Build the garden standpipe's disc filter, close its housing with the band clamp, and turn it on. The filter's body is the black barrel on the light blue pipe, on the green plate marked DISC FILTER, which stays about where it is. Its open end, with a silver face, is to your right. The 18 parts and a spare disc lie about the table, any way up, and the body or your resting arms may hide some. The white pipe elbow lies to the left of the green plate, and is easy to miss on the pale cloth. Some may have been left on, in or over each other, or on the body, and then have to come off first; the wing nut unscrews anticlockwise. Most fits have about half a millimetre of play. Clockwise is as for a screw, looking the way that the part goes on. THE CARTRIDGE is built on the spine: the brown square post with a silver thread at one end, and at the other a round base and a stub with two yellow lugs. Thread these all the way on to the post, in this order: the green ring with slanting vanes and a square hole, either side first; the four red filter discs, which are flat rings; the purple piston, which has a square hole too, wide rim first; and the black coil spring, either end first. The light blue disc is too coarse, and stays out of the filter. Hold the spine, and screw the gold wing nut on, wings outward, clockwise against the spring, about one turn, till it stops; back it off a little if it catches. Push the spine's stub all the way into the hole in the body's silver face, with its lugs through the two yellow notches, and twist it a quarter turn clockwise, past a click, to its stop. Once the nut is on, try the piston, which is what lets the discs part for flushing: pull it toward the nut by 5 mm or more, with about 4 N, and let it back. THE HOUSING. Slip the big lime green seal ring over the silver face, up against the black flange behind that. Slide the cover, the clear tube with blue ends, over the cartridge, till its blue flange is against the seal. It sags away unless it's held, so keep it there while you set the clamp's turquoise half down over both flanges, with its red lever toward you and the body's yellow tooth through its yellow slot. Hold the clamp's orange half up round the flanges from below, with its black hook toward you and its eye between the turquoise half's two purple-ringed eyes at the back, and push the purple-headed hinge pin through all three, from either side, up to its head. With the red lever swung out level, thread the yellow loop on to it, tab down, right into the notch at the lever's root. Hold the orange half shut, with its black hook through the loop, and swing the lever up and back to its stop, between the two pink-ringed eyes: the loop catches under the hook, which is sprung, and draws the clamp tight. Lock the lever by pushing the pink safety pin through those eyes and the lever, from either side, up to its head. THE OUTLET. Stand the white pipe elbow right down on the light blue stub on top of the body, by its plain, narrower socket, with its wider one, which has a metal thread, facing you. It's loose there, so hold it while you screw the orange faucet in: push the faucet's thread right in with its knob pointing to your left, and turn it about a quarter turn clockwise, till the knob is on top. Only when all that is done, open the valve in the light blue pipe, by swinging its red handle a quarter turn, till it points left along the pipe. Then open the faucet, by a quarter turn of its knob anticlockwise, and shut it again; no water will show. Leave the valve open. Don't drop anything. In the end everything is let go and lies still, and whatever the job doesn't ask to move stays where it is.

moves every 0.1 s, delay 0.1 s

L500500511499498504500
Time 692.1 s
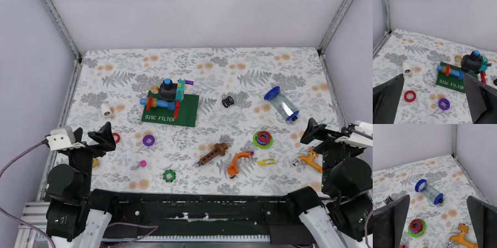C561 R589666339525496597596510475085 L428669341492493599597475506085

L500500522498496508500
L499500533498494511500
L495496538499490513500
L502495527500494512500
L514495516501501510500
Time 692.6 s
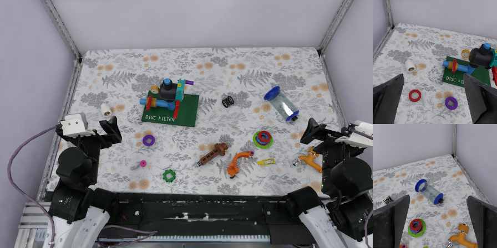C561 R589666339525496597596510475085 L429674352489503599599489511085

L527500504499508508500
L531507499497509507500
L525509499496507506500
L525515499493507506500
L525520498491507507500
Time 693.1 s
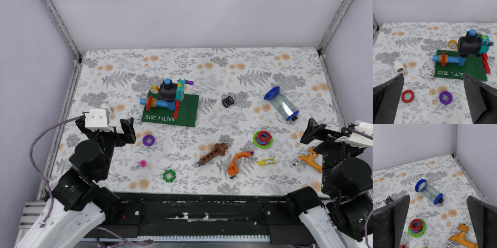C561 R589666339525496597596510475085 L443677352506508599600498494085

L523519497491507506500
L529521496490509506465
L530521496489509505465
L527516497491508503474
L531516496490510503500
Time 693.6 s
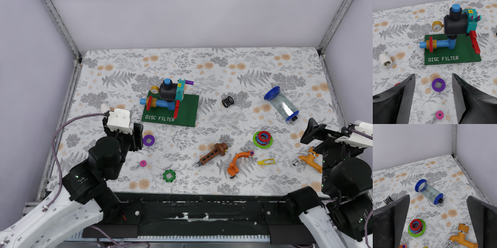C561 R589666339525496597596510475085 L455688351519524595597508479050

L532513496490511502500
L532508495492511500500
L537508494491513500500
L540508494491514500500
L537504495492513498500
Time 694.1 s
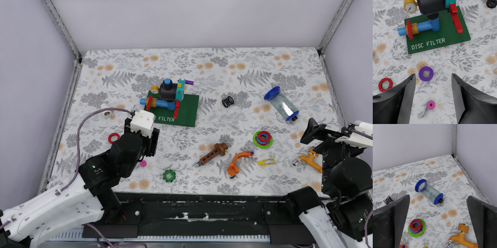C561 R589666339525496597596510475085 L466697350527539588593513465050

L540506495491514499500
L543505495490514498500
L541499496492513496500
L545500496492514496500
L546502496491514496500
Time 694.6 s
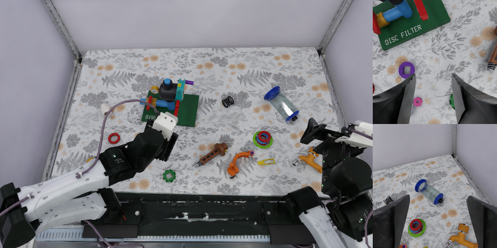C561 R589666339525496597596510475085 L477707348535556575585515449050

L544499497493513495500
L548500497492514496500
L550500497492515496500
L547497498493514496500
L549500498492515496500
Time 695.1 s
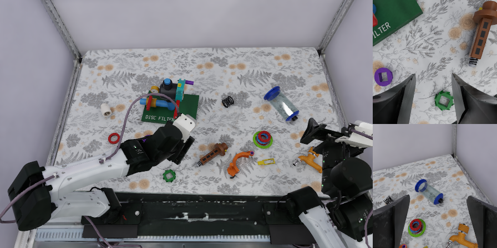C561 R589666339525496597596510475085 L490715346541569559576510436050

L549502497492516497500
L546499498493515497500
L548502497493516497500
L545501496493515497500
L544501496493515497500
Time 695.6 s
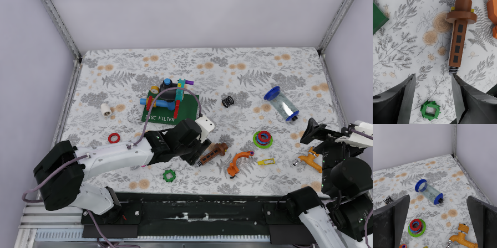C561 R589666339525496597596510475085 L502722344545578543566504425050

L537498497495512497500
L529499498497509496500
L523499500499507496500
L521500501500506495500
L522498503501505495500
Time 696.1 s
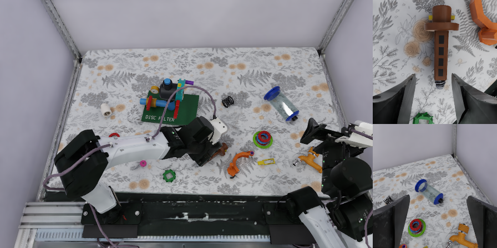C561 R589666339525496597596510475085 L509728343546582534559500419050

L522494504501504494500
L522493505502504493500
L522492505502504493500
L522492505502504493500
L521492505502503494500
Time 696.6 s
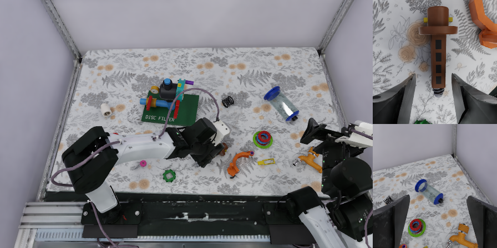C561 R589666339525496597596510475085 L511731344546583532558499418050

L519490505502503494500
L518487504502503494500
L517485504502503493500
L517485503502503493500
L516486503502503494500
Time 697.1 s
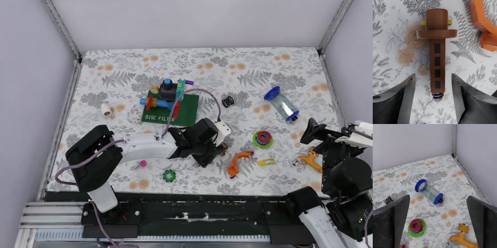C561 R589666339525496597596510475085 L512732344546583531557499418050

L516486504503502494500
L514487503502502494500
L510492502502502496500
L504496500
L501498500
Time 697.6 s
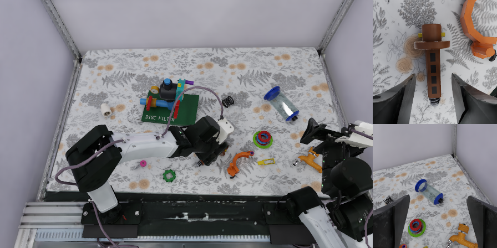C561 R589667339525496597596510475085 L515729345551580532555498417050

hold
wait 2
L503506502498498502500
L505511504497498504500
L506516505496497506500
L500518502496497507500
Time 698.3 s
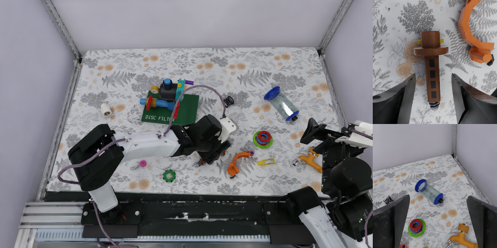C561 R589667339525496597596510475085 L519729347552579532555498417050

L496518499496497508500
L494516498496496507500
L495515499496496507500
L494517500495495508500
L493518500495495509500
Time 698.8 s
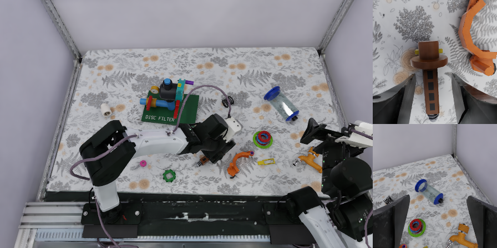C561 R589667339525496597596510475085 L521733347549582530555497417050

L493518500495495509500
L490516499496495508500
L488513498497495507500
L488510497498496506500
L488509497498496506500
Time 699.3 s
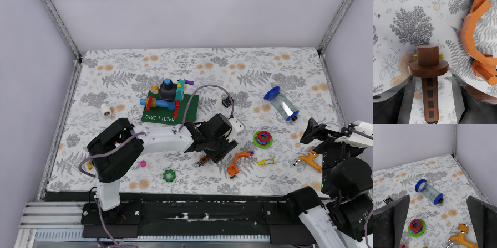C561 R589667339525496597596510475085 L522735348547584529556497417050

L488509497498496506500
L488509498498496505500
L490508498498496505500
L492507499498497504500
L494506499499498503500
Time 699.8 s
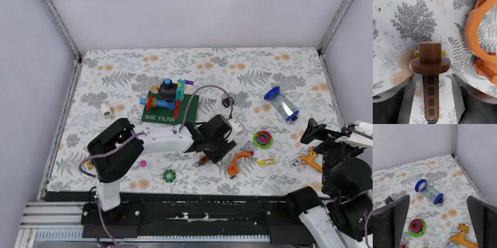C561 R589667339525496597596510475085 L521736348543585529558498419050

L497504499
hold
hold
hold
L500500500500501499460
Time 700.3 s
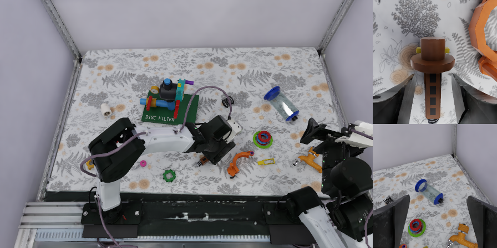C561 R589667339525496597596510475085 L519737347541587529560499420050

L500500500500501499460
L500500500500501499460
L500500500500501499479
L500500500500501500478
L500500500500501500478
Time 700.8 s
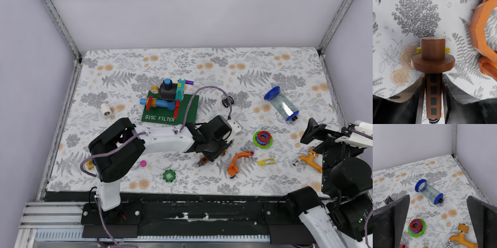C561 R589667339525496597596510475085 L519737347541587529560499420022

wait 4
L501485500500500499490
L501470501500499498490
L502467501
L504457506500494491490
L510447513502490482490
L515440520504486474490
L517439524504483470490
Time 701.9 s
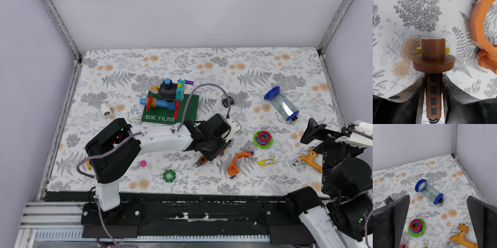C561 R589667339525496597596510475085 L518731348542586529563496423022

L518444525504481469490
L520448524503481468490
L521447524504482468490
L521443526505482466490
L522438528506481465490
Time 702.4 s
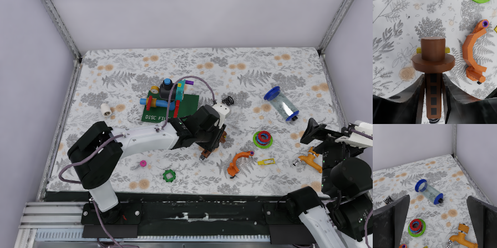C561 R589667339525496597596510475085 L519723354554574540575480437022

L522435529506481464490
L521433530507481464490
L520432530507480464490
L518431531508479464490
L516429532508479463490
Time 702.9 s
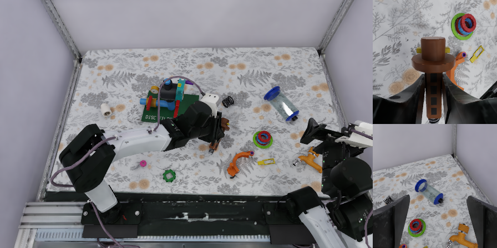C561 R589667339525496597596510475085 L523713360563558552577459452022

R500500508501503500500 L514427533509478463490
R500500508501503500500 L511434528509483469490
R501500516502507501500 L510431528509483469490
R505498523504513501500 L509430528509482468490
R507495530506517502500 L508427529509480465490
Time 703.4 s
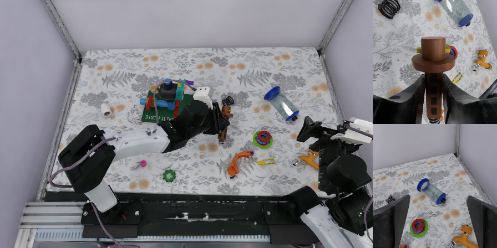C561 R588668343528497596596510473085 L526705366564542565574443464022

R500495531508510501500 L507426530509479464490
R495492527510504502500 L507427529509479463490
R486491519512493502500 L506429529508478463490
R479489514513484501500 L506431528508478463490
R471493513511476500460 L507433527507479464490
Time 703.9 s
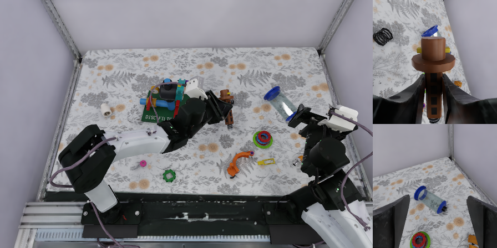C561 R585670354531493595595512470085 L527692375556522580562425477022

R467496513510472498460 L508431526507479463490
R462496513510469498467 L507425527508479462490
R466495509508474499494 L505429521509484467490
R464495508509473499500 L503429520509484467490
R462493508510471499500 L501432519509484467490
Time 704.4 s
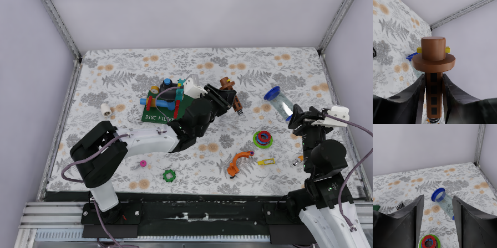C561 R577672358505487599599511496042 L529684382543508590547413485022

R461497510510470499500 L503431521508482465490
R459498510509468499500 L502439515508486470490
R455496509510466499500 L499447509507490476490
R455492507511465499500 L497455504506494481490
R456490505513466499500 L498459503506496484490
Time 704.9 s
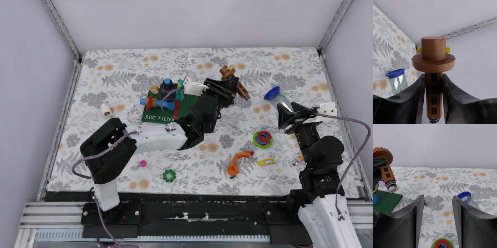C561 R566678364474484595596510527042 L529676386531499595533406488022

R457487503514466499500 L500461502506497486490
R458486502515466499500 L501461501506498486490
R461482501516470499500 L501465500506499488490
R466480500516474499500 L500476499504500491490
R471477497516479499500 L500489499502500496490
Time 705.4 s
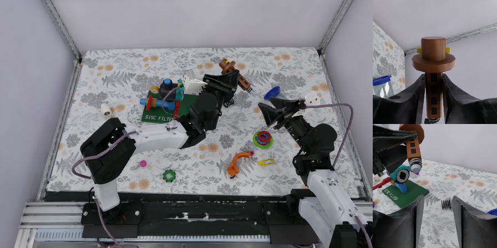C561 R553683370443483581580511559042 L529667387528491596522404484022

R478473494516484500500 L500497500
R482471496514489500500
R486472498512493500500
R488473501510496500500
R490475504508498500500
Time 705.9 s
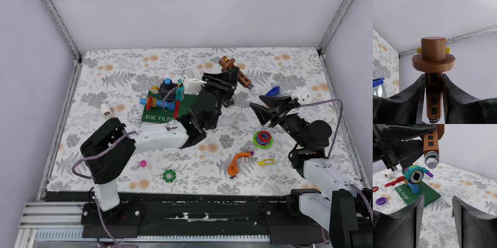C561 R547681369434477572572506569042 L529666387527490596521404484022

R491478506507498500500
R493479507506500500500
R497482507506501500500
R499482505506502500500
R501484504506502500500
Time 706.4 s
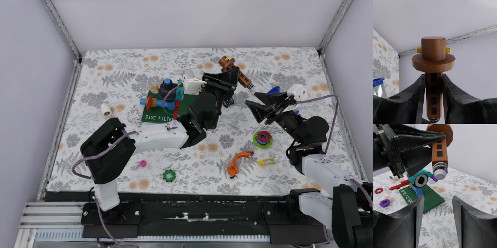C561 R544679370431476569570505572042 L529666387527490596521404484022

R501484504506502500500
R501484504506502500500 L500502499
R501483503506502500500
R501484502506501500500
R501489501504501500500
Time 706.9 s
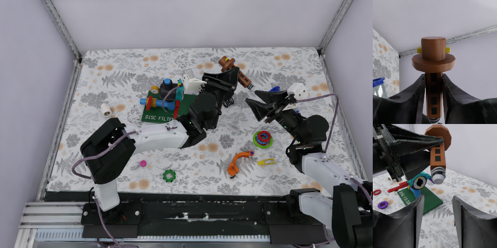C561 R544676371432474569571503571042 L529667387527490596521404484022

R500494500
R500497499
R500498499
hold
hold
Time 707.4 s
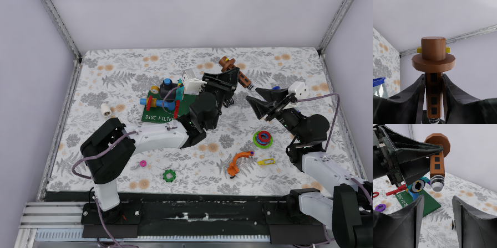C561 R544675371433473569571502570042 L529667387527490596521404484022

hold
hold
hold
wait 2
R494498506
R489496511
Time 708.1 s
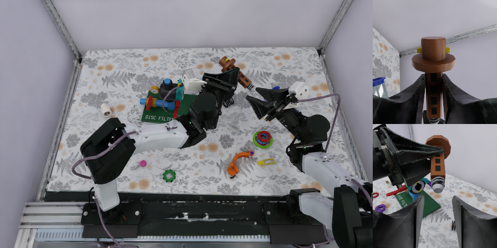C561 R544674371433472568571501570042 L529667387528490596521404484022

R486495515
R491502514497500500500
R494507514496501499500
R495507512496501499500
R494505511497501499500
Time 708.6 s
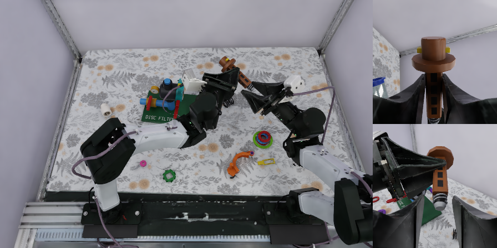C561 R540671375432471567570500572042 L529667387528490596521404484022

R494505511497501500500
R494506511496501500500
R494506511496501499500
R494505510497501499500
R496506508497501499500
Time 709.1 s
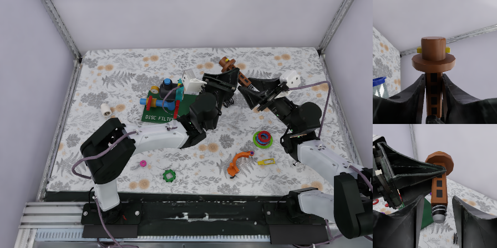C561 R537669377432471567570501572042 L529667387528491596522404484022

R498509506497501499500
R499510505496501499500
R499509504497500499500
R499509504497500499500
R499508503
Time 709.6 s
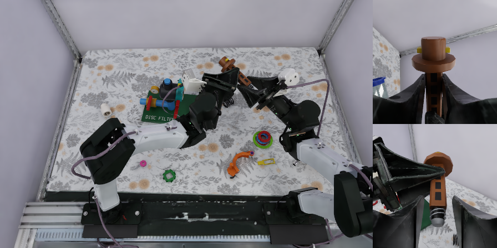C561 R537669378432472568570501571042 L529667387528490596522404484022

R499507503
R499504502
R500502501
hold
hold
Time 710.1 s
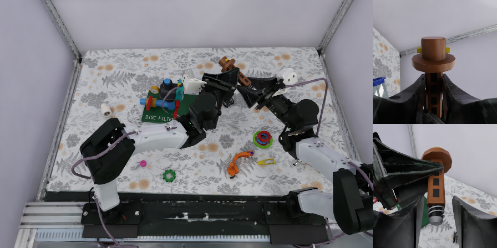C561 R537671379432474568570502571042 L529667387528490596522404484022

hold
R500500499500500500460
R500500499500500500460
R500500499500500500471
R501499500500501500478
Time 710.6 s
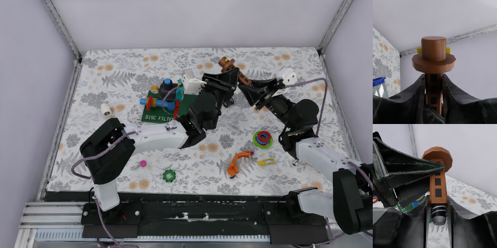C561 R537671379431474568570502571022 L529667387528490596522404484022

R501499500500501500478
R501499500500500500478
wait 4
L501500500500500500514
L500500500500500500512
L500500500500500500512
R500496499
R500495499
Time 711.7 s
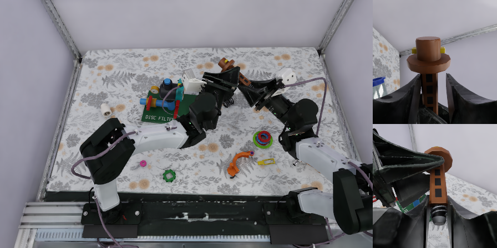C561 R537672379431475568570503571022 L529667387528490596521404484034

R500495499
R499495499
R499495499
R499495499
R500496499
R500496499
R500496499
R499496499
R500496499
R500496499
R500497500
R499497499 L501502501
R500498500 L501502501
L501502501
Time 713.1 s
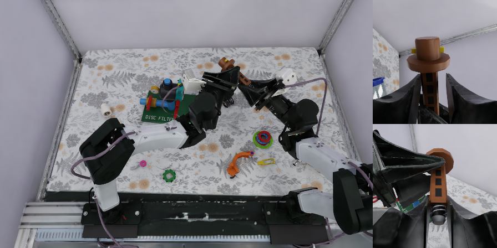C561 R536672379431474568570502572022 L529666387528490596521404484034

L501502501
L501502501
L496504487
L492506472
L490507469
L478502471500497500500
L465498481500493500500
L456500485499491501500
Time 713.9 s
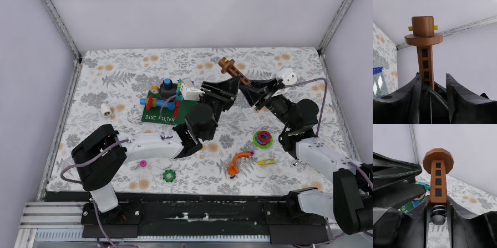C561 R536672379431474568570502572022 L526666376530489595519403482034

L451498489499490502500
L452498490499490502500
L452502492498490503500
L466510496498492505500
L466513498497492506500
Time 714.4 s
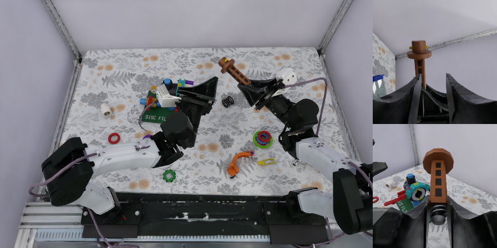C561 R536671379431474568570502572022 L508658370521485597515403481034

L465517498496492508500
L461518497495491509500
R496514505500495498490 L461515498495491508500
R492527510499489496490 L465515499495491508500
R491529510498488496490 L477523503494493510500
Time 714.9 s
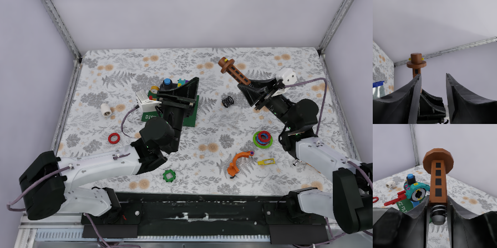C561 R535673380429474565568501574022 L495653366515483597513403481034

R490536510497485494490 L488529506494494511500
R488532506500482494490 L497531507494495511500
R487527505502481495490 L500531507494496511500
R487535507500480494490 L501530507494497511500
R487539505499479493490 L501529507494497510500
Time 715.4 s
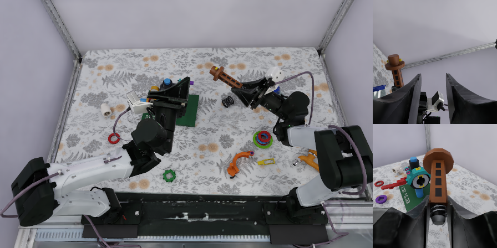C561 R532688386417482553554501584022 L492653366513484598515403482034

R488535504500480493490 L501526506495497509500
R488539505499479493490 L501519505496498507500
R488543504498479492490 L501511503498499504500
R489542505498480492490 L500502501
R489543504497482492490
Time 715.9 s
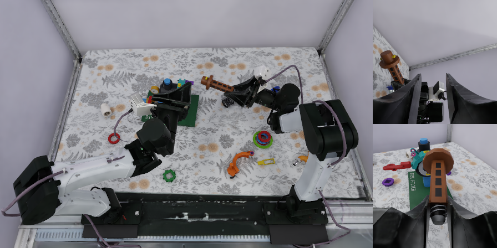C561 R527698391407487534535498594022 L492660368512490599524404487034

R490541501496484493490
R491539500495485493490
R491538499493487494490 L500498500
R493533497492489494490
R492527495492492496490
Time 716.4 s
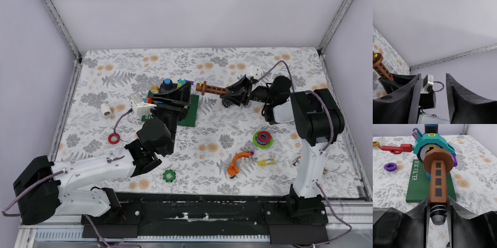C561 R524708395402493518518493598022 L492660368511490599524404487034

R491522493492495497490
R489520492492496497490
R487520492492497498490
R487519494492497498490
R488518495492498498490
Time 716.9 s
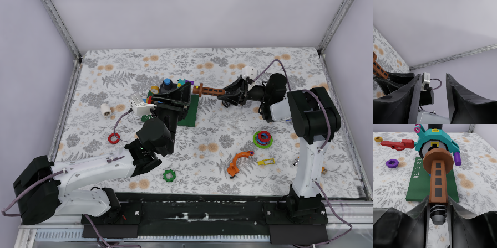C561 R521709395401494514514493599022 L492660368511490599524404488034

R491518497492499498490 L501498500
R494517497491500498490
R497518497491500498490
R499518497491500498490
R499518496491500498490
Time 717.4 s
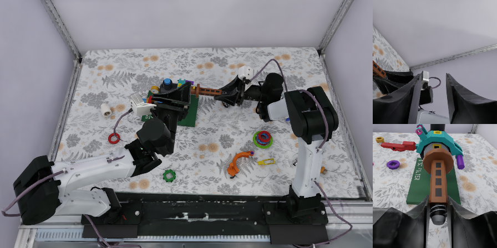C561 R519709395401494513513492599022 L492660368511490599524404487034

R499518496491500498490
R499517496492500498490
R499513496494500498490
R499509496496500499490
R500505496
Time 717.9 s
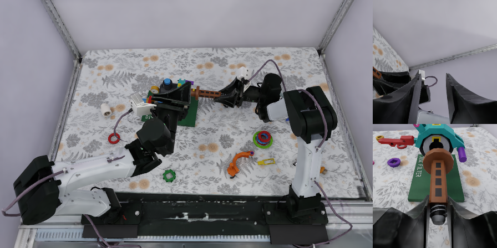C561 R518713395401497514514499599022 L492660368511490599524404487034

R500503496
R501502496
R501502497
R500500498
hold
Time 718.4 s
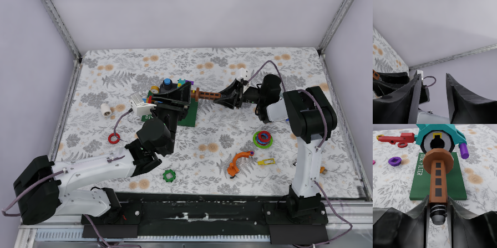C561 R518714394401497514514500599022 L492660368511490599524404487034

hold
hold
hold
hold
hold
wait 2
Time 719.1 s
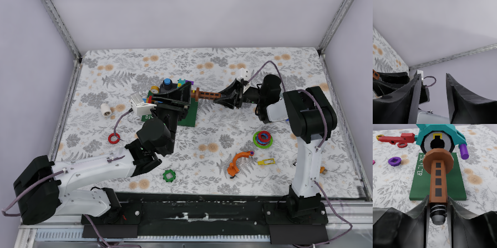C561 R518714394401497514514499599022 L492660368512490599524404487034

hold
R497500500
R494500501
R491499501
R490499502500499500490
R490499504
R491499506
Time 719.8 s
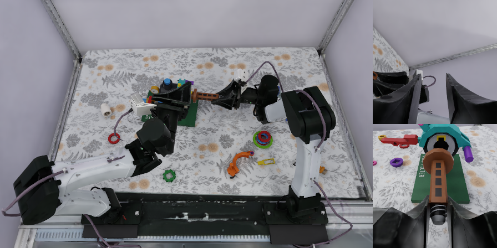C561 R516714393401497512512499599022 L492660368512490599524404487034

R493498507
R495496508
R497495509
R499495509
R499495509
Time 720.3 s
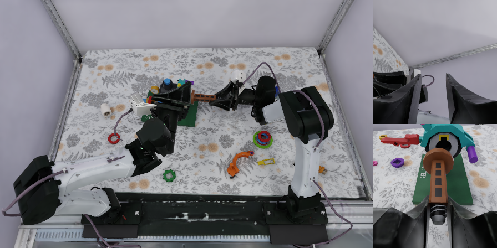C561 R514715393401497512512500599022 L492660368512490599524404487034

R499495508
R499496507
R500498504
hold
hold
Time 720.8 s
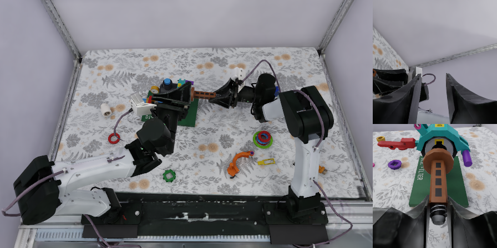C561 R514713394401497513513499599022 L492660368512490599524404487034

hold
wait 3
R498499502
R495498503502501500490
R495498503
R496499501
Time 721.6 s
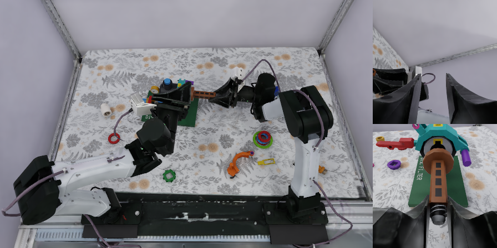C561 R513713395401497513513499599022 L492660368512490599524404487034

R497500500
hold
hold
hold
hold
hold
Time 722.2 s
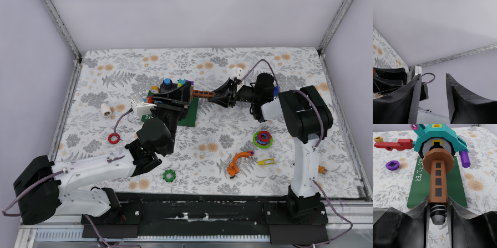C561 R513713395401497514514498599022 L492660368512489599524404487034

R498500499
hold
hold
hold
hold
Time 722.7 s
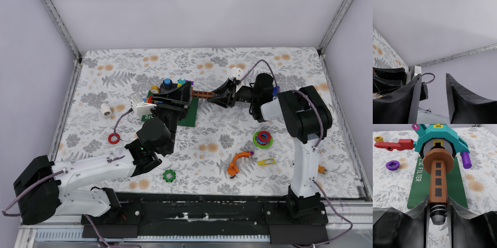C561 R512713395401497513513498599022 L492660368512489599524404487034

hold
R499500500
R497500501
R496500501
R494500501
R494500501
R495500501
R495500501
R494500501
R495500501
R495500501
R495500501
R495500501
R495500501
R495500501
R495500501
R495500501
R495500501
R495500501
R495500501
R495500501
R495500501
R495500501
R495500501
R495500501
R496500501
R495500501
R495500501
R495500501
R495500501
R495500501
R495500501
R495500501
R495500501
R495500501
R495500501
R495500501
R495500501
R495500501
R495500501
R495500501
R495500501
R495500501
R495500501
R495500501
R495500501
R495500501
R495500501
R500500500
R504500500
R504500500
R507500499
R509501498
R511501498
R512501497
R515501496
R517501496
R515501495
R511501493
R508501491
R507501491
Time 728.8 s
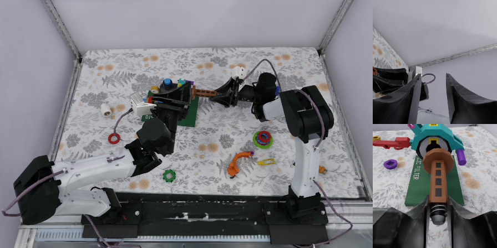C561 R515713396401497515515498599022 L492660368512489599524404487034

R507501491
R507501491
R507500493
R505497496
R503495499
R501495499
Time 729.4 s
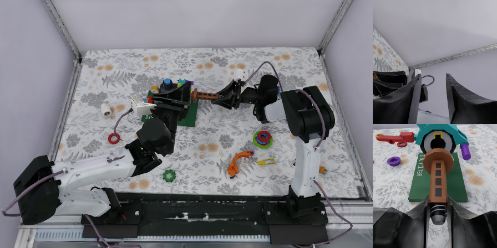C561 R517715394401497513513499599022 L492660368512489599524404487034

R500495499
R499495499
R500495500
R500495501
R500496501
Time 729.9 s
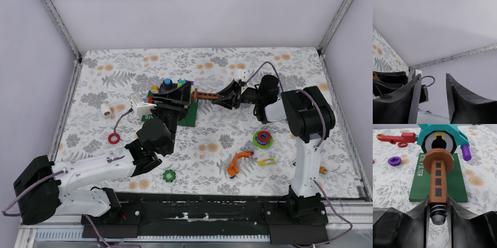C561 R517714394401497513513498599022 L492660368512489599524404487034

R499499501
R499500501
R500501501
hold
R497501501
R494501502
R494501502
R492500503
R490501504
R490500504
R491500504
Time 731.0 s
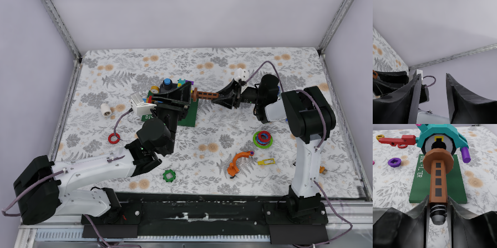C561 R516713394401497513513498599022 L492660368512489599524404487034

R494500505
R495500506
R496499506
R496499505
R496500505
R496502503
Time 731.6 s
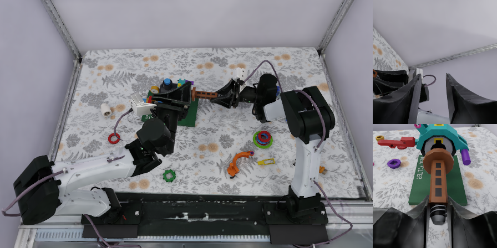C561 R515713395401497513514498599022 L492660368512489599524404487034

R498503501
R499505500
R501505500
R501505500
R501505500
R501505500
R500505500
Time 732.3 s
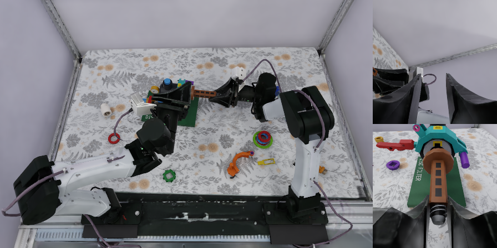C561 R514712395401497513513497599022 L492660368512489599524404487034

R500503500
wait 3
R499499500
R497499500501500501490
R495499500
R494499500
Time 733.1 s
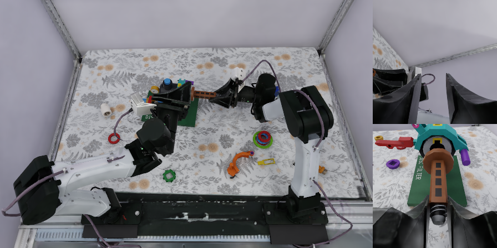C561 R514714395401497514514498599022 L492660368512489599524404487034

R494499500
R496497500
R498496501
R498496501
R498496501
R498496501
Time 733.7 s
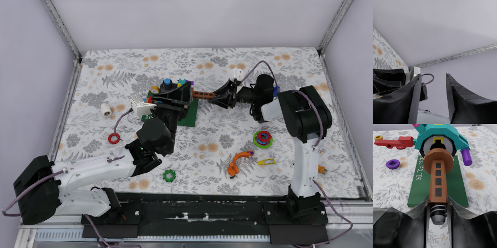C561 R513714395401497514514498599022 L492660368512489599524404487034

R499498500
hold
hold
hold
hold
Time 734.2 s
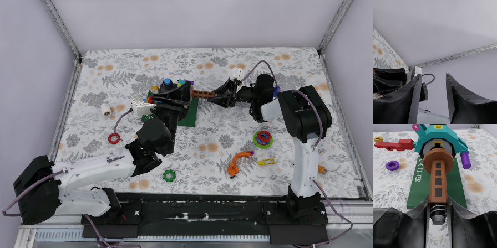C561 R512713395401496513513497599022 L492660368512489599524404487034

R498501500
R496501500
R495501501
R494500501
R494500501
R494501501
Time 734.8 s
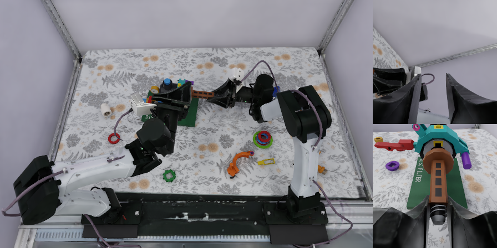C561 R512713395401496513513497599022 L492660368512489599524404487034

R495501501
R498502501
R500502501
R500502501
R500502501
R500502500
R501502500
R501502500
R501502500
R501502500
R501502500
R501502500
R498502500
R495502501
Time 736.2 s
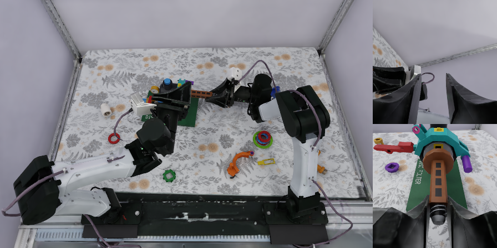C561 R510713395401496513513497599022 L492660368512489599524404487034

R493502501
R491502502
R493502501
R495502501
R497503501
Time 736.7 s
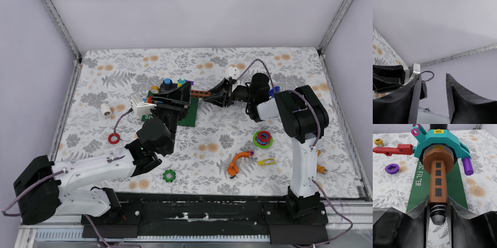C561 R508713396401496513513498599022 L492660368512489599524404487034

R498503501
R498503501
R498503501
R499502500
R499503500
R500502500
R500502500
R500502500
R500502500
R500502500
R500502500
R500502500
R498502501
R496502501
R494502501
R492502502
R492501502
R492501502
R493501502
R493500502
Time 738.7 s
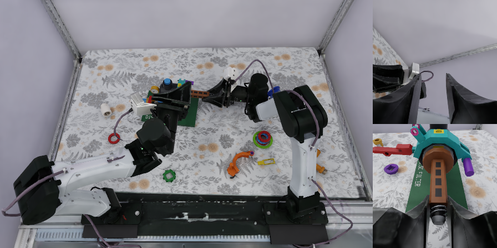C561 R508713396401496513513497599022 L492660368512489599524404487034

R493500502
R493500502
R493500502
R493500502
R493500502
R493500502
R493500502
R493500502
R493500502
R494501502
R495502502499500499490
R496503502
R497504502499500497490
R497504502
R497504502
R497503502
R497503502
R497503502
R497503502
R497503502
R497503501
R497503502
R497503502
R497503502
R497503501
R497503501
R496504502495501498490
R496504502491501498490
R496504501493501498490
R495503501495501497490
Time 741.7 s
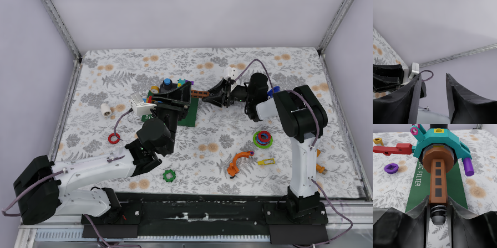C561 R508713396401496512512497599022 L492660368512489599524404487034

R495502500500501496490
R494501500504502495490
R495500501505502496490
R495500501505502496490
R495500501501501498490
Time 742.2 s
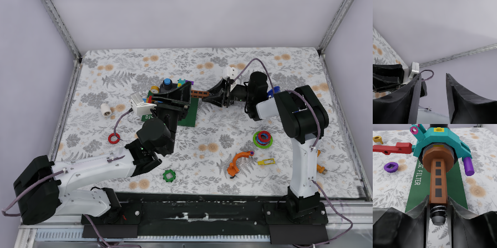C561 R508713396401498512512497599022 L492660368512489599524404487034

R495500502496501499490
R496501502493501500490
R496501501490501500490
R496500501495501500490
R496499500499501499490
R496499500
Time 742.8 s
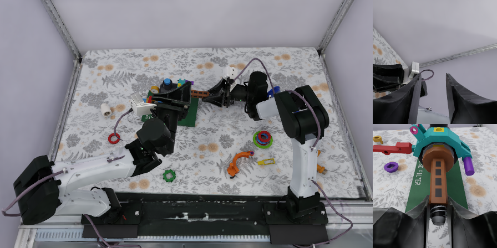C561 R508713396401499512512497599022 L492660368512489599524404487034

R496499500
R496499500
R496499500
R496500500
R496499500
R496499500
R496499500
R496499500
R496499500
R496499500
R496499500
R496499500
R496501501495501500490
R495502501491501500490
R495501500493501499490
R494501499495501498490
R494500498499501497490
R494498498504502496490
R494497499505502496490
R494498500505501497490
R495498501500501498490
R495499502496501499490
R495500502493501500490
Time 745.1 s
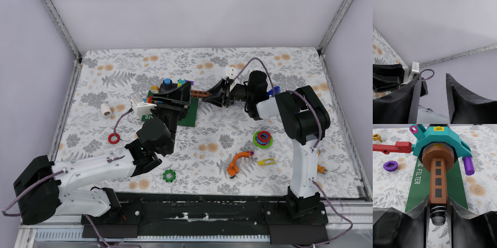C561 R508713396401500513513497599022 L492660368512489599524404487034

R496501501490500500490
R496500500494500500490
R496499500499500499490
R496500500
R496500500
R496500500
R496499500
R496500500
R496500500
R496500500
R496500500
R496500500
R496499500
R496500500
R496500500
R496500500
R497499499499501498490
R499499499499501497490
R500499499499501496490
R501499498498501496490
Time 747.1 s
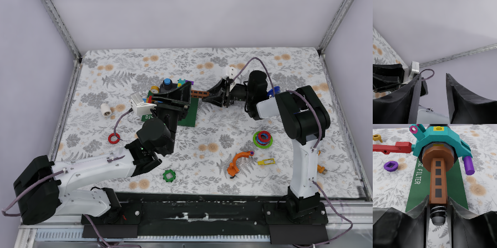C561 R507713396401501513513497599022 L492660368512489599524404487034

R501499498498501496490
R501499498498501497490
R501498498498501497490
R501498498498501498490
R501498499
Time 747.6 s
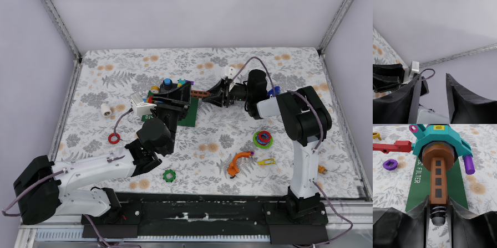C561 R507713396401503513513497599022 L492660368512489599524404487034

R501498498
R501498499
R501498499
R501499499
R501499499
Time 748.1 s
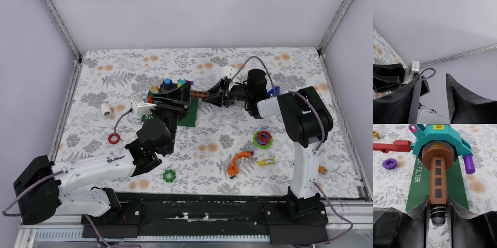C561 R507713396401504514514498599022 L492660368512489599524404487034

R501499499
R501499499
R501499499
R500498500
R499498500499499499490
R497498500
R496498501499499498490
R495498501500499497490
R494498502500499497490
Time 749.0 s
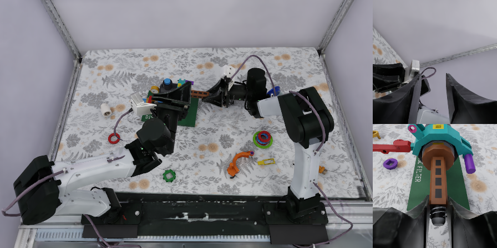C561 R507713396401506514514500599022 L492660368512489599524404487034

R494498501
R495499501
R496499501
R497499501
R497499501
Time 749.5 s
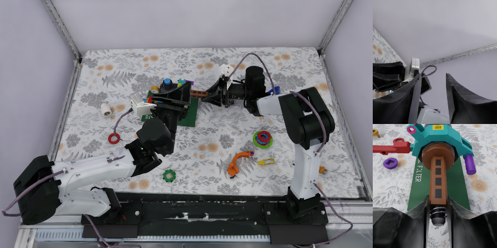C561 R507713396401508514514500599022 L492660368512489599524404487034

R497499501
R497499501
R498499501
R499499501
R499499501
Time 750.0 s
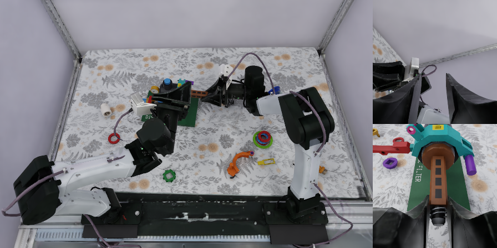C561 R506713396401509514514500599022 L492660368512489599524404487034

R499499501
R499499501
hold
R499499501
R499499501
R499499501
R499499501
R498498501496499500490
R498498501491499500490
R498499500485499501490
R498500500480500502490
R498501499477500503490
R498501499476500504490
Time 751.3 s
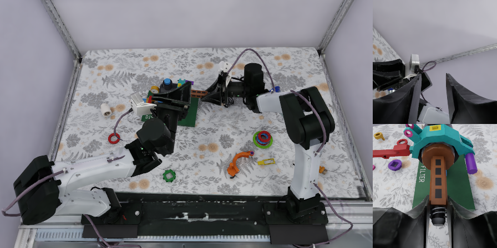C561 R506713396401511512514514598022 L492660368512489599524404487034

R498501500475499504490
R498502500475499505490
R498502500475499505490
R498502499475499505490
R498502500475499505490
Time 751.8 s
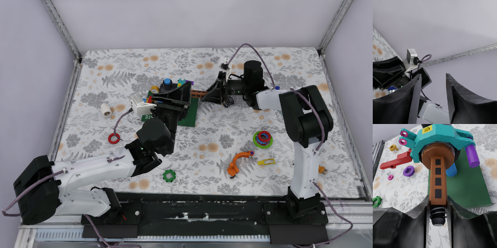C561 R506712395401511510514540591022 L492660368512489599524404487034

R498502499474499505490
R498502499474499505490
R498502499474499505490
R499502499474499506490
R499502499474499506490
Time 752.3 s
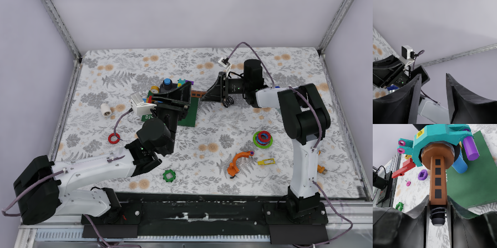C561 R506712395401509508512564576022 L492660368512489599524404487034

R499502499474499506490
R499502498474499505490
R499501498474499505490
R499501498474498505490
R499501498473498505490
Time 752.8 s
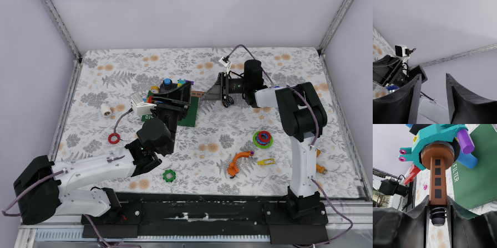C561 R506712395400507506509581558022 L492660368512489599524404487034

R499501498473498505490
R499501498474498505490
R499501498474498506490
R499500498473498506490
R499499498473498505490
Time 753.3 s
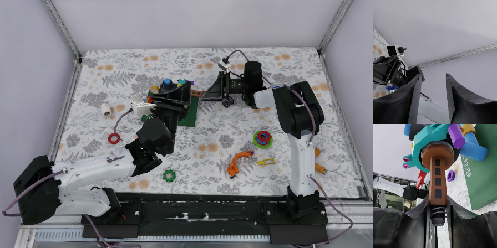C561 R506711395400504505505594533022 L492660368512489599524404487034

R499499498474498505490
R499499498475498505490
R499499498475498505490
R499498498475498506490
R499498498482498505490
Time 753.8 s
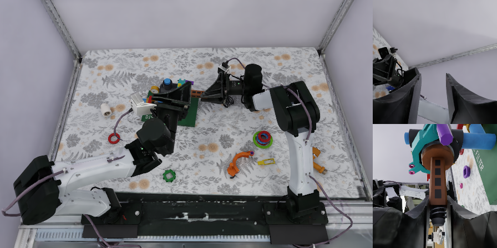C561 R506711396400501505501600504022 L492660368512489599524404487034

R499499498489498504490
R499499498491498502490
R500498498491498501490
R499498498492498501490
R499499498492498501490
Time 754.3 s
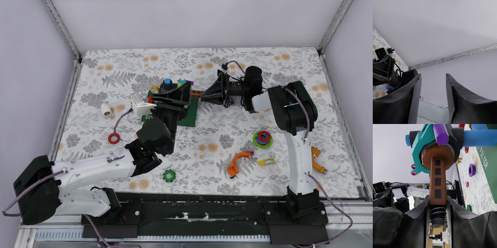C561 R506711396400499505499600499022 L492660368512489599524404487034

R499499498492498501490
R499498498492498501490
R500498498492499501490
R500498498493499500490
R499499498494499500490
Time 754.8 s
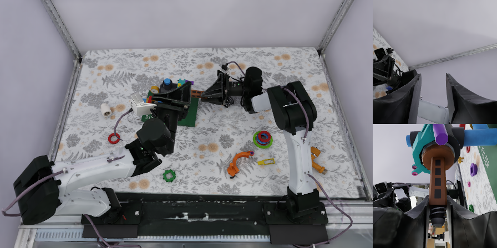C561 R506711396400498505498600496023 L492660368512489599524404487034

R500499498496499500490
R499499499497499500490
R500499499
hold
hold
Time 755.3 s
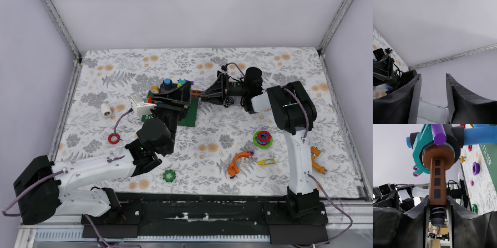C561 R506711396400498505497600492023 L492660368512489599524404487034

R499500499500499500524
R499500499500499500524
R500500499501499500522
R502501500508500500500
R506501502511501500500
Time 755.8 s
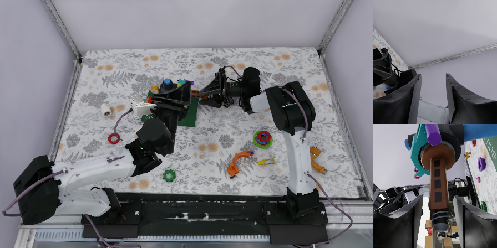C561 R504710395400499503498598481046 L492660368512489599524404487034

R505501502511501500500
R504501501511501500500
R504501501510501500500
R504500501508501500500
R503500501506501500500
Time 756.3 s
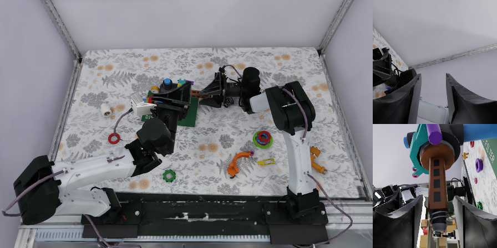C561 R505711395400499503498599488046 L492660368512489599524404487034

R502499500504501500500
hold
R500498499
R500498499
R500498499
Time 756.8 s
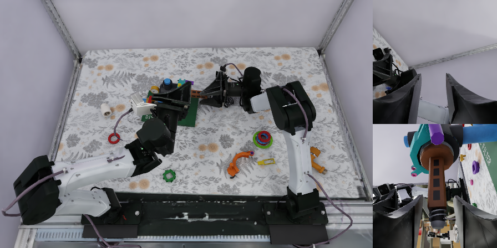C561 R505711395400499503498600492046 L492660368512489599524404487034

R500498499
R500498499
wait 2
R500498500
R500497500
R500497500
R500497500
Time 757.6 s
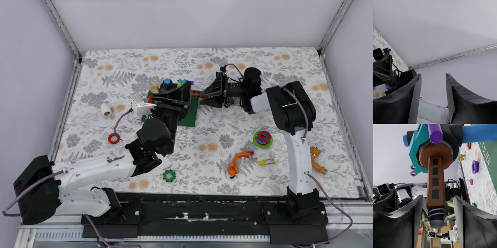C561 R505711395400499503498600492046 L492660368512489599524404487034

hold
hold
hold
hold
R515501500 L489510498500502505500
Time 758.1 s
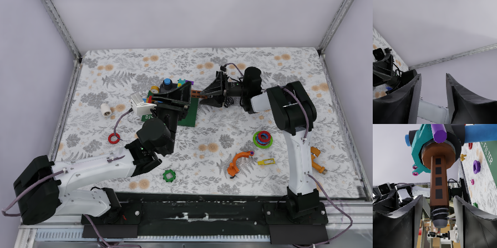C561 R505711395400498503498600491046 L492660368512489599524404487034

R530502499 L478519497501504511500
R535502499 L474523496501505513500
R533499492503499497500 L471526493502506517500
R525497482506497494500 L475527492502508519500
R518496475507496491500 L477534492501509522500
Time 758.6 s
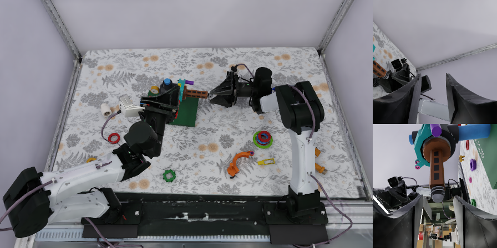C561 R517711395400501508500600491046 L481666367514489598533407485034

R505498470509495488531 L475536492501510523540
R494506467509496485531 L476536491501511523540
R488516466507497484523 L478537491501511523529
R484522465506499482500 L479538490500512523500
R479523463506498481500 L480539490500513524500
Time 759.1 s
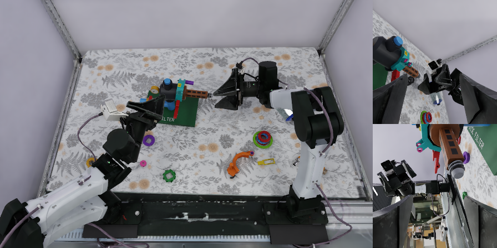C561 R516706386401514508514599506076 L468676366521491597551416482074

R480520466507499482500 L480539490500513523500
R481517467508499481500 L480540489500513523500
R482517468509500481500 L482541488500515524500
R483517470509500481500 L483540488500515523500
R483518470509500481500 L483539488500515523500
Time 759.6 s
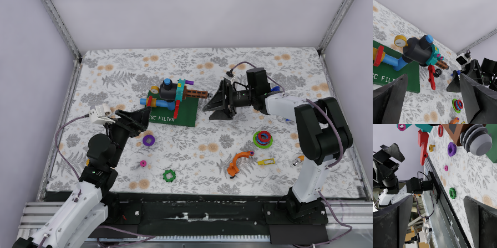C561 R508708373406533510534592517076 L454688365527497596569430479074

R483518471509501481500 L484538487500516522500
R484519473509501481500 L485536487501516521500
R484519472509501481500 L483535486502517521500
R485518473510501480500 L484534486503517521500
R486519474509501480500 L485531487504517521500
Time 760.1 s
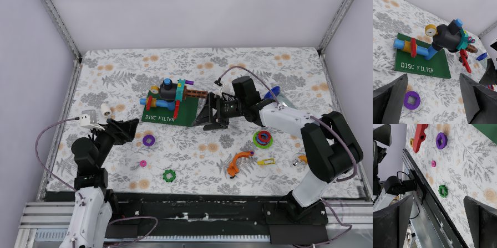C561 R501710362414549515551581529076 L441701363533507594581446475074

R487520474510502480500 L484529488505517522500
R487521475510502479500 L482526489507518523500
R489522475510502480500 L481523490509517523500
R488521475510502479500 L480523490509517523500
R489520476511503479500 L478520492511517524500
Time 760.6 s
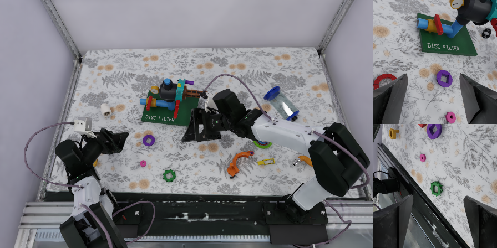C561 R493713350425562522565565539076 L430716359541519589586460469074

R489519478511503479500 L477516494512516525500
R488516479511503480500 L475518495511516524500
R486513481512504481500 L476523494509516523500
R484509484512504482500 L477525493507515521500
R480512481513505480500 L490529501507513517500
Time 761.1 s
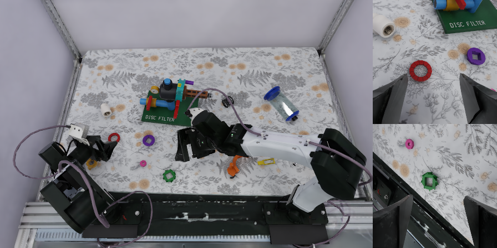C561 R489717339438572530576546547076 L418724358545525586589483459074

R480519478514505477500 L503531509507512514500
R486522483511506479500 L510522510507509509500
R489524484511506479500 L507511509507506507500
R492522488511507481500 L499501506506502506500
R490519489511506482500 L499498504504501504500
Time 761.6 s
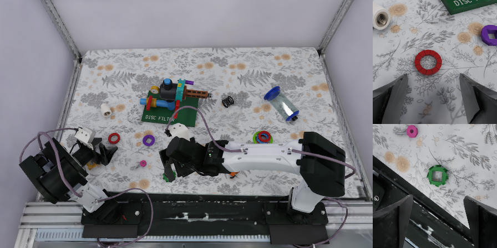C561 R481720329454578542583522551076 L417734360550527582586497449074

R492518489509504484500
R495520494507504486500 L503501499
R498521501506504489500 L503501499
R498522503505504490500 L504502498
R497521501505502491500 L504502498
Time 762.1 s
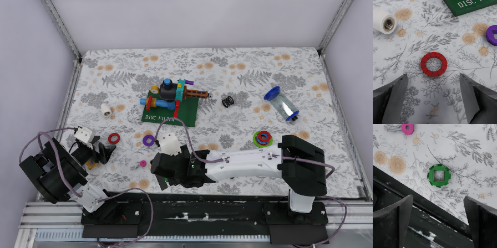C561 R478725325463579549586509550076 L416733361549527583586499449074

R495519500504501492500 L503501498
R494517499504501493500
R494517499504501494500
R494517499504501494500
R495515500503501494500
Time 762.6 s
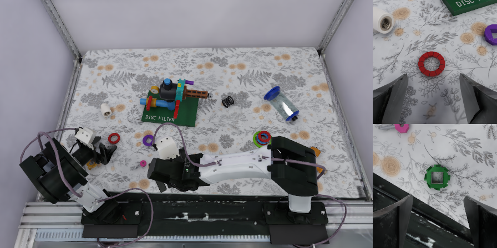C561 R477728325467579551586504550076 L417734360550527582586498449074

R495512501503501495500
R495509501502501496500
R496508501502501496500
R496509500502501496500
R497509500502501496500
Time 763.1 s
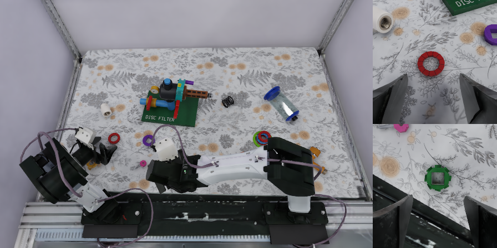C561 R476729325467579552587503550076 L417734360550527582586497449074

R499510499502500496500
R502507499501500496500
R502503500 L499499501
L499499501
L499499501
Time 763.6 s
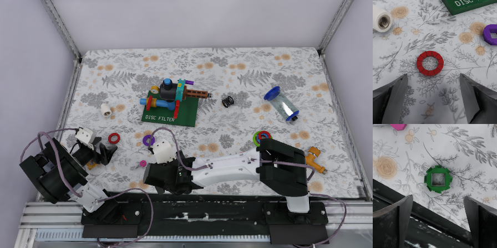C561 R476732325471579553587499549076 L417734360550527582586497449074

L499499501
L499499501
R497507504 L499499501
R496513507 L499499501
R494518509 L499499501
R494514508
R494512508
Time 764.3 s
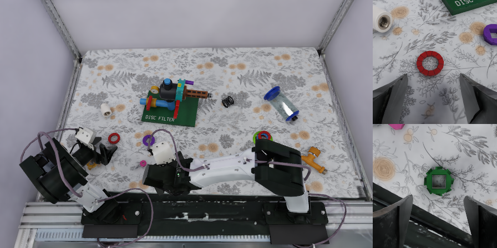C561 R475736325472580553587498549076 L417734360550527582586497449074

R495509509500500503500
R496510509
R497512509
R499514509
R501515508
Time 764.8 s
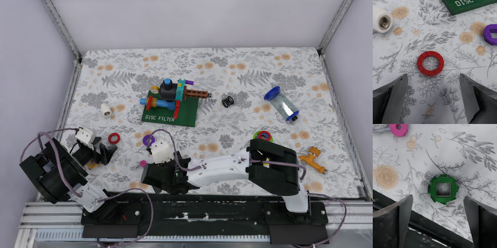C561 R473737327470578554588501548076 L417734360550527582586498449074

R502515507
R502512505
R503509504
R504508503
R505507503
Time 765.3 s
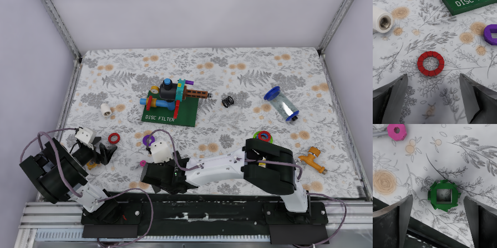C561 R472739328470578554588501548076 L417734360550527582586498449074

R505507503
R505508503
R505507502
R504506500
R502504498
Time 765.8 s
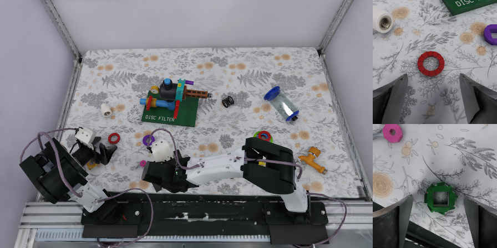C561 R473740329470578554588500548076 L417734360550527582586498449074

R500502498
R500501498
hold
hold
hold
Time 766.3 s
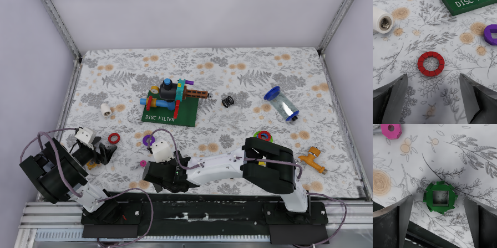C561 R473741329470579553587500549076 L417734360550527582586498449074

R500500500500500500460
R500500500500500500460
R500500500500500500460
R500500500500500500460
R500500500500500500460
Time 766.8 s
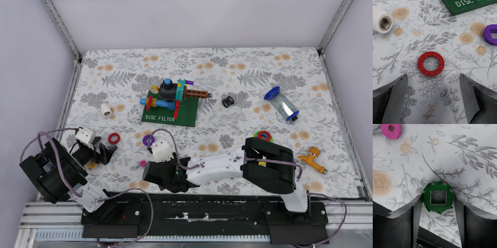C561 R473741329470579553587500549048 L417734360550527582586498449074

R500500500500500500460
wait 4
R502484502500501501490
R504468504499501503490
R514464515498503510490
R522460525497506518490
R518462525498506520490
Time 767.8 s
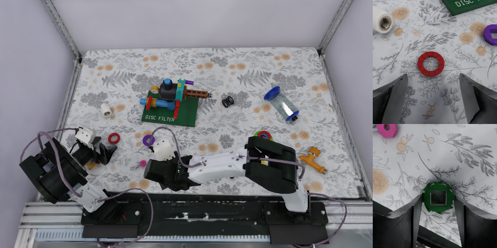C561 R476739330470580552588502548048 L417734360550527582586498449074

R514465528499506524490
R507469528499504528460
R505476520499502523460
R507472526499503525460
R503466530500503529490
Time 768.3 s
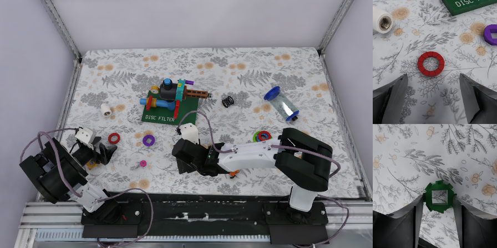C561 R489735342460575552590523537044 L417734360550527582586498449074

R501469523500502526490
R506468527500503527490
R503465528501503530490
R501468521501502526490
R506466527501503528490
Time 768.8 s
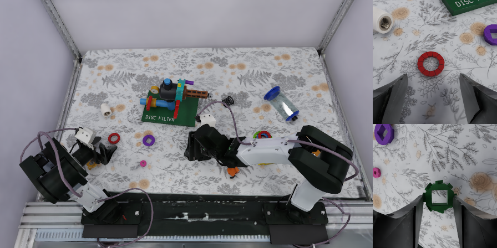C561 R498733351448567553585544528044 L417734360550527582586498449074

R504463529501503530490
R502465523502502527490
R507465527502504528490
R506461528502503530490
R502463522503501527490
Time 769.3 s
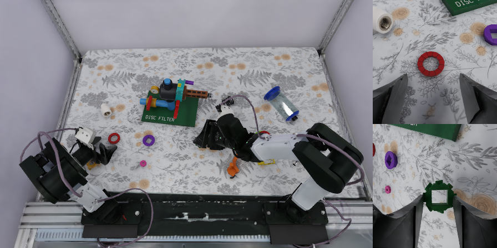C561 R504730360438556555575564519044 L417734360550527582586498449074

R508462528503503528490
R508463527503502529490
R505469520502501525490
R511473525501502526490
R511472525501502527490
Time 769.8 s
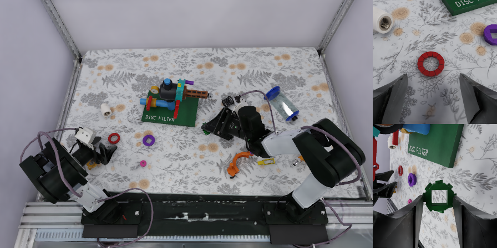C561 R511725371433542561560580511044 L417734360550527582586498449074

R507473520502500524490
R513471524502502525490
R513467525503502527490
R510469520503501523490
R515470524503502524490
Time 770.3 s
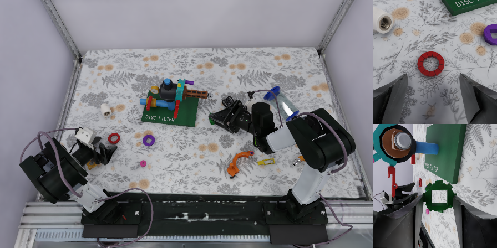C561 R520723381430527566537593502044 L417734360550527582586498449074

R514466525504502525490
R511467522505501523490
R512467526505502522490
R507461525507501521490
R505460525508501520490
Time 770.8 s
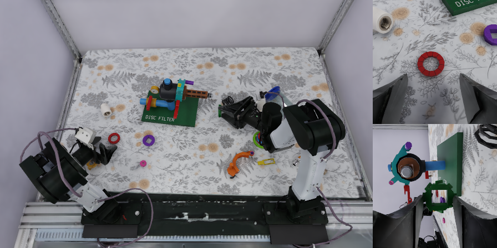C561 R526721389430515570516599495044 L417734360550527582586498449074

R506465522507501518490
R504470515507500513490
R497473511507499510490
R492474509508498507490
R489476508508498506490
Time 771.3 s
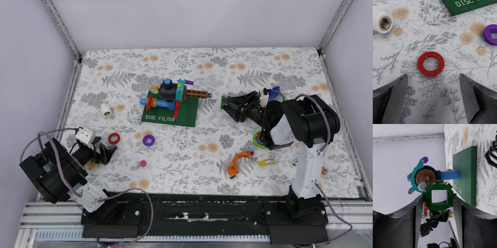C561 R528717394431506573503600495044 L417734360550527582586498449074

R488478508507498505490
R486480507506499504490
R485480508506499504490
R488482508506500504490
R492483508506500504490
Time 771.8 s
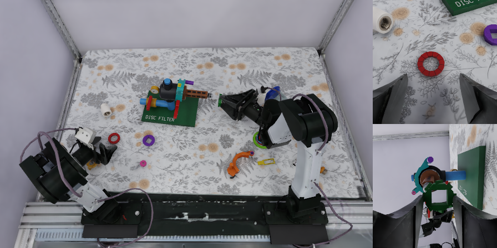C561 R525715394430503572501600496044 L417734360550527582586498449074

R495484507505500503490
R495483506506500503490
R495481506507500503490
R495481506507500503490
R496483505506500503490
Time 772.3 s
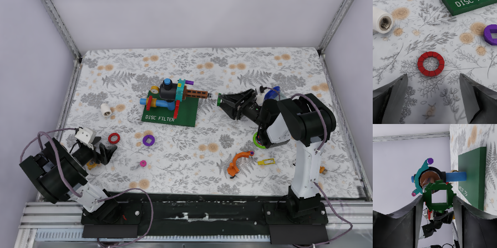C561 R525715396431502572500600497044 L417734360550527582586498449074

R497488502504499502490
R499494501
R500498500
hold
hold
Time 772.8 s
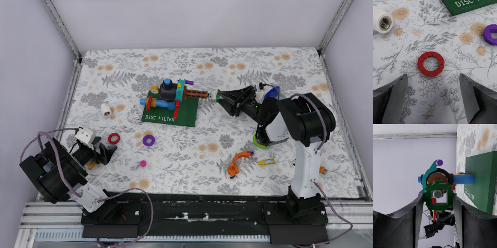C561 R524712397431498572498600501044 L417734360550527582586498449074

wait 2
R497500500499500499490
R494499500499500498490
R493499499499500497490
R491498499498500496490
R491496500499500496490
R492493501500500495490
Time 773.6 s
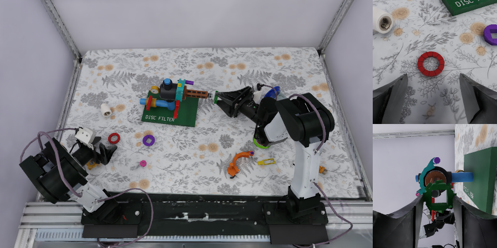C561 R522713396430501571499600498044 L417734360550527582586498449074

R495492502502501496490
R498494502502501497490
R500495501502501497490
R500495501
R500495501
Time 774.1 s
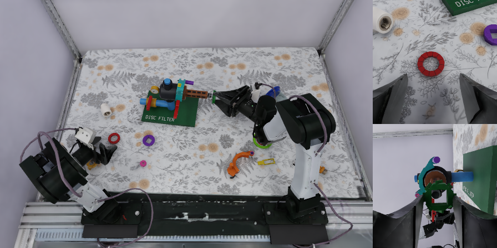C561 R520713396429503571501600497044 L417734360550527582586498449074

R500494501
R499495500
R499497500
hold
hold
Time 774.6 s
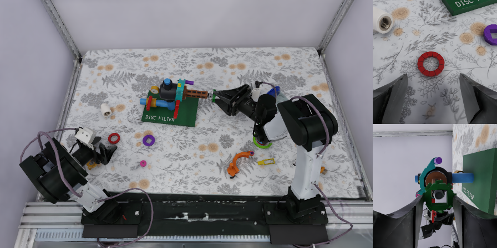C561 R520711396430503571503600499044 L417734360550527582586498449074

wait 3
R498499500
R495499501499500501490
R495499501
R497500501
R500501501
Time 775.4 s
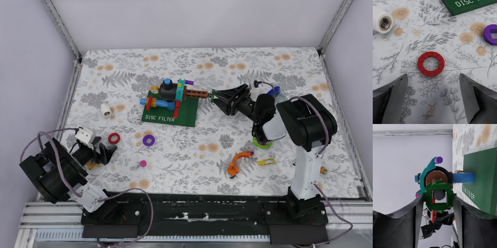C561 R518711396429503571503600500044 L417734360550527582586498449074

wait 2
R499501501
R497501501
R495501501
R494501500
R496502500
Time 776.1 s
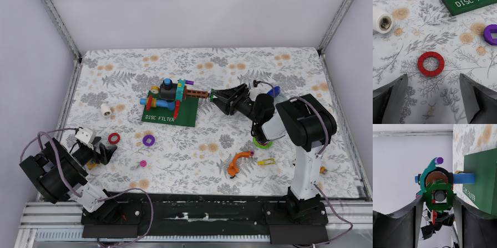C561 R517710397430503571503600500044 L417734360550527582586498449074

R498503500
R499502500
R499502500
R499502500
R499502500
R499502500
R500502500
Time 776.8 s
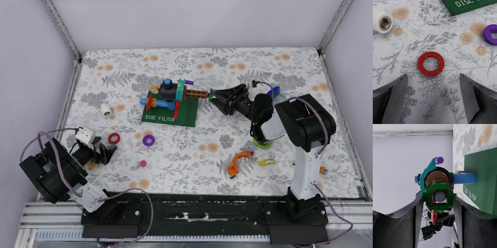C561 R517710397430503571503600499044 L417734360550527582586498449074

R500503500
R500503500
R500503500
R500503500
R500502500
R498502500500500499490
R497502500
R495502501
R495502501500501498490
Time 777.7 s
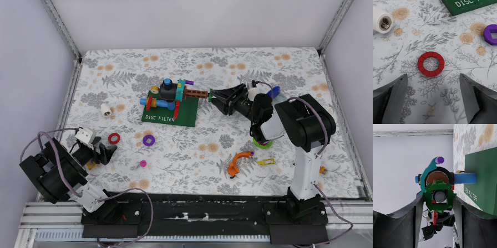C561 R516710396430503571503600499044 L417734360550527582586498449074

R497503501
R499503501
R500502501
R500502501
R500502501
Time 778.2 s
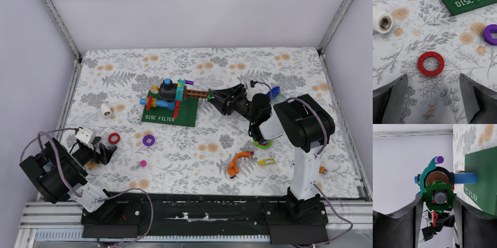C561 R515711397430503572503600498044 L417734360550527582586498449074

hold
hold
hold
hold
hold
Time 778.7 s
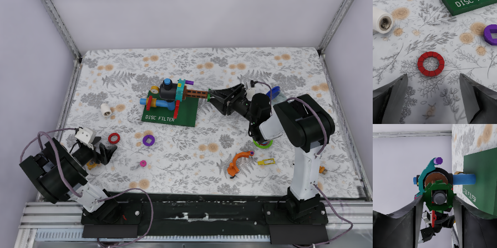C561 R515711397431504572504600499044 L417734360550527582586498449074

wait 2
R499499500
R497498500
R495498500500500501490
R494497500
R496498500
R498499500
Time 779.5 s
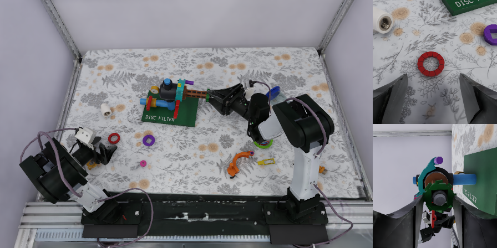C561 R514711397431504572505600499044 L417734360550527582586498449074

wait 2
R492499501
R485499502
R478499503
R476501504
R476500504
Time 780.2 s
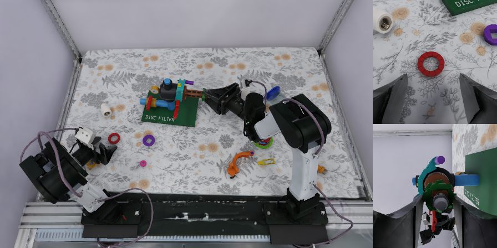C561 R508710398431504572505600499044 L417734360550527582586498449074

R476500504
R478500504
R481500504
R484500503
R490500502
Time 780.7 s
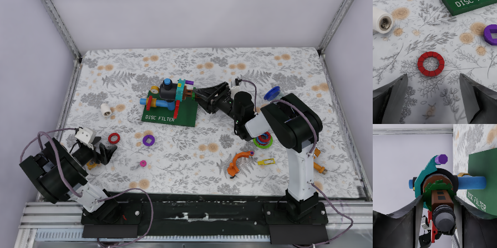C561 R500710399431504572505600499044 L417734360550527582586498449074

R492500502
R492500502
R490500502
R489500502
R490500502
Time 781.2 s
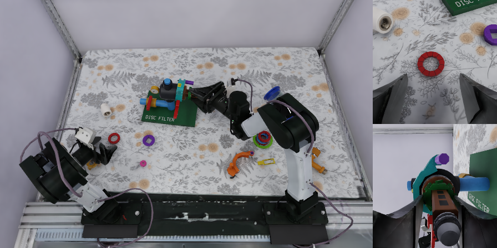C561 R497710399431504572505600499044 L417734360550527582586498449074

R493500502
R496500501
hold
hold
hold
R499500500499500502524
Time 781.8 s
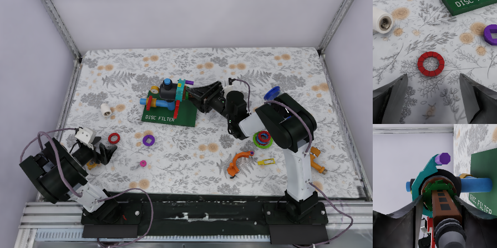C561 R495710400431504572505600499044 L417734360550527582586498449074

R499500500499500502524
R499500500499500502523
hold
hold
hold
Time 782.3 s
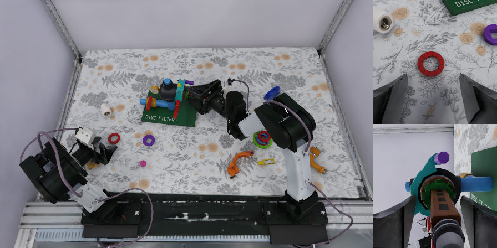C561 R495711400431504572504600498066 L417734360550527582586498449074

hold
hold
hold
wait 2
L504505507
L506509512501499501500
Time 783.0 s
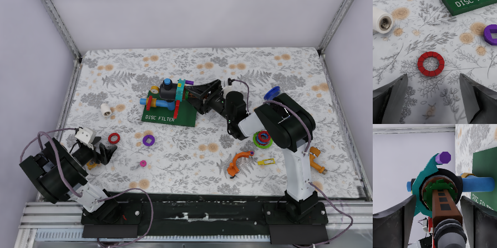C561 R495710400431503572503600499066 L417734360550527582586498448074

L508512515
L504510511500497501500
L497506513501495503500
L495504513501495504500
L498506511500495503500
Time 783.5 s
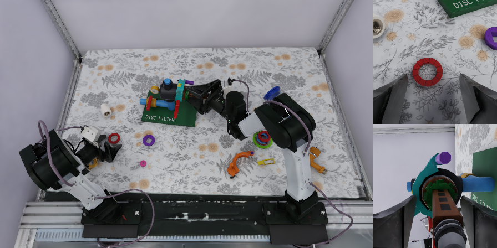C561 R495710400431503572503600498066 L420737364552525582585498447074

L500507509499495502500
L499507508500495502500
L499507508500495502500
L498506508500495502500
L497503506500496502500
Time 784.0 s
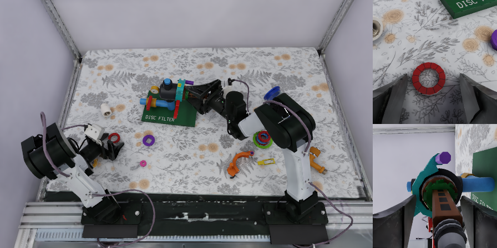C561 R495710400431503572503600498066 L422740367551525582585499447074

L497503503499496502500
L496503501498496501500
L497503501498496501500
L497503501498496501500
L497503501498496501500
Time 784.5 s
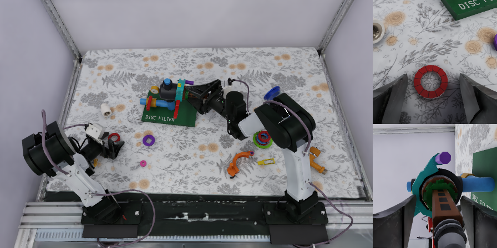C561 R495710400431503572503600498066 L421740368550525583586499448074

L498503500499497501500
L498503499
L499503499
L499503499
L499503499
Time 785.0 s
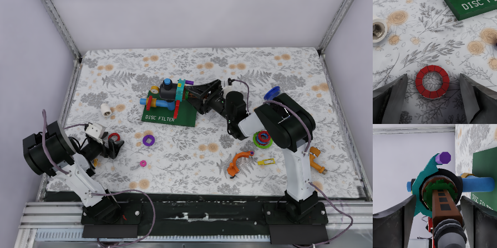C561 R495710400431503572503600498066 L421740368548526584587499450074

L499503499
L499503499
L500502499
L500502499
L500502499
L500502499
L500502499499500500460
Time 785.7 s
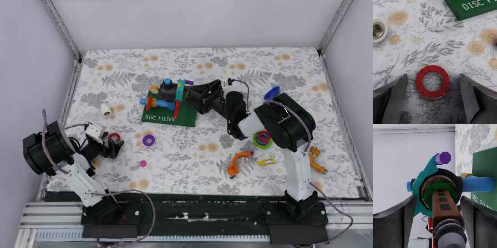C561 R495710400431503572503600498066 L421740368548526584587499450074

L500502499499500500460
L500502499499500500460
L500502499499499500460
L500502499499499500460
L499502499499499500460
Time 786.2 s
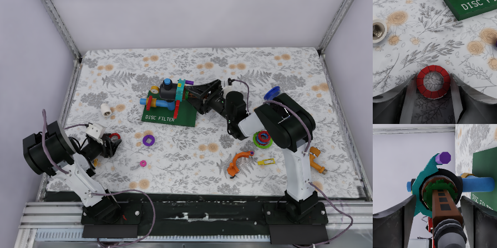C561 R495710400431503572503600498066 L421740368549525584586500450047

L500502499
L500502499
L500502499
L500502499
L500502499
L500502499
L500502499
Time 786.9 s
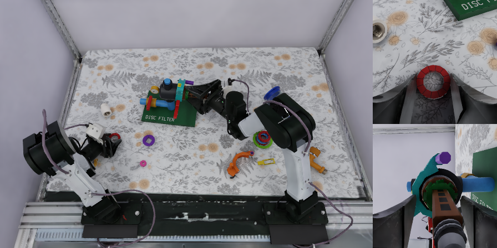C561 R495710400431503572503600498066 L421740368548525584587500450047

L500502499
L500502499
hold
L500502499
L500502499
L500502499
L502487499
L504472498
L504471498
L516463498502502501490
L529464497504504502490
L540461496504504502490
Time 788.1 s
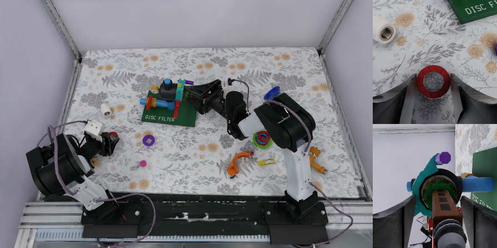C561 R495710400431503572503600499066 L423734367543532584589502454047

L531464499506503501490
L528464501506501502490
L530468500505500502490
L539465498505501503490
L531467500507501502490
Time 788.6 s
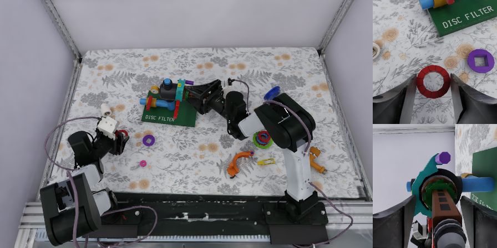C561 R495710400431504572504600498066 L436725365542533584587511452047

L528469501506499502490
L529471502505497503490
L538464502507498504490
L530458506510499503490
R507500494 L526452512512496502490
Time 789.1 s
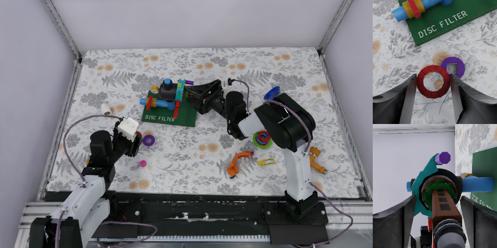C561 R495710400431504572504600498066 L450723361542539582583520449047

R513499488 L527450514512494503490
R519498481 L539445512513496503490
R516490484 L533448512513497500490
R520478480505500502500 L529448514514494499490
R524467475507500502500 L530449515514494499490
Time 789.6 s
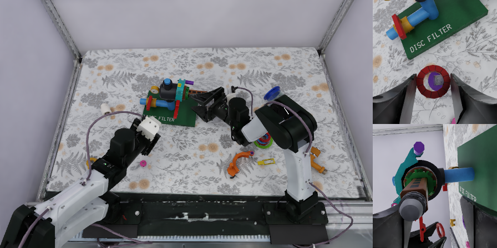C561 R499717394432511572508599492066 L459717361533541585581534452047

R529466466507500501500 L543446513514496500490
R523467474507500502500 L538447513513498497490
R521471473507501500507 L537446514514496496490
R522477471505502497507 L538448513513496497490
R528483463502503493506 L548448512513497499490
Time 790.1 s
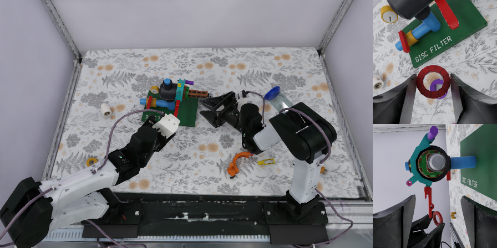C561 R508712383433511573510599494072 L470711363524540588576549457047

R522482472503503495500 L543452510512499496490
R523485474502504492500 L540453512512497497490
R526496473499505489500 L540454512512497499490
R532504466495506485500 L551452513512498501490
R526502473497505488500 L545457509510500498490
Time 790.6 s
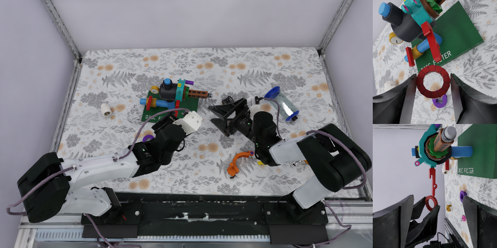C561 R518705371437515576519598496073 L484705365517536592568563462047

R527506474496505486500 L542460510510499499490
R530516473492505483500 L541462511510498501490
R536521467490506480500 L550461512510499503490
R540517464491506479500 L555464513510500505490
R542522465490507477500 L552466514510499506490
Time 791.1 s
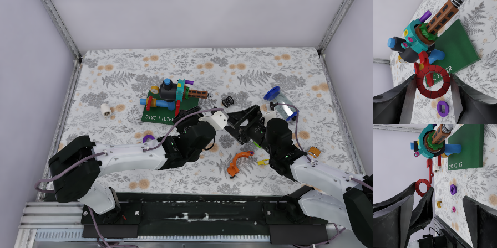C561 R527699361443521580531595497073 L499700368510531595558576469047

R541531469487506476500 L546468514510499505490
R543534470485506474500 L546472515510499507490
R544529471485505474500 L546474516511499508490
R534521472487502478500 L541472517510499504490
R536514473488501477500 L542476519511499505490
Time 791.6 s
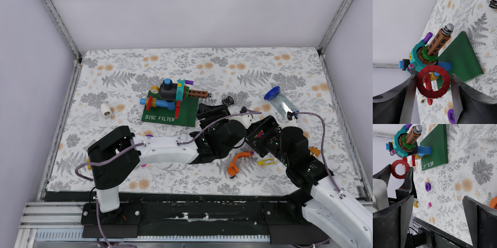C561 R542705351458542580554583485073 L513700373500524597538590478047

R538513473488501476500 L543479521511499507490
R531507480491501481500 L539478518510500502490
R531508480491500480500 L538484521510501504490
R532511480489499478500 L535486523511500505490
R527506486492500482500 L532480521511501499490
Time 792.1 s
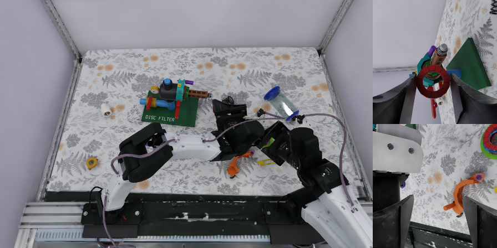C561 R553708344470558575571566477073 L523704379493516598515598485047

R526504489492499481500 L528488526511501501490
R525507491491498480500 L523492529511500502490
R523505493492498482500 L521487530511500499490
R522504497492498482500 L513493533511500498490
R520503499493498482500 L504496532511501498490
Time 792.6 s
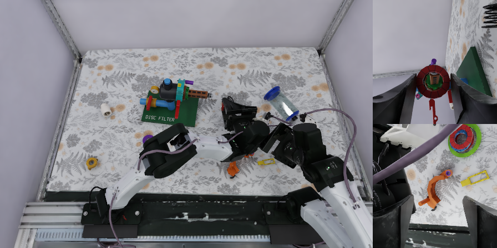C561 R561710341482571568584547473073 L528715387488509599494599490047

R518501502493498483500 L503492531512502496490
R517503509492498481500 L496486526511503492490
R516504514491497479500 L490477521509505489490
R511507526489495477500 L496467514509506485490
R506509536489494476500 L503465510508507484490
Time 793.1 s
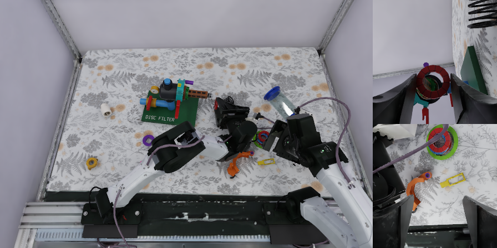C561 R566714344497582557593523472073 L521724393483505598482598492047

R502504531494495482500 L512457510509508482490
R499503533499497487500 L515457509509508482490
R498500530503499492500 L514458508508508483490
R496500533504500494500 L515459508508508483490
R495504531502500495500 L513460507507508484490
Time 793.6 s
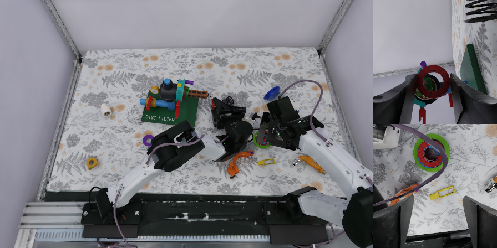C561 R565721354509588546597503477073 L521723394484503599485599494047

R495502526503500496500 L511464506507506486490
R497500521504500497500 L508474505505504489490
R498499516505500498500 L505489504503502494490
R500500512504500499500 L503502503
R501502510504501499500 L501507502
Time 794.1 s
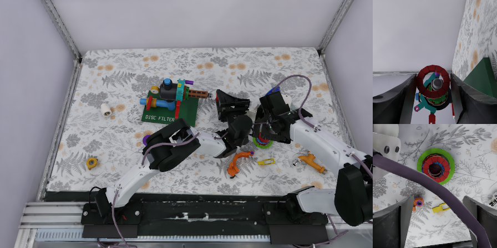C561 R564724359511588547597500478073 L524712395490499599498600501047

R502506508 L500508501
R502509506 L500508500
R503510503 L500509500
R504509500 L500509499
R504506499 L500509499
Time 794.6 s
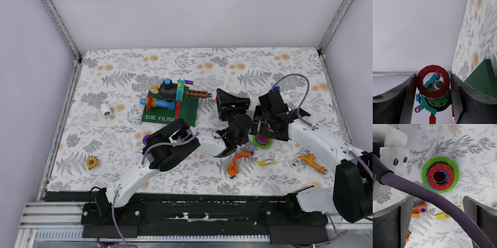C561 R563725362510586549598501478073 L524711396490498599499600502047

R504504498 L499509499
R504504498 L499509499
R505505497 L499508499
R504504497 L499505499
R503504497 L499503499
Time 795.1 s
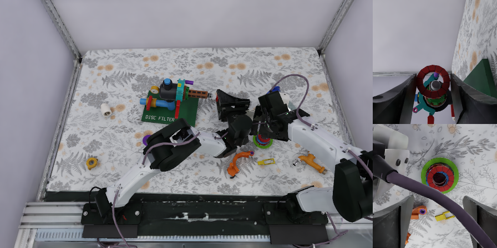C561 R564726362511586549598500478073 L524713396490499599498600501047

R502501499
hold
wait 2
L495501500
L491501501
L491501501
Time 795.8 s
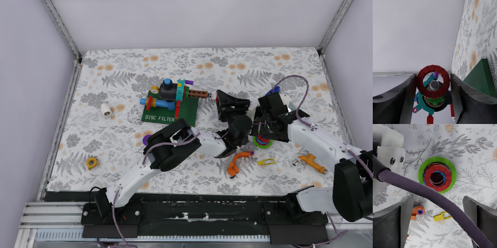C561 R564726362512586549597499478073 L524713396490499599498600501047

L489500501
L488496502
L488494502
L488491502502500498490
L489487502503500497490
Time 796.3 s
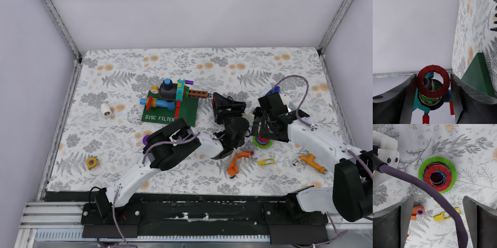C561 R564726362512586549597499478073 L521718396489501599493600498047

L489484502503500496490
L489483503503499496490
L489482503503499497490
L489480503503498496490
L489480503503498496490
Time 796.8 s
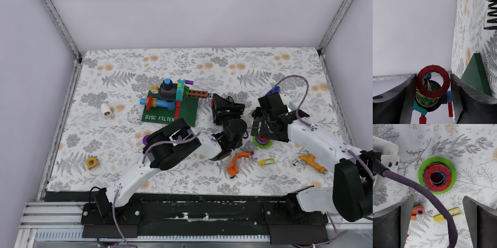C561 R564726362512586549597499478073 L521719396492501600493600498047

L489479503503497496490
L489479503503497496490
L490479503503497496490
L490482503503496496490
L490485503503496496490
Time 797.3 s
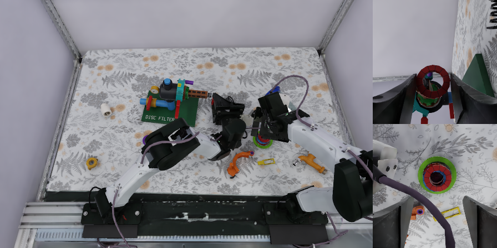C561 R564726362512586549597499478073 L521717395494501600493600499047

L490489503502495497490
L491495503501496499490
L504503498
L508508495499502503490
L508507495499502503490
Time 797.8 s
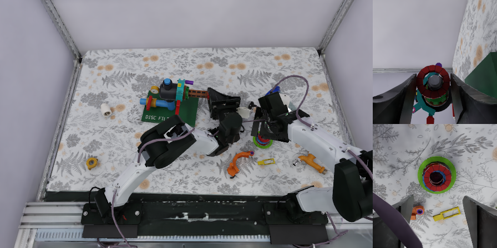C561 R564726362512586549597499478073 L516712398487498599499600502047

L507507496499502503490
L507507497499502502490
L506507498
L505507498
L505507498
L505507499
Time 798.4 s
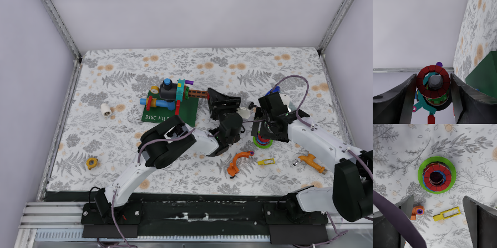C561 R564726362512586549597499478073 L516712397487498599497600502047

L505507500
L504506501
L504505501
L503502501
L503500501
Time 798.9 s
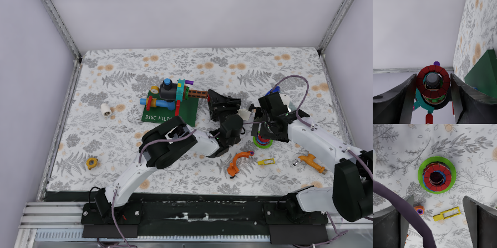C561 R564726362512586549597499477073 L516714397487498599496600501047

L503500501
L503499501
L502500501
hold
hold
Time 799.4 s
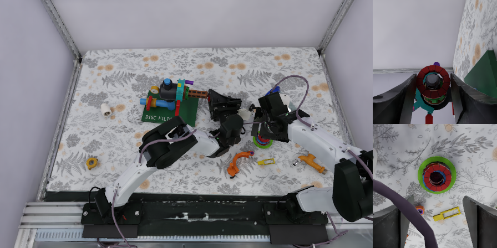C561 R564726362512586549597499477073 L517713397488498599496600501047

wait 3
L498500499
L496500499
L496500499
L496500499
L496500499
L496500499
L496500499
L497500499
L497498499
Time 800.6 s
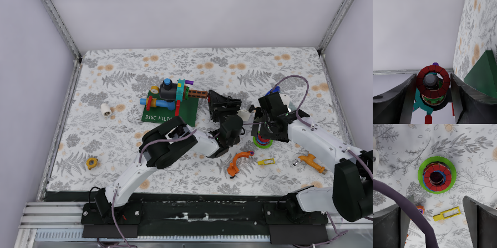C561 R564726362512586549597499478073 L517714397489499599495600501047

L498497500
L498497500
L498497500
L498497500
L498497500
L498497500
L499497500500500499490
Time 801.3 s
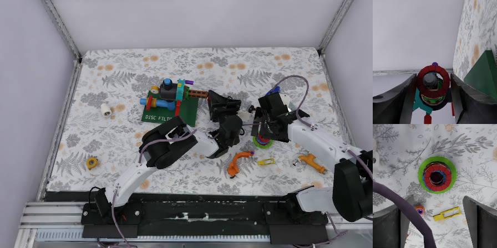C561 R564726362512586549597499478073 L517714397489499599496600501047

L499496500
L499496501
L500496501
L501497501
L501497500
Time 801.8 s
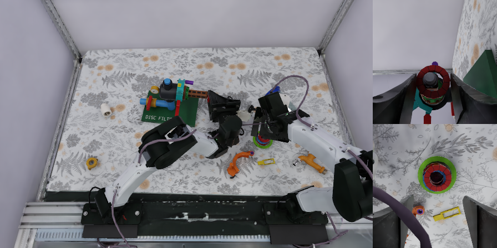C561 R564726362512586549597499478073 L516714396489499599497600501047

L501497500
L501497500
L501497500
L501497501
L500497501
L500497501
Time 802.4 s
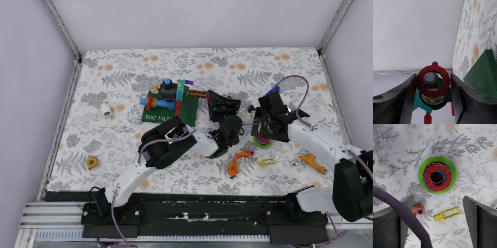C561 R564726362512586549597499478073 L516714396489499599496600501047

L501497500
L501498500
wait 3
L500500500
L498500501
L497500501
L495500501
L495500501
L496501501
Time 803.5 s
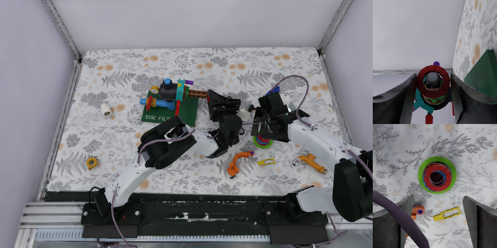C561 R564726362512586549597499478073 L516713396489499599496600501047

L497501502
L497501502
L497501501
L497501501
L497501501
L498500501
L498500500
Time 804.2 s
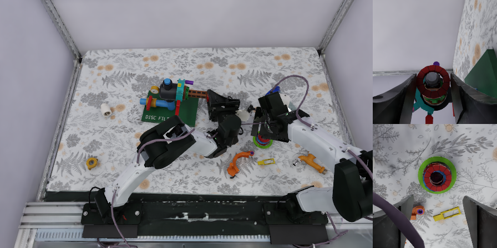C561 R564726362512586549597499478073 L516714397490499599496600500047

hold
hold
hold
hold
L493500501
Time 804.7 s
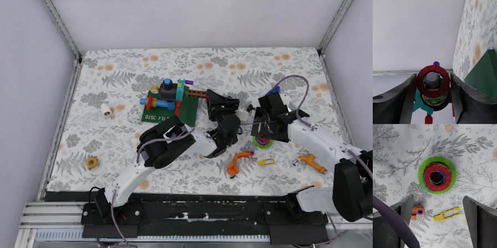C561 R564726362512586549597499478073 L515713397490499599497600501047

L487500502
L481500503
L478501504
L479501504
L481501503
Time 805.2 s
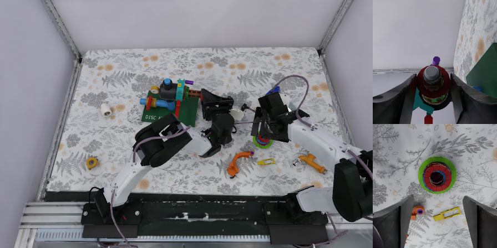C561 R564726362512586549597499478073 L508713398488499599496600501047

L483501503
L486501503
L489501502
L494501501
L495501501
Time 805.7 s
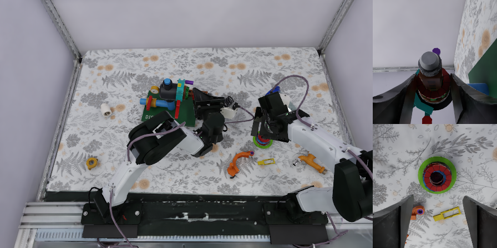C561 R564726362512586549597499478073 L502713399488499599496600501047

L495501501
L493501502
L491501502
L493501502
L496501501
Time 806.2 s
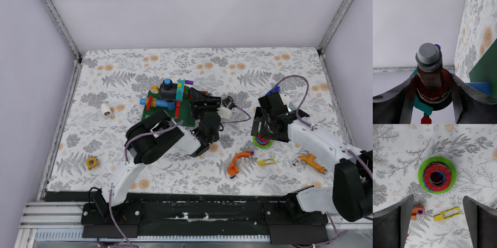C561 R564726362512586549597499478073 L499713399489499599496600501047

hold
hold
hold
hold
L501501500500501500524
L501501500500501500524
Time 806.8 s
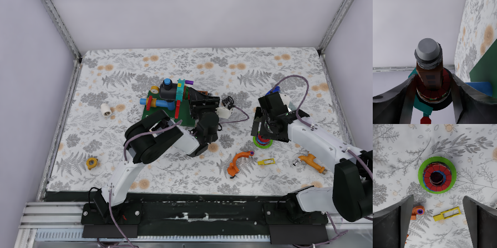C561 R564726362512586549597499478073 L498713399489499599496600501047

L501501500500501500523
hold
L502500501
hold
hold
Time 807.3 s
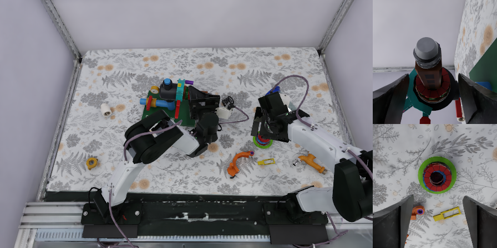C561 R564726362512586549597499478073 L498713399490499599496600501069

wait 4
R500507503
R501514506
R502519508
R502520508
R502520505
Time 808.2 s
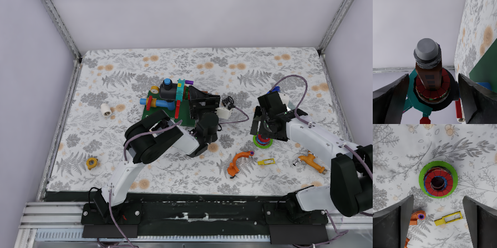C561 R564728365512586549597500476073 L499713399490499599496600501069

R502517500
R503517498
R503516497
R503517498
R503519497
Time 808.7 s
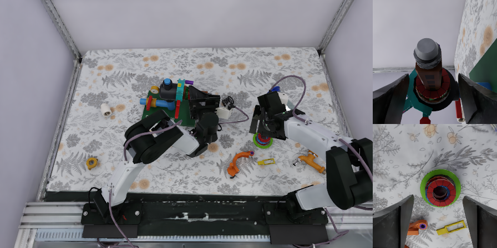C561 R564731367512585551597501476073 L499713399490499599496600501069

R503519497499498499500
R503516495
R503513494
R503510494
R503509494
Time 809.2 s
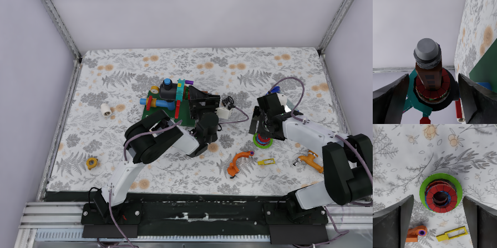C561 R564734368511585552597502476073 L499713399490499599496600501069

R503510492497498499500
R503510492497498499500
R503509492497498499500
R502506495
R500503498
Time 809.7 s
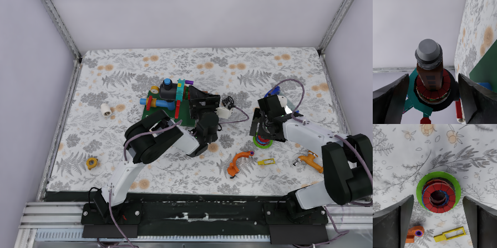C561 R565736366511586550597500478073 L499713399490499599496600501069

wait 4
R500499500
hold
hold
hold
R500499499500501500460
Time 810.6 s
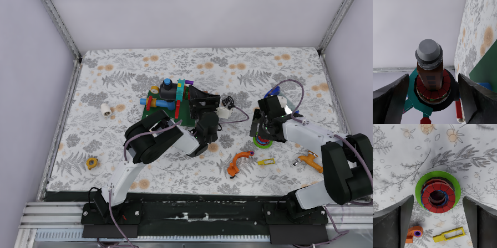C561 R565736367511586550598500478073 L499713399490499599496600501070

R500499499500501500460
R500499500500501500460
R500499500500501500460
R500499500500500500460
R500499500500500500460
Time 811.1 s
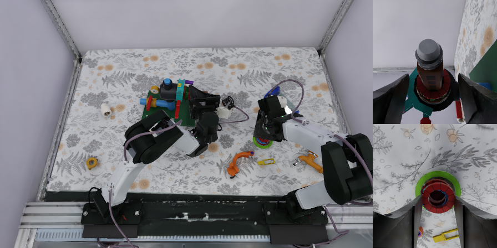C561 R565736367511586550598500478046 L499713399490499599496600501070

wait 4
R498486501500500501490 L504499485
R497473502500500503490 L509497471
R496468502500500504490 L510496467
R491468508503501509490 L505487460497500501500
R488474511503502514490 L497476460494500501500
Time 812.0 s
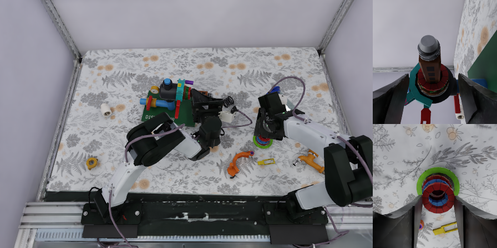C561 R564730367509587549598502479046 L503714393492499600496600500070

R486482511502502517490 L488466460493499500500
R483485514502502520490 L482459465489500500505
R479485516503501522490 L477465468484501502505
R478486517504501522490 L473477473480502506500
R475485521505501525490 L469486473476503509500
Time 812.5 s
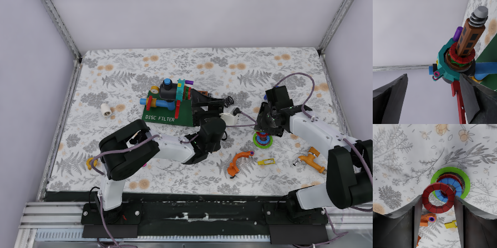C561 R561728368495588547595519475046 L499694382494508600504600493074

R472484525505501527490 L470493471472506511500
R476485523505501522490 L478502476476506511500
R475484525506501524490 L479500474474507510500
R473481526507501526490 L477500471473507509500
R471480529507501530490 L474500468469508509500
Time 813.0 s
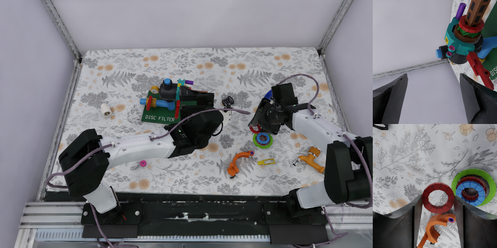C561 R555726372475584548586542472046 L492688375500532595498595468074

R469481529507501531490 L471497465469508507500
R467480528507500532490 L469501464468508507500
R467479527507500533490 L468508464467508508500
R468479526507500534490 L468515467466508509500
R470481523506501534490 L468518467466508509500
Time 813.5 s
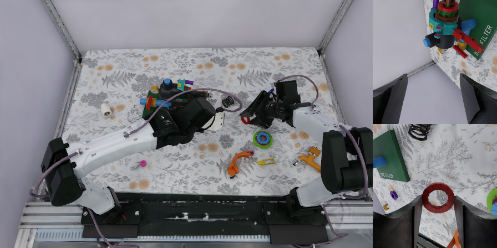C561 R546722381451570553567569471046 L486684366508560580493580441074

R470482521505500533490 L468522469466509508500
R470480520506500533490 L468524469467509506500
R471477522507500533490 L468527472467510506500
R472475521507500534490 L469529474468511505500
R472474520508499534490 L470533477468513505500
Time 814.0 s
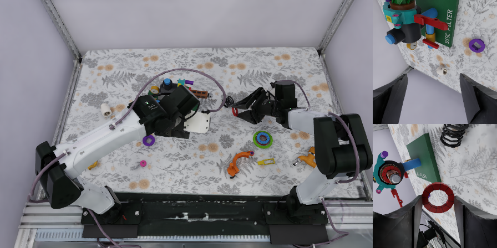C561 R538721387435551556541586469046 L477690361510582556488557419074

R472472519509499534490 L470536480468513504500
R471471516509499531490 L470542483469514504500
R469469514510498529490 L471548485470514504500
R471469510510498525490 L475549485472514505500
R474472506509498518490 L478553486473514505500
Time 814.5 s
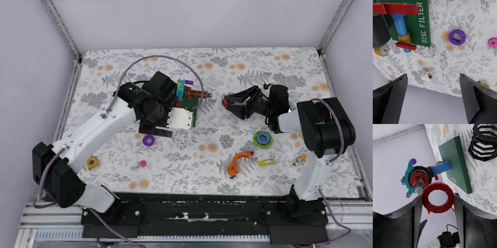C561 R529718395424525561506595469046 L464701362513595528482530406074

R477474504509498512490 L479552488475513504500
R477475504509498508490 L478553490476512503500
R483480505508499505490 L483542488481510502500
R489485507507500504490 L488539489484509501500
R495487507506500503490 L493536490488509500500
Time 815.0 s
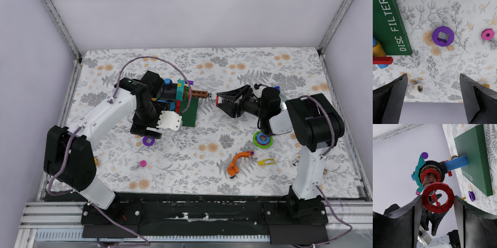C561 R522715395422517560498596471046 L456715364511599509475511404074

R497487506506500502490 L494537491488508500500
R496488505506500502490 L492537491488506500500
R496488505506500502490 L493532490489505500500
R497489504506499502490 L496523488491505500500
R497492502504499501490 L498520485492505500500
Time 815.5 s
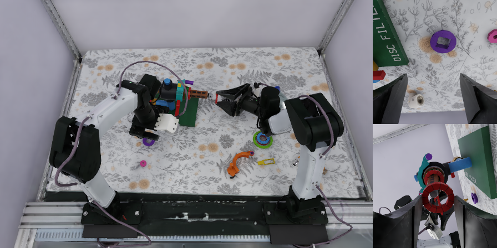C561 R522713397422513561496597474046 L455723366512599504472507404074

R498496500 L499520483492504500500
L499521481491504501500
L499522481491503501500
L499522481491503501500
L499522481491503501500
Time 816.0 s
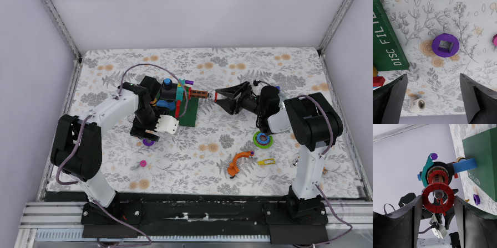C561 R521712397422512561496597476046 L455726367513599504471508405074

L499520481491503501500
L499516481492503501500
L498514481492503501500
L498512480491503501500
L497511480491503501500
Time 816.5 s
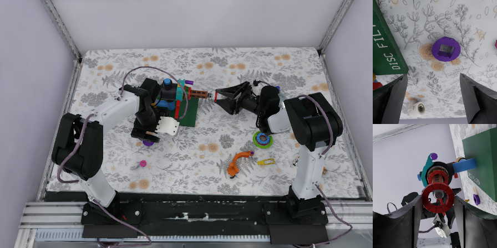C561 R521712397422512561496597476046 L455728367513599504471508405074

L498511480491503501500
L497510481492503501500
L497508484493502501500
L498504489495502501500
L499501494497501501500
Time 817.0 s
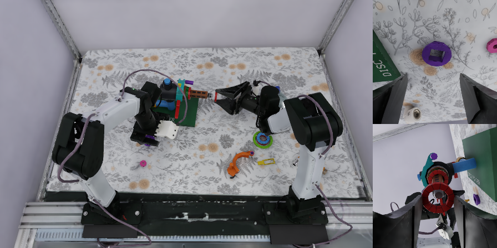C561 R521712397421512561496597476046 L454731363513599499469503405074

L500500497
hold
hold
hold
L500499502
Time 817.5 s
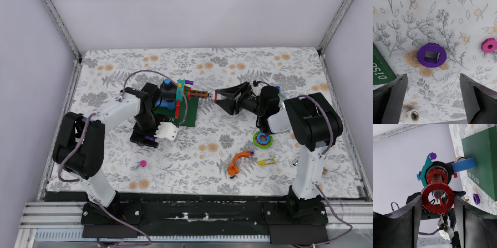C561 R521712397421512560496597475046 L454731362512599496468500405074

L500499502
L500499502
L500499502
L500499502
L500499502
R497499501 L500499502
R494499501
R491499501
R490499503
R492499505
R493499507500503501490
R493500508500503501490
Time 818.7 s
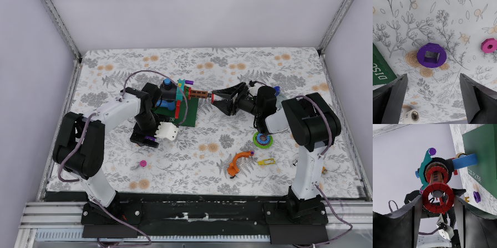C561 R517711396420512559497597476046 L454731362512599496468500405074

R494501507499503501490
R496501507499503501490
R496502506
R496502505
R498503505
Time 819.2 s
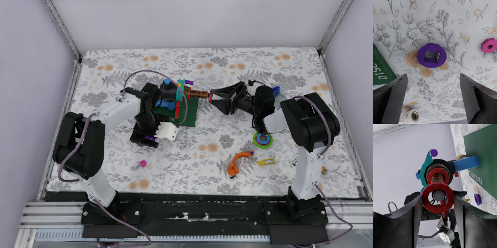C561 R516711396421512560497597477046 L454731362512599496468500405074

R499503505
R499503505
R500504504
R501503502
R501502501
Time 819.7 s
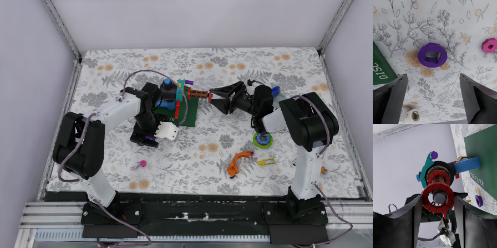C561 R516712397421512561496597475046 L454731362512599496468500405074

hold
hold
hold
hold
hold
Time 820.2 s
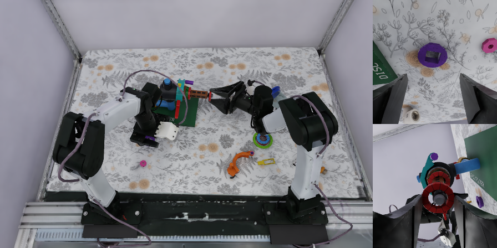C561 R516711398422511561495597476046 L454731362512599497468501405074

hold
R498502499
R495503499
R495503499
R496502499
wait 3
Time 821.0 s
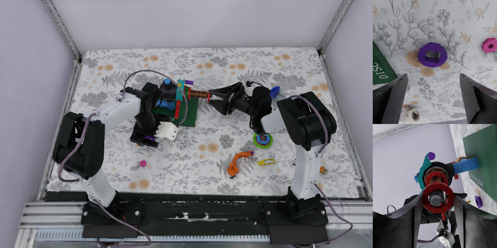C561 R515713397422512561495597475046 L454731362512599497468501405074

hold
hold
R499499501
R499498501
R499499501
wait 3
R498499501
R497500501
R496500501
R495501500
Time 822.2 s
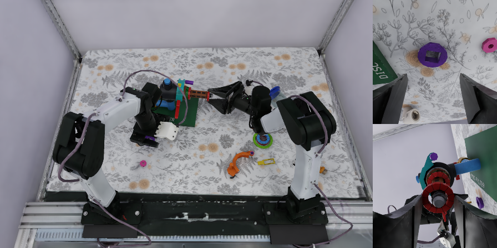C561 R514712398422511561495597476046 L454731362512599497468501405074

R497502500
R498502500
hold
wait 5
R493501501
R485500502
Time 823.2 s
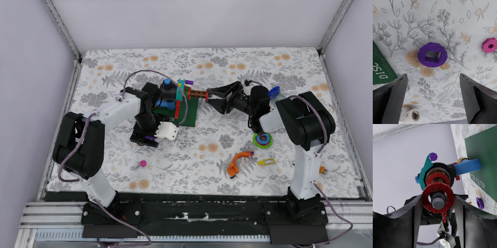C561 R513712398422511561495597476046 L454731362512599497468501405074

R479500503
R477500503
R480500504500502500490
R482500504
R485500503
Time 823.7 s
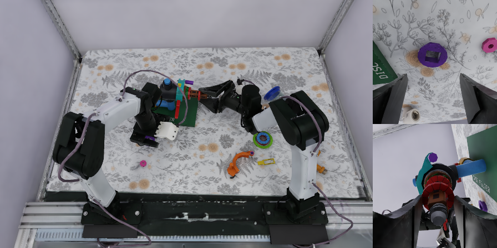C561 R504712399422511561496597477046 L454731362512599497468501405074

R491500502
R493500502
R494500502
R492500502
R491500502
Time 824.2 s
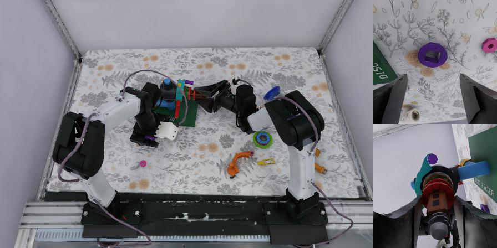C561 R501712400422511561496597477046 L454731362512599497468501405074

R491500502
R494500501
R497500501
hold
hold
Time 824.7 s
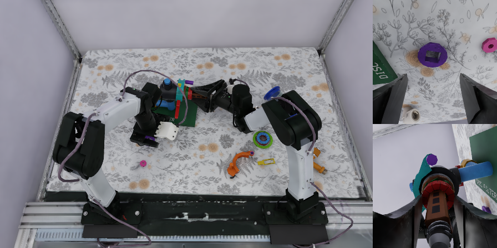C561 R498712400422511561496597476046 L454731362512599497468501405074

hold
R500500500500500501524
R500500500500500501524
R500500500500500500523
hold
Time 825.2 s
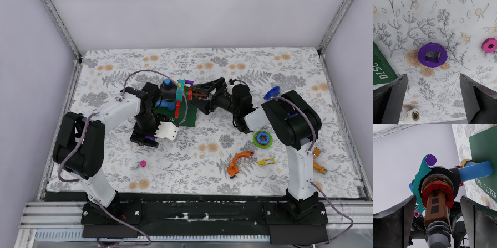C561 R498712400422512561495597475069 L454731362512599497468501405074

R500498500
hold
R500498500
R500498500
hold
hold
R500498500
R500498500
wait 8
R512496491
R524494482
R527494480
R531491471
R531489469502500499500
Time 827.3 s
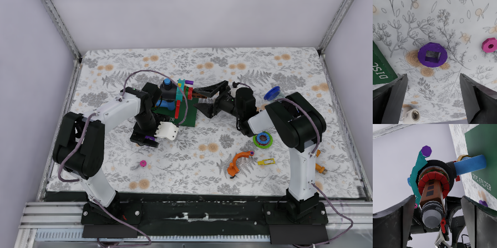C561 R503711396423513562496597475069 L454731362512599497468501405074

R533491460501499497500
R524493469
R523494468500498496500
R524501465498498494500
R529508456495498491500
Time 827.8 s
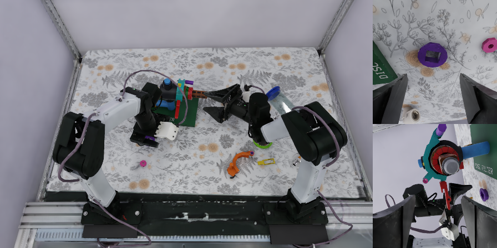C561 R512706385423513562499598479069 L454731362512599497468501405074

R524507465495498492500
R523507466496498491500
R524513463494498489500
R529520455491498487500
R523519463492498490500
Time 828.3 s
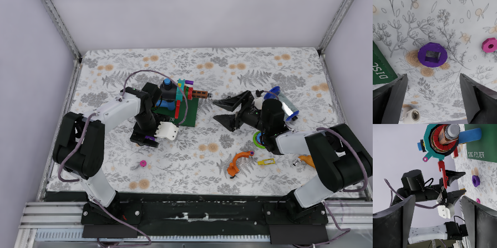C561 R519702374424517562506598481069 L454731362512599497468501405074

R523519464492498489500
R524526461489498487500
R530529454488499484500
R524524462489499488500
R524527461488498487500
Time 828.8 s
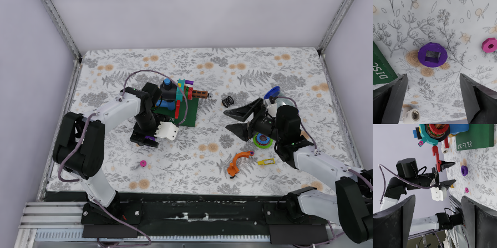C561 R529696361427524564518597485069 L454731362512599497468501405074

R526536460485498485500
R531535455484498483500
R524528462487498487500
R524527461487497486500
R525525461487496485500
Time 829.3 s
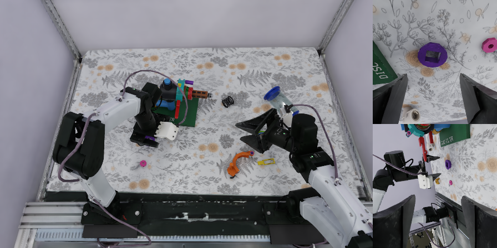C561 R537699351432536564532593482069 L454731362512599497468501405074

R530519458488497483500
R533514455490496481500
R532514452489495480500
R527518456487495482500
R527521455486494481500
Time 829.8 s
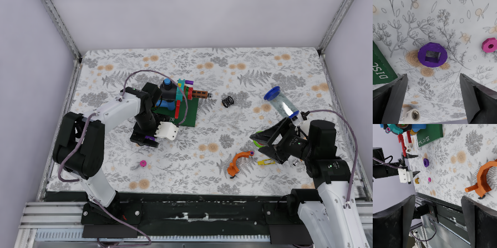C561 R551699340445553565553582479069 L454731362512599497468501405074

R528521455486493479500
R530519460488494477500
R529517465489493476500
R525521473488493475500
R525523482488495475500
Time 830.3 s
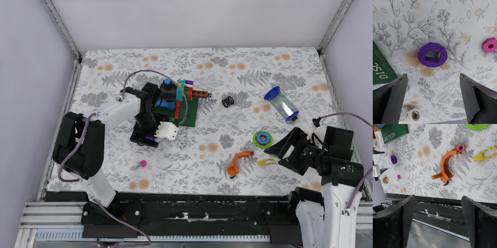C561 R562702330462570560575561477069 L454731362512599497468501405074

R522524495489497474500
R520524505490499473500
R516524520492501472500
R515524535494505472500
R512524545497509475500
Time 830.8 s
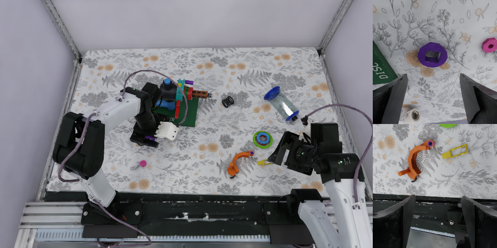C561 R566710331480584550594531485069 L454731362512599497468501405074

R509523551499511478500
R506520551501511481500
R501518550502509484500
R498514548504508487500
R496512544504507490500
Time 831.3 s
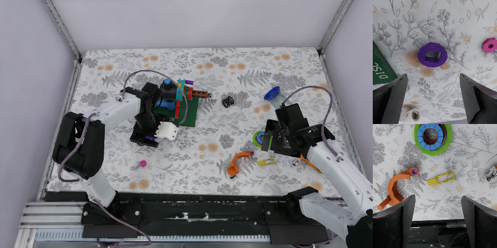C561 R565719347502589546598507482069 L454731362512599497468501405074

R497511537504507492500
R500508525503506495500
R501509518502506497500
R503511513501505498500
R503514511500505498500
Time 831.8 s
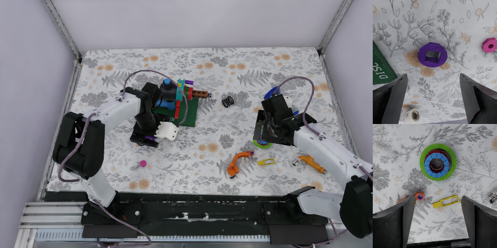C561 R563722357508586550598502481069 L454731362512599497468501405074

R503516508499505498500
R504515506498504498500
R505516504498504498500
R506517503497504498500
R506518502497504497500
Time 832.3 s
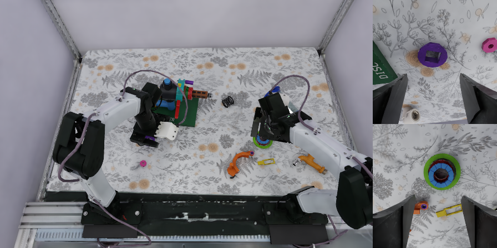C561 R562724362508585552598503481069 L454731362512599497468501405074

R506517499496504497500
R507516497496504497500
R508514495496504497500
R508513494496504498500
R508513493496504497500
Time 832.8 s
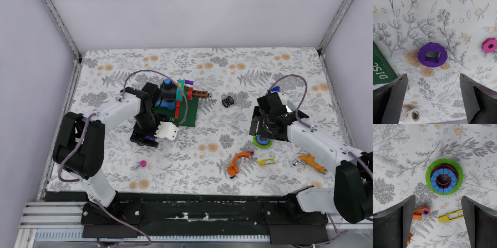C561 R561725363508585552598503481069 L454731362512599497468501405074

R508513492495504497500
R507513492496503497500
R506511492496503498500
R504507493497502499500
R502503497
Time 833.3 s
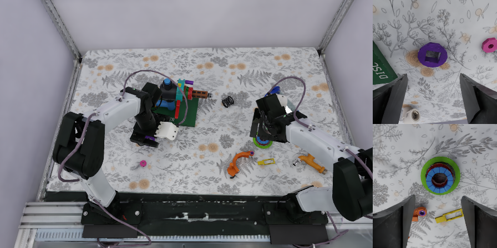C561 R563728362511586550598499478069 L454731362512599497468501405074

R501501498
R501501498
R501501498
R501501498
R501501498
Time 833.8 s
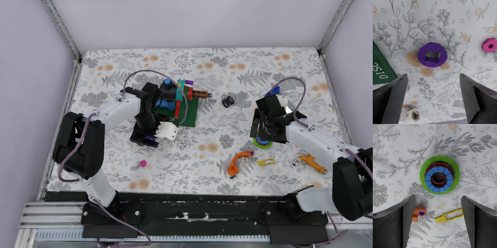C561 R563728362512586549598500478069 L454731362512599497468501405074

hold
hold
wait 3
R500506504
R501512507
R501516509501500501500
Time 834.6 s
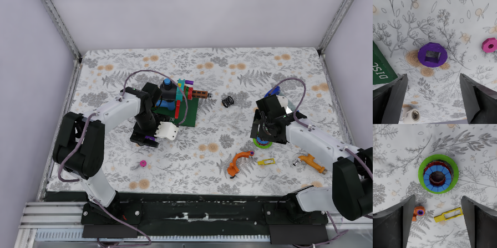C561 R564730361513587548597498477069 L454731362512599497468501405074

R499515512
R497510514504498502500
R495504514505497502500
R495503512504497502500
R495503511504497502500
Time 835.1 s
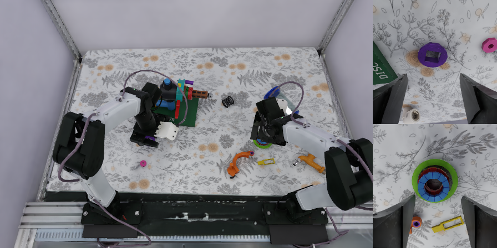C561 R565735362514587547597498475069 L454731362512599497468501405074

R496505511503497502500
R496507510503497501500
R496506510503497501500
R495503509503497502500
R495500508503497502500
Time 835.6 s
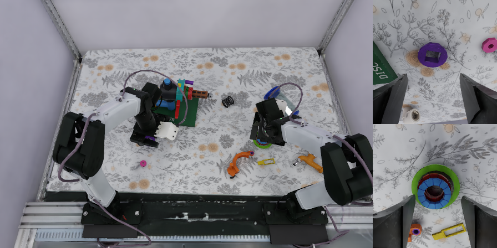C561 R565738364514587548597498475069 L454731362512599497468501405074

R495498507503497502500
R495498506502497501500
R495498505502497501500
R496498505501497501500
R496498504501497501500
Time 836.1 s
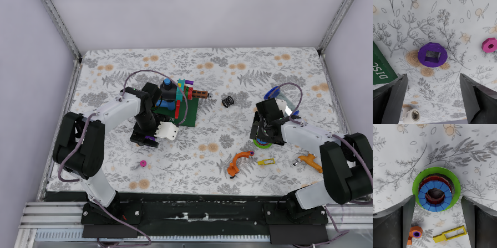C561 R565738365513586549597499475069 L454731362512599497468501405074

R496499504501497501500
R497498503
R498498503
R499499501
hold
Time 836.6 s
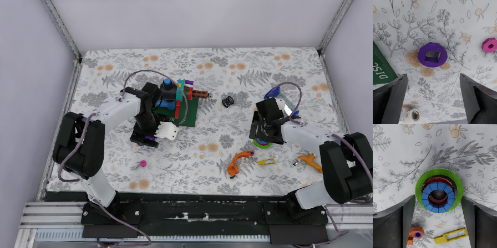C561 R564738366511586550598500478069 L454731362512599497468501405074

hold
R500499501500501500460
R500499501500501500460
R500499501500501500460
R500499501500501500460
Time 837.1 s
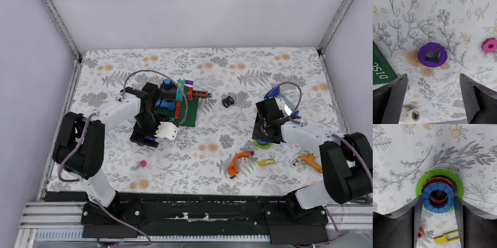C561 R564738366511586550598500478046 L454731362512599497468501405074

R500499501500501500460
R500499501500501500460
hold
hold
hold
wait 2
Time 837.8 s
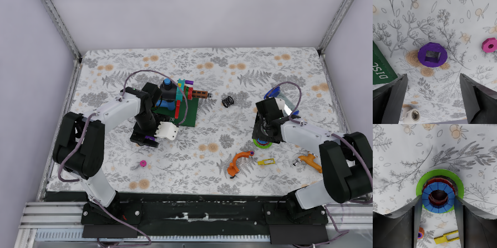C561 R564738366511586550598500478046 L454731362512599497468501405074

hold
R499490505
R498481511
R495485524
R495495532
R496508534
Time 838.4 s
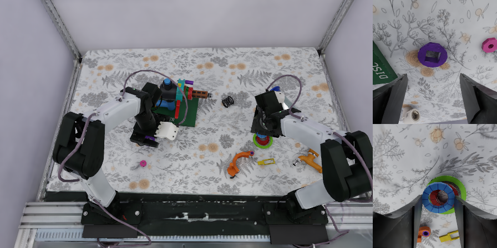C561 R562732373511585551597501478047 L454731362512599497468501405074

R497513532
R497506527
R496502527503498501490
R496501524503498501490
R497502523503498500490
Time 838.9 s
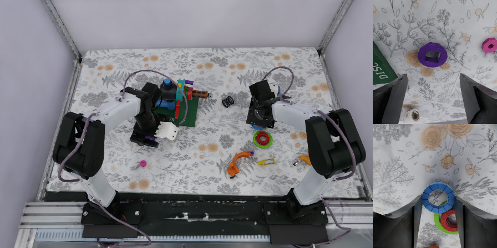C561 R560737382512587548597500476047 L454731362512599497468501405074

R496503520502497500490
R497502517502497500490
R498503513502497500490
R499505509502498500490
R500507506
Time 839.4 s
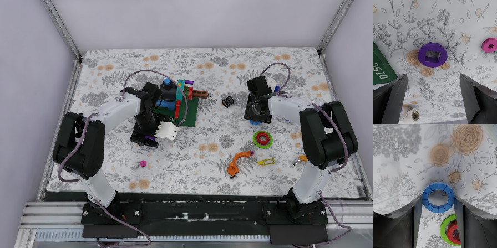C561 R559739387512587548597499476047 L454731362512599497468501405074

R500508505
R501508504
R501506503
R501505502
R502504500
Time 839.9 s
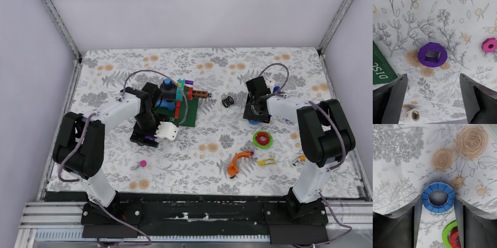C561 R559740388512586549597500476047 L454731362512599497468501405074

R502504499
R502504499
R502504499
R502504498
R502505497
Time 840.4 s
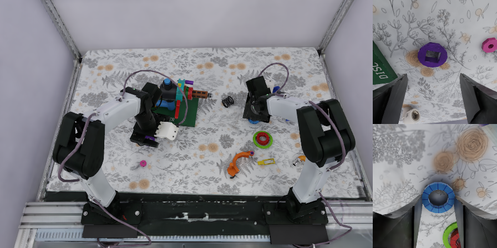C561 R559740389512586550597500477047 L454731362512599497468501405074

R502505496
R501504496
R500502498
hold
hold
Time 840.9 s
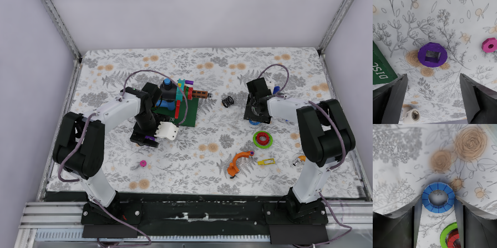C561 R559741388512586550597500478047 L454731362512599497468501405074

hold
R500500500500500501526
R500500500500500501526
R500500500500500500525
hold
hold
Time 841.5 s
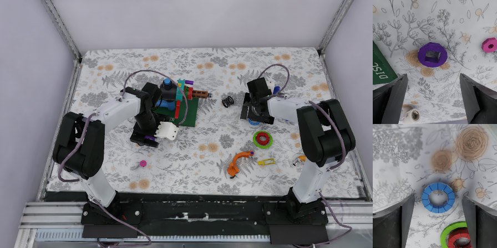C561 R559741388511586550597500478071 L454731362512599497468501405074

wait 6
R501487493
R501474487
R505471473
R507468463
R508474458
R507483460
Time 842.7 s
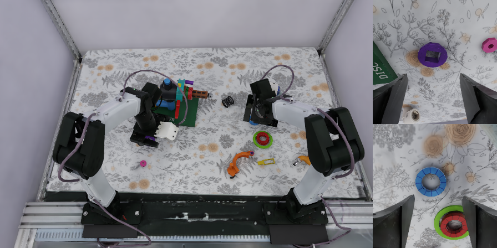C561 R562735379511586549598500478071 L454731362512599497468501405074

R506490466
R504494477
R503493482
R501492486
R502492485
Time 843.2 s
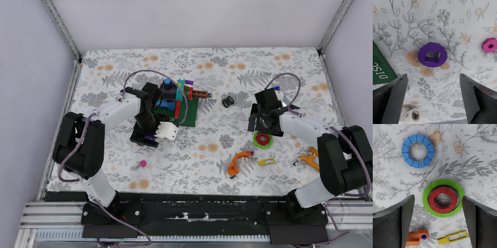C561 R563734370511587548598499479071 L454731362512599497468501405074

R502491486
R502491488501503501500
R502492488
R501493488
R501494487
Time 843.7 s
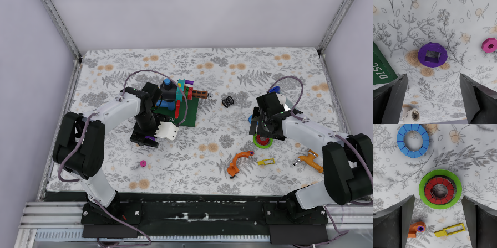C561 R564733366511587548598499479071 L454731362512599497468500405074

R501494490
R501494494
R501494496
R501494497
R501494497
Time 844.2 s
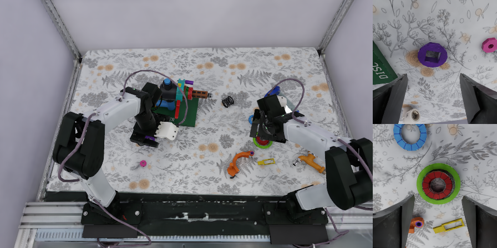C561 R564733364511587548598500479071 L454731362512599497468500405074

R501494497
R500495498
R500497499
hold
hold
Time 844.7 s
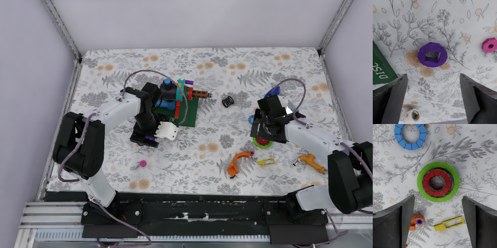C561 R564732364512586549597500477071 L454731362512599497468500405074

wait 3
R500506503
R500511505
R500515507
R500514507
R500512508501499500500
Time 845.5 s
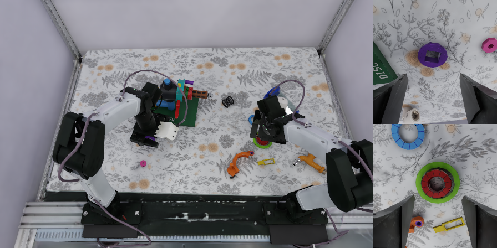C561 R564735364512587548597500476071 L454731362512599497468500405074

R499510509
R499510510
R499512509
R500512509
R500511508
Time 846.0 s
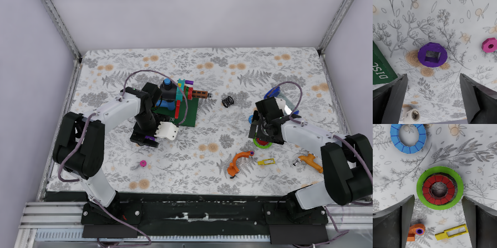C561 R564737365512586549597500476071 L454731362512599497468500405074

R500508506
R501505505
R501504504
R501503504
R501504504
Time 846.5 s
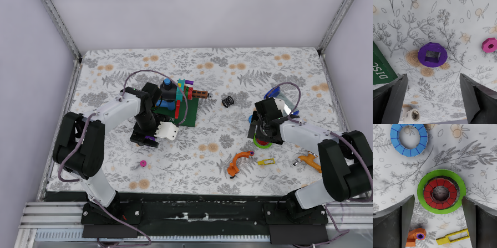C561 R563738366511586550597501477071 L454731362512599497468500405074

R502503503
R502503502
hold
hold
hold
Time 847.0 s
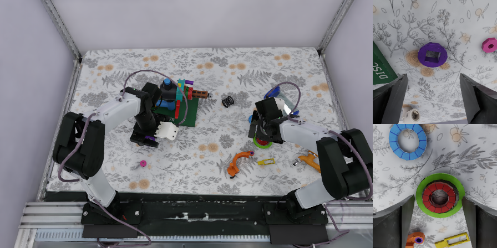C561 R564739367512586550597500477071 L454731362512599497468500405074

hold
hold
hold
hold
hold
R499502499
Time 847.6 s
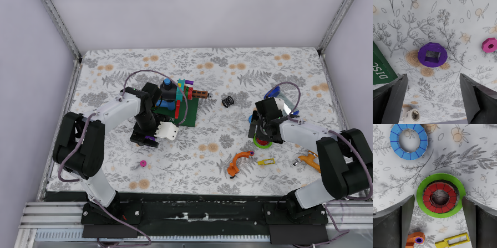C561 R564739367511586550598500478071 L454731362512599497468500405074

hold
hold
R499500500501500500460
R499499501501500500460
R499499501501500500460
R499499501501500500460
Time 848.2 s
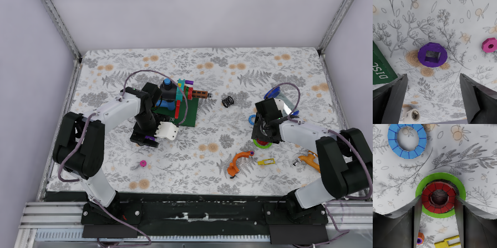C561 R564740367511586549598500478047 L454731362512599497468500405074

R499499501501500500460
R500499501501500500460
hold
hold
hold
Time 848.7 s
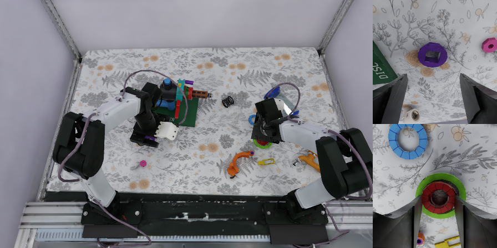C561 R564740367511586550598500478047 L454731362512599497468500405074

hold
R499482501500500502490
R497465501500500503490
R490458506500500511490
R482453515502501519490
R478461518502502526490
R475471514500501529490
R472475514500501531490
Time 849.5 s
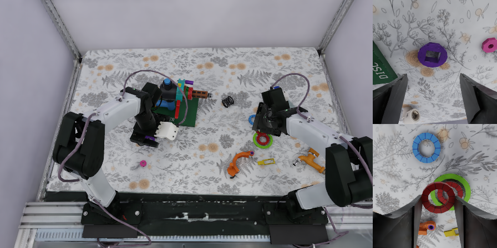C561 R560729370497586551596517476047 L454731362512599497468500405074

R469473517501500532490
R467471521502500533490
R466470524504500533490
R466472526504501533490
R466473526504501534490
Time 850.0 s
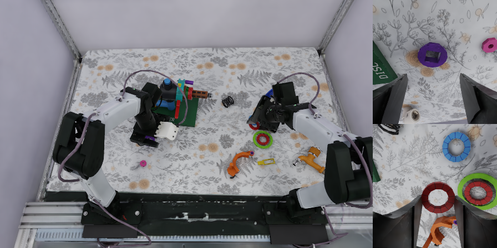C561 R553724374471581551584547473047 L454731362512599497468500405074

R467472527504501534490
R468472528505500534490
R468473526505500534490
R469473525505500534490
R469476523505500534490
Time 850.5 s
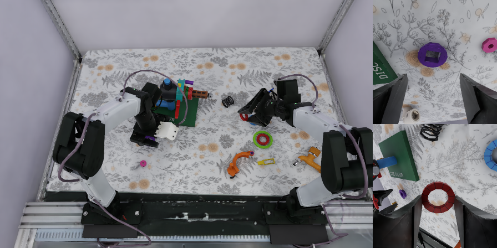C561 R544719382449567554564571471047 L454731362512599497468500405074

R471478521504500534490
R472479520504499534490
R473478520505499534490
R473476521506499534490
R473475520507499534490
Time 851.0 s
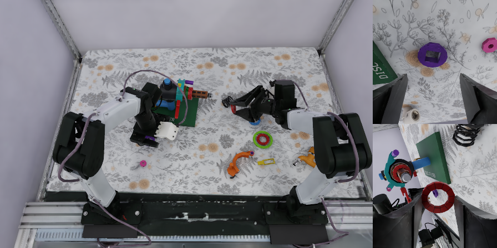C561 R535718389431543558531590470047 L454731362512599496468500405074

R472475519507499532490
R472475515508498529490
R473475511508497525490
R481475507508497519490
R485477504507497513490
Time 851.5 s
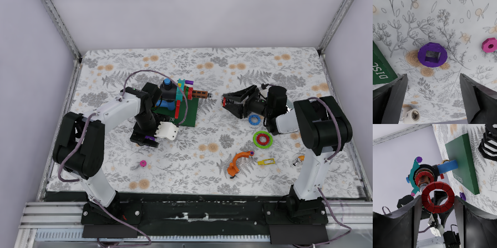C561 R528717396424520561502596471047 L454731362512599496468500405074

R486479503506497508490
R485484501505497505490
R484489502504497504490
R486491504504498503490
R487493506503499502490
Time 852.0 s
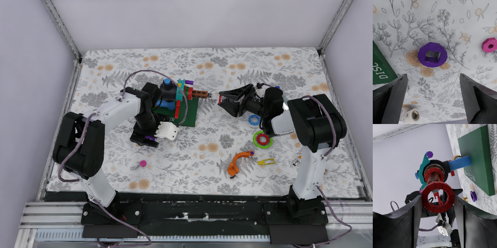C561 R524714395421514560497596473047 L454731362512599496468500405074

R490492507504499502490
R492490508504500502490
R494490508504500502490
R495489508504499502490
R495489507504499502490
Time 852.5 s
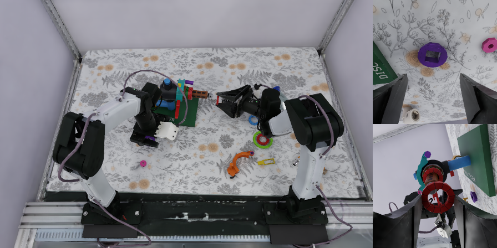C561 R522714395422514561496596473047 L454731362512599496468500405074

R495489507504499502490
R496491505504499502490
R497494502
R499498501
hold
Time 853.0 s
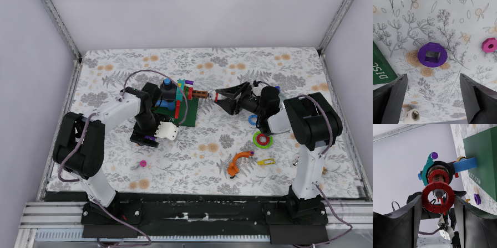C561 R521712397421511561495597476047 L454731362512599496468500405074

hold
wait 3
R496501499
R492501499500499499490
R489501499
R488501501
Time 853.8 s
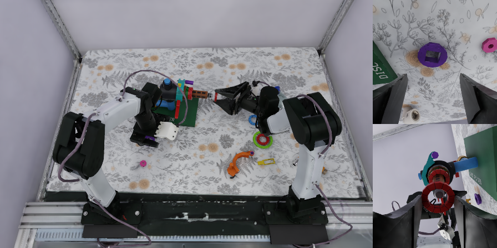C561 R519711396420510560495597477047 L454731362512599496468500405074

R492503502499500498490
R493505503
R494506503498501498490
R494506503498501498490
R494506502498501498490
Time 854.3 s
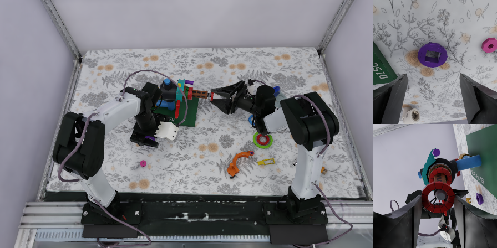C561 R516711397420510559495597477047 L454731362512599496468500405074

R495506501
R499505501
R501505502499502498490
R501505502
R501505502
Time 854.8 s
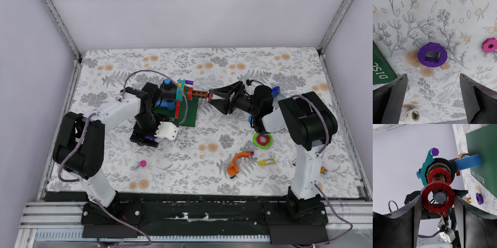C561 R515711397419510558495597477047 L454731362512599496468500405074

R501504502
R501504501
R500502500
hold
hold
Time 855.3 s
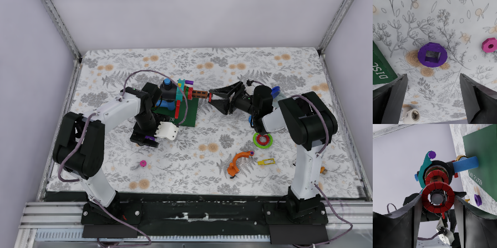C561 R515712397420512559497597476047 L454731362512599496468500405074

hold
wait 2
R498498500
R495497501500500501490
R495497501
R497497502
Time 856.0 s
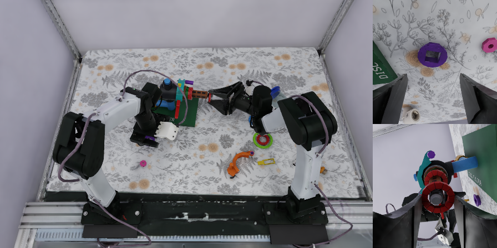C561 R514712397420512559497597476047 L454731362512599496468500405074

R499497502
R500498502
R500498502
R500498502
R500498502
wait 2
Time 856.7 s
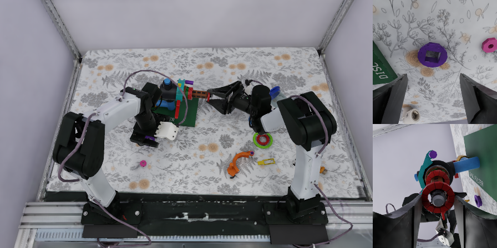C561 R514712397420511559497597477047 L454731362512599496468500405074

hold
hold
R499501500
R497501500
R496501500
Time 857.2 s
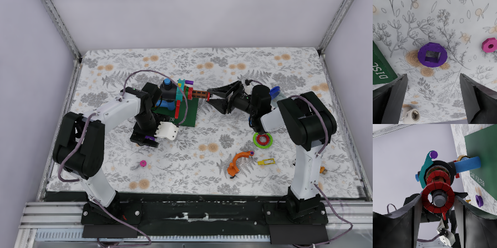C561 R514711397420511559496597476047 L454731362512599496468500405074

R494501500501501499490
R495502500
R495502499
R494501498
R494501498
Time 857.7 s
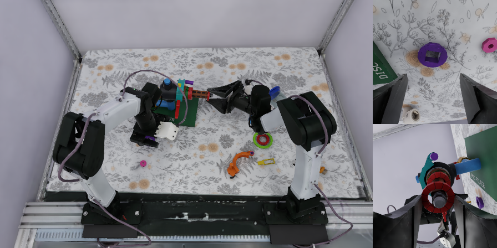C561 R514711398421512560496597476047 L454731362512599496468500405074

R494501498
R494501497
R494501497
R495501497
R495501497
R495501497
R495501497
R495501497
R495501497
R495502496500499499490
R495503494500501499490
R495503494
R495503494
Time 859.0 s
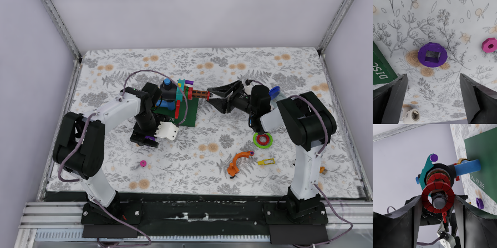C561 R514712399422512562496597476047 L454731362512599496468500405074

R495502493
R495502493
R495502493
R495502493
R495502493
R495502493
R495502493
R495502493
R495502493
R495502493
R495502493
R499502494
R504502494
R507501494
R510501495
R512501495
R515501496
R517501496
R518501495
R517501495
R516501495
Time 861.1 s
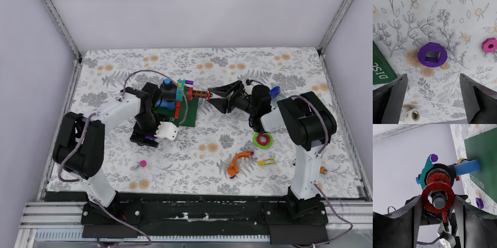C561 R515712398422512561496597476047 L454731362512599496468500405074

R513501495
R513500495
R513500495
R513500495
R511498496
R507496499
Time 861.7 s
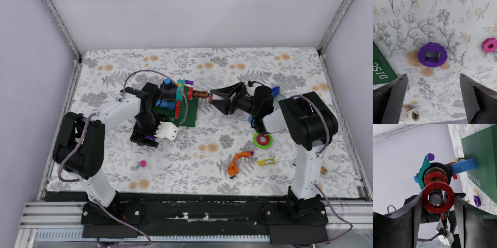C561 R518713397422514561497597474047 L454731362512599496468500405074

R502494499
R499495498
R498497498
hold
hold
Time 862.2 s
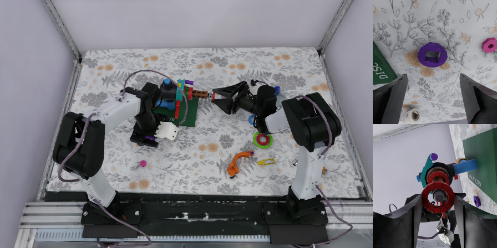C561 R518711397422512562497597477047 L454731362512599496468500405074

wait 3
R496501500
R494501500
R495501500
R492502500
R491502501500502500490
R492502502
R495502503
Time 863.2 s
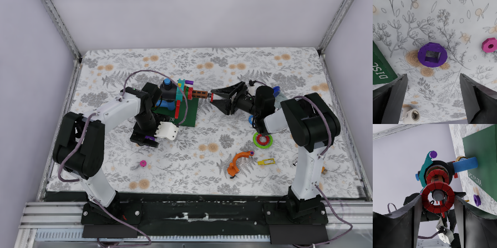C561 R516712396421512561497597476047 L454731362512599496468500405074

R498501504
R500501504
R500501504
R500501503
R499501502
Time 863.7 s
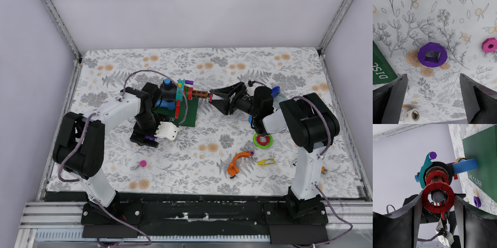C561 R516712397423513562497597477047 L454731362512599496468500405074

hold
hold
hold
R500502501
R500503500
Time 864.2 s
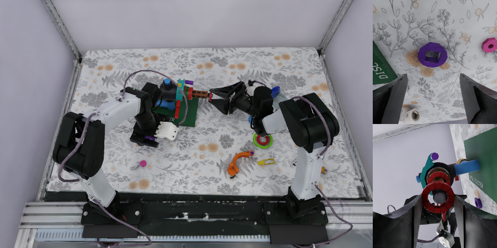C561 R516711397423512563496597478047 L454731362512599496468500405074

R500503500
R500503500
R500503500
hold
hold
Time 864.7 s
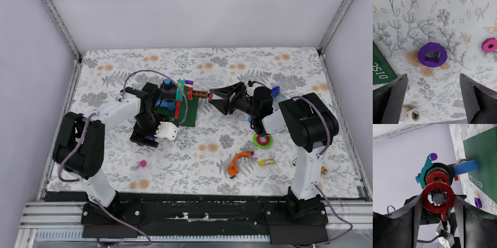C561 R516712397423512563496597477047 L454731362512599496468500405074

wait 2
R498499500
R496499500
R495499501
R493499501
R495499502
R497498503
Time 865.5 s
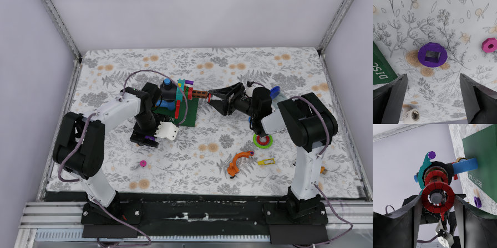C561 R514712396423513562497597476047 L454731362512599496468500405074

R499497504
R499497504
R499497503
R499497503
R499497503
R499497503
R499497502
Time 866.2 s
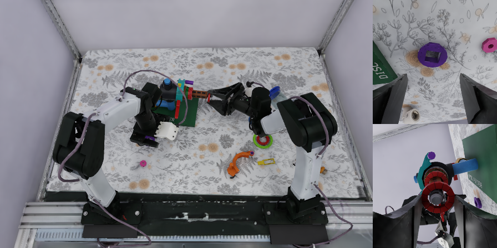C561 R514712397423512562497597477047 L454731362512599496468500405074

hold
hold
hold
R498501500
R497501500
R495500501
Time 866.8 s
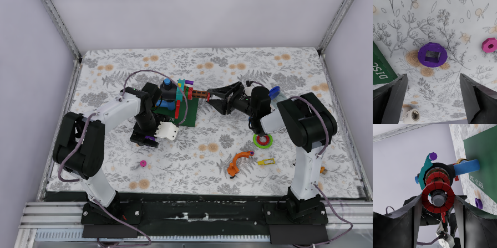C561 R514712397423512563497597477047 L454731362512599496468500405074

R495500501
R496501501
R498501500
hold
hold
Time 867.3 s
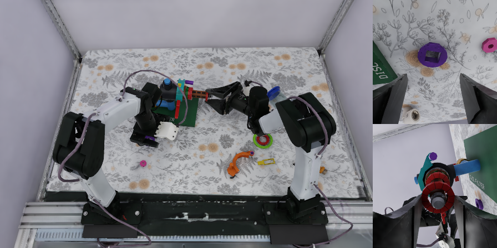C561 R512712397423513563497597477047 L454731362512599496468500405074

hold
R493500501
R487500502
R481499503
R480500503
R487500503
R488500502
R489500502
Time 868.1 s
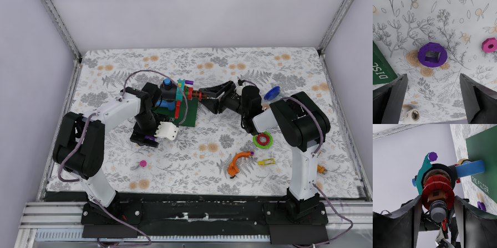C561 R506712398423512562497597477047 L454731362512599496468500405074

R488500502
R491500501
R493500501
R493500501
R491499501
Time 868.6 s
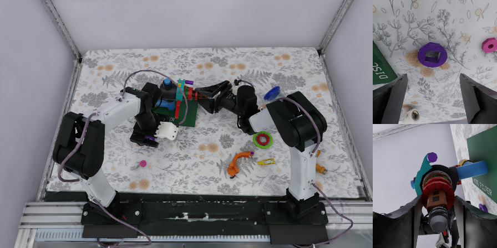C561 R502712399423512563497597477047 L454731362512599496468500405074

R490499501
R492499501
R495500501
R498500500
hold
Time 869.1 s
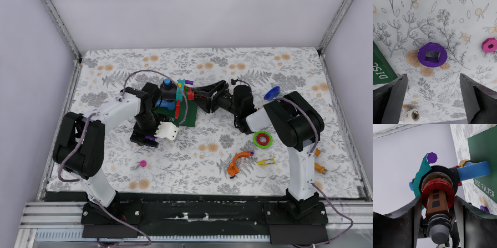C561 R500712399423513563497597477047 L454731362512599496468500405074

hold
hold
R499499500500500500524
R499499500500500500524
R499499500500500500523
R500500500
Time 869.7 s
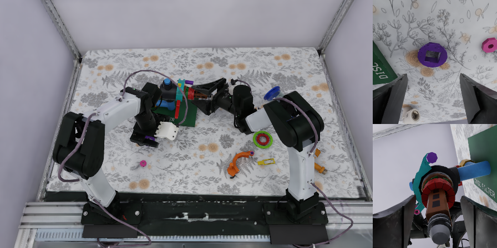C561 R499712399423513563497597477069 L454731362512599496468500405074

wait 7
R512498491
R524496482
R527496480
R531488472501499498500
R531476469504499498500
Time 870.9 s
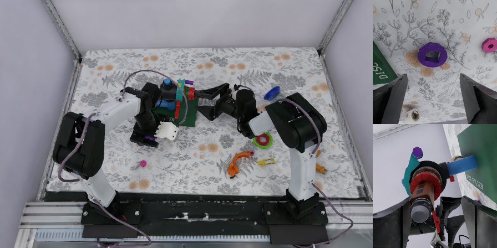C561 R504715395424518563499596472069 L454731362512599496468500405074

R532476461505498496500
R524482468504497496500
R523491468503497491515
R524500465500497486515
R529505457498497482511
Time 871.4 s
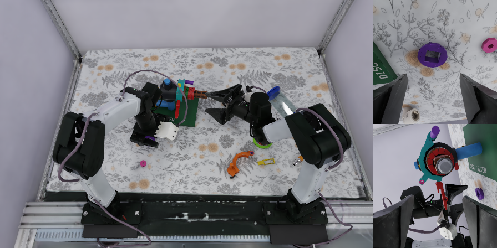C561 R513708385425519563504597475083 L454731362512599496468500405074

R533503454499497480500
R534507455498496479500
R532517457495496478500
R534524456493496477500
R536528454492496476500
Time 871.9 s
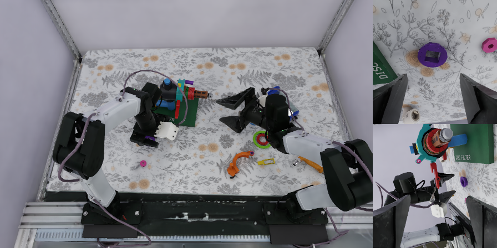C561 R524701373429531563523595479084 L454731362512599496468500405074

R534529457491496478500
R535528457491496476500
R536530457491496475500
R532526463492496478500
R535519466494497477500
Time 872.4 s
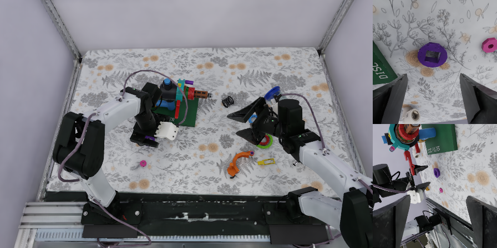C561 R534705361437549560543587475084 L454731362512599496468500405074

R538515468495497475500
R531512475496497479500
R533512474497497478500
R535515474496496476500
R539517475495497472500
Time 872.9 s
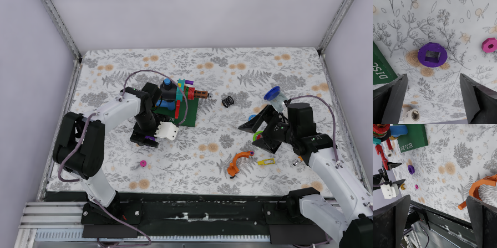C561 R546709352450566557564572473084 L454731362512599496468500405074

R541516478496497470500
R539518483496496469500
R539520486496496469500
R536521494496497469500
R533521500496497469500
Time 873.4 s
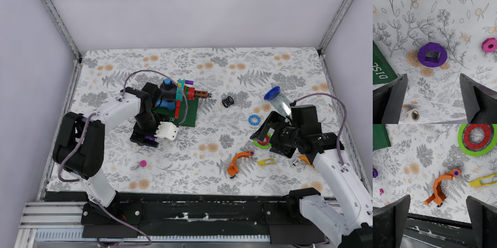C561 R558713348473580554584547474084 L454731362512599496468500405074

R527523510496497469500
R523524518497497469500
R517524527498498471500
R513521534501498475500
R509516536503499480500
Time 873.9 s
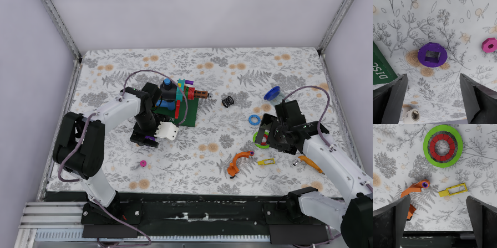C561 R563723351496589546596517476084 L454731362512599496468500405074

R508509531505500485500
R506508525505500489500
R505507519505500492500
R505509514504499494500
R504509511503499496500
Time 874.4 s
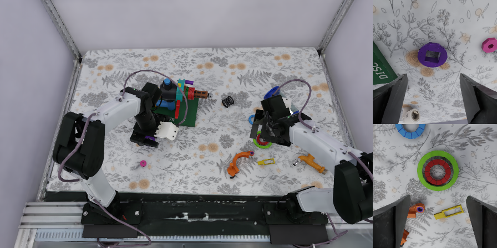C561 R564729360508588547597504476084 L454731362512599496468500405074

R504509508502499496500
R504511504500499496500
R505513502499500496500
R505514501499499496500
R506512500499499496500
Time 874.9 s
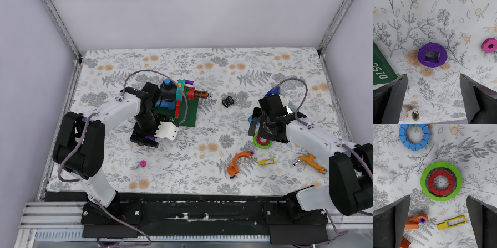C561 R563731364509586550597503477084 L454731362512599496468500405074

R506510497499499496500
R507509495498500496500
R507508493498500496500
R507509492498500496500
R507509492498500496500
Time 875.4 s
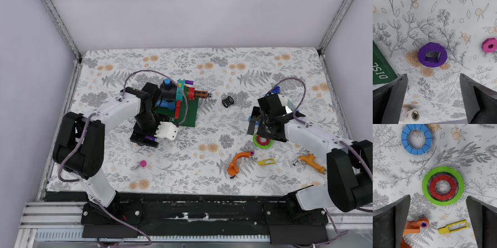C561 R563732366509585551597503477084 L454731362512599496468500405074

R506508492497500497500
R504506494498499498500
R502502497
R502502497
hold
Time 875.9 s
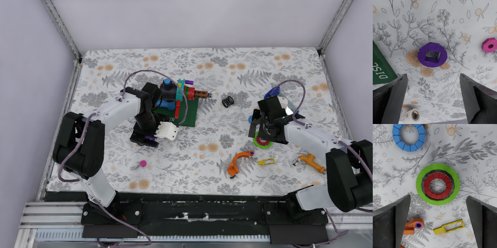C561 R565734364511586549597500477084 L454731362512599496468500405074

hold
hold
R500506502
R500511504
R500515505
R499512505
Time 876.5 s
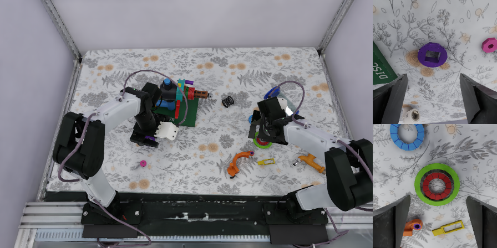C561 R565736364512587549598499478084 L454731362512599496468500405074

R498509506
R498507507
R498508507
R499510506
R499509506
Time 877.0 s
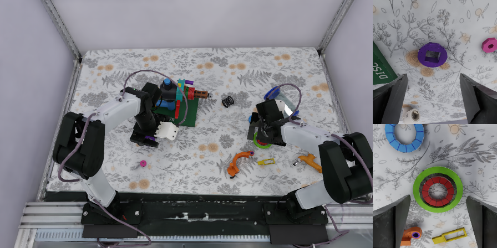C561 R564740365512587549598499478084 L454731362512599496468500405074

R500508506
R500505505
R500502504
R500501504
R500501503
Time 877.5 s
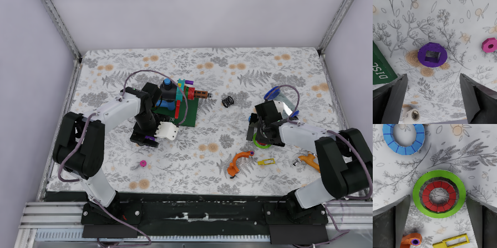C561 R564742365511586549598499479084 L454731362512599496468500405074

R500501502
R501501502
hold
hold
hold
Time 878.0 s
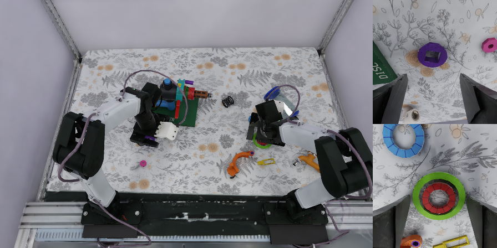C561 R565742366511586550598500478084 L454731362512599496468500405074

hold
hold
R499500499500500501460
R499500499500500500460
R499500499500500500460
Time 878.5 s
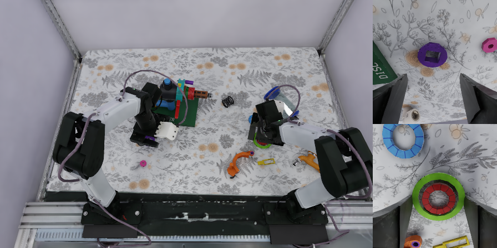C561 R565742366511586550598500478075 L454731362512599496468500405074

R499500499500500500460
R499500499500500500460
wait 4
R498486500
R497472501
R484472506
R470473515
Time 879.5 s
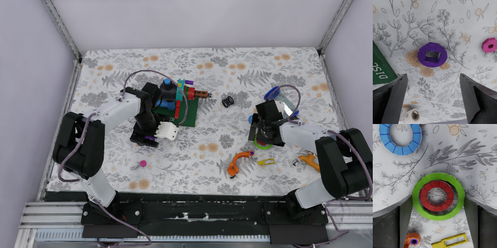C561 R565740365512587547598499478075 L454731362512599496468500405074

R459480521503501501490
R458490521
R462496519500504499490
R465495519501505499490
R473492518502505499490
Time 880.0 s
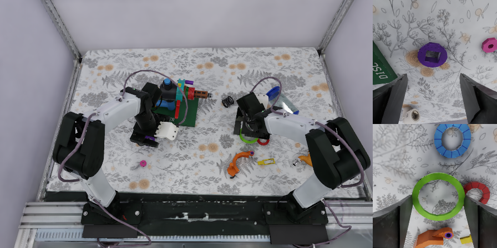C561 R548738371509587548598500481075 L454731362512599496468500405074

R479494516503505499490
R483496514503504499490
R485499513503504499490
R485498513503503499490
R488496513503503500490
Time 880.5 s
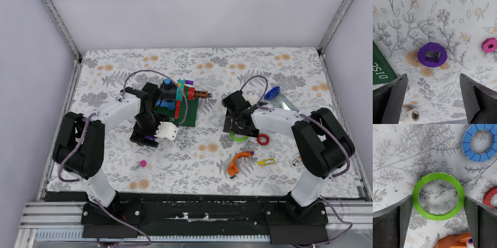C561 R541740373510588547598499480075 L454731362512599496468500405074

R491495513504503500490
R494497512504502500490
R495499511504502500490
R495500511504502500490
R496501510504502500490
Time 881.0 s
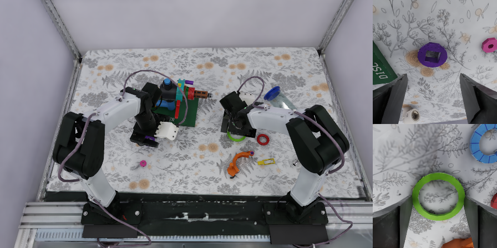C561 R540742374510588547598500479075 L454731362512599496468500405074

R497500509504502499490
R497500507503501499490
R498499505
R499499504
R499499503
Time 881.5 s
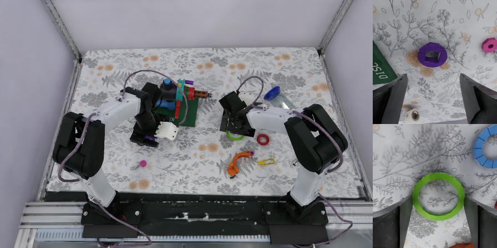C561 R539742375510587549598501478075 L454731362512599496468500405074

R499499503
R499499503
R499499503
R499499503
R499499503
R499499502
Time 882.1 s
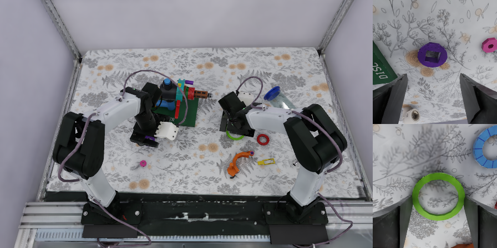C561 R539742376511586549598500478075 L454731362512599496468500405074

R500499502
hold
hold
R500499500500500500514
R500499500500500500511
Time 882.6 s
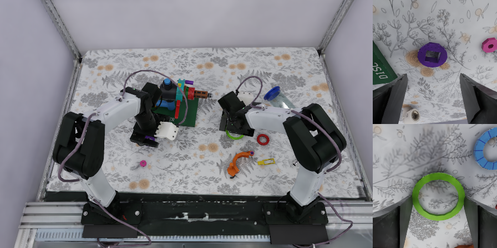C561 R539742376511586550597500478075 L454731362512599496468500405074

R500499500500500500510
hold
hold
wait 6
R505484495
R510469491
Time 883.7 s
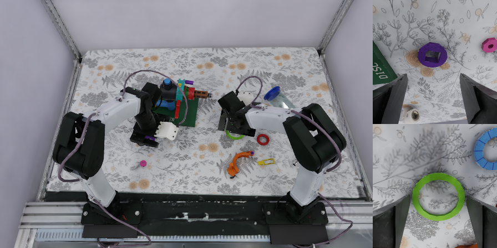C561 R539742376512586549597499478084 L454731362512599496468500405074

R523464485500500500486
R532462484502500501486
R530471486502500502489
R538491479
R537506475495497499500
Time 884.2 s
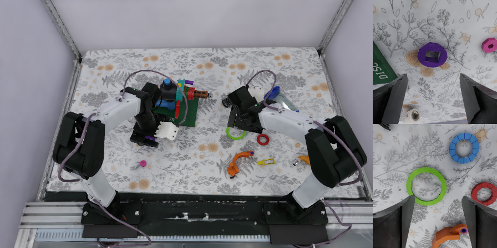C561 R547729373512584553597502475071 L454731362512599496468500405074

R535511474495497499500
R524505483497496500500
R517502487500496501500
R514503489500496501500
R515506487500497501500
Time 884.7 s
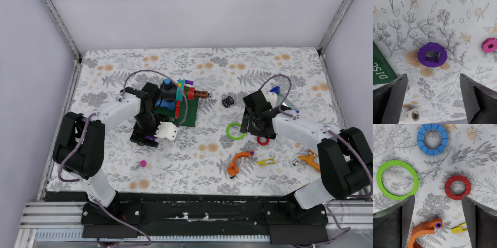C561 R557732367514586549597499475071 L454731362512599496468500405074

R514505490500497501500
R511503493501497502500
R509503494501497502500
R508503494502497502500
R508503494502497502500
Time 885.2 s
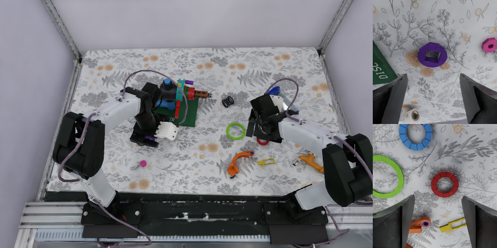C561 R562733364514587548597498475071 L454731362512599496468500405074

R508503494502497502500
R506502496502498502500
R503502497501498502500
R501501498501498502500
R500502498501498502500
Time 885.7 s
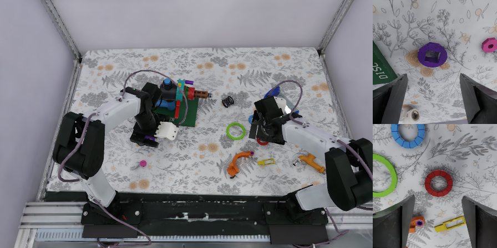C561 R564733363514587548597498476071 L454731362512599496468500405074

R501502498501498502500
R501502498501498502500
R501501498
hold
hold
hold
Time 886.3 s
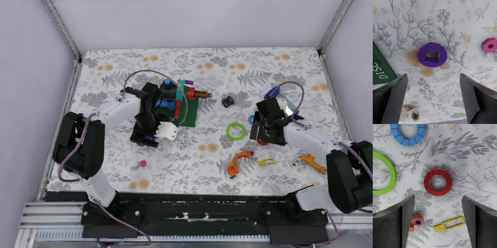C561 R564734363511586549597500477071 L454731362512599496468500405074

hold
hold
hold
R501507503
R502512505
R502515506
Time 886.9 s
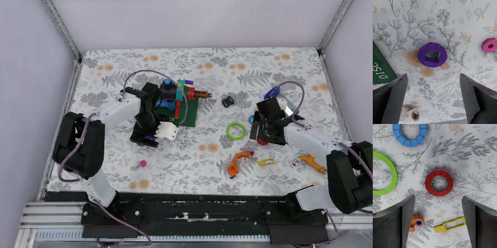C561 R564734363511586550597501477071 L454731362512599496468500405074

R501515504
R500514504
R500512505
R501513505500500499500
R501514504
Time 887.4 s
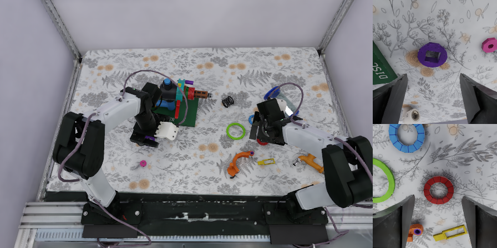C561 R565738365511586550597501477071 L454731362512599496468500405074

R501514503
R501512504
R501509503
R501507502
R501506501
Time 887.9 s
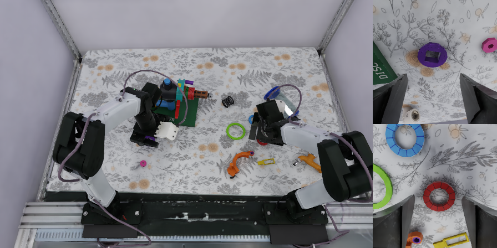C561 R565740366511585551597501477071 L454731362512599496468500405074

R501506500
R502506499
R502506498
R502505499
R501503499
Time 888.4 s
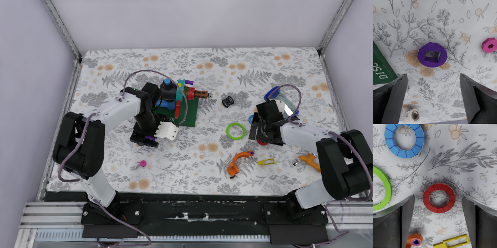C561 R565741366511586550597500477071 L454731362512599496468500405074

hold
hold
hold
hold
R500499501500500500460
R500499501500500500460
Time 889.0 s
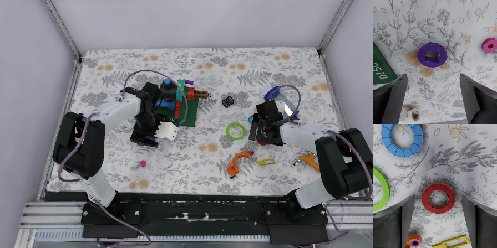C561 R565742366511586550597500477060 L454731362512599496468500405074

R500499501500500500460
R500500500500500500460
R500499501500500500460
R500499501500500500460
hold
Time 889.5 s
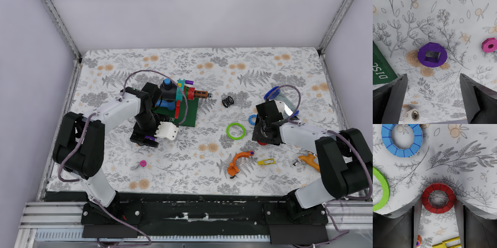C561 R565742366512586550597500477047 L454731362512599496468500405074

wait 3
R498483501500500501490
R497466502500500503490
R490458507501501511490
R482454514503501519490
R476463514503501526490
R471472511501501529490
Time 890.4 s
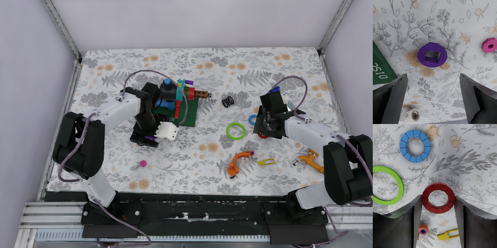C561 R563731370504586551597510476047 L454731362512599496468500405074

R468476511501500531490
R465474514502500533490
R464473518503500534490
R463472520504501535490
R462473522504501535490
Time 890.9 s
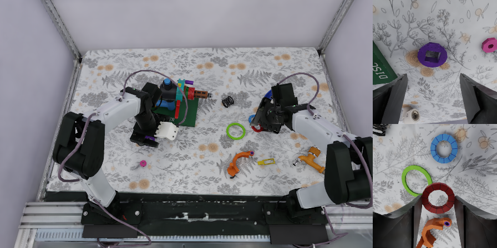C561 R556726374478583550588540473047 L454731362512599496468500405074

R462473523505500535490
R462472525506500535490
R463471526506500535490
R463471525507500535490
R464472523506500535490
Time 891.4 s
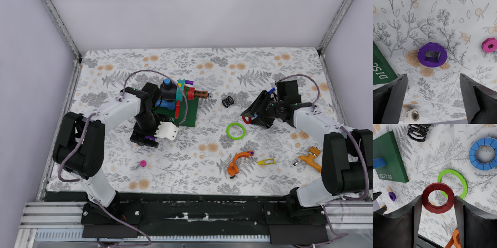C561 R548722380456572553570565471047 L454731362512599496468500405074

R465473521506500535490
R467476517505500535490
R468479515504499535490
R469478515505499535490
R469476516506499535490
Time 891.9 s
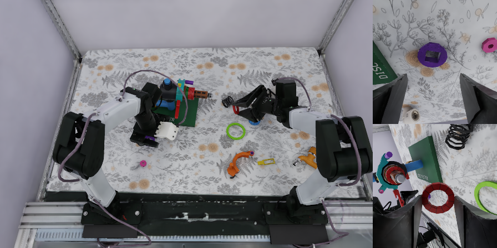C561 R538718389435549558539587470047 L454731362512599496468500405074

R469474515507498535490
R468474513508498533490
R468473510508497530490
R469473505508496526490
R477473501508496520490
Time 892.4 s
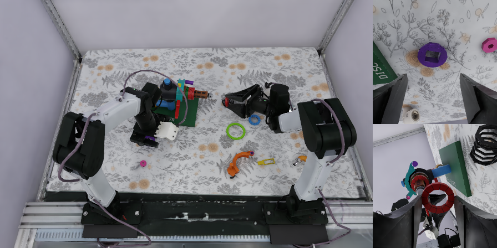C561 R530718397426525563508595471047 L454731362512599496468500405074

R480475498507496514490
R482477496506496510490
R481481495505496507490
R482486496504496505490
R483489498503497504490
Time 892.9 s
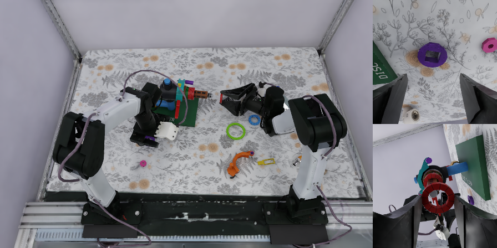C561 R525714397424515563499597475047 L454731362512599496468500405074

R484490500503498503490
R486488501504498503490
R488487501504498503490
R491487501504498503490
R492487500504498503490
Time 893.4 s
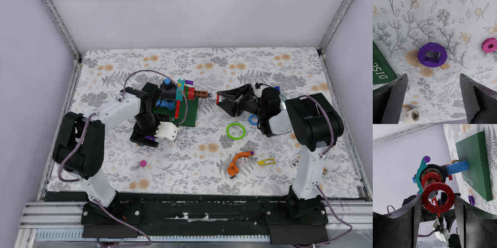C561 R523715397424516563498597474047 L454731362512599496468500405074

R492487500504498503490
R492487500504498503490
R493488500504498503490
R496492500503498502490
R498496499
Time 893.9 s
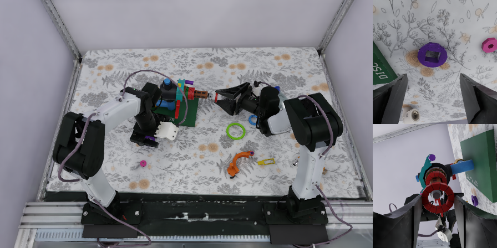C561 R521712397423512562497597477047 L454731362512599496468500405074

hold
R500501498
R500501498
R500501498
R500501499
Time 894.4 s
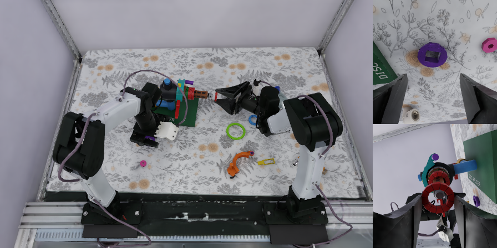C561 R521711397422511562496597478047 L454731362512599496468500405074

hold
hold
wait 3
R497502501
R493502501
R491502501
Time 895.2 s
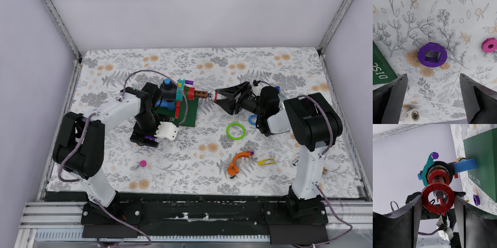C561 R521711397422511561496597478047 L454731362512599496468500405074

R489502501
R491502502500501501490
R492502504
R492501505
R493498504
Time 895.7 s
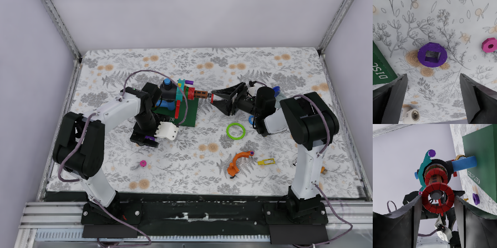C561 R517713396420511560496597477047 L454731362512599496468500405074

R495495504
R497496503
R497497503
R498497503
R498497503
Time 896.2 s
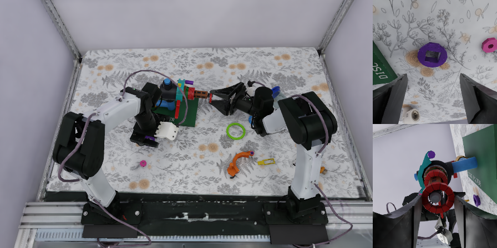C561 R516713397421511560496597477047 L454731362512599496468500405074

R499497502
R500498502
hold
hold
hold
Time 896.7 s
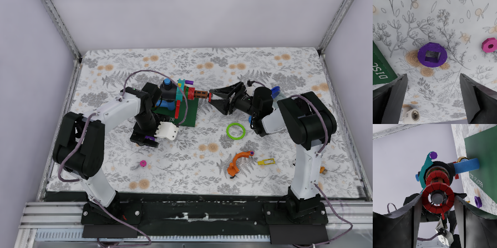C561 R516712397421510561495597478047 L454731362512599496468500405074

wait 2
R497501501
R495501501
R495500501
R496500500
hold
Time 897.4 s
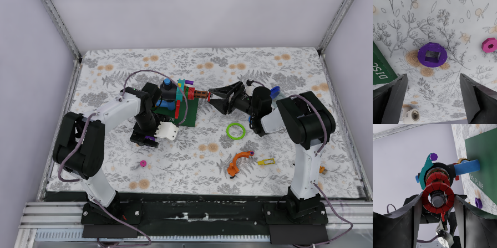C561 R514712398421510561495598478047 L454731362512599496468500405074

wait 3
R498501500
R496501500
R495501500
R495502500
R497502500
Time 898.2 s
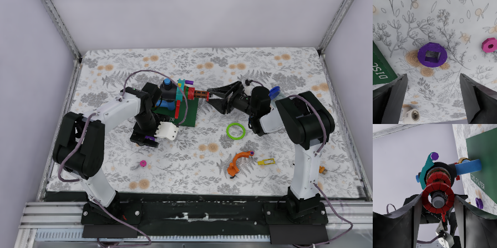C561 R513712398421509561495598479047 L454731362512599496468500405074

R498501501
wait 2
R492501501
R485501502
R480501503
R481501503
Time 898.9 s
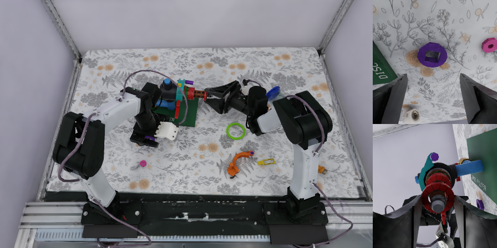C561 R509712398421509561495598479047 L454731362512599496468500405074

R485501503
R492501503
R493501502
R494501502
R492501502
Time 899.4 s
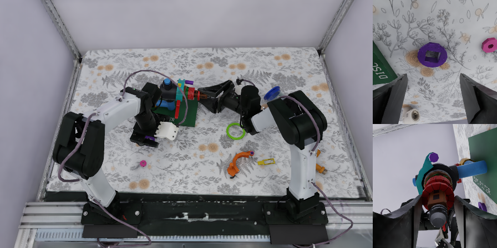C561 R505712399421510561496598479047 L454731362512599496468500405074

R491501502
R491501502
R494501502
R497501501
hold
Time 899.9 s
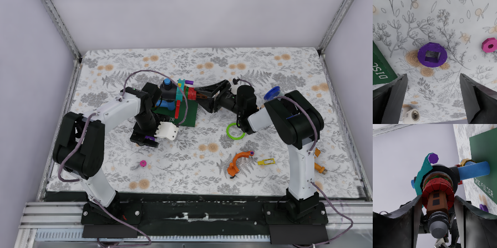C561 R502712399421510561496598479047 L454731362512599496468500405074

hold
hold
R500501500500500500524
R500501500500500500524
R500501500500500500523
hold
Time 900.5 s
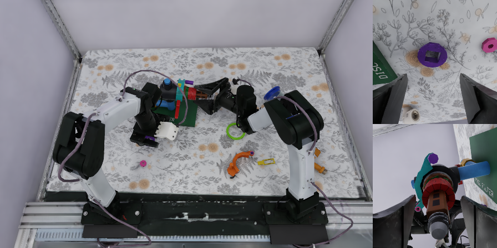C561 R502712399421510561495598479070 L454731362512599496468500405074

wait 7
L501508500
L502516500
L502521500
L502519501
L503518502
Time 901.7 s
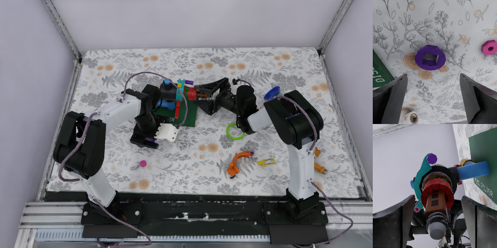C561 R502712399421510561496598478070 L454735361511599495468499405074

L504516504
L504516503
L504517502
L504516502
L504516502502500499500
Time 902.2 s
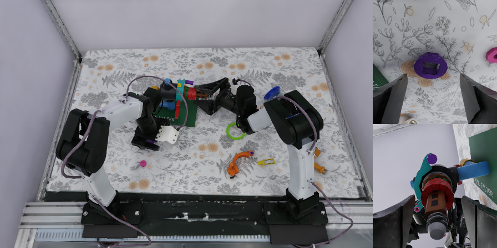C561 R502712399421510561496598478070 L454738361512599496468500405074

L504515502
L504512502
L504508502
L504506502
L503506501
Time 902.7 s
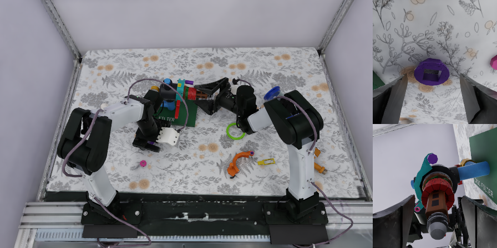C561 R502712399421510561495598479070 L455740362512599497468501405074

L503506500
L502506500
L501504500
hold
hold
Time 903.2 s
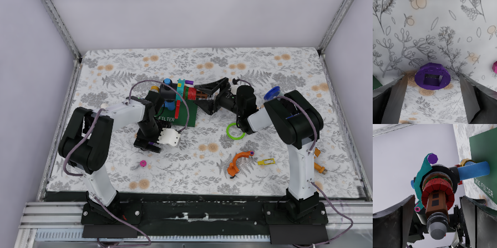C561 R502712399421510561495598479070 L455742362512599497468501405074

hold
hold
hold
L500500499499500500460
L500500499500500500460
L500500499500500500460
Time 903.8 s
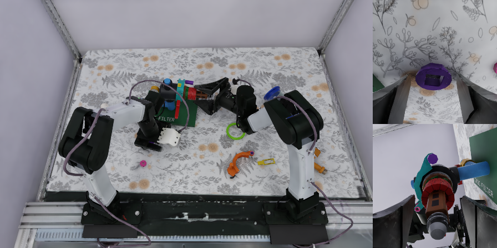C561 R502712399421510561495598479070 L455742362512599497468502405048

L500499500500500500460
L500499500500500500460
L500499500500500500460
L500499500
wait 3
R512495492 L492487502
R523491485 L485474504
R528490481 L483469506
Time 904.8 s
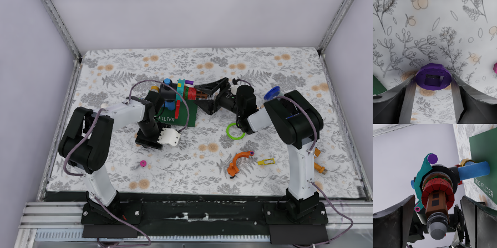C561 R502713398421511561496597478070 L455742361512599496469500405048

R532482472501499500500 L480463509504497497490
R532472468504497501500 L479463510507495494490
R531471461504496501500 L477465508508492492490
R523476467504495501500 L483472506507494492490
R522479465504495501488 L489478504506494491490
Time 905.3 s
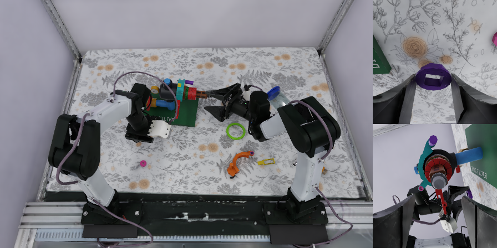C561 R513708389422511561495597477070 L446732365516599503479507402048

R522483463503494500488 L494483502506494490490
R527484456502494500490 L494485502506492488490
R522483464503494500500 L495487502506493490490
R521484463503494499500 L498486505508492489490
R520489460501493498500 L502486507509492488490
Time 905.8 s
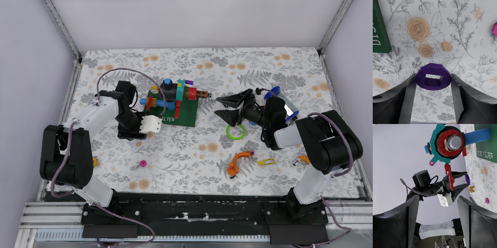C561 R521700379419506558494598481058 L443728365524597509488512401048

R523492453499492498500 L501485507509490486490
R519494460499493498500 L501485508509491488490
R517494460499492498500 L503484508509491487490
R517497458497492498500 L505484507509491486490
R521497453496492498500 L505483507509489484490
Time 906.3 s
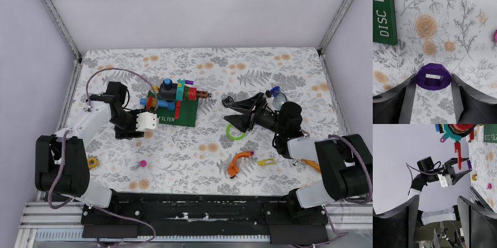C561 R527694368416504554495599484058 L442726365532593516500517402048

R517498459497493498500 L505484508508491486490
R515497459496491498500 L507483507508492486490
R513501457494490498500 L509482506508492485490
R516500453493489498500 L509481504508491483490
R512503459493490499500 L508482505508492485490
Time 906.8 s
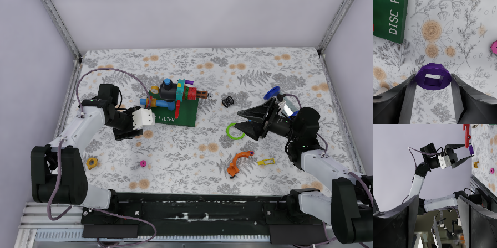C561 R535685354413502549496599489058 L443722364543587525515521403048

R508500458493488499500 L510480506508492484490
R505499458492485499500 L512480504508493483490
R506492455493484499500 L512479503508492481490
R505491464495487500500 L510480504508494485490
R490490482497483500500 L514476502508493482490
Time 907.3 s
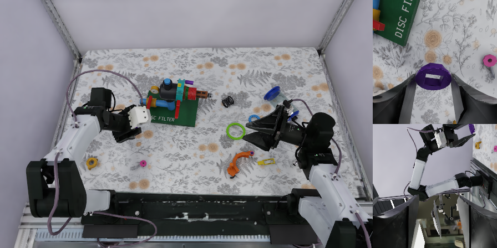C561 R538679341407503538499599490058 L445718363552578533529521406048

R475494498496479500500 L518473499507493478490
R476496504497482500500 L516476499507494480490
R476502515499487500500 L516475499507495480490
R480506520504493500500 L517475499506496481490
R477505528507493501500 L519475497505496480490
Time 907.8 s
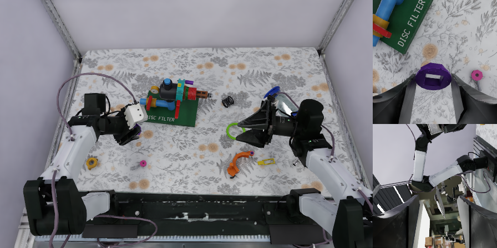C561 R530680344402504519501599483058 L450713360563567540540517410048

R481505525505495501500 L516477498505497483490
R481506526505498501500 L518474496506497481490
R479504526506499501500 L520473493505498479490
R475504527505498501500 L521473491505498479490
R473504522 L527467488505499476490
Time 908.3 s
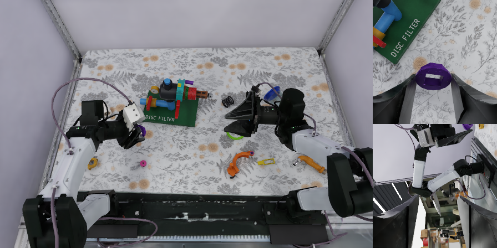C561 R520684354401503513502599486058 L455708355572554544547508412048

R474502514 L531465484504500473490
R481497506 L527469488503501477490
R489496505 L530468486503503477490
R497497505 L532466485502504476490
R500498504 L529471486502504479490
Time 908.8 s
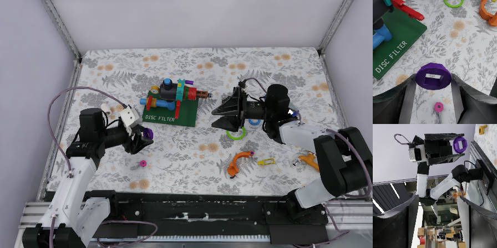C561 R513685357401503512501599489058 L464701349582535545550495413048

R500499502 L532468485502505478490
L534464487502506477490
L531469489502506480490
L534467492502507479490
L537464497502506479490
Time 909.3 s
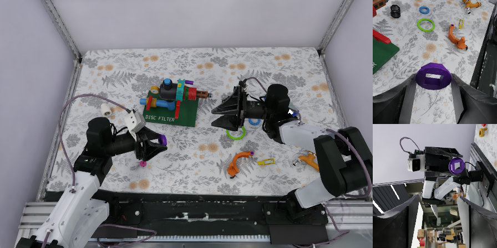C561 R513685358401503513501599489058 L475696341591519537541481411048

L534468500503505481490
L535469511502505482490
L534469522502503482490
L537467527504504481490
L534466530506504483490
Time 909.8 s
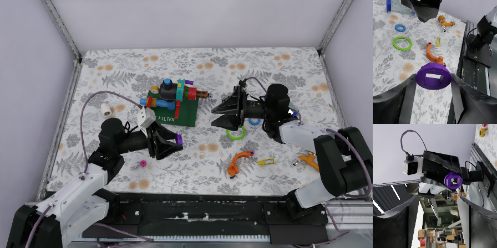C561 R513685358401503513501599488058 L491695341597507524524463411048

L527458531510502484490
L521449532515500484490
L517453527515501486490
L514464521513501489490
L510470515511501491490
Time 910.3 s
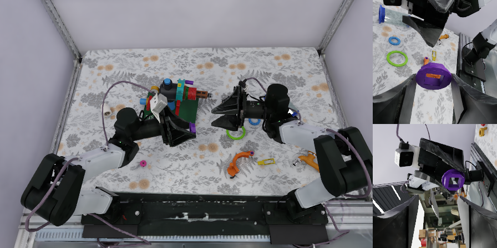C561 R513685358401503513502599488058 L499691351598497521518459411048

L508472512511501493490
L507473511510501493490
L507475512510500494490
L507478512509500494490
L507479512509500495490
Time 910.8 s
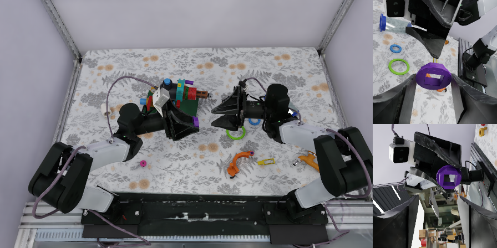C561 R513685358401503513502599488058 L501689354598495520516460410048

L507478512509500495490
L505477510509500495490
L504478507509500495490
L502480505509500495490
L502480505509500495490
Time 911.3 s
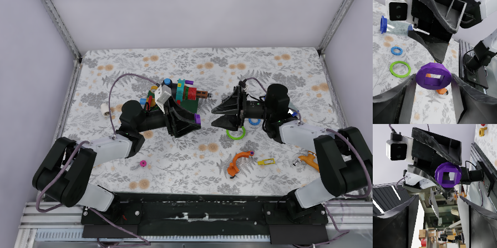C561 R513685358401503513502599488058 L502689356598494520516460410048

L502480505509500495490
L502480505509500496490
L502482504508500496490
L501487503506499497490
L500494501504499499490
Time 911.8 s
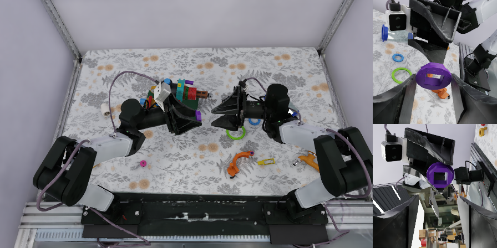C561 R513685358401503513502599488058 L502684357598489519514465407048

hold
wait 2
R491499501
R485499502
R480499503500501500500
R484502504
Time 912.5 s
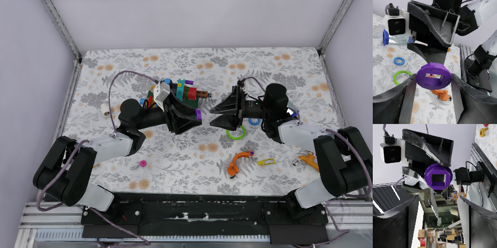C561 R510683357401503512501599490058 L503684356598488519514467407048

R486505506498502499500
R488506507498502500500
R487504506
R487505505
R488504504
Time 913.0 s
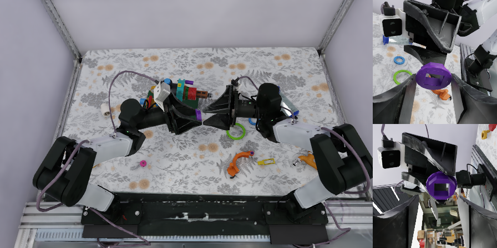C561 R506684358401503513502599489058 L503684356598489519514466407048

R488503504
R489503504
R492503504
R495503504
R497503503
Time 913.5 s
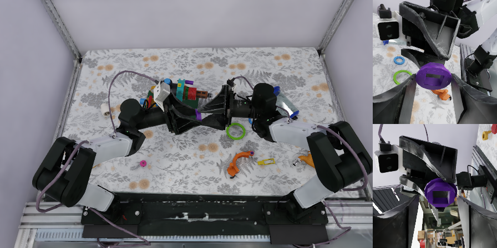C561 R503684359401503513501599489058 L502684356598489519514466407048

R497503503
R497504502
R497504502
R497504502
R498502501
hold
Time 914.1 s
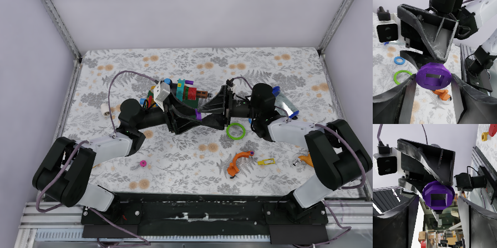C561 R503685359401503514502599487058 L502684356598489519514466407048

hold
hold
hold
hold
R500500500500501500460
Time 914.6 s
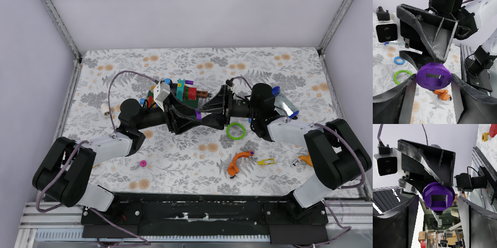C561 R502685359401503514501599488058 L502684356598489519514466407048

R500500499500501500460
R500500499500500500460
R500500499500500500463
R500500499500500500463
R500500499500500500463
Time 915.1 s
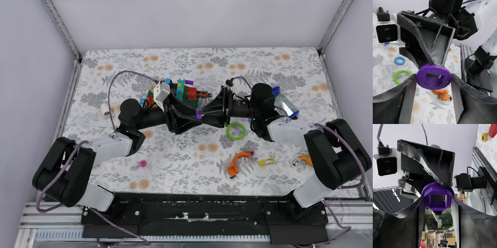C561 R502685359401503514501599488037 L502684357598489519514467407048

hold
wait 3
L500501500499501500514
L500501500499501500512
L500501500500501500511
hold
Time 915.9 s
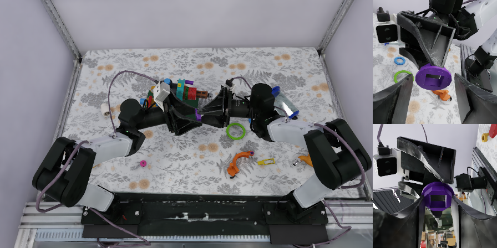C561 R502685359401503514501599488037 L502684357598489519514467407059

R502500500
R502500500
R502500500
hold
hold
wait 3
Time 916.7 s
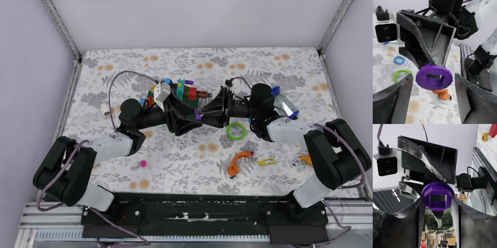C561 R502685359401503514501599488037 L503684356598489518514466407059

hold
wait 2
R508508510500502500490
R516516520501505500490
R518519524502506500490
R520527529501506500490
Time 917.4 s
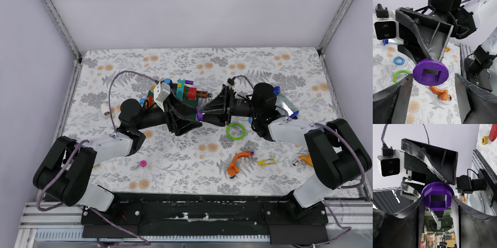C561 R505685363402501517500600490037 L503684356598489518514467407059

R520533531501507499490
R523534533502507499490
R517525523503505499490
R517524523504504500490
R517523524506504500490
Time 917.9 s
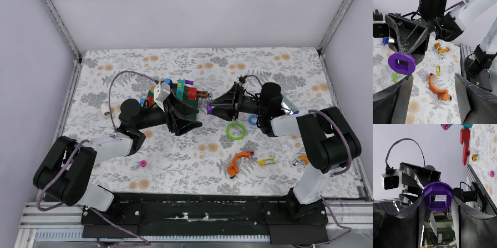C561 R512693373404502527499599489037 L503684356598489518514467407059

R522529531506505500490
R518523526505504500490
R517519527507504500490
R517514529509504500490
R521519536509506500490
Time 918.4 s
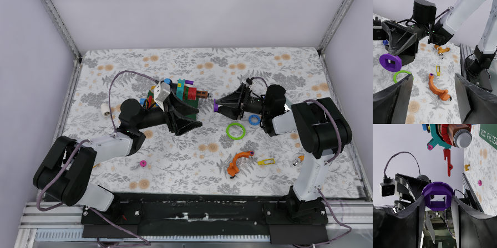C561 R519702381406502533498599490037 L503684356598489518514467407059

R523526540508507500490 L487501497
R520528540507507500490 L475503495
R514522532507505500490 L472503494
R500512523507503499490 L465508489495495501500
R488504515506502499490 L463511485491492503500
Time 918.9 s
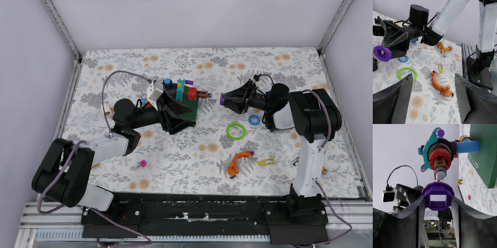C561 R526711393409500541497600494038 L496684358597489521516466407059

R485501511506501499490 L467512485490492503500
R488503510504501499490 L467517489485489505505
R493506508503501499490 L470525491480487507505
R497507509502502499490 L468534491474483509500
R498508509502502499490 L466535492473480509500
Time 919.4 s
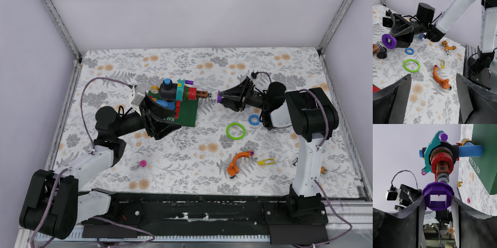C561 R523709394409498541497600497038 L483682354594493534529460413063

R498508508502502499490 L466539494472478510500
R498508508 L464546496469477510500
R498507506 L464550496468477511500
R498504503 L463549496468477511500
R499500501 L463545494470478511500
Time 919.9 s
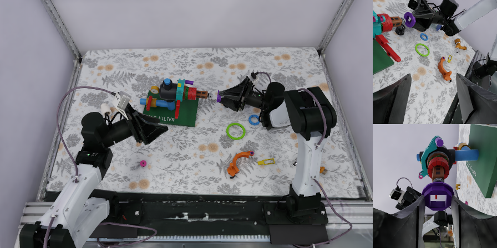C561 R523712396410499543498600497038 L471688352582511556552444435063

L463539493472478510500
L463533492474479510500
L463532491475479510500
L463531490475479510500
L463531489475480510500
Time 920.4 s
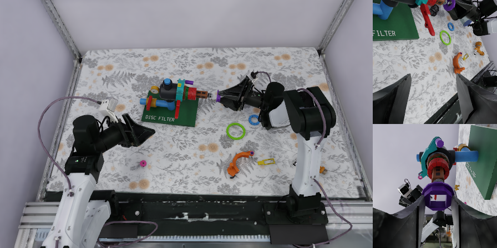C561 R523711397410499543498600499038 L458696352563534570570436469063

L463530487476480510500
L462529486476480510500
L462529486476480510500
L463528485476480510500
L463528485476481510500
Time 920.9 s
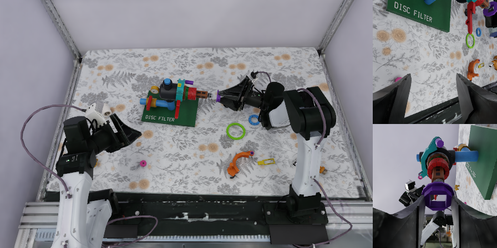C561 R523711397410499543498600499038 L445701350540556573579439503063

L463528484476481510500
L462527484476481510500
L462525483476481510500
L462524483477480510500
L462523483477480510500
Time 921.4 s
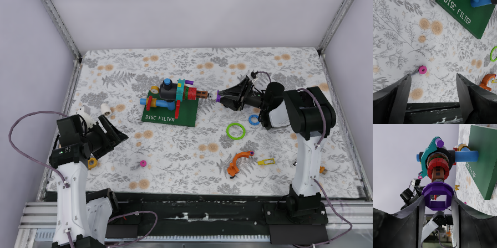C561 R523711397410499543498600499038 L432708348518575563579451536063

L463523482477480509500
L463521482476479509500
L462520482477478509500
L463519481477478509500
L462519480477478508500
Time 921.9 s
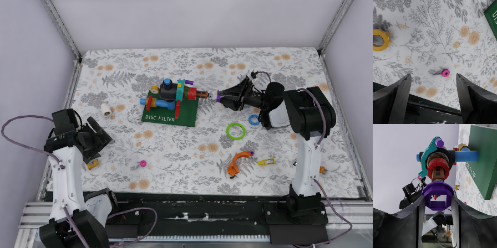C561 R523711397410499543498600499038 L419715346497589545571470564063

L463518479477478508500
L465518480478479508500
L470517481480482508500
L475515481483484507500
L481511483486488505500
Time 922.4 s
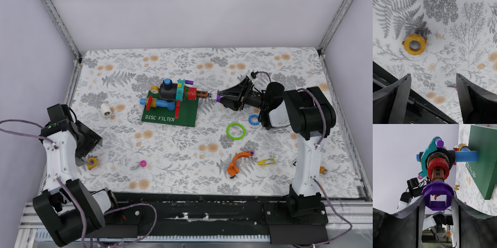C561 R523711397410499543498600499038 L407721344483596523556490582063

L486510485490491504500
L491510487492494503500
L493511488493496503500
L494513489493497502500
L494515489494497502500
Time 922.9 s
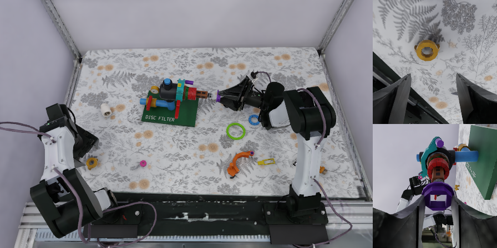C561 R523711397410499543498600499038 L404723343479596517550496586063

L495517489494497502500
L496516488494497502500
L498515487493498501500
L499513486493498501500
L499511486493498501500
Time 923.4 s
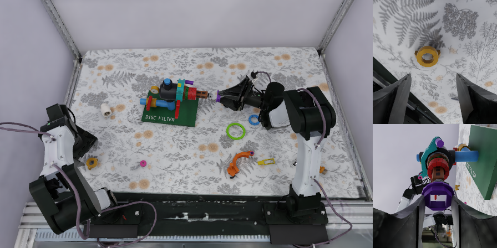C561 R523711397410499543498600499038 L403725344478596517549496587064

L500510485494498501500
L500510485494498500500
L501509486494499500500
L500505491496499500500
L500502494
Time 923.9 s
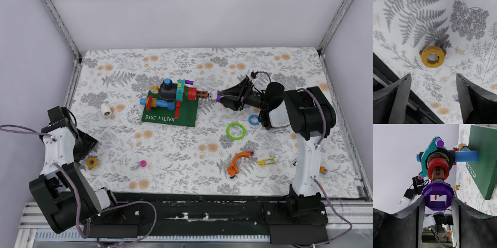C561 R523711397410499543498600499038 L402727341477596513548500588064

L501502496
L502501496
L502501497
L502501497
L502500498
hold
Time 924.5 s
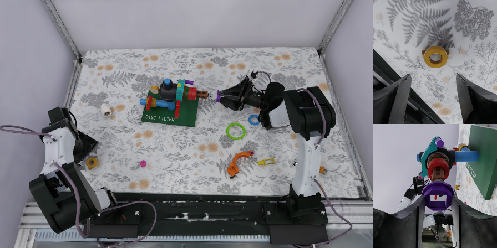C561 R523711397410499543498600499038 L402728340477597511548501588064

hold
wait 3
R497500500
R494500500
R493500501
R490500501
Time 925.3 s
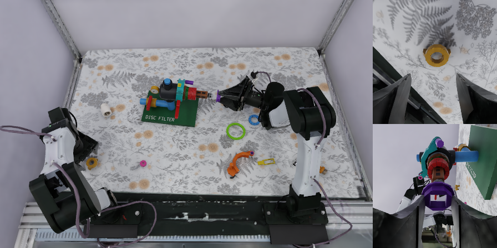C561 R522711396410499543498600499038 L403728340477597511548502588064

R489500501501499500490
R490500502
R493500503
R495500504
R497500504
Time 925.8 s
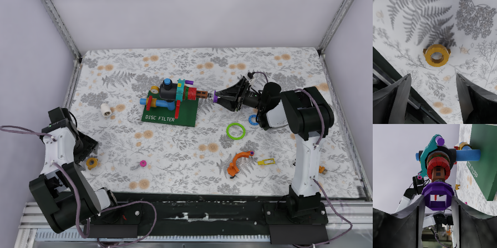C561 R520711396409498542498600499038 L403728340477597511548502588064

R497501504
R497501503
R497501503
R497501503
R498503501
R499503501
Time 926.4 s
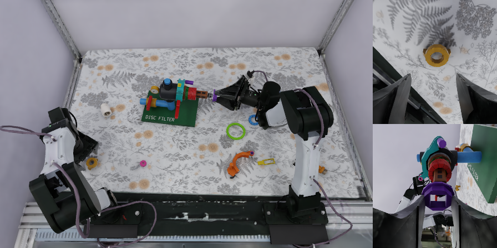C561 R519711397409498542498600500038 L403728340477597511548502588064

hold
hold
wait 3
R498499500
R495499501
R495499501
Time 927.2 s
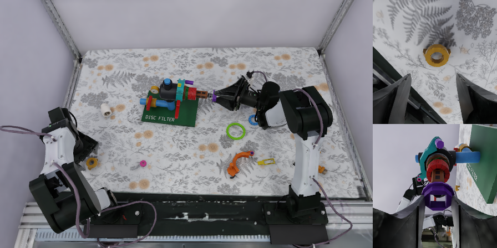C561 R519712397409498542498600499038 L403728340477597511548502588064

R496499501
hold
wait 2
R499501501
R497501501
R495501501
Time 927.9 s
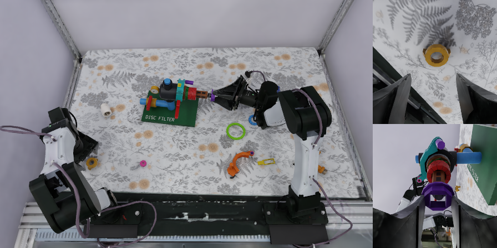C561 R518711397409498542498600499038 L403728340477597511548502588064

R494500500
R496500500
hold
hold
hold
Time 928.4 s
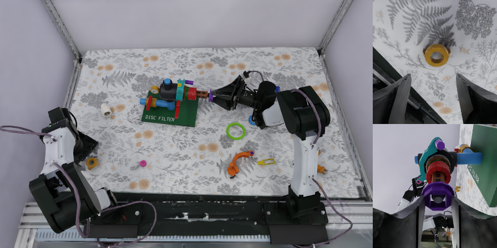C561 R516711397409498542498600499038 L403728340477597511548502588064

R497500501
R494500501
R495500501
R496501500
hold
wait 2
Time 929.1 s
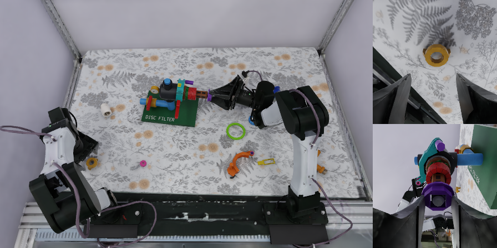C561 R515712398409498542498600499038 L403728340477597511548502588064

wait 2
R498500500
R497500500
R495499500
R494499500
R496499501
R498500500
hold
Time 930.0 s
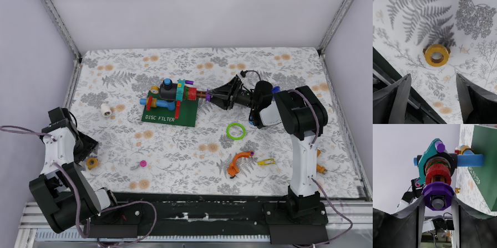C561 R513711398409498542498600499038 L403728340477597511548502588064

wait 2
R493499501
R487499502
R483499502
R483499502
R487500502
R492500502
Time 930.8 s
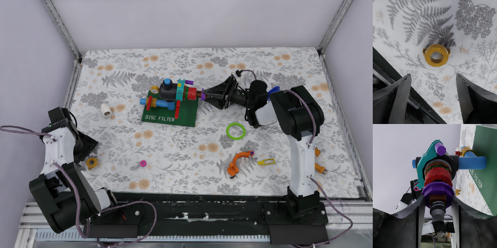C561 R508711398409498542498600500038 L403728340477597511548501588064

R493500502
R493500502
R491500501
R490500501
R493500501
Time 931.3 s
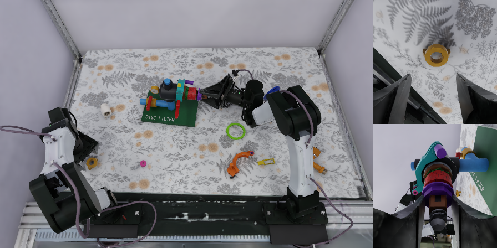C561 R505711399409498542498600500038 L403728340477597511548501588064

R496500501
hold
hold
hold
R499500500500499500524
R499500500500499500524
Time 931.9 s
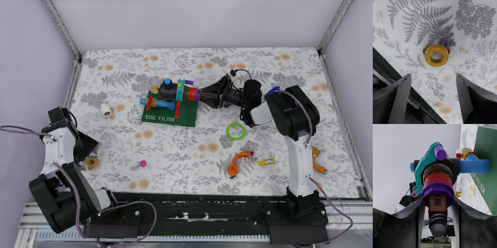C561 R504711399409499542498600500038 L403728340477597511548501588064

R500500500500499500523
hold
hold
hold
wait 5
R512501489
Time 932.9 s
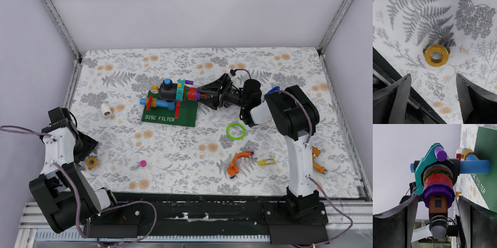C561 R504711399409498542498600500060 L403728340477597511548501588064

R522502479
R526502474
R528492467500501499500
R526482463501501498500
R524475456502501497500
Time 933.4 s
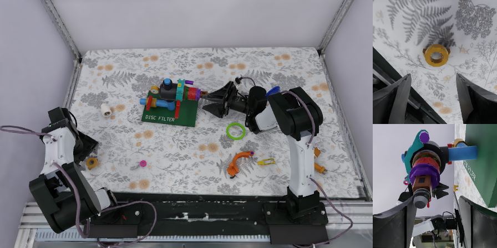C561 R510716392409503541500600493061 L403728340477597511548501588064

R519476466503501498500
R517479466501501496500
R517485464497502493500
R520488456493503491500
R517488464495503492500
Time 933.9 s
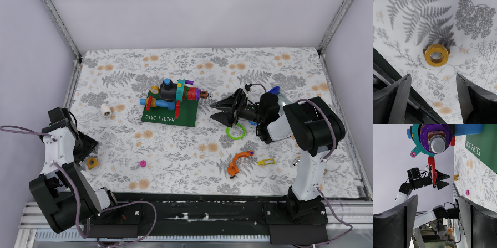C561 R517708376409509541506599491061 L403728340477597511548501588064

R518492466493504491500
R519500465489505488500
R523505458485506486500
R519504467488505488500
R520508467486505487500
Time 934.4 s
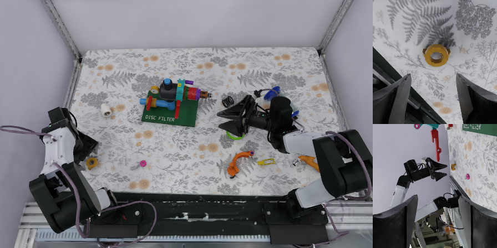C561 R522699363412519543515598488061 L403728340477597511548501588064

R522516465481506484500
R523517464480507484500
R526509460480507482500
R528507461479507479500
R530507463476508477500
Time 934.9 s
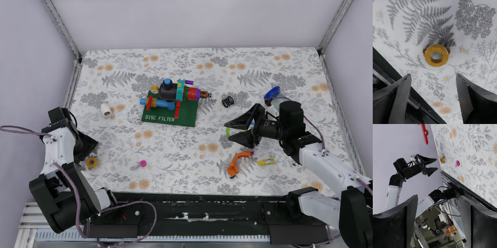C561 R528699351418539542530591472061 L403728340477597511548501588064

R532508464475508475500
R532513468474508475500
R532517472473508474500
R530519481474507474500
R528520489474507474500
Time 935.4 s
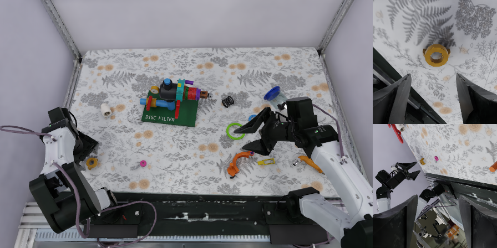C561 R537697344435568535548572450061 L403728340477597511548501588064

R525523503475507474500
R523524512476507475500
R518525522480506477500
R514525528483505479500
R510523529486505481500
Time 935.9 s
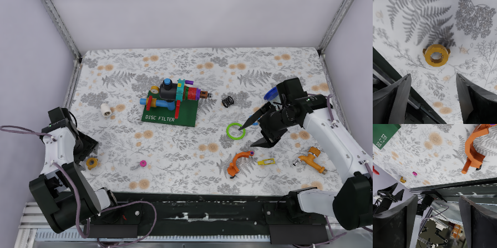C561 R543705352458589517559541431061 L403728340477597511548501588064

R506521532488504484500
R504520533490504485500
R502519534490505487500
R502515524492505489500
R501515524492505490500
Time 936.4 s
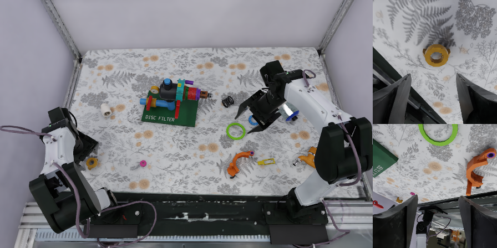C561 R542712366471595508563526427061 L403728340477597511548501588064

R500515524492505490500
R498516532492504490500
R499515523493504491500
R499516521493504491500
R498515521492504492500
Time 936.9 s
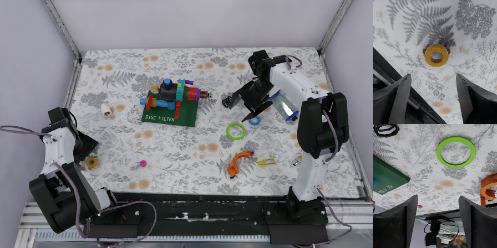C561 R539719381478598503563516424061 L403728340477597511548501588064

R496515530493504492500
R497515522493504492500
R498517518492504492500
R498514516492504492500
R497511520493504493500
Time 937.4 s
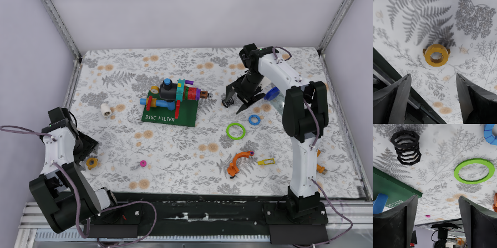C561 R536725395482598501563512423061 L403728340477597511548501588064

R498513517493503493500
R501511504492503493500
R502508500492503493500
R502505497493503494500
R501504499494503494500
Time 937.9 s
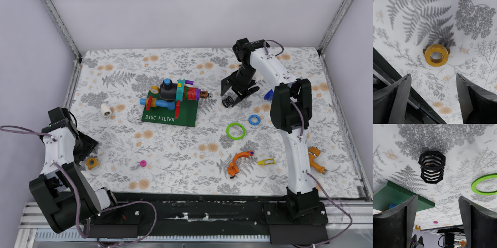C561 R533729404485599499562509422061 L403728340477597511548501588064

R502505498494503494500
R503505497494503495500
R503506496494502495500
R503505495494502495500
R503505497494502495500
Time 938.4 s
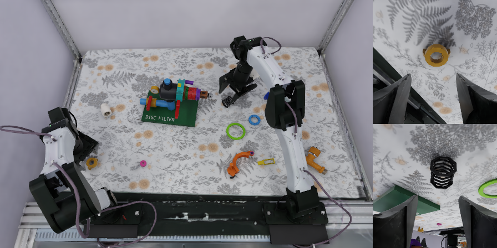C561 R532730407485599499562508422061 L403728340477597511548501588064

R503504494494502495500
R504503491494502495500
R505503486493502495500
R505500488495502495500
R504500490496502495500
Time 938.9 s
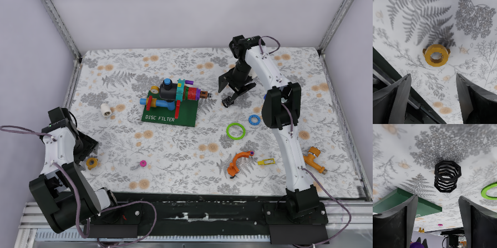C561 R532731409486599497562507422061 L403728340477597511548501588064

R504500490496502495500
R503500491496502496500
R503500494497502497500
R503500497
R502500500
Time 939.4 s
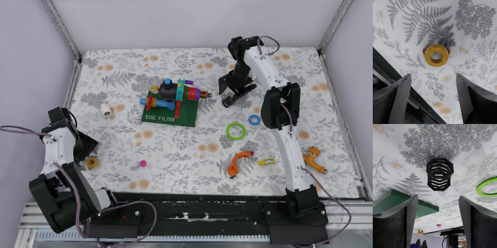C561 R533731406490599494561501421061 L403728340477597511548501588064

hold
hold
hold
hold
hold
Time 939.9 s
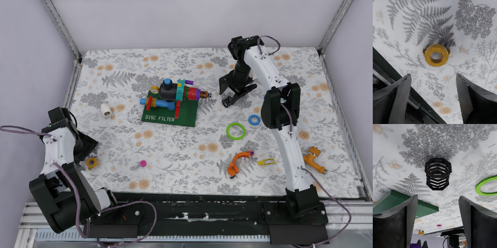C561 R533731406491599494560501420061 L403728340477597511548501588064

R499510500
R498516500
R498521499
R497513500
R496507503504501502500
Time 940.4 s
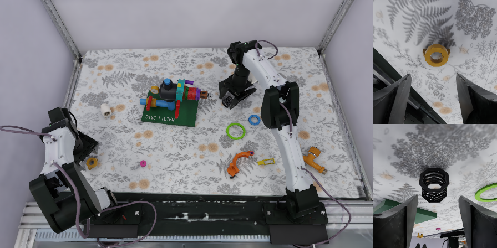C561 R533739404492599489560497420061 L403728340477597511548501588064

R495501505505501502500
R495500503504501502500
R495494505505501502500
R495495504505501502500
R495496501504500502500
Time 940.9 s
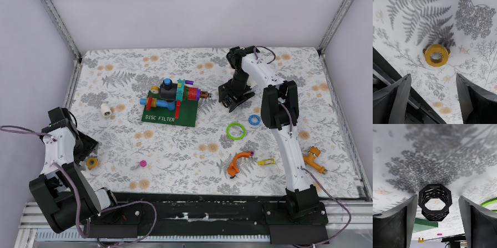C561 R533744405491599490559497419061 L403728340477597511548501588064

R495496501504500502500
R495495501503500502500
R496495501503500502500
R496495501503500502500
R496495500
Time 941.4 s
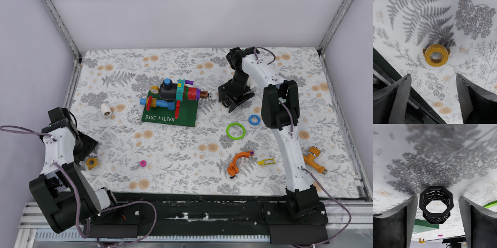C561 R533744405491599492559499419061 L403728340477597511548501588064

R496495500
R496495500
R496495500
R497495500
R497495500
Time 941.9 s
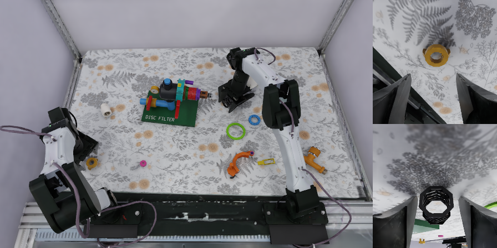C561 R533744405490599493559500419061 L403728340477597511548501588064

R498495500
R499495499
R500495499
R501495500
R501495501
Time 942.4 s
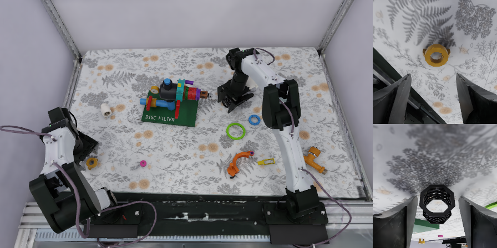C561 R532744405490599493559500419061 L403728340477597511548501588064

R500495501
R501496501
R500496501
R501497501
R501498501
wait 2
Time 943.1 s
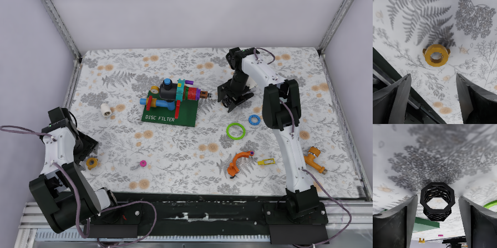C561 R532743405490599494559501419061 L403728340477597511548501588064

hold
hold
R499500501500500500460
R500501500500500500460
R500502500500500500460
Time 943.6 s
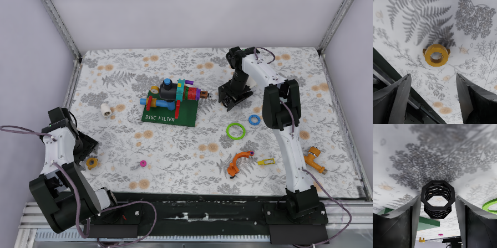C561 R532742405490599494559501419037 L403728340477597511548501588064

R501503499499500499464
R500502499499500499464
R500502499499500499464
R501503500
R501504500
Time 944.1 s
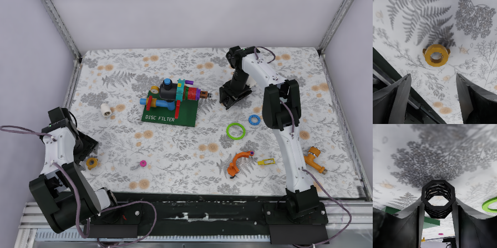C561 R532741405490599494559501419037 L403728340477597511548501588064

R501505499
R501505499
R501505499
R501505499
R501505499
R500505499
R500505499
R500505499
R500504499
R500504499
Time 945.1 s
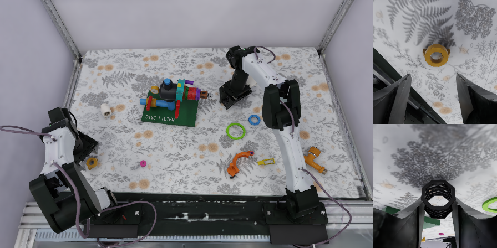C561 R532742405490599494559501419037 L403728340477597511548501588064

hold
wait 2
R500485500501501501490
R499469500502501501490
R498464498509505503490
R496461498516509505490
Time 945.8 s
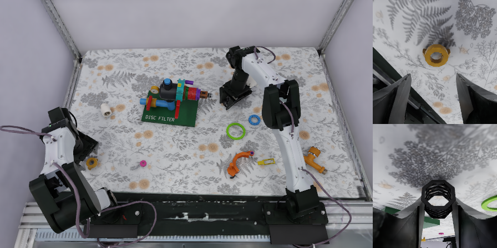C561 R532740405490599494558501419037 L403728340477597511548501588064

R495464495521512506490
R491458506529513508490
R487458517535514509490
R487464518535514509490
R488469518534515509490
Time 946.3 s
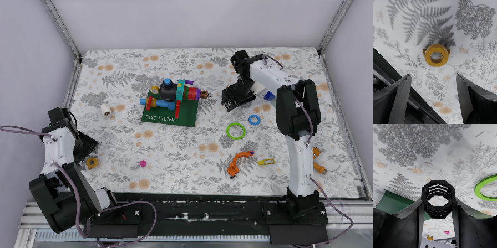C561 R532733397486598513546518413037 L403728340477597511548501588064

R489469518534515509490
R490466518534515509490
R491463518535516509490
R491460519535516509490
R492459518535516509490
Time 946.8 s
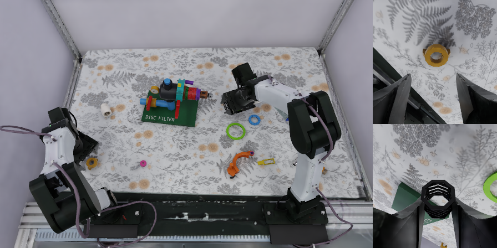C561 R530731395486590542530544415037 L403728340477597511548501588064

R492459517535516509490
R494459516535516510490
R495458514535516510490
R496455514536517510490
R496453514536517511490
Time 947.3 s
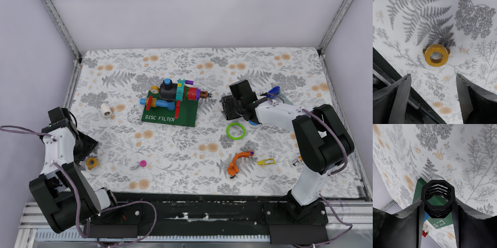C561 R528727394490574567515567428037 L403728340477597511548501588064

R497451513536517511490
R495450512536517512490
R494449511536518512490
R492452511530514511490
R493459512523511509490
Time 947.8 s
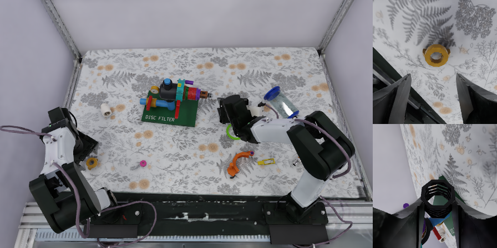C561 R524720395497550587502587450037 L403728340477597511548501588064

R497470511515508507490
R498480509510506504490
R494483507508504503490
R491481507508503504490
R491479508508502504490
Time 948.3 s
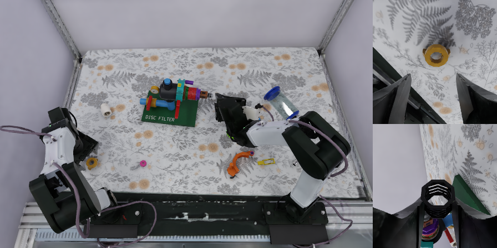C561 R523718396500544590498590456037 L403728340477597511548501588064

R494478508508502504490
R497479507508502504490
R498480507508502504490
R497480506507502504490
R497481506507502504490
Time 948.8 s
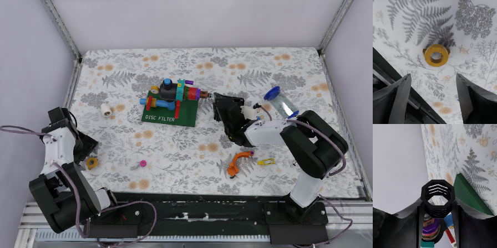C561 R522717396501542591497591458037 L403728340477597511548501588064

R498483505506502504490
R498485504505501503490
R499490503504501502490
R499493501
R499496500
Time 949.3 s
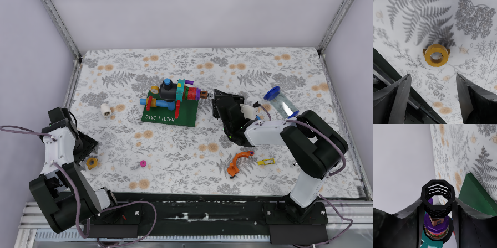C561 R521713398501537593493593463037 L403728340477597511548501588064

hold
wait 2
R497500500
R494500500
R494500500
R493503500
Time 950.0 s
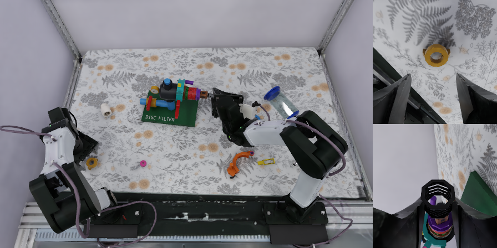C561 R519711398500535594492593465037 L403728340477597511548501588064

R494507500
R495509500497500499490
R493509501497500499490
R492508501
R492508501
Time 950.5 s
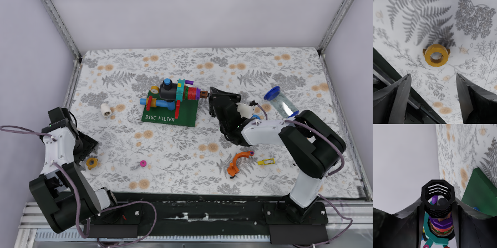C561 R517711398501536593493593465037 L403728340477597511548501588064

R495508500
R495508499
R495507499
R495508499
R495507499
R495507499
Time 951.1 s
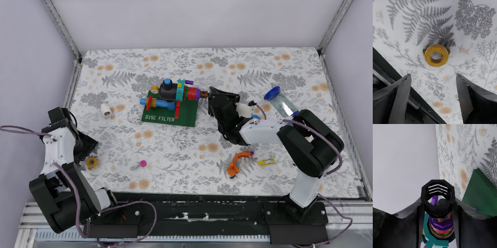C561 R517711399503536593493593464037 L403728340477597511548501588064

R495506498
R496504498
R498503499
R502502500
R504502501
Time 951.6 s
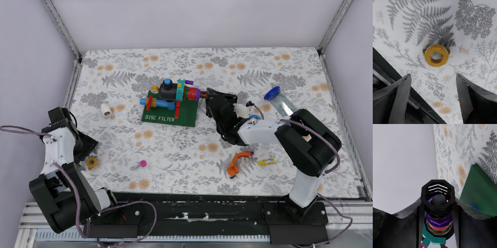C561 R515712398500537593493593463037 L403728340477597511548501588064

R505502501
R504502501
R503502500
R502501500
R502501500
R502501500
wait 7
R500501501
R499501502
R498501502
R499500502
R499498502
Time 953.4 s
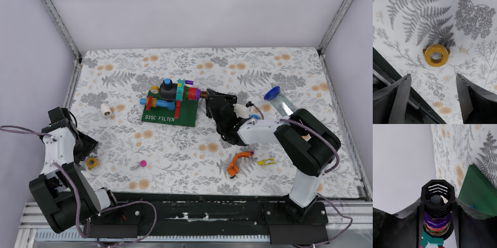C561 R515714398500538592494592462037 L403728340477597511548501588064

R499497502
R499496502
R499497502
R499497502
R499498502
hold
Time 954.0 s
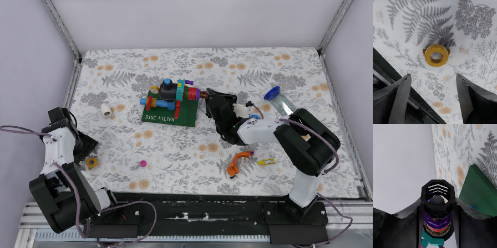C561 R515713398500537593493593463037 L403728340477597511548501588064

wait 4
R499499500
R498499500
hold
hold
R499502499
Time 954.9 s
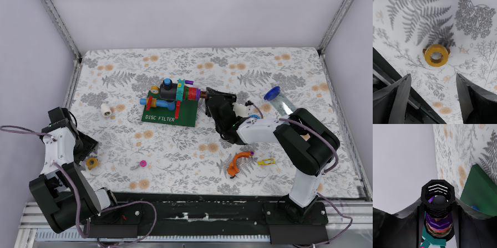C561 R514712399501537593493593463037 L403728340477597511548501588064

R499502498
R500501499
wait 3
R498500499
R497500500
R496500500
R496500501
R494499500
R494499500
R494499499
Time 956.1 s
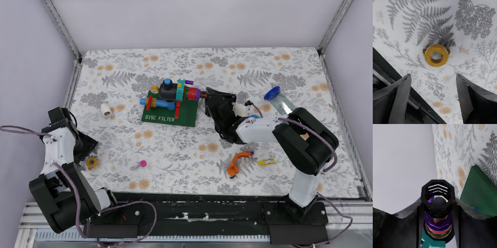C561 R514713399502537593493593463037 L403728340477597511548501588064

R494500499
R494499499
R494499499
R494499499
R494499498
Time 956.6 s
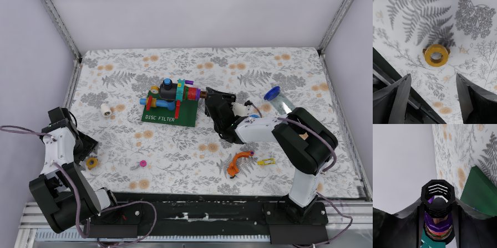C561 R514713400503537593493593463037 L403728340477597511548501588064

R494499498
R494499499
R495499499
R495499499
R495499499
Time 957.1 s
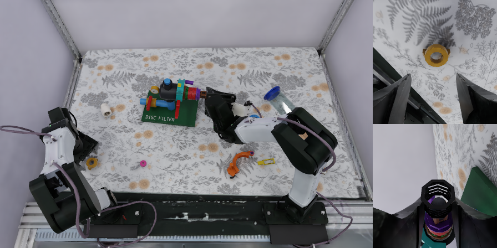C561 R514713400504537593493593463037 L403728340477597511548501588064

R495499499
R495499499
R496499499
R496499499
R496499499
R496499499
R496499499
R496499499
R496499499
R500500499
R505500498500499500490
R505500498
R508500498
R511500498
R513500497
R516500497
R519499497
R521499497
R521499497501503498490
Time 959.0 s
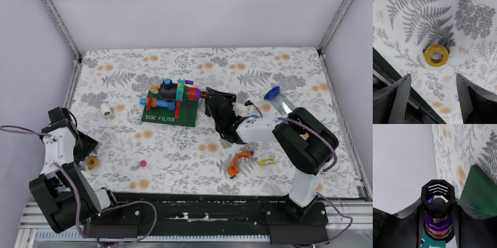C561 R514713399500538593492592462037 L403728340477597511548501588064

R522498498501504497490
R523498499501505497490
R523499499501505497490
R523499499501505496490
R523499499501506496490
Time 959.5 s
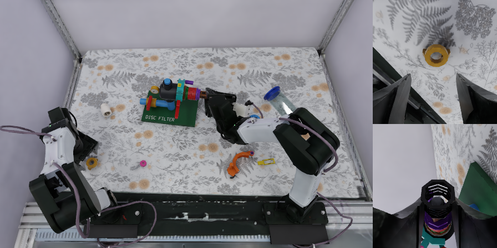C561 R514713399497538592492592462037 L403728340477597511548501588064

R522499500501506496490
R519501501501506496490
R516502503501506497490
R513501504501506498490
R508499503501504499490
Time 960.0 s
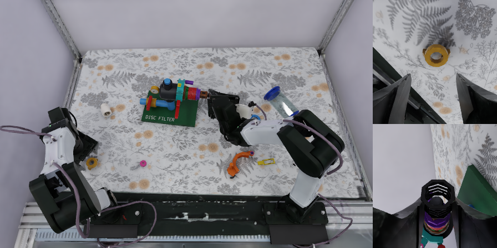C561 R517713398500538593494592462037 L403728340477597511548501588064

R504498502
R502499501
hold
hold
hold
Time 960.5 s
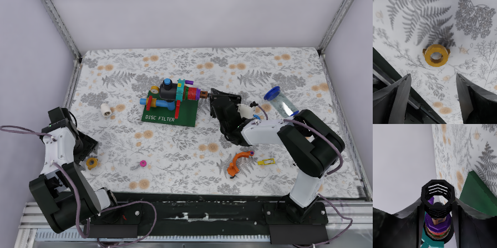C561 R519713398502537593494593463037 L403728340477597511548501588064

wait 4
R496499500
R493500500
R490499500
R488499500
R490499501
R490499501
R490499501
R490499502
R491499502
R491500502
R492501501
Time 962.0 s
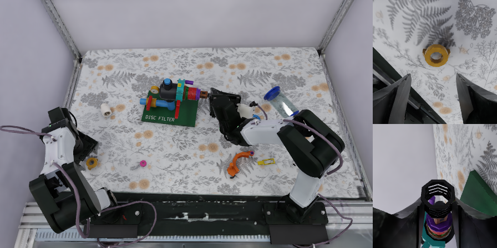C561 R518712398502536593493593464037 L403728340477597511548501588064

R495506500
R497507500
R497505500
R498503500
hold
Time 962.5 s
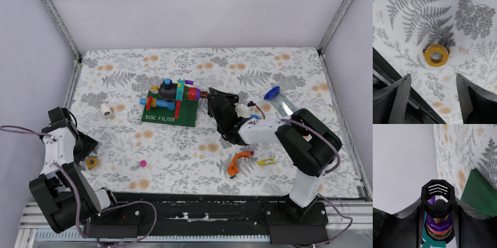C561 R517712399503537593493593464037 L403728340477597511548501588064

hold
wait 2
R498501500499498500490
R497501499
R495501499
R495501500
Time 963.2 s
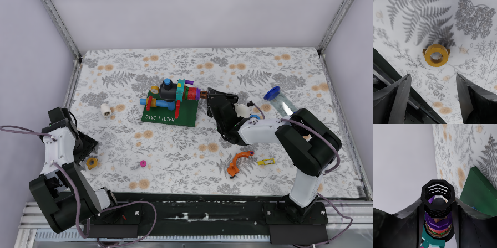C561 R516712399501537593493593463037 L403728340477597511548501588064

R495501500
R497501499
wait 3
R498500500
R497500500
R496499501
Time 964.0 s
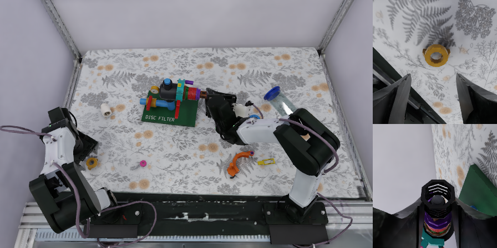C561 R514713398501538593494592462037 L403728340477597511548501588064

R497499501
R497499502
R498500502
hold
hold
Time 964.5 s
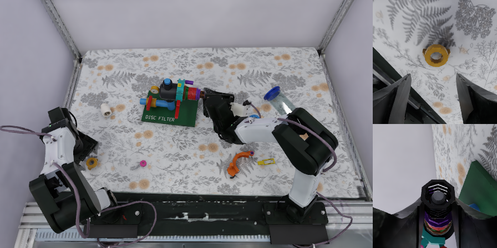C561 R512713399500538593494592462037 L403728340477597511548501588064

R502500501
R502499501
R502499501
hold
hold
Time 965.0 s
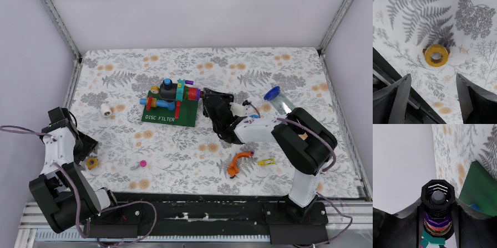C561 R512712399500538593494592462037 L403728340477597511548501588064

hold
hold
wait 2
R495500500
R492500501
R490500501
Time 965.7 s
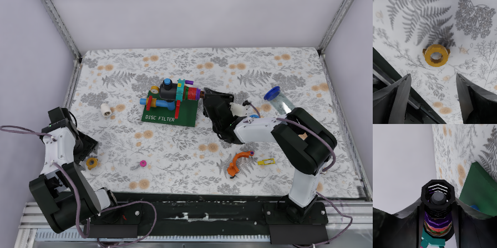C561 R511712399501538593494593463037 L403728340477597511548501588064

R493500501
R495500500
R495501501
R492500501
R492500501
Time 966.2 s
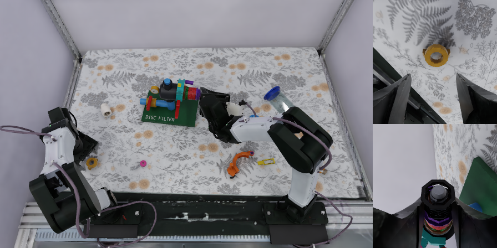C561 R509713400502537593494593463037 L403728340477597511548501588064

R492500500
R492500500
R492500500500497502490
R492500500500497502490
R492500500500497502490
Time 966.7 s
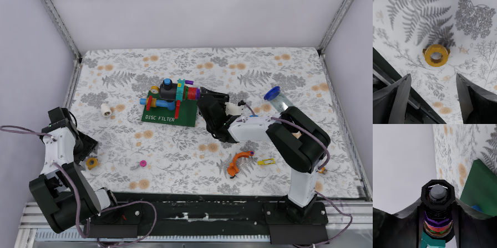C561 R509712400505537593495593463037 L403728340477597511548501588064

R492500500500497502490
R493499500500497502490
R493500500500497502490
R493499500500497502490
R493500500500497502490
R493500500500497502490
R493500500500497502490
R493500500500497502490
R494500499500497502490
R495500499500497502490
R496500498500497502490
R497500498500497502490
R497500498500497502490
R497501498500497502490
R497500498500497502490
R497501498500497502490
R497500498500497502490
R497500498500497502490
R497501498500497502490
R497501498500497502490
R497501498500497502490
R497501498499497502490
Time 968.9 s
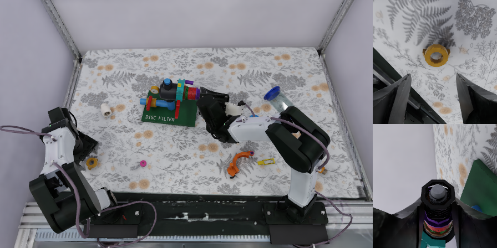C561 R509712400504537593494593464037 L403728340477597511548501588064

R497500498
R498500498
R498500498
R497501499495498501490
R497502499491497502490
R496502498493497502490
R495501497496496501490
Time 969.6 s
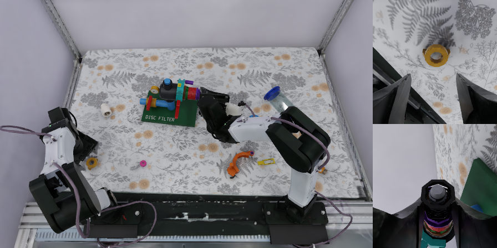C561 R509713400504539592493592462037 L403728340477597511548501588064

R493500497502496500490
R495499498507497499490
R495498498507497499490
R495498499507498499490
R496498500500499499490
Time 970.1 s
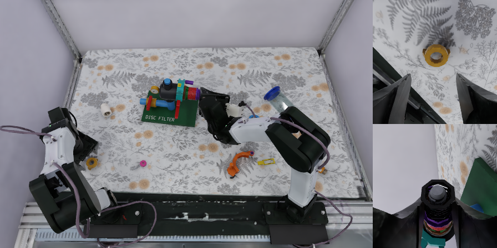C561 R509713400502534594493594466037 L403728340477597511548501588064

R496500501494499500490
R497501501491499500490
R496502500488499500490
R497501500494499500490
R496500499500498499490
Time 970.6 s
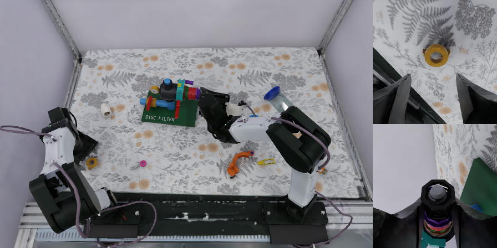C561 R509713400503538592493592462037 L403728340477597511548501588064

R496500499
R497500500
R497500500
R497500500
R497500500
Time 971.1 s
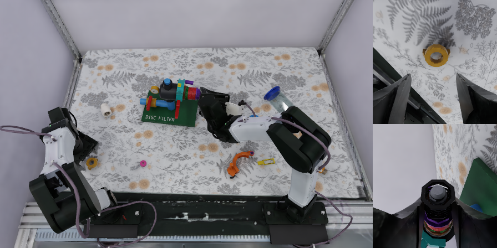C561 R509713400503537593494593463037 L403728340477597511548501588064

R497500500
R497500500
R497500500
R497500500
R497500499
R497500500
R497500500
R497500500
R497501500496499501490
R496503501492499502490
R496503499494499502490
R495502498496498501490
R494500497502498500490
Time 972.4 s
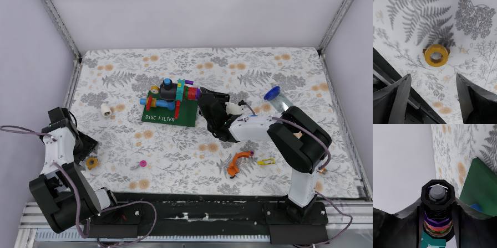C561 R509713400503539592493592462037 L403728340477597511548501588064

R494498497507498499490
R495497499508498499490
R495497500507498499490
R496498501500499499490
R496500502494500500490
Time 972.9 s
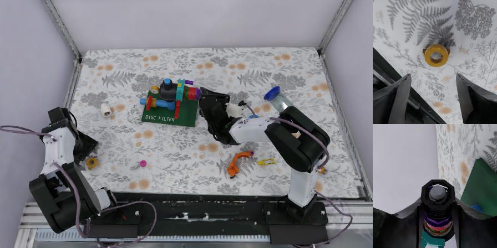C561 R509712400502534594494594466037 L403728340477597511548501588064

R496502501491500501490
R496504501488500501490
R497502500493499500490
R497501499499499500490
R496501499
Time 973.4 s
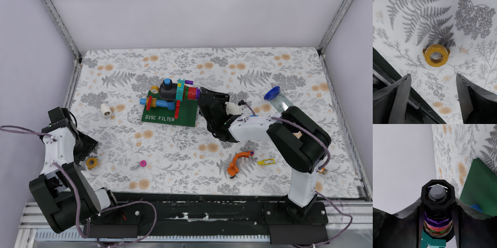C561 R509713400503538592494592462037 L403728340477597511548501588064

R497500499
R497501499
R497501499
R497501499
R497500499
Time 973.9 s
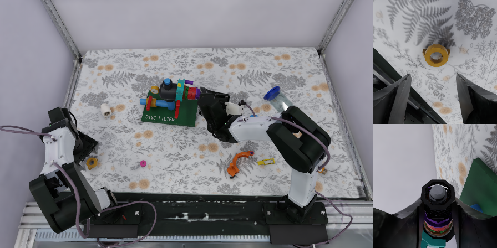C561 R509713400503538593494593463037 L403728340477597511548501588064

R497501499
R497501499
R497501499
R497500499
R497501499
R497501499
R497501499
R499500499
R501500500500500500490
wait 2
R501500500500500500524
R500500500500500500524
R500500500500500500523
R505503499499502498500
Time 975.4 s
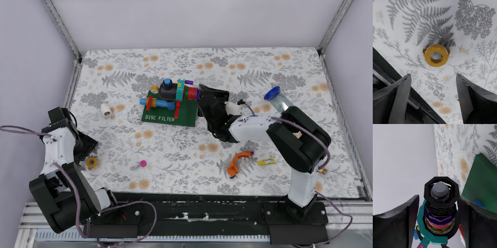C561 R507712400499537593492593463058 L403728340477597511548501588064

R510505499499504495500
R511505500499505495500
R511505500499505495500
R510505500499504496500
R507504499499503497500
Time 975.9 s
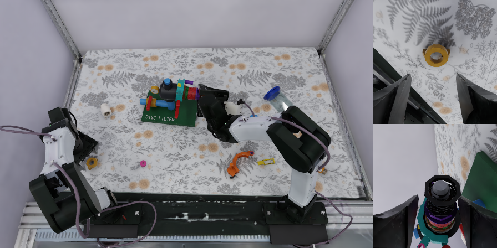C561 R507712400500537593493593463059 L403728340477597511548501588064

R505502499
R503501499
hold
hold
hold
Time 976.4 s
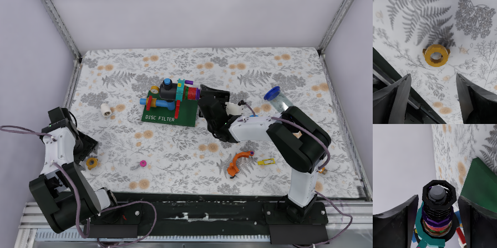C561 R509713400502538592494592462059 L403728340477597511548501588064

hold
L499509501
L498515503
R499498500 L498520503
R499498500 L499518502
R499498500 L499516503
R499498500 L498514504
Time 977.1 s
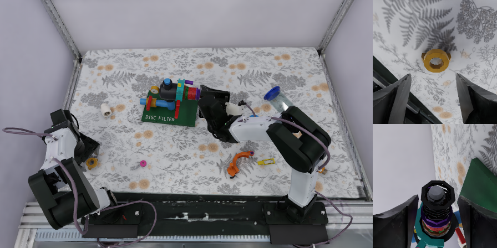C561 R509713399503538592494592462059 L402732340477597511548502588064

R499497501 L498515503
R499497501 L499515502
R499497501 L499514502
R499498500 L499514502
R499497501 L499512501
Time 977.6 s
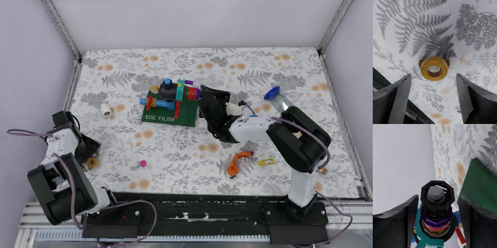C561 R509713399503538592494592462059 L402736342477597511548501588064

R499497501 L500510500
R499497501 L500507500
R499497501 L500506500
R499498501 L501505499
R499497501 L501505498
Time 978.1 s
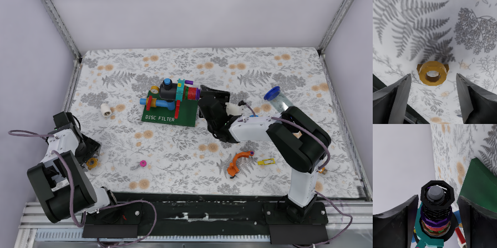C561 R509713399502538592494592462059 L401737342477597512548501588064

R499498501 L501505498
R500498501 L501503499
R500498500
R500498500
hold
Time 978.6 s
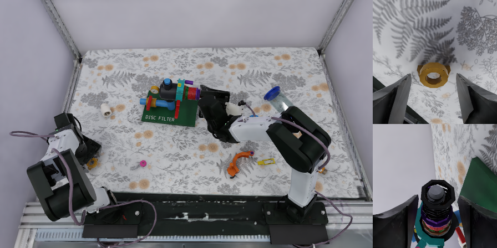C561 R509713399502538592494592462059 L402738342477597511548501588064

hold
L500500499500500499460
L500500499500500499460
L500500500500500500460
L500500500500500500460
L500500500500500500460
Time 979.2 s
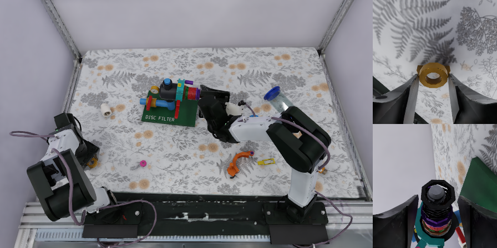C561 R509713399502538592494592462059 L402738342477597511548501588041

L500500500500500500460
hold
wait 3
R511497490
R521494480
R524494477
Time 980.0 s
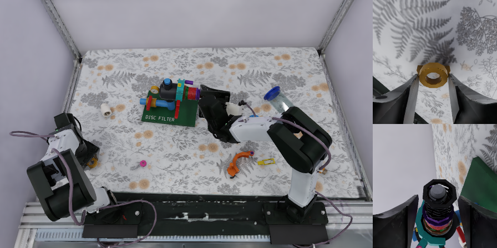C561 R511712397502538592494592462059 L402738342477597511548501588041

R526490474500498499500
R525491473500496498500
R525497471499494497500
R511494480501487495500
R496493491503480493500
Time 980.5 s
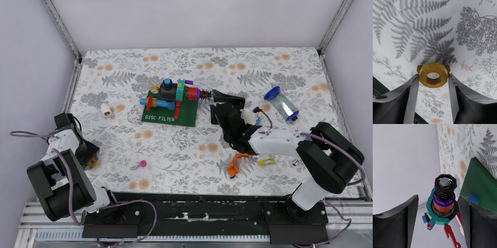C561 R520704387497535594492593465059 L402738342477597511548501588041

R486492500505476490500
R482491501508473489500
R480487499511473489500 L500488500
R480482497514473489500 L500476500
R483481496515475490500 L511465503502503496490
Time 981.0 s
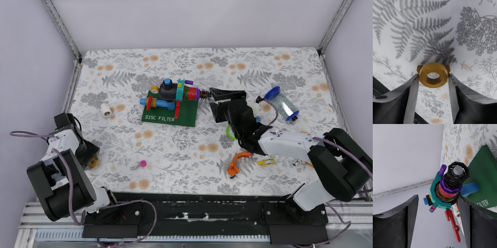C561 R516699387477529593506596472059 L402738341477597510548502588041

R486482495515478490500 L520456508505507493490
R488484495515480491500 L527455510506509491490
R489485494515482491500 L537460509505512488490
R491485494516483491500 L542464508504513485490
R493487494515484491500 L541468506504513485490
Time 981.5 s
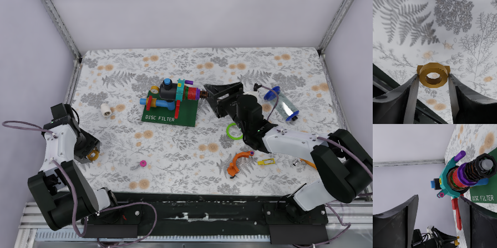C561 R512691386457516589518598491059 L409725346487598518555492583041

R494485494517485491500 L542467507505513485490
R495484493518485491500 L543465508506513485490
R495485493517486491500 L542465509507513486490
R496485492518487491500 L542464510507513485490
R496485491519487491500 L543463509507513484490
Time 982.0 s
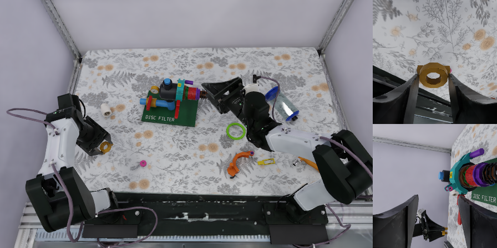C561 R510686385446506584525597509059 L421717349503597523565480574041

R497486491518488492500 L541464508507512485490
R498487491519488491500 L543464509507513484490
R499487490520489491500 L544464508507513483490
R499488491519490491500 L542465508506512484490
R499488490520490491500 L543464509506512483490
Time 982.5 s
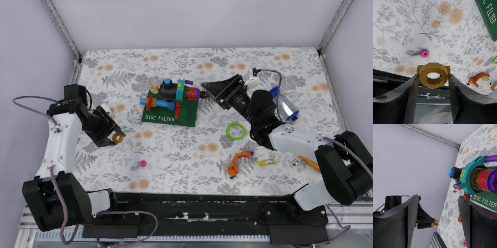C561 R510679383436494576529590531059 L436706353524592530572463559041

R500487490521490491500 L544464509505513483490
R501489490520491492500 L542466508505512483490
R501489490521491492500 L543465508505512483490
R501489489522491491500 L544464508505512482490
R501490489521492491500 L542464509505512483490
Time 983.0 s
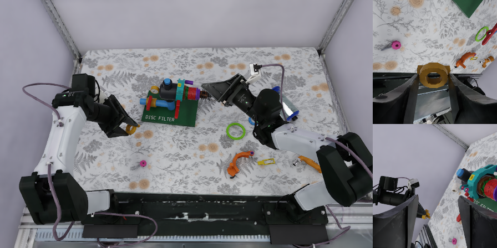C561 R510674380428484568531580552059 L449697357542586530573448545041

R502491489521492491500 L543462510506512482490
R503491488522492491500 L544461510507513482490
R503492489521493492500 L542462510507512482490
R503493489521494491500 L543460512508513482490
R503494488522494491500 L544459513508513481490
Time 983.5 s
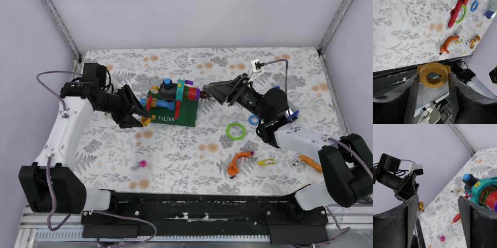C561 R511669376422476558532564570059 L462688360559577526569436532041

R503495489521494492500 L541459513509512482490
R504496489521495492500 L543457513509513481490
R504497489521495491500 L543456512509514481490
R504499490520495491500 L541457512509513481490
R505498490521495491500 L543457511509514481490
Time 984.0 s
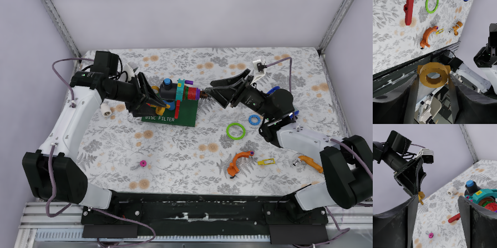C561 R512665373417470546531545584059 L476679365573564522562423518041

R505498489522496492500 L543456510509514480490
R504499490520496492500 L541456509509514481490
R504499489521496492500 L541454509510515480490
R505500490521497492500 L540454508509515481490
R505501491520497492500 L539455507509515481490
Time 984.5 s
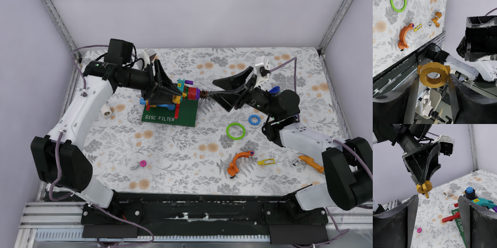C561 R513662368412466534528522593059 L489670369585550515550414504041

R503502492520497492500 L536458505509514482490
R501503493519497492500 L530462503508512484490
R500503494517498493500 L524465502507511486490
R500503496514499494500 L520467501506509488490
R497502500510500495500 L514473498505507490490
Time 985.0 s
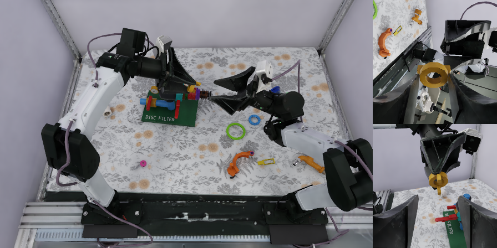C561 R513661365409466525525503597059 L498663372592539508540408495041

R494501503507500497500 L509478496504506492490
R492501505505500497500 L506481495504505494490
R490501507503500498500 L505482495503505494490
R488500508 L505483495503504495490
R487500509 L505483495503504495490
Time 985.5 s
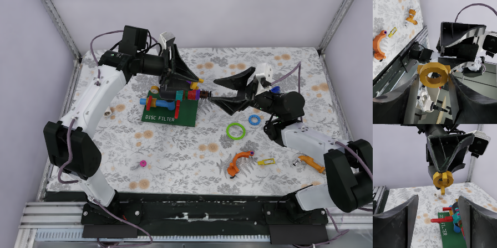C561 R513660364409465522525494597059 L500661373593536507536407493041

R489503511 L504485496503504496490
R492506512498502498500 L503489497502503497490
R494508513498502498500 L502495498
R495508513497502498500
R495508513497502498500 L500503500
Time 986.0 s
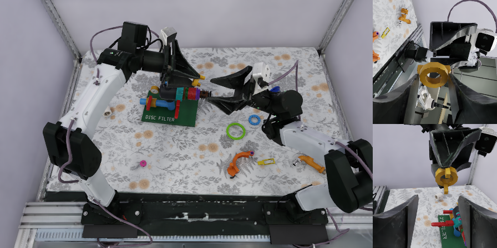C561 R511658363408465520524492597059 L501656371595531504532406489041

R495507513497502498500 L500504501
R496507511498502499500 L499503501
R498506507 L499503501
R499503503 L499503500
L499502500
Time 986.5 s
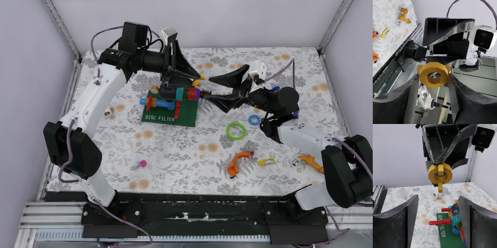C561 R510661367408467522525494597059 L501656371595531504532406489040

L499502500
L499502500
L499502500
L499502500
L499502500
L499502500
L499502500
L499502500
R492495502
R486492504
R482490506
R487496507
R490501509498501498500
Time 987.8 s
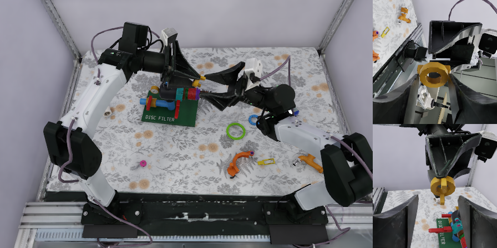C561 R505656366408465519524491597059 L501657371595532504532406489040

R491503509498501498500
R490502509
R490502508
R491502507
R491501507
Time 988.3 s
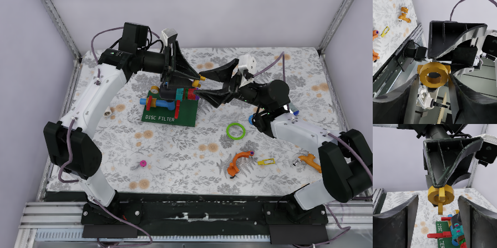C561 R502656368408466519523491597059 L501657371595532504532406490040

R491500507
R494502506
R497503505
R499505505
R499505504
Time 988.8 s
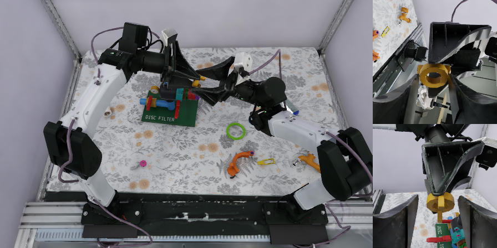C561 R500655369408466520524491597059 L501657371595532504532406490040

R499504504
R499504504
R499504503
R499503502
hold
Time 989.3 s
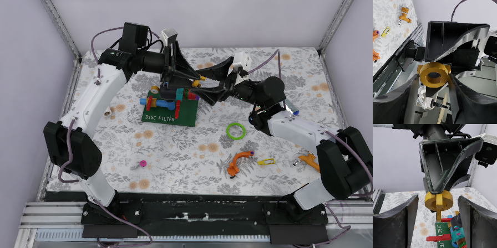C561 R499656369408467521524493597059 L501657371595532504532406490040

hold
hold
hold
R500499499501500500460
R500499499501500500460
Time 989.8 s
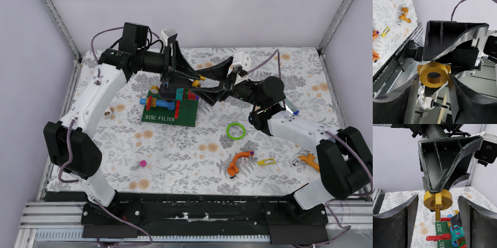C561 R499656370408468521525493597049 L501657371595532504532406490040

R500499500501500500460
R500499500500500500463
R500499500500500500463
R500499500500500500463
hold
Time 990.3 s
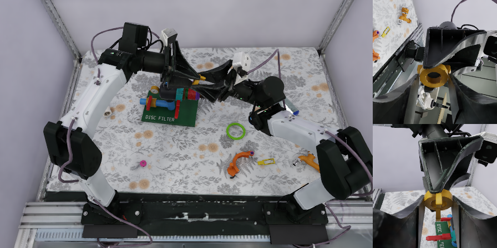C561 R499656370408468521525492597038 L501657372595532504532406490040

hold
hold
hold
L500500500500500500514
L500500500500500500509
L500500500500500500509
L500499500
L500499500
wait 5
R504502502508501498490
R508502506515502495490
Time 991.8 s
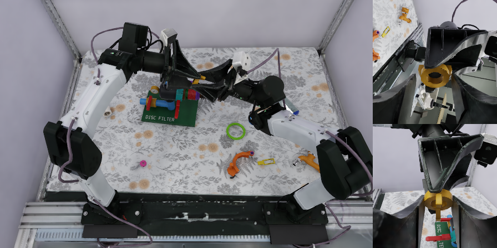C561 R499656370408468521525492597038 L501657371595532504532406490049

R512506509522503493490
R513510510526503491490
R515514512528503491490
R514518511528502490490
R514522510529502490490
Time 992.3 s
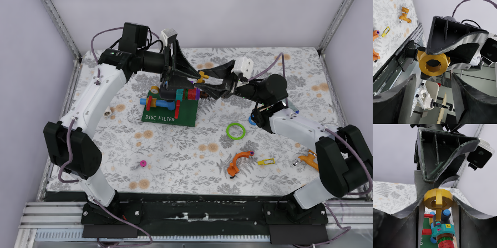C561 R503658373406470517527465590038 L501657371595532504532406490049

R515524510529502489490
R515528509528502489490 L486495500
R515531509527503489490 L472491499
R511528505520502492490 L473490498
R512530505520502491490 L472495501497495500490
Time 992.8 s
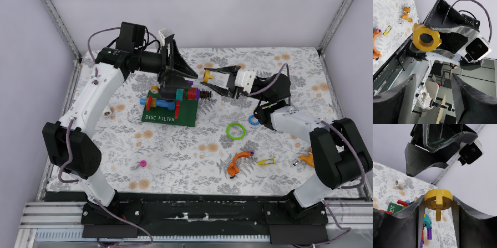C561 R507664378404475512526436573038 L496656373594534507534406492049

R513531506521502491490 L476503500493492501490
R516536509524502490490 L482511501488487503492
R517540511525503490490 L485516504485482504500
R516542510525503489490 L489521509484479506500
R516541508526503489490 L491523514485477506500
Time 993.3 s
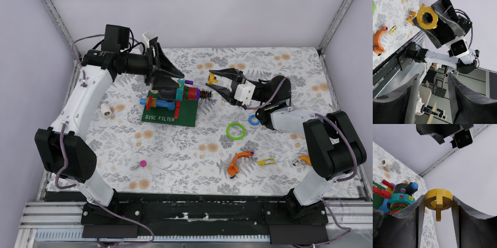C561 R511674382402481510521417552038 L489660373591539515538408510039

R516540507527502489490 L491522518486475507500
R517542507527502490490 L491523520486474507500
R517546508527502490490 L490521520487474507500
R517547507527502490490 L491521520487474507500
R516546506527503490490 L491522520487474507500
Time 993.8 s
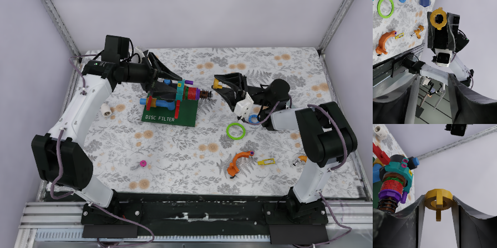C561 R516687388401489510514404523038 L486669378580552529540417539039

R517545505527503490490 L490523520487474507500
R517547504527502490490 L491524519486474507500
R517550505527502490490 L492524517486474507500
R514552505526502490490 L492523517487475506500
R510549503525502491490 L492524515487476506500
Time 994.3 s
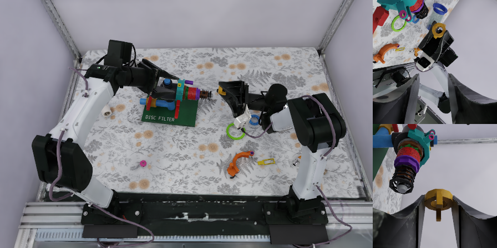C561 R521703393401496514503400491038 L483677384565565539532429563039

R506538500521500493490 L492521512489480505500
R497523500515499495490 L493523512489481506500
R491510500510499497490 L493526511488482506500
R487502501507499499490 L494529510487483506500
R490503501 L496526508490487505500
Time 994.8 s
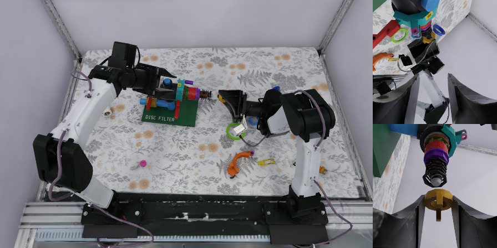C561 R521711394401499515497404473038 L480681387553572545521438575039

R493506499 L498526507492491504500
R499506500 L500524506494494503500
R501505500 L501524506495496502500
R501505499 L502526506495497502500
R501505499 L503526506496497502500
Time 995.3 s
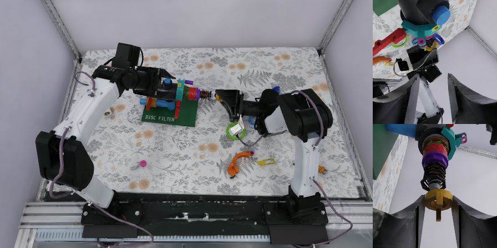C561 R519712394401499514497404472038 L480686388549576544517443580039

R501504499 L504524507498497502500
R501503499 L504520507
L503516508
L502513508
L502513507
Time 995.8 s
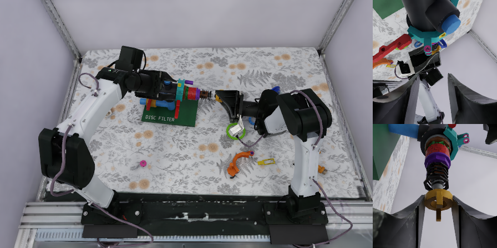C561 R519713394401499514497404473038 L480689389548577543516444581039

L502512506
L502513506
L501512505
L501508503
L500502502
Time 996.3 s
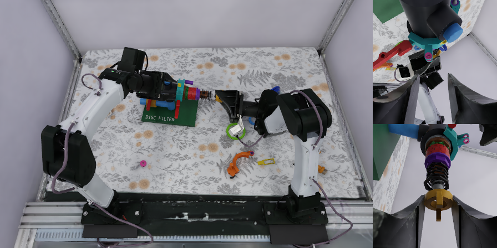C561 R519713394401499514497404473038 L481692390546578543516445582039

hold
L500498500
hold
L500498499
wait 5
R497500501
R494500501
R492500502
R490500503
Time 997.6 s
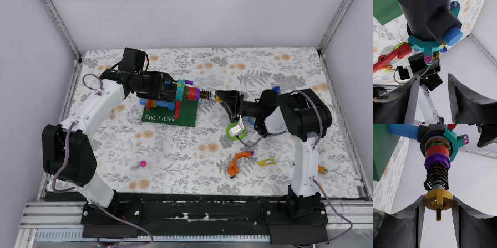C561 R518713394401499513497404473038 L481692390546577544516445582039

R492500503
R495500503
R498501504
R499501504
R499501504
R499501504
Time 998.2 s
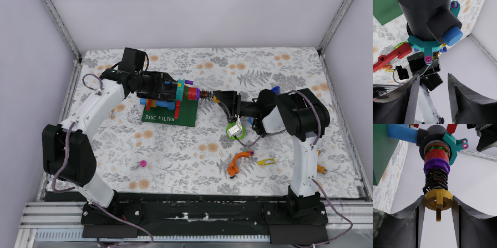C561 R517713394401499512497404472038 L481692390546577543516445582039

R499500503
R499501502
hold
hold
hold
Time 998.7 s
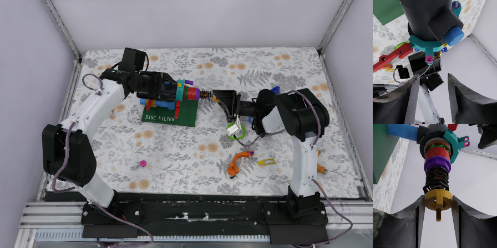C561 R516713394401499514497404472038 L481692390546578543516445582039

hold
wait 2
R498499500
R496499500
R495499500
R494500501
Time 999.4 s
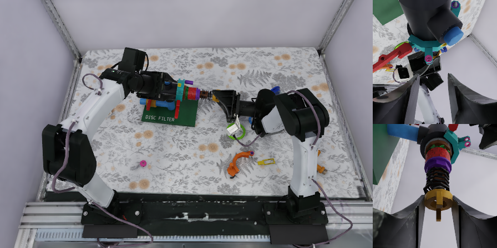C561 R515713394401499514497404473038 L481692390546577543516445582039

R495500501
R495500502
R495500501
R495500501
R496499500
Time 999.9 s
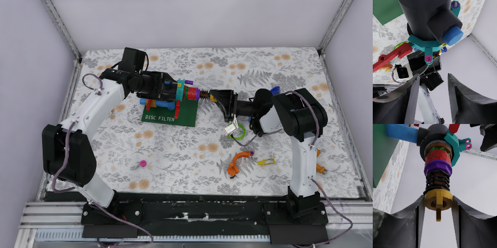C561 R513713395401500514497404473038 L481692390546577543516445582039

R497499501
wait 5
R499499500
R499499500492500502490
R499499500484500503490
R499499500477499504490
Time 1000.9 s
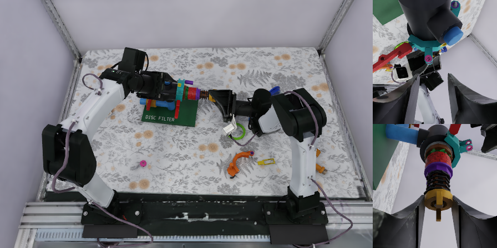C561 R513713395401500514497403476038 L481692390546577543516445582039

R499498500472499505490
R499498500468499505490
R500498500465500505490
R500498500464500504490
R500498500463500504490
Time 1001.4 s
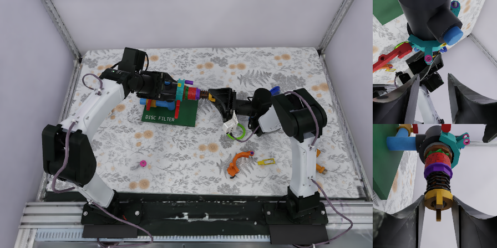C561 R512713395401498513503400503038 L481692390546577543516445582039

R500498500463500504490
R500498500463500504490
R500498500463500504490
R500498500463499505490
R500499500463499505490
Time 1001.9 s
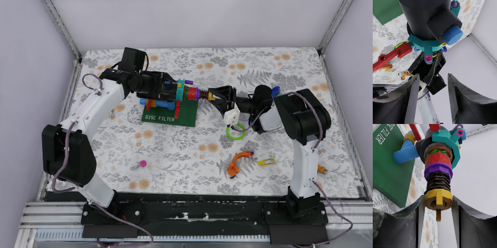C561 R512712395401498513507408538038 L481692390546577543516445582039

R500499500463499505490
R500499499463500504490
R500499499463500504490
R501499500463500504490
R501499500463500504490
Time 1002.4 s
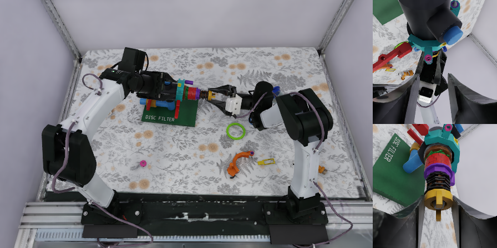C561 R512712395401497512510426567038 L481692390546577543516445582039

R501499500463500504490
R501499499462500504490
R501499499463500504490
R501499500463500504490
R501499500463500504490
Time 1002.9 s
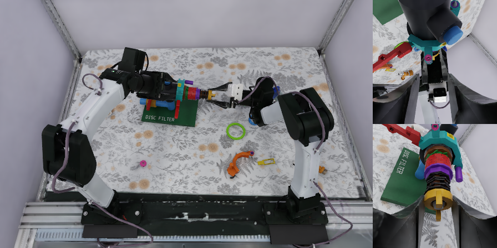C561 R512711395401497512512455588038 L481692390546577543516445582039

R501499499463500504490
R501500499464500504490
R501499499465500504490
R501499500466500504490
R501500500467500505490
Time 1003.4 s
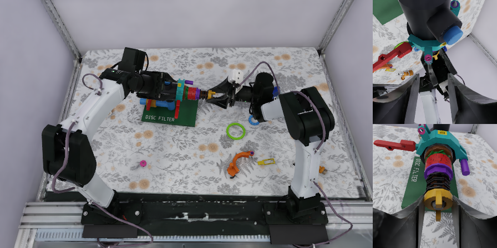C561 R512711395401498513513492599038 L481692390546577543516445582039

R501500500467500505490
R501500500467499505490
R501499499467499505490
R501499499467499505490
R501500499467499505490
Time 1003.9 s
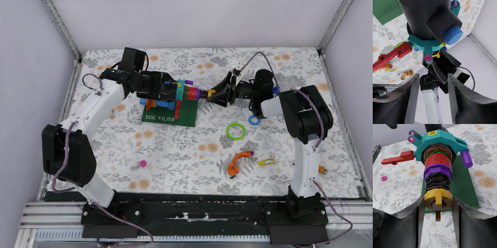C561 R512711396401497514513528595038 L481692390546577543516445582039

R501499499468499505490
R501499499468499505490
R501499499468499505490
R501499499468499505490
R501499499467498505490
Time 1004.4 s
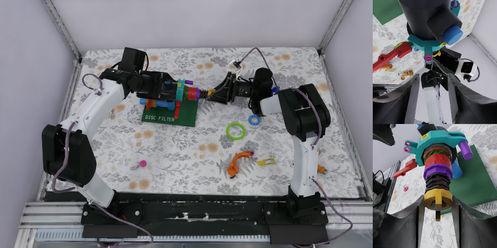C561 R512711396401497515510559580038 L481692390546577543516445582039

R501499499468498505490
R501499499468498505490
R501499499468499505490
R501499499468499505490
R501499499468499505490
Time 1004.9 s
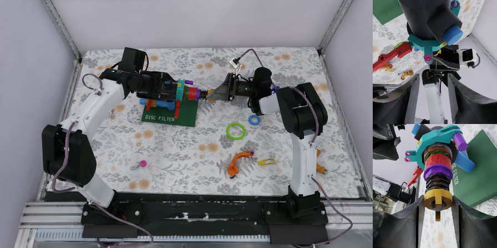C561 R511711397401497515506584554038 L481692390546577543516445582039

R501499500469499505490
R501499499469499505490
R501499500470499505490
R501499499470499505490
R501499499470499505490
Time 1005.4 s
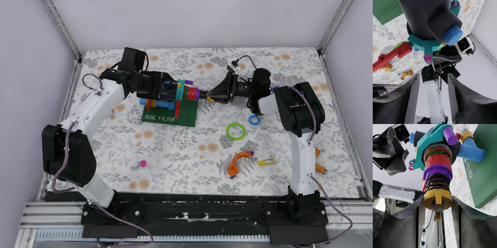C561 R511711397401498515501598520038 L481692390546577543516445582039

R501499499470498505490
R501499499470498505490
R500499500470498505490
R500498499470499505490
R500498499469499505490
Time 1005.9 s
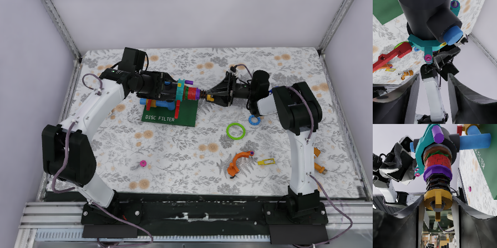C561 R511712397401498515496599486038 L481692390546577543516445582039

R500499499469499505490
R500499499477500504490
R500499499484500503490
R500499499490500502490
R500499499494501502490
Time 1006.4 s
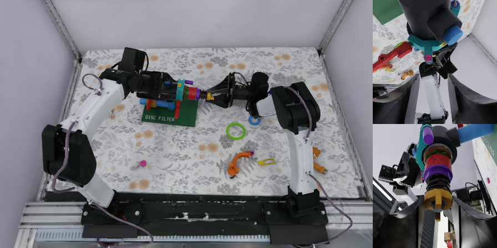C561 R511712397401498514493593464038 L481692390546577543516445582039

R500498499495501501490
R500498499496501501490
R500499499497501501490
hold
hold
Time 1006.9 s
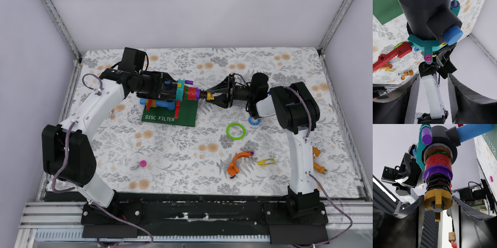C561 R511712397401498515492592462038 L481692390546577543516445582039

hold
hold
hold
hold
hold
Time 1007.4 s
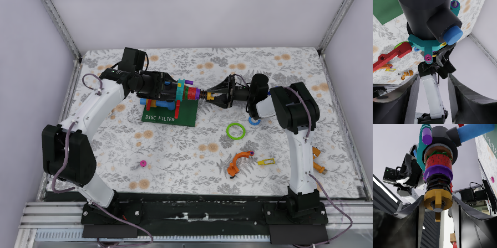C561 R511712397401498516492592461038 L481692390546577543516445582039

R500499499500499500514
R500499499500499500513
R500499500500499500512
hold
R502500500504500499500
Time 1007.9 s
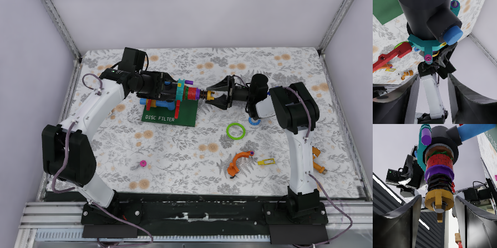C561 R511711397401498516491590457050 L481692390546577543516445582039

R502500500504500499500
R502500500504500499500
R502500499503500499500
R501499498
R501499497517500497500
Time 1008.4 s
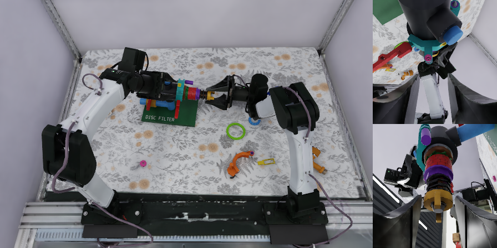C561 R511712397401498516492591459050 L481692390546577543516445582039

R500498497532501495500
R501497498545501494500
R500493498552501493500
R501493498541500494500
R500494498527499496500
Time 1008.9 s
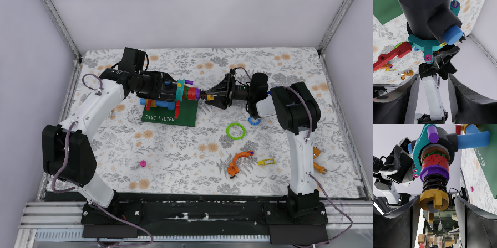C561 R511713397401498516498600500050 L481692390546577543516445582039

R501494498514499498500
R500494497508499499500
R501494498505499500500
R500494497503498500500
R501494497
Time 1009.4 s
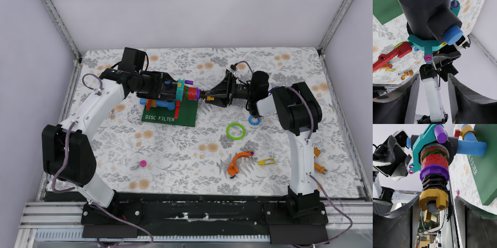C561 R511713397401498516500599511050 L481692390546577543516445582039

R500494497
R500494498
R500495499
R500496500
R500498501
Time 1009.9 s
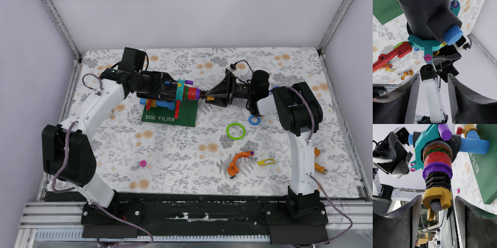C561 R511711396401498514499599513050 L481692390546577543516445582039

hold
hold
R500499501499501500460
R500500501499501500460
R500500501500501500461
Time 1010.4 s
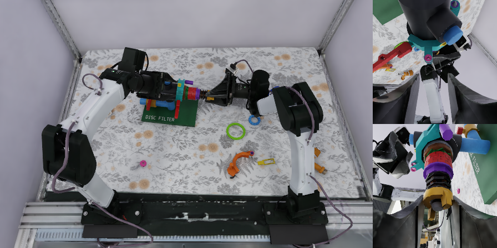C561 R511711396401498514499599513039 L481692390546577543516445582039

R500500501500501500462
R500499501500501500463
R500499501500501500463
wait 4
R500500500492500501490
R500499500484500502490
R500499500477500504490
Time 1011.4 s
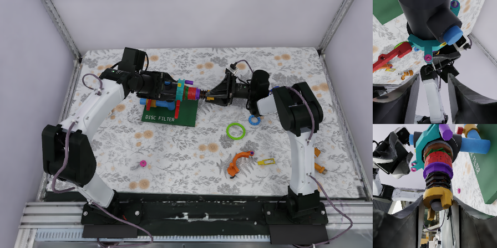C561 R511711396401498514499600509038 L481692390546577543516445582039

R500500500473499504490
R500500500469499505490
R500501501464499506490
R500501501468499505490
R500502501474498504490
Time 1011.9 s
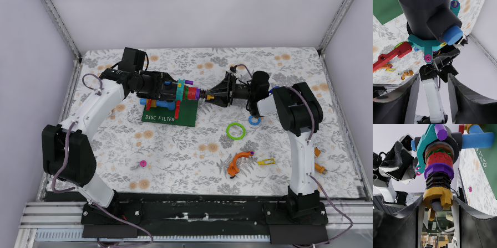C561 R511711396401498517496599489039 L481692390546577543516445582039

R500502500480498503490
R500502500484497503490
R500502500485497503490
R500502500487497503490
R500502500488497502490
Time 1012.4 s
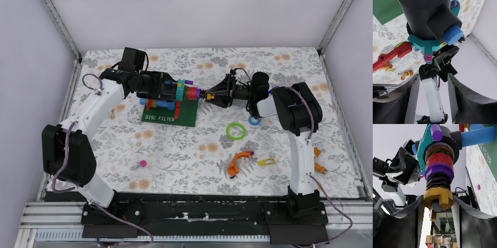C561 R511711397401498517494598480039 L481692390546577543516445582039

R500502500490498502490
R500502499492498501490
R500502499493498501490
R500502499495498500490
hold
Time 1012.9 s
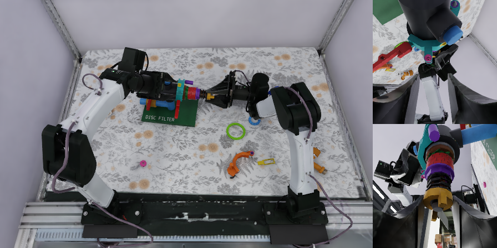C561 R511711397401497516493596472039 L481692390546577543516445582039

hold
hold
hold
hold
R500502500503500499524
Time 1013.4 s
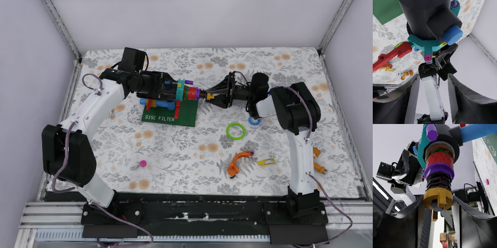C561 R511711397401497515493595470039 L481692390546577543516445582039

R500502500503500499524
R500501500503500499523
R500500502505502500500
R499499503506503500500
R499499503506503500500
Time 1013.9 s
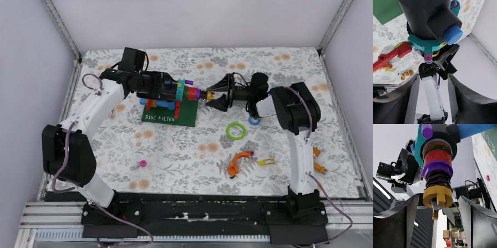C561 R511711396401498513494594466061 L481692390546577543516445582039

R500499503506503500500
R500499503505503500500
R500499503503502500500
hold
hold
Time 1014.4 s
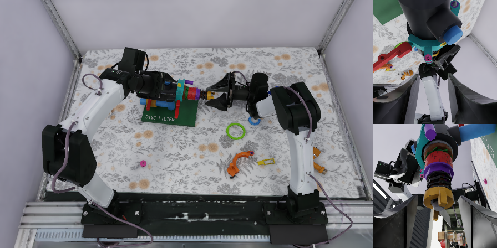C561 R511711396401498514494596471061 L481692390546577543516445582039

hold
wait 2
R492499500
R486499501
R482499503
R484500502
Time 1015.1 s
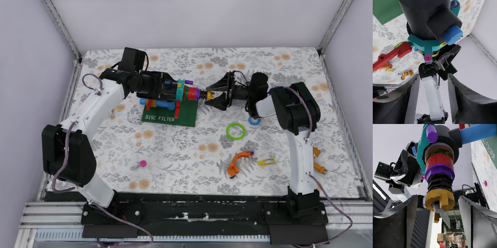C561 R509710397401497515493596473061 L481692390546577543516445582039

R485503502
R488507503497501499500
R489508504496501499500
R488508503496500499500
R487510502496500499500
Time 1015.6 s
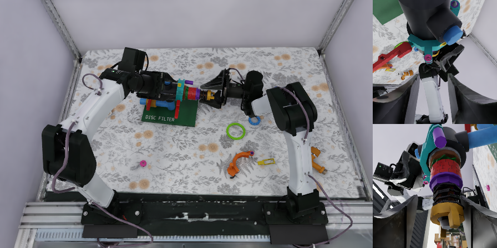C561 R505708397401497515493596475061 L481692390546577543516445582039

R487510503496500499500
R489511503496500499500
R491510503496500499500
R494509502496500499500
R496509502496500499500
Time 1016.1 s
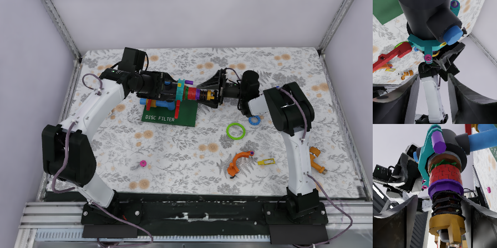C561 R502709398401497515493596474062 L481692390546577543516445582039

R497509502496500499500
R497509502496500499500
R497509501497500499500
R497508501497501499500
R497508501496501499500
R497508501497501499500
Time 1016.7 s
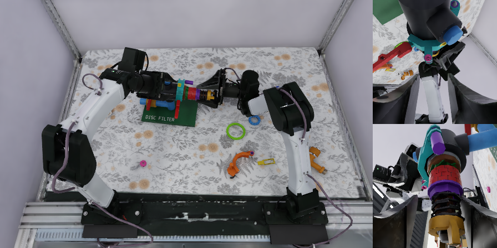C561 R502709398401497514493596474062 L481692390546577543516445582039

R497508501497501499500
R497507501497501499500
R497507501497501499500
R497506501497501499500
R497505500497501499500
R499503499
R503495499
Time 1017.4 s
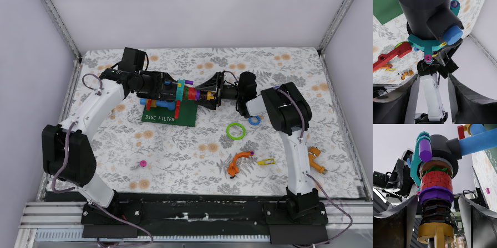C561 R500713398401500516495595468062 L481692390546577543516445582039

R506492499503499501500
R505492499504499501500
R503493498503499501500
R505492498503499501500
R506491498503499501500
R506491498503499501500
R505492498
R504492497
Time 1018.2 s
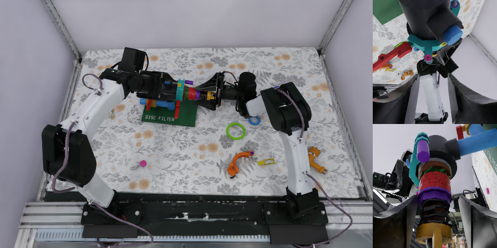C561 R501713399401499516494595469062 L481692390546577543516445582039

R503492497
R503492497
R502492497
R502493497
R501494498
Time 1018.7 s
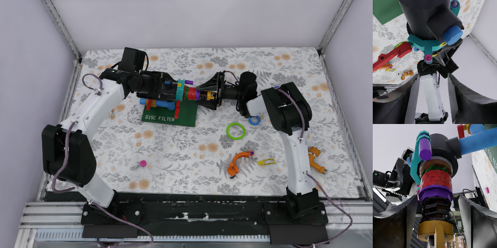C561 R501712398401499515494595470062 L481692390546577543516445582039

R501496498
hold
R500502500
R500503500
R500502501
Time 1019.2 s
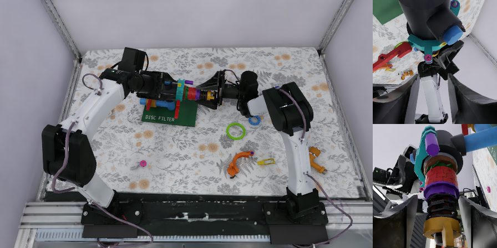C561 R501710398401498515494596472062 L481692390546577543516445582039

R500502501
R500502501
R500502501
R500502501
R500502501
hold
R500503501499500500493
R499504502499500500493
R499504502499500500460
R500504502499500500460
R499503502500501500460
R499501503500501500460
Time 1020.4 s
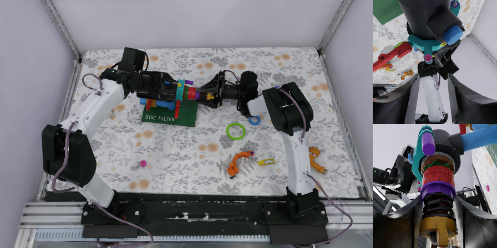C561 R501711397401499514495596471046 L481692390546577543516445582039

R499501503500501500460
R499501503500501500460
R499501503
R499501503
R499501502
R500501502
R499501502
R499501502
R500501502
R500501502
R500501502
R500501502
R500501502
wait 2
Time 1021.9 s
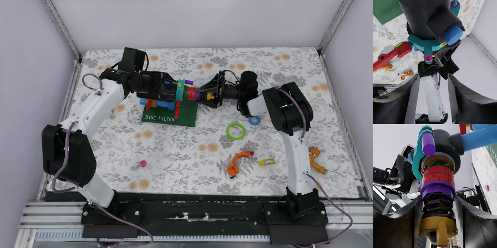C561 R502711397401499513495596471046 L481692390546577543516445582039

hold
R503501501
R505501501
R508501500
R511501500
R511501500
R511501499
R511501500
R510501499
R510501499
R510501499
R510501499
R509501499
R507501500
R504500500
R503500500
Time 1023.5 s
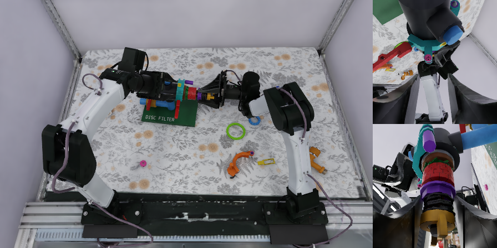C561 R503711397401498514494596473046 L481692390546577543516445582039

R502500500
hold
hold
hold
hold
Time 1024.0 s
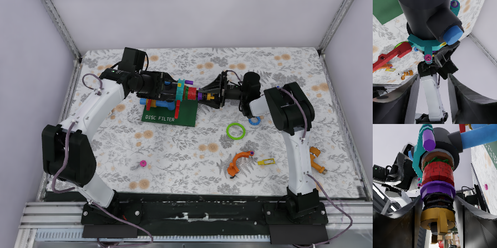C561 R504711397401498514494596472046 L481692390546577543516445582039

hold
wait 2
R498500501
R495500502
R493500502500501500521
R492500502500501500521
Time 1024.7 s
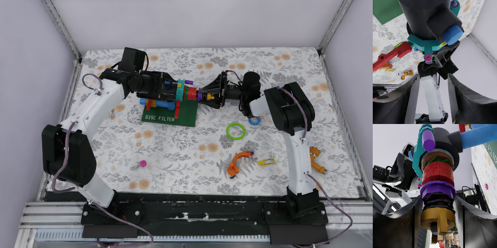C561 R504711397401498514494596472046 L481692390546577543516445582039

R492500502500501500520
R489498498
R482497491502495501500
R480497488502494501500
R483496490503495501500
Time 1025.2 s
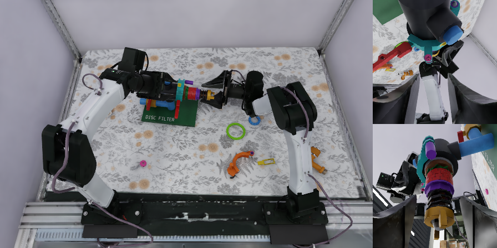C561 R506712401402500520494595469065 L481692390546577543516445582039

R485496492503495501500
R491496496503497501500
R498496501
R502498502
R502501501
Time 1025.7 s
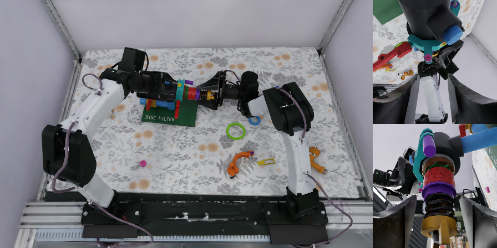C561 R502711398401498516494596472065 L481692390546577543516445582039

R502502501
R501503500
R501503500
R500504499
R500504500
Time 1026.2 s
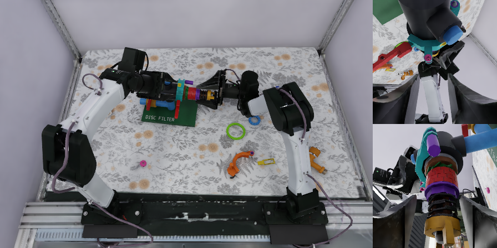C561 R502710398401498515494596473065 L481692390546577543516445582039

R500504500
R500502500
hold
hold
hold
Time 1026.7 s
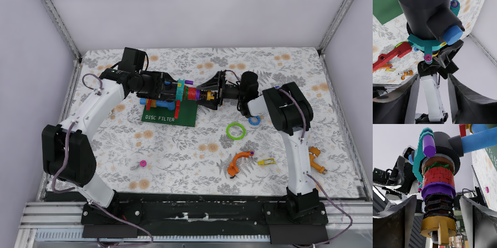C561 R502711398401498515494596472065 L481692390546577543516445582039

R515500498
R530501496
R537501495
R545502492500502498500
R545499487502501496500
R544495483505501495500
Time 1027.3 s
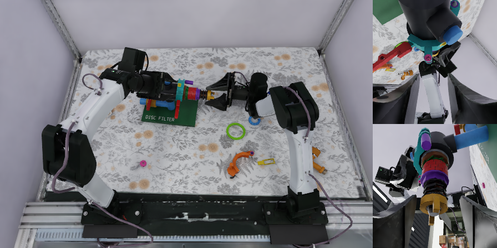C561 R514715398402500518495595468065 L481692390546577543516445582039

R536491481511502489520
R527492479515504484520
R516498476517505479514
R510506475517507477500
R509516477515509475500
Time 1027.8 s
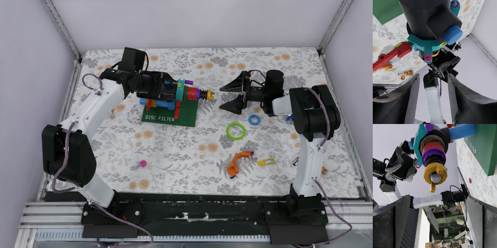C561 R524711393403511523508598484084 L481692390546577543516445582039

R510523478513511474500
R510523479514511473500
R511519480515511472500
R509516480516510472500
R509515480517510472500
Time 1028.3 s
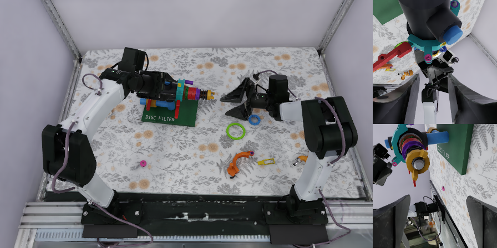C561 R527715386414532538534594497084 L481692390546577543516445582039

R511516480516510472500
R513518481516511472500
R514517483516512472500
R515516484517512472500
R516515485517512472500
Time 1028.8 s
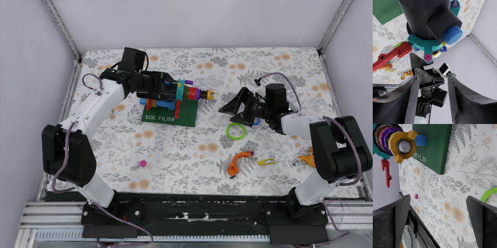C561 R528719379430547554560580509084 L481692390546577543516445582039

R518514486517512472500
R519514486517513472500 L501503500
R520514486517513472500 L502505501
R521513487517514472500 L504511503
R523511489518514473500 L506516505
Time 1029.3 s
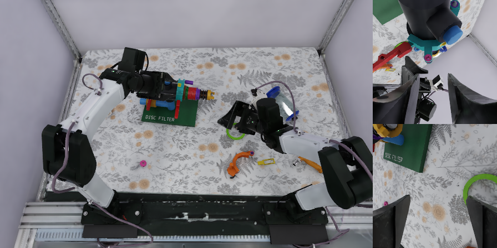C561 R530723372450553568581557515084 L481692390546577544516444582039

R524509491519515473500 L509522506
R524507491520515473500 L509527508
R524504492521515473500 L509531509
R525502492522515473500 L509533510498499500500
R527501494522516474500 L506527508
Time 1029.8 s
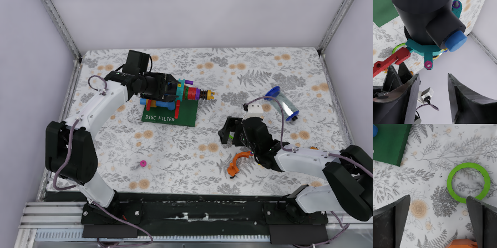C561 R532728365472550582595528516084 L484697392548576544516444581039

R528501495522517474500 L504519507
R527504502518515480500 L501513505
R525507506513513485500 L501511504
R523505509509511490500 L500512503
R518502509508508493500 L500513502
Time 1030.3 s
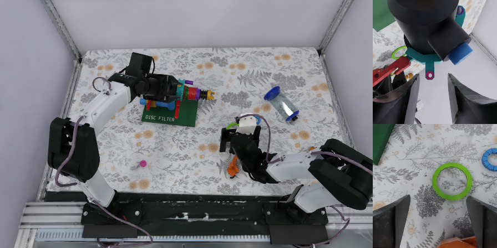C561 R535731364488540591599506511084 L485698393548576544516443580039

R515502508506506494500 L500513501
R515505507505506495500 L500510500
R515506506504506495500 L500505500
R515504504504505495500
R514501502503504496500
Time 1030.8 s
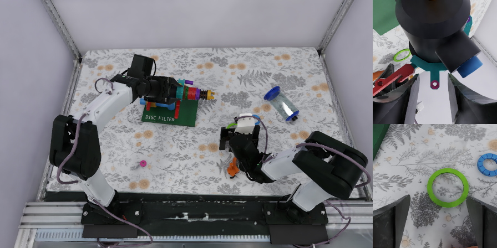C561 R535733367492537593600502508084 L485702393547577543516445582039

R514499501503504496500
R514500500502504496500
R515501499502504496500
R515502498501504496500
R513503498501504496500
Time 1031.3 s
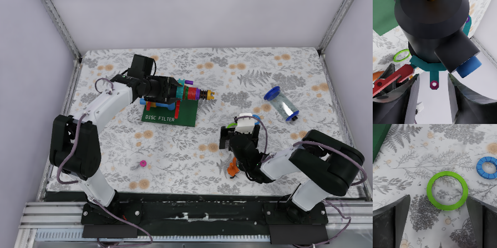C561 R537732368493534594600501507084 L485702393547577543515445582039

R509502499500503497500
R504500500
hold
hold
hold
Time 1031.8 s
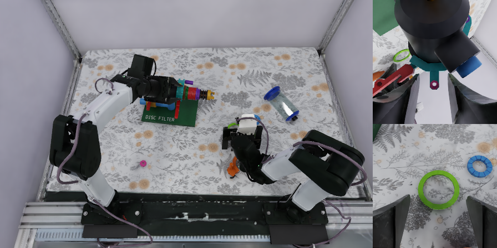C561 R539732368497534594600498504084 L485702393547577543515445582039

hold
R500507506 L500499500500501500460
R500511511 L500499500500501500460
R499515515 L500499500500501500474
R494509512501498502500 L500499499500501500488
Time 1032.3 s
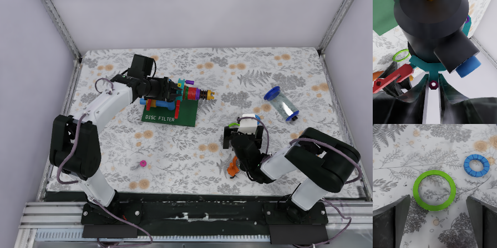C561 R541735369500535594600496501084 L485702393547577543515444582012

R488501514503496504500 L500500499500501500488
R486497515504496505500 L500499499500501500488
R487499515503497504500 L500499499
R487500514502497504500
R487502513501496503500
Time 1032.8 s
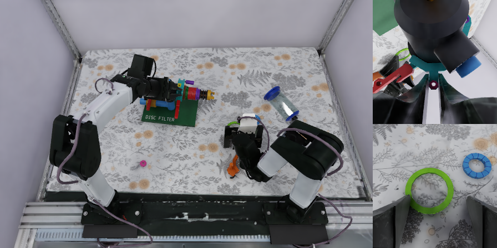C561 R542739373501534594600497500084 L485702393547577543515444582012

R489504512501496502500
R489505512500496501500
R490504508500496501500
R491504505499496500500
R491504503498496500500
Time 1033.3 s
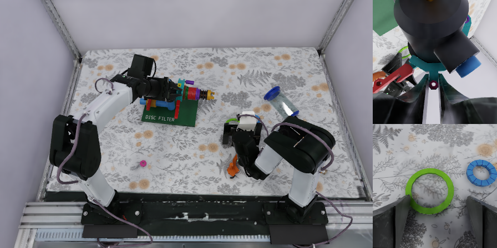C561 R541739376500532595600499500084 L485702393547577543516444582012

R492504502498496499500
R492504502498496500500
R492504502498496499500
R493504501498497499500
R494504500498497499500
R497504499
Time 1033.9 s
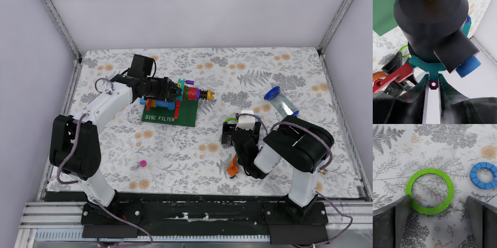C561 R539739377498532595600499502084 L485702393547577543516444581012

R499504498
R500504498
R500504498
R501504498
R501504498
R501504498
R501503498
R501503498
R501503498
R501503498
R501497498 L500495500
R501491498 L500490500
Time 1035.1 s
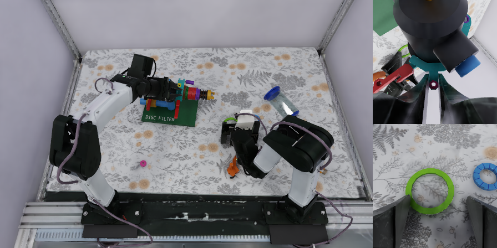C561 R539739377497532595600499503084 L485702393547577543516444581012

R498487502500499500500 L500482499
R496484506500498500500 L500477499500500499490
R493486512501497500500 L498470501500500495490
R491486518502496501500 L496463504501500491490
R491490518503496502500 L492461506502500489490
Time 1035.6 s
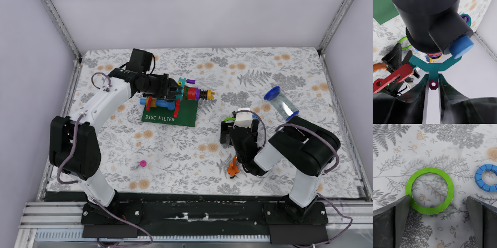C561 R537739378494537593600496507084 L485695391551577538517448584012

R492492517504497503500 L488463508503499489490
R493494515505498503500 L487468508503499491490
R496494511505499503500 L491475506504499493490
R498496507504500502500 L493477506505500494490
R501498505503500501500 L493479506506499495490
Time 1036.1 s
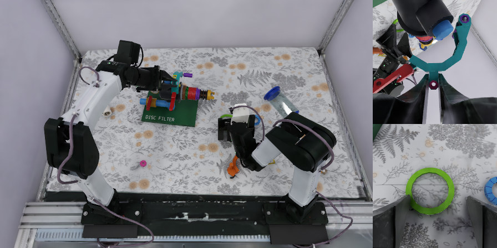C561 R535739381490536593599498511084 L481688392558573535511450586012

R501499504503501501500 L492479507506499496490
R502501503 L491478509507498496490
R502502503 L491478508507498497490
R503503502 L492479508507499497490
R504505501 L492479508507499497490
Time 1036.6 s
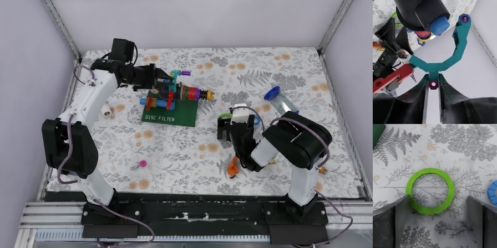C561 R534739382489533594599500512084 L479685392561572534510451587012

R504504500 L494481508507499497490
R505504500 L495484507507498498490
R505504499 L497487507507498499490
R505504499 L498488507507498499490
R505504499 L498488507507498499490
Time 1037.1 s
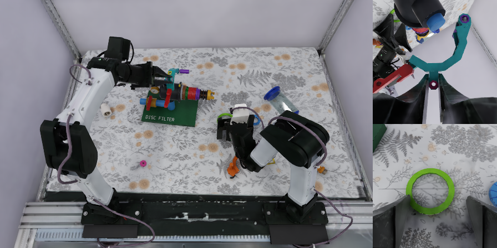C561 R534739382489533594599500512084 L478683393562570534509450586012

R505504499 L498488507507498499490
R505504499 L498488507507498499490
R505503499 L498489507507498499490
R505503499 L499492506505498499490
R504503499 L499498505503499500490
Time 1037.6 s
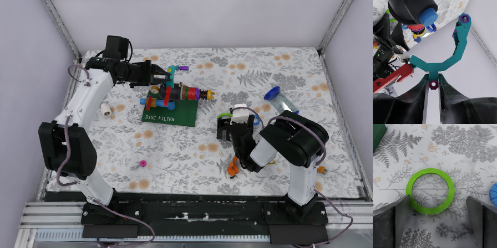C561 R534739383489532594599500512084 L477680394563567539508445583012

R504503499 L499503503
R504503499 L499506502
R504503499 L499506501
R504503499 L500506500
R504503499 L500506500
R504503499 L500506500
R503503498 L500506500
R503503498 L499506500
R502503498 L500506500
R502503498 L500506500
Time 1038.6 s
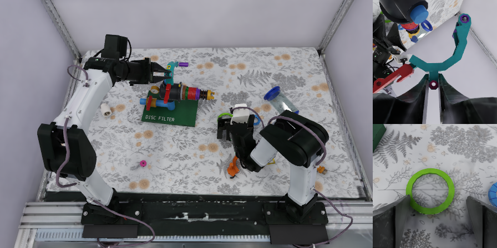C561 R534739383489532594599500512084 L477679394563567540507443582012

R502503498 L500505500
R502503498 L500504500
R502503498 L500503500
R502503498 L500503500
R502503498 L500502500
R502503498 L500502500
R502503498
R502503498
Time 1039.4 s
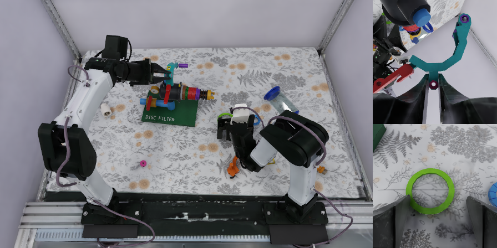C561 R534739383489532594599500512084 L477680394562567540507444583012

R502503498
R502503498
R502503498
R502496498
R502490499
R501483499
R500477499500500500500
R498478500
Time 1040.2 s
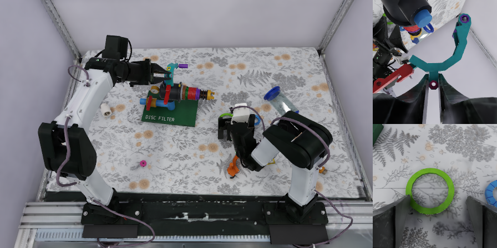C561 R536739382491536593599496511084 L477680394562568539507445583012

R495479503503500504500
R492481505505500506500
R491480506506500507500
R491480506506500507500
R491479506506500507500
R491480506506500506500
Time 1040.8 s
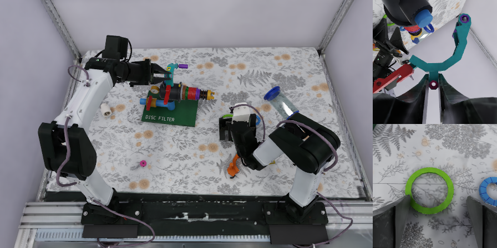C561 R537739381492538592599494511084 L477680394562568539508445583012

R491481506506500506500
R491482507506500507500
R491482507506500507500
R492482508506500507500
R492483507506500507500
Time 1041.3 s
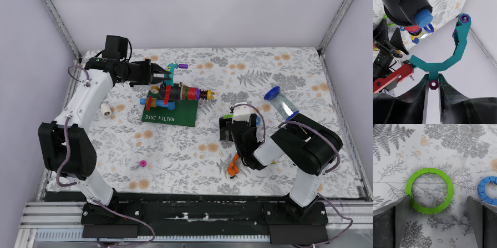C561 R537738381492538592599494511084 L477680394562568539508445583012

R493486507505500506500
R494490506504500505500
R495493504503500503500
R496495503
R497498502
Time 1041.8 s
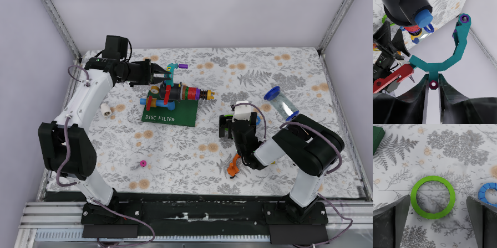C561 R536734382490533594599498511084 L477680394562568539508445583012

R498500501
R499501500
R500503499
R500503499
R500503499
R500503499
R501503499
R501504499
R501504499
R500502500499494499500
R498500502499489498500
R496498504499483498500
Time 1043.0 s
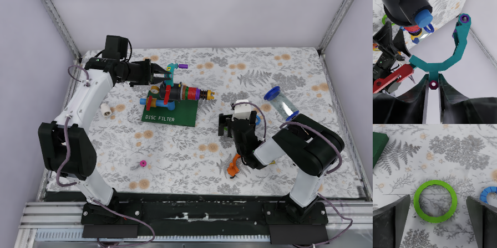C561 R534733383489532594599500512084 L477680394562568539508445583012

R496496505499479498500
R495496505500477498500
R492497503501476499500
R491500500501479499500
R491502499502483499500
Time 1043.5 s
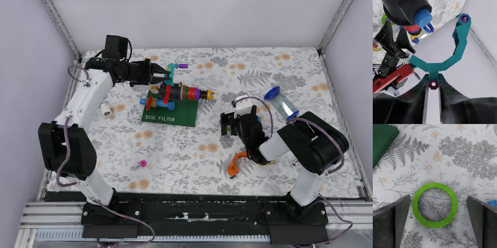C561 R534734385470535589595499532084 L477680394562568539507445583012

R493505498502488499500
R496508498502492499500
R499511498501495499500
R502510499501497499500
R503507499
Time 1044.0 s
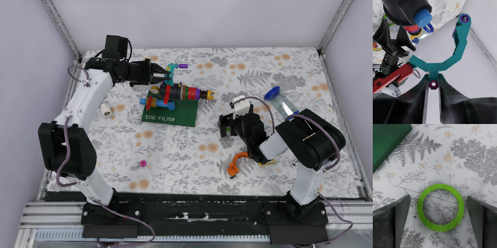C561 R532736385463535586592499540084 L477680394562568539507445583012

R503504499
R503502498
R503502498
R504503498
R504504498
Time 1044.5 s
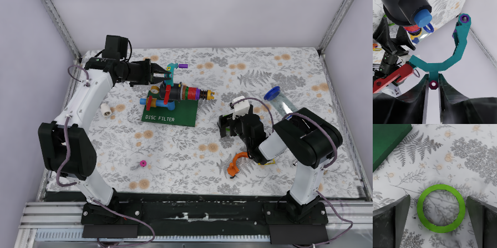C561 R531736386463534586592499540084 L477680394562568539507445583012

R504504497
R503505496
R501504496
R500502498
hold
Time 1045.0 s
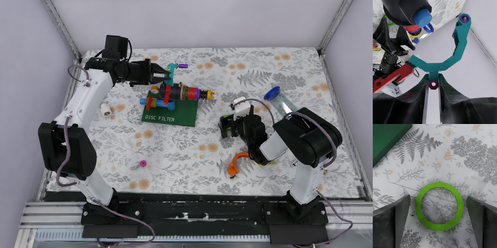C561 R532737385461534586591498542084 L477680394562568539507445583012

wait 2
R501502500
R501503500
R501504500
R501504501
R501503501
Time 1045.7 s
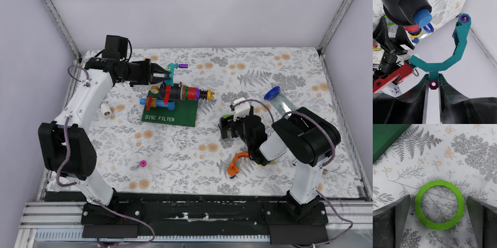C561 R532738385461535586591498542084 L477680394562568539507445583012

R501502502
R500502501
R500502501
R500502501
R500502501
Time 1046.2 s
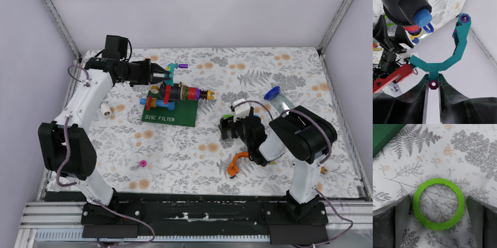C561 R533740385462534586591498541084 L477680394562568539507445583012

R501502501
R501502501
hold
R501502500
hold
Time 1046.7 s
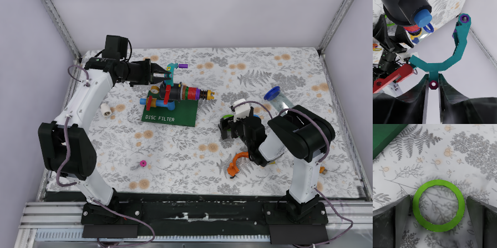C561 R533740385461533586591499542084 L477680394562568539507445583012

R501502500
hold
R501502500
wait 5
R501502500500500500460
R501502499500500500460
R501501499500500500460
R501501499500500499460
R500502499499500499460
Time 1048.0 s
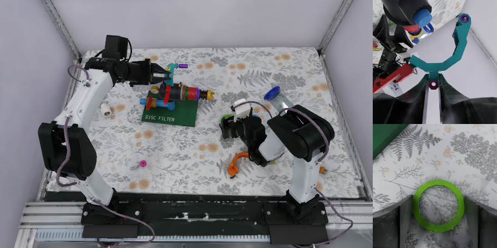C561 R533740386461533586591499542075 L477680394562568539507445583012

R500502499
R500501499
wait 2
R500502498
R500501499
R500501499
R500502498
R500501499
R500502499
R500502499
R500502499
hold
R499494500502500501490
R498486502504500502490
R497473502504500503490
R497460502504500503490
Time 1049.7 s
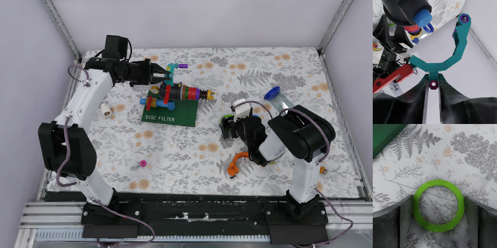C561 R533740385461534585591498542075 L477680394562568539507445583012

R496456505502503511490
R495454509502506520490
R495464512500509526490
R495471513498511530490
R494467517499512533490
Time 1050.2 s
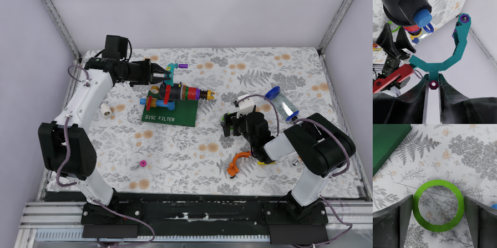C561 R534734383463537585592507538075 L477680394562568539507445583012

R492461519501512536490
R491457521502513537490
R490454521503513537490
R489452522504512538490
R489451522504513537490
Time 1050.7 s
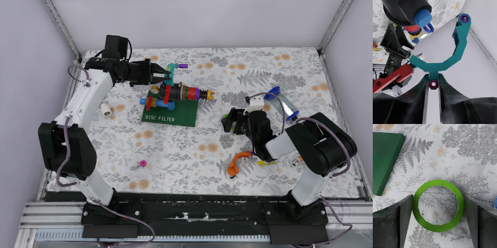C561 R535733384466538586590539518075 L477680394562568539507445583012

R491452522504513537490
R491451522504513537490
R492451522504513537490
R493451522504514537490
R493450522505514537490
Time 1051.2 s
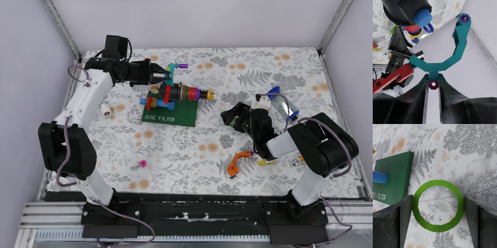C561 R534730386468537587576565500075 L477680394562568539507445583012

R494450522505515537490
R495450523505515537490
R496449524505515537490
R497449524505515537490
R498449523504515536490
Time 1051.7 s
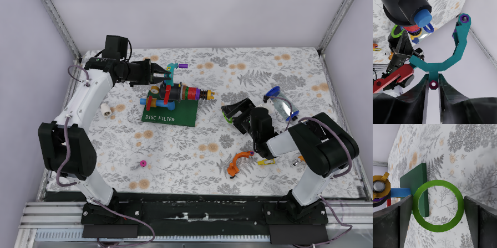C561 R533727388471536589555582484075 L477680394562568539507445583012

R499450522504515536490
R499450522504515536490
R496450522505516536490
R494450522504516536490
R490453520507513529490
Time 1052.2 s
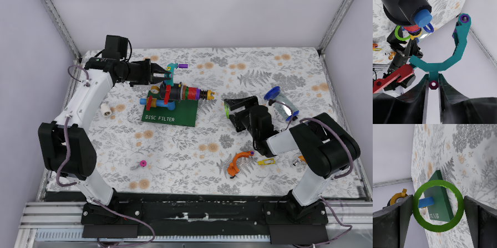C561 R533723391476537590524592469075 L477680394562568539507445583012

R487456518509509522490
R485459515510505516490
R485462515511504513490
R486465514510503511490
R485467514510503510490
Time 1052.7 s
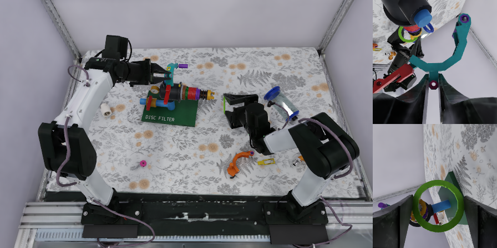C561 R531719393478535591509594466075 L477680394562568539507445583012

R487469513510503510490
R490471512510503509490
R493473512509503509490
R494474512509502509490
R494474512509502509490
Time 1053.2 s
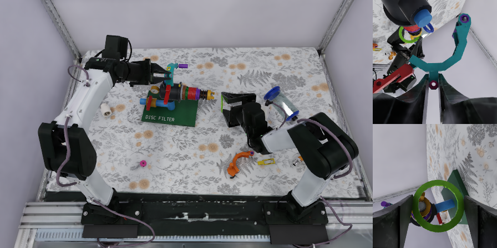C561 R529718394478535591507594466075 L477680394562568539507445583012

R494474512509502508490
R494474511509502508490
R495476508509501507490
R497480505508501505490
R498486503506500503490
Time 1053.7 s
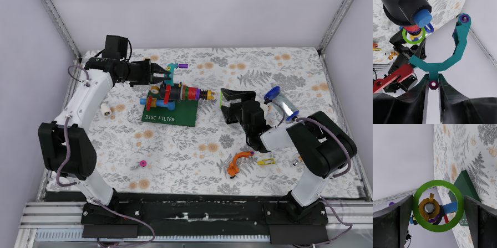C561 R528714396478529593502596471075 L477680394562568539507445583012

R499491502504500502490
R499495500
hold
hold
R500503499
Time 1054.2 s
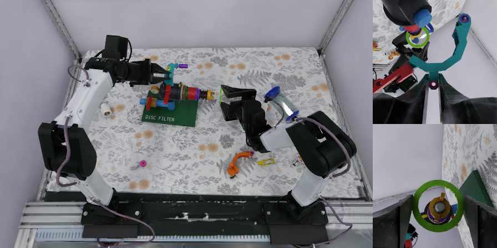C561 R527711397478525594499597475075 L477680394562568539507445583012

R500503499
R500503499
R500503499
R500503499
R500503499
R500503499
R500503499
R495503500
R489503500
R484503501
R483499504
R484497506
R485496507501503501490
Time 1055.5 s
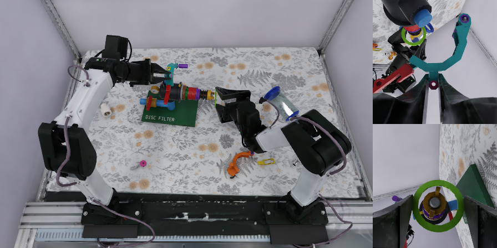C561 R522713396476526594501597474075 L477680394562568539507445583012

R484497506500503501490
R484498506500503501490
R486498506500504501490
R487498506500504501490
R486499506500504501490
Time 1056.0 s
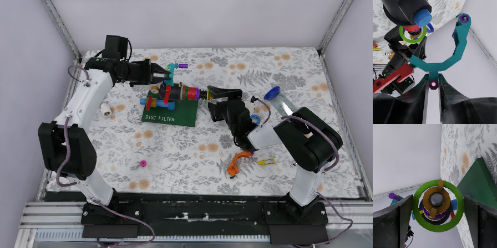C561 R515712397476525594500597474075 L477680394562568539507445583012

R486499506500503501490
R487499506500503501490
R489499505499503501490
R491499505499503501490
R495498504499503501490
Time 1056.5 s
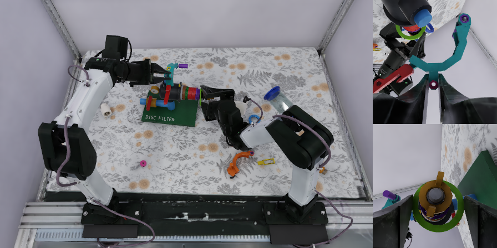C561 R509713398477525594500597475075 L477680394562568539507445583012

R496499504
R496500504
R493499504
R492499504
R495499503
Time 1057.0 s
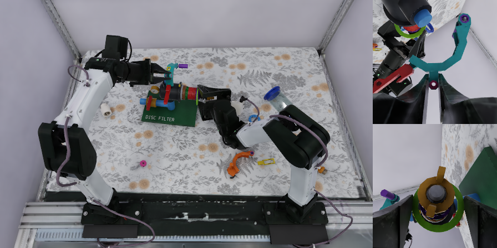C561 R505713399478525594499597474075 L477680394562568539507445583012

R499499503
R501499503
R501499503
R501499503
R501499503
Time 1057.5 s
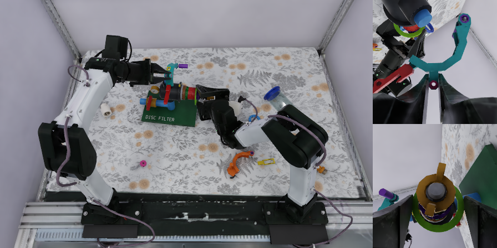C561 R505713399479525594499597474075 L477680394562568539507445583012

R501499502
hold
hold
hold
hold
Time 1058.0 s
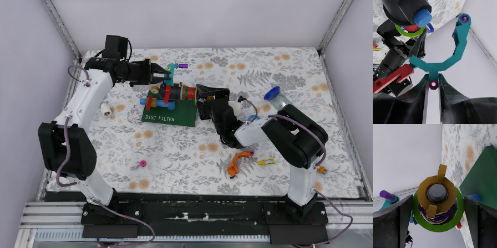C561 R505713399480525595499596474075 L477680394562568539507445583012

hold
R500499501
R500498501500500501490
R500498501
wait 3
R496499501
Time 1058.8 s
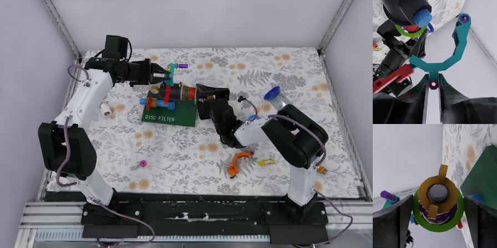C561 R505712400480525595498596474075 L477680394562568539507445583012

R492499501
R488499502
R486501501
R489503499
R491504499
R493504499
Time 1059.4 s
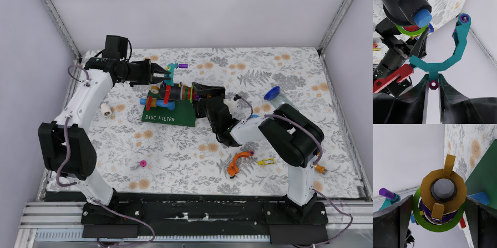C561 R501711400479525595497597474075 L477680394562568539507445583012

R492503500
R491502500
R491502500
R491502500
R494503499
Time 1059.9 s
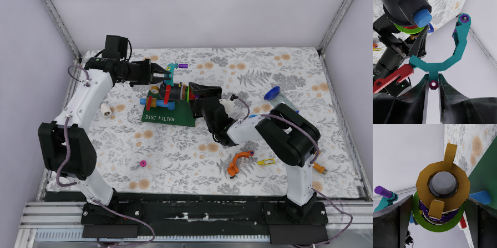C561 R497711401479525595497597474075 L477680394562568539507445583012

R497503499
R499503499
R499503499
R499503499
R499502499
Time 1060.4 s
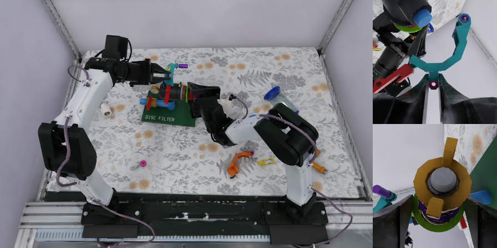C561 R497712401479525595497597474075 L477680394562568539507445583012

hold
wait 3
R498500500
R496500500
R494499501
R493500501
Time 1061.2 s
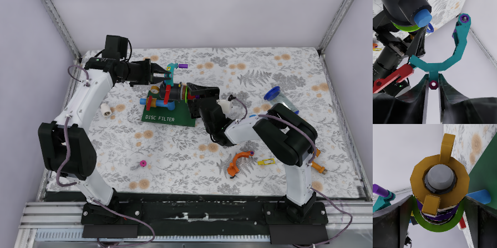C561 R496712401479525595498597474075 L477680394562568539507445583012

R493500501
R494501501
R496502500
R498502500
R500502500
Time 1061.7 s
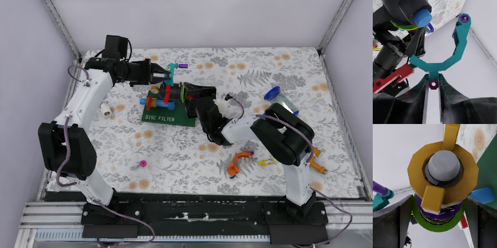C561 R493712401479525595498597474075 L477680394562568539507445583012

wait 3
R499500501
R497500501
R495500501
R494500500
R496501500
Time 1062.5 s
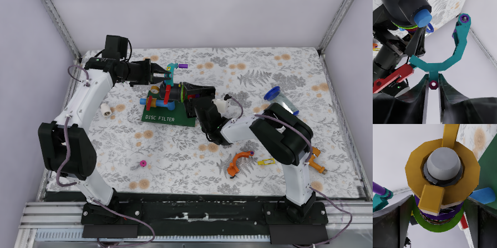C561 R492712401479525595498597474075 L477680394562568539507445583012

R498501500
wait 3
R499501500
R498501500
R497501500500500501490
R497501500
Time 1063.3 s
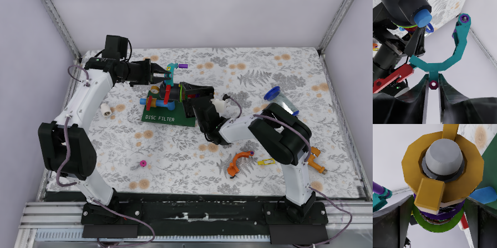C561 R491712402480525595497597474075 L477680394562568539507445583012

hold
hold
hold
hold
R500501500500500500514
R500501500500500500511
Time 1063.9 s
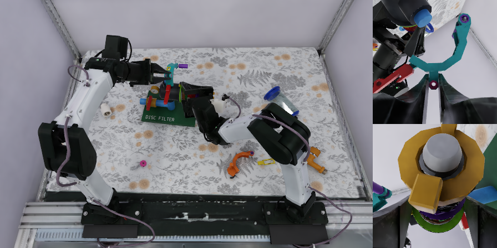C561 R491712402480525595497597474075 L477680394562568539507445583012

R500501500500500500510
hold
R500497500
R500497500
R500497500
R500497500
R500497500
R500497500
R500497500
R500497500
R500497500
R500497500
R500497500
R500497500
R500497500
R500497500
R500497500
R500497500
R502494493
R504491486
R508486473
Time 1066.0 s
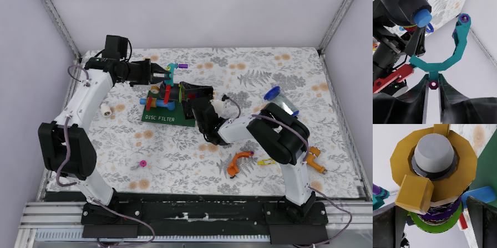C561 R491712401480525595497596474084 L477680394562568539507445583012

R513483463
R522484459500499497500
R529487461500499494500
R529496470499499492500
R536508481500496485500
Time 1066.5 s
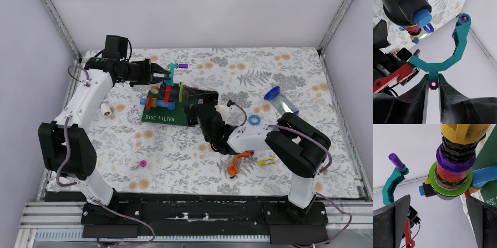C561 R496701387477521595495597477084 L477680394562568539507445583012

R541517490501492479500
R536524494500492479500
R539520498502490478500
R537515498504487478500
R530515495503487481500
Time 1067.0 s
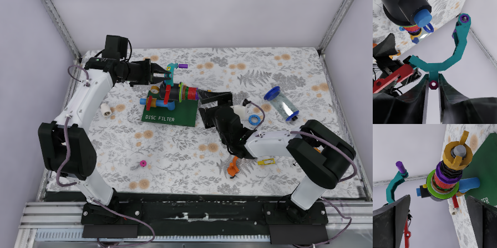C561 R508704385475524594515597480084 L477680394562568539507445583012

R535513496504487480500
R533513495505484479500
R528514493504486482500
R533514495505486480500
R532514493505484479500
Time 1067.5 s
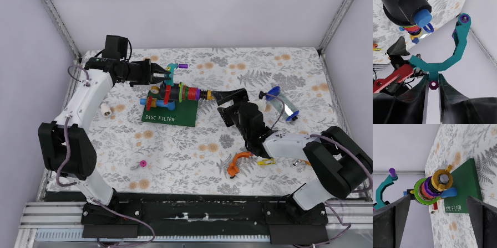C561 R523705387471524593535593487084 L477680394562568539507445583012

R527514492504485482500
R533514493504485480500
R533517490503483478500
R527520489501484481500
R533522489501485479500
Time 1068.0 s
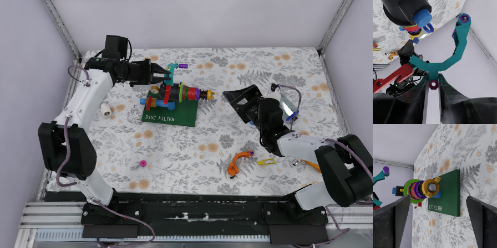C561 R537705389466523591553585498084 L477680394562568539507445583012

R531524488501483478500
R526524487500484481500
R532523488501484480500
R531522487502482479500
R525519487501484482500
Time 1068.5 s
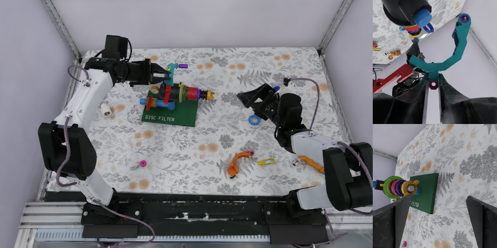C561 R549708389460528587569572509084 L477680394562568539507445583012

R530516490503484481500
R529513491504482480500
R524508493504483483500
R530506496505484482500
R530508495505482481500
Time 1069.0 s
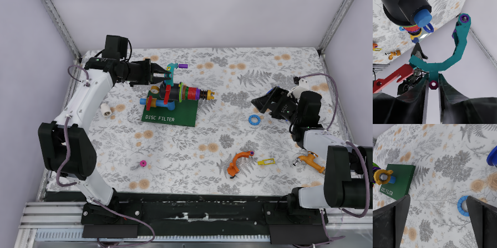C561 R561711388457532584580558518084 L477680394562568539507445583012

R524510494503483484500
R530512495503484483500
R529516494502482482500
R524516493501484486500
R530516494501484485500
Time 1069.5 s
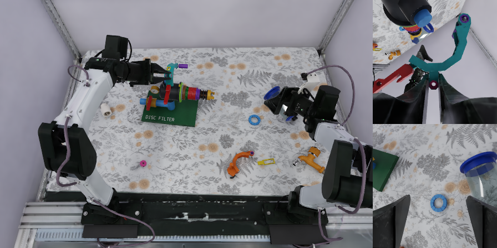C561 R576711389455537581587536533084 L477680394562568539507445583012

R530516493502482484500
R524514493501484487500
R526518493502484487500
R521522492501484488500
R522524494501484489500
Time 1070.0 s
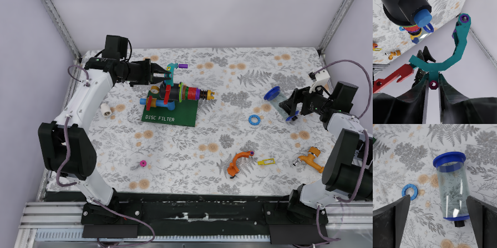C561 R588713390452542577588516545084 L477680394562568539507445583012

R516520494500488493500
R505521494500490497500
R496521494500492500500
R495522495500493502500
R495523496499495503500
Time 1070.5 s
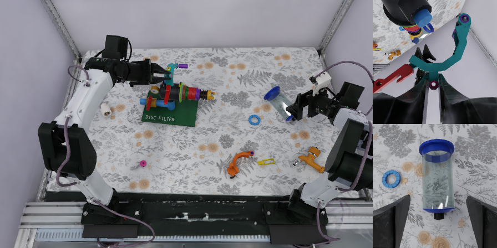C561 R593718390452546574586507551084 L477680394562568539507445583012

R494522495499495504500
R494522494499496505500
R493523492498496505500
R492524491498496505500
R492523491498496505500
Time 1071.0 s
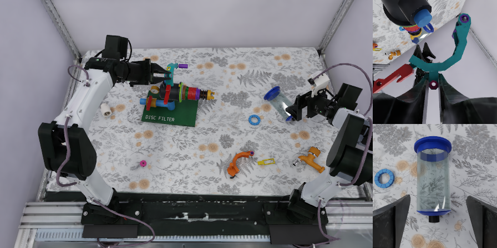C561 R594722392452546575585505552084 L477680394562568539507445583012

R492520491498496505500
R492517491498496505500
R492515490497496505500
R491515490497496505500
R491515489497496506500
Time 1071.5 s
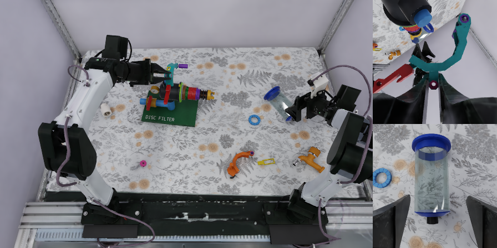C561 R594723392452546575585504552084 L477680394562568539507445583012

R491515489497496506500
R492514490497496505500
R495509493498497504500
R499502497
R500500498
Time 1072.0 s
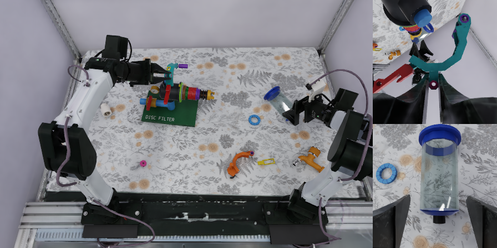C561 R592727390447545572583509555084 L477680394562568539507445583012

hold
hold
hold
hold
hold
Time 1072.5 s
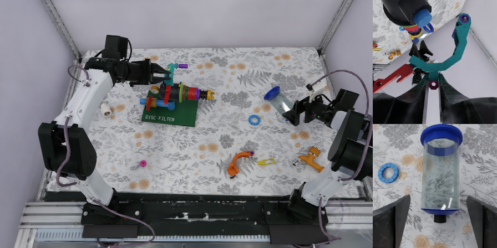C561 R592727389446545572583510555084 L477680394562568539507445583012

hold
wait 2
R500504503
R499509505
R498513506501501499500
R497515508
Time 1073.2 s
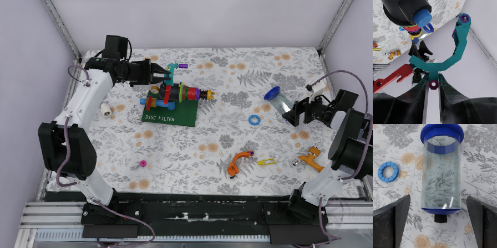C561 R592729389446545571583512555084 L477680394562568539507445583012

R498510507502502498500
R497508508502502498500
R497507508501502498500
R497508508
R498510507
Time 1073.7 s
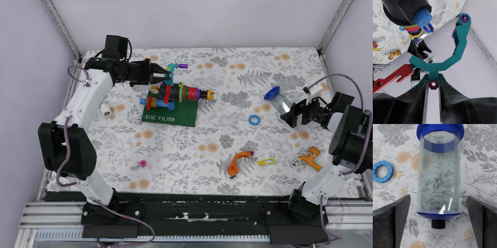C561 R591733391446544572583510555084 L477680394562568539507445583012

R498510507
R498510507
R497509506
R498506505
R498503504
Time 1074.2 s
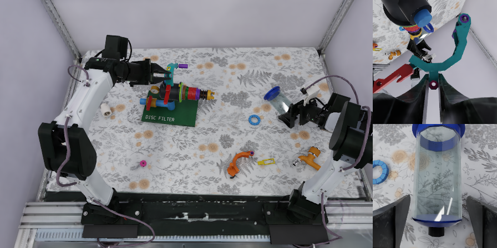C561 R591736392446545572583511555084 L477680394562568539507445583012

R499501503501502499500
R499501503
R499501502
R499501502
R499501502
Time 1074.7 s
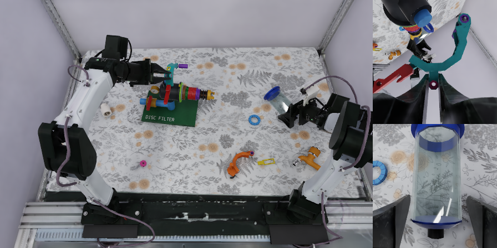C561 R591736393447544572583510555084 L477680394562568539507445583012

hold
hold
hold
hold
hold
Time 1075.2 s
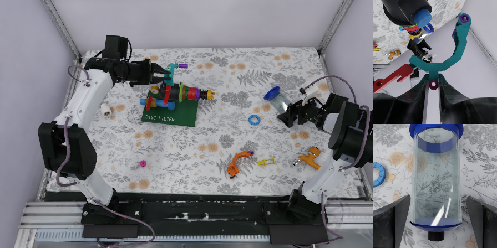C561 R591736393448545573584509554084 L477680394562568539507445583012

hold
R499500499500500500460
R499500499500500500460
R500500500500500500460
R500500500500500499460
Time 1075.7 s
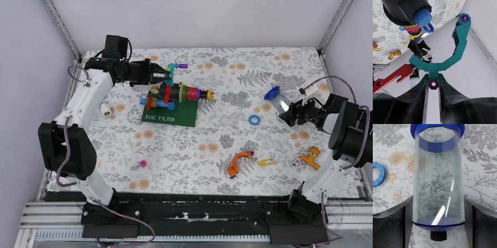C561 R590736393448545573584509554065 L477680394562568539507445583012

R500500500500500499460
R500500500500500500460
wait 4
R498483500500499499490
R496466500500497499490
R484460499500489498490
R473456501503481497490
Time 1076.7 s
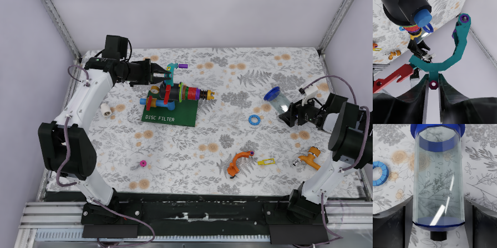C561 R589736391448547571584512554065 L477680394562568539507445583012

R464456505507474495490
R458460503509470496490
R455461500509468498490
R455460499510468499490
R455460499510467500490
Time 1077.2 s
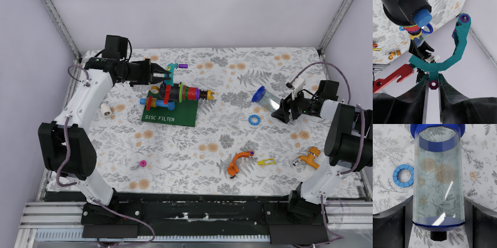C561 R576728391433553552565507576065 L477680394562568539507445583012

R454462498509467501490
R454465497507467502490
R454470495505468503490
R466476493504476505490
R468477492503479505490
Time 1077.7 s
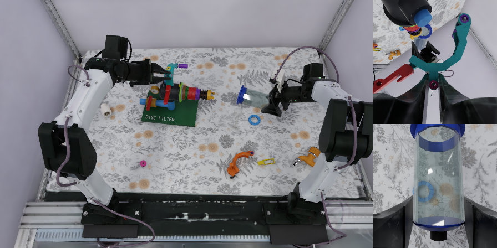C561 R562721392422555528534500594065 L477680394562568539507445583012

R471477493503482506490
R470474498503483506490
R470474500504485507490
R478477498503489507490
R482480499503493508490
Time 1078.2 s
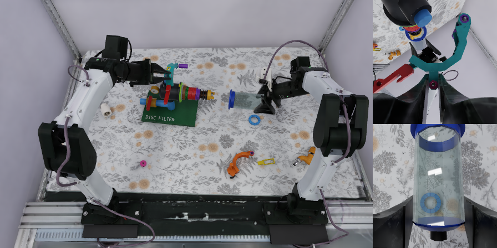C561 R554719390419557515518499598065 L477680394562568539507445583012

R484481501502496508490
R483481503503497508490
R481481504503497508490
R482481505503498508490
R483481505502499508490
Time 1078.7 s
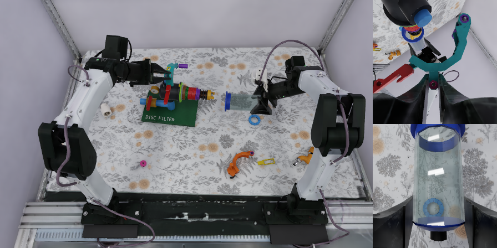C561 R551718389419557512514499599065 L477680394562568539507445583012

R485482505502499508490
R488482504502499508490
R490482504502499507490
R492482503502499507490
R492482503502499507490
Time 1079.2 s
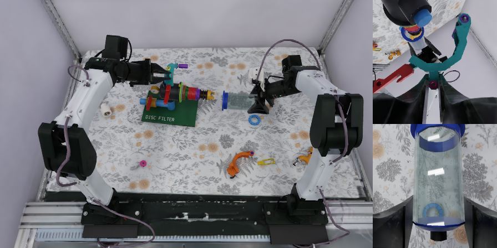C561 R549718389419557512514499599065 L477680394562568539507445583012

R492482503502499507490
R492483503502499507490
R493483503502499507490
R493483503503499507490
R494486503502499505490
R496491501502499504490
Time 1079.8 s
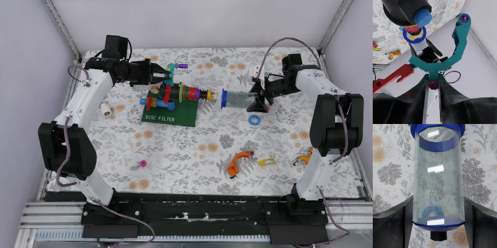C561 R548715390416553512514499599065 L477680394562568539507445583012

R499494500
R500497499
R501498499
hold
hold
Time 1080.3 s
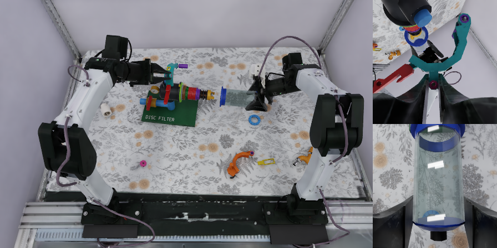C561 R547714390415550512514499599065 L477680394562568539507445583012

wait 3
R495500500
R489500501
R484502502
R480503502
R480505502
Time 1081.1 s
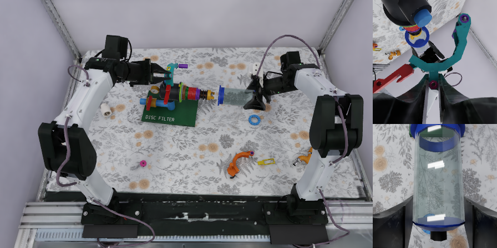C561 R543712391414550512512497599065 L477680394562568539507445583012

R482506502498502499490
R484508503497503498490
R479508504
R475507504
R478509504
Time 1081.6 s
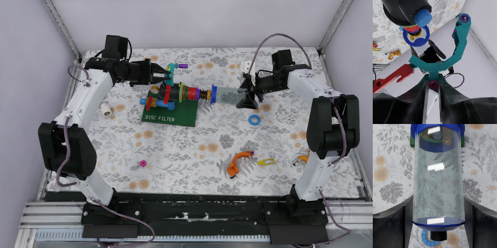C561 R536711392414549512512497599065 L477680394562568539507445583012

R481509504498502499490
R482510505498503498490
R483511504498503498490
R485512504498503498490
R487513504498502498490
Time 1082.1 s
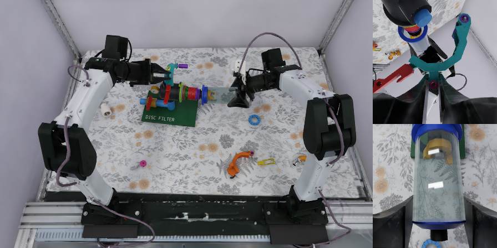C561 R529710392414549512512497599065 L477680394562568539507445583012

R492513504498502498490
R492514504498502498490
R491514504498502498490
R489514504498502498490
R488514504498502498490
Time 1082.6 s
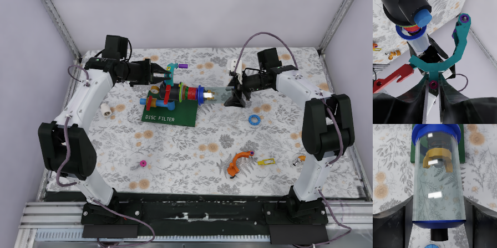C561 R526710393413549512513497599064 L477680394562568539507445583012

R491515504498502498490
R494515504498502498490
R494515503
R494515503
R495516503
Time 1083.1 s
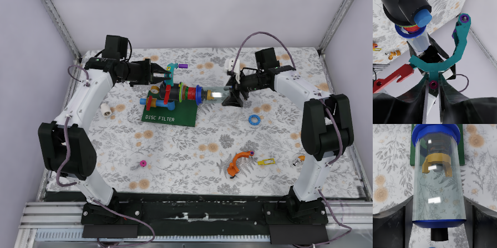C561 R525710393414549513514497599064 L477680394562568539507445583012

R497515502
R500515502498501498490
R502514500497501498490
R503512499496501498490
R504511498496501498490
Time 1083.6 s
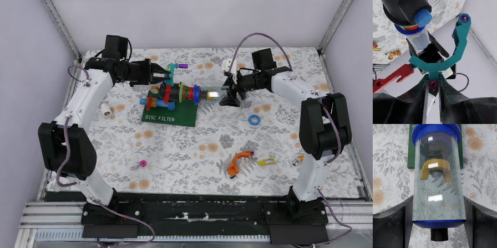C561 R523712394413548513513497599064 L477680394562568539507445583012

R505508498497501498490
R505505499498501498490
R505503499
R504502499
R503502498
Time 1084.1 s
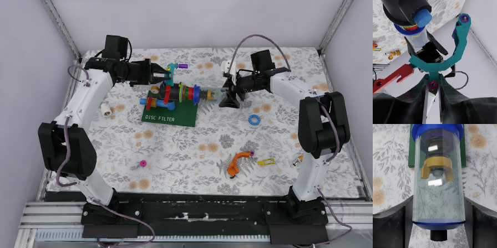C561 R523713394414549512513498599064 L477680394562568539507445583012

R502502499
hold
hold
hold
hold
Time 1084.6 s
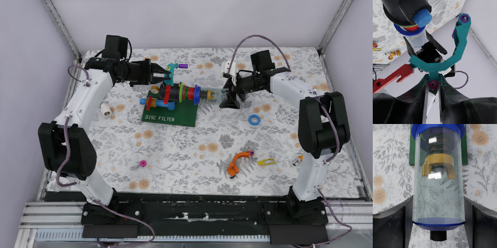C561 R523714393414550512513499599064 L477680394562568539507445583012

R502498501
R503497501500500501490
R503497501
R502497502
R502497502
R502497502
R502497502
R502497502
R502497502
R501497502
R500497502
R500497502
R500497502
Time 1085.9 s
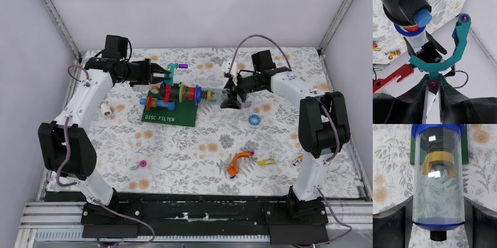C561 R525714393414550511514502599064 L477680394562568539507445583012

R496496502
R495495503503499501490
R495494503504499501490
R495493504504499501490
R495493504504500501490
R497494504504500501490
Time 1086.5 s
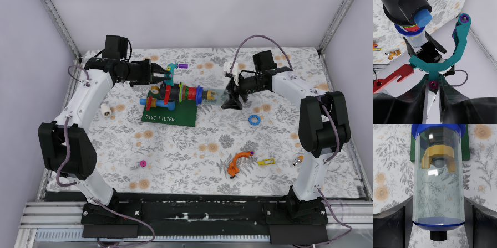C561 R525714393415551511515503599064 L477680394562568539507445583012

R497494504504500501490
R497494503503500501490
R497495502
R498495501
R498495501
R495496501
R492496501501500501490
R490496501
R488496501500499501490
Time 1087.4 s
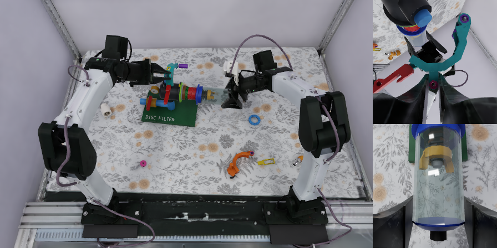C561 R525714393415551512515502599064 L477680394562568539507445583012

R485496502
R483496502
R481496502500499501490
R478496503
R478496503
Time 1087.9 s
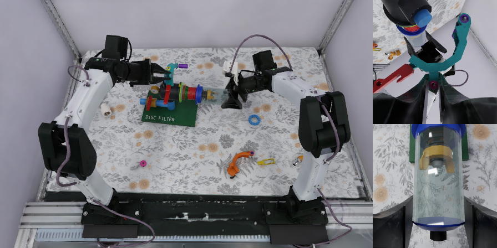C561 R525714393415551512516503599064 L477680394562568539507445583012

R479495504501498502490
R479495505502497502490
R479495505503497502490
R479494505503497503490
R479494505503497503490
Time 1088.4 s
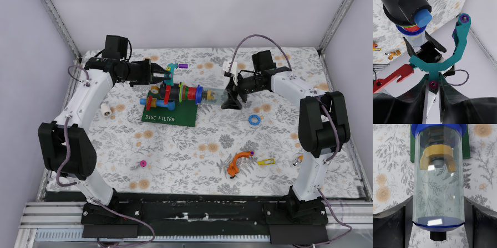C561 R525715393416552512517505598064 L477680394562568539507445583012

R479495505503497503490
R479494505503497503490
R479494505503497503490
R479494505503497503490
R479494505504497503490
R479494505504497503490
R479494506504497503490
R500500500500500500490
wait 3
R501499500
R503499500
R504498500500498500490
R506497500
R506495500500496500490
R506494500499495500490
R504496498498495500490
R504502495495497500490
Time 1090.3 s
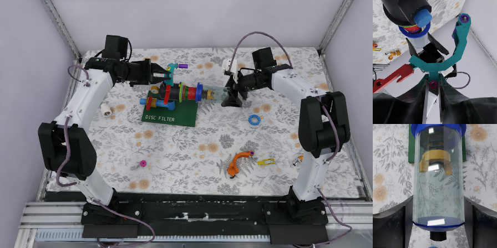C561 R525712394416552512515500599064 L477680394562568539507445583012

R505508493493498500490
R505510493493498500490
R505510492493498500490
R505510492492499500490
R504509492492499501490
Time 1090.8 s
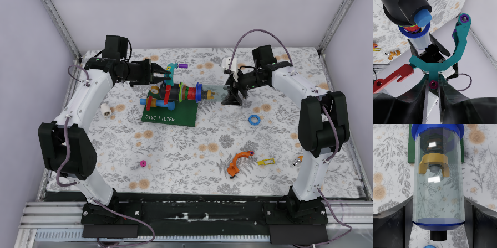C561 R525712394416553511512500599064 L477680394562568539507445583012

R504506493494499501490
R502502495496499501490
R501500496
R499499498
R499499499
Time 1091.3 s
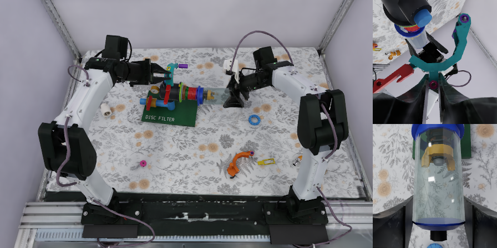C561 R526713393415553507512506599064 L477680394562568539507445583012

hold
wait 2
R499500502501502504490
R498500503501503508490
R499500502501503507490
R500502499500502505490
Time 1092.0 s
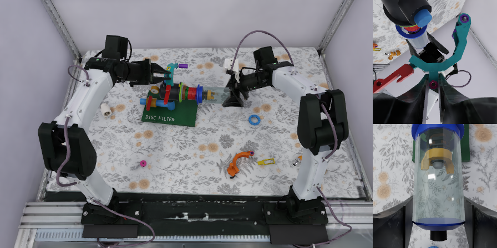C561 R526713394413549508512505599064 L477680394562568539507445583012

R500500498500502503490
R500499497
R500501496
R501501495
R501500496
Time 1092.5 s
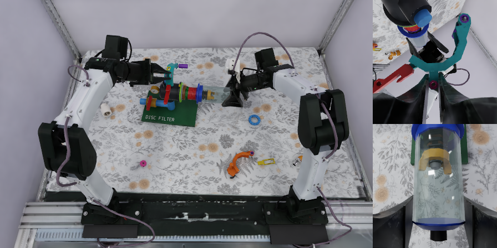C561 R525714394412547509513506599064 L477680394562568539507445583012

R501496498
R501493500
R501492501
R501493500
R500497500
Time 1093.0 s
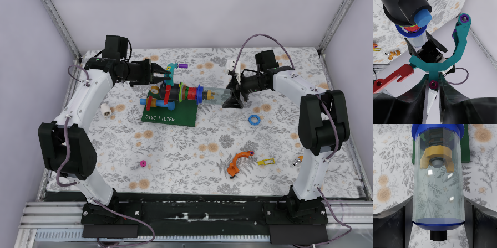C561 R526713393412546510514506599064 L477680394562568539507445583012

hold
R500503500
R500503499
R500503499
R500503499
R500503500
R500502500
R500502500
R500502500
R500502500
R497502500
R494502501
R492501501
R490501502
R488501503
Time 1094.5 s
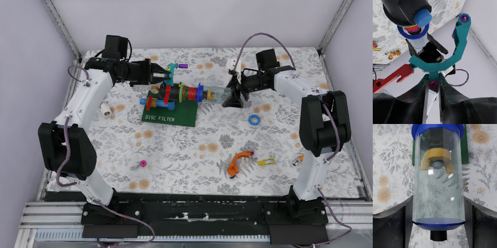C561 R526712393412546510514505599064 L477680394562568539507445583012

R486502503
R486502504
R487503505
R486503506
R485503506
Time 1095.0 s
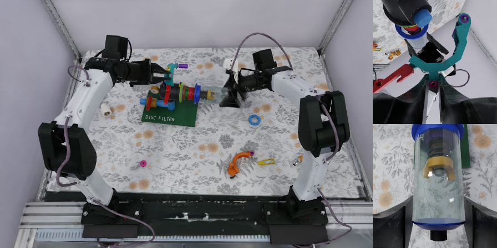C561 R522712393412546510514506599064 L477680394562568539507445583012

R485503506
R485503507
R488504506
R490504506
R492504506
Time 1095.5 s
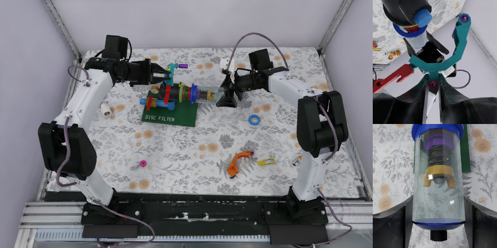C561 R520712393412546510514505599064 L477680394562568539507445583012

R492504506
R492504506
R493504505
R494503505
R497500506
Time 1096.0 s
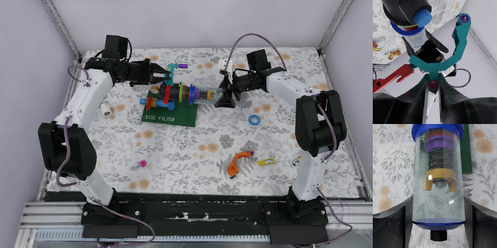C561 R518713393412546509513507599064 L477680394562568539507445583012

R500499505
R502500504
R503500503
R503501502
R502500502
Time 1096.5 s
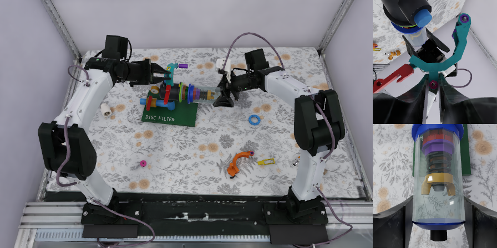C561 R517713394412547510514506599064 L477680394562568539507445583012

R502500502
hold
R499500501
R496499501
R494499501
R494499502
R493499501
R491499500500499501490
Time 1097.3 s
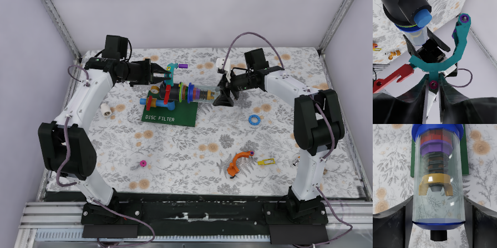C561 R517713395412547511515505599064 L477680394562568539507445583012

R491499499
R491499500
R491499500
R490499500
R492499500
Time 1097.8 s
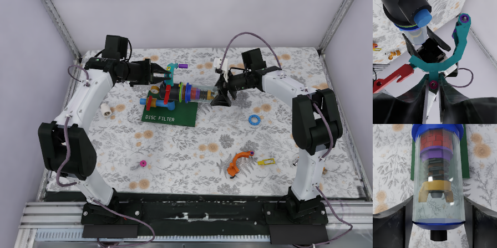C561 R515713395412546510514505599064 L477680394562568539507445583012

R494499499
R496499500
R496499500
R496499500
R496499500
R496499500
R496499500
R496499500
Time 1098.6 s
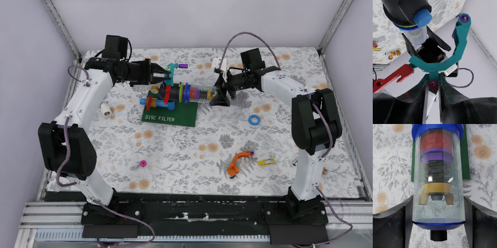C561 R514712395412546510514506599064 L477680394562568539507445583012

hold
R503501500
R504501500
R504501500
R503501500
R502500499
R502501499
R502501499
R502501499
R502501499
R500501499
R499501499
R497501499500500501490
R496501500
R495502500
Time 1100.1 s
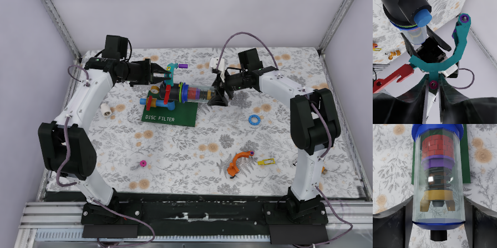C561 R512712395412546510513505599064 L477680394562568539507445583012

R494502500
R495503499
R495503500
R496502500
R496502500
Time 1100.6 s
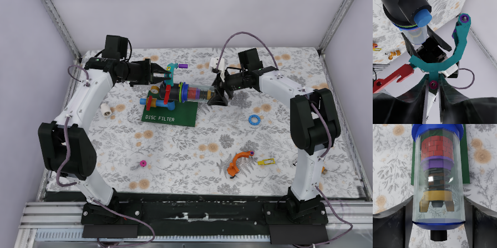C561 R512712395412546510514505599064 L477680394562568539507445583012

R496502501
R497502501
R497502500
R498501500
R498501500
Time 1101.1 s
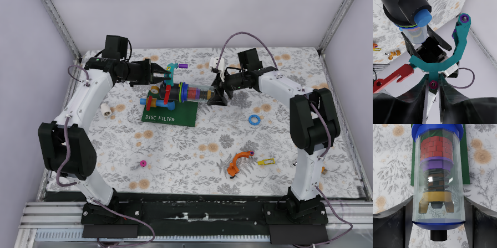C561 R512712396411545510514505599064 L477680394562568539507445583012

R498502500
R498501500
R498502500
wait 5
R498501500 L507503499500500502490
R497501500 L514507498501500504490
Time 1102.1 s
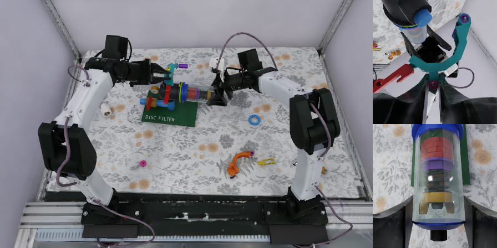C561 R511713395411545510514505599064 L477680394562568539507445583012

R500500500500500501490 L519511498502499506490
R498501500 L522514499502499507490
R499500500 L518519501502498506490
L512521504502497506490
L506524506502496504490
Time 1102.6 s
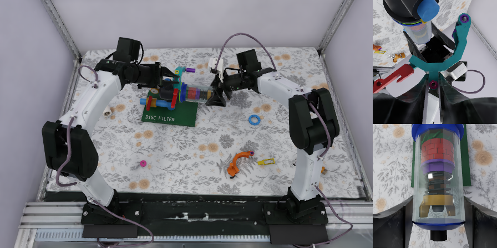C561 R511713395411545510514505599064 L484683392560570538512445582012

L503523506502497503490
L501520506502497502490
L501513506502498502490
L501510506502498501490
L501510505
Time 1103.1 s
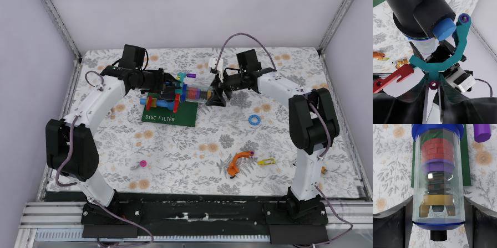C561 R511713395411545510514505599064 L485690392557572540513445582012

L501513504
L500515503
L500514504
L500512504
L500509504
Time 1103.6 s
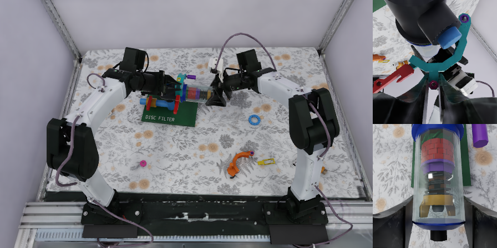C561 R511713395411545510514505599064 L485693392557572540512444582012

L500507504
L500506504
L500506503
L500506503
L500505502
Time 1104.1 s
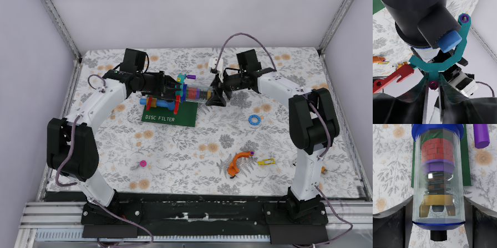C561 R511713395411545510514505599064 L485694393557571541512444582012

L501504502
L501503501
L501502500
hold
hold
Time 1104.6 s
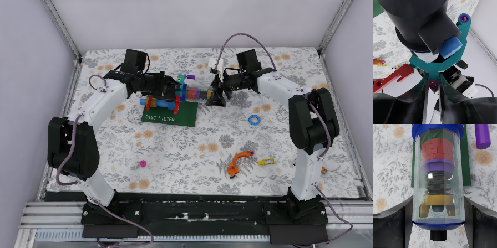C561 R511713395411545510514505599064 L485695394556572541512444582012

hold
L500502499
L500504499
L501507499
L501507499
L501506500
L501506500501501499490
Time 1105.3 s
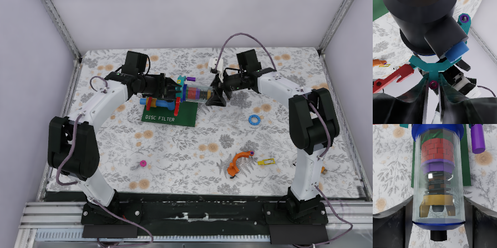C561 R511713395411545510514506599064 L485697393556572541512444582012

L501504501
L501502501
hold
hold
hold
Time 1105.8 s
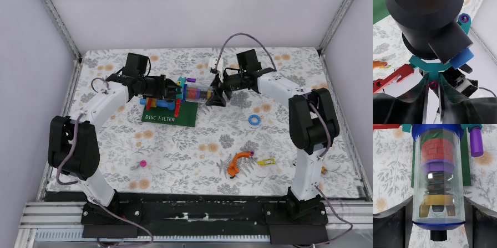C561 R511713395411545510514506599064 L485698393556572541512444582012

hold
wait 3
L500501499
L500503499
L499504499
L499505499
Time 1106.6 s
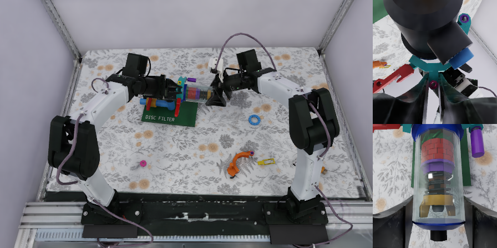C561 R511713395411545510514506599064 L485699393557571541512444582012

L499505499
L500506499
L500505498
L500504498
L499503499
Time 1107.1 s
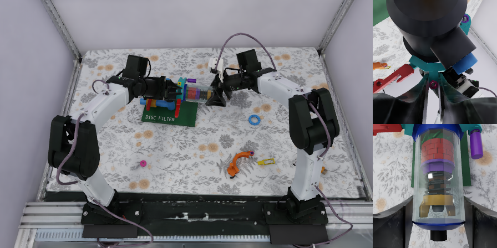C561 R511713395411545510514506599064 L485700393557571541512443581012

L499502499
hold
L500502499
L500501499
L500501498
L500501499
L500501498
L500501499
L501501499
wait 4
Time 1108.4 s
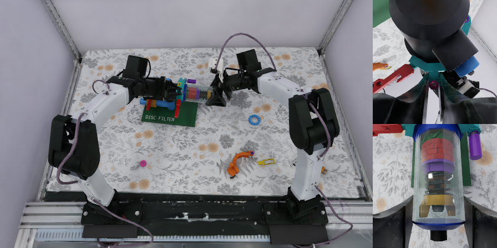C561 R511713395411545510514506599064 L485700393557571541512443582012

hold
L500501499
L500502500
L499504500
L500505500
L500505500
L500504500
L500504500
L500504500
L500503500
L500503500
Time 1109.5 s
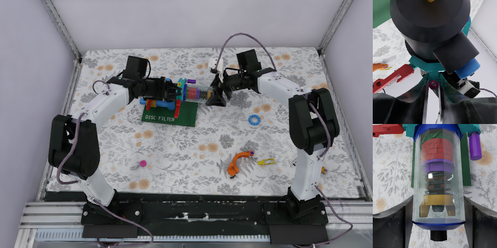C561 R511713395411545510514506599064 L485701393557571541512443581012

L500502499
hold
hold
hold
hold
R499500500500500501521
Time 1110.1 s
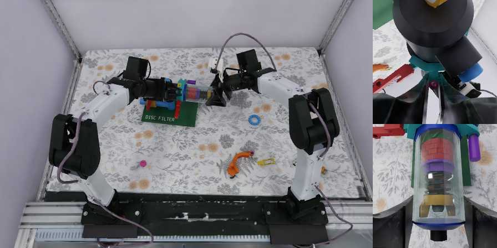C561 R511713395411545510514506599064 L485702394557571541512444582012

R499500500501500501521
R499500500501500501520
R503505496497500499500
R508508494494501498500
R508508493494501498500
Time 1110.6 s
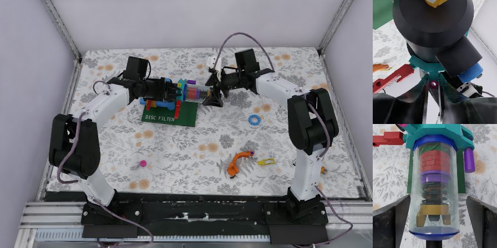C561 R508711397410542512513500599084 L485702394557571541512444582012

R507507493494500498500
R506506493495500498500
R504503496497500499500
R503500500
R502498501
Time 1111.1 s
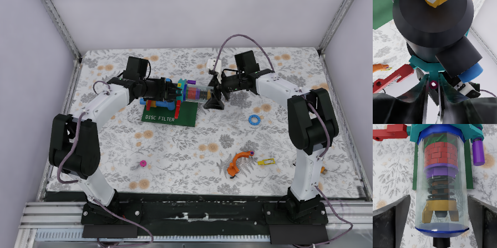C561 R509713395411544509513506599084 L485702394557571541512444582012

R501498502
R500497502
R499497501
R499498501
R499497501
R499498501
R499497501
R499498501
R499498501
R508482503
R518466505
R533453510498501501460
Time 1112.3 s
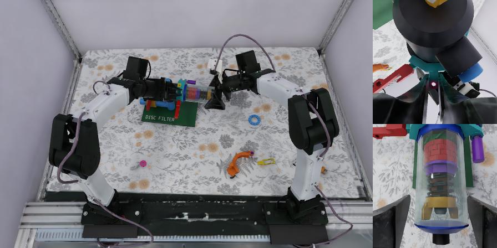C561 R511713395411544509513507599084 L485702394557571541512444582012

R544443514496503502460
R544459515490506505462
R550469530488512508473
R553474537484517511472 L498500500
R556479545480522512472 L497501499
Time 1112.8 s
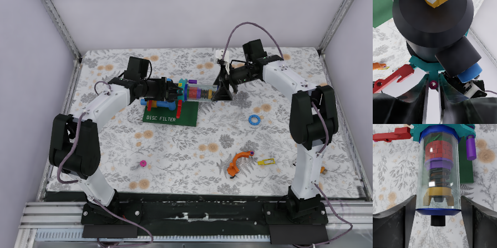C561 R516707397408540500509520598065 L486701394557571541509444582012

R555485551478525510490 L496501499
R552486549485524505474 L497502498501502502490
R544498550487522502480 L496502498
R500500500500500500500 L496502498
R500500500500500500500 L496502498
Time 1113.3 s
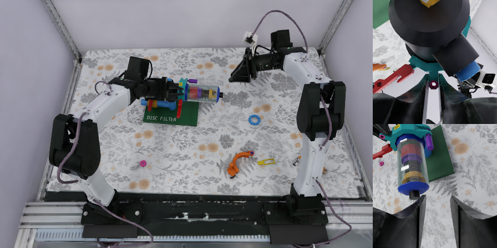C561 R534702412406531516528539588036 L486701394557570542511443581012

R495498494 L497502498
R505495499 L497502498
R507495500 L497502498
R503495498 L497502498
R500495497 L497502498
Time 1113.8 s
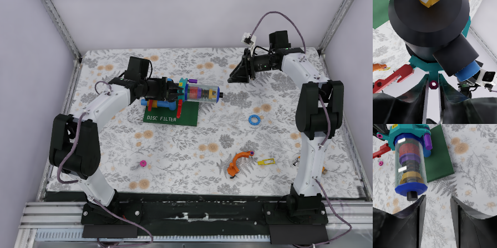C561 R532703411406531514526538589036 L486701394557570542511443581012

R499495497 L497502498
R499495497 L497502498
R495496499493501503500 L498502498
R491498502486502506500 L498503498
R488500504480502509500 L499503498
R485502508476503510500 L500503499499499501490
R484506512474503511500 L500503499
R483511512472503512500 L501503499
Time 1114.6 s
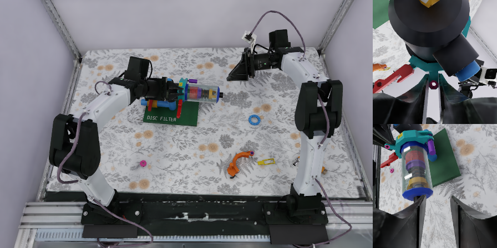C561 R530702412404526513526555580036 L486701394557570542511443581012

R481510511472503512500 L500503500
R480508512472502512500 L499504500
R480506512473502512500 L499503500
R480506512473502512500 L499503500
R480506513473503512500 L500504500
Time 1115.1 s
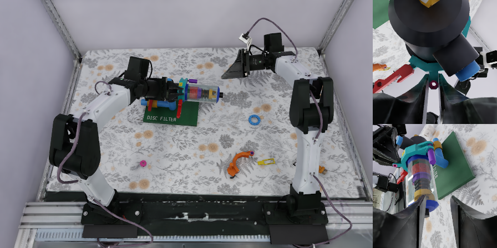C561 R525705415402518510520579557036 L486701394557570542511443581012

R480506512473503512500 L499503500
R481511510472502512500 L499503500
R481515510471502512500 L500503500
R482516510471502512500 L499503500
R482515510471503512500 L499503500
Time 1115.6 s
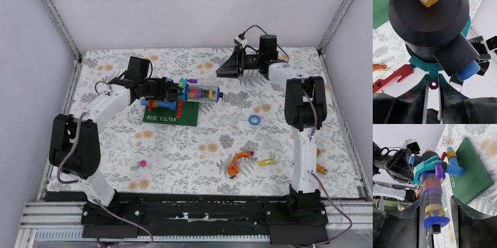C561 R520705419401507510510595531036 L486701394557571542511442581012

R477512505473503511500 L499503500
R474510502477503510500 L499503500
R474509500482503507500 L499503500
R477509500488504505500 L499503500
R482510500492504503500 L499502500
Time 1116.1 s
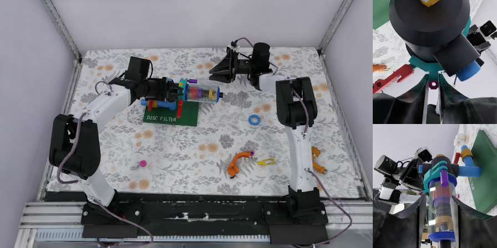C561 R513706418400499508500600508036 L486701394557571542511443581012

R486512501494505502500 L499502500
R487513502495505501500 L499502500
R487514502496505500500 L499502500
R486513501497505500500 L499502500
R486512501498505500500 L499502500
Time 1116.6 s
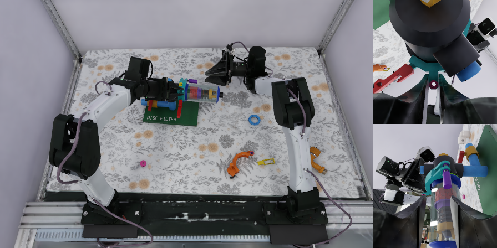C561 R510707416400499508499600504036 L486701394557571542511443581012

R488510502498505500500
R491507504499505500500
R494505506499505500500
R495505506499505500500
R495505506499504500500
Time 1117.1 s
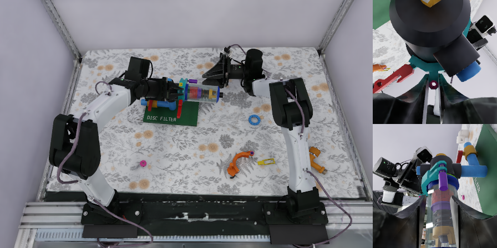C561 R508708415400499509499600503036 L486701394557571542511443581012

R495505506499504500500
R496504505499504500500
R496504503
R498505502
R499504501
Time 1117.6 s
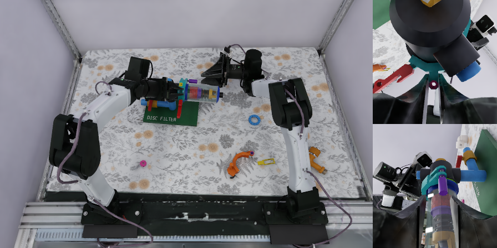C561 R507709416401499513500600503036 L486701394557571542511443581012

R500504500
R501504500
R501504500
R501504499
R501504500
R501503500
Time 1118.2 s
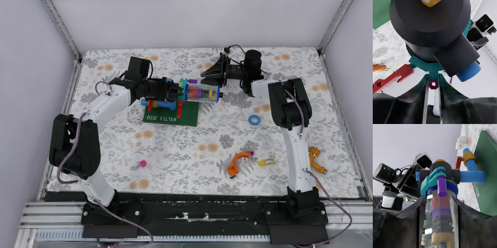C561 R507709416401499513500600503036 L486701394557571542511443581012

hold
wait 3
R498499498
R496500496
R494500495
R491498494
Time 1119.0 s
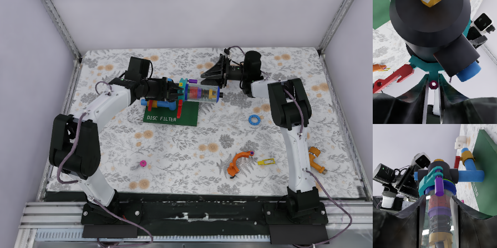C561 R507710416401500513500600501036 L486701394557571542511443581012

R489496494
R488494494
R488493496
R489491498
R489490499
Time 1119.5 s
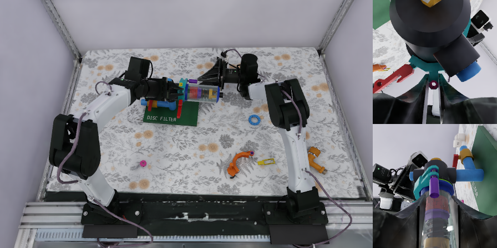C561 R503712414401500513500600500036 L486701394557571542511443581012

R489489500
R489489502
R488488503
R491488503
R493488504
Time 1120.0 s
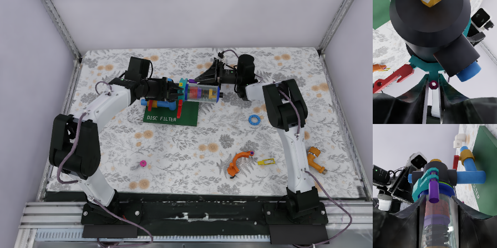C561 R500712413401501513501600500036 L486701394557571542511443581012

R495488504
R496488505
R496488505
R496488504
R497489503
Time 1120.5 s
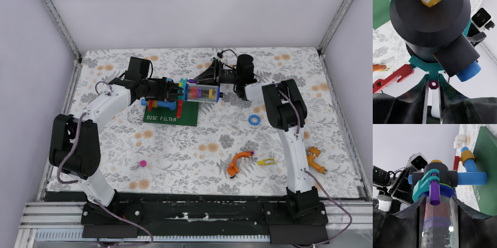C561 R500711414401500513500600502036 L486701394557571542511443581012

R498494501
R499497500
R499497500
R500497500
R500497500
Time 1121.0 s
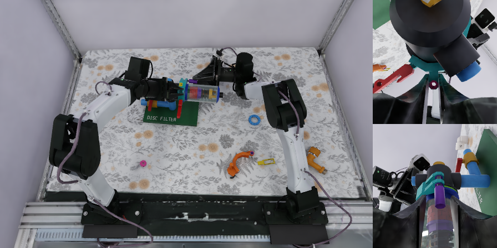C561 R499710414401500513500600502036 L486701394557571542511443581012

R500497500
R500497500
R500497500
R500498500
R500498500
R500498500
R500498500
R498498500
R497499499
R495500499
R494501498500500501500
R496501499
R498501500
R500502500
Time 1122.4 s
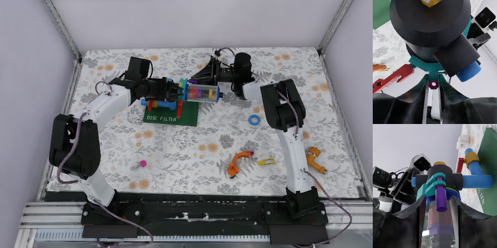C561 R497709413401499512500600501036 L486701394557571542511443581012

R501502501
R501503501
R501503501
R501504501
R501505500
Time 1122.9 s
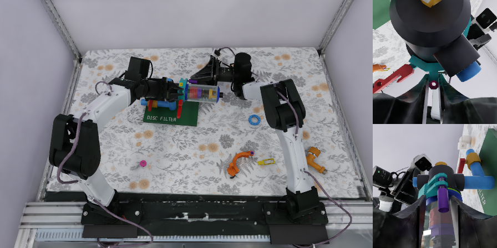C561 R497709414401498513499600503036 L486701394557571542511443581012

R501505500
R501505500
R501506500
R501506500
R501505500
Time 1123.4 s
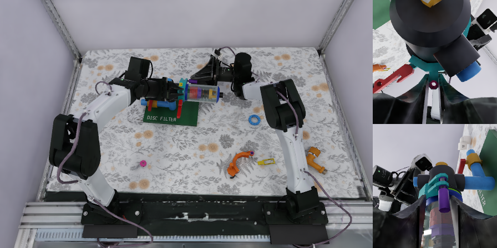C561 R497709414401498513499600503036 L486701394557571542511443581012

R500504500
R500502500
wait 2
R500501500500499500493
R500502500499499500493
R500502500500499500487
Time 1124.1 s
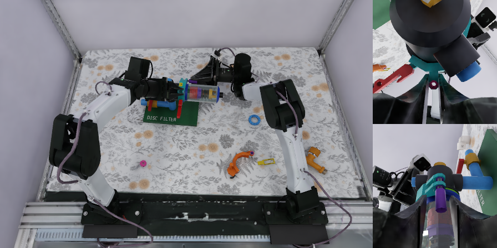C561 R497710414401499513499600502030 L486701394557571542511443581012

R499500500500500500492
R500497500501500500494
R500496500
R500496500
R500496500
R500496500501500500493
R500496500501500500493
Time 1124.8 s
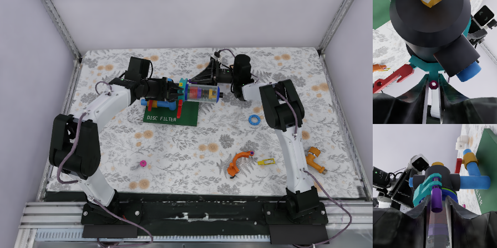C561 R497711414401499513499600501022 L486701394557571542511443581012

R500496500501500500495
R500497500
R500496500
R500496500
R500497500501500500484
R500497500501500500484
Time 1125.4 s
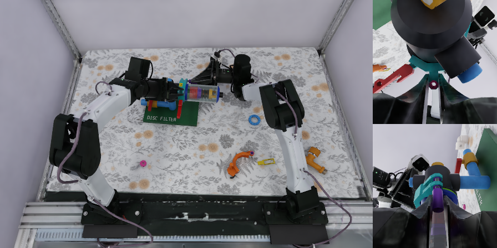C561 R497711414401499513499600501015 L486702394557571542511443581012

R500497500501500500486
R500497500501500500486
R500497500501500500486
R500497500
R500497500
R500497500
R500497500
R500497500
R500497500
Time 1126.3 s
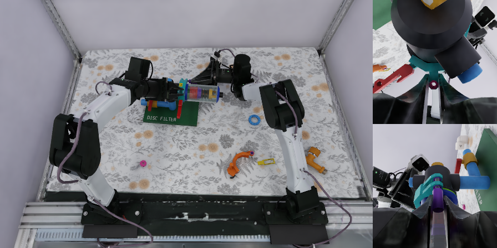C561 R497711414401499513499600502015 L486702394557571542511443581012

R500497500
R500497500
R500497500
R500497500
R500498500
R500498500
R500498500
R501498500
R503498500
R504498499
R504498499
R504498498
R505498498
R507498497
R508498497
R509498497
R510498497
R510499497
R510499497
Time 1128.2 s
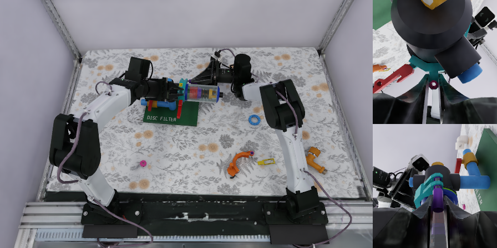C561 R497711414401499513500600501015 L486702394557571542511443581012

R509499497
R508499497
R507499497
R507499497
R506499497
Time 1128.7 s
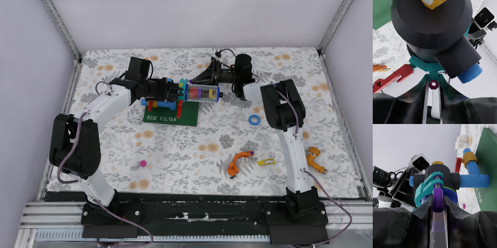C561 R499711413401500513500600501015 L486702394557571542511443581012

R504499498
R501499498
R500498498
R499498499
R499499499
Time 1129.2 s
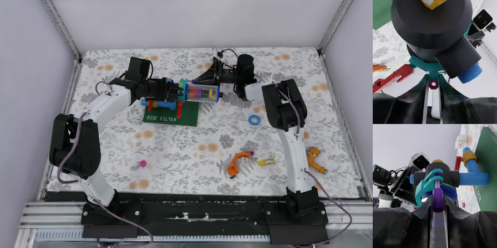C561 R500711413401499513500600502015 L486702394557571542511443581012

R499498499
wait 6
R502499499
R504499499
R506499498
R508499498
R510499498
R511499497
R510499498
R510499498
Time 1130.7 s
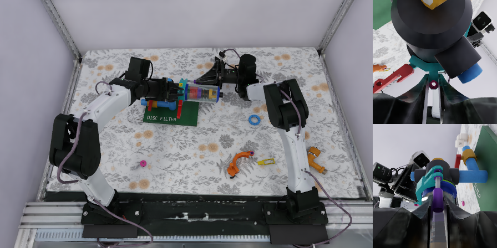C561 R503711413401499512499600502015 L486702394557571542511443581012

R509500498
R508503499
R508512500495502499490
R509519502493503499490
R507522503491503498490
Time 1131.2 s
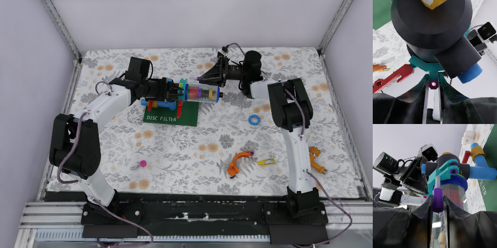C561 R506705411400496509497599509015 L486702394557571542511443581012

R504522504491503498490
R502521504492503498490
R501521504492504498490
R501521505491504498490
R501521505491504498490
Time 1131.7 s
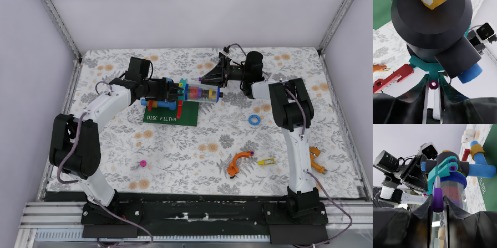C561 R507705411400496509497600509015 L486702394557571542511443581012

R501520505492504498490
R501518505493503498490
R501516505494503499490
R500513504496502499490
R500512503497501499490
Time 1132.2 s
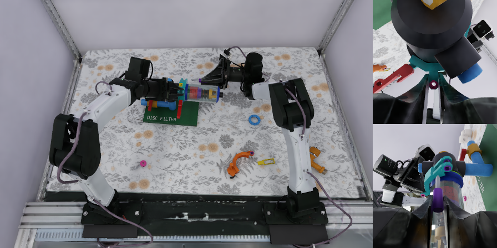C561 R507707412401498511498600504015 L486702394557571542511443581012

R499511501
R499510500
R499506500
hold
R500497499
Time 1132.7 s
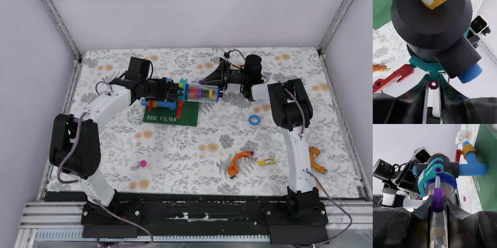C561 R507711412401499512499600500015 L486702394557571542511443581012

R500496499
R500496500
R500496500
R499496500
R500496500
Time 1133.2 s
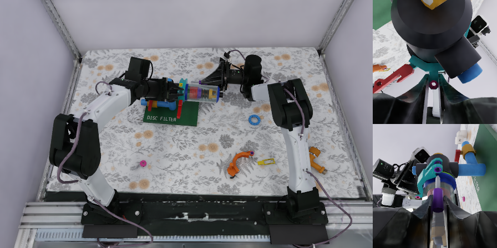C561 R507711412401499512499600500015 L486702394557571542511443581012

R500496500
R500496500
R500496500
R500496500 L500500500500499500524
R500496500 L500499500500499500524
R500496500 L500500500500499500522
R500497500 L502494505504499499500
R500497500 L503492508505499498500
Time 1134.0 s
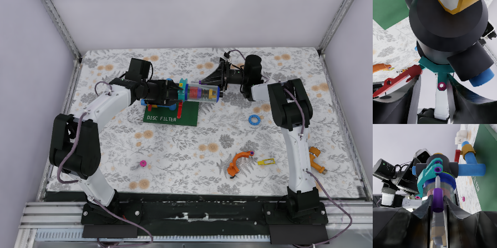C561 R507711412401499512499600500015 L485704392555574539512447584035

R500497500 L503492507505499498500
R500497500 L503492507505500498500
R500497500 L503492506505500498500
R500497500 L503492506504500498500
R500497500 L503494504503500498500
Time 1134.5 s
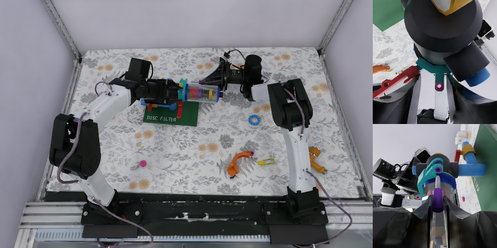C561 R507711412401499512499600501015 L485703393555573541511445583035

R500498500 L502496502
R500497500 L501497500
R500497500 L501498499
R500498500 L501499498
R500498500
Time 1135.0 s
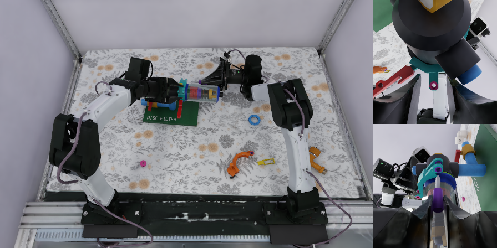C561 R507711412401499512499600501015 L486702394556571543511443581035

R500498500
R500498500
R499498500
R500498500
R500498500
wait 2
L493486494
L486471488
L488467478503502506500
L493466471507504511500
L503481470511506518500
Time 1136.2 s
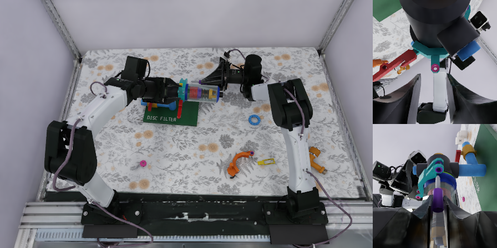C561 R507711412401499512499600501015 L484694388555571543512442580035

L511499471512507523500
L514513473513507526500
L511523476513506528500
L507527477513504529500
L506524479515504530500
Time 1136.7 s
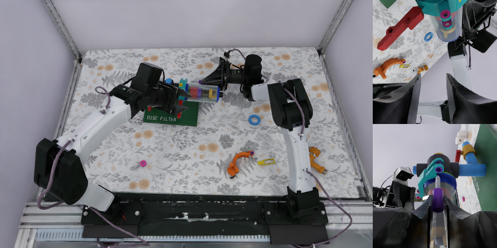C561 R507711412401499512499600501015 L494693374546575548536435567035

L506521481516503530500
L505520482517503530500
L504520483517502530500
L502520483518502530500
L502519484518502530500
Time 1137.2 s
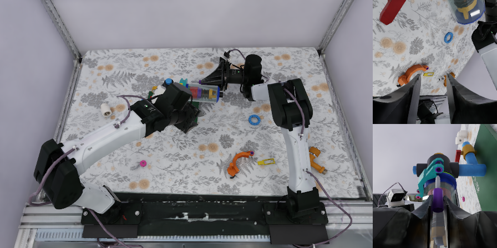C561 R507711412401499512499600501015 L502697362533576556558437552035

L502521485518502531500
L503523486518502532500
L504525487518501533500
L506521487519502532500
L508513488521502531500
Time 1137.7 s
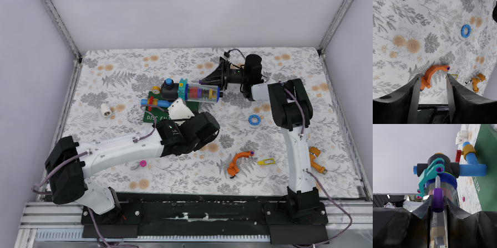C561 R507710412401499512499600502015 L510704348517572567581450532035

L509508489522502529500
L509507489522502529500
L508508488522502529500
L508508488522502529500
L509508487523502529500
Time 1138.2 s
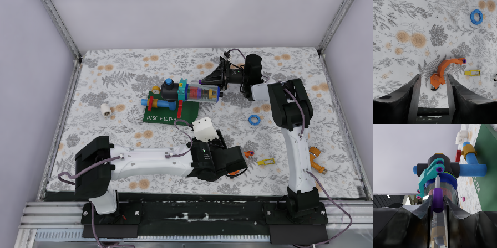C561 R507710412401499512499600502015 L519708337507562578594470515035

L509508487524503529500
L509514491522502526500
L508517497520501523500
L506517503517501519500
L504512507515500515500
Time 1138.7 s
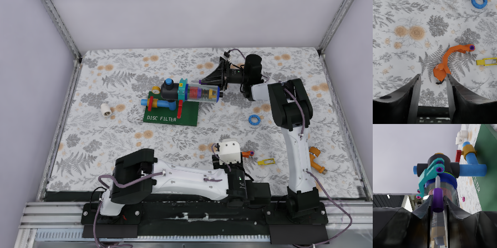C561 R507710412401499512499600502015 L527716329499550586599491506035

L503509509513501511500
L503506510511500508500
L503507510510501507500
L504507510510500506500
L505508510509500506500
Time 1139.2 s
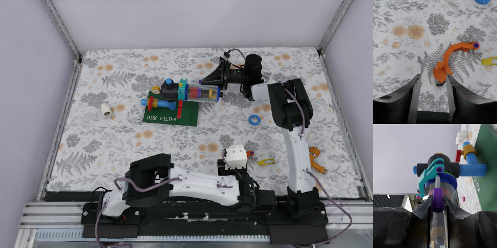C561 R507710412401499512499600502015 L529720329497547588600495506035

L505508510509500505500
L505507510509501505500
L505507511509501505500
L504504511509501505500
L502504510509501506500
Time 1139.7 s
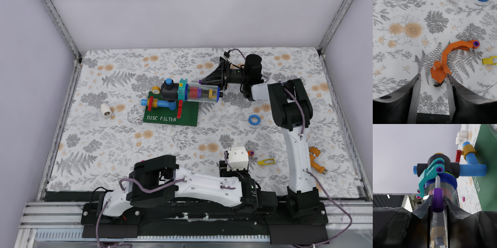C561 R507710412401499512499600502015 L530723329497547588600495506035

L501502510508500506500
L501501510508500506500
L501500510508501506500
L499500510508501506500
L498500510508501506500
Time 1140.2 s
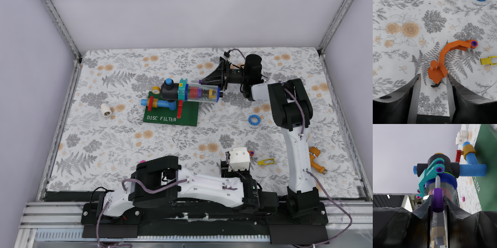C561 R507710412401499512499600502015 L531724330497545589600496506035

L498498508506500505500
L499497505505500503500
L499496503503500502500
L497497502
L498499501
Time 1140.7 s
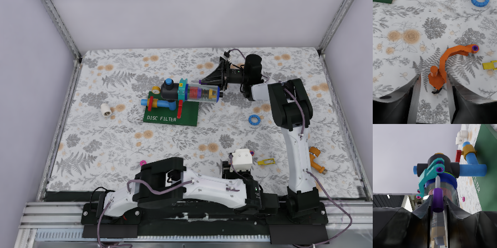C561 R507710412401499512499600502015 L531724331496539592600499505035

L498500500
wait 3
L500506503
L500511506
L501516508
L501518509
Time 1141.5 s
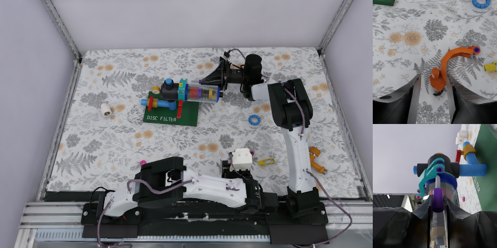C561 R507710412401499512499600502015 L531725333495539592600500505035

L502518507
L503515504
L503515503
L503515503
L502517504
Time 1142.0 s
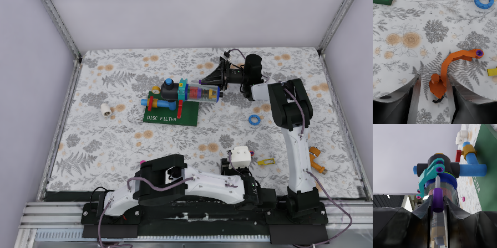C561 R507710412401499512499600502015 L531727335495539592600499506035

L501519504
L501517503
L501515502
L501512500
L500510500
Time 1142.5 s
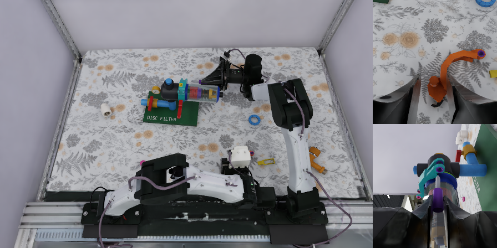C561 R507710412401499512499600502015 L531729336495539592600499505035

L499510500
L499510500
L499509500
L501506500
L501503500
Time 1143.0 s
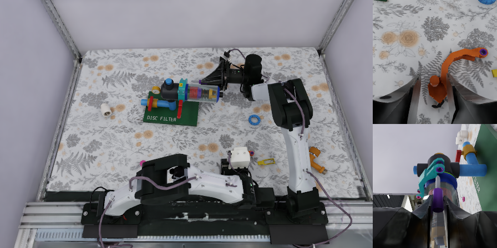C561 R507710412401499512499600502015 L531732336495539592600500505035

hold
hold
hold
hold
L499500499499500500464
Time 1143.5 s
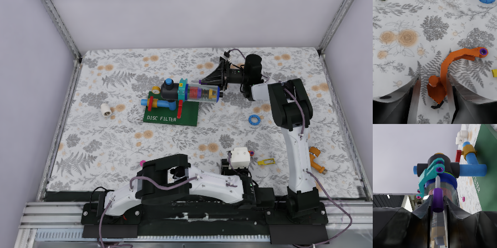C561 R507710412401499512499600502015 L531732336495539592600500505035

L499500499499500500464
L499500499499500500477
L499500499499500500488
L499500499499500500488
L499500499499500500488
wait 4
L495483499
L489466499
L480463503495496493490
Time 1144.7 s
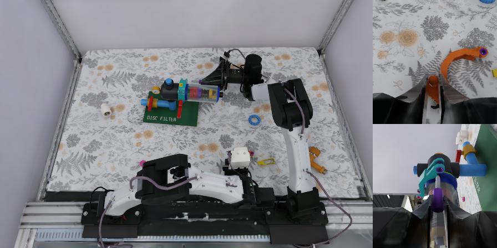C561 R507710412401499512499600502015 L531732336495540592600500505012

L473461508492493486490
L471468513490490479490
L474478516489488474490
L481487514489488471490
L487493512489488469490
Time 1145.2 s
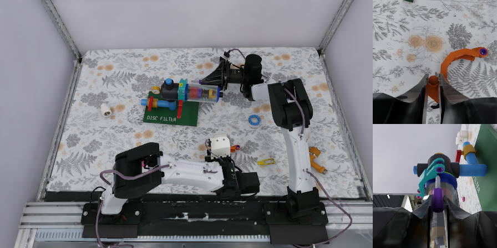C561 R507710412401499512499600502015 L517725340491552585599492515012

L491493512489488468490
L493491513489488467490
L494489514490488466490
L494488514490488466490
L495488514490488467490
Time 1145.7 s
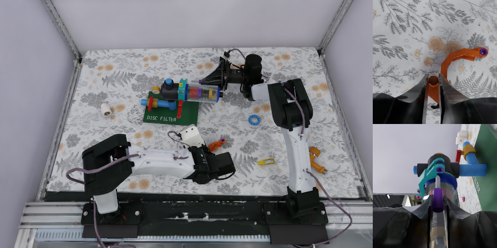C561 R507710412401499512499600502015 L503727344494568573588470535012

L496488515490488467490
L497489515490488467490
L496489515490488467490
L497488515490488467490
L498486516490488467490
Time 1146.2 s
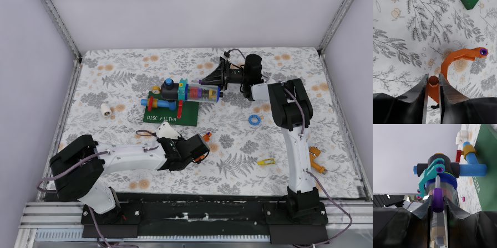C561 R507710412401499512499600502015 L492729348503580560570455556012

L498486517491489467490
L498486518491489467490
L497486518491490467490
L498484519492490467490
L498482519492490467490
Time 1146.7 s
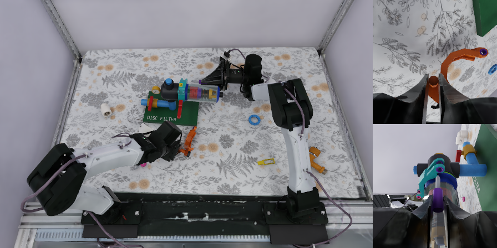C561 R507710412401499512499600502015 L481732353517586548543450575012

L499481520493491468490
L500481522494492469490
L502481522496493472490
L505480521498495475490
L509480518501498480490
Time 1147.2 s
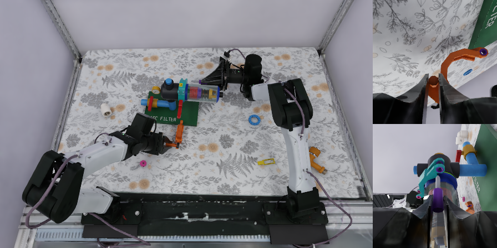C561 R507710412401499512499600502015 L473732357533586540517453587012

L512482518503500485490
L513485519503501489490
L513487520504501492490
L511486523504501493490
L512481526507500493490
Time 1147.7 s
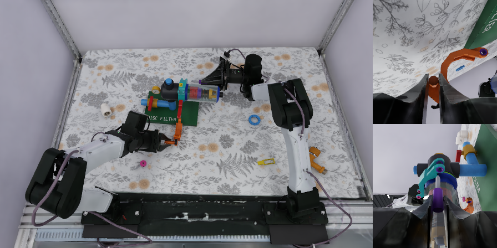C561 R507710412401499512499600502015 L473733358538585536512457589012

L512478530508500492490
L513477529509501493490
L513477527509501493490
L513477524509501494490
L513478522509502494490
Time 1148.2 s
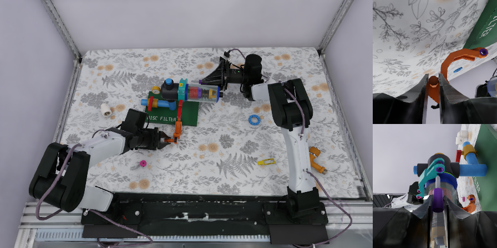C561 R507710412401499512499600502015 L473733361539585536510457590012

L512478521508502494490
L512478521508502494490
L511480519508501495490
L507487513506501496490
L504495505503501498490
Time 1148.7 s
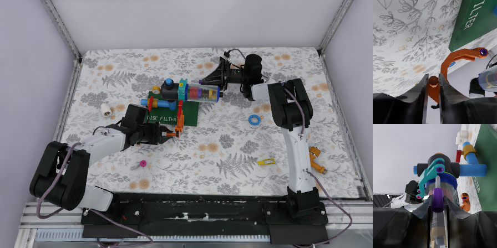C561 R507710412401499512499600502015 L475728366543580541509451586012

hold
hold
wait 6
L500502505499499501490
L500503511
L500503517498499501490
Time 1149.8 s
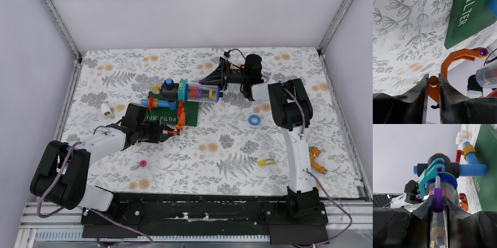C561 R507710412401499512499600502015 L476728367544580541509451586012

L500501521
L500500521
L501500519
L501501517
L501501518
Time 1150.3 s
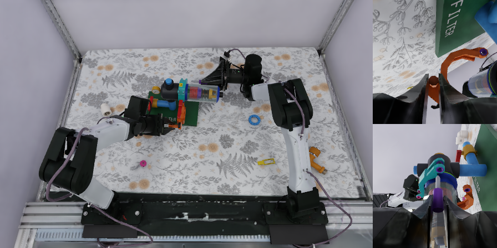C561 R507710412401499512499600502015 L477729374543581541509451587012

L501499519501500500490
L501499519
L502498519503500500490
L502497520505500499490
L501497515505500499490
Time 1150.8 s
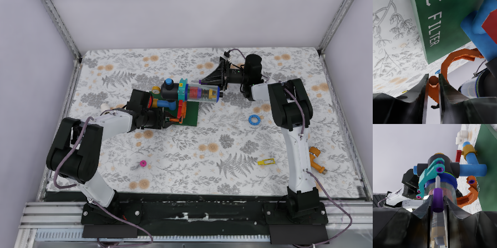C561 R507710412401499512499600502015 L477730381543580541509451587012

L501495515506500499490
L501493515507500499490
L501493516508500499490
L500494513507500499490
L500491515511499498490
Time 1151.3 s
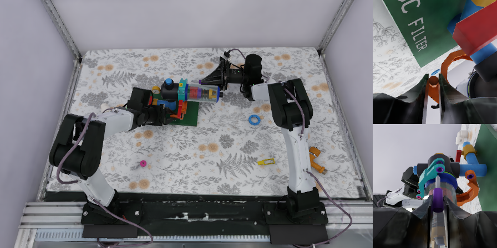C561 R507710412401499512499600502015 L478729386544577546509445583012

L500488517515499498490
L500490514513499498490
L498496508509499500490
L496502502504499501490
L495504499
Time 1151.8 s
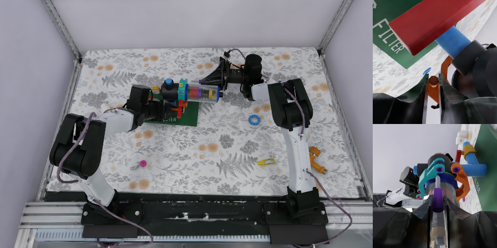C561 R507710412401499512499600502015 L480725390546570555508435576012

L495505499
L495505499
L495505499
L496504499
L497502500
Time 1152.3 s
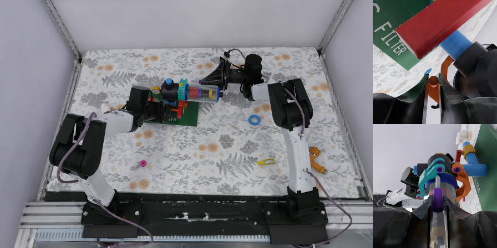C561 R507710412401499512499600502015 L479726390546570555508435575012

hold
hold
hold
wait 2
R498500500 L501497501503500499490
R497501501 L501496503507500498490
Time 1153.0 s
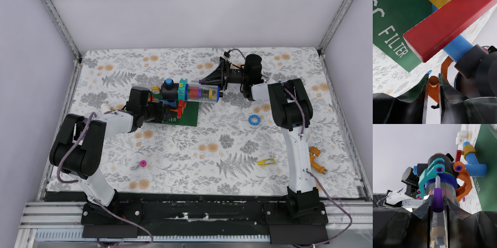C561 R507710412401499512499600502015 L478726390545570556508435575012

R496501501 L502494504511500498490
R495501502500499500490 L502492506513501498490
R494501502 L503490507511501498490
R493502503 L503489507509501498490
R494504502 L503491505506500499490
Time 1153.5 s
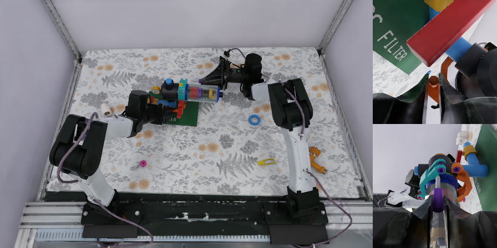C561 R507709413401499512499600502015 L478726391546564562507428569012

R495506502 L502495503503500499490
R496507501 L502497501
R496507501 L502497501
R496507501 L502497500
R496507501 L502498500
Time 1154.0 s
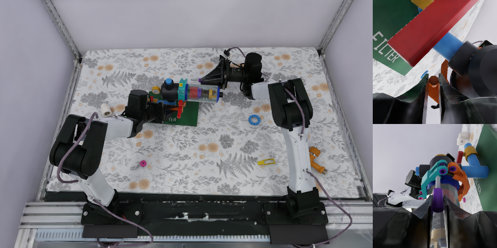C561 R507709413401498512499600503015 L478725392546562564507426567012

R496507501 L501498500
R496508501
R497509500
R498509500
R500506500
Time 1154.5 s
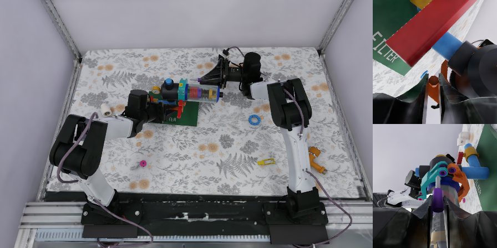C561 R506710413401498511499600502015 L478725392546562564507426567012

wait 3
L501499500
L502499501501500500490
L502498501502500500490
L502497502
L502495502504500500490
L502494502505500499490
L502494502504500499490
L502494502504500499490
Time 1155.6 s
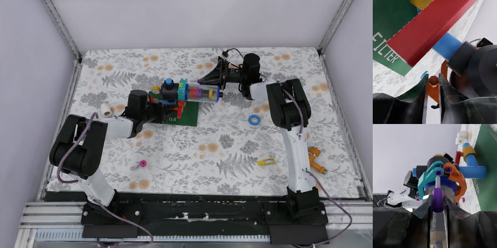C561 R506711413401499511499600501015 L478725392546561565507425566012

L502494502503500499490
L502494502503500499490
L502494502503500499490
L502494502503501500490
L502494502503501500490
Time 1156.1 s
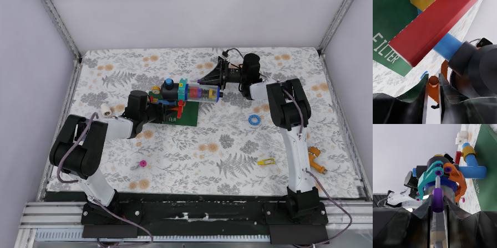C561 R506711413401499511499600501015 L478725392546561565506425566012

L502494502
L502494502
L502494502
L502494502
L502494502
L502494502
L502496502
L502498502
L502500502
L502502501
L502503501
L502504500
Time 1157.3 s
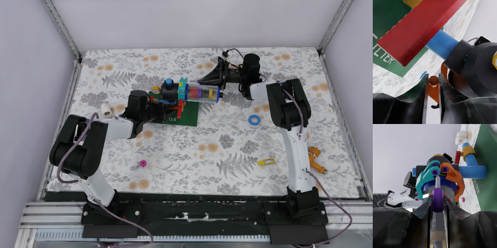C561 R506711413401499511499600501015 L479723393546558567507422563012

L501506499
L501509497497500500490
L501509497497500499490
L501509497497500499490
L501509497497500499490
L501509497496500500490
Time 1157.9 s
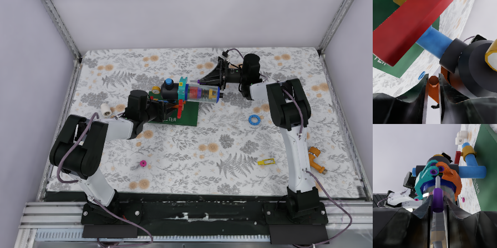C561 R506711413401499511499600501015 L479723393546557568507421561012

L501509497496500500490
L501509497496500500490
L501509497496500500490
L501508497497500500490
L501508497497500500490
L501506497
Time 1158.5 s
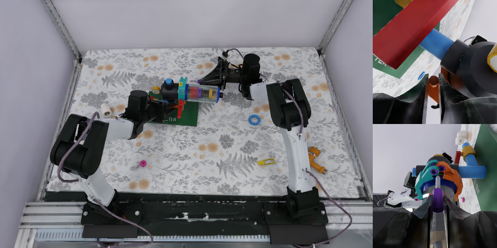C561 R506711413401499511499600501015 L479723393546557568506421562012

L500505496
L500505496
L500504496
L500504496
L500504496
L500504496
L500504496
L500504496
L500504497
L500503497
hold
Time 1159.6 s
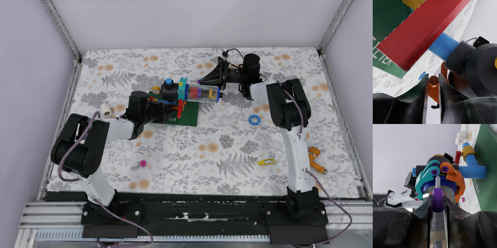C561 R506711413401499511499600501015 L479725392546559566506423564012

L498499502
L498499502
L498499502
L498498502
L498499502
L498498502
L498499502
L498499502
L499498501
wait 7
R499499500501499499490 L500498501500500501490
R498498500 L499499501500500502490
R497498501 L499498501501500503490
R497496502 L498498502501500504490
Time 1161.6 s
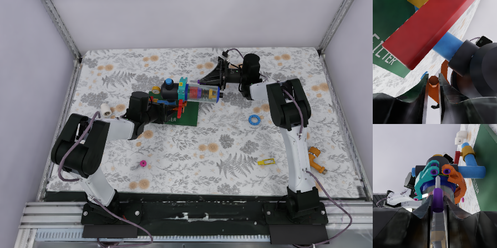C561 R506711413401499511499600502015 L479726392546559566508423564012

R496495502 L497497503501499504490
R496494502 L497497503501499505490
R495493503501499501490 L497494505501498504490
R494492503 L497491507502497504490
R494492503 L497489509503497503490
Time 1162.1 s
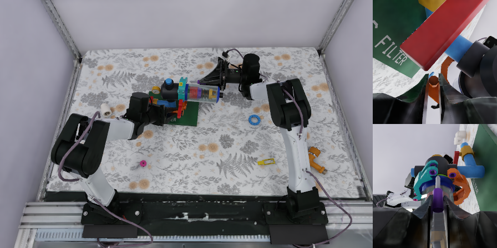C561 R505711413401500511500600501015 L478728390545563563513425565012

R494492502 L498487510504496502490
R495493502 L498487510504496502490
R496493503 L498486510504495501490
R496494503 L498486510504495501490
R498498502 L498486510504496501490
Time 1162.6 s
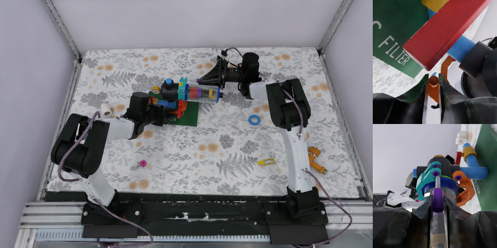C561 R504709414401499510499600503015 L479727390544563564514425565012

R499502500 L498490508503496500490
R500505499 L498496505
R500505500
R500505500
R500505500
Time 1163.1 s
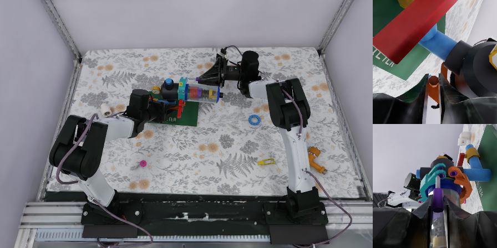C561 R504708414401498510499600503015 L478724393541562567513423563012

R500505500
R500505499
R500505500 L501502499
R500505500
R500505500
R500505500
R500505500
R500505499
R500505499
R500505499
R500504499
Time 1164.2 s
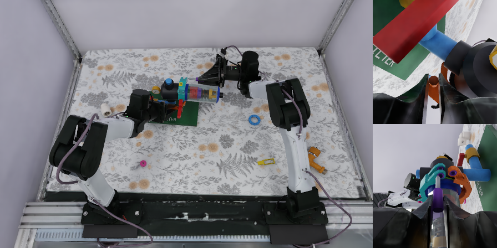C561 R504709414401498510499600503015 L478724393542562567512423563012

R500503499
hold
L499502499
L499502499
L499502499
L499502499
L499502499
L499502499
L499502499
L499502499
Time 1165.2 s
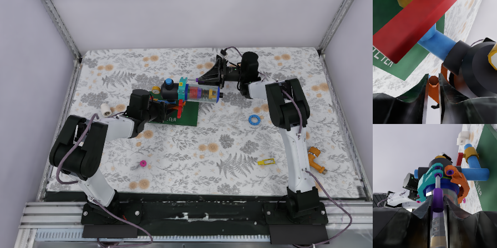C561 R504709414401499510499600502015 L478724393542561567512423563012

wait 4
R499500500
R498499501
R497499501
R496499501
R496499501
R496499502
R497499502
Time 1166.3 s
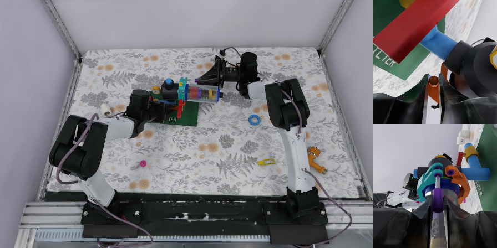C561 R503709413400499510499600502015 L478724393542561567512423563012

R496499503
R497499503
R497499502
R498499502
R498499502
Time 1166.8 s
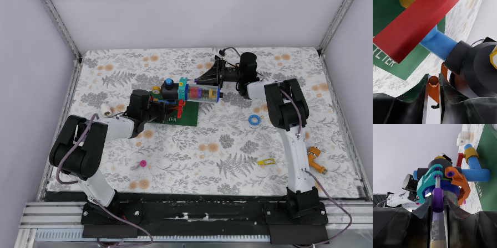C561 R502710413401499510499600502015 L478724393542561567512423563012

R498499502
R498499502
R498499502
R498499502
R499498502
R500498502
R501498501
R501499501
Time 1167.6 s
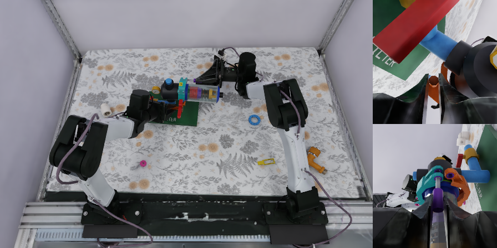C561 R502710414401499510499600502015 L478724393542561567512423563012

hold
R501498501
R501499501
R501500500
hold
R501501500
R501502499
R501503499
R501503499
R501504498
R502504499
R501504498
R501504498
R501504498
R501504498
R501504499
R501504498
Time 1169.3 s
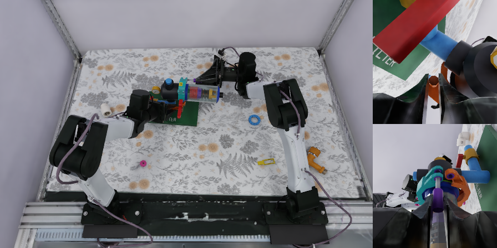C561 R502710414401498510499600503015 L478724392542561567512423563012

R501504499
R501504499
R501502500
R501502500
hold
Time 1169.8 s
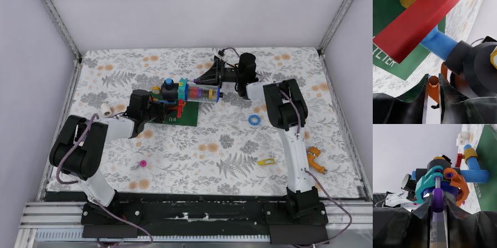C561 R502710413401498510499600503015 L478724392542561567512423563012

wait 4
R500502499
R500502499
R500503499
R500502500
R500503500
R500502500
R500502500
R500502500
R500502500
R500502500
R500502500
R500502500
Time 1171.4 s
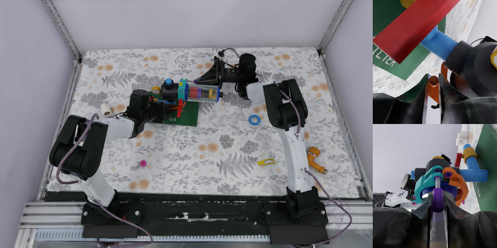C561 R502711413401498510499600503015 L478725392542561567512423563012

R500502500
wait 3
L500499500
L500499500
L500498500
L501497500
L500496500
L500495500
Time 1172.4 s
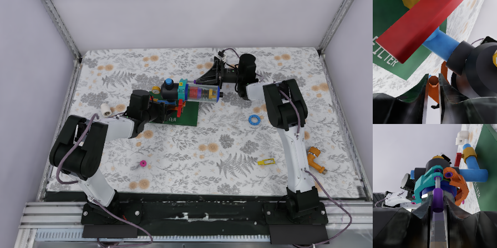C561 R502711413400498510499600503015 L478725392541562566512424564012

L500494500
L500493500
L500492501
L500492501
L500491502
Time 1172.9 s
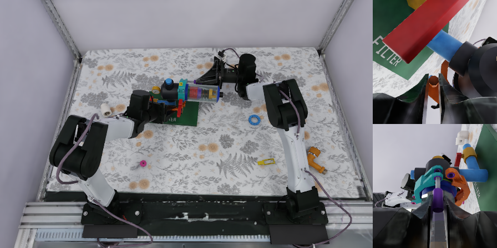C561 R502711413400498510499600503015 L478726392541563566512425565012

L501491502
L500491502
L501491502
L500491502
L501491502
L500492502
L500495502
L500498501
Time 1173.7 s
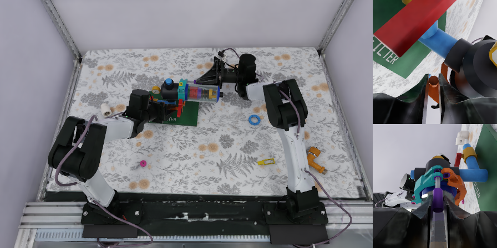C561 R502711413400498510499600503015 L478724392542562567512424563012

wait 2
L501500502500500498490
L502500502501500495490
L502500502501501494490
L503499501501501494490
L503500501501501494490
L503501500501501496490
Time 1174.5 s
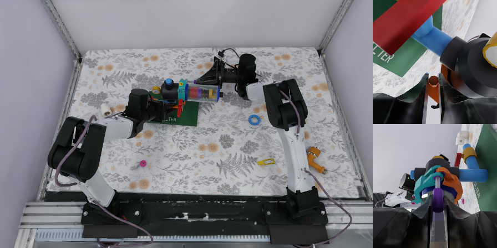C561 R502711413400498510499600503015 L478722392544560567510423562012

L502502499501501496490
L502501499501501497490
L502501499501501497490
L502500499501500497490
L502500499501500497490
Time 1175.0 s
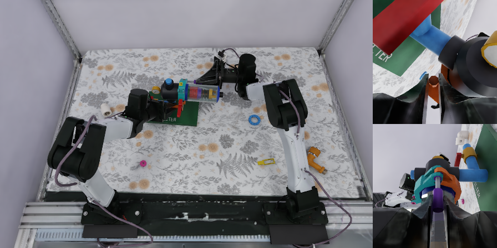C561 R502711413400498510499600503015 L478722392544559567509422562012

L502500499501500497490
L502500499501501497490
L501500500501500497490
hold
hold
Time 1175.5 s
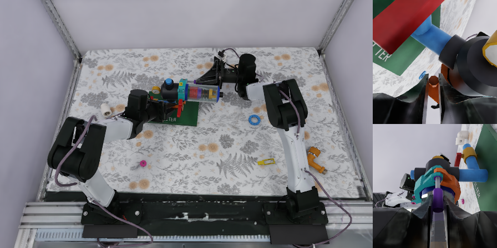C561 R502711413400498510499600503015 L478722392545558568508422562012

hold
hold
hold
hold
hold
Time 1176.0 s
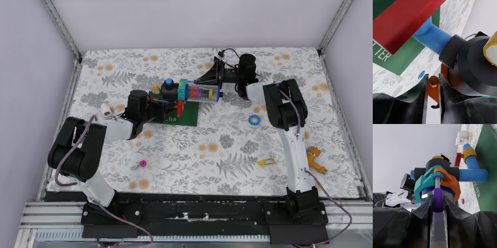C561 R502711413400498510499600503015 L479722392546557568506422562012

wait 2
R499500500
R497500500
R496500501
R495500501
R494499501
R493499501
R492499502
R491499502
R489498502
R488498502
R487498502
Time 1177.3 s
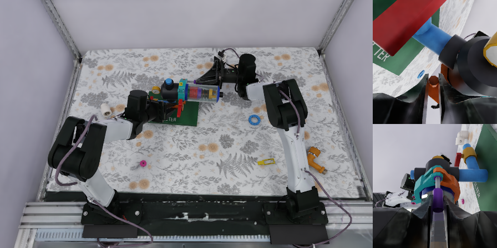C561 R502711413400498510499600503015 L479722392546557568506422562012

R486498503
R487498502
R489498502
R490498502
R490498502
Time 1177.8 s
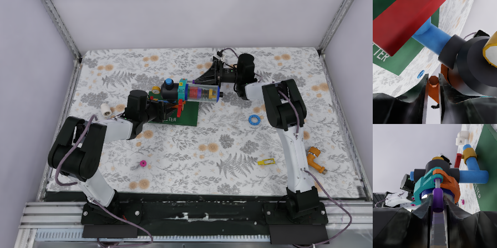C561 R501711413400498509499600503015 L479722392546557568506422562012

R490498502
R491497502
R494497501
R498497500
R502497500
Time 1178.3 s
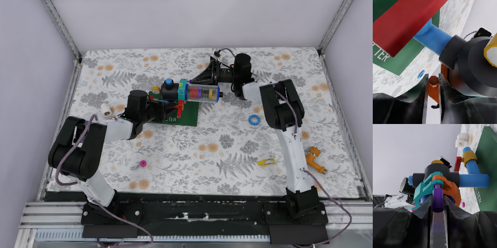C561 R498711414401499510499600502015 L479722392546557568506422562012

R502497500
R503497500
R502497500
R502497500
R502497500
R502497501
R502497500
R502497500
R501497500
R499497500
R498497500
R497497501
R496497501
R494497501
R493497501
R492497501
R493497501
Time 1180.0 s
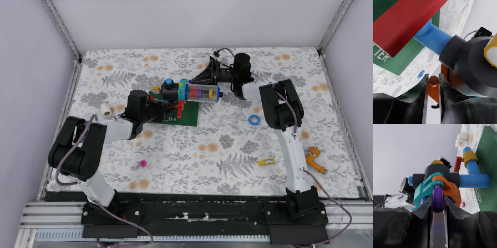C561 R497711414400499510499600502015 L479722392546557568506422562012

R494498500
R495497500
R495497500
R495497500
R495497500
R496498500
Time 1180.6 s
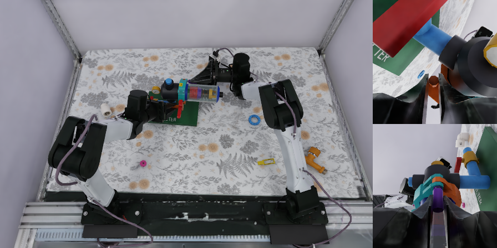C561 R496711414400499510499600502015 L479722392546557568506422562012

R498498500
R500498500
R500498500
R500498500
R500498500
R500498500
R500498500
R500498500
hold
R500498500
hold
R499498501 L500499500
R498497501
R498498501
R498498500
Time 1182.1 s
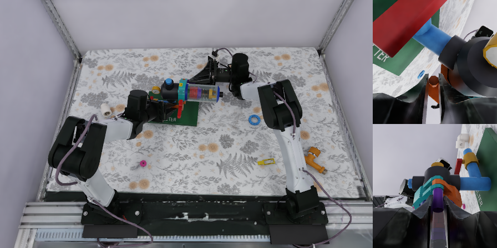C561 R495711414401499510499600502015 L479722392546557568506422562012

R498498500
R498498500
R498498500
R499498500
R499498500
R499498500
R499498500
R499498500
R499498500
R499498500
R499498500
R499498500500500500524
R499498500500500500524
R499498500500500500522
R503500500
R508502502
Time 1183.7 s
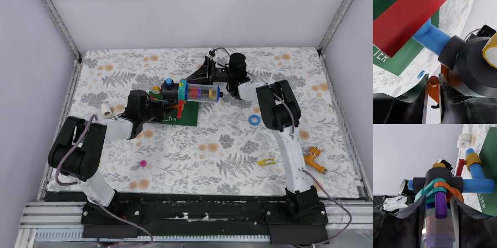C561 R493710413400499509499600503037 L479722392546557568506422562012

R508502503
R506502502
R506502502
R505502502
R504502500
R501502499
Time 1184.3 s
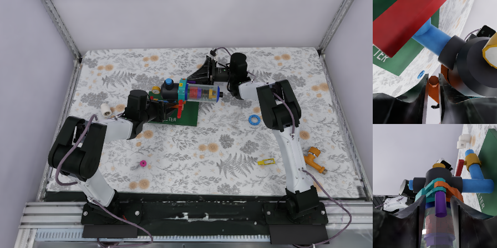C561 R494710414401499510499600503037 L479722392546557568506422562012

R500502498
R499502497
R499502497
R499501498
R499501498
R499500498
R499500498
R499500498
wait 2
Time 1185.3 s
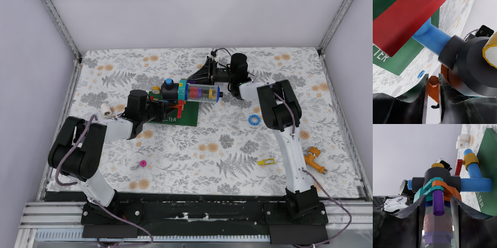C561 R494711414401499510499600502037 L479722392546557568506422562012

hold
R508498502
R516498506
R529498510
R541497516
R535497515
R535487517499502500500
R533477517497503500500
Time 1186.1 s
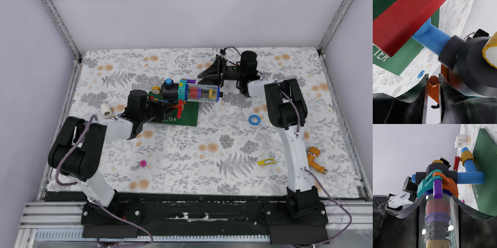C561 R507712418401499512499600499037 L479722392546557568506422562012

R527460517492508498500
R520444516488512497500
R516433514486517495500
R512430510485519494500
R512445505483520493500
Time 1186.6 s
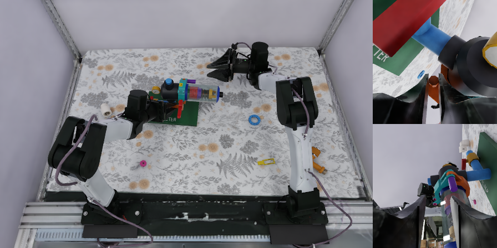C561 R513698422403506522502599485037 L479722392546557568506422562012

R514465504479521491500
R518484501476522490500
R521492499474523488500
R524496493475522487500
R526494489478522486500
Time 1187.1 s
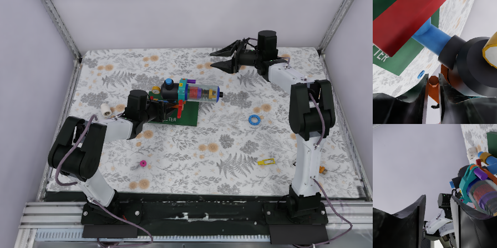C561 R517689421411525538508591459037 L479722392546557568506422562012

R528498482479520485500
R529503477479520485500
R531510472479519484511
R532516468478519483511
R533519465480517482508
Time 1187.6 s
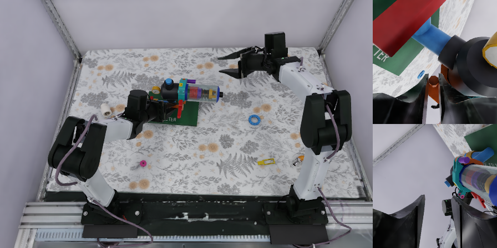C561 R526690411426550546512576437047 L479722392546557568506422562012

R533519464481516482500
R529517470485513485500
R529518469486511486500
R528520467486510486500
R528520466486510486500
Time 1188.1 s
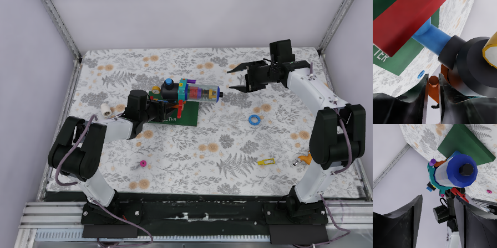C561 R533696399441568543515562423048 L479722392546557568506422562012

R528519463487509485500
R528518463488509485500
R529520460488508485500
R524516470490507488500
R524517470490506488500
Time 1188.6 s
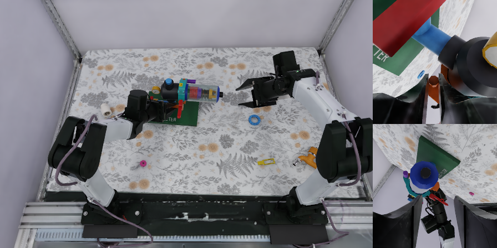C561 R541703385455582535517547413048 L479722392546557568506422562012

R525518469490506488500
R527522462489506486500
R524517467491506488500
R524516467491505488500
R524518467491505487500
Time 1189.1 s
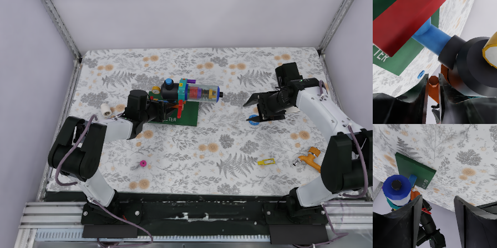C561 R548709374467590528517535408048 L479722392546557568506422562012

R526523461489505486500
R523519467490504488500
R523518466490503488500
R524519465490503488500
R526523459489503486500
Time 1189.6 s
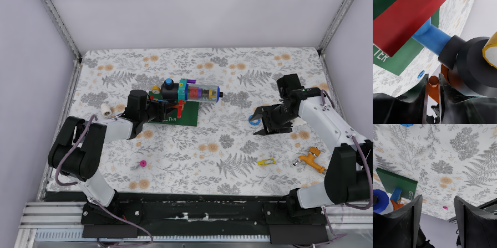C561 R554716361479596519518523404048 L479722392546557568506422562012

R523519465490503488500
R523520467491503488500
R523522468491502488500
R523526465490502488500
R522522468491502488500
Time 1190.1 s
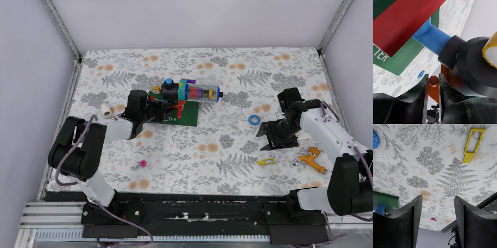C561 R560724349489599509518511402048 L479722392546557568506422562012

R517514479494502491500
R514514486495501492500
R511515490496501494500
R510517491497501494500
R509517493497501495500
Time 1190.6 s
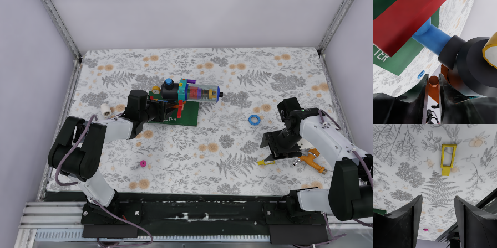C561 R563730343494600504518505402048 L479722392546557568506422562012

R509514496498501495500
R508513497498501495500
R508513496498501495500
R508514495497501495500
R508514495497501495500
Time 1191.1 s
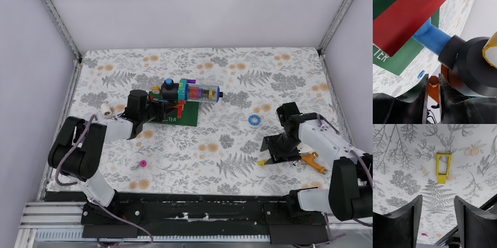C561 R563733342496600504518505402048 L479722392546557568506422562012

R507511496497501495500
R507508497497501496500
R506505498497501496500
R507505497497501496500
R506505496497501496500
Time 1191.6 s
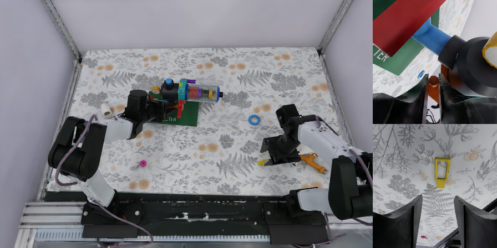C561 R564735342496600505518505402048 L479722392546557568506422562012

R506505496497501496500
R506504496497501497500
R504503497497501497500
R503502497
R502500497
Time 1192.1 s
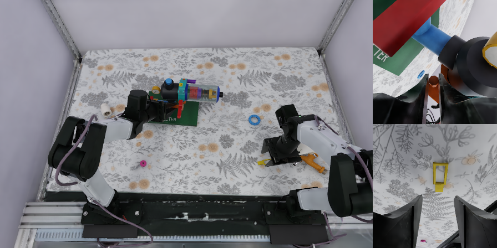C561 R565736342500600503517503402048 L479722392546557568506422562012

R501499498
R500499498
hold
hold
hold
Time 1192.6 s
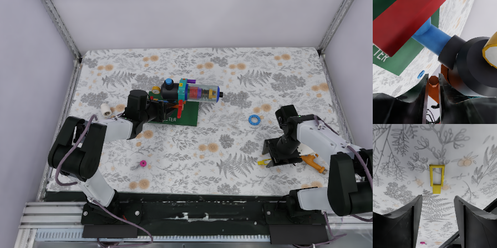C561 R566736341500600501517501401048 L479722392546557568506422562012

R499499501
R499499501
R499499501
R499499501
R499504502
R499509503
R499509502
R499513502
R500513502
R500514503
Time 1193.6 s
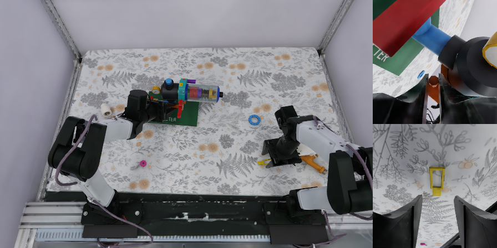C561 R566738341500600501517501401048 L479722392546557568506422562012

R500511503
R499510502
R499510502
R499511501
R499512501501500500500
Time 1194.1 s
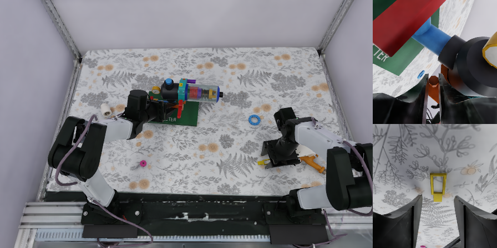C561 R565741341500600501517501401048 L479722392546557568506422562012

R499509501
R500506502
R500504502
R500504502
R500504501
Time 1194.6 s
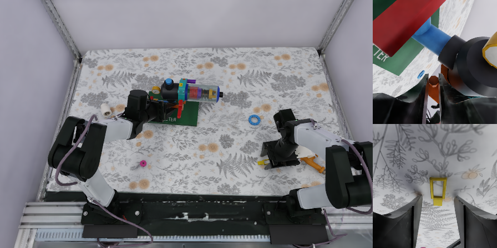C561 R565742341500600502516502401048 L479722392546557568506422562012

R500504501
R500504500
R500503500
hold
hold
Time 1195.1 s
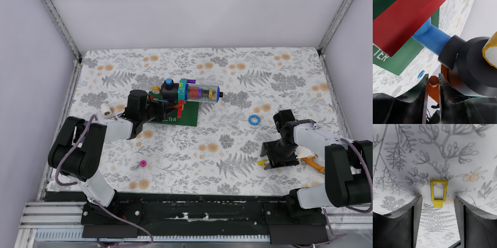C561 R565743342500600502516502401048 L479722392546557568506422562012

hold
hold
hold
R500500499500500500460
R500500499500500500460
R500500499500500500463
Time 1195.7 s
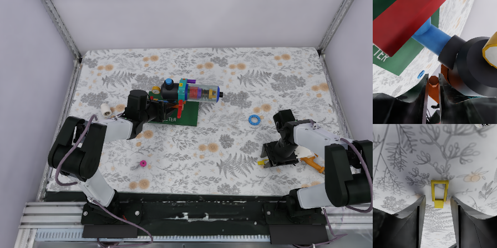C561 R565744342500600502516502401020 L479722392546557568506422562012

R500499500500500500481
R500499499500500500481
R500499500500500500481
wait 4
R502484500501499500490
R503469500501498499490
R505465505505492496490
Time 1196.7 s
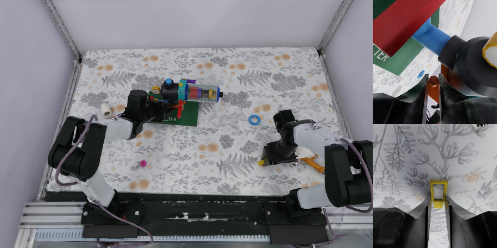C561 R566743341500600501516501401020 L479722392546557568506422562012

R506466515511485493490
R506477518513479490490
R505485519513476488490
R502487524514475487490
R500485532517475487490
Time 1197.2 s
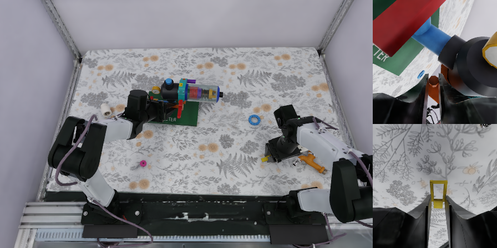C561 R567736343509599511535507406020 L479722392546557568506422562012

R496483538520476487490
R493481542522476487490
R489479544523476487490
R487478546524477487490
R483476547524478487490
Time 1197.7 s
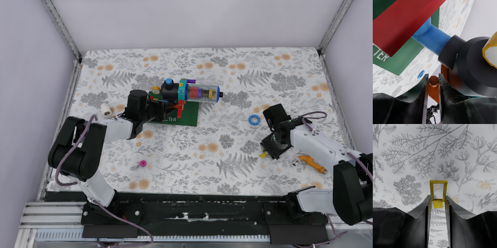C561 R565734350517594530561514422020 L479722392546557568506422562012

R480474547525479487490
R476473547525479487490
R473473546525480487490
R469472545526481486490
R465470545526482486490
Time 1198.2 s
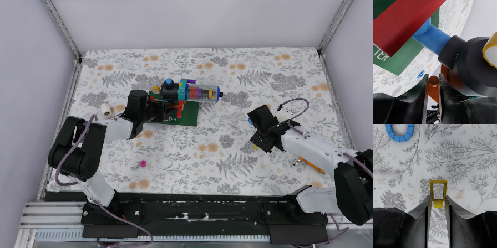C561 R556731359519583553582517445020 L479722392546557568506422562012

R460468543527483487490
R457465543528484488490
R454464539529486489490
R452462536529487489490
R461465531524491492490
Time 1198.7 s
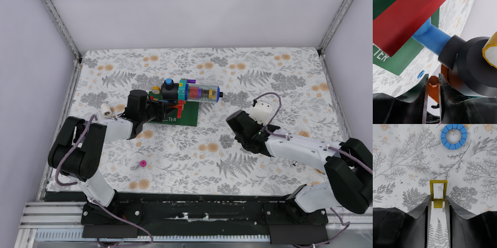C561 R542727366515565574595512470020 L479722392546557568506422562012

R459464527524493494490
R458463524524494494490
R457465521523494495490
R453465516523495495490
R453464514523496496490
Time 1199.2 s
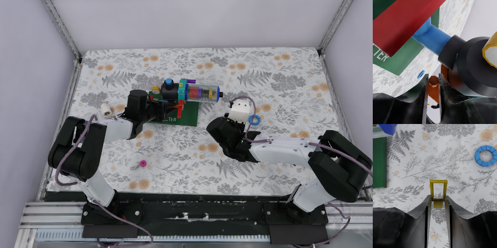C561 R528722369511548587599506485020 L479722392546557568506422562012

R449463511524496497490
R447465506523497498490
R449466502523499498490
R449467499522500499490
R461469501518501501490
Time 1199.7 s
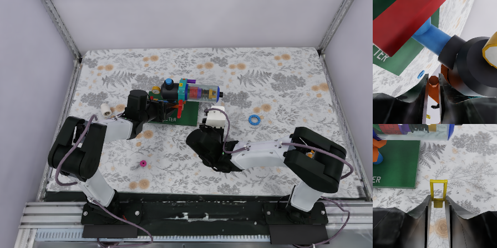C561 R510718367505528596600499495020 L479722392546557568506422562012

R463472498517503502490
R463473494516504503490
R456476489516503502490
R462480489513502503490
R468483491511503503490
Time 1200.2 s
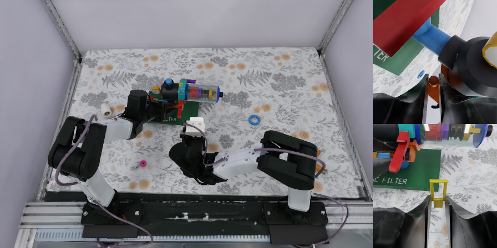C561 R497715363503514599600496497020 L479722392546557568506422562012

R473483495510505505490
R471484495509504505490
R472488494507503505490
R476488494506502504490
R484486501505502505490
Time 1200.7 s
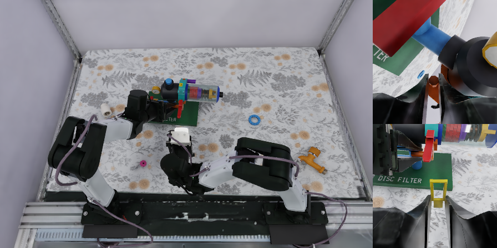C561 R488715360505505600600494495020 L479722392546557568506422562012

R489487507504502505490
R493488510503502505490
R493488512502501505490
R492490513502500505490
R493492515501500504490
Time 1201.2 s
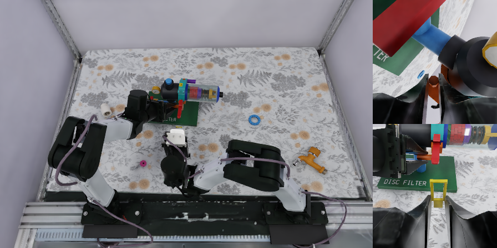C561 R485714360507502600600496493020 L479722392546557568506422562012

R493493513501500504490
R492493510501499503490
R492494507501498503490
R491495506501498503490
R491495506501498503490
R491495506501498503490
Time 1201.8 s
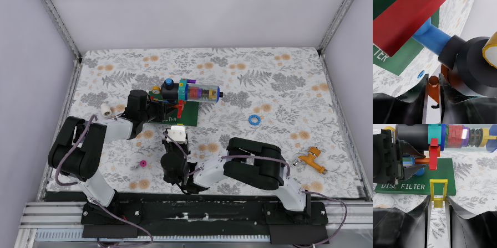C561 R486713362508502600600497492020 L479722392546557568506422562012

R492495505501498503490
R495497504
R497498502
R498499500
R499499500
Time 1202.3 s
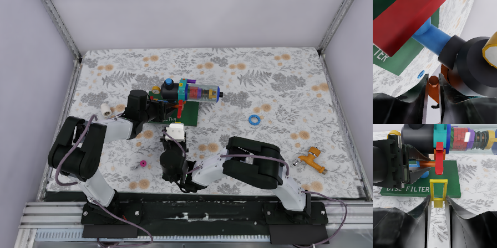C561 R484713363507502600600499493020 L479722392546557568506422562012

hold
hold
hold
hold
R502501503
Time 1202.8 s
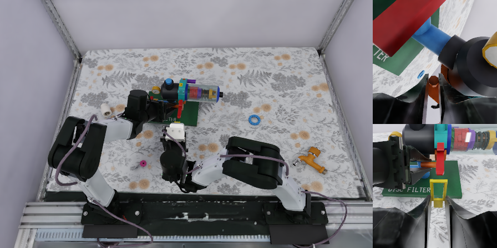C561 R483712364506502600600500494020 L479722392546557568506422562012

R502501506
R502502509501501499490
R502503511
R502503510
R502502509
R501499507
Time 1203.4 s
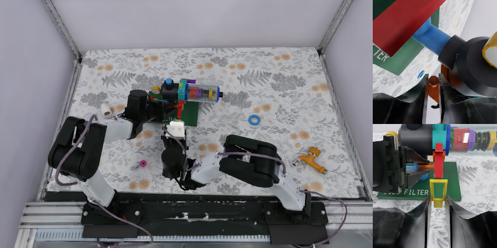C561 R484714367508501600600499492020 L479722392546557568506422562012

R500499505
R499499502
hold
hold
hold
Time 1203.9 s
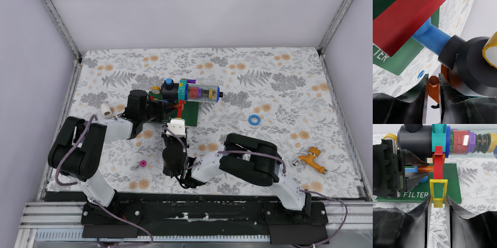C561 R484713368507501600600499493020 L479722392546557568506422562012

hold
R500500503
R501499505
R501499507
R502499508
R501500508
R501500508
R500501505
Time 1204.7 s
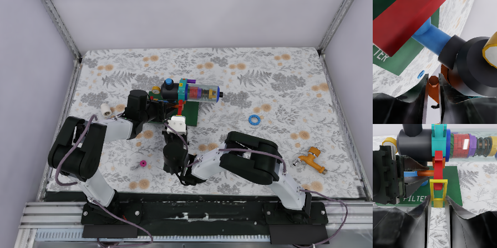C561 R485713371507500600600500493020 L479722392546557568506422562012

R501502503
R500502501
R500502500
R500502500
R500502500
hold
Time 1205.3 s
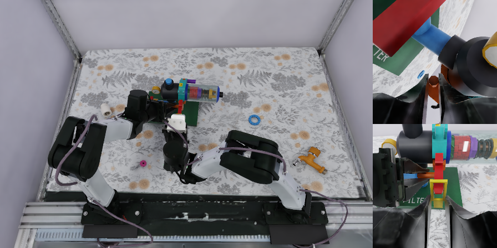C561 R485713372507500600600499493020 L479722392546557568506422562012

hold
hold
hold
hold
hold
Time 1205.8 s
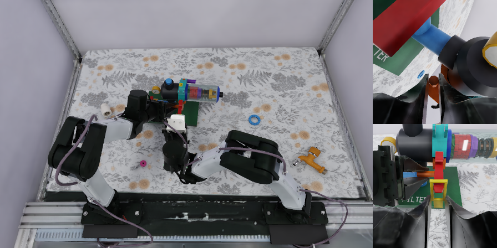C561 R485713372507501600600498493020 L479722392546557568506422562012

R501500504
R501501509
R502501513501501501490
R501502515
R501503513
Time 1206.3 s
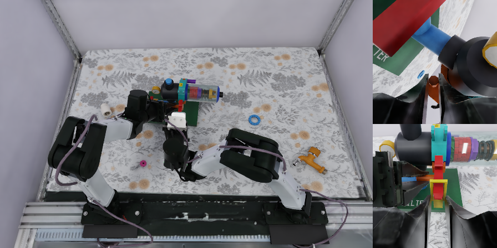C561 R485713375508501600600500492020 L479722392546557568506422562012

R501502511
R501500509
R501501508502499500490
R501502508
R501502509
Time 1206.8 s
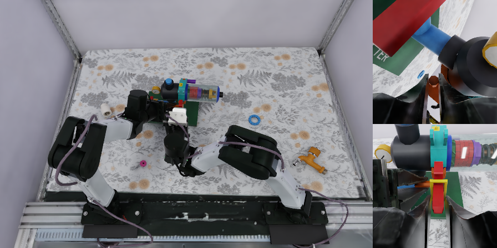C561 R485714379508500600600500492020 L479722392546557568506422562012

R501500506
R500497504
R500497501
hold
hold
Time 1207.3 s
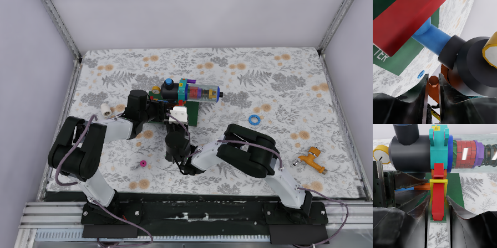C561 R485715381508500600600500492020 L479722392546557568506422562012

hold
hold
hold
hold
hold
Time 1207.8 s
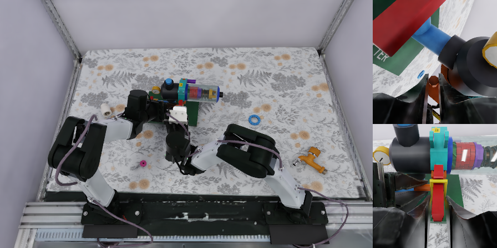C561 R486714381508499600600500492020 L479722392546557568506422562012

hold
R500502500
R500504501
R500505501499500500490
R500505502
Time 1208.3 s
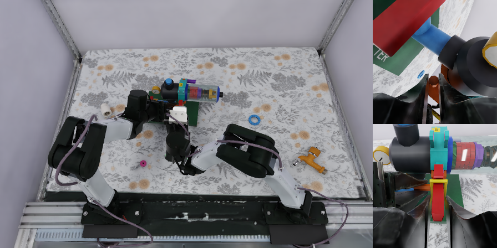C561 R486715381508499600600499492020 L479722392546557568506422562012

R500503502
R500502502
R500502501
R500502501
R500502501
R500502501
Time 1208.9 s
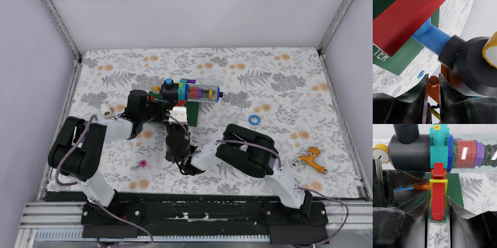C561 R486715381508499600600500492020 L479722392546557568506422562012

hold
hold
hold
hold
hold
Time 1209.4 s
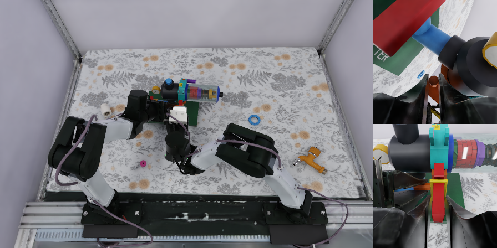C561 R485715381508499600600500492020 L479722392546557568506422562012

R501501501
R501500503
R501500504
R501500505
R501499505
R501499505501501500490
R501498505
R501498505
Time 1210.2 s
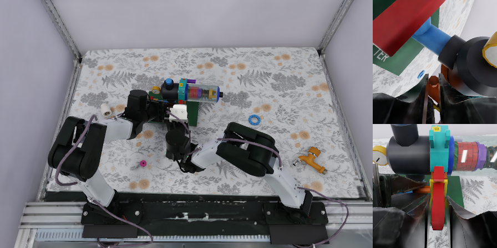C561 R486715383508500600600500492020 L479722392546557568506422562012

R501498503
R500498502
R500498502
R500498502
R501498502
R501498502
R501498502
R501498502
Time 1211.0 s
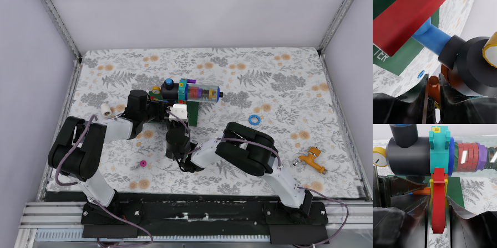C561 R486715384508499600600500492020 L479722392546557568506422562012

R501498502
R500498501
R500498501
R500498501
R500498501
R500498501501500500514
R500498501501500500509
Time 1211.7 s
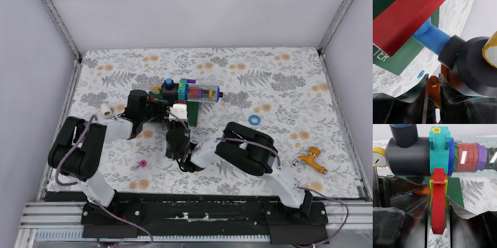C561 R486715384508499600600499492020 L479722392546557568506422562012

R500498501500500500508
R499500497
R497501494
R497501494
R498502495
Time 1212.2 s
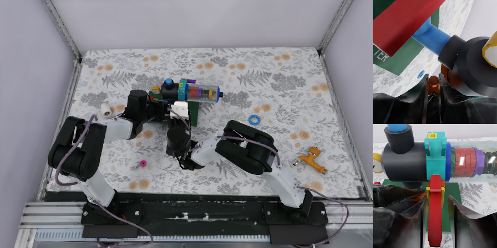C561 R487715386510498600600500490029 L479722392546557568506422562012

R499501496
R499500496
R499500496
R500499497
R501499498
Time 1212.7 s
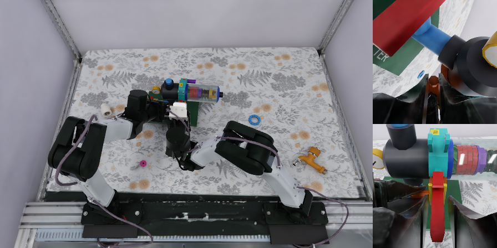C561 R486715385509499600600498491029 L479722392546557568506422562012

R502499499
R502498500
R501497500
R501496500
R501496500
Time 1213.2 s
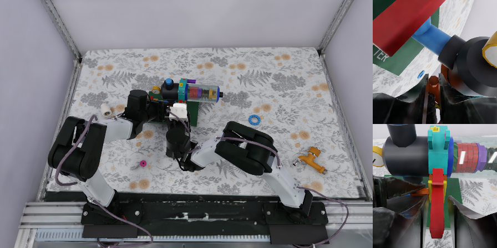C561 R486716384509499600600498491029 L479722392546557568506422562012

R501496500
R501496501
R500496501
R500498500
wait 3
R499499493
R498498485
R497495479
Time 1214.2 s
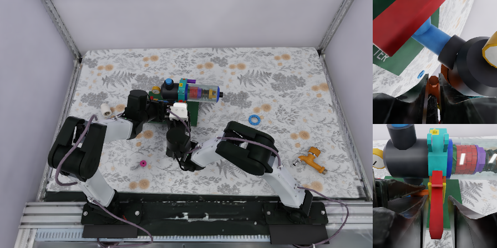C561 R486715384508499600600499492029 L479722392546557568506422562012

R497492476498501501500
R499492483
R502489487492503501500
R503490489487503500500
R504490489481503499500
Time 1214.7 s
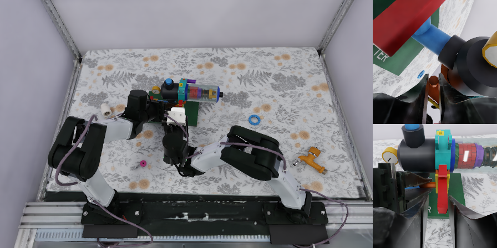C561 R484711377507504600600500493029 L479722392546557568506422562012

R501487490479503500500
R501496492483502499500
R504509493486502496500
R508516494490501494500
R507515496494501494500
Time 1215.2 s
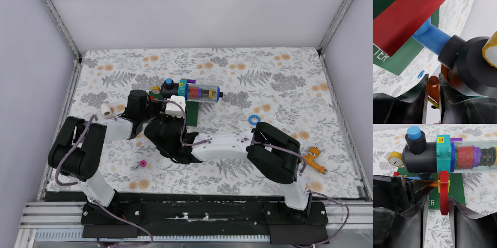C561 R484705375508520598600502491029 L479722392546557568506422562012

R504508499497501496500
R502503500
hold
R499499502
R498498502
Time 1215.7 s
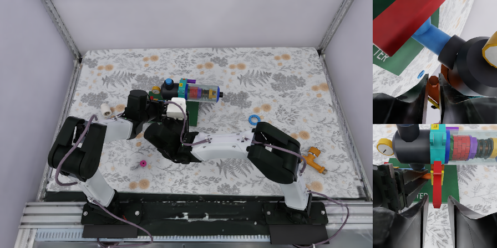C561 R485708374509523597600498491029 L479722392546557568506422562012

R498499502
R500501502
R501503501
R501504501
R500504500
R501504501
R501504500
R502503501
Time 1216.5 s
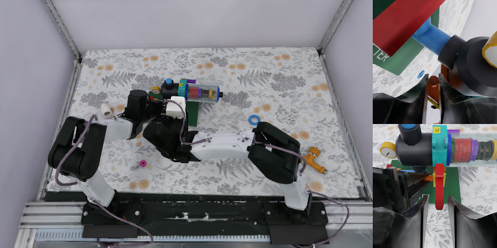C561 R485707374509522597600500491029 L479722392546557568506422562012

R501502500
R501501500
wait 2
R501501500500500500494
R501501500500500500494
R501501500500500500488
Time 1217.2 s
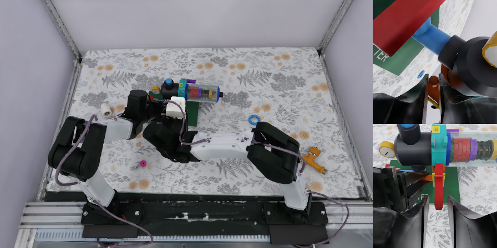C561 R485707374509522597600499491024 L479722392546557568506422562012

R501502500500500500488
R501502500500500500488
R501502500500500500491
R500502499499500500493
R500503499499500500495
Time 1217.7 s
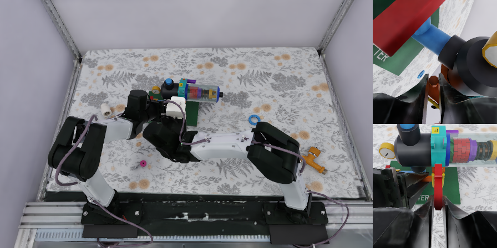C561 R485707374510521597600500490012 L479722392546557568506422562012

R500502499499500500495
R500502500499500500504
R500502500
R500502499
R500502499
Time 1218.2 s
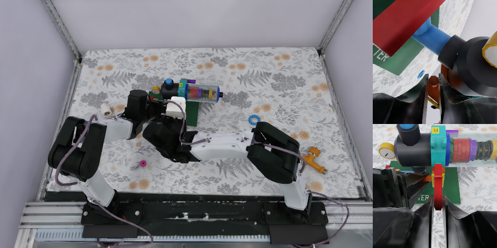C561 R485707374510522597600500490012 L479722392546557568506422562012

R500502499
hold
hold
hold
hold
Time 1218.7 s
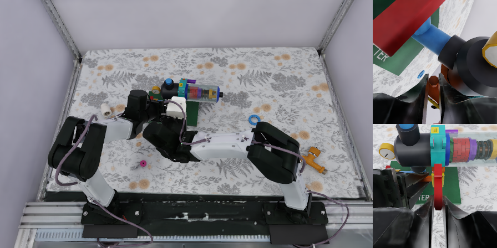C561 R485707374510522597599501490012 L479722392546557568506422562012

hold
hold
R500497500499499498500
R500492500498498497500
R500487500499498497500
R500483501
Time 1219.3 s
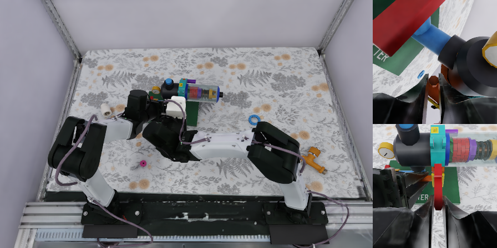C561 R485707374510523597600499490012 L479722392546557568506422562012

R500478503
R501474505500499500500
R500470506
R500466508
R501463511503501503500
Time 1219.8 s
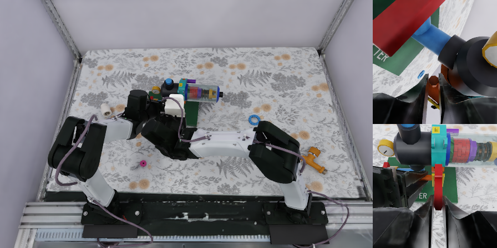C561 R485706374509526596600494492012 L479722392546557568506422562012

R501460514504501505500
R502457517505502506500
R502455520506502507500
R502456520506502507500
R502457520507503508500
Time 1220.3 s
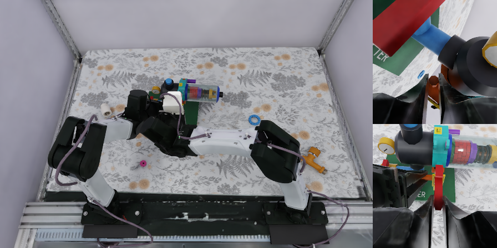C561 R485705374508529595599490494012 L479722392546557568506422562012

R502457519508504510500
R502458519508504511500
R502458519508504511500
R502458519508504511500
R502459519509504511500
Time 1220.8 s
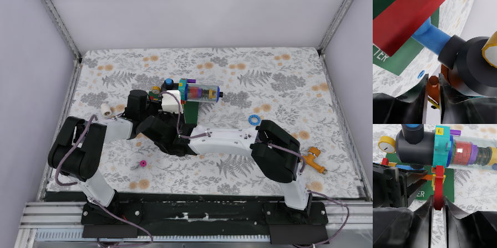C561 R485704375508529595599488496012 L479722392546557568506422562012

R502460519509505512500
R502460518509505513500
R502460518509505513500
R502460518509505513500
R502460518509505513500
R502460518509505513500
R502461518509505513500
R502461518509505514500
R502461518509505514500
R502461518509505514500
R500500500500500500500
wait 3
R502499501504503506508
R503499500507505512500
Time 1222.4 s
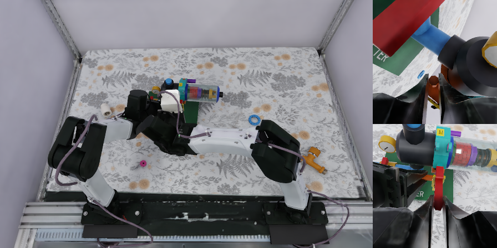C561 R485704375508529595599486496013 L479722392546557568506421562012

R503498500508505513500
R504495500508506513500
R503489501507504511500
R503485502506504509500
R503482503506504508500
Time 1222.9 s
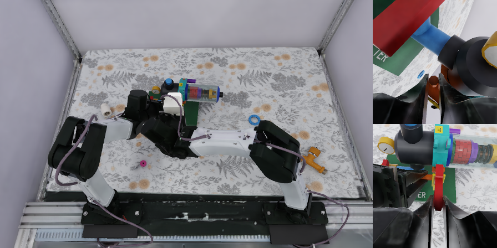C561 R485706375508527596599492494013 L479722392546557568506421562012

R504480504505503508500
R504477505505503508500
R504475506505503508500
R504475506505503508500
R503475506505503508500
R503475506505503508500
R503475506505503508500
R503475506505503508500
R503475506505503508500
R503476506505503508500
R503480505505503507500
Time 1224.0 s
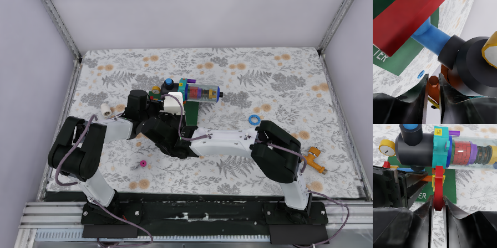C561 R485704375508526596600494493013 L479722392546557568506421562012

R502487504504503504500
R501498501
R500506497500501497500
R500508495499500496500
R500509495499500496500
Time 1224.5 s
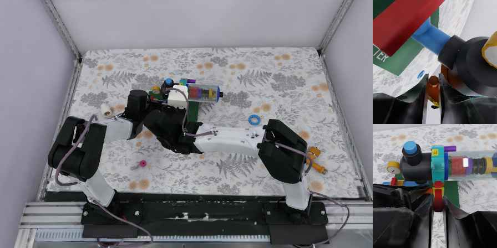C561 R486697377509522597599503490012 L479722392546557568506421562012

R500509496499500496500
R500509496499500496500
R500509496499500496500
R501508497499500496500
R502508498499500496500
R502508498498500496500
R502508498498500496500
R501507498498499497500
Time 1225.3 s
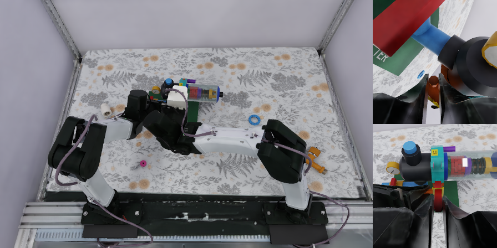C561 R486697377510522597599503489012 L479722392546557568506421562012

R501507499498499497500
R501506499498499498500
R501506499
R501506499
R501505499
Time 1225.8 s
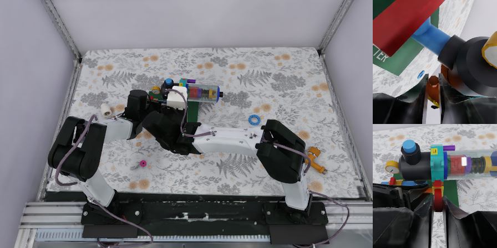C561 R486698377510522597599502489012 L479722392546557568506421562012

R501505499
R500504499
R500504499
R500503499
R500503499
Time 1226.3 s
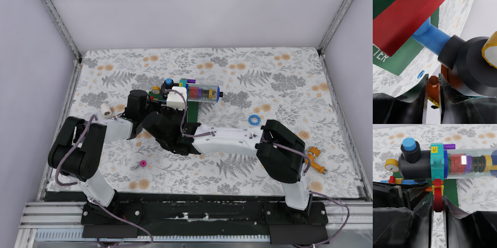C561 R486699377510523597599501490012 L479722392546557568506421562012

R500502499
hold
hold
hold
hold
R501500500501500500514
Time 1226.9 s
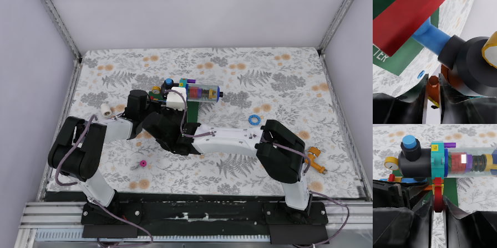C561 R485699376510523597600500490012 L478722392546557568506421562012

R501500500501500500509
R500499501501500500506
R496493502502500503500
R497493502502500503500
R497493502502500503500
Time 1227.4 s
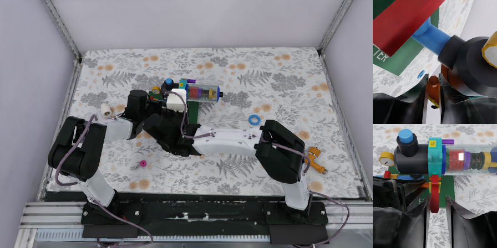C561 R486701376510524597599497490022 L479722392546557568506422562012

R497494502501500503500
R497494501501500503500
R497494501501501504500
R497497500501500503500
R497499499500500502500
R496501498500499501500
R497504497499499500500
R497504498
R498504499
R498504499
R498503499
R498504499
R498504499
R498504499
R498503499
R498503499
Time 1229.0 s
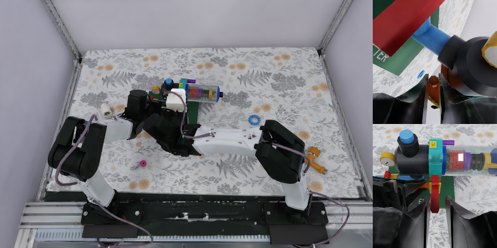C561 R486701376510524597600496491022 L479722392546557568506422562012

R498502499
R498501499
hold
hold
R499498500
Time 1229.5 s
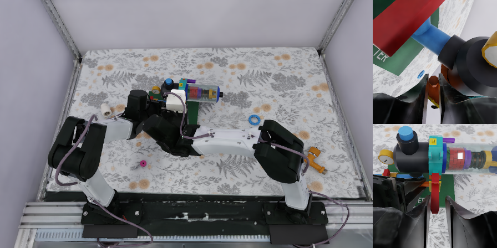C561 R486702376510524597599496491022 L479722392546557568506422562012

R499498500
R499498499
R499498500
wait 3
R497498498501499502500
R496498497502500504500
R496498497502500504500
R497498498502500504500
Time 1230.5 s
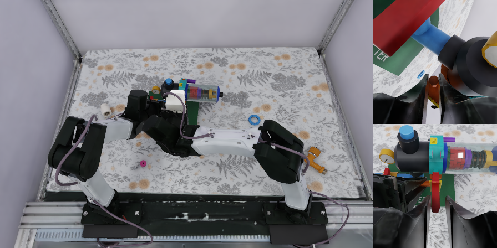C561 R486702375509524597600496492022 L479722392546557568506422562012

R499498500502500504500
R500498501502501504500
R501499501501501503500
R502501500
R503501500
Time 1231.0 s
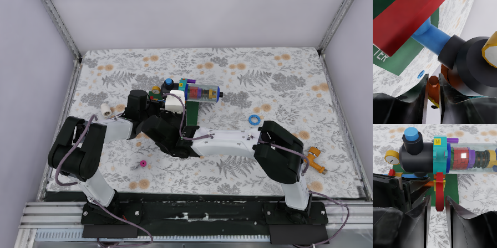C561 R484701375508524597600499492022 L479722392546557568506422562012

R503501500
R502500500
R502498500
R501498500
R501498501
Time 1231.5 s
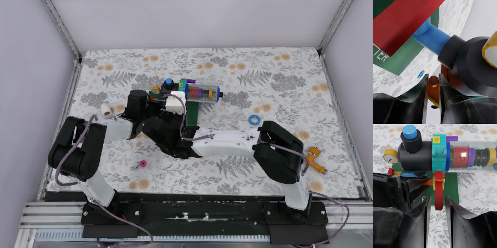C561 R485702375508524597600499491022 L479722392546557568506422562012

R501498500
R502499500
R501500500
R501502499
R501503499
R501505498
R501505498
R500504498
R499502498
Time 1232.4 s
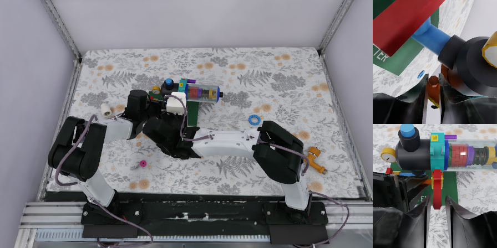C561 R486703375509524597600499491022 L479722392546557568506422562012

R499501499
R498501499
R498501499
hold
hold
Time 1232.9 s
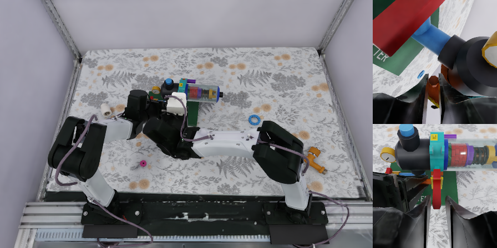C561 R485703375509524597600500491022 L479722392546557568506422562012

hold
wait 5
R501502501
R501502502
R501501501500500499495
R500501502500500499495
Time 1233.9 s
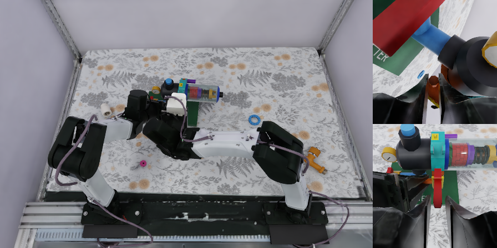C561 R485703374509523597600500491021 L479722392546557568506422562012

R500500502500500499491
R500501502500500499492
R501501501500500499493
R501501501500500499494
R501501501500500499495
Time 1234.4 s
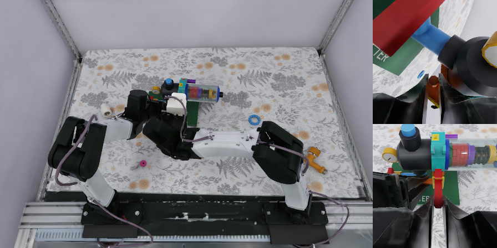C561 R485703374509523597600500491012 L479722392546557568506422562012

R501501501500500499495
R500501501500500499506
hold
hold
hold
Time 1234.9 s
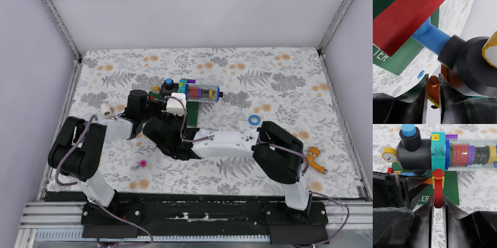C561 R485703374509523597600500491012 L479722392546557568506422562012

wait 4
R500499500
R501498500
R501496501
R501495501
R500493501
R500492502
R500490502
R500488503
R501486504
R501484505
R501483506
R501481507
R501479509
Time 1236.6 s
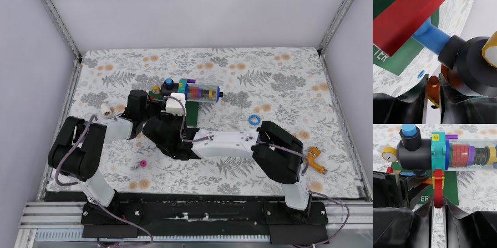C561 R485703374509523597600498492012 L479722392546557568506422562012

R501477510
R501476511
R501475512
R502475514501501503500
R502474515501501504500
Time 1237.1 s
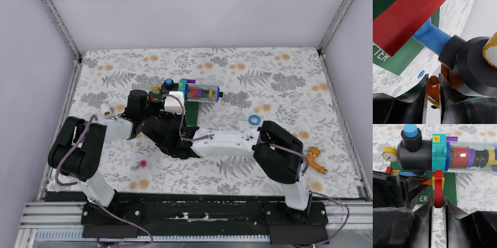C561 R485702375508524597600495493012 L479722392546557568506422562012

R502473516501502505500
R502473517501502506500
R502473518502502506500
R503475519502502506500
R503476519502502506500
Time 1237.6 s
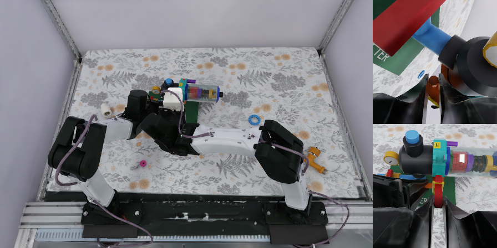C561 R485700376508524597600494493012 L479722392546557568506422562012

R503476520502502507500
R504476521502502507500
R504477522502502507500
R504478523502502508500
R504478524501502508500
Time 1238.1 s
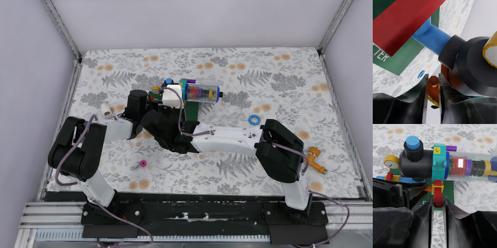C561 R485698377509524597599492493013 L479722392546557568506422562012

R504479525501502508500
R504479525501502508500
R504481524502502508500
R504485520501501508500
R503488515501501506500
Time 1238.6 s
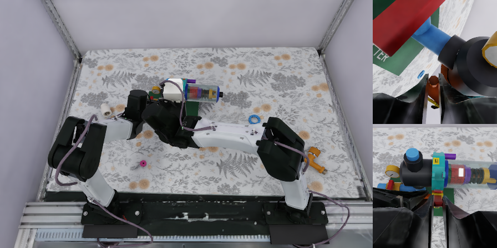C561 R485694381509523597600495492013 L479722392546557568506422562012

R502490511500500505500
R502491510500500504500
R502491510500500504500
R502492509500500504500
R501493507
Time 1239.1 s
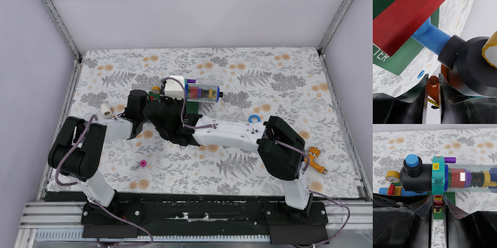C561 R486693384509523597600498491012 L479722392546557568506422562012

R501495502
R500496498
R500497497
R500497497
R500497497
R500497498
R500497498
R500497498
R500497498
R500497498
R500498498
R501496499
R502495501
R502494503
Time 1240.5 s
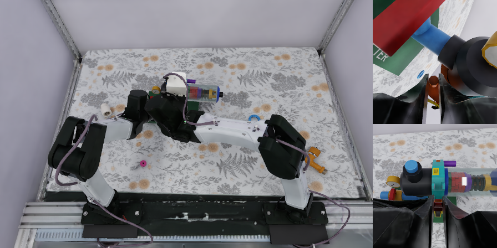C561 R486693385509524597600499491012 L479722392546557568506422562012

R502494506
R502494508
R502493510
R502493512
R502494513
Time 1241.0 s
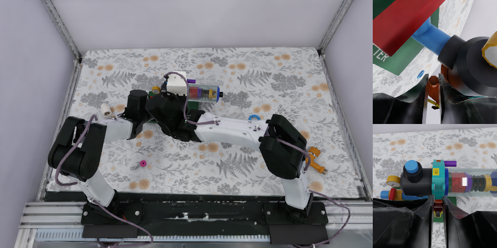C561 R486693386508524597600499492012 L479722392546557568506422562012

R503494515
R503495515
R503495516
R503496517502502500500
R503496518503503500500
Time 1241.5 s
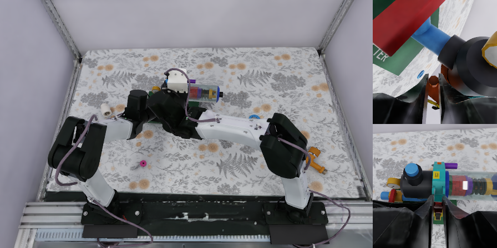C561 R486692387506526596600499494012 L479722392546557568506422562012

R503497519503503500500
R503498519503503500500
R503499520503504500500
R503500520504504500500
R503501521504505500500
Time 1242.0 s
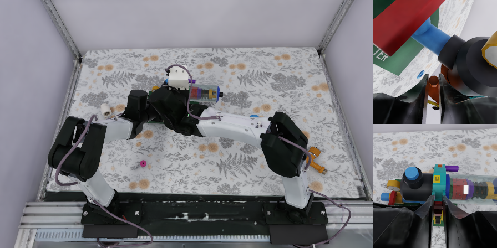C561 R486692390505527596600500495012 L479722392546557568506422562012

R503502521504505499500
R503503521504505500500
R503503521504505499500
R503505521504504499500
R502504521503504499500
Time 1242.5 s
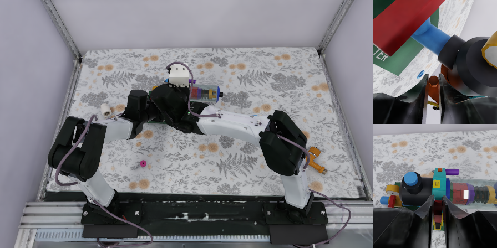C561 R487692392505526596600500495012 L479722392546557568506422562012

R502505521503504499500
R502504518503504499500
R502504516503504499500
R502503514503504499500
R502503514503504499500
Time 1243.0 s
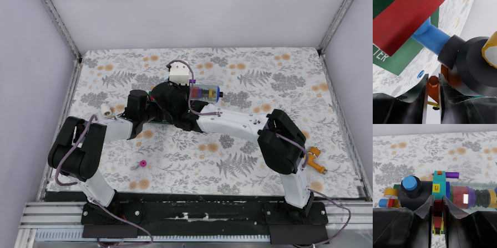C561 R487693394505526596600500495012 L479722392546557568506422562012

R502503513503504499500
R502503513503504499500
R502503512503504500500
R501501508503503500500
R500500504502502500500
R500498501
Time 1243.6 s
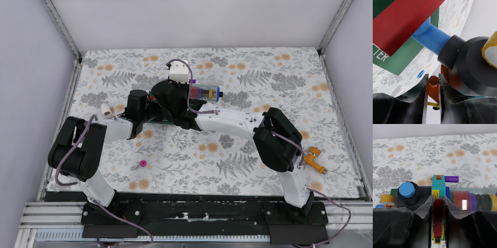C561 R487694398508524597600499492012 L479722392546557568506422562012

R500497499
R500497499
R500497499
R500497499
R500497499
R500497499
R500497499
R500497499
R500498500
R500498500
R500498501
R500498501
R500498501
R500498501
R500498501
R500498501
R500498501
hold
R500498501
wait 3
R500498501
hold
hold
R500499501501500501522
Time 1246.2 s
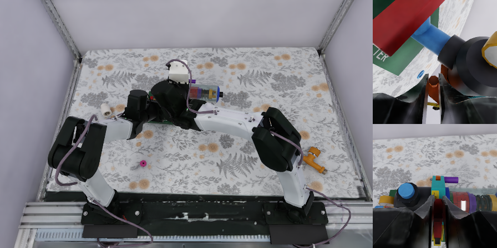C561 R487694398508524597600498492012 L479722392546557568506422562012

R500499501501500501522
R499501500500500500518
R497513493496497497500
R494517490495495495500
R495516491495495495500
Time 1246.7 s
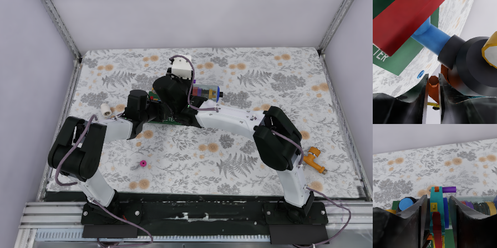C561 R489690401512520597599504487033 L479722392546557568506422562012

R496516493495496496500
R496515493496496496500
R497513494497497497500
R498510496498498498500
R499504498
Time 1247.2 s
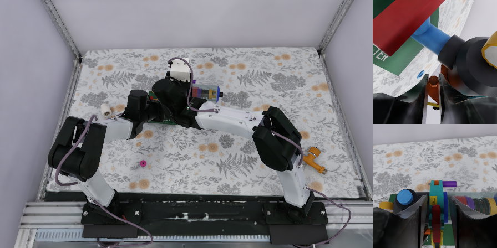C561 R488694399510523597600499490033 L479722392546557568506422562012

hold
hold
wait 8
L500500500500500500516
L500500500500500500516
L500500500500500500515
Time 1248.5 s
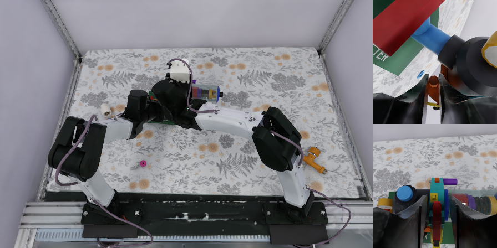C561 R488694399509524597600499491033 L479722392546557568506421561026

hold
hold
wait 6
R501490499 L500499498
R501481497 L499498497
R500472495 L497494492
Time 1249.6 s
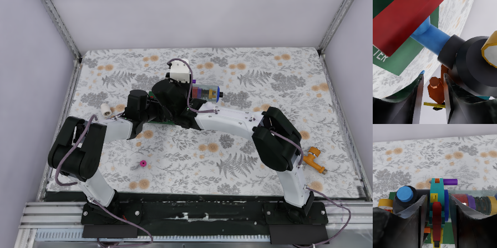C561 R488694399510524597600498491033 L479722392546557568507421561027

R499463493 L495490487
R499455492 L493488482
R500453490 L492490478
R499459485500494500500 L490492473496500501500
R497466481499489499500 L489492468495500502500
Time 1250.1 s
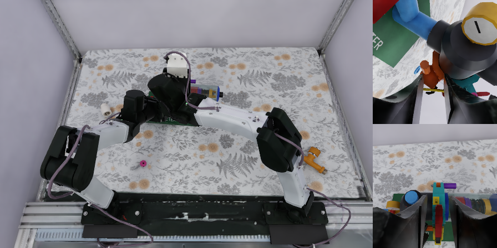C561 R487684397509523597600499491033 L477714388547554570506419558027

R494484477498481497500 L478498473496501510500
R489501475497475495500 L468505480497501518500
R484516475496471494500 L460517489497501526500
R478519477497469494500 L457525494496501531500
R474517477498467496500 L457522497498502533500
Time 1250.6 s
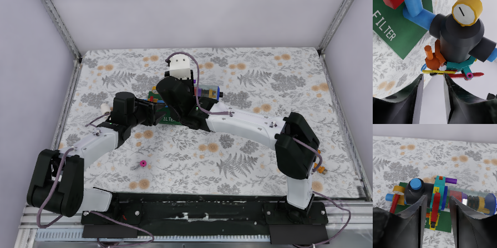C561 R486685389490527596599494512033 L468713382538561570518421559027

R474513476499467497500 L457515501500503534500
R473509476499466499500 L456511502501503534500
R473506476500466500500 L455509503502503534500
R473507475500466500500 L454510503502503534500
R475509475500466499500 L453509502502503534500
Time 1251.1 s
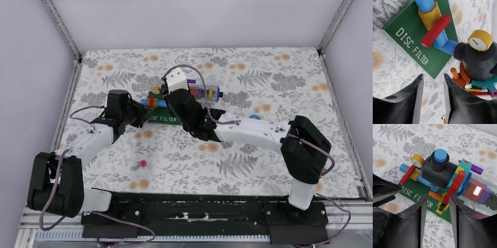C561 R480694380460534585589491545033 L454717383517569570547432557027

R475510475500466499500 L452507503502503534538
R476510475500466499500 L452505504503503534538
R479510476500467500518 L452504505503502534527
R480509476500467500518 L452504505503502534500
R480508475500467500513 L452503506504502534500
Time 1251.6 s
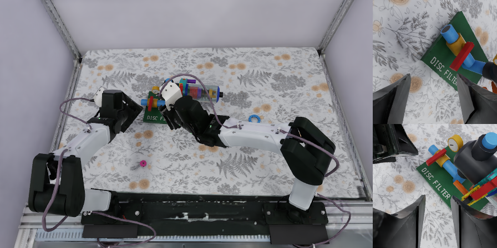C561 R474704372436540565568490573050 L440720384495570571570452553065

R479508474500466500500 L451504506504502534500
R480511473500466500500 L450507505504502534500
R481516473499466499500 L451508504503502534500
R482522472499466498500 L451509506504501534500
R481528472498465497500 L451510508503501534500
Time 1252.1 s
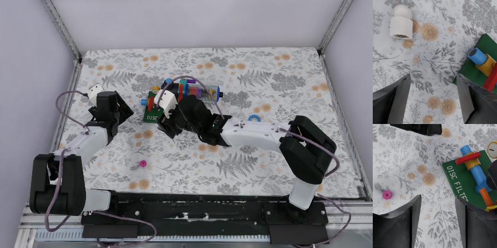C561 R469706364418541540540491591051 L425721385474560576585477547065

R482532471498466496500 L456520515503501528500
R482530472497466497500 L461525522502500522500
R486519478498473498500 L472520521503500515500
R485513479498473500500 L482510515503500510500
R484512479498472500500 L490498509505500506500
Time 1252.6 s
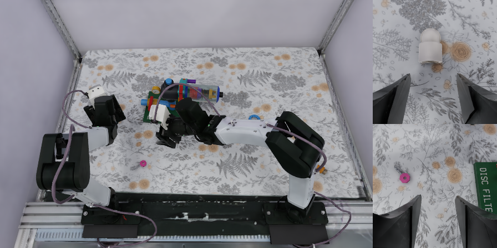C561 R465717355413547512510493599051 L413731390463554576589497546065

R483516476498469499500 L493495505504499504500
R484522473497467498500 L494500501502498503500
R486526471496467497500 L494503499500498502500
R488525470496468498500 L494504498500498502500
R490519474496473499500 L495505497
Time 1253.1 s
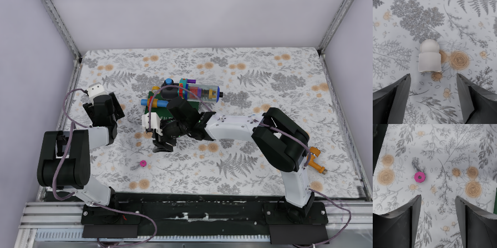C561 R460723349415550485480494598051 L413728392462549579589497545065

R492516476496478500500 L496506497
R492513479496483500500 L498505498
R492511482496487501500 L499502499
R491511483496489501500
R491510483496489501500
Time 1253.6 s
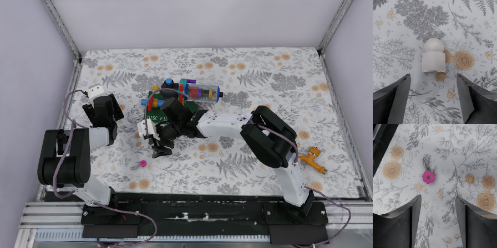C561 R458728346418551474467496594051 L412729391460549578589498546065

R491509484496490501500
R491508485496490502500
R492508485496491502500
R493506486496491502500
R494503488496492502500
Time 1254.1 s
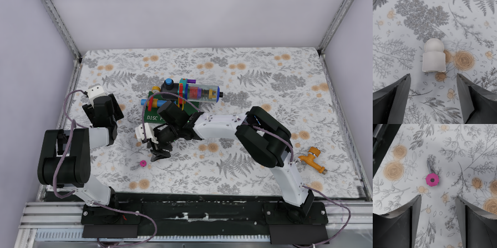C561 R457731344420552471464496593051 L412729391460549578589498546065

R494500489496493502500
R495500490496493502500
R496500489496493502500
R496501489496493502500
R497502489496494501500
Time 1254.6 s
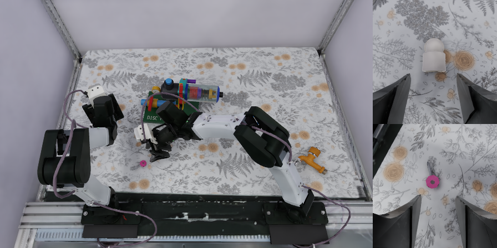C561 R455731344420551469461496592051 L412729391460549578589498546065

R499502491496495501500
R500500494498497501500
R500499498
hold
hold
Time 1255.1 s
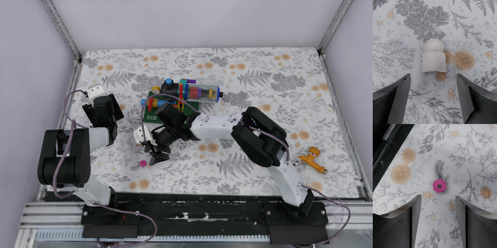C561 R455732341421549463457499590051 L412729391460549578589498546065

R500499502
R500499502
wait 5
R496503500500498500495 L498505504
R493508498500495500495 L496510509
R489512496501493500500 L494516513
R489517493500491499500 L495519517
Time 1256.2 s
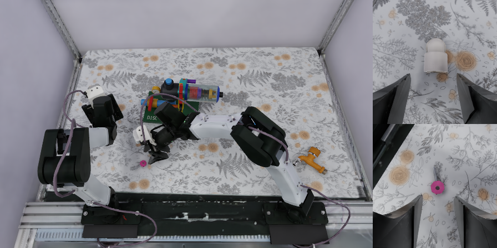C561 R453732342421549463456496590047 L410732391459550576588499548065

R494516490498492498500 L497510518
R495514489498491498500 L498502522505503501500
R496511490498492498500 L498496525506503501500
R495509490498492499500 L498497526506503501500
R497510490498493498500 L499498523505502501500
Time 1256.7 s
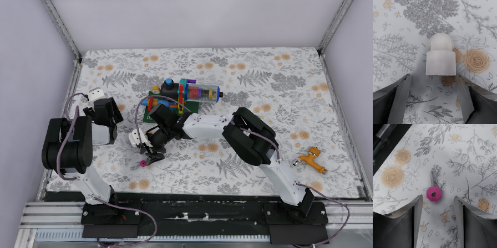C561 R450736342424549458449495586047 L408738393459553575588501548065

R499511488497493498500 L500496519505502500500
R498511489497493498500 L501493516505502500500
R497511489497493498500 L501492515505502500500
R497512489497493498500 L501492515505502501500
R499510490497494498500 L501493514504502501500
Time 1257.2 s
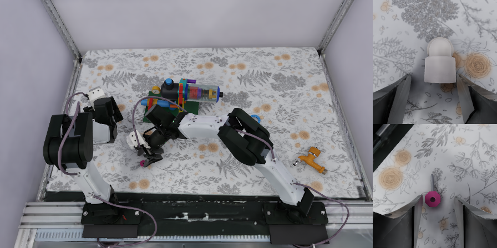C561 R448738341427550453444495583047 L408739395460552575588500547065

R501508490497495498500 L501494512504501500500
R502505491497496498500 L501496508
R502503492497497498500 L501499503
R502503493497498499500
R502504493497498499500
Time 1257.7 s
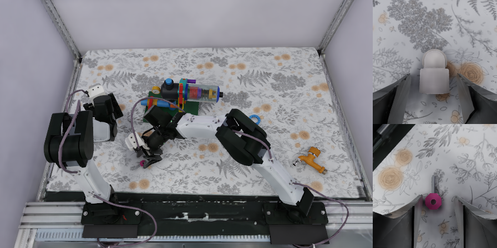C561 R448739340428550451442496582047 L408737398460549578589498546065

R502504493498498499500
R502505494
R501504496
R501502499
hold
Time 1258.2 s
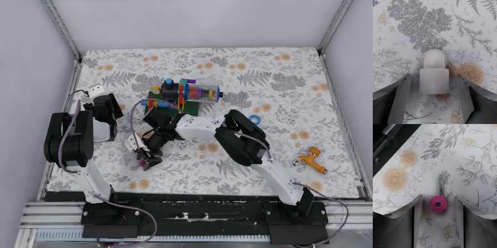C561 R448740338430549449441498580047 L408737398460549578589498546065

hold
hold
R501500502500500500489 L500501499499500500460
R503500503500501500489 L500501499499500500460
R503500503500501500492 L500501499499500500460
R503500503 L500501499499500500464
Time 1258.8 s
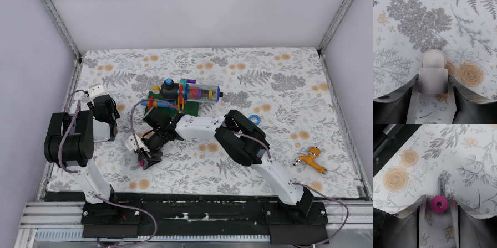C561 R448740338430550449440498580036 L408737398460549578589498546037

R503500502 L500501499499500500464
R502500502 L500501499499500500464
R502500501
R502500501
R502500501
R502500501
R502500501
R502500501
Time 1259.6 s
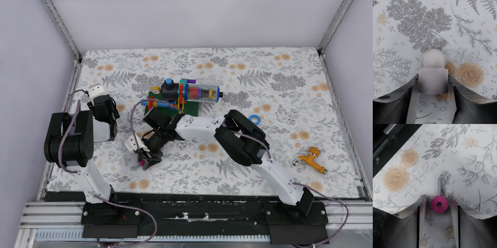C561 R448740337430549449440498580036 L408737398460549578589498546037

R502500501
R502500501
R502500501
R502500501
R502500501
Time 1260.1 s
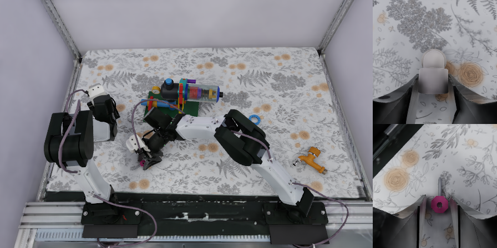C561 R448740337429548448440498580036 L408737398460549578589499546037

R502500501
R502500501
hold
hold
R502500503
R502500504
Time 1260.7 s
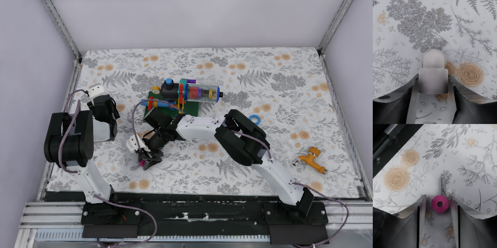C561 R449740337429549449440498580036 L408737398460549578589499546037

R502500504
R501500504
R501499503
R500499504
R500499504
R500499503
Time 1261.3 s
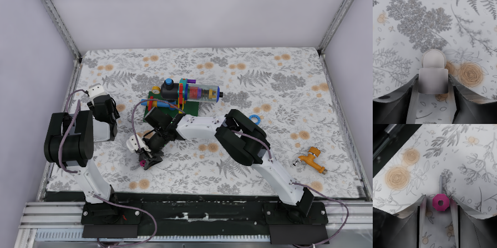C561 R449740338430549449440499580036 L408737398460549578589499546037

R499499504
R499499504
R499499503
R498499502
R498499501
R497499501
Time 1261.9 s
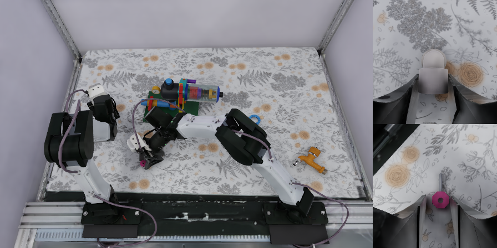C561 R450740338430550449441499580036 L408737398460549578589499546037

R497499500
R497499501500499501464
R497499500500499501464
R497499500500499501476
R497500498499499501477
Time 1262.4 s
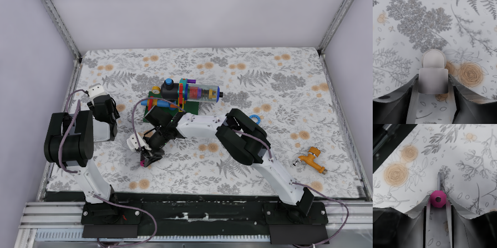C561 R450740339430551450441498581023 L408737398460549578589499546037

R498501497499499501477
R498501497
R498502497
R498502497
R498502497
R499501497
R499499498
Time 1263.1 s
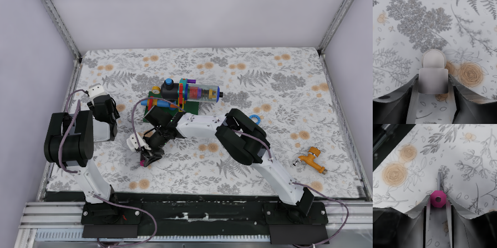C561 R449740339430550450441498581023 L408737398460549578589499546037

R499499498
R499499498
hold
hold
hold
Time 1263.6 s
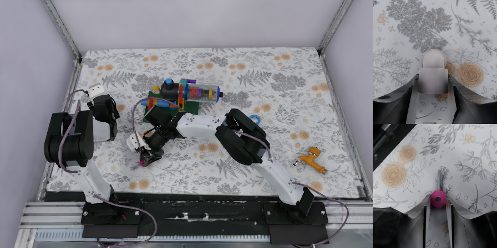C561 R449740339430550449440498580023 L408737398460549578589499546037

hold
hold
R503483502
R505466503500502500490
R515459511502505500490
R525454518503508501490
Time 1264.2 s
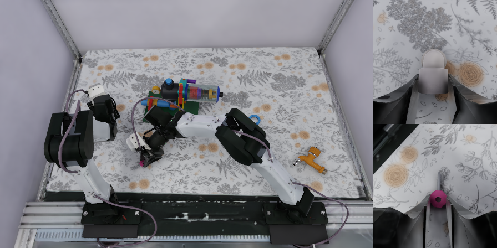C561 R449740339430550448440500580023 L408737398460549578589499546037

R533449527505511502490
R532457526505511501490
R532465527506512501490
R533474524506512499490
R539477525506514498490
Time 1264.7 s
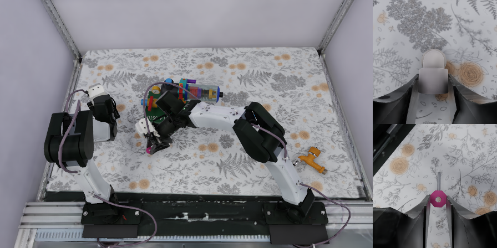C561 R459727347424549457449496586023 L408737398460549578589499546037

R532477524506513499490
R532472528507513500490
R532470529508513501490
R537472529508514500490
R534476525507513499490
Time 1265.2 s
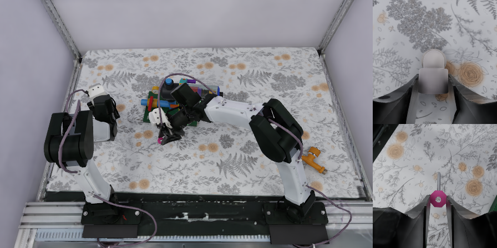C561 R470721355419550469460492591023 L408737398460549578589499546037

R534475526507513499490
R534475526507514499490
R540476527507515499490
R536479523506513498490
R535477524507513499490
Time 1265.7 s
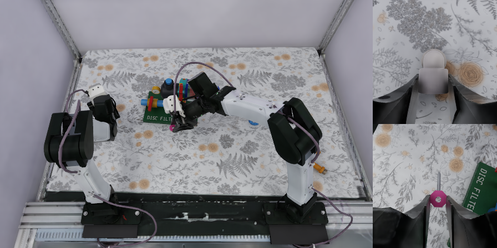C561 R481713365415550482472487595023 L408737398460549578589499546037

R535477524507513499490
R541478525506514498490
R537480522506513498490
R538480521506514497490
R538481519505513497490
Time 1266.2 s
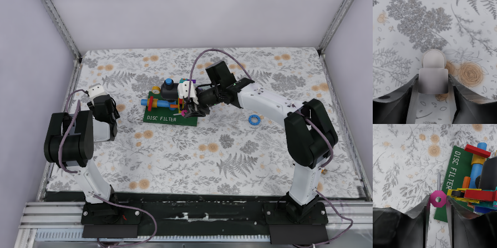C561 R491706375413549496485480597023 L408737398460549578589499546037

R542481521504514497490
R538484519504513497490
R534483519504513497490
R526483516504512497490
R524483515504511497490
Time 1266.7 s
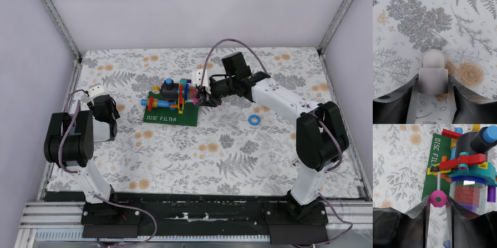C561 R500702382413549507496477597023 L408737398460549578589499546037

R523482516504511498490
R520479515505510498490
R511479511505509499490
R504479508505507499490
R499480506505506499490
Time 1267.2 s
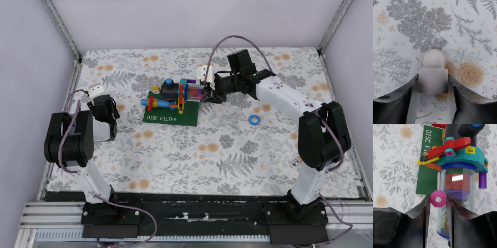C561 R504701386415551513501478598023 L408737398460549578589499546037

R497480506505505499490
R495482506505505499490
R493485505505504499490
R496488504504504499490
R499490505504504499490
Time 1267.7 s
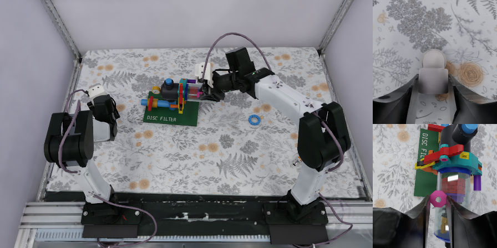C561 R502699387415550515503477597023 L408737398460549578589499546037

R501491506504504499490
R501491506504504499490
R501491506504504499490
R501491506504504499490
R501491505504503499490
R501491503503502500490
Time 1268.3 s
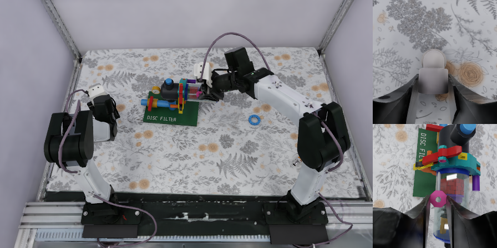C561 R502699388416551517505476597023 L408737398460549578589499546037

R501492501
R501493500
R500493499
R500494499
R500495499
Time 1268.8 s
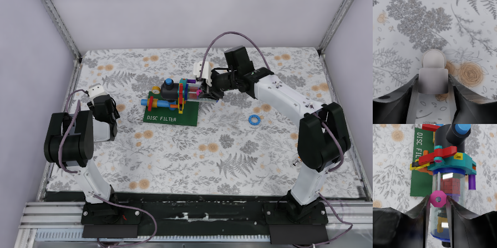C561 R503697388416551519506474596023 L408737398460549578589499546037

R500497499
hold
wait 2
R497501499
R494502499500499502490
R491502498500499503490
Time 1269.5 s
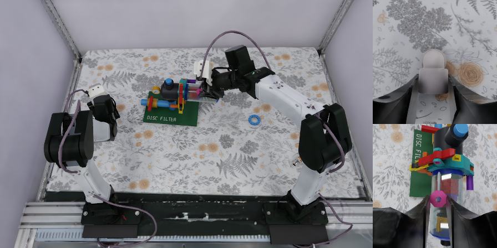C561 R502696388416550520506473596023 L408737398460549578589499546037

R489503498500498503490
R492505497
R495508497
R497509497
R498510497
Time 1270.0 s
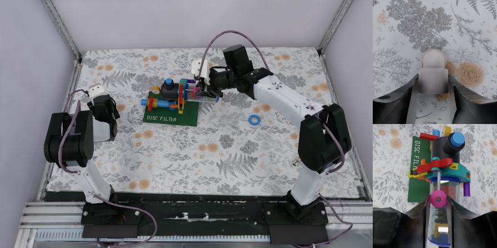C561 R500694389414548520506471595023 L408737398460549578589499546037

R498510497497499500490
R498510497497499500490
R499510497497499500490
R499511497497499500490
R500511497
R500511497
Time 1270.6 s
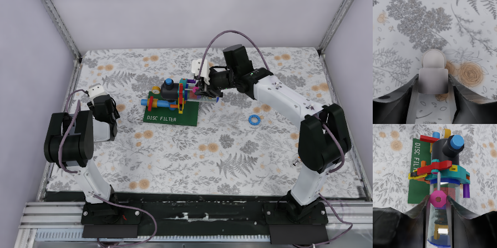C561 R499694389414546520506471595023 L408737398460549578589499546037

R501511498
R501508499
R500506500
R500505501
R500503501
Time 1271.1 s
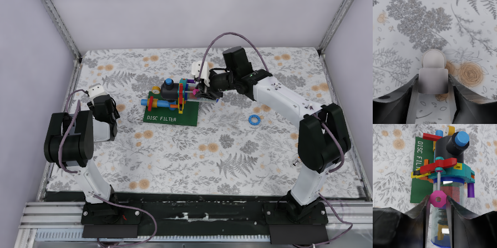C561 R499696388414547518506473596023 L408737398460549578589499546037

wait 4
R499499500
R498499501
R497499501
R496499501
R495499502
R495498503
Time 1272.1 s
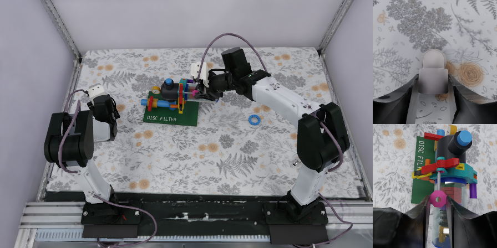C561 R499697387414548518505474596023 L408737398460549578589499546037

R495497503
R494497504
R493496504
R491496504
R491494504
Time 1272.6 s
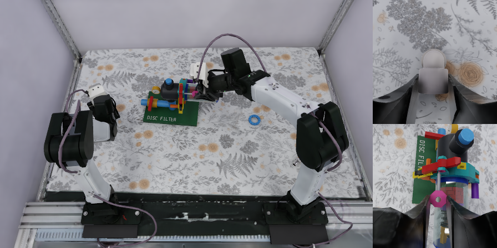C561 R499699388414548517506475597023 L408737398460549578589499546037

R492492504
R492491504503500501490
R496489507503501501490
R497489507503501501490
R497489507504501501490
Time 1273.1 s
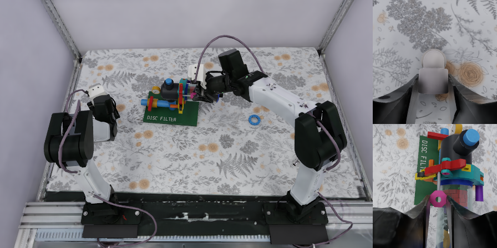C561 R497700387415549516505477597023 L408737398460549578589499546037

R497489506504501502490
R497490505504500502490
R497491504503500502490
R497491504504500502490
R497491504504500502490
R497491504504500502490
R497492504504500502490
R497492504504500502490
R497492504503500502490
R498492504503500502490
R498492504503500502490
R498492504503500502490
R498493503503500502490
R498493503503500502490
R498493503503500502490
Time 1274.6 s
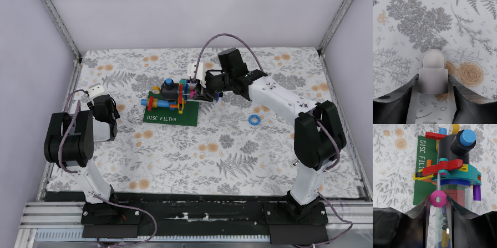C561 R497699388415549517506477597023 L408737398460549578589499546037

R498493503503499502490
R498493503504499502490
R498493503504499502490
R498493503503500502490
R501494502503500501490
R504495502
R507496501502500501490
R510496500
R513495500
R515495499
R516495498
R518494498503499501490
R521494497503499501490
R523494497
R523495497
R522497498
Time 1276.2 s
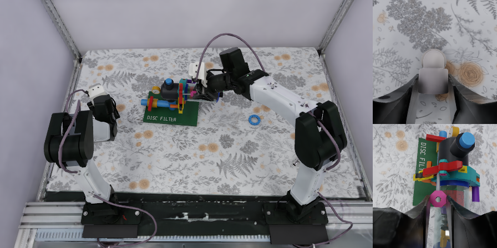C561 R497698387413547515504476597023 L408737398460549578589499546037

R522498499
R522499499501502499490
R522499499501503499490
R522499499501503498490
R519500499501503498490
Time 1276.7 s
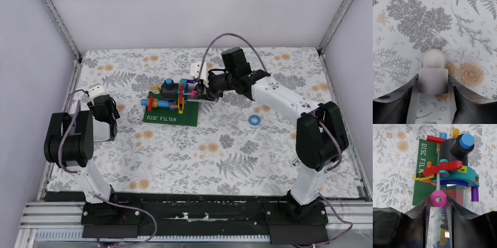C561 R500695389412544518505471596023 L408737398460549578589499546037

R512509494497501496490
R503529485489499494490
R501540484485499493490
R501538486485499493490
R500531489487499494490
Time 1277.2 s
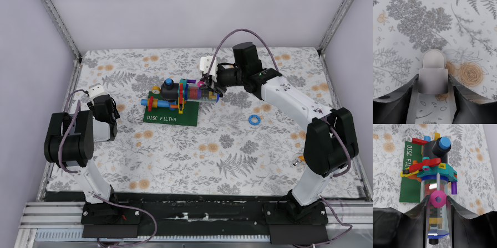C561 R504691390412542523508466594023 L408737398460549578589499546037

R499523491490500496490
R499512493494500497490
R500501496
R500497499
R500495501
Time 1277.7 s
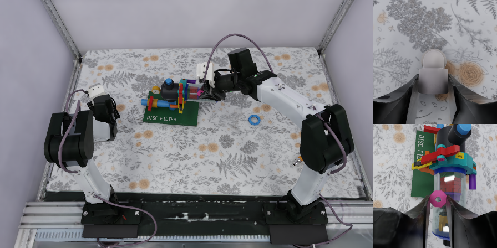C561 R504698387414548518505474596023 L408737398460549578589499546037

R500494502
R500494502
R500494502
R499494502
R499494502
R500494502
R500494502
R497494503500501503490
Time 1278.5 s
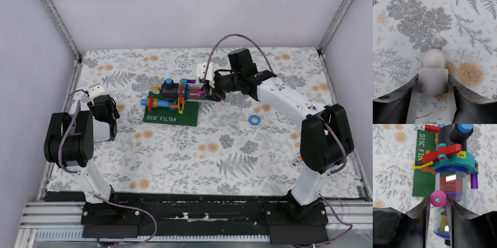C561 R504698387414549518506475597023 L408737398460549578589499546037

R494494503498501505490
R491494504497502507490
R490495504496502508490
R491498503496501506490
R493501500497499504490
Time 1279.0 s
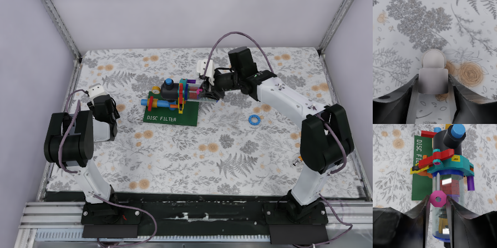C561 R502696389413545521511477597024 L408737398460549578589499546037

R494504498497498503490
R495505498498497502490
R495505498498497502490
R495506498498497502490
R496506498498498501490
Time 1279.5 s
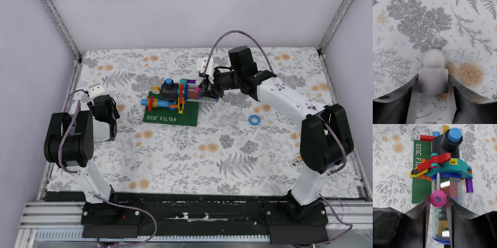C561 R502695389412543520511478597023 L408737398460549578589499546037

R497505499
R499503499
hold
hold
hold
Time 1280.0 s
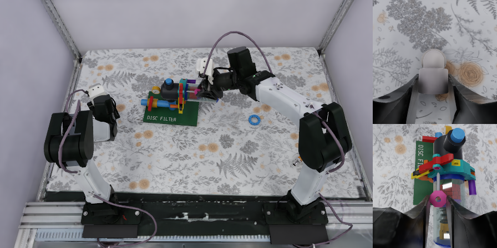C561 R501696389411543518510480597024 L408737398460549578589499546037

R499500499
R497500500501499500490
R496500500
R495499501
R496499501
R497498501
R499496502
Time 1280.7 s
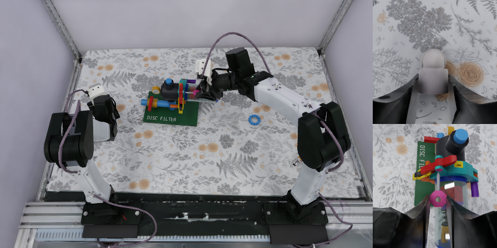C561 R500697388411543517509480598024 L408737398460549578589499546037

R499496503
R499496503
R499496502
R500496503
R500496502
R500496502
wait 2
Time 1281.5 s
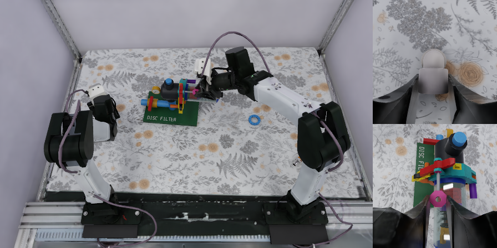C561 R499696389411542517509479597024 L408737398460549578589499546037

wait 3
R499501500
R498502501
R498502501
R499502501
R500502501
R500502502
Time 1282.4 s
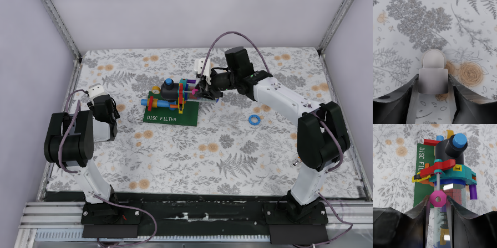C561 R499696389411542517509479597024 L408737398460549578589499546037

R500502501
R500502501
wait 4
R499501500499499500490
R498502500
R497501500
R498500500
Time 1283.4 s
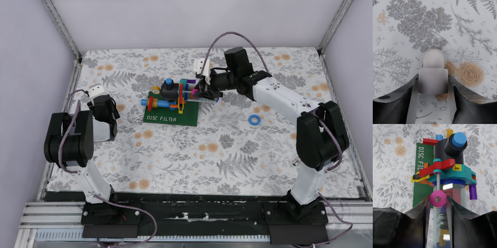C561 R499697389411543517509479597024 L408737398461549578589499546037

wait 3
R497500500
R495500500500499500490
R494500500
R494500501500498500490
R495500501
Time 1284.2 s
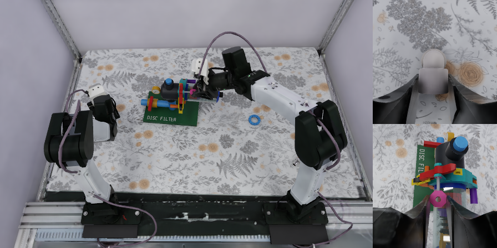C561 R497697389411542516508479597024 L408737398461549578589499546037

R494500501
R497500500
hold
hold
hold
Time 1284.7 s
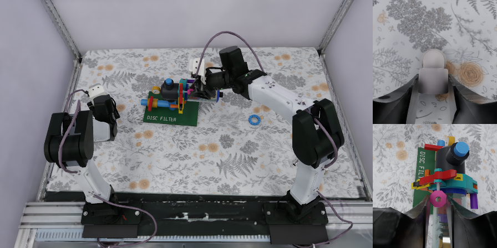C561 R495697389410542515506479598024 L408737398461549578589499546037

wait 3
R500500500
R498500500
R497501500500499500490
R495501501
R494501501
R494501501
R494501501500498500490
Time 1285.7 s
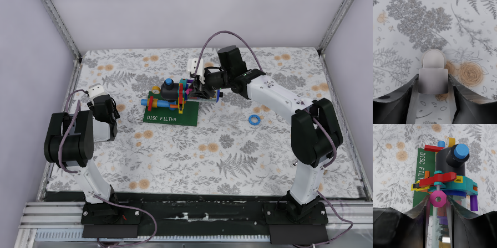C561 R494697389410542515506479598024 L408737398461549578589499546037

R494501501
R494501501
R494501501
R494501501
R494501501
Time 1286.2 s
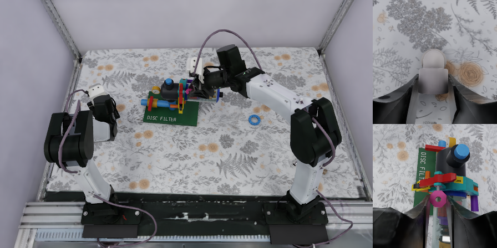C561 R494697389411543514506480598024 L408737398461549578589499546037

R494501501
R495501501
R495501501
R495501501
R495501501
R495501501
R495501501
R495501501
R495501501
R495501501
R494501501501500501490
R494501501501501502490
R494501501500502502490
R494501501
R494501501
R495501501
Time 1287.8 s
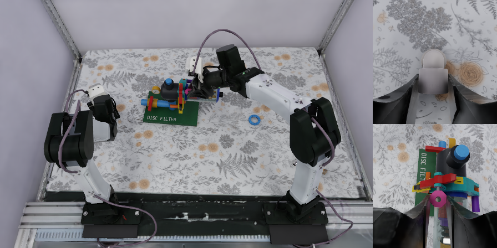C561 R493697389411543514507482598024 L408737398461549578589499546037

R496501501
R498501501
hold
hold
hold
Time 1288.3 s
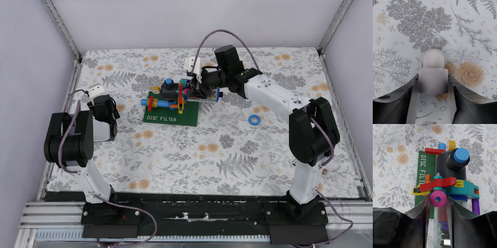C561 R492697389411542515507482598024 L408737398461549578589499546037

R500501500502500500524
R500501500502500500524
R500501501502500500523
R505503499
R508506498497501498500
R508506498497501498500
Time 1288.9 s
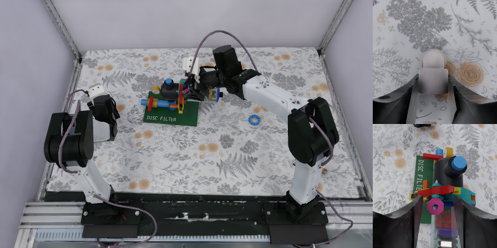C561 R489696390410540515507478597046 L408737398461549578589499546037

R506504497497500498500
R505502498
R505500498
R504498500
R502496501
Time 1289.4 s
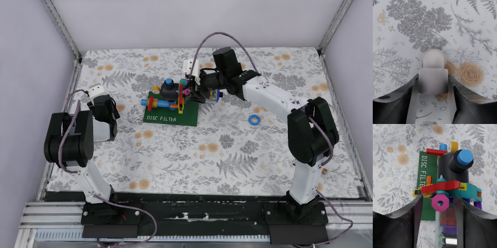C561 R491698389411543514506481598046 L408737398461549578589499546037

R501495501
R499494500
R498494500
R498494500
R498494500
R498494500
R498494500
R498494500
R498494500
R504489499 L502485500
R510483499 L504470500500501500490
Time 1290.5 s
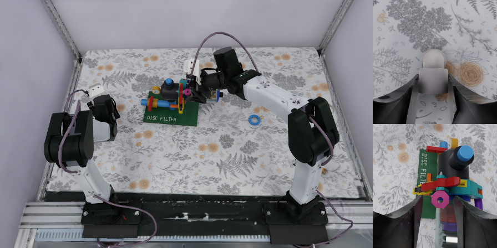C561 R491698389411543514506482598046 L408737398461549578589499546037

R511482498 L504466500
R515478498 L514458505503504501490
R515477496 L525449514508506501490
R516479494 L535441521511508501490
R513483495 L528441524513506500490
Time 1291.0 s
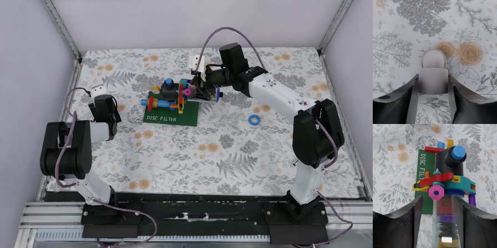C561 R496693389410542515507480598046 L415734392466559573592504540037

R521490490499502498500 L526440524514505500490
R528496486498503496500 L527442521513505500490
R536501481497505494500 L534440520513506499490
R533507481496504494500 L531442522514505499490
R534518479494505492500 L530440522515504498490
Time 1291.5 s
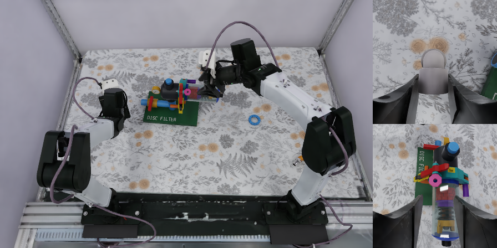C561 R505686386411542519510478597046 L427725392474559577596504529037

R536527479493506491500 L530440520514504498490
R541534476491508489500 L536438519514505497490
R536529481493508490500 L531440520515504497490
R536525481494508490500 L531438520515504496490
R538526481494508490500 L531439518514504496490
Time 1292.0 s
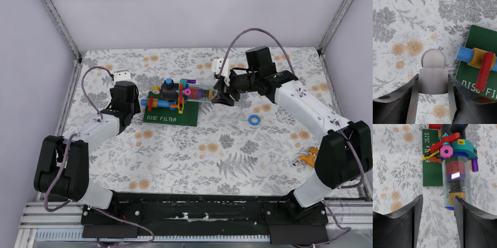C561 R515689380415548522514481597046 L438716393481559579598505520037

R544531477493510489500 L537436517514505496490
R537528481493509490500 L533439518514504495490
R537528480493508490500 L533438517514504495490
R537528480493508489500 L533438516514504495490
R543533476491509488500 L538435515514505495490
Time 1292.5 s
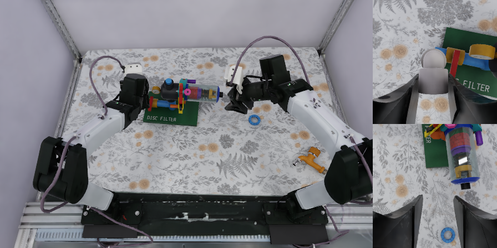C561 R528693374421555528522483596046 L450708394488559580599505511037

R537530478492508489500 L534441515514504494490
R537529478492507489500 L533442515513504494490
R538530477492507489500 L533444514512504494490
R544534474491509489500 L540441514511506494490
R537531476491507490500 L536447515511505494490
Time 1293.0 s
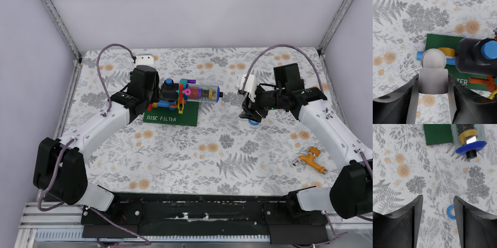C561 R539697369428561532528484595046 L461697393496557582600505502037

R537530475491507490500 L535453514510504494490
R538530474491507489500 L533459512509504494490
R544534470490508488500 L537458512509505494490
R535530474490506490500 L531459513510503493490
R535529474490506490500 L521469514510501493490
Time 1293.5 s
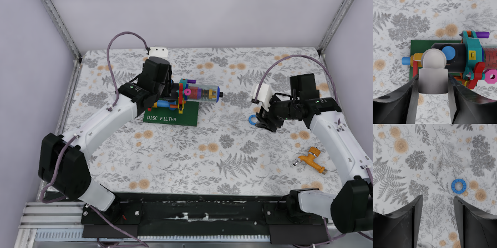C561 R552701363437568537536484592046 L472690393502558582600506493037

R536531473490506490500 L519476515511501491490
R543535468489508490500 L519482515511501490490
R533530471490506491500 L519483515511501490490
R532528471490505491500 L519482515512501490490
R533528470489505491500 L519478516512501490490
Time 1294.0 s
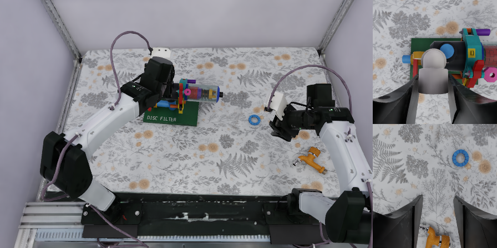C561 R565706357446574540543483589046 L472691393501559581599507493037

R541532467488507491500 L519477516512501490490
R533529470488505492500 L518477517512501490490
R530529469488504493500 L519477517512501490490
R530529468488504493500 L518477517512501490490
R538531464488506492500 L517477517511501490490
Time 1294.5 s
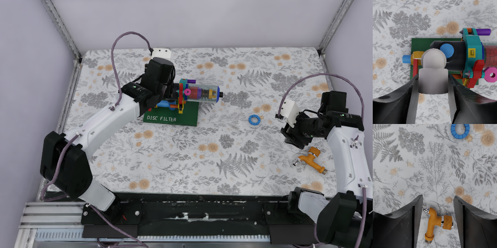C561 R577710352455579542549482585046 L472691393501558581599508493037

R529527468489505493500 L517477517511501490490
R527527467488503494500 L517478517511501490490
R527527467488503494500 L517478516511501490490
R535530463487505494500 L517478516511501490490
R525527468488504495500 L517478516511502490490
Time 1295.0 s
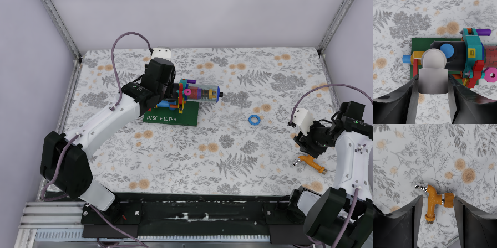C561 R593715345468584544557480580046 L472691393500558581600508494037

R523528467487503496500 L517478516511502490490
R521528468487502497500 L517478517511502490490
R523529467487504497500 L517478516511502490490
R521529469487503498500 L517478516511502490490
R511525474489501500500 L517478516511502490490
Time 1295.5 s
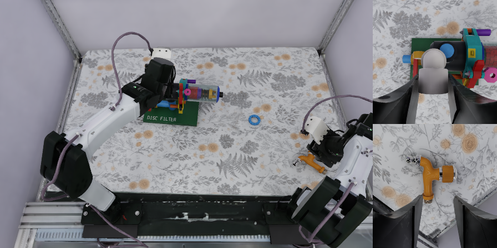C561 R604719338479588542561478576046 L472691393500558581600508494037

R506526479490500501500 L517478517511502490490
R502528483491500502500 L517478517511502490490
R500529484491500502500 L517478516511502490490
R499528485491501503500 L517478516511502490490
R499526486491501502500 L517478517511502490490
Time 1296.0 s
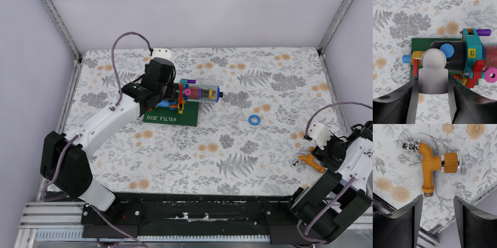C561 R608723336481589541561478576046 L472691393500558581600508494037

R499525486491501502500 L517478516511502490490
R499525486491501503500 L517478516511502490490
R498525485492502503500 L517478516511502490490
R497522485492501504500 L517478516511502490490
R495520485492501504500 L517477517511502490490
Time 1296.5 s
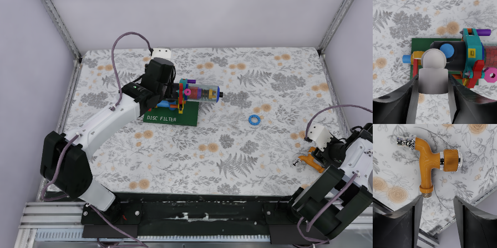C561 R610726336483590540561478576046 L472691393500558581600508494037

R494517486492500504500 L517478516511502490490
R493516486492500504500 L517478516511502490490
R492516486492501504500 L517478516511502490490
R492516485492501504500 L517478517511502490490
R492515487492501504500 L517478516511502490490
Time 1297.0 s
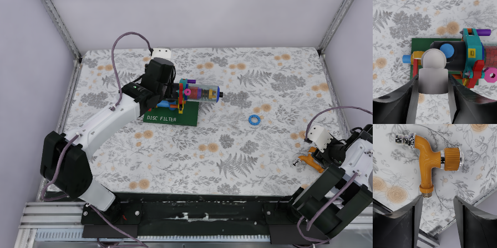C561 R609728335482591538561480576046 L472691393500558581600508494037

R495509491494501503500 L517478516511502490490
R497504495497500502500 L517478516511502490490
R497501497 L517478516511502490490
R497500498 L517478516511502490490
R497500499 L517478516511502490490
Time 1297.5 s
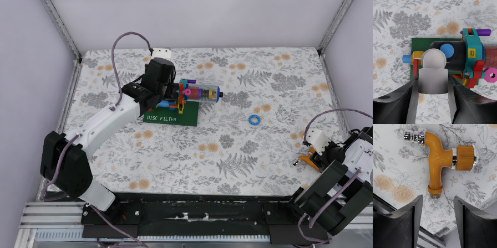C561 R609730333481592534562484577046 L472691393500558581600508494037

L517478517511502490490
R500500500 L500500500500500500490
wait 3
L500495500
L499490499
L499485499
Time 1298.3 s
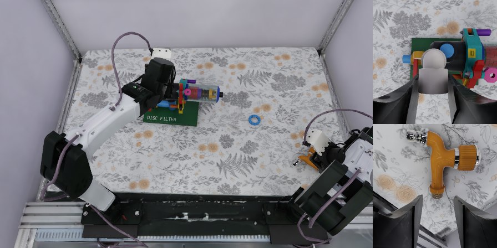C561 R609731332481592534562485577046 L472691393500558581600508494037

L499481499
L500476500
L499473502
L500473505503500499490
L502473507504500498490
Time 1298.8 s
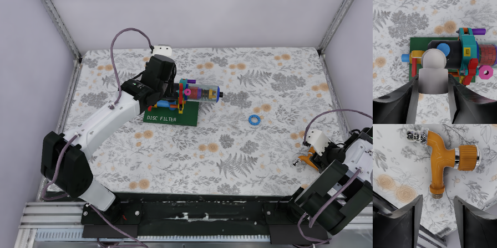C561 R609731332480592534562485577046 L474688392502559581599507492037

L503478508505500497490
L504481509506500496490
L502485508505499497490
L502486510507499496490
L502488511508499496490
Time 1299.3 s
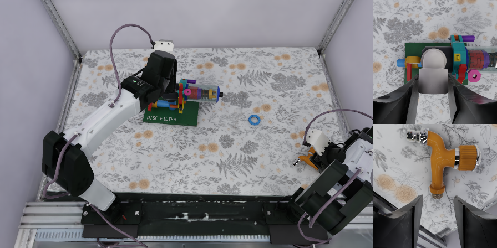C561 R609731332480592534562485577046 L477685394506557582600502491037

L502489511508499496490
L500495508506499497490
L498499506505499498490
L497501505504499499490
L496499505504499500490
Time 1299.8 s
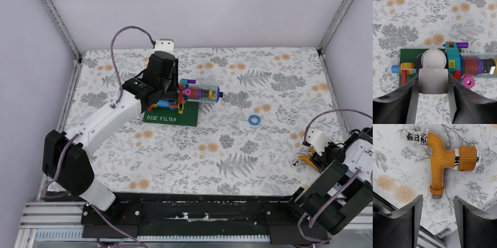C561 R608731332480592534562485577046 L479686396509553584599499490037

L496495505504498500490
L495492505504498500490
L495493504503498500490
L494494503503498501490
L493494503503498501490
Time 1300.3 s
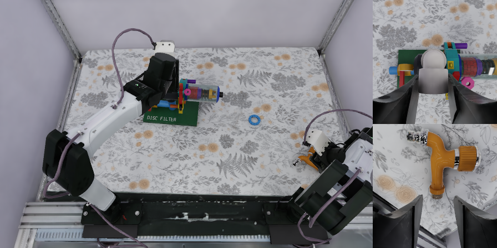C561 R608731332480592534562485577046 L479686396510552585599498490037

L493495503503498501490
L493495502502498501490
L493495502
L495494501
L496494500
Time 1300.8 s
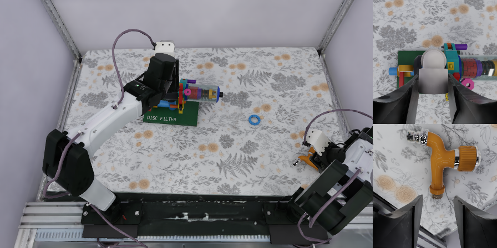C561 R608731332480592534562485577046 L479686397509551585600498490037

L496495500
L497495500
L498495500
L498495500
L499495499
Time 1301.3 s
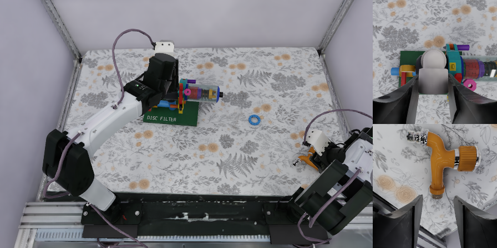C561 R608731332480592534562485577046 L478686397508551586600499491037

L499496499
L500496499
hold
hold
hold
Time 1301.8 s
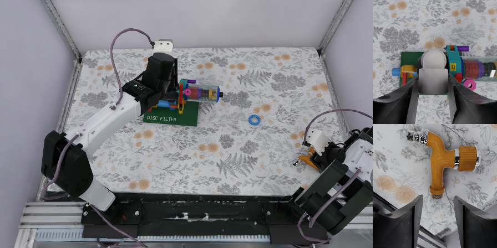C561 R608731332480592534562485577046 L478685397508550586600499491037

hold
R499507502499501498500 L500503500
R498514505498501496500 L499506501
R498514503498501497500 L499506501
R496519500497502498500 L499507501
R498520498496503498500 L499509500
R497522498496503498500 L500510500
R497518497496502498500 L500510500
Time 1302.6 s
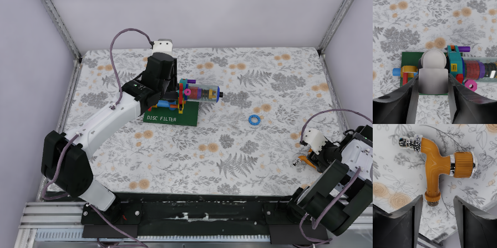C561 R608734335482592535562482577046 L477685397508550586600499492037

R498515496496502499500 L500509500
R498514496497502499500 L500508500500500501490
R497516496496501499500 L500509500
R495518495496501500500 L500509500
R496517496496501500500 L500510500
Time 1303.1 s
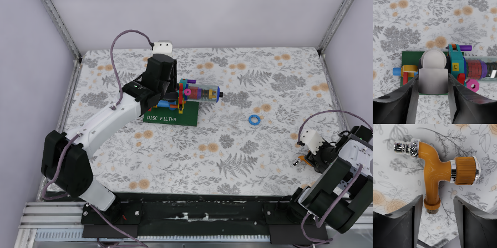C561 R608738336483592535562482576046 L477686397508550586600499492037

R497514495497501499500 L500509500
R497511494497501499500 L500508500
R497509493497501499500 L500507500
R496508493496501499500 L500507500
R496507493496501499500 L500507500
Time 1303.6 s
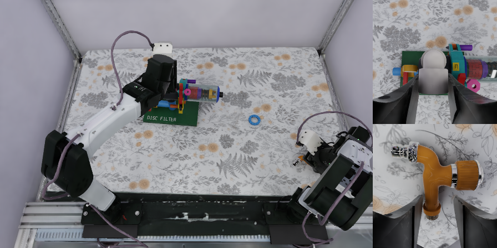C561 R608739337483592535562482576046 L477687397508550586600499492037

R496508492496501500500 L500506500
R497506492497501500500 L500503501
R499504495
R500501498
hold
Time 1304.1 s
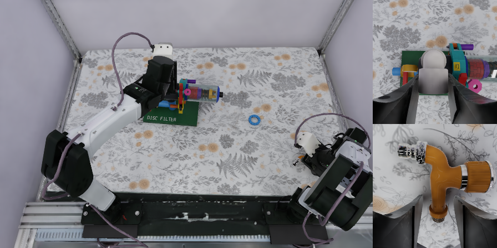C561 R607741335484593532563484576046 L477688397508550586600500492037

L500502500
L500502500
L500502500
L500502500
L500502500
hold
L500502500
hold
L500502500
R500500500500500500460 L500503500
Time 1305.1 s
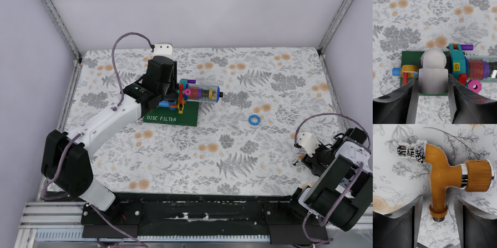C561 R607741335484593532563484576046 L477688397508550586600500492037

R500500500500500500460 L500505500
R500500500500500500465 L500506500
R500500500500500500475 L500507500
R500500500500500500475 L501506501
R499500500500500500475 L501505502
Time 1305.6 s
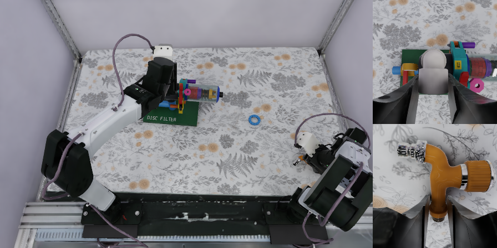C561 R607741335484593533563484576026 L477690397507551586600500492037

L501506501
L501507501
L501506501
L501504501
L501503501
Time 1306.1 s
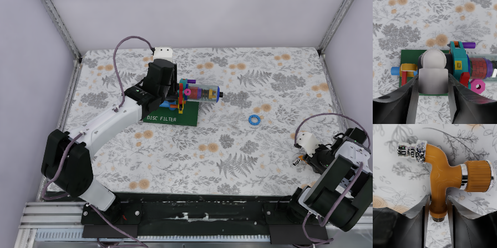C561 R607741335484593533563484576026 L477691397507550586600500492037

L501503501
L501503501
L501502501
hold
hold
hold
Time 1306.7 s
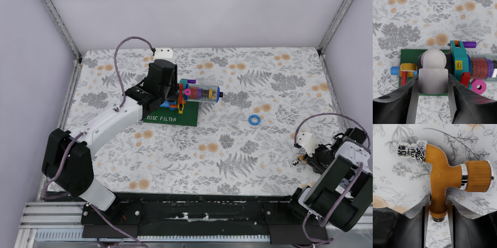C561 R607741335484593533563484576026 L477692397507551586600500492037

hold
R501500500500500500514 L500500500
R500500500500500500509 L500501500
R499500502500500500508 L500502500
R497500503 L500502500
R497500503
R499500502
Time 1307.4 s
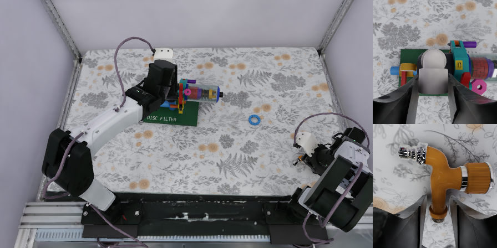C561 R606741336484593533562484577035 L477692397507550586600500492037

hold
hold
hold
R501500500500500500465 L500501500500500500519
R501500499499500500465 L500501500500500500519
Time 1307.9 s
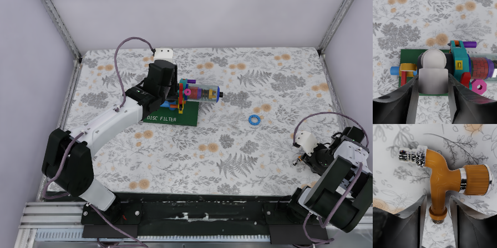C561 R606741336484593533563484576022 L477692397507550586600500492037

R501500499499500500478 L500501500500500500518
R501500500500500500482
R501500500500500500482 L499502499
R501500499499500500482 L499503498
L499502499
L499502499
L499502499
L499502499
L499502499
L499502499
L499502499
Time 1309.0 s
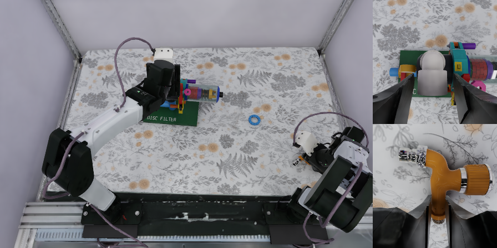C561 R606741336484593533563484576019 L477692397508550587600499492054

hold
hold
hold
hold
hold
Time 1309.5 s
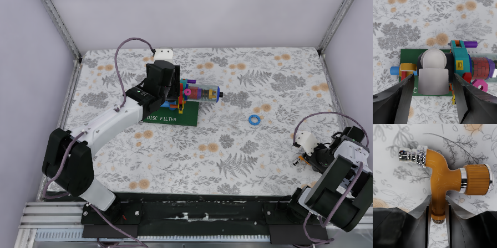C561 R606741336484593532563484576019 L477693397507551586600500492054

R501490501
R500481501
R500471501
R499464503
R487461505504495501490 L501498497
R474461505504491502490 L500497494
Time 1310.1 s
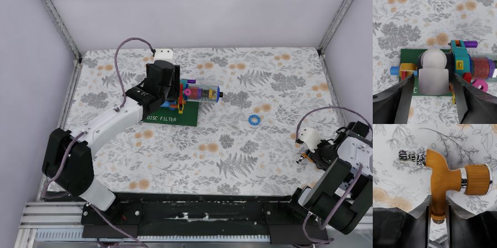C561 R608733336486594531563484576019 L477693397507551586600500492054

R468468504503489503490 L500497492
R460473505503487504490 L499495486
R456477506502486505490 L498493480
R453479508503485505490 L497491475
R452477510504485505490 L498486472
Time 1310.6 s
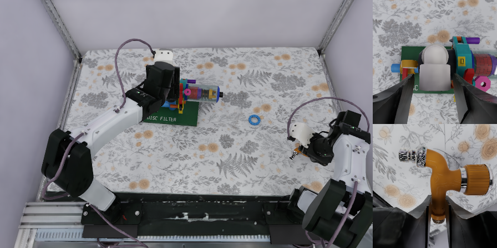C561 R595724338479594528545483588019 L476694394507552585600502491054

R453477510505486505490 L497485473502500498500
R454477510505487505490 L496487474502499497500
R454477510505487505490 L497490470500499495500
R454477510504487505490 L498491465500499492500
R456477510504487504490 L499491463499500490500
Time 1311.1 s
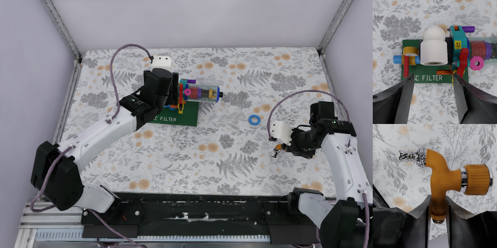C561 R578718341471593525524482595019 L476690385509551585599500489054

R456476511504487504490 L501492465499501486500
R456478511503487504490 L503494470498501483500
R457479511503487504490 L506498473497502481500
R457479511503487504490 L510500473496504479500
R456478511504486504490 L512499473496505477500
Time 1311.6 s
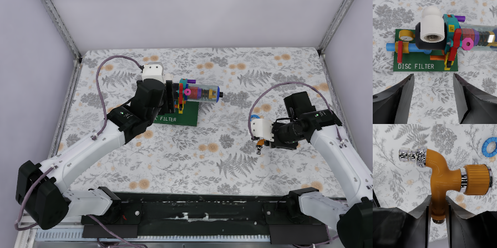C561 R563711345465592520502480598019 L475688376517550585598485489054

R456478511504486505490 L513497474497505477500
R455478511504485505490 L514494476498505476500
R455477511504485505490 L515492477499506475500
R455477511504485505490 L516491479499506475500
R454477510503484505490 L516490479500505474482
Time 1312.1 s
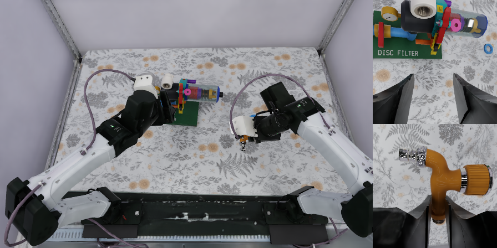C561 R549705348461591515484478596019 L477690367529550582593467487054

R454477509503483505490 L516488479500505473482
R455478508503483505490 L515488480500505474487
R453477507503481505490 L515486479500505473500
R453477506503480506490 L515485480500505473500
R453476506503480506490 L515486480500505474500
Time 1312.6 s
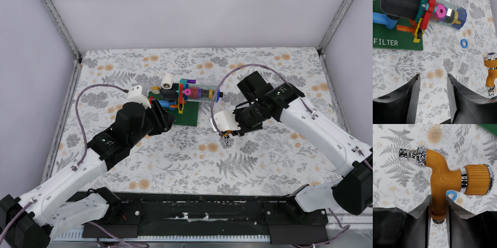C561 R532698353458590509464475590019 L479690359545542579581444484037

R452477504502480506490 L515486479500506474500
R451476503502479506490 L515485479500506474500
R452477502501479507490 L515485479500506474500
R455478500501480507490 L516484476500507473500
R461480498500481506490 L516484476500507473500
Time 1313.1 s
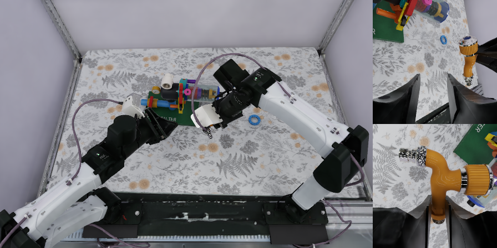C561 R516692358456590502446471579019 L481689353555532577565426484037

R467482496500484506490 L516484476500507475500
R477486494499488506490 L515483477500507475500
R486490492498492505490 L514483479500507476500
R491492491498494505490 L512484481500506477500
R491491492499495506490 L511484483500506480500
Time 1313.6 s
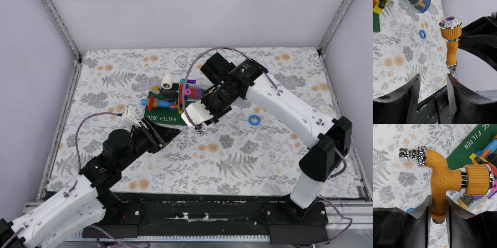C561 R510690359456590498438471573019 L483689346564522574548414484037

R490492492499496506490 L513484487501506482500
R490492493499496506490 L514485491501505485500
R491492493499497506490 L515487494501505486500
R493492496500497505490 L515487495502504487500
R496493498501499504490 L512490497501503489500
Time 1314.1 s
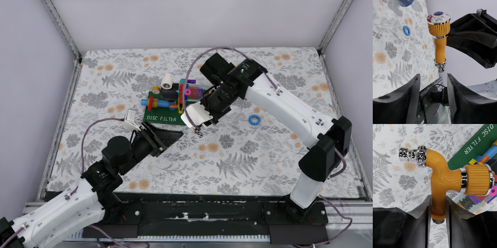C561 R508690357454588494437471572019 L487686344569512572534408483037

R498493500501499503490 L508490496502503491500
R499494501 L505488497502502492500
R500494501 L503489497502502493500
R501495501 L503491497502502494500
R501496501 L502493496502502495500
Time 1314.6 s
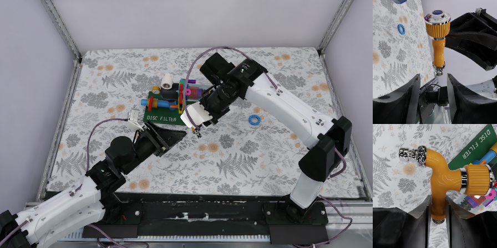C561 R507689357452587494436470571019 L489686344570510571530406483037

R501496501 L502494497501502496500
R501498501 L502496497501502498500
L502496497
R501501501 L501498497
R501501501 L501499497
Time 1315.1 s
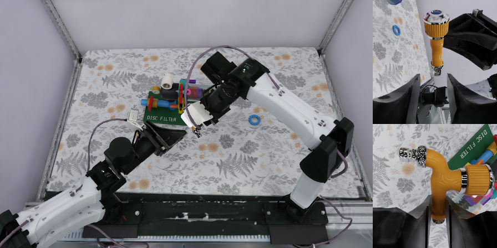C561 R507688357451587495437469571019 L489685343571507571527406482037

L501500498
hold
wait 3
L504501504499499500500
L508500508498499500500
L511499512
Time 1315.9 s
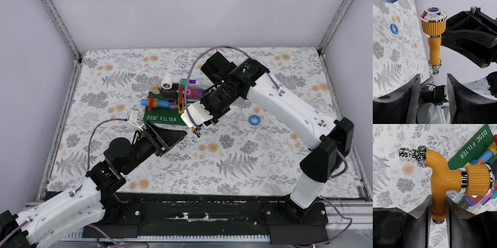C561 R507688357451587495437468571019 L490685343572506569527406481037

L512496515498498499500
L512487516500497496500
L512479517502497494500
L513475517504497493500
L513477518504497494500
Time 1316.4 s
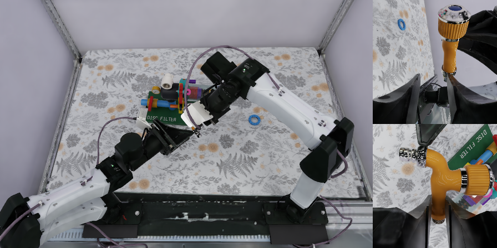C561 R507688357451587495437468571019 L495690347572514568530406487037

L509479515504497495500
R497500498 L508477514505498495500
R494500495498498502490 L508476514505498495500
R493499494498498503490 L509476515505498495500
R491499493498498503490 L507476514505497494500
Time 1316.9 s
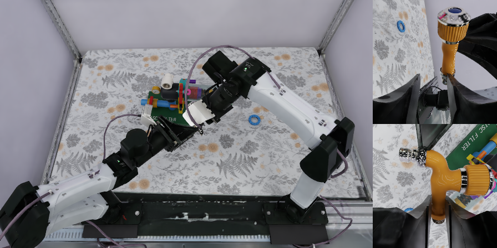C561 R510688359455589498437469571019 L497691349572515568531406488037

R489499492497497504490 L507475514506497494500
R487498491497497505490 L507474515506497494500
R486498490496497506490 L509474516506497494500
R485498489496496506490 L509473516506498494500
R483497488495496507490 L507472515506497494500
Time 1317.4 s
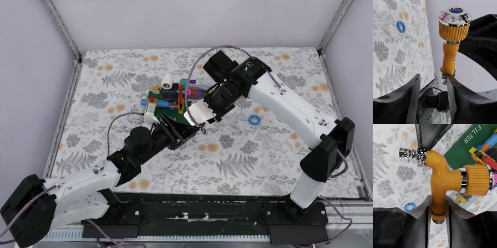C561 R512689361458591501438470572019 L499692351572515568531406488037

R481497486495495508490 L505472513506497494500
R479497486495495509490 L504471512506497494500
R479497486495495509490 L503471512506497494500
R479497486495495509490 L503471512506497494500
R479497486495495509490 L504471512506497494500
R479497486495495509490 L504471512506497494500
R479497486495495509490 L504471512506497494500
R479497486495495509490 L503471512506497494500
R479497486495495509490 L503471512506497494500
R479497486495495509490 L503471512506497494500
R479497486495495509490 L504471512506497494500
R479497486495495509490 L504471512506497494500
R479497486495495509490 L500500500500500500500
R479497485495495509490
R479497485495495509490
R479497486495495509490
R479497486495495509490 L498499499
R479497486495495509490 L496498497
R479497486495495509490 L494498495
R480497487495495509490 L493498495
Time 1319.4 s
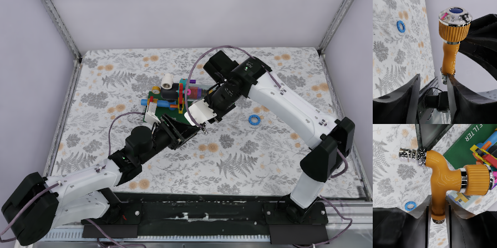C561 R512689360458591501437470572019 L499692350572515567531406488037

R483497489495496508490 L493498495
R486498490495497507490 L494498495
R488498492496498506490 L494499495
R490498494497498505490 L494500495
R492499495497499504490 L493501495
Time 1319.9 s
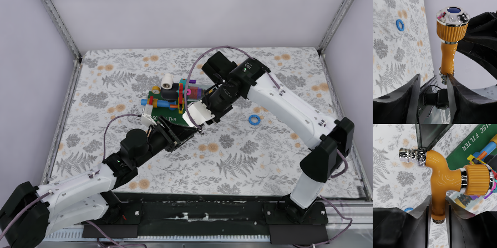C561 R510688358454589498436469571019 L497691348572514567530406487037

R495499497498499503490 L493501495
R497500498 L494500496499499501525
L494501497499499501525
R505503501 L494504498499498502518
R518506510503505492490 L493503498
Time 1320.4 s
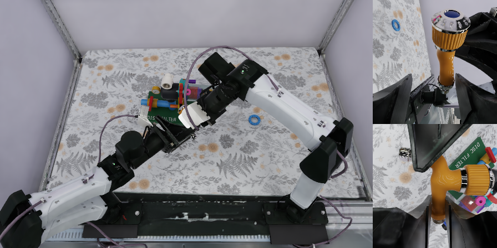C561 R502686353445583489435466568019 L495688346573511567528405485062

R522508514504506490490 L493501499500497501500
R522508514504506490490 L492501499500497501500
R521508513504506490490 L492502500499497501500
R517507511504504491490 L492502501499496501500
R512505508504503493490 L492502501499496501500
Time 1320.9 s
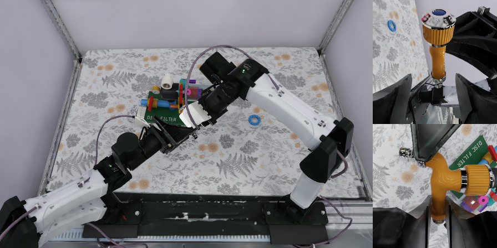C561 R505687355448585492437468570019 L494684345573507567525405483062

R508503506503502495490 L492502502500496501500
R504502505503501497490 L492502502500496501500
R502501503 L491502502499496501500
L493505503499496501500
L494507504498496502500
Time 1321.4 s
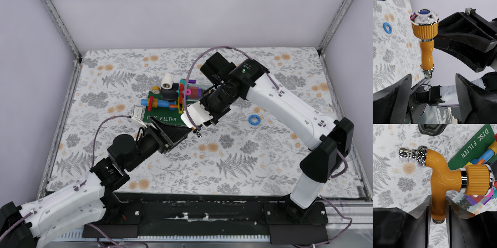C561 R508688357452588495436469571019 L492681344573504568523405480062

R498500500 L495509504498496503500
R498500500 L495509505498496503500
R498500500 L495508505498496503500
R498500500 L496508505498496502500
R498500500 L496507504498497502500
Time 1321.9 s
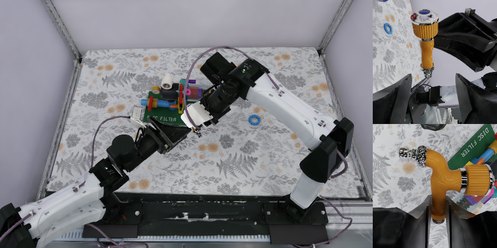C561 R508688357452588495436469571019 L492682344572505569524405482062

R498500500 L497505503499498502500
L498503502
hold
hold
hold
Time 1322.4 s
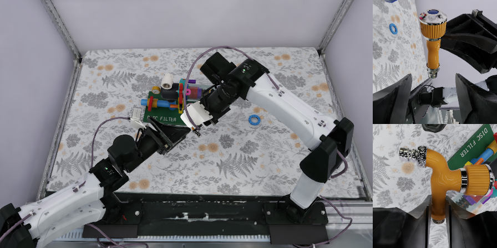C561 R507688357452587496437468571019 L491684344571507570526405483062

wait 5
L502498501
L504497503500500499500
L506496505
L507495507501501498500
L508490508502501497500
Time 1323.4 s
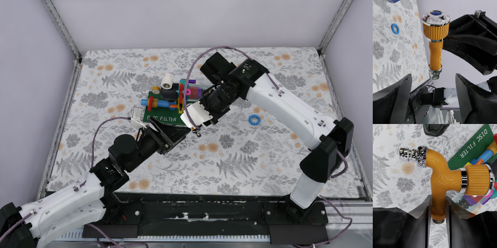C561 R507688357451587495436469570019 L492686345571510570528405485062

L509485508503501496500
L510482507504502495500
L511478506505502494500
L511477507505502494500
L512476507505502494500
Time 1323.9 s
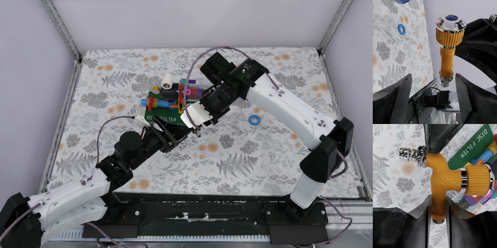C561 R507688357451587495436469570019 L493689348570513571530405488062

L512477507505502494500
L512478506505502494500
L512479506505502494500
L512479506505502494500
L512479507505502494500
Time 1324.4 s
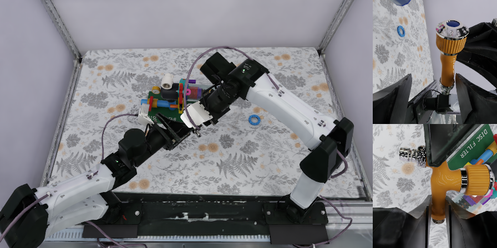C561 R507688357451587495436469570019 L496690351570513571530405487062

L512479507505502494500
L510478505505502494500
L508478503505502494500
L507477501505502494500
L507478501504502495500
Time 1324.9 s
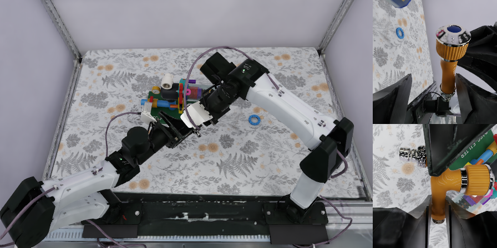C561 R507688357451587495436469570019 L497690352570511571529405487062

L506480501504502495500
L506480501504502495500
L506484500503502496500
L504490499502502497500
L503495499
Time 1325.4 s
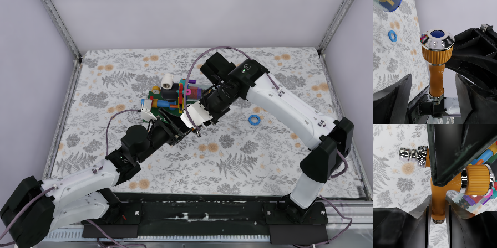C561 R507688357451587495436469570019 L498685353571506571526405483062

hold
hold
hold
hold
hold
L501501501499500500474
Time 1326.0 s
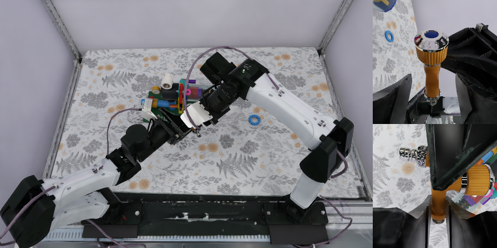C561 R507688357451587495436469570019 L499684353571505570525405482062

L502501502499500501474
L503501503499500501481
L504500503
L504502503
L504502503
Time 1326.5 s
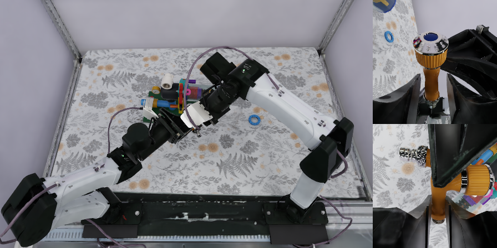C561 R507688357451587495436469570019 L500684354571507570525405483036

L504501504
L504498504
L504497504
L504497503500499500500
L503497502
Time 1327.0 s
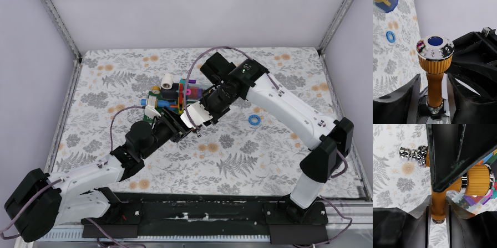C561 R507688357451587495436469570019 L501685355571508570526405484036

L502498501
hold
L500503501
L500502501
L500502501
hold
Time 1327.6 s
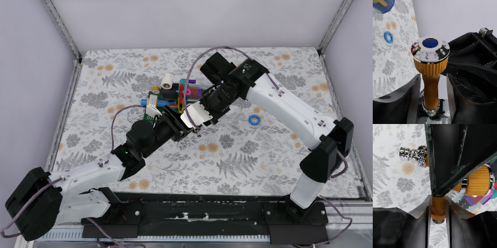C561 R507688357451587495436469570019 L502684355572507569526405483036

L499501501
L499501502
hold
hold
hold
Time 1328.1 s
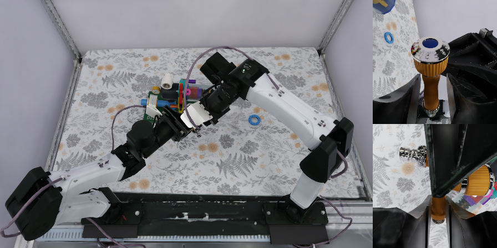C561 R507688357451587495436469570019 L502684355571507570526405483036

hold
hold
L500502500500500501464
L500502500500500501464
L500499500500500500476
L500498499501501499476
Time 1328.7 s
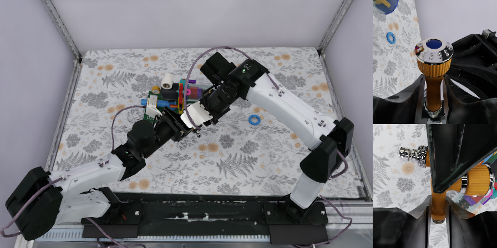C561 R507688357451587495436469570019 L502685356570508571527405484024

L500498499501501499476
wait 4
L500499499
L500499498
L501499498
L501499498
hold
R500500500500500500518
R500500500500500500518
R500500500500500500517
L499502500
L499505500
L499506500
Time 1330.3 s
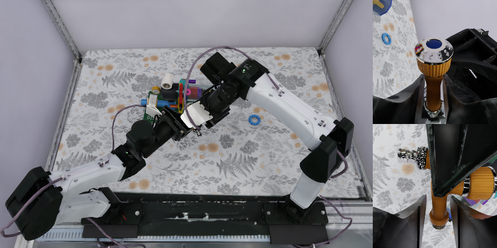C561 R507688357451587495436469570035 L502683355571505570525405482024

L499505500
L499504501
L499504501
L499503501
L499503501
L499503501
L500503500
L500503500
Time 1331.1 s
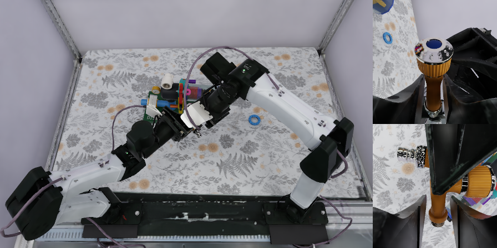C561 R507688357451587495436469570035 L502684355571506570525405483024

hold
hold
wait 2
R503497501500500500510
R506494502500500500510
R509491503500500500508
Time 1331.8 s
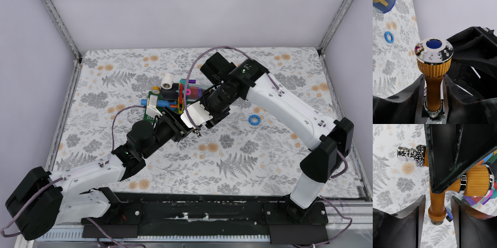C561 R507688357451587495436469570044 L502685355571507570526405483024

R511488504
R512484505
R511483504
R512484503
R513485502
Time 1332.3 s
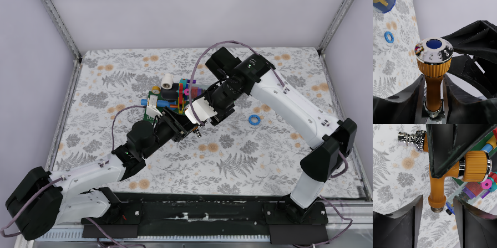C561 R511684359451587496437468571045 L502685355571507570526405483024

R514484503
R516483503
R517481504498499500508
R519482504497499499508
R513487505493505501506
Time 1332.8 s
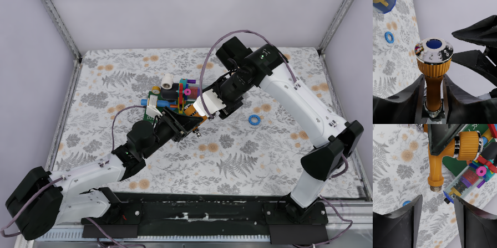C561 R516678361450587498438466571050 L502685355571507570526405483024

R507493506489511503500
R499499505486517505500 L493500501499495498490
R492502506484522506500 L486501503499491496490
R488502506484525508500 L478502504498485493490
R484501509484527509500 L473495504500482489490
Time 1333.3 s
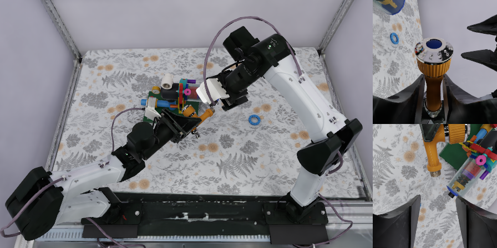C561 R518675363446584497452472583053 L499690356566511574528405489024

R482500512485528510500 L471488505501480486490
R482501512484528510500 L469484507502479485490
R482503513484528510500 L468483509502478484490
R481505513484528510500 L468484508502477484490
R481507513483528510500 L467486508502477484490
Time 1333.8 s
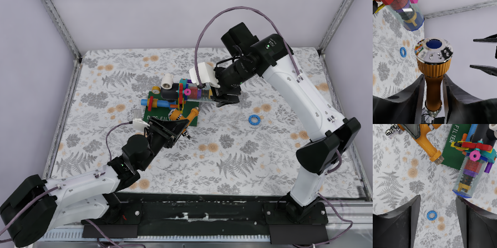C561 R512673366438578504482481597053 L489691357548507587521402496024

R481506513484529510500 L467487507502477485490
R480504513484529511500 L465488508502477485490
R480503513485528511500 L465488507502476484490
R481501514486529511500 L465489507501476484490
R481499514487529510500 L465491506501477484490
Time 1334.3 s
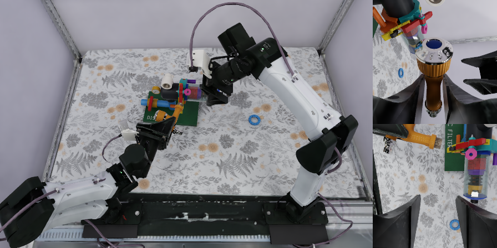C561 R507675369433573511515499599053 L478692359524502597510400500024

R481499514487529510500 L470492511501480486490
R481497514488529510500 L475493516501484489490
R482498515488529510500 L485494513501490492490
R482498515488530510500 L491494509501494494490
R482497516489530510500 L497490504502497495490
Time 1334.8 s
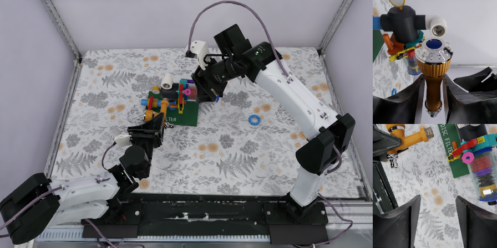C561 R502675372431569519541516590053 L470692362507502600501400502024

R482497516489530510500 L499490502502499495490
R482497517489530510500 L500491502502499497490
R482497518489531510500 L501492502502500497490
R482498519489531509500 L501493502
R482501519489531509500 L501494502
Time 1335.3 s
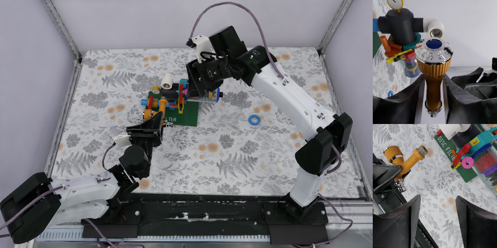C561 R496674375432566532566535567053 L469691363505500600498400500024

R482503520489531509500 L501494501
R482503522489531509500 L501495501
R482503522489531509500 L501496500
R482502523489531510500 L501497500
R481499523490531510500
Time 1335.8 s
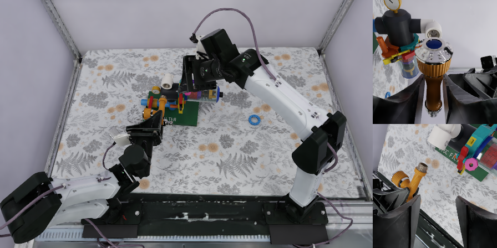C561 R492676378439567541579547540053 L469690363505500600497400500024

R481493524491532511500
R480492526492532511500
R481494525492531511500
R486498521495525508500
R490503518497518505500
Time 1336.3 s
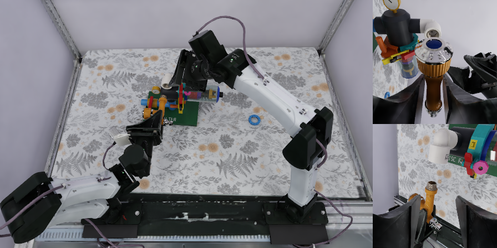C561 R485677383447568550580559505053 L469690363505499600497400500024

R493504517500512503500
R493504516501509502500
R492505517502507502500
R492505517503507502500
R491505517504506502500
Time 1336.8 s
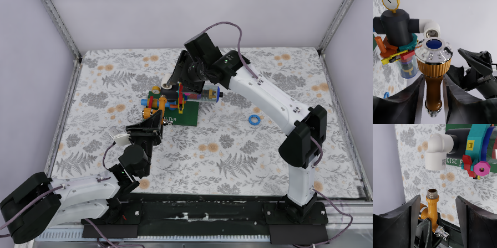C561 R484679385450570551580560496053 L469690363505499600497400499024

R492505516504506502500
R493505514503505501500
R494507512502505500500
R495508511502504499500
R496507510502504499500
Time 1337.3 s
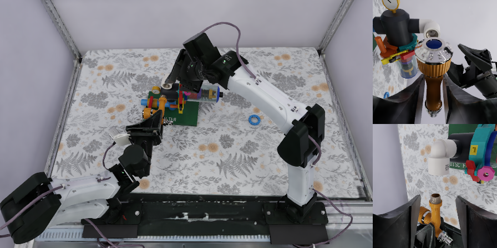C561 R483679386449568553578562495053 L469690363505499600497400499024

R496504510503504500500
R496503510503504500500
R496503508503503500500
R497503506
R499502503
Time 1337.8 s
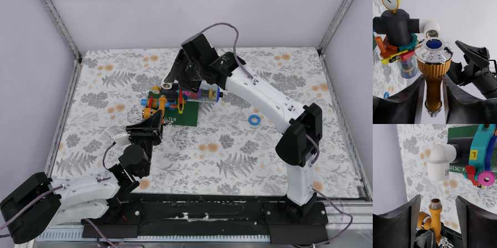C561 R482681388451567556579562494053 L469690363505499600497400499024

hold
hold
hold
R501501498
R501500498
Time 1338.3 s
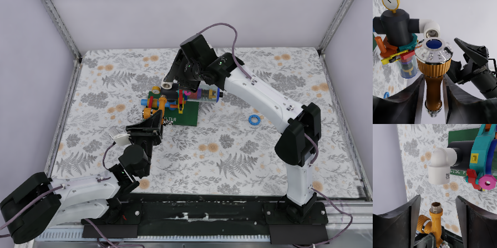C561 R482681389452567557578562494053 L469690363505499600497400499024

R501499499
hold
R501499499
R501499499
hold
R499501501
R498504503
R496506504
R494508506
R493511508500500499500
R491511510
R491509511
R491504511
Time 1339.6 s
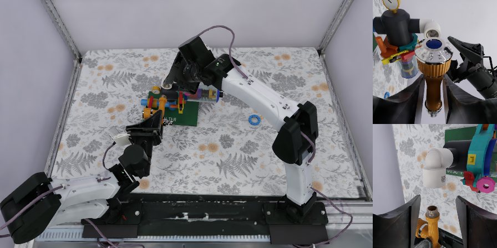C561 R481686390453569555580559493053 L469690363505499600497400499024

R491497510503500501500
R491494511504500502500
R490494512504500502500
R491495510504500501500
R493494509504500501500
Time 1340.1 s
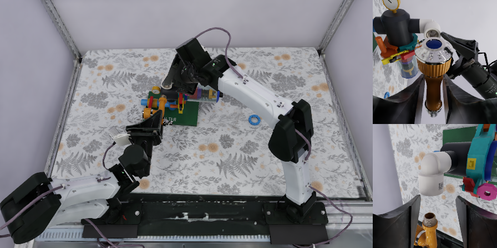C561 R479689392454570555580559492053 L469690363505499600497400499024

R494493508504500501500
R495491507504500501500
R495491507504500502500
R495491507504500502500
R496492505503500501500
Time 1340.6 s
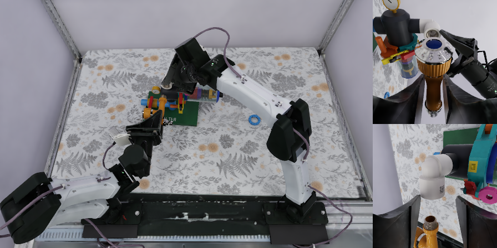C561 R479688392453569555580560493053 L469690363505499600497400499024

R497495504
R498498502
hold
R501503498
R501503498
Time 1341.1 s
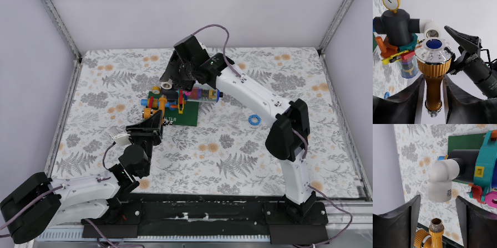C561 R477686394453567557579561494053 L469690363505499600497400499024

R501502499
R501502499
R501502499
R501502499
R501502499
R501502499
R500504500
R498506502
R497508504
R496510506
R495508507
R495504507
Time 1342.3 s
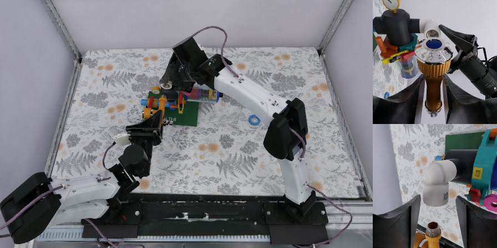C561 R477691394454569556581559493053 L469690363505499600497400499024

R495497507
R495496508502500503500
R494497509502500503500
R495497508
R496495507502500503500
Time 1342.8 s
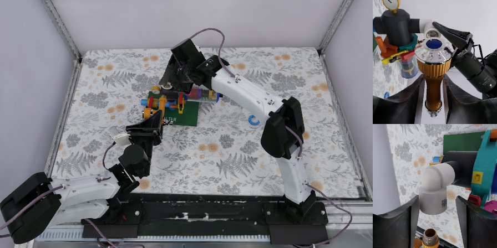C561 R476693396454570555581558493053 L469690363505499600497400499024

R497493506502500503500
R498492505502500503500
R498492505502500503500
R498492505502500503500
R498492504
R498493502
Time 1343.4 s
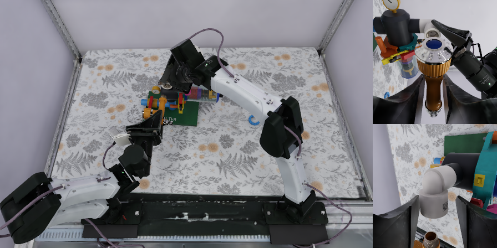C561 R475693396454569556580559494053 L469690363505499600497400499024

R498495501
R499498500
hold
hold
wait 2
R500500500500500499460 L501500503
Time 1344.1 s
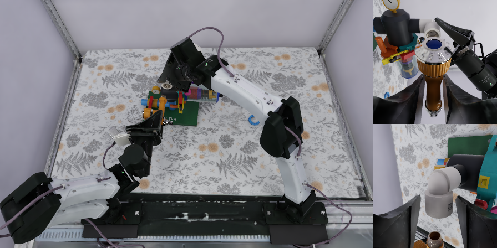C561 R475691397452567557579561495053 L469690363505499600497400499024

R500500500500500499460 L501500505
R501500500499500499460 L502500508
R501502500499500499463 L502499510499500500490
R501502500499500499463 L502496511
R501502500500501500463 L503494510
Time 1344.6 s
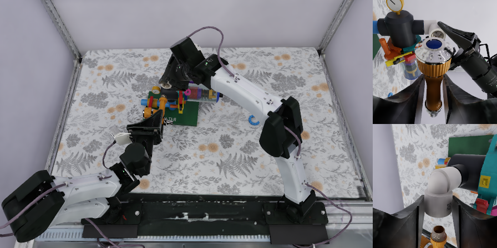C561 R474691397452568556579561495038 L469690365505500600498400501024

L503498510
L504501510
L503498510500501499490
L503494511
L503492510
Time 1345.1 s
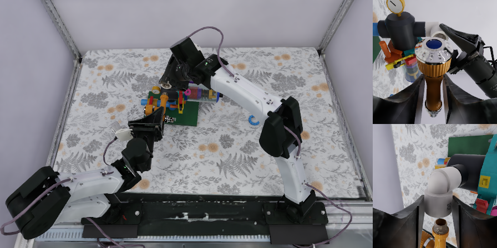C561 R474691397452568556579561495038 L470691368505502600500400502024

L503494511
L503495508
L501492505502500497490
L501489503503500497490
L500489502503500496490
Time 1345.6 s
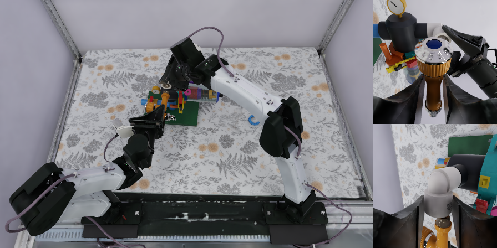C561 R474691397452567556579561495038 L471693370506504600501400504024

L500489502503500497490
L499490502503500497490
L499490502503499497490
L499492502502499497490
L500494501
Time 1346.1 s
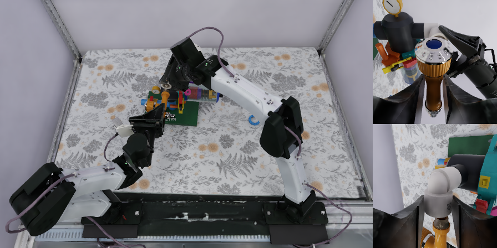C561 R474691397452567556579561495038 L471691371507502600499400502024

L499497500
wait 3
L499501502
L499500503
L499500505499500500490
L499500507
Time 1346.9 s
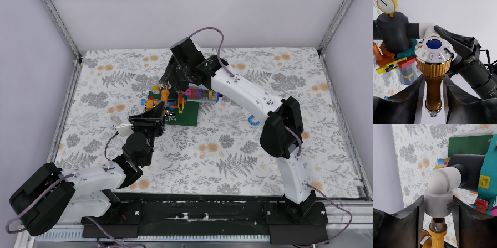C561 R474691397452567556579561494038 L471689371506501600497400501024

L501501508498501501490
L503504507497502501490
L505507505496503502490
L505510503495503503490
L505512501495503504490
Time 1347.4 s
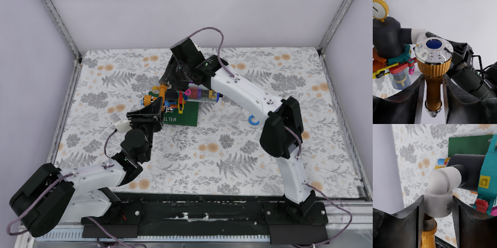C561 R474691397452567556579561494038 L470687374505500600494400500024

L504512501496502504490
L504510501496502503490
L503509501497502503490
L503509501497501503490
L502507500498501502490
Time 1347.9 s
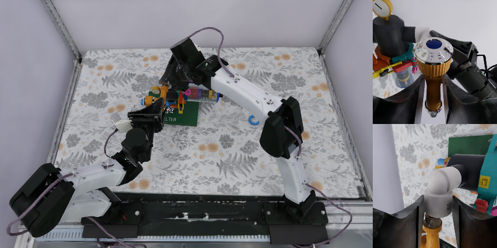C561 R474691397452567556579561494038 L470688374506502600496400502024

L502505500
L501504500
L501502500
hold
hold
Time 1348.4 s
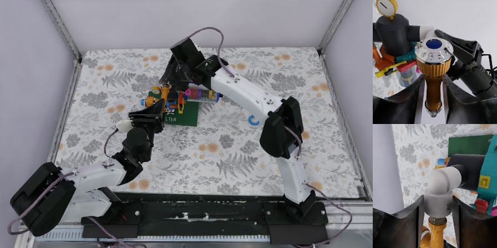C561 R474691397452567556579561494038 L471690374507504600497400504024

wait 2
L500499501
L500499503
L500499504
L500497505
L500495505
L500494505
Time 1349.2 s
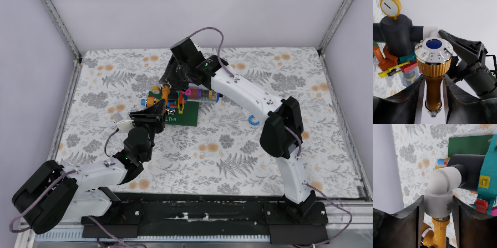C561 R474691397452567557579561494038 L471691375507505600498400505024

L500495505
L499495507
L499496506
L500498504
hold
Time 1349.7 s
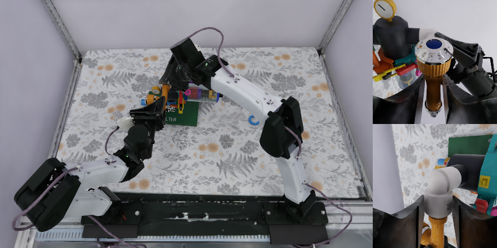C561 R474691397452567557579561494038 L471690376506504600497400504024

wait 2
L500500502
L500500503
L500500504
L501500504
L500500503
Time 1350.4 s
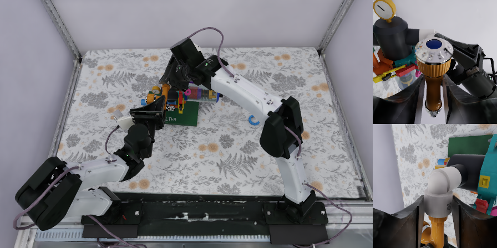C561 R474691397452567557579561494038 L471690377507504600497400504024

L500500502
L500500502
L500500502
L500500502
L500500502
L500500502
L500500502
L500500502
L500500502
L500500502
L500500502
L500500502
L500500502500500506490
L500499502501500512490
L501499502501500517490
L501499502502500521490
L501499502502500523490
L501499501502500524490
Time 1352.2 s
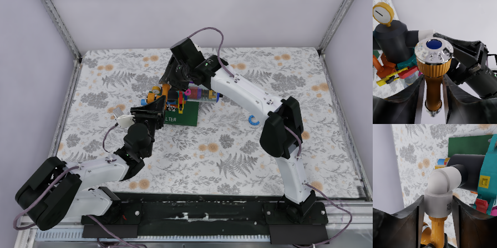C561 R474691397452567557579561494038 L471689377507503600511401502024

L501499501502500525490
L501499501502500525490
L501499500501500525490
L501499500501499525490
L501499500501499525490
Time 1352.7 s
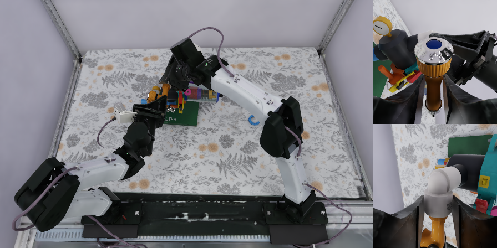C561 R474691397452567557579561494038 L472689378507501600533406499024

L500499501502499525490
L500499501502499525490
L500499501502499526490
L501499500502499526490
L500499501502499526490
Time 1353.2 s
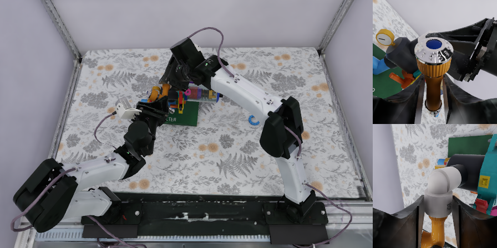C561 R474691397452567557579561494038 L472688377506500600558418496024

L500499501501499525490
L500499501501499525490
L501499500502499525490
L501500500502499525490
L501500500502499525490
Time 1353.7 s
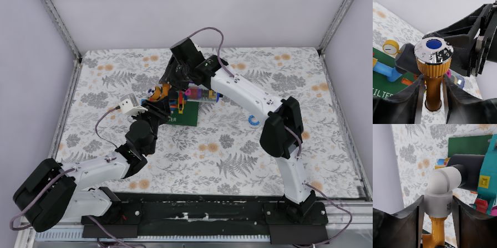C561 R474691397452567557579561494038 L473688377507499600577436494024

L500500501502499525490
L500499501502499525490
L500500501502499525490
L500499501502499524490
L500499501502498524490
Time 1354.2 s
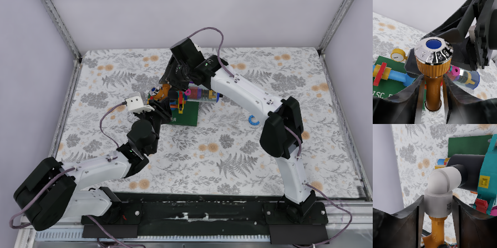C561 R474691397452567557579561494038 L474688377508498600590458492024

L500499501503498524490
L500499501503498524490
L500499501503499524490
L500499501503499524490
L501499501503499524490
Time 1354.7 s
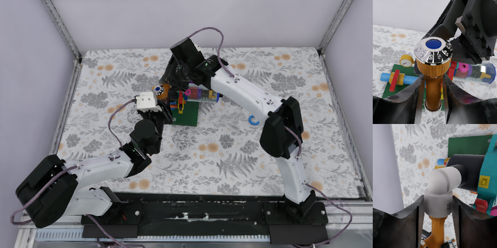C561 R474691397452567557579561494038 L474688377508497600598482491024

L501499501503499524490
L500499501502499518490
L500499500501500512490
L500499500501500508490
L500499500501500508490
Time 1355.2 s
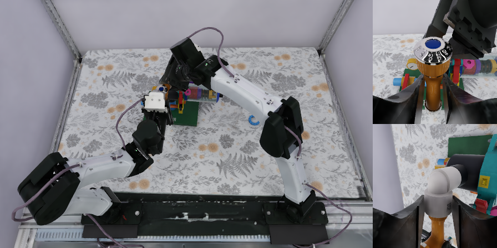C561 R474691397452567557579561494038 L475688377509496600600497491024

L500499500500500504490
L500500499500500499490
hold
hold
R500500500500499500516 L500500499500500499529
R500500500500500500516 L500500499500500499529
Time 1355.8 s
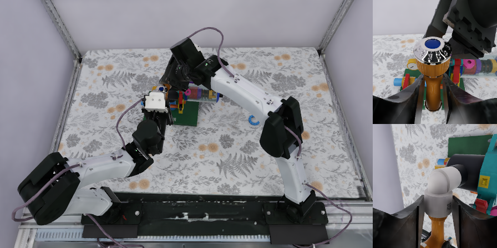C561 R474691397452567557579561494038 L475688377509496600600497491024

R500500500500500500515 L500500499500500499527
R498497502
R497496503
R497495503
R497495503
R497495503
R497495503
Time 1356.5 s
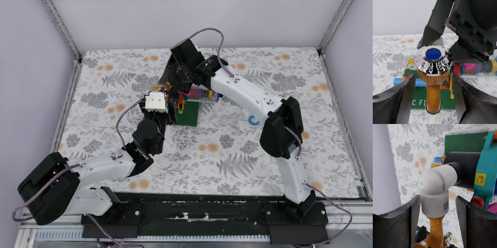C561 R475692396453569556580560494052 L475688377509496600600497491052

R498497502
R498498501
hold
hold
hold
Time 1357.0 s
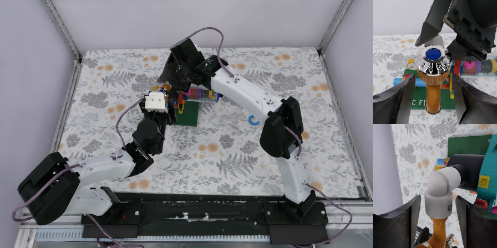C561 R474691397452567557579561495052 L475688377509496600600497491052

hold
R502497499 L499499495500500500506
R505494499 L498497491500500500506
R507491498 L498496488
R509488498 L497498485
R511485498 L496504485497499503500
R513482497 L495510485496499505500
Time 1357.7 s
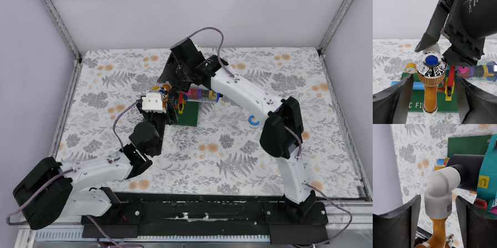C561 R475692397453568556580560494052 L475682374510491599599492490057

R514478496 L495512483495498506500
R513474495 L495513482495499507500
R513471495 L494512481495498507500
R514470495 L493512481495498507500
R514469495 L492511479495498508500
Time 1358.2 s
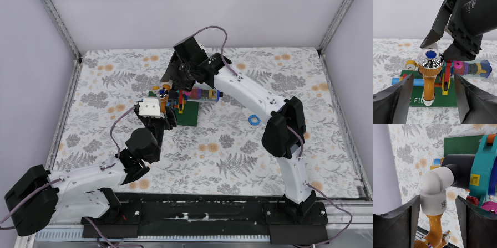C561 R478690397454569556580560492052 L475679368509491599599490490057

R515468495 L490512477495498509500
R516465495 L481512478496498509500
R517463495 L473512480496498510500
R517461495502498501500 L463515487494498511500
R517461494502498501500 L459517492492498512500
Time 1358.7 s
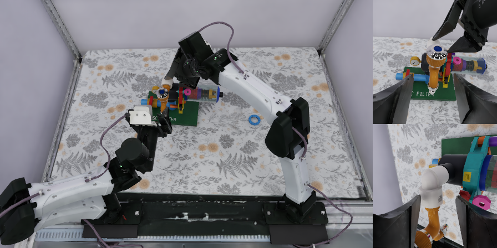C561 R483686397455570556580559491052 L469675359509490599599487490057

R525459489503498500500 L462526501488500514500
R535460485504498498500 L467535507485502515500
R535464483504498497500 L482538508484505514500
R541472480505499495500 L491538509482508513484
R543486477506499492500 L496533509483509509484
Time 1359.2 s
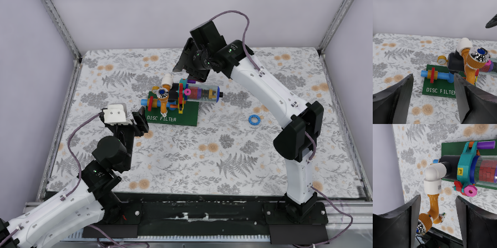C561 R492673394455566560580559494052 L452679362502498600600492498054

R547499476506499489500 L494528510484509507488
R537498485506499491500 L496520507487507505500
R536491490509500492500 L499522506486508504500
R537489491510501492500 L500524506485508504500
R544495486510501490500 L495527509484507504500
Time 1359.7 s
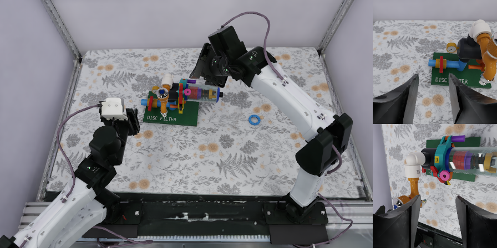C561 R505674386462569562586550497052 L447685365506511599600496495042

R537492489509501492500 L495523507486506503500
R537489490510501492500 L499524505486507503500
R538490490510501491500 L501524504485507502500
R544497487510501489500 L499527505484506503500
R537497490508501490500 L498521504487504502500
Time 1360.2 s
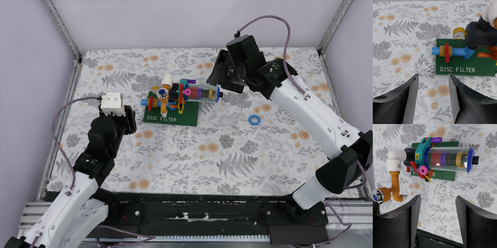C561 R520673380469567568591542500052 L443693369507526596600498494042

R537494490509501491500 L501524504486505503500
R538494490509501490500 L502525504486505503500
R545500486508501488500 L501525506485504503500
R536498489507501490500 L500520505488504503500
R536496490508501490500 L503521505488504503500
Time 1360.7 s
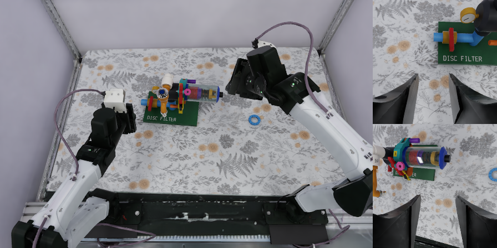C561 R534672374477563574594533502052 L443703371508542590600498492042

R537497489508501490500 L505521506489504503500
R544502486507501488500 L507524508487504503500
R536500490506501490500 L506520506490503503500
R535497489507500490500 L508517507491503503500
R536499489507500489500 L510515509492503502500
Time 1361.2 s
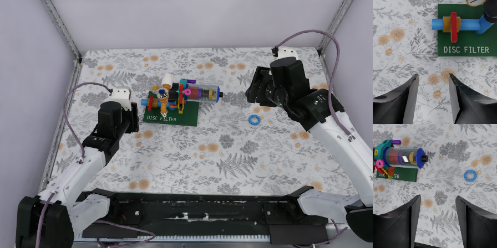C561 R547670369483557580597524504052 L444711373508553584600499491042

R543504486507501487500 L512517512491502502500
R534501489506500490500 L510514510493502502500
R533498489507500490500 L510510509494501501500
R533498489506499489500 L510507510496501501500
R538503487505499488500 L511507512496501501500
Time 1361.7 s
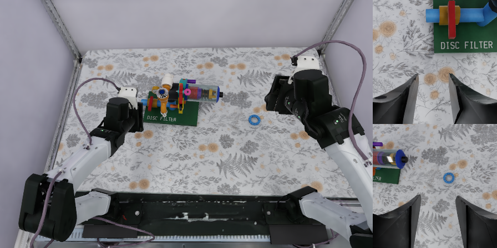C561 R562671364492551585599513502052 L447717376509561578599499489042

R529501489504498491500 L509508510496501501500
R524501490504497492500 L507507509497500501500
R518502493503495493500 L506503509
R518505494502496493500 L506502509499499501500
R515503495502496494500 L506501508
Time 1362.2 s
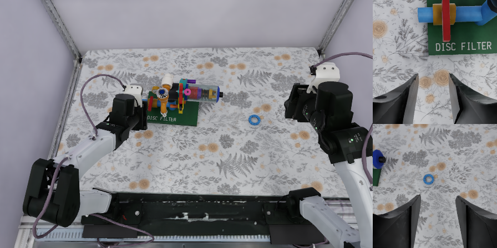C561 R575671359500546589600504498052 L450721378510566575599499487042

R509500496502495495500 L504501508499499501500
R506500498502495496500 L503500507
R505501500501495496500 L502501507
R501502501500495497500 L504502507499500501500
R499502502500496498500 L505503508498500502500
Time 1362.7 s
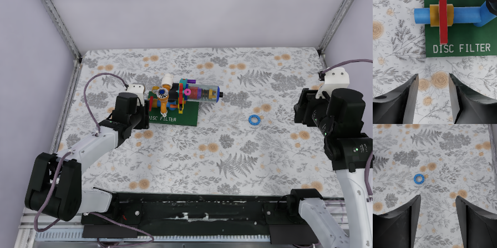C561 R579671357501544590600499499052 L451722379510567574599499488042

R496502503500496499500 L506504509
R497502503500497500500 L506504508498500502500
R497501503500497500500 L503503506
R497500504 L502501505
R498501503 L501499504
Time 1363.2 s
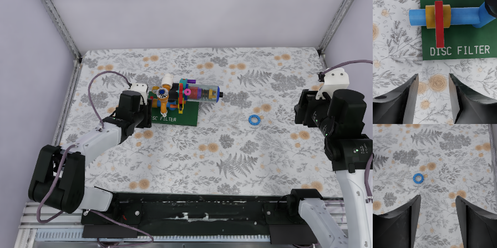C561 R579671357499544590600498502052 L453723381510568572599500487042

R499501503 L500500503
L500500503
L500500503
L500500502
hold
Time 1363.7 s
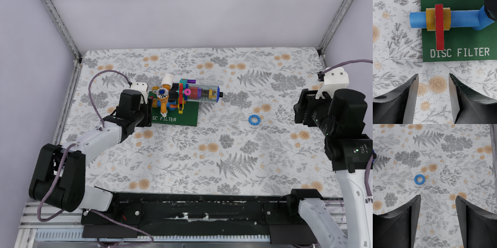C561 R579670357498543590600498503052 L453723382509568573599500487042

hold
hold
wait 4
L502503502499499500500
L504504506
L505505510499498500500
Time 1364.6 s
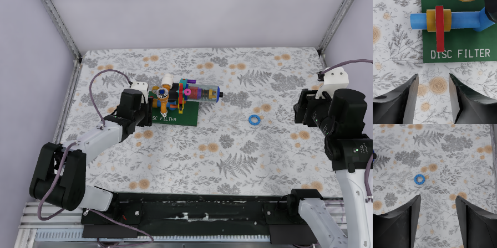C561 R579670357498543590600498503052 L453723383508569572599501488042

L505505512
L505503513501497499500
L505502514501497499500
L505500516502497499500
L505498518503498498500
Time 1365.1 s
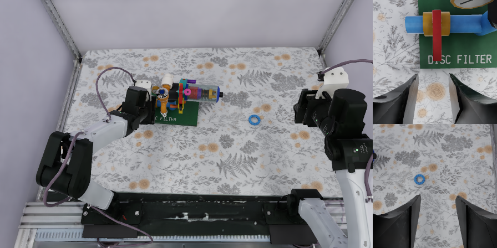C561 R579670357498543590600498503052 L455726386506571570599502490042

L504497514504498498500
L504497513504499498500
L503496513504499498500
L504496514504499498500
L504496515504499498500
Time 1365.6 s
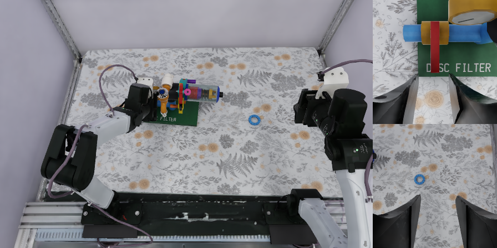C561 R579670357498543590600498503052 L456727390506571570600501490042

L503496515504499498500
L503496515503500499500
L502496512503500499500
L501496509503500499500
L500496506503500499500
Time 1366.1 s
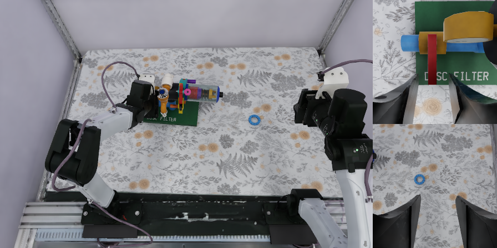C561 R579670357498543590600498503052 L457727393506571571600501490042

L499497505503500499500
L499497505503500499500
L500497505503500499500
L500497504
L500498502
hold
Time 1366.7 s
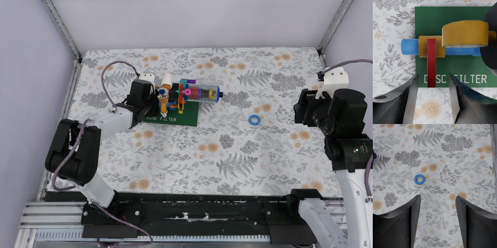C561 R579670357498543590600498503052 L457726394507569572600501490042

hold
L499502499
L499502498
L499502498
L499502498
L499502498
L499502498
L499502498
L499502498499500500472
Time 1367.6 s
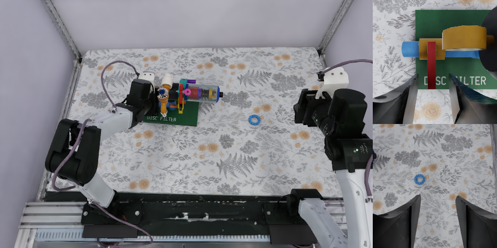C561 R579670357498543590600498503052 L457726394507568573600500491042

L499502498499500500472
L498502498499500500480
L499503498
L499503498
L499502498
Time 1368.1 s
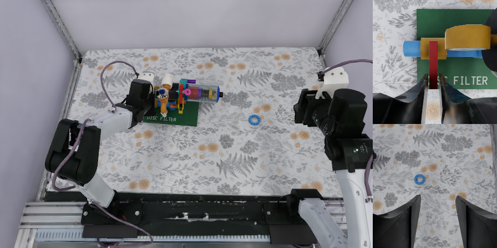C561 R579670357498543590600498503052 L457726394506568573600501491014

L499501499499503500500
L498500500499506500500
L497499500500510500500
L496499501500513501500
L495499501500517501500
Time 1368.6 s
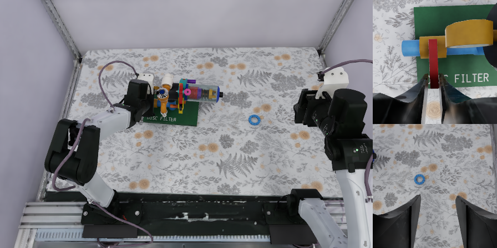C561 R579670357498543590600498503052 L456727394512569571599499484014

L493498501501519502500
L492497502501521502500
L492497502501522502500
L494497503501523502500
L495497503501523502500
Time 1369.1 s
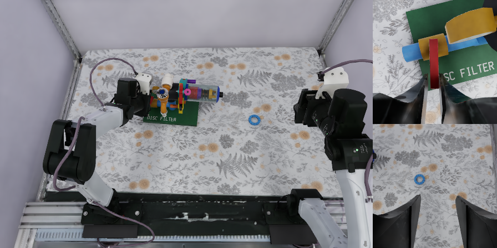C561 R579670357498543590600498503052 L454727394529569567592499462014

L496497505500524502500
L496497506500524502500
L496497506500525502500
L497497506500525502500
L497497507501525502500
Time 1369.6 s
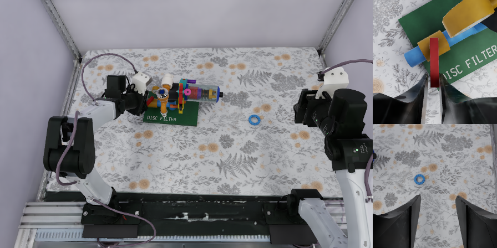C561 R579670357498543590600498503052 L452727395543569558581499441014

L498497507501525501500
L498496507501525501500
L499496507501525500500
L499495507501525500500
L500495507501525500500
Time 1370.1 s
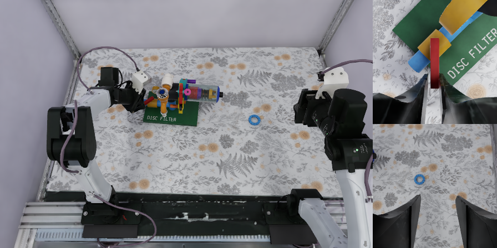C561 R579670357498543590600498503052 L450727397556570544562499422014

L500495507502525500500
L501494507502525499500
L501494506502525498500
L502494506502525498500
L503494506502525498500
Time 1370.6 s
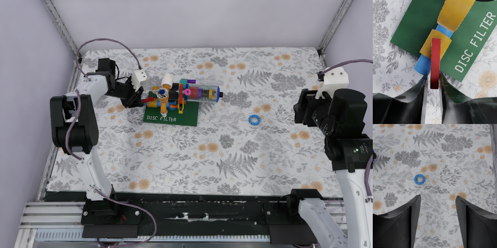C561 R579670357498543590600498503052 L448727400565571527539499408014

L504494505502526497500
L504493504501526497500
L505493502500525496500
L505493500500522496500
L506493497500520496500
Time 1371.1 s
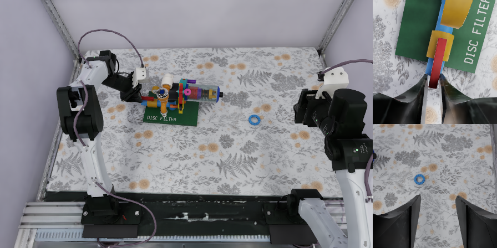C561 R579670357498543590600498503052 L447727404569572506509500400014

L505493497500516496500
L505493498500514496500
L505493498499510496500
L505493498499506496500
L505493498500504496500
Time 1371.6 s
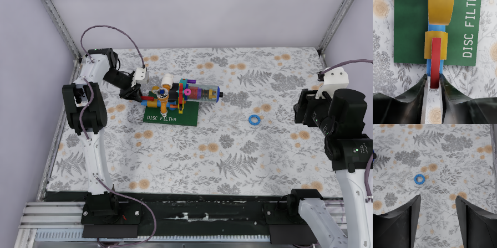C561 R579671357498543590600498503052 L447727404570571496495500400014

L505493499500502496500
L505493499499501496500
L505493499499500496500
L505493499498500496500
L505494499499500497500
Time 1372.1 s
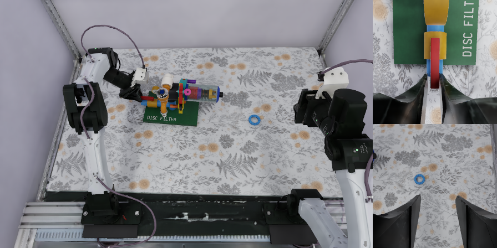C561 R579671357498543590600498503052 L447727404570571495492501400014

L504495499499500497500
L504497499
L503498500
L502499500
hold
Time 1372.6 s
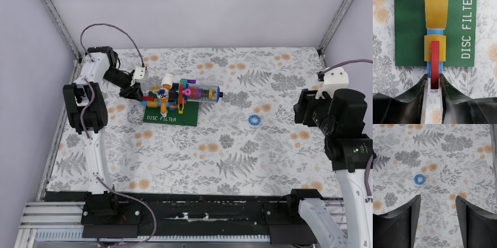C561 R579671357498543590600498503052 L448726403572569494492500400015

hold
hold
hold
L500501500500500500525
L500501500500500500525
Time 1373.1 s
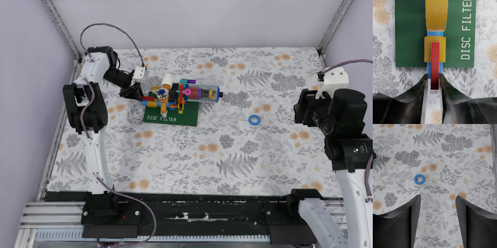C561 R579671357498543590600498503052 L449725404573569494492500400020

L500501499500500501519
L498502499
L498502499
L498502498
L498502498
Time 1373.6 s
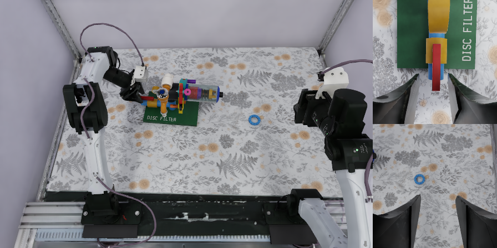C561 R579671357498543590600498503052 L449725404573568495492501400039

L498502498
L498502498
L494496498499497502500
L491491499499495501500
L487485499499492501500
L485478500499490501500
L482470498500486502500
L481461497502483504500
L481451492503480506500
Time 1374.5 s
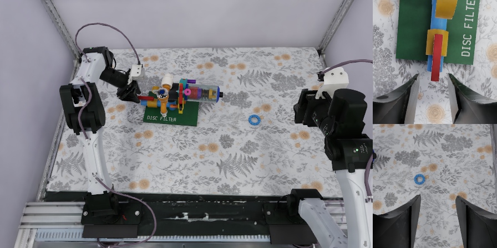C561 R579671357498543590600498503052 L445723403573569500503497400039

L480444491503477509500
L484442488503478510526
L489444485501479512526
L495449479500482512519
L501454474498485512500
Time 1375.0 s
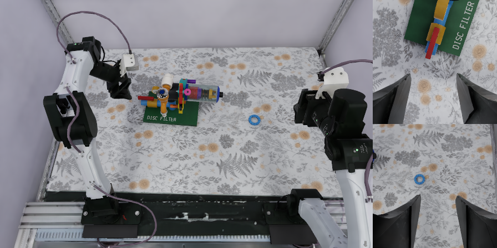C561 R579671357498543590600498503052 L440704399563576518526502403065

L507458468498489512500
L511460463497491511500
L512464458497494510500
L513466455497495510500
L515470454497497509500
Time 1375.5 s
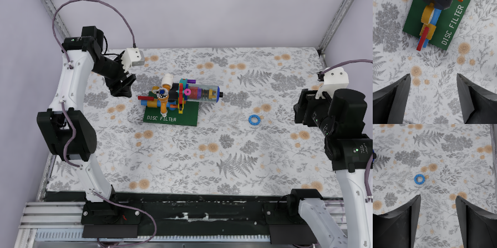C561 R579671357498543590600498503052 L445689388553582523532506405065

L518474455497498509500
L512483466497498507500
L514487471497499507500
L514490475498499507500
L512492481498499506500
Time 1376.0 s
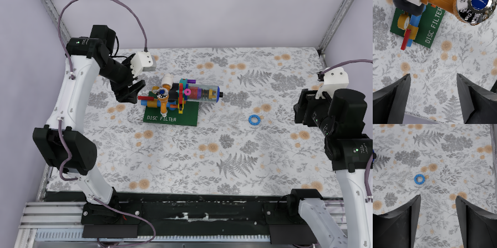C561 R579671357498543590600498503052 L452682378547586520529506405065

L515491484500500505500
L513490488502499505500
L511490491502498504500
L512490493503499504500
L509489496504498503500
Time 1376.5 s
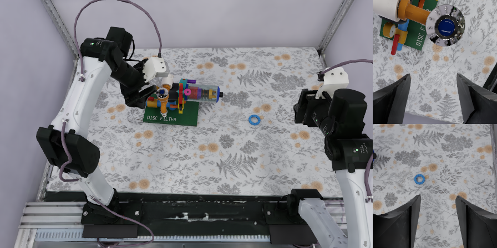C561 R579671357498543590600498503052 L460683373544589515526504403065

L508489498504498503500
L507488500505498502500
L506488502505499502500
L506490503505499501500
L507490503505499501500
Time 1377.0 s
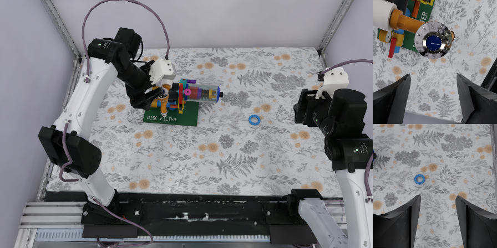C561 R579671357498543590600498503052 L463682372541590515524505403065

L507492503504499501500
L505492504504498501500
L502492506504498501500
L500493506504498501500
L500494506504498501500
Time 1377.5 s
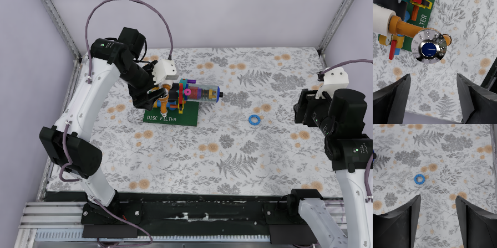C561 R579671357498543590600498503052 L465682371541590516524506403065

L500495505503498501500
L501495505503498501500
L501495505503499500500
L501496504
L500499504
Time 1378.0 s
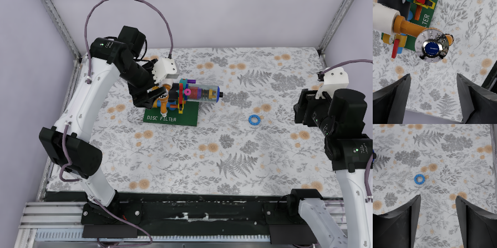C561 R579671357498543590600498503052 L465680372540590518525508403065

L500499503
L501500503
L501500502
hold
hold
hold
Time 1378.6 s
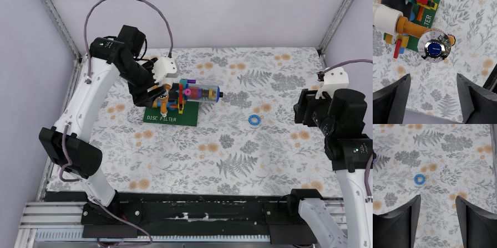C561 R579671357498543590600498503052 L465680372540590519525509404065

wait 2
L503502501499500502500
L506503502499499503500
L509504502499499505500
L509504501498499506500
L508503501498499506500
L506503500498498506500
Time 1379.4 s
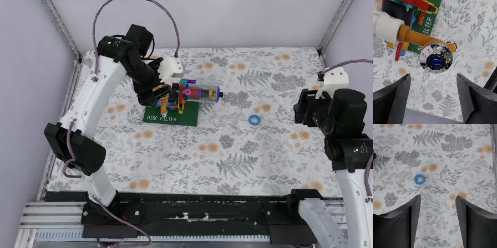C561 R579671357498543590600498503052 L469681375537591519525510404065

L505506497497498507500
L504507495496498508500
L504507495496499509500
L503508495496498509500
L499506494496498507500
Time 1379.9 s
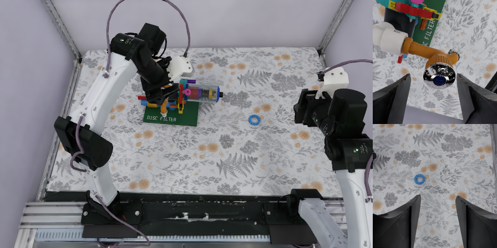C561 R579671357498543590600498503052 L474683376531593519524511404065

L498506493496498507500
L497506494496498507500
L498505494496499507500
L499507494496499507500
L499508493496499508500
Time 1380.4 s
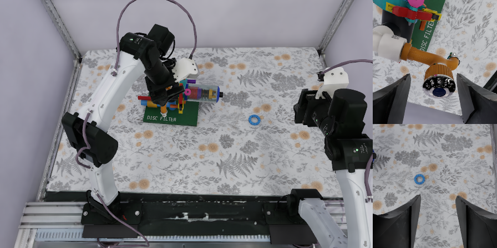C561 R579671357498543590600498503052 L475685377526595518525511404065

L498506493496499507500
L497504493496499506500
L495502493497499504500
L494501493497499504500
L494501492497500503500
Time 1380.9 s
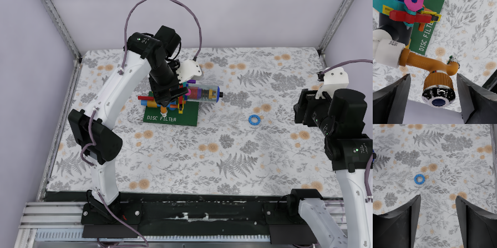C561 R579671357498543590600498503052 L476686377522596517526511404065

L494501492497500503500
L495501493498500502500
L496500495
L498500496
L499500497
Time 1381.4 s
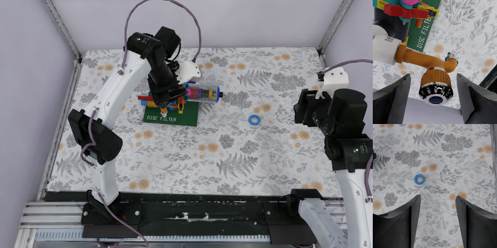C561 R579671357498543590600498503052 L475687375520597515526510404065

L499500498
L499500498
hold
hold
L500497500
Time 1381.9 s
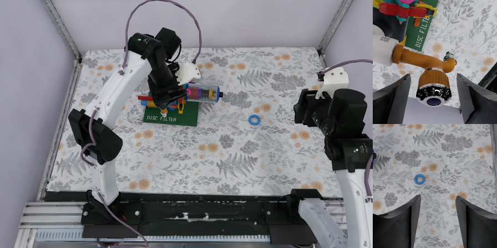C561 R579671357498543590600498503052 L475688375519597514525509404065

L500496500
L500496500
L500496500
L500497500
L500498500
hold
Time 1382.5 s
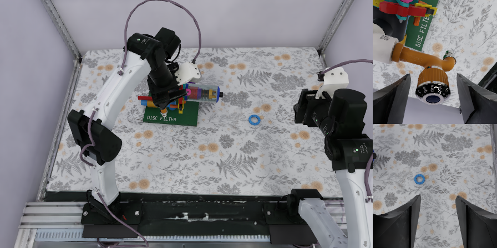C561 R579671357498543590600498503052 L474687375520597514525509404065

hold
L501502501
L501501501
L501501502
L501501502
L501501502500500500460
L501501502500500500460
L501501501500500500460
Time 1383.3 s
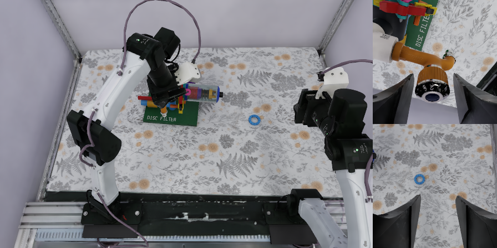C561 R579671357498543590600498503052 L474686375520597515525510404037

L501501501499500500463
L501501501499500500463
L501501501499500500463
hold
hold
hold
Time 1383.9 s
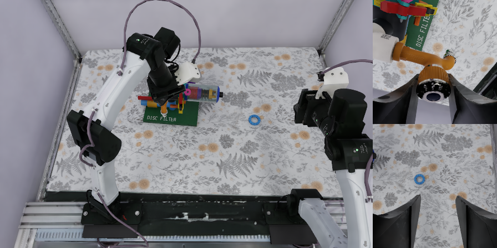C561 R579671357498543590600498503052 L474686375520597515525509404037

hold
hold
hold
hold
L501501501500498500490
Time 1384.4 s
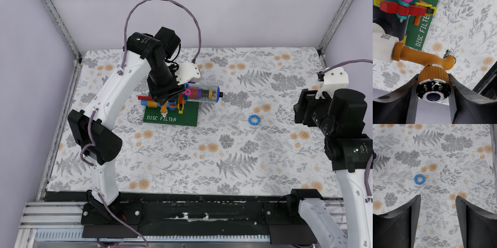C561 R579671357498543590600498503052 L474686375519597514525509404037

L501501500500496499490
L501501500500493499490
L501501500500489499490
L500501500500485499490
L500501500500483498490
L500501500500481498490
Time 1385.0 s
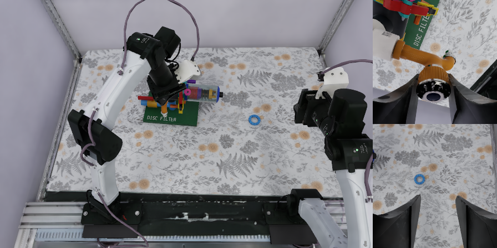C561 R579671357498543590600498503052 L475686375519597516535508407037

L500501500500480498490
L500501500501479498490
L500502500501478498490
L499502500501478498490
L499502500501478499490
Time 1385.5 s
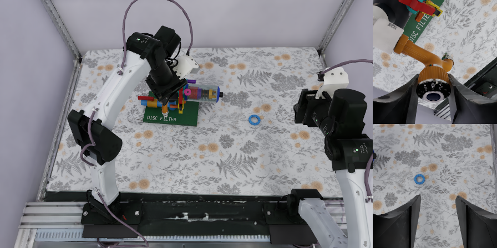C561 R579671357498543590600498503052 L475686375518597518553506416037

L498502500501478499490
L498502500501478499490
L498502500501478499490
L497502500501478500490
L497502500501478500490
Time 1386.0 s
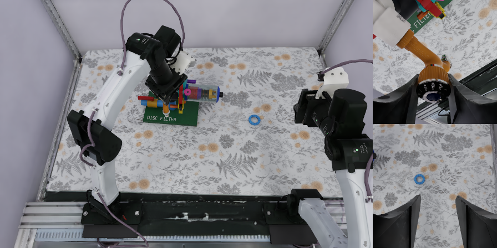C561 R579671357498543590600498503052 L476686375516596522573503432037

L496502500501478500490
L495502500501478500490
L495502500501478501490
L495502500502477501490
L495502500502477501490
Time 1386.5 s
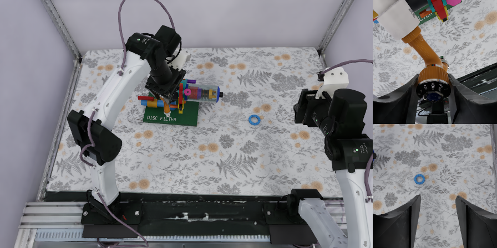C561 R579671357498543590600498503052 L477686375513596524587501450037

L495502500502477501490
L494502500501478501490
L494502500501478501490
L493502500501478501490
L493502500501477501490
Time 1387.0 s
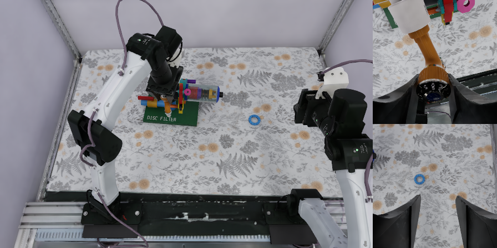C561 R579671357498543590600498503052 L477686375509596526596499472037

L493502500501477502490
L492502500501477502490
L492502500501477502490
L492502500501477502490
L492502500501477503490
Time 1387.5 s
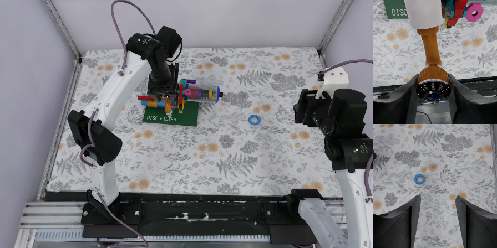C561 R579671357498543590600498503052 L478686375505596526600496495037

L492502500501477503490
L492502500501478503490
L491502500501478503490
L491502500501478504490
L491502500501480504490
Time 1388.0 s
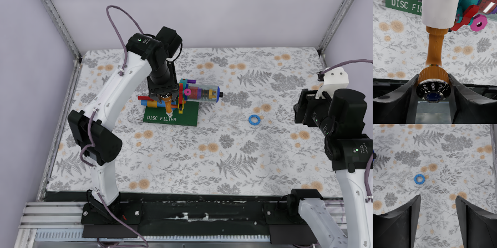C561 R579671357498543590600498503052 L478686376502596526598493516037

L491502500501482504490
L491501500501487505490
L491501500501491505490
L490501500501495506490
L490501500501497506490
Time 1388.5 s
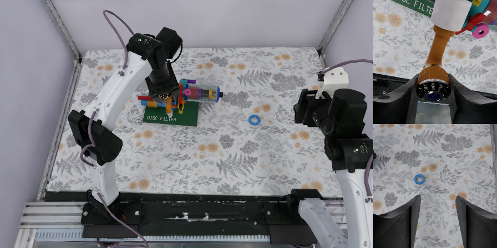C561 R579671357498543590600498503052 L478686376499597526595492531037

L490501500501498506490
L490501500501498506490
L491501500501498506490
L491501500501498505490
L491501500500499505490
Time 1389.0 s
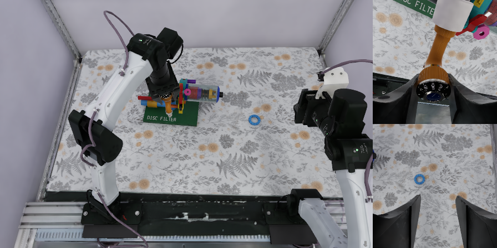C561 R579671357498543590600498503052 L478686376498596527594493533037

L491501500500499504490
L493501499500500504490
L493501500500500503490
L494501500
L495501500
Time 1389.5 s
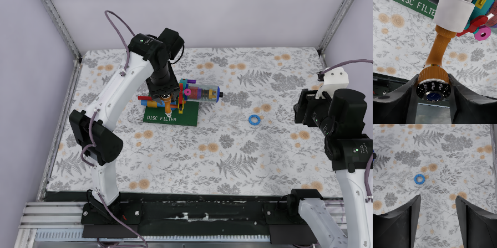C561 R579671357498543590600498503052 L477686376495596527594496533037

L497501499
L498500500
L498501500
L498501500
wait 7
L499500499499501500490
L499500499499503501490
L499500499500507501490
L499500500500511501490
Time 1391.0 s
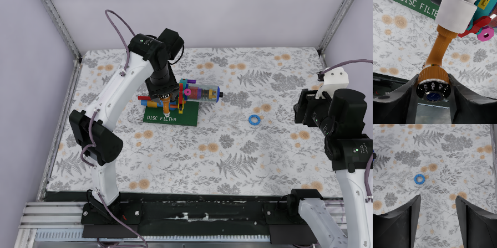C561 R579671357498543590600498503052 L476686376495596527595497531037

L500500500500515501490
L500500500500518502490
L500500499500521502490
L500500499500522502490
L500500499500523503490
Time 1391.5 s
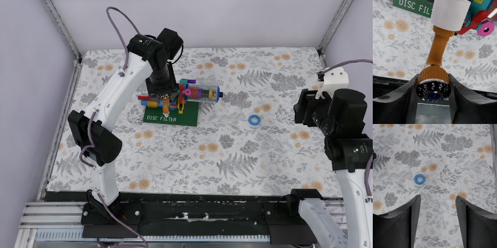C561 R579671357498543590600498503052 L476686376498596528599498517037

L500500499500524503490
L500500499500524503490
L500501499500525503490
L500500499500525503490
L500501499500525503490
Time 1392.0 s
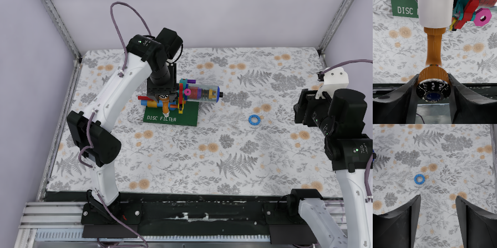C561 R579671357498543590600498503052 L476686375502596529600500495037

L500501499500525503490
L500501499500525503490
L500501499500525503490
L500501499500525503490
L500501499500525503490
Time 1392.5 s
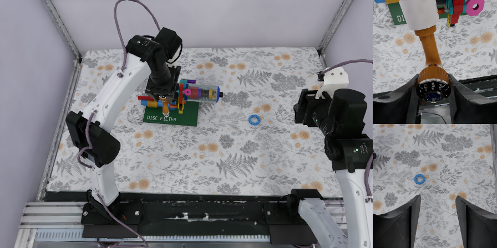C561 R579671357498543590600498503052 L476686375507596528596502472037

L500501499500525503490
L500501499500525503490
L500501499500525503490
L500501499500525503490
L500501499500525503490
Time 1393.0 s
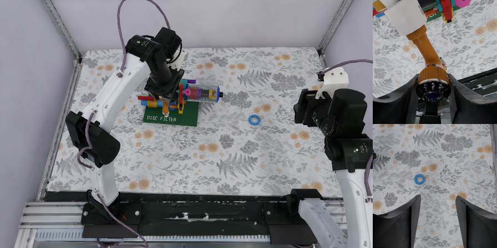C561 R579671357498543590600498503052 L476686375511596526588503453037

L500501499500525503490
L500501499500525503490
L500501499500525503490
L500501499500525503490
L500501499500525503490
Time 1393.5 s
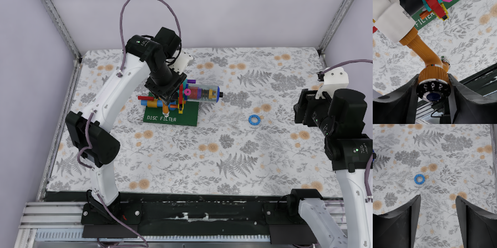C561 R579671357498543590600498503052 L476686375515596524573505432037

L500500500500524503490
L500500500500524503490
L501500500500524503490
L501500500500525503490
L500500500500525503490
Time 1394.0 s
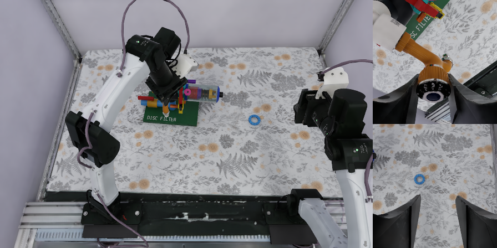C561 R579671357498543590600498503052 L476686375518596521558507419037

L500500500500525503490
L500500500500524503490
L500500500500524504490
L500500501500524504490
L500500501499522504490
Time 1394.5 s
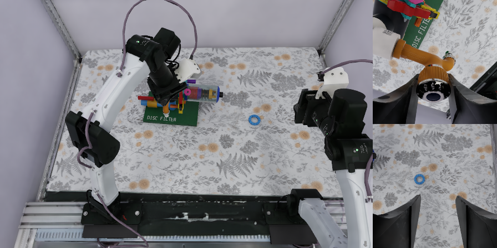C561 R579671357498543590600498503052 L476687375521596517535509407037

L500499500499520503490
L500500500499514503490
L501500500500513502490
L502500500500512502490
L502500500500511502490
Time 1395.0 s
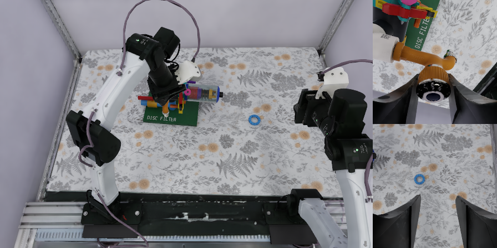C561 R579671357498543590600498503052 L475686375522596515528509404037

L502500500500511502490
L502500500500511502490
L502500500500511502490
L502500500500511502490
L502500500500511502490
L502500500500510502490
L502500500500510502490
L502500500500510502490
L502500500500510502490
L502500500500510502533
L502500500500510502533
L503501500500509502532
L513498502501504495500
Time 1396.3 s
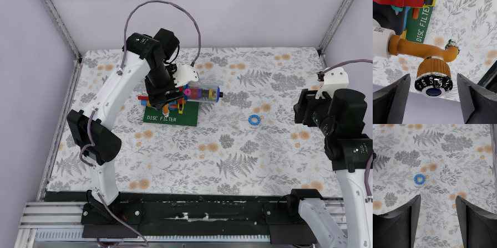C561 R579671357498543590600498503052 L470688374513598512518509402069

L519496502502500491500
L518495501502498491500
L517495502501498491500
L515495501501498492500
L511496501501498494500
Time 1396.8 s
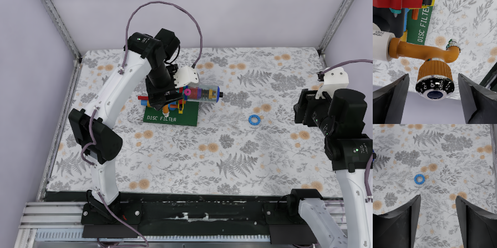C561 R579671357498543590600498503052 L472687375516598512516510402069

L507500500500498497500
L503501499
hold
L498501499
L497501499
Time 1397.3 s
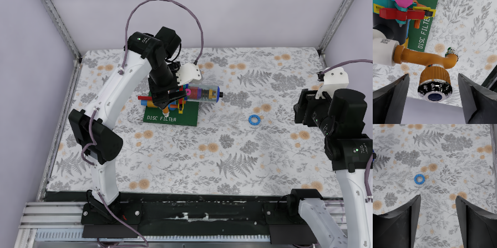C561 R579671357498543590600498503052 L475686375521597513519509402069

L497501499
L497501499
L497501499
L497501499
L497501499
L498501499
L493498498500500498500
L489494498501501495500
L483488497502501490500
L481479498505502485500
L476472497507503480500
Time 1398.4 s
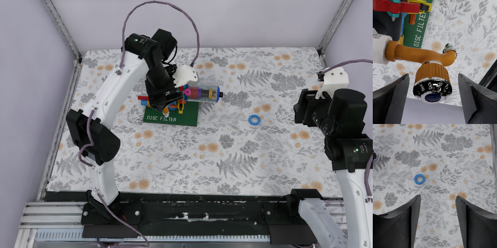C561 R579671357498543590600498503052 L470687374523597511521506402069

L474471496508503477500
L474474496510498478500
L475478497511493479500
L482482499513487483500
L486483502514484486500
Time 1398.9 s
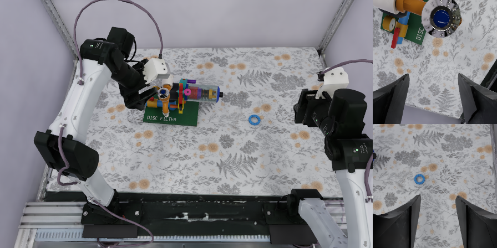C561 R579671357498543590600498503052 L456680370541589522532509405069

L489485505513480488500
L489486508513477489500
L488487509512474490500
L486488509512473492500
L482488509512471493500
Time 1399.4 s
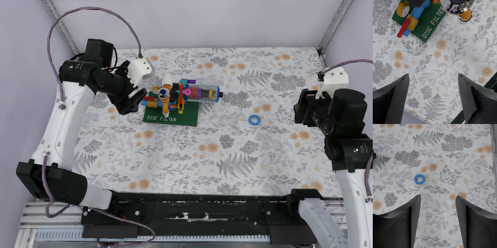C561 R579671357498543590600498503052 L452678368541581542555514418069

L479488509512470494500
L476488508512470494500
L475488508513470494500
L472488507514470493500
L471488506514469493500
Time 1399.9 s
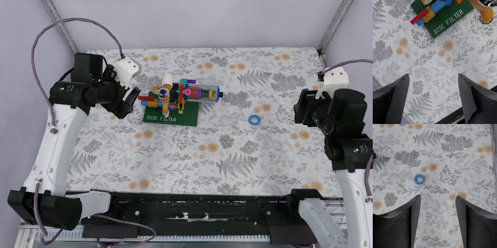C561 R579671357498543590600498503052 L444677366530574560578517440069

L469486504514470493500
L468485504514470492500
L465486502515470492500
L463487500515470492500
L462487497515471492500
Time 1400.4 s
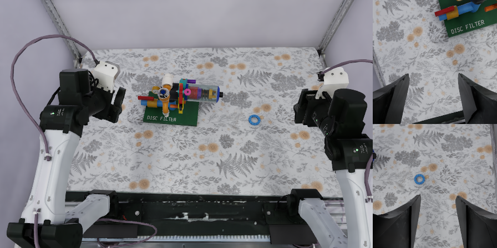C561 R579671357498543590600498503052 L434676363514566574594516468069

L461486496516472491500
L461486496515474491500
L464487496514477492500
L470487498513481494500
L477488500512486495500
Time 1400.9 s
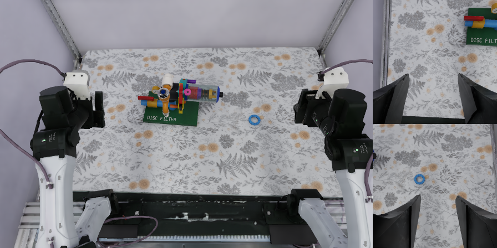C561 R579671357498543590600498503052 L419675357492555583600508505069

L482489502510489496500
L485489504510492496500
L488489505509494497500
L490490505508495497500
L491489505508495498500
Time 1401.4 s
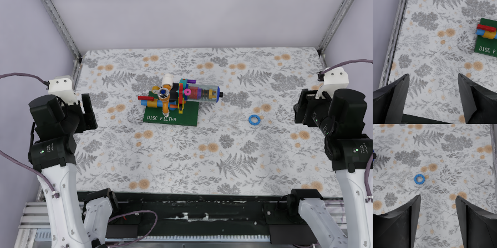C561 R579671357498543590600498503052 L413674355483551585598504517069

L491489505508496498500
L490490504508496498500
L492490505507497499500
L496490507506498499500
L499490508506500500500
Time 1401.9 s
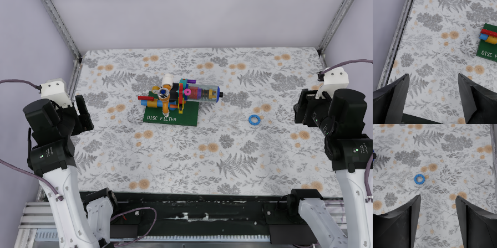C561 R579671357498543590600498503052 L411674354480548585597501522069

L498490508505500500500
L498490508505500500500
L498490508505500500500
L498491508505500501500
L498492506504500501500
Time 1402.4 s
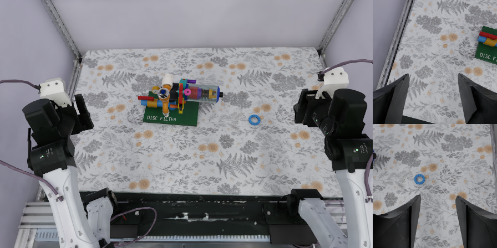C561 R579671357498543590600498503052 L411672355480546587598500522069

L499495503
L499498501
hold
hold
hold
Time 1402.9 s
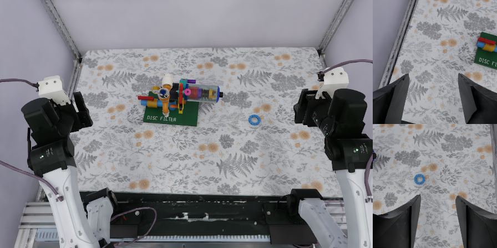C561 R579671357498543590600498503052 L411671356480543588598500522069

hold
hold
hold
hold
hold
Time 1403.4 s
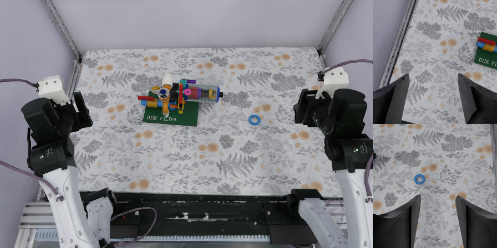C561 R579671357498543590600498503052 L411671356480543588598500522069

hold
hold
hold
hold
hold
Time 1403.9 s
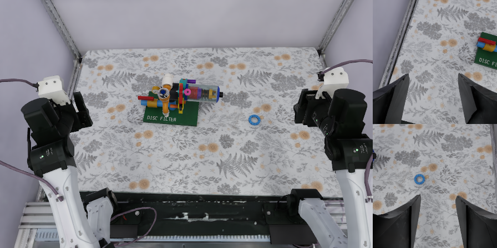C561 R579671357498543590600498503052 L411671356480543588598500522069

done
